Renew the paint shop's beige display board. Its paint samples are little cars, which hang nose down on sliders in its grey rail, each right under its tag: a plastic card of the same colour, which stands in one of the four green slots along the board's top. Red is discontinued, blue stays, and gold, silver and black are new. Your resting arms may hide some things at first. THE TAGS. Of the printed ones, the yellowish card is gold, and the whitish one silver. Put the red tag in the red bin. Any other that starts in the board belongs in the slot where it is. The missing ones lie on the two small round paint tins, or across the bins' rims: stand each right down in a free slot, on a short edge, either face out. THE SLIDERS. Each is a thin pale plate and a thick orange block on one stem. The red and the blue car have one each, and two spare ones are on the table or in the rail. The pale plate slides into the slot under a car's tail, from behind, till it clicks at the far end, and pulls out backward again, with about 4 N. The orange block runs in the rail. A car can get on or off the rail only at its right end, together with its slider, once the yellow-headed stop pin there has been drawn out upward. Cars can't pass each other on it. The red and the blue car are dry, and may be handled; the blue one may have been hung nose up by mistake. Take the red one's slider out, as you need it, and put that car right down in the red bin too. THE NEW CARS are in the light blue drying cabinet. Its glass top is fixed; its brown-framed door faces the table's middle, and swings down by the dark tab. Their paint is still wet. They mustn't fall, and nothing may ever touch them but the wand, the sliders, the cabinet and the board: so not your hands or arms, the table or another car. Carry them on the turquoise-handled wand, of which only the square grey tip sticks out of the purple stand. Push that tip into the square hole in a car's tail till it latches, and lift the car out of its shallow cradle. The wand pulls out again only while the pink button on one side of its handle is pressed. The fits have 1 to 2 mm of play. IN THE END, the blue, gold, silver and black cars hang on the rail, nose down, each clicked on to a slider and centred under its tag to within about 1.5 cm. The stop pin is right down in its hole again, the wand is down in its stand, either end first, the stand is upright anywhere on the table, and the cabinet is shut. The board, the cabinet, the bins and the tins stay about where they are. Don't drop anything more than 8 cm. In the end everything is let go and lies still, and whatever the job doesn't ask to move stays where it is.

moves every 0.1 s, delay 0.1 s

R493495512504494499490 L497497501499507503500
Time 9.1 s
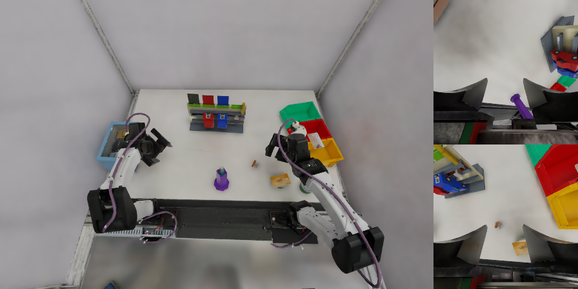C559 R559697355492560580594531486091 L426709366508588547566460564091

R486491524509489498490 L494494502497515506500
R480486536514483497482 L492491503496522508500
R475479544518480496489 L490485506497526509500
R474473548521478497482 L488484505498527510495
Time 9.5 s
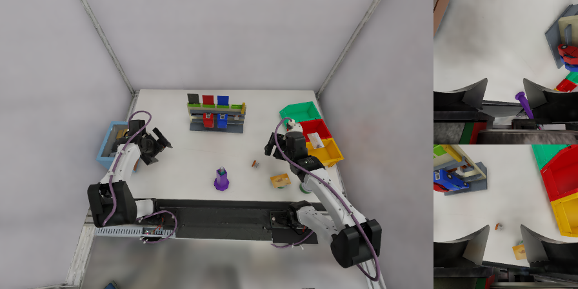C559 R557698359487559580595529494075 L425709366509590542575466557091

R474468549523478497489 L489486502497528510495
R473463551525477497482 L489487500496528510494
R473457553527477498489 L489488500495529510500
R472454554528477498482 L488488500495529510500
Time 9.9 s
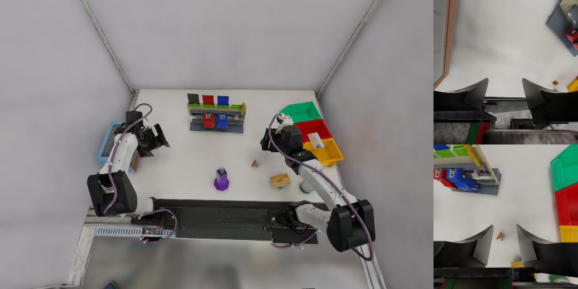C559 R551698369472551581595526516055 L423705369511592537589475537086

R473454553528477498489 L488488499495529510500
R472455551528477498485 L488488498495528510500
R472456549527476498492 L488487498495528510500
R472456549527476498493 L487487498494528510494
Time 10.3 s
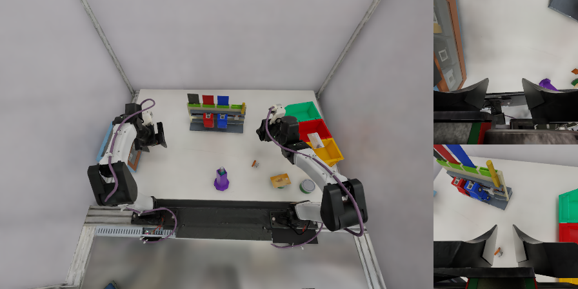C559 R544694383457539581590520539037 L421702371511595530598484514085

R472457549527476497500 L486488499494528511494
R470462548524480498500 L487488498494528511494
R468469546521484499500 L487489497494528511500
R476474532516490500500 L490491496495521509500
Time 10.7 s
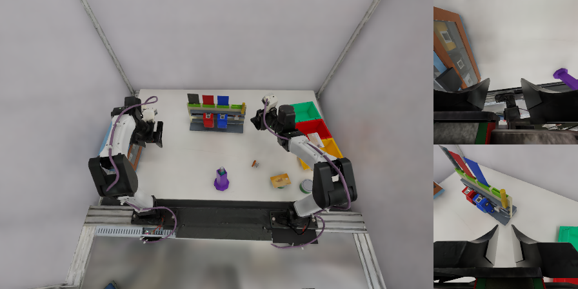C559 R538690396443529577582512556033 L418699373510597524599492493080

R484477519513493500500 L491491497495522509500
R490477508510495500500 L490490497495523509500
R492476506510496501500 L489488499494526510500
R493477506509497501500 L488487500494527511500
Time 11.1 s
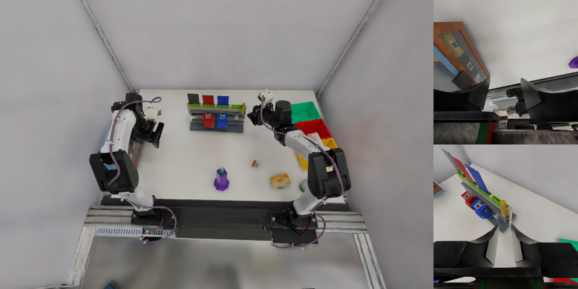C559 R535689403439525575579507562033 L416696373506598518595500470079

R493478506509497501500 L488487499494528511494
R494481505507498501500 L488488498493528511494
R496486504505498501500 L487487498493528511494
R498494502 L487487498493529511500
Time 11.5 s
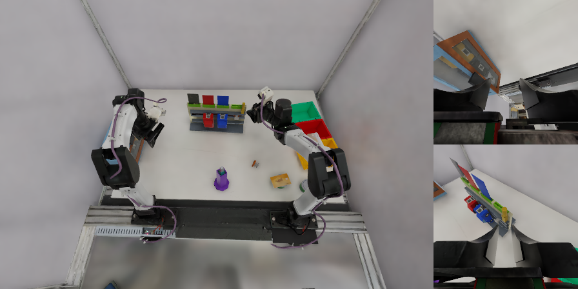C559 R533684404437519575577504564033 L414694374501599513585506447073

L487487498493529511500
R501503500 L487487498493529512500
R501503500 L486487499493529512500
R501503500 L486487500493529512500
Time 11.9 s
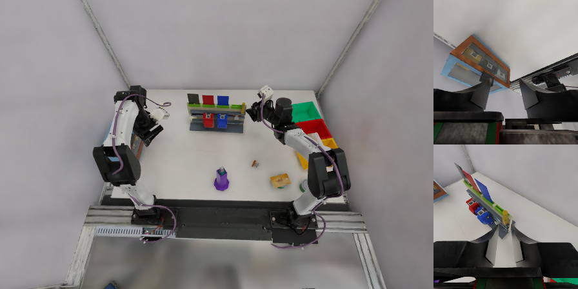C559 R533683405436518575576503565033 L413691375496599510570510430072

R502503500 L486486500492528512495
R501503500 L486486500492528512495
R501503500 L486486500492529512500
R501503500 L486486499492529512500
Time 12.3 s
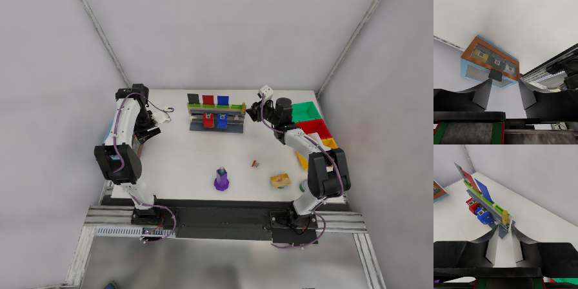C559 R533683405436518575576503565033 L410688375487599507546512412068

R501503500 L486485500492529512500
R501503500 L486484501493529512500
R501503500 L486483502493529512500
R501503500 L486482501494529512500
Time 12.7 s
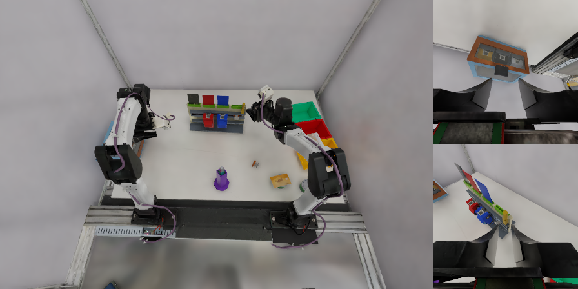C559 R533683405436518575576503565033 L407687375480598506521510403068

R501503499 L487488500495523510500
R501502499 L489493498497517508500
L491498496498512506500
L491501497499508505500
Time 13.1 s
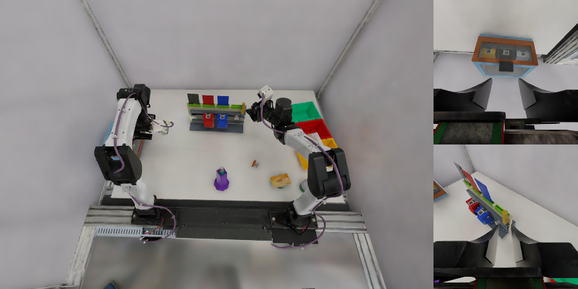C559 R533683405436518575576503565033 L405686376475597506500506400068

L491501499500507504500
L491501500500506504500
L491501499501505504500
L492498499501503504500
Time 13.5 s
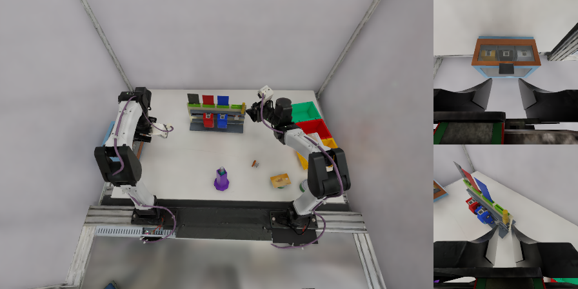C559 R533684405436518575576503565033 L404689376473596506492504400068

L492496498501502503500
L493493498502501503500
L494493497
L494493496
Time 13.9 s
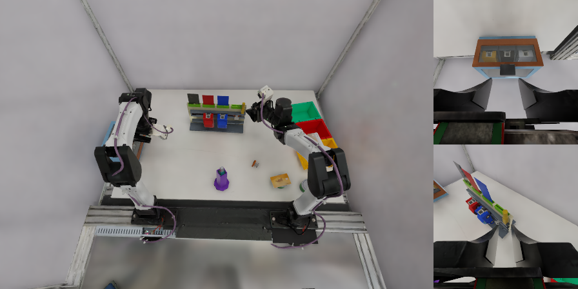C559 R533684405436518575576503565033 L404690376473596507490504401068

L494493495
L495494495
L496496496
L498499498
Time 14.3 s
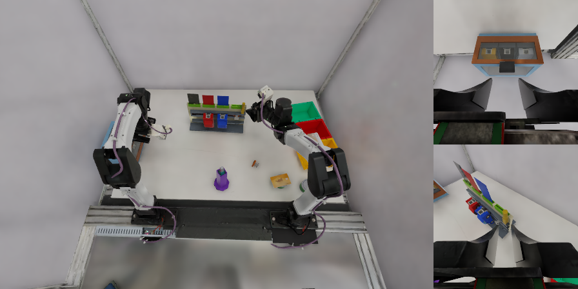C559 R533684405436518575576503565033 L403688376471595509490506401068

hold
L500502499
L500502499
L500502499
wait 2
R495502506 L495509500499499499500
R491503511 L491515500
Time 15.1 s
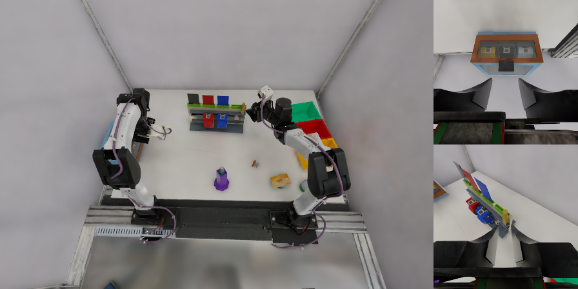C559 R533684405436518575576503565033 L402688375470595509490506401068

R489504514 L489518500499499498500
R487502517 L492517504
R488497517 L496514507
R490493516503501501500 L499513508502501498500
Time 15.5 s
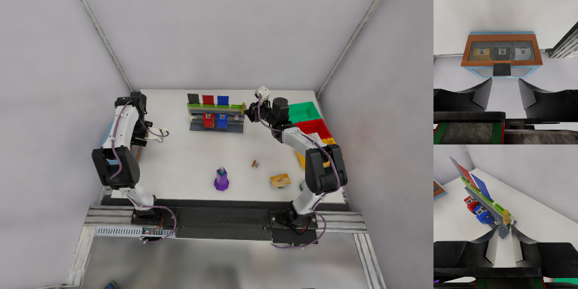C559 R531687406436521574576504565033 L398692373470595505492502400068

R491492515503501501500 L500512508502501498500
R493494512503501501500 L500508507503501498500
R492494512503501501500 L501509507502501498500
R492494512503501501500 L501510506
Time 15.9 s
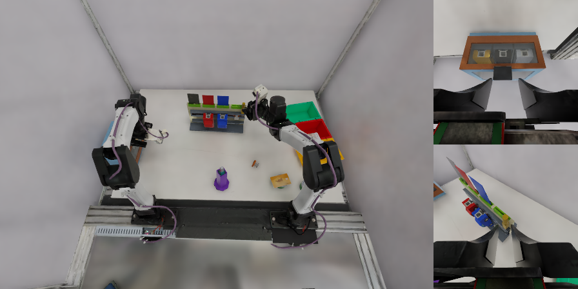C559 R529688409436521574576504565033 L397695374470595505491503400068

R491492513503501502500 L501511506
R492491512503501502500 L501509506
R494491510503501502500 L502507506
R495490508504501502500 L503503506502500498500
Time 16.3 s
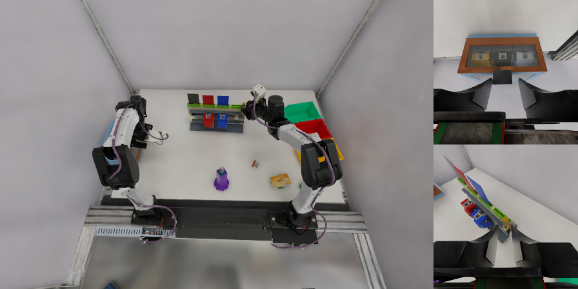C559 R528688410436521574576504565033 L397698374470595505491503400068

R496490507504500502500 L503503506
R496490507504500502500 L503503505
R495491507503500502500 L503503505
R496491507503500501500 L503503504
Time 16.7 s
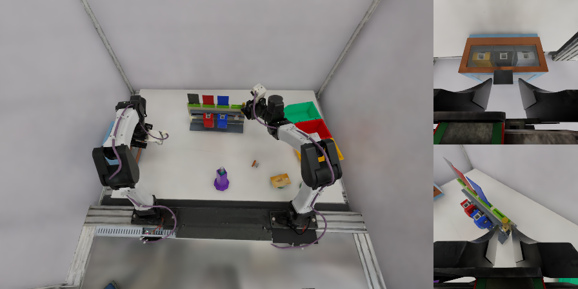C559 R527688411436521574576504564033 L397698374470595506491504400068

R497493505 L502503503
R499495502 L501502502
L501502501
hold
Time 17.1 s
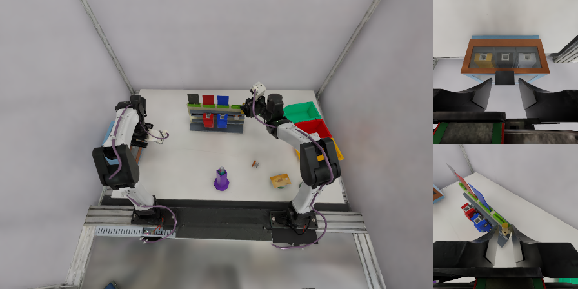C559 R526686413436518574576503565033 L397698375472596507491505401068

hold
hold
R500501500500501500475
R500501500500501500475
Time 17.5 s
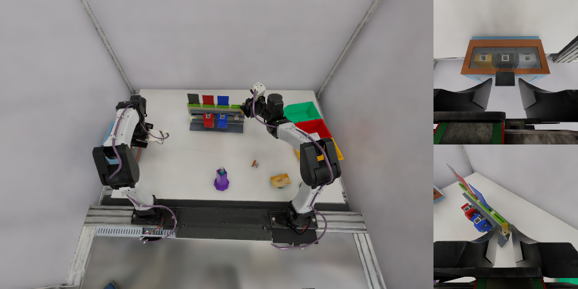C559 R526686413436518575576503565029 L397699375472596507491504400068

R500501500500500500482
R500501499500500500495
R500501499500500500495
R500501499500500500495
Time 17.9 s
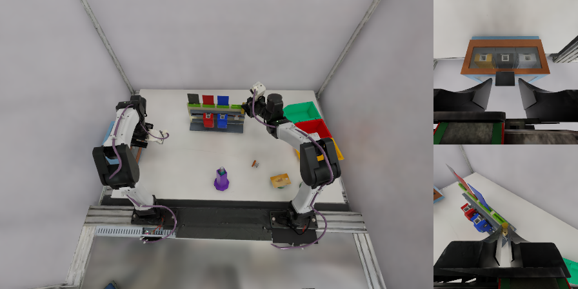C559 R526686413436518575576503564013 L397699375472596507491504400068

hold
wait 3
R500493499 L500500500500500500466
R500485499 L500500500500500500466
R500475499 L500500500500500500475
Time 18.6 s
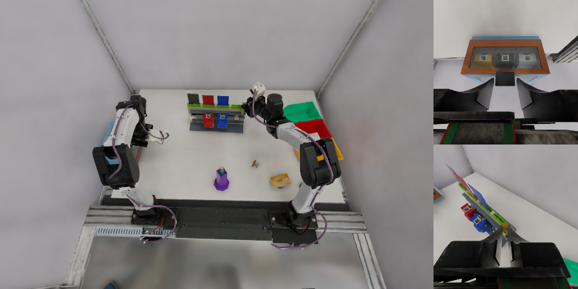C559 R526686413436518575577503564013 L397699375472596507491505401051

R501465499 L500500499500500500491
R501454498 L506500499500500499490
R501443498 L512501499500500498490
R501432497504500501490 L520503498500500496490
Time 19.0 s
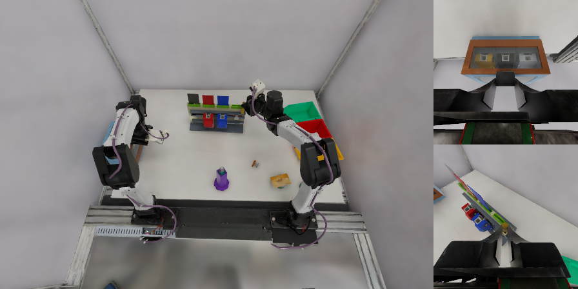C559 R526685413437523574577505564013 L398699375472596507491505401044

R501421497507500502490 L527505497500499495490
R501424497509500504490 L524505497500499495490
R509422487511500505490 L528508497499500493490
R509426487512499506490 L523507497499501493490
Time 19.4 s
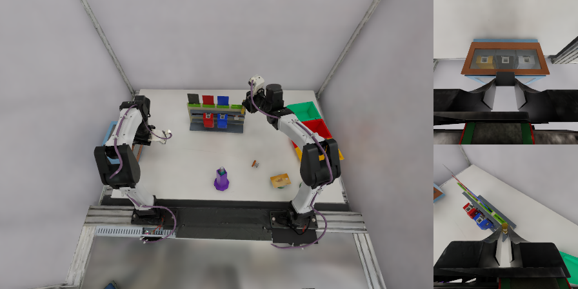C559 R527681413438531573577506563013 L400699375471595507492505400044

R508428487513499506490 L521507497499501493490
R513429478510499505490 L527510497499501492490
R517448475505499503490 L531511497499501491490
R524481471494501498490 L539517496499501488490
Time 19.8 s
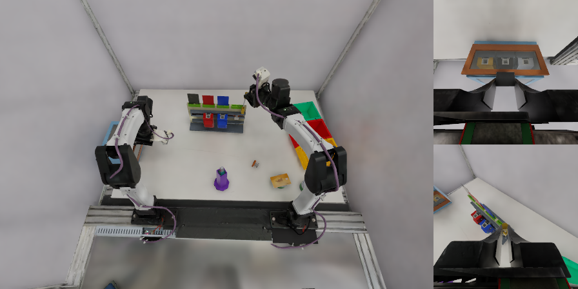C559 R527667411438521575577503563013 L402699375471595507493505400044

R528505469484504495490 L545523496499502486490
R528525469477505492490 L548529496498502484490
R527536470473506490490 L550535496498502483490
R527538471473507489490 L548540496498501482490
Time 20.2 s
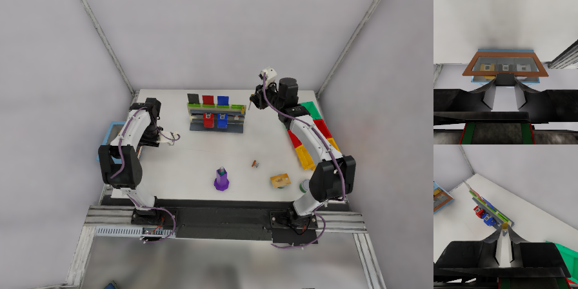C559 R533665404440530574579507561013 L411702374473596507491505401044

R529538472473508488490 L543544497498499482490
R529539472473508487490 L540548498498497481490
R530542472472509486490 L536550498498496481490
R530546473471509486490 L530552499498495482490
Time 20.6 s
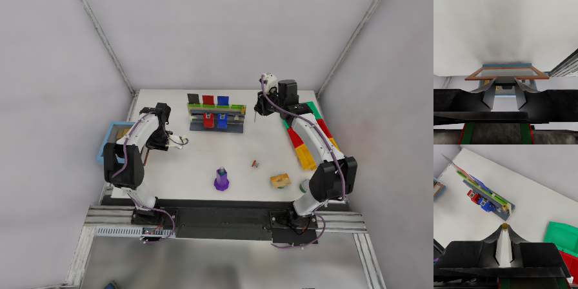C559 R539674397449551569584513552013 L421709373482598507487505401045

R531551472470509486490 L524552499499495484490
R531551471469508486490 L517549499499496486490
R531548470469508487490 L511544500499497489490
R531544469470509487490 L505535500499498491490
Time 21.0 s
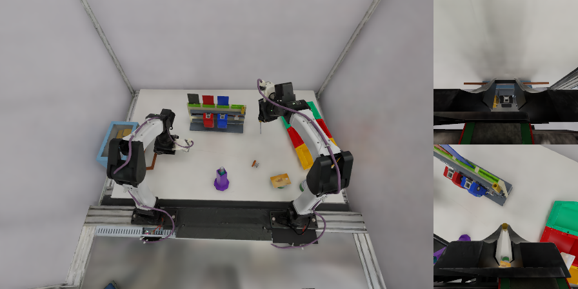C559 R545686391461572558589515542013 L428721373494600505490505401044

R530543468470509487490 L503531500499498492490
R530542466470509487490 L501523500500499494490
R530541466469509488490 L500516500500499496490
R530540465469510488490 L499510500500500497490
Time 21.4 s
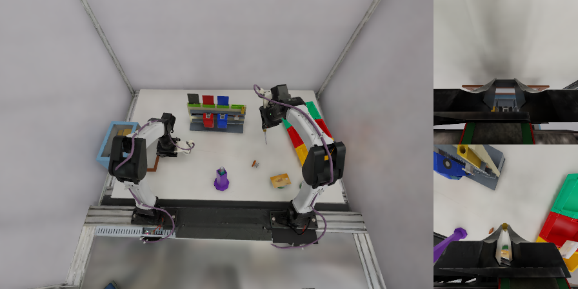C559 R551697385473587541593513533013 L430728372499600505492505400044

R530539464469510488490 L498508499499500497490
R530538463469510488490 L498508499499500497490
R529536462469510488490 L498508499499500497490
R529535462469510488490 L499508499
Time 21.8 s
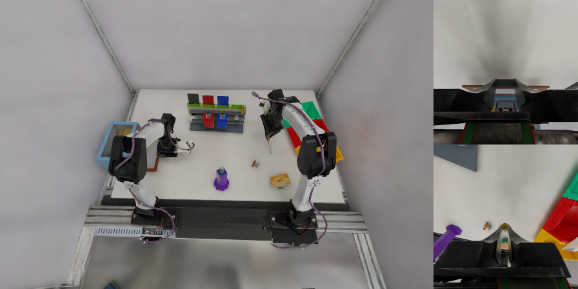C559 R557709380484597520597511523013 L430728372500600505492505400044

R528532463470510488490 L499506499
R523523467475508491490 L498503500
R518518472481506493490 L498501499
R513513477486505495490
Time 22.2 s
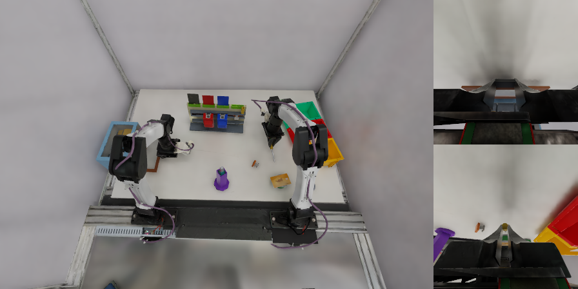C559 R562720375494600500599506514013 L430730372502600504492505400044

R511512480489504496490 L498499499
R510514479489503497490 L498499500
R510516479489502497490 L498499499
R509512479489502498490 L498499499
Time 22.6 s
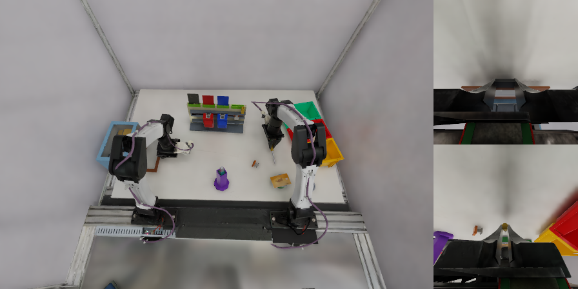C559 R563723374496600498599504512013 L430730372503600504492505400044

R509510481490502498490 L498499499
R509510481491502498490
R508512481491502498490
R508515481491502498490
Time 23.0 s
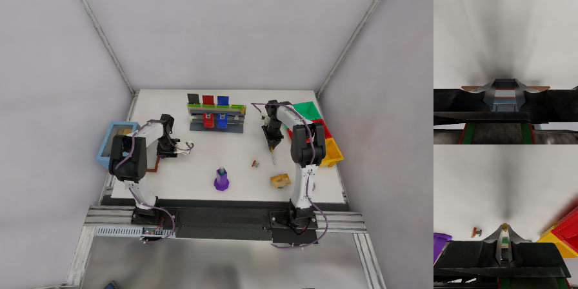C559 R563725374496600497599504512013 L430730372503600504492505400044

R508514482491502498490
R508513483491502498490
R508512482491502498490
R508511482491502498490
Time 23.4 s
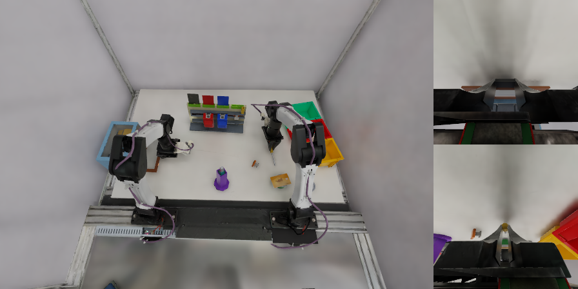C559 R563726373496600497599504512013 L430730372503600504492505400044

R508510482491502498490
R508510482490502498490
R508509483491502498490
R507506485492501498490
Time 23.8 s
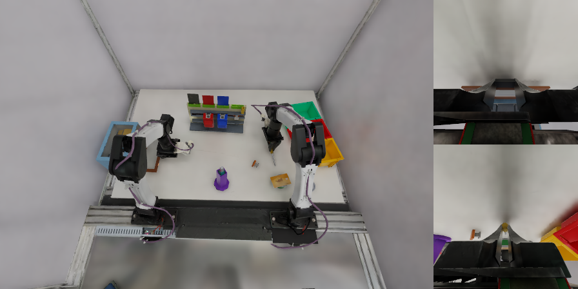C559 R564728372496600494599504511013 L430730372503600504492505400044

R504502489495500499490
R502497495
R501497496
R501498496
R501498497
R501498497
R501498497
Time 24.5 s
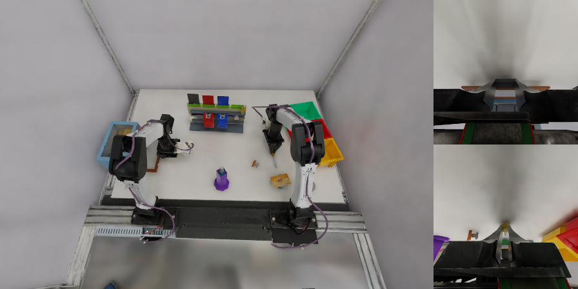C559 R565729370497599490599504509013 L430730372503600504492505400044

R500498499
R500497500
R499497501
R499497502
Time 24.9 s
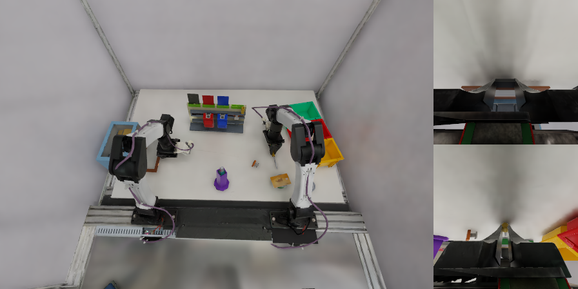C559 R565729369498599489600503509013 L430730372503600504492505400044

R499498502
R499498502
R499498502501500500518 L500499501500500500519
R499498502501500500518 L500499501500500500519
R499498502501500500516 L502485501501499500517
R499498502 L506470503
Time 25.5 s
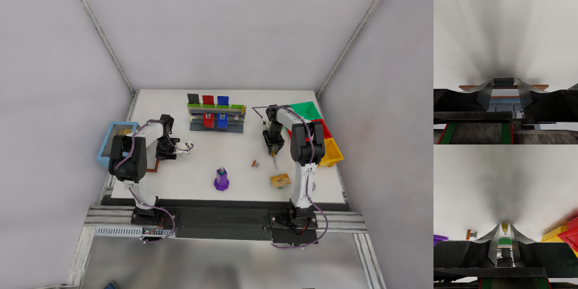C559 R565729369498599488600503509029 L429730372502600503492503400061

R499498502 L506464504503499498500
R499483503 L517460508506495494500
R500468503 L528462509510491491500
R500462503 L533469509510490489500
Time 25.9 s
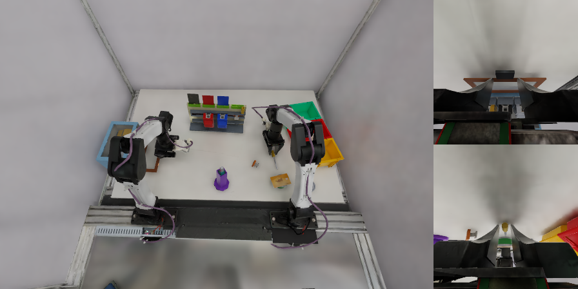C559 R565729369498599488600503509030 L429725372501600503493503400062

R508456505504500500508 L541477509510489486500
R517453503505499500508 L548482510510489483500
R523450504507499500506 L550483512511488481500
R531449508510499500512 L553483515513488480494
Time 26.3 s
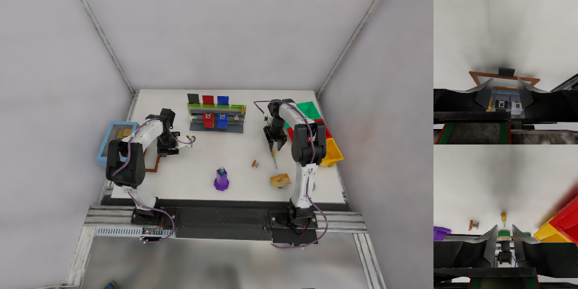C559 R567720370498599488600503509037 L433719374503599510506510401062

R534452510511498499512 L553483516513488479494
R536456509511497499509 L554483515513488479495
R539460510511497498513 L555485513513488479500
R540463511512497498512 L555486512512488479500
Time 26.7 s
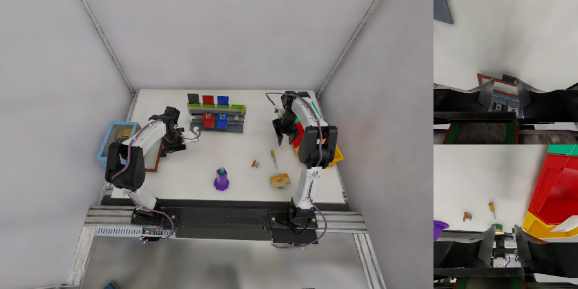C559 R577709373498600495600503509050 L442716377510597521519519404057

R541463512513496498509 L555485513513489478500
R543466514514496498514 L555483514513489478495
R544467515515496498514 L555482515514489478495
R544469516516495498510 L556481515514489478500
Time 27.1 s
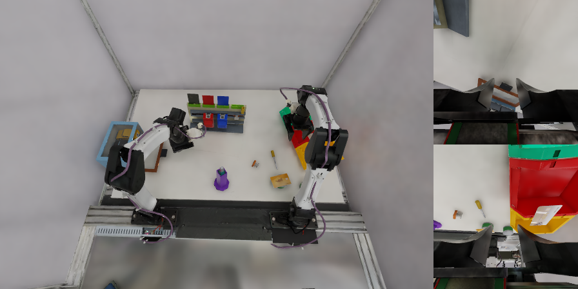C559 R590703375499600503600501509069 L451715379516594531533524409054

R544474517516495498507 L555480515514489478500
R544478518517495498506 L554479515514489478500
R544480522518495498505 L553478516514489479500
R537495525515495500500 L557476518516487477500
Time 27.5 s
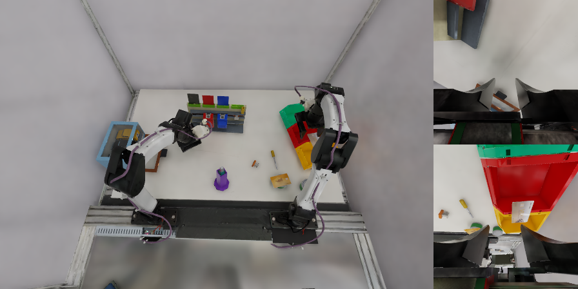C559 R605700376500600509599499510080 L460714381522589541546527416052

R530508527512495501500 L562474519518486476500
R517510525509495501500 L552476516515489479500
R507511522506496501500 L553473517516488478494
R501507519506497501500 L555472519517487477494
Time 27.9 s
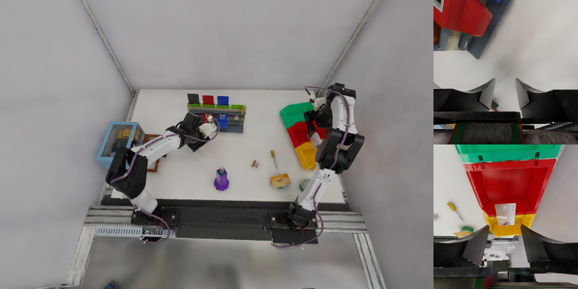C559 R614701378500599515599498512080 L471712384525581552559530425052

R500500517507498501500 L561472519518485475493
R500497516507498501500 L567472518519484474500
R500498515507498501500 L567474519518483474500
R500498513506499500500 L565476520518482474500
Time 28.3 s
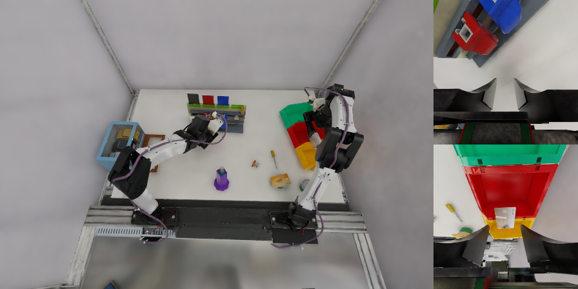C559 R614702379499599516599499514080 L482707387526570566573530439045

R500499510504499500500 L564474520518482473500
R500499505 L565468521520482472500
R500500502 L567461523521481470500
L555459520519487474500
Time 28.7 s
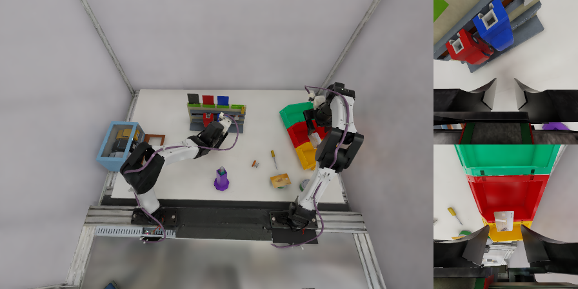C559 R614702382499598520599498514080 L493709389521560578586527456045

L555458519518487474500
L552461517518487475500
L556463517517487475500
L555466512516489476500
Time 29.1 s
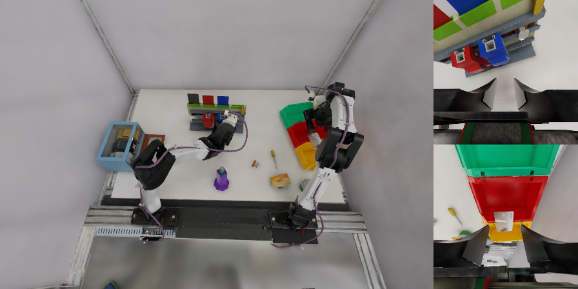C559 R614702383498598521599498515080 L502705394515546587594521473045

L542469508512493480500
L533470511511495482500
L528472513510497483500
L529476514509498485500
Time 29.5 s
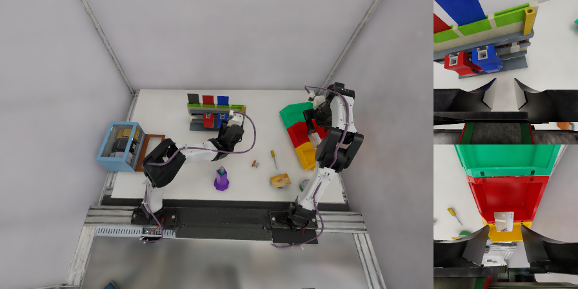C559 R614702383498598520599499515080 L509703396509538592598515484045

L529479513508499486500
L529479511507500486500
L528477510507500486500
L528477510507501487500
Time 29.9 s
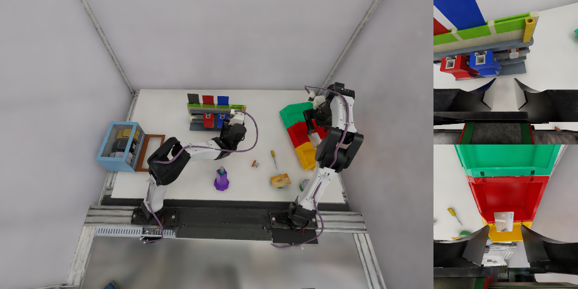C559 R614702383498598520599499515080 L511703399506535593599513489045

L528477510507501487500
L526479508506501488500
L524479505506502488500
L522479503506503489500
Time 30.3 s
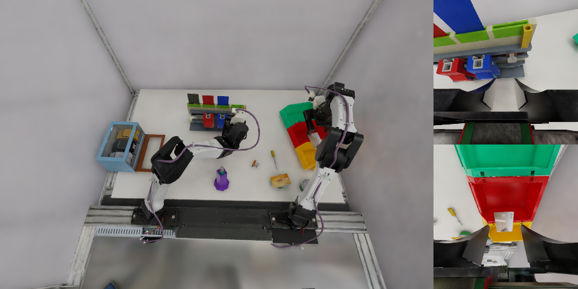C559 R614702383498598520599499515080 L512703401505534594599511491045

L522479502505503489500
L522480502505503489500
L522480501505504489500
L520482501505504490500
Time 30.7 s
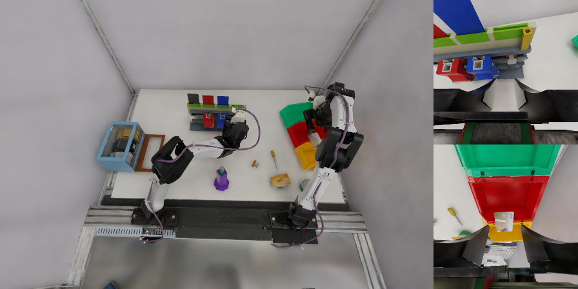C559 R614702383498598520599499515080 L513702402505532595599509492045

L515486501503503493500
L512491499502503495500
L510495497501503497500
L506501497
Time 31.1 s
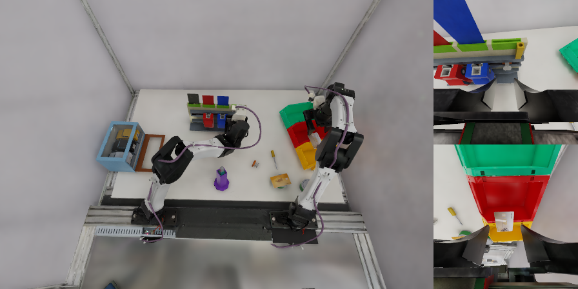C559 R614702382498598520599499515080 L516697403508528596600502492045

L502503497
L499504498
L497505499
L497505499
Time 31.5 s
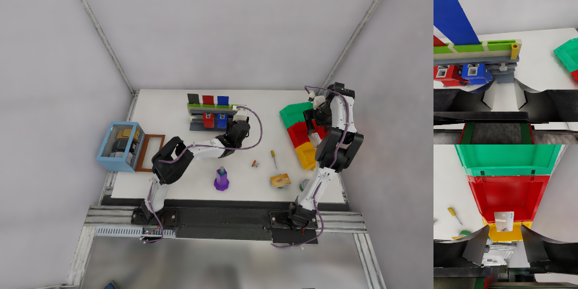C559 R614702382498598520599499515080 L518697402510527596599500489045

L497505499
L496505499
L497505499
L497505499
L497503500
L498502500
L498501500
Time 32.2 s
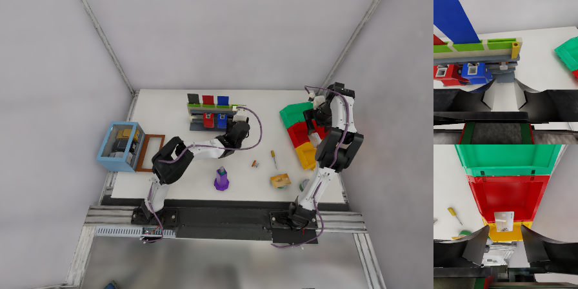C559 R614702382498598520599499515080 L518697402510528596599500489045

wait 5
R499508501498500501500 L499502508500498500500
R499515502496500502500 L499504515501497500500
R499518502495500502500 L500505518501496500500
R499519501495500502500 L501502521502496499500
R499517499495500502500 L500494521503496497500
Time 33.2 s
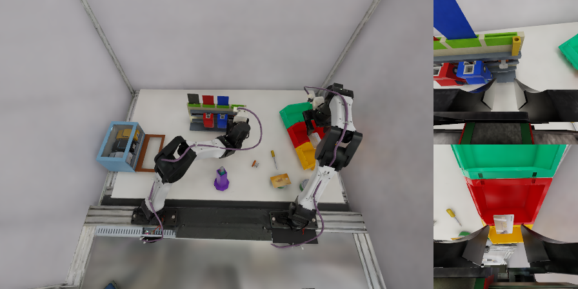C559 R615706383497598517599500515080 L518702404509530595599502490045

R499509499497500501500 L500488517503497497500
R499508500 L501487516503497497500
R499509500497500501500 L502489515503497497500
R499510500497500501500 L502491515503497497500
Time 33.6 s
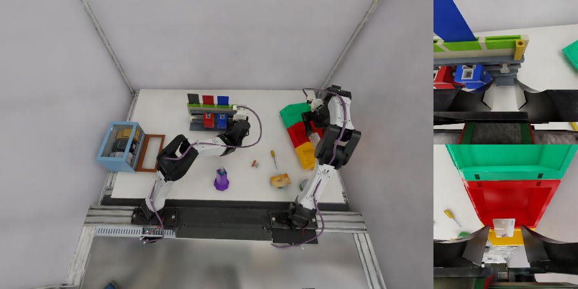C559 R615708383496599515599502515080 L518702407507529595600502492045

R499512500497500501500 L501494515502497498500
R499513499496500501500 L500494516502497498500
R498511499497500501500 L500492516503497497500
R498509499 L499492513503497498500
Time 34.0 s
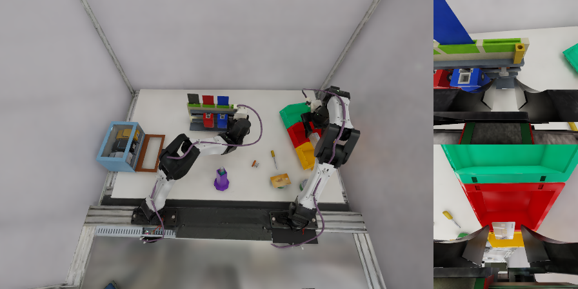C559 R615711384495599513599503515080 L518703409506528596600501493045

R498506499 L500492510502498498500
R498503499 L501490508503498498500
R498503499 L501488508503498497500
R498503499 L501488508503498497500
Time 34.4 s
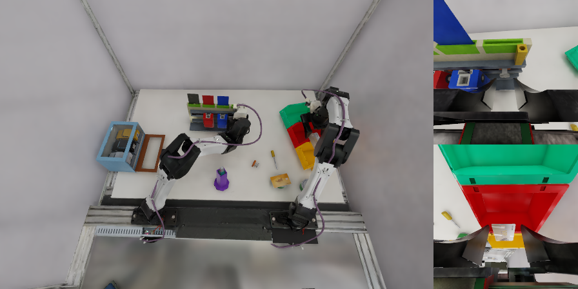C559 R615712383495599512599503515080 L518703410506529596600501494045

R498503499 L501488508503498497500
R498503499 L500489507502498498500
R498503499 L499493505
R498503499 L498498503
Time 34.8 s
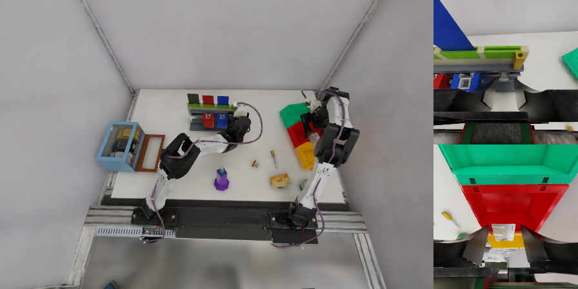C559 R615712384495599512599503515080 L518701412505527596600499495045

R499503499 L499502500
R499502499 L500503499
R500502499 L500502499
hold
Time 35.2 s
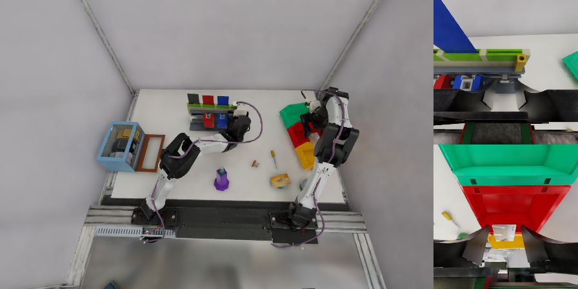C559 R614712384495599511599503515080 L518700412504526596600499496045

hold
hold
R500501499500500500471
R500501499499500500471
R500501499500500500478
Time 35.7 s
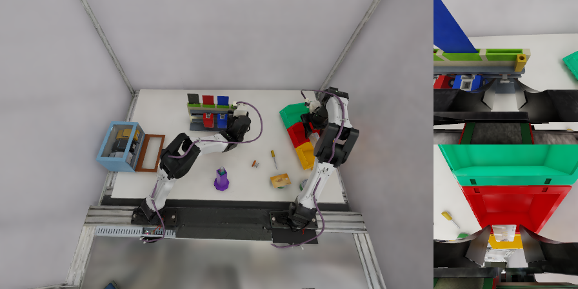C559 R614713383495599511599503515063 L518700412504526596600500496045

hold
hold
hold
L501499499501500500470
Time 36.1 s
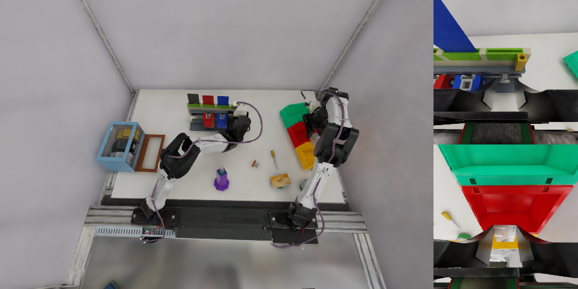C559 R614713383495599511599504515053 L518701412504527596600500496045

L501499499501500499470
L501499499501500499478
L501499499501500499493
L501499500500500499493
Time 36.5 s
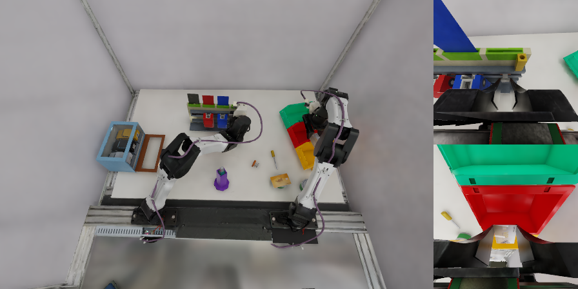C559 R614713383495599511599504515053 L518701412504527596600500496022

L500499500500500499494
L500499500500500499504
L500499500501500500490
L501499500
L500500500500500500504
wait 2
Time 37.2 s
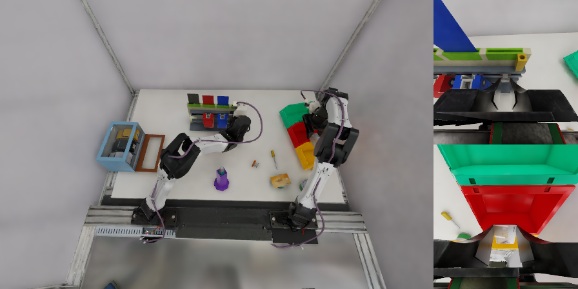C559 R614713383495599511599504515053 L518701412504527596600500496021

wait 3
R500490500 L499498500500504500500
R501481500 L499498501500507500500
R501472500 L499498501500507500500
R501464500 L499498501500506500500
R500471499 L506497500499505500500
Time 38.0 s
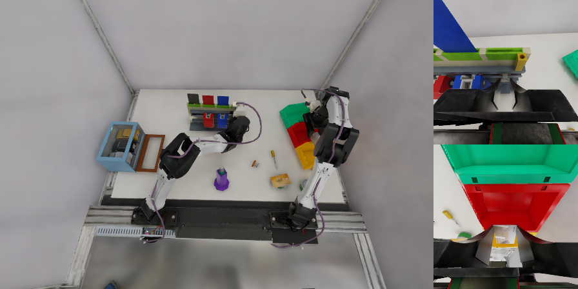C559 R614710384495599512599503515053 L518701412506526596600500494021

R499483495 L512497500499504500500
R498494492496501502500 L519497499499504500500
R498496494496501501500 L525497499499504499500
R499496497 L530497500499503499500
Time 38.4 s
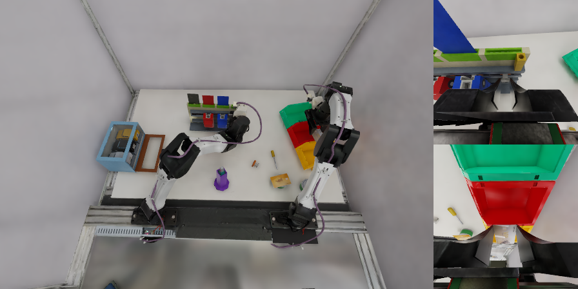C559 R614705384495599512599503515053 L519701412506526596600501493021

R499496499 L531497500500503498500
R500498499 L523497501
R500502498 L518498502
R500504498 L516498501
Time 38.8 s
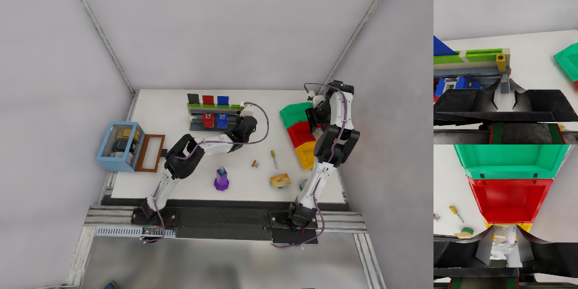C559 R614703384495599512599503515053 L526700411509526596600501490021

R500503499 L517498501
L515498502
R500498501 L514498502499501497500
R500498502 L513499502
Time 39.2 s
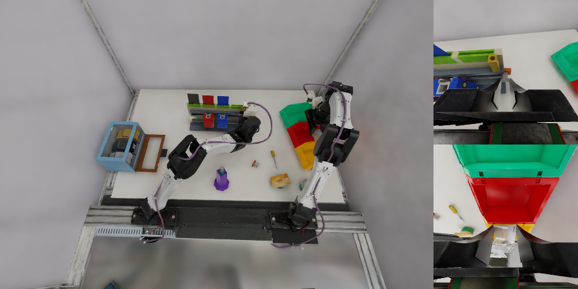C559 R614704383494599510599504515053 L530700411509526596600502491021

R501498501 L514499501
R501498501 L513500501
L511501500
R500498501 L508503499
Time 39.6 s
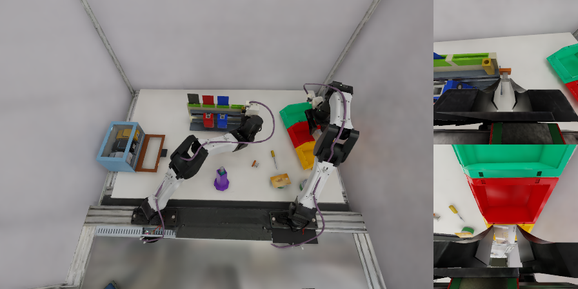C559 R614704383494599510599504514053 L533699412510525596600499490021

L505507497
L504509497497500502500
L503509496498500502500
L503508497
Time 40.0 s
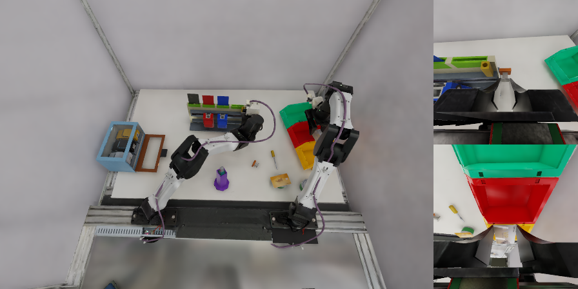C559 R614704383494599510599504514053 L533698413510525596600498490021

L503508496
L503507497
L502505498
L501502499
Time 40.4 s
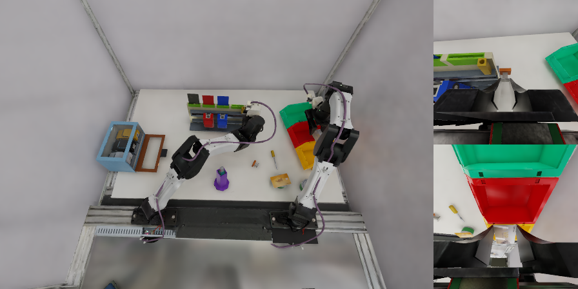C559 R614704383494599510599504514053 L534700412510526596600500490021

hold
L500498501
L500498501
L500498501
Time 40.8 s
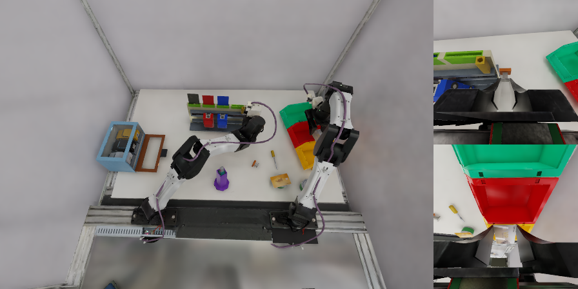C559 R614704383494599510599504514053 L534700412509527596600500490021

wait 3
L498496486500502500500
L497493471499503500500
L495490459499505500500
L488478465501512499500
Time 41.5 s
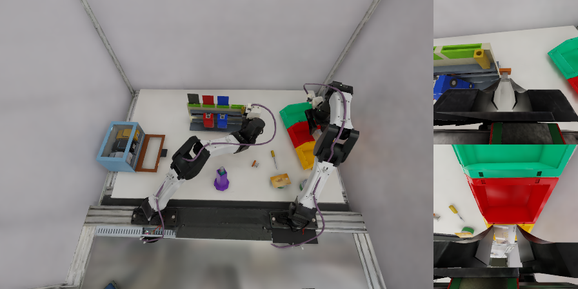C559 R614704383494599510599504514053 L533704408510529595599503489021

L481463479503518496500
L475460494504523495500
L474463503504527495500
L478471503503529497500
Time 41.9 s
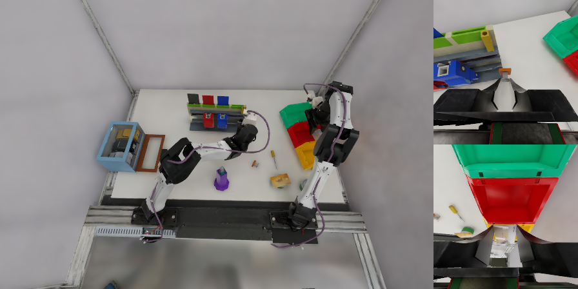C559 R614704383495599510599504514053 L529703399520532592597504477021

L485479497503532499500
L492484488503534499500
L496486483503536499500
L497487481504536499500
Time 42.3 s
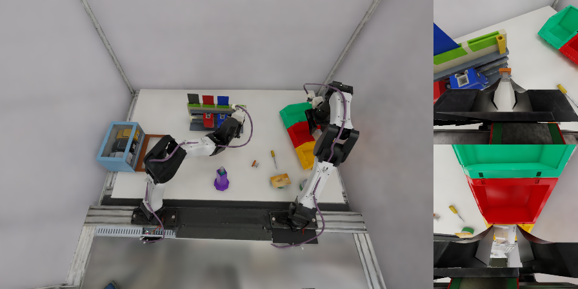C559 R614704383495599510599504514053 L520700401543535583588502453021

L497487480504536499500
L499488477505535499500
L500491474505535499500
L503494471505535498500
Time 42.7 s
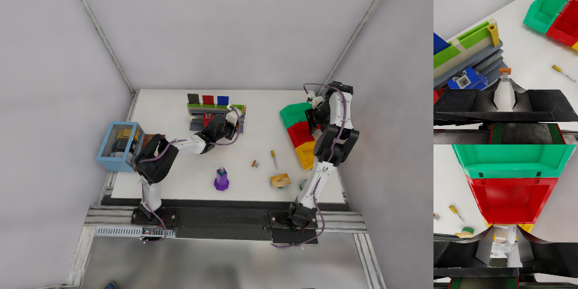C559 R614704383495599510599504514053 L518702397563538568573501431021

L504496469504536498500
L505499466504535498500
L507501464504535498500
L509509459503535499500
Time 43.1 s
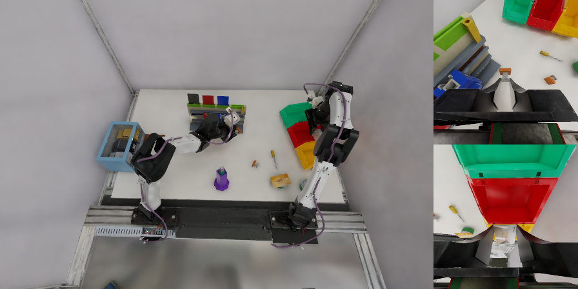C559 R614704383495599510599504514053 L519704391579538548552500414021

L510516456503535500500
L508528460501531501500
L505538464500526502500
L501535472499519502500
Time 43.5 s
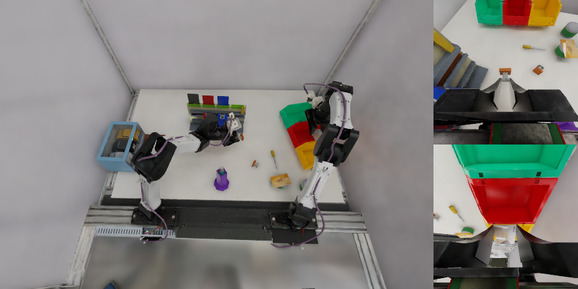C559 R614704383495599510599504514053 L523706383590536526527502404021

L499530478499514500500
L499522485501510498500
L499514488502508498500
L498515490502506498500
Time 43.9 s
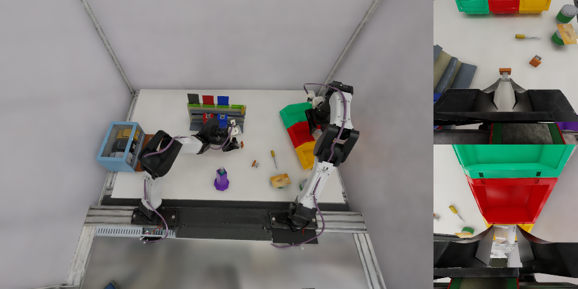C559 R614704383495599510599504514053 L523715378591539517519500402021

L498513491502506498500
L499513492502506497500
L498513491501506498500
L498512490501505498500
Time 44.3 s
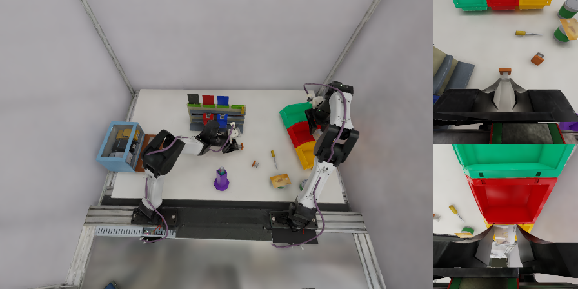C559 R614704383495599510599504514053 L524719378591538517518500402021

L497510491501505498500
L498510492501505498500
L498512492501505498500
L497510491501505498500
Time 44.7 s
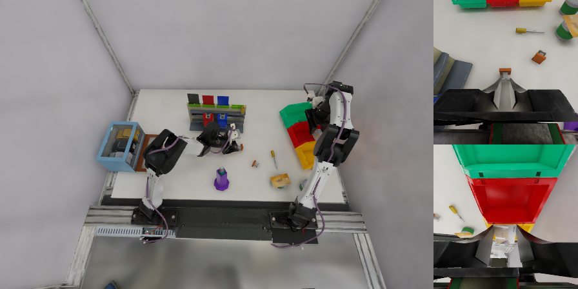C559 R614704383495599510599504514053 L524721378591538516518500402021

L497506491501505498500
L497503491501505498500
L497502491501505498500
L497502491501505498500
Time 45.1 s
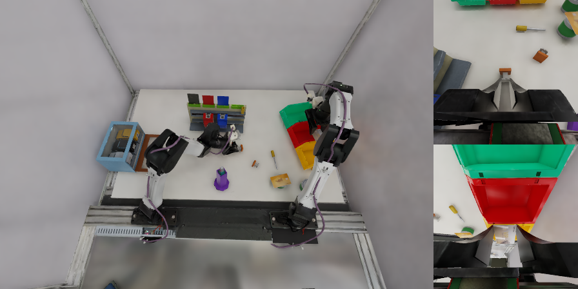C559 R614704383495599510599504514053 L524723378591538516518500402021

L497502491500505499500
L497502492500505499500
L498500496501503499500
L498500498
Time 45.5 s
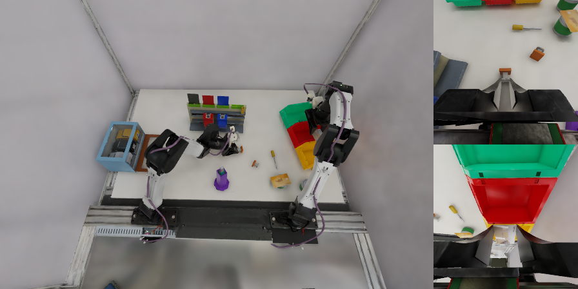C559 R614704383495599510599504514054 L523723376592537513514500401021

hold
hold
L500498502
hold
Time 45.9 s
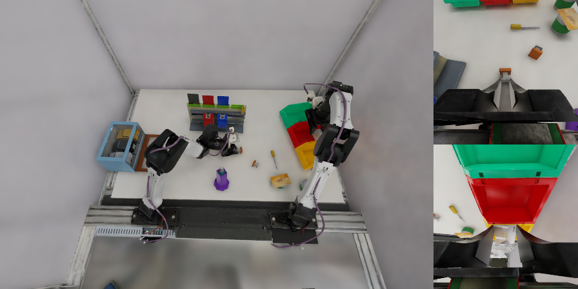C559 R614704383495599510599504514054 L523724376592536512513501401021

hold
R486495503507500501500 L500499501500500500523
R473489506514501501500 L501499501500500500523
R470488506515501501500 L500499501500500500520
R461483512519502502500
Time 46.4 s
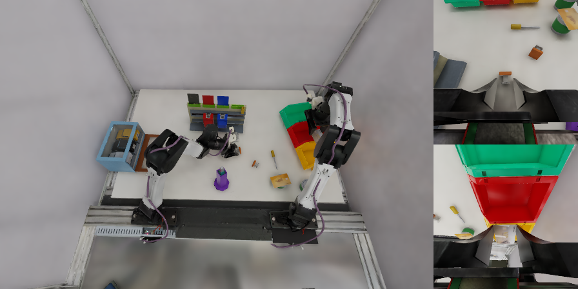C559 R612703382496599515599502514053 L523724376592536512513501401043

R459486519522502504500
R465497515518503505500
R463497515518503505500 L497485500
R463494518520504505500 L492470499
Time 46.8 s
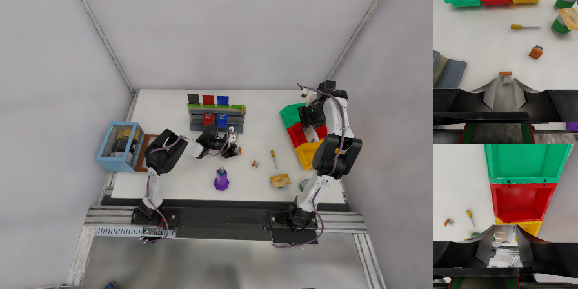C559 R601696384496594533599499514053 L523724376592536512513501401044

R465494517518504504500 L490464499500499501500
R463492518519503505500 L481457498500498501500
R464490519520503505500 L472460496499496502500
R466493518519504504500 L465470493497495504500
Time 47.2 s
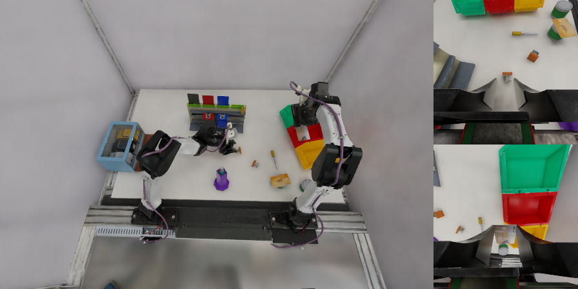C559 R590693386496587549599498512053 L520713377592535515515502401044

R465492517519504504500 L458480490495494506500
R466490519520504503500 L456486488495494506500
R467490519520505503500 L455489487494494507500
R468490518520505503500 L454489487494494507506
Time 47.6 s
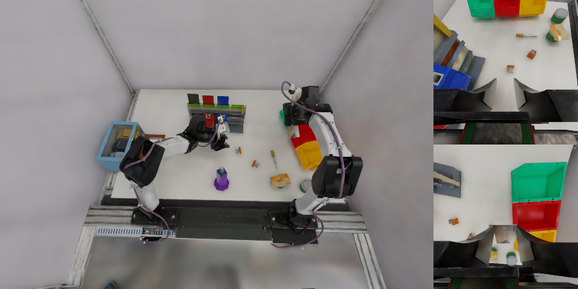C559 R579689388494577563599498512053 L508704378590537521522503402044

R468489519521506503500 L455487487494494507506
R469489519521506503500 L455488485494494507500
R469487519521506503500 L455489484494495507500
R470486519522506503500 L455491483493495507500
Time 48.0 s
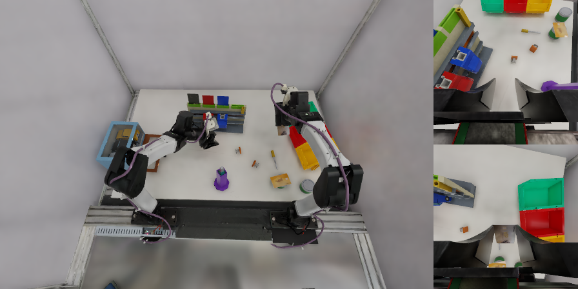C559 R568686390494565576599498510053 L495696378587541528529504405049

R470485519522506503500 L455492483493495507500
R470485518522506503500 L456491483492495506500
R470484519522507503500 L457489483493495506500
R470483518522507504500 L458486484493495506500
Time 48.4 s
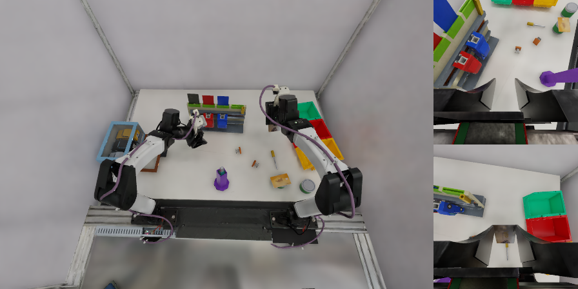C559 R557682393494551586600497509053 L481692377582546534537503407049

R471483517522507504500 L459482486495495505505
R471483516523507504500 L460479487495496505505
R471482516523507504500 L460480486495496504500
R471483516523507504500 L460480485495496504500
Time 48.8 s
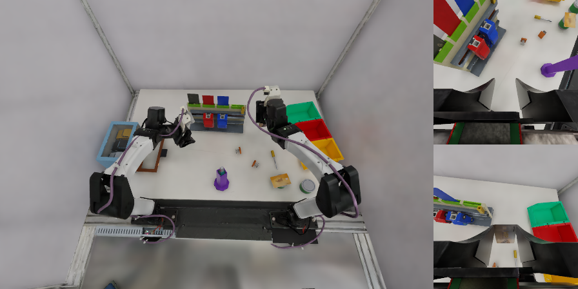C559 R547678396495534594600497507053 L467686377576550540545504411054

R470484516522507504500 L461481483494496504500
R471489516521507503500 L462481482494497504500
R467494516521507502500 L476487484495499503500
R464495515522507502500 L490494484495501501500
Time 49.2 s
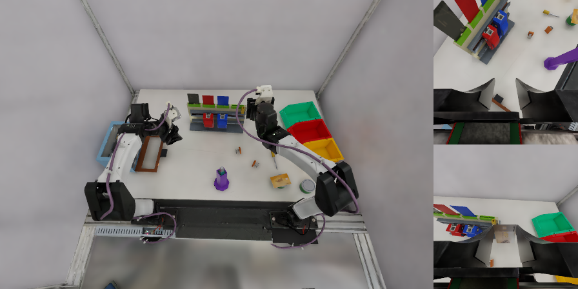C559 R536670399497513599600500504053 L453679377570554546552505415054

R471496513519506501500 L502501485495503500500
R471493514520506501500 L504501487496503499500
R471489515522507502500 L505499490497503499500
R475490514519506502500 L505498491497503499500
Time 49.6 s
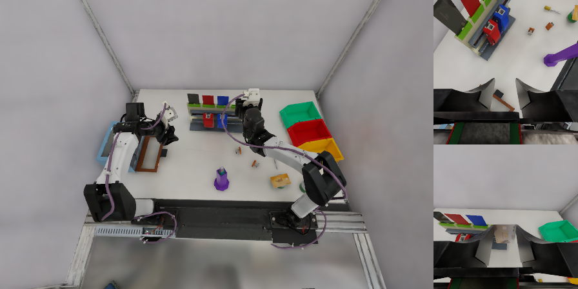C559 R526668403499495600600500501053 L451679375570556545552504414054

R481493521515505501500 L505498493498502499500
R493493525512504502500 L503497496
R499492530510503502500 L502497498
R501500525507502501500 L502497500
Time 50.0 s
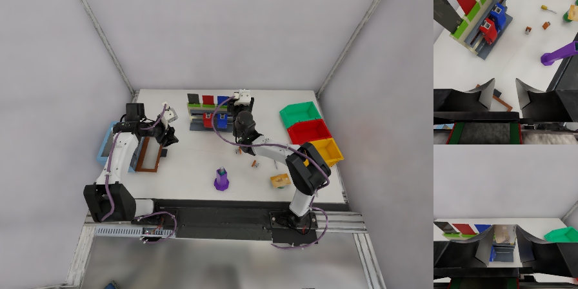C559 R519665408502482598600501498053 L451679373570557543551502414054

R502512522503502499500 L501498501
R498518518
R495520517
R496521516
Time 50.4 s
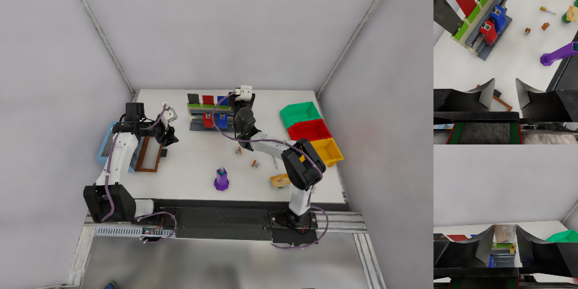C559 R520663413506478597600503495053 L451678373571556543550502414054

R496521513
R495520512
R494520511
R493521511
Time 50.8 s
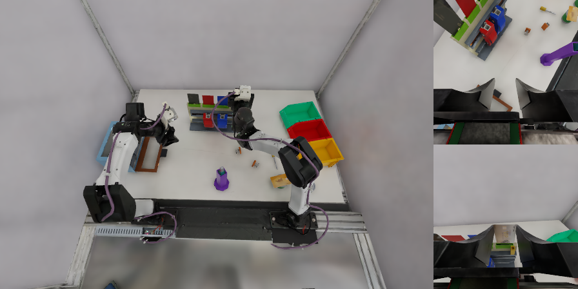C559 R520666415506478597600503494053 L451678373571556543550502414054

R494519509
R495517508
R496514507
R496513507
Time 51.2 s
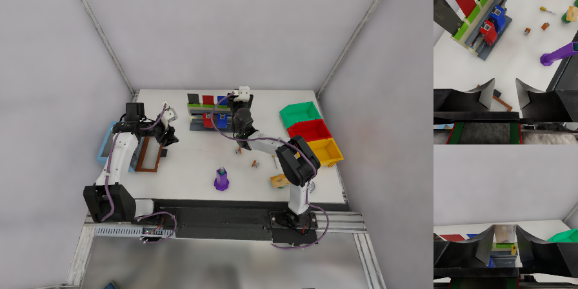C559 R520668415506478597600503494053 L451678373571556543550502414054

R496514507
R496514507
R497514507
R499509505
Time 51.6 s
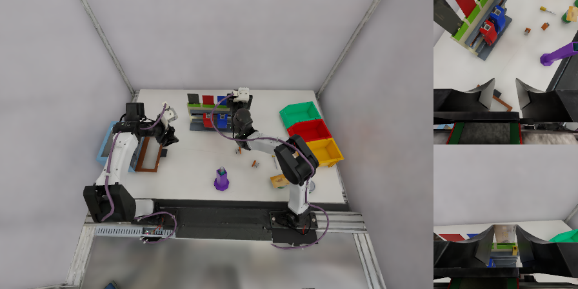C559 R519670416505478597600502495053 L451678373571556543550502414054

R500501502
R500496500
R500495499
R500497499
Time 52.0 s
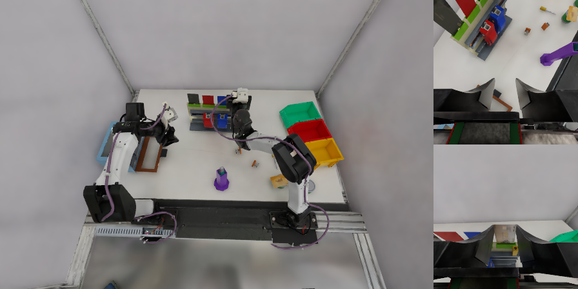C559 R519672417504478598600501496053 L451678373571556543550502414054

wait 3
R501500499
R501501498
R501501498
R502501498
R501503498
R501505498
R501507498
R501510498
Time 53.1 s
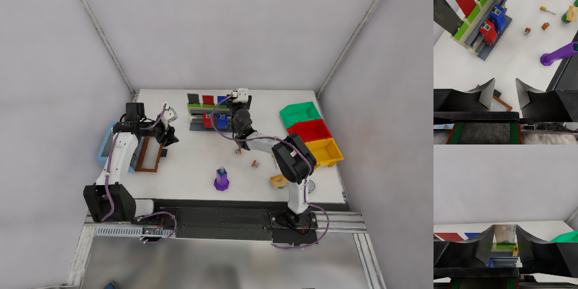C559 R519671417504477597600502496053 L451678373571556543550502414054

R501511498
R501513499
R501514499
R501515499497500498500
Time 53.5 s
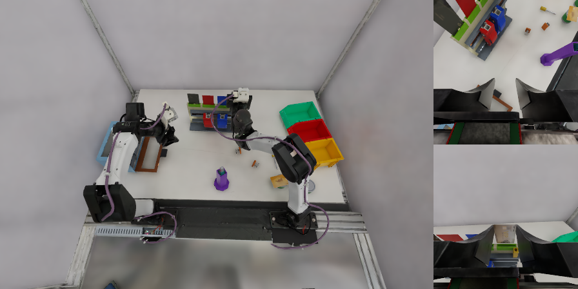C559 R519670417505476597600503496053 L451678373571556543550502414054

R501516499497500498500
R501515499497500498500
R501515499497500498500
R500512499
R500508500
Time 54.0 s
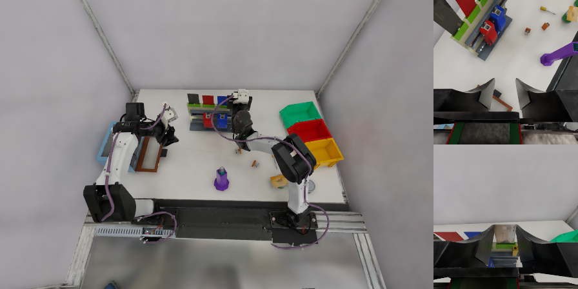C559 R519672417504477597600502496053 L451678373571556543550502414054

R500504500
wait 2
R500504500
R500507500
R500507500
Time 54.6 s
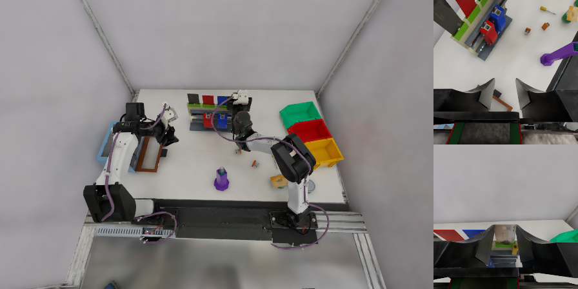C559 R519673417504477597600502496054 L451678373571556543550502414054

R500510500
R499512500
R500508500
R500503500
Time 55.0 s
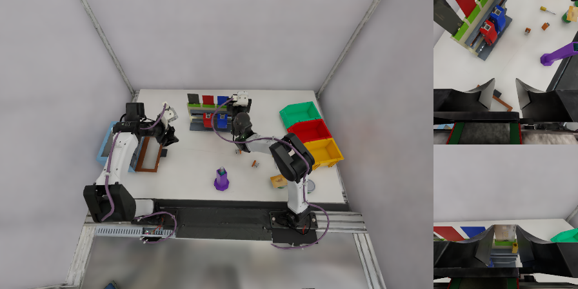C559 R519676417504478597600501496054 L451678373571556543550502414054

hold
hold
hold
hold
R500499500501500501512
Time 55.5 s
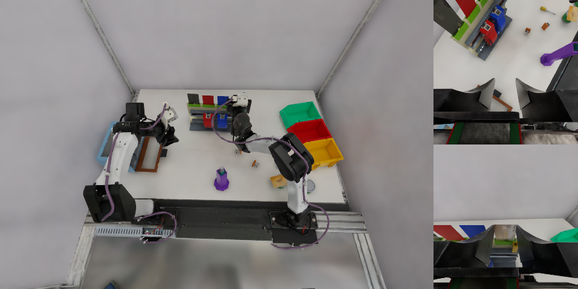C559 R519677417504478598600501496054 L451678373571556543550502414054

R500499500501500501512
R500499500501500501510
hold
hold
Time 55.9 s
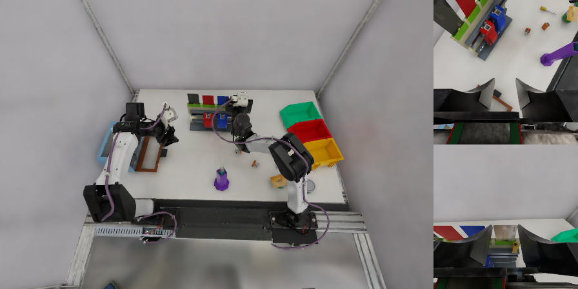C559 R519677417504478597600501496065 L451678373571556543550502414054

hold
hold
hold
R499504485
R498507471
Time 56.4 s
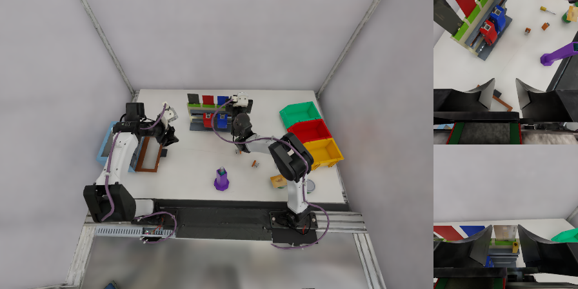C559 R519677417504477597600501496065 L451678373571556543550502414054

R485508466495499500500
R471496467493499501500
R467479474495499503500
R465477482492500503500
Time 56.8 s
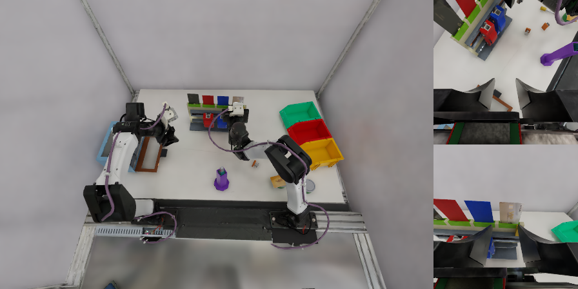C559 R514687408500485599600497499065 L451678373571556543550502414054

R464478491490501503500
R460482495487501503500
R470487495488500502500
R468498493486500500500
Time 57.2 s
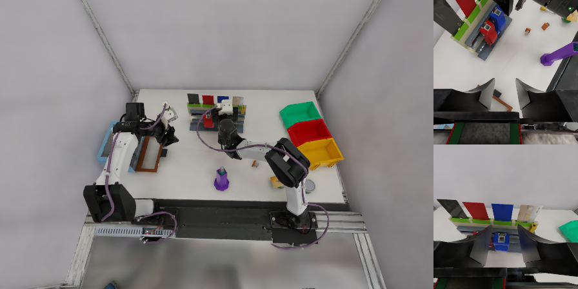C559 R501681405498492600600500502065 L451678373571556543550502414054

R470507493484500497500
R468507495484500497500
R467508493485500497500
R479511493487500496500
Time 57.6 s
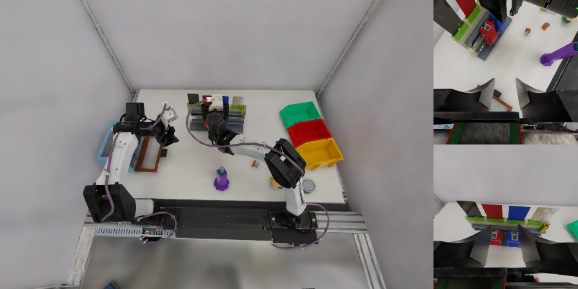C559 R491680405496503600600501504065 L451678373571556543550502414054

R488512499490502497500
R494510504492503497500
R494505507494504499500
R495501508496504500500
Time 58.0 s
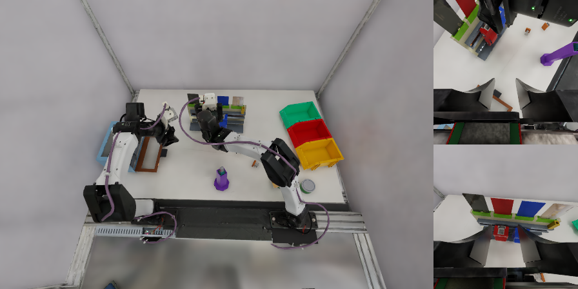C559 R485684405495512599600499505065 L451678373571556543550502414054

R496498506497504500500
R497497506497504500500
R498496506497504500500
R498496507498504500500
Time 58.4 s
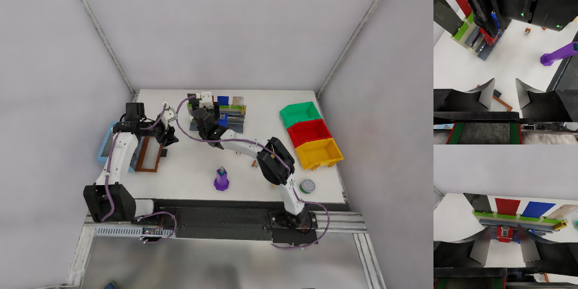C559 R482685407495515599600500505065 L451678373571556543550502414054

R501496505498504500500
R503495503499504500500
R505495501499503500500
R506493501500503500500
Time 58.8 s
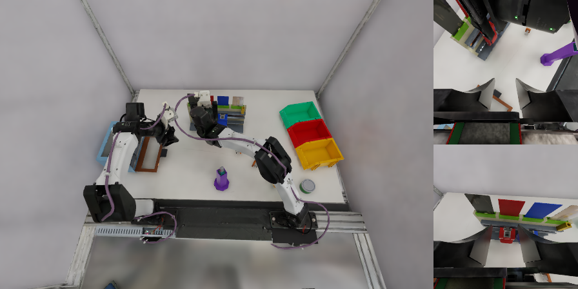C559 R481686408496517598600500504065 L451678373571556543550502414054

R506492501500503500500
R506492501500503500500
R506492502500503500500
R505491502501503501500
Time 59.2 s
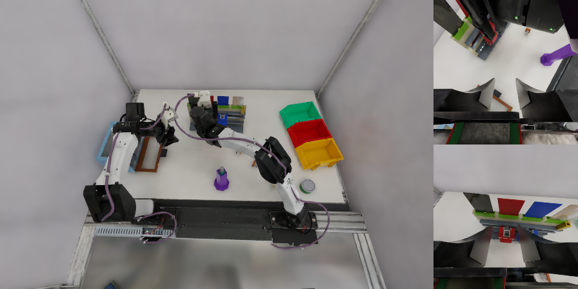C559 R481686408496518598600499504065 L451678373571556543550502414054

R504493501
R502496500
R501498499
R500498499
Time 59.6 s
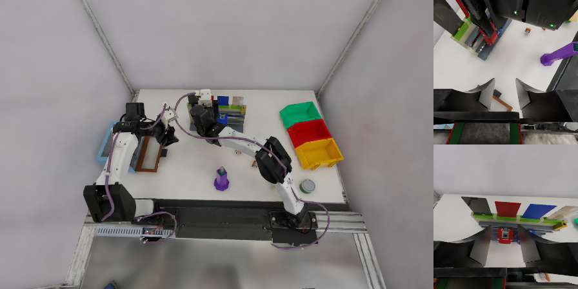C559 R482685408499517598600499501065 L451678373571556543550502414054

R499497499
R499498499
R499498500
R499498500
R499498500
R499498500
R499498500
R499498500
R501500508503502501500
R502501514505503501500
R503501517506504502500
R503504519505504501500
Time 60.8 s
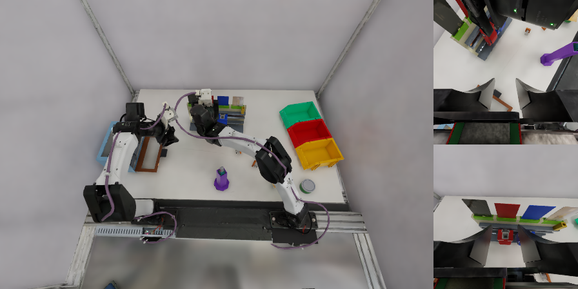C559 R482684409499516599600500501065 L451678373571556543550502414054

R503509518503504500500
R501511513501502498500
R500510512501502498500
R500510511
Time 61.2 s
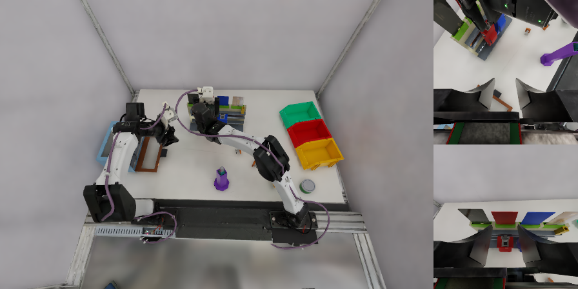C559 R483683413502512599600504497065 L451678373571556543550502414054

R499509512
R501511513500502498500
R501512513
R501513512500502498500
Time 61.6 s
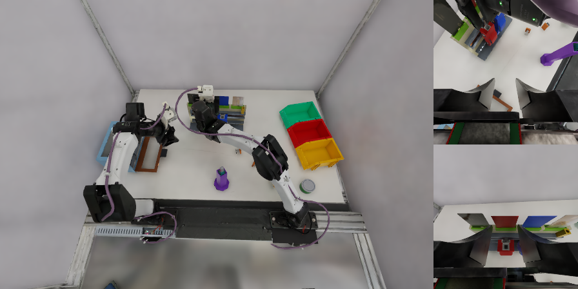C559 R483682416503511599600505496065 L451678373571556543550502414054

R501514509
R500514506499501497500
R500513505
R500511504
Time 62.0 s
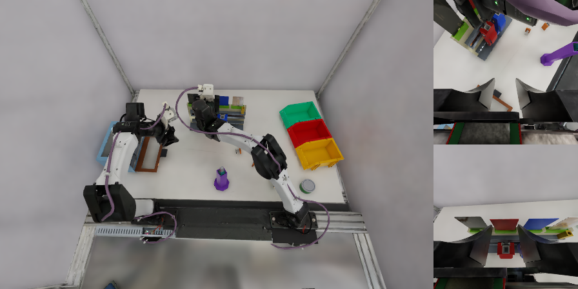C559 R483683418504510599600505495065 L451678373571556543550502414054

R500512504
R500512504
R500511504
R500508503
R500502501
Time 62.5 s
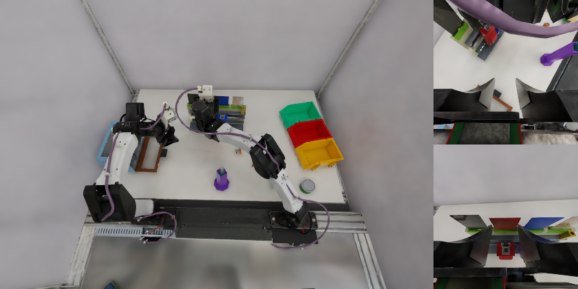C559 R483686418505511599600503495065 L451678373571556543550502414054

R500497500
R500495500
R500495500
R500496499
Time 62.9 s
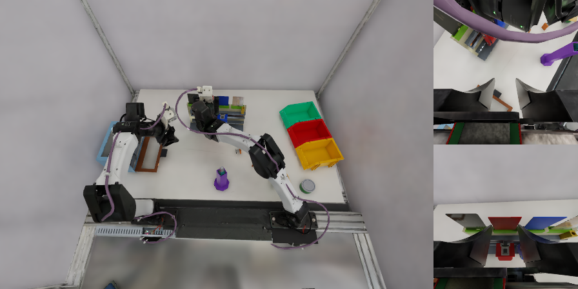C559 R483687419505511599600502494065 L451678373571556543550502414054

R500497499
R500498499
R500498499
R500498499
R500498499
R500498499500500501486
R500498499500500501486
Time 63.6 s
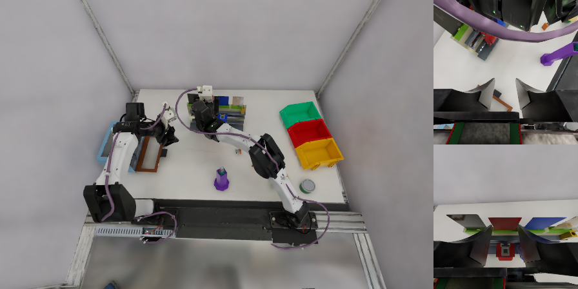C559 R483687419505511599600502494063 L451678373571556543550502414054

R500498499500500501489
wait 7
R500487499
R501475499
R503463484
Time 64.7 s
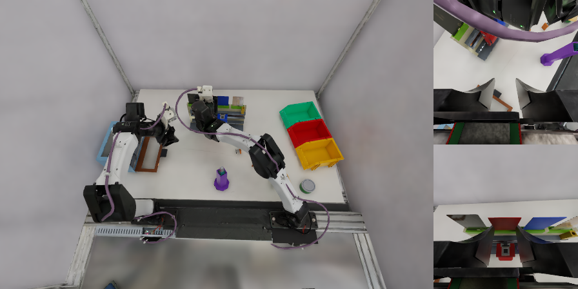C559 R483686419505511599600503494053 L451678373571556543550502414054

R506454469499499500500
R520464463496499500500
R530479461494499500500
R537499466491498499500
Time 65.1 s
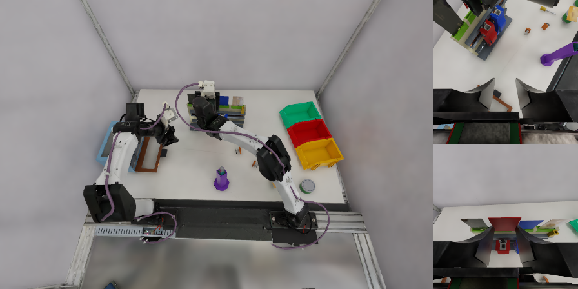C559 R487674413505512599600504494053 L451678373571556543550502414054

R527513478491498497500
R526524483490497496500
R530526485489497497500
R539528481488496497500
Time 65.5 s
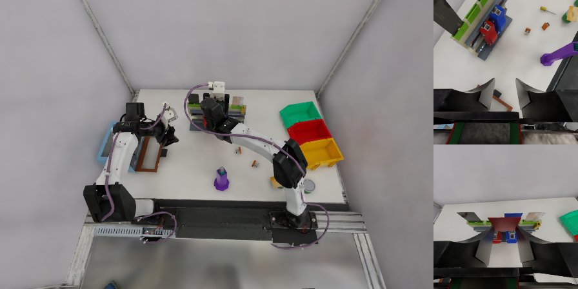C559 R496672405505517598600504494053 L451678373571556543550502414054

R531516485491497498500
R530509486492496500500
R529511486491496500500
R536522482488495499500
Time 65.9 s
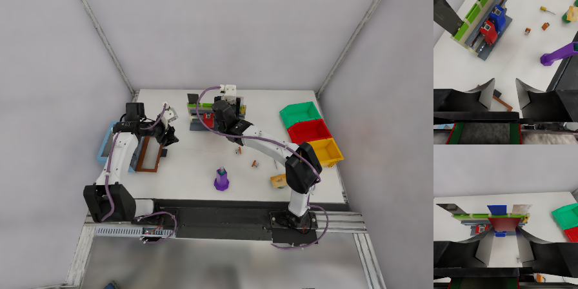C559 R507675400504524597600503495053 L451678373571556543550502414054

R530522486489496498500
R530521487490496498500
R530520487489495499500
R536525484488495498500
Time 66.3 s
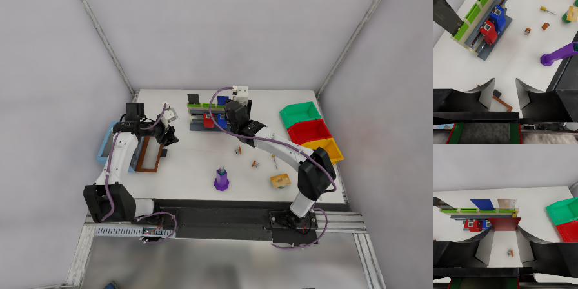C559 R517677396503531595600503495053 L451678373571556543550502414054

R530521487489496498500
R530519488490495498500
R529521488489494498500
R537526486487494497500
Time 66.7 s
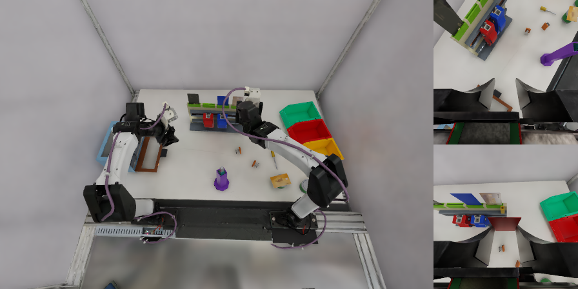C559 R528679393502537593600504496053 L451678373571556543550502414054

R530523488488495497500
R529521488489494497500
R528522488488492497500
R536527487486492496500
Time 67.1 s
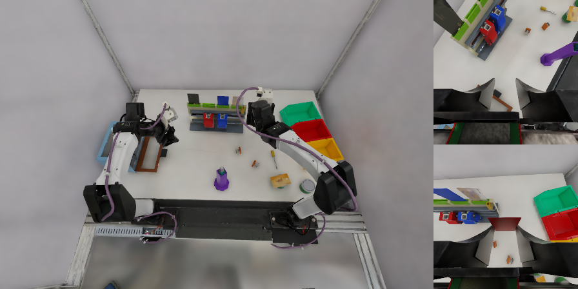C559 R540681391502543590600505495053 L451678373571556543550502414054

R530523489488493496500
R529523489488493497500
R528524489488491497500
R535526489486491497500
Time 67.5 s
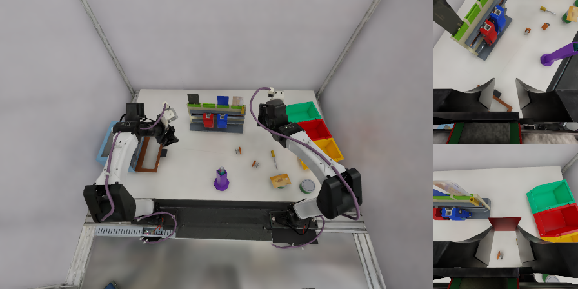C559 R551683389501550586600504496053 L451678373571556543550502414054

R529523490488493497500
R527522490488492498500
R526522490488491498500
R533522491487490499500
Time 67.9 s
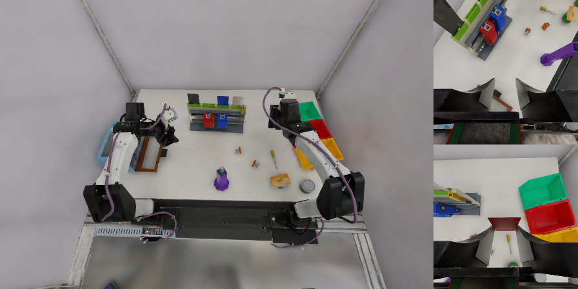C559 R563686387501557582600503496053 L451678373571556543550502414054

R528519492489492499500
R526518494489491499500
R524517497489490499500
R531517499489490500500
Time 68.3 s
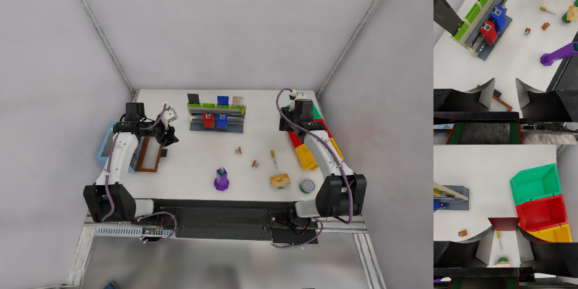C559 R575689385501564577600503497053 L451678373571556543550502414054

R526516501490492500500
R526520502489492500500
R525521502488490500500
R532521505487490501500
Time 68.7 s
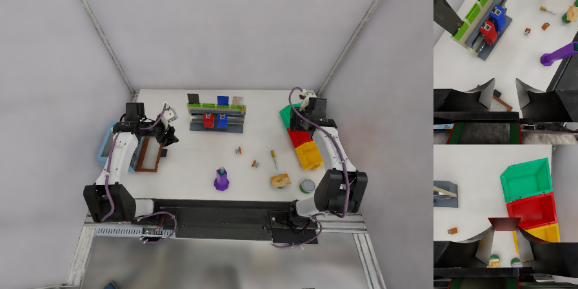C559 R586690384501568573600502497053 L451678373571556543550502414054

R527519503489492501500
R526520503489492501500
R524520503489491502500
R531520506488491502500
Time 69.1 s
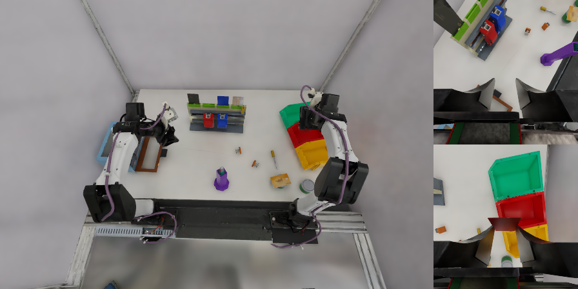C559 R598693386500574567600501499053 L451678373571556543550502414054

R526519504490492502500
R523528502489492503500
R519535501489491503500
R521538504490492504500
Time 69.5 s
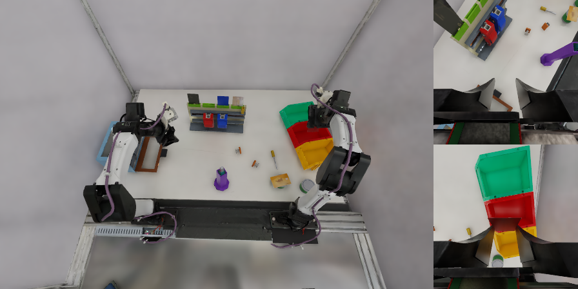C559 R609695388500579562600500500053 L451678373571556543550502414054

R515548505492493504500
R505551504494494504500
R496545505497493503500
R493544507498494503500
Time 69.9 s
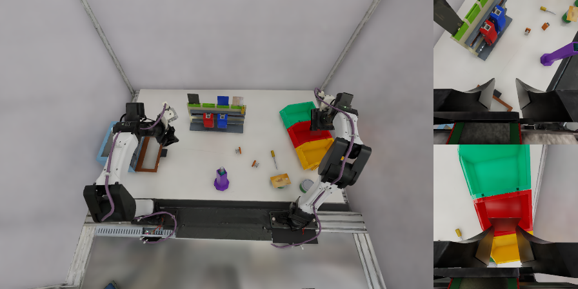C559 R615705388498583556600501502053 L451678373571556543550502414054

R493542508499494503500
R493540510499495503500
R492538508499495503500
R492531506499495503500
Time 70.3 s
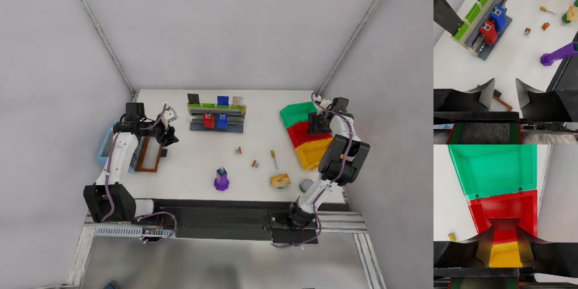C559 R616712389498583556600501502053 L451678373571556543550502414054

R491529505498495503500
R490527505498495504500
R490529504498495504500
R489531503497495504500
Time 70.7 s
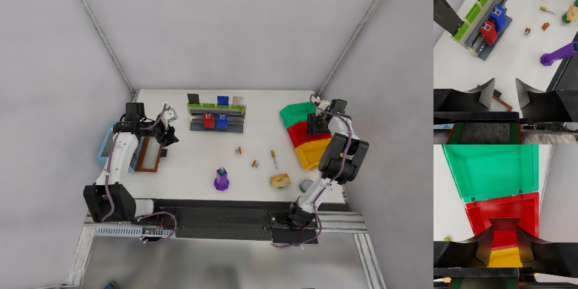C559 R616715390498582557600500502053 L451678373571556543550502414054

R489531502497495504500
R488530502497495504500
R488527501497495504500
R488524500497495504500
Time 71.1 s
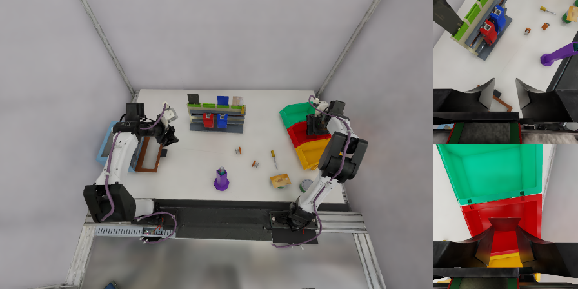C559 R616718391498582557600500502053 L451678373571556543550502414054

R489522499497495504500
R489521499497495504500
R489521499497495504500
R489520498497496504500
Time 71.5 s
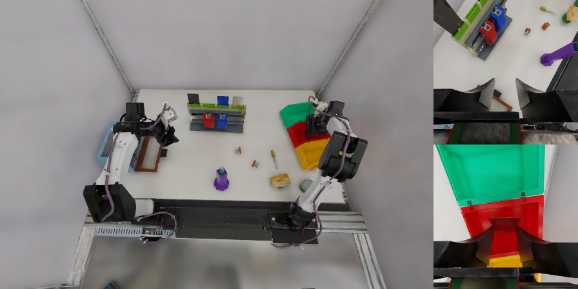C559 R616719392497582557600501503053 L451678373571556543550502414054

R492513498498497503500
R496504500
R500497502
R501496502
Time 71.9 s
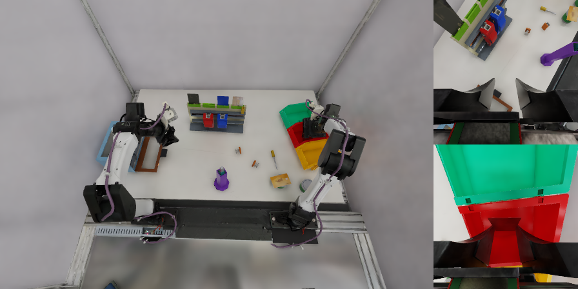C559 R613724391493584554600505506053 L451678373571556543550502414054

R501497501
R501497501
R502497500
R501497500
R501497500
R501497500
R501497500
R501497500
R501497500500500499513
R501498500500500499513
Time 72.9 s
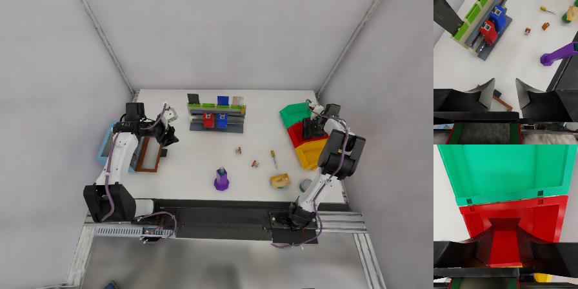C559 R613724391492583555600505507054 L451678373571556543550502414054

R501497500500500499511
R501498500
R501498500
R501498500
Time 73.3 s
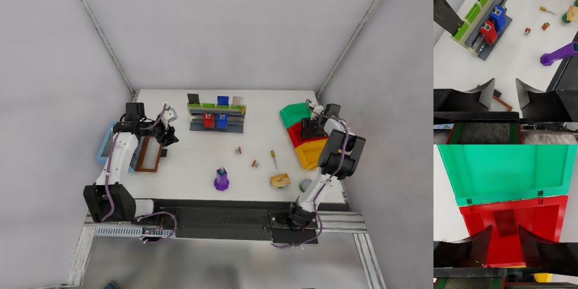C559 R613724391492583555600505507066 L451678373571556543550502414054

R501498500
R501498500
R501498500
R501488498
R501478497
R500463494
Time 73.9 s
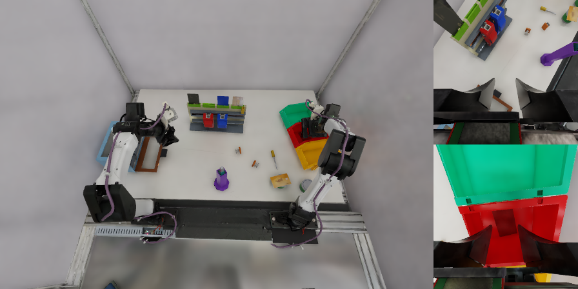C559 R613724391493584554600504507066 L451678373571556543550502414054

R501449493
R496441485501496499500
R491440477499493498500
R481463466496486496500
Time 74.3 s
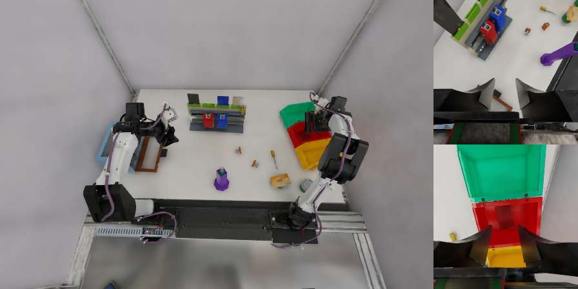C559 R613709391494582557600501509066 L451678373571556543550502414054

R473485460494480495500
R469504457493476493500
R464517455492473493500
R464519457492472493506
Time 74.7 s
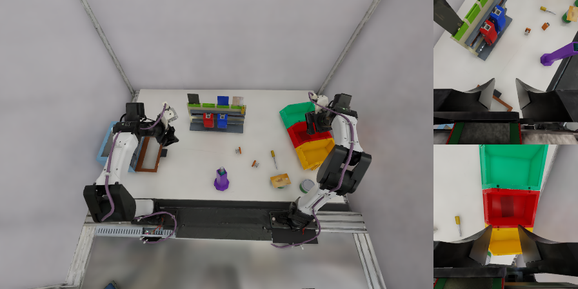C559 R608699382492583555597493525066 L451678373571556543550502414054

R466515460494472492506
R468512462495472492506
R468512462495471492500
R468513461495472492500
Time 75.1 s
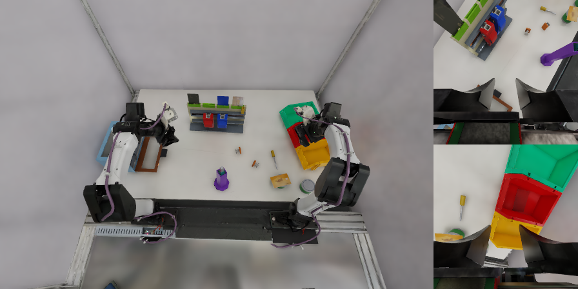C559 R599701371486586549586486550072 L451678373571556543550502414054

R469514460494472492500
R469515458493472492500
R470515458493473491500
R471516458493473490500
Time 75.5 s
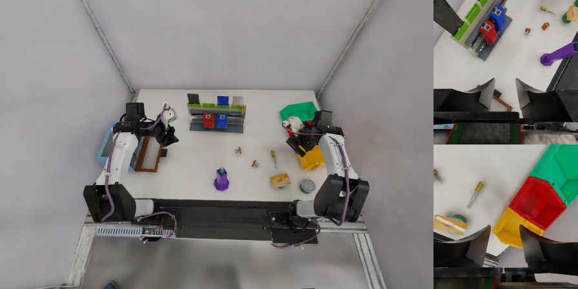C559 R590701362481588543567480571073 L451678373571556543550502414054

R472517457492474490500
R473517456492474490506
R474518456492475490506
R475518455491475490505
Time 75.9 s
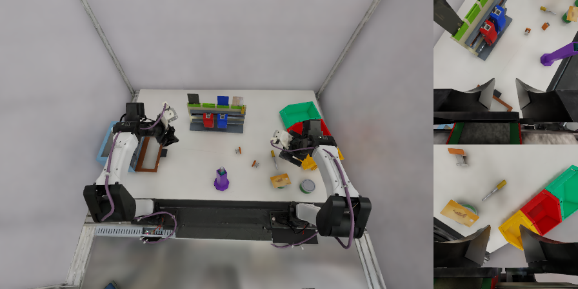C559 R581702353479590537543474587076 L451678373571556543550502414054

R475518455491475489500
R476518455490476489500
R477519455490476488500
R480519456490478488500
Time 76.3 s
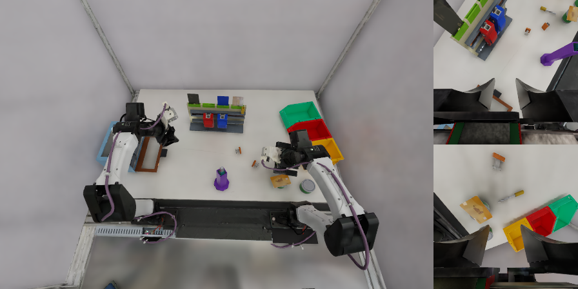C559 R571702343478593530514472595079 L451678373571556543550502414054

R485518460491482489500
R491517465491486490500
R497521472492491491500
R501524478492496492500
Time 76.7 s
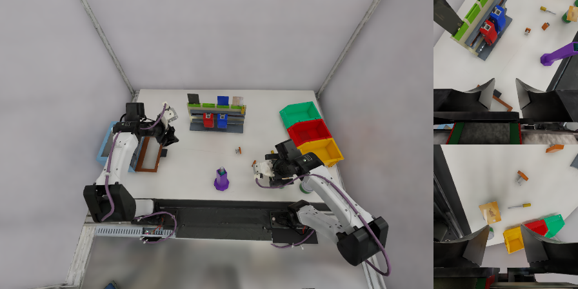C559 R563703335479595524489473596079 L451678373571556543550502414054

R503526482492499493500
R504523486493500495500
R503521489494501496500
R502520491495501497500
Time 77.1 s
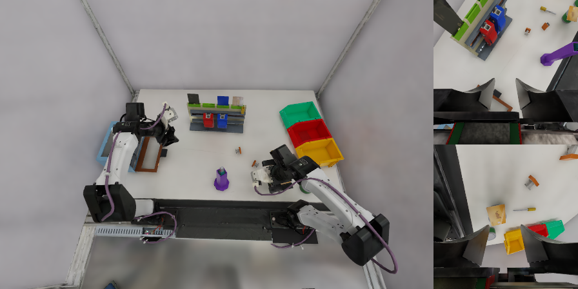C559 R562707332483596520482477596079 L451678373571556543550502414054

R500519492496500497500
R499518492496500498500
R500516493496501498500
R502513494496502498500
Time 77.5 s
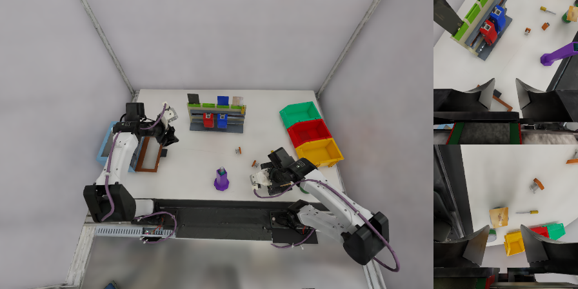C559 R562710330483597519479478595079 L451678373571556543550502414054

R503511495497503498500
R503511495496503498500
R503511495496503498500
R503511495496503498500
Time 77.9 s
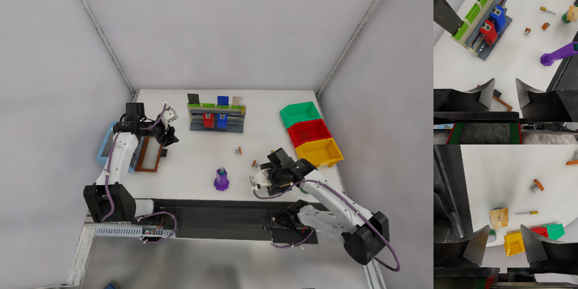C559 R561710330483597519479478595079 L451678373571556543550502414054

R503510495496503498500
R502507496497502499500
R501504498
hold
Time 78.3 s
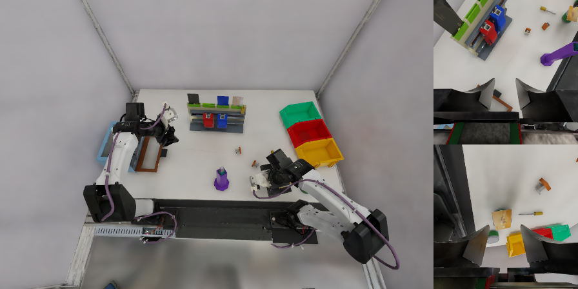C559 R562713329485598517481481596079 L451678373571556543550502414054

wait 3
R499504500499500499500
R499509501
R498514501497500499500
R498515501497499499500
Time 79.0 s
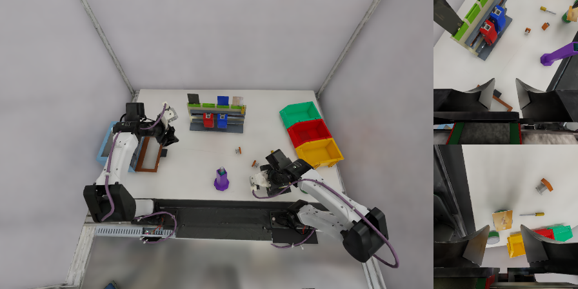C559 R562715329486598515482482597079 L451678373571556543550502414054

R497513502495499497500
R497512502494499496500
R497511502493499495500
R497508502493499496500
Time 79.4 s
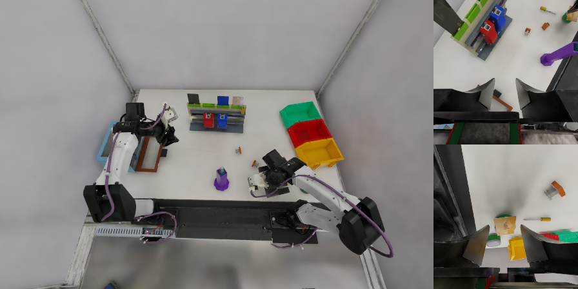C559 R562720329490599508481490598079 L451678373571556543550502414054

R497505503494499497500
R496503504495500497500
R495502505495500497500
R495502506495499497500
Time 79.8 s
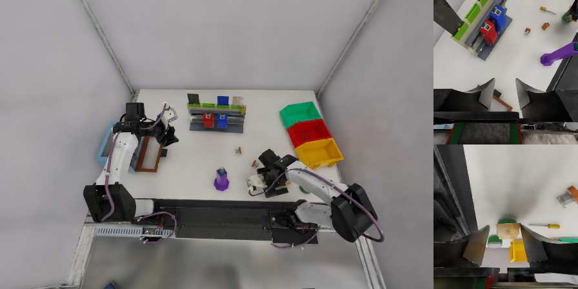C559 R563724328496600499480500598079 L451678373571556543550502414054

R496499505497499499500
R496496505
R496494504
R496493504
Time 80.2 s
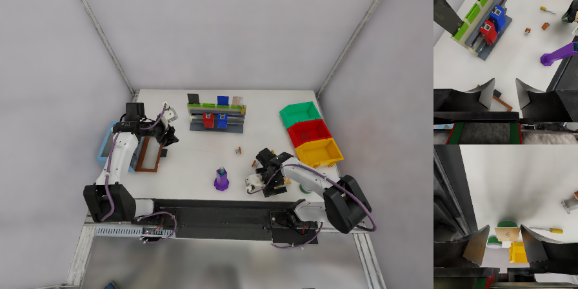C559 R563725328499600495481505598079 L451678373571556543550502414054

R496493504
R496493504
R497494503
R498497500
R500499498
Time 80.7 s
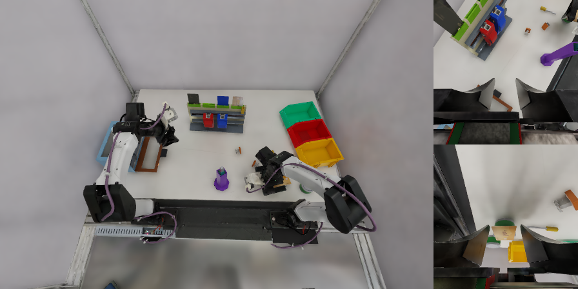C559 R561724330498600497481502598079 L451678373571556543550502414054

R500500498
hold
hold
hold
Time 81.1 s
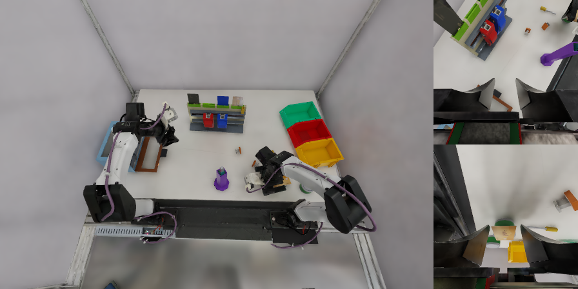C559 R561724330497600497480503598079 L451678373571556543550502414054

hold
hold
hold
R500499500500500500472
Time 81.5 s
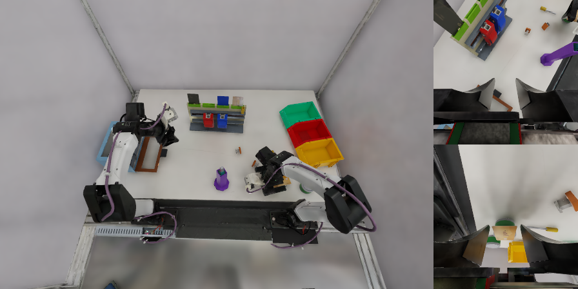C559 R561724329497600496480503598079 L451678373571556543550502414054

R500499500500501500472
R500499500500501500479
hold
hold
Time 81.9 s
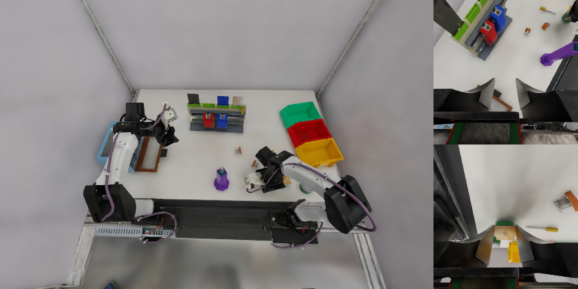C559 R561724329497600496480503598053 L451678373571556543550502414054

hold
R500494500505500503500
R500488501510500506500
R499474502515501510500
R500467500517502511500
R493469506514506512500
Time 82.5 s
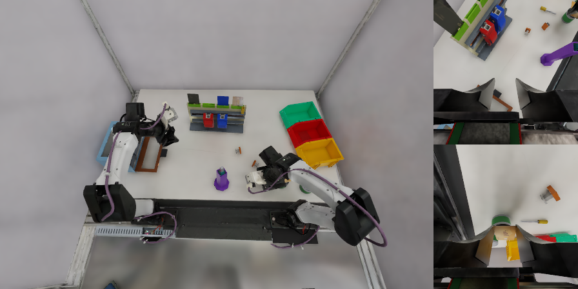C559 R560717331489599509480489597053 L451678373571556543550502414054

R484474514511510513500
R475479524509514514500
R468480531509516516500
R471485528509513514500
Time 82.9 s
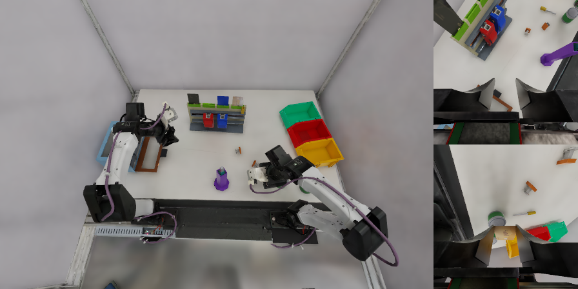C559 R558709333479595522490475596053 L451678373571556543550502414054

R468484532510514515500
R466482535511515517500
R470483532510514515500
R468480537512515516500
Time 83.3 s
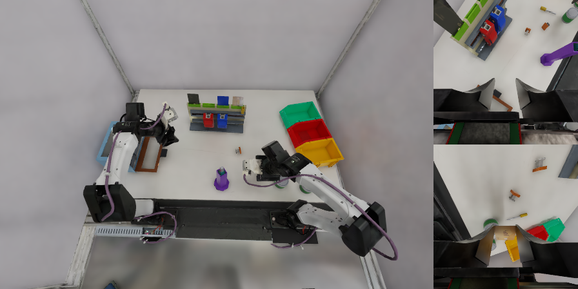C559 R551705339472591531504469595053 L451678373571556543550502414054

R467478539513516517500
R471481535512514514500
R469478538513515516500
R468475540514517517500
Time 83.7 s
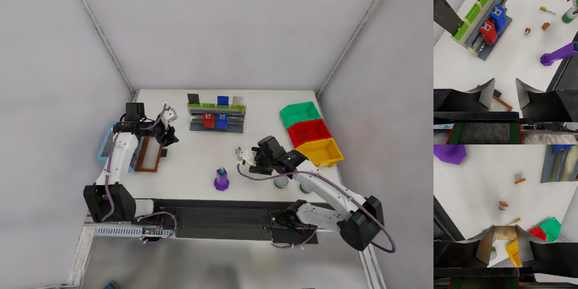C559 R543702345465585540518464592053 L451678373571556543550502414054

R472477537513515515500
R469475540514516517500
R467473542515517518500
R471476537514516516500
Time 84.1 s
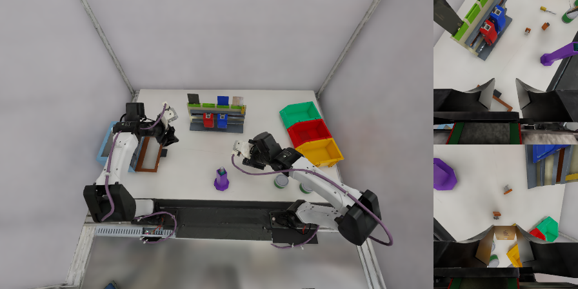C559 R537698352462578550532461586053 L451678373571556543550502414054

R468472540515517517500
R468470542516518519500
R473472538514516517500
R470470540515517518500
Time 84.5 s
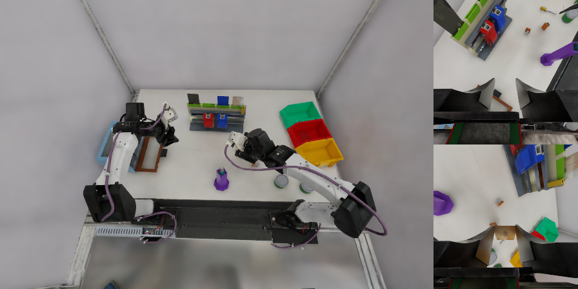C559 R529695359460569560546458578053 L451678373571556543550502414054

R469468541516518519500
R472470537515516517500
R471469539516517519500
R471466540516518520500
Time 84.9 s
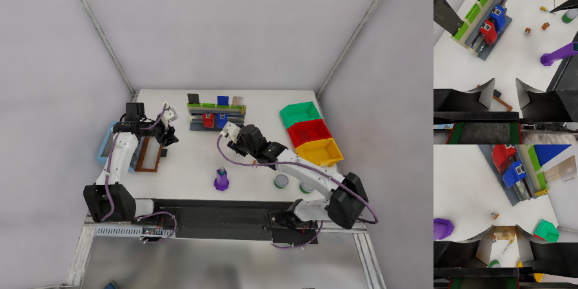C559 R522691366461561569558458570053 L451678373571556543550502414054

R474468535515516518500
R471466537516517520500
R471466538516519521500
R476469534515517519500
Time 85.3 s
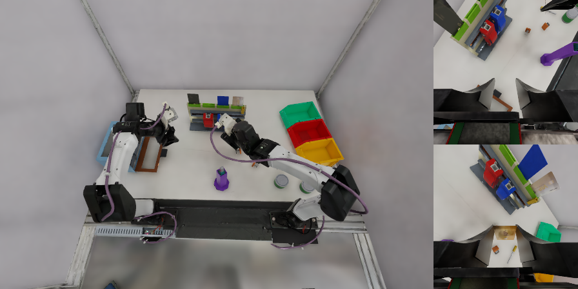C559 R515686374464549579571460558053 L451678373571556543550502414054

R474467536515518520500
R474466536516519521500
R477467532515516519500
R475467533515517521500
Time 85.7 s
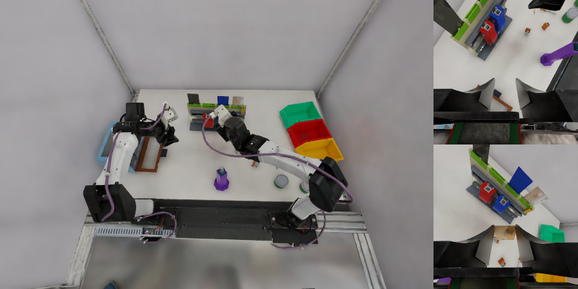C559 R507682382469538587582464545053 L451678373571556543550502414054

R476468533515518521500
R479469529514517520500
R477469531515517521500
R477469530515518521500
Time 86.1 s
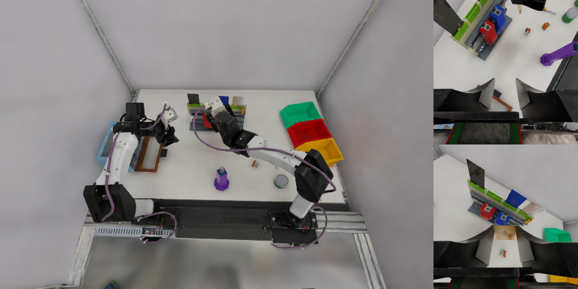C559 R499677390476526593590471532053 L451678373571556543550502414054

R481471527513516519500
R479470528514518520500
R479472528514518521500
R483474524513517519500
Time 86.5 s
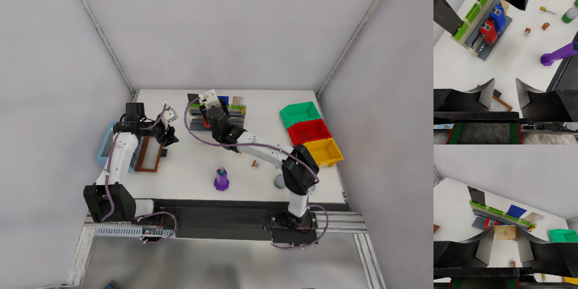C559 R492671398484515598596479519053 L451678373571556543550502414054

R482478528513516520500
R485481530512517519500
R487480529511515518500
R495489530509512514500
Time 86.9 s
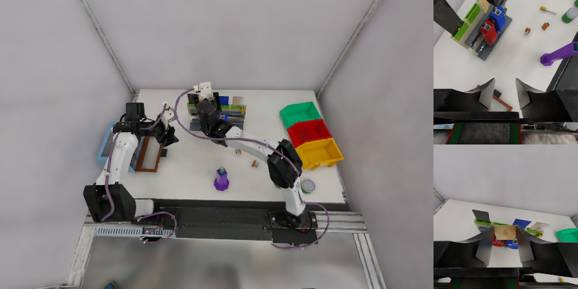C559 R485666407495504600599491506053 L451678373571556543550502414054

R506499528506509510500
R509502529505507509500
R510502526505506508500
R507505522505505507500
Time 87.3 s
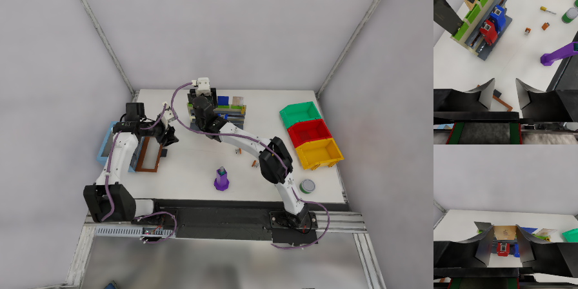C559 R483665413500501600600496500053 L451678373571556543550502414054

R502506517505503506500
R498506514505502506500
R498505513504502506500
R499505512504502506500
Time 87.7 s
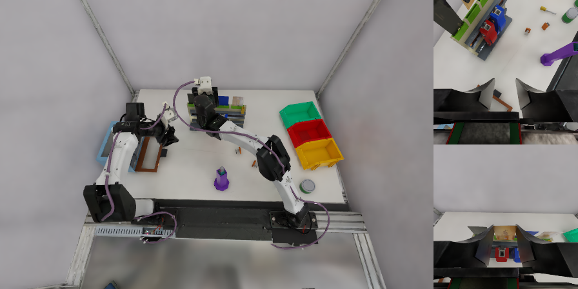C559 R484668417502501600600496498053 L451678373571556543550502414054

R500504511504502506500
R499506510504502506500
R498507509504502506500
R499505509504502506500
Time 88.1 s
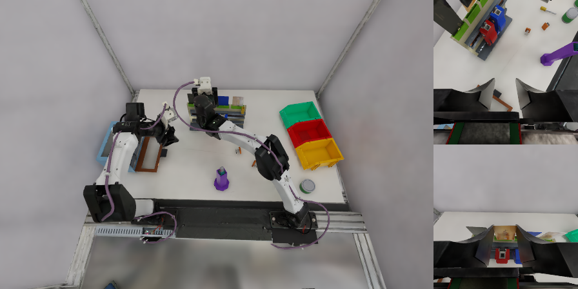C559 R484670418502501600600496498053 L451678373571556543550502414054

R500503508505502506500
R501499507505502506500
R501497507505502506500
R501499507504502506500
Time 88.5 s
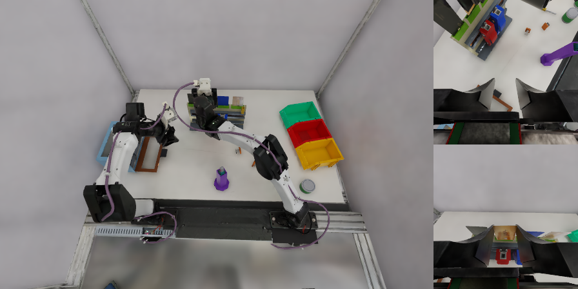C559 R483671419502501600600497498053 L451678373571556543550502414054

R501500506504502505500
R501500506504502505500
R501498504503502504500
R501497502502502503500
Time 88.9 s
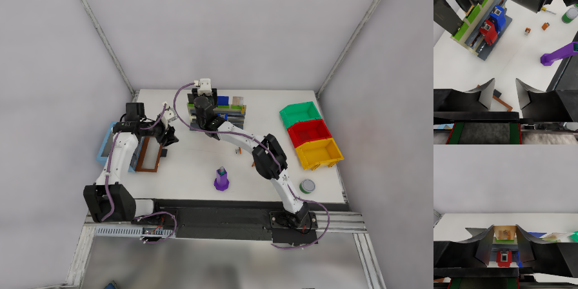C559 R483672420503499600600499497054 L451678373571556543550502414054

R501496500
R501496500
R501497500
hold
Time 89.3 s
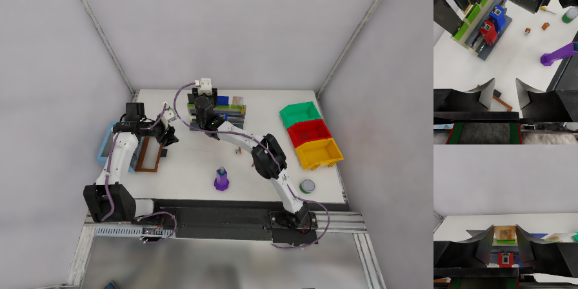C559 R483671421504497600600502497054 L451678373571556543550502414054

hold
R501503499
R500504499
R500504499
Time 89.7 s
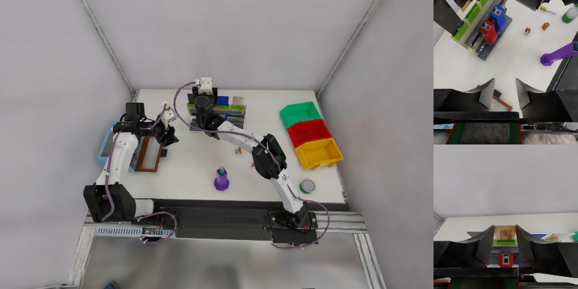C559 R483670421505496600600503496054 L451678373571556543550502414054

R500504499
R499506499
R499509499
R499508499
R499508499
R499510499
R499512499
R499514499
R499516499
R499514499
R499512499
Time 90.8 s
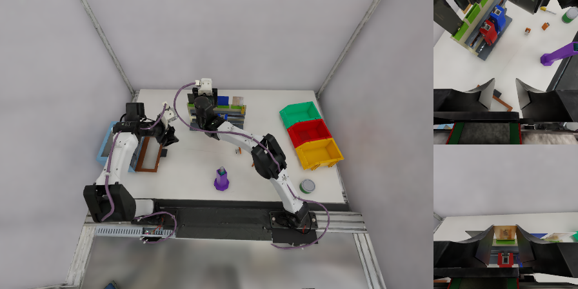C559 R483672421505497600600502495054 L451678373571556543550502414054

R499508499
R499507498
R499506499
R499506499
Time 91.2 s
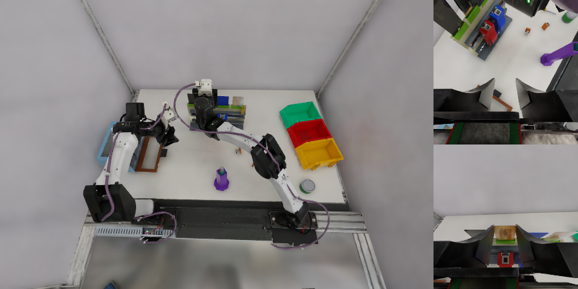C559 R483673421505497600600501495054 L451678373571556543550502414054

R499506499
R499504499
R499502499
hold
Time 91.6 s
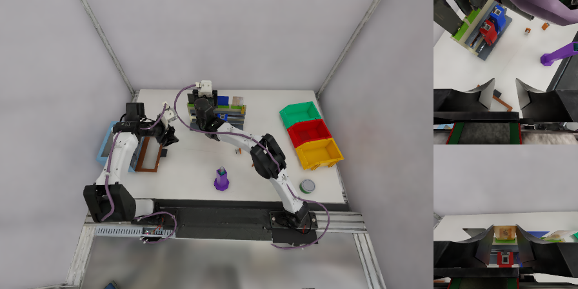C559 R484674421505497600600501495054 L451678373571556543550502414054

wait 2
R500503500
R500506500
R500508500
R500510501
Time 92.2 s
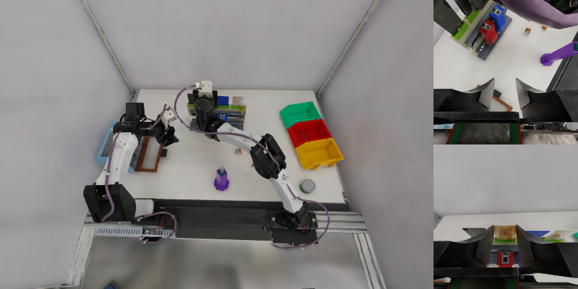C559 R484675421505497600600502495054 L451678373571556543550502414054

R500508501
R500505500
hold
R500498500
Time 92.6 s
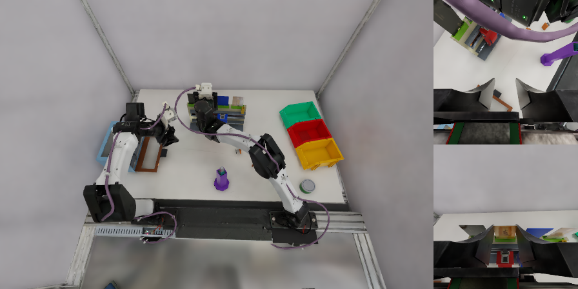C559 R484678421505498600600501495054 L451678373571556543550502414054

R500498500
R500498500
R499498499
R500498500
R500498500
R500498500
R500498500
R500498500
hold
R500498500
R500498500501499501512
R500498500500499501512
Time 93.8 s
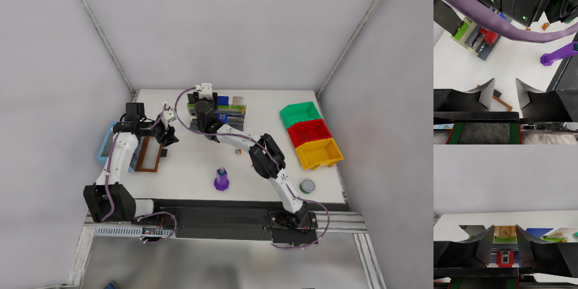C559 R484678421505497600600501495054 L451678373571556543550502414054

R499498499500499501510
R499498499
R499499485
R499499471
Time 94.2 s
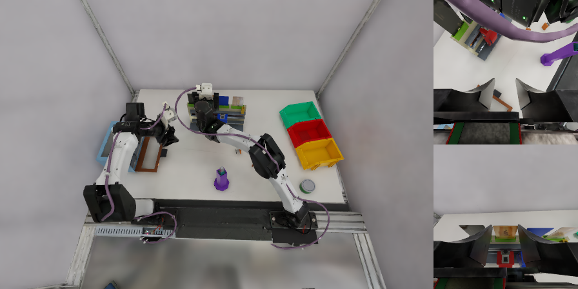C559 R484678421505497600600502495065 L451678373571556543550502414054

R507500460501499501500
R511487453503498506500
R515472458506498510500
R524465465508499514500
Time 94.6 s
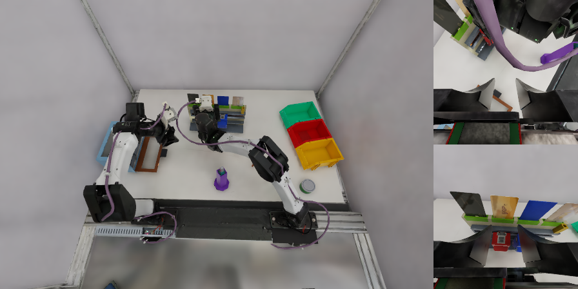C559 R485689409501504600600495499065 L451678373571556543550502414054

R530470470508498516500
R534482469507497515500
R522484478506497512500
R516491488505497511500
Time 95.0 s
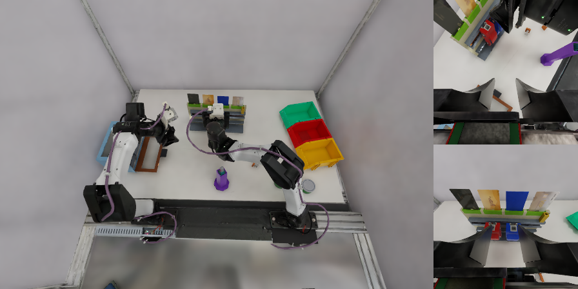C559 R495687399500501600600503500065 L451678373571556543550502414054

R510495496504498509500
R512504496502498506500
R511500498502499505500
R507496503502500504500
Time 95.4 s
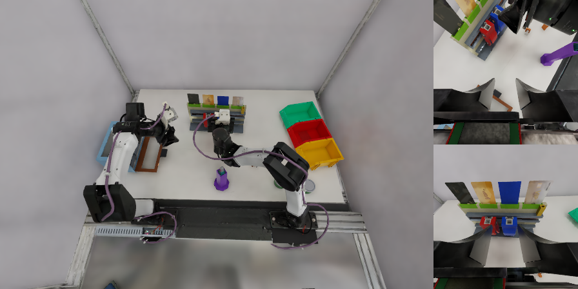C559 R498691396498500600600507502065 L451678373571556543550502414054

R504493507503500504500
R502494508502500503500
R501497509
R501501509501501501500
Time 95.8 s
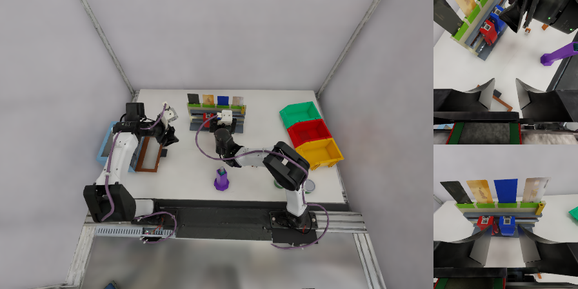C559 R500692397499500600600509501065 L451678373571556543550502414054

R499504509
R498507509500501500500
R498508509
R499503509
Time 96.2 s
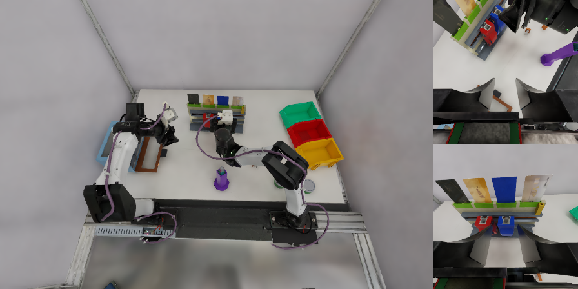C559 R500694397499500600600508501065 L451678373571556543550502414054

R498498508
R498495507
R497495507
R497496506
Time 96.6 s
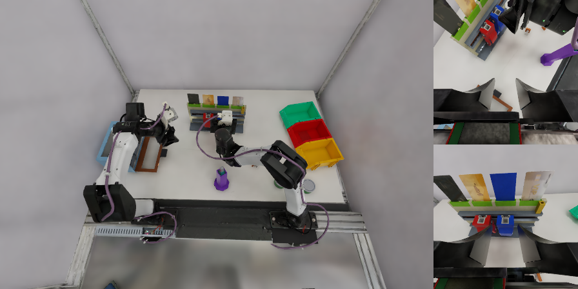C559 R500695398500501600600508500065 L451678373571556543550502414054

R497496506
R498497505
R499498503
hold
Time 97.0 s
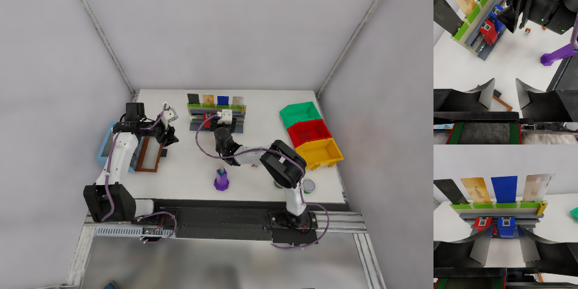C559 R500694399500500600600509500065 L451678373571556543550502414054

hold
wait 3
R500510507498501498500
R500519514497502497500
R500526517497502497500
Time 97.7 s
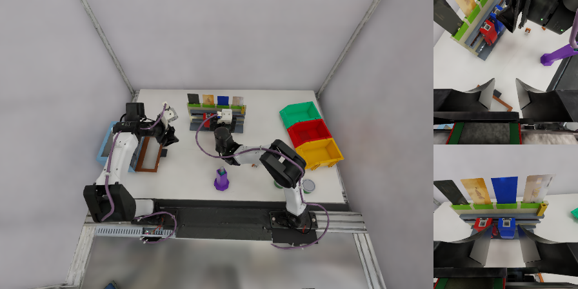C559 R499694400500500600600509500065 L451678373571556543550502414054

R502530515496503496500
R502526510496502496500
R501518508498502497500
R501512507
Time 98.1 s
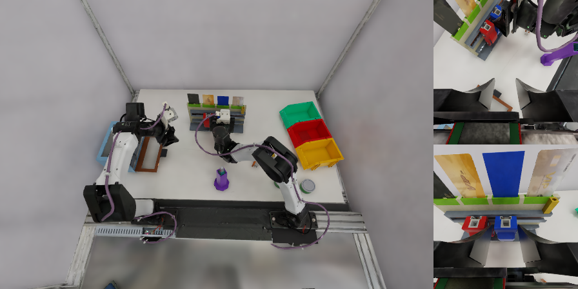C559 R500703405503503600600506497065 L451678373571556543550502414054

R502511507498501498500
R503510506
R502506504
R501506503499501499500
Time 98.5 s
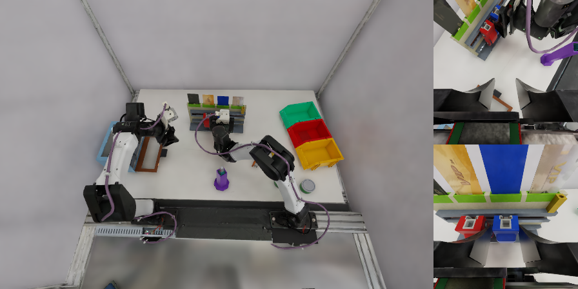C559 R500706407503504600600505496065 L451678373571556543550502414054

R500508502
R501510503498501498500
R502510503498501498500
R502506502
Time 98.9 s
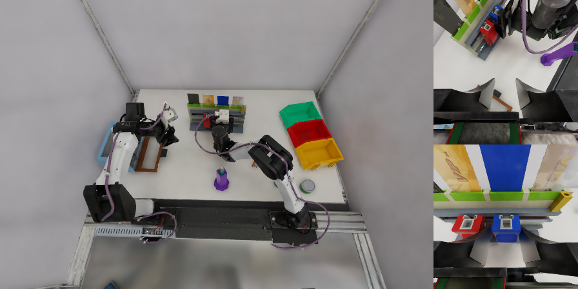C559 R500708408504505600600504496065 L451678373571556543550502414054

R502503501
R501503500
R501503500
R501503500
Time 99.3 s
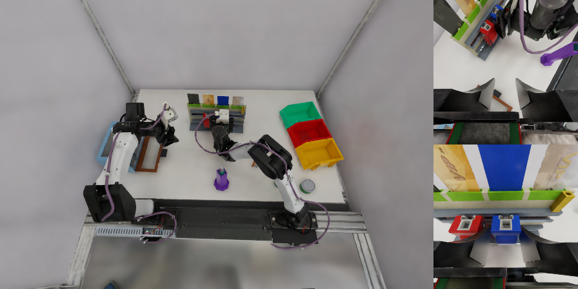C559 R500709409504505600600504496065 L451678373571556543550502414054

R502503499
R502504499
R501504499
R501503499
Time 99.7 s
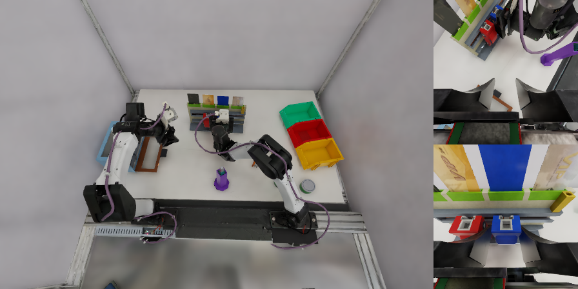C559 R500709409504505600600504496065 L451678373571556543550502414054

R501502499
hold
R500501500500500500476
R500500500500500500476
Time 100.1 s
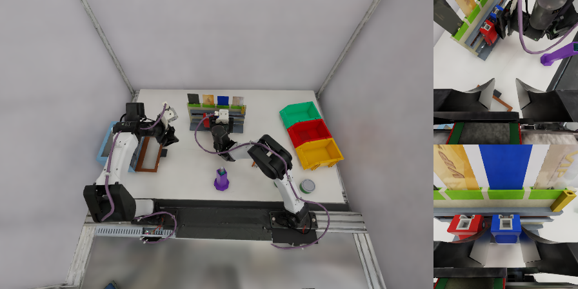C559 R500709409504506600600503496065 L451678373571556543550502414054

R500500500500500500482
R500500500500500500491
R501500500500500500491
R500500500500500500491
R499498499497505500490
R497496497494510501490
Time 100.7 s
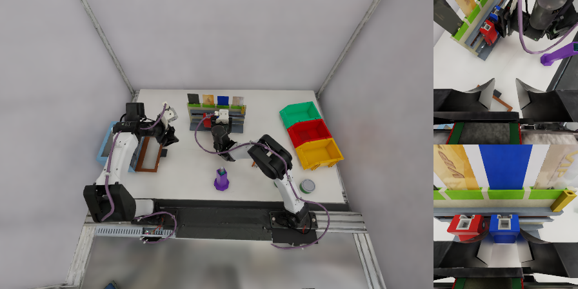C559 R500709409504506600600503496050 L451678373571556543550502414054

R498496498494510501490
R499497498496508501490
R502498498499505501490
R502498497500503500490
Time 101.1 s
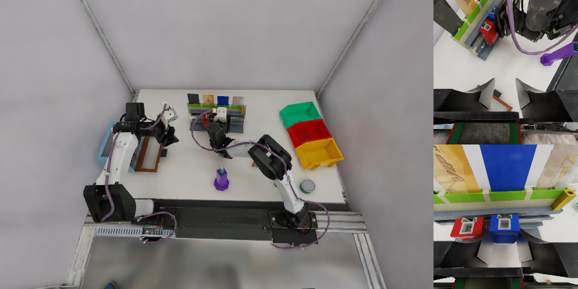C559 R499709409510511599599503490050 L451678373571556543550502414054

R508497498500503500490
R515497497500503500490
R525498496
R533498495
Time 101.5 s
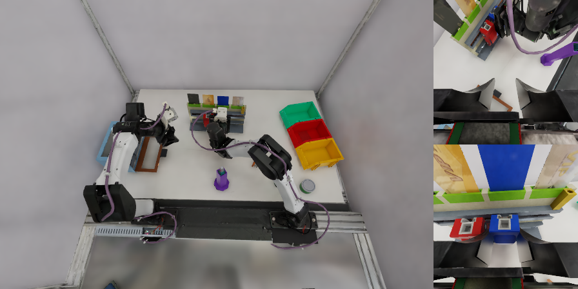C559 R499709409511511599599504489050 L451678373571556543550502414054

R542498495
R543498495
R540498495
R538498495
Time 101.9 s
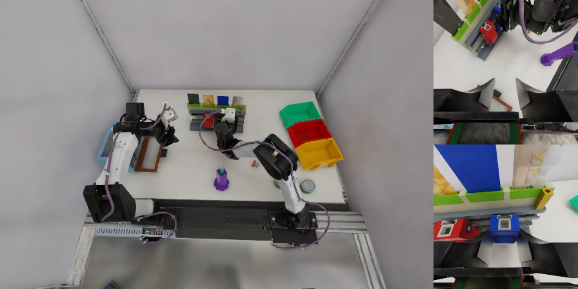C559 R509709408512511599599506487050 L451678373571556543550502414054

R535498495
R532498495500500497490
R530498496500500496490
R529498496500500496490
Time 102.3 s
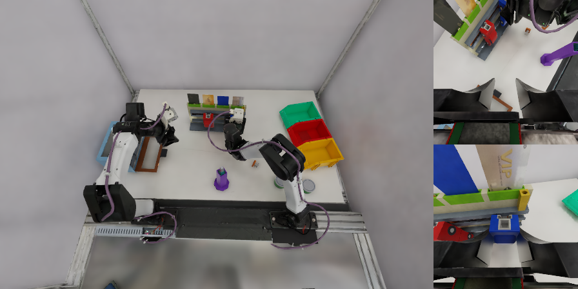C559 R517709407512511599599507487050 L451678373571556543550502414054

R529498495499500496490
R531498495499500496490
R531498495499500496490
R530498495499500496490
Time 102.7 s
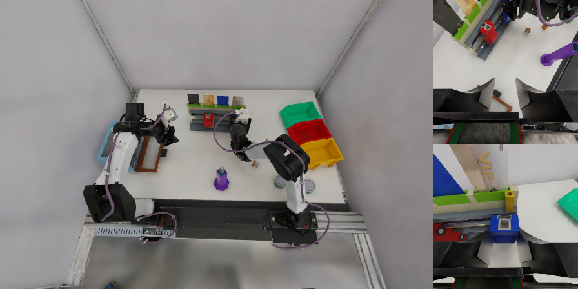C559 R523709407512510599599507487050 L451678373571556543550502414054

R528498496499500496490
R526498496499500496490
R523498496499500496490
R517497496500500497490
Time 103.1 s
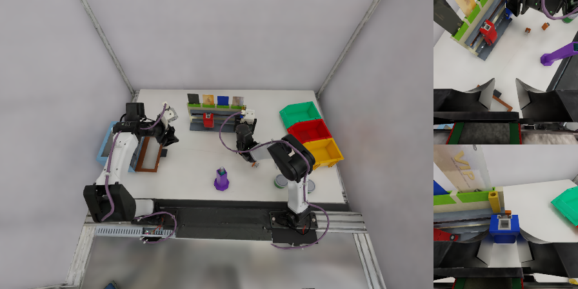C559 R529710406512511599599506487050 L451678373571556543550502414054

R516496496500500497490
R514495496
R512493495501498498490
R511488497502498499490
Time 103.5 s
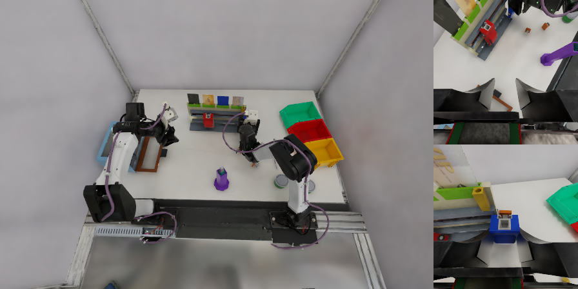C559 R534712406514513598599504486050 L451678373571556543550502414054

R510487497502498498490
R508487497502499498490
R505487497503499499490
R502485497503498500490
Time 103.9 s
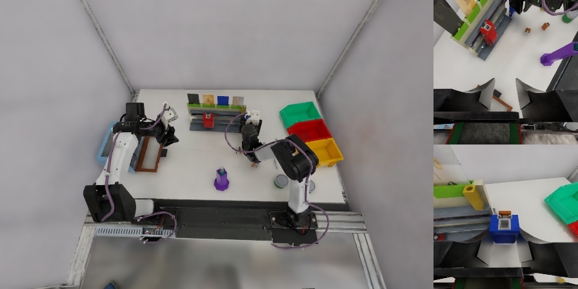C559 R536713405514514598599503486050 L451678373571556543550502414054

R501484498504498500490
R500483498504498500490
R500482499504499500490
R500483501504499501490
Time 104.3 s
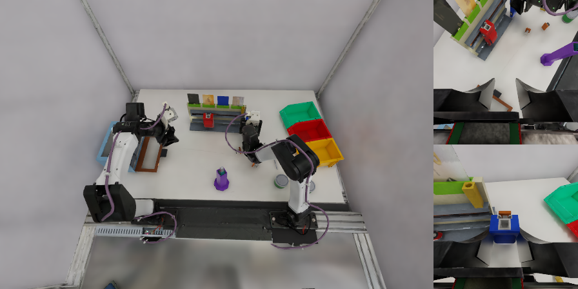C559 R537713404513514598599502487050 L451678373571556543550502414054

R500489501503500501490
R500496501
hold
R500502500
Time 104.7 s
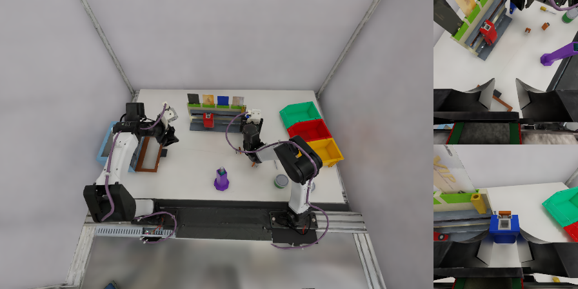C559 R536708405512512599599503487050 L451678373571556543550502414054

R500503500
R500503500
R500503500
R500503500
R500503500
R500503500
R500503500
R500503500
R503499486
R505494472498500500490
R507489459497500500490
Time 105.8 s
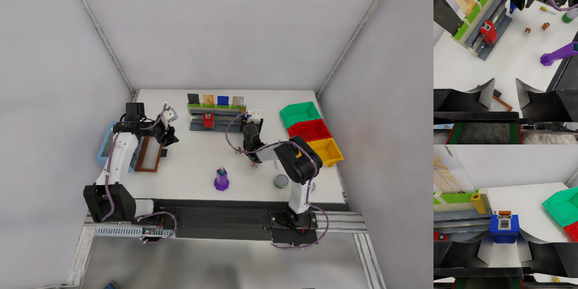C559 R537710403512512598599502487050 L451678373571556543550502414054

R504480467
R504479479494498503490
R509492488485497503490
R515507492475496500490
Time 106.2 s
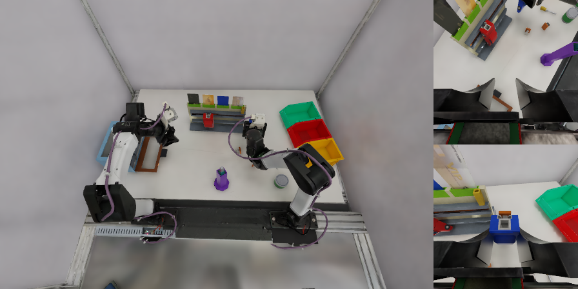C559 R539704395511514598599503488050 L451678373571556543550502414054

R516511496470495500490
R513511498469494501490
R510514495468492501490
R510516491466492501490
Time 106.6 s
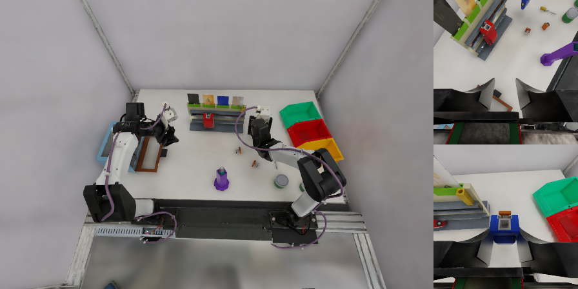C559 R545704395510535593599501489050 L451678373571556543550502414054

R511515489466492501490
R511514490466492502490
R511519489465492502490
R512526486463491501490
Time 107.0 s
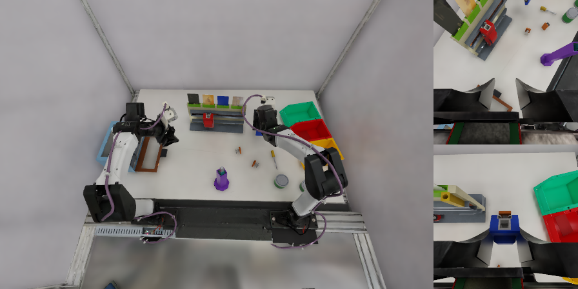C559 R549703397506554584600501493050 L451678373571556543550502414054

R512527483462491500490
R512524481463491500490
R512519481464491500490
R513517480464491500490
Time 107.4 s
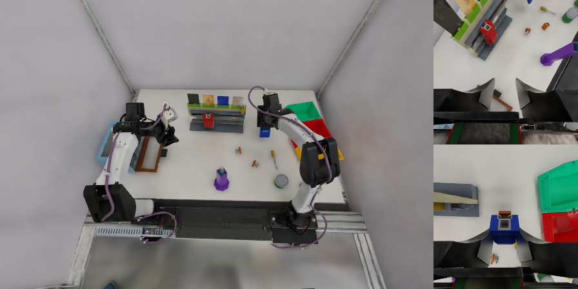C559 R554706398501575566600501496050 L451678373571556543550502414054

R514516478463491500490
R515515476462491501490
R515515474462491501490
R513520471464492501490
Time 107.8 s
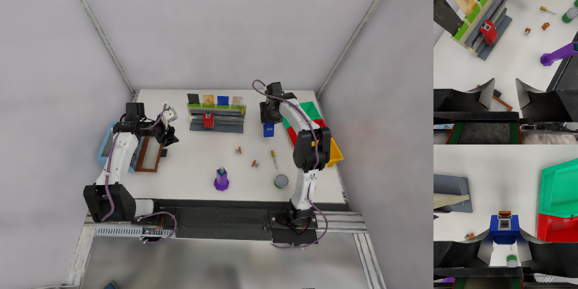C559 R560708401498591542600502502050 L451678373571556543550502414054

R511525469466492501490
R506528467473494501490
R502526469479495502490
R500517473485497502490
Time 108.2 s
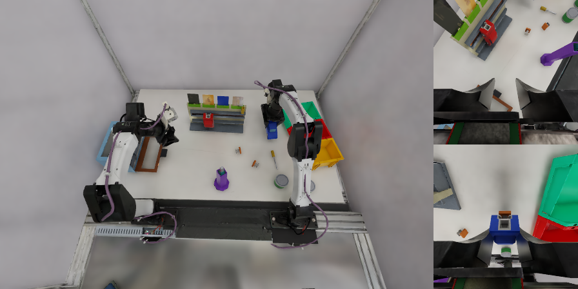C559 R563715400497598521600502506050 L451678373571556543550502414054

R499514478489497502490
R499516480490498502490
R499519480490498501490
R499516484492499501490
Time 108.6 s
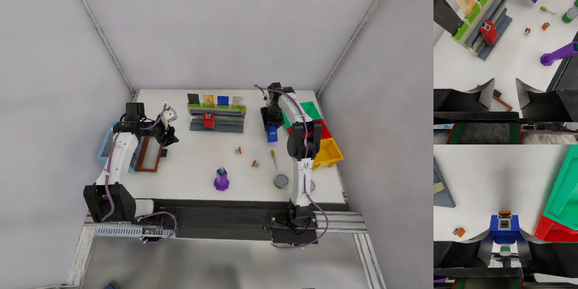C559 R564718397496599516600503507050 L451678373571556543550502414054

R499514487493499502490
R499514488494499502490
R499515487493499502490
R499515487493499501490
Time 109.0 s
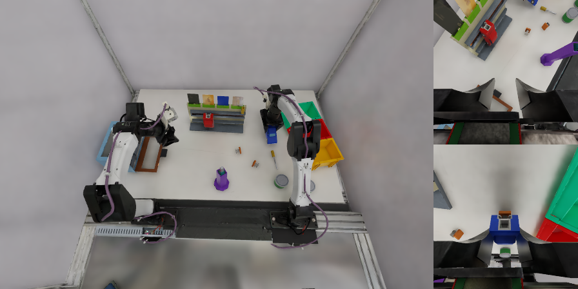C559 R564721397496599516600503507050 L451678373571556543550502414054

R499512487493499501490
R499510487493499501490
R499509486493499501490
R499509485492499501490
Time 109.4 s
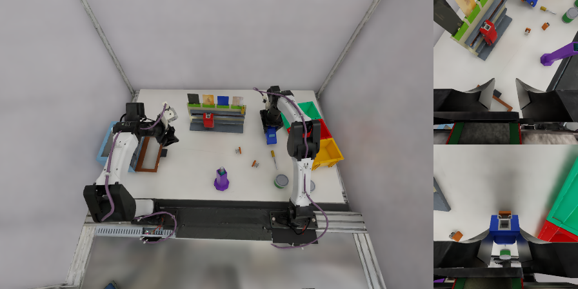C559 R564722397496599517600503507050 L451678373571556543550502414054

R499508485492499501490
R499508485492499501490
R499507485492499501490
R499505486493499501490
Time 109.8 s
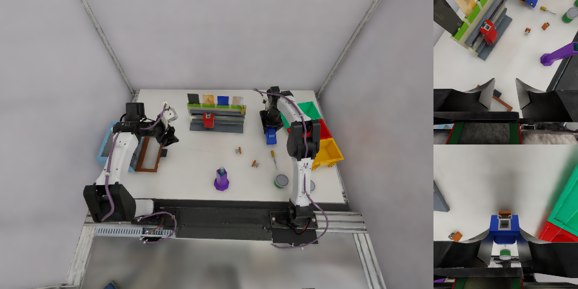C559 R563723397495599515600503507050 L451678373571556543550502414054

R500502489495500501490
R500500493
R500499497
hold
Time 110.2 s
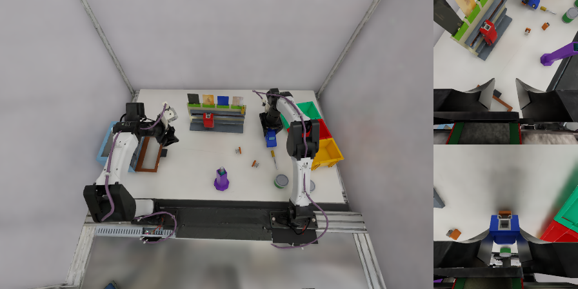C559 R563724394495599510600505508050 L451678373571556543550502414054

R501498501
R501499502
R501498502
R501499502
R500498502
R500499502
R500499502
R500499502
R500499502
R500499502501500500525
R500499501501500500525
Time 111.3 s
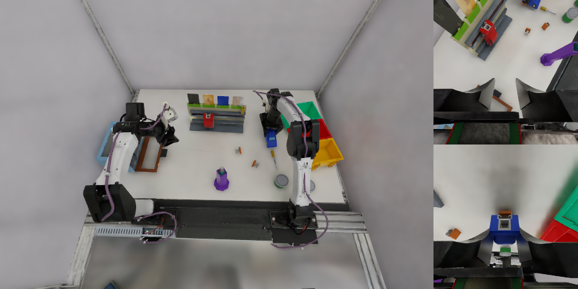C559 R563724393494599509600505508051 L451678373571556543550502414054

R500499501501500500522
hold
hold
hold
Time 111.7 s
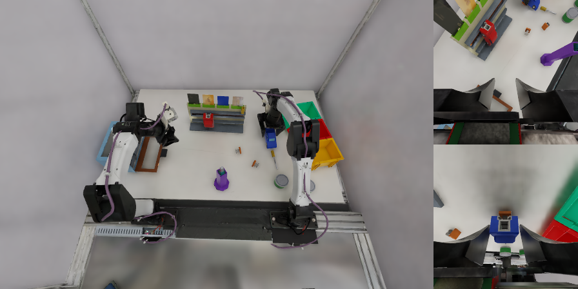C559 R563724393494599509600505508074 L451678373571556543550502414054

hold
R500498501
R500498501
R499478500
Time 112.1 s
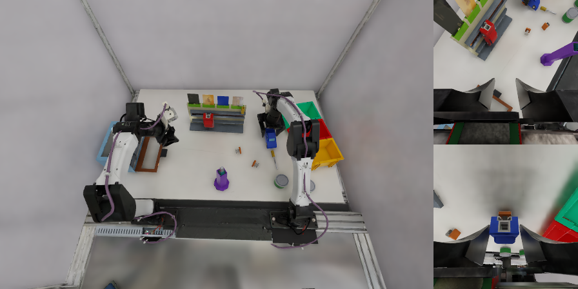C559 R563725393494599509600505508074 L451678373571556543550502414054

R498457500
R485440499508501501500
R473429499514501502500
R460434492519502502500
R449436491523503503500
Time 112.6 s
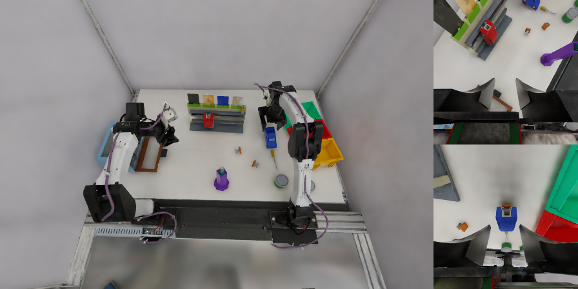C559 R561711395493598518600506507074 L451678373571556543550502414054

R444445494526504503500
R446452502528506504500
R449458509530507504500
R451462513531508505500
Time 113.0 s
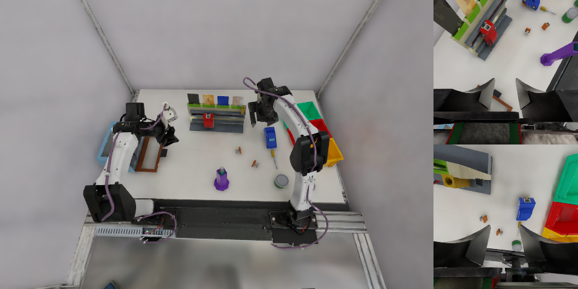C559 R544696390490592538599507510074 L451678373571556543550502414054

R452464514531508505500
R453464515531509505500
R464468516526508505500
R465469516527509505500
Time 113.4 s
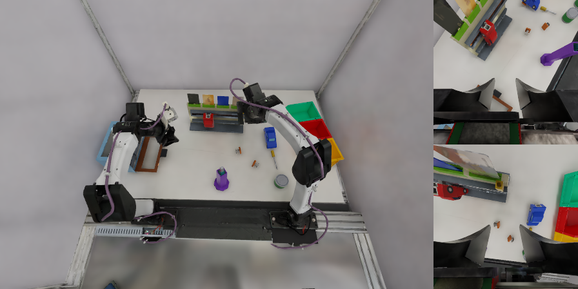C559 R529690390489580559599507510074 L451678373571556543550502414054

R464470515528509506500
R470473513524508505500
R463470512527507506500
R460467513529507507500
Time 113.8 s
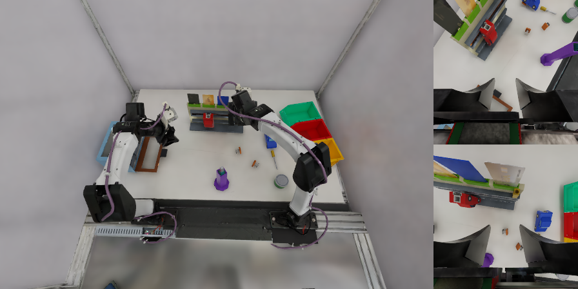C559 R519687391490568572599506508074 L451678373571556543550502414054

R469471512525507507500
R464471510527507508500
R461469511529508509500
R470473510525508508500
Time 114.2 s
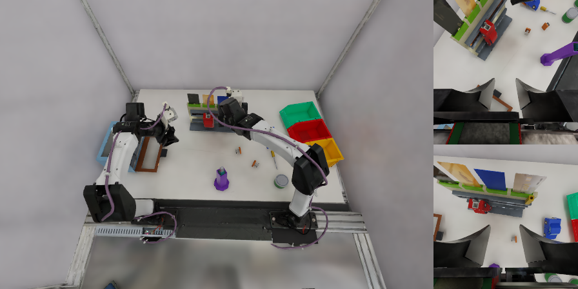C559 R509685392489553584599506509074 L451678373571556543550502414054

R464475509527508508505
R461479510528508508500
R469487510523508506500
R464496508523507505500
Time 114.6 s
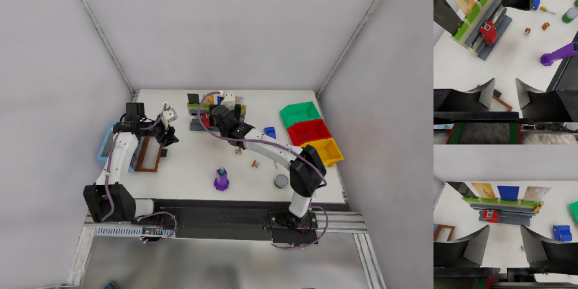C559 R498680393490532594599511507078 L451678373571556543550502414054

R461501507524507504500
R469500506522507504500
R471508508519506503500
R478510509516506502500
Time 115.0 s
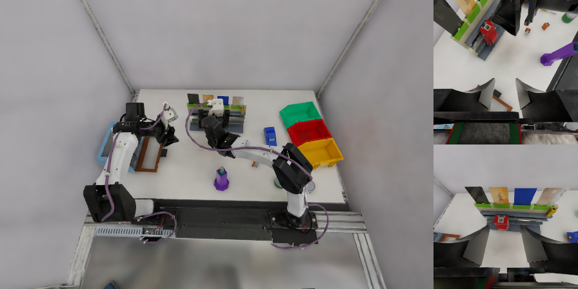C559 R487683394491515599599511507078 L451678373571556543550502414054

R481509513515507503500
R485509509511506502500
R489507508508505501500
R491500507506503502500
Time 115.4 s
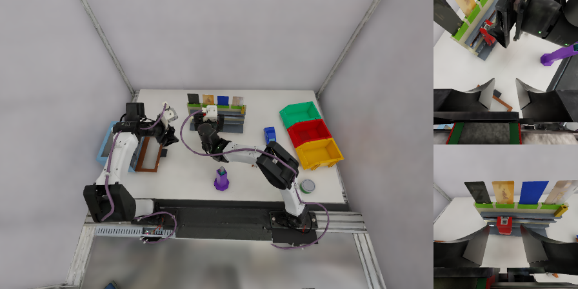C559 R484690398496506600600508504078 L451678373571556543550502414054

R492497507505503503500
R492500508504503502500
R493505508503503501500
R494507507502503501500
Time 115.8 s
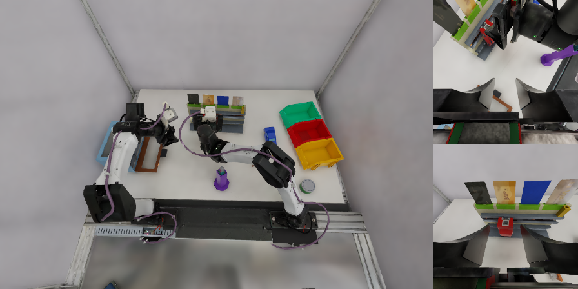C559 R483691399497503600600509503078 L451678373571556543550502414054

R495508507
R495507507501502501500
R495503507502502501500
R496501506502502501500
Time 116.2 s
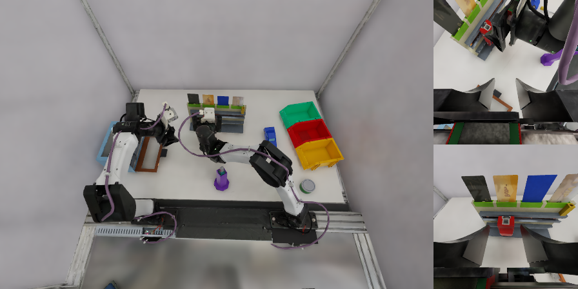C559 R482694399497503600600507502078 L451678373571556543550502414054

R497500505502502502500
R497499505502502502500
R497499505502502502500
R497500505502502502500
R498500504502502502500
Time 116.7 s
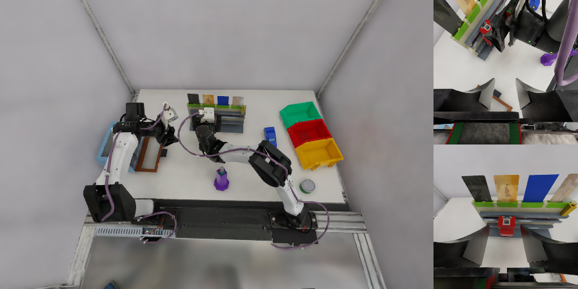C559 R482694400498503600600507502078 L451678373571556543550502414054

R499501503
hold
R500498501
R500498500
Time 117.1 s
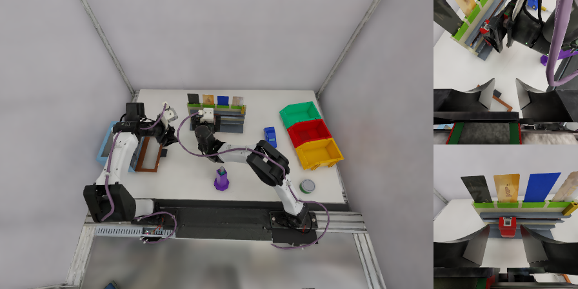C559 R481694401499502600600509501078 L451678373571556543550502414054

hold
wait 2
R502509506499501498500
R503519512498503497500
R503526516498503496500
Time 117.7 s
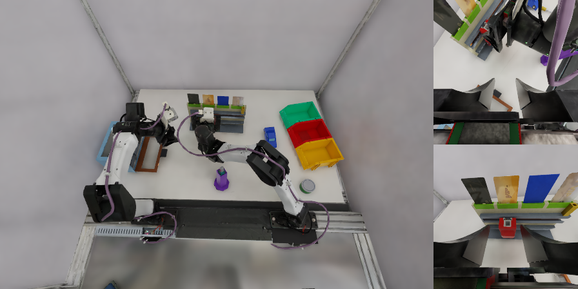C559 R481694402500501600600509500078 L451678373571556543550502414054

R503530515497503496500
R503527512497502496500
R501519509498501498500
R499513507
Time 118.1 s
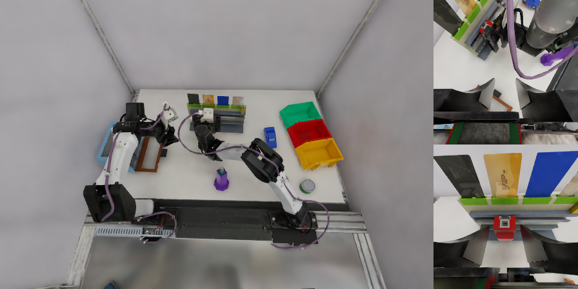C559 R483703406503504600600505497078 L451678373571556543550502414054

R499511506499501499500
R499512506
R499509504
R500509503
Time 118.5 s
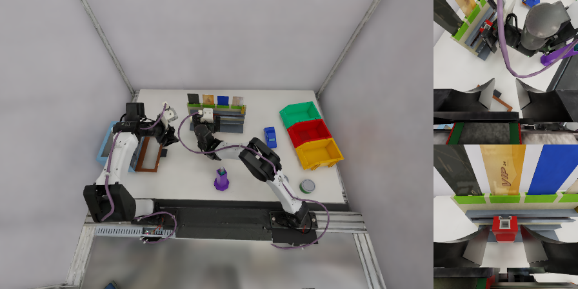C559 R482706408504504600600504496078 L451678373571556543550502414054

R500508503499501499500
R500509504
R500509504
R501509503
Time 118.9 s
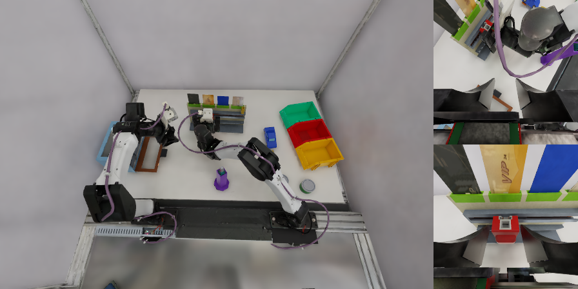C559 R482707409505504600600504495078 L451678373571556543550502414054

R501506502
R500503501
hold
R499501500499500500462
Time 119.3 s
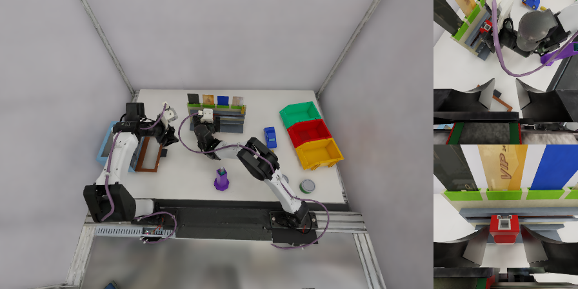C559 R483709410505505600600503494078 L451678373571556543550502414054

R500501500499500500462
R500502500499500500472
R500503499499500499492
R500503499499500499491
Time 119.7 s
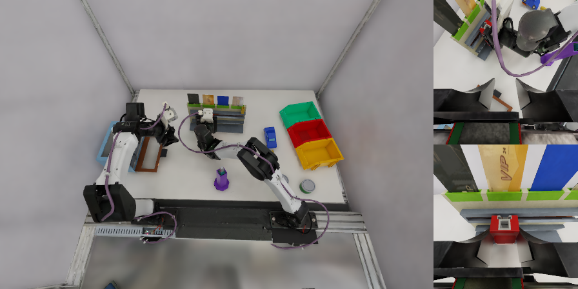C559 R483709410505505600600503494050 L451678373571556543550502414054

R500503499499500499491
R500503499
R500503499
R500503499
R500503499
R500502499
R500502499
R500502499
R500502499
R500502499
R500502499 L492500495498493500500
R500502499 L483500491496485501500
R499499498497505500490 L475501486495478502500
R497495497494510501490 L470501485494474503500
R498495498494509501490 L476501491495479503500
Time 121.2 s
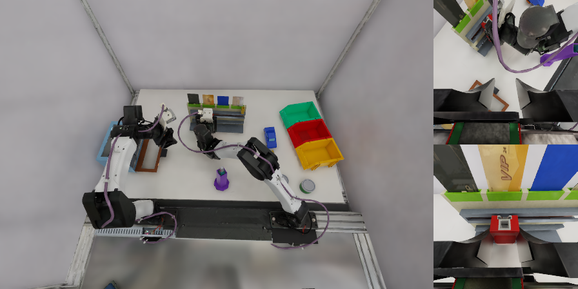C559 R483709410506505600600503494050 L449678371567558546556501417054

R500497498496506501490 L484503497496486502500
R503498498499504501490 L491507499496492501500
R502496499501503502490 L493508500496494500500
R509496499 L494507499497495500500
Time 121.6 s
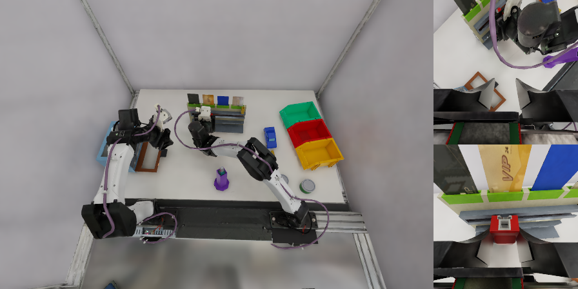C559 R482708410513511599599502487050 L444677369559560554568501426054

R515497498 L494505500498496500500
R525497497 L495504500499497501500
R532497495 L497501501
R541498494
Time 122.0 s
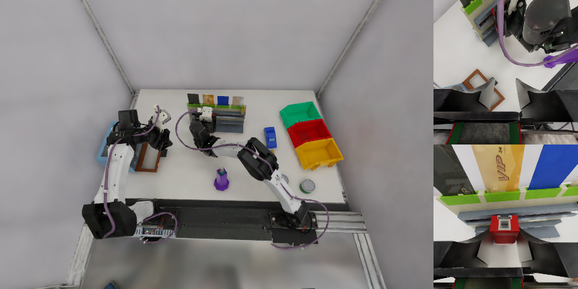C559 R484708410513510599599505486050 L443679369557562555570499429054

R542498494
R541497494
R540497494
R541498494499499497490
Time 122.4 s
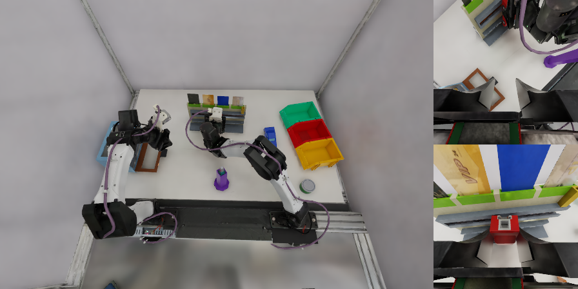C559 R494708409514510598599506485050 L442679369556562555571499429054

R541497494499499496490
R541498494499499496490
R541498494499499496490
R540498494500499496490
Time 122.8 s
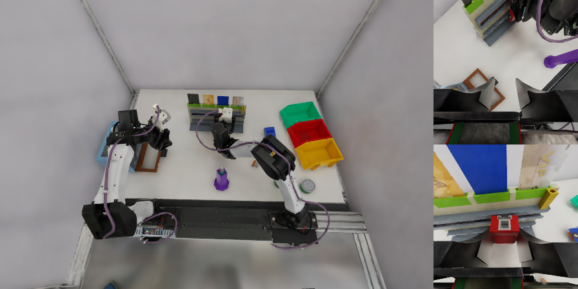C559 R506708408514510598599507485050 L442679369556562555571500429054

R540499493499499496490
R536498494499499496490
R532498494499499496490
R529498494499499496490
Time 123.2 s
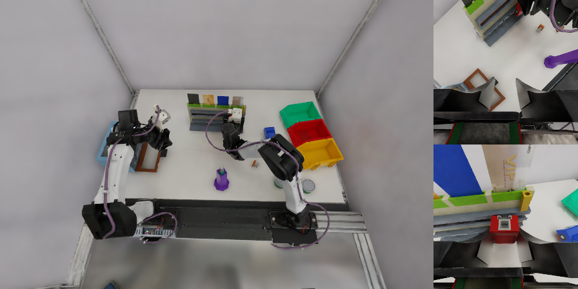C559 R516708407514510598599506485050 L442679370556561556571500429054

R527498494500498496490
R528498494500498496490
R528498494499499496490
R528498494499499496490
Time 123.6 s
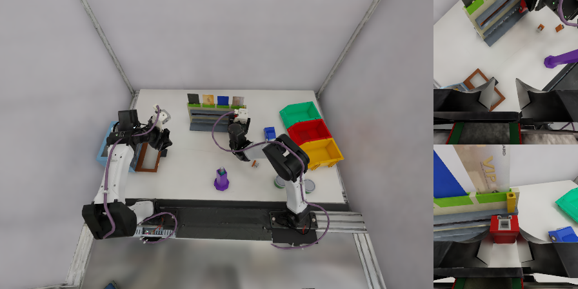C559 R522708407514510599599506486050 L442679370556561556571500429054

R528498494499499496490
R521498495499499497490
R519497495500498497490
R516496496500498498490
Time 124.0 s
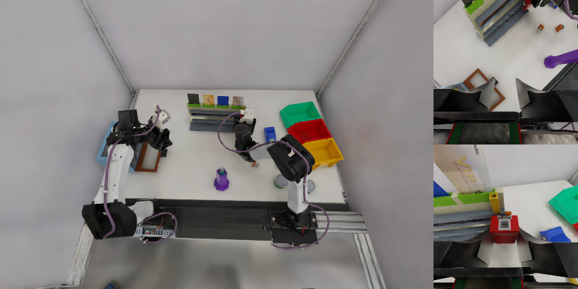C559 R529709406515511598599505484050 L442679370556561556571500429054

R517496495500497498490
R514496496500498497490
R510494496501497498490
R506488498503496499490
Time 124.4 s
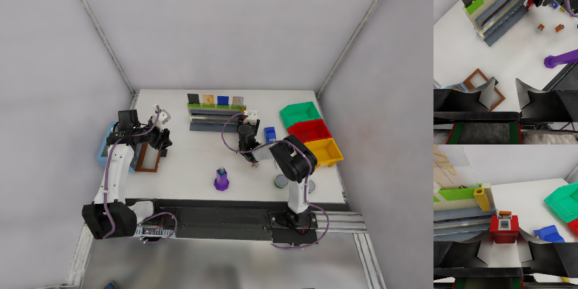C559 R534711405516513598599503483050 L442679370556561556571500429054

R509487498503496499490
R511487497503496499490
R511487497503497499490
R508487498503498499490
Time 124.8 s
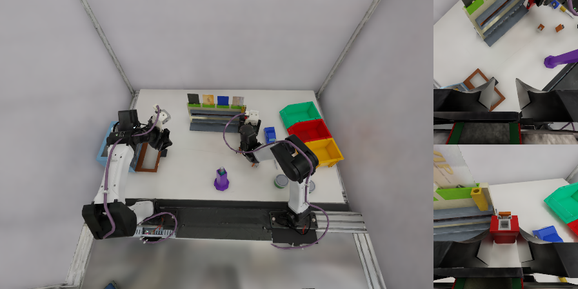C559 R535712405515513598599503484050 L442679370556561556571500429054

R503483499504497500490
R498479501506497502490
R498477501506497502490
R498477501506497502490
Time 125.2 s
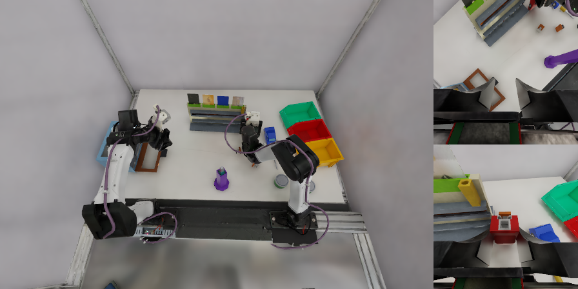C559 R537714404516516598599500484050 L442679370556561556571500429054

R498477502506497502490
R499480502506498503490
R499486503505499502490
R500494502503500502490
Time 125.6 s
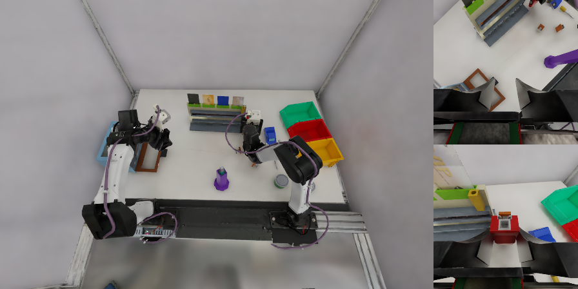C559 R537709404513512598599502487050 L442679370556561556571500429054

hold
R500502500
R500503500
R500503499
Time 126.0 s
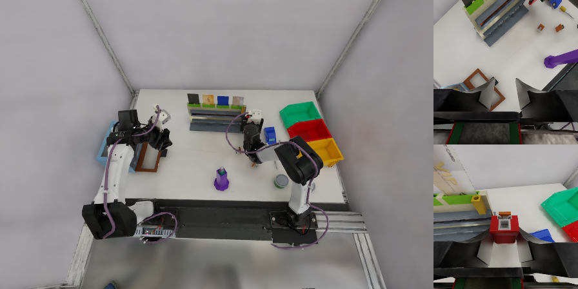C559 R537707404513510599599503487050 L442679370556561556571500429054

R500503500
R500503500
R500503500
R500503500
R501503500
R501503500
R502498486 L504499499504503500500
R503492472 L508498498508506500500
R505486459500500499490 L511497497512508501500
R502479468 L510495499512507501500
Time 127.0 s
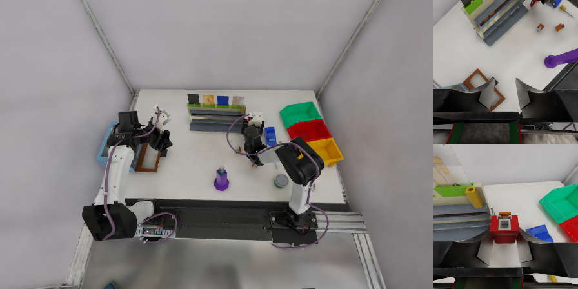C559 R539709400513513598599501487050 L443679369557560556570501428054

R495467474507496498490 L513492501515510501500
R493465478508493493490 L515492502518511501500
R495474481506494491490 L513494502516510501500
R490472484509491488490 L516492501519512502500
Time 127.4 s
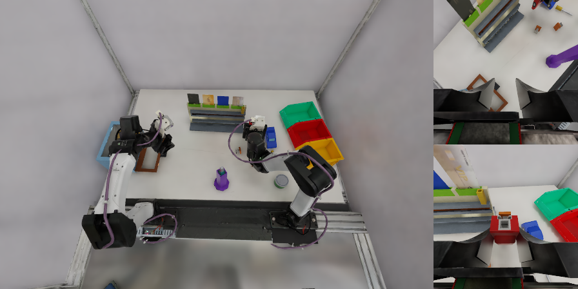C559 R539702392510508599600500490050 L446679367561554559564511424054

R486470487513488487490 L517489502522513502500
R484475485514485484490 L520489501524515502500
R481474484516482482490 L521489500526515502500
R479469485518481483490 L521487502527516502500
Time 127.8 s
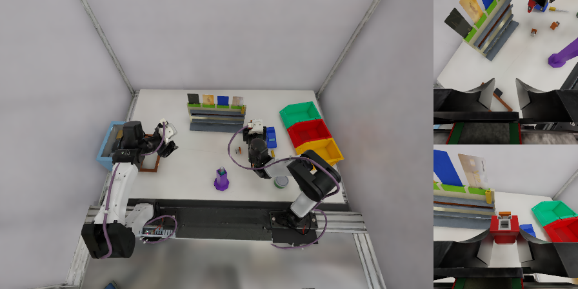C559 R537698388501500600599488499050 L451678365567544560555525420054

R477466485520480483490 L521487502527516502500
R477466484520480483490 L520486502528516502500
R476467483520480483490 L521486502528516503500
R475469482520479483490 L521486500528516503500
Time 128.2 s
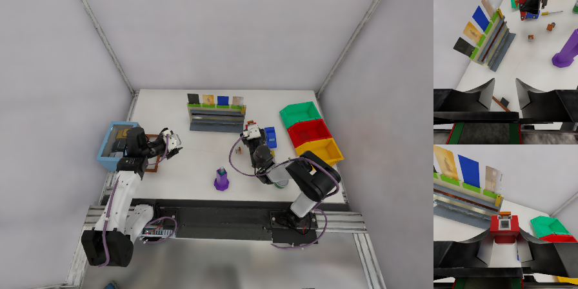C559 R534693384484489598595471512050 L457677362575531558543543421054

R475470481520479483490 L521485500528515503500
R475470480520479483490 L521485500528515502500
R476470480520480482490 L520486499528515502500
R477469479521480483490 L520486499529515502500
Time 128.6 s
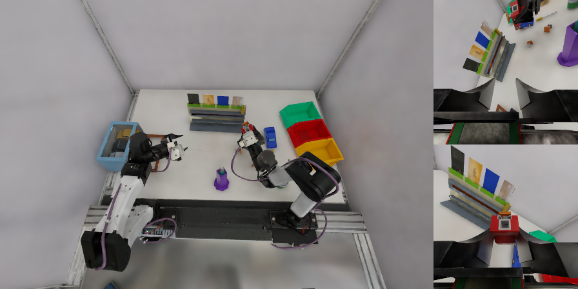C559 R529690381464482592585454525050 L463675360583520552530562427054

R479466480522480484490 L520486499529515502500
R481466480523480485490 L521486498529515502500
R482466479524480485490 L521485498529515502500
R481466477524479485490 L520487498528514502500
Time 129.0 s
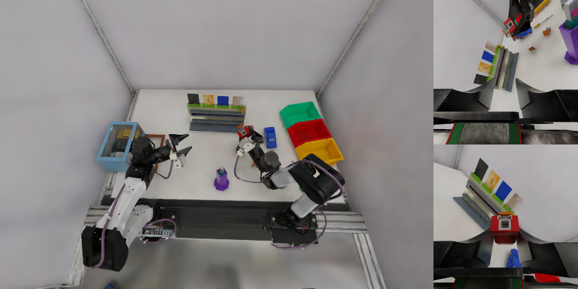C559 R525687377445481581571437533050 L469673357590509542520578441054

R480466476524479485490 L519488498528514502500
R480467475524479485490 L519489497528514502500
R480471475523480484490 L519489497528514501500
R480478476521480483490 L520489496528514501500
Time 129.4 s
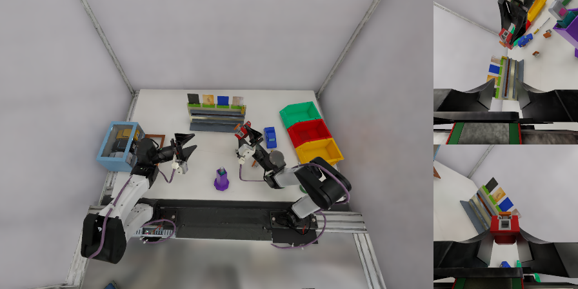C559 R521679373429476566555423532050 L474672355596502529511590459054

R480485477518480481490 L519489496529514501500
R480490479516481480490 L519489495529514501500
R479492481516481479490 L519489495529513501500
R479492483515482481490 L525490496524511501500
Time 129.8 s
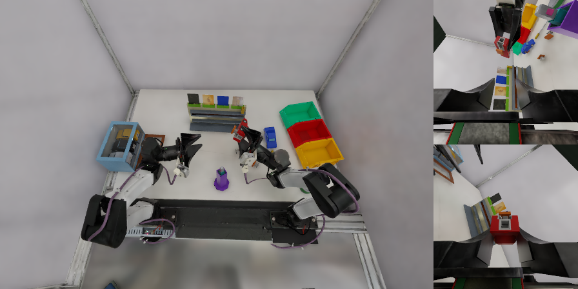C559 R517673368415478548537411525050 L480672353599497514506598479054

R481494486513484483490 L529491498519508500500
R484498488510486485490 L530490502515505500500
R488500491507489488490 L521488507512501499500
R488500491509489487490 L510488511508497499500
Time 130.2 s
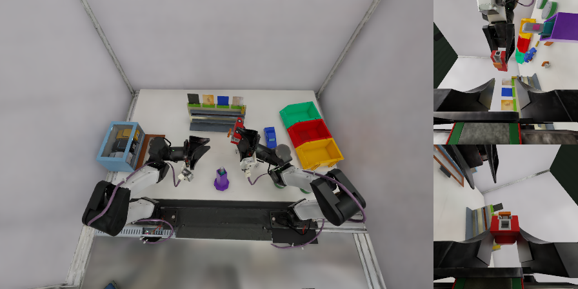C559 R513670364407485533521404518050 L488673348600497499503600494054

R487499490510488486490 L503490512505495499500
R488498491509489488490 L501492512503495499500
R489501491508490489490 L501492511503495499500
R491506492506491491490 L501492511502496499500
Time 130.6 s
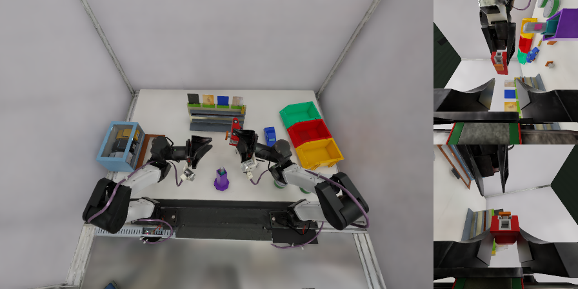C559 R510669362403493523510401511050 L489672349600497499503600498054

R492509494505492491490 L501492510502496499500
R492507494506492492490 L501494509501496499500
R492506495506492492490 L501497506
R493505496505493493490 L500500504
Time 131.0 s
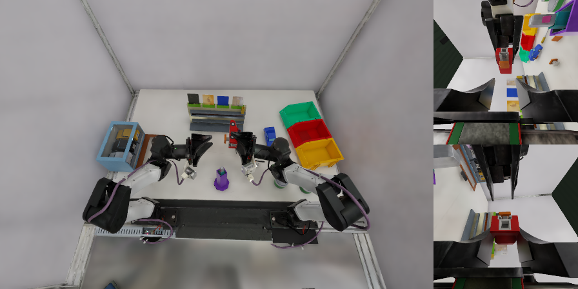C559 R508671360401499517502400506050 L489671351600496502504600500054

R495503498503495495490
R496502500501497496490
R497500501500498498490
R497499501
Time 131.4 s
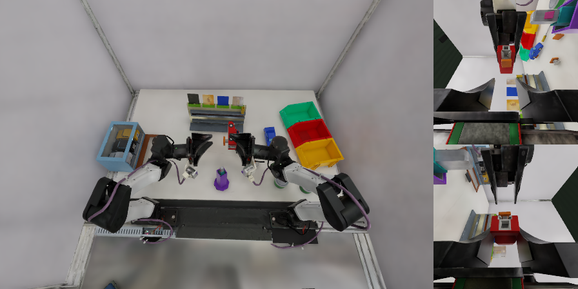C559 R507673359401502513498400503050 L490671351600496503504600500054

R497498501
R498498501
hold
R499502500
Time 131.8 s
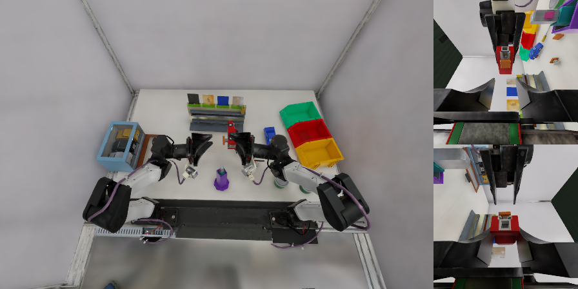C559 R507672359401502512498400502050 L490671351600496503504600500054

R500503500
hold
hold
hold
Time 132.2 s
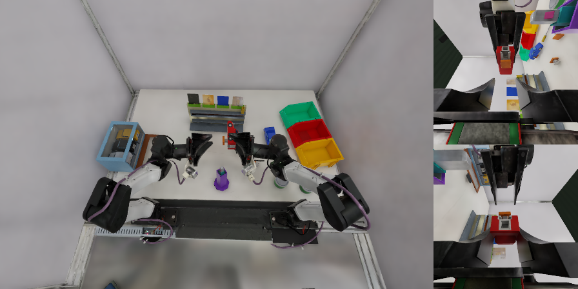C559 R507672359401503512497400503050 L490671352600496503504600500054

L511500500500502500500
L519499502
L521499503500502499500
L519499504
L514499505
L513498504
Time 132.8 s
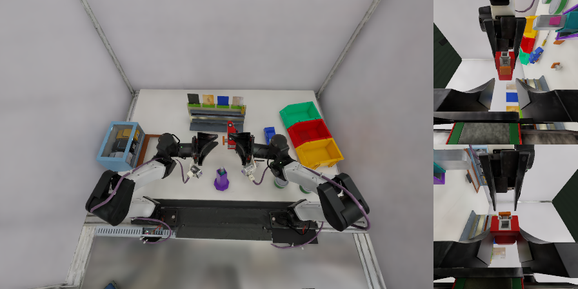C559 R507672359401503512497400503050 L495671351600496499504600499054

L511497504
L508498504
L508499504
L508500504
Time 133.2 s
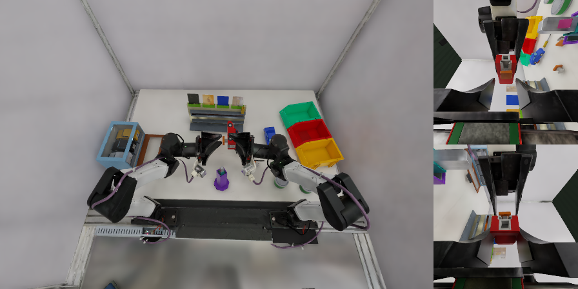C559 R507672359401503512497400503050 L499671352600495500505600499054

L510500503
L508500503
L505498503
L502498503
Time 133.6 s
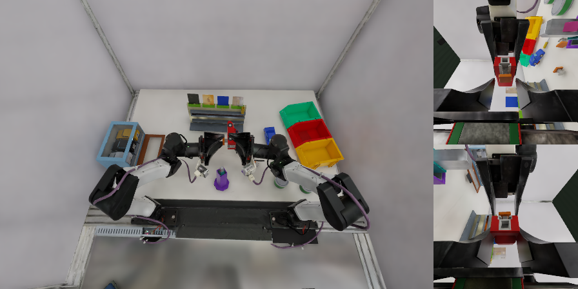C559 R507672359401503512497400503050 L502671352600496500504600498054

L500498503
L500499502
L501499502
L501499501
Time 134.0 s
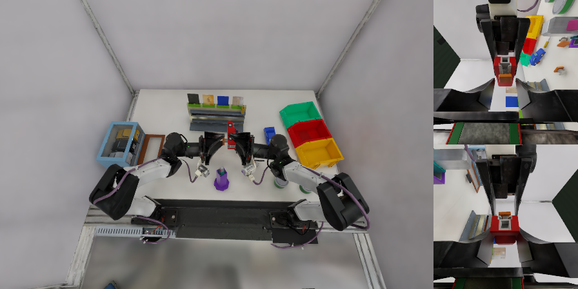C559 R507672359401503512497400503050 L502671352600496501504600498054

hold
hold
L500499500500500500462
L499500500500500500462
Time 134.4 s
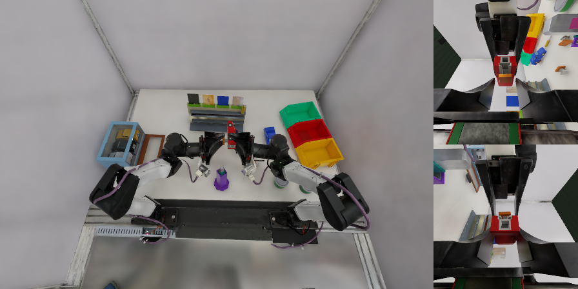C559 R507672359401503512497400503050 L502671353600495502505600499049

L500500499500500500472
L500500499499500500490
L500500499499500500490
L500500499499500500490
R499500512 L500500487
R499500522 L501500477
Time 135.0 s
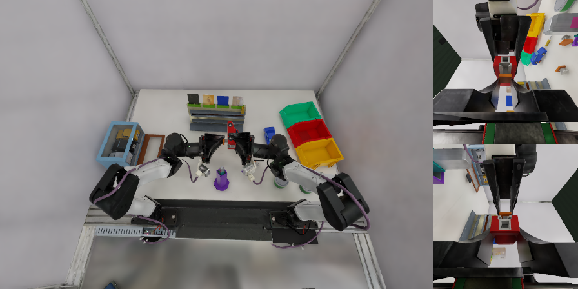C559 R507672359401503512497400503050 L502671353600495502505600500027

R498500529 L501501469
R499498525 L501500470500503499490
R500498522 L502499472501505499490
R498497516 L500502479
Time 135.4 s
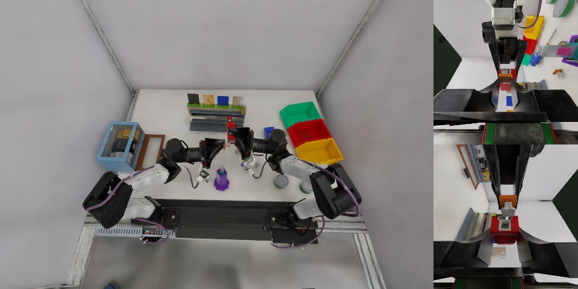C559 R507673366401503512497400503050 L503669346600494503506600500027

R497493517 L498507481
R498493516 L498508483
R498493512 L498509487
R498493510 L498512490497499502490
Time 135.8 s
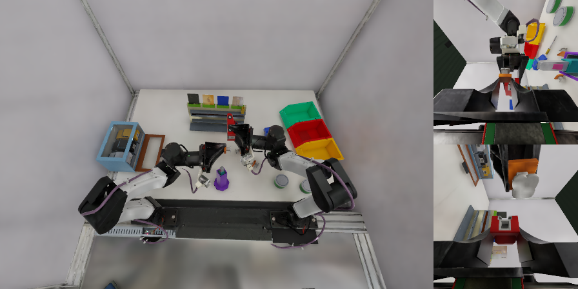C559 R507674371401503513497400503050 L503667341600492500508600502027

R497493510 L498514490496498503490
R497493510 L498513490497498503490
R498493508 L497512492497498503490
R498493505 L497512496497499503490
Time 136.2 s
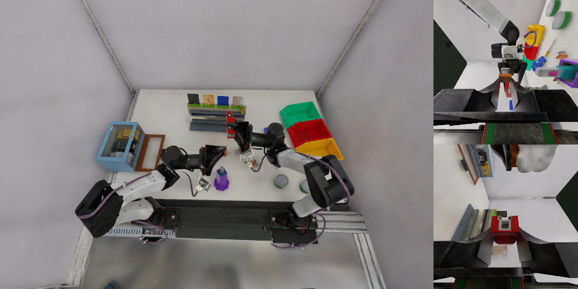C559 R507674374401504513497400504050 L503667337600492500508600502027

R498492502 L497514499497499503490
R498492502 L498515500497499503490
R498492502 L498514499497499503490
R498492502 L498514499497499503490
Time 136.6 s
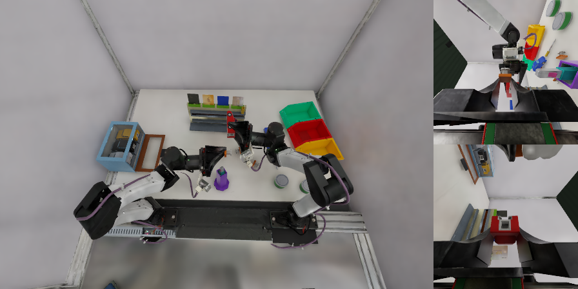C559 R507674374401504513497400504050 L503667337600492501508600502027

R498493501 L498512499497500503490
R499497500 L499507499
L500502499
R500502500
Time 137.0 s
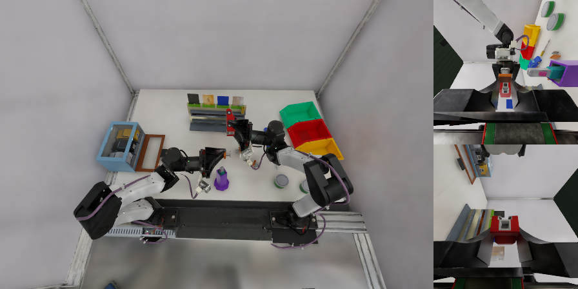C559 R506672375401502512498400502050 L503671337600495502505600499027

hold
hold
hold
hold
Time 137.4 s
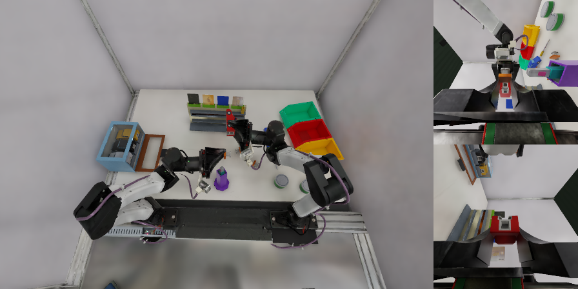C559 R506672375401503512498400502050 L503671337600495502505600499027

hold
hold
hold
hold
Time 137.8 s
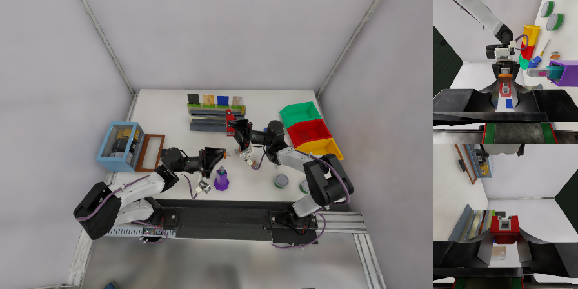C559 R506672375401503512497400503050 L503671337600495502505600499027

R510502507497503496490 L491488500499498500490
R520505514494506493490 L482476501497497501490
R526506518492508491490 L476467501497496501490
R532505518491510489490 L483475506491492503490
R534506516490510488490 L494493509485489506490
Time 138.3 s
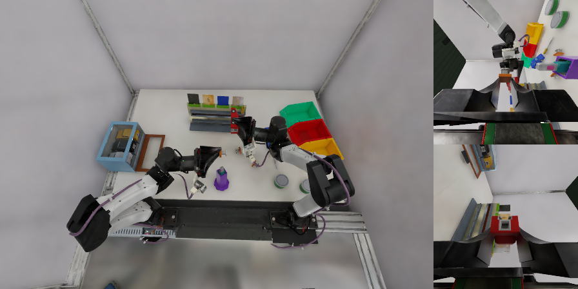C559 R512675380402510518493401512050 L497663336600494504506600501027

R528506511492508489490 L501509509482490507490
R531510512490509488490 L503516514479486508490
R533514512489509487490 L501513516479483508490
R528511509491508488490 L501506516483484506490
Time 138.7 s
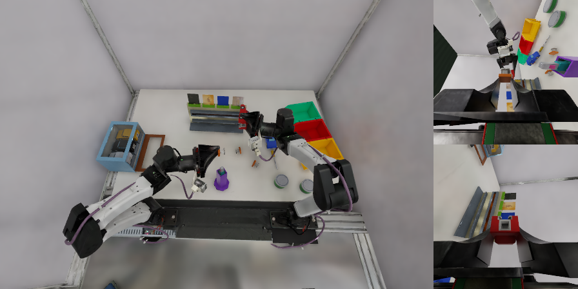C559 R522676386406521525485404523050 L497664337599501512500599488027

R532511510490509487490 L500503516483483505490
R534515509488509486490 L498505517482481505490
R528514506489508489490 L499503515485484504490
R533517507488509488490 L499503515484483504490
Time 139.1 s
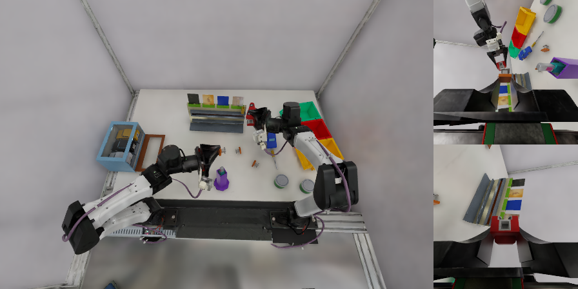C559 R532676391411533533478408534050 L499666340596511524495596474027

R535524506485509487490 L499505517483481505490
R528523504487507488490 L499503514486484504490
R533520505487509487490 L499502514485483504490
R535521502485509486490 L498504514484481504490
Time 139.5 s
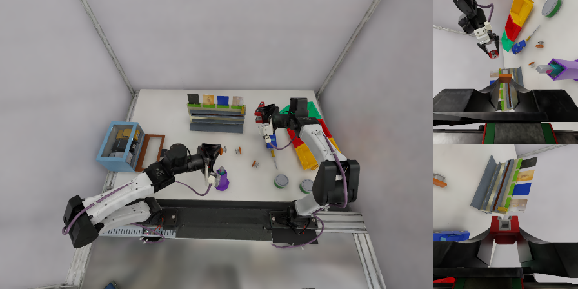C559 R543678394419545537474415546050 L500669343591522534493592461027

R528518501488507489490 L500502512486484503490
R534519502487508488490 L500503512485483503490
R536522499485509487490 L498505513484482503490
R529518499487507489490 L499502511487484502490
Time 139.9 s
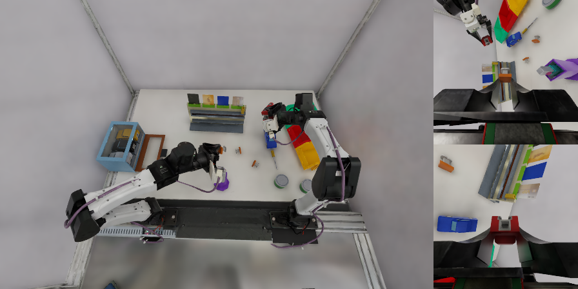C559 R553681396428557539471424558050 L500672346584533543493585449027

R534517499487508488490 L501502511486483502490
R537518497485509487490 L500504511485482503490
R530516496487507489490 L501501510487485502490
R534517496486508488490 L500503511486483502490
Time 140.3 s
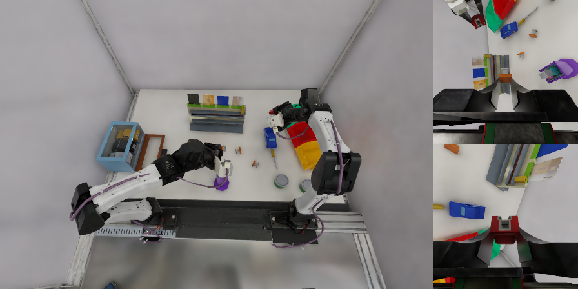C559 R564683398439569539470434569050 L501675349575544549495578437027

R537519493485508488490 L499506510485482503490
R530516493487506490490 L501504508488485502490
R535517493486508489490 L502506508487484502490
R537518491484509488490 L500508508486482503490
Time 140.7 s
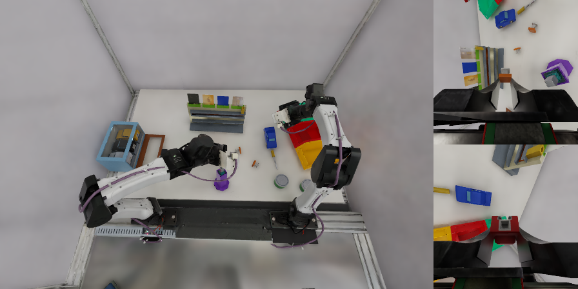C559 R574686399449578537472445579050 L501678352566555552500569427027

R530515491486507490490 L501504508488485502490
R535516490486508489490 L502505509487483502490
R538518486484509488490 L500508507486483503490
R532515487486508490490 L500505507488484502490
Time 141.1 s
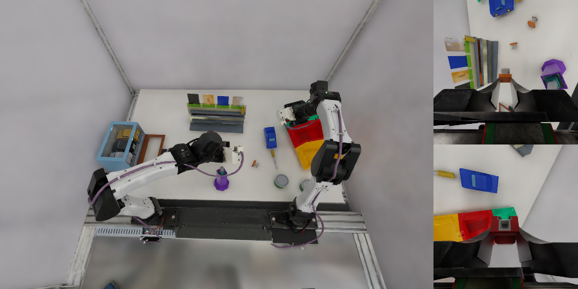C559 R584688399461586532474456586050 L501682354556565552506560420027

R536515486485509489490 L500508508487483503490
R538516483483510489490 L499510508486482504490
R532514483485509490490 L500508508488484503490
R536516482484510490490 L499510509487483504490
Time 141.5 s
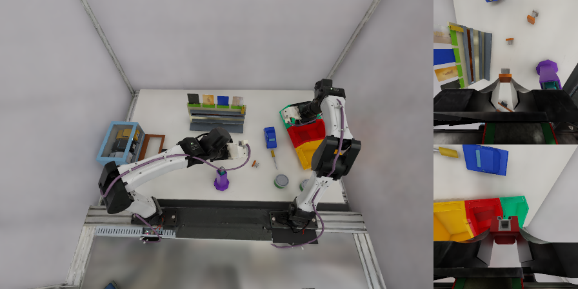C559 R595690397473593526479468592050 L503686356546574549513549414027

R539518479482511489490 L495512509486482505490
R533515481484509491490 L496508509488483504490
R526526483484507493490 L497512510487482505490
R517537482483505496490 L496516508485481506490
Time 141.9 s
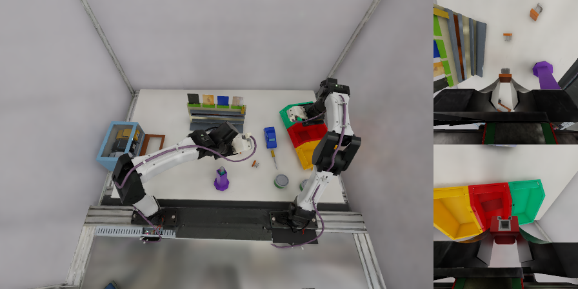C559 R606693395484597518486479597050 L503690358535582545522540411027

R508541485483502498490 L497518510482479507490
R504543487483501501490 L497521510481477507490
R501531488487500501490 L496523507479477507490
R500517489491500501490 L495524504479477508490
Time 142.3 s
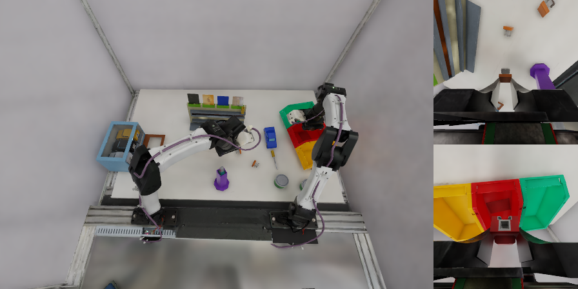C559 R610704394485599507489491599050 L503696363521590538535529411027

R499505490494500500490 L495525502478477508490
R499500490496500500490 L495525501478477508490
R499501490495500500490 L494526500478477508490
R498502489495499500490 L494525500478478509490
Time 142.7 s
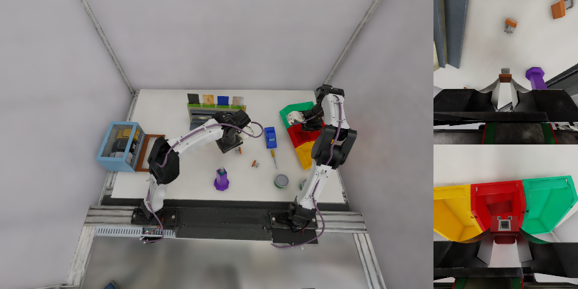C559 R610706394485599505489494599050 L504705367508597523550516415027

R498502490496499500490 L494529499479480508490
R499502493497499500490 L494531497481482508490
R499502495 L492524493486487506490
R499501497 L493520492490491505490
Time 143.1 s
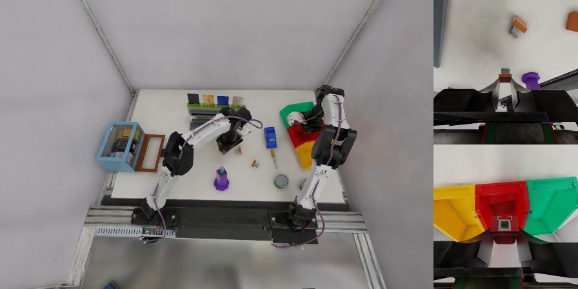C559 R610706392485599502489497599050 L503715369498600507563507423027

R499501498 L496515494495494502490
R499501498 L497512496497495501490
L496517497497496502490
L497516499498497501490
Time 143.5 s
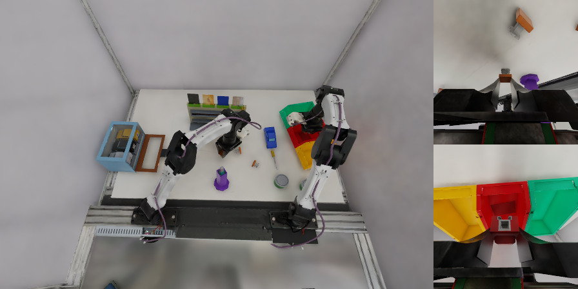C559 R610707392485599501489498599050 L502720368495600502566505425027

L499515501499497500490
L499514501498497500490
R500499502 L499513501499497500490
R500499502 L499513501499497500490
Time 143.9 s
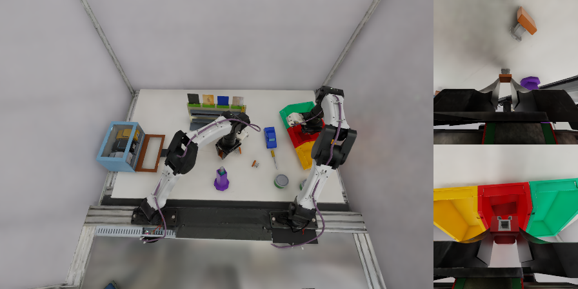C559 R610707391485599500489498599050 L502723367496600502567505425027

R500498502 L498515500498497501490
R500499501 L497515500498497501490
L498512501498497501490
L497511500498497501490
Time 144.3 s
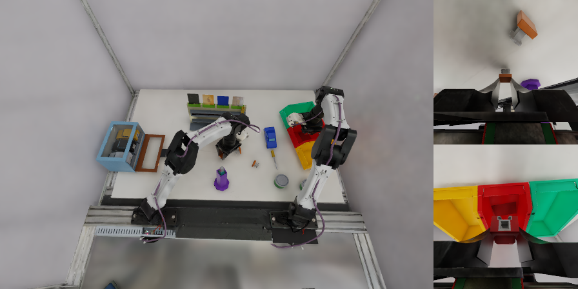C559 R610707391485599500489498599050 L502725368496600503567504426027

R500498502 L497509500498497502490
R500498502 L496508499498497502490
R500498502 L496507499498497502490
R500498502 L496507499498497502490
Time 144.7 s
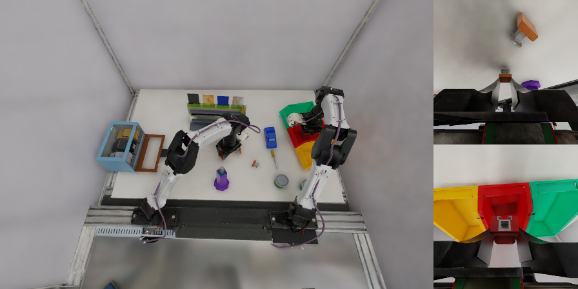C559 R610707391485599500489498599050 L502726368496600503567504426027

R500498501 L496507499498498502490
R500498501 L496505499
L497502499
L499500499
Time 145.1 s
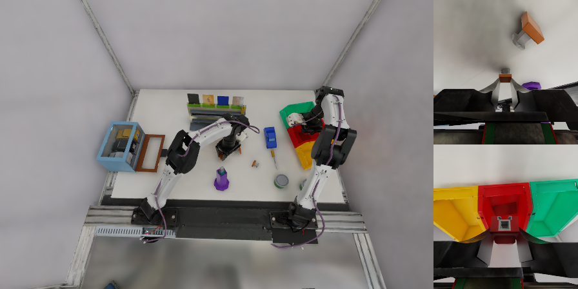C559 R610707391485599500489498599050 L502728368495600501568504427027

hold
hold
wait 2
R500506501500501500490 L500499499500500500530
R500513502499500500490 L500499499500500500530
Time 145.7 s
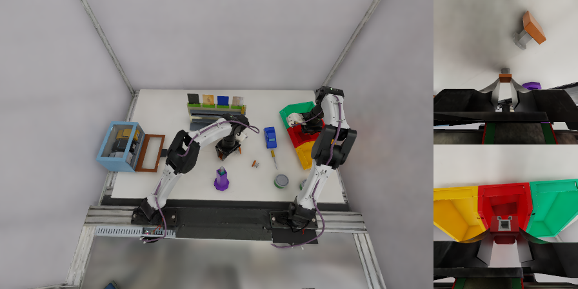C559 R610707391485599500489498599050 L501728368495600501568504427029

R500521502498500501490 L500499499500500500525
R500527501497500501490
R499531501496500501490 L499489499
R499532501495500501490 L499481499
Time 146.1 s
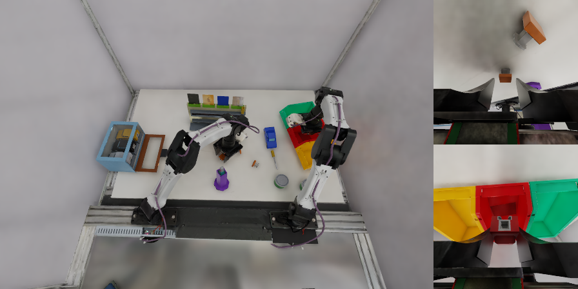C559 R610709392485599501489498599050 L501728368495600501568504427056

R499532501495500502490 L500475499
R499530500495501502490 L502476502
R499530498494501502490 L503477503
R498529498494500502490 L502479501
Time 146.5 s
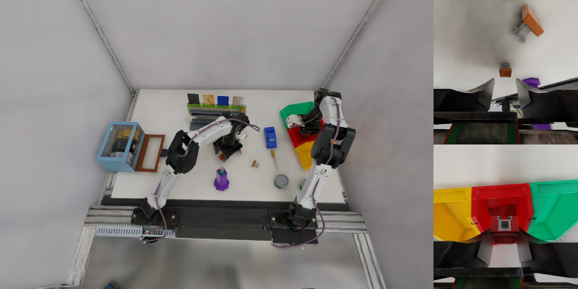C559 R610712393485599501489497599050 L501724367494600500568504427056

R498528498494500502490 L502478501
R498528497494500502490 L502479502
R498527497494500502490 L502480502
R498527496494500502490 L502481502
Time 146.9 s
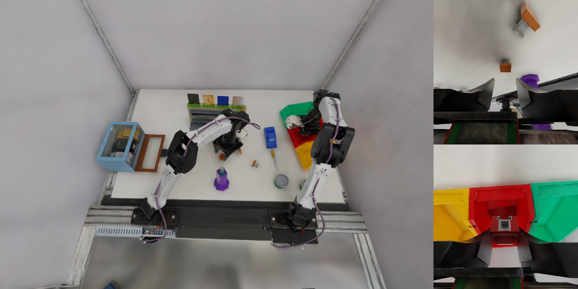C559 R610714393485599500489498599050 L501720367493600500568504427056

R497527496494500502490 L502481502
R497526496494500502490 L502484501
R497525496495500502490 L502487502
R498523496495501502490 L502490502
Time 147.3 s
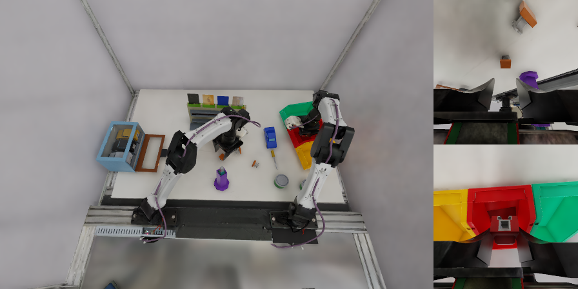C559 R610716393485599500489499599050 L501717367493600500568504427056

R498522495495501502490 L503491502
R497520496495500502490 L503492503
R497520496495500502490 L504492503
R497519495495500502490 L504493503
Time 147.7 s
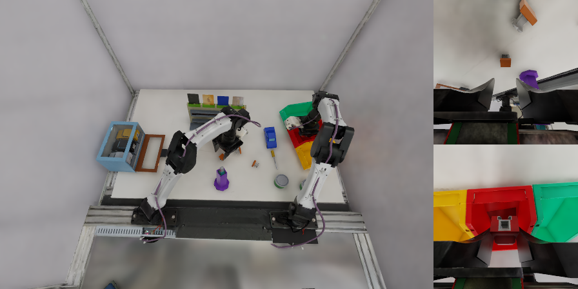C559 R610717393485599499489499599050 L500717367493600500568504427056

R498514496496500501490 L503495502
R499505498 L501497500
hold
R500497501
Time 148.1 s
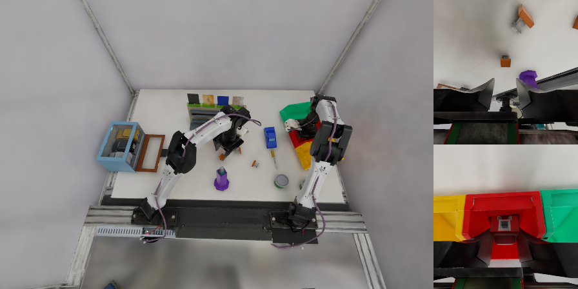C559 R610722392484599495489503599050 L501715368494600501568504427056

R500497501
R500497501
R500497501
R500497501
R500497501
R500497501
R500497501
R500497501
R500497501501501500514 L489489500501498494500
R500497500501501500509 L479478499503496489500
R500497501501501500508 L476474499504495487500
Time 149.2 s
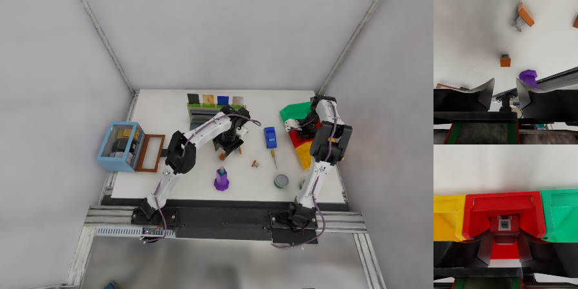C559 R610722392484599495489503599055 L500715366495600500569503428056

R500497500 L476467507507494482500
R500497501 L480469511508495480500
R500497501 L483481507506496484500
R501488500 L479479507506496482500
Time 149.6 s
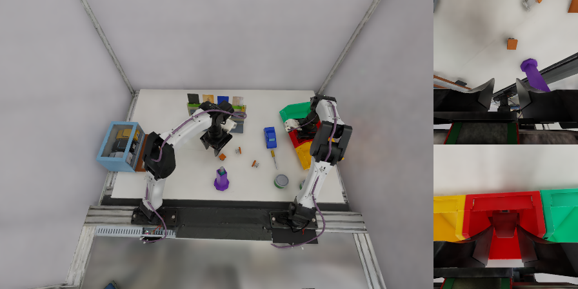C559 R610722392484599495489503599059 L490704365507600504575497434056

R501478500 L477475507507496480500
R500463499 L471469506508496478500
R499452495 L468462507509495476500
R489443484499502503500 L469461507510496476500
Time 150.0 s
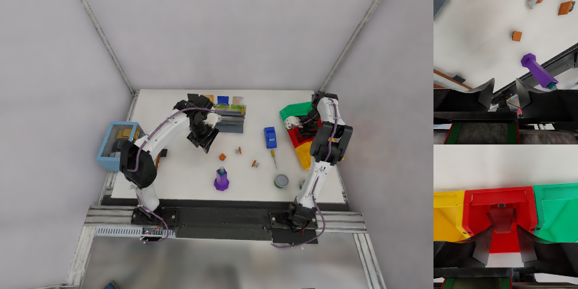C559 R611717394484599498489501599059 L478693365525596511580486442056

R479439472499504506500 L470463506509497476500
R467453463500507510500 L475470505507498479500
R459467460501510513500 L480475505506500481500
R454483461502511515500 L484479505506501483500
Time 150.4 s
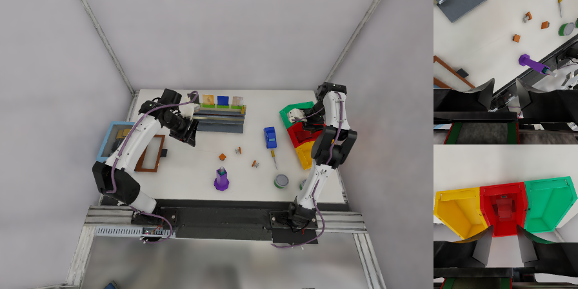C559 R607700389481598502494497600059 L465679366543587523581473449056

R463497473500509512500 L491488504504503487500
R464501480502509512500 L489487503503502487500
R465500484505510512500 L487485502504502487500
R459500479506511514500 L482482502504501485500
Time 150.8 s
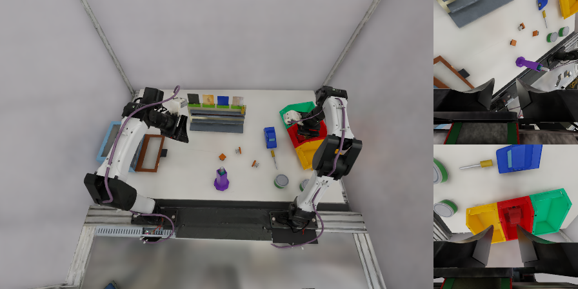C559 R596697379472596505503496600059 L459673366553580528579465450056

R467496485506509511500 L487485501503502488500
R466493487507510512495 L497492500502504491500
R465495488507511512495 L505498501501506495500
R460500480505512514500 L506500504502505496500
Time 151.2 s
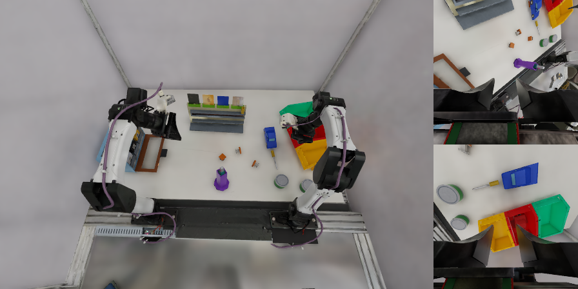C559 R587694371464593513513492599056 L453668366559574532578458453056

R467499486505509512500 L505501505502505497500
R466495487506509513500 L504501505502504498500
R465496487506510513500 L504502505502504499500
R459499481505511515500 L502502506
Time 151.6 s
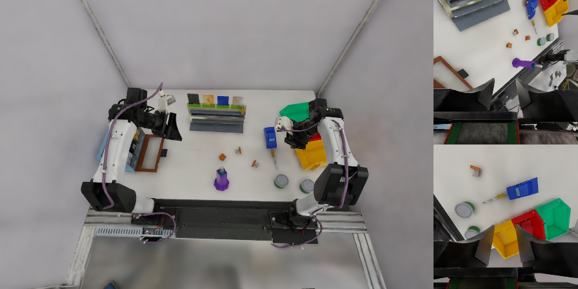C559 R578693364458588521524489596055 L454668365562572531575457450056

R466498487505509512500 L501503506
R467495489506510513500 L500502506
R466496489506511513500 L500500504
R460499483505512515500 L500499503
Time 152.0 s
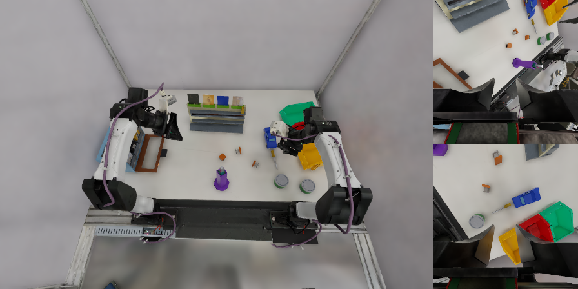C559 R569691358453583528532486594055 L454669366562572530574457449056

R467498488504510513500 L500498501
R468494490505511513495
R468495491505512514495
R462498486504513514500
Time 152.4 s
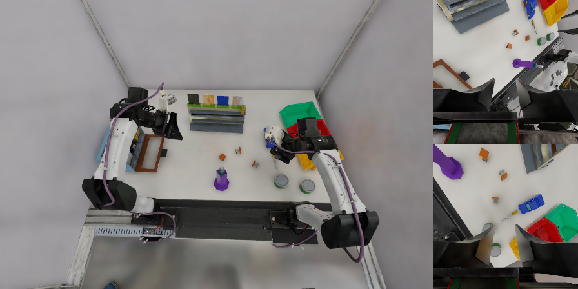C559 R559689350447577537542485590053 L455668367563572530574457448056

R471498491504511511500
R473495494505514511500
R473496495505516511500
R467497490505517512500
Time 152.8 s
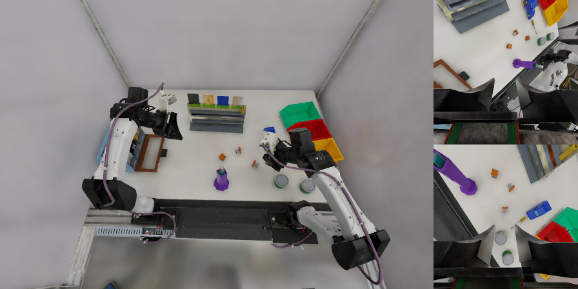C559 R547688342441568544550488586050 L455668367563572530574457448056

R473495495505515510500
R475492499505518511500
R474493501505520512500
R468494495506521513500
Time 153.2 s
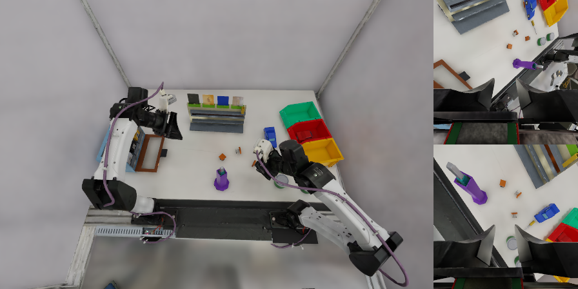C559 R538687334439562550557490582050 L455668367563572531574457448056

R474494498506518512500
R475490501507521513500
R474489503507523514500
R467489496508523515500
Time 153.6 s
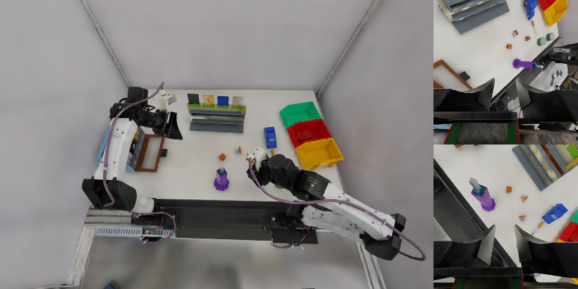C559 R528686327438555556564493577050 L455668367563572531574457448056

R472491499506520513500
R474490501507523514500
R474491502506523513500
R471489497507521514500
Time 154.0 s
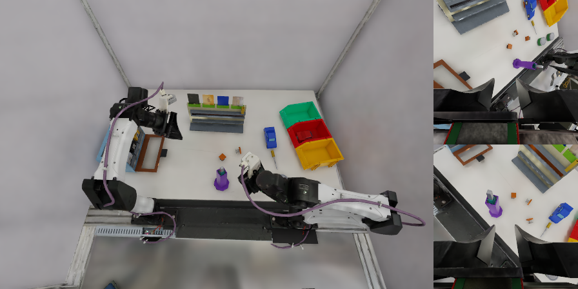C559 R519685321440548564571495570050 L455668367563572531574457448056

R471485496507519515500
R480481504507518515500
R481481510506516514500
R482485513506513512500
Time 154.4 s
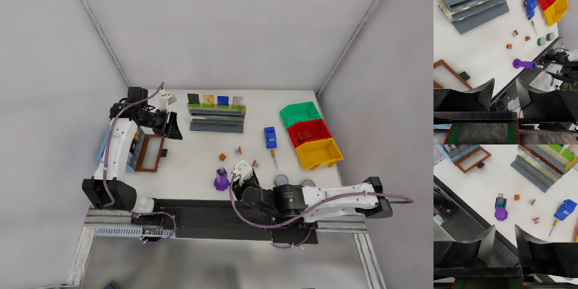C559 R512686317445543571578497562050 L455668367563572531574457448056

R481488513505511510500
R481490511505509509500
R482490510505508508500
R483489510505507508500
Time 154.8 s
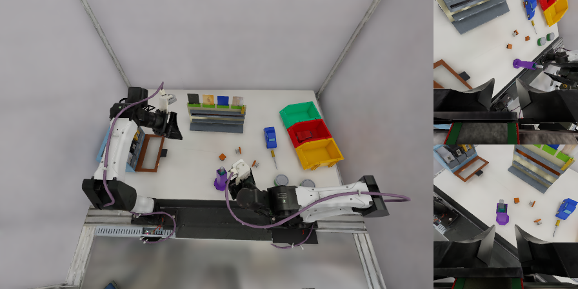C559 R509685319447539575582499558050 L454668367562572531574457448056

R484490510505507508500
R484490509504507508500
R486491508504506507500
R489491508504506506500
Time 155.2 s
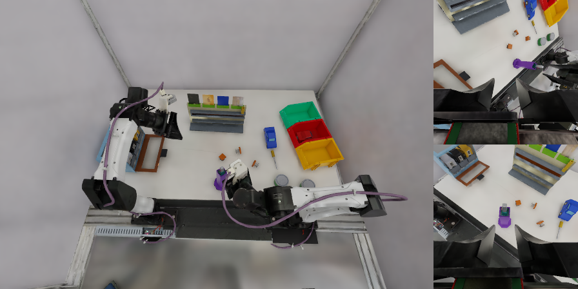C559 R505685319447537577583501556050 L454668367562572531574458448056

R492491508504505505500
R494491507504505505500
R494492507504505504500
R495492507504505504500
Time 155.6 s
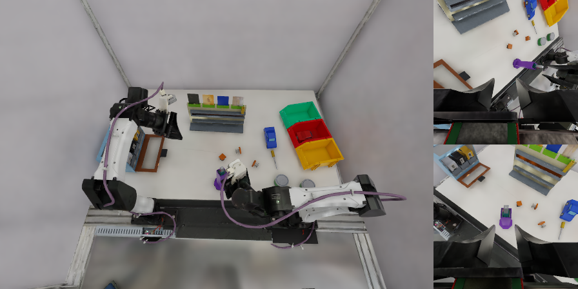C559 R504685319447535577583502555050 L454668367562572531574457448056

R495493506503504503500
R497494504502503503500
R498495502
R500498501
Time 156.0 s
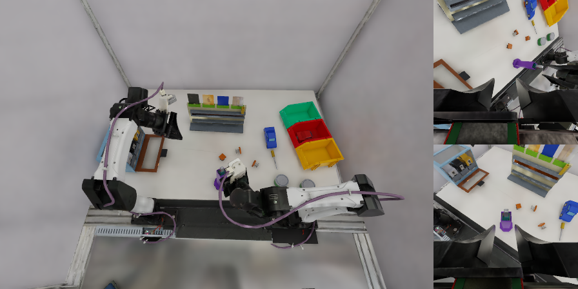C559 R503683321449532580585503552050 L454668367562572531574457448056

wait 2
R500502499
R500502499
R500502499
R500502499
R500502499
R500502500
hold
R497502507
R494503513
R494502513
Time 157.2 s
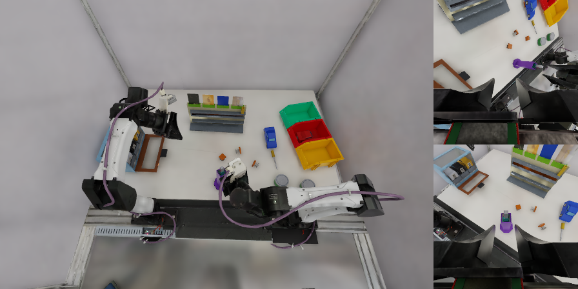C559 R503683322450531581586504551050 L454668367562572531574457448056

R491502513
R489501510
R489502510
R490503509
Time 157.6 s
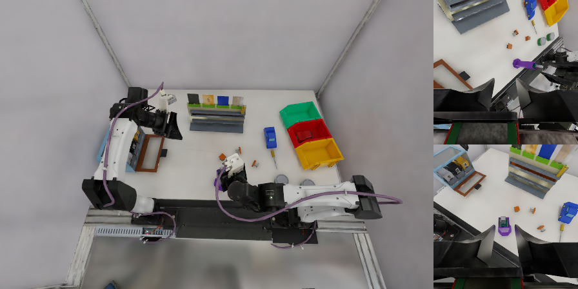C559 R502684326452532582587503550050 L454668367562572531574457448056

R490503507500497501500
R491504506
R493504504
R494504504
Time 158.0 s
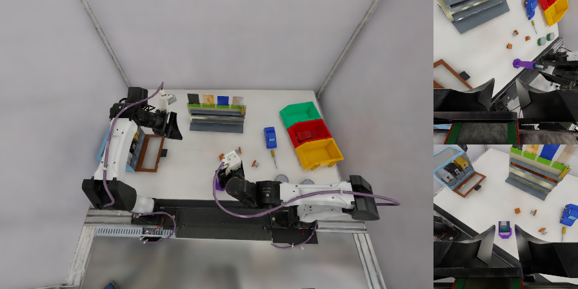C559 R500685329452532581586503550050 L454668367562572531574457448056

R494506504
R495506504
R496506503
R498506501
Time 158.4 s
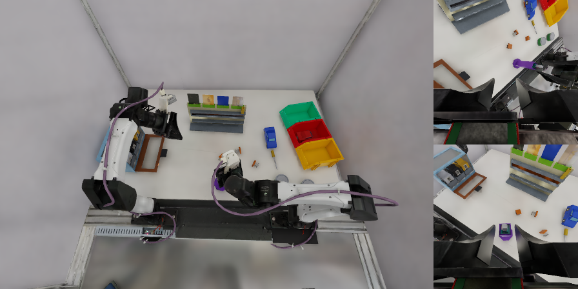C559 R498685330451531581586504550050 L454668367562572531574457448056

R499505500
R499505500
R500506500
R500506500
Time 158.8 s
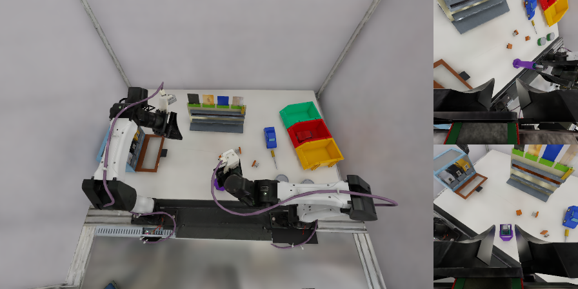C559 R498685330450531581586504551050 L454668367562572531574457448056

R501506500
R501503500
hold
hold
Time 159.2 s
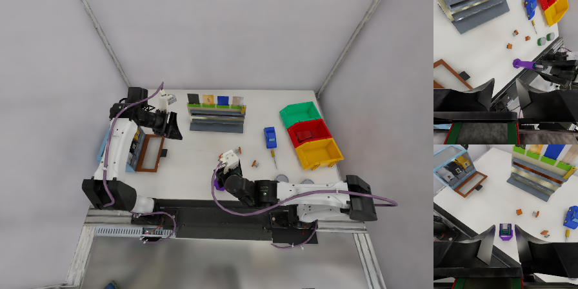C559 R498687330450532580585504552050 L454668367562572531574457448056

R500499500500501501460
R500499500500501501460
R501499500500501501462
R501499500500501501488
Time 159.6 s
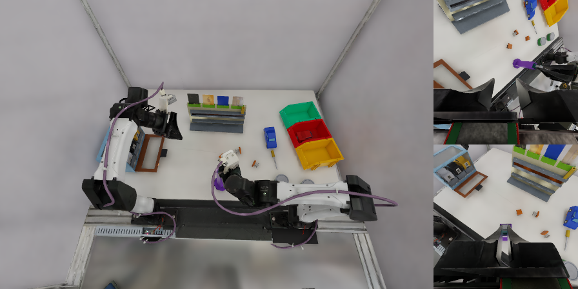C559 R498687330449532580585504552012 L454668367562572531574457448056

R501500500500501500489
R501500500500501500489
R501493500 L513494497495500498500
R501486500 L527488493490501496500
R501480500 L537483490485502494500
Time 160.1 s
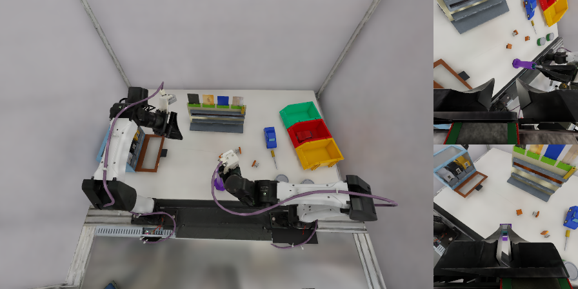C559 R498687330449532580585504552012 L456667366563572530574457448056

R501469500 L541485489481502494500
R500458500 L541489487478501494500
R500453500 L541489486477500494500
R502449500 L542487484477501493500
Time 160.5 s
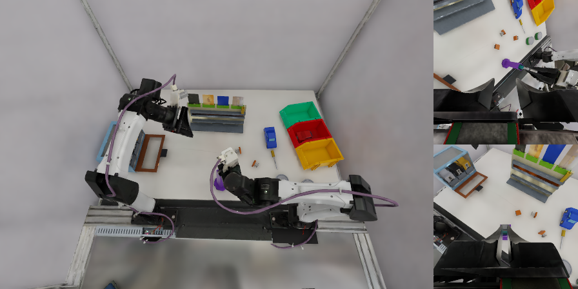C559 R498683330450533580585502552012 L467661364566572521571450450056

R504449499 L543485484477501492500
R506449499 L542485485477501492500
R506447499 L541495487480501494500
R506447500 L540504489483500495500
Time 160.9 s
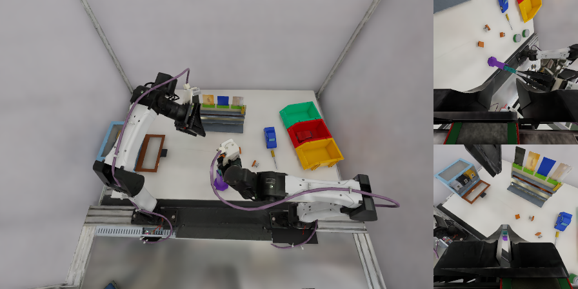C559 R497668330450532580585504552012 L481656360571571506566437459056

R505453500 L535511492486500496500
R504455499 L525510498491499497500
R504456499501499497490 L515509503494499497500
R504457499 L508508506496499498500
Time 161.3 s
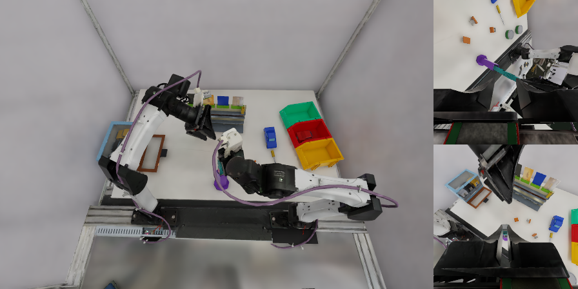C559 R497655330449531581585505552012 L489657356572569498565432465056

R504473499504495491490 L506509505496500499500
R504490500508492484490 L505509504497500499500
R502506500511488478490 L505509504497501499500
R500511500512486475490 L504508503497501499500
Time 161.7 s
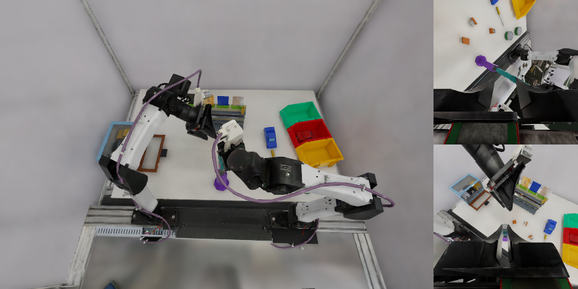C559 R498644331449530580584502554012 L490657356572569499565431467056

R498513500513484475490 L503505503
R496511500514484476490 L501502501
R495508501514483478490
R495504501514483479490
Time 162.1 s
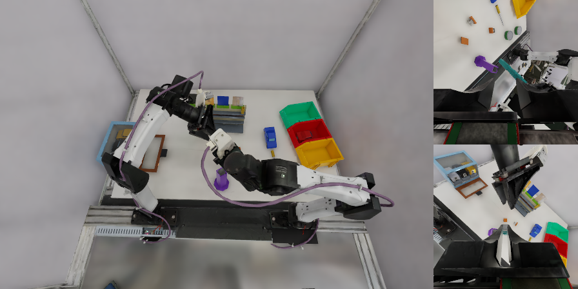C559 R499650331447536577572473563012 L491659357573568496564430469056

R494502501514483480490
R495501501515483480490
R495502502515483480490
R495503502515483480490
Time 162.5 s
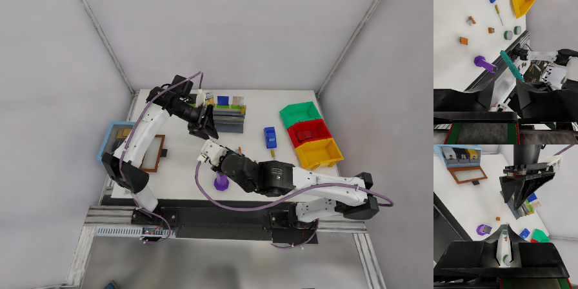C559 R499653332444540573554451569012 L491659357573568496564430469056

R495502502515483480490
R495501502515483480490
R495501502515483480490
R495502502515483480490
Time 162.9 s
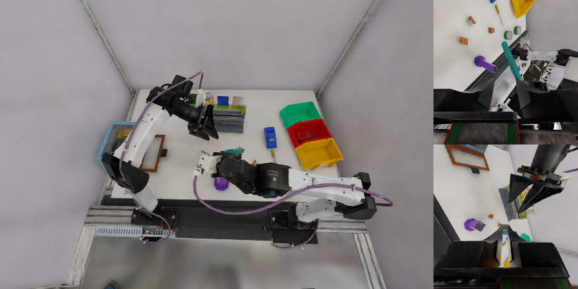C559 R498656333442544569531434568012 L491659357573568496564430469056

R495503502515484480490
R495504502515484480490
R495503502515484480490
R494504502514483480490
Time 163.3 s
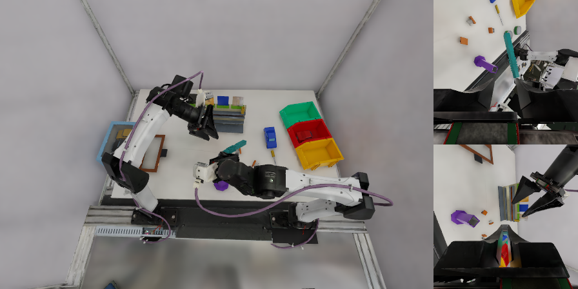C559 R498659334442548566507422563012 L491659357573568496564430469056

R494504502514483479490
R493505502514483479490
R493506503515483479490
R494508503515483478490
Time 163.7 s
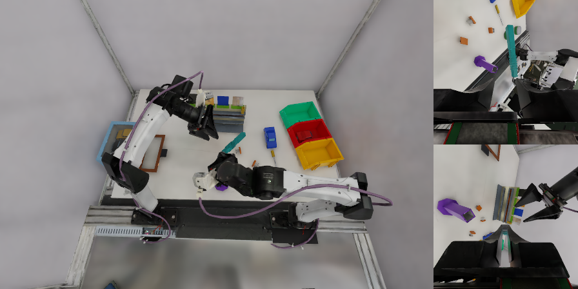C559 R497661334443553563482417553012 L491659357573568496564430469056

R493509503515483478490
R493508503515483478490
R493507503515483478490
R493507503515483478490
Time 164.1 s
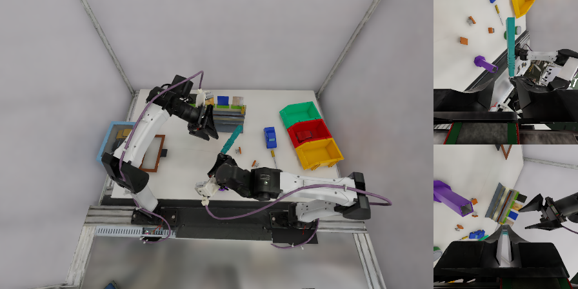C559 R497665335446557561457418538012 L491659357573568496564430468056

R494504503511487484490
R494503502510488486490
R494504502510489486490
R495504502509490487490
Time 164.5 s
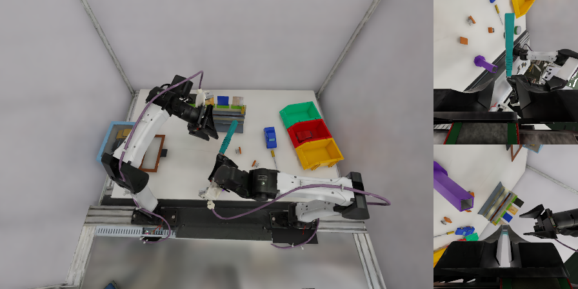C559 R496666335448561560440424524012 L491659357573568496564430468056

R494505502510489485490
R495506502511488484490
R495505502510489486490
R496503502507492490490
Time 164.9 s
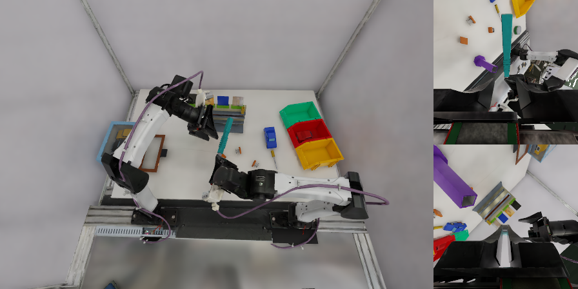C559 R495669336451563560428432513012 L491659357573568496564430469056

R496499502505495494490
R496496502503497498490
R497496502502498499490
R497496502
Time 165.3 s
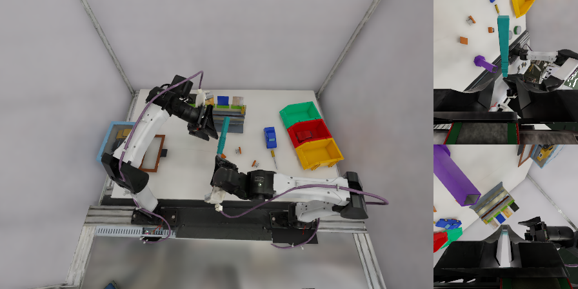C559 R495670336452564560423437507012 L491659357573568496564430469056

R497497502
R497497502
R497497501
R497496500
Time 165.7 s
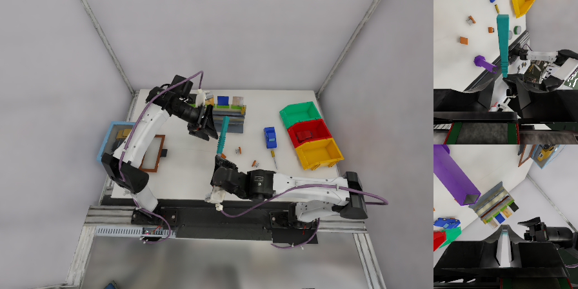C559 R494670336453564561422438505012 L491659357573568496564430469056

R498496500
R498497500
R499496500
R499497500
R499497500
R499497500
R499497500
R500498500
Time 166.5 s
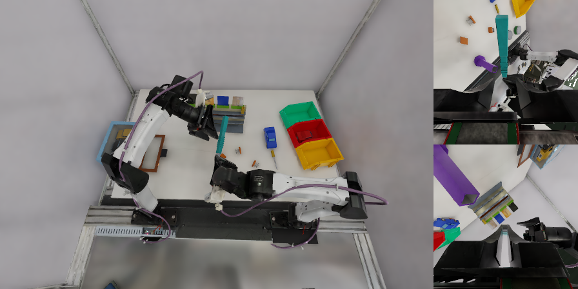C559 R494669336452564560422437505012 L491659357573568496564430468056

hold
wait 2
L507507500
L514512500499500500500
L514512501
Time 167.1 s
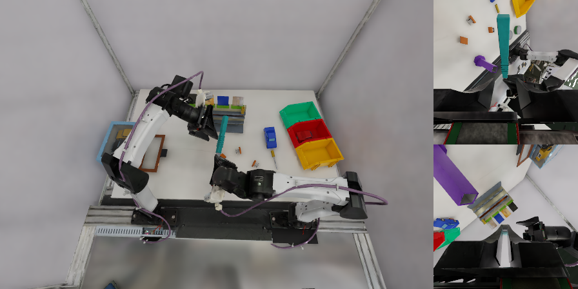C559 R494669336452563561423437505012 L491660357573569495564430469056

L517509502
L517507505
L516508506
L514506505
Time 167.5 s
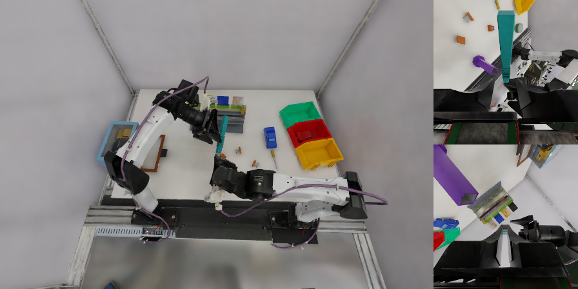C559 R494669336452563561423437505012 L495664355572569493564430469056

L513505505
L512504505
L510503505
L509502505
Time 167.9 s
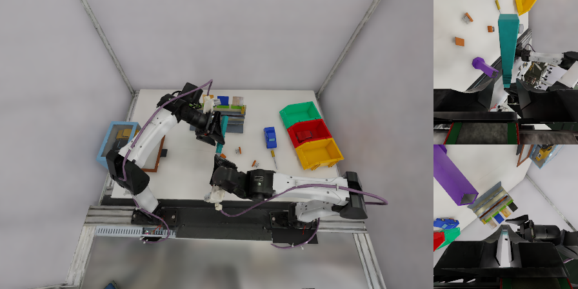C559 R494669336452563561423437505012 L498667355572569493564430469056

L509503505
L508504504
L507502503
L506498503
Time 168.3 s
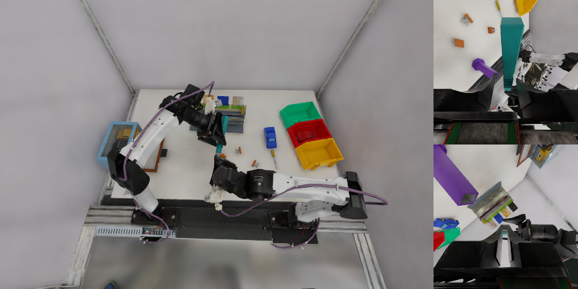C559 R494669336452563561423437505012 L499669356572569494565430469056

L505496503
L505496503
L504497502
L502497502
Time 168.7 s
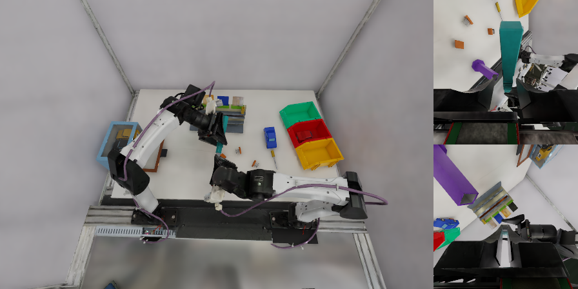C559 R494669336452563561423437505012 L500669356572569495564430469056

hold
hold
hold
L500501500499501500460
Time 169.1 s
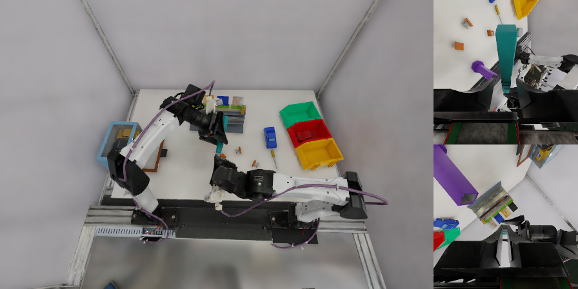C559 R494669336452563561423437505012 L500668357573568496564430469056

L500501500500501500460
L500501500499501500460
L499501500500500501482
L499501500500500501482
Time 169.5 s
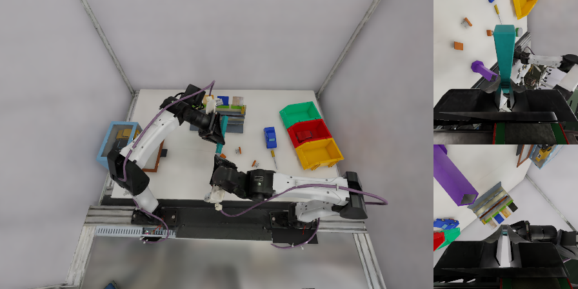C559 R494669336452564560423437505012 L500668356573568496564429469019

L499501500500500501482
R500500500500500500529
R500500500500500500529
R500500500500500500527
hold
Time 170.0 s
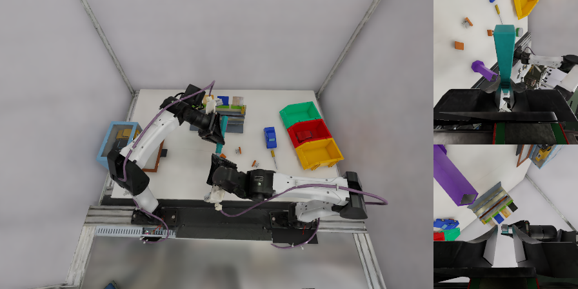C559 R494669336451563560423436505039 L500668356573569496565430469019

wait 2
L501499500
R513488486 L501498500
R524475472 L502498500
R524476474 L502498500
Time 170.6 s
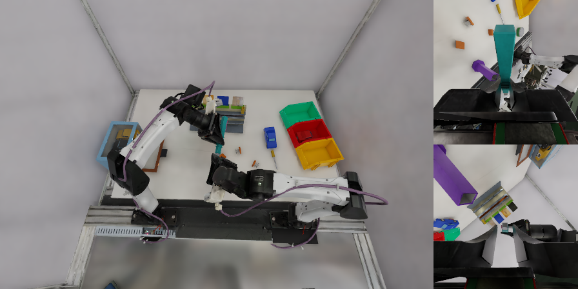C559 R494668335452563561423437504040 L500669356572569496565431470019

R518481481 L501498500
R512494496499503498500 L501498500
R508505501499504496500 L501499500
R504506500499503496500 L501499500
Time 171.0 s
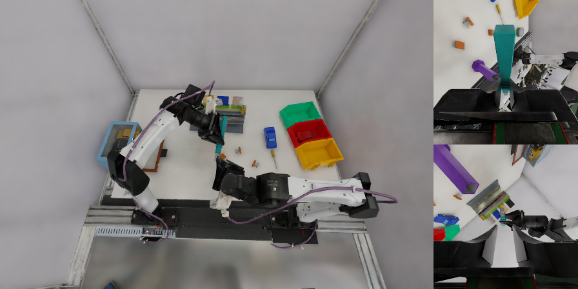C559 R499661329449561560424435502040 L500668356572569496565430469019

R502504500499502497500
R501503500
R499502500
hold
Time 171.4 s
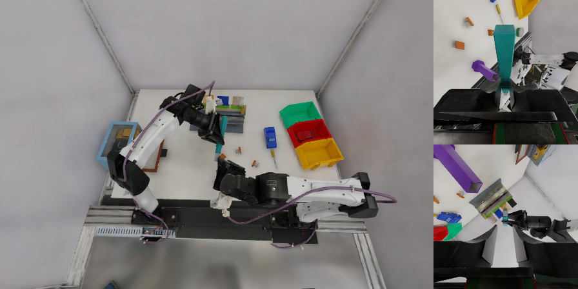C559 R500662329452563561423437504040 L500668356572569496565430469019

hold
hold
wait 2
L488507503503507503490
L475515506506513507490
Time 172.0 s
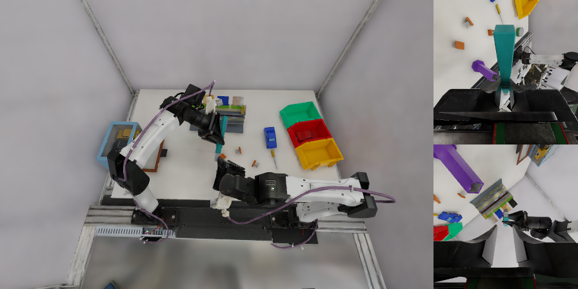C559 R500662329452564561422437505040 L500668356572569496565430469019

R505503504496507501500 L463522508508518511490
R510507508492513501500 L453528508508520514490
R515511512488519502500 L449529505509521516490
R520515514486523501500 L447530503509522517490
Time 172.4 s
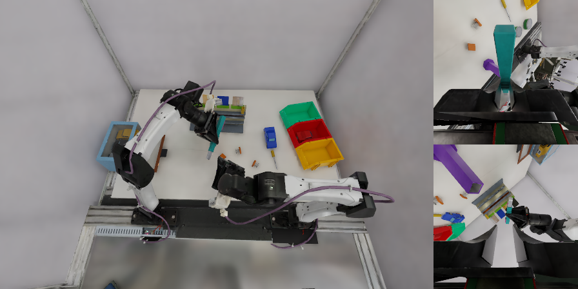C559 R500662330455565561424436511040 L494673360567574491563437453019

R524518515485525501505 L445530502510523518490
R525519513485525500505 L444530503510523518490
R525521512485525500506 L443530503510523519490
R525522511484524500500 L443529503510523519490
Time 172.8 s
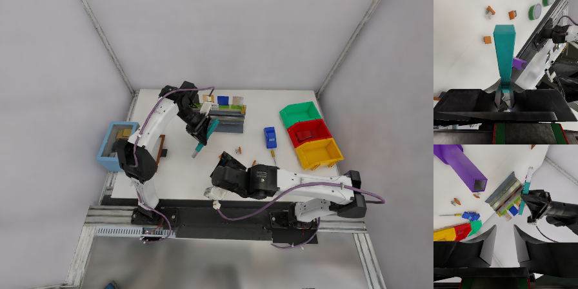C559 R505665335468571562431438536045 L482680363556582487557451434019

R524524510483524501500 L443528504510523520490
R524525509483524501500 L442529504509523520490
R523526507482524501500 L441531503508523521490
R522527506482523501500 L439533502506523521490
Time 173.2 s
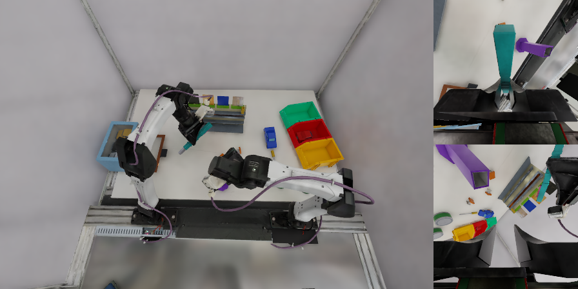C559 R510669339480577560441441556047 L472685366544589489548466419019

R522528506482523502506 L439533501506523522490
R522528505482523502506 L439530502507523521490
R522529505482523502506 L440528504508523521490
R520529504482523502500 L440524506510523520490
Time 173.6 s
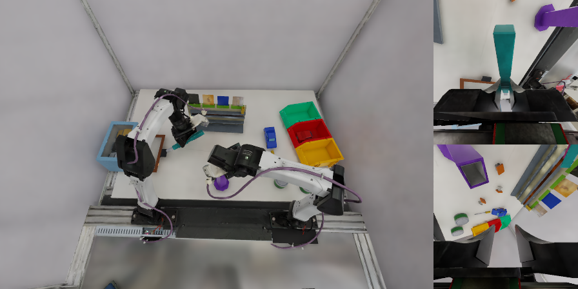C559 R517677344493585551461450577052 L458696368526596488531480407019

R520530504482523502500 L440520507512523519490
R519530503481523502500 L440517507513523519490
R519530502482523502500 L441517508513523519490
R518530502482522502500 L441518509512522519490
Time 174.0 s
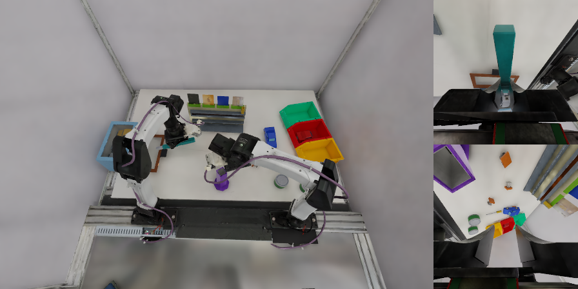C559 R523684348502592540482461590054 L445704370512599494512492401019

R514523497485516502500 L453513507509517516490
R513523497485516502505 L455516505506512514490
R513523498485517502505 L457519504505508511490
R511520498487514502500 L462517499503505509490
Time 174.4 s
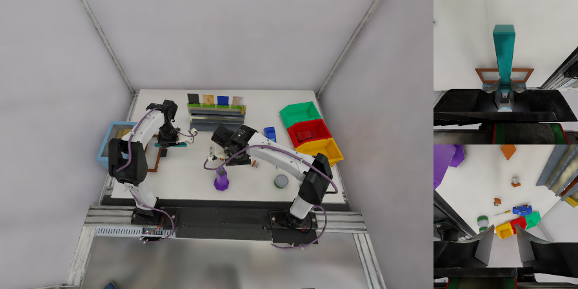C559 R527691350507595529500471596057 L435710373503600502496502400019

R514525499486516501500 L462516497502503508490
R515527498485518502500 L464512497501502507490
R516532500483521503500 L465509496501501506490
R518535503481523503500 L463506493499500506490
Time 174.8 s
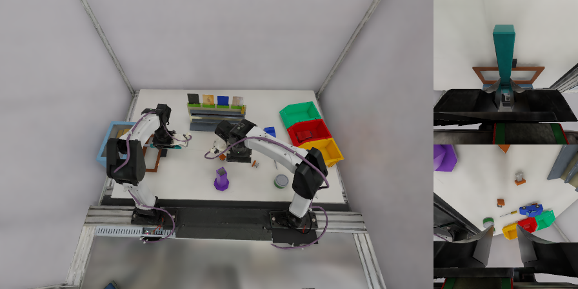C559 R531697353510598519517480596058 L427716375501600505492505400019

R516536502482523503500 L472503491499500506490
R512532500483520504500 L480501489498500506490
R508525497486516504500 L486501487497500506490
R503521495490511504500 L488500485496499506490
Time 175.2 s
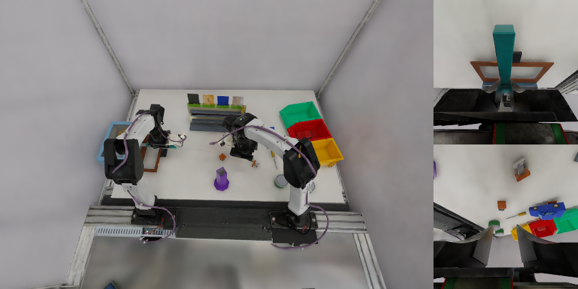C559 R537706356512599505537491592058 L422717377501600507492507401019

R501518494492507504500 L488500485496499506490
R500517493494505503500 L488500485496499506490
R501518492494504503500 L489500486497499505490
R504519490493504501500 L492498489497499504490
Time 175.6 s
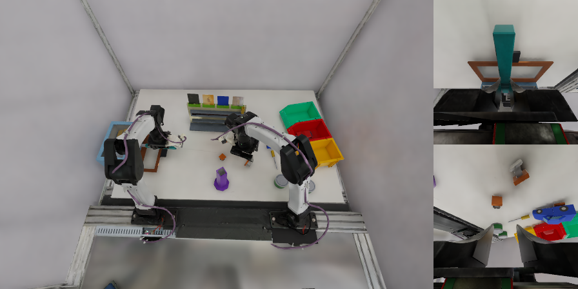C559 R537711358510600500546496589058 L421718375498600506491506401019

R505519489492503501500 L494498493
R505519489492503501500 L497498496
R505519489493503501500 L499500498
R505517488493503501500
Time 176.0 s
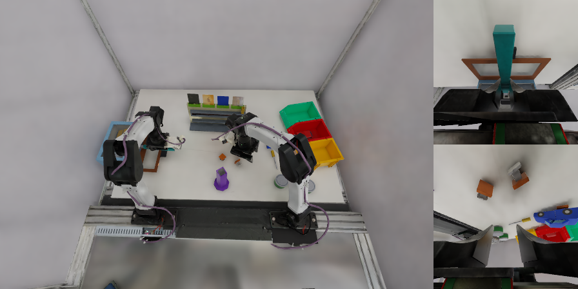C559 R537714358509600498548497588058 L419717374495600504491504400019

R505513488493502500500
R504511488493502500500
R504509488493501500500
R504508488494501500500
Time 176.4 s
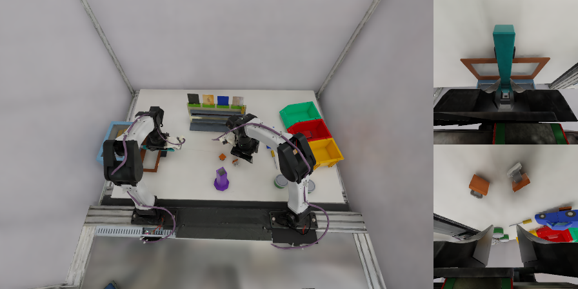C559 R538716358509600498549498587058 L419717373495600504492503400019

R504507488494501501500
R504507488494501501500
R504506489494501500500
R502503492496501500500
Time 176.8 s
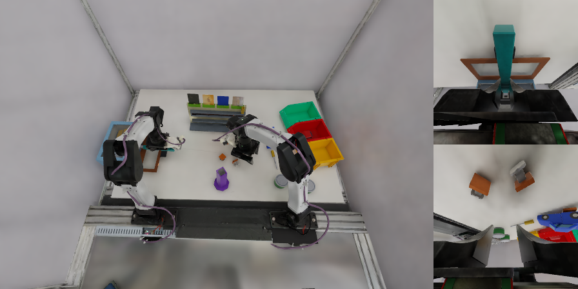C559 R538717357509600495549500587058 L419717373495600504492503400019

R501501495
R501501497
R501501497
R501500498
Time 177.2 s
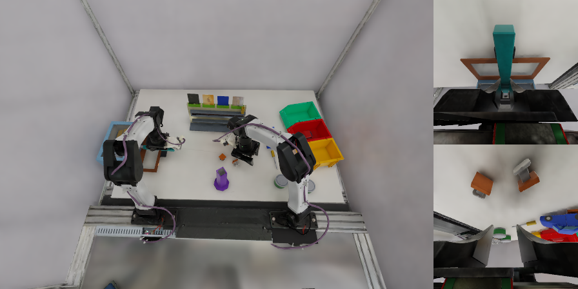C559 R538718356508599493550502587058 L419717373495600504492503400019

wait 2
R492497500501507501500 L494499501
R482494501502515503500 L488498501
R473490503503522504500 L489498501
R466486506505526506500 L493499501
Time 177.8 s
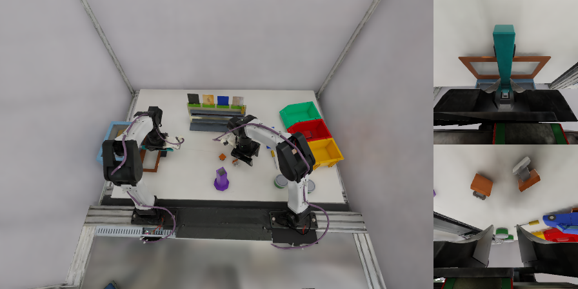C559 R537718355507599492556502583058 L417717373495600504493504400019

R463484506506527506494
R462484503505528506494
R464485502504527506493
R466487502504526505500
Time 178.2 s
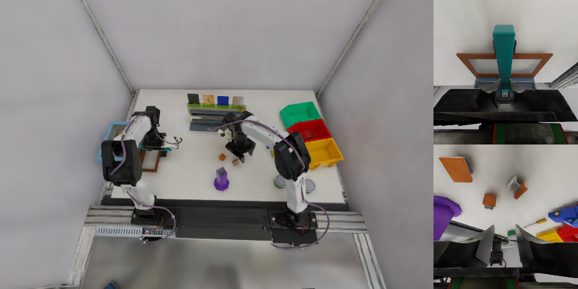C559 R528715356501600496575501566053 L416717373495600504493504400019

R472488501504521505500
R478495501503516504500
R483500502503511503500
R486504503503507503500
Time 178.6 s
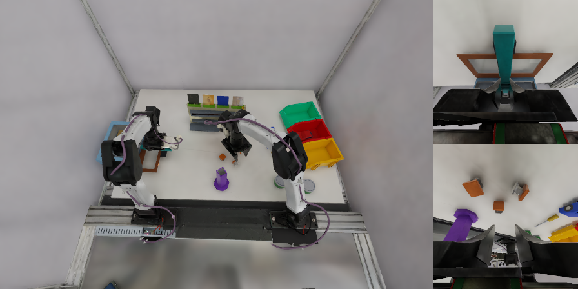C559 R522714356498600498587502549051 L416717373495600504492504400019

R486505504503505503500
R486506505504504503500
R486508505504503503500
R487510504503503502500
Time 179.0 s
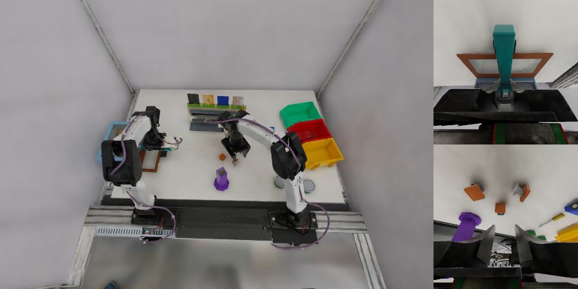C559 R520715356498600499590502544051 L416717373495600504492504400019

R489508504503502502500
R490505504503501502500
R491502504503500502500
R492500504503499502500
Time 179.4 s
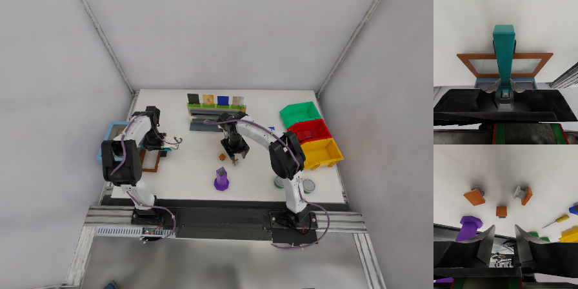C559 R519718356498600499591502541051 L416717373495600504492504400019

R492500504503499502500
R493500503503498502500
R495500503502499502500
R497500502
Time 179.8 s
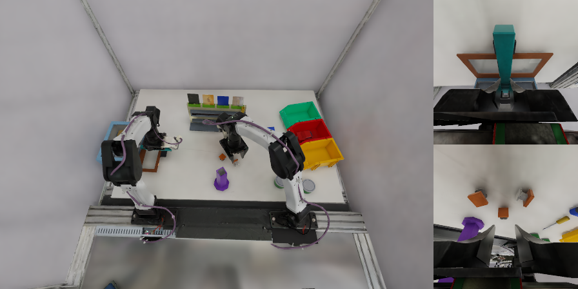C559 R518718356497600501591503541051 L416717373495600504492504400019

hold
hold
hold
hold
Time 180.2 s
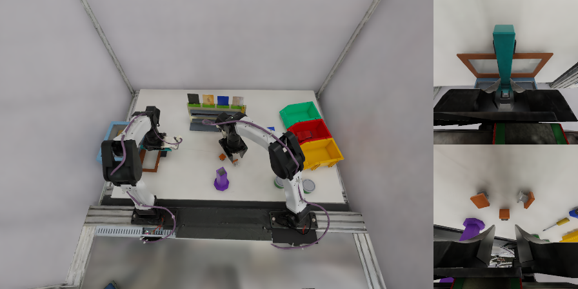C559 R517718357496600502591503542051 L416717373495600504492504400019

R499509500500498500500 L498499501
R498517500500497500500 L495499501
R497519500500496500500 L495499501
R497520501500497500500 L495500500
R496518502500497500500 L496500500
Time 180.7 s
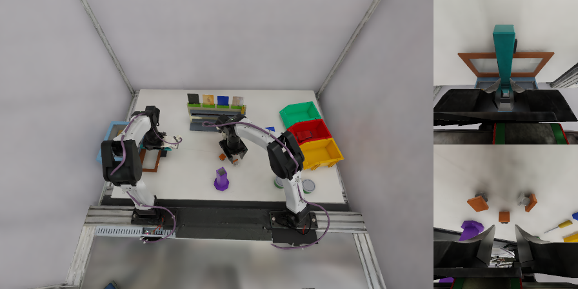C559 R517722356496600501591503542051 L416717374495600505492504400019

R497516502 L497500499
R498512502 L498500499
R499511501 L497501499
R499510501 L496500499
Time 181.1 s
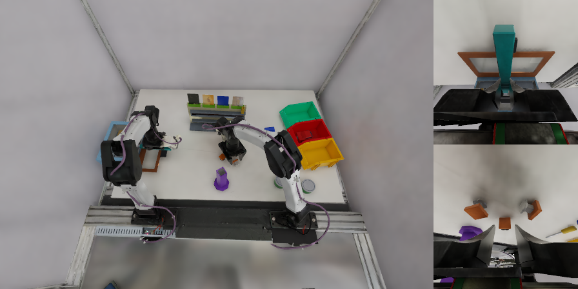C559 R516726357496600501591503542051 L415717374495600505492504400019

R499510500 L495499499
R499509500 L493500500
R499506500 L492501501
R499504500 L492501501
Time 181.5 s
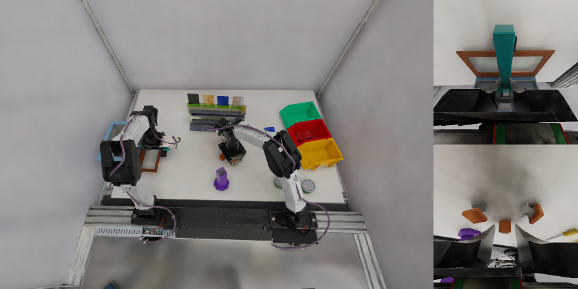C559 R516728357496600501591503542051 L414717374496600504492504400019

R499502500 L495501501
R500502499 L497501501
R500502499 L498501501
R500502499 L498501501
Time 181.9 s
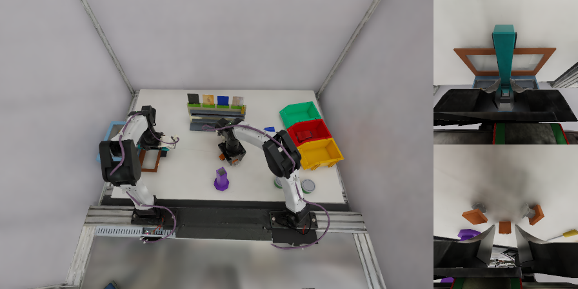C559 R516728357496600502590503543051 L413717374496600504492504400019

R500502499 L498501501
L498501501
hold
hold
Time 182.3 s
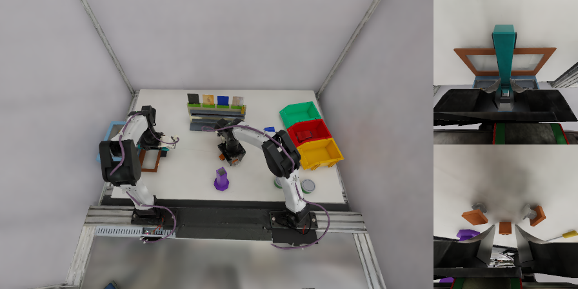C559 R516729357496600501590503544051 L413717374496600504492504400019

hold
L488501501500499502490
L477501502500499503490
L464497504501497508490
L457493505502496514490
L455491505503496517490
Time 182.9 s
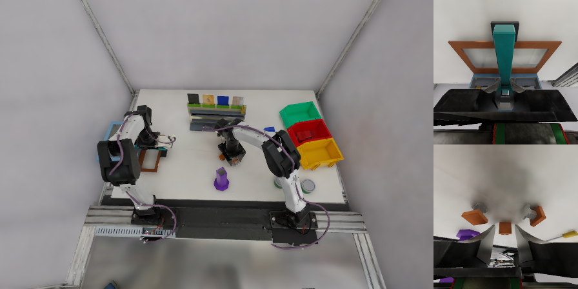C559 R516729357496600501590503544051 L409717374496600504493504400019

L459491504503496517490
L464491504503496516490
L476493503502497512490
L483495502501498509490
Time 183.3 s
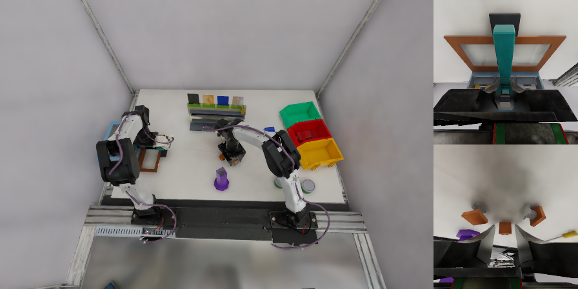C559 R516729357496600501590503544051 L407717374496600504493504400019

L489497501501499506490
L489497501501499506490
L494498500500499504490
L497499500500500503490
L500500500500500501490
L503501499500501500490
L506502499499501499490
L508502499499501498490
L511503498499501497490
L510503498499501497490
L509503498499501497490
L508503498
L508503499
L507503499
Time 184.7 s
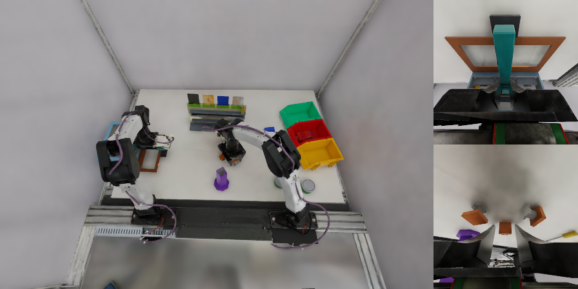C559 R516729357496600501590503544051 L407717374496600504493504400019

L507503499
L507502499
L506502499
L505502498
L504502499
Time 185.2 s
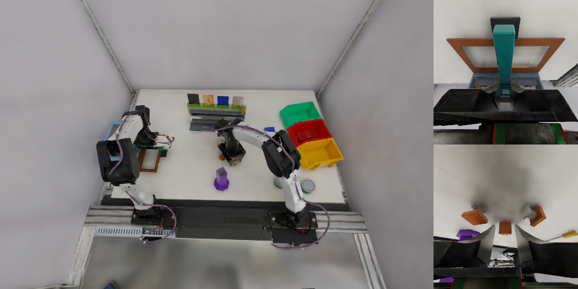C559 R516729357496600501590503544051 L408717375497600504492504400019

L504502498
L504502499
L504502499
L504502499
L504502498
L504502499
L504502499
L503502499
L503502499
L503502499
L503502499
R500500500500500500466 L503502499
R500500500500500500466 L503502499
R500500500500500500475 L503502499
R500500500500500500490 L503502499
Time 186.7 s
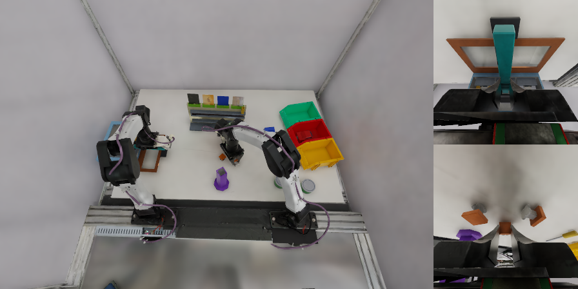C559 R516729357496600501590503544027 L408717375497600504492504400019

R500500500500500500490 L503502499
R500500500500500500490 L503501499
L503501499
L503501499
L503501499
L502501499
L502501499
L503501499
L502501499
L502501499
L502501499
L502501499
L502501499
L502501499
L502501499
R500485499503499502490 L502499499500500500490
R500470499506498504490 L502497499500500501490
R500468498507498505490 L502497499
R498466499513497510490 L501495499500500503490
R497470500519495513490 L501493499501500504490
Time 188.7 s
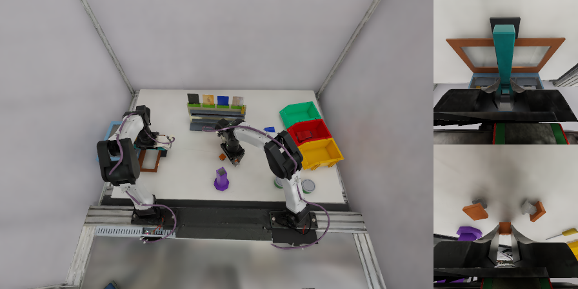C559 R517726356495600503589504545027 L408717375496600504492504400019

R496476500522494516490 L501492499501500503490
R492478505526493518490 L501492499
R487478511528493521490 L505492499
R485478514530493521490 L509492499
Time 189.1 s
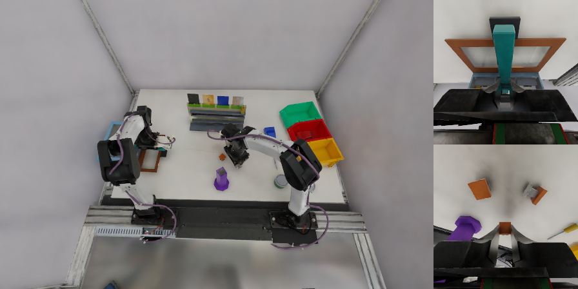C559 R519723350483597516587507550027 L408717374494600504492504400019

R484476516531493522490 L512492498
R483474517531494522490 L516492498501499501490
R483472518532494522490 L520491497
R483471518532494522490 L524491497
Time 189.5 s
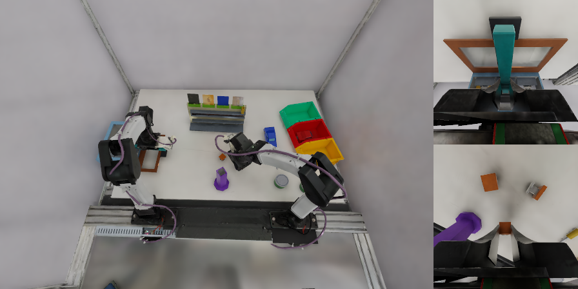C559 R519722348467588533582510557027 L408718375490599505492504400019

R483469518532494522490 L530490496500499497490
R483468518532494523490 L535490496500500495490
R483465518533495523490 L540490495500500493490
R482464517533494524490 L544490495500501492490
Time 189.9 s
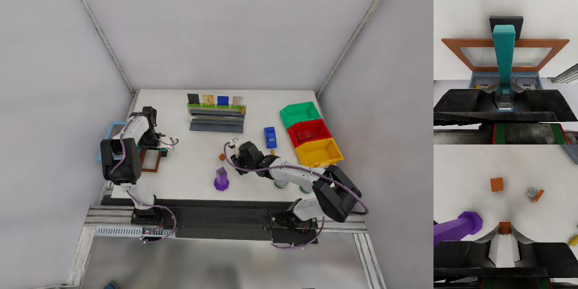C559 R519722347452573548577509563027 L408718375485599505494504400019

R481468516532494523490 L548490494500501490490
R482473516531495523490 L534489497502499494490
R482480517525497518490 L508487502504494500490
R483485517520498515490 L497485505505493505490
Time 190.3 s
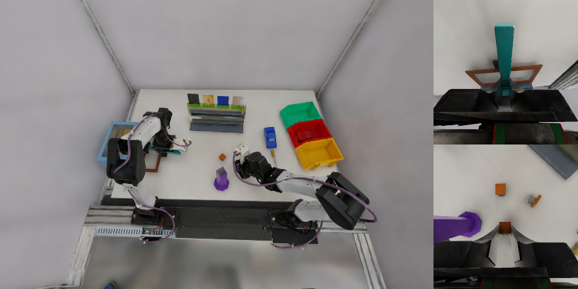C559 R519724347440555559573506568027 L427719371498600500487500401019

R482489518515499512490 L499485505505493505490
R485493516513499510490 L500485506506494506490
R488495514511499508490 L499484508506494506490
R490498511509500507490 L499484510507494507490
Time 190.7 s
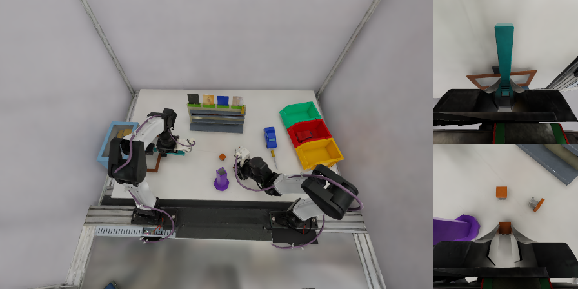C559 R517727349437547562572505570027 L432719369499600499488498401019

R494498508507500505490 L500481511507495507490
R497498505505500503490 L501479513508495508490
R499498503 L497477516509495509490
R500499502 L492477518509495510490
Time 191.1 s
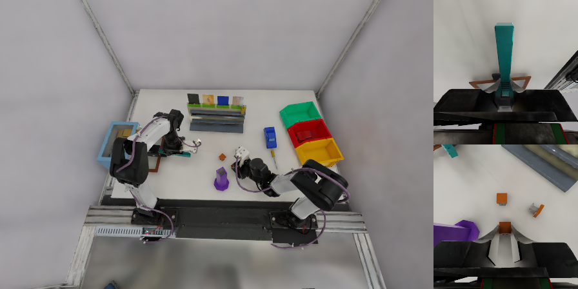C559 R514727351434539564571504570027 L440718367503600496488497401019

R500499502 L487478519509494511490
R500499502 L484480519509494511490
R500499502 L483480519510495511490
R500499502 L483480519510495511490
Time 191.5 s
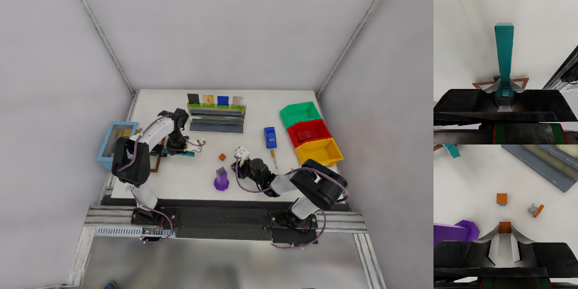C559 R514727351434539564571504570027 L445716366503600496488496401019

L483480519510496511490
L483479521510496511490
L480481521510496511490
L478482522510495511490
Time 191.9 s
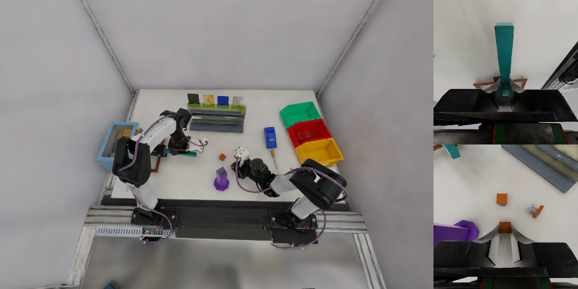C559 R514727351434538564571504571027 L448715365503600495488496401019

L476484521511495511490
L475483522511496511490
L475484522511496511490
L475484522511496511490
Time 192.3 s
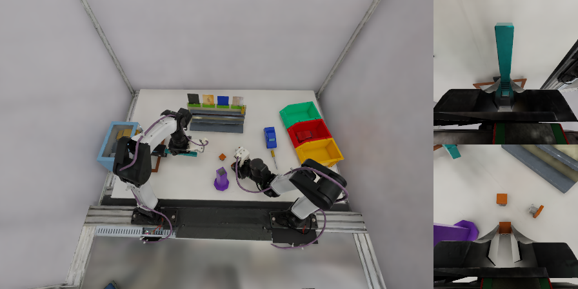C559 R514727351434538564571503571028 L448715365503600495489495401019

L476484521510497511490
L477487517509497511490
L479490513507498510490
L483494507505499509490
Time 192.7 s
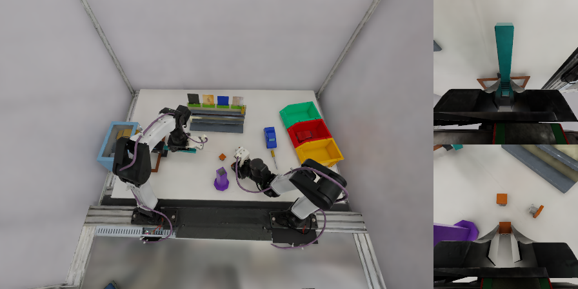C559 R514727351434538564571503571028 L446713369501600500491500400019

L488495505504500507490
L492496504503500505490
L495497503502500503490
L498497501
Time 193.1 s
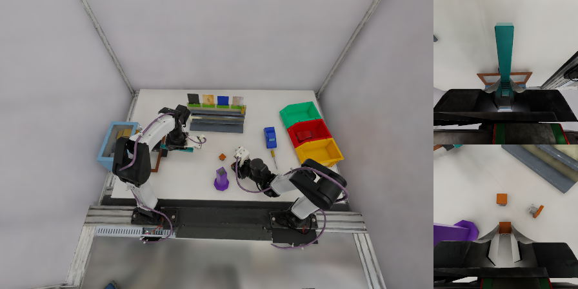C559 R514727351434538564571503571028 L443712371494600503491502400019

L500498501
hold
hold
hold
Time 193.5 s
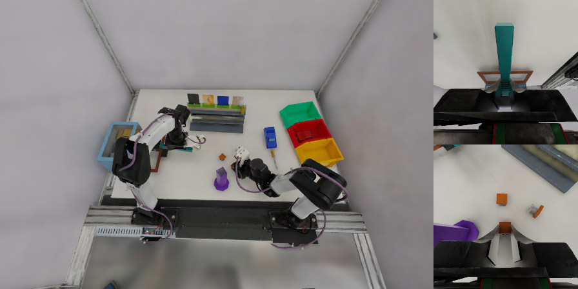C559 R514727351434538564571503571028 L442712371493600504491503400019

hold
R499499500500500500530 L510488499
R499499500500500500530 L518476498
R500499500500500500525 L525467496
L516470490501494496490
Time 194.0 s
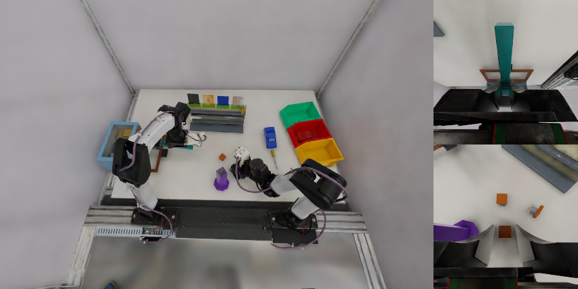C559 R514727351434538564571503571055 L444707373494600507492506401019

L502478483501487494490
R502484498499500500500 L490485480500482493490
R504470496498500499500 L487487482501481493490
R505459494 L490492484501483493490
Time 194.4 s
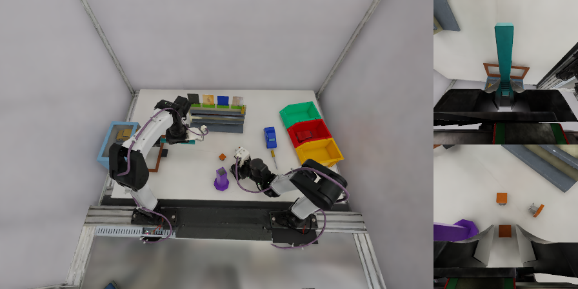C559 R515727351434540564571504571056 L446697372498599513502513401019

R502461498493500494500 L492495485501482492490
R502480497486500486500 L491495484502480490490
R504501496478500478500 L489494485503478489490
R508513492474500474500 L489493486504477488490
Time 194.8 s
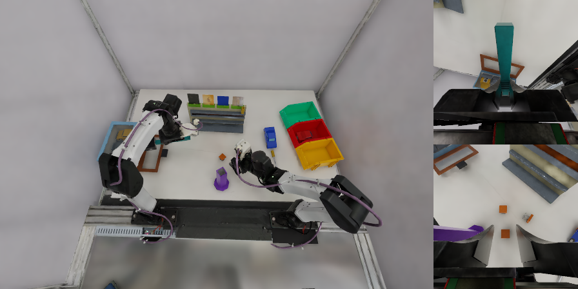C559 R513711352435541564571504570056 L441691369502598518521517404019

R511517489473500473500 L496498491503484491490
R512518488473500473500 L502505495500491493490
R513515487473500474500 L506510499498496496490
R513511487474500475500 L507513501497499497490
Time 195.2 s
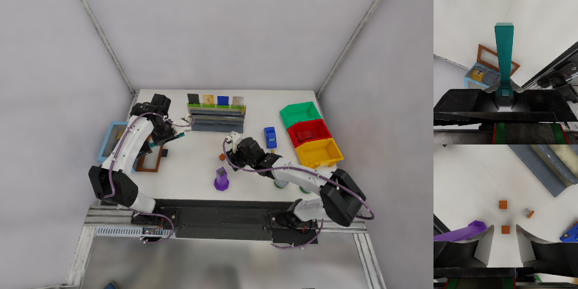C559 R513711353446566552572504570056 L437686366505597524538520410019

R513508487475500475495 L506513502498499498490
R513506487475500475495 L505513502498500498490
R514505486475500475495 L505511502
R515503486475500475500 L504507504
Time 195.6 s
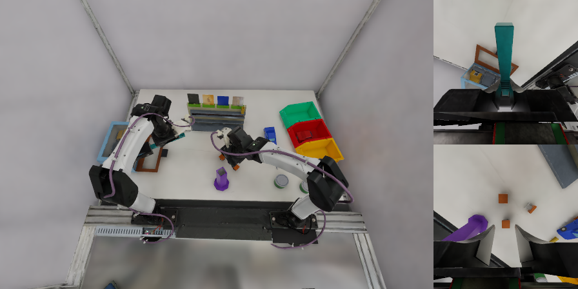C559 R512710353461584536572504569052 L437688366506597523540519410019

R516502485474500475500 L503504504
R517500484474500475500 L502503503
R517505484478500479500
R519509483483500483500
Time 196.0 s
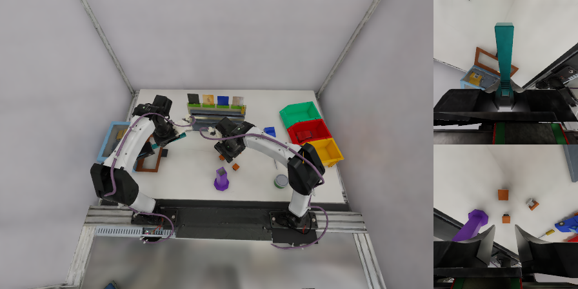C559 R511709354478596519573504569051 L438689367507597523540518410019

R520511483487501488500
R516509487490501491500
R510507492493501493500
R508508495494501494500
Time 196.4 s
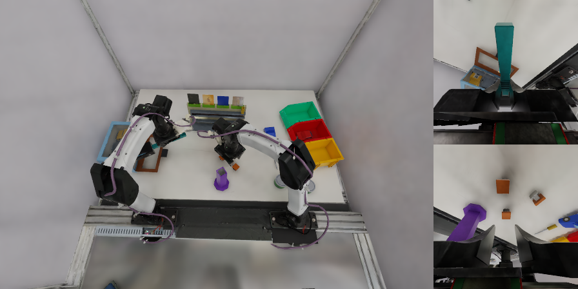C559 R514712351488599508573503568051 L438689367508597523540518410019

R507508496494501494500
R506504496495501495500
R506501497496501496500
R506498497496501497500
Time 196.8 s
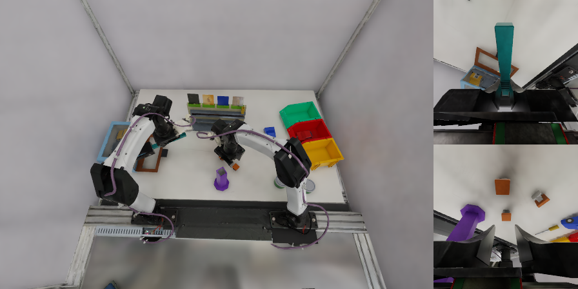C559 R514715350490599505573503568051 L438689367508597523540518410019

R506497496497501497500
R506497496497501497500
R507498496497501497500
R506499496497501497500
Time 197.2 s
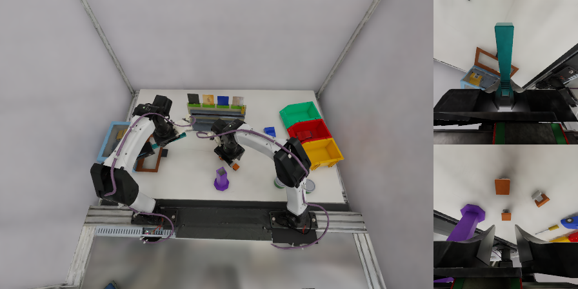C559 R514715350491599505573503568051 L438689367508597523540518410019

R505500497497501498500
R503500499
R502500499
hold
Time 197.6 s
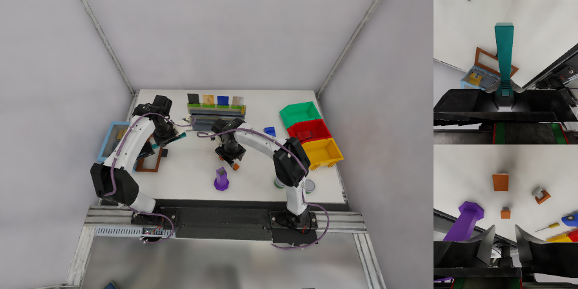C559 R516715350493600502574503568051 L438689367508597523540518410019

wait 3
R502509497
R505516495
R507520494
R505519496
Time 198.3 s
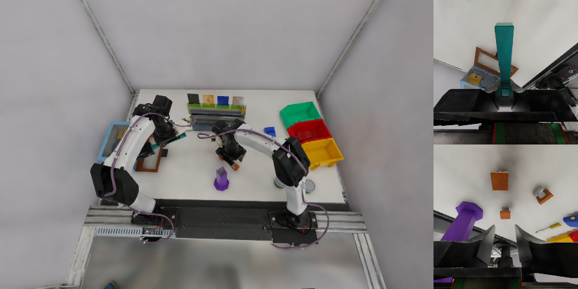C559 R517717348495600501574503567051 L438689367507597522540518410019

R499514501503500503500
R496511504504500503500
R497510504503500503500
R498508503503500502500
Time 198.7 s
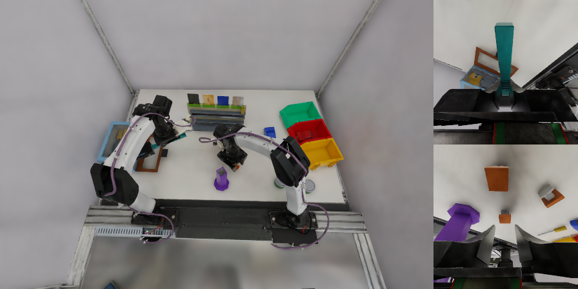C559 R518722347495600501574503567051 L438689367507597522540518410019

R499509502
R500511501
R500512500
R500511500
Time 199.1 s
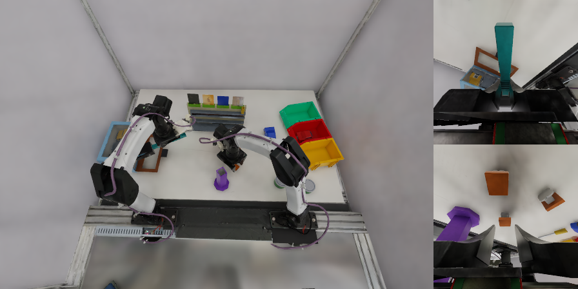C559 R518724348494600502574503567051 L438689367507597522540518410019

R500509500
R500507500
R500507499
R501507499
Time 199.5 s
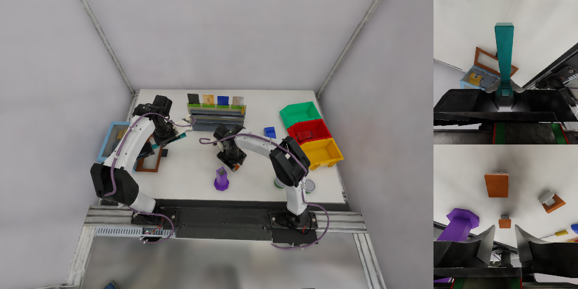C559 R518724348493600503574503567051 L438689367507597522540518410019

R501506499
R500503500
hold
hold
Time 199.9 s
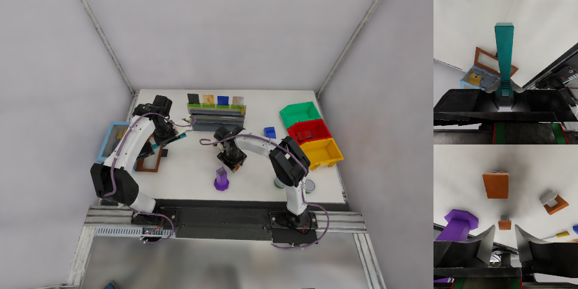C559 R518726348493600503574503567051 L438689367507597522540518410019

hold
R500501499499500500466
R500500499499500500466
R500500499499500500475
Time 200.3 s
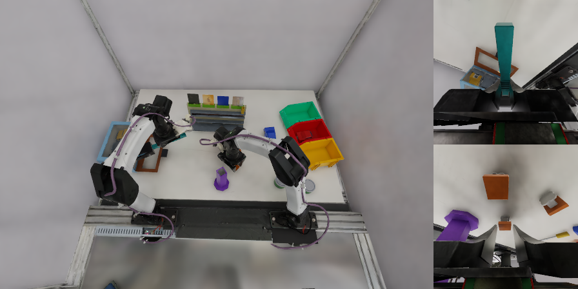C559 R518726348493600503574503567034 L438689367507597522540518410019

R500500499500500500490
R500500499500500500490
R501500500500500500490
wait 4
L508497498496497494490
L515493496492494487490
L523490495488490481490
L528484496488488477490
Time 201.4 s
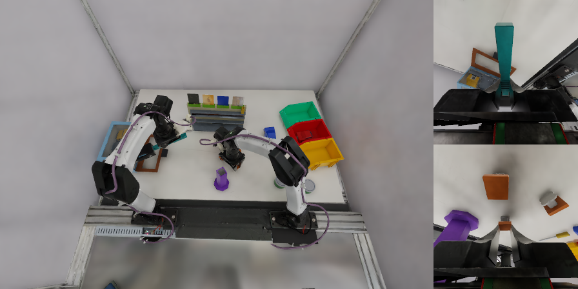C559 R518726348493600503574503567027 L440690366510598517542511410019

R500485499499501502490 L528482494488487477490
R500470499498502505490 L529483491488488477490
R499463499497502506490 L525485491489489480490
R496454500495504513490 L527485491488489479490
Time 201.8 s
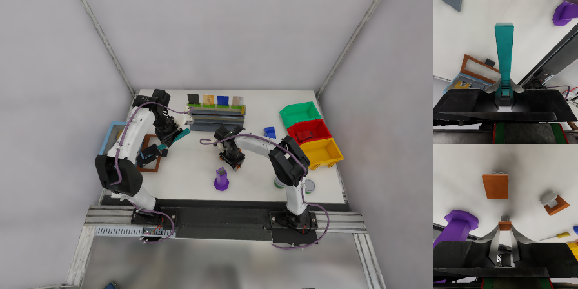C559 R518726348493600501574504567027 L446687366526596509551494414019

R492449502494506520490 L529483492487488477490
R490447501493507525490 L532481492487487475490
R489448501492507528490 L533479492486486473490
R487449499491507529490 L534477491485486472490
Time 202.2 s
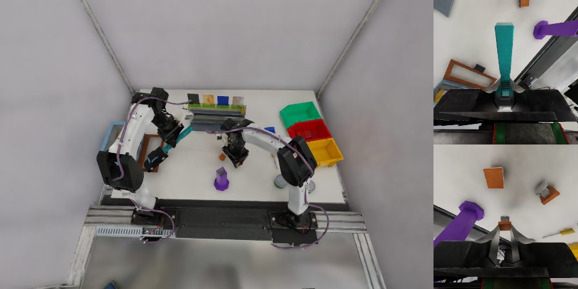C559 R519717348480598495578519559027 L451686365540592501558476422019

R484449498491506530490 L536476492485486472490
R483449497491506530490 L536475493485486471490
R483447497491506531490 L537474493485486471490
R483446497491506531490 L537474493484486470490
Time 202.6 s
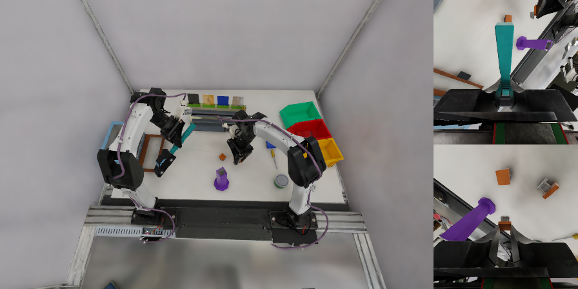C559 R518709349458590489577542549027 L458682363557582496560455434019

R484445497491507532490 L536476494484486470490
R484445496491507532490 L536475494484486469490
R484445495490507532490 L535472496486486469490
R484446494490507532490 L535468496487485469490
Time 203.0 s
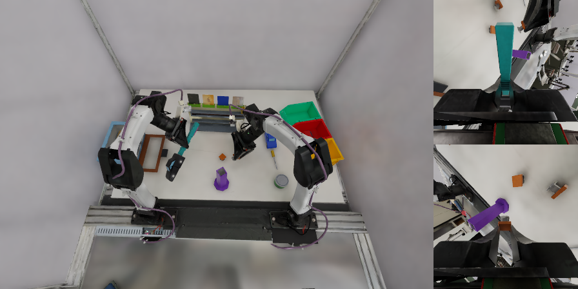C559 R516700350436576486568564537027 L465682361572569492557434451019

R484447495490507532490 L535463497489486468490
R485447497491508533490 L535460497489486468490
R486445498492508533490 L535459498489487467490
R487443499492508534490 L534459498489488467490
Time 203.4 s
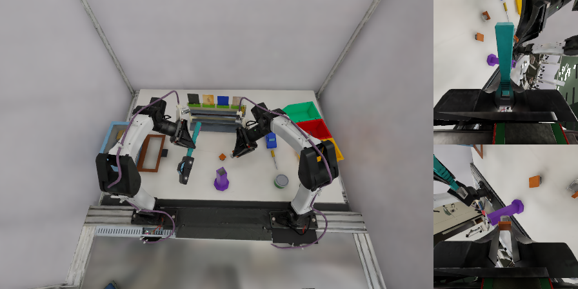C559 R514693349421560485556579524027 L471680359584555496551420468019

R487441500493507534490 L534457498490490467490
R487440501493507534490 L533454499491491467490
R488439502494506534490 L531452500493492467490
R490438503494506534490 L531452498493492466490
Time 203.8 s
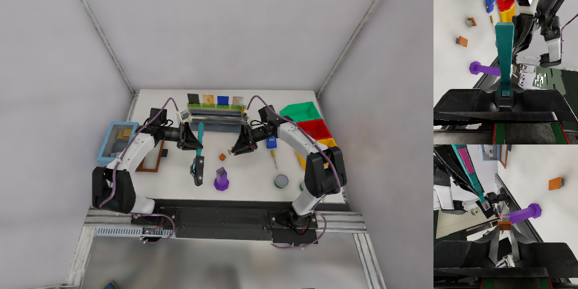C559 R511684348407535492534594506027 L479679358594534506535407491019

R492436504495506534490 L532452494492491465490
R487439500498504530490 L526453492495494470490
R483443495501502526490 L520454491499496475490
R481446489502501523490 L513456492502496480490
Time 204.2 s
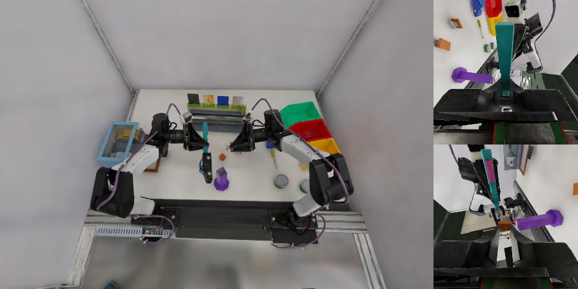C559 R508678350401514500514599493027 L485677359597520511520402504019

R484451486505500518490 L507459495505497484490
R483456485507499514490 L502464498508499489490
R486462489509500510490 L500471498509499492490
R488469492509501508490 L500478497509500495490
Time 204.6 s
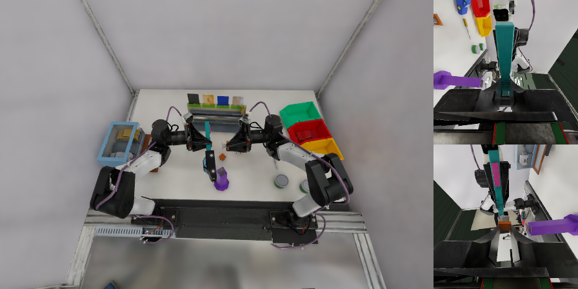C559 R504672348400501501501599489027 L488672358599509513508401508019

R489476492508501506490 L500482497508500496490
R490480492507501505490 L500485497507500497490
R490481492507500504490 L500489497506500498490
R491481492507501504490 L501493498504500499490
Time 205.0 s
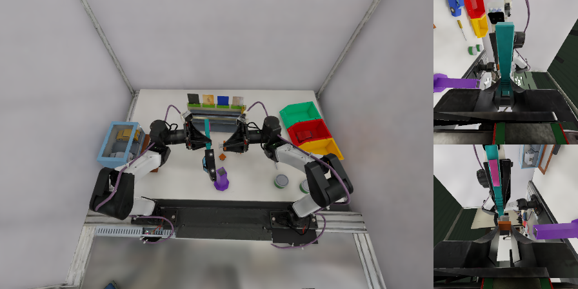C559 R501670346400499500499600491027 L488669358599506513505400505019

R493482493507501504490 L501497500
R495482495507501504490
R498482496507501504490 L500501502
R498482497507500504490 L500501502
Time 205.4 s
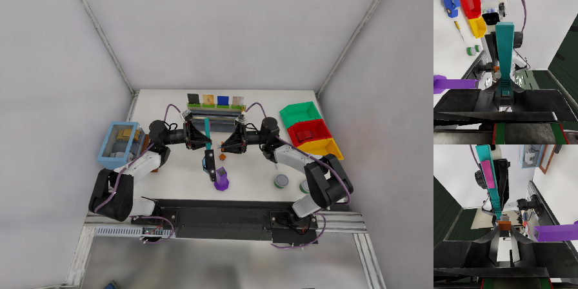C559 R499670345400499501499600491027 L488666357599504513504400502019

R498482496507500503490 L500501502
R498482496507500504490 L500501502
R499483496507500503490
R499486498506500503490
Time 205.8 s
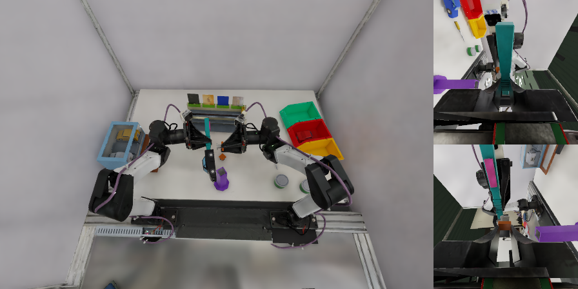C559 R499668344400498501498600493027 L488666357599504513504400502019

R499492500503500502490
R499496502
R499498503
R499499503
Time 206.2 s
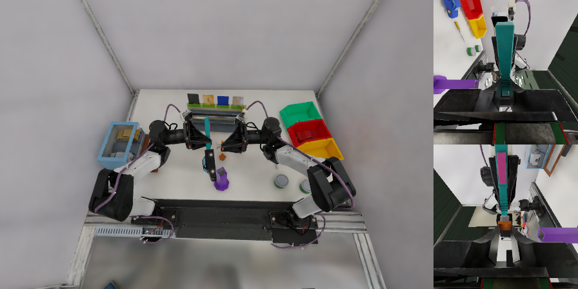C559 R499665344400495500495600497027 L488666357599504513504400502019

R499500502
R499502502
R499503502
R500503501
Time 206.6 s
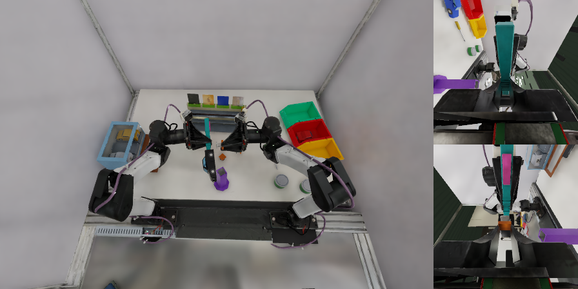C559 R499664344400495500495600498027 L488667357599505513504400502019

R500503501
R500504501
R500504501
R500503501
R500502501
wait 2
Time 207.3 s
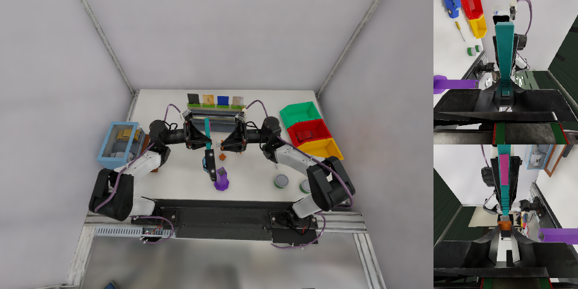C559 R499665344400495500495600497027 L488667357599505513504400502019

R497500498501499499490
R494500496501497499490
R492500495501497499490
R490500494502496500490
R491502494502496499490
R491502495502496499490
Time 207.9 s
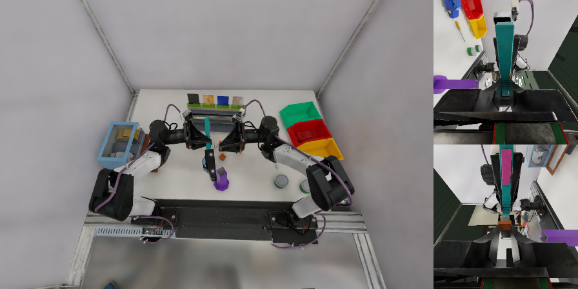C559 R496665343400495498495600497027 L488667357599505513504400502019

R493500496502497500490
R496500496502498500490
R498502497
R499501498
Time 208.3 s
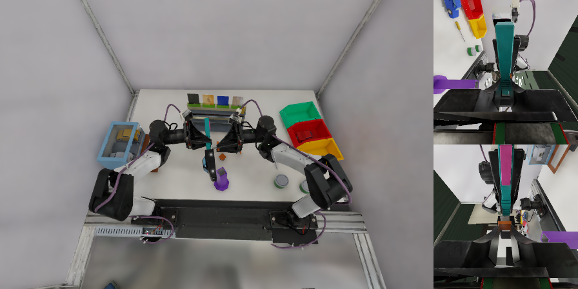C559 R495664342400495495495600497027 L488667357599505513504400502019

R499501498
R499501498
hold
hold
hold
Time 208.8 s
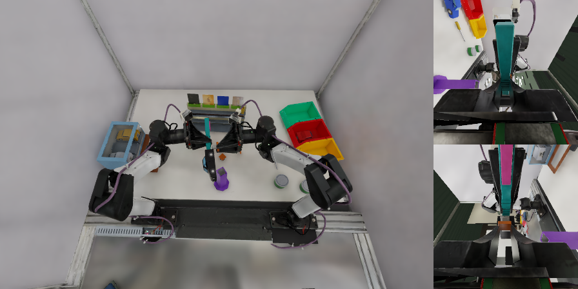C559 R494665342400495495495600498027 L488667357599505513504400502019

hold
hold
R501500498
R501500495
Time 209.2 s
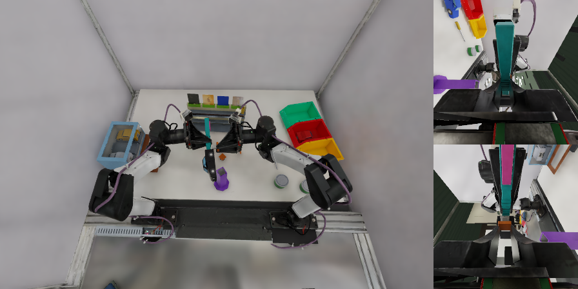C559 R494665342400495495495600499027 L488667357599505513504400502019

R501500493500499500490
R502500491
R502500492
R503500493
R503501490
R504501487
R504501485
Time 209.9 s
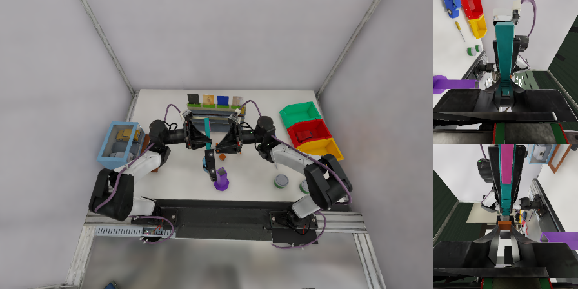C559 R494665341400496494496600499027 L488667357599505513504400502019

R505499484
R505497488
R504497489
R504498491
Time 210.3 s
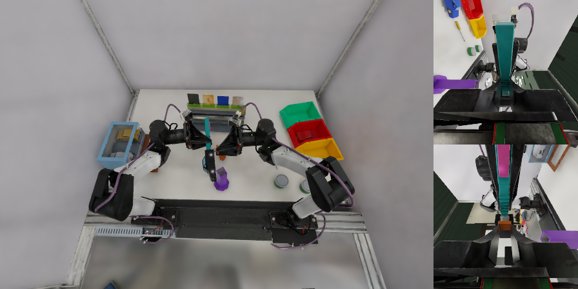C559 R494665339400496495496600499027 L488667357599505513504400502019

R504499492
R504499492
R503499493
R502499496
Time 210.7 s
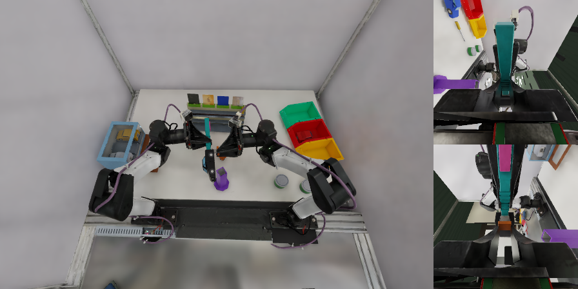C559 R495665337400495494496600500027 L488667357599505513504400502019

hold
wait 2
R502500496 L499500504
R502500491 L499500508
R503501482500495500490 L497499517500496499490
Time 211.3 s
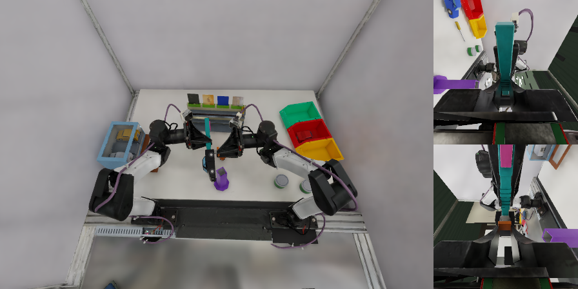C559 R495665337400495495496600500027 L488667357599505513504400502019

R504500475500491500490 L495497523501492499490
R504500469500486499490 L492496529501487498490
R505500465501483499490 L491495534501484498490
R504500469501484500490 L492495531501485498490
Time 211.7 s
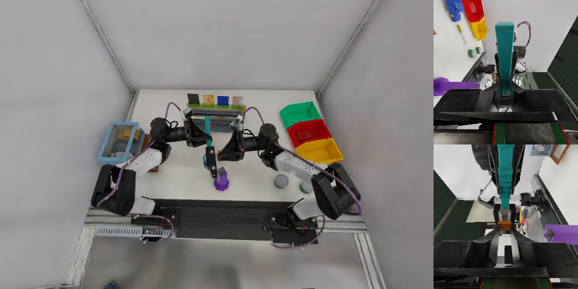C559 R496666333400496494496600499027 L488667360599505514504400503019

R504500469501484500490 L492495530501485498490
R503499476501487500490 L493495521501489499490
R502499483501490500490 L494496515501492499490
R501498487502493501490 L495496511501494499490
R501498487501493501490 L495496511501494499490
R500498491501495501490 L496496507501496499490
R500498493501496501490 L496497504501498499490
R499498496501498501490 L497497501501499500490
R499498499501499501490 L498497498501501500490
R499497502501501501490 L498498495501502500490
R498497505501502501490 L499498492501504500490
R498497505 L499498493501504500490
R498497504 L499498493501504500490
R498497504 L499498494501503500490
R498497504 L499498494
R498497504 L499498494
R498497504 L499498494
R498497504 L499498495
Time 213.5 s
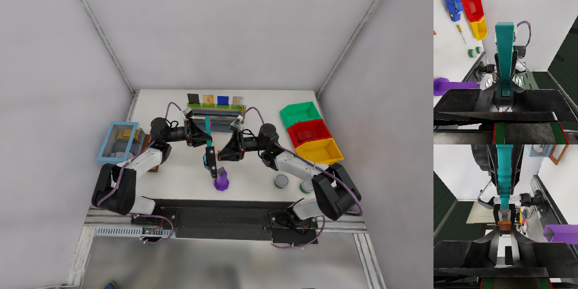C559 R496666334400496495496600499027 L489667360599505513504400502019

R498497504 L499498495
R499497504 L499498495
R499497504 L499498496
R499498504 L499498496
R499498504 L499498497
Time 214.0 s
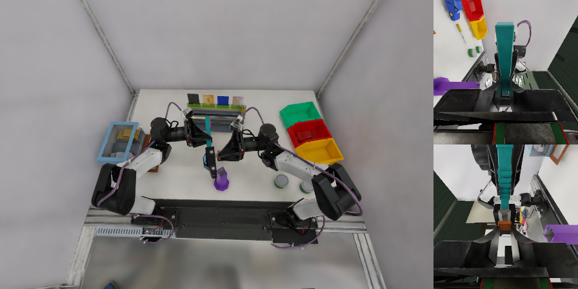C559 R495666333400496494496600499027 L489667360599505513504400502019

R499498504 L499499497
R499499504 L499500498
R499499504 L499500498
R499499504 L499500498
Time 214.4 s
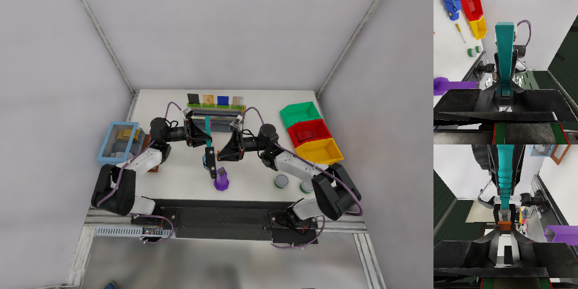C559 R495665333400496494496600500027 L488667360599504513504400502019

R499500503 L500501498
R500500503 L500501498
R500500503 L501501497
R500500503 L501501497
R500500502 L501501497
R500500502 L500501498
R500500502 L500501498
R500500502
L500501498
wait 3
R500500502500501500520
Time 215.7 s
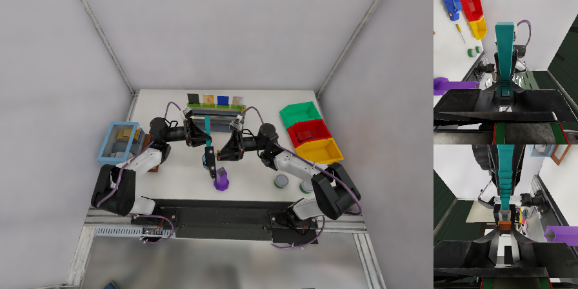C559 R495665333400495494495600500027 L488666360599504513504400502019

R500500502500501500520
R500500501500501500517
R501503493500496499500 L501500508500495499490
R501504488499494499500 L502499513499492499490
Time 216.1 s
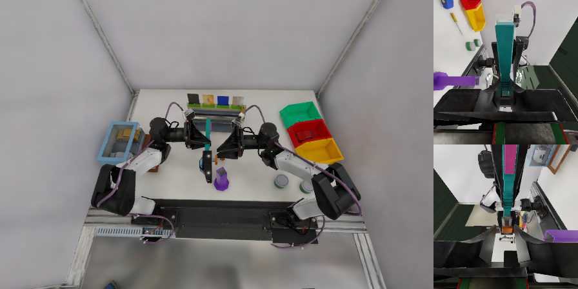C559 R495664337400495501495600501046 L488667356600505504505400501019

R501504488499494499500 L502500514499491499490
R501504489499494499500 L501501514498492499490
R501504491499495499500 L501501512498492500490
R501504493499496499500 L501501509498494500490
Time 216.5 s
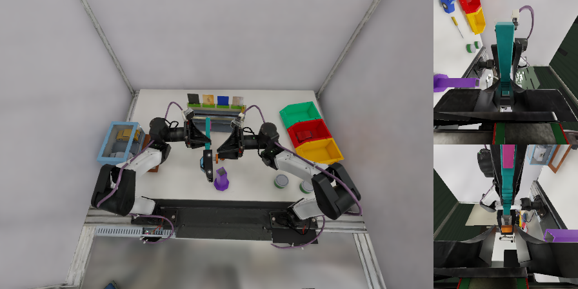C559 R495664336400495499495600501046 L488666357600504507504400500019

R501504495 L501502506498496500490
R500504497 L500502503
R500504499 L500502501
R500504500 L500502499
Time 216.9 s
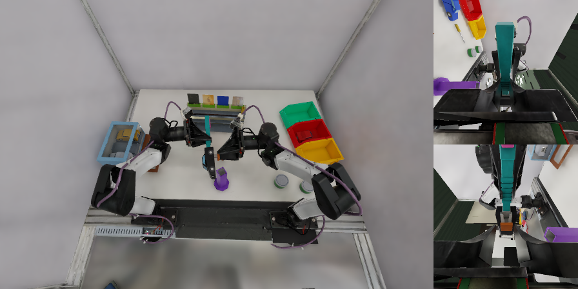C559 R495664335400495496495600501046 L488666359599504512504400500019

R499503500 L500502498
R499503500 L500502498
R499503500 L500501498
R500503501
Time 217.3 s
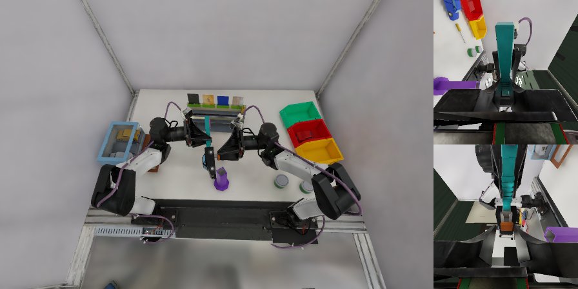C559 R495664335400495495495600500046 L488667359599504512504400501019

R500502501
hold
hold
hold
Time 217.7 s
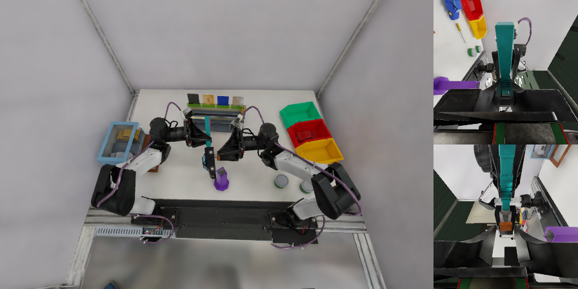C559 R495665334400495495495600500046 L488667359599504512504400502019

R512500502
R524500504
R535500507503501499500 L489500498
R543496510506502498500 L478500497
R542490512514502496500 L486496502506495505490
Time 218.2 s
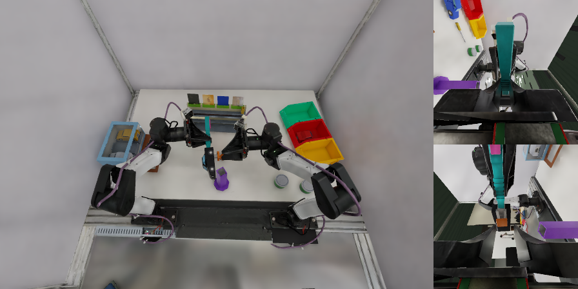C559 R501668337400497498497600497046 L487667359599505511504400502019

R538490513520502494500 L499491509511491510490
R534490517524503491500 L515488514516488514490
R532491520526504490500 L523486521518485516490
R533495519525505489500 L525494527517481517490
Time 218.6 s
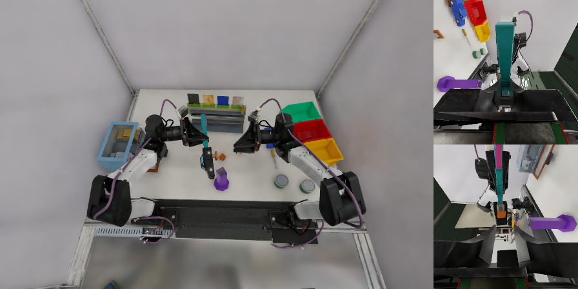C559 R512666344400504505504599513046 L486663359598509518511401492019

R534497518524505488500 L523501530515479518490
R534498518524505488500 L522502531516478519490
R533498520524505488500 L521497532518478518490
R533501523524506488500 L520493532520478518490
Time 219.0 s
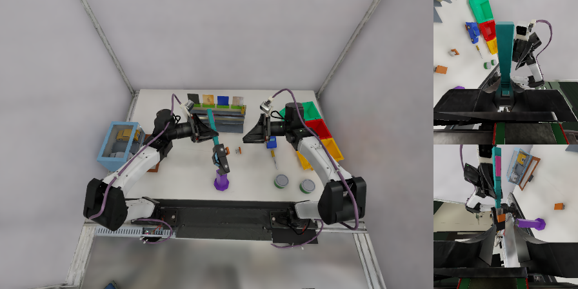C559 R522665352402513514517592535046 L494663364592521534529406482019

R533503525523507488500 L520492533521479518490
R533501526524507487500 L520493535521478518490
R533497528525507487500 L520495537521478517490
R533494529526507487500 L520495537521478517490
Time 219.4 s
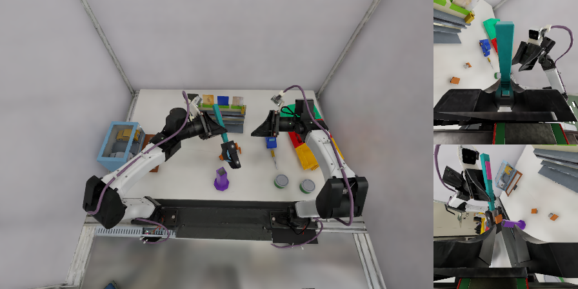C559 R531666359405520524530580551046 L501662368581529551547417472019

R533494530526507488500 L519492537521478516490
R533495530525508488500 L519488537522478516490
R533493531525508488500 L519485536524478515490
R534491533526508488500 L518485536524478515490
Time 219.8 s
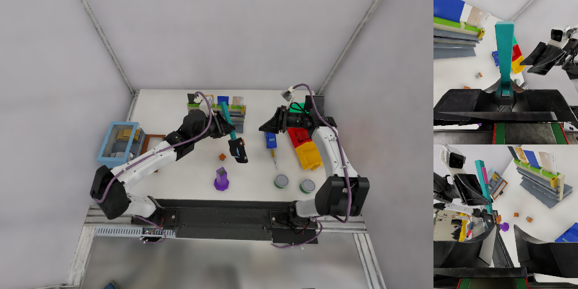C559 R541667367410525536543564563046 L508664374567534567566432468019

R534488536529508487500 L518484535524478514490
R535486538530508487500 L519482536525477513490
R535485538531508487500 L520477536526478511490
R535485538531508487500 L520475535527478510490
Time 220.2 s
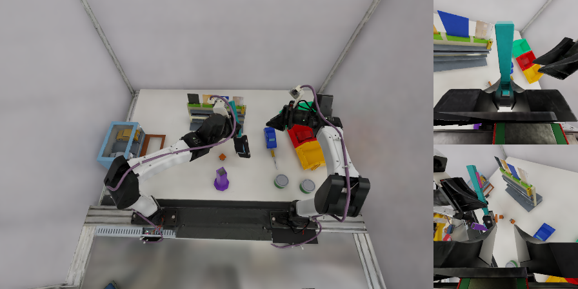C559 R550668375416527548555545571046 L515668379549533580583453468019

R536486538530509487500 L520475535527478510490
R536488538529509487500 L519475533527478510490
R536491537528509487500 L520477532526478510490
R527491528522506490500 L519478529526478509490
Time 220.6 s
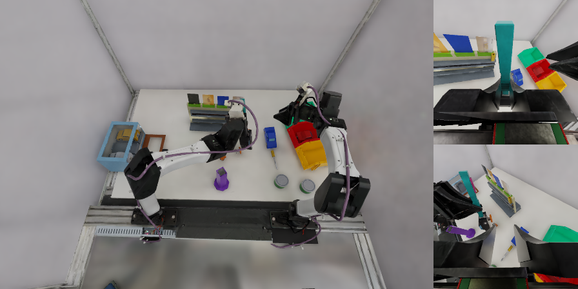C559 R559666385423523560564520574046 L523669385533522592593475473019

R518491519516504493500 L519480528525478509490
R510490511511502496500 L517486529524479509490
R507490507508501498500 L516490530523480508490
R506493505505501499500 L510497530518485504490
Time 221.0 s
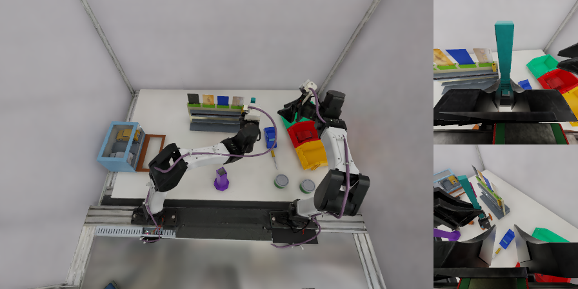C559 R564666390427520565567507574046 L531672392517507598599495484019

R506494504504501499500 L504500528514489500490
R505495503503501499500 L499494520510493497490
R503496502 L499490520508495494490
R501497501 L498490521507496492490
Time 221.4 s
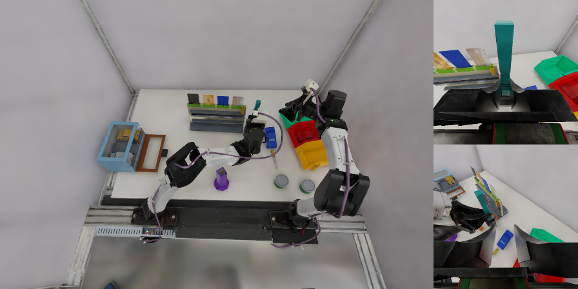C559 R565665391428519566568504573046 L535678397510498600599505490019

R500498500 L499493522506496492490
L499496517504497494490
L500498515504498495490
L500496513504499495490
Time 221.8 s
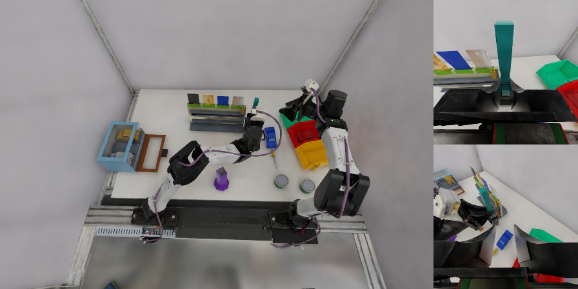C559 R565665391428518567568504573046 L534679401507496600600502493019

L500494514504499495490
L500493513504499495490
L501492514504499495490
L502492513504500495490
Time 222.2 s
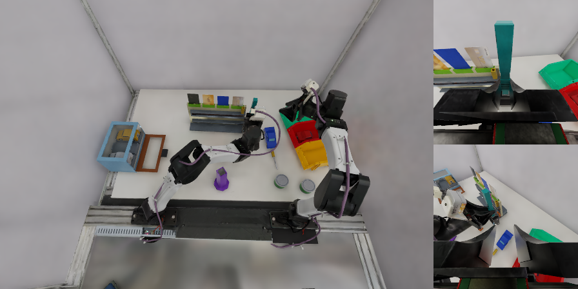C559 R565665391428518567568504573046 L533682403505496600600503495019

L502493514504500495490
L502493512504500495490
L502492511504500495490
L503490508504500494490
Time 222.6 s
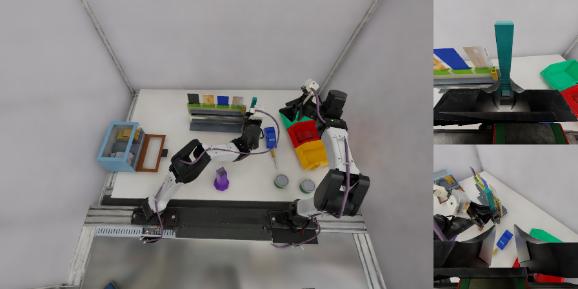C559 R565665391428518567568504573046 L533683405505496600600503495019

L504488507504501494490
L504487507504501494490
L504488507504501494490
L502489506504500495490
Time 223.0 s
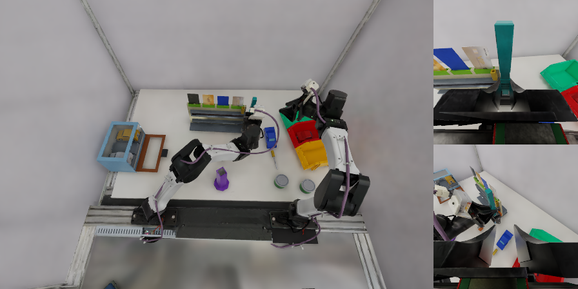C559 R565665391428518567568504573046 L533683406506495600600502495019

L501493504503500497490
L500497501
hold
hold
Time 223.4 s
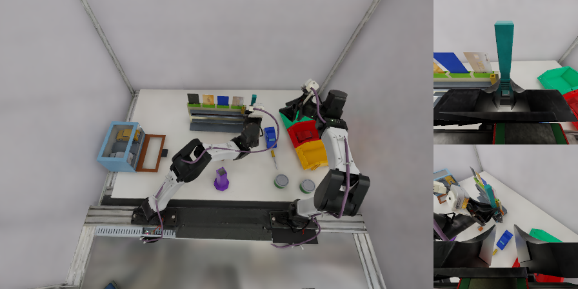C559 R565665391428518567568503573046 L533680407505492600600497495019

hold
L500502500
L500502499
hold
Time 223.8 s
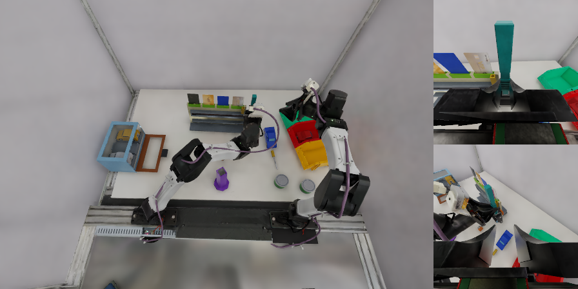C559 R565664391428518567568503573046 L533680407505492600600498495019

L500502500
L500502500
L500502499
hold
L497502500
L494502501
L492502501
L491502501499499500490
L489500501499498500490
L490497500500497499490
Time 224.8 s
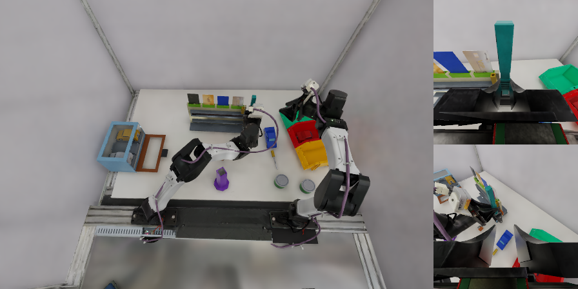C559 R565665391428518567568504573046 L533682407506493600600499494019

L487496500500496499490
L485496500500494499490
L484495500500494498490
L482493500500493498490
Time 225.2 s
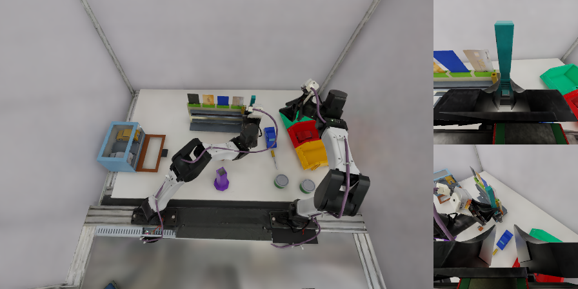C559 R565665391428518567568504573046 L532682408505493600600500495019

L481493500500492498490
L480492500500492498490
L481492500501492498490
L482492500500492498490
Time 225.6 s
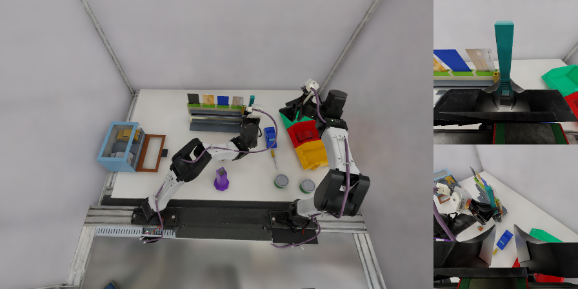C559 R565665391428518567568504573046 L531683408503493600600500497019

L482492500500493498490
L482493500500493499490
L482493500500493499490
L482493500500493499490
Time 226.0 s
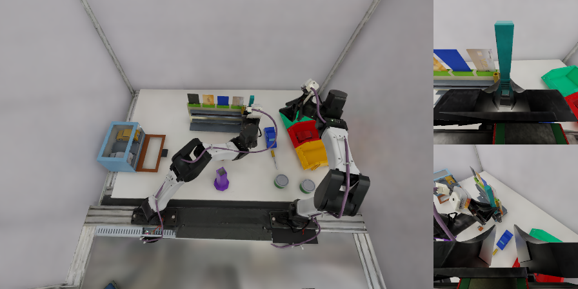C559 R565665391428518567568504573046 L531682408503492600600499497019

L483493500500493500490
L484493500499493500490
L485493501499493501490
L486494501499493501490
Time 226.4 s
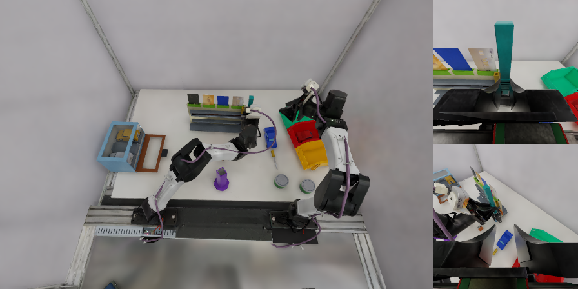C559 R565665391428518567568504573046 L530682407503492600600496497019

L487496502499494502490
L497500502
L512501499500506500490
L518500498501509499490
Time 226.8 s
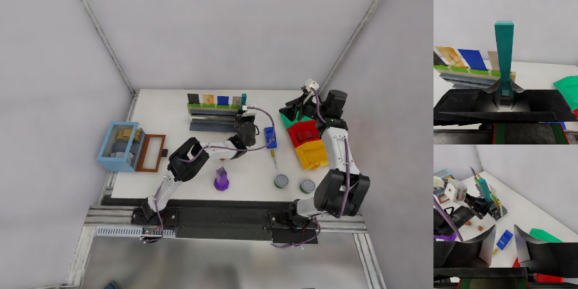C559 R565665391428518567568504573046 L522680408488493599599499512019

L519500498501509499490
L518499498501509499490
L517499498501508499490
L516499500501508499490
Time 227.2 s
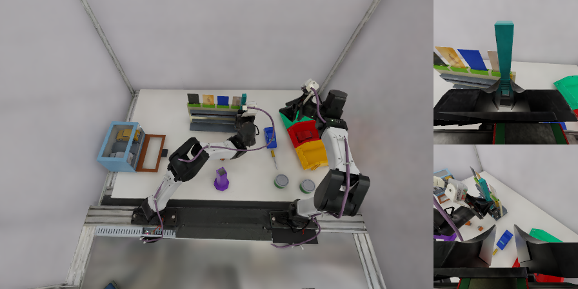C559 R565665391428518567568504573046 L522681408489493599599500511019

L514499500501507499490
L514499500501507498490
L513499500502506498490
L512499500502506497490
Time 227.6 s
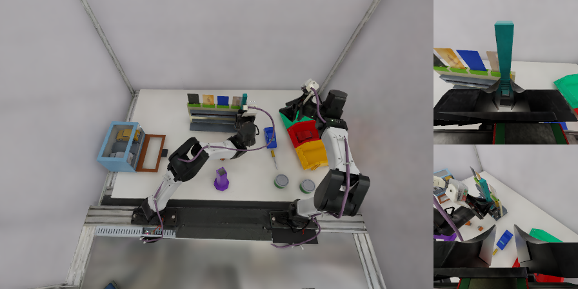C559 R565665391428518567568504573046 L522681408490494599599501510019

L512499500502506497490
L512499500502505497490
L511499500502505497490
L504499500502504496490
L497499500502503496490
L490499501502502495490
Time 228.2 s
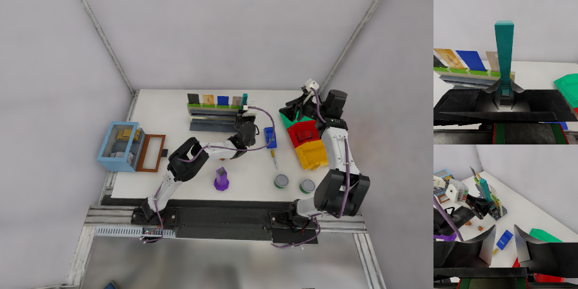C559 R565665391428518567568504573046 L523681408491494599600502509019

L484499501503500495490
L472499501503498494490
L462499501502495495490
R485500503501497501500 L451499502501493496490
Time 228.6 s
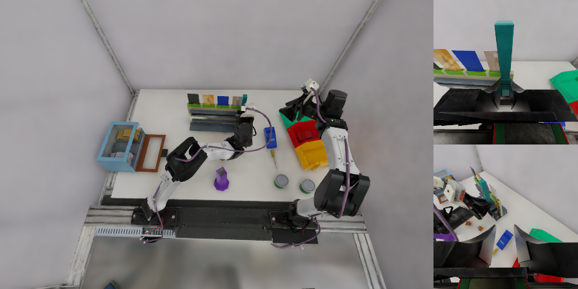C559 R565665391428518567568504573046 L522681408498492600600499502019

R470499505501493502500 L445499504501490498490
R458499507502490503500 L445500504501490499490
R450500509502489504500 L446499503501490499490
R451501512501490504500 L447499502501491499490
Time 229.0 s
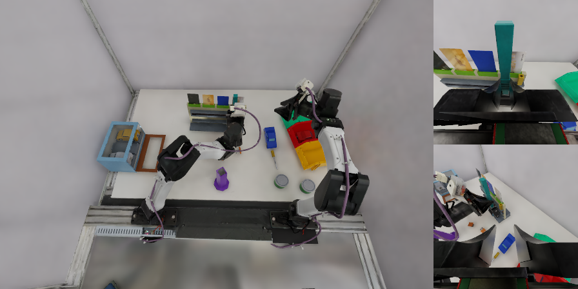C559 R558664391423517562563503578046 L512681409499492600600497501019

R453501513501491504500 L446500502501490499490
R453500514501491504500 L446500502501490499490
R453498514502491504500 L446500502501490499490
R453498514503491504500 L447500501501491499490
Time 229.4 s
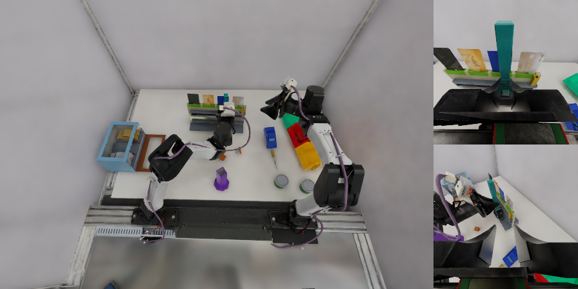C559 R543664393416514552553505585046 L501681410499492600600497501019

R453498513503491504500 L446500501501491499490
R452498513502491504500 L446500501501491500490
R452498513502491504500 L447501501501491500490
R451498513502491504500 L447501501501491500490
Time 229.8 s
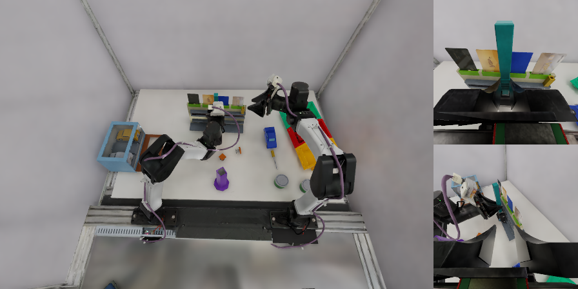C559 R529664396410510542543505590046 L491681411499493600600497501019

R451499512502491504500 L447501501501491500490
R451499511502491504500 L448501500501491500490
R451499511502490505500 L449501500501491500490
R450499510502490505500 L450502500502491500490
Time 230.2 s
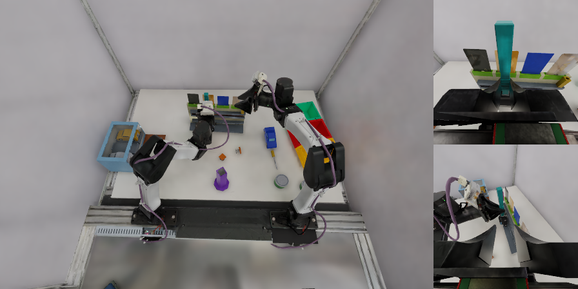C559 R515664400406507533533504594046 L480681412499493600600497501019

R450500509502490505500 L452502499502491500490
R449500507501489504500 L455502499502492500490
R448500506501488504500 L459501499501493500490
R449500506501488504500 L462501499501494501490
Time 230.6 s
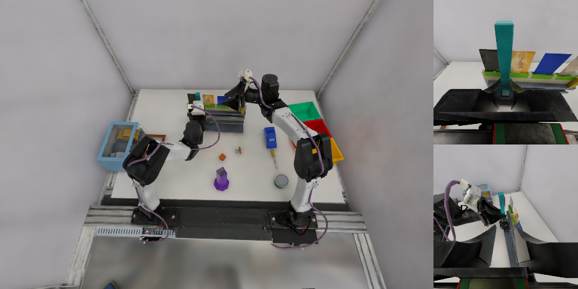C559 R501663404403503523523503597046 L471681412500492600600496500019

R450502504501488504500 L469502498501493501490
R453505503500489503500 L475502498501492501490
R458506502499491503500 L480502498501492500490
R465506501499492503500 L481502498501491500490
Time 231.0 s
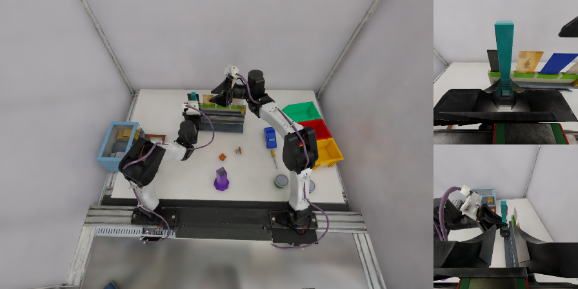C559 R487662407401499513513501599046 L467681413502493600600496498019

R471508499498494502500 L480502497501491500490
R475509499498496501500 L479502498501490500490
R478510499498497501500 L480502498501491500490
R480510498 L482502498500491501490
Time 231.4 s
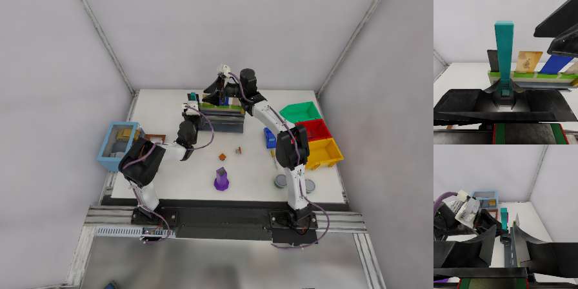C559 R479662407400497508508501600046 L467681412502492600600496497019

R482511499 L484503499500491501490
R483511500 L486503499499492501490
R483511501 L487503499499493501490
R483511501 L489503499499493502490
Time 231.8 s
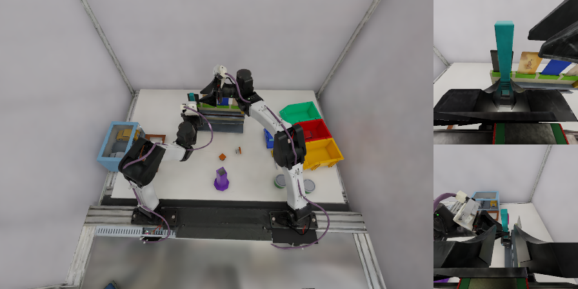C559 R476663407400497506506501600046 L466680412500490600600495499019

R485511501 L490503500499494502490
R488511501 L492503500499495502490
R491510502 L493503500499495502490
R492509502 L493503500499496502490
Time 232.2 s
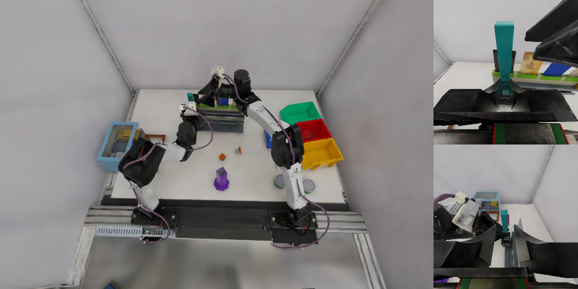C559 R474663407400497505505501600046 L464681412498490600600494501019

R492509502 L495503500499497502490
R492510502 L496503500499498502490
R493509501 L497502500
R495507501 L498502500
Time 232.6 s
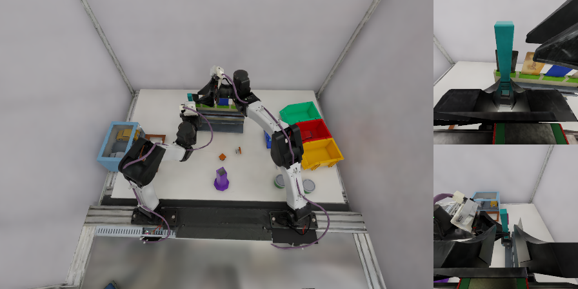C559 R473665407400497505505502600046 L463681412496490599600495504019

R498502501 L499502500
L499502500
R501497500 L499502500
R501498500 L499502500
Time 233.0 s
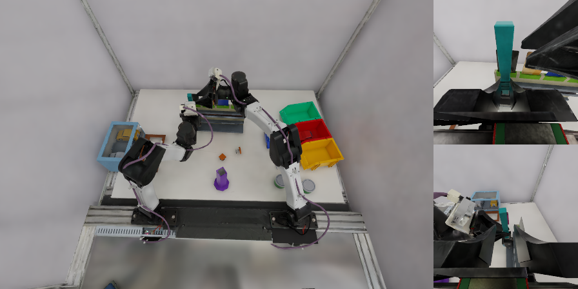C559 R472666407400497506506504600046 L463681412495490599600496504019

hold
L500502500
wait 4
R495500499502499499500
R489501499
R485501498503499499500
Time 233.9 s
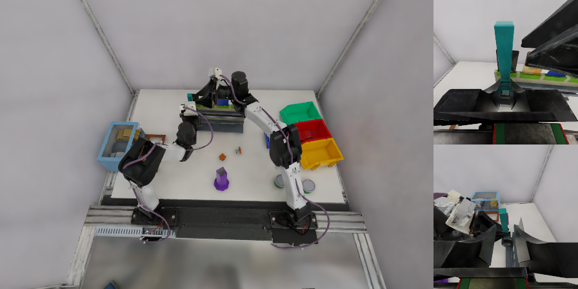C559 R472666407400497506506503600046 L463681412495490599600496504019

R482504498503499499500
R483509498
R488510500
R490510501500500497500
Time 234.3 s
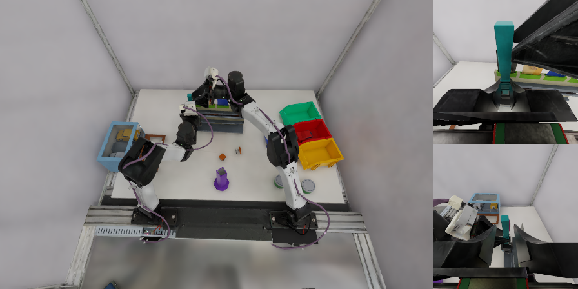C559 R468664406400496504504499600046 L463681412495491599600496504019

R491508502
R489506501501500497500
R488508500
R490509499
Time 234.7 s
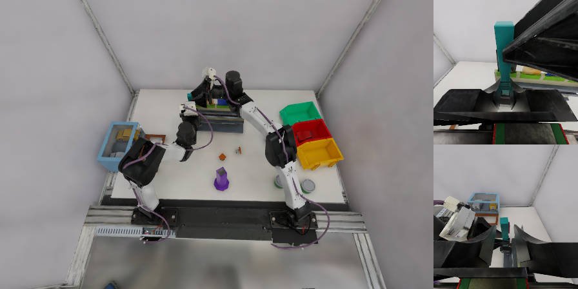C559 R465664407400496504504498600046 L463681412495491599600496504019

R493510500500500498466
R496510500500500498466
R497508501500500498475
R497508500499499498494
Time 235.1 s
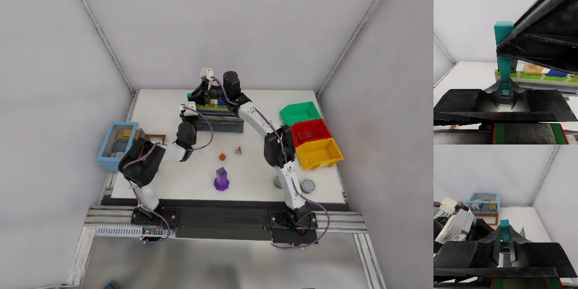C559 R464665407400497504504497600019 L463681412495491599600496504019

R498508500500499498494
R498508500500500498494
R498507500500500498504
R498507500
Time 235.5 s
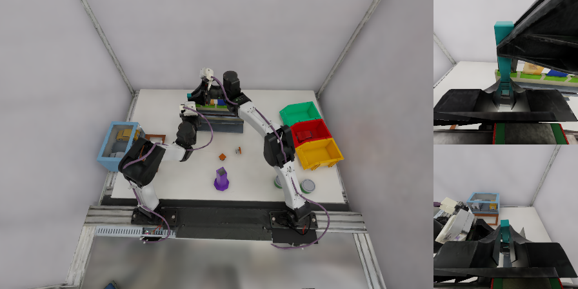C559 R464665407400497504504497600019 L463681412495491599600496505019

R498507500
R498507500
R498507500
R499507500
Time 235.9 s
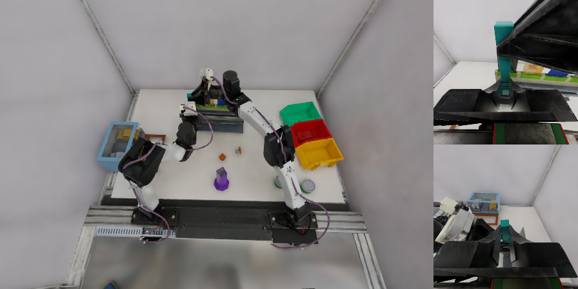C559 R464665407400498504504497600019 L463681412495491599600496505019

R499506500
R499506500
R499506500
R499506500
R499506500
R499506500
R499506500
R499505500
R499505500
R499505500
R500505500
R500505500
R499505500
R500505500
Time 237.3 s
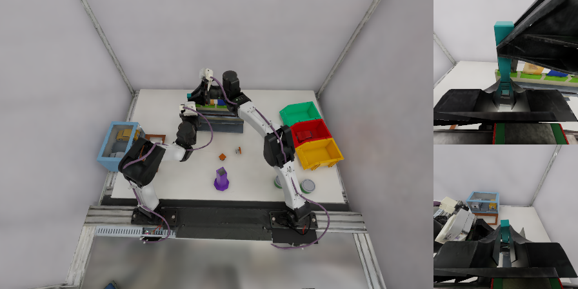C559 R463665407400498504504496600019 L463681412495491599600496505019

R500504500
R500504500
R500504500
R500504500
R500504500
R500504500
R500504500
R500504500
R500504500
R500503500
R500499500 L501494500
R500493500 L500489500
R501482500 L500478500
R501471499 L500467499
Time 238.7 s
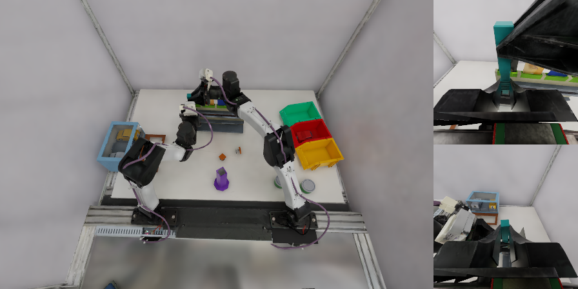C559 R463665407400499504504496600019 L463681412495492600600496505019

R501460499 L500456499
R503450498 L502445499503500499490
R504451497501500503526 L501447499506500498490
R504454495502500505526 L501449498509500498490
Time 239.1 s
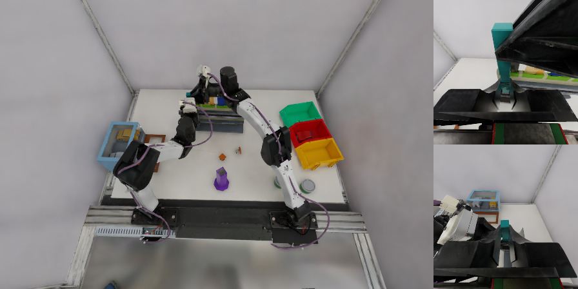C559 R463664408400503503503499600019 L462680413494499600600498506020

R504457494503500506521 L500452498511500497490
R506458495503499507500 L499451499513499495490
R507457495504499507500 L498451500513498495490
R507455495505499508500 L498451500513498494490
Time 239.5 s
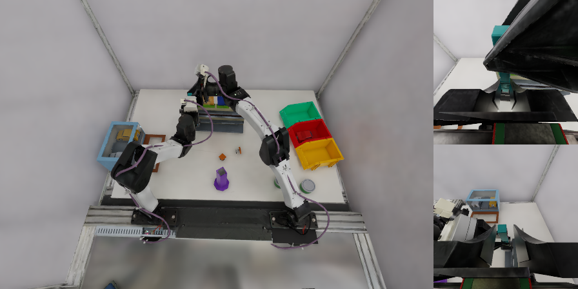C559 R462664408400506505505501600044 L463680412496503600600502504019

R507456494505499508500 L498451500513498494490
R507462495504499507500 L498451500513498494490
R507465495504499506500 L498451500514498494490
R506468494504499505500 L498451500514498494490
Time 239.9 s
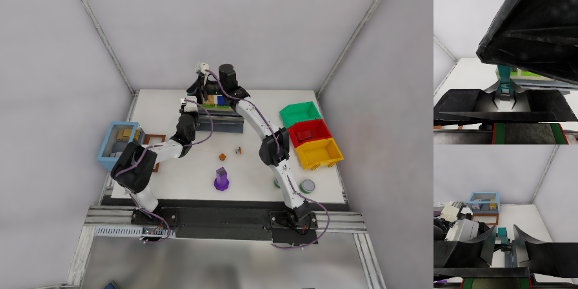C559 R462661408400503505505501600044 L463680412497503600600503503019

R505473494504499504500 L498451500514498493490
R504480494503499502500 L497451500514498493490
R503487496503499501500 L497451500514497493490
R501496497 L497452500514498493490
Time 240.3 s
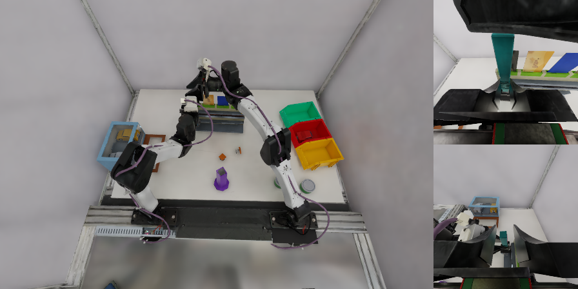C559 R463654407400499504504498600043 L463680412497503600600503503019

R500504500 L497452500514497493490
R499509502 L497453500513497493490
R499511502 L497452500514497493490
R499510502 L497452500514497493490
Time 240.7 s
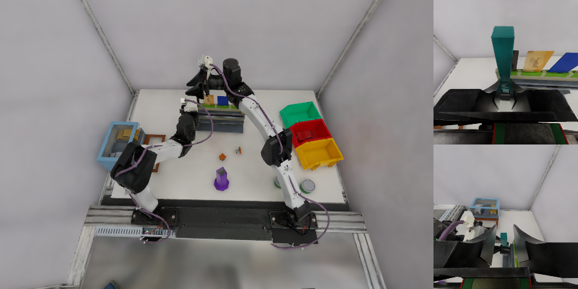C559 R463651407400497504504496600044 L463680412497504600600503503019

R498510502 L497453500514497493490
R498510502 L497452500514497493490
R498510502 L497452500514497493490
R499509502 L497453500514497493490
R499509502 L497452500514497493490
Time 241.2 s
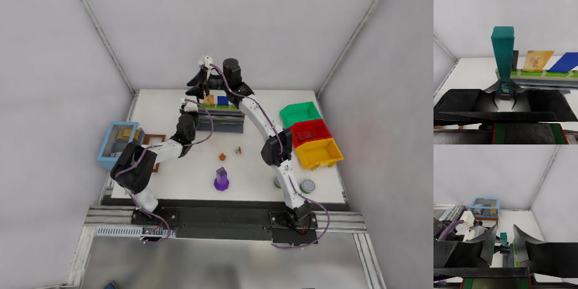C559 R464651407400498504504496600044 L463680412497504600600503503019

R500500500500500500500 L500500500500500500490
R500500500
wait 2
R499505504498504500500 L500499500500501499490
R498509508496509501500 L500499501500503498490
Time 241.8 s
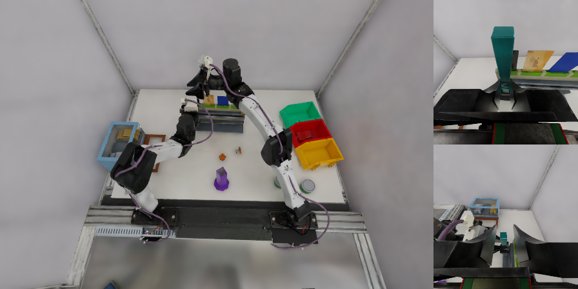C559 R464651407400498504504496600044 L463680412497504600600503503019

R498514509496510501500 L499500502499504497490
R498509508498509503500 L501501502499505496490
R500498505502507505500 L501502502498506495490
R501492503505505506500 L501503503498506494490
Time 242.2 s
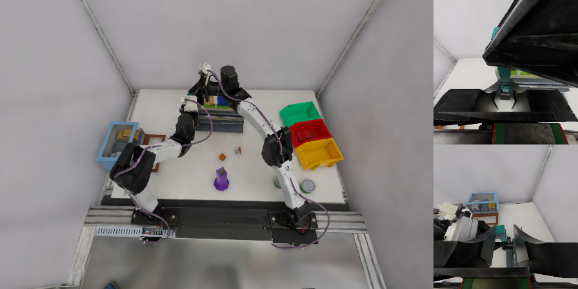C559 R463663408401503510510505599044 L463680412500505600600504500019

R501489501506504506500 L501503503499505494490
R501487501507503506500 L501503502499503494490
R500487501507502506500 L501503502500502494490
R500484501506502505500 L501503502500502494490
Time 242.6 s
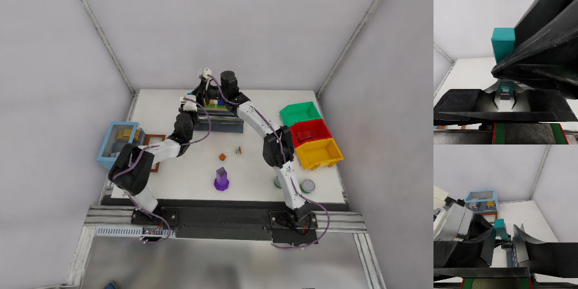C559 R463668409401503511511505599044 L463680412502506600600504497019

R500484500505502505500 L501503502500502494490
R501485500505502505500 L501503502500502495490
R501489500504502504500 L502503501500502496490
R501490500504502504500 L503503500500501497490
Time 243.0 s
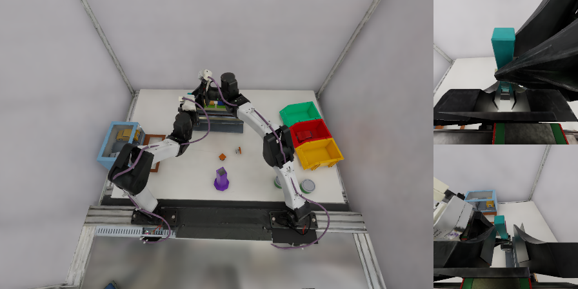C559 R463670409401501512512503599044 L463680413503506600600501497019

R500488500504502504500 L503502500
R500487500504502504500 L502502500
R500487499503502503500 L502502500
R500486499502501503500 L502502500
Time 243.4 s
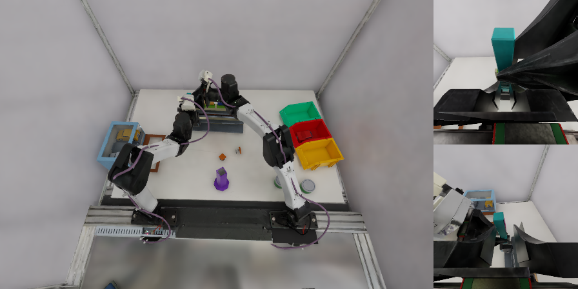C559 R463671409401501512512502599044 L462680413503507600600499497019

R501486499502501503500 L502502500
R501486499502501503500 L502502500
R501486499502501503500 L502502500
R500486499502501503500 L502502500
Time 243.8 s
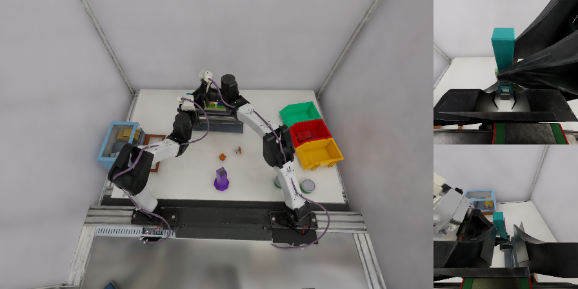C559 R463671409401500512512502599044 L462680413503506600600499497019

R500487499502501502500 L502502500
R500490499502501502500 L502502501
R500495500 L502502501
L501502501
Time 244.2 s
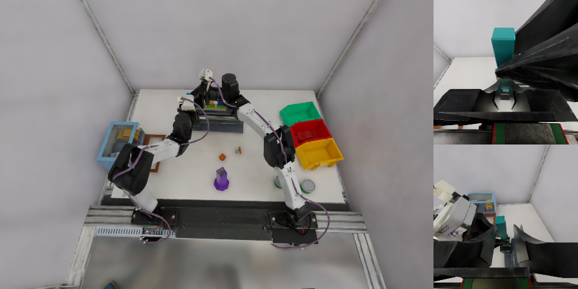C559 R463668409401498512512501599044 L462680413503506600600499497019

R500503502 L501502501
R500505502
R500505501
R500505501
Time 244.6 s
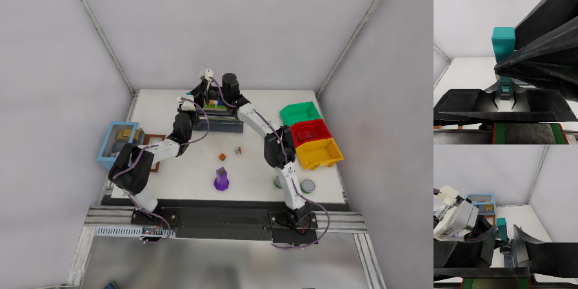C559 R463666409401497513513499599044 L462680413503506600600499497019

R500505501
R500505500
R500504500
R500504500
R500502501
hold
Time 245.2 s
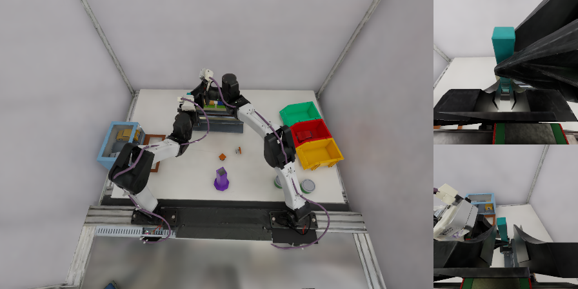C559 R463667409401497513513500599044 L463680413503506600600499497019

hold
R500501499501500500494
R499501498503500499494
R499501497504500499488
R499499495505501500492
R499497496505500500475
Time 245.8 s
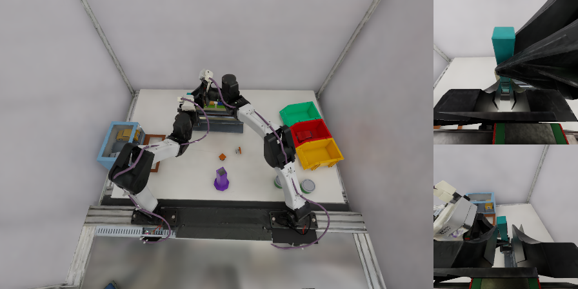C559 R463668409401498513513500599034 L463680413503506600600499497019

R500492496505500501480
R500485498506500502486
R501484499506500502493
R501484499506500502493
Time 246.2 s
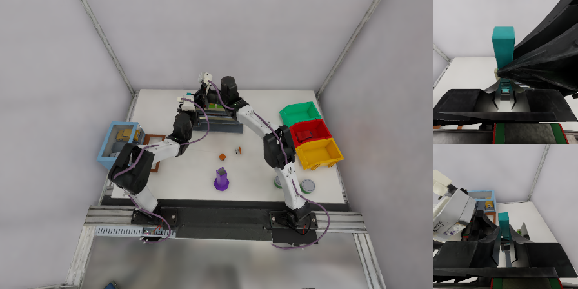C559 R463671408401500513513501599019 L463680413503506600600499497019

R501484499506500502493
R501485499506500502490
R501485499506501502490
R501486499505501502490
R500486499504501502490
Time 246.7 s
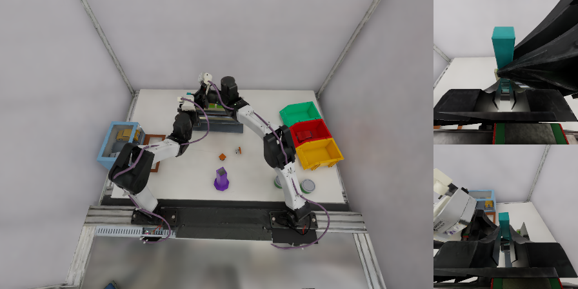C559 R463671408401500513513499599019 L463680413503506600600499497019

R500486499504500502490
R500487499503500502490
R500487499503500502490
R500487499503500502490
R500488499503500502490
R500488499503500502490
R500488499502500502490
R500488499502500502490
R500489499502500502490
R500489499
R500489499
R500490499
R500490499
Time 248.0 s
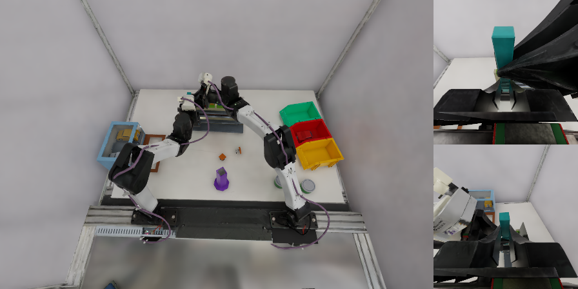C559 R463670408401500514514498599019 L463680413504505600600498496019

R500491499 L500502499
R500491499 L500502499
R500491499 L499502499
R500491499 L499502499
R500492499 L499502500
R500492499 L499503499
R500492499 L498503500
R500492499 L499502499
R500492499 L499502499
R500493499 L500502499
R499493499 L499502500
R500493499 L499502500
R500493500 L499502500
R500493500 L499502500
R500493500 L499502500
R500494500 L499503500
R500494500 L499503499
R500494500 L500503499
R500494500 L500503499
R500494500 L499503500
R500494500 L499503500
R500494500 L499503500
R499495500 L500502500
R500491500 L499499499
R500487500 L499495499
R500484500 L499491499
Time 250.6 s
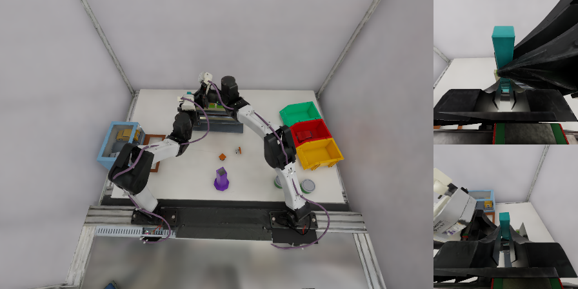C559 R463670408401500514514499599019 L463679413504505600600498496019

R500480499503500502490 L499488499
R499481499504499502490 L498488499
R499482498504499503490 L498490498
R499496498 L499504498
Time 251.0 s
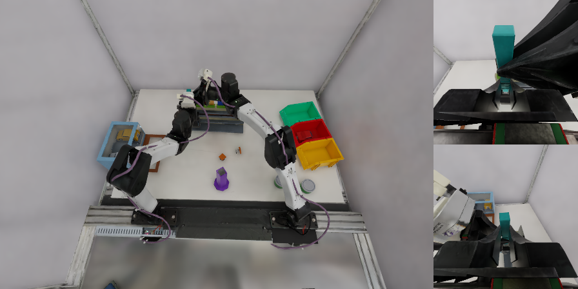C559 R463665408401499515515498599019 L463674413504503600600499496019

L500509498497501500490
R499512500 L500520497494500500490
R497523502495499497490 L500532497490500501490
R497528502494499496490 L499537497489500502490
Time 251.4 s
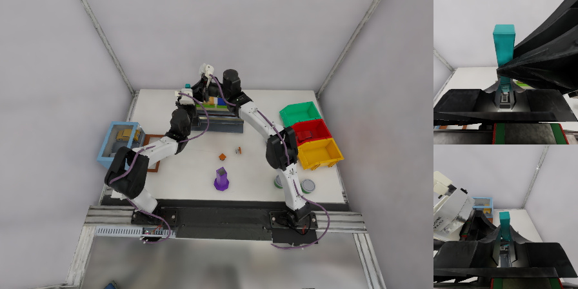C559 R463657408401494515515491598019 L463666413504495600600497496019

R497528502494499496490 L499537497489500502490
R497527502494499496490 L499537497489500502490
R497527502494499497490 L499537497489500502490
R497526502494499497490 L499536497489500502490
R498526502494499497490 L499536497489500502490
R498525502494499497490 L499536497489500502490
R497523502495499497490 L499534497489500502490
R498519502496499497490 L498530498491500502490
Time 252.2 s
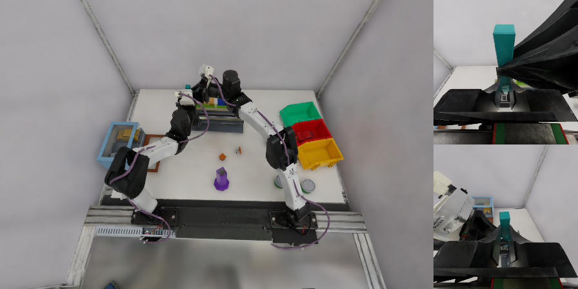C559 R463659408401495515515493599019 L463668413504497600600496496019

R498514501498499498490 L498526498492500503490
R499509501 L499520498494501503490
R499504500 L499514499496501504490
L499509499497501504490
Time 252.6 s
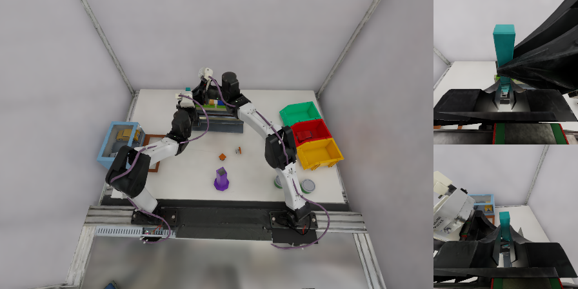C559 R463664408401498514514497599019 L463673413504502600600495497019

L499507499497501504490
R500498500 L500507499497501504490
R500498500 L499507499498501504490
R500498500 L499506499498501504490
R500497500 L499506499498501504490
R500498500 L499506499498501504490
R500498500 L499506499498501504490
R500498500 L499506499498501504490
R500498500 L499506499498501504490
R500497500 L499505499498501504490
R500497500 L499506499498500503490
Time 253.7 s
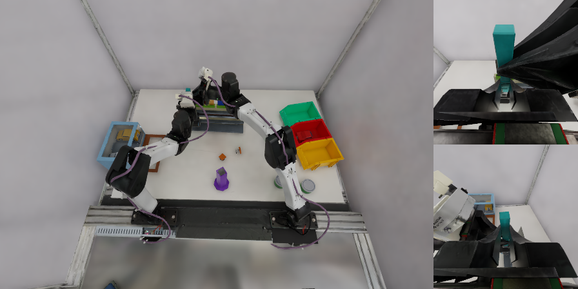C559 R463664408401498514514497599019 L463674413504503600600495496019

R500490500 L499498499498500503490
R500482499 L498490498498500503490
R500475499 L498483498498500503490
R501468499 L499476498498500503490
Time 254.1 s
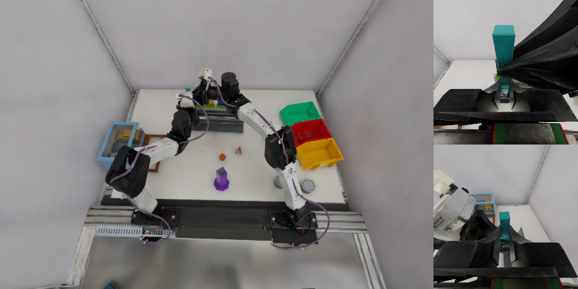C559 R463664408401499513513497599019 L463673413504504600600495496019

R501470500 L499478499
R501479500 L499487499
R500488501500501501526 L499496499
R500491502500501501526
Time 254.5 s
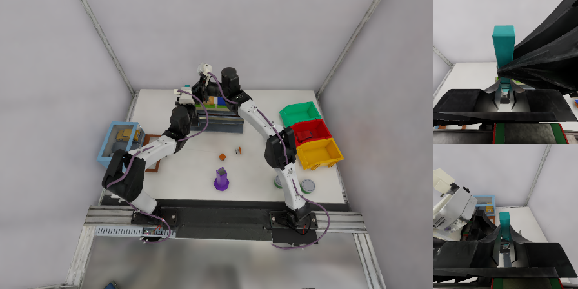C559 R463658407401499513513496599020 L463668412504505600600496496019

R500491502500501501523 L500495501
R499504499494500499500 L503475503508501498490
R498510498492500498500 L505475503508502499490
R498511498491500498500 L505475502508502499490
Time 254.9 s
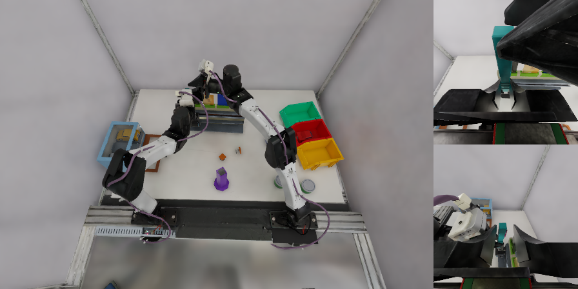C559 R464653409401495514514489598043 L461674412502512599600499498019

R498511498492500498500 L505475502508502499490
R498510498493500498500 L505476503508502498490
R498509498495500498500 L504476503507501498490
R498508498496500498500 L505477502507501497490
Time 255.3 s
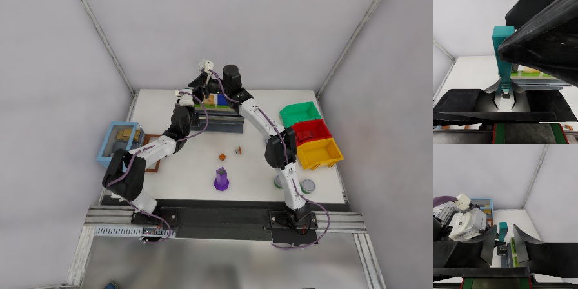C559 R464654408401496515515493599043 L461674412502512599600501498019

R498508498 L505477502507501497490
R498509499 L505479502507502497490
R498509499 L505481502506501497490
R498508499 L505482501506501496490
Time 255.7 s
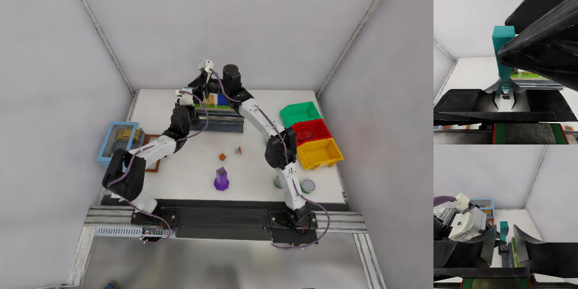C559 R464654408401496515515495599044 L461673413502511599600502498019

R499507500 L504485501505501496490
R500506502 L504489500503501496490
R502505503 L503493499502501497490
R502506503 L502493499502500497490
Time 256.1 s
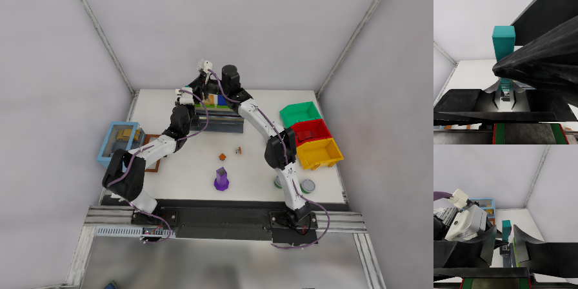C559 R463654407401497514514495599044 L461671413502508600600501498019

R502505503 L502493499502500497490
R502505503 L502493499502500497490
R501505502 L500494500502500497490
R501505502 L498495501
R501504502 L496496501
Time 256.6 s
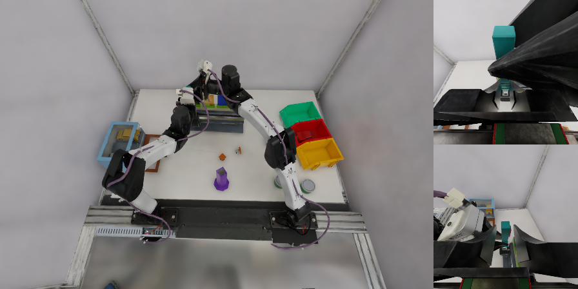C559 R463654407401497514514495599044 L463670412504507600600500496019

R501504502 L496497501
R501504502 L496497501
R501504502 L496497501
R501504502 L496497501
R501504502 L497497501
R501504501 L498497500
R501504501 L498497500
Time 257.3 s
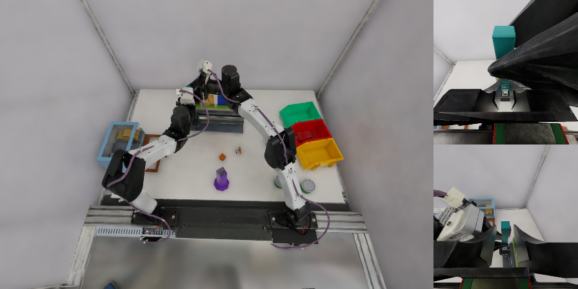C559 R463654407401497514514495599044 L463670412504507600600499496019

R501504501 L498497500
R501504501 L498498500
R501503501 L498499500
R501504501
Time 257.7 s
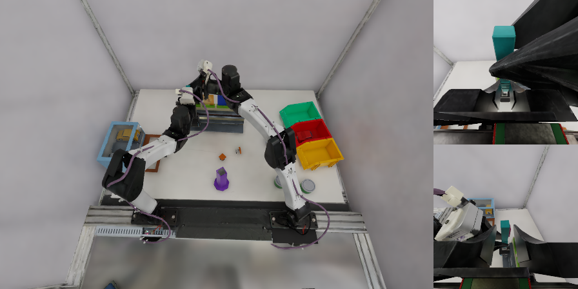C559 R463654407401497514515495599044 L463669413504506600600499496019

R500503500
R500503500
hold
L499502500
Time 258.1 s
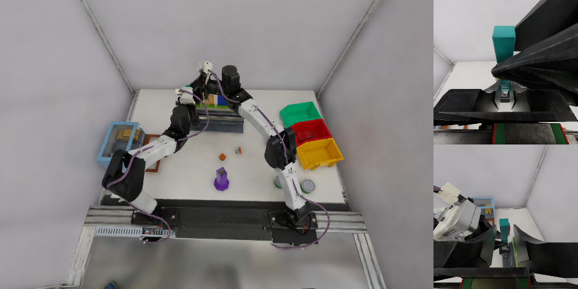C559 R463655408401497515515495599044 L463669413504506600600498496019

L499502500
L499502500
hold
R515502497 L490496500
R529503494 L480491499
R528500494 L481491499
R530495489503497499500 L479489492
R528496485504495498500 L477489486
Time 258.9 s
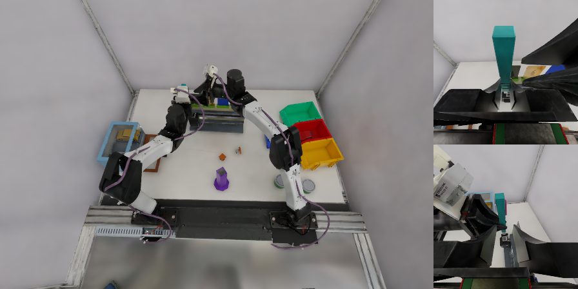C559 R469662407401501516516500599044 L458666412503504600600498497019

R536501486505496497500 L475497481496501502490
R541499488507497497500 L471509480492503506490
R545497493509498497500 L470519482487505509490
R544499493510499496500 L471527483484507511490
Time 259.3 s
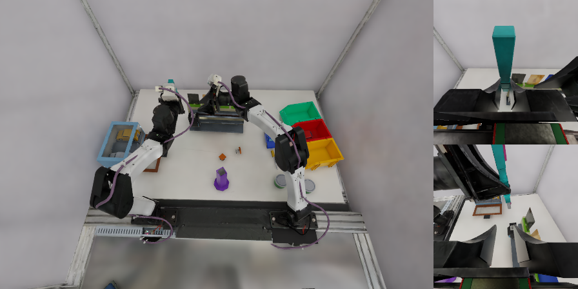C559 R476672400401508508508505600044 L448653407502495600600494498019

R533493496510499497500 L482534488483506511490
R531498495509498497500 L489538498480509513490
R532501495509498496500 L493541508478511515490
R537510492508498495500 L490539516476512517490
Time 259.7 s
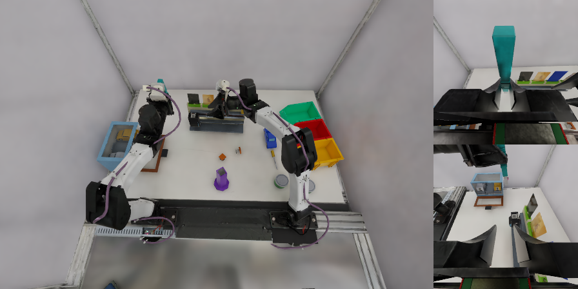C559 R485677397401514505506504600044 L440651404506499600600500494019

R532503496508499496500 L491532515480510514490
R532502496508498496500 L495529513481511513490
R532504495508497495500 L496532512480512514490
R537510491507497494500 L492531515479513515490
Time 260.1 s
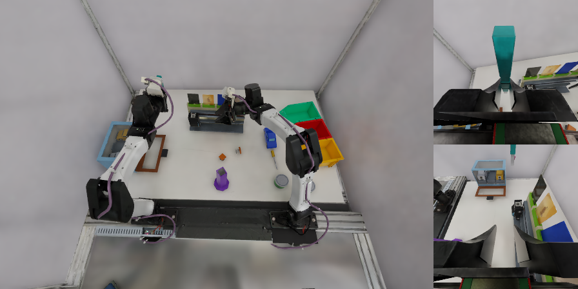C559 R494684393402520502503504600044 L436652409512509599599509487019

R532506494507498495500 L493531512481510513490
R533508493506497495505 L493533508481511513490
R532509493507497495505 L495535506480511513490
R536513489506496494500 L492534509479512514490
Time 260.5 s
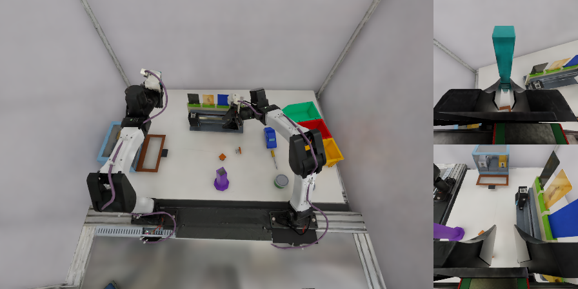C559 R502691390404527499500503600047 L433652414518518597596519479019

R531508492505497496500 L493532507481510511490
R531508492505496496500 L495535504480510511490
R532510491506496495500 L496537501479511512490
R536516489505495494500 L495537502479512513490
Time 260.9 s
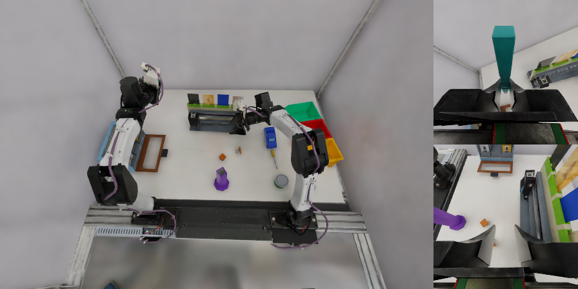C559 R510698387406534496497503600049 L430653417522527594592526471019

R530513491504497495500 L495535500481510511490
R531515492503497495500 L495538497480510511490
R532520491503497494500 L496539496479511511490
R536526490503496492500 L495538497478512512490
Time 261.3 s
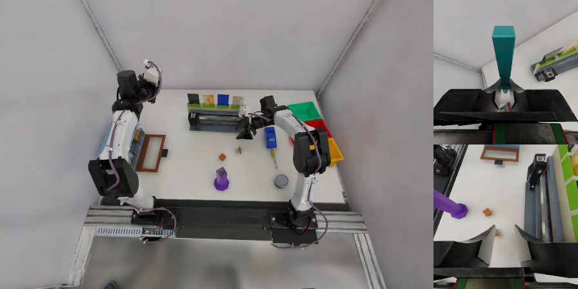C559 R518703383408538493493503600049 L428655420525537590587533462019

R532523493502497493500 L496537496480510509490
R533527493501497492500 L497539492480510510490
R534533492500497491500 L498541490479511510490
R538540489499497489500 L497540491478512511490
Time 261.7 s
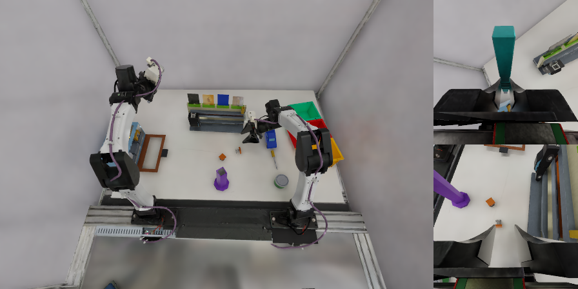C559 R526708380410543490490501599049 L426657421526546585580538454019

R533534492499498491500 L498537491480511509490
R521537491499498491500 L497542487477512511490
R508540491500497492500 L497545484475514513490
R504534494500498493500 L498548482473516516490
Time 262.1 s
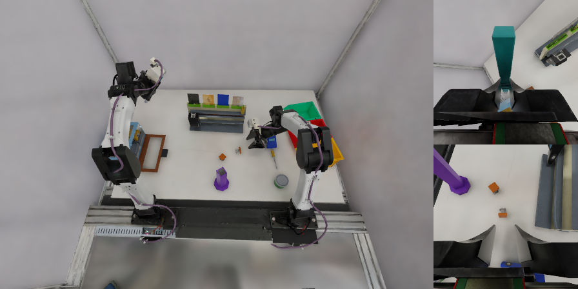C559 R533717376413548487488504599049 L425659423527556579572543445019

R504524501502499495500 L497552479471517518490
R504512508503499497500 L498557472469517519490
R505506509503500498500 L499557468468518519490
R505505508502500498500 L501558464468518520490
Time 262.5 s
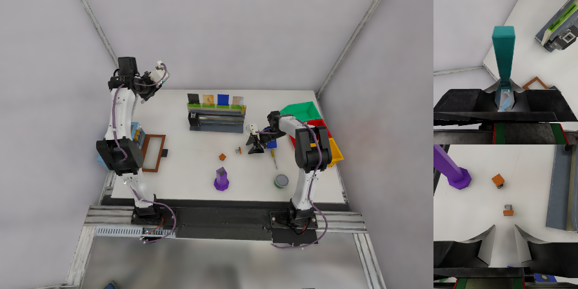C559 R533723373415551485486506599049 L423666423526569568557545432019

R505505508 L505557461468518520490
R504504508 L508558458468519520490
R503501507 L508557455468518520490
R501498507 L508557452469518520490
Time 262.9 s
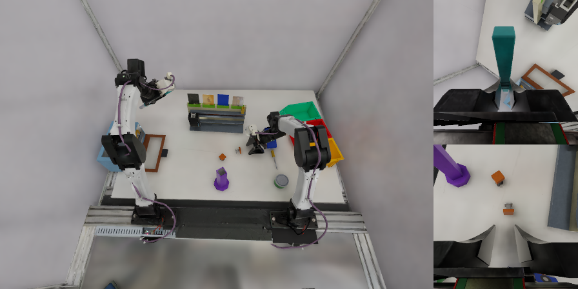C559 R533725373416552484485506599049 L424676418520583552539542418019

R501497505 L508559449469518521490
R501498503 L510564443467517520490
L511559441469517520490
L507543448474513516490
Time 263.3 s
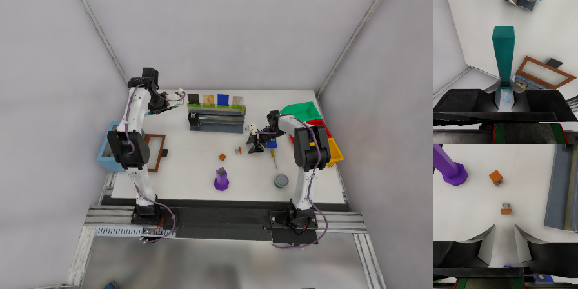C559 R533724375416553485485504599049 L427688411511592537522534409019

L506536448476513516490
L506531449479513516490
L505529450479512515490
L498534454480511513490
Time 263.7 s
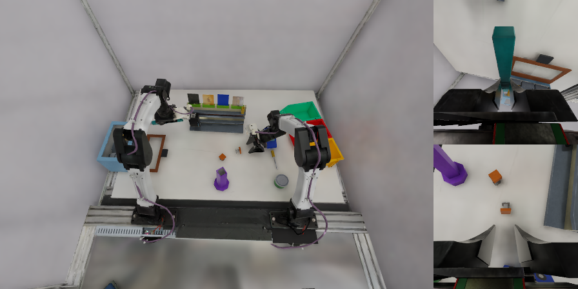C559 R534724375416553486485504599049 L431702401500598521506521402019

L489533463483509511490
L482534466484507510490
L478527470486505508490
L477520475488504506490
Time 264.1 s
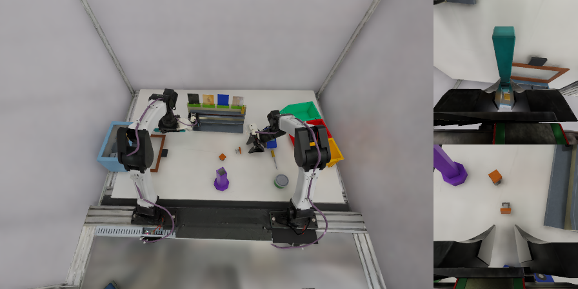C559 R534724375416553486485504599049 L432711395494599515497515401019

L478515477488503505490
L480513476488503504490
L487511475487503503490
L488511472486503503490
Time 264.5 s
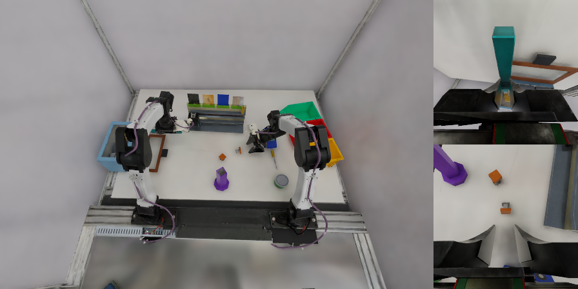C559 R534724375416553486485504599049 L427714396493598517497517401019

L488510471486503503490
L487510471485503503490
L486510470485503503490
L487509470485503503490
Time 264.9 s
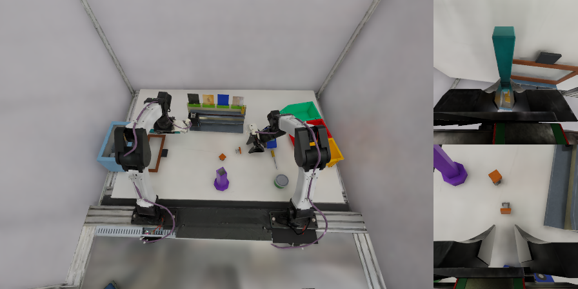C559 R534724375416553486485504599049 L424715397493598517497517402019

L490509470485503503490
L493509469485503503490
L495509469485503503490
L496509469485502502490
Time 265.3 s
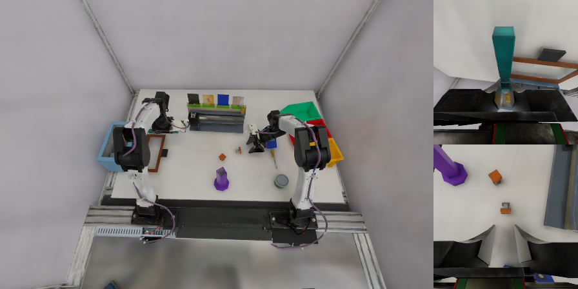C559 R534724375416553486485504599049 L422715397492598518496517402019

L496509469485502502490
L496508469485502502490
L496508469485502502490
L496506471486501502490
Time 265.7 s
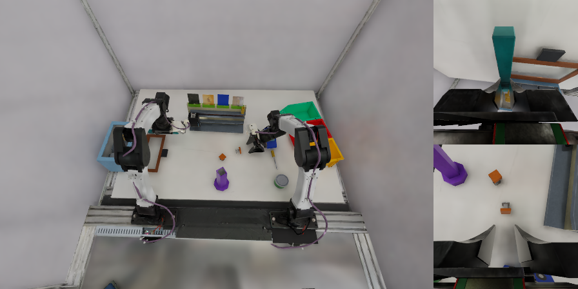C559 R534724375416553486485504599049 L422716396492598516495516401019

L497505475488501502490
L498504479490500501490
L499503484492500501490
L500502489494500500490
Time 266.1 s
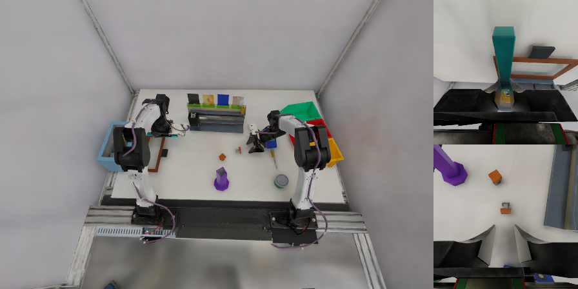C559 R534724375416553486485504599049 L421716392491599509494509401019

L500502493497500500490
L500502498
hold
hold
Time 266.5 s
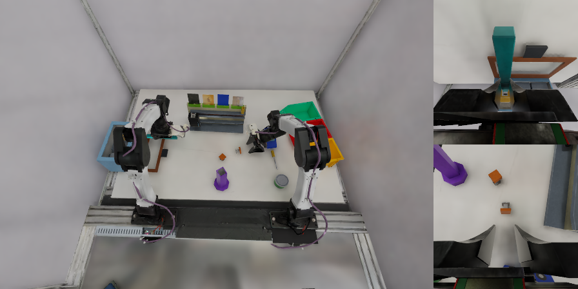C559 R534724375416553486486504599049 L421717390490599506494505400019

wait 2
R493502499 L494500502
R486504499 L487499502
R481507499 L487499502
R479509497 L492499502
R482508497 L499499502
R485508498 L503499503
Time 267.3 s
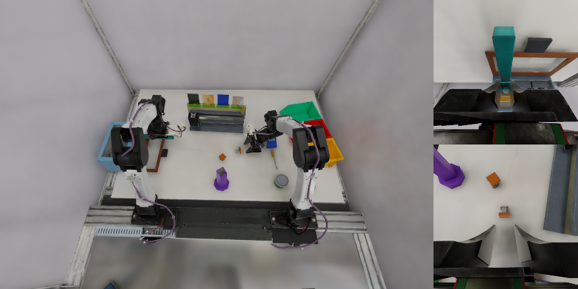C559 R530725375416553486486503599049 L417717389490599505495505400019

R488509498 L503499503
R489510497 L503499503
R489511495 L503499502
R490512496 L502499502
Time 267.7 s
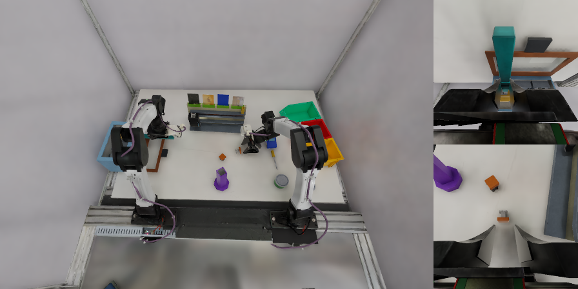C559 R527726376416553487486503599049 L417717390490599505495505400019

R493511496 L501499502
R493512496 L501499502
R493512496 L501499502
R493511496 L500499502
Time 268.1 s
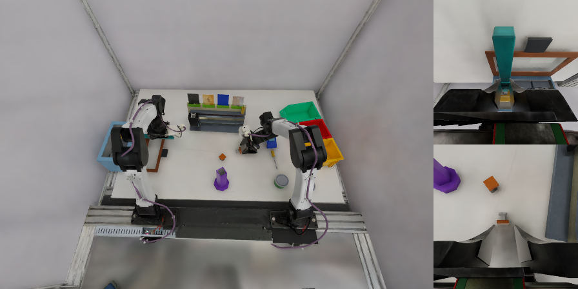C559 R526728376416552487486503599049 L417717390490599505494505400019

R494510496 L500499502
R496508496
R497507496
R497507495
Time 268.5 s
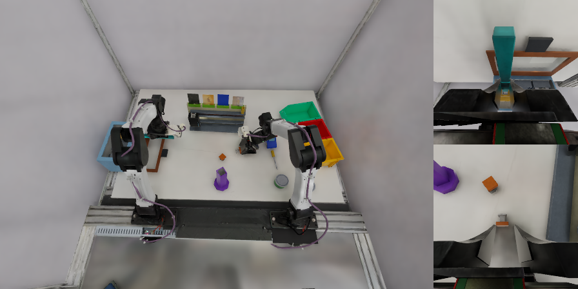C559 R525729376416552487486502599049 L417716390490599506494505400019

R497507495
R498506496
R498504497
R500502499
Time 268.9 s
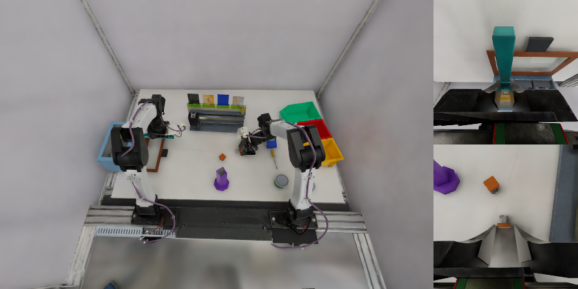C559 R524730375416552486486504599049 L417716390490599506494505400019

hold
R501502500
R501502500
R501502500
R501502500
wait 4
R501502500500500500468
R501501500500500500468
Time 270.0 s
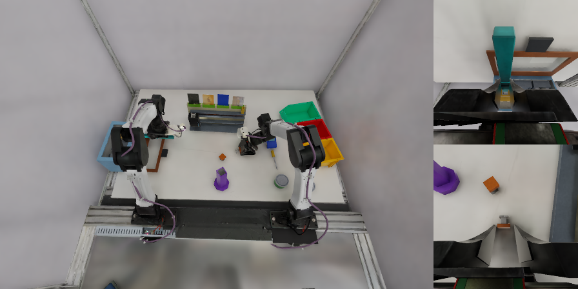C559 R524730375416552486486504599049 L417716390490599506494505400019

R501501499500500500476
R501502499500500499490
R501502499500500499490
R501501499500500500490
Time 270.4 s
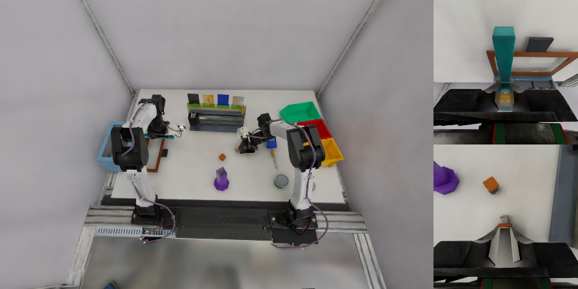C559 R524730375416552486486503599027 L417716390490599506494505400019

R501501499
R501501499
R501501499
R501501499
R501501499
R501501499
R501501499
R501502499
R501501499
R501501499 L500500501
R501501499 L500501502
R501501499 L498501502
R501502499 L496501501
R501501499 L496501500
R501501499 L498501500
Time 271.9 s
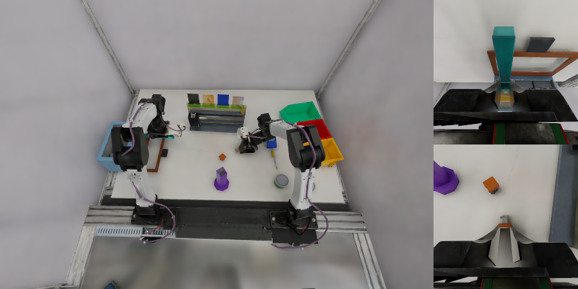C559 R524730375416552486486503599027 L417717391490599506494505400019

R501501499 L497500500
R501501499 L495499500
R501501499 L492500500
R501501499 L489501500
R501501499 L490501500
R501501499 L492501499
R501501499 L495501499
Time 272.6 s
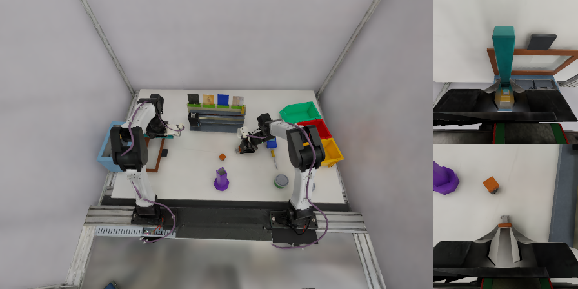C559 R524730375416552486486503599027 L416716391491599506494505400019

R501502499 L496501499
R501501499 L496501499
R501501499 L495501499
R501501499 L496501499
R501501499 L496501499
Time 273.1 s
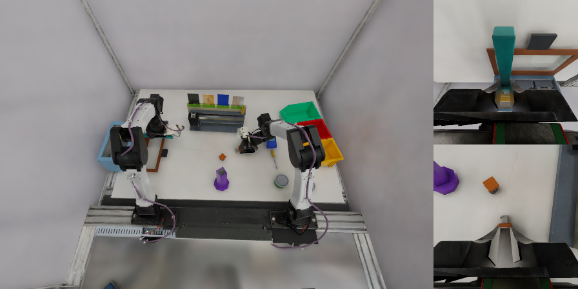C559 R524730375416552486486503599027 L415716391491599506494505400019

R501501499 L498501499
R501501499
R501502499
R501501499
R501501499
R501502499
R501501499 L494501500
R501501499 L488501500
R501501499 L476498500500499504490
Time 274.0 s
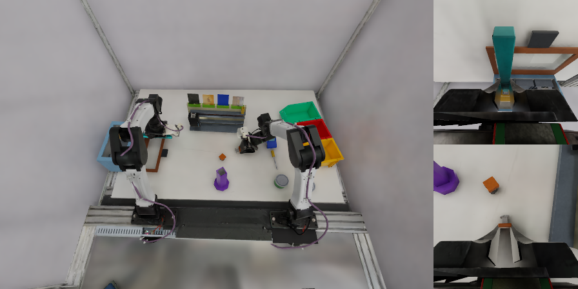C559 R524730375416552486486503599027 L414717391491599506494505400019

R501501499 L466496500501497508490
R501501499 L459493501501496512490
R501501499 L451490501502494517490
R501501499 L454490501502494516490
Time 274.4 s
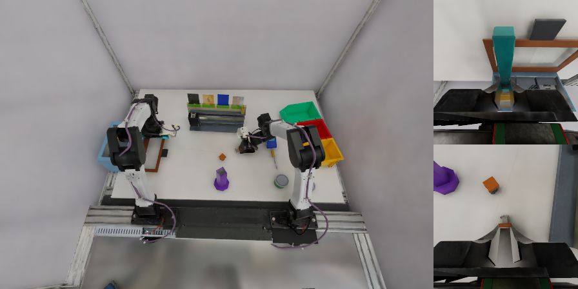C559 R524730375416552486486503599027 L410717391491599506494505400019

R501501499 L456489501502494516490
R501502499 L461489500501495515490
R501501499 L474492500501496511490
R501501499 L482494500500497508490
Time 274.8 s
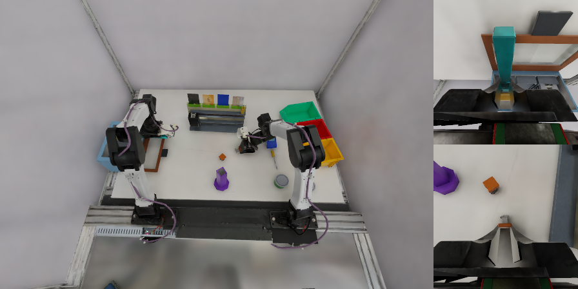C559 R524730375416552486486503599027 L408717391490599506494505400019

R501501499 L488495500500498506490
R501501499 L488495500500498506490
R501501499 L493496500500499504490
L497497499500499502490
R501501499 L500498499500500501490
R501501499 L503499499500500500490
R501502499 L505499499499500499490
R501502499 L508500499499501498490
R501501499 L511501499499501497490
R501501499 L511501499499501496490
R501501499 L510501499499501497490
R501501499 L509501499
R501501499 L509501499
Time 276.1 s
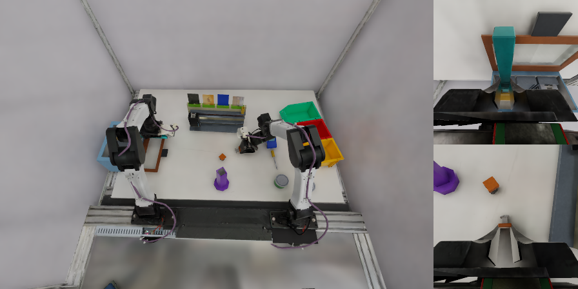C559 R524730375416552486486503599027 L409717391490599506494505400019

R501501499 L508501499
R501502499 L508501499
R501501499 L507501499
R501501499 L506500500
R501502499 L505500500
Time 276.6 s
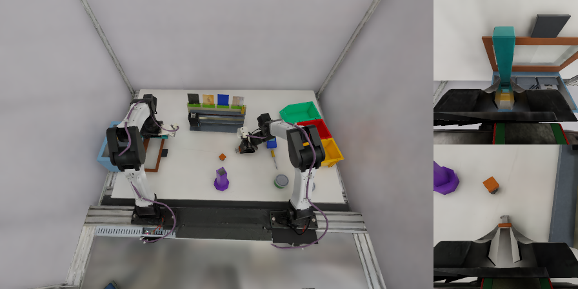C559 R524730375416552486486503599027 L409717391491599506494505400019

R501501499 L505500500
R501501499 L505500500
R501501499 L505500500
R501501499 L504500500
R501501499 L504500500
R501501499 L504500500
R501501499 L504500500
R501501499 L504500500
R501501499 L504500500
R501501499 L504500500
R501501499 L504500500
R501501499 L503500500
R501501499 L503501500
R501502499 L503500500
R501501499 L503497500501500500490
R501501499 L502494499501500502490
R501502499 L501491499501499504490
R501501499 L500488499501499505490
R501501499 L500489499501499505490
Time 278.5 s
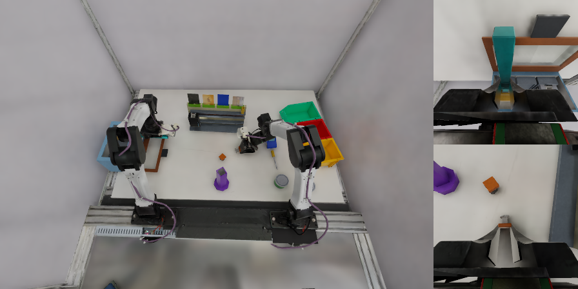C559 R524730375416552486486503599027 L409717391490599505494505400019

R501501499 L500489499501500505490
R501501499 L500490499501500504490
R501501499 L500490499501500504490
R501501499 L500490499501500504490
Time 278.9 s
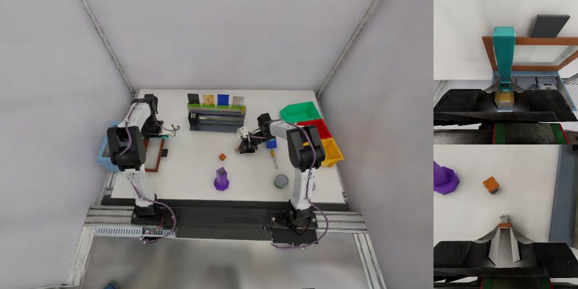C559 R524730375416552486486503599027 L409717391489599505494505400019

R501502499 L500490499501500504490
R501501499 L500490499501500504490
R501501499 L500490499501500503490
R501501499 L500490499501500503490
R501502499 L500490499501500503490
R501502499 L500490499501500503490
R501501499 L500490499501500503490
R501501499 L500490499501500503490
R501501499 L498490499501500504490
R501501499 L497490500501500504490
R501501499 L495490500502500504490
R501501499 L493490500502500505490
R501501499 L494491500502500505490
R501501499 L494491500502500505490
R501501499 L494490500502500505490
R501501499 L494490500502500505490
R501501499 L494490500502500505490
R501501499 L494491500502500505490
R501501499 L494491500502500504490
R501501499 L494492500502500503490
R501501499 L492493501502499503490
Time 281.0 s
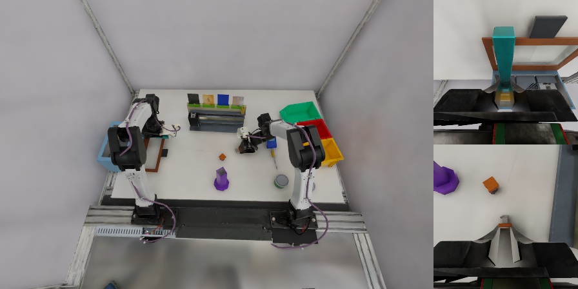C559 R524730375416552486486503599027 L411716391488599505492504400019

R501501499 L485496501502497504490
R501502499 L483499501501497504490
R501501499 L484500501501497504490
R501501499 L488501501500498503490
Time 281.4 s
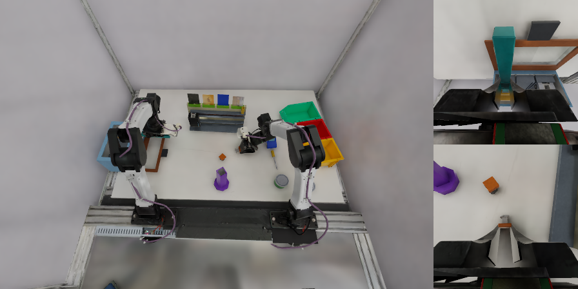C559 R524730375416552486486503599027 L412714391488599507492506400019

R501501499 L493501501
R501501499 L499502502
R501501499 L501502502
R501502499 L501502502
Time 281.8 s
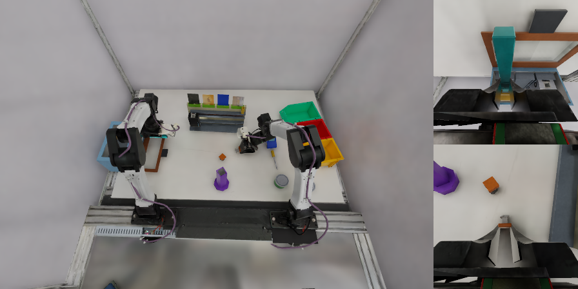C559 R524730375416552486486503599027 L409714390486599506494505400019

R501501499 L501502502
R501501499 L501502502
R501501499 L501502502
R501501499 L501502502
R501501499 L501502502
R501501499 L501502502
R501501499 L501502501
R501501499 L508502499500502500490
R501501499 L514501497
R501502499 L520501495500504500490
R501501499 L525501491499504500490
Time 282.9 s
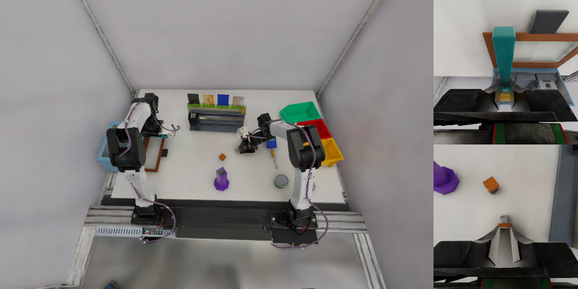C559 R524730375416552486486503599027 L410714391486599507493506400019

R501501499 L528501488499504500490
R501501499 L529499486
R501501499 L530497485501502500490
R501501499 L530494485501501500490
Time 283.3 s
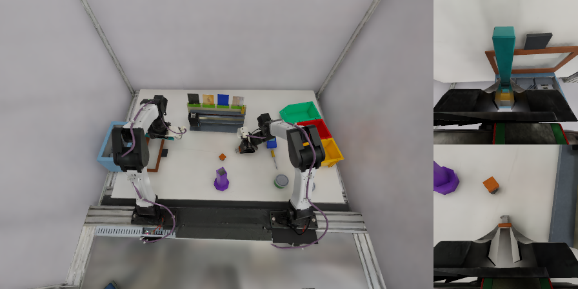C559 R524730375416552486486503599027 L419716390486599506486504401019

R501501499 L530493485502501500490
R501501499 L529492485502501500490
R501501499 L531491482501501500490
R501502499 L533489481500502500490
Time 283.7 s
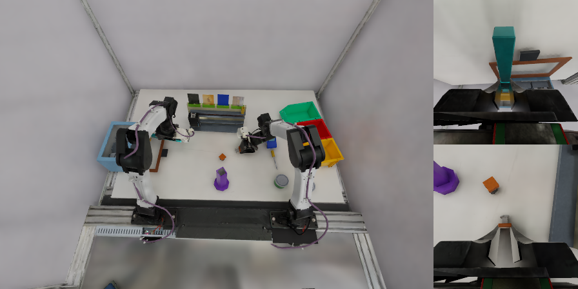C559 R524730375416552486486503599027 L428716387487599507482505402019

R501501499 L535486479500502500490
R501501499 L536484477500502500490
R501501499 L531474476501502499490
R501501499 L527464476502502498490
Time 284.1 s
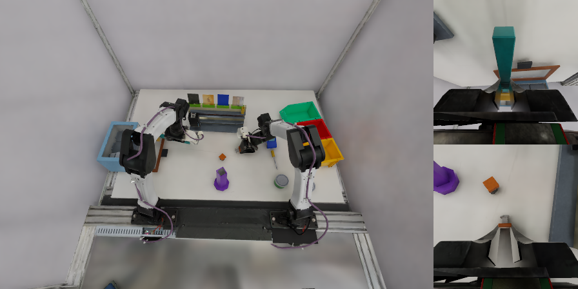C559 R524730375416552486486503599027 L439714385488599509477506403019

R501501499 L523455477503502497490
R501501499 L515461482503501497490
R499486499502499500490 L513467484506503495490
R497472498504499501490 L510476484508504492490
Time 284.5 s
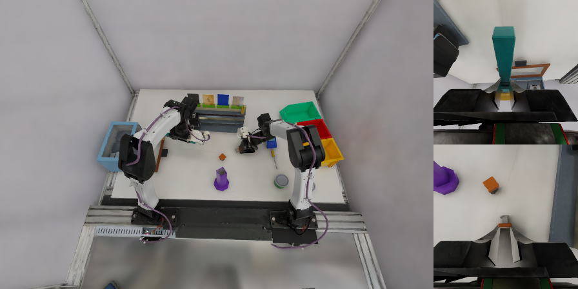C559 R524730375416552486486503599027 L448704381490599514472511405019

R496464498505498502490 L509482485509504491490
R491455499513497505490 L513483486512507488490
R485446501519495510490 L517482491516509486490
R480441505526493514490 L521482494519512484490
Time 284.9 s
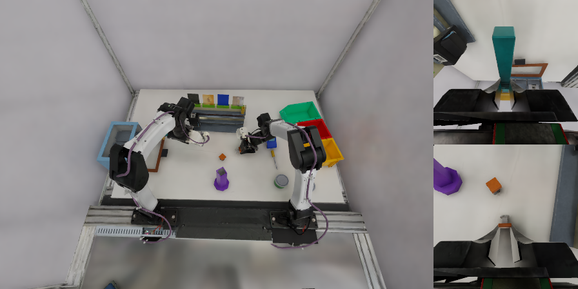C559 R524728373417554486485503599027 L449698377498597523470521407019

R476438510531492516490 L523479496521513482490
R474438512533491518490 L525478499522513481490
R472437510533490519490 L527477501523514481490
R471435510533489521490 L528478502523514481490
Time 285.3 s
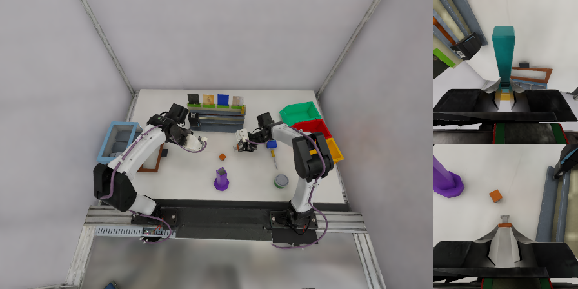C559 R520720373415552492481482596027 L452692373514591539467541415019

R470432510534488521490 L529477503524515481490
R471431509534488521490 L530475504524515480490
R471430507534488521490 L531472504525515480490
R472429505534488521490 L531470504526515480490
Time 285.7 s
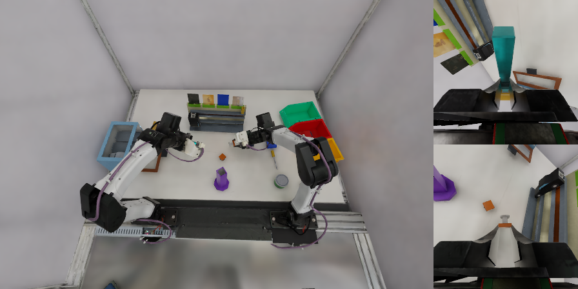C559 R514711376410544498477458588027 L457687371531580552466560428019

R473428504535487521490 L531469504527515480490
R473427503535487521490 L531467504527515479490
R474427502536487521490 L532465504528516479490
R475426500536487520490 L532462504528516479490
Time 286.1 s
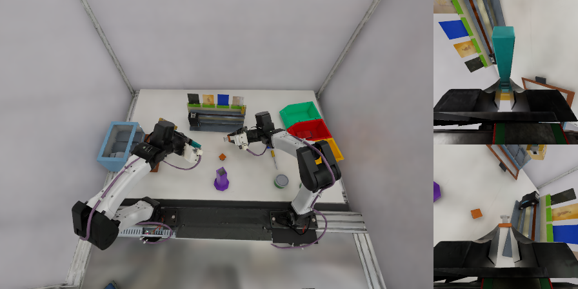C559 R508703378406535500478439576027 L461683369546565560469575442019

R475426499536487520490 L531460503529516478490
R476424498537487519490 L530457502530516478490
R477425497537487519490 L529455501531516478490
R479427495537487518490 L527453500531515478490
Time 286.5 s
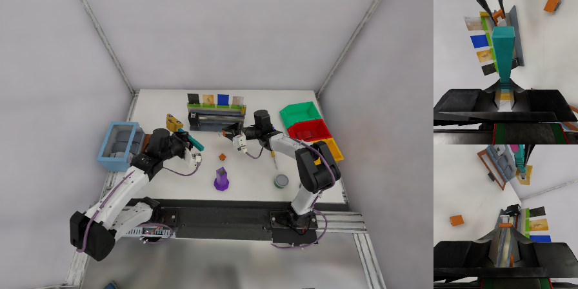C559 R501692380402522500482418555027 L467679367564543564478590461019

R480429495536487518490 L526451499532515478490
R480432495536487517490 L525449496532515477490
R479434496536487517490 L523447494532515477490
R474442496531489515490 L517451494527511481490
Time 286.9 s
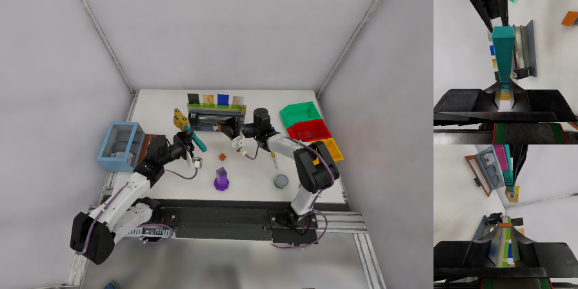C559 R495680381401511496488406531027 L473674366575520562490598481019

R473448495526491512490 L512457495521508485490
R474454494521493510490 L506464495516505489490
R481459495517495508490 L504472495512504492490
R485464499514497507490 L503480495509504494490
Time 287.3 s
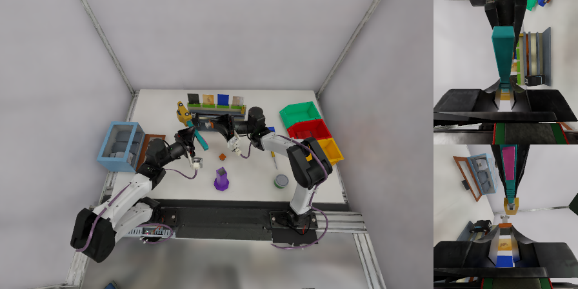C559 R487673380401505490494401515027 L476667366580504560499600495019

R488469500511498506490 L503485495507504495490
R488471501510499505490 L502487496506503496490
R488472500509499505490 L501487497506501496490
R489472501509499505490 L500488499505500497490
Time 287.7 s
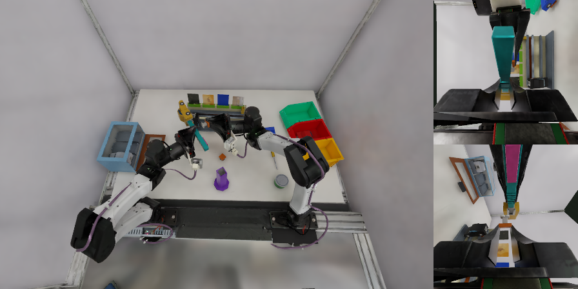C559 R483672380401504488495401511027 L477666365582500557502600498019

R489472501509500505490 L499490500504500498490
R490473502508500505490 L499493500
R493473502508500504490 L499497500
R495472502508499504490
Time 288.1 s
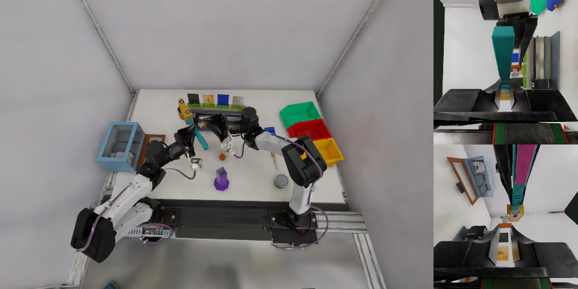C559 R480672379401504488495401511027 L477663364582496557504600502019

R498472502508500504490
R498474501507499504490
R499477501507499504490
R499477500506499504490
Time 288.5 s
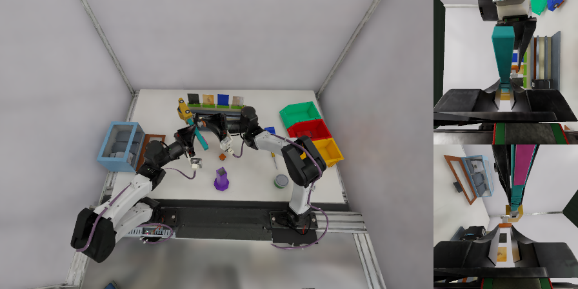C559 R479670380401503488496401509027 L477663364582495557504600502019

R499479500506499504490
R500483499505499503490
R500488498504499502490
R501491498503499501490
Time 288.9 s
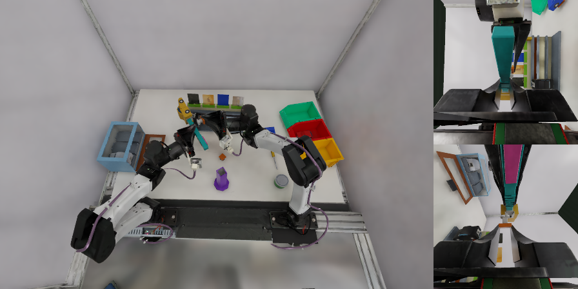C559 R479667381401501488498400506027 L476663364582495557505600502019

R501494498
R501495498
R501496498
R501496498
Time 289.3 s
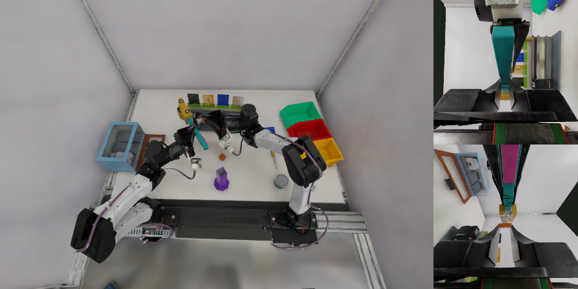C559 R479666381401501488498400504027 L476663364582495557505600502019

R501496498
R501496498
R501496499
R501496499
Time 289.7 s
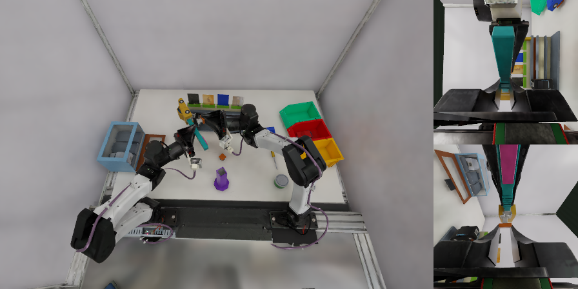C559 R479666381401501488498400504027 L476663364582496557504600501019

R501497499
hold
hold
R500502501
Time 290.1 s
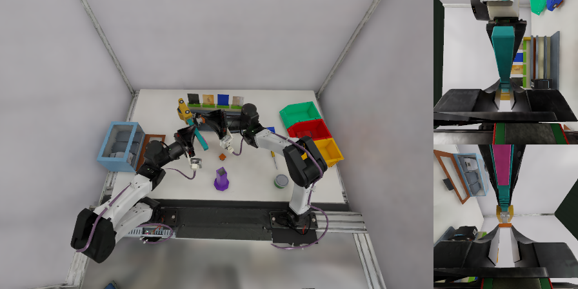C559 R479664380401501488499400503027 L476663364582496557504600501019

R500502501
R500502501
R500502501
R500502501
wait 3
R496501499
R493500499
R491500498499500500490
R488501497
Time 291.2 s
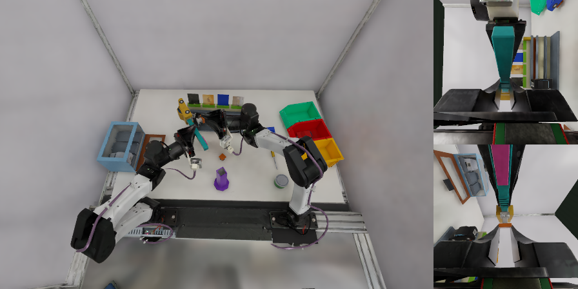C559 R478664380401501488499400503027 L476663364582496557504600501019

R487503497498499500490
R488505499
R490507502497501499490
R493510504496501498490
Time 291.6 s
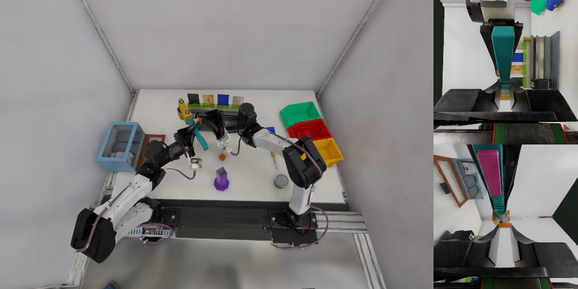C559 R475662378401500485500400501027 L476663364582496557504600501019

R494512505496502498490
R495513506496502498490
R496514505496502498490
R496513505496502498490
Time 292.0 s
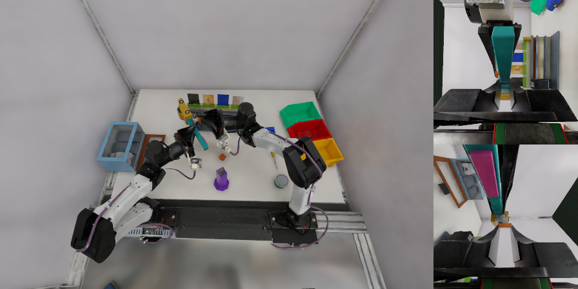C559 R475661378401500485500400502027 L476663364582496557504600501019

R496513505496502498490
R496513504497501499490
R497511504497501499490
R498509503
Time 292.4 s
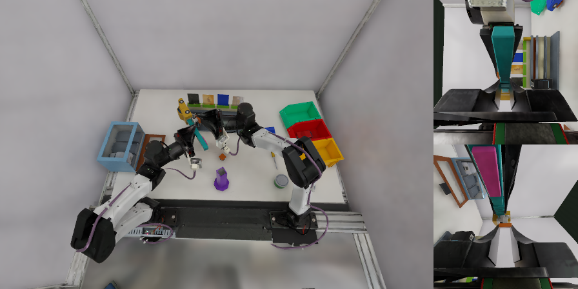C559 R474663378401501486499400503027 L476663364582496557504600501019

R499502501
R500498499
R500497498
R501497499
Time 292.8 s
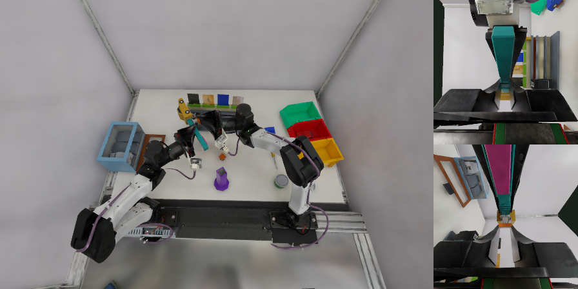C559 R474665379401501487498400506027 L476663364582496557504600501019

R501497499
R501498499
R501498499
hold
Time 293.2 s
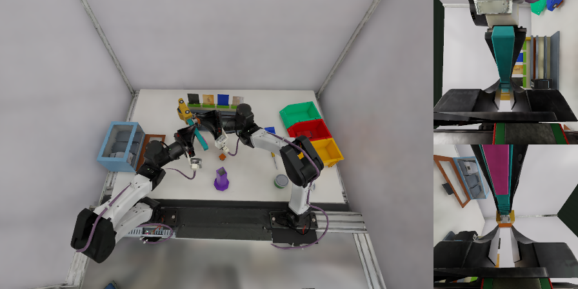C559 R474665379401501487498400505027 L476663364582496557504600501019

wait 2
R500500501
R498501504500498500490
R497501506
R496501509500497500490
R497502507
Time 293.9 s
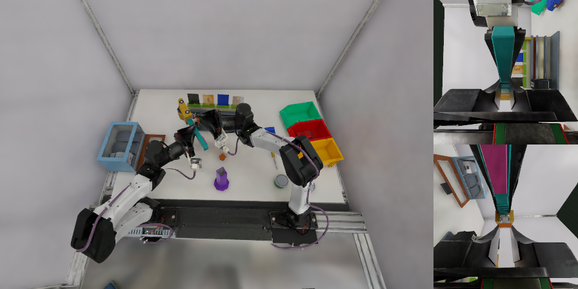C559 R473664380401500486499400505027 L476663364582496557504600501019

R499502504
R499502505
R498502508
R496502510
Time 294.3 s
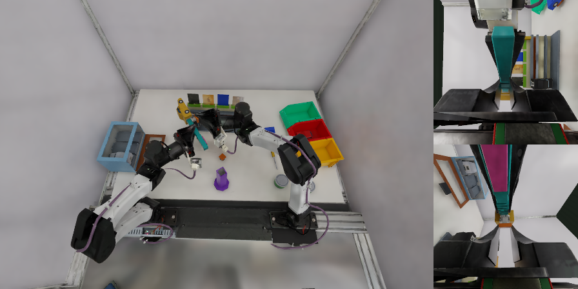C559 R472664381401500485499400504027 L476663365582496558504600501019

R496502512
R497502510 L503499498
R499503509 L503500498
R500503509 L504500497
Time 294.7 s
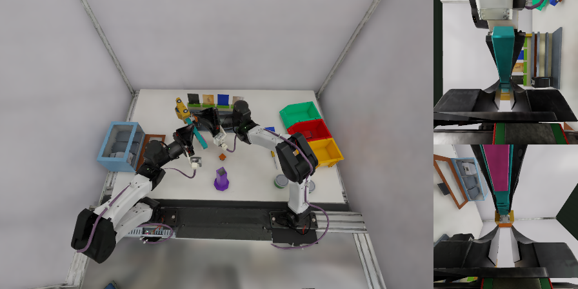C559 R471664381402500482499400504027 L475663366580496559504600502019

R501504508 L504501497
R501504508 L504501497
R501504508 L504501497
R500504508 L503501497
R501503508499502499490 L503501497
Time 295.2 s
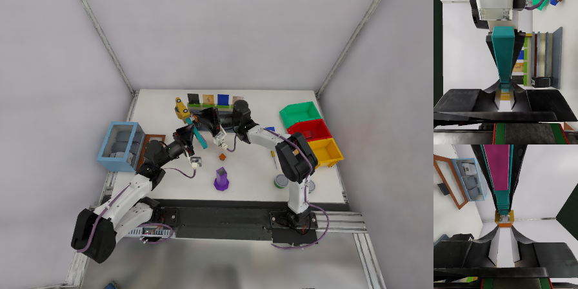C559 R471664382402500481499400504027 L475663366580496560504600502019

R501503507499503499490 L503501498
R501503507499503499490 L503501497
R501503507499504499490 L503501497
R501503506499504499490 L503500497
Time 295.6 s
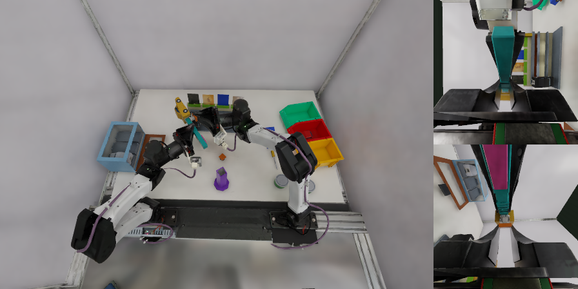C559 R471664382402500480499400504027 L475663366580496560504600502019

R501503506500503500490 L503501497
R501502506500503500490 L503500497
R501502506500503500490 L503499497
R501502505500503500490 L503499498
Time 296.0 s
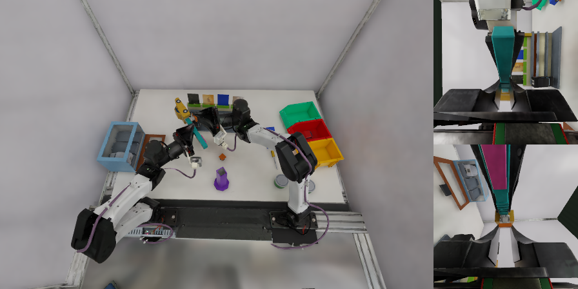C559 R471664382402501480498400505027 L475663366580496560504600501019

R501502505500503500490 L503499498
R501502505500503500490 L503499498
R501502505500503500490 L503499498
R501501505 L503499498
R501502505 L503499498
R501502505 L503499498
R501502505 L503499498
R501501505 L503499498
R503502502 L503499498
R505502499 L503499498
R506502497 L503499498
R507502494 L503499498
R509499492 L502496497
R510496489 L502494497503501499490
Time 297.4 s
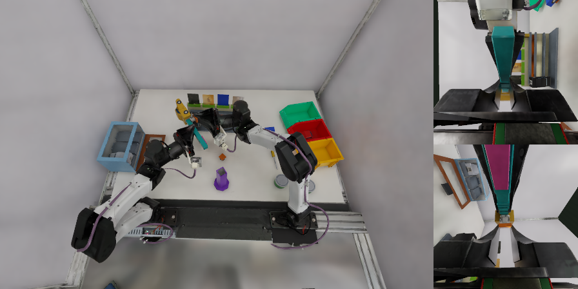C559 R471666382402501482498400505027 L475665366581498559503600499019

R509494490 L501492498503500499490
R507494491 L499492499503499499490
R505494492 L498492501503499499490
R505494492 L498493501503498499490
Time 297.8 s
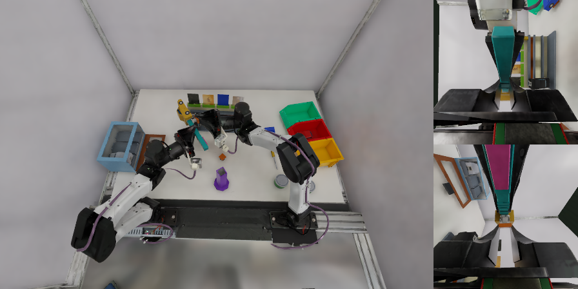C559 R472666381401501484498400505027 L476665365582498557503600498019

R504494492 L497493501503498499490
R503495493 L496494502503497499490
R501497495 L495496503502497499490
R500500496 L495499505500497500490
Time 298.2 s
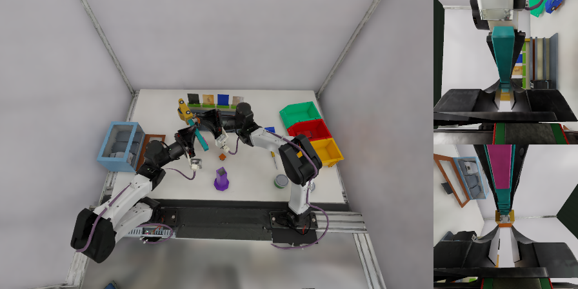C559 R474665380401501485499400504027 L477663364583496556504600501019

R499502496 L495502505499497500490
R499502496 L495503505499497500490
R499502496 L495503505499497500490
R499502496 L496504505499497500490
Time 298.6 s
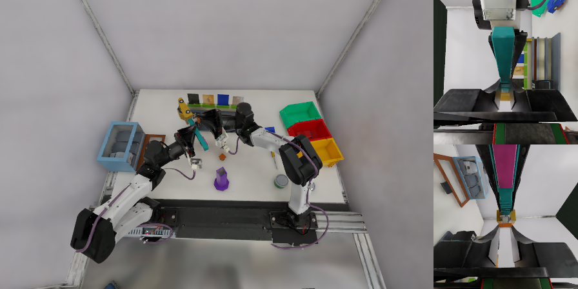C559 R474664380401501485499400504027 L477662364583495556505600502019

R499502496 L496504504498497501490
R499501496 L496506504498497501490
R499501496 L496505504498497501490
R499501496 L496505504498497501490
R499501496 L497505504498497501490
R499501497 L497505503498498501490
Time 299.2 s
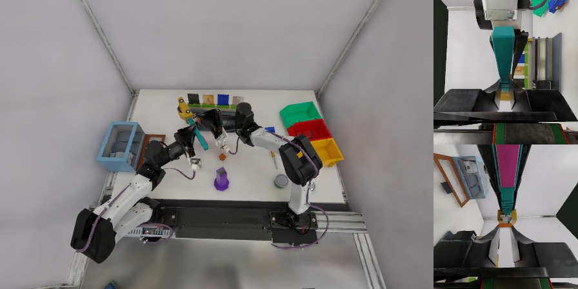C559 R474664380401501485499400504027 L477662364583494556505600503019

R500501497 L498505503
R500501498 L498505503
R500501498 L498505502
L498505502
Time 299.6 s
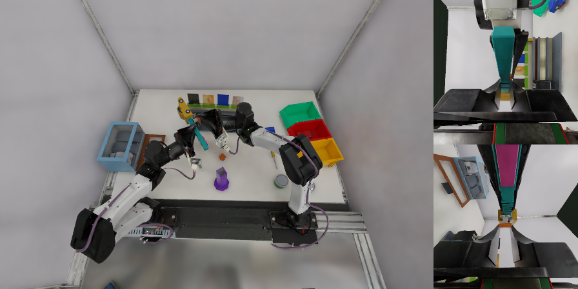C559 R474665380401501485498400505027 L477662364583494556505600503019

R499500499 L498505502
L499505502
L499504502
L499504502
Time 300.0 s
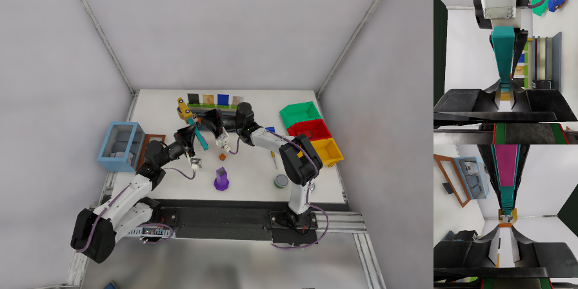C559 R474665380401501485498400505027 L477662364583495556505600503019

L499502501
hold
hold
hold
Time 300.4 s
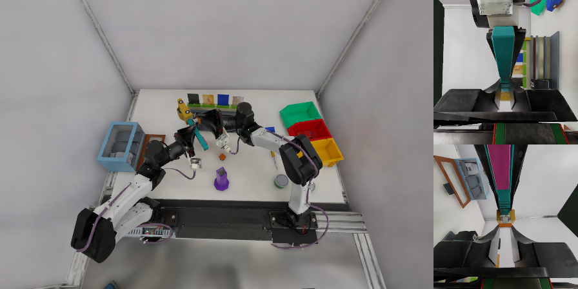C559 R474665380401501484498400505027 L476663364582496557504600501019

R499498501
R500497500
R500496500
R500496500
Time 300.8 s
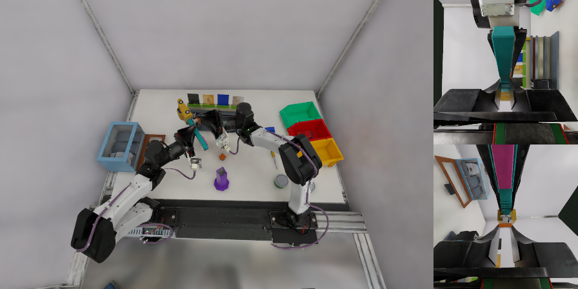C559 R474666380401501484498400506027 L476663364582496557504600501019

R500496500
R500496500
R500496500
R500496500
R500496500
R500495500
R500495500
R500496500
R500498500
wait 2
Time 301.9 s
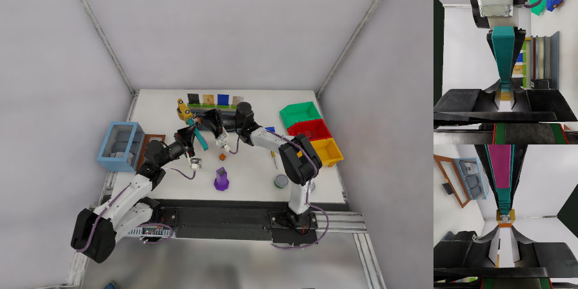C559 R474665380401501484498400505027 L476663364582496557504600501019

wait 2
R500498501
R499498502
R497499505
R496501507
R497505506
R498510505497500498490
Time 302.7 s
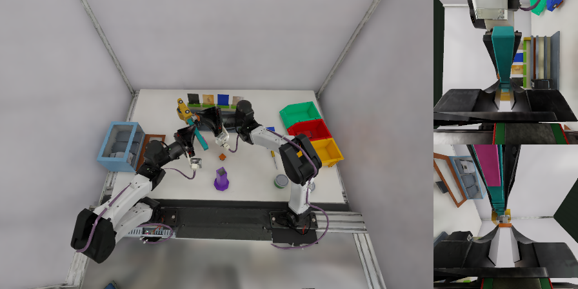C559 R473662381401500483500400502027 L476663364582496557504600501019

R497512506496501498490
R496511509496501498490
R495511512497501498490
R495511512496501498490
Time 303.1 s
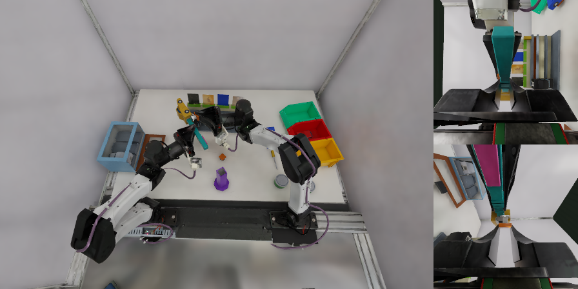C559 R472661381402499482500400501027 L476663365581496558504600501019

R497511511496502498490 L502501499
R498511510496503498490 L504501497
R499511510496504497490 L504500497
R500511510495504497490 L503501498
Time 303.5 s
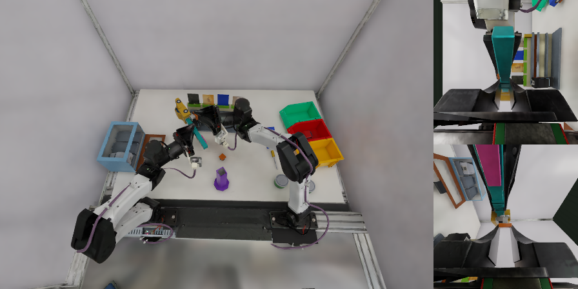C559 R471661382402499480501400501027 L475663366581496559504600501019

R500511509495504498490 L503501498
R500511509496504498490 L503501498
R500511509496504498490 L503500498
R500511509496504498490 L503501498
R500511508496504498490 L503500498
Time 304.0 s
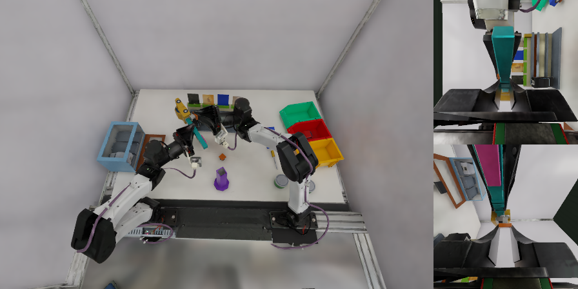C559 R471662382402500480500400501027 L475663366580496559504600501019

R500509508496504498490 L503500497
R500508507496503498490 L503499497
R500507507497503499490 L503497497
R500506507497503499490 L503497497
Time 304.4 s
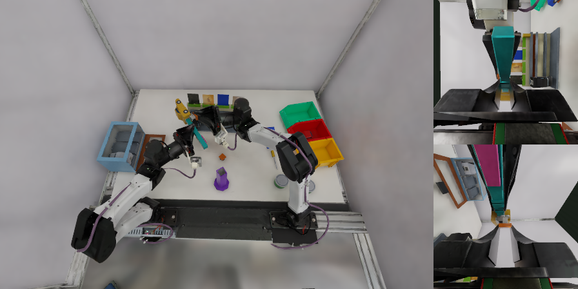C559 R471663382402500480499400502027 L475664366580497559504600500019

R500505506498503499490 L503496497
R500503506498503499490 L503495497
R500503506498503499490 L503495496503502499490
R500503505498503499490 L503495497502502499490
R501503505498503499490 L503495497502502499490
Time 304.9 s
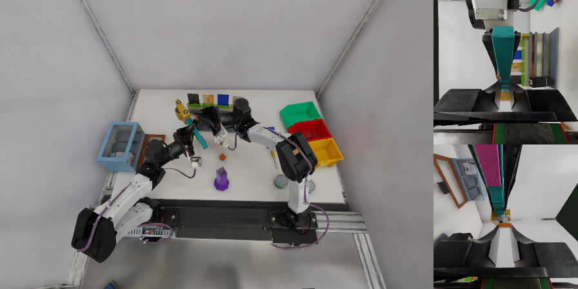C559 R471663383402500480499400503027 L475664366580498560504600499019

R501503505498503499490 L503495497503502499490
R501503505499503500490 L503495497503502499490
R501503505499503500490 L503495497503501499490
R500503505499503500490 L503495497503501499490
R501503505499503500490 L502495497503501500490
R501502505499503500490 L502495497503501500490
R501502505499503500490 L502495497503501500490
R501503505499503500490 L502495497503501499490
R501504504499503500490 L502495497
R501505504499503500490 L502495497
R502506503499503500490 L502495497
R502506503499503500490 L502495497
R502508503499503500490 L502495497
R502508502498503499490 L502496497
R502510502498503499490 L502496497
R502510502498503499490 L502496497
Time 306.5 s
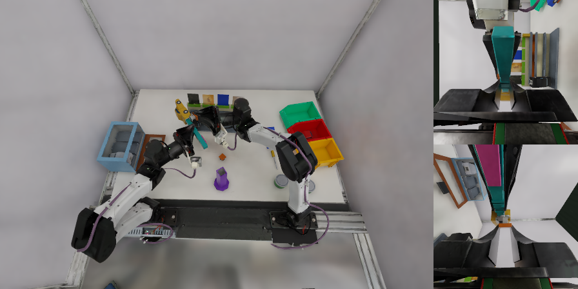C559 R471663383402500480499400503027 L475664366580497560504600499019

R502510502498503499490 L502496497
R502509502498503499490 L502496497
R502509502498503499490 L502496497
R502509502498503499490 L502496497
R502509502498503499490 L502496497
R502509502498503499490 L502496497
R502509502498503499490 L502495497
R502509502498503499490 L502495497
R502509502498503499490 L502495497
R502509502498503499490 L502495497
R502509502498503499490 L502495497
R502509502498503499490 L502495497
R505508498498503499490 L502495497
R507507495498503499490 L502495497
R509505491498503499490 L502495497
R510500488 L502494498
R510492483 L499495500
R509491478501496501490 L494495504502497500490
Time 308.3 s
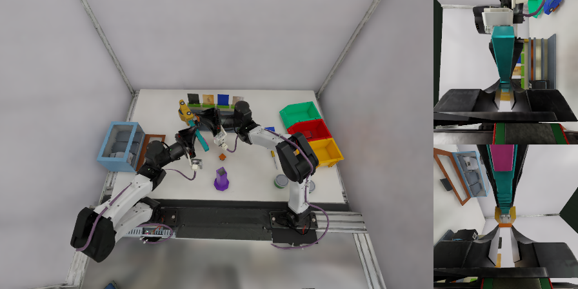C559 R473667384401501488498400506027 L478665363584497555504600499019

R508491473502493501490 L490495508502494500490
R506491474502492501490 L488496509501493500490
R505491475502492501490 L489496509501493500490
R504491476502491501490 L489496509501493500490
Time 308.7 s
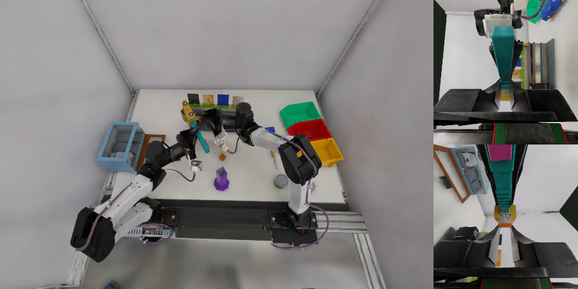C559 R475666384400502491498400506027 L479664362585497552504600499019

R503492476502491501490 L489496509501493500490
R503492476502491501490 L490497509501493500490
R504492476502491501490 L490497509501493500490
R503493477502490501490 L491497508501493500490
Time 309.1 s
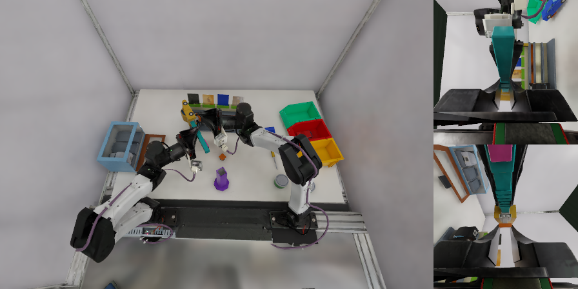C559 R475666383400501493498400506027 L479664362586496552504600500019

R503493479502490501490 L491497509501493500490
R502494480502489500490 L490498509500493500490
R502495480501489500490 L491499509499493499490
R502496480501489500490 L491499509499493499490
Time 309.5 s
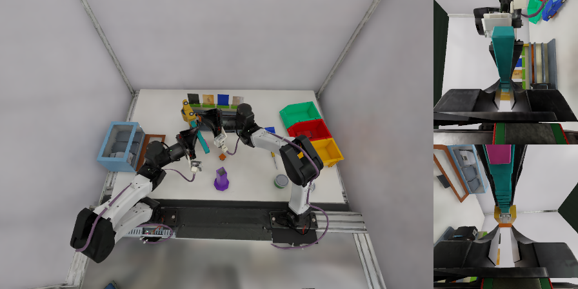C559 R475665383400501493499400505027 L479664361586496551504600501019

R502496480501489500490 L491499509499493499490
R501496482501489500490 L491499509499493499490
R500496483501489500490 L491499509499493499490
R500496484501489500490 L491499509499493499490
R499496486501489500490 L491499509499493499490
R498496487501489500490 L491499509499493499490
R498495488501489500490 L491499509499493499490
R498495488501489500490 L491499509499494499490
R498496488501489500490 L491500509499494499490
R498497488501490500490 L492501509499494500490
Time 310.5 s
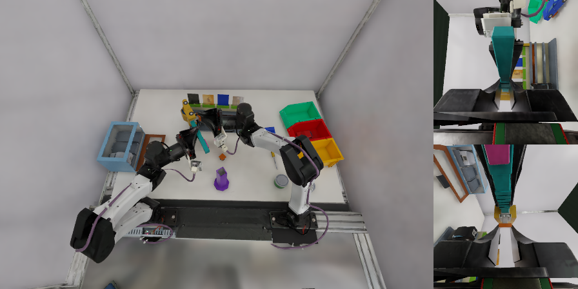C559 R475665383400501493499400505027 L479663362586496551504600502019

R498498488501490500490 L492501508498494500490
R498498488501490500490 L492501508498494500490
R498498488501490500490 L492501508498494500490
R498498488501490500490 L492501508498494500490
R499498488501490500490 L492501508498494500490
R499498488501490500490 L492501508498494500490
R498498488501490500490 L492502508498494500490
R498498488501490500490 L492501508498494500490
R498498488501490500490 L492501508498494500490
R499498488501490500490 L492502508498494500490
R497498491501490500490 L494502505498494500490
R495498495501490500490 L495501501498494500490
R493498498501490500490 L497502498498494500490
R493501502500490500490 L500505495497495500490
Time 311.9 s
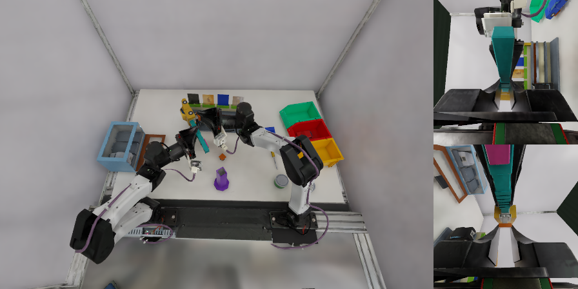C559 R474663383400500491499400504027 L478662361585494553505600503019

R497507511499496499490 L507509490496501501490
R501511520497501498490 L515512484496507502490
R504513528497506498490 L522513477496513502490
R507513536497511498490 L528512470497518502490
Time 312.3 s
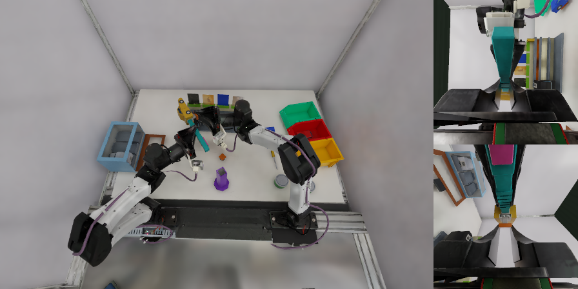C559 R472662383401500486500400503027 L477660362581493558506600504019

R508513535497511499490 L528512470497519502490
R509513534497511499490 L527512471497519503490
R507512527497507499490 L521513478497515502490
R506512521498505498490 L517512483497512502490
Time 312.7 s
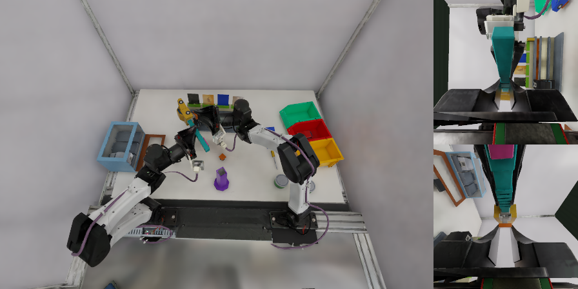C559 R471662383401500486500400503027 L478660361581493559506600504019

R505510516498503499490 L514512486497510502490
R505510516498503499490 L514512486497510502490
R504510513498501499490 L512512488497509502490
R504509510499500499490 L510512490497507502490
R503509507499498499490 L509512492497506502490
R503509505499497499490 L507512494497504502490
R502508502499496499490 L505512496497502501490
R502508500499495499490 L503512498496501501490
R502508500499495499490 L503512498496501501490
R502508500499495499490 L503512498496502501490
R502508500499495499490 L503512498496502501490
R502508500499495499490 L503512498496502501490
R502508500499495499490 L503512497496502501490
R502507500499496499490 L503511497497502501490
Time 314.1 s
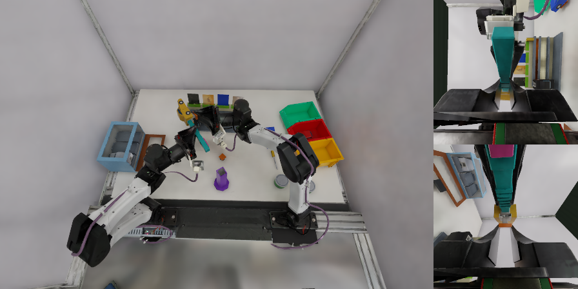C559 R471662383401500485500400504027 L478661361581494559505600503019

R502505500500497499490 L503510497497501501490
R502503500 L503508497
R502502500 L503507497
R502501500 L503506498
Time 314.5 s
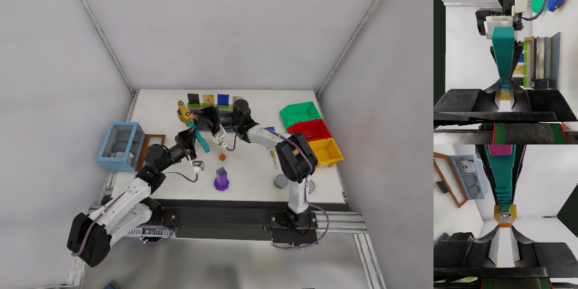C559 R471664383401500483499400505027 L478662361581495559504600502019

R502500500 L503504498
R502498500 L503503498
R502498501 L502502498
R501497501 L501502499
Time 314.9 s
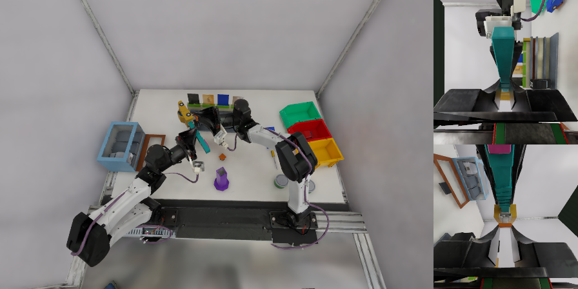C559 R471665383402501481498400505027 L478663361581496559504600501019

R500497501
R499497501
R499497501
R499497502 L501501498
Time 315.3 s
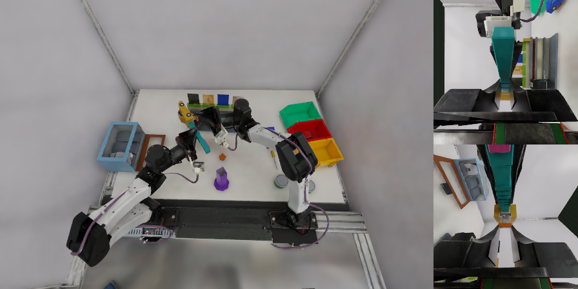C559 R472665383402501480498400505027 L478663361581496559504600501019

R498498503 L502500498
R499500511500505500490 L508500491500505500490
R500501519500509500490 L514500484500510500490
R501503527499512500490 L521501478500514501490
R503504535498516500490 L527501471500519501490
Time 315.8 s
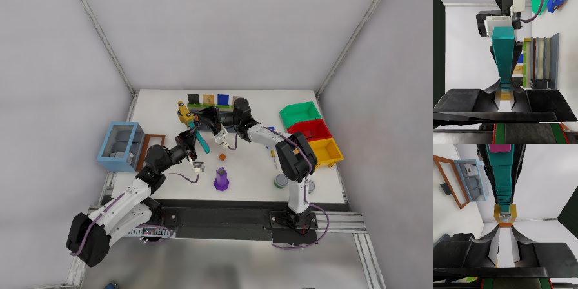C559 R471664383402501479498400504027 L478662361580495559505600502019

R504505535498516500490 L526502473500518501490
R504506534498517500490 L525502474500518501490
R505506534497517500490 L525503474500519501490
R505506534497517500490 L525502474500519501490
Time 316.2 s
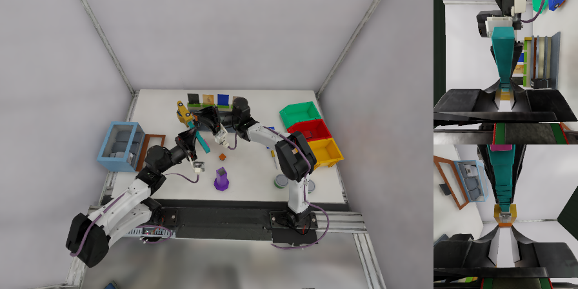C559 R471664383402501478498400504027 L478662361580495560505600502019

R505505534498517500490 L525502474500519501490
R504503527498514500490 L520501479500515501490
R503502521498511500490 L516501484500512501490
R503502518499510500490 L513501487499509501490
R503502517499510500490 L513501487499509501490
R502501514499508500490 L511501489499508501490
R502501512499507500490 L509502492499506501490
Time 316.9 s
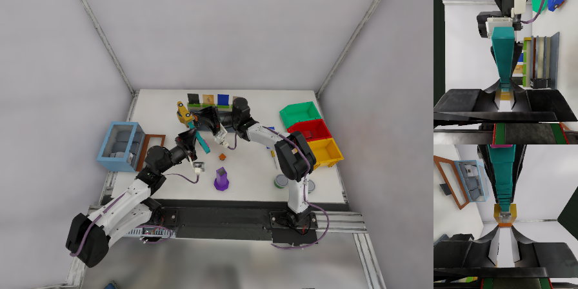C559 R471664383402501478498400504027 L478663360580495560505600502019

R501500510499506500490 L507502494499505501490
R501500507499505500490 L505502496499503501490
R501500505499503500490 L504502497499502501490
R500499503 L502502499499501501490
R500499503 L503502499
R500499503 L503502499
R500500503 L503502498
R500499503 L503502498
R500500503 L503502499
R500500503 L503502499
R500500503 L503502499
R500500503 L502502499
R500500503 L502502499
R501499503 L503502498
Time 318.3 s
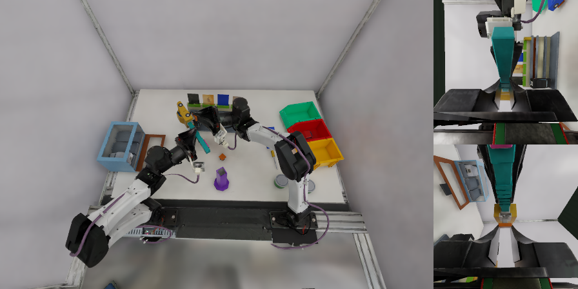C559 R470664383402501478498400504027 L478663361579495561505600502019

R501499503 L503501498
R501498502 L503500498
R501497502 L502499498
R501497502 L502499498
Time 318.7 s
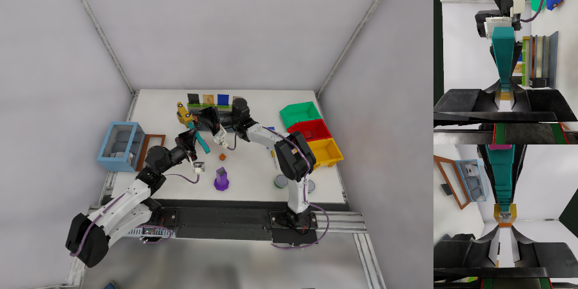C559 R470665383402502479497400505027 L477663361579496561504600501019

R501496502 L502498498
R501496502 L502498498
R503498514501506501490 L512497488501509500490
R505500526500512501490 L521496478502515500490
R507502538499518501490 L529495468502522500490
R509504548499522501490 L536494460503527500490
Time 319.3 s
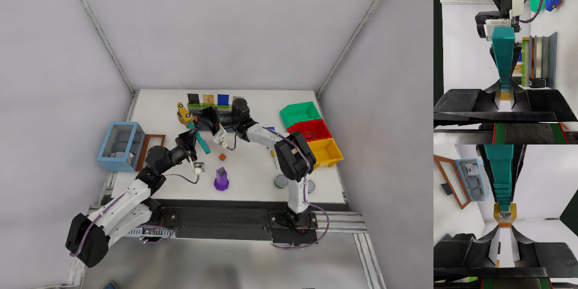C559 R470665384402501481497400506027 L478664360580497560504600501019

R508504543499519501490 L533495464502525500490
R508504543499519501490 L532495465502525500490
R508504543500519501490 L532495465503525500490
R508503543500519501490 L532495465503525500490
R508504543500519501490 L532495465502525500490
R506502533500514501490 L525495473502519500490
R504501525501510501490 L519496479502514499490
R503500519501507501490 L514496484501511499490
R503500519501507501490 L514496484501511499490
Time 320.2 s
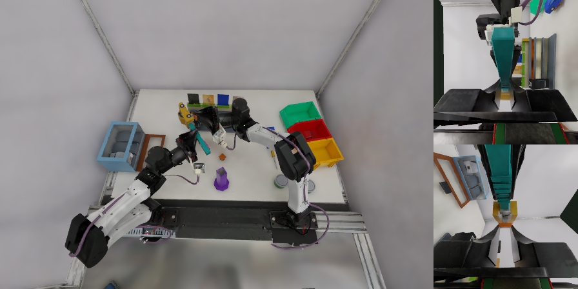C559 R470665384402501482497400506027 L478663360580497560504600501019

R502499515502505501490 L511497488501508499490
R501499511502503501490 L508497491501506499490
R501498509502502501490 L506497493501504499490
R500498506502501501490 L504497496501503499490
R500497503502499501490 L502497498501501499490
R499497501502498501490 L500498499501500499490
R499496498503497501490 L499498501500499499490
R499496497503496501490 L498498502500498499490
R499496497503496501490 L498498502
R499496497503496501490 L498498502
R499496498503496501490 L498498502
R499496498503496501490 L498498502
R499496497503496501490 L498498502
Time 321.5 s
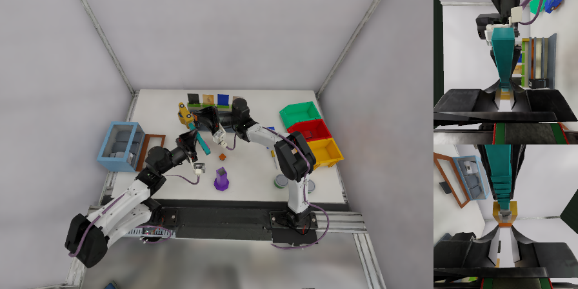C559 R470665384402501482497400506027 L478663360580497560504600501019

R499497498503497501490 L498498502
R499498498503497501490 L498499502
R499500498502497501490 L499501502
R499501498502497501490 L499502502
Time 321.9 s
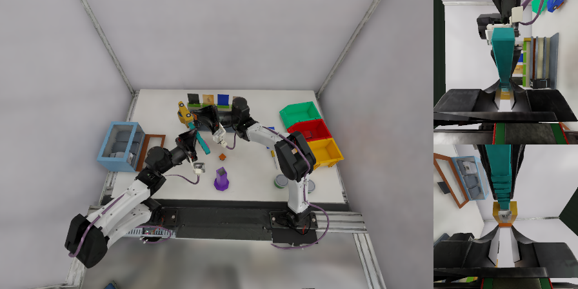C559 R470664384402501481498400505027 L478662360580495560504600502019

R500502497 L500503501
R500502497 L500503501
R500502498 L500503501
R500502498 L500503501
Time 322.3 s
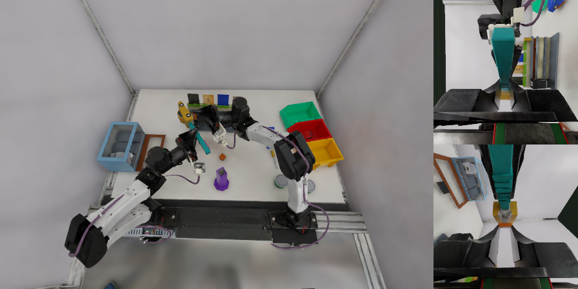C559 R470664384402501480499400504027 L478662360579495561505600502019

R500502498 L500503501
R500502498 L500503501
R500502498 L500502501
R500502498499500499520 L500502501
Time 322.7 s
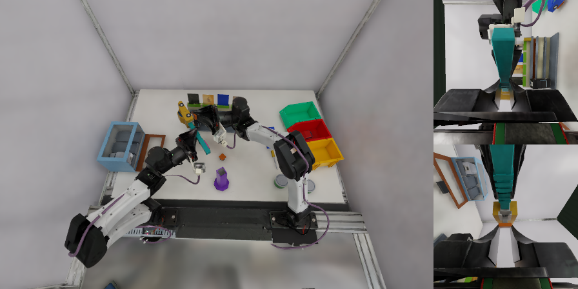C559 R470664384402500479499400504027 L478662360579495561504600502019

R500501498499500499520
R499501498499500499517
R493501490 L503502498
R489501484499496499500 L503501497500503500490
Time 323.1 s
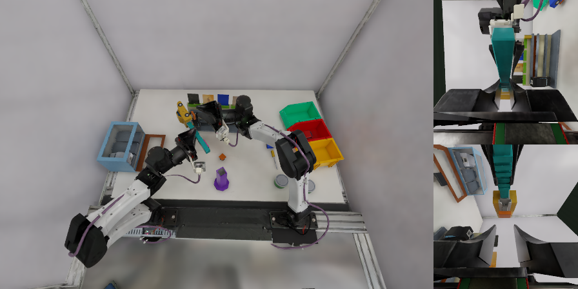C559 R474664389401500484499400504046 L477662361578495563504600502019

R489501484499495499500 L504501497500503500490
R492501488499496499500 L504501497500503501490
R497499494 L503501498
R501498498 L502501498
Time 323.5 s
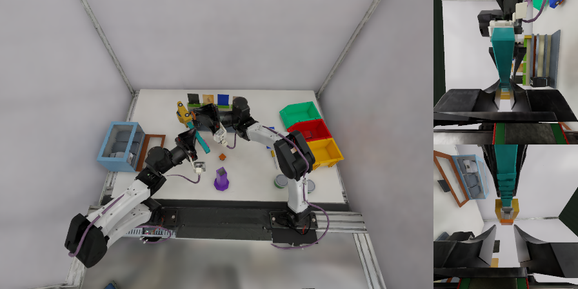C559 R471665385402501481498400505046 L477662360578495562504600502019

R501497499 L502501499
R501496499
R501496500
R501496500
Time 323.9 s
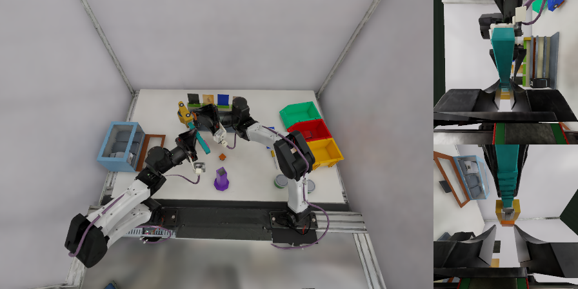C559 R470666385402502481497400505046 L478662360579495561504600502019

R501496500
R501496499
R501496499
R500496500
R500496500
R511496506
R521497513
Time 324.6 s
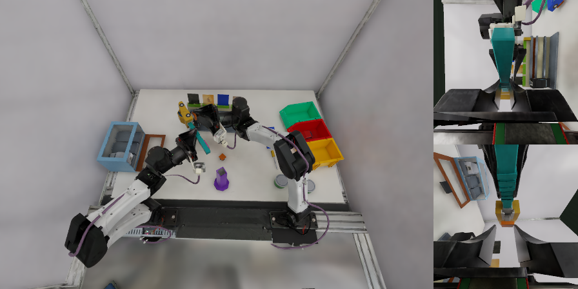C559 R470666385402502480497400505046 L478663360579496561504600502019

R533497518499502501500
R541497522496504502500
R543497515489507503500 L491501494
R542497505483508504500 L482501488499500499490
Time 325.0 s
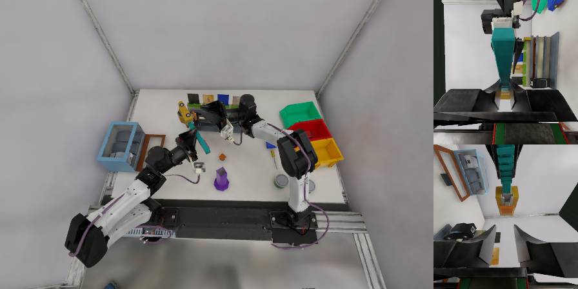C559 R480666391401501483498400507046 L478662360579496561504600502019

R541493499479509505500 L492497493495496493490
R541485498479511506500 L507496500491494487490
R543483501478513507500 L525504510484492482490
R544486505477515507500 L529504519482489479490
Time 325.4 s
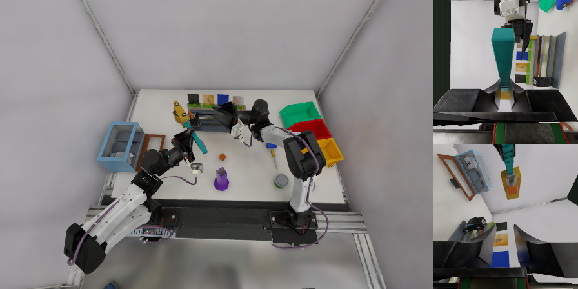C559 R492668390400496491501404527046 L477659357578492562510600501019

R543489507476515507500 L523490524484484475490
R543493508475516507500 L518478524488481471490
R543495508474516507500 L517470522490480468490
R543495508473516507500 L518472521490481467490
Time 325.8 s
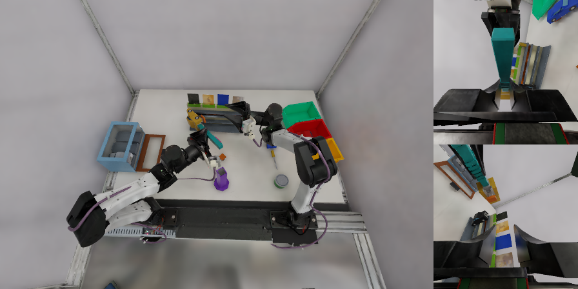C559 R505666390400492505510411545046 L489663364571497570521596483019

R543495508473516507500 L519478521488482468490
R544498508473516507500 L519483521488482468490
R544503508471516506500 L519486519487483469490
R544506509469516506500 L521489518487483469490
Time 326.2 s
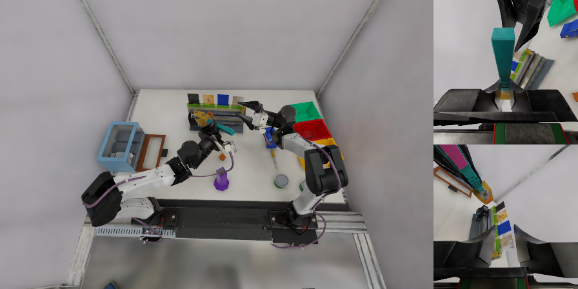C559 R518663390403489520521423560046 L499659371558492581544587477019

R543508509468516506500 L521491517487484469490
R543510508468516506500 L522494517486484469490
R543513507468516506500 L523498516486485470490
R544515507467516506500 L523501515485485470490
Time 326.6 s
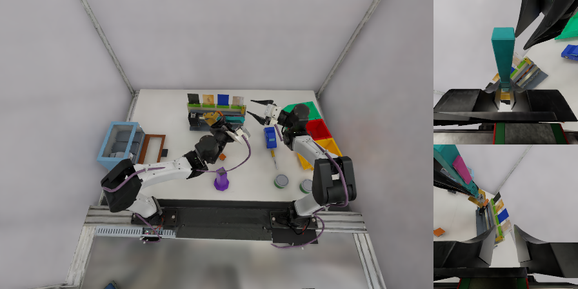C559 R530661391407491535533439572046 L507656377544491589566571475019

R544516507467516506500 L524505515485486472490
R544515507467516506500 L525510514484486474490
R543510507469516506500 L526515514483487475490
R543505507470516506500 L526519513482487476490
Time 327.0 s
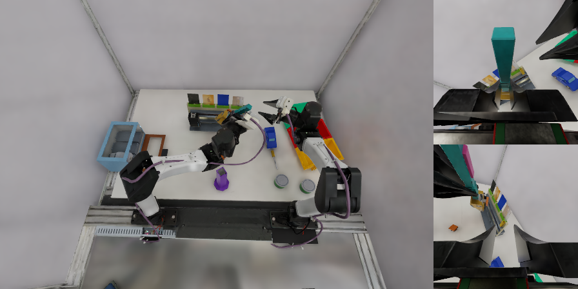C559 R542664391412497548545458579046 L515654383531491595583552478019

R543503505471515506500 L527523512482487476490
R543504504471515506500 L527525512482487477490
R542507503471515506500 L527528511482487478490
R542508502471515506500 L527530511482487478490
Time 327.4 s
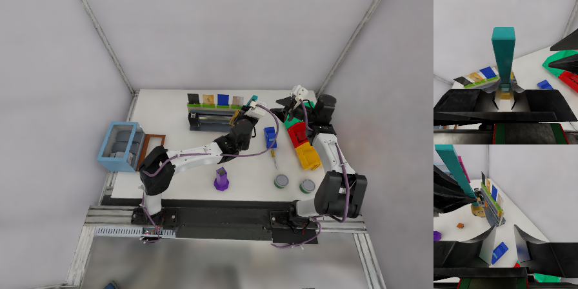C559 R557662392421507561559482579046 L525656390517500598595525483019

R529510500477511505500 L524536514483488480490
R517512501483507504500 L522541516484488482490
R506517501488503503500 L512537511488491489490
R503515503491502503500 L503538512491493494490
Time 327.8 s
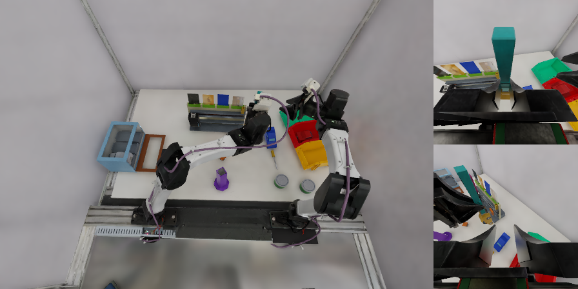C559 R565661390427515567567497574046 L535663395510511599599503490019

R503511505494502502500 L496536514494495497490
R504509507496502502500 L493525514496495498490
R504507506497502501500 L493523517497496498490
R503503505 L496520516498497498490
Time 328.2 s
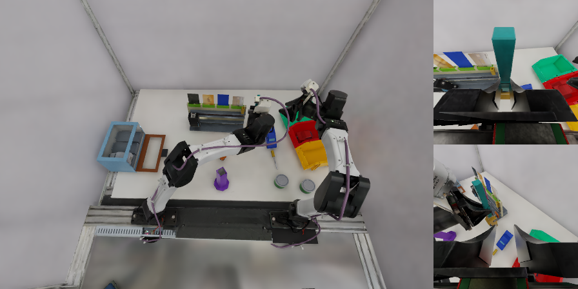C559 R565664390427518566567502574046 L536673399507516598600501493019

R502498503 L498517514499498498490
R501496501 L499512510500499497490
R501496501 L499510510500499497490
R501498500 L497507510501499496490
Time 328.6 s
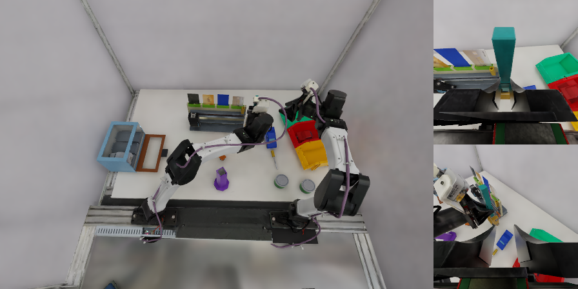C559 R565665391428519567568504573046 L535678402506518598600502494019

L496507510501499497490
L496507509
L496509508
L496511508
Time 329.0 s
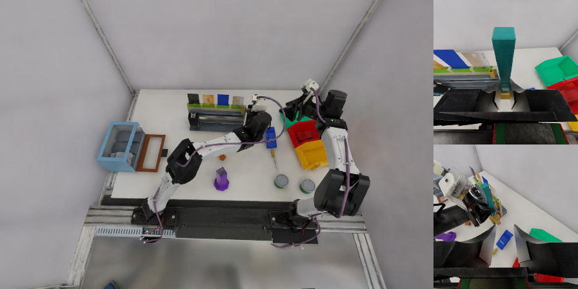C559 R565665391428519567569504573046 L535678405506517598600499494019

L496512509
L495511508
L495508506
L496505504
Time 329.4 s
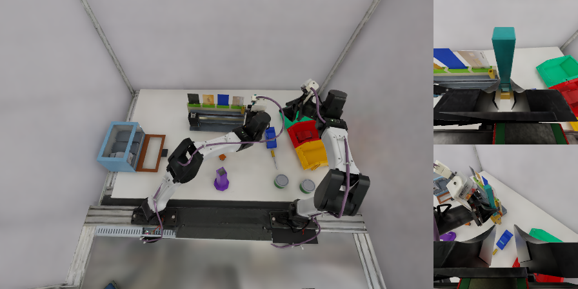C559 R565665391428519567569504573046 L535680406506517598600500494019

L497503502
L497504502
L497504501
L497505501
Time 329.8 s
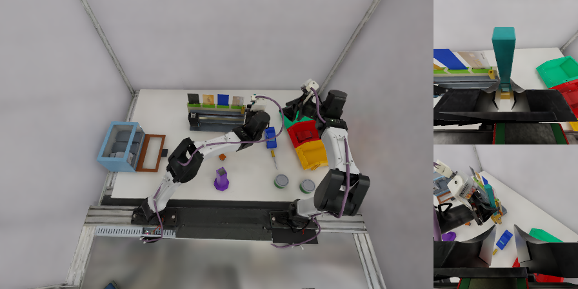C559 R565665391428519567569504573046 L535680407506517598600499494019

L497505501
L497506500
L498506499
L498505499
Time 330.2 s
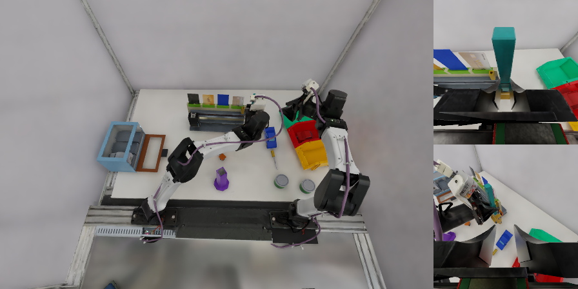C559 R565665391428518567569503573046 L534680407506517598600499494019

L499502499
hold
hold
hold
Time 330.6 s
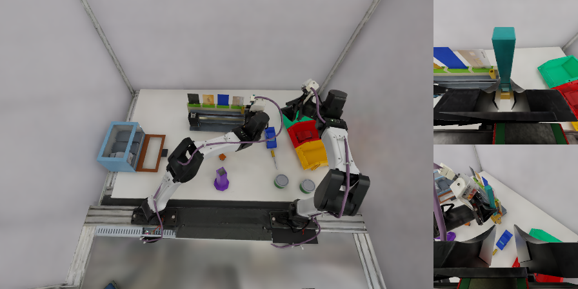C559 R565665391428518567569503573046 L534681407506517598600499494019

L498499501
L497499502502499500490
L495499503
L494498505503499499490
L495495504503499499490
L496493504503500499490
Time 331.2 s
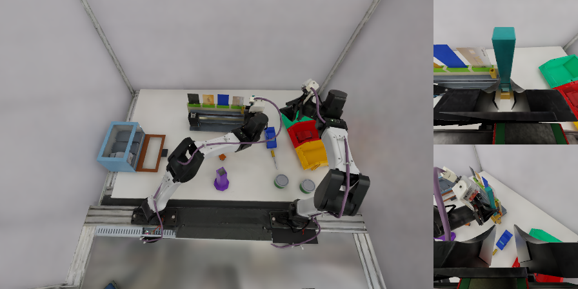C559 R565665391428518567569503573046 L533683408505517598600500495019

L498491502
L499491501
L500491500
L500491500
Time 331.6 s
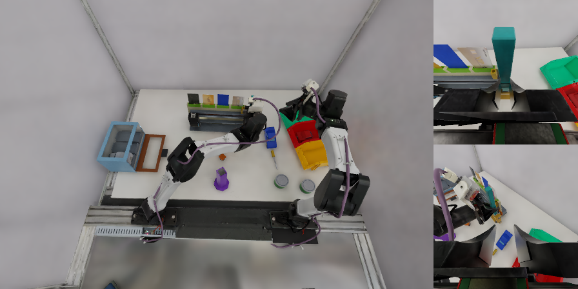C559 R565665391428518567569503573046 L532683408505515599600499495019

L500492500
L500493500
L500494500
L500494500
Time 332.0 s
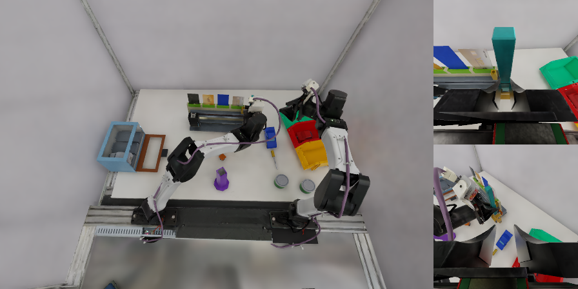C559 R565665391428518567569503573046 L533683408505515599600500495019

L500494500
L500494500
L500494500
L499494500
L499495500
L499495500
L500495500
L500496499
L500497499
hold
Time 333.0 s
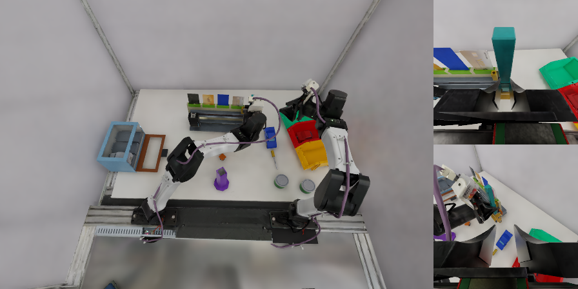C559 R565665391428518567569503573046 L532682408505514599600499495019

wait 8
L500500501
L499499502501499500490
L498499502
L496499502501498500490
L494499502
L493499502501497500490
L490499502501495500490
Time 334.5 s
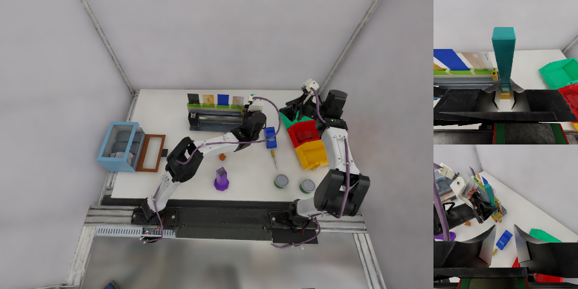C559 R565664391428518567568503573046 L532681408505514599600499495019

L487498502501493500490
L486498502501493500490
L484498503501492500490
L484498503501492500490
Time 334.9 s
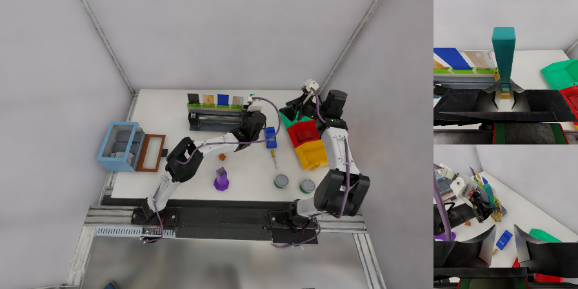C559 R565664391428518567568503573046 L531681408503514599600499497019

L484498503500492500490
L486498502500493500490
L489498501500495499490
L491499501500496499490
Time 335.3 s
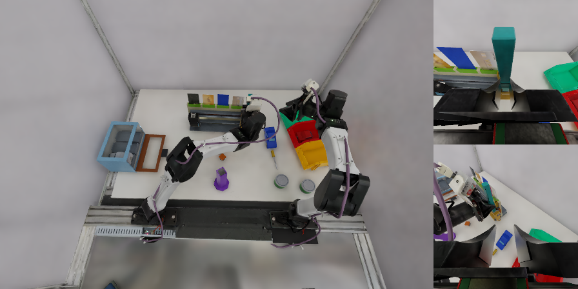C559 R565664391428518567568503573046 L529681409499513599600500501019

L492500501500496500490
L492501502500496500490
L492501502500496500490
L493501501500497500490
L493500501
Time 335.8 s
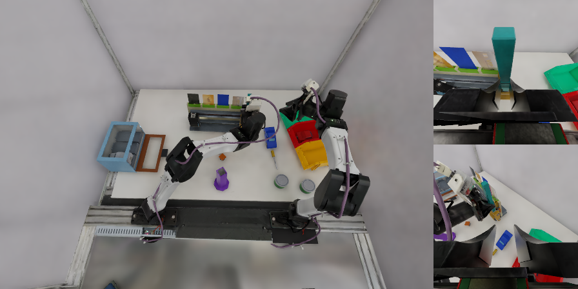C559 R565664391428518567568503573046 L528681409497513599600499503019

L495500501
L498500501
hold
hold
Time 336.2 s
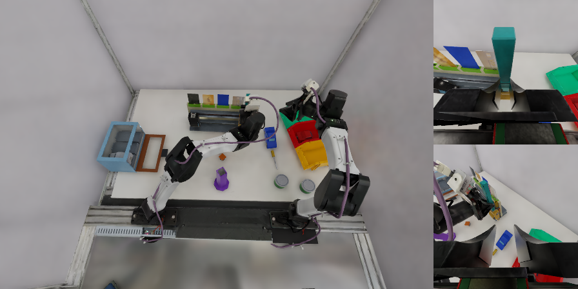C559 R565664391428518567568503573046 L527681409496513599600499505019

L493500500500499500490
L485500500500497500490
R485500503501496501500 L477500500
R470500505502491502500 L475498501
R457500507502488503500 L476499501
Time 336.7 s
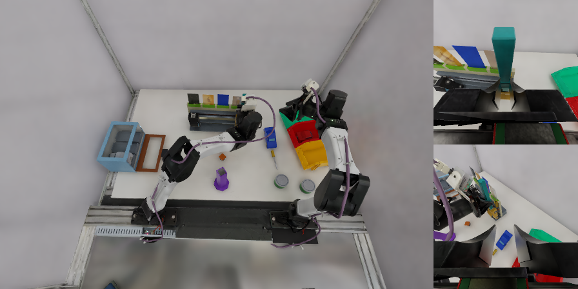C559 R565664391428518567568502573046 L521681409492514599600501508019

R449502509502486505500 L478499501
R450505512500486505500 L481499501501502498490
R453506514500487505500 L483499501501504498490
R453504514500487505500 L484499501501505499490
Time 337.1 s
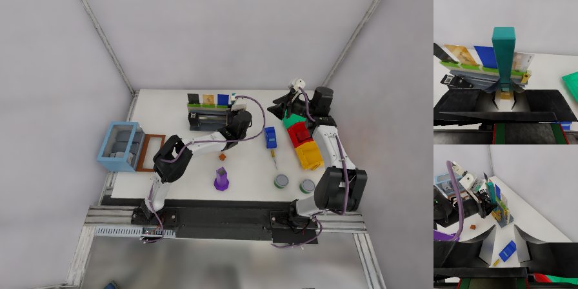C559 R550664393418513556557501582046 L510681410488514598599500512019

R452499514502487505500 L484500501501505499490
R452493514504487505500 L484500501501505500490
R451491515505486505500 L484500501501505500490
R451492515504486505500 L483500501501506501490
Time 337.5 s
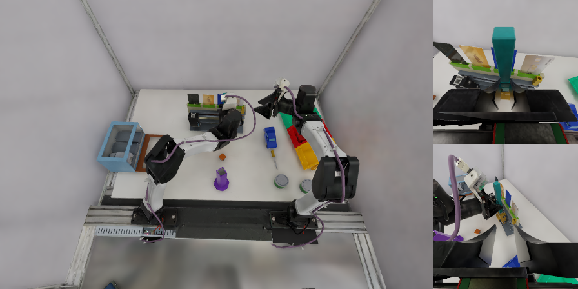C559 R536666395411510544544503590046 L501681411488514598599499513019

R451493515504486505500 L483500501501505501490
R450495514503487505500 L483500501501505502490
R450495513503487505500 L485499501501505502490
R450495512503487505500 L486500501501506502490
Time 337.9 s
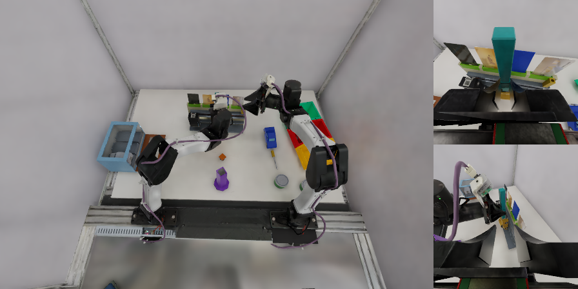C559 R522665399405505531531501595046 L492681411488514598599498512019

R451496512503487505500 L489499501501506502490
R454498511502489504500 L492499501501506502490
R459499510501490504500 L496499501501506502490
R465500509501492503500 L499499500501506502490
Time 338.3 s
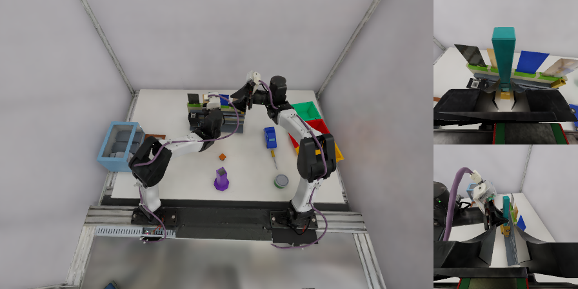C559 R508664402402500518518499598046 L486681412490514598599497511019

R471502508500495502500 L502499500501505502490
R476504508500497502500 L504499500501504503490
R480505507 L505499500501503503490
R482505508 L506499500501503503490
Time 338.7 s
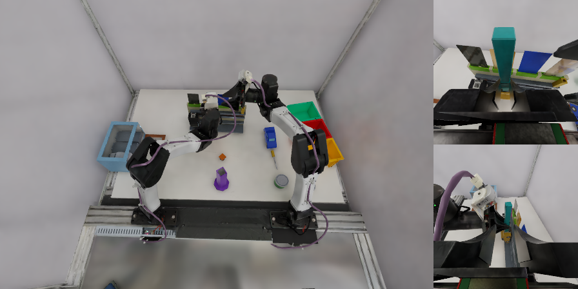C559 R500664403401498511511498599046 L484681412492514599600497509019

R484506508 L506499500501503503490
R484505509 L506499500501503502490
R484506509 L505499500501503502490
R484506510 L505500500
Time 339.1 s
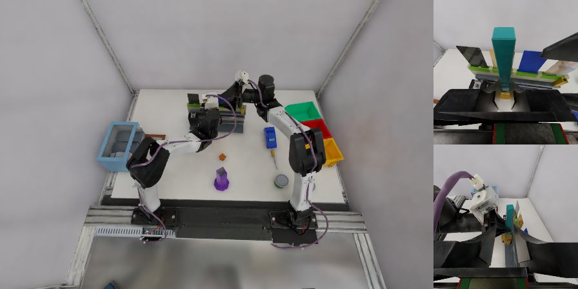C559 R497665403400497509509498600046 L484681412492514599600499508019

R485506509 L506500500
R486506508 L507500500
R487505507 L506499500
R488505508 L506499500
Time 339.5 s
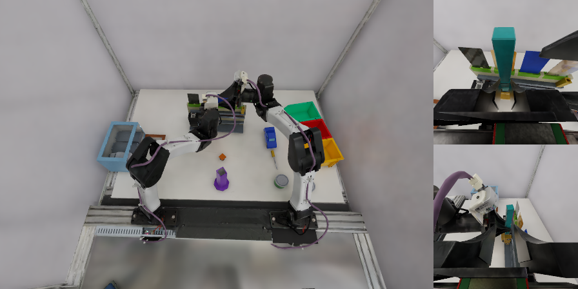C559 R497665403400497509509497600046 L483681412492514599600500509019

R488505507 L506499500
R488505507 L505499500
R489505507 L506499500
R490504505 L506499500
R496503501 L504499500
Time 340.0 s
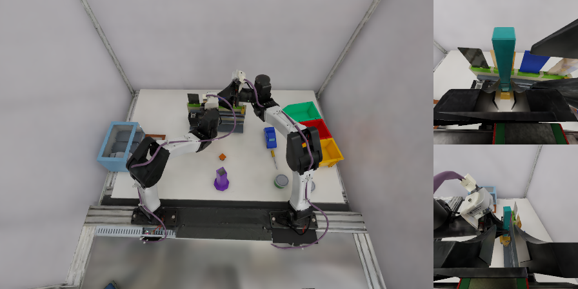C559 R494666405401497512512498599046 L484681412492514599600501508019

R503501498 L503499501
R504501497 L502499501
R504501497 L502499501
R503501497 L502499501
R503501497 L502499501
R503501497 L502499501
R503501497 L502499501
R502501497
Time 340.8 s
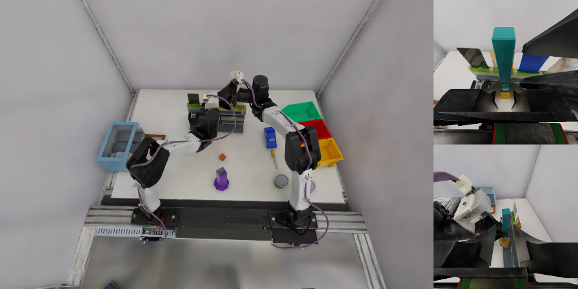C559 R493666406401497513513498599046 L484681412493514599600501507019

R501501497
R501501497
R501501498
hold
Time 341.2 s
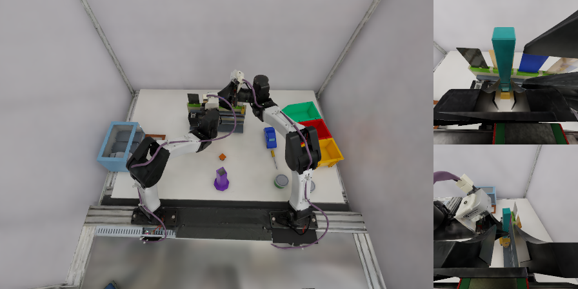C559 R493666406401497512512498599046 L484681412493514599600501507019

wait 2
R495501500 L498499501
R490501500 L496500501
R486501501 L494500501
R482502502 L491501501
R478502503 L489501500501501499490
R474502504 L487501500
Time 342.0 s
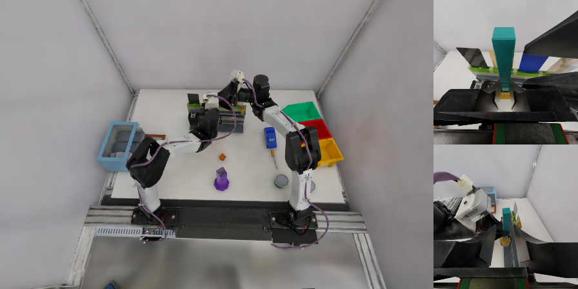C559 R493666406401497512512499599046 L484681412493513599600501507019

R477503504 L489501500
R478504504499501500500 L490501500500503500490
R480505505 L490501499500505501490
R479505505 L490501499500506501490
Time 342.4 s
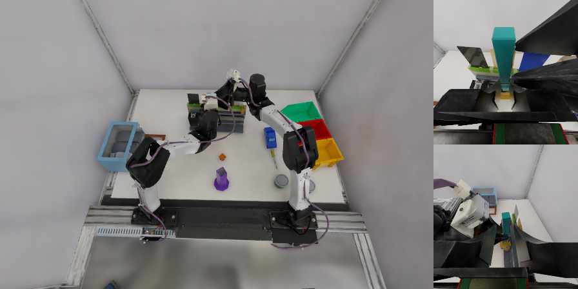C559 R490666406401497511511499599046 L484681412493512599600499507019

R479505505 L490501499501506502490
R479504506 L489500499501505503490
R479504506 L489501499501505503490
R481504506 L489501499500505504490
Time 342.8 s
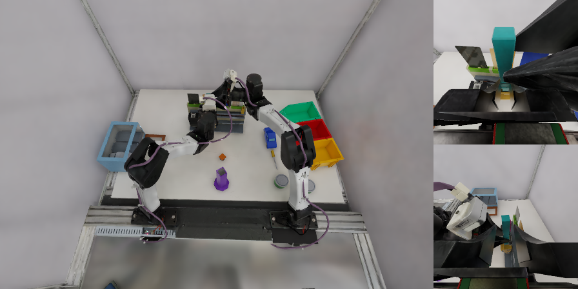C559 R486666406401497510510500600046 L484681412499511599600496502019

R484504506500503500500 L490500500500504504490
R487504506500503500500 L490500500499503504490
R488504506500503500500 L490500500499502505490
R488504505 L490500499499501505490
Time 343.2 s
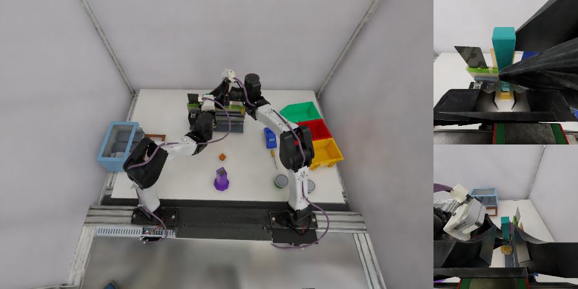C559 R485666406401498510510500600046 L483681412501510599600496499019

R488504505 L490500499499501505490
R490504504 L490500499499501504490
R492503502 L490500499499501504490
R495502500 L491500499499501504490
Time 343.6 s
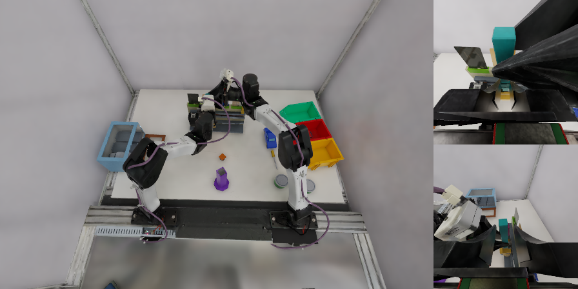C559 R483667408401498513513501599046 L483681412502510599600496498019

R497501499 L491500499499500504490
R498501498 L492500499499499504490
R499501498 L492500499500498504490
R500501498 L493501499500498503490
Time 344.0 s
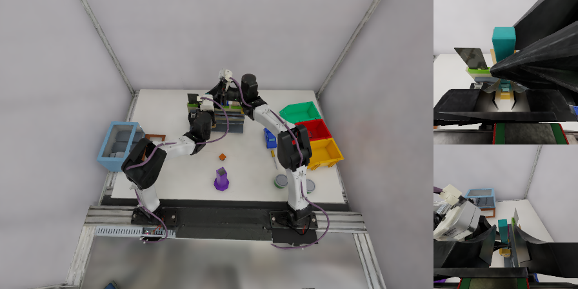C559 R482667408401498514514500599046 L483681412504510599600496496019

R500501498 L494501499499498502490
R501501499 L496501500
R502501500 L497500500
L498500500
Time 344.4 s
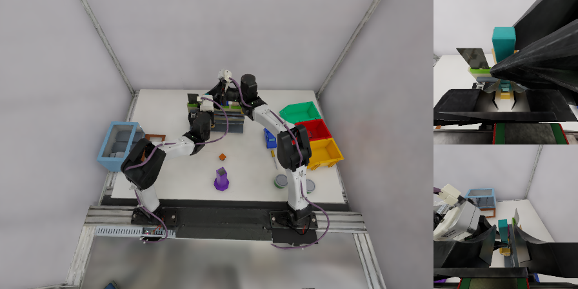C559 R481667408401498513513500599046 L482681412504510599600499496019

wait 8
R502501499500500500492
R502502498500500500492
R502502498501501500487
R502501501501503501492
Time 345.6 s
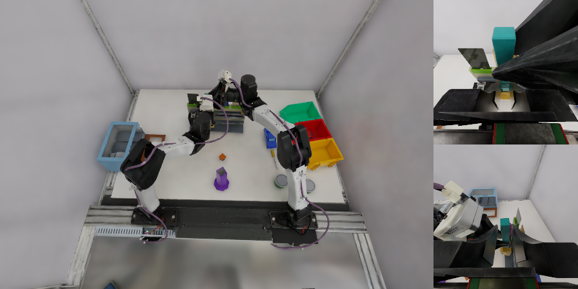C559 R481668406401498510510501599037 L481681412503511599600499497019

R502499501501503501476
R502495503502503501480
R502494502501503501485
R502494501501503501493
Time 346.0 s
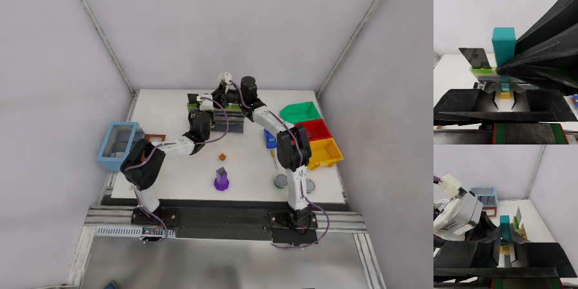C559 R481669406401497511511500599019 L481681412502511599600499498019

R502494501501503501493
R502494501500503500493
R502494502
R502494502
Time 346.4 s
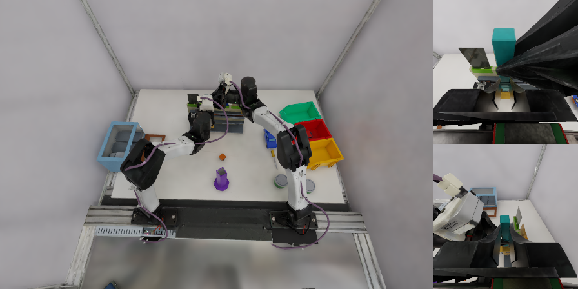C559 R481669406401497511511499599019 L481681411502511599600499498019

R502494501
R502494501
R501494501
R501495501
R501495501
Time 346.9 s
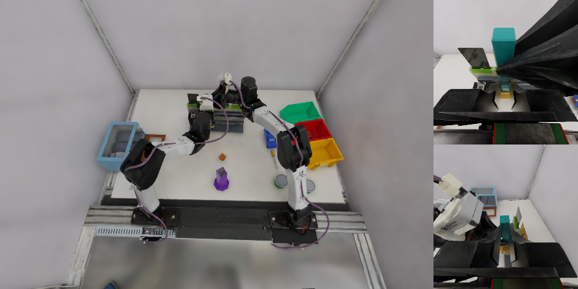C559 R482669406401498511511499599019 L481681411503511599600499497019

R501495501
R500495500
R500495500
R500495500
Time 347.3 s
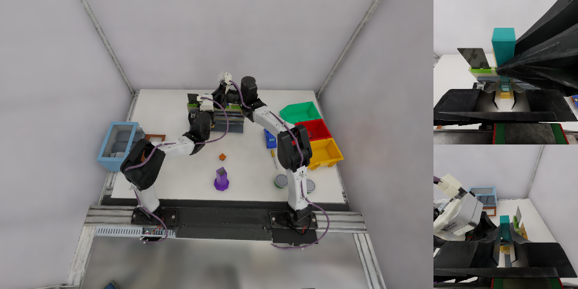C559 R482669406401498512512500599019 L482681411503511599600499497019

R500495500
R500495500
R500495500
R500496500
R500496500
R500496500
R500496500
R500496500
R500497500
R500497500
R500497500
R500497500
R500497500
R500497500
R500497500
R500498500
R500498500
R500498500 L499502500
R500498500
L499502500
L499502500
R500495499 L499499500
R500492499 L499495500
R500488499 L499492499
R500485499 L499489499
R500480498 L499484499
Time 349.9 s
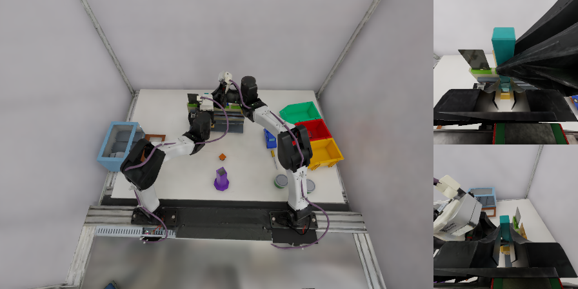C559 R482668407401498513513500599019 L482680412503510599600499497019

R500477498 L499481498
R500476498 L499479498
R500476497 L499480498
R501477497 L500481497
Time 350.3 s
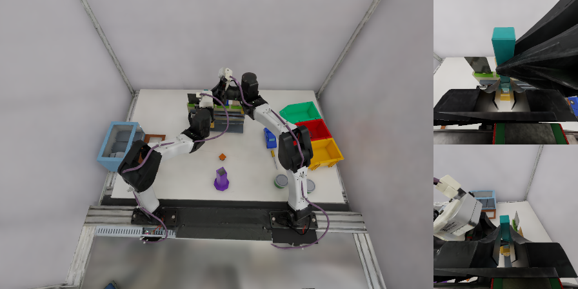C559 R482663407401497513513499599019 L481675412503509600600498497019

R501479497 L500483497
R501486497 L500490497
R501492498 L500496497
R501498498 L500502497
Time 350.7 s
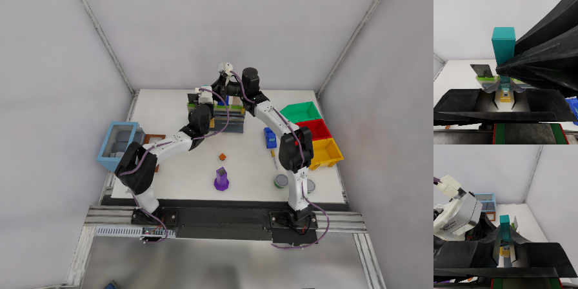C559 R481657407401496514514498599019 L481669412503508600600498497019

L500504497
L501504497
L501504497
L500504498
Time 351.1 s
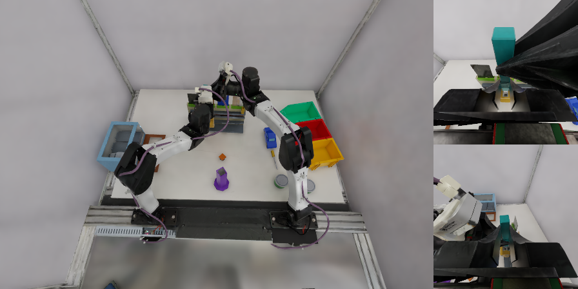C559 R481656406401496514514499599019 L481668412503509600600498497019

L500504498
L500505499
L500505499
L500504500
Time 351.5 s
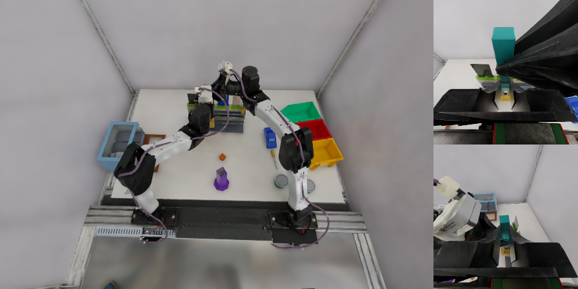C559 R482656406401498514514501599019 L481668411503510599600497497019

L500504500
L500503500
L500503500
L500503500
L500503500
L500503500
L500503500
L500503500
L500503500
L500503500
R500500500502499500526 L500503500
R500500500502499501526 L500503500
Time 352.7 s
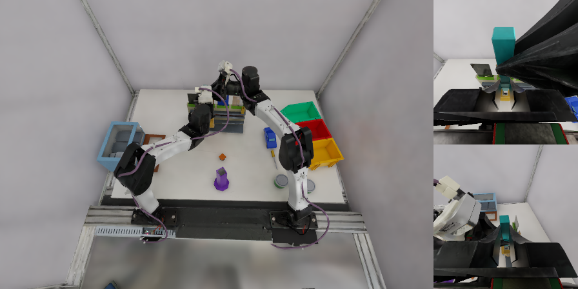C559 R482657406401498514514501599021 L481668411503510599600497497019

R500500500502499501521 L500502500
R498501499 L502499501
R513503498500500500500 L495492501502502499490
R528505496 L486486501502502498490
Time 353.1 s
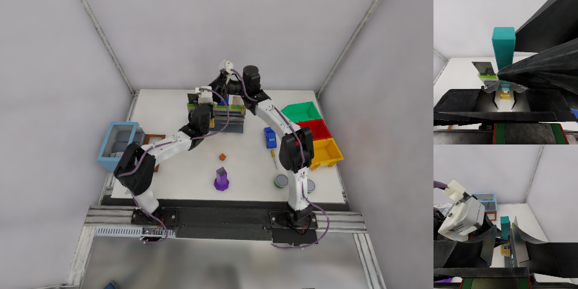C559 R482656406401497512512499599044 L480670411501512599600500499019

R537512495495504496500 L475482492502502498490
R540518495491508493500 L467477482502502498490
R532521499490509492500 L471474477503503498490
R528531500487511490508 L475476471502506499490
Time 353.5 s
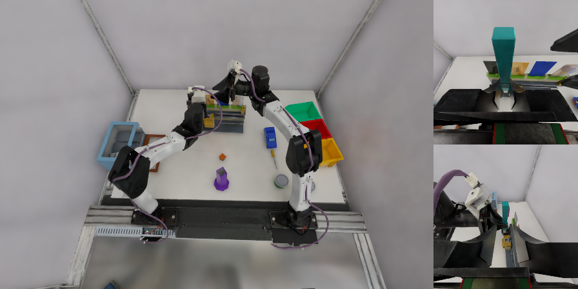C559 R491653403401498515515500599044 L471668410498513599600501502019

R526540504485513488507 L478485468500508501490
R527546507484514486506 L478497465496509504490
R533549508482517484500 L482506468492512509490
R539551507481519483500 L488511474489516512490
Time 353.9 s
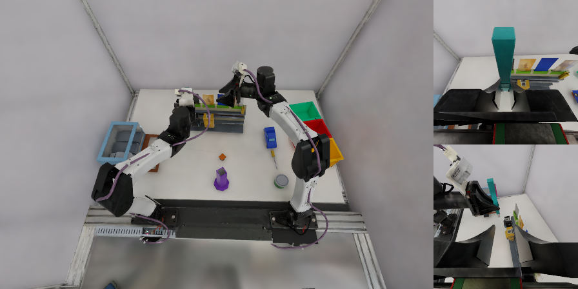C559 R497656400402507521522507597051 L461663402501513599600502499019

R543553505479521481507 L492519477485519515490
R545553503479521481507 L494526477483521518490
R546554502478521480509 L496528475482522518490
R546556500478521480505 L497524474482522518490
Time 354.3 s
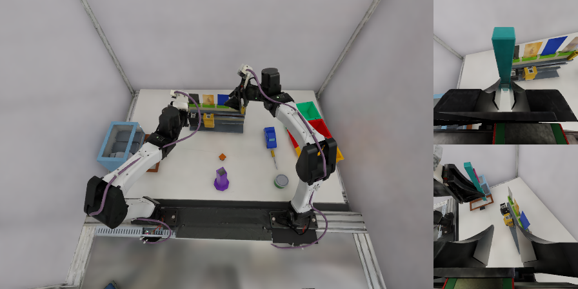C559 R507662400409523534538517591058 L456667397510527596598515486019

R547557499477521479507 L496519474483522517490
R548556498478521479500 L496514475485522516490
R549555497478520479506 L495510476486522515490
R549551496479520479500 L495509476486522515490
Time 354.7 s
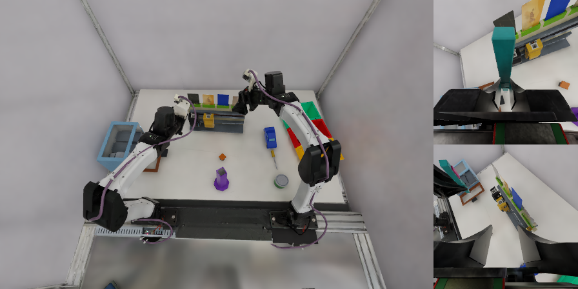C559 R518672399420542543556526579065 L452677391518547586590528466019

R550547495479520479507 L495509476486522515490
R549544496480519479505 L495510476486522515490
R549542496480519480507 L494513476485521516490
R550545496479520480500 L493516476484521516490
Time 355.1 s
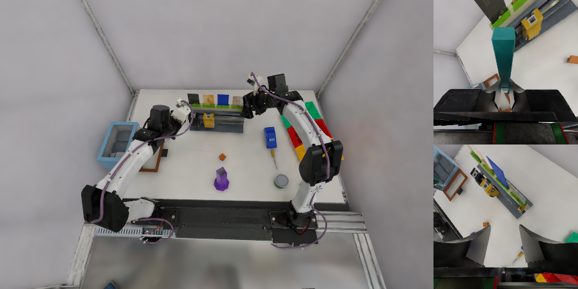C559 R529679396435561546571527565073 L449681385522562576578536448019

R550551495477520480506 L493518476483521516490
R550556495475521480500 L492519476482521516490
R549559494474521480505 L491519475482520516490
R550559493474521480500 L491518475482520515490
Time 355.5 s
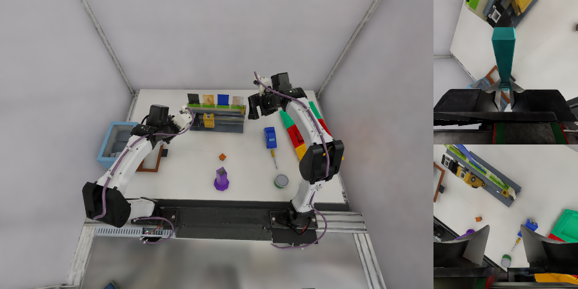C559 R539683395450573547583524551079 L446686380521575563563539433019

R550556491474521480500 L490518474482520515490
R551553490474521480500 L489518474482520515490
R551551489474521479500 L488518474482519515490
R551552487474520479500 L487518474482519516490
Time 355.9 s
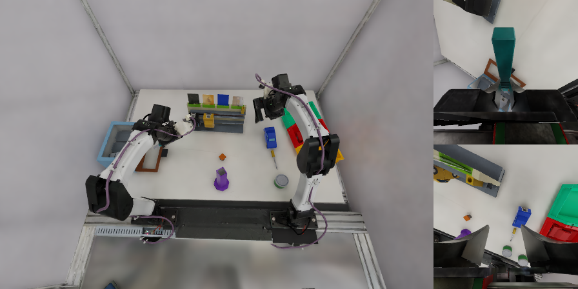C559 R551692394471587539594518530081 L442693373516588545542535416019

R544558488477517482500 L485518474482518516490
R538564489479514484500 L485517474483517516490
R528556490483510488500 L490512479486513512490
R521546490486507490500 L490512479486513512490
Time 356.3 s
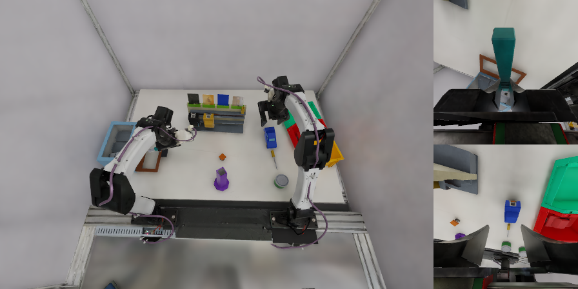C559 R559700394485594531598510516081 L438699368508595531525528407019

R516537490488505493500 L488515477484514514490
R514530491490504494500 L486518473482516516490
R513529491491503494500 L485520470480517517490
R513528491491503494500 L480526471482515515490
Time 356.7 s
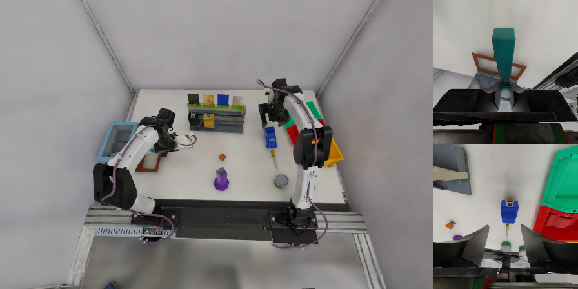C559 R561704393489595528599508512081 L434703364497598520509520403019

R513529491491503494500 L477530473484512512490
R511526492491502495500 L476530478486508509490
R508519494493502497500 L478524486491505505490
R504508496496501498500 L481519493494503503490
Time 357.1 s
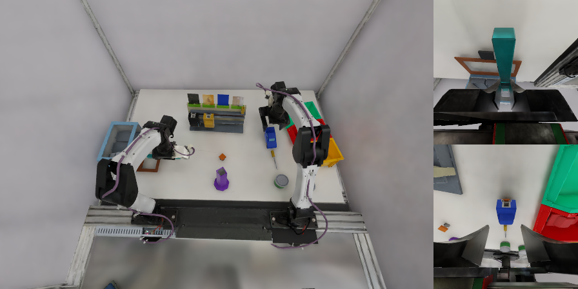C559 R563710392493597522599505510081 L428711358487599509496509400019

R501499496 L485516494496503501490
R499496497 L488514493496503501490
R499496497 L493511492496502500490
R498496497 L494509491495502500490
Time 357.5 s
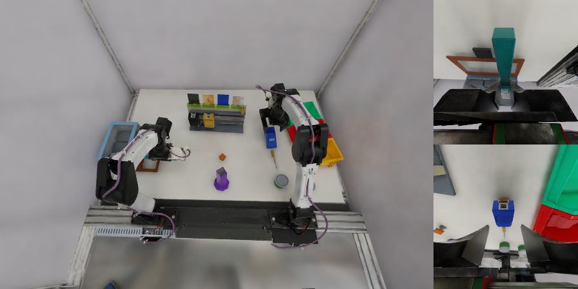C559 R564712392495598520600503509081 L423715359486599509495509401019

R498496498 L494507491495501500490
R498496499 L492507490495501500490
R498496500 L491508489495500500490
R498496501 L492508488495501500490
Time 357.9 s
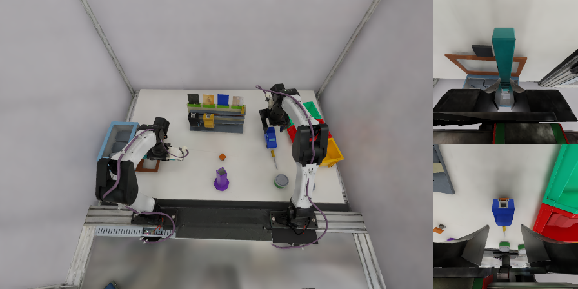C559 R564712391495598518600503509081 L420715360486598510494509401019

R498496501 L495507488495501500490
R499496501 L498506489495501500490
R499496501 L500505489495501499490
R499496501 L500505489495500499490
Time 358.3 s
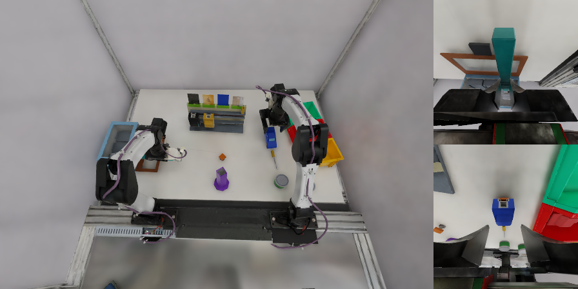C559 R564712391495598518600503509081 L419716360486598510494509401019

R499496501 L500505488495500499490
R499496501 L501505488495500499490
R500497502 L501505488495500499490
R500497501 L502503490496500499490
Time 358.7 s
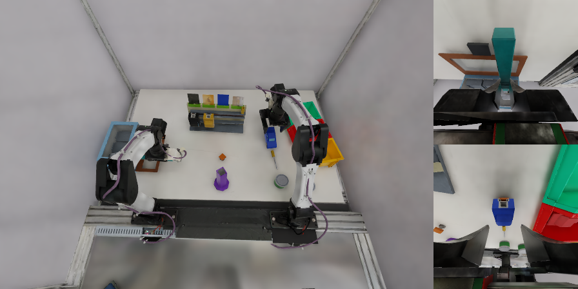C559 R564712391495598518600503509081 L418717359485599509494508401019

R500497502 L502502493497500499490
R500497501 L501500495
R500498501 L501500496
L501500498
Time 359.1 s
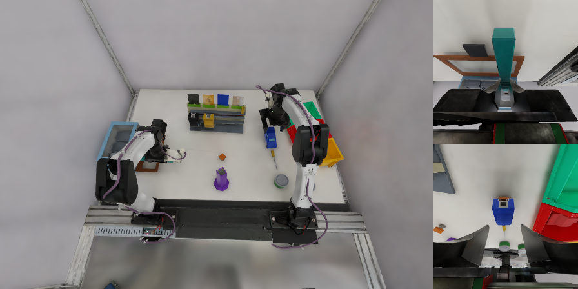C559 R564711391495598519600503509081 L418717358485599507494506400019

hold
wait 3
R498510502 L498499501
R497519502 L496499501
R497519502 L496499501
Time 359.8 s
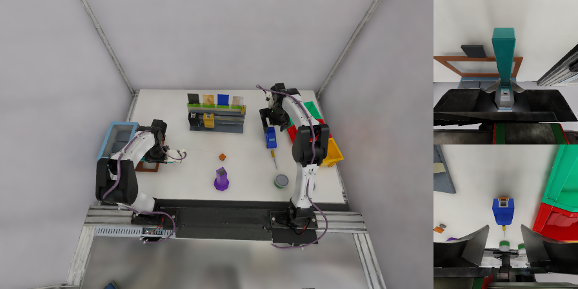C559 R564711391495598519600503509081 L418717357486599506494505400019

R498524503 L495499501
R497523505 L495498502
R497523506 L496498502
R497525504 L495498502
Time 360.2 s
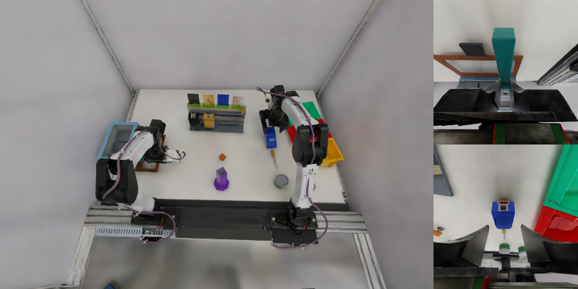C559 R564715392495598521600503509081 L417717357486599506494505400019

R498526503 L496498502
R498527502 L495498502
R498527501 L496498502
R498528501 L497498502
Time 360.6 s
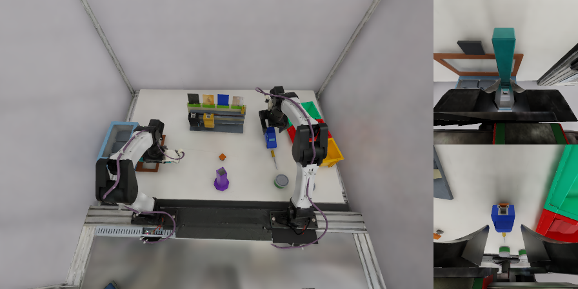C559 R564716393495597523600503509081 L416717357486599505494505400019

R498530500497500500500 L498498502
R498530499496500500500 L499498502
R498529498496500500500 L499498502
R498526499496500500500 L499498502
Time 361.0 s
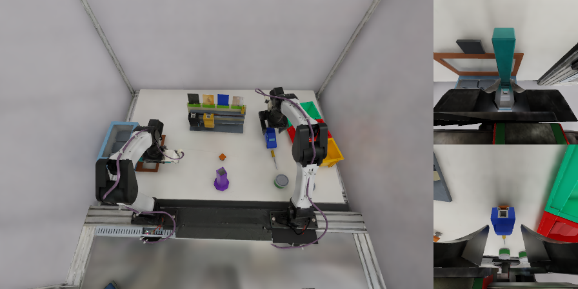C559 R564718393495597523600503509081 L416717357486599505494505400019

R498525499496500500500 L499498502
R498524497495500500500
R498525497495500500500
R498525497495500499500
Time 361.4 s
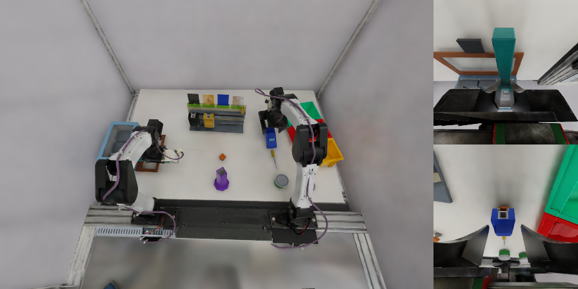C559 R564718394495597524600503509081 L415717357486599506494505400019

R499523496495500499500
R499515497496500500500
R499505499
R499497501
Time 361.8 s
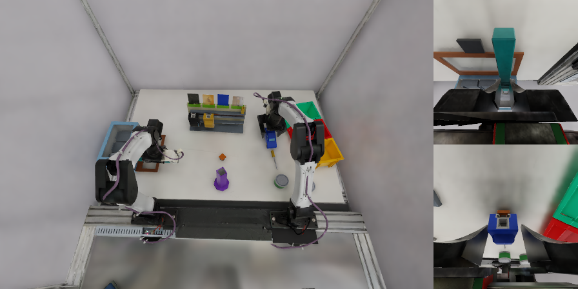C559 R564725392495598519600503508081 L415717357486599506494505400019

R499495502
R499495501
R499495501
R499496501
R499496501
R499496501
R500496501
R500496501
R500496501
R500496501
R500496501
R500496501
R500496501
R500496501
R500497501
R500497501
R500497501
R500497501
R500498500
hold
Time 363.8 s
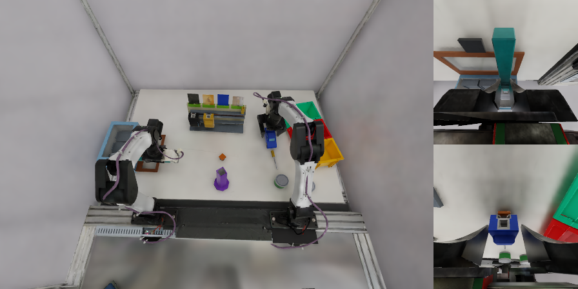C559 R564725393495598519600504508081 L415717358486599506494505400019

hold
hold
hold
R500501499
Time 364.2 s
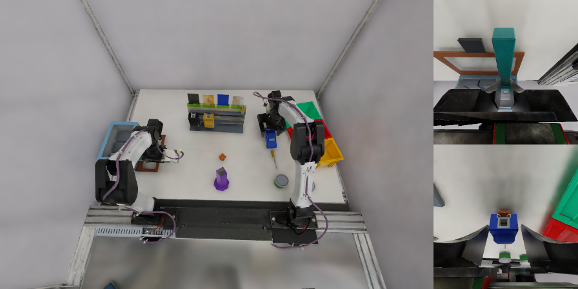C559 R564724393495598520600504508081 L415717358486599506494505400019

R500502499
R500501499
R501501499
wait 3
R500501499500500500460
R500501500500500500460
R500501500500500500470
R500501500500500500492
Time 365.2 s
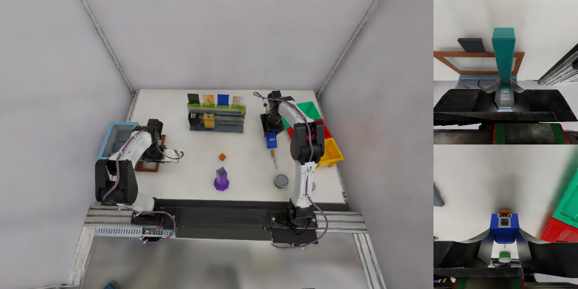C559 R564724393495598520600504508050 L415717358486599506494505400019

R500501500500500499491
R500501500500500500491
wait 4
R499486499502500500490
R499471499503500500490 L499500501
R498465499504500500490 L498500501
R494461500511501500490 L496500501
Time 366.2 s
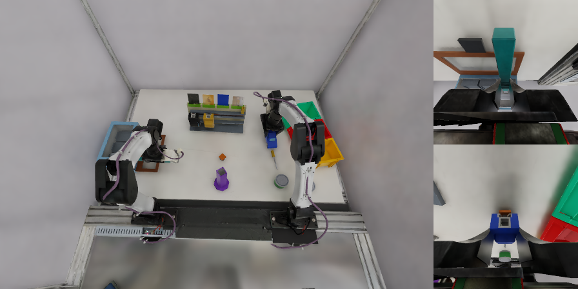C559 R564723393495598520600504508050 L415717358486599506494505400019

R490463503519502500490 L493500501
R487470502524503500490 L494500501
R486477506527504500490 L497500501
R486481514530505500490 L498500501
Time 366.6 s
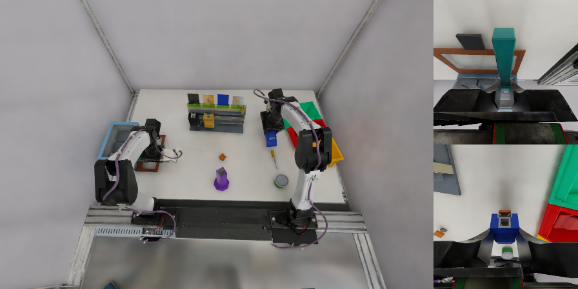C559 R560713389494595532600503509050 L414716358486599506495506400019

R487483520532506501490 L496499500
R488482522533506501490 L493500501
R488478524535506501490 L491500501
R487474526536506501490 L492500501
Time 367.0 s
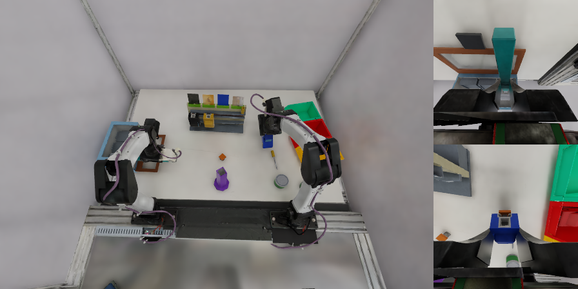C559 R556712387495587549600502507050 L413716358487599506495506400019

R487472526537507502490 L495500501
R487470526537507502490 L497501500
R488469525537508502490
R488467525537508502490
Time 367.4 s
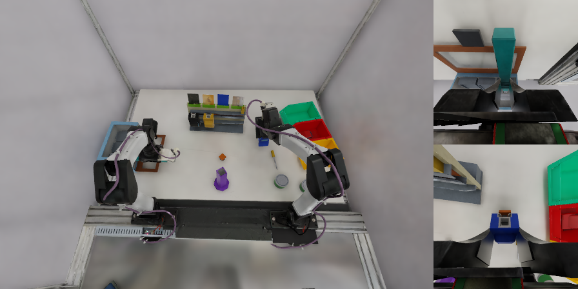C559 R551710388496569572600500506050 L412716358487599506495505400019

R488465524538508503490
R489462522538508504490
R489460521539508504490
R489457520539508505490
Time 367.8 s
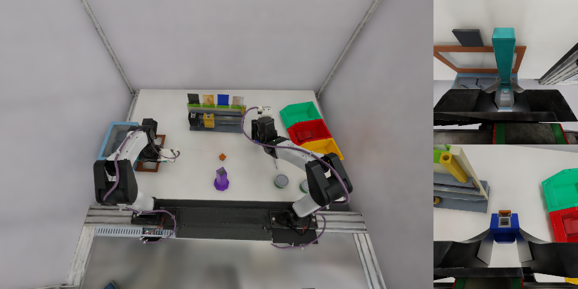C559 R546709389498549587600498503050 L412716358487599506494505400019

R489455518540508505490
R489465521537508504490
R489479525534508503490
R492497527525507502490
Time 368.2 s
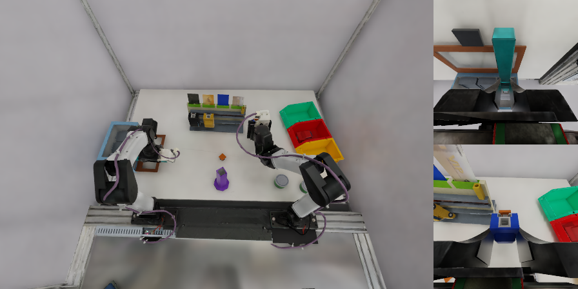C559 R542703392499524597600501501050 L412716358487599506494505400019

R496505524518506502490
R499501520514505502490
R500492516512504503490
R499490517511504503490
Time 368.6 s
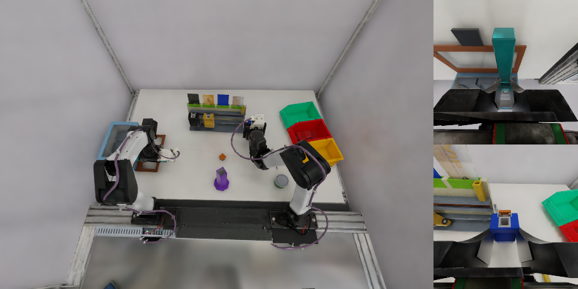C559 R538709398502511599600500498050 L411716358487599506494505400019

R497489517510503502490
R497491518509503502490
R497495516507503501490
R498496515506503501490
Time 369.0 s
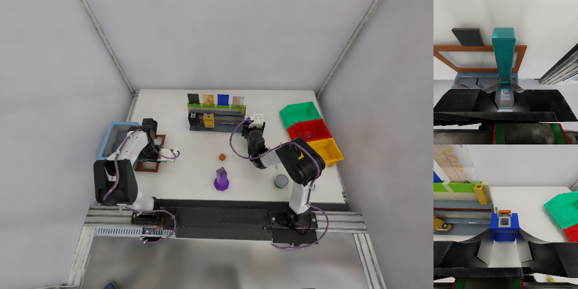C559 R537709401502508600600501498050 L411716358487599506494505400019

R497495515506503501490
R497495515506503501490
R498495512506503501490
R499494510505503501490
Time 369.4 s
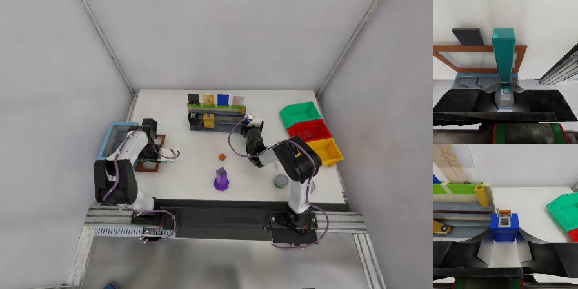C559 R536710403503507600600502497050 L411716358487599506494505400019

R501494508505502501490
R501493507505502501490
R500494507505502501490
R500494507505502501490
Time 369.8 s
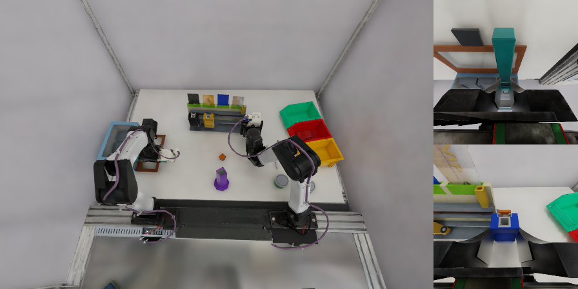C559 R536710404503507600600502497050 L411717358487599506494505400019

R501494506505502500490
R501495504504502500490
R501495502503501500490
R501496502
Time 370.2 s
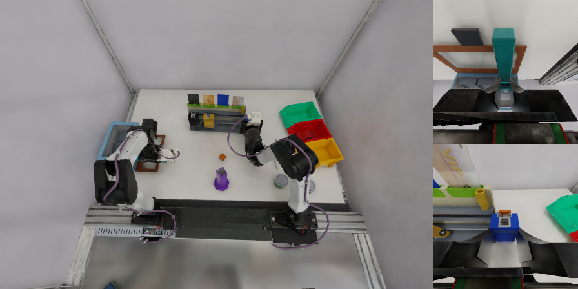C559 R536710405504504600600502495050 L411717358487599506494505400019

R500498501
hold
R500502500
R500503500
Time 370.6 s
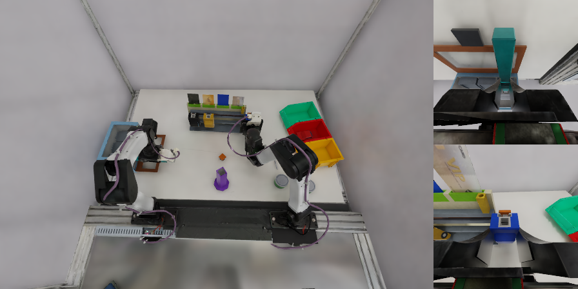C559 R536708406505502600600502495050 L411717358487599506494505400019

R500503500
R500502500
R500502499
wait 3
L490499501500500501490
L480499501500499502490
L467494503501498509490
L462490504501498514490
L462487504502498516490
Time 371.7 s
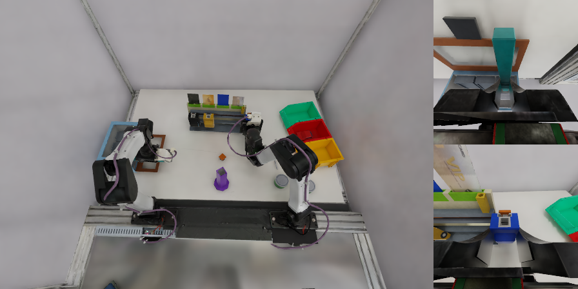C559 R536708406505502600600502495050 L408717358487599506495505400019

L464486504502497516490
L469486503502497515490
L480489502501498511490
L487491502501499508490
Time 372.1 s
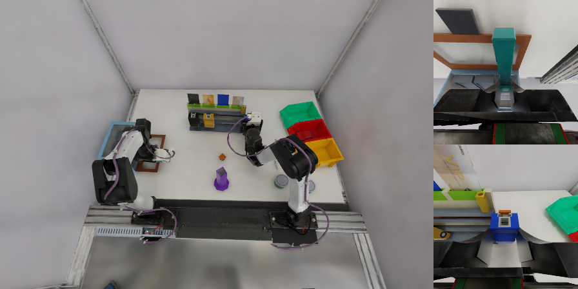C559 R536709406505502600600502495050 L406717358486599506495505400019

L491493501500500506490
L491493501500500506490
L495495501500500504490
L498496500500501502490
L501497500500501501490
L504498500500501499490
L506499499499502498490
L509500499499502497490
L510500499499502496490
L510500499499502496490
L508500499499502497490
L508500500499501497490
L508500500500501497490
L508500500500502497490
L508500500500502497490
L507500500500502497490
L506500500
L505500500
L505500500
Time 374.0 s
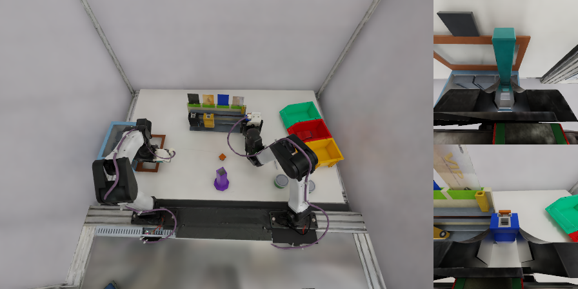C559 R536709406505503600600502495050 L406717358486599506494505400019

L505500500
L505500500
L503500500
L503500500
L503500500
L503500500
L503500501
L503500500
L503500500
L503500500
L503500500
L503500500
R496499500 L501500501500500499490
R492498499 L499499501500500500490
R493498500 L497498501501500501490
R493498500 L495498501
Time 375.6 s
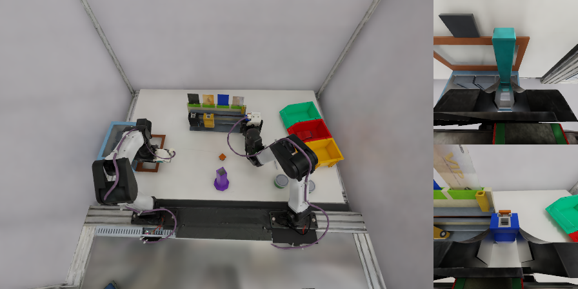C559 R535709405504503600600502496050 L407717358487599506493505400019

R492498501 L496496501
R490498502 L496495501501499503490
R487497503 L496494501501499504490
R486497504 L496493501501499504490
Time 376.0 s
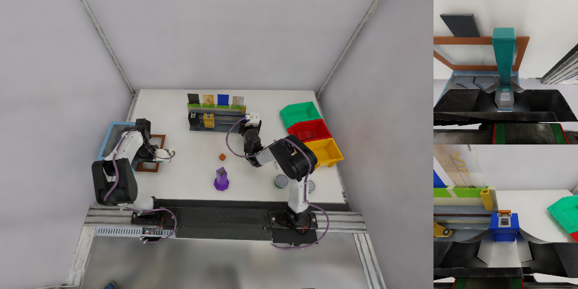C559 R533709405503503600600501497050 L407717358488599506493505400019

R488497505 L496492501501499504490
R489500505500501500490 L496491501501499505490
R487501504 L496491501501499505490
R486501504500499501490 L496490501500499505490
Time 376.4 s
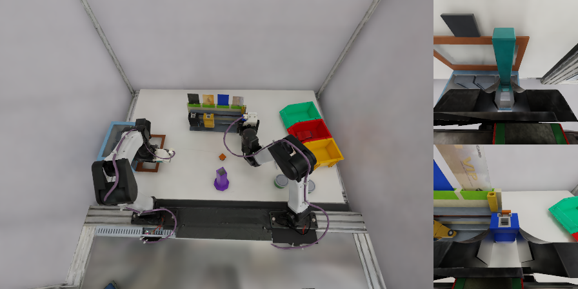C559 R531708405504503600600501496050 L407717358488599506493505400019

R487501504 L496490501500499505490
R488501504 L496490501501499505490
R488500504 L496490501501499505490
R488501504 L496490501501499505490
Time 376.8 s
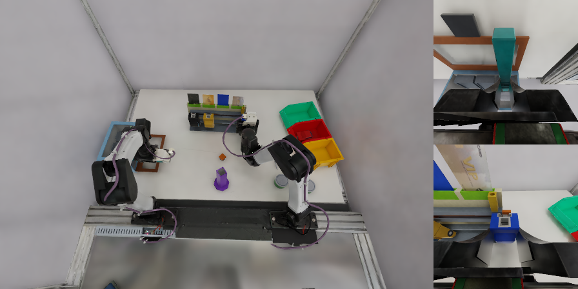C559 R531708405505503600600501495050 L407717358488599506493505400019

R490500504 L496490501501499505490
R493499503 L496491501501499505490
R499499502 L496491501501499505490
R502500502 L496492501501499505490
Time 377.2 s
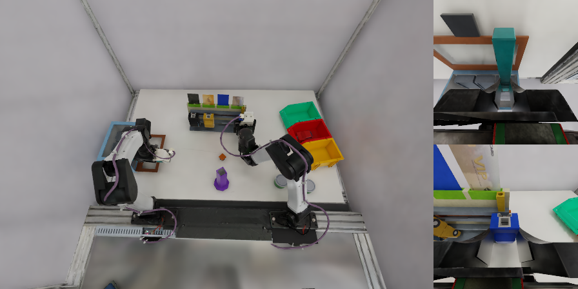C559 R527708406503503600600502497050 L407716358488599506493505400019

R503499501 L496491501501499505490
R502499501 L496492501501499504490
R502500501 L496492501501499504490
L496492501501499504490
L496492501501499504490
L496492501501499504490
L496492501501499504490
R493499501500499500490 L495492501501499504490
R486499502501498500490 L494492501501499504490
R473498504 L494492502501499504490
R464498505 L494492502501499504490
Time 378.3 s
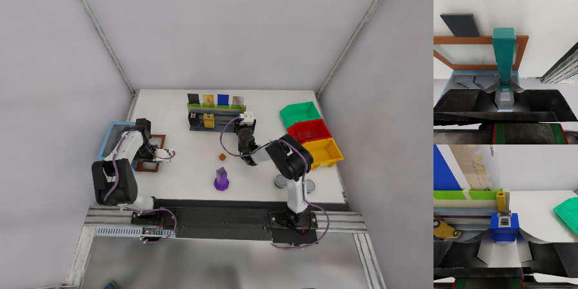C559 R527709406504503600600502496050 L407716358487599506493505400019

R467496505 L494492502501499504490
R472497504 L494492502501499504490
R481498503 L494492502501499504490
R483499503 L494492502501499504490
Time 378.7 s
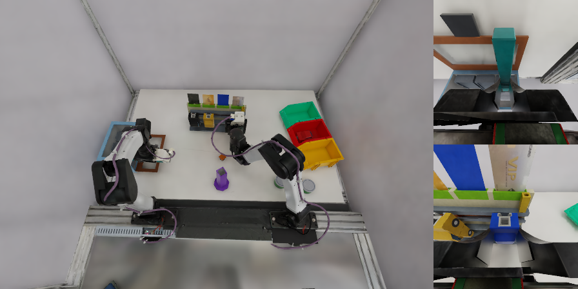C559 R517708407501501600600502499050 L407716358487599506493505400019

R482498503 L494492502501499504490
R488498503 L494493501501499504490
R490498502 L491495502501498506490
R492499502 L485496502501497508490
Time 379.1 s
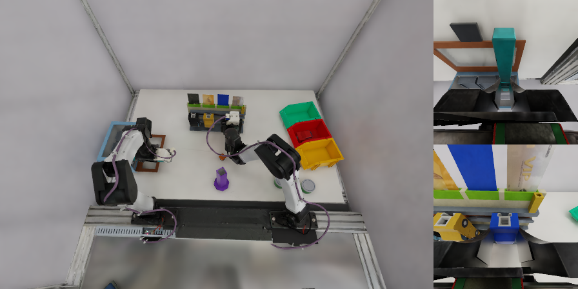C559 R511708407501501600600502499050 L410715358491599506492505400019

R491498502 L485497503502497508490
R489498503 L486497503501498508490
R489499502 L489498502501498507490
R491498502 L492499502501499505490
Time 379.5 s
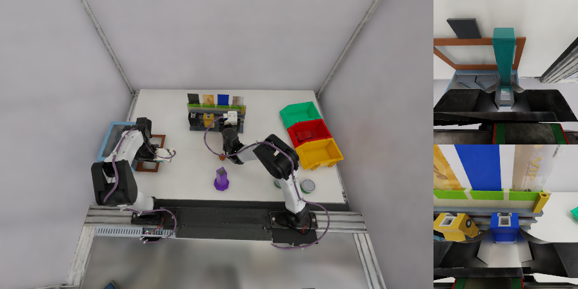C559 R509708407501501600600502499050 L408715358489599506492505400019

R494498502 L495500502501499503490
R498499502 L497501502
R499499501 L499501501
R499499501
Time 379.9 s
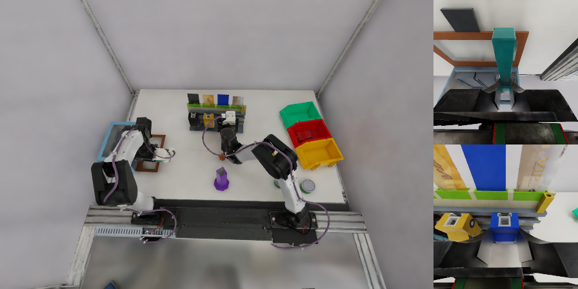C559 R507708407501501600600502499050 L406714358484598506493505400019

R499499501 L500502499
R499499501 L500502499
L501502499
L501502499
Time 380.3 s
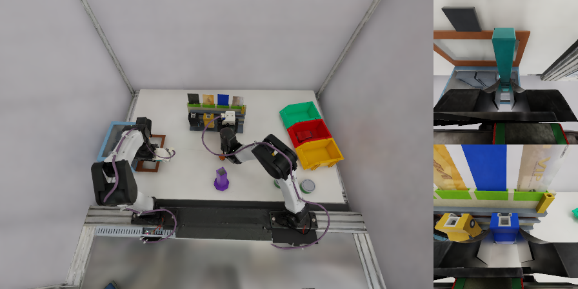C559 R507708407502502600600501498050 L406714359484598507493506400019

L501502499
L501502499
L501502499
L501502499
L501502499
L500501499
hold
R497499501
R494499501
R492499502
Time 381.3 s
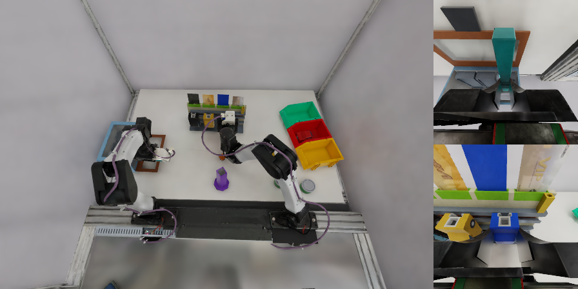C559 R507708408502502600600501498050 L406714358484599507493506400019

R490499502
R491499502
R491499502500501501490
R495499501
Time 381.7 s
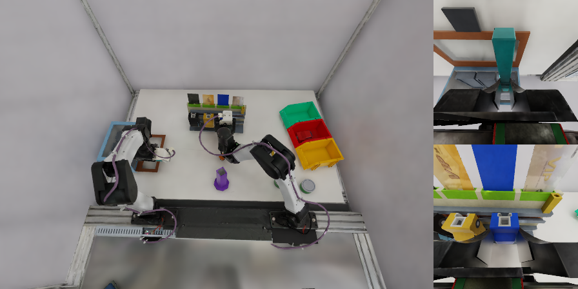C559 R504708408501502600600501498050 L406714358484599507493506400019

R497499501
hold
hold
hold
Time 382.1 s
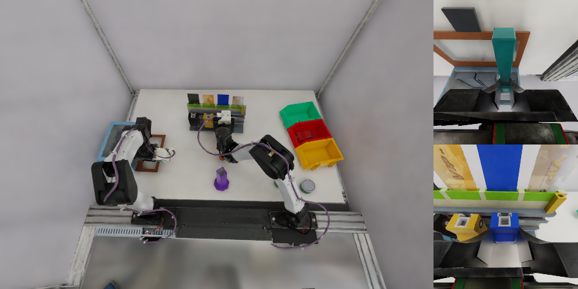C559 R502708408502502600600502498050 L406714358484599507493506400019

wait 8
R501500501500500500514
R501500501500501500511
R501500501500500500510
R505506498
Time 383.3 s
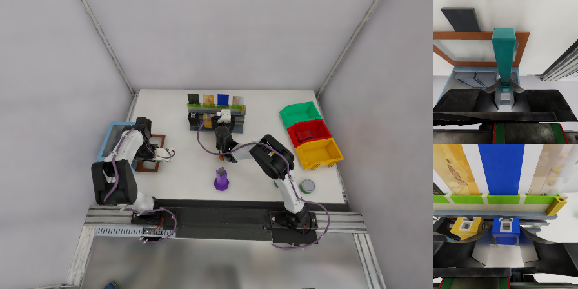C559 R501707409501501600600504499061 L406714358484599507493506400019

R506509488498501497500
R506507481498501497500
R506505473498501497500
R504496470
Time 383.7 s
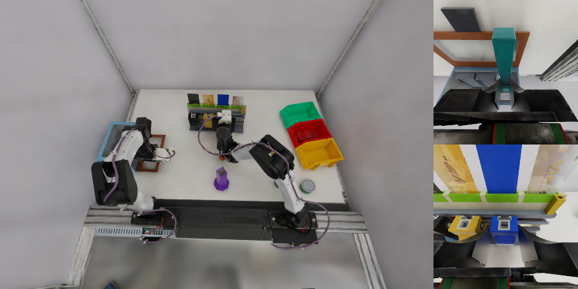C559 R503709408501502600600503499061 L406714358484599507493506400019

R503477466
R503459465502501502500
R506451466502499500500
R509453467499497497500
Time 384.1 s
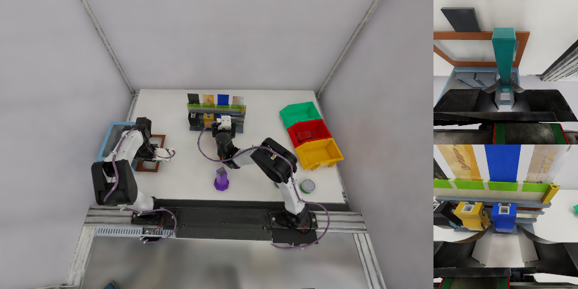C559 R502706399499503600600502501061 L406714358484599507493506400019

R508475471495492489500
R506496475492488482500
R502512479490483476500
R499520480488480473500
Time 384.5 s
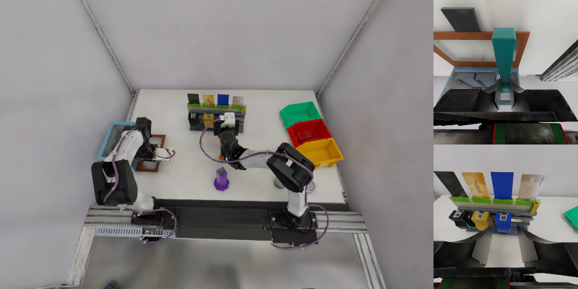C559 R503694393493502600600500507061 L406714358484599507493506400019

R499518481488479473500
R500512481490478474500
R502509482491478475500
R503511481491478474500
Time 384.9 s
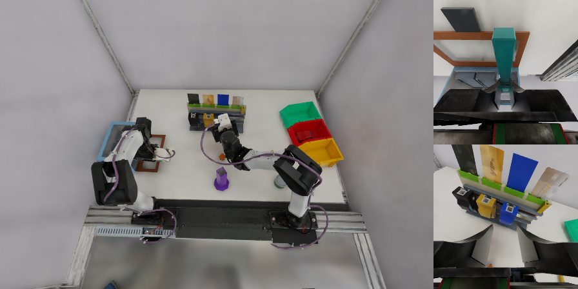C559 R502698390475515596595483527061 L406714358484599507493506400019

R503513481490478474500
R503514480490478474500
R503513480490477474495
R502510481491477475495
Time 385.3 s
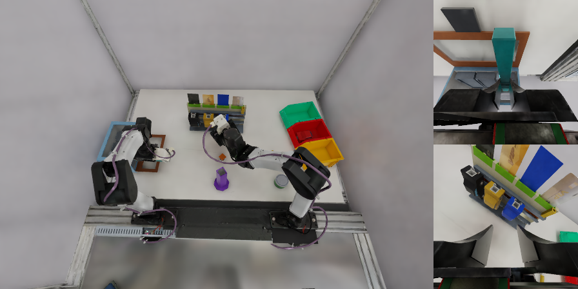C559 R502700387463527589584470544061 L406714358484599507493506400019

R501505481492477476495
R499501482492477478500
R500500482493477478500
R501500482492477478500
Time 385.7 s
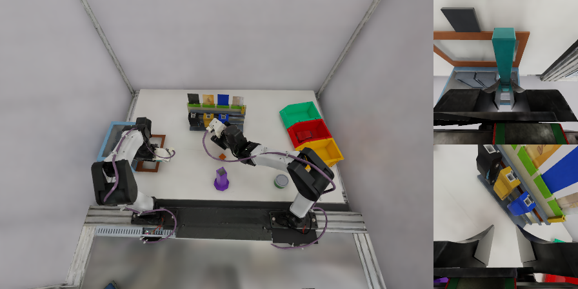C559 R503704383453546575564459565055 L406714358484599507493506400019

R503502481492477478500
R503502480492476477500
R504504479492476477500
R504507479491476477500
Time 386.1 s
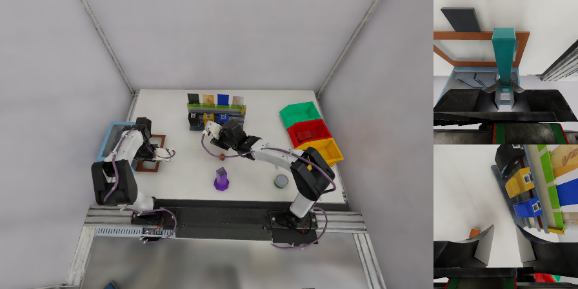C559 R502703380448559562543456579055 L406714358484599507493506400019

R505511479491476476500
R506516478490476475500
R507521477489476474500
R509523476488476474500
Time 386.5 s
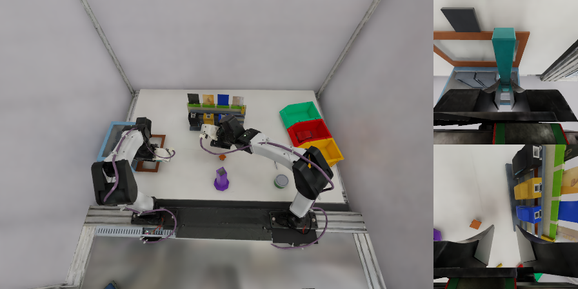C559 R501701378448571548518455587055 L406714358484599507493506400019

R509521475487476474500
R509519474487476475500
R508518473487476475495
R509519472487475474495
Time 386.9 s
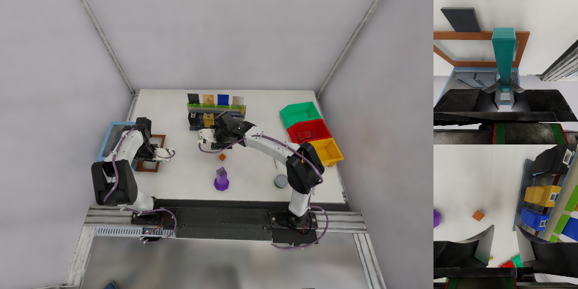C559 R501703377455583533494461592055 L406714358484599507493506400019

R510519471487475474500
R509518469487474474500
R510517467486474474500
R511515467486474474500
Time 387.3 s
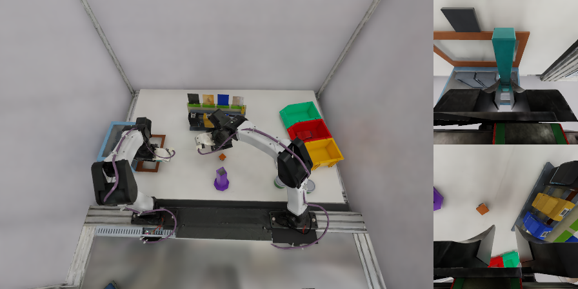C559 R500705375467592518470471591051 L406714358484599507493506400019

R513515468486475474500
R515514468486475473500
R516517471488479477500
R517518474490484481500
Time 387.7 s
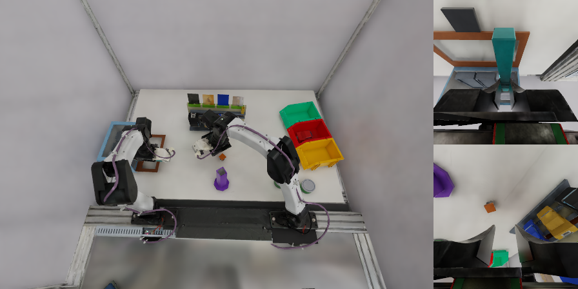C559 R498707372478597506451484585051 L406714358484599507493506400019

R518518477492488484500
R516516481494491487500
R514516483494492488500
R513517483494493488500
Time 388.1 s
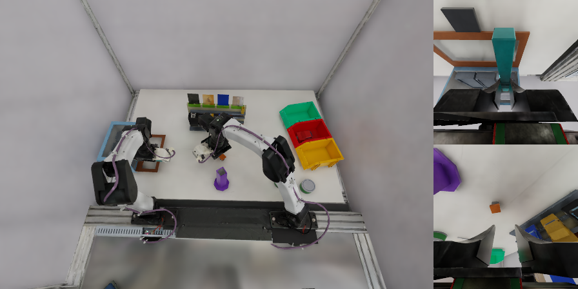C559 R499711370487599500441492580051 L406714358484599507493506400019

R513519482494493488500
R513517482494493489500
R513513482494494490500
R513511483494495490500
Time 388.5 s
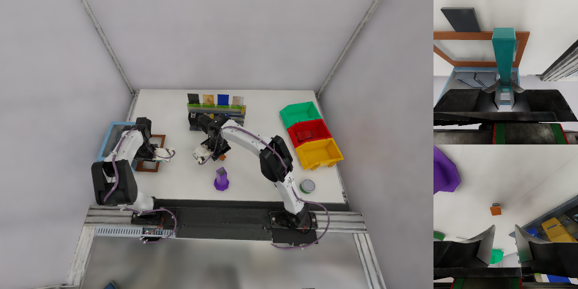C559 R498713370490599499439494579051 L406714358484599507493506400019

R514511483494495491500
R514510483495495491500
R514509483495495491500
R514508483495496491500
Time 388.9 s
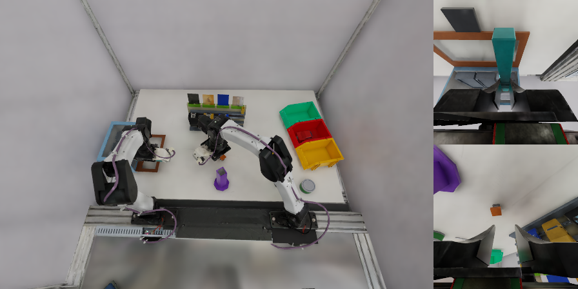C559 R498714370490600499438495578051 L406714358484599507493506400019

R512506485495496492500
R510504489496497494500
R508503493497499495500
R506503496498500497500
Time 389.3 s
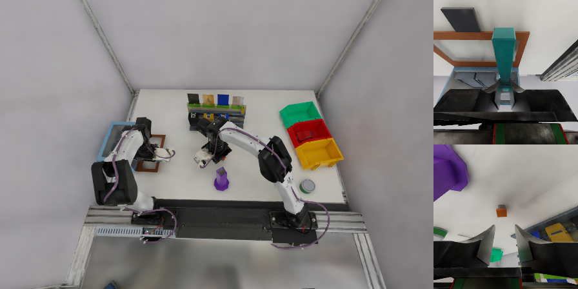C559 R500715366496600495435501576051 L406714358484599506493506400019

R503502499
hold
hold
hold
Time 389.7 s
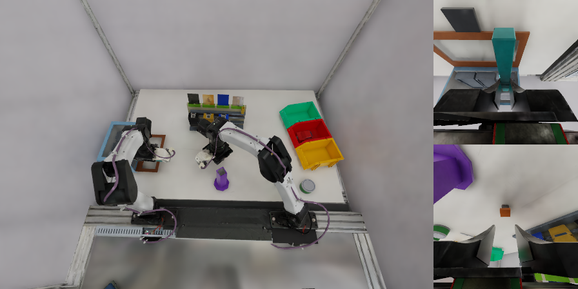C559 R502716366498600494435504576051 L406714358484599506493506400019

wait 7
R499508501
R499515501500499501500
R500520500
R499520501
R496516502
R494513503502498502500
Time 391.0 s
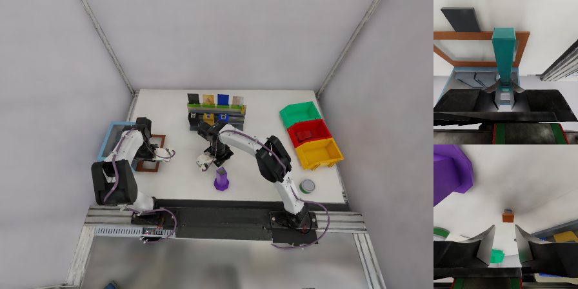C559 R503720364500600492435506576051 L406714358484599506493506400019

R494511503502498502500
R496508503
R497508502
R497508502
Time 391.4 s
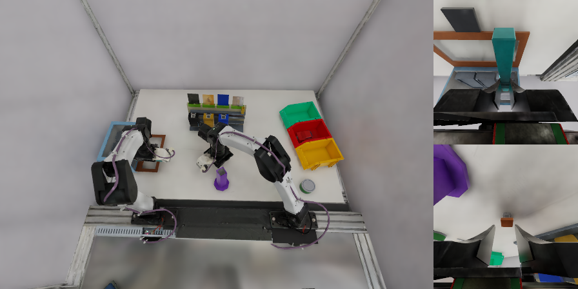C559 R502724365499600493434505575051 L406714358484599506493506400019

R497510502
R497508502
R497505501
R498502501
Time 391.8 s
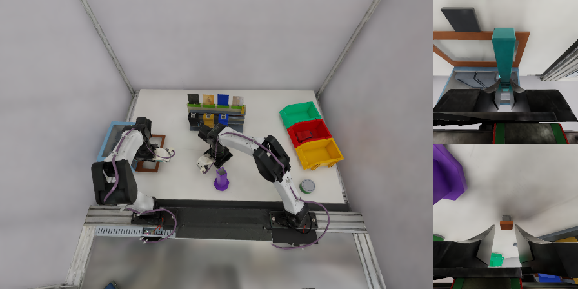C559 R502726365499600493434504575051 L406714358484599506493506400019

R498501501
hold
hold
R499500500500499501466
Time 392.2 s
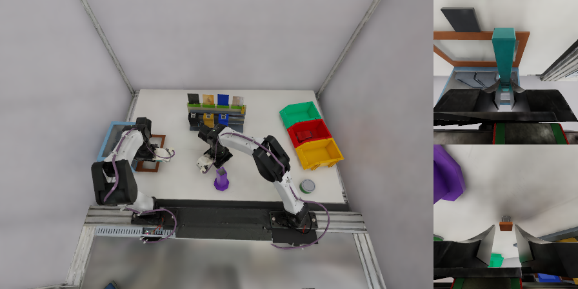C559 R502727365499600494434504575051 L406714358484599506493506400019

R499500500500500501466
R499499500500500501475
R499499500500500501490
R499499500500500501490
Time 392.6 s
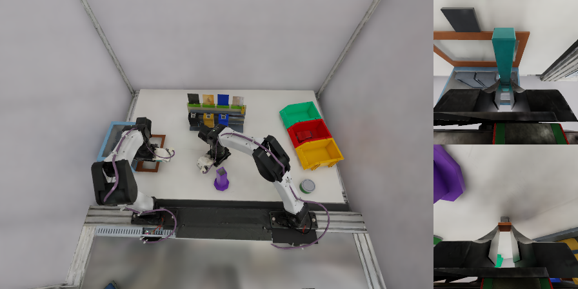C559 R502727365499600494434504575027 L406714358484599506493506400019

R499499500500500501490
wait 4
R503485502 L506500500
R507471504500500503490 L511500499
R509462504500500503490 L514500499
R515451508501501509490 L517500499
R522442511503502514490 L519500499
R523443511504502516490 L517499498
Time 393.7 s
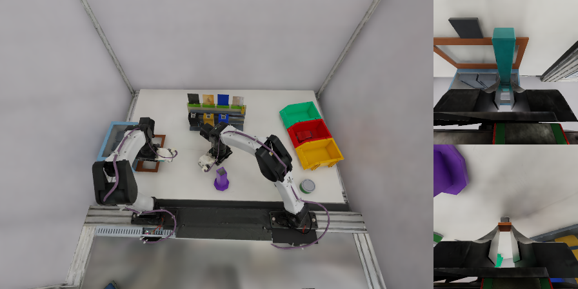C559 R504723366496600493433502574027 L409714359485599507492506400019

R520448507504501520490 L522499498
R512456503504500523490 L525499498
R505463499504499527490 L530499498
R500462500505498529490 L531499499500497500490
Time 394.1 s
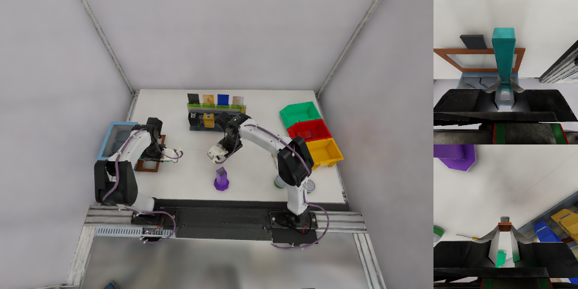C559 R512710368479598496436489576027 L416714358485599507491506401019

R496458502507497531490 L531499499500497500490
R492455504509497532490 L531498500500496500490
R491456502510496533490 L535494503502496499490
R491456501510495532490 L538490505502496499490
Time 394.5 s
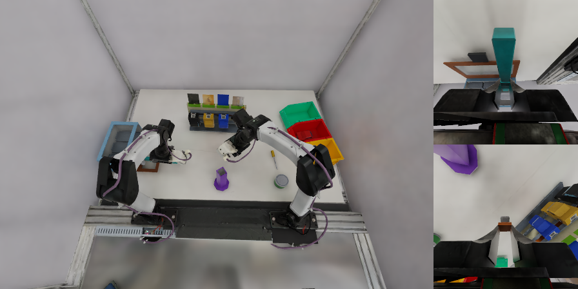C559 R515703367455589500442471576027 L425716356485599505490503401019

R490456501512493532490 L541486506502496499490
R489454502513492532490 L543485504502496499490
R489458502513492529490 L540476503502497498490
R489459502512492526490 L535468502502497497490
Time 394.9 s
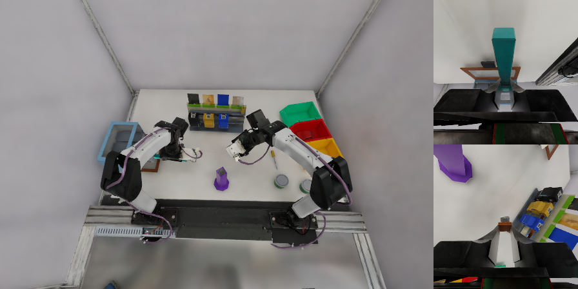C559 R516696366434575505450450571027 L437713358485599507489505401019

R489461502512492524490 L531461502503498496490
R490467502510494519490 L522468501502498497490
R492465500511493520490 L520471497504503493490
R493461499513491522490 L519471494507507490490
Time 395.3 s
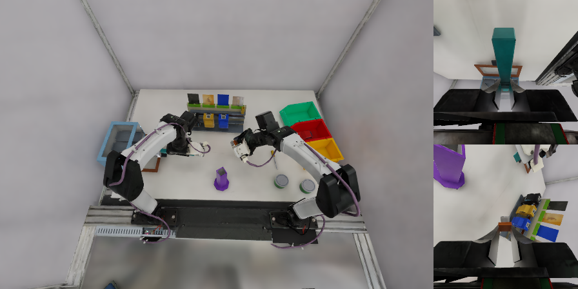C559 R515690366421561507457436564027 L446703360488599512489510401019

R495457498516490525490 L521466495511511486490
R495453497519488526490 L524459498516514483490
R493451495521487526490 L525459499517517482490
R492449495522486526490 L526463501517518482490
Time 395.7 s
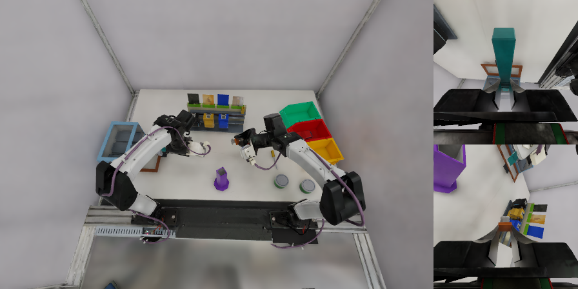C559 R515685365411544508466423554027 L450694358499598521484520403019

R493450494523485524490 L528468503517518482490
R494451493524485523490 L530470505518519482490
R493452491525485522490 L531472506518519481490
R492454489526485521490 L533470507519520481490
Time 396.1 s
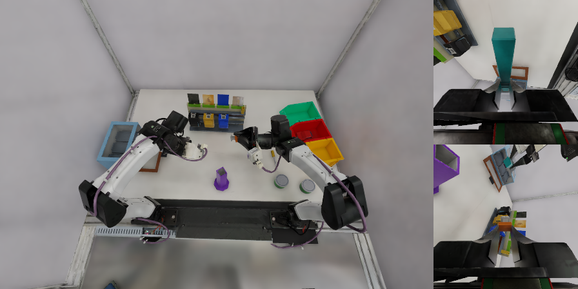C559 R513677364404527504477411538027 L453685356514594531476534409019

R484460484525485519490 L534469508520520480490
R477466481525485518490 L535468509521520479490
R479475485519489513490 L536468510522520479490
R484482491512493508490 L537467510522520478490
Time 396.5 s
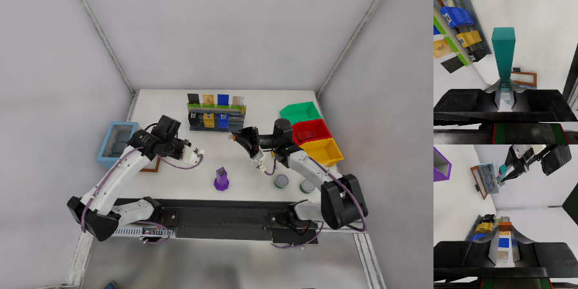C559 R509669360401508494491401512027 L458678353534585540468551420019

R493484498506497505490 L537466511523520478490
R497486501503499503490 L537464512524520477490
R497491501 L536463512525520477490
R497494502 L537461512526521476490
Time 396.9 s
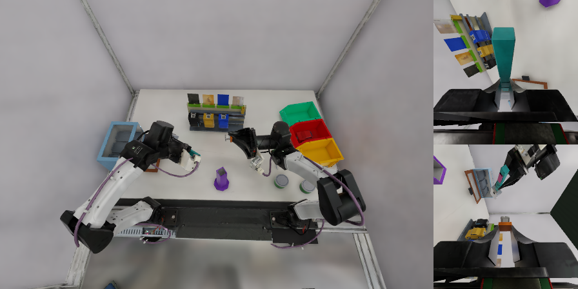C559 R506666359401504490495400503027 L464675352553573544466565432019

R496495502 L537459511526521476490
R496496503499500501490 L537458510527521476490
R496496503 L536458509527521477490
R497496504 L535458507527521477490
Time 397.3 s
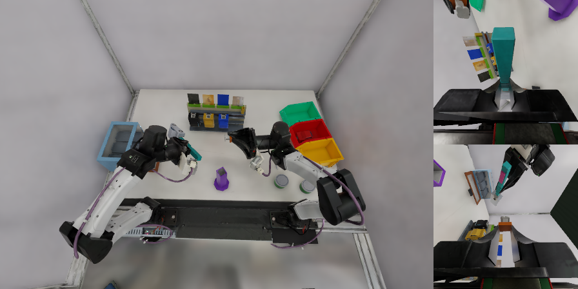C559 R506666358401504489496400504027 L469672352569557544470579446019

R498495504 L533457506527520478490
R498494503 L532457505527519478490
R498495504 L530458504526518479490
R498496503502501501490 L527458503526518480490
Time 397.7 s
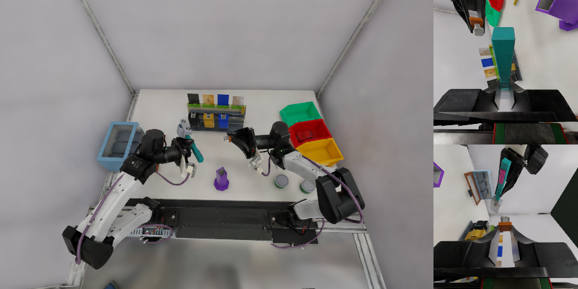C559 R505666358401503489496400505027 L473671351580543541475587458019

R499498503 L524459502525517481490
R499500502 L523459500525516482490
L522461499524515483490
R499500501 L520462498523515484490
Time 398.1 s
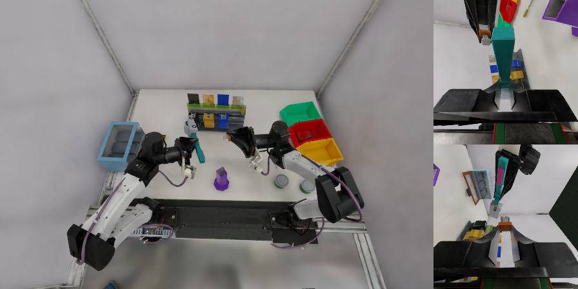C559 R504665359401503489497400503027 L478670352590527536484594471019

R499500501 L518464498522514484490
R499500501 L516466497521513485490
R498500501501500500490 L515469496520512485490
L514470496519511486490
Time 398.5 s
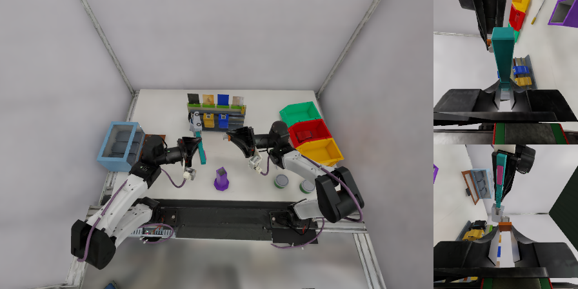C559 R504665359401503490497400503027 L481669351594514530491598482019

L513470496519511486490
R499500500 L512469495519510487490
R492500502 L509468495518509488490
R484499504 L506468494516507491490
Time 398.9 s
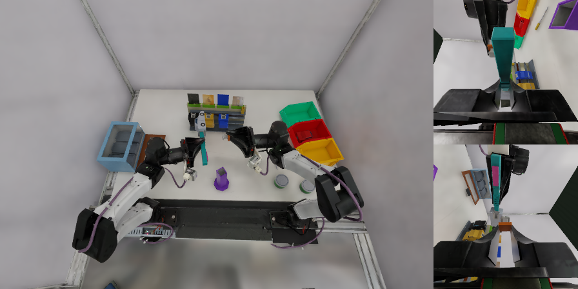C559 R504665359401503489497400503027 L484671351597506524497599487019

R480499506 L504468494514505492490
R481499506 L503471494512504494490
R486499507 L502474495511503494490
R492499505 L502476495510503495490
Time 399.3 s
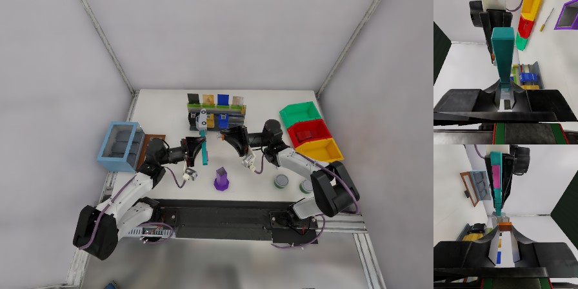C559 R498665360401503488497400504027 L484668351598502522500600492019

R494499504 L502478495510503495490
R494499503 L501482496508502496490
R492499503 L501486498506501497490
R491499503 L500491499504500498490
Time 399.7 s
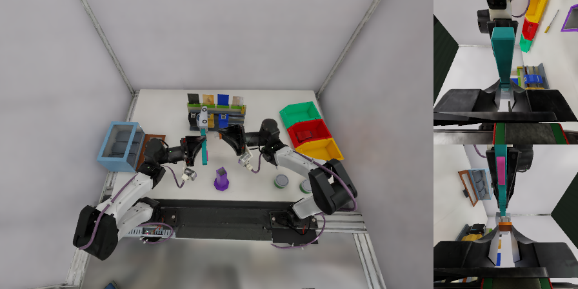C559 R495665361401503489497400504027 L485665350598497519503600497019

R491500504 L500495501
R494500503
R497500502
L500502501
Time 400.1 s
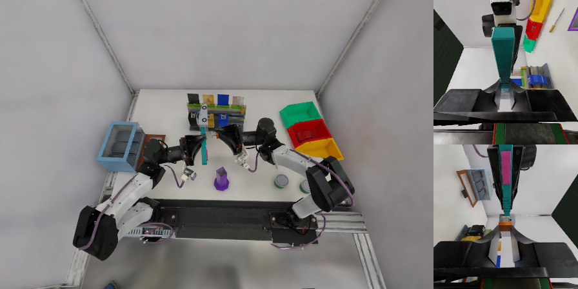C559 R493665362401503489497400504027 L485663350598495519505600500019

L500502501
hold
L500502501
hold
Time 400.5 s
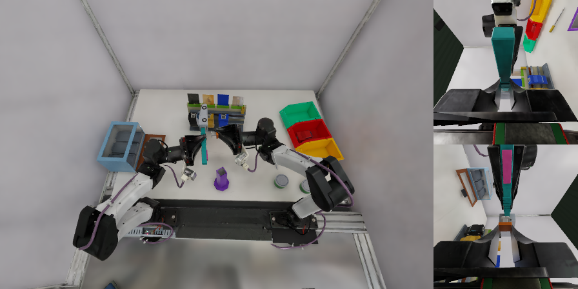C559 R493665362401503489497400502027 L485663350598495519505600500019

hold
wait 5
R496499500
R492498500499499500490
R489498500
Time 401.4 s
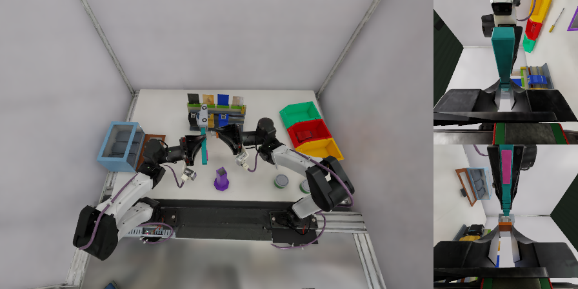C559 R492664362401503489497400501027 L485663350598495519505600500019

R489501501
R491504502496500499490
R494505505496501499490
R496505507496501499490
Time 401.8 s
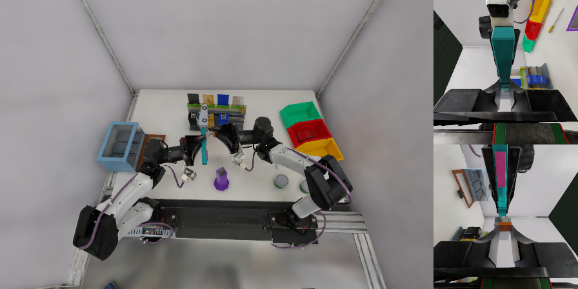C559 R489663362401502488498400500027 L485663350598495519505600500019

R497506508496501499490
R498506508496501499490
R499505506496501499490
R500504504497501499490
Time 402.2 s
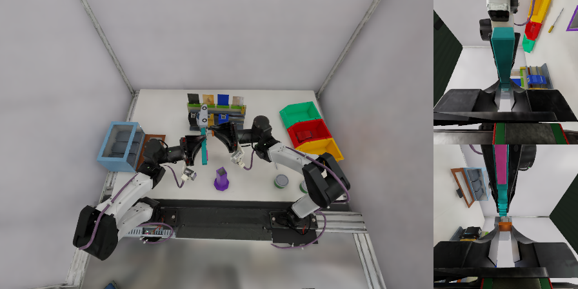C559 R488663364401502488498400500027 L485663350598495519505600499019

R500503504497501499490
R500504503497500499490
R500504503497500499490
R500505502497500499490
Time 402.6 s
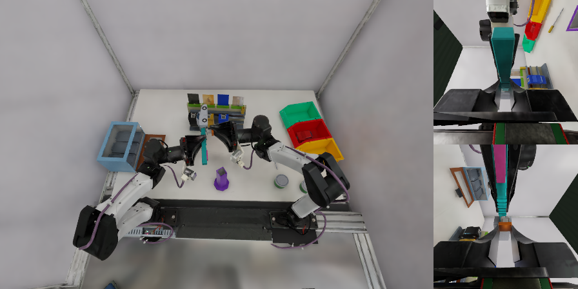C559 R488663364401502488498400500027 L485663350598495519505600499019

R500505501497500499490
R500503500
hold
hold
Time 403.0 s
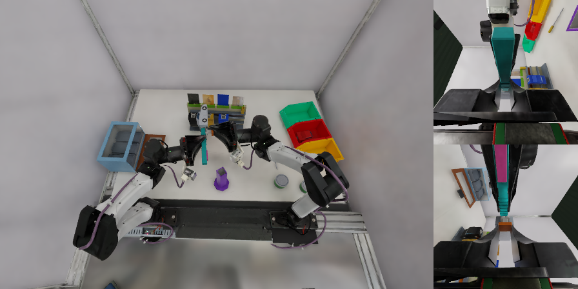C559 R488664365401503488497400503027 L485663350598495519505600499019

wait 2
R500501502
R500501504
R499501506
R499499507
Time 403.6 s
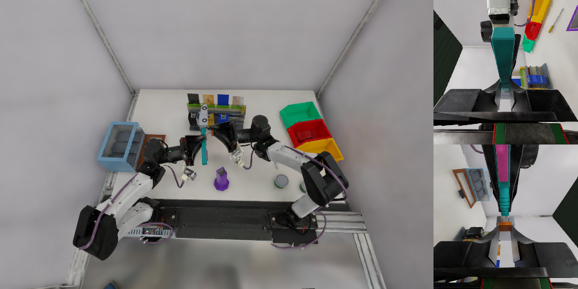C559 R488665365401503488497400504027 L485663350598495519505600499019

R500497507
R501496507
R502497508
R502497510
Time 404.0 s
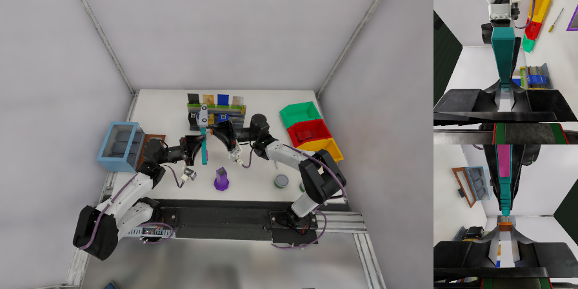C559 R487665367401503488496400504027 L485663350598495519505600499019

R502497509
R502497507 L501499498
R502498504 L501499498
R502498502 L501499498
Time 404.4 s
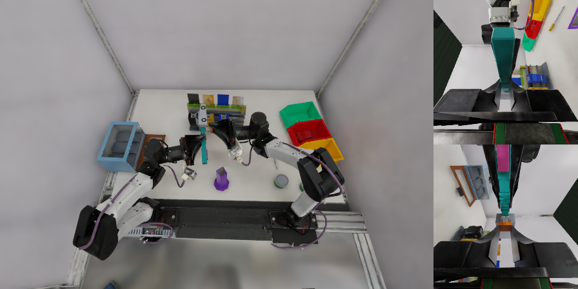C559 R487665368401503488497400504027 L485663350598495520505600499019

R502498502 L501499498
R502498502 L501499498
R501499501
hold
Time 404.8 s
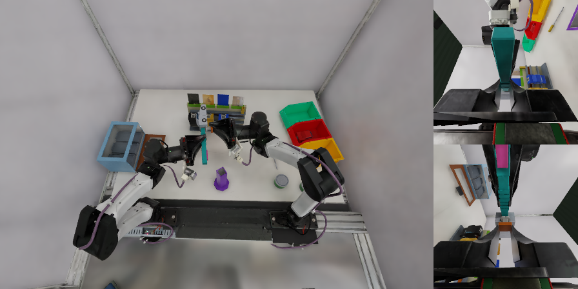C559 R487665369401503489497400504027 L485663350598496519505600499019

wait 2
R500499505 L500499495
R500499509 L500498491
R505500523500507500490 L504498480501506500490
R510503535499514500490 L508500471501512501490
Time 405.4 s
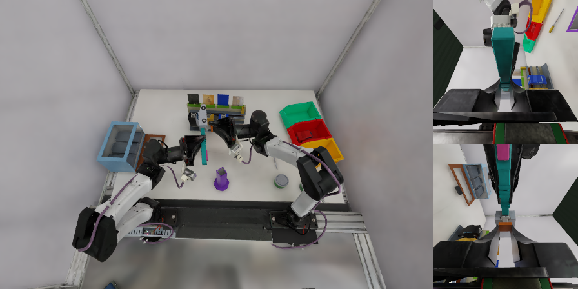C559 R487664370401502488497400503027 L485662348598495519505600500019

R510506530498513500490 L507503476501511501490
R514508541497520499490 L510504469502515501490
R518508552497525499490 L513502460503520501490
R518506551498525500490 L513501461504520500490
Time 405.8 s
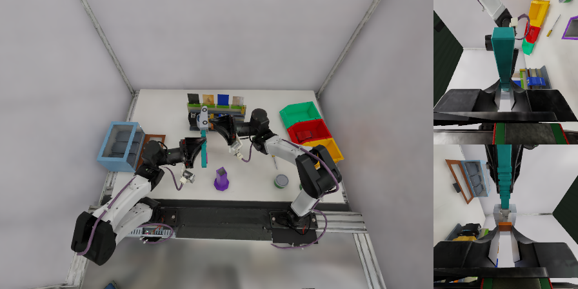C559 R488664373401502489497400503027 L485662346599496517505600499019

R518506550498525500490 L513501461503519500490
R518507550498525500490 L513502461503520500490
R519506549498525500490 L513501461504520500490
R519506549498525500490 L513501461504520500490
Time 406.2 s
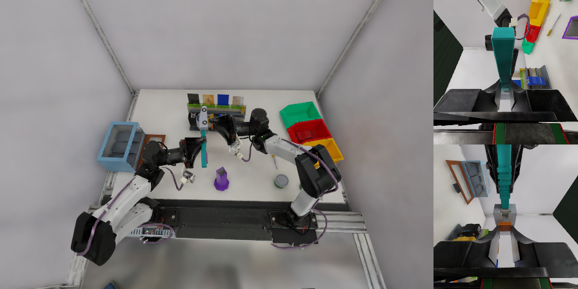C559 R487664373401502488497400503027 L485662346598496517505600499019

R514505538499520500490 L510501470503515500490
R511504528499515500490 L507501477503511500490
R508504522499512500490 L505501483502508500490
R508504522499512500490 L505502483502508500490
R506503517499509500490 L504502487502506500490
R505503512500507500490 L503502491502504500490
R503503509500505500490 L502502493502502500490
R502502506500504500490 L501502495501501500490
R502502504500502500490 L500502497501500500490
R501502501500501500490 L499503500501499500490
R500502499500500500490 L499503502501497500490
R499502496500499500490 L498503504501496500490
R499502496 L498503503501497500490
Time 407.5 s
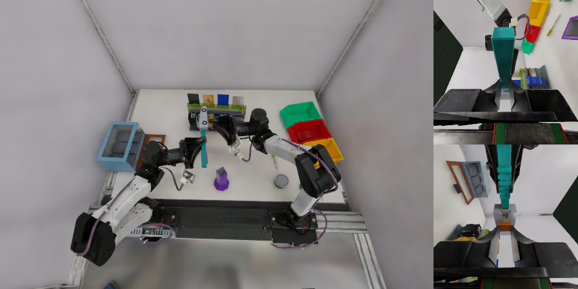C559 R487664373401502488497400503027 L485662346598496518505600499019

R499502496 L498503503501497500490
R499502497 L498503503
R499502497 L498503503
R499502497 L498503503
R499502497 L498503503
R499502497 L498503503
R500502498 L498502502
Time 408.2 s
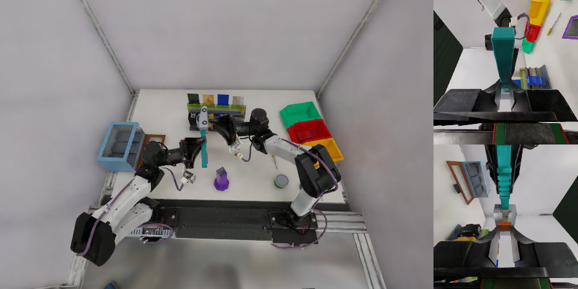C559 R487664372401502488497400503027 L485662346598496518504600499019

R500502498 L498502503
L498501503
L499500502
L499499502
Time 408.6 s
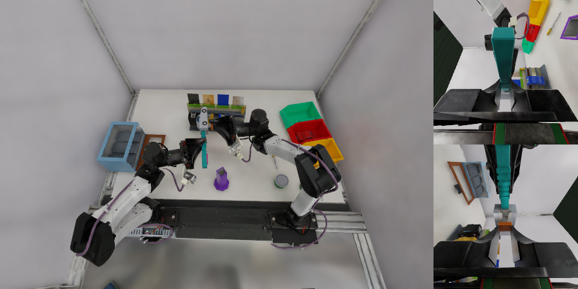C559 R487664372401502488497400503027 L485663346598496519504600499019

L499499502
L499499502
L499499502
L499499502
L499499502
hold
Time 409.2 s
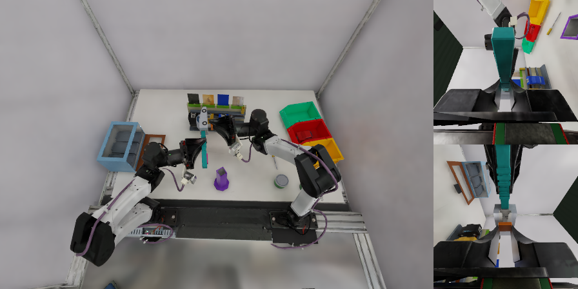C559 R487665372401502488497400503027 L485663346598496519504600500019

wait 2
R501499500500499500514
R502499500500499500510
R504499500500499500516
R504499499500499500507 L502500496
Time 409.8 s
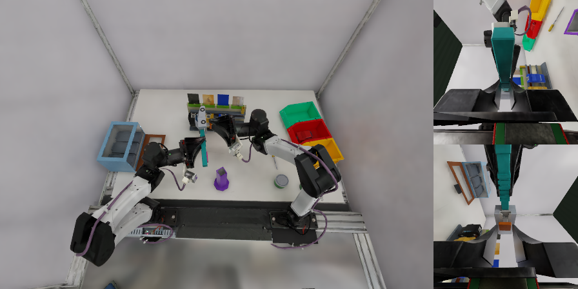C559 R487665372401502488497400503038 L484663348597496522505600500019

R510500500500500500508 L503500493500505500490
R515499502 L504500493500505500490
R526497503 L503500493500505500490
R535493503 L503500494500504500490
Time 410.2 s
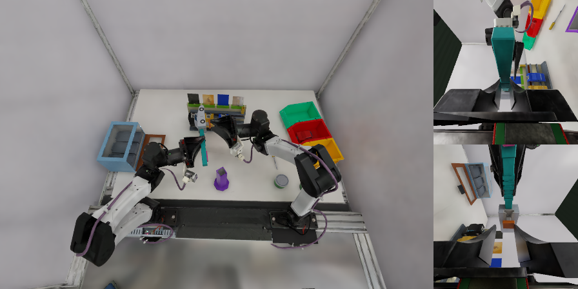C559 R489667372401503488496400506046 L484663348597496523505600500019

R541489503497502502500 L502500496
R542486503492504504500 L501500498
R538485503486507505500
R535485505482508506500
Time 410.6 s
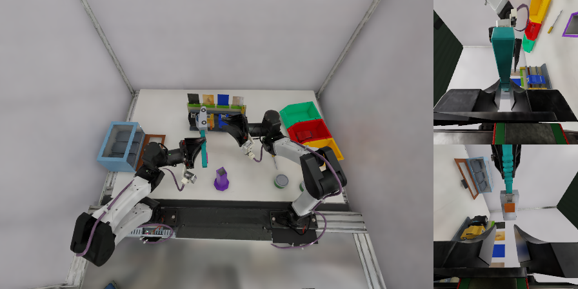C559 R502668375400501493498401512046 L485663347598496520505600500019

R533485507479510507500 L498498501498498498490
R533485509478511507500 L496496501496496497490
R533486510477512507500 L507489502491492492490
R534486512477514507500 L519483503487489487490
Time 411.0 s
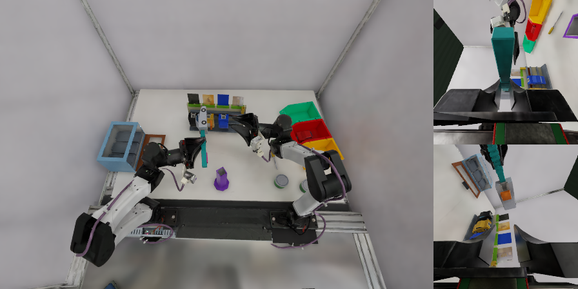C559 R512668376400496502504406532046 L484662347598494521506600499019

R535486514476515507500 L529480506483485483490
R535489515476515507500 L531477512481482481490
R535491516475515507500 L525473522481477480490
R535495517473515507500 L522468527481474479490
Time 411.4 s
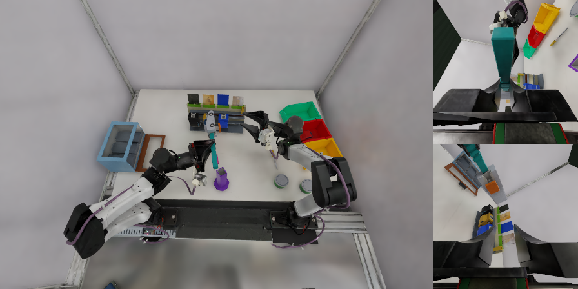C559 R521665378401493513513413548046 L494660343596489525514598487019

R535498517471516507500 L519467528482474477490
R535499516470516507500 L517464526484474475490
R535500516470516507500 L516466526484475474490
R536500517471516507500 L515469526484476474490
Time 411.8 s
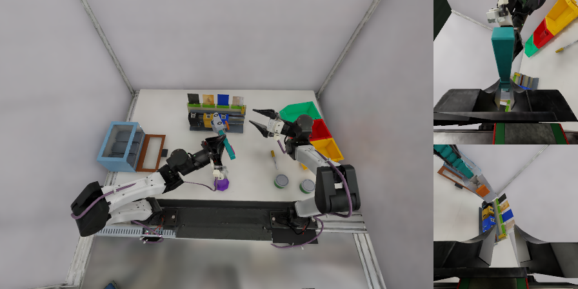C559 R532665382405492530526429566046 L506657350587486547530591471019

R536498518471515507500 L514471525484477474490
R536495518472515507500 L514472525484478474490
R536492517473515507500 L514476524484478474490
R536492515474515506500 L515479523483479474490
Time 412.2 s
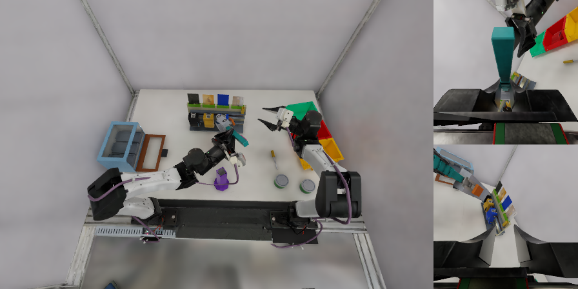C559 R542667385410496544540451577046 L514654357574482565550580466019

R535493513473515506500 L515484522483480474490
R536494513473515506500 L515487522483481474490
R535495512473515506500 L514491523483481474490
R536497511473515506500 L515494523483482475490
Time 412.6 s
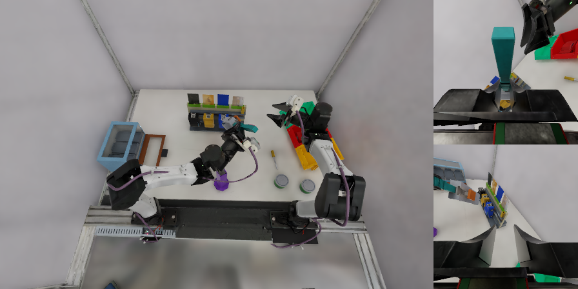C559 R553665388417503556553473580046 L521652365557482580569564466019

R535499511472514506500 L515498523482482476490
R536503511471514506500 L516503523482483477490
R525507508477510505500 L516510523481483479490
R515510503484507503500 L516516524481484481490
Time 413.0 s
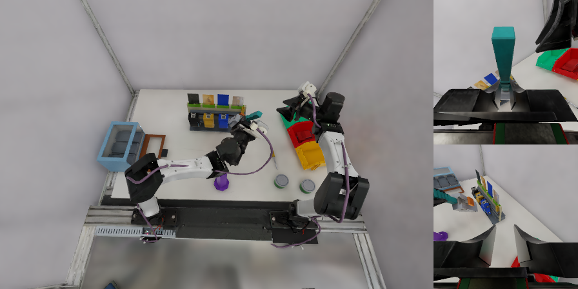C559 R563662391425512565565492576046 L525651374538484591586542472019

R505509499490503502500 L514522526480484482490
R503503500495502501500 L512525528480484482490
R503499502 L510528531480484483490
R503498503 L507530534480483483490
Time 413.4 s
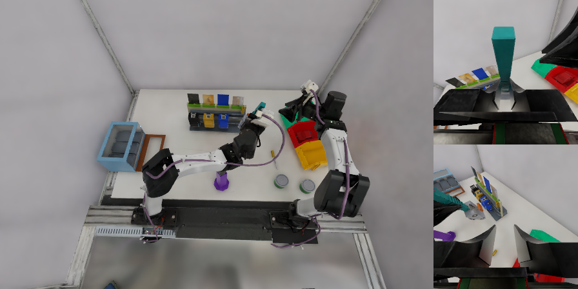C559 R565665391427517566568502574046 L532655382524494597595521478019

R503497503 L505535535481484485490
R503496503 L504539533483486487490
R502497502 L500534523487489492490
R501498501 L498534520490492496490
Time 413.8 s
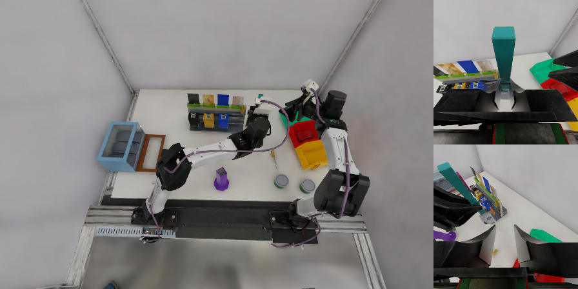C559 R565665391428518567568503573046 L535664394511507599599503489019

L497530518494494498490
L497518514497495498490
L498515515498497498490
L499511514499498498490
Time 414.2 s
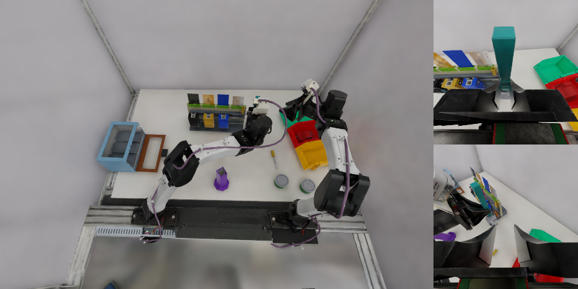C559 R565665391428518567568503573046 L534675399506514599600501494019

L501507513
L501503511501499497490
L501500510501499497490
L501497509502499497490
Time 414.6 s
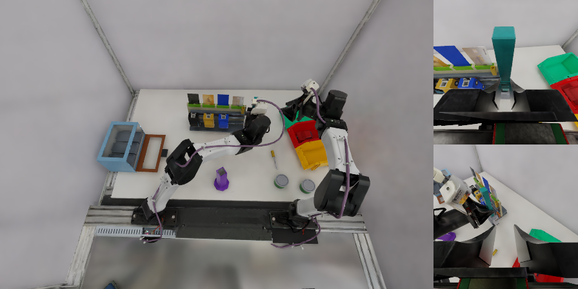C559 R565665391428518567568503573046 L534680403505516599600502494019

L500496509502499497490
L500495508502498497490
L499496509502498497490
L499496509501499498490
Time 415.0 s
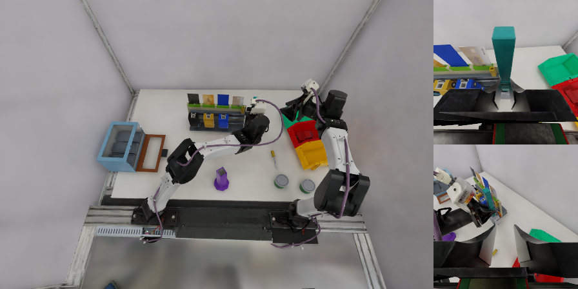C559 R565665391428518567568503573046 L534682405505515599600501494019

L499496510
L499495508
L500493506502499498490
L501492503502499498490
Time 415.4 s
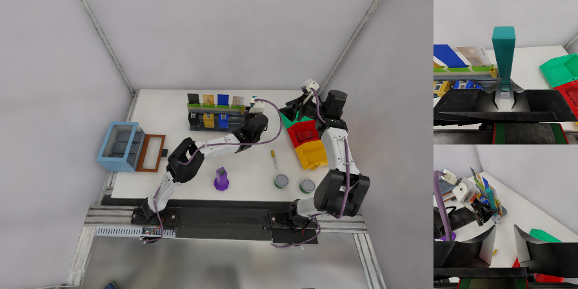C559 R565665391428518567568503573046 L533683407505516599600501494019

L502491502502499498490
L501492502
L501493502
L500493501
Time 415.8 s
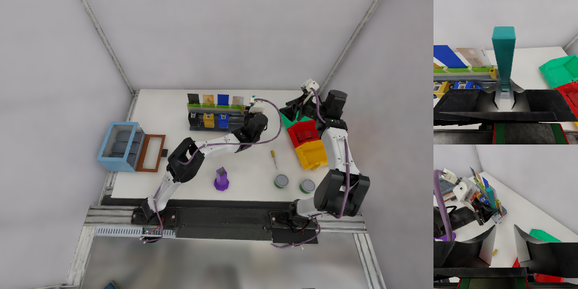C559 R565665391428518567568503573046 L534683407506515599600500494019

L500495501
L499497500
L499498500
hold
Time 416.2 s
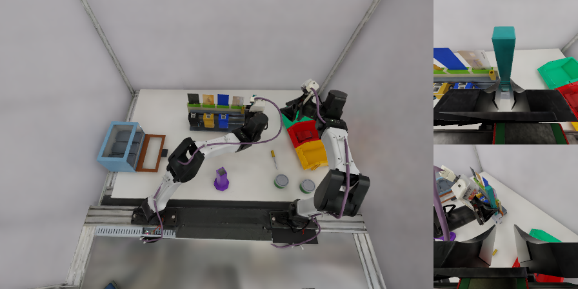C559 R565665391428518567568503573046 L534681408506514599600499494019

hold
hold
hold
hold
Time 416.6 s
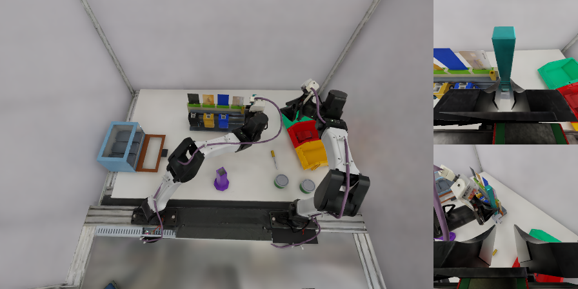C559 R565664391428518567568503573046 L534681408505514599600499495019

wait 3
L500500500
L499499501
L497499501
L494499501
L492499501500499500490
L489499501499498500490
L486499502499496500490
L483499501499495500490
L483499501499494500490
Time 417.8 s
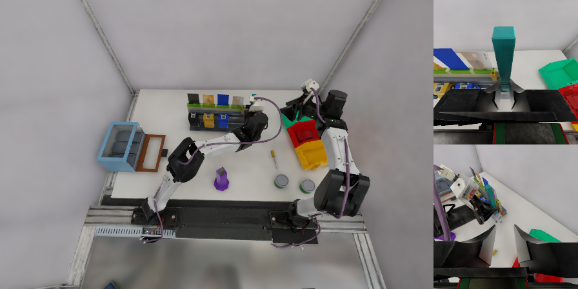C559 R565664391428518567568503573046 L533681408504514599600499496019

L482499500499494500490
L481500500499494500490
L482500499499494500490
L484500499499495500490
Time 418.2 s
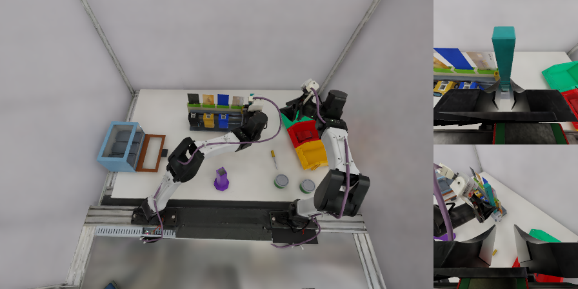C559 R565664391428518567568503573046 L531681409499513599600500501019

L486498499499496499490
L488498499499497499490
L488498499499497499490
L488498499
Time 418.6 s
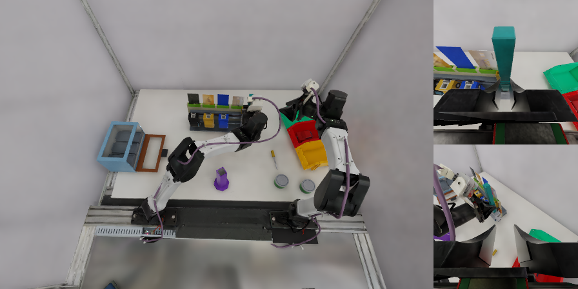C559 R565664391428518567568503573046 L530681409498513599600500502019

L488498499
L490497499
L491496500
L493497500
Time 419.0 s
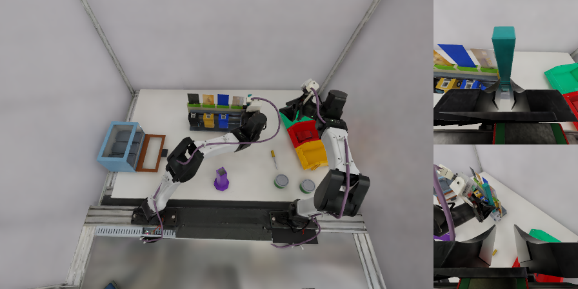C559 R565664391428518567568503573046 L528681408496513599600499504019

L496498500
L500498499
L503498499
L503498499
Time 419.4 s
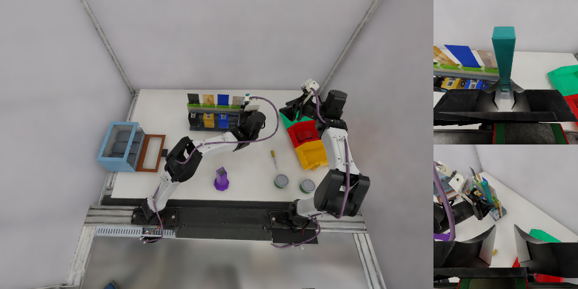C559 R565664391428518567568503573046 L526681409494514599600500506019

L503498499
L503498499
L503498499
L503498499
L503498499
L503498499
L503498499
R488499504501492501500 L498498499
R476498507502485502500 L494499500
R464497510503478503500 L490499500
R457492511505474503500 L488500501
R453486508507472503500 L487501501
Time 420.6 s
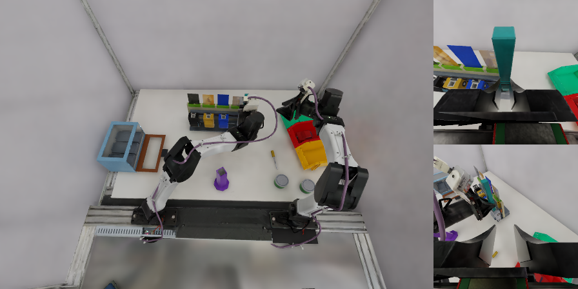C559 R561667394422517560561506579046 L524681408495514599600499505019

R453483506508471503500 L487502501
R454485504507471504500 L491501501
R454489503505471504500 L495501500
R455494501503472504500
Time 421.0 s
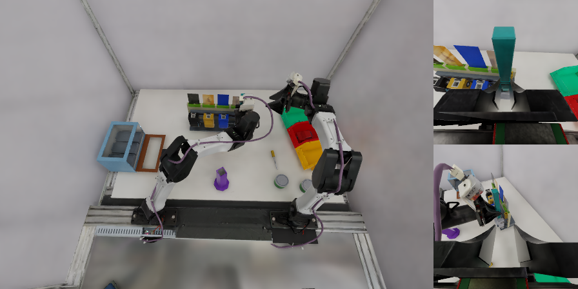C559 R549664400409512540540501592046 L521681409495514599600499505019

R459496499502475504500
R464497496501478504500
R475498492499484504500
R479498492499489503500
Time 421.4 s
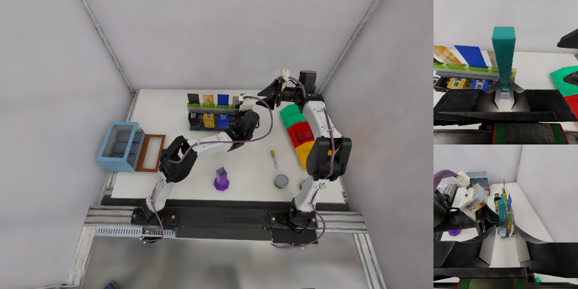C559 R538664403403509521521498598046 L521681409495514599600498505019

R482500491498492503500
R481500493499494502500
R481501494499494502500
R483503495498495502500
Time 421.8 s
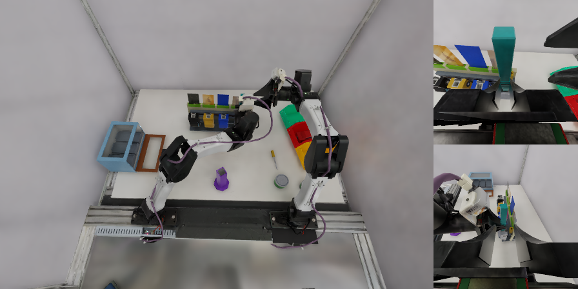C559 R535664403402508516516497599046 L521681409495514599600498505019

R485504497497496502500
R486505498497496502500
R486506498497497501500
R488506498497497501500
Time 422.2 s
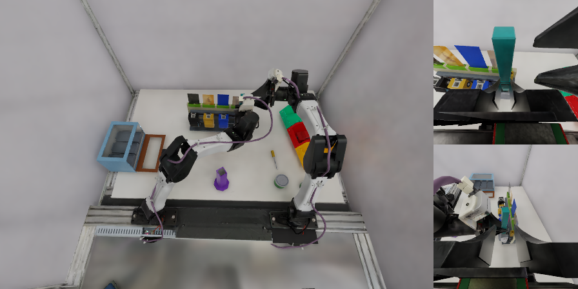C559 R531664403401507514514496599046 L521681409495514599600499505019

R490506498496497501500
R493506498496498501500
R494506498496498500500
R495506498496498500500
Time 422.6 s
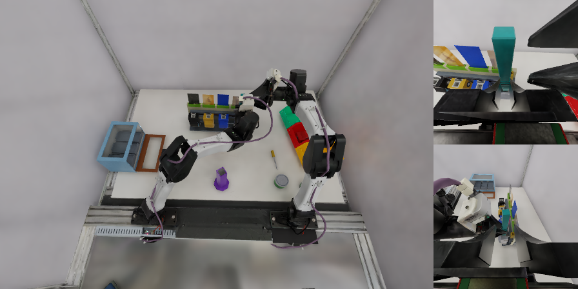C559 R530664403401506513513496599046 L521681409495514599600499505019

R495506498496498500500
R495505498496498500500
R496501498
R498497498
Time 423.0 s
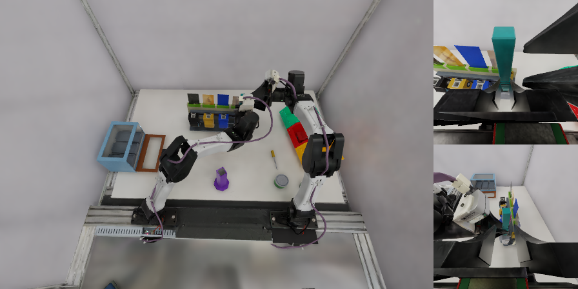C559 R529667403401507512512499599046 L521681409495514599600499505019

R500494499
R500495499
R500497499
R500498499
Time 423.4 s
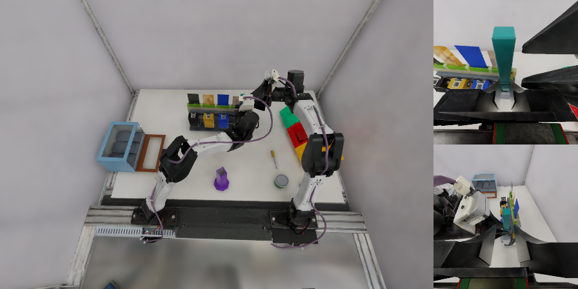C559 R529666402401507512512501599046 L521681409495514599600499505019

hold
hold
hold
R495500500 L498501500
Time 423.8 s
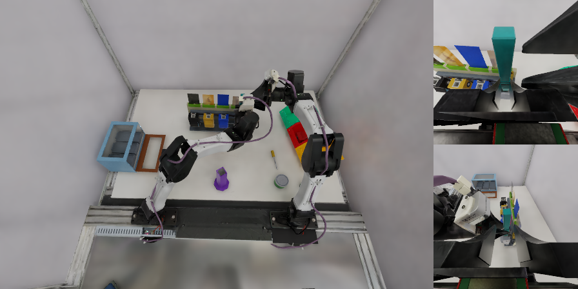C559 R529666402401507511511500599046 L521681409495514599600499505019

R490501501 L495501500
R485502502 L493502500
R483503504 L492500500
R484506505498502500500 L494500500501502501490
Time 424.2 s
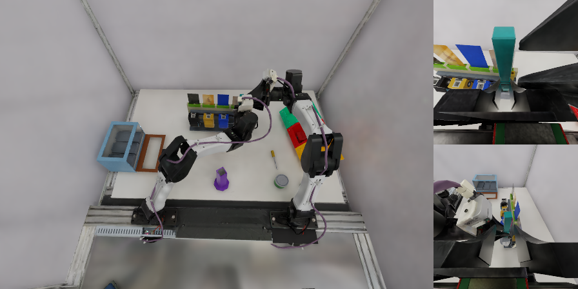C559 R526665402401506510510497600046 L519681409495514599600498505019

R486509505497503500500 L496501500501503501490
R488511505496503500500 L498501499501505501490
R490513506495504500500 L499501499501505502490
R490513506495504500500 L500501499501505502490
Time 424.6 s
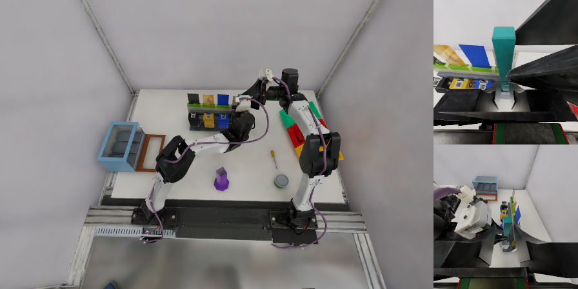C559 R522664402401505509509496600046 L518681409497513599600498503019

R490514507495504500500 L500501499501505502490
R491514506496504499500 L501501499501505502490
R494513506496504499500 L501501500501504502490
R497512505496504499500 L501501500500503502490
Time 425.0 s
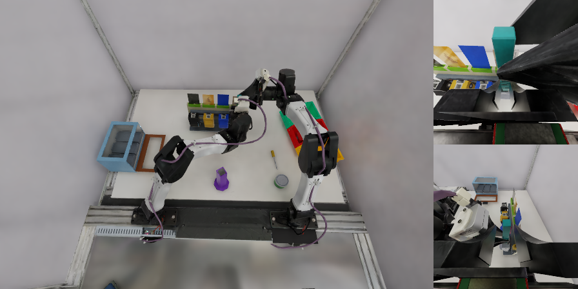C559 R519664403401505509509497600046 L517681408500512599600498500019

R499511505496504499500 L502501500
R499511505497503499500 L503501500
R499511505497503499500 L503501500
R499511505497503499500 L503501500
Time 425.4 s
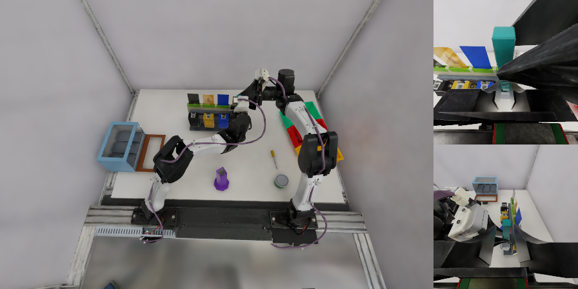C559 R519665403401505509509498600046 L517681409501511599600499499019

R499509504497503499500 L502500500
R500507503498502500500
R500503502
hold
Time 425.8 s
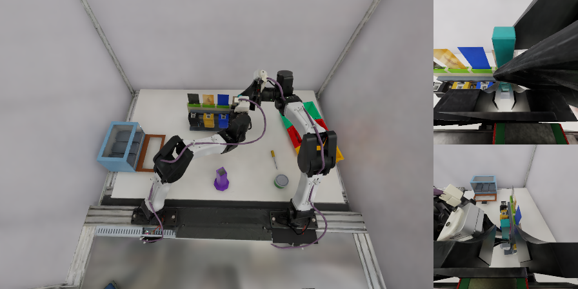C559 R518667404401506511511500599046 L517681409503512599600501497019

hold
hold
hold
R501501500500500500491
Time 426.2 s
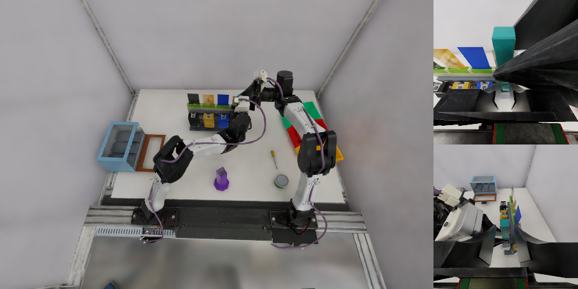C559 R518667404401506512512500599046 L517681409503512599600501497019

R501501500500500501491
R501502500500500501486
R501501501500500502492
R501499501500500501476
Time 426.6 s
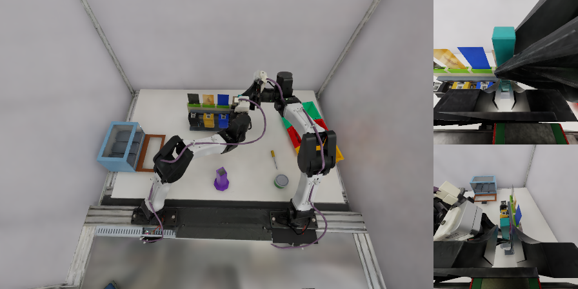C559 R518668404401505512512501599034 L517681409503512599600501497019

R501498501501500501480
R501497500501500501486
R501497500501500500493
R501497500501500500493
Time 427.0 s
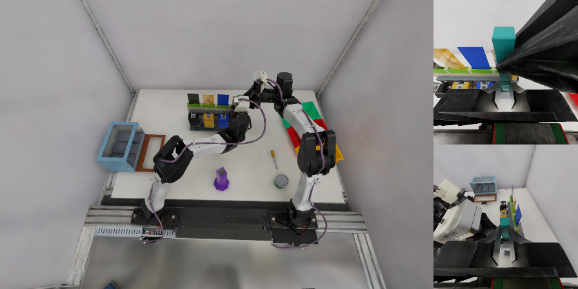C559 R518669404401505512512501599019 L517681409503512599600500497019

R501497500500500500493
R501497500
R501498500
R501497500
R501498500
R500498500
R500498499
R500498499
R500498499
R500498499
R500498499
R500498500
R500498500
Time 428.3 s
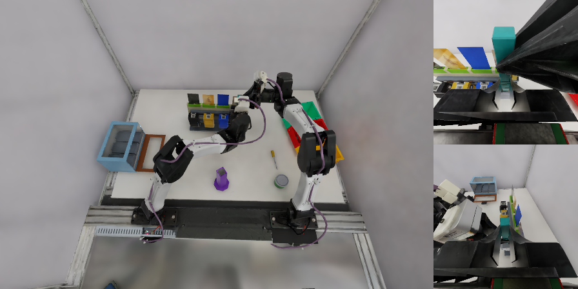C559 R518669404401505512512501599019 L517681409503512599600500497019

R500498499
R500494499 L500497500
R500491499 L500493499
R500488499 L500490499
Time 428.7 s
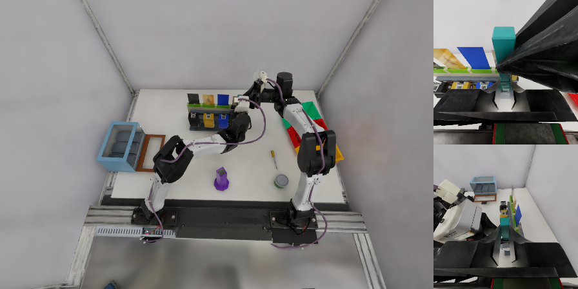C559 R518668404401505512512501599019 L517681409503512599600500497019

R500485499 L499488500
R500482498 L498484500
R500480498 L499482500
R500478498 L499480500
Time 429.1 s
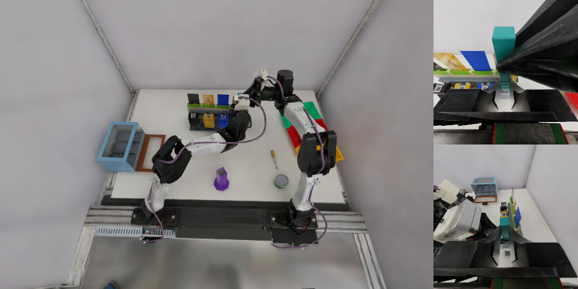C559 R518665404401505511511502599019 L517678409503512599600500497019

R500476498 L499478500
R500476497 L499478499
R500476497 L499478499
R501483497 L499485499
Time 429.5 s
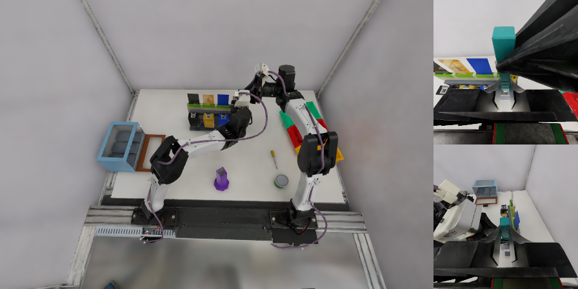C559 R518660404401505511511502599019 L517673409503512599600500497019

R501488497 L499490499
R501494498 L499496499
R500495497 L499497499
R500494498 L499496500
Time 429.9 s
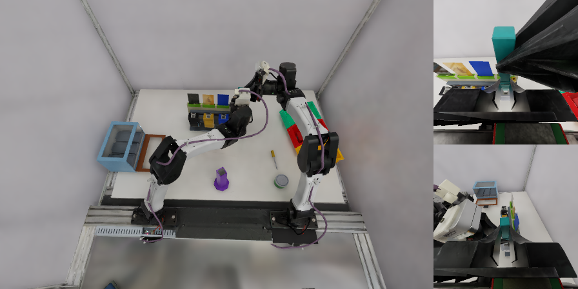C559 R518658404401505511511502599019 L517670409503512599600499497019

R501495498 L499497500
R501494498 L499497500
R501495498 L499496500
R500495498 L499496500
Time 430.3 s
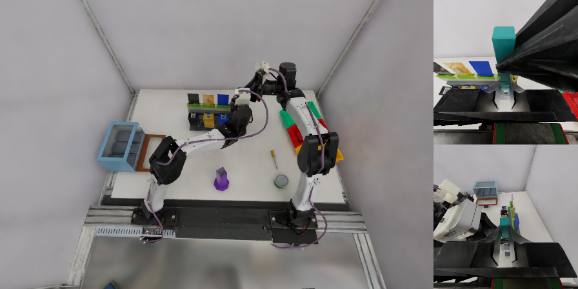C559 R518658404401505511511502599019 L517670409503512599600499497019

R500495498 L499496500
R500495498 L499497500
R501497499 L499498500
R501498499
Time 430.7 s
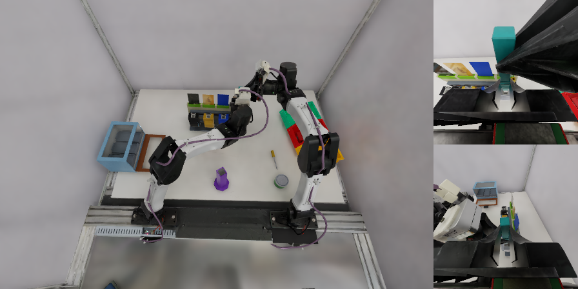C559 R518657404401505511512502599019 L517669408503512599600499497019

hold
L499502501
L499502501
R500500500500500500490 L498502501500499500526
L499502501500499500526
L498501486500499500525
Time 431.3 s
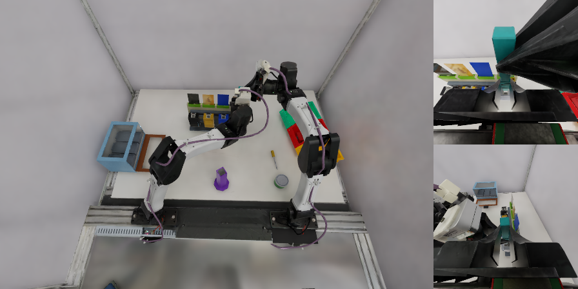C559 R518656403401505512512502599019 L517669408503512599600499497030

L500500470
L500501466
L492507462495507505500
L482515466492511508500
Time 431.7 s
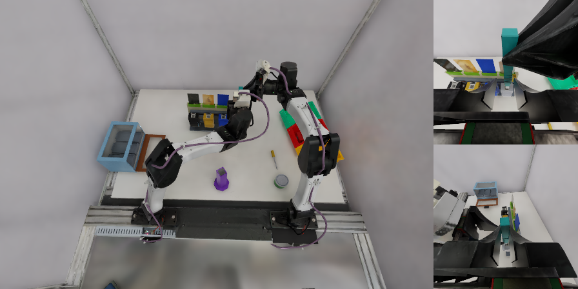C559 R518656403401505512512503599019 L516667403500510599600499500044

L469528474487514514500
L466536480484518518500
R507492491 L466541487482520521506
R514483481501502500490 L466549488480522523506
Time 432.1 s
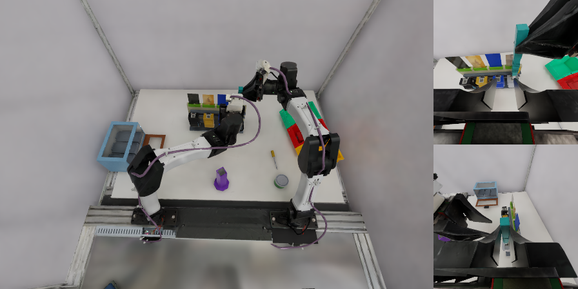C559 R518656403401505512512503599019 L507664395509516598599504490045

R513484480 L479548488483519520500
R508485471501507500490 L483548486483519519500
R500492467500511500490 L485545484484518518500
R493502463497515500490 L481545484483519519500
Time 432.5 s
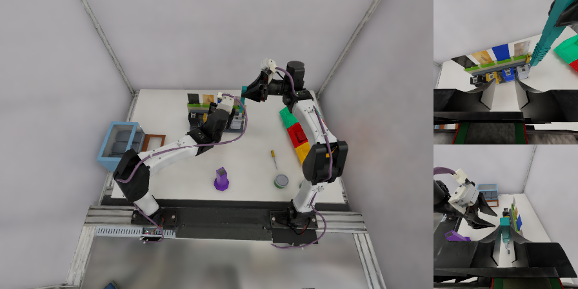C559 R521649397401504514514499599019 L499668394517526595597514479049

R488498463498517501490 L475543485483518518500
R485494466501519502490 L475541484483518518500
R486494469501520502490 L476543482483518517500
R488496472500522502490 L476545481482519518506
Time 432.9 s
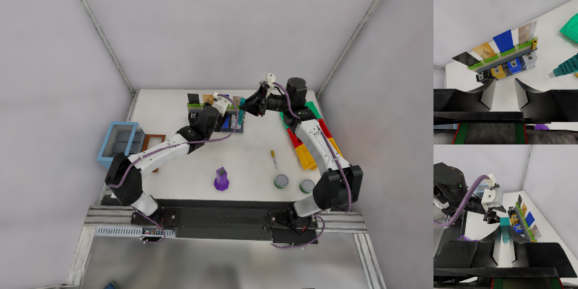C559 R517649379404505528528502596019 L491672393524538589591524465049

R489497474499523502490 L476546480482519518506
R490499476498524502490 L476545480482519517505
R491500476498524502490 L475545479482519517500
R492503477496526501490 L475544478481519517500
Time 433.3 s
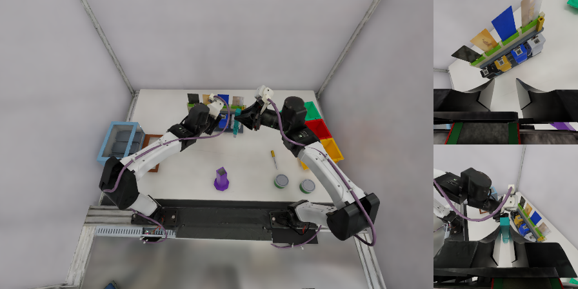C559 R512645364409503542542500591019 L484677392529549582582531453055

R493506478495526500490 L475544478481518516500
R494509479494527500490 L475543477481518516500
R496510480494529500490 L475540477481519515500
R497512483494529499490 L475537477482519514500
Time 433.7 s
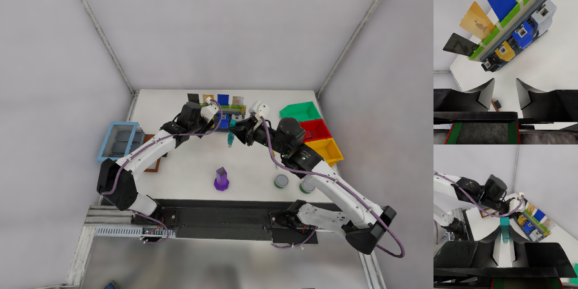C559 R506642349416501555555500584019 L476683390529561573572536441055

R498510482494530499490 L475535477482519514506
R498509482495531499490 L476532477482518513506
R499506482495532499490 L477530477482518512505
R497510485497530500490 L473530477481519513500
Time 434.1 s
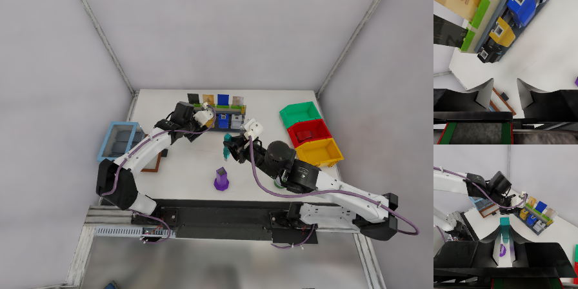C559 R502643336426504568568502574019 L467690387528573563559538429060

R494515490498529500490 L468533477479521515500
R493523500499524500490 L464537475477522517500
R492527506499518502490 L463542473475523518500
R494521510500513503490 L463544471473524518505
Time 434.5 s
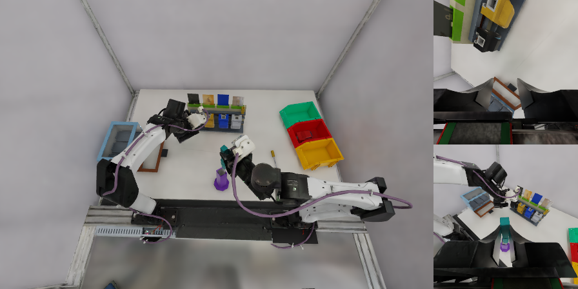C559 R499647328439507579580501561019 L457693386524582552544539419061

R495514509500509503490 L463543469473524517505
R494506506500506503490 L463540469473524516500
R493505505500505502490 L462538469473523516500
R493507504500504501490 L464536469473522515500
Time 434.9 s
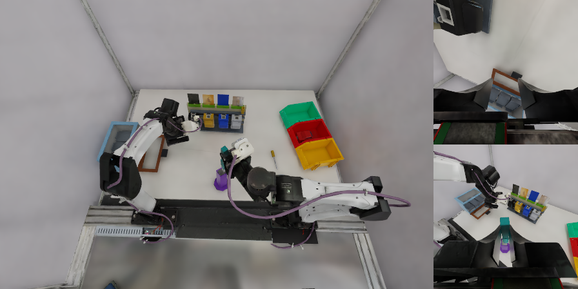C559 R500649330444505583583502556019 L446700383516591537525533409065

R492508504500503500490 L466534471475520514500
R493508503 L471531471477517512500
R495507502 L480531474480513508500
R499503501 L487531476482509505500
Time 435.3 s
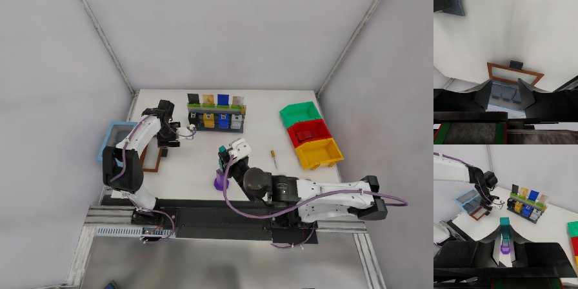C559 R498651331447505584584502553019 L435707379505597522504521402065

L492532477484507503500
L493533476484505502500
L494533475485504501500
L495533476485503500500
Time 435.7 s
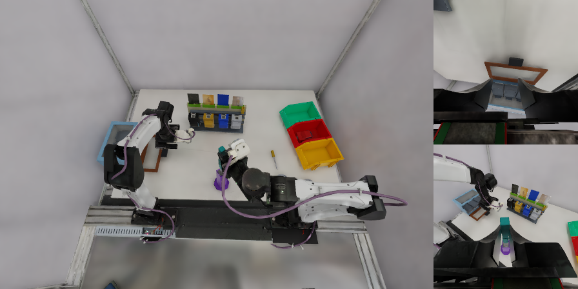C559 R498651331447505585585503553019 L432710378501598518497518402065

L496533477486502500500
L497533478486502500500
L497531478486502500500
L498528478486502499500
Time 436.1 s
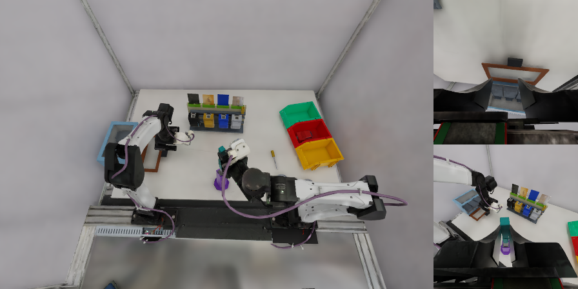C559 R498651331447505585585503553019 L431713378500599517495517402065

L499525478487501499500
L500524477487501498500
L500524477487501498500
L500524476486501498500
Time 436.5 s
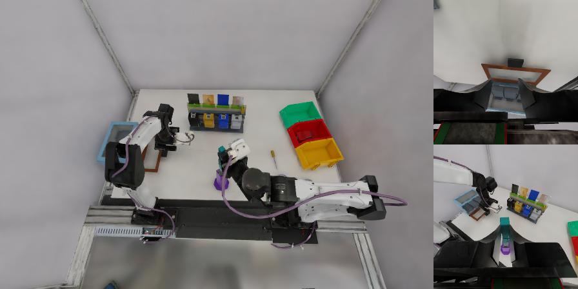C559 R498651331447505585585503553019 L431714378499599516494516401065

L500521479488500498500
L502513484491500498500
L503505489495500498500
L503500494497500498500
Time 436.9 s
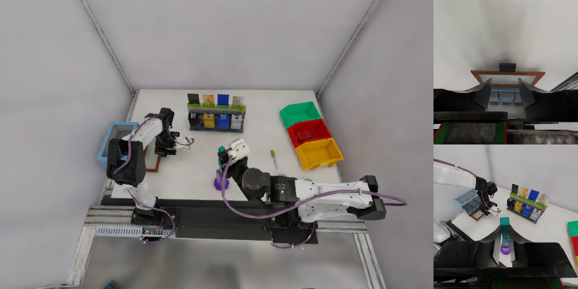C559 R498651331447505585585503553019 L430720374499600507494507400065

L502499497
L501499499
hold
L500498502
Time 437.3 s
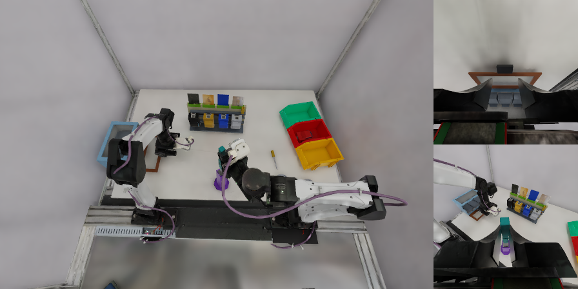C559 R498651331447505585585503553019 L431720372501600505494505400065

L500499502
L500498502
L500499502
L500499502
L500499502
L500499502
L500499502
R499506500500501500490 L499509502
R500511500500502500490 L498520502499500501500
R500516501500503500490 L498527501
R500516501500504502490 L498533500
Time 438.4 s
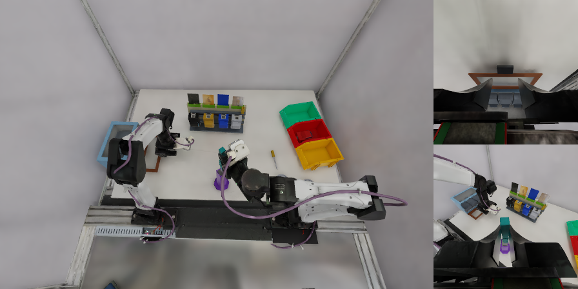C559 R498654331447507585585500553019 L431722372501600504494504400065

R499514501500504504490 L498527500
R499513501500504504490 L498519503
R499512501500503504490 L498514504
R499506501500503504490 L498510503
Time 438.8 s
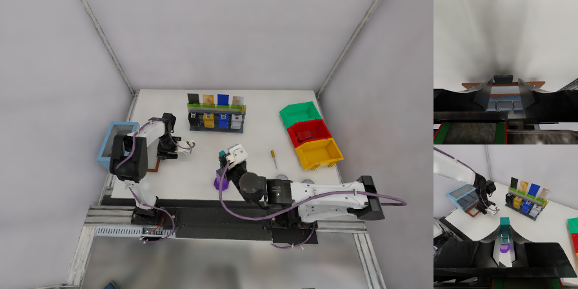C559 R499659331448507585586500552019 L431728372501600502493502400065

R499504501501503504490 L498509500
R498503500501503504490 L498507499
R498505500501502503490 L498506499
R498506500500502503490 L498506498
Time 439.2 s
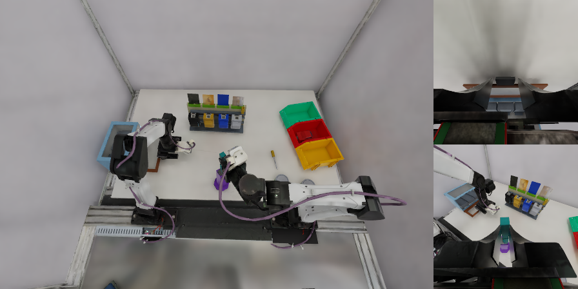C559 R499663331449507586586501551018 L431729373501600504494504400065

R498506501500502503490 L497506498
R498505500501502503490 L498505498
R498504500 L498503499
R498502499
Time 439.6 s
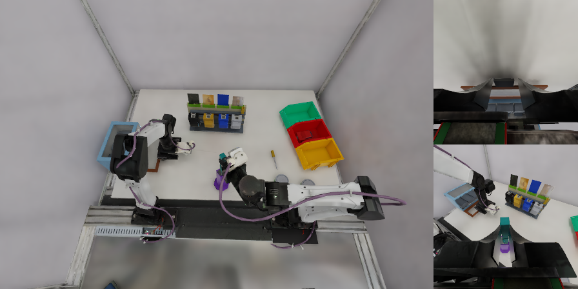C559 R499665331449506586586502551018 L431731372501600503494503400065

R498499500
R498498500
R498498500
R498499500
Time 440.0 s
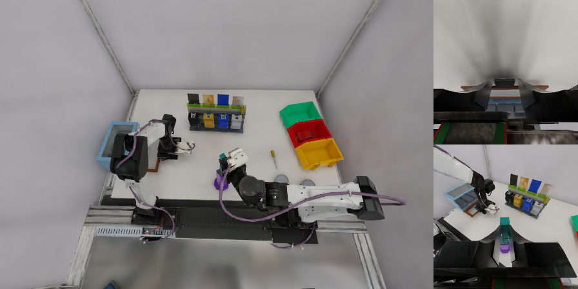C559 R499665331450506586586502550018 L430731372500600503494503400065

R498499500
R498500499
R498501499
hold
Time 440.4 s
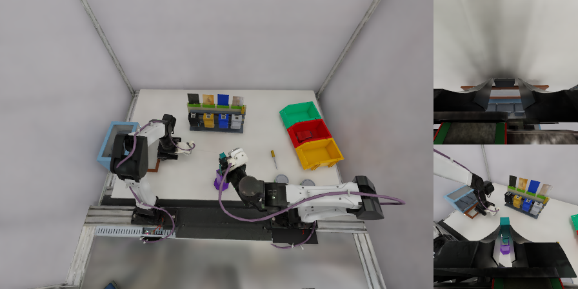C559 R498665332451505587587504549018 L430731372500600503493503400065

hold
hold
hold
R500510500 L500500499500500500468
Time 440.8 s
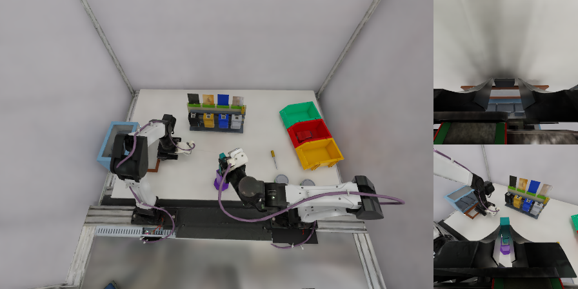C559 R498665331451504587587504549018 L430731372500600503493503400065

R499520500 L500500499500500500468
R499528500 L500500500500500500476
R498529500 L500500499500500500491
R498526500 L499493498500500501490
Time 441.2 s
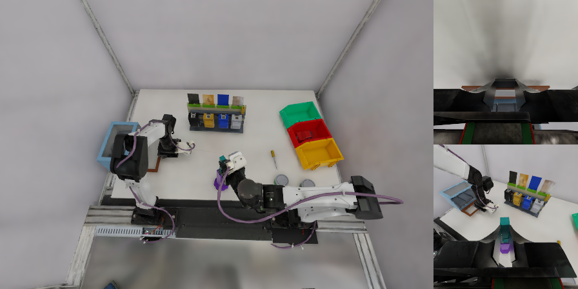C559 R499671331451505587587502549018 L430731373500600504493504400044

R498526500 L499486498500500502490
R498526500 L497478499500500504490
R498525500 L497469499500500505490
R498523501 L493458500500500507490
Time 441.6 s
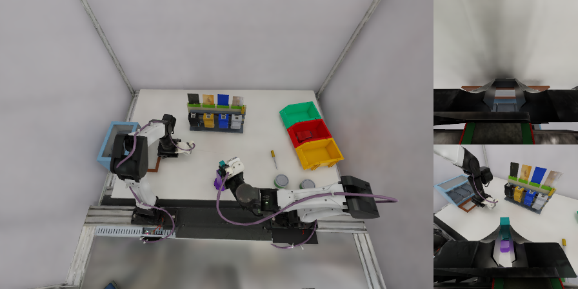C559 R498681331451506587587501549018 L430731373500600504493504400044

R498521501 L488448500501500509490
R499517501500500503490 L481442500502500511490
R499514501500500503490 L476440500503499513490
R499506501500500503490 L471442501503499513490
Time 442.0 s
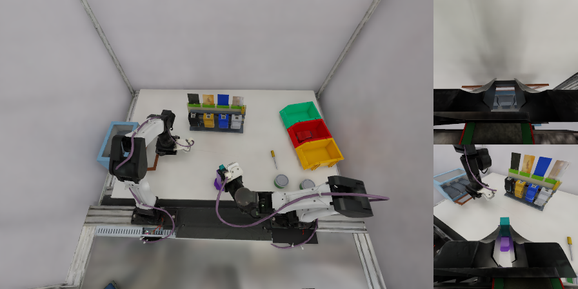C559 R498690331450506587587500550018 L429722373497600502493502400044

R499501501500501503490 L467446501503499513490
L463449502503499513490
L458451502504499514490
L453453503505498516490
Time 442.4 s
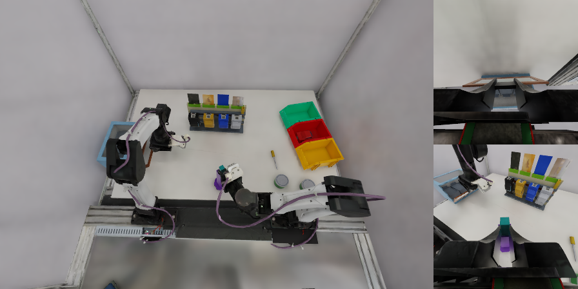C559 R498691331451505587587502549018 L424713373492600501490501400044

L448455503505497517490
L454461503505497517490
L452464504505497518490
L452468504505497519490
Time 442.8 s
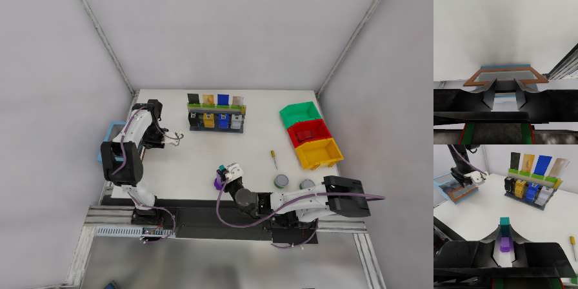C559 R498691331451505587587502549018 L417707374491600502490501400044

L452470504505497519490
L451471504505497520490
L454474504505497519490
L460476504504497517490
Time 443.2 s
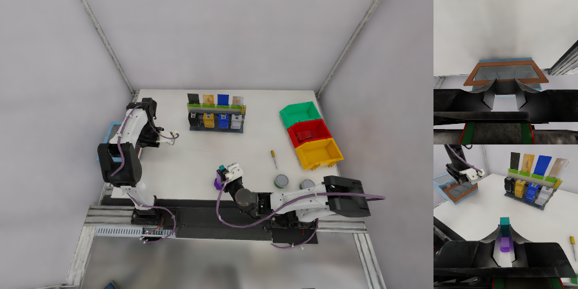C559 R498691331451505587587502549018 L411704374487599503489502401044

L462478503504496517490
L463479503504496517490
L464479503504496517490
L462479502503496517490
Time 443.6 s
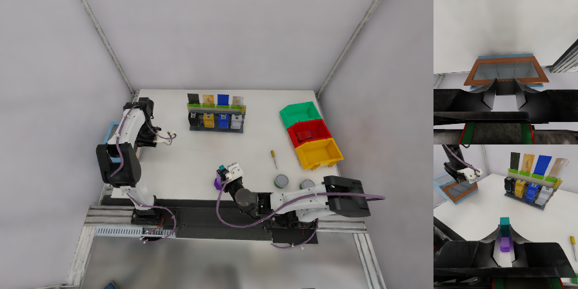C559 R498691331451505587587502549018 L408703374485599504488502401044

L462479502503496517490
L462479502503495516490
L464480502503495516490
L466480502503495516490
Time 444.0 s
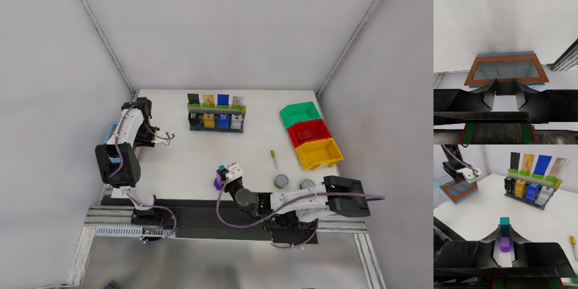C559 R498691331451505587587502549018 L406703374484599504488502401044

L468481502503495516490
L470481502503495516490
L470481502503495516490
L470481502503495516490
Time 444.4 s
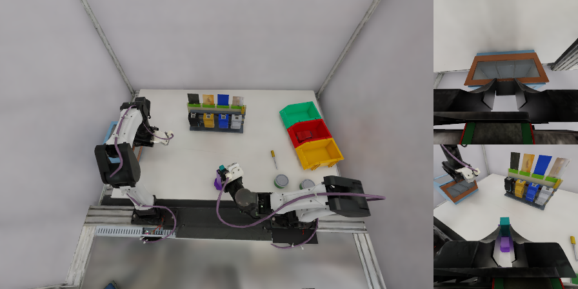C559 R498691331451505587587502549018 L405703374484599504488502401044

L471481502503495516490
L473482502503495516490
L475482502503495515490
L477483502503495515490
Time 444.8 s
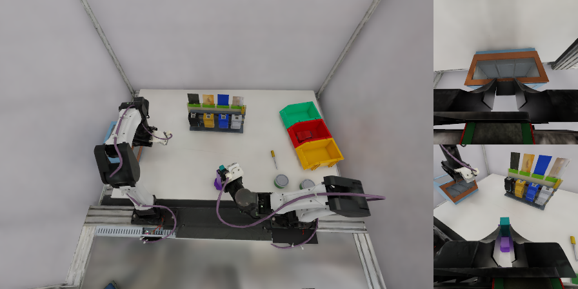C559 R498691331451505587587502549018 L404703374483598504488502401044

L479483501503495514490
L483484501503496512490
L485485501503497511490
L488487500503498509490
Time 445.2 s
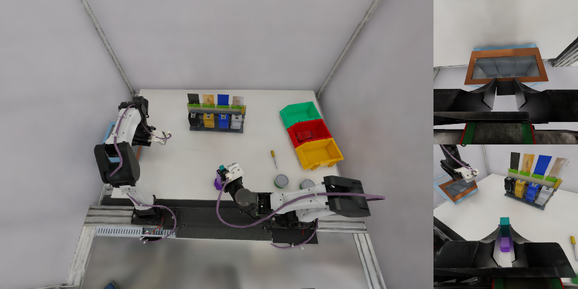C559 R498691331451505587587502549018 L401702375477597504490502401044

L492490500502498506490
L496492499502499504490
L499494499
L504504500499504498500
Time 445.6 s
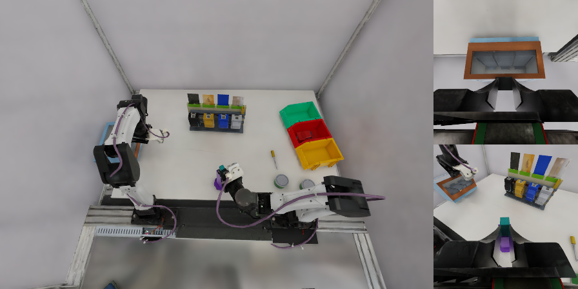C559 R498691331451505587587502549018 L397698375469595506495504400035

L508516499495506495500
L512523499493508493500
L512524499493508492500
L500500500500500500500
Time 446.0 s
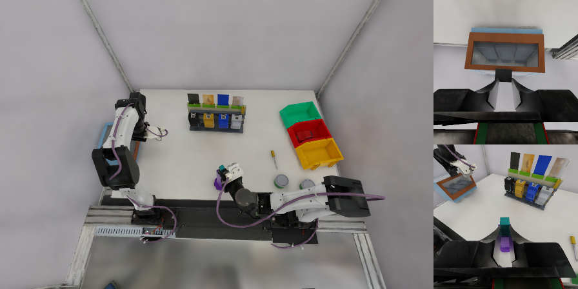C559 R498691331451505587587502549018 L394693376463592510497510401033

L500500500500500500500
hold
hold
L502501500
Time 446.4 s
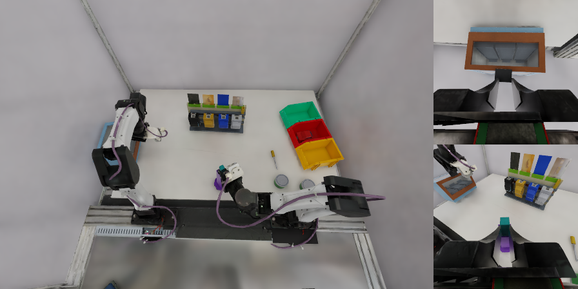C559 R498691331451505587587502549018 L394693376461592510497509401033

L501501500500500499500
L501500500
hold
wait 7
L501502500
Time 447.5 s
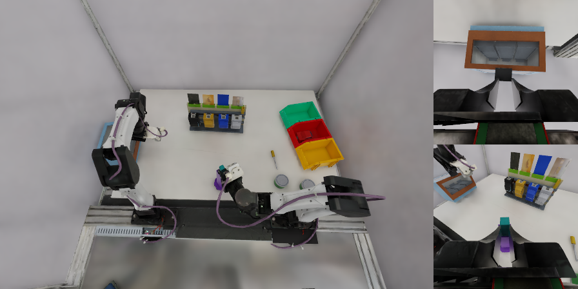C559 R498691331451505587587502549018 L393692376460591510497510401033

L502504500
L509506502500502496500
L514508503500504495500
L513508503500503495500
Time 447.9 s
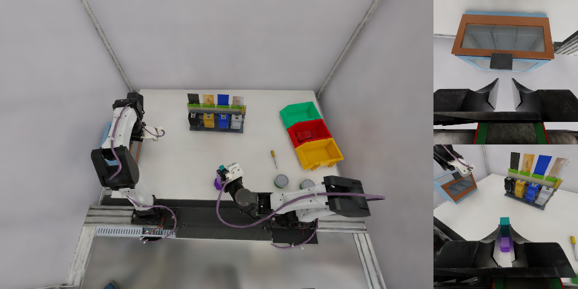C559 R498691331451505587587502549018 L390691375457590509500510401033

L511507503500503495500
L509507502499503496500
L506505500499502497500
L503504499
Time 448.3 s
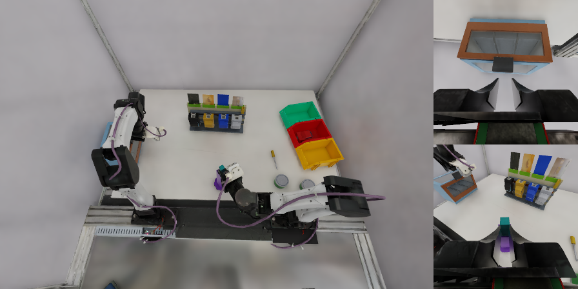C559 R498691331451505587587502549018 L392692376460591510498510401033

L501502499
hold
hold
hold
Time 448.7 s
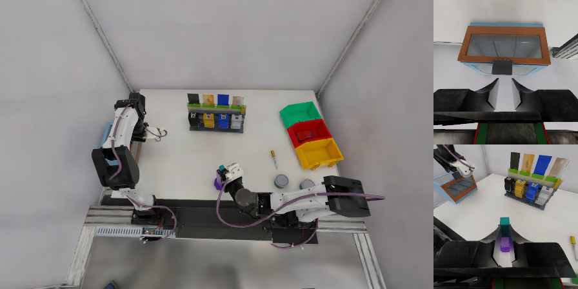C559 R498691331451505587587502549018 L393693376462592510498510400033

hold
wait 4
R499500500 L504494501498499500500
R499499500 L509488502495497499500
R499499500500500500531 L518489503495497499491
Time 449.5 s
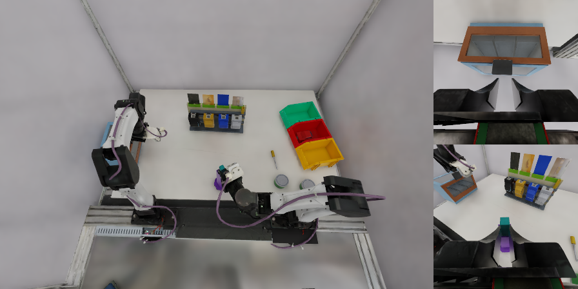C559 R498691331451505587587502549018 L394692376462592510497509400033

R499498500500500500531 L524495503495497499491
R499498500500499500527 L527507497494497499486
L527511495494496499492
R501485497 L517515497496495499494
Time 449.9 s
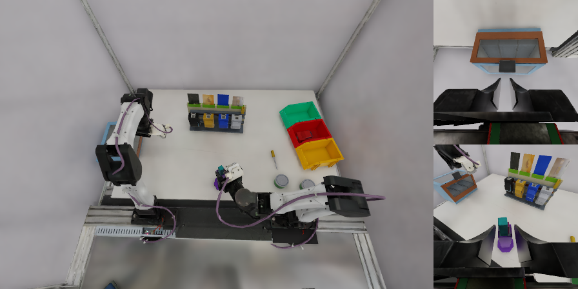C559 R498691331451505587587502549048 L400690378462592509495508400023

R502471493 L509520498498495500500
R508463484 L501523497499495500500
R515462475 L499527497498496500500
R519478476499501496500 L498522500499497500500
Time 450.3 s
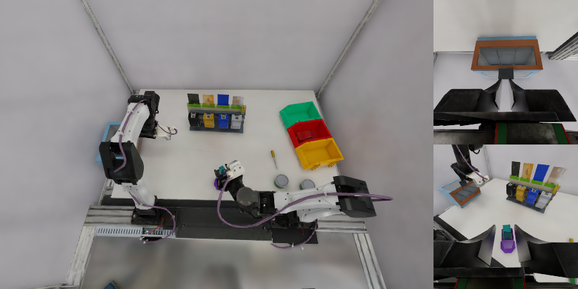C559 R497681329449502586586506550048 L404695377462592506497505400018

R528494476496503492500 L498514502501497500500
R535503477494504490500 L499509502501497500500
R534507480494504490500 L499507501
R537515498489505489500 L499505500
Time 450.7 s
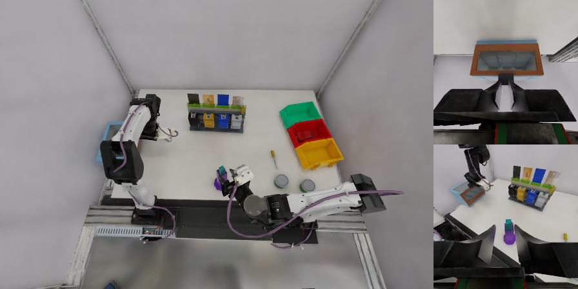C559 R502673319448505585585509552048 L404698378462592506497505400018

R539527518484507487500 L499505499499497500500
R533529521486506487500 L499505498499497500500
R533533522482504487500 L499505498
R531534518479500487500 L499505499
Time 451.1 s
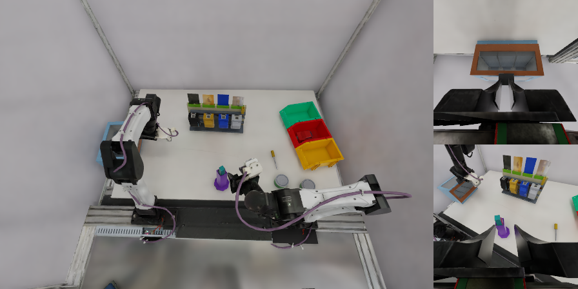C559 R511675323454518587589510544048 L404698378462592506498506400018

R523528513482499489500 L499504499
R526528515480499490500 L499503499
R525529513478498490500
R521525509482497492500
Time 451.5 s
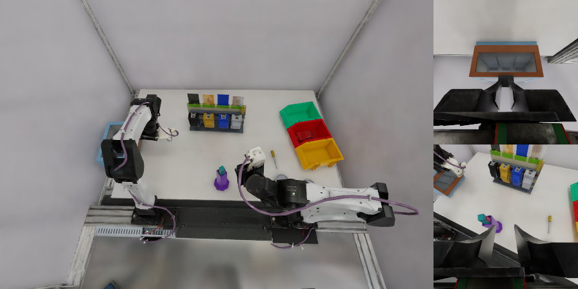C559 R518680330460535585591511539048 L404699378462592505499505400018

R524525512480498491500
R523526510478496491500
R518521507482496492500
R521523511480497491500
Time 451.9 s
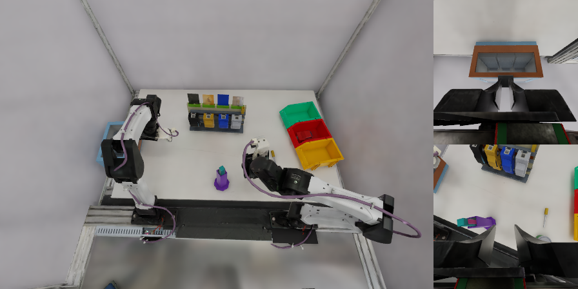C559 R527685337467552579594513531048 L404699378462592505499505400018

R520527508478494490500
R517523507481495491500
R521524511479496491500
R520524509477494492500
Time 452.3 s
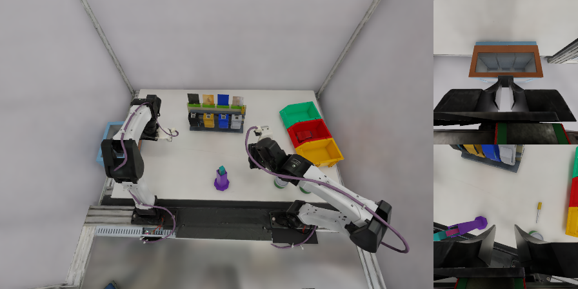C559 R534690343473566570596513525048 L404699378462592505499505400018

R516519507481495494500
R521521510480497493500
R521522507478496493500
R516517505481495495500
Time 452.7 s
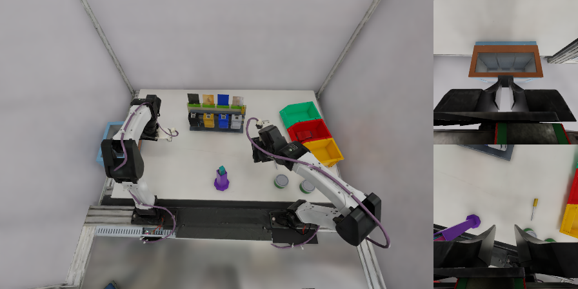C559 R539694348478579557597512522048 L404699378462592505499505400018

R523520510479498494500
R524522507477497494500
R518516504480497495500
R523519508479499494500
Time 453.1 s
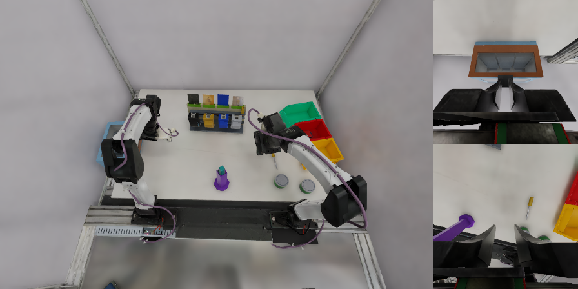C559 R546698356483589543598510518048 L404699378462592505499505400018

R525520505476498494500
R520515502480498496500
R525518505477500495500
R527520502475500494500
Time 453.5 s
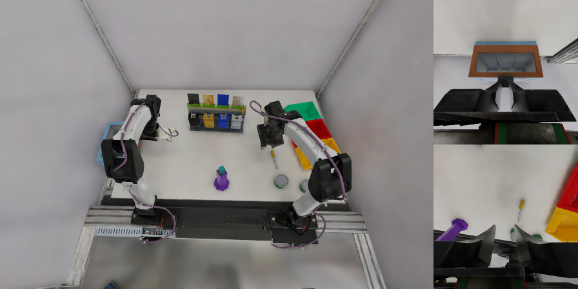C559 R553703363489595529599508514048 L404699378462592505499505400018

R521513500478499496500
R523516501477500495500
R523515493477500495500
R521512496477500495500
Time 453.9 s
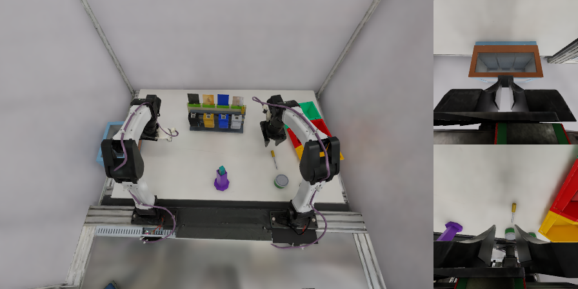C559 R558707369493599513599505510048 L404699378462592505499505400018

R517510491481500497500
R514512484483499497500
R511511480486499498500
R509511482488499498500
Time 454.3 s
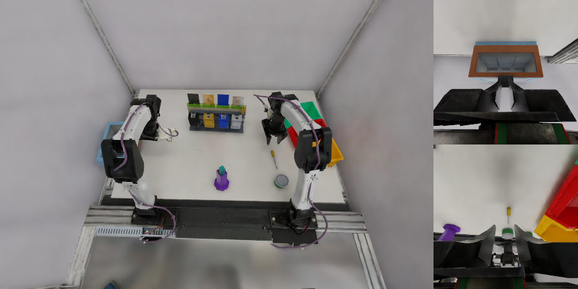C559 R562711373496600502600504509048 L404699378462592505499505400018

R509512486489499498500
R509512487490500498500
R509511488490500498500
R509510488491500498500
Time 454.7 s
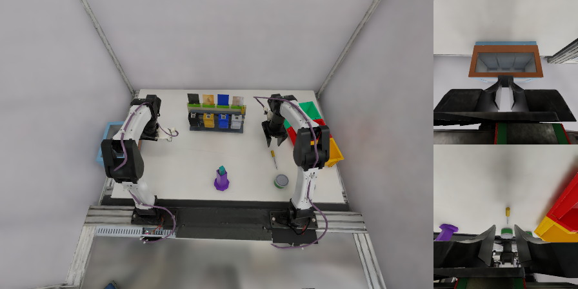C559 R563714372496600498600504509048 L404699378462592505499505400018

R509509489491500498500
R508508488492499498500
R507505488492499499500
R506503488493499499500
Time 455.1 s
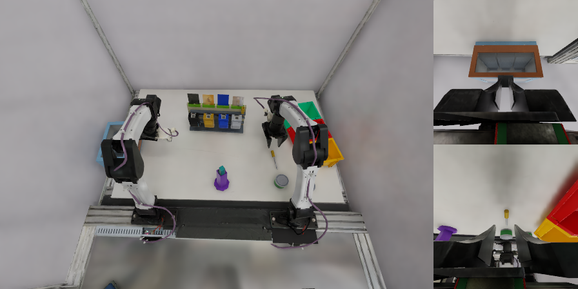C559 R564716372497600495600503508048 L404699378462592505499505400018

R506502488493499499500
R506501488493500499500
R506501488493500499500
R506501488493500499500
R505501488494500499500
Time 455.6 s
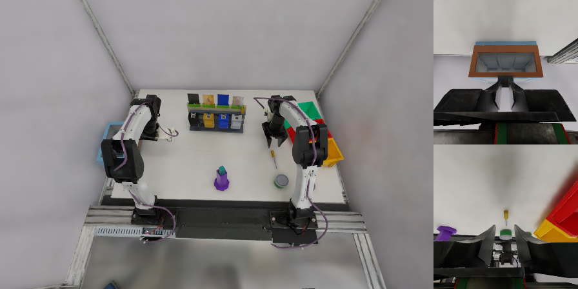C559 R564717373497600495600503508048 L404699378462592505499505400018

R503500489495499499500
R501499492497499499500
R501500495
R500500497
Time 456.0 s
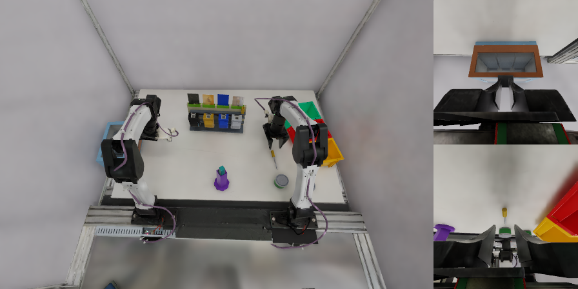C559 R565717371498600491600503508048 L404699378462592505499505400018

R499501498
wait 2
R499512498500502500500 L498500500
R498520497 L496500499
R498522498501503501500 L496500500
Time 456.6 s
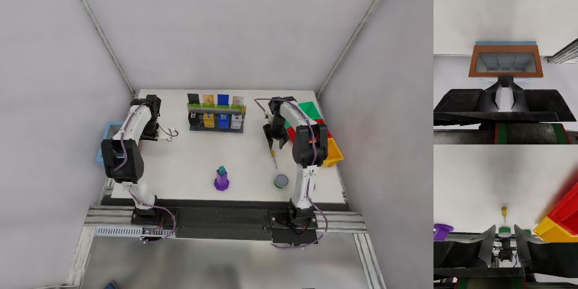C559 R566718369498599488600503508048 L404699378462592505499505400018

R497521503502503501500 L495500500
R497519507504503501500 L496500501
R496519508504503501500 L496500501
R496517506503503501500 L497499501
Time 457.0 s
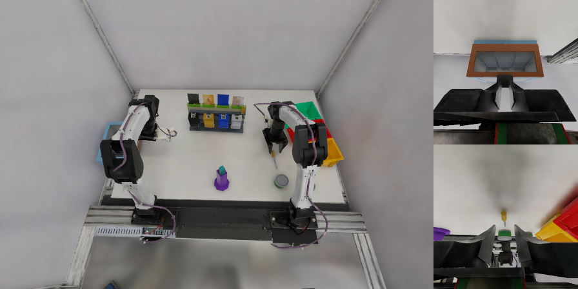C559 R566723367499599487600502508048 L402699377462592504500505400018

R497516506503503501500 L497499501
R497514506502502501500 L496499501
R497514505502502501500 L495499501
R497512505502502501500 L496500501
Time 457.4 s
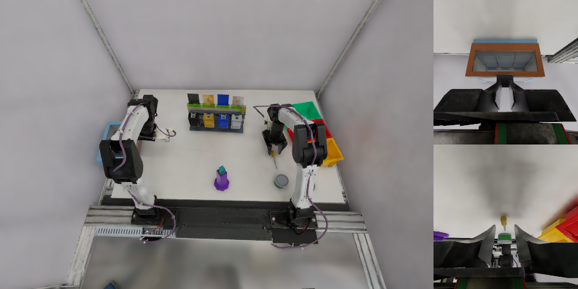C559 R566726367499599488600502508048 L401699377462592504500505400018

R497510504502502501500 L496500501
R497507504502502501500 L494500500
R496506505502502501500 L494500501
R497505504 L495500501
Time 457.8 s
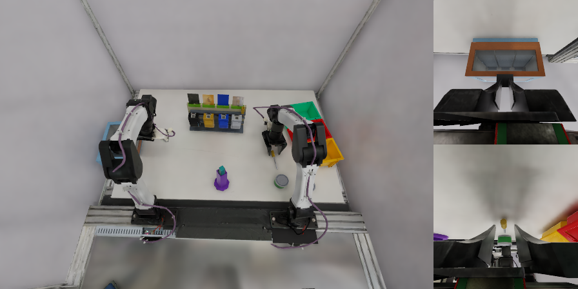C559 R566728367499599489600502508048 L400699377462593505500505400018

R497505504 L498500501
R497504503 L498500501
R497503502 L498500501
R498502501 L498500501
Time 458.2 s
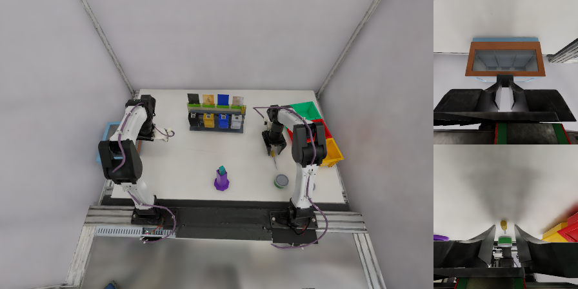C559 R566729368498599489600502507048 L400699377463593505499505400018

L498500501
L498500500
L498500500
L498499500
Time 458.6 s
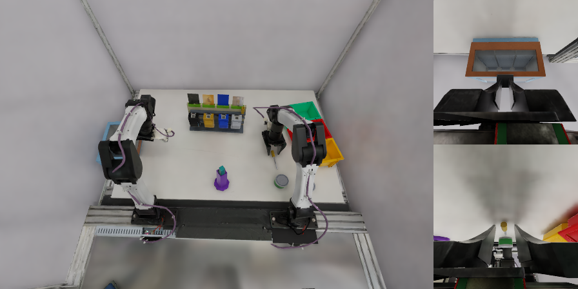C559 R566729368498599490600502506048 L400699377463593505499505400018

L498499500
L498500500
L498500500
R499500500500500500460 L498499500
R500500500500500500460
R500500500500500500470
R500500500500500500494
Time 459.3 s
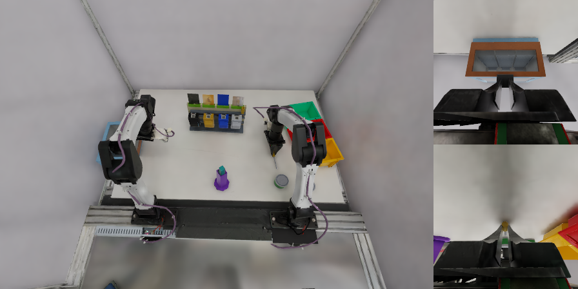C559 R566729368498599490600502506013 L400699377463593505499505400018

R500500500500500500495
R500500500500500500495
hold
hold
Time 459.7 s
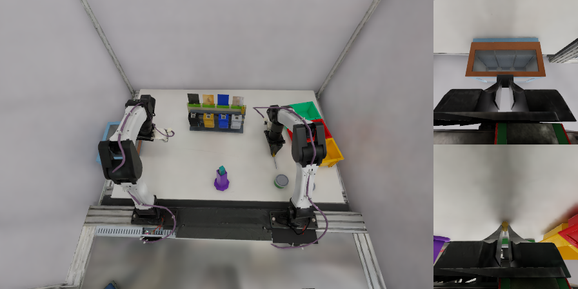C559 R566729368498599490600502506013 L400699377463593505499505400018

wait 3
R499485500 L505497501500499500500
R499470500 L512495501500499498500
R499460501501500501490 L516493500
R494448507509498503490 L523482500500499497520
R489440511515495506490 L530472501499500496520
R484436514522493508490 L535463500499500496538
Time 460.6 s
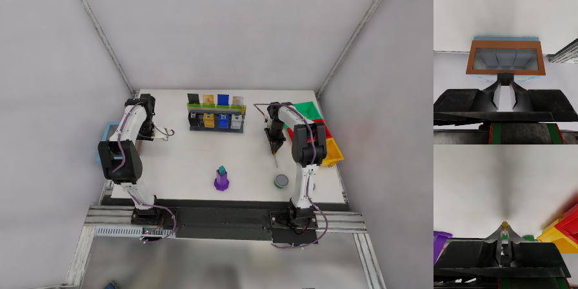C559 R565725369498599489600503506013 L400698378463593505500506400022

R480435519526491510490 L540463497497500495524
R478440522529489511490 L533480492494500496517
R477446524529489511490 L525496489492499496500
R477451525529489511490 L518507488491499496500
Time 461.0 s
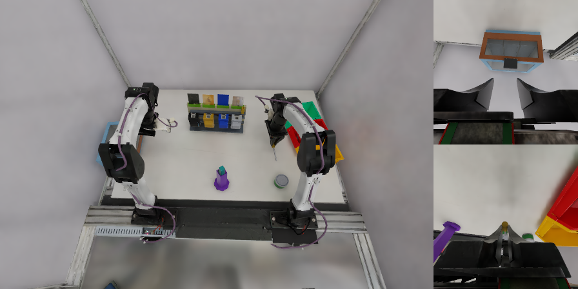C559 R561709372490599510599509512013 L406684380463592511499512401059

R477453526529488511490 L517509491493499496500
R476452527530488511490 L517508494494500496500
R476449528532488511490 L517507496495500496500
R476447529533488512490 L516507498496501496500
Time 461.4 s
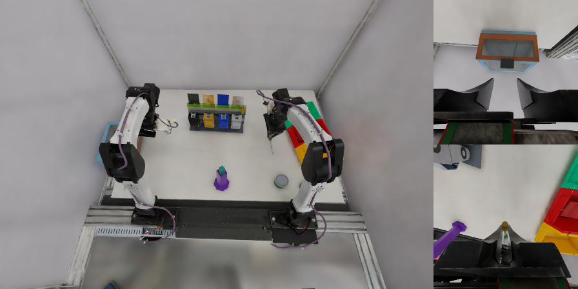C559 R556700377480594529597514522013 L407684378462592507500508400059

R475444529534488512490 L512505499498500496500
R475443530535488512490 L507502499499500496500
R474442530535488512490 L503499499
R473440530536488512490 L502499500
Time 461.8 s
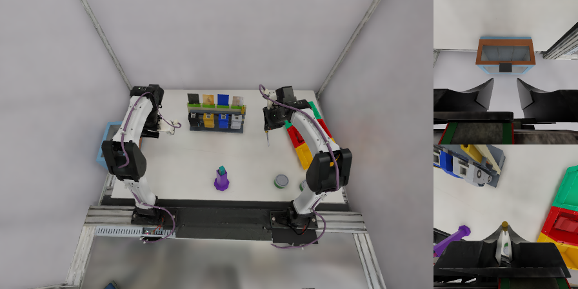C559 R551692383468582547593517533013 L410686378465594504500505400059

R473438531536488512490
R473435531537488512490
R473433530538488512490
R473431529538488512490
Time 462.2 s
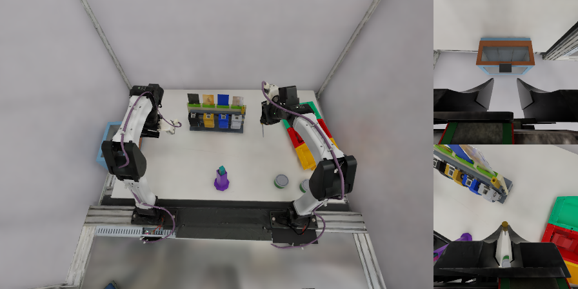C559 R546684389457566561588518543013 L411685377466594504501505400059

R473428527539488512490
R473425527540488512490
R473424525540488512490
R470433527536490510490
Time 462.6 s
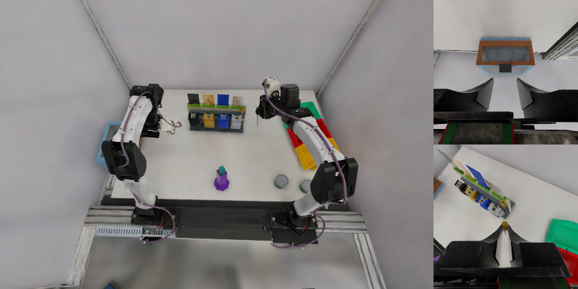C559 R540677396447549570584515553013 L411685377466594504501505400059

R468443527531492508490
R469454526525493507490
R474470525519495505490
R481477523514497504490
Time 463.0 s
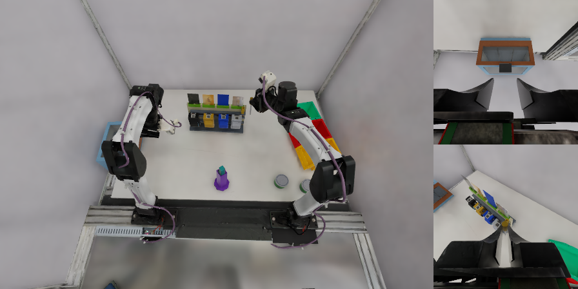C559 R532669404439528574578508562013 L411685377466594504501505400059

R486475519513499504490
R487468516514499504490
R489464514514500504490
R492466514514500503490
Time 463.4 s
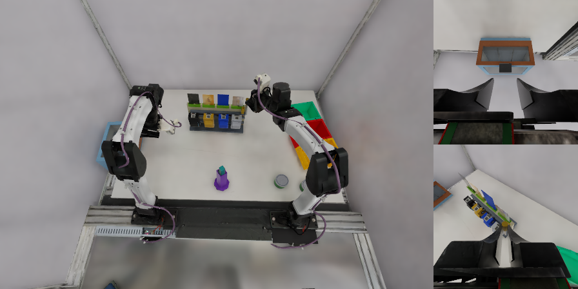C559 R529673407437528573577508563013 L411685377466594504501505400059

R494469513513500503490
R495473513512501503490
R496474513512501503490
R496473512512501503490
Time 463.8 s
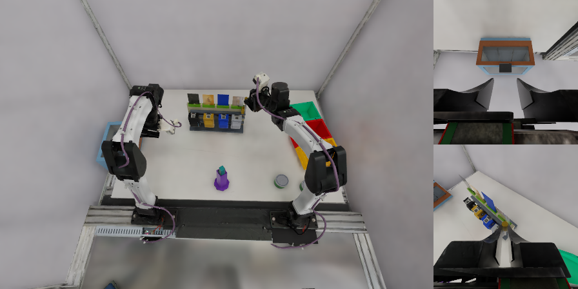C559 R528673409437527573577507564013 L411685377466594504501505400059

R496473510511501503490
R497473509511501503490
R497473508510501502490
R497473508510501502490
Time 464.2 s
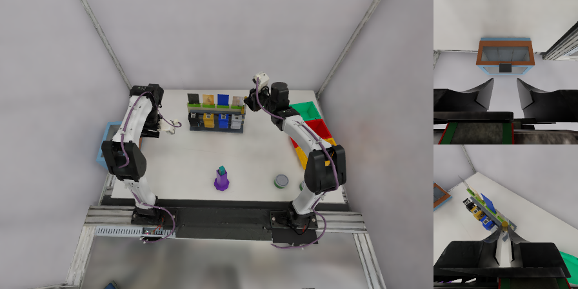C559 R528673409437525573577507564013 L411685377466594504501505400059

R497474507510501502490
R497475507509501502490
R498477506508500502490
R499482504506500502490
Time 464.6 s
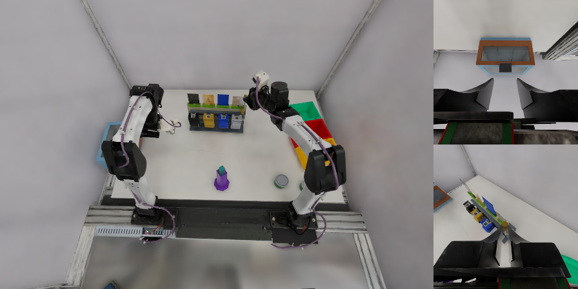C559 R527670411436522574576505564013 L411685377466594504501505400059

R500489502504500501490
R501497500
hold
R501502499
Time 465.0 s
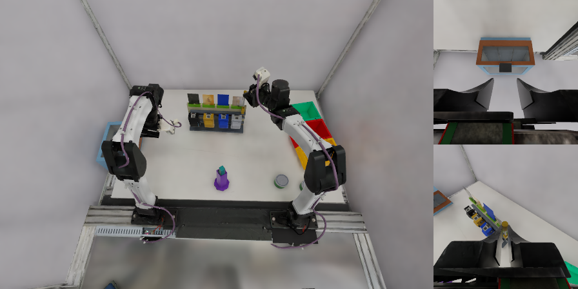C559 R526666412436517575576502564013 L411685377466594504501505400059

R501502499
R501502499
R501502499
R501502499
R501502499
R501502499
R501502499
R501505500
R500508501
R500509502
R499509502
R500509502
R499509502
R500509502
R499509502
R500509502
R499509502
R500509501
R500507501
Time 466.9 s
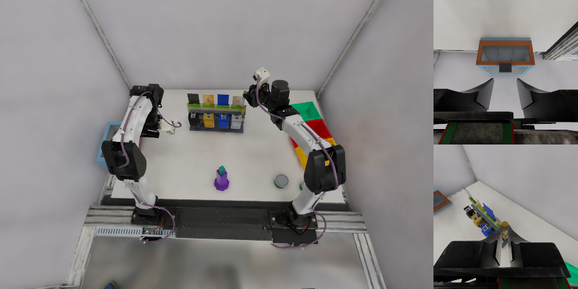C559 R526667412436517575576502564013 L411685377466594504500505400059

R500503500
hold
R500498500
hold
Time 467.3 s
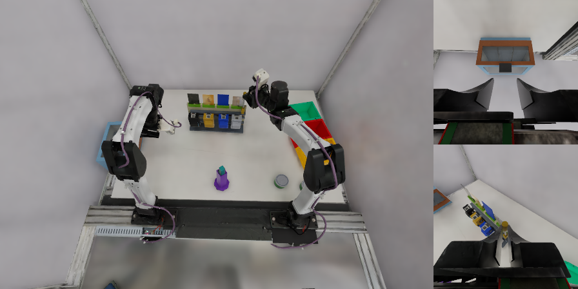C559 R526669412436518575576503564013 L411685377466594504500505400059

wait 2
R500502500
R500505500
R500505501
R500505500
R500502501
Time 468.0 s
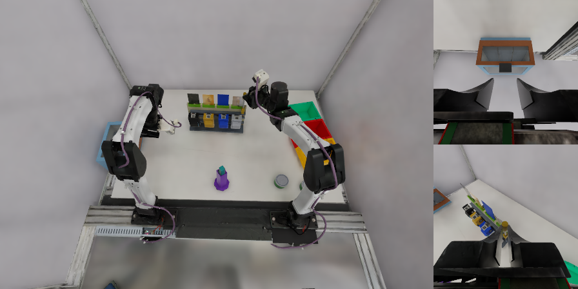C559 R526670412436517575576503564013 L411685377466594504500505400059

R500505501
R500508501
R500511501
R500512501
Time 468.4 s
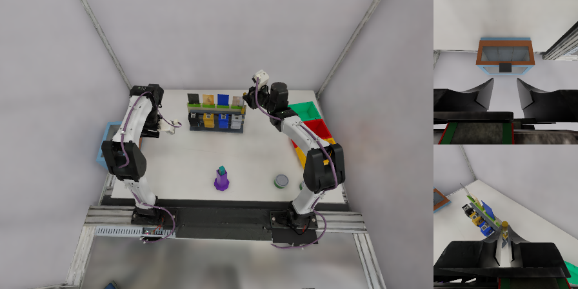C559 R526671412436517575576503564013 L411685377466594504500505400059

R500508501
R500504501
hold
hold
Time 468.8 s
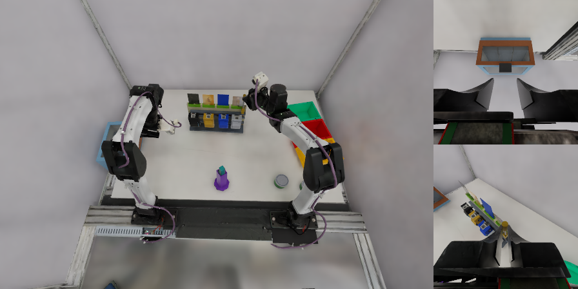C559 R526673412436517575576503564013 L411685377466594504500505400059

hold
R500502500
R500502500
R500502500
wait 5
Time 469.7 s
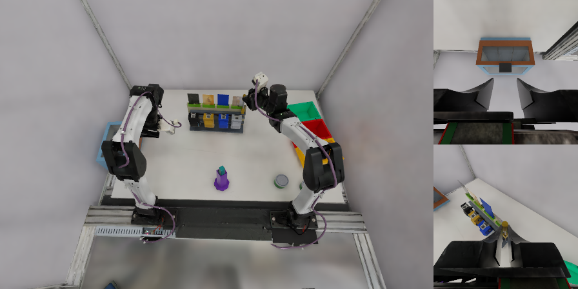C559 R526673413436517575576503564013 L411685377466594504500505400059

hold
R500510500
R500518500
R500519500
R500518501
R500516501
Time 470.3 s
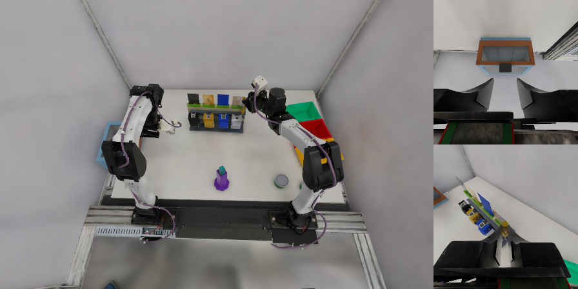C559 R526678412436518575576503564013 L411685377466594504500505400059

R500514501
R500512501
R500511501
R500511501
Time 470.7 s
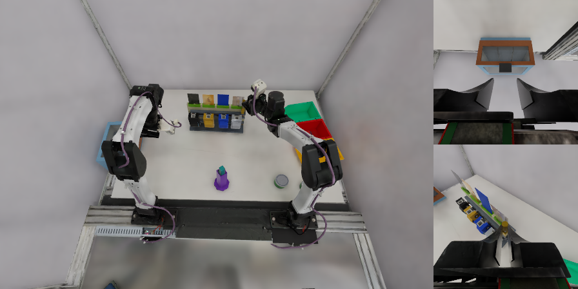C559 R526682412436517575576503564013 L411685377466594504500505400059

R500511501
R500510501
R500510501
R500507501
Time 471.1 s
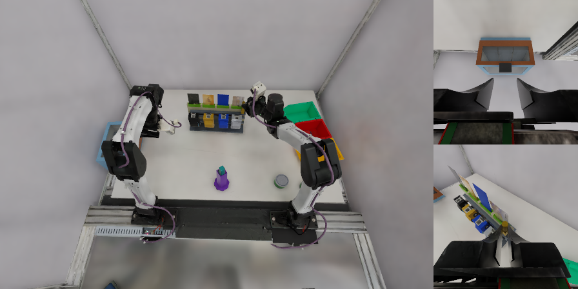C559 R526685412436517575576503564013 L411685377466594504500505400059

R500504501
R500502501
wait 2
R500501501500500500520
R500501501500500500520
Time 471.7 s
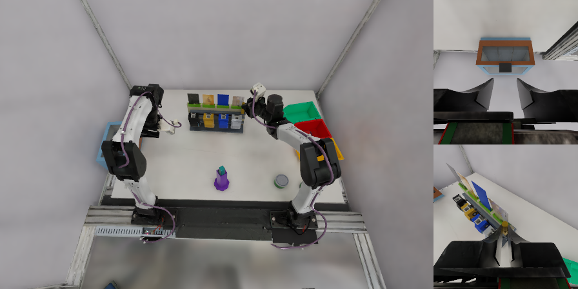C559 R526686412436517575577502564013 L411685377466594504500505400059

R500501501500500500518
hold
R500497500
R500497499
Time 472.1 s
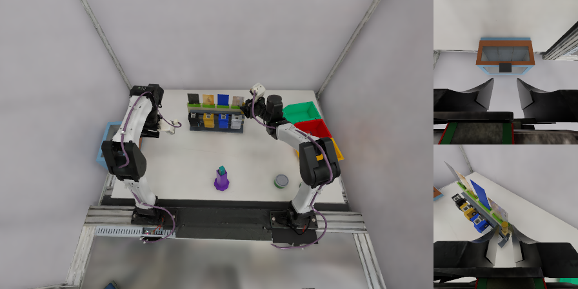C559 R526687413436518575577503564032 L411685377466594504500505400060

R500497499
R500497499
R500497500
R507490491
R513483483
R520477475
R524469469
R524468467501499500515
R521476467500498500515
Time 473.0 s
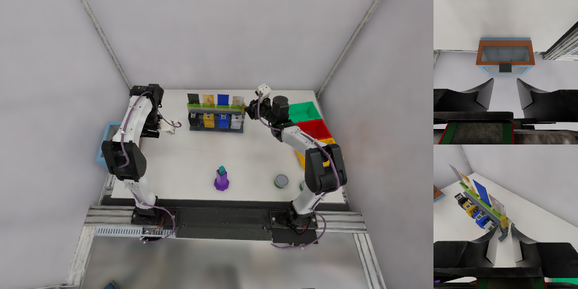C559 R532682407438517576578503563034 L411685377466594504500505400060

R517488470498498499511
R511499478497497499500
R508502481496497498514
R508501483497497498514
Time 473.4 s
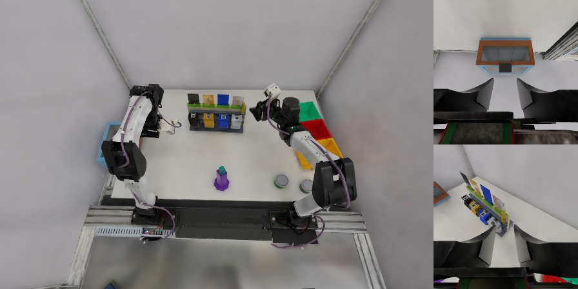C559 R537676401438515577578502563048 L411685377466594504500505400060

R508499482497498498510
R508495482
R507495484
R506497485
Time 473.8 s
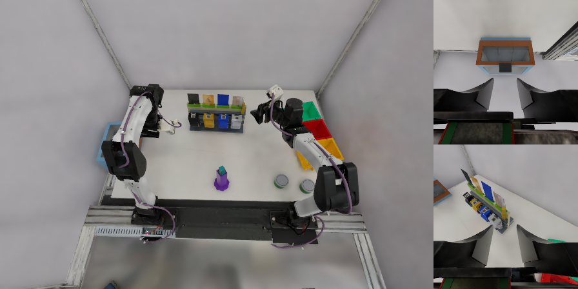C559 R539676398437516576578503563060 L411685377466594504500505400060

R507499486
R507500485
R505499487
R503500489
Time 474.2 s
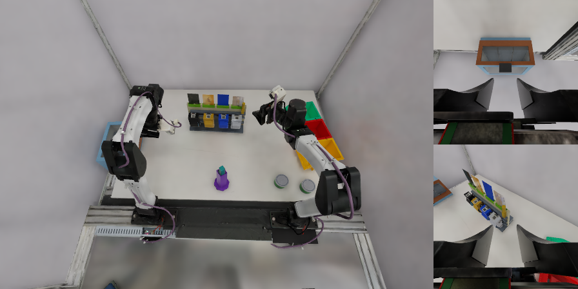C559 R541674396437516576578503563060 L411685377466594504500505400060

R501501492
R501502493
R501502493
R501502493
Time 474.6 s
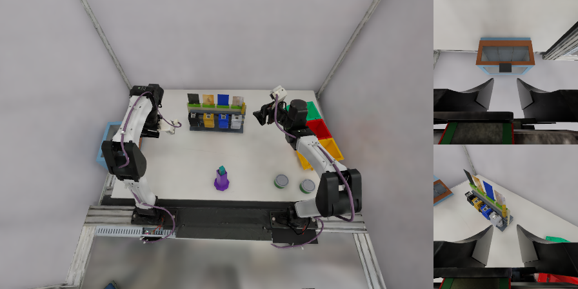C559 R541674395437516576577503563060 L411685377466594504500505400060

R501501494
R500500495
R500500498
hold
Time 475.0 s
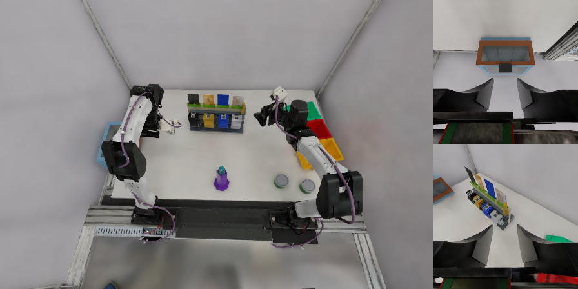C559 R541674393436518575577503564060 L411685377466594504500505400060

hold
hold
hold
hold
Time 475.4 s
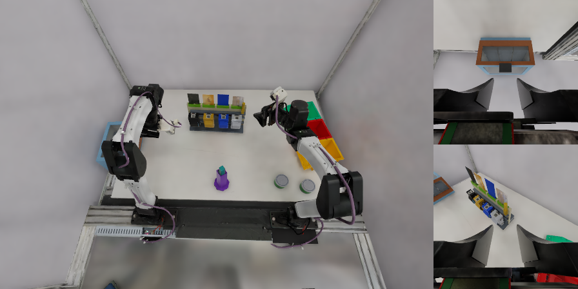C559 R541674393436518575576503564060 L411685377466594504500505400060

hold
hold
hold
hold
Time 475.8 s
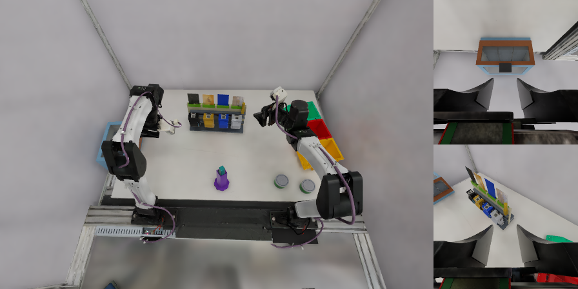C559 R541674393436518575576503564060 L411685377466594504500505400060

hold
hold
hold
hold
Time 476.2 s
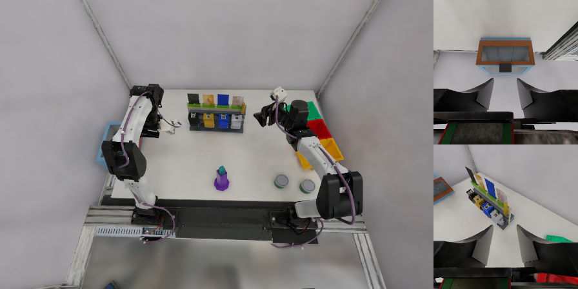C559 R541674393436518575576503564060 L411685377466594504500505400060

done
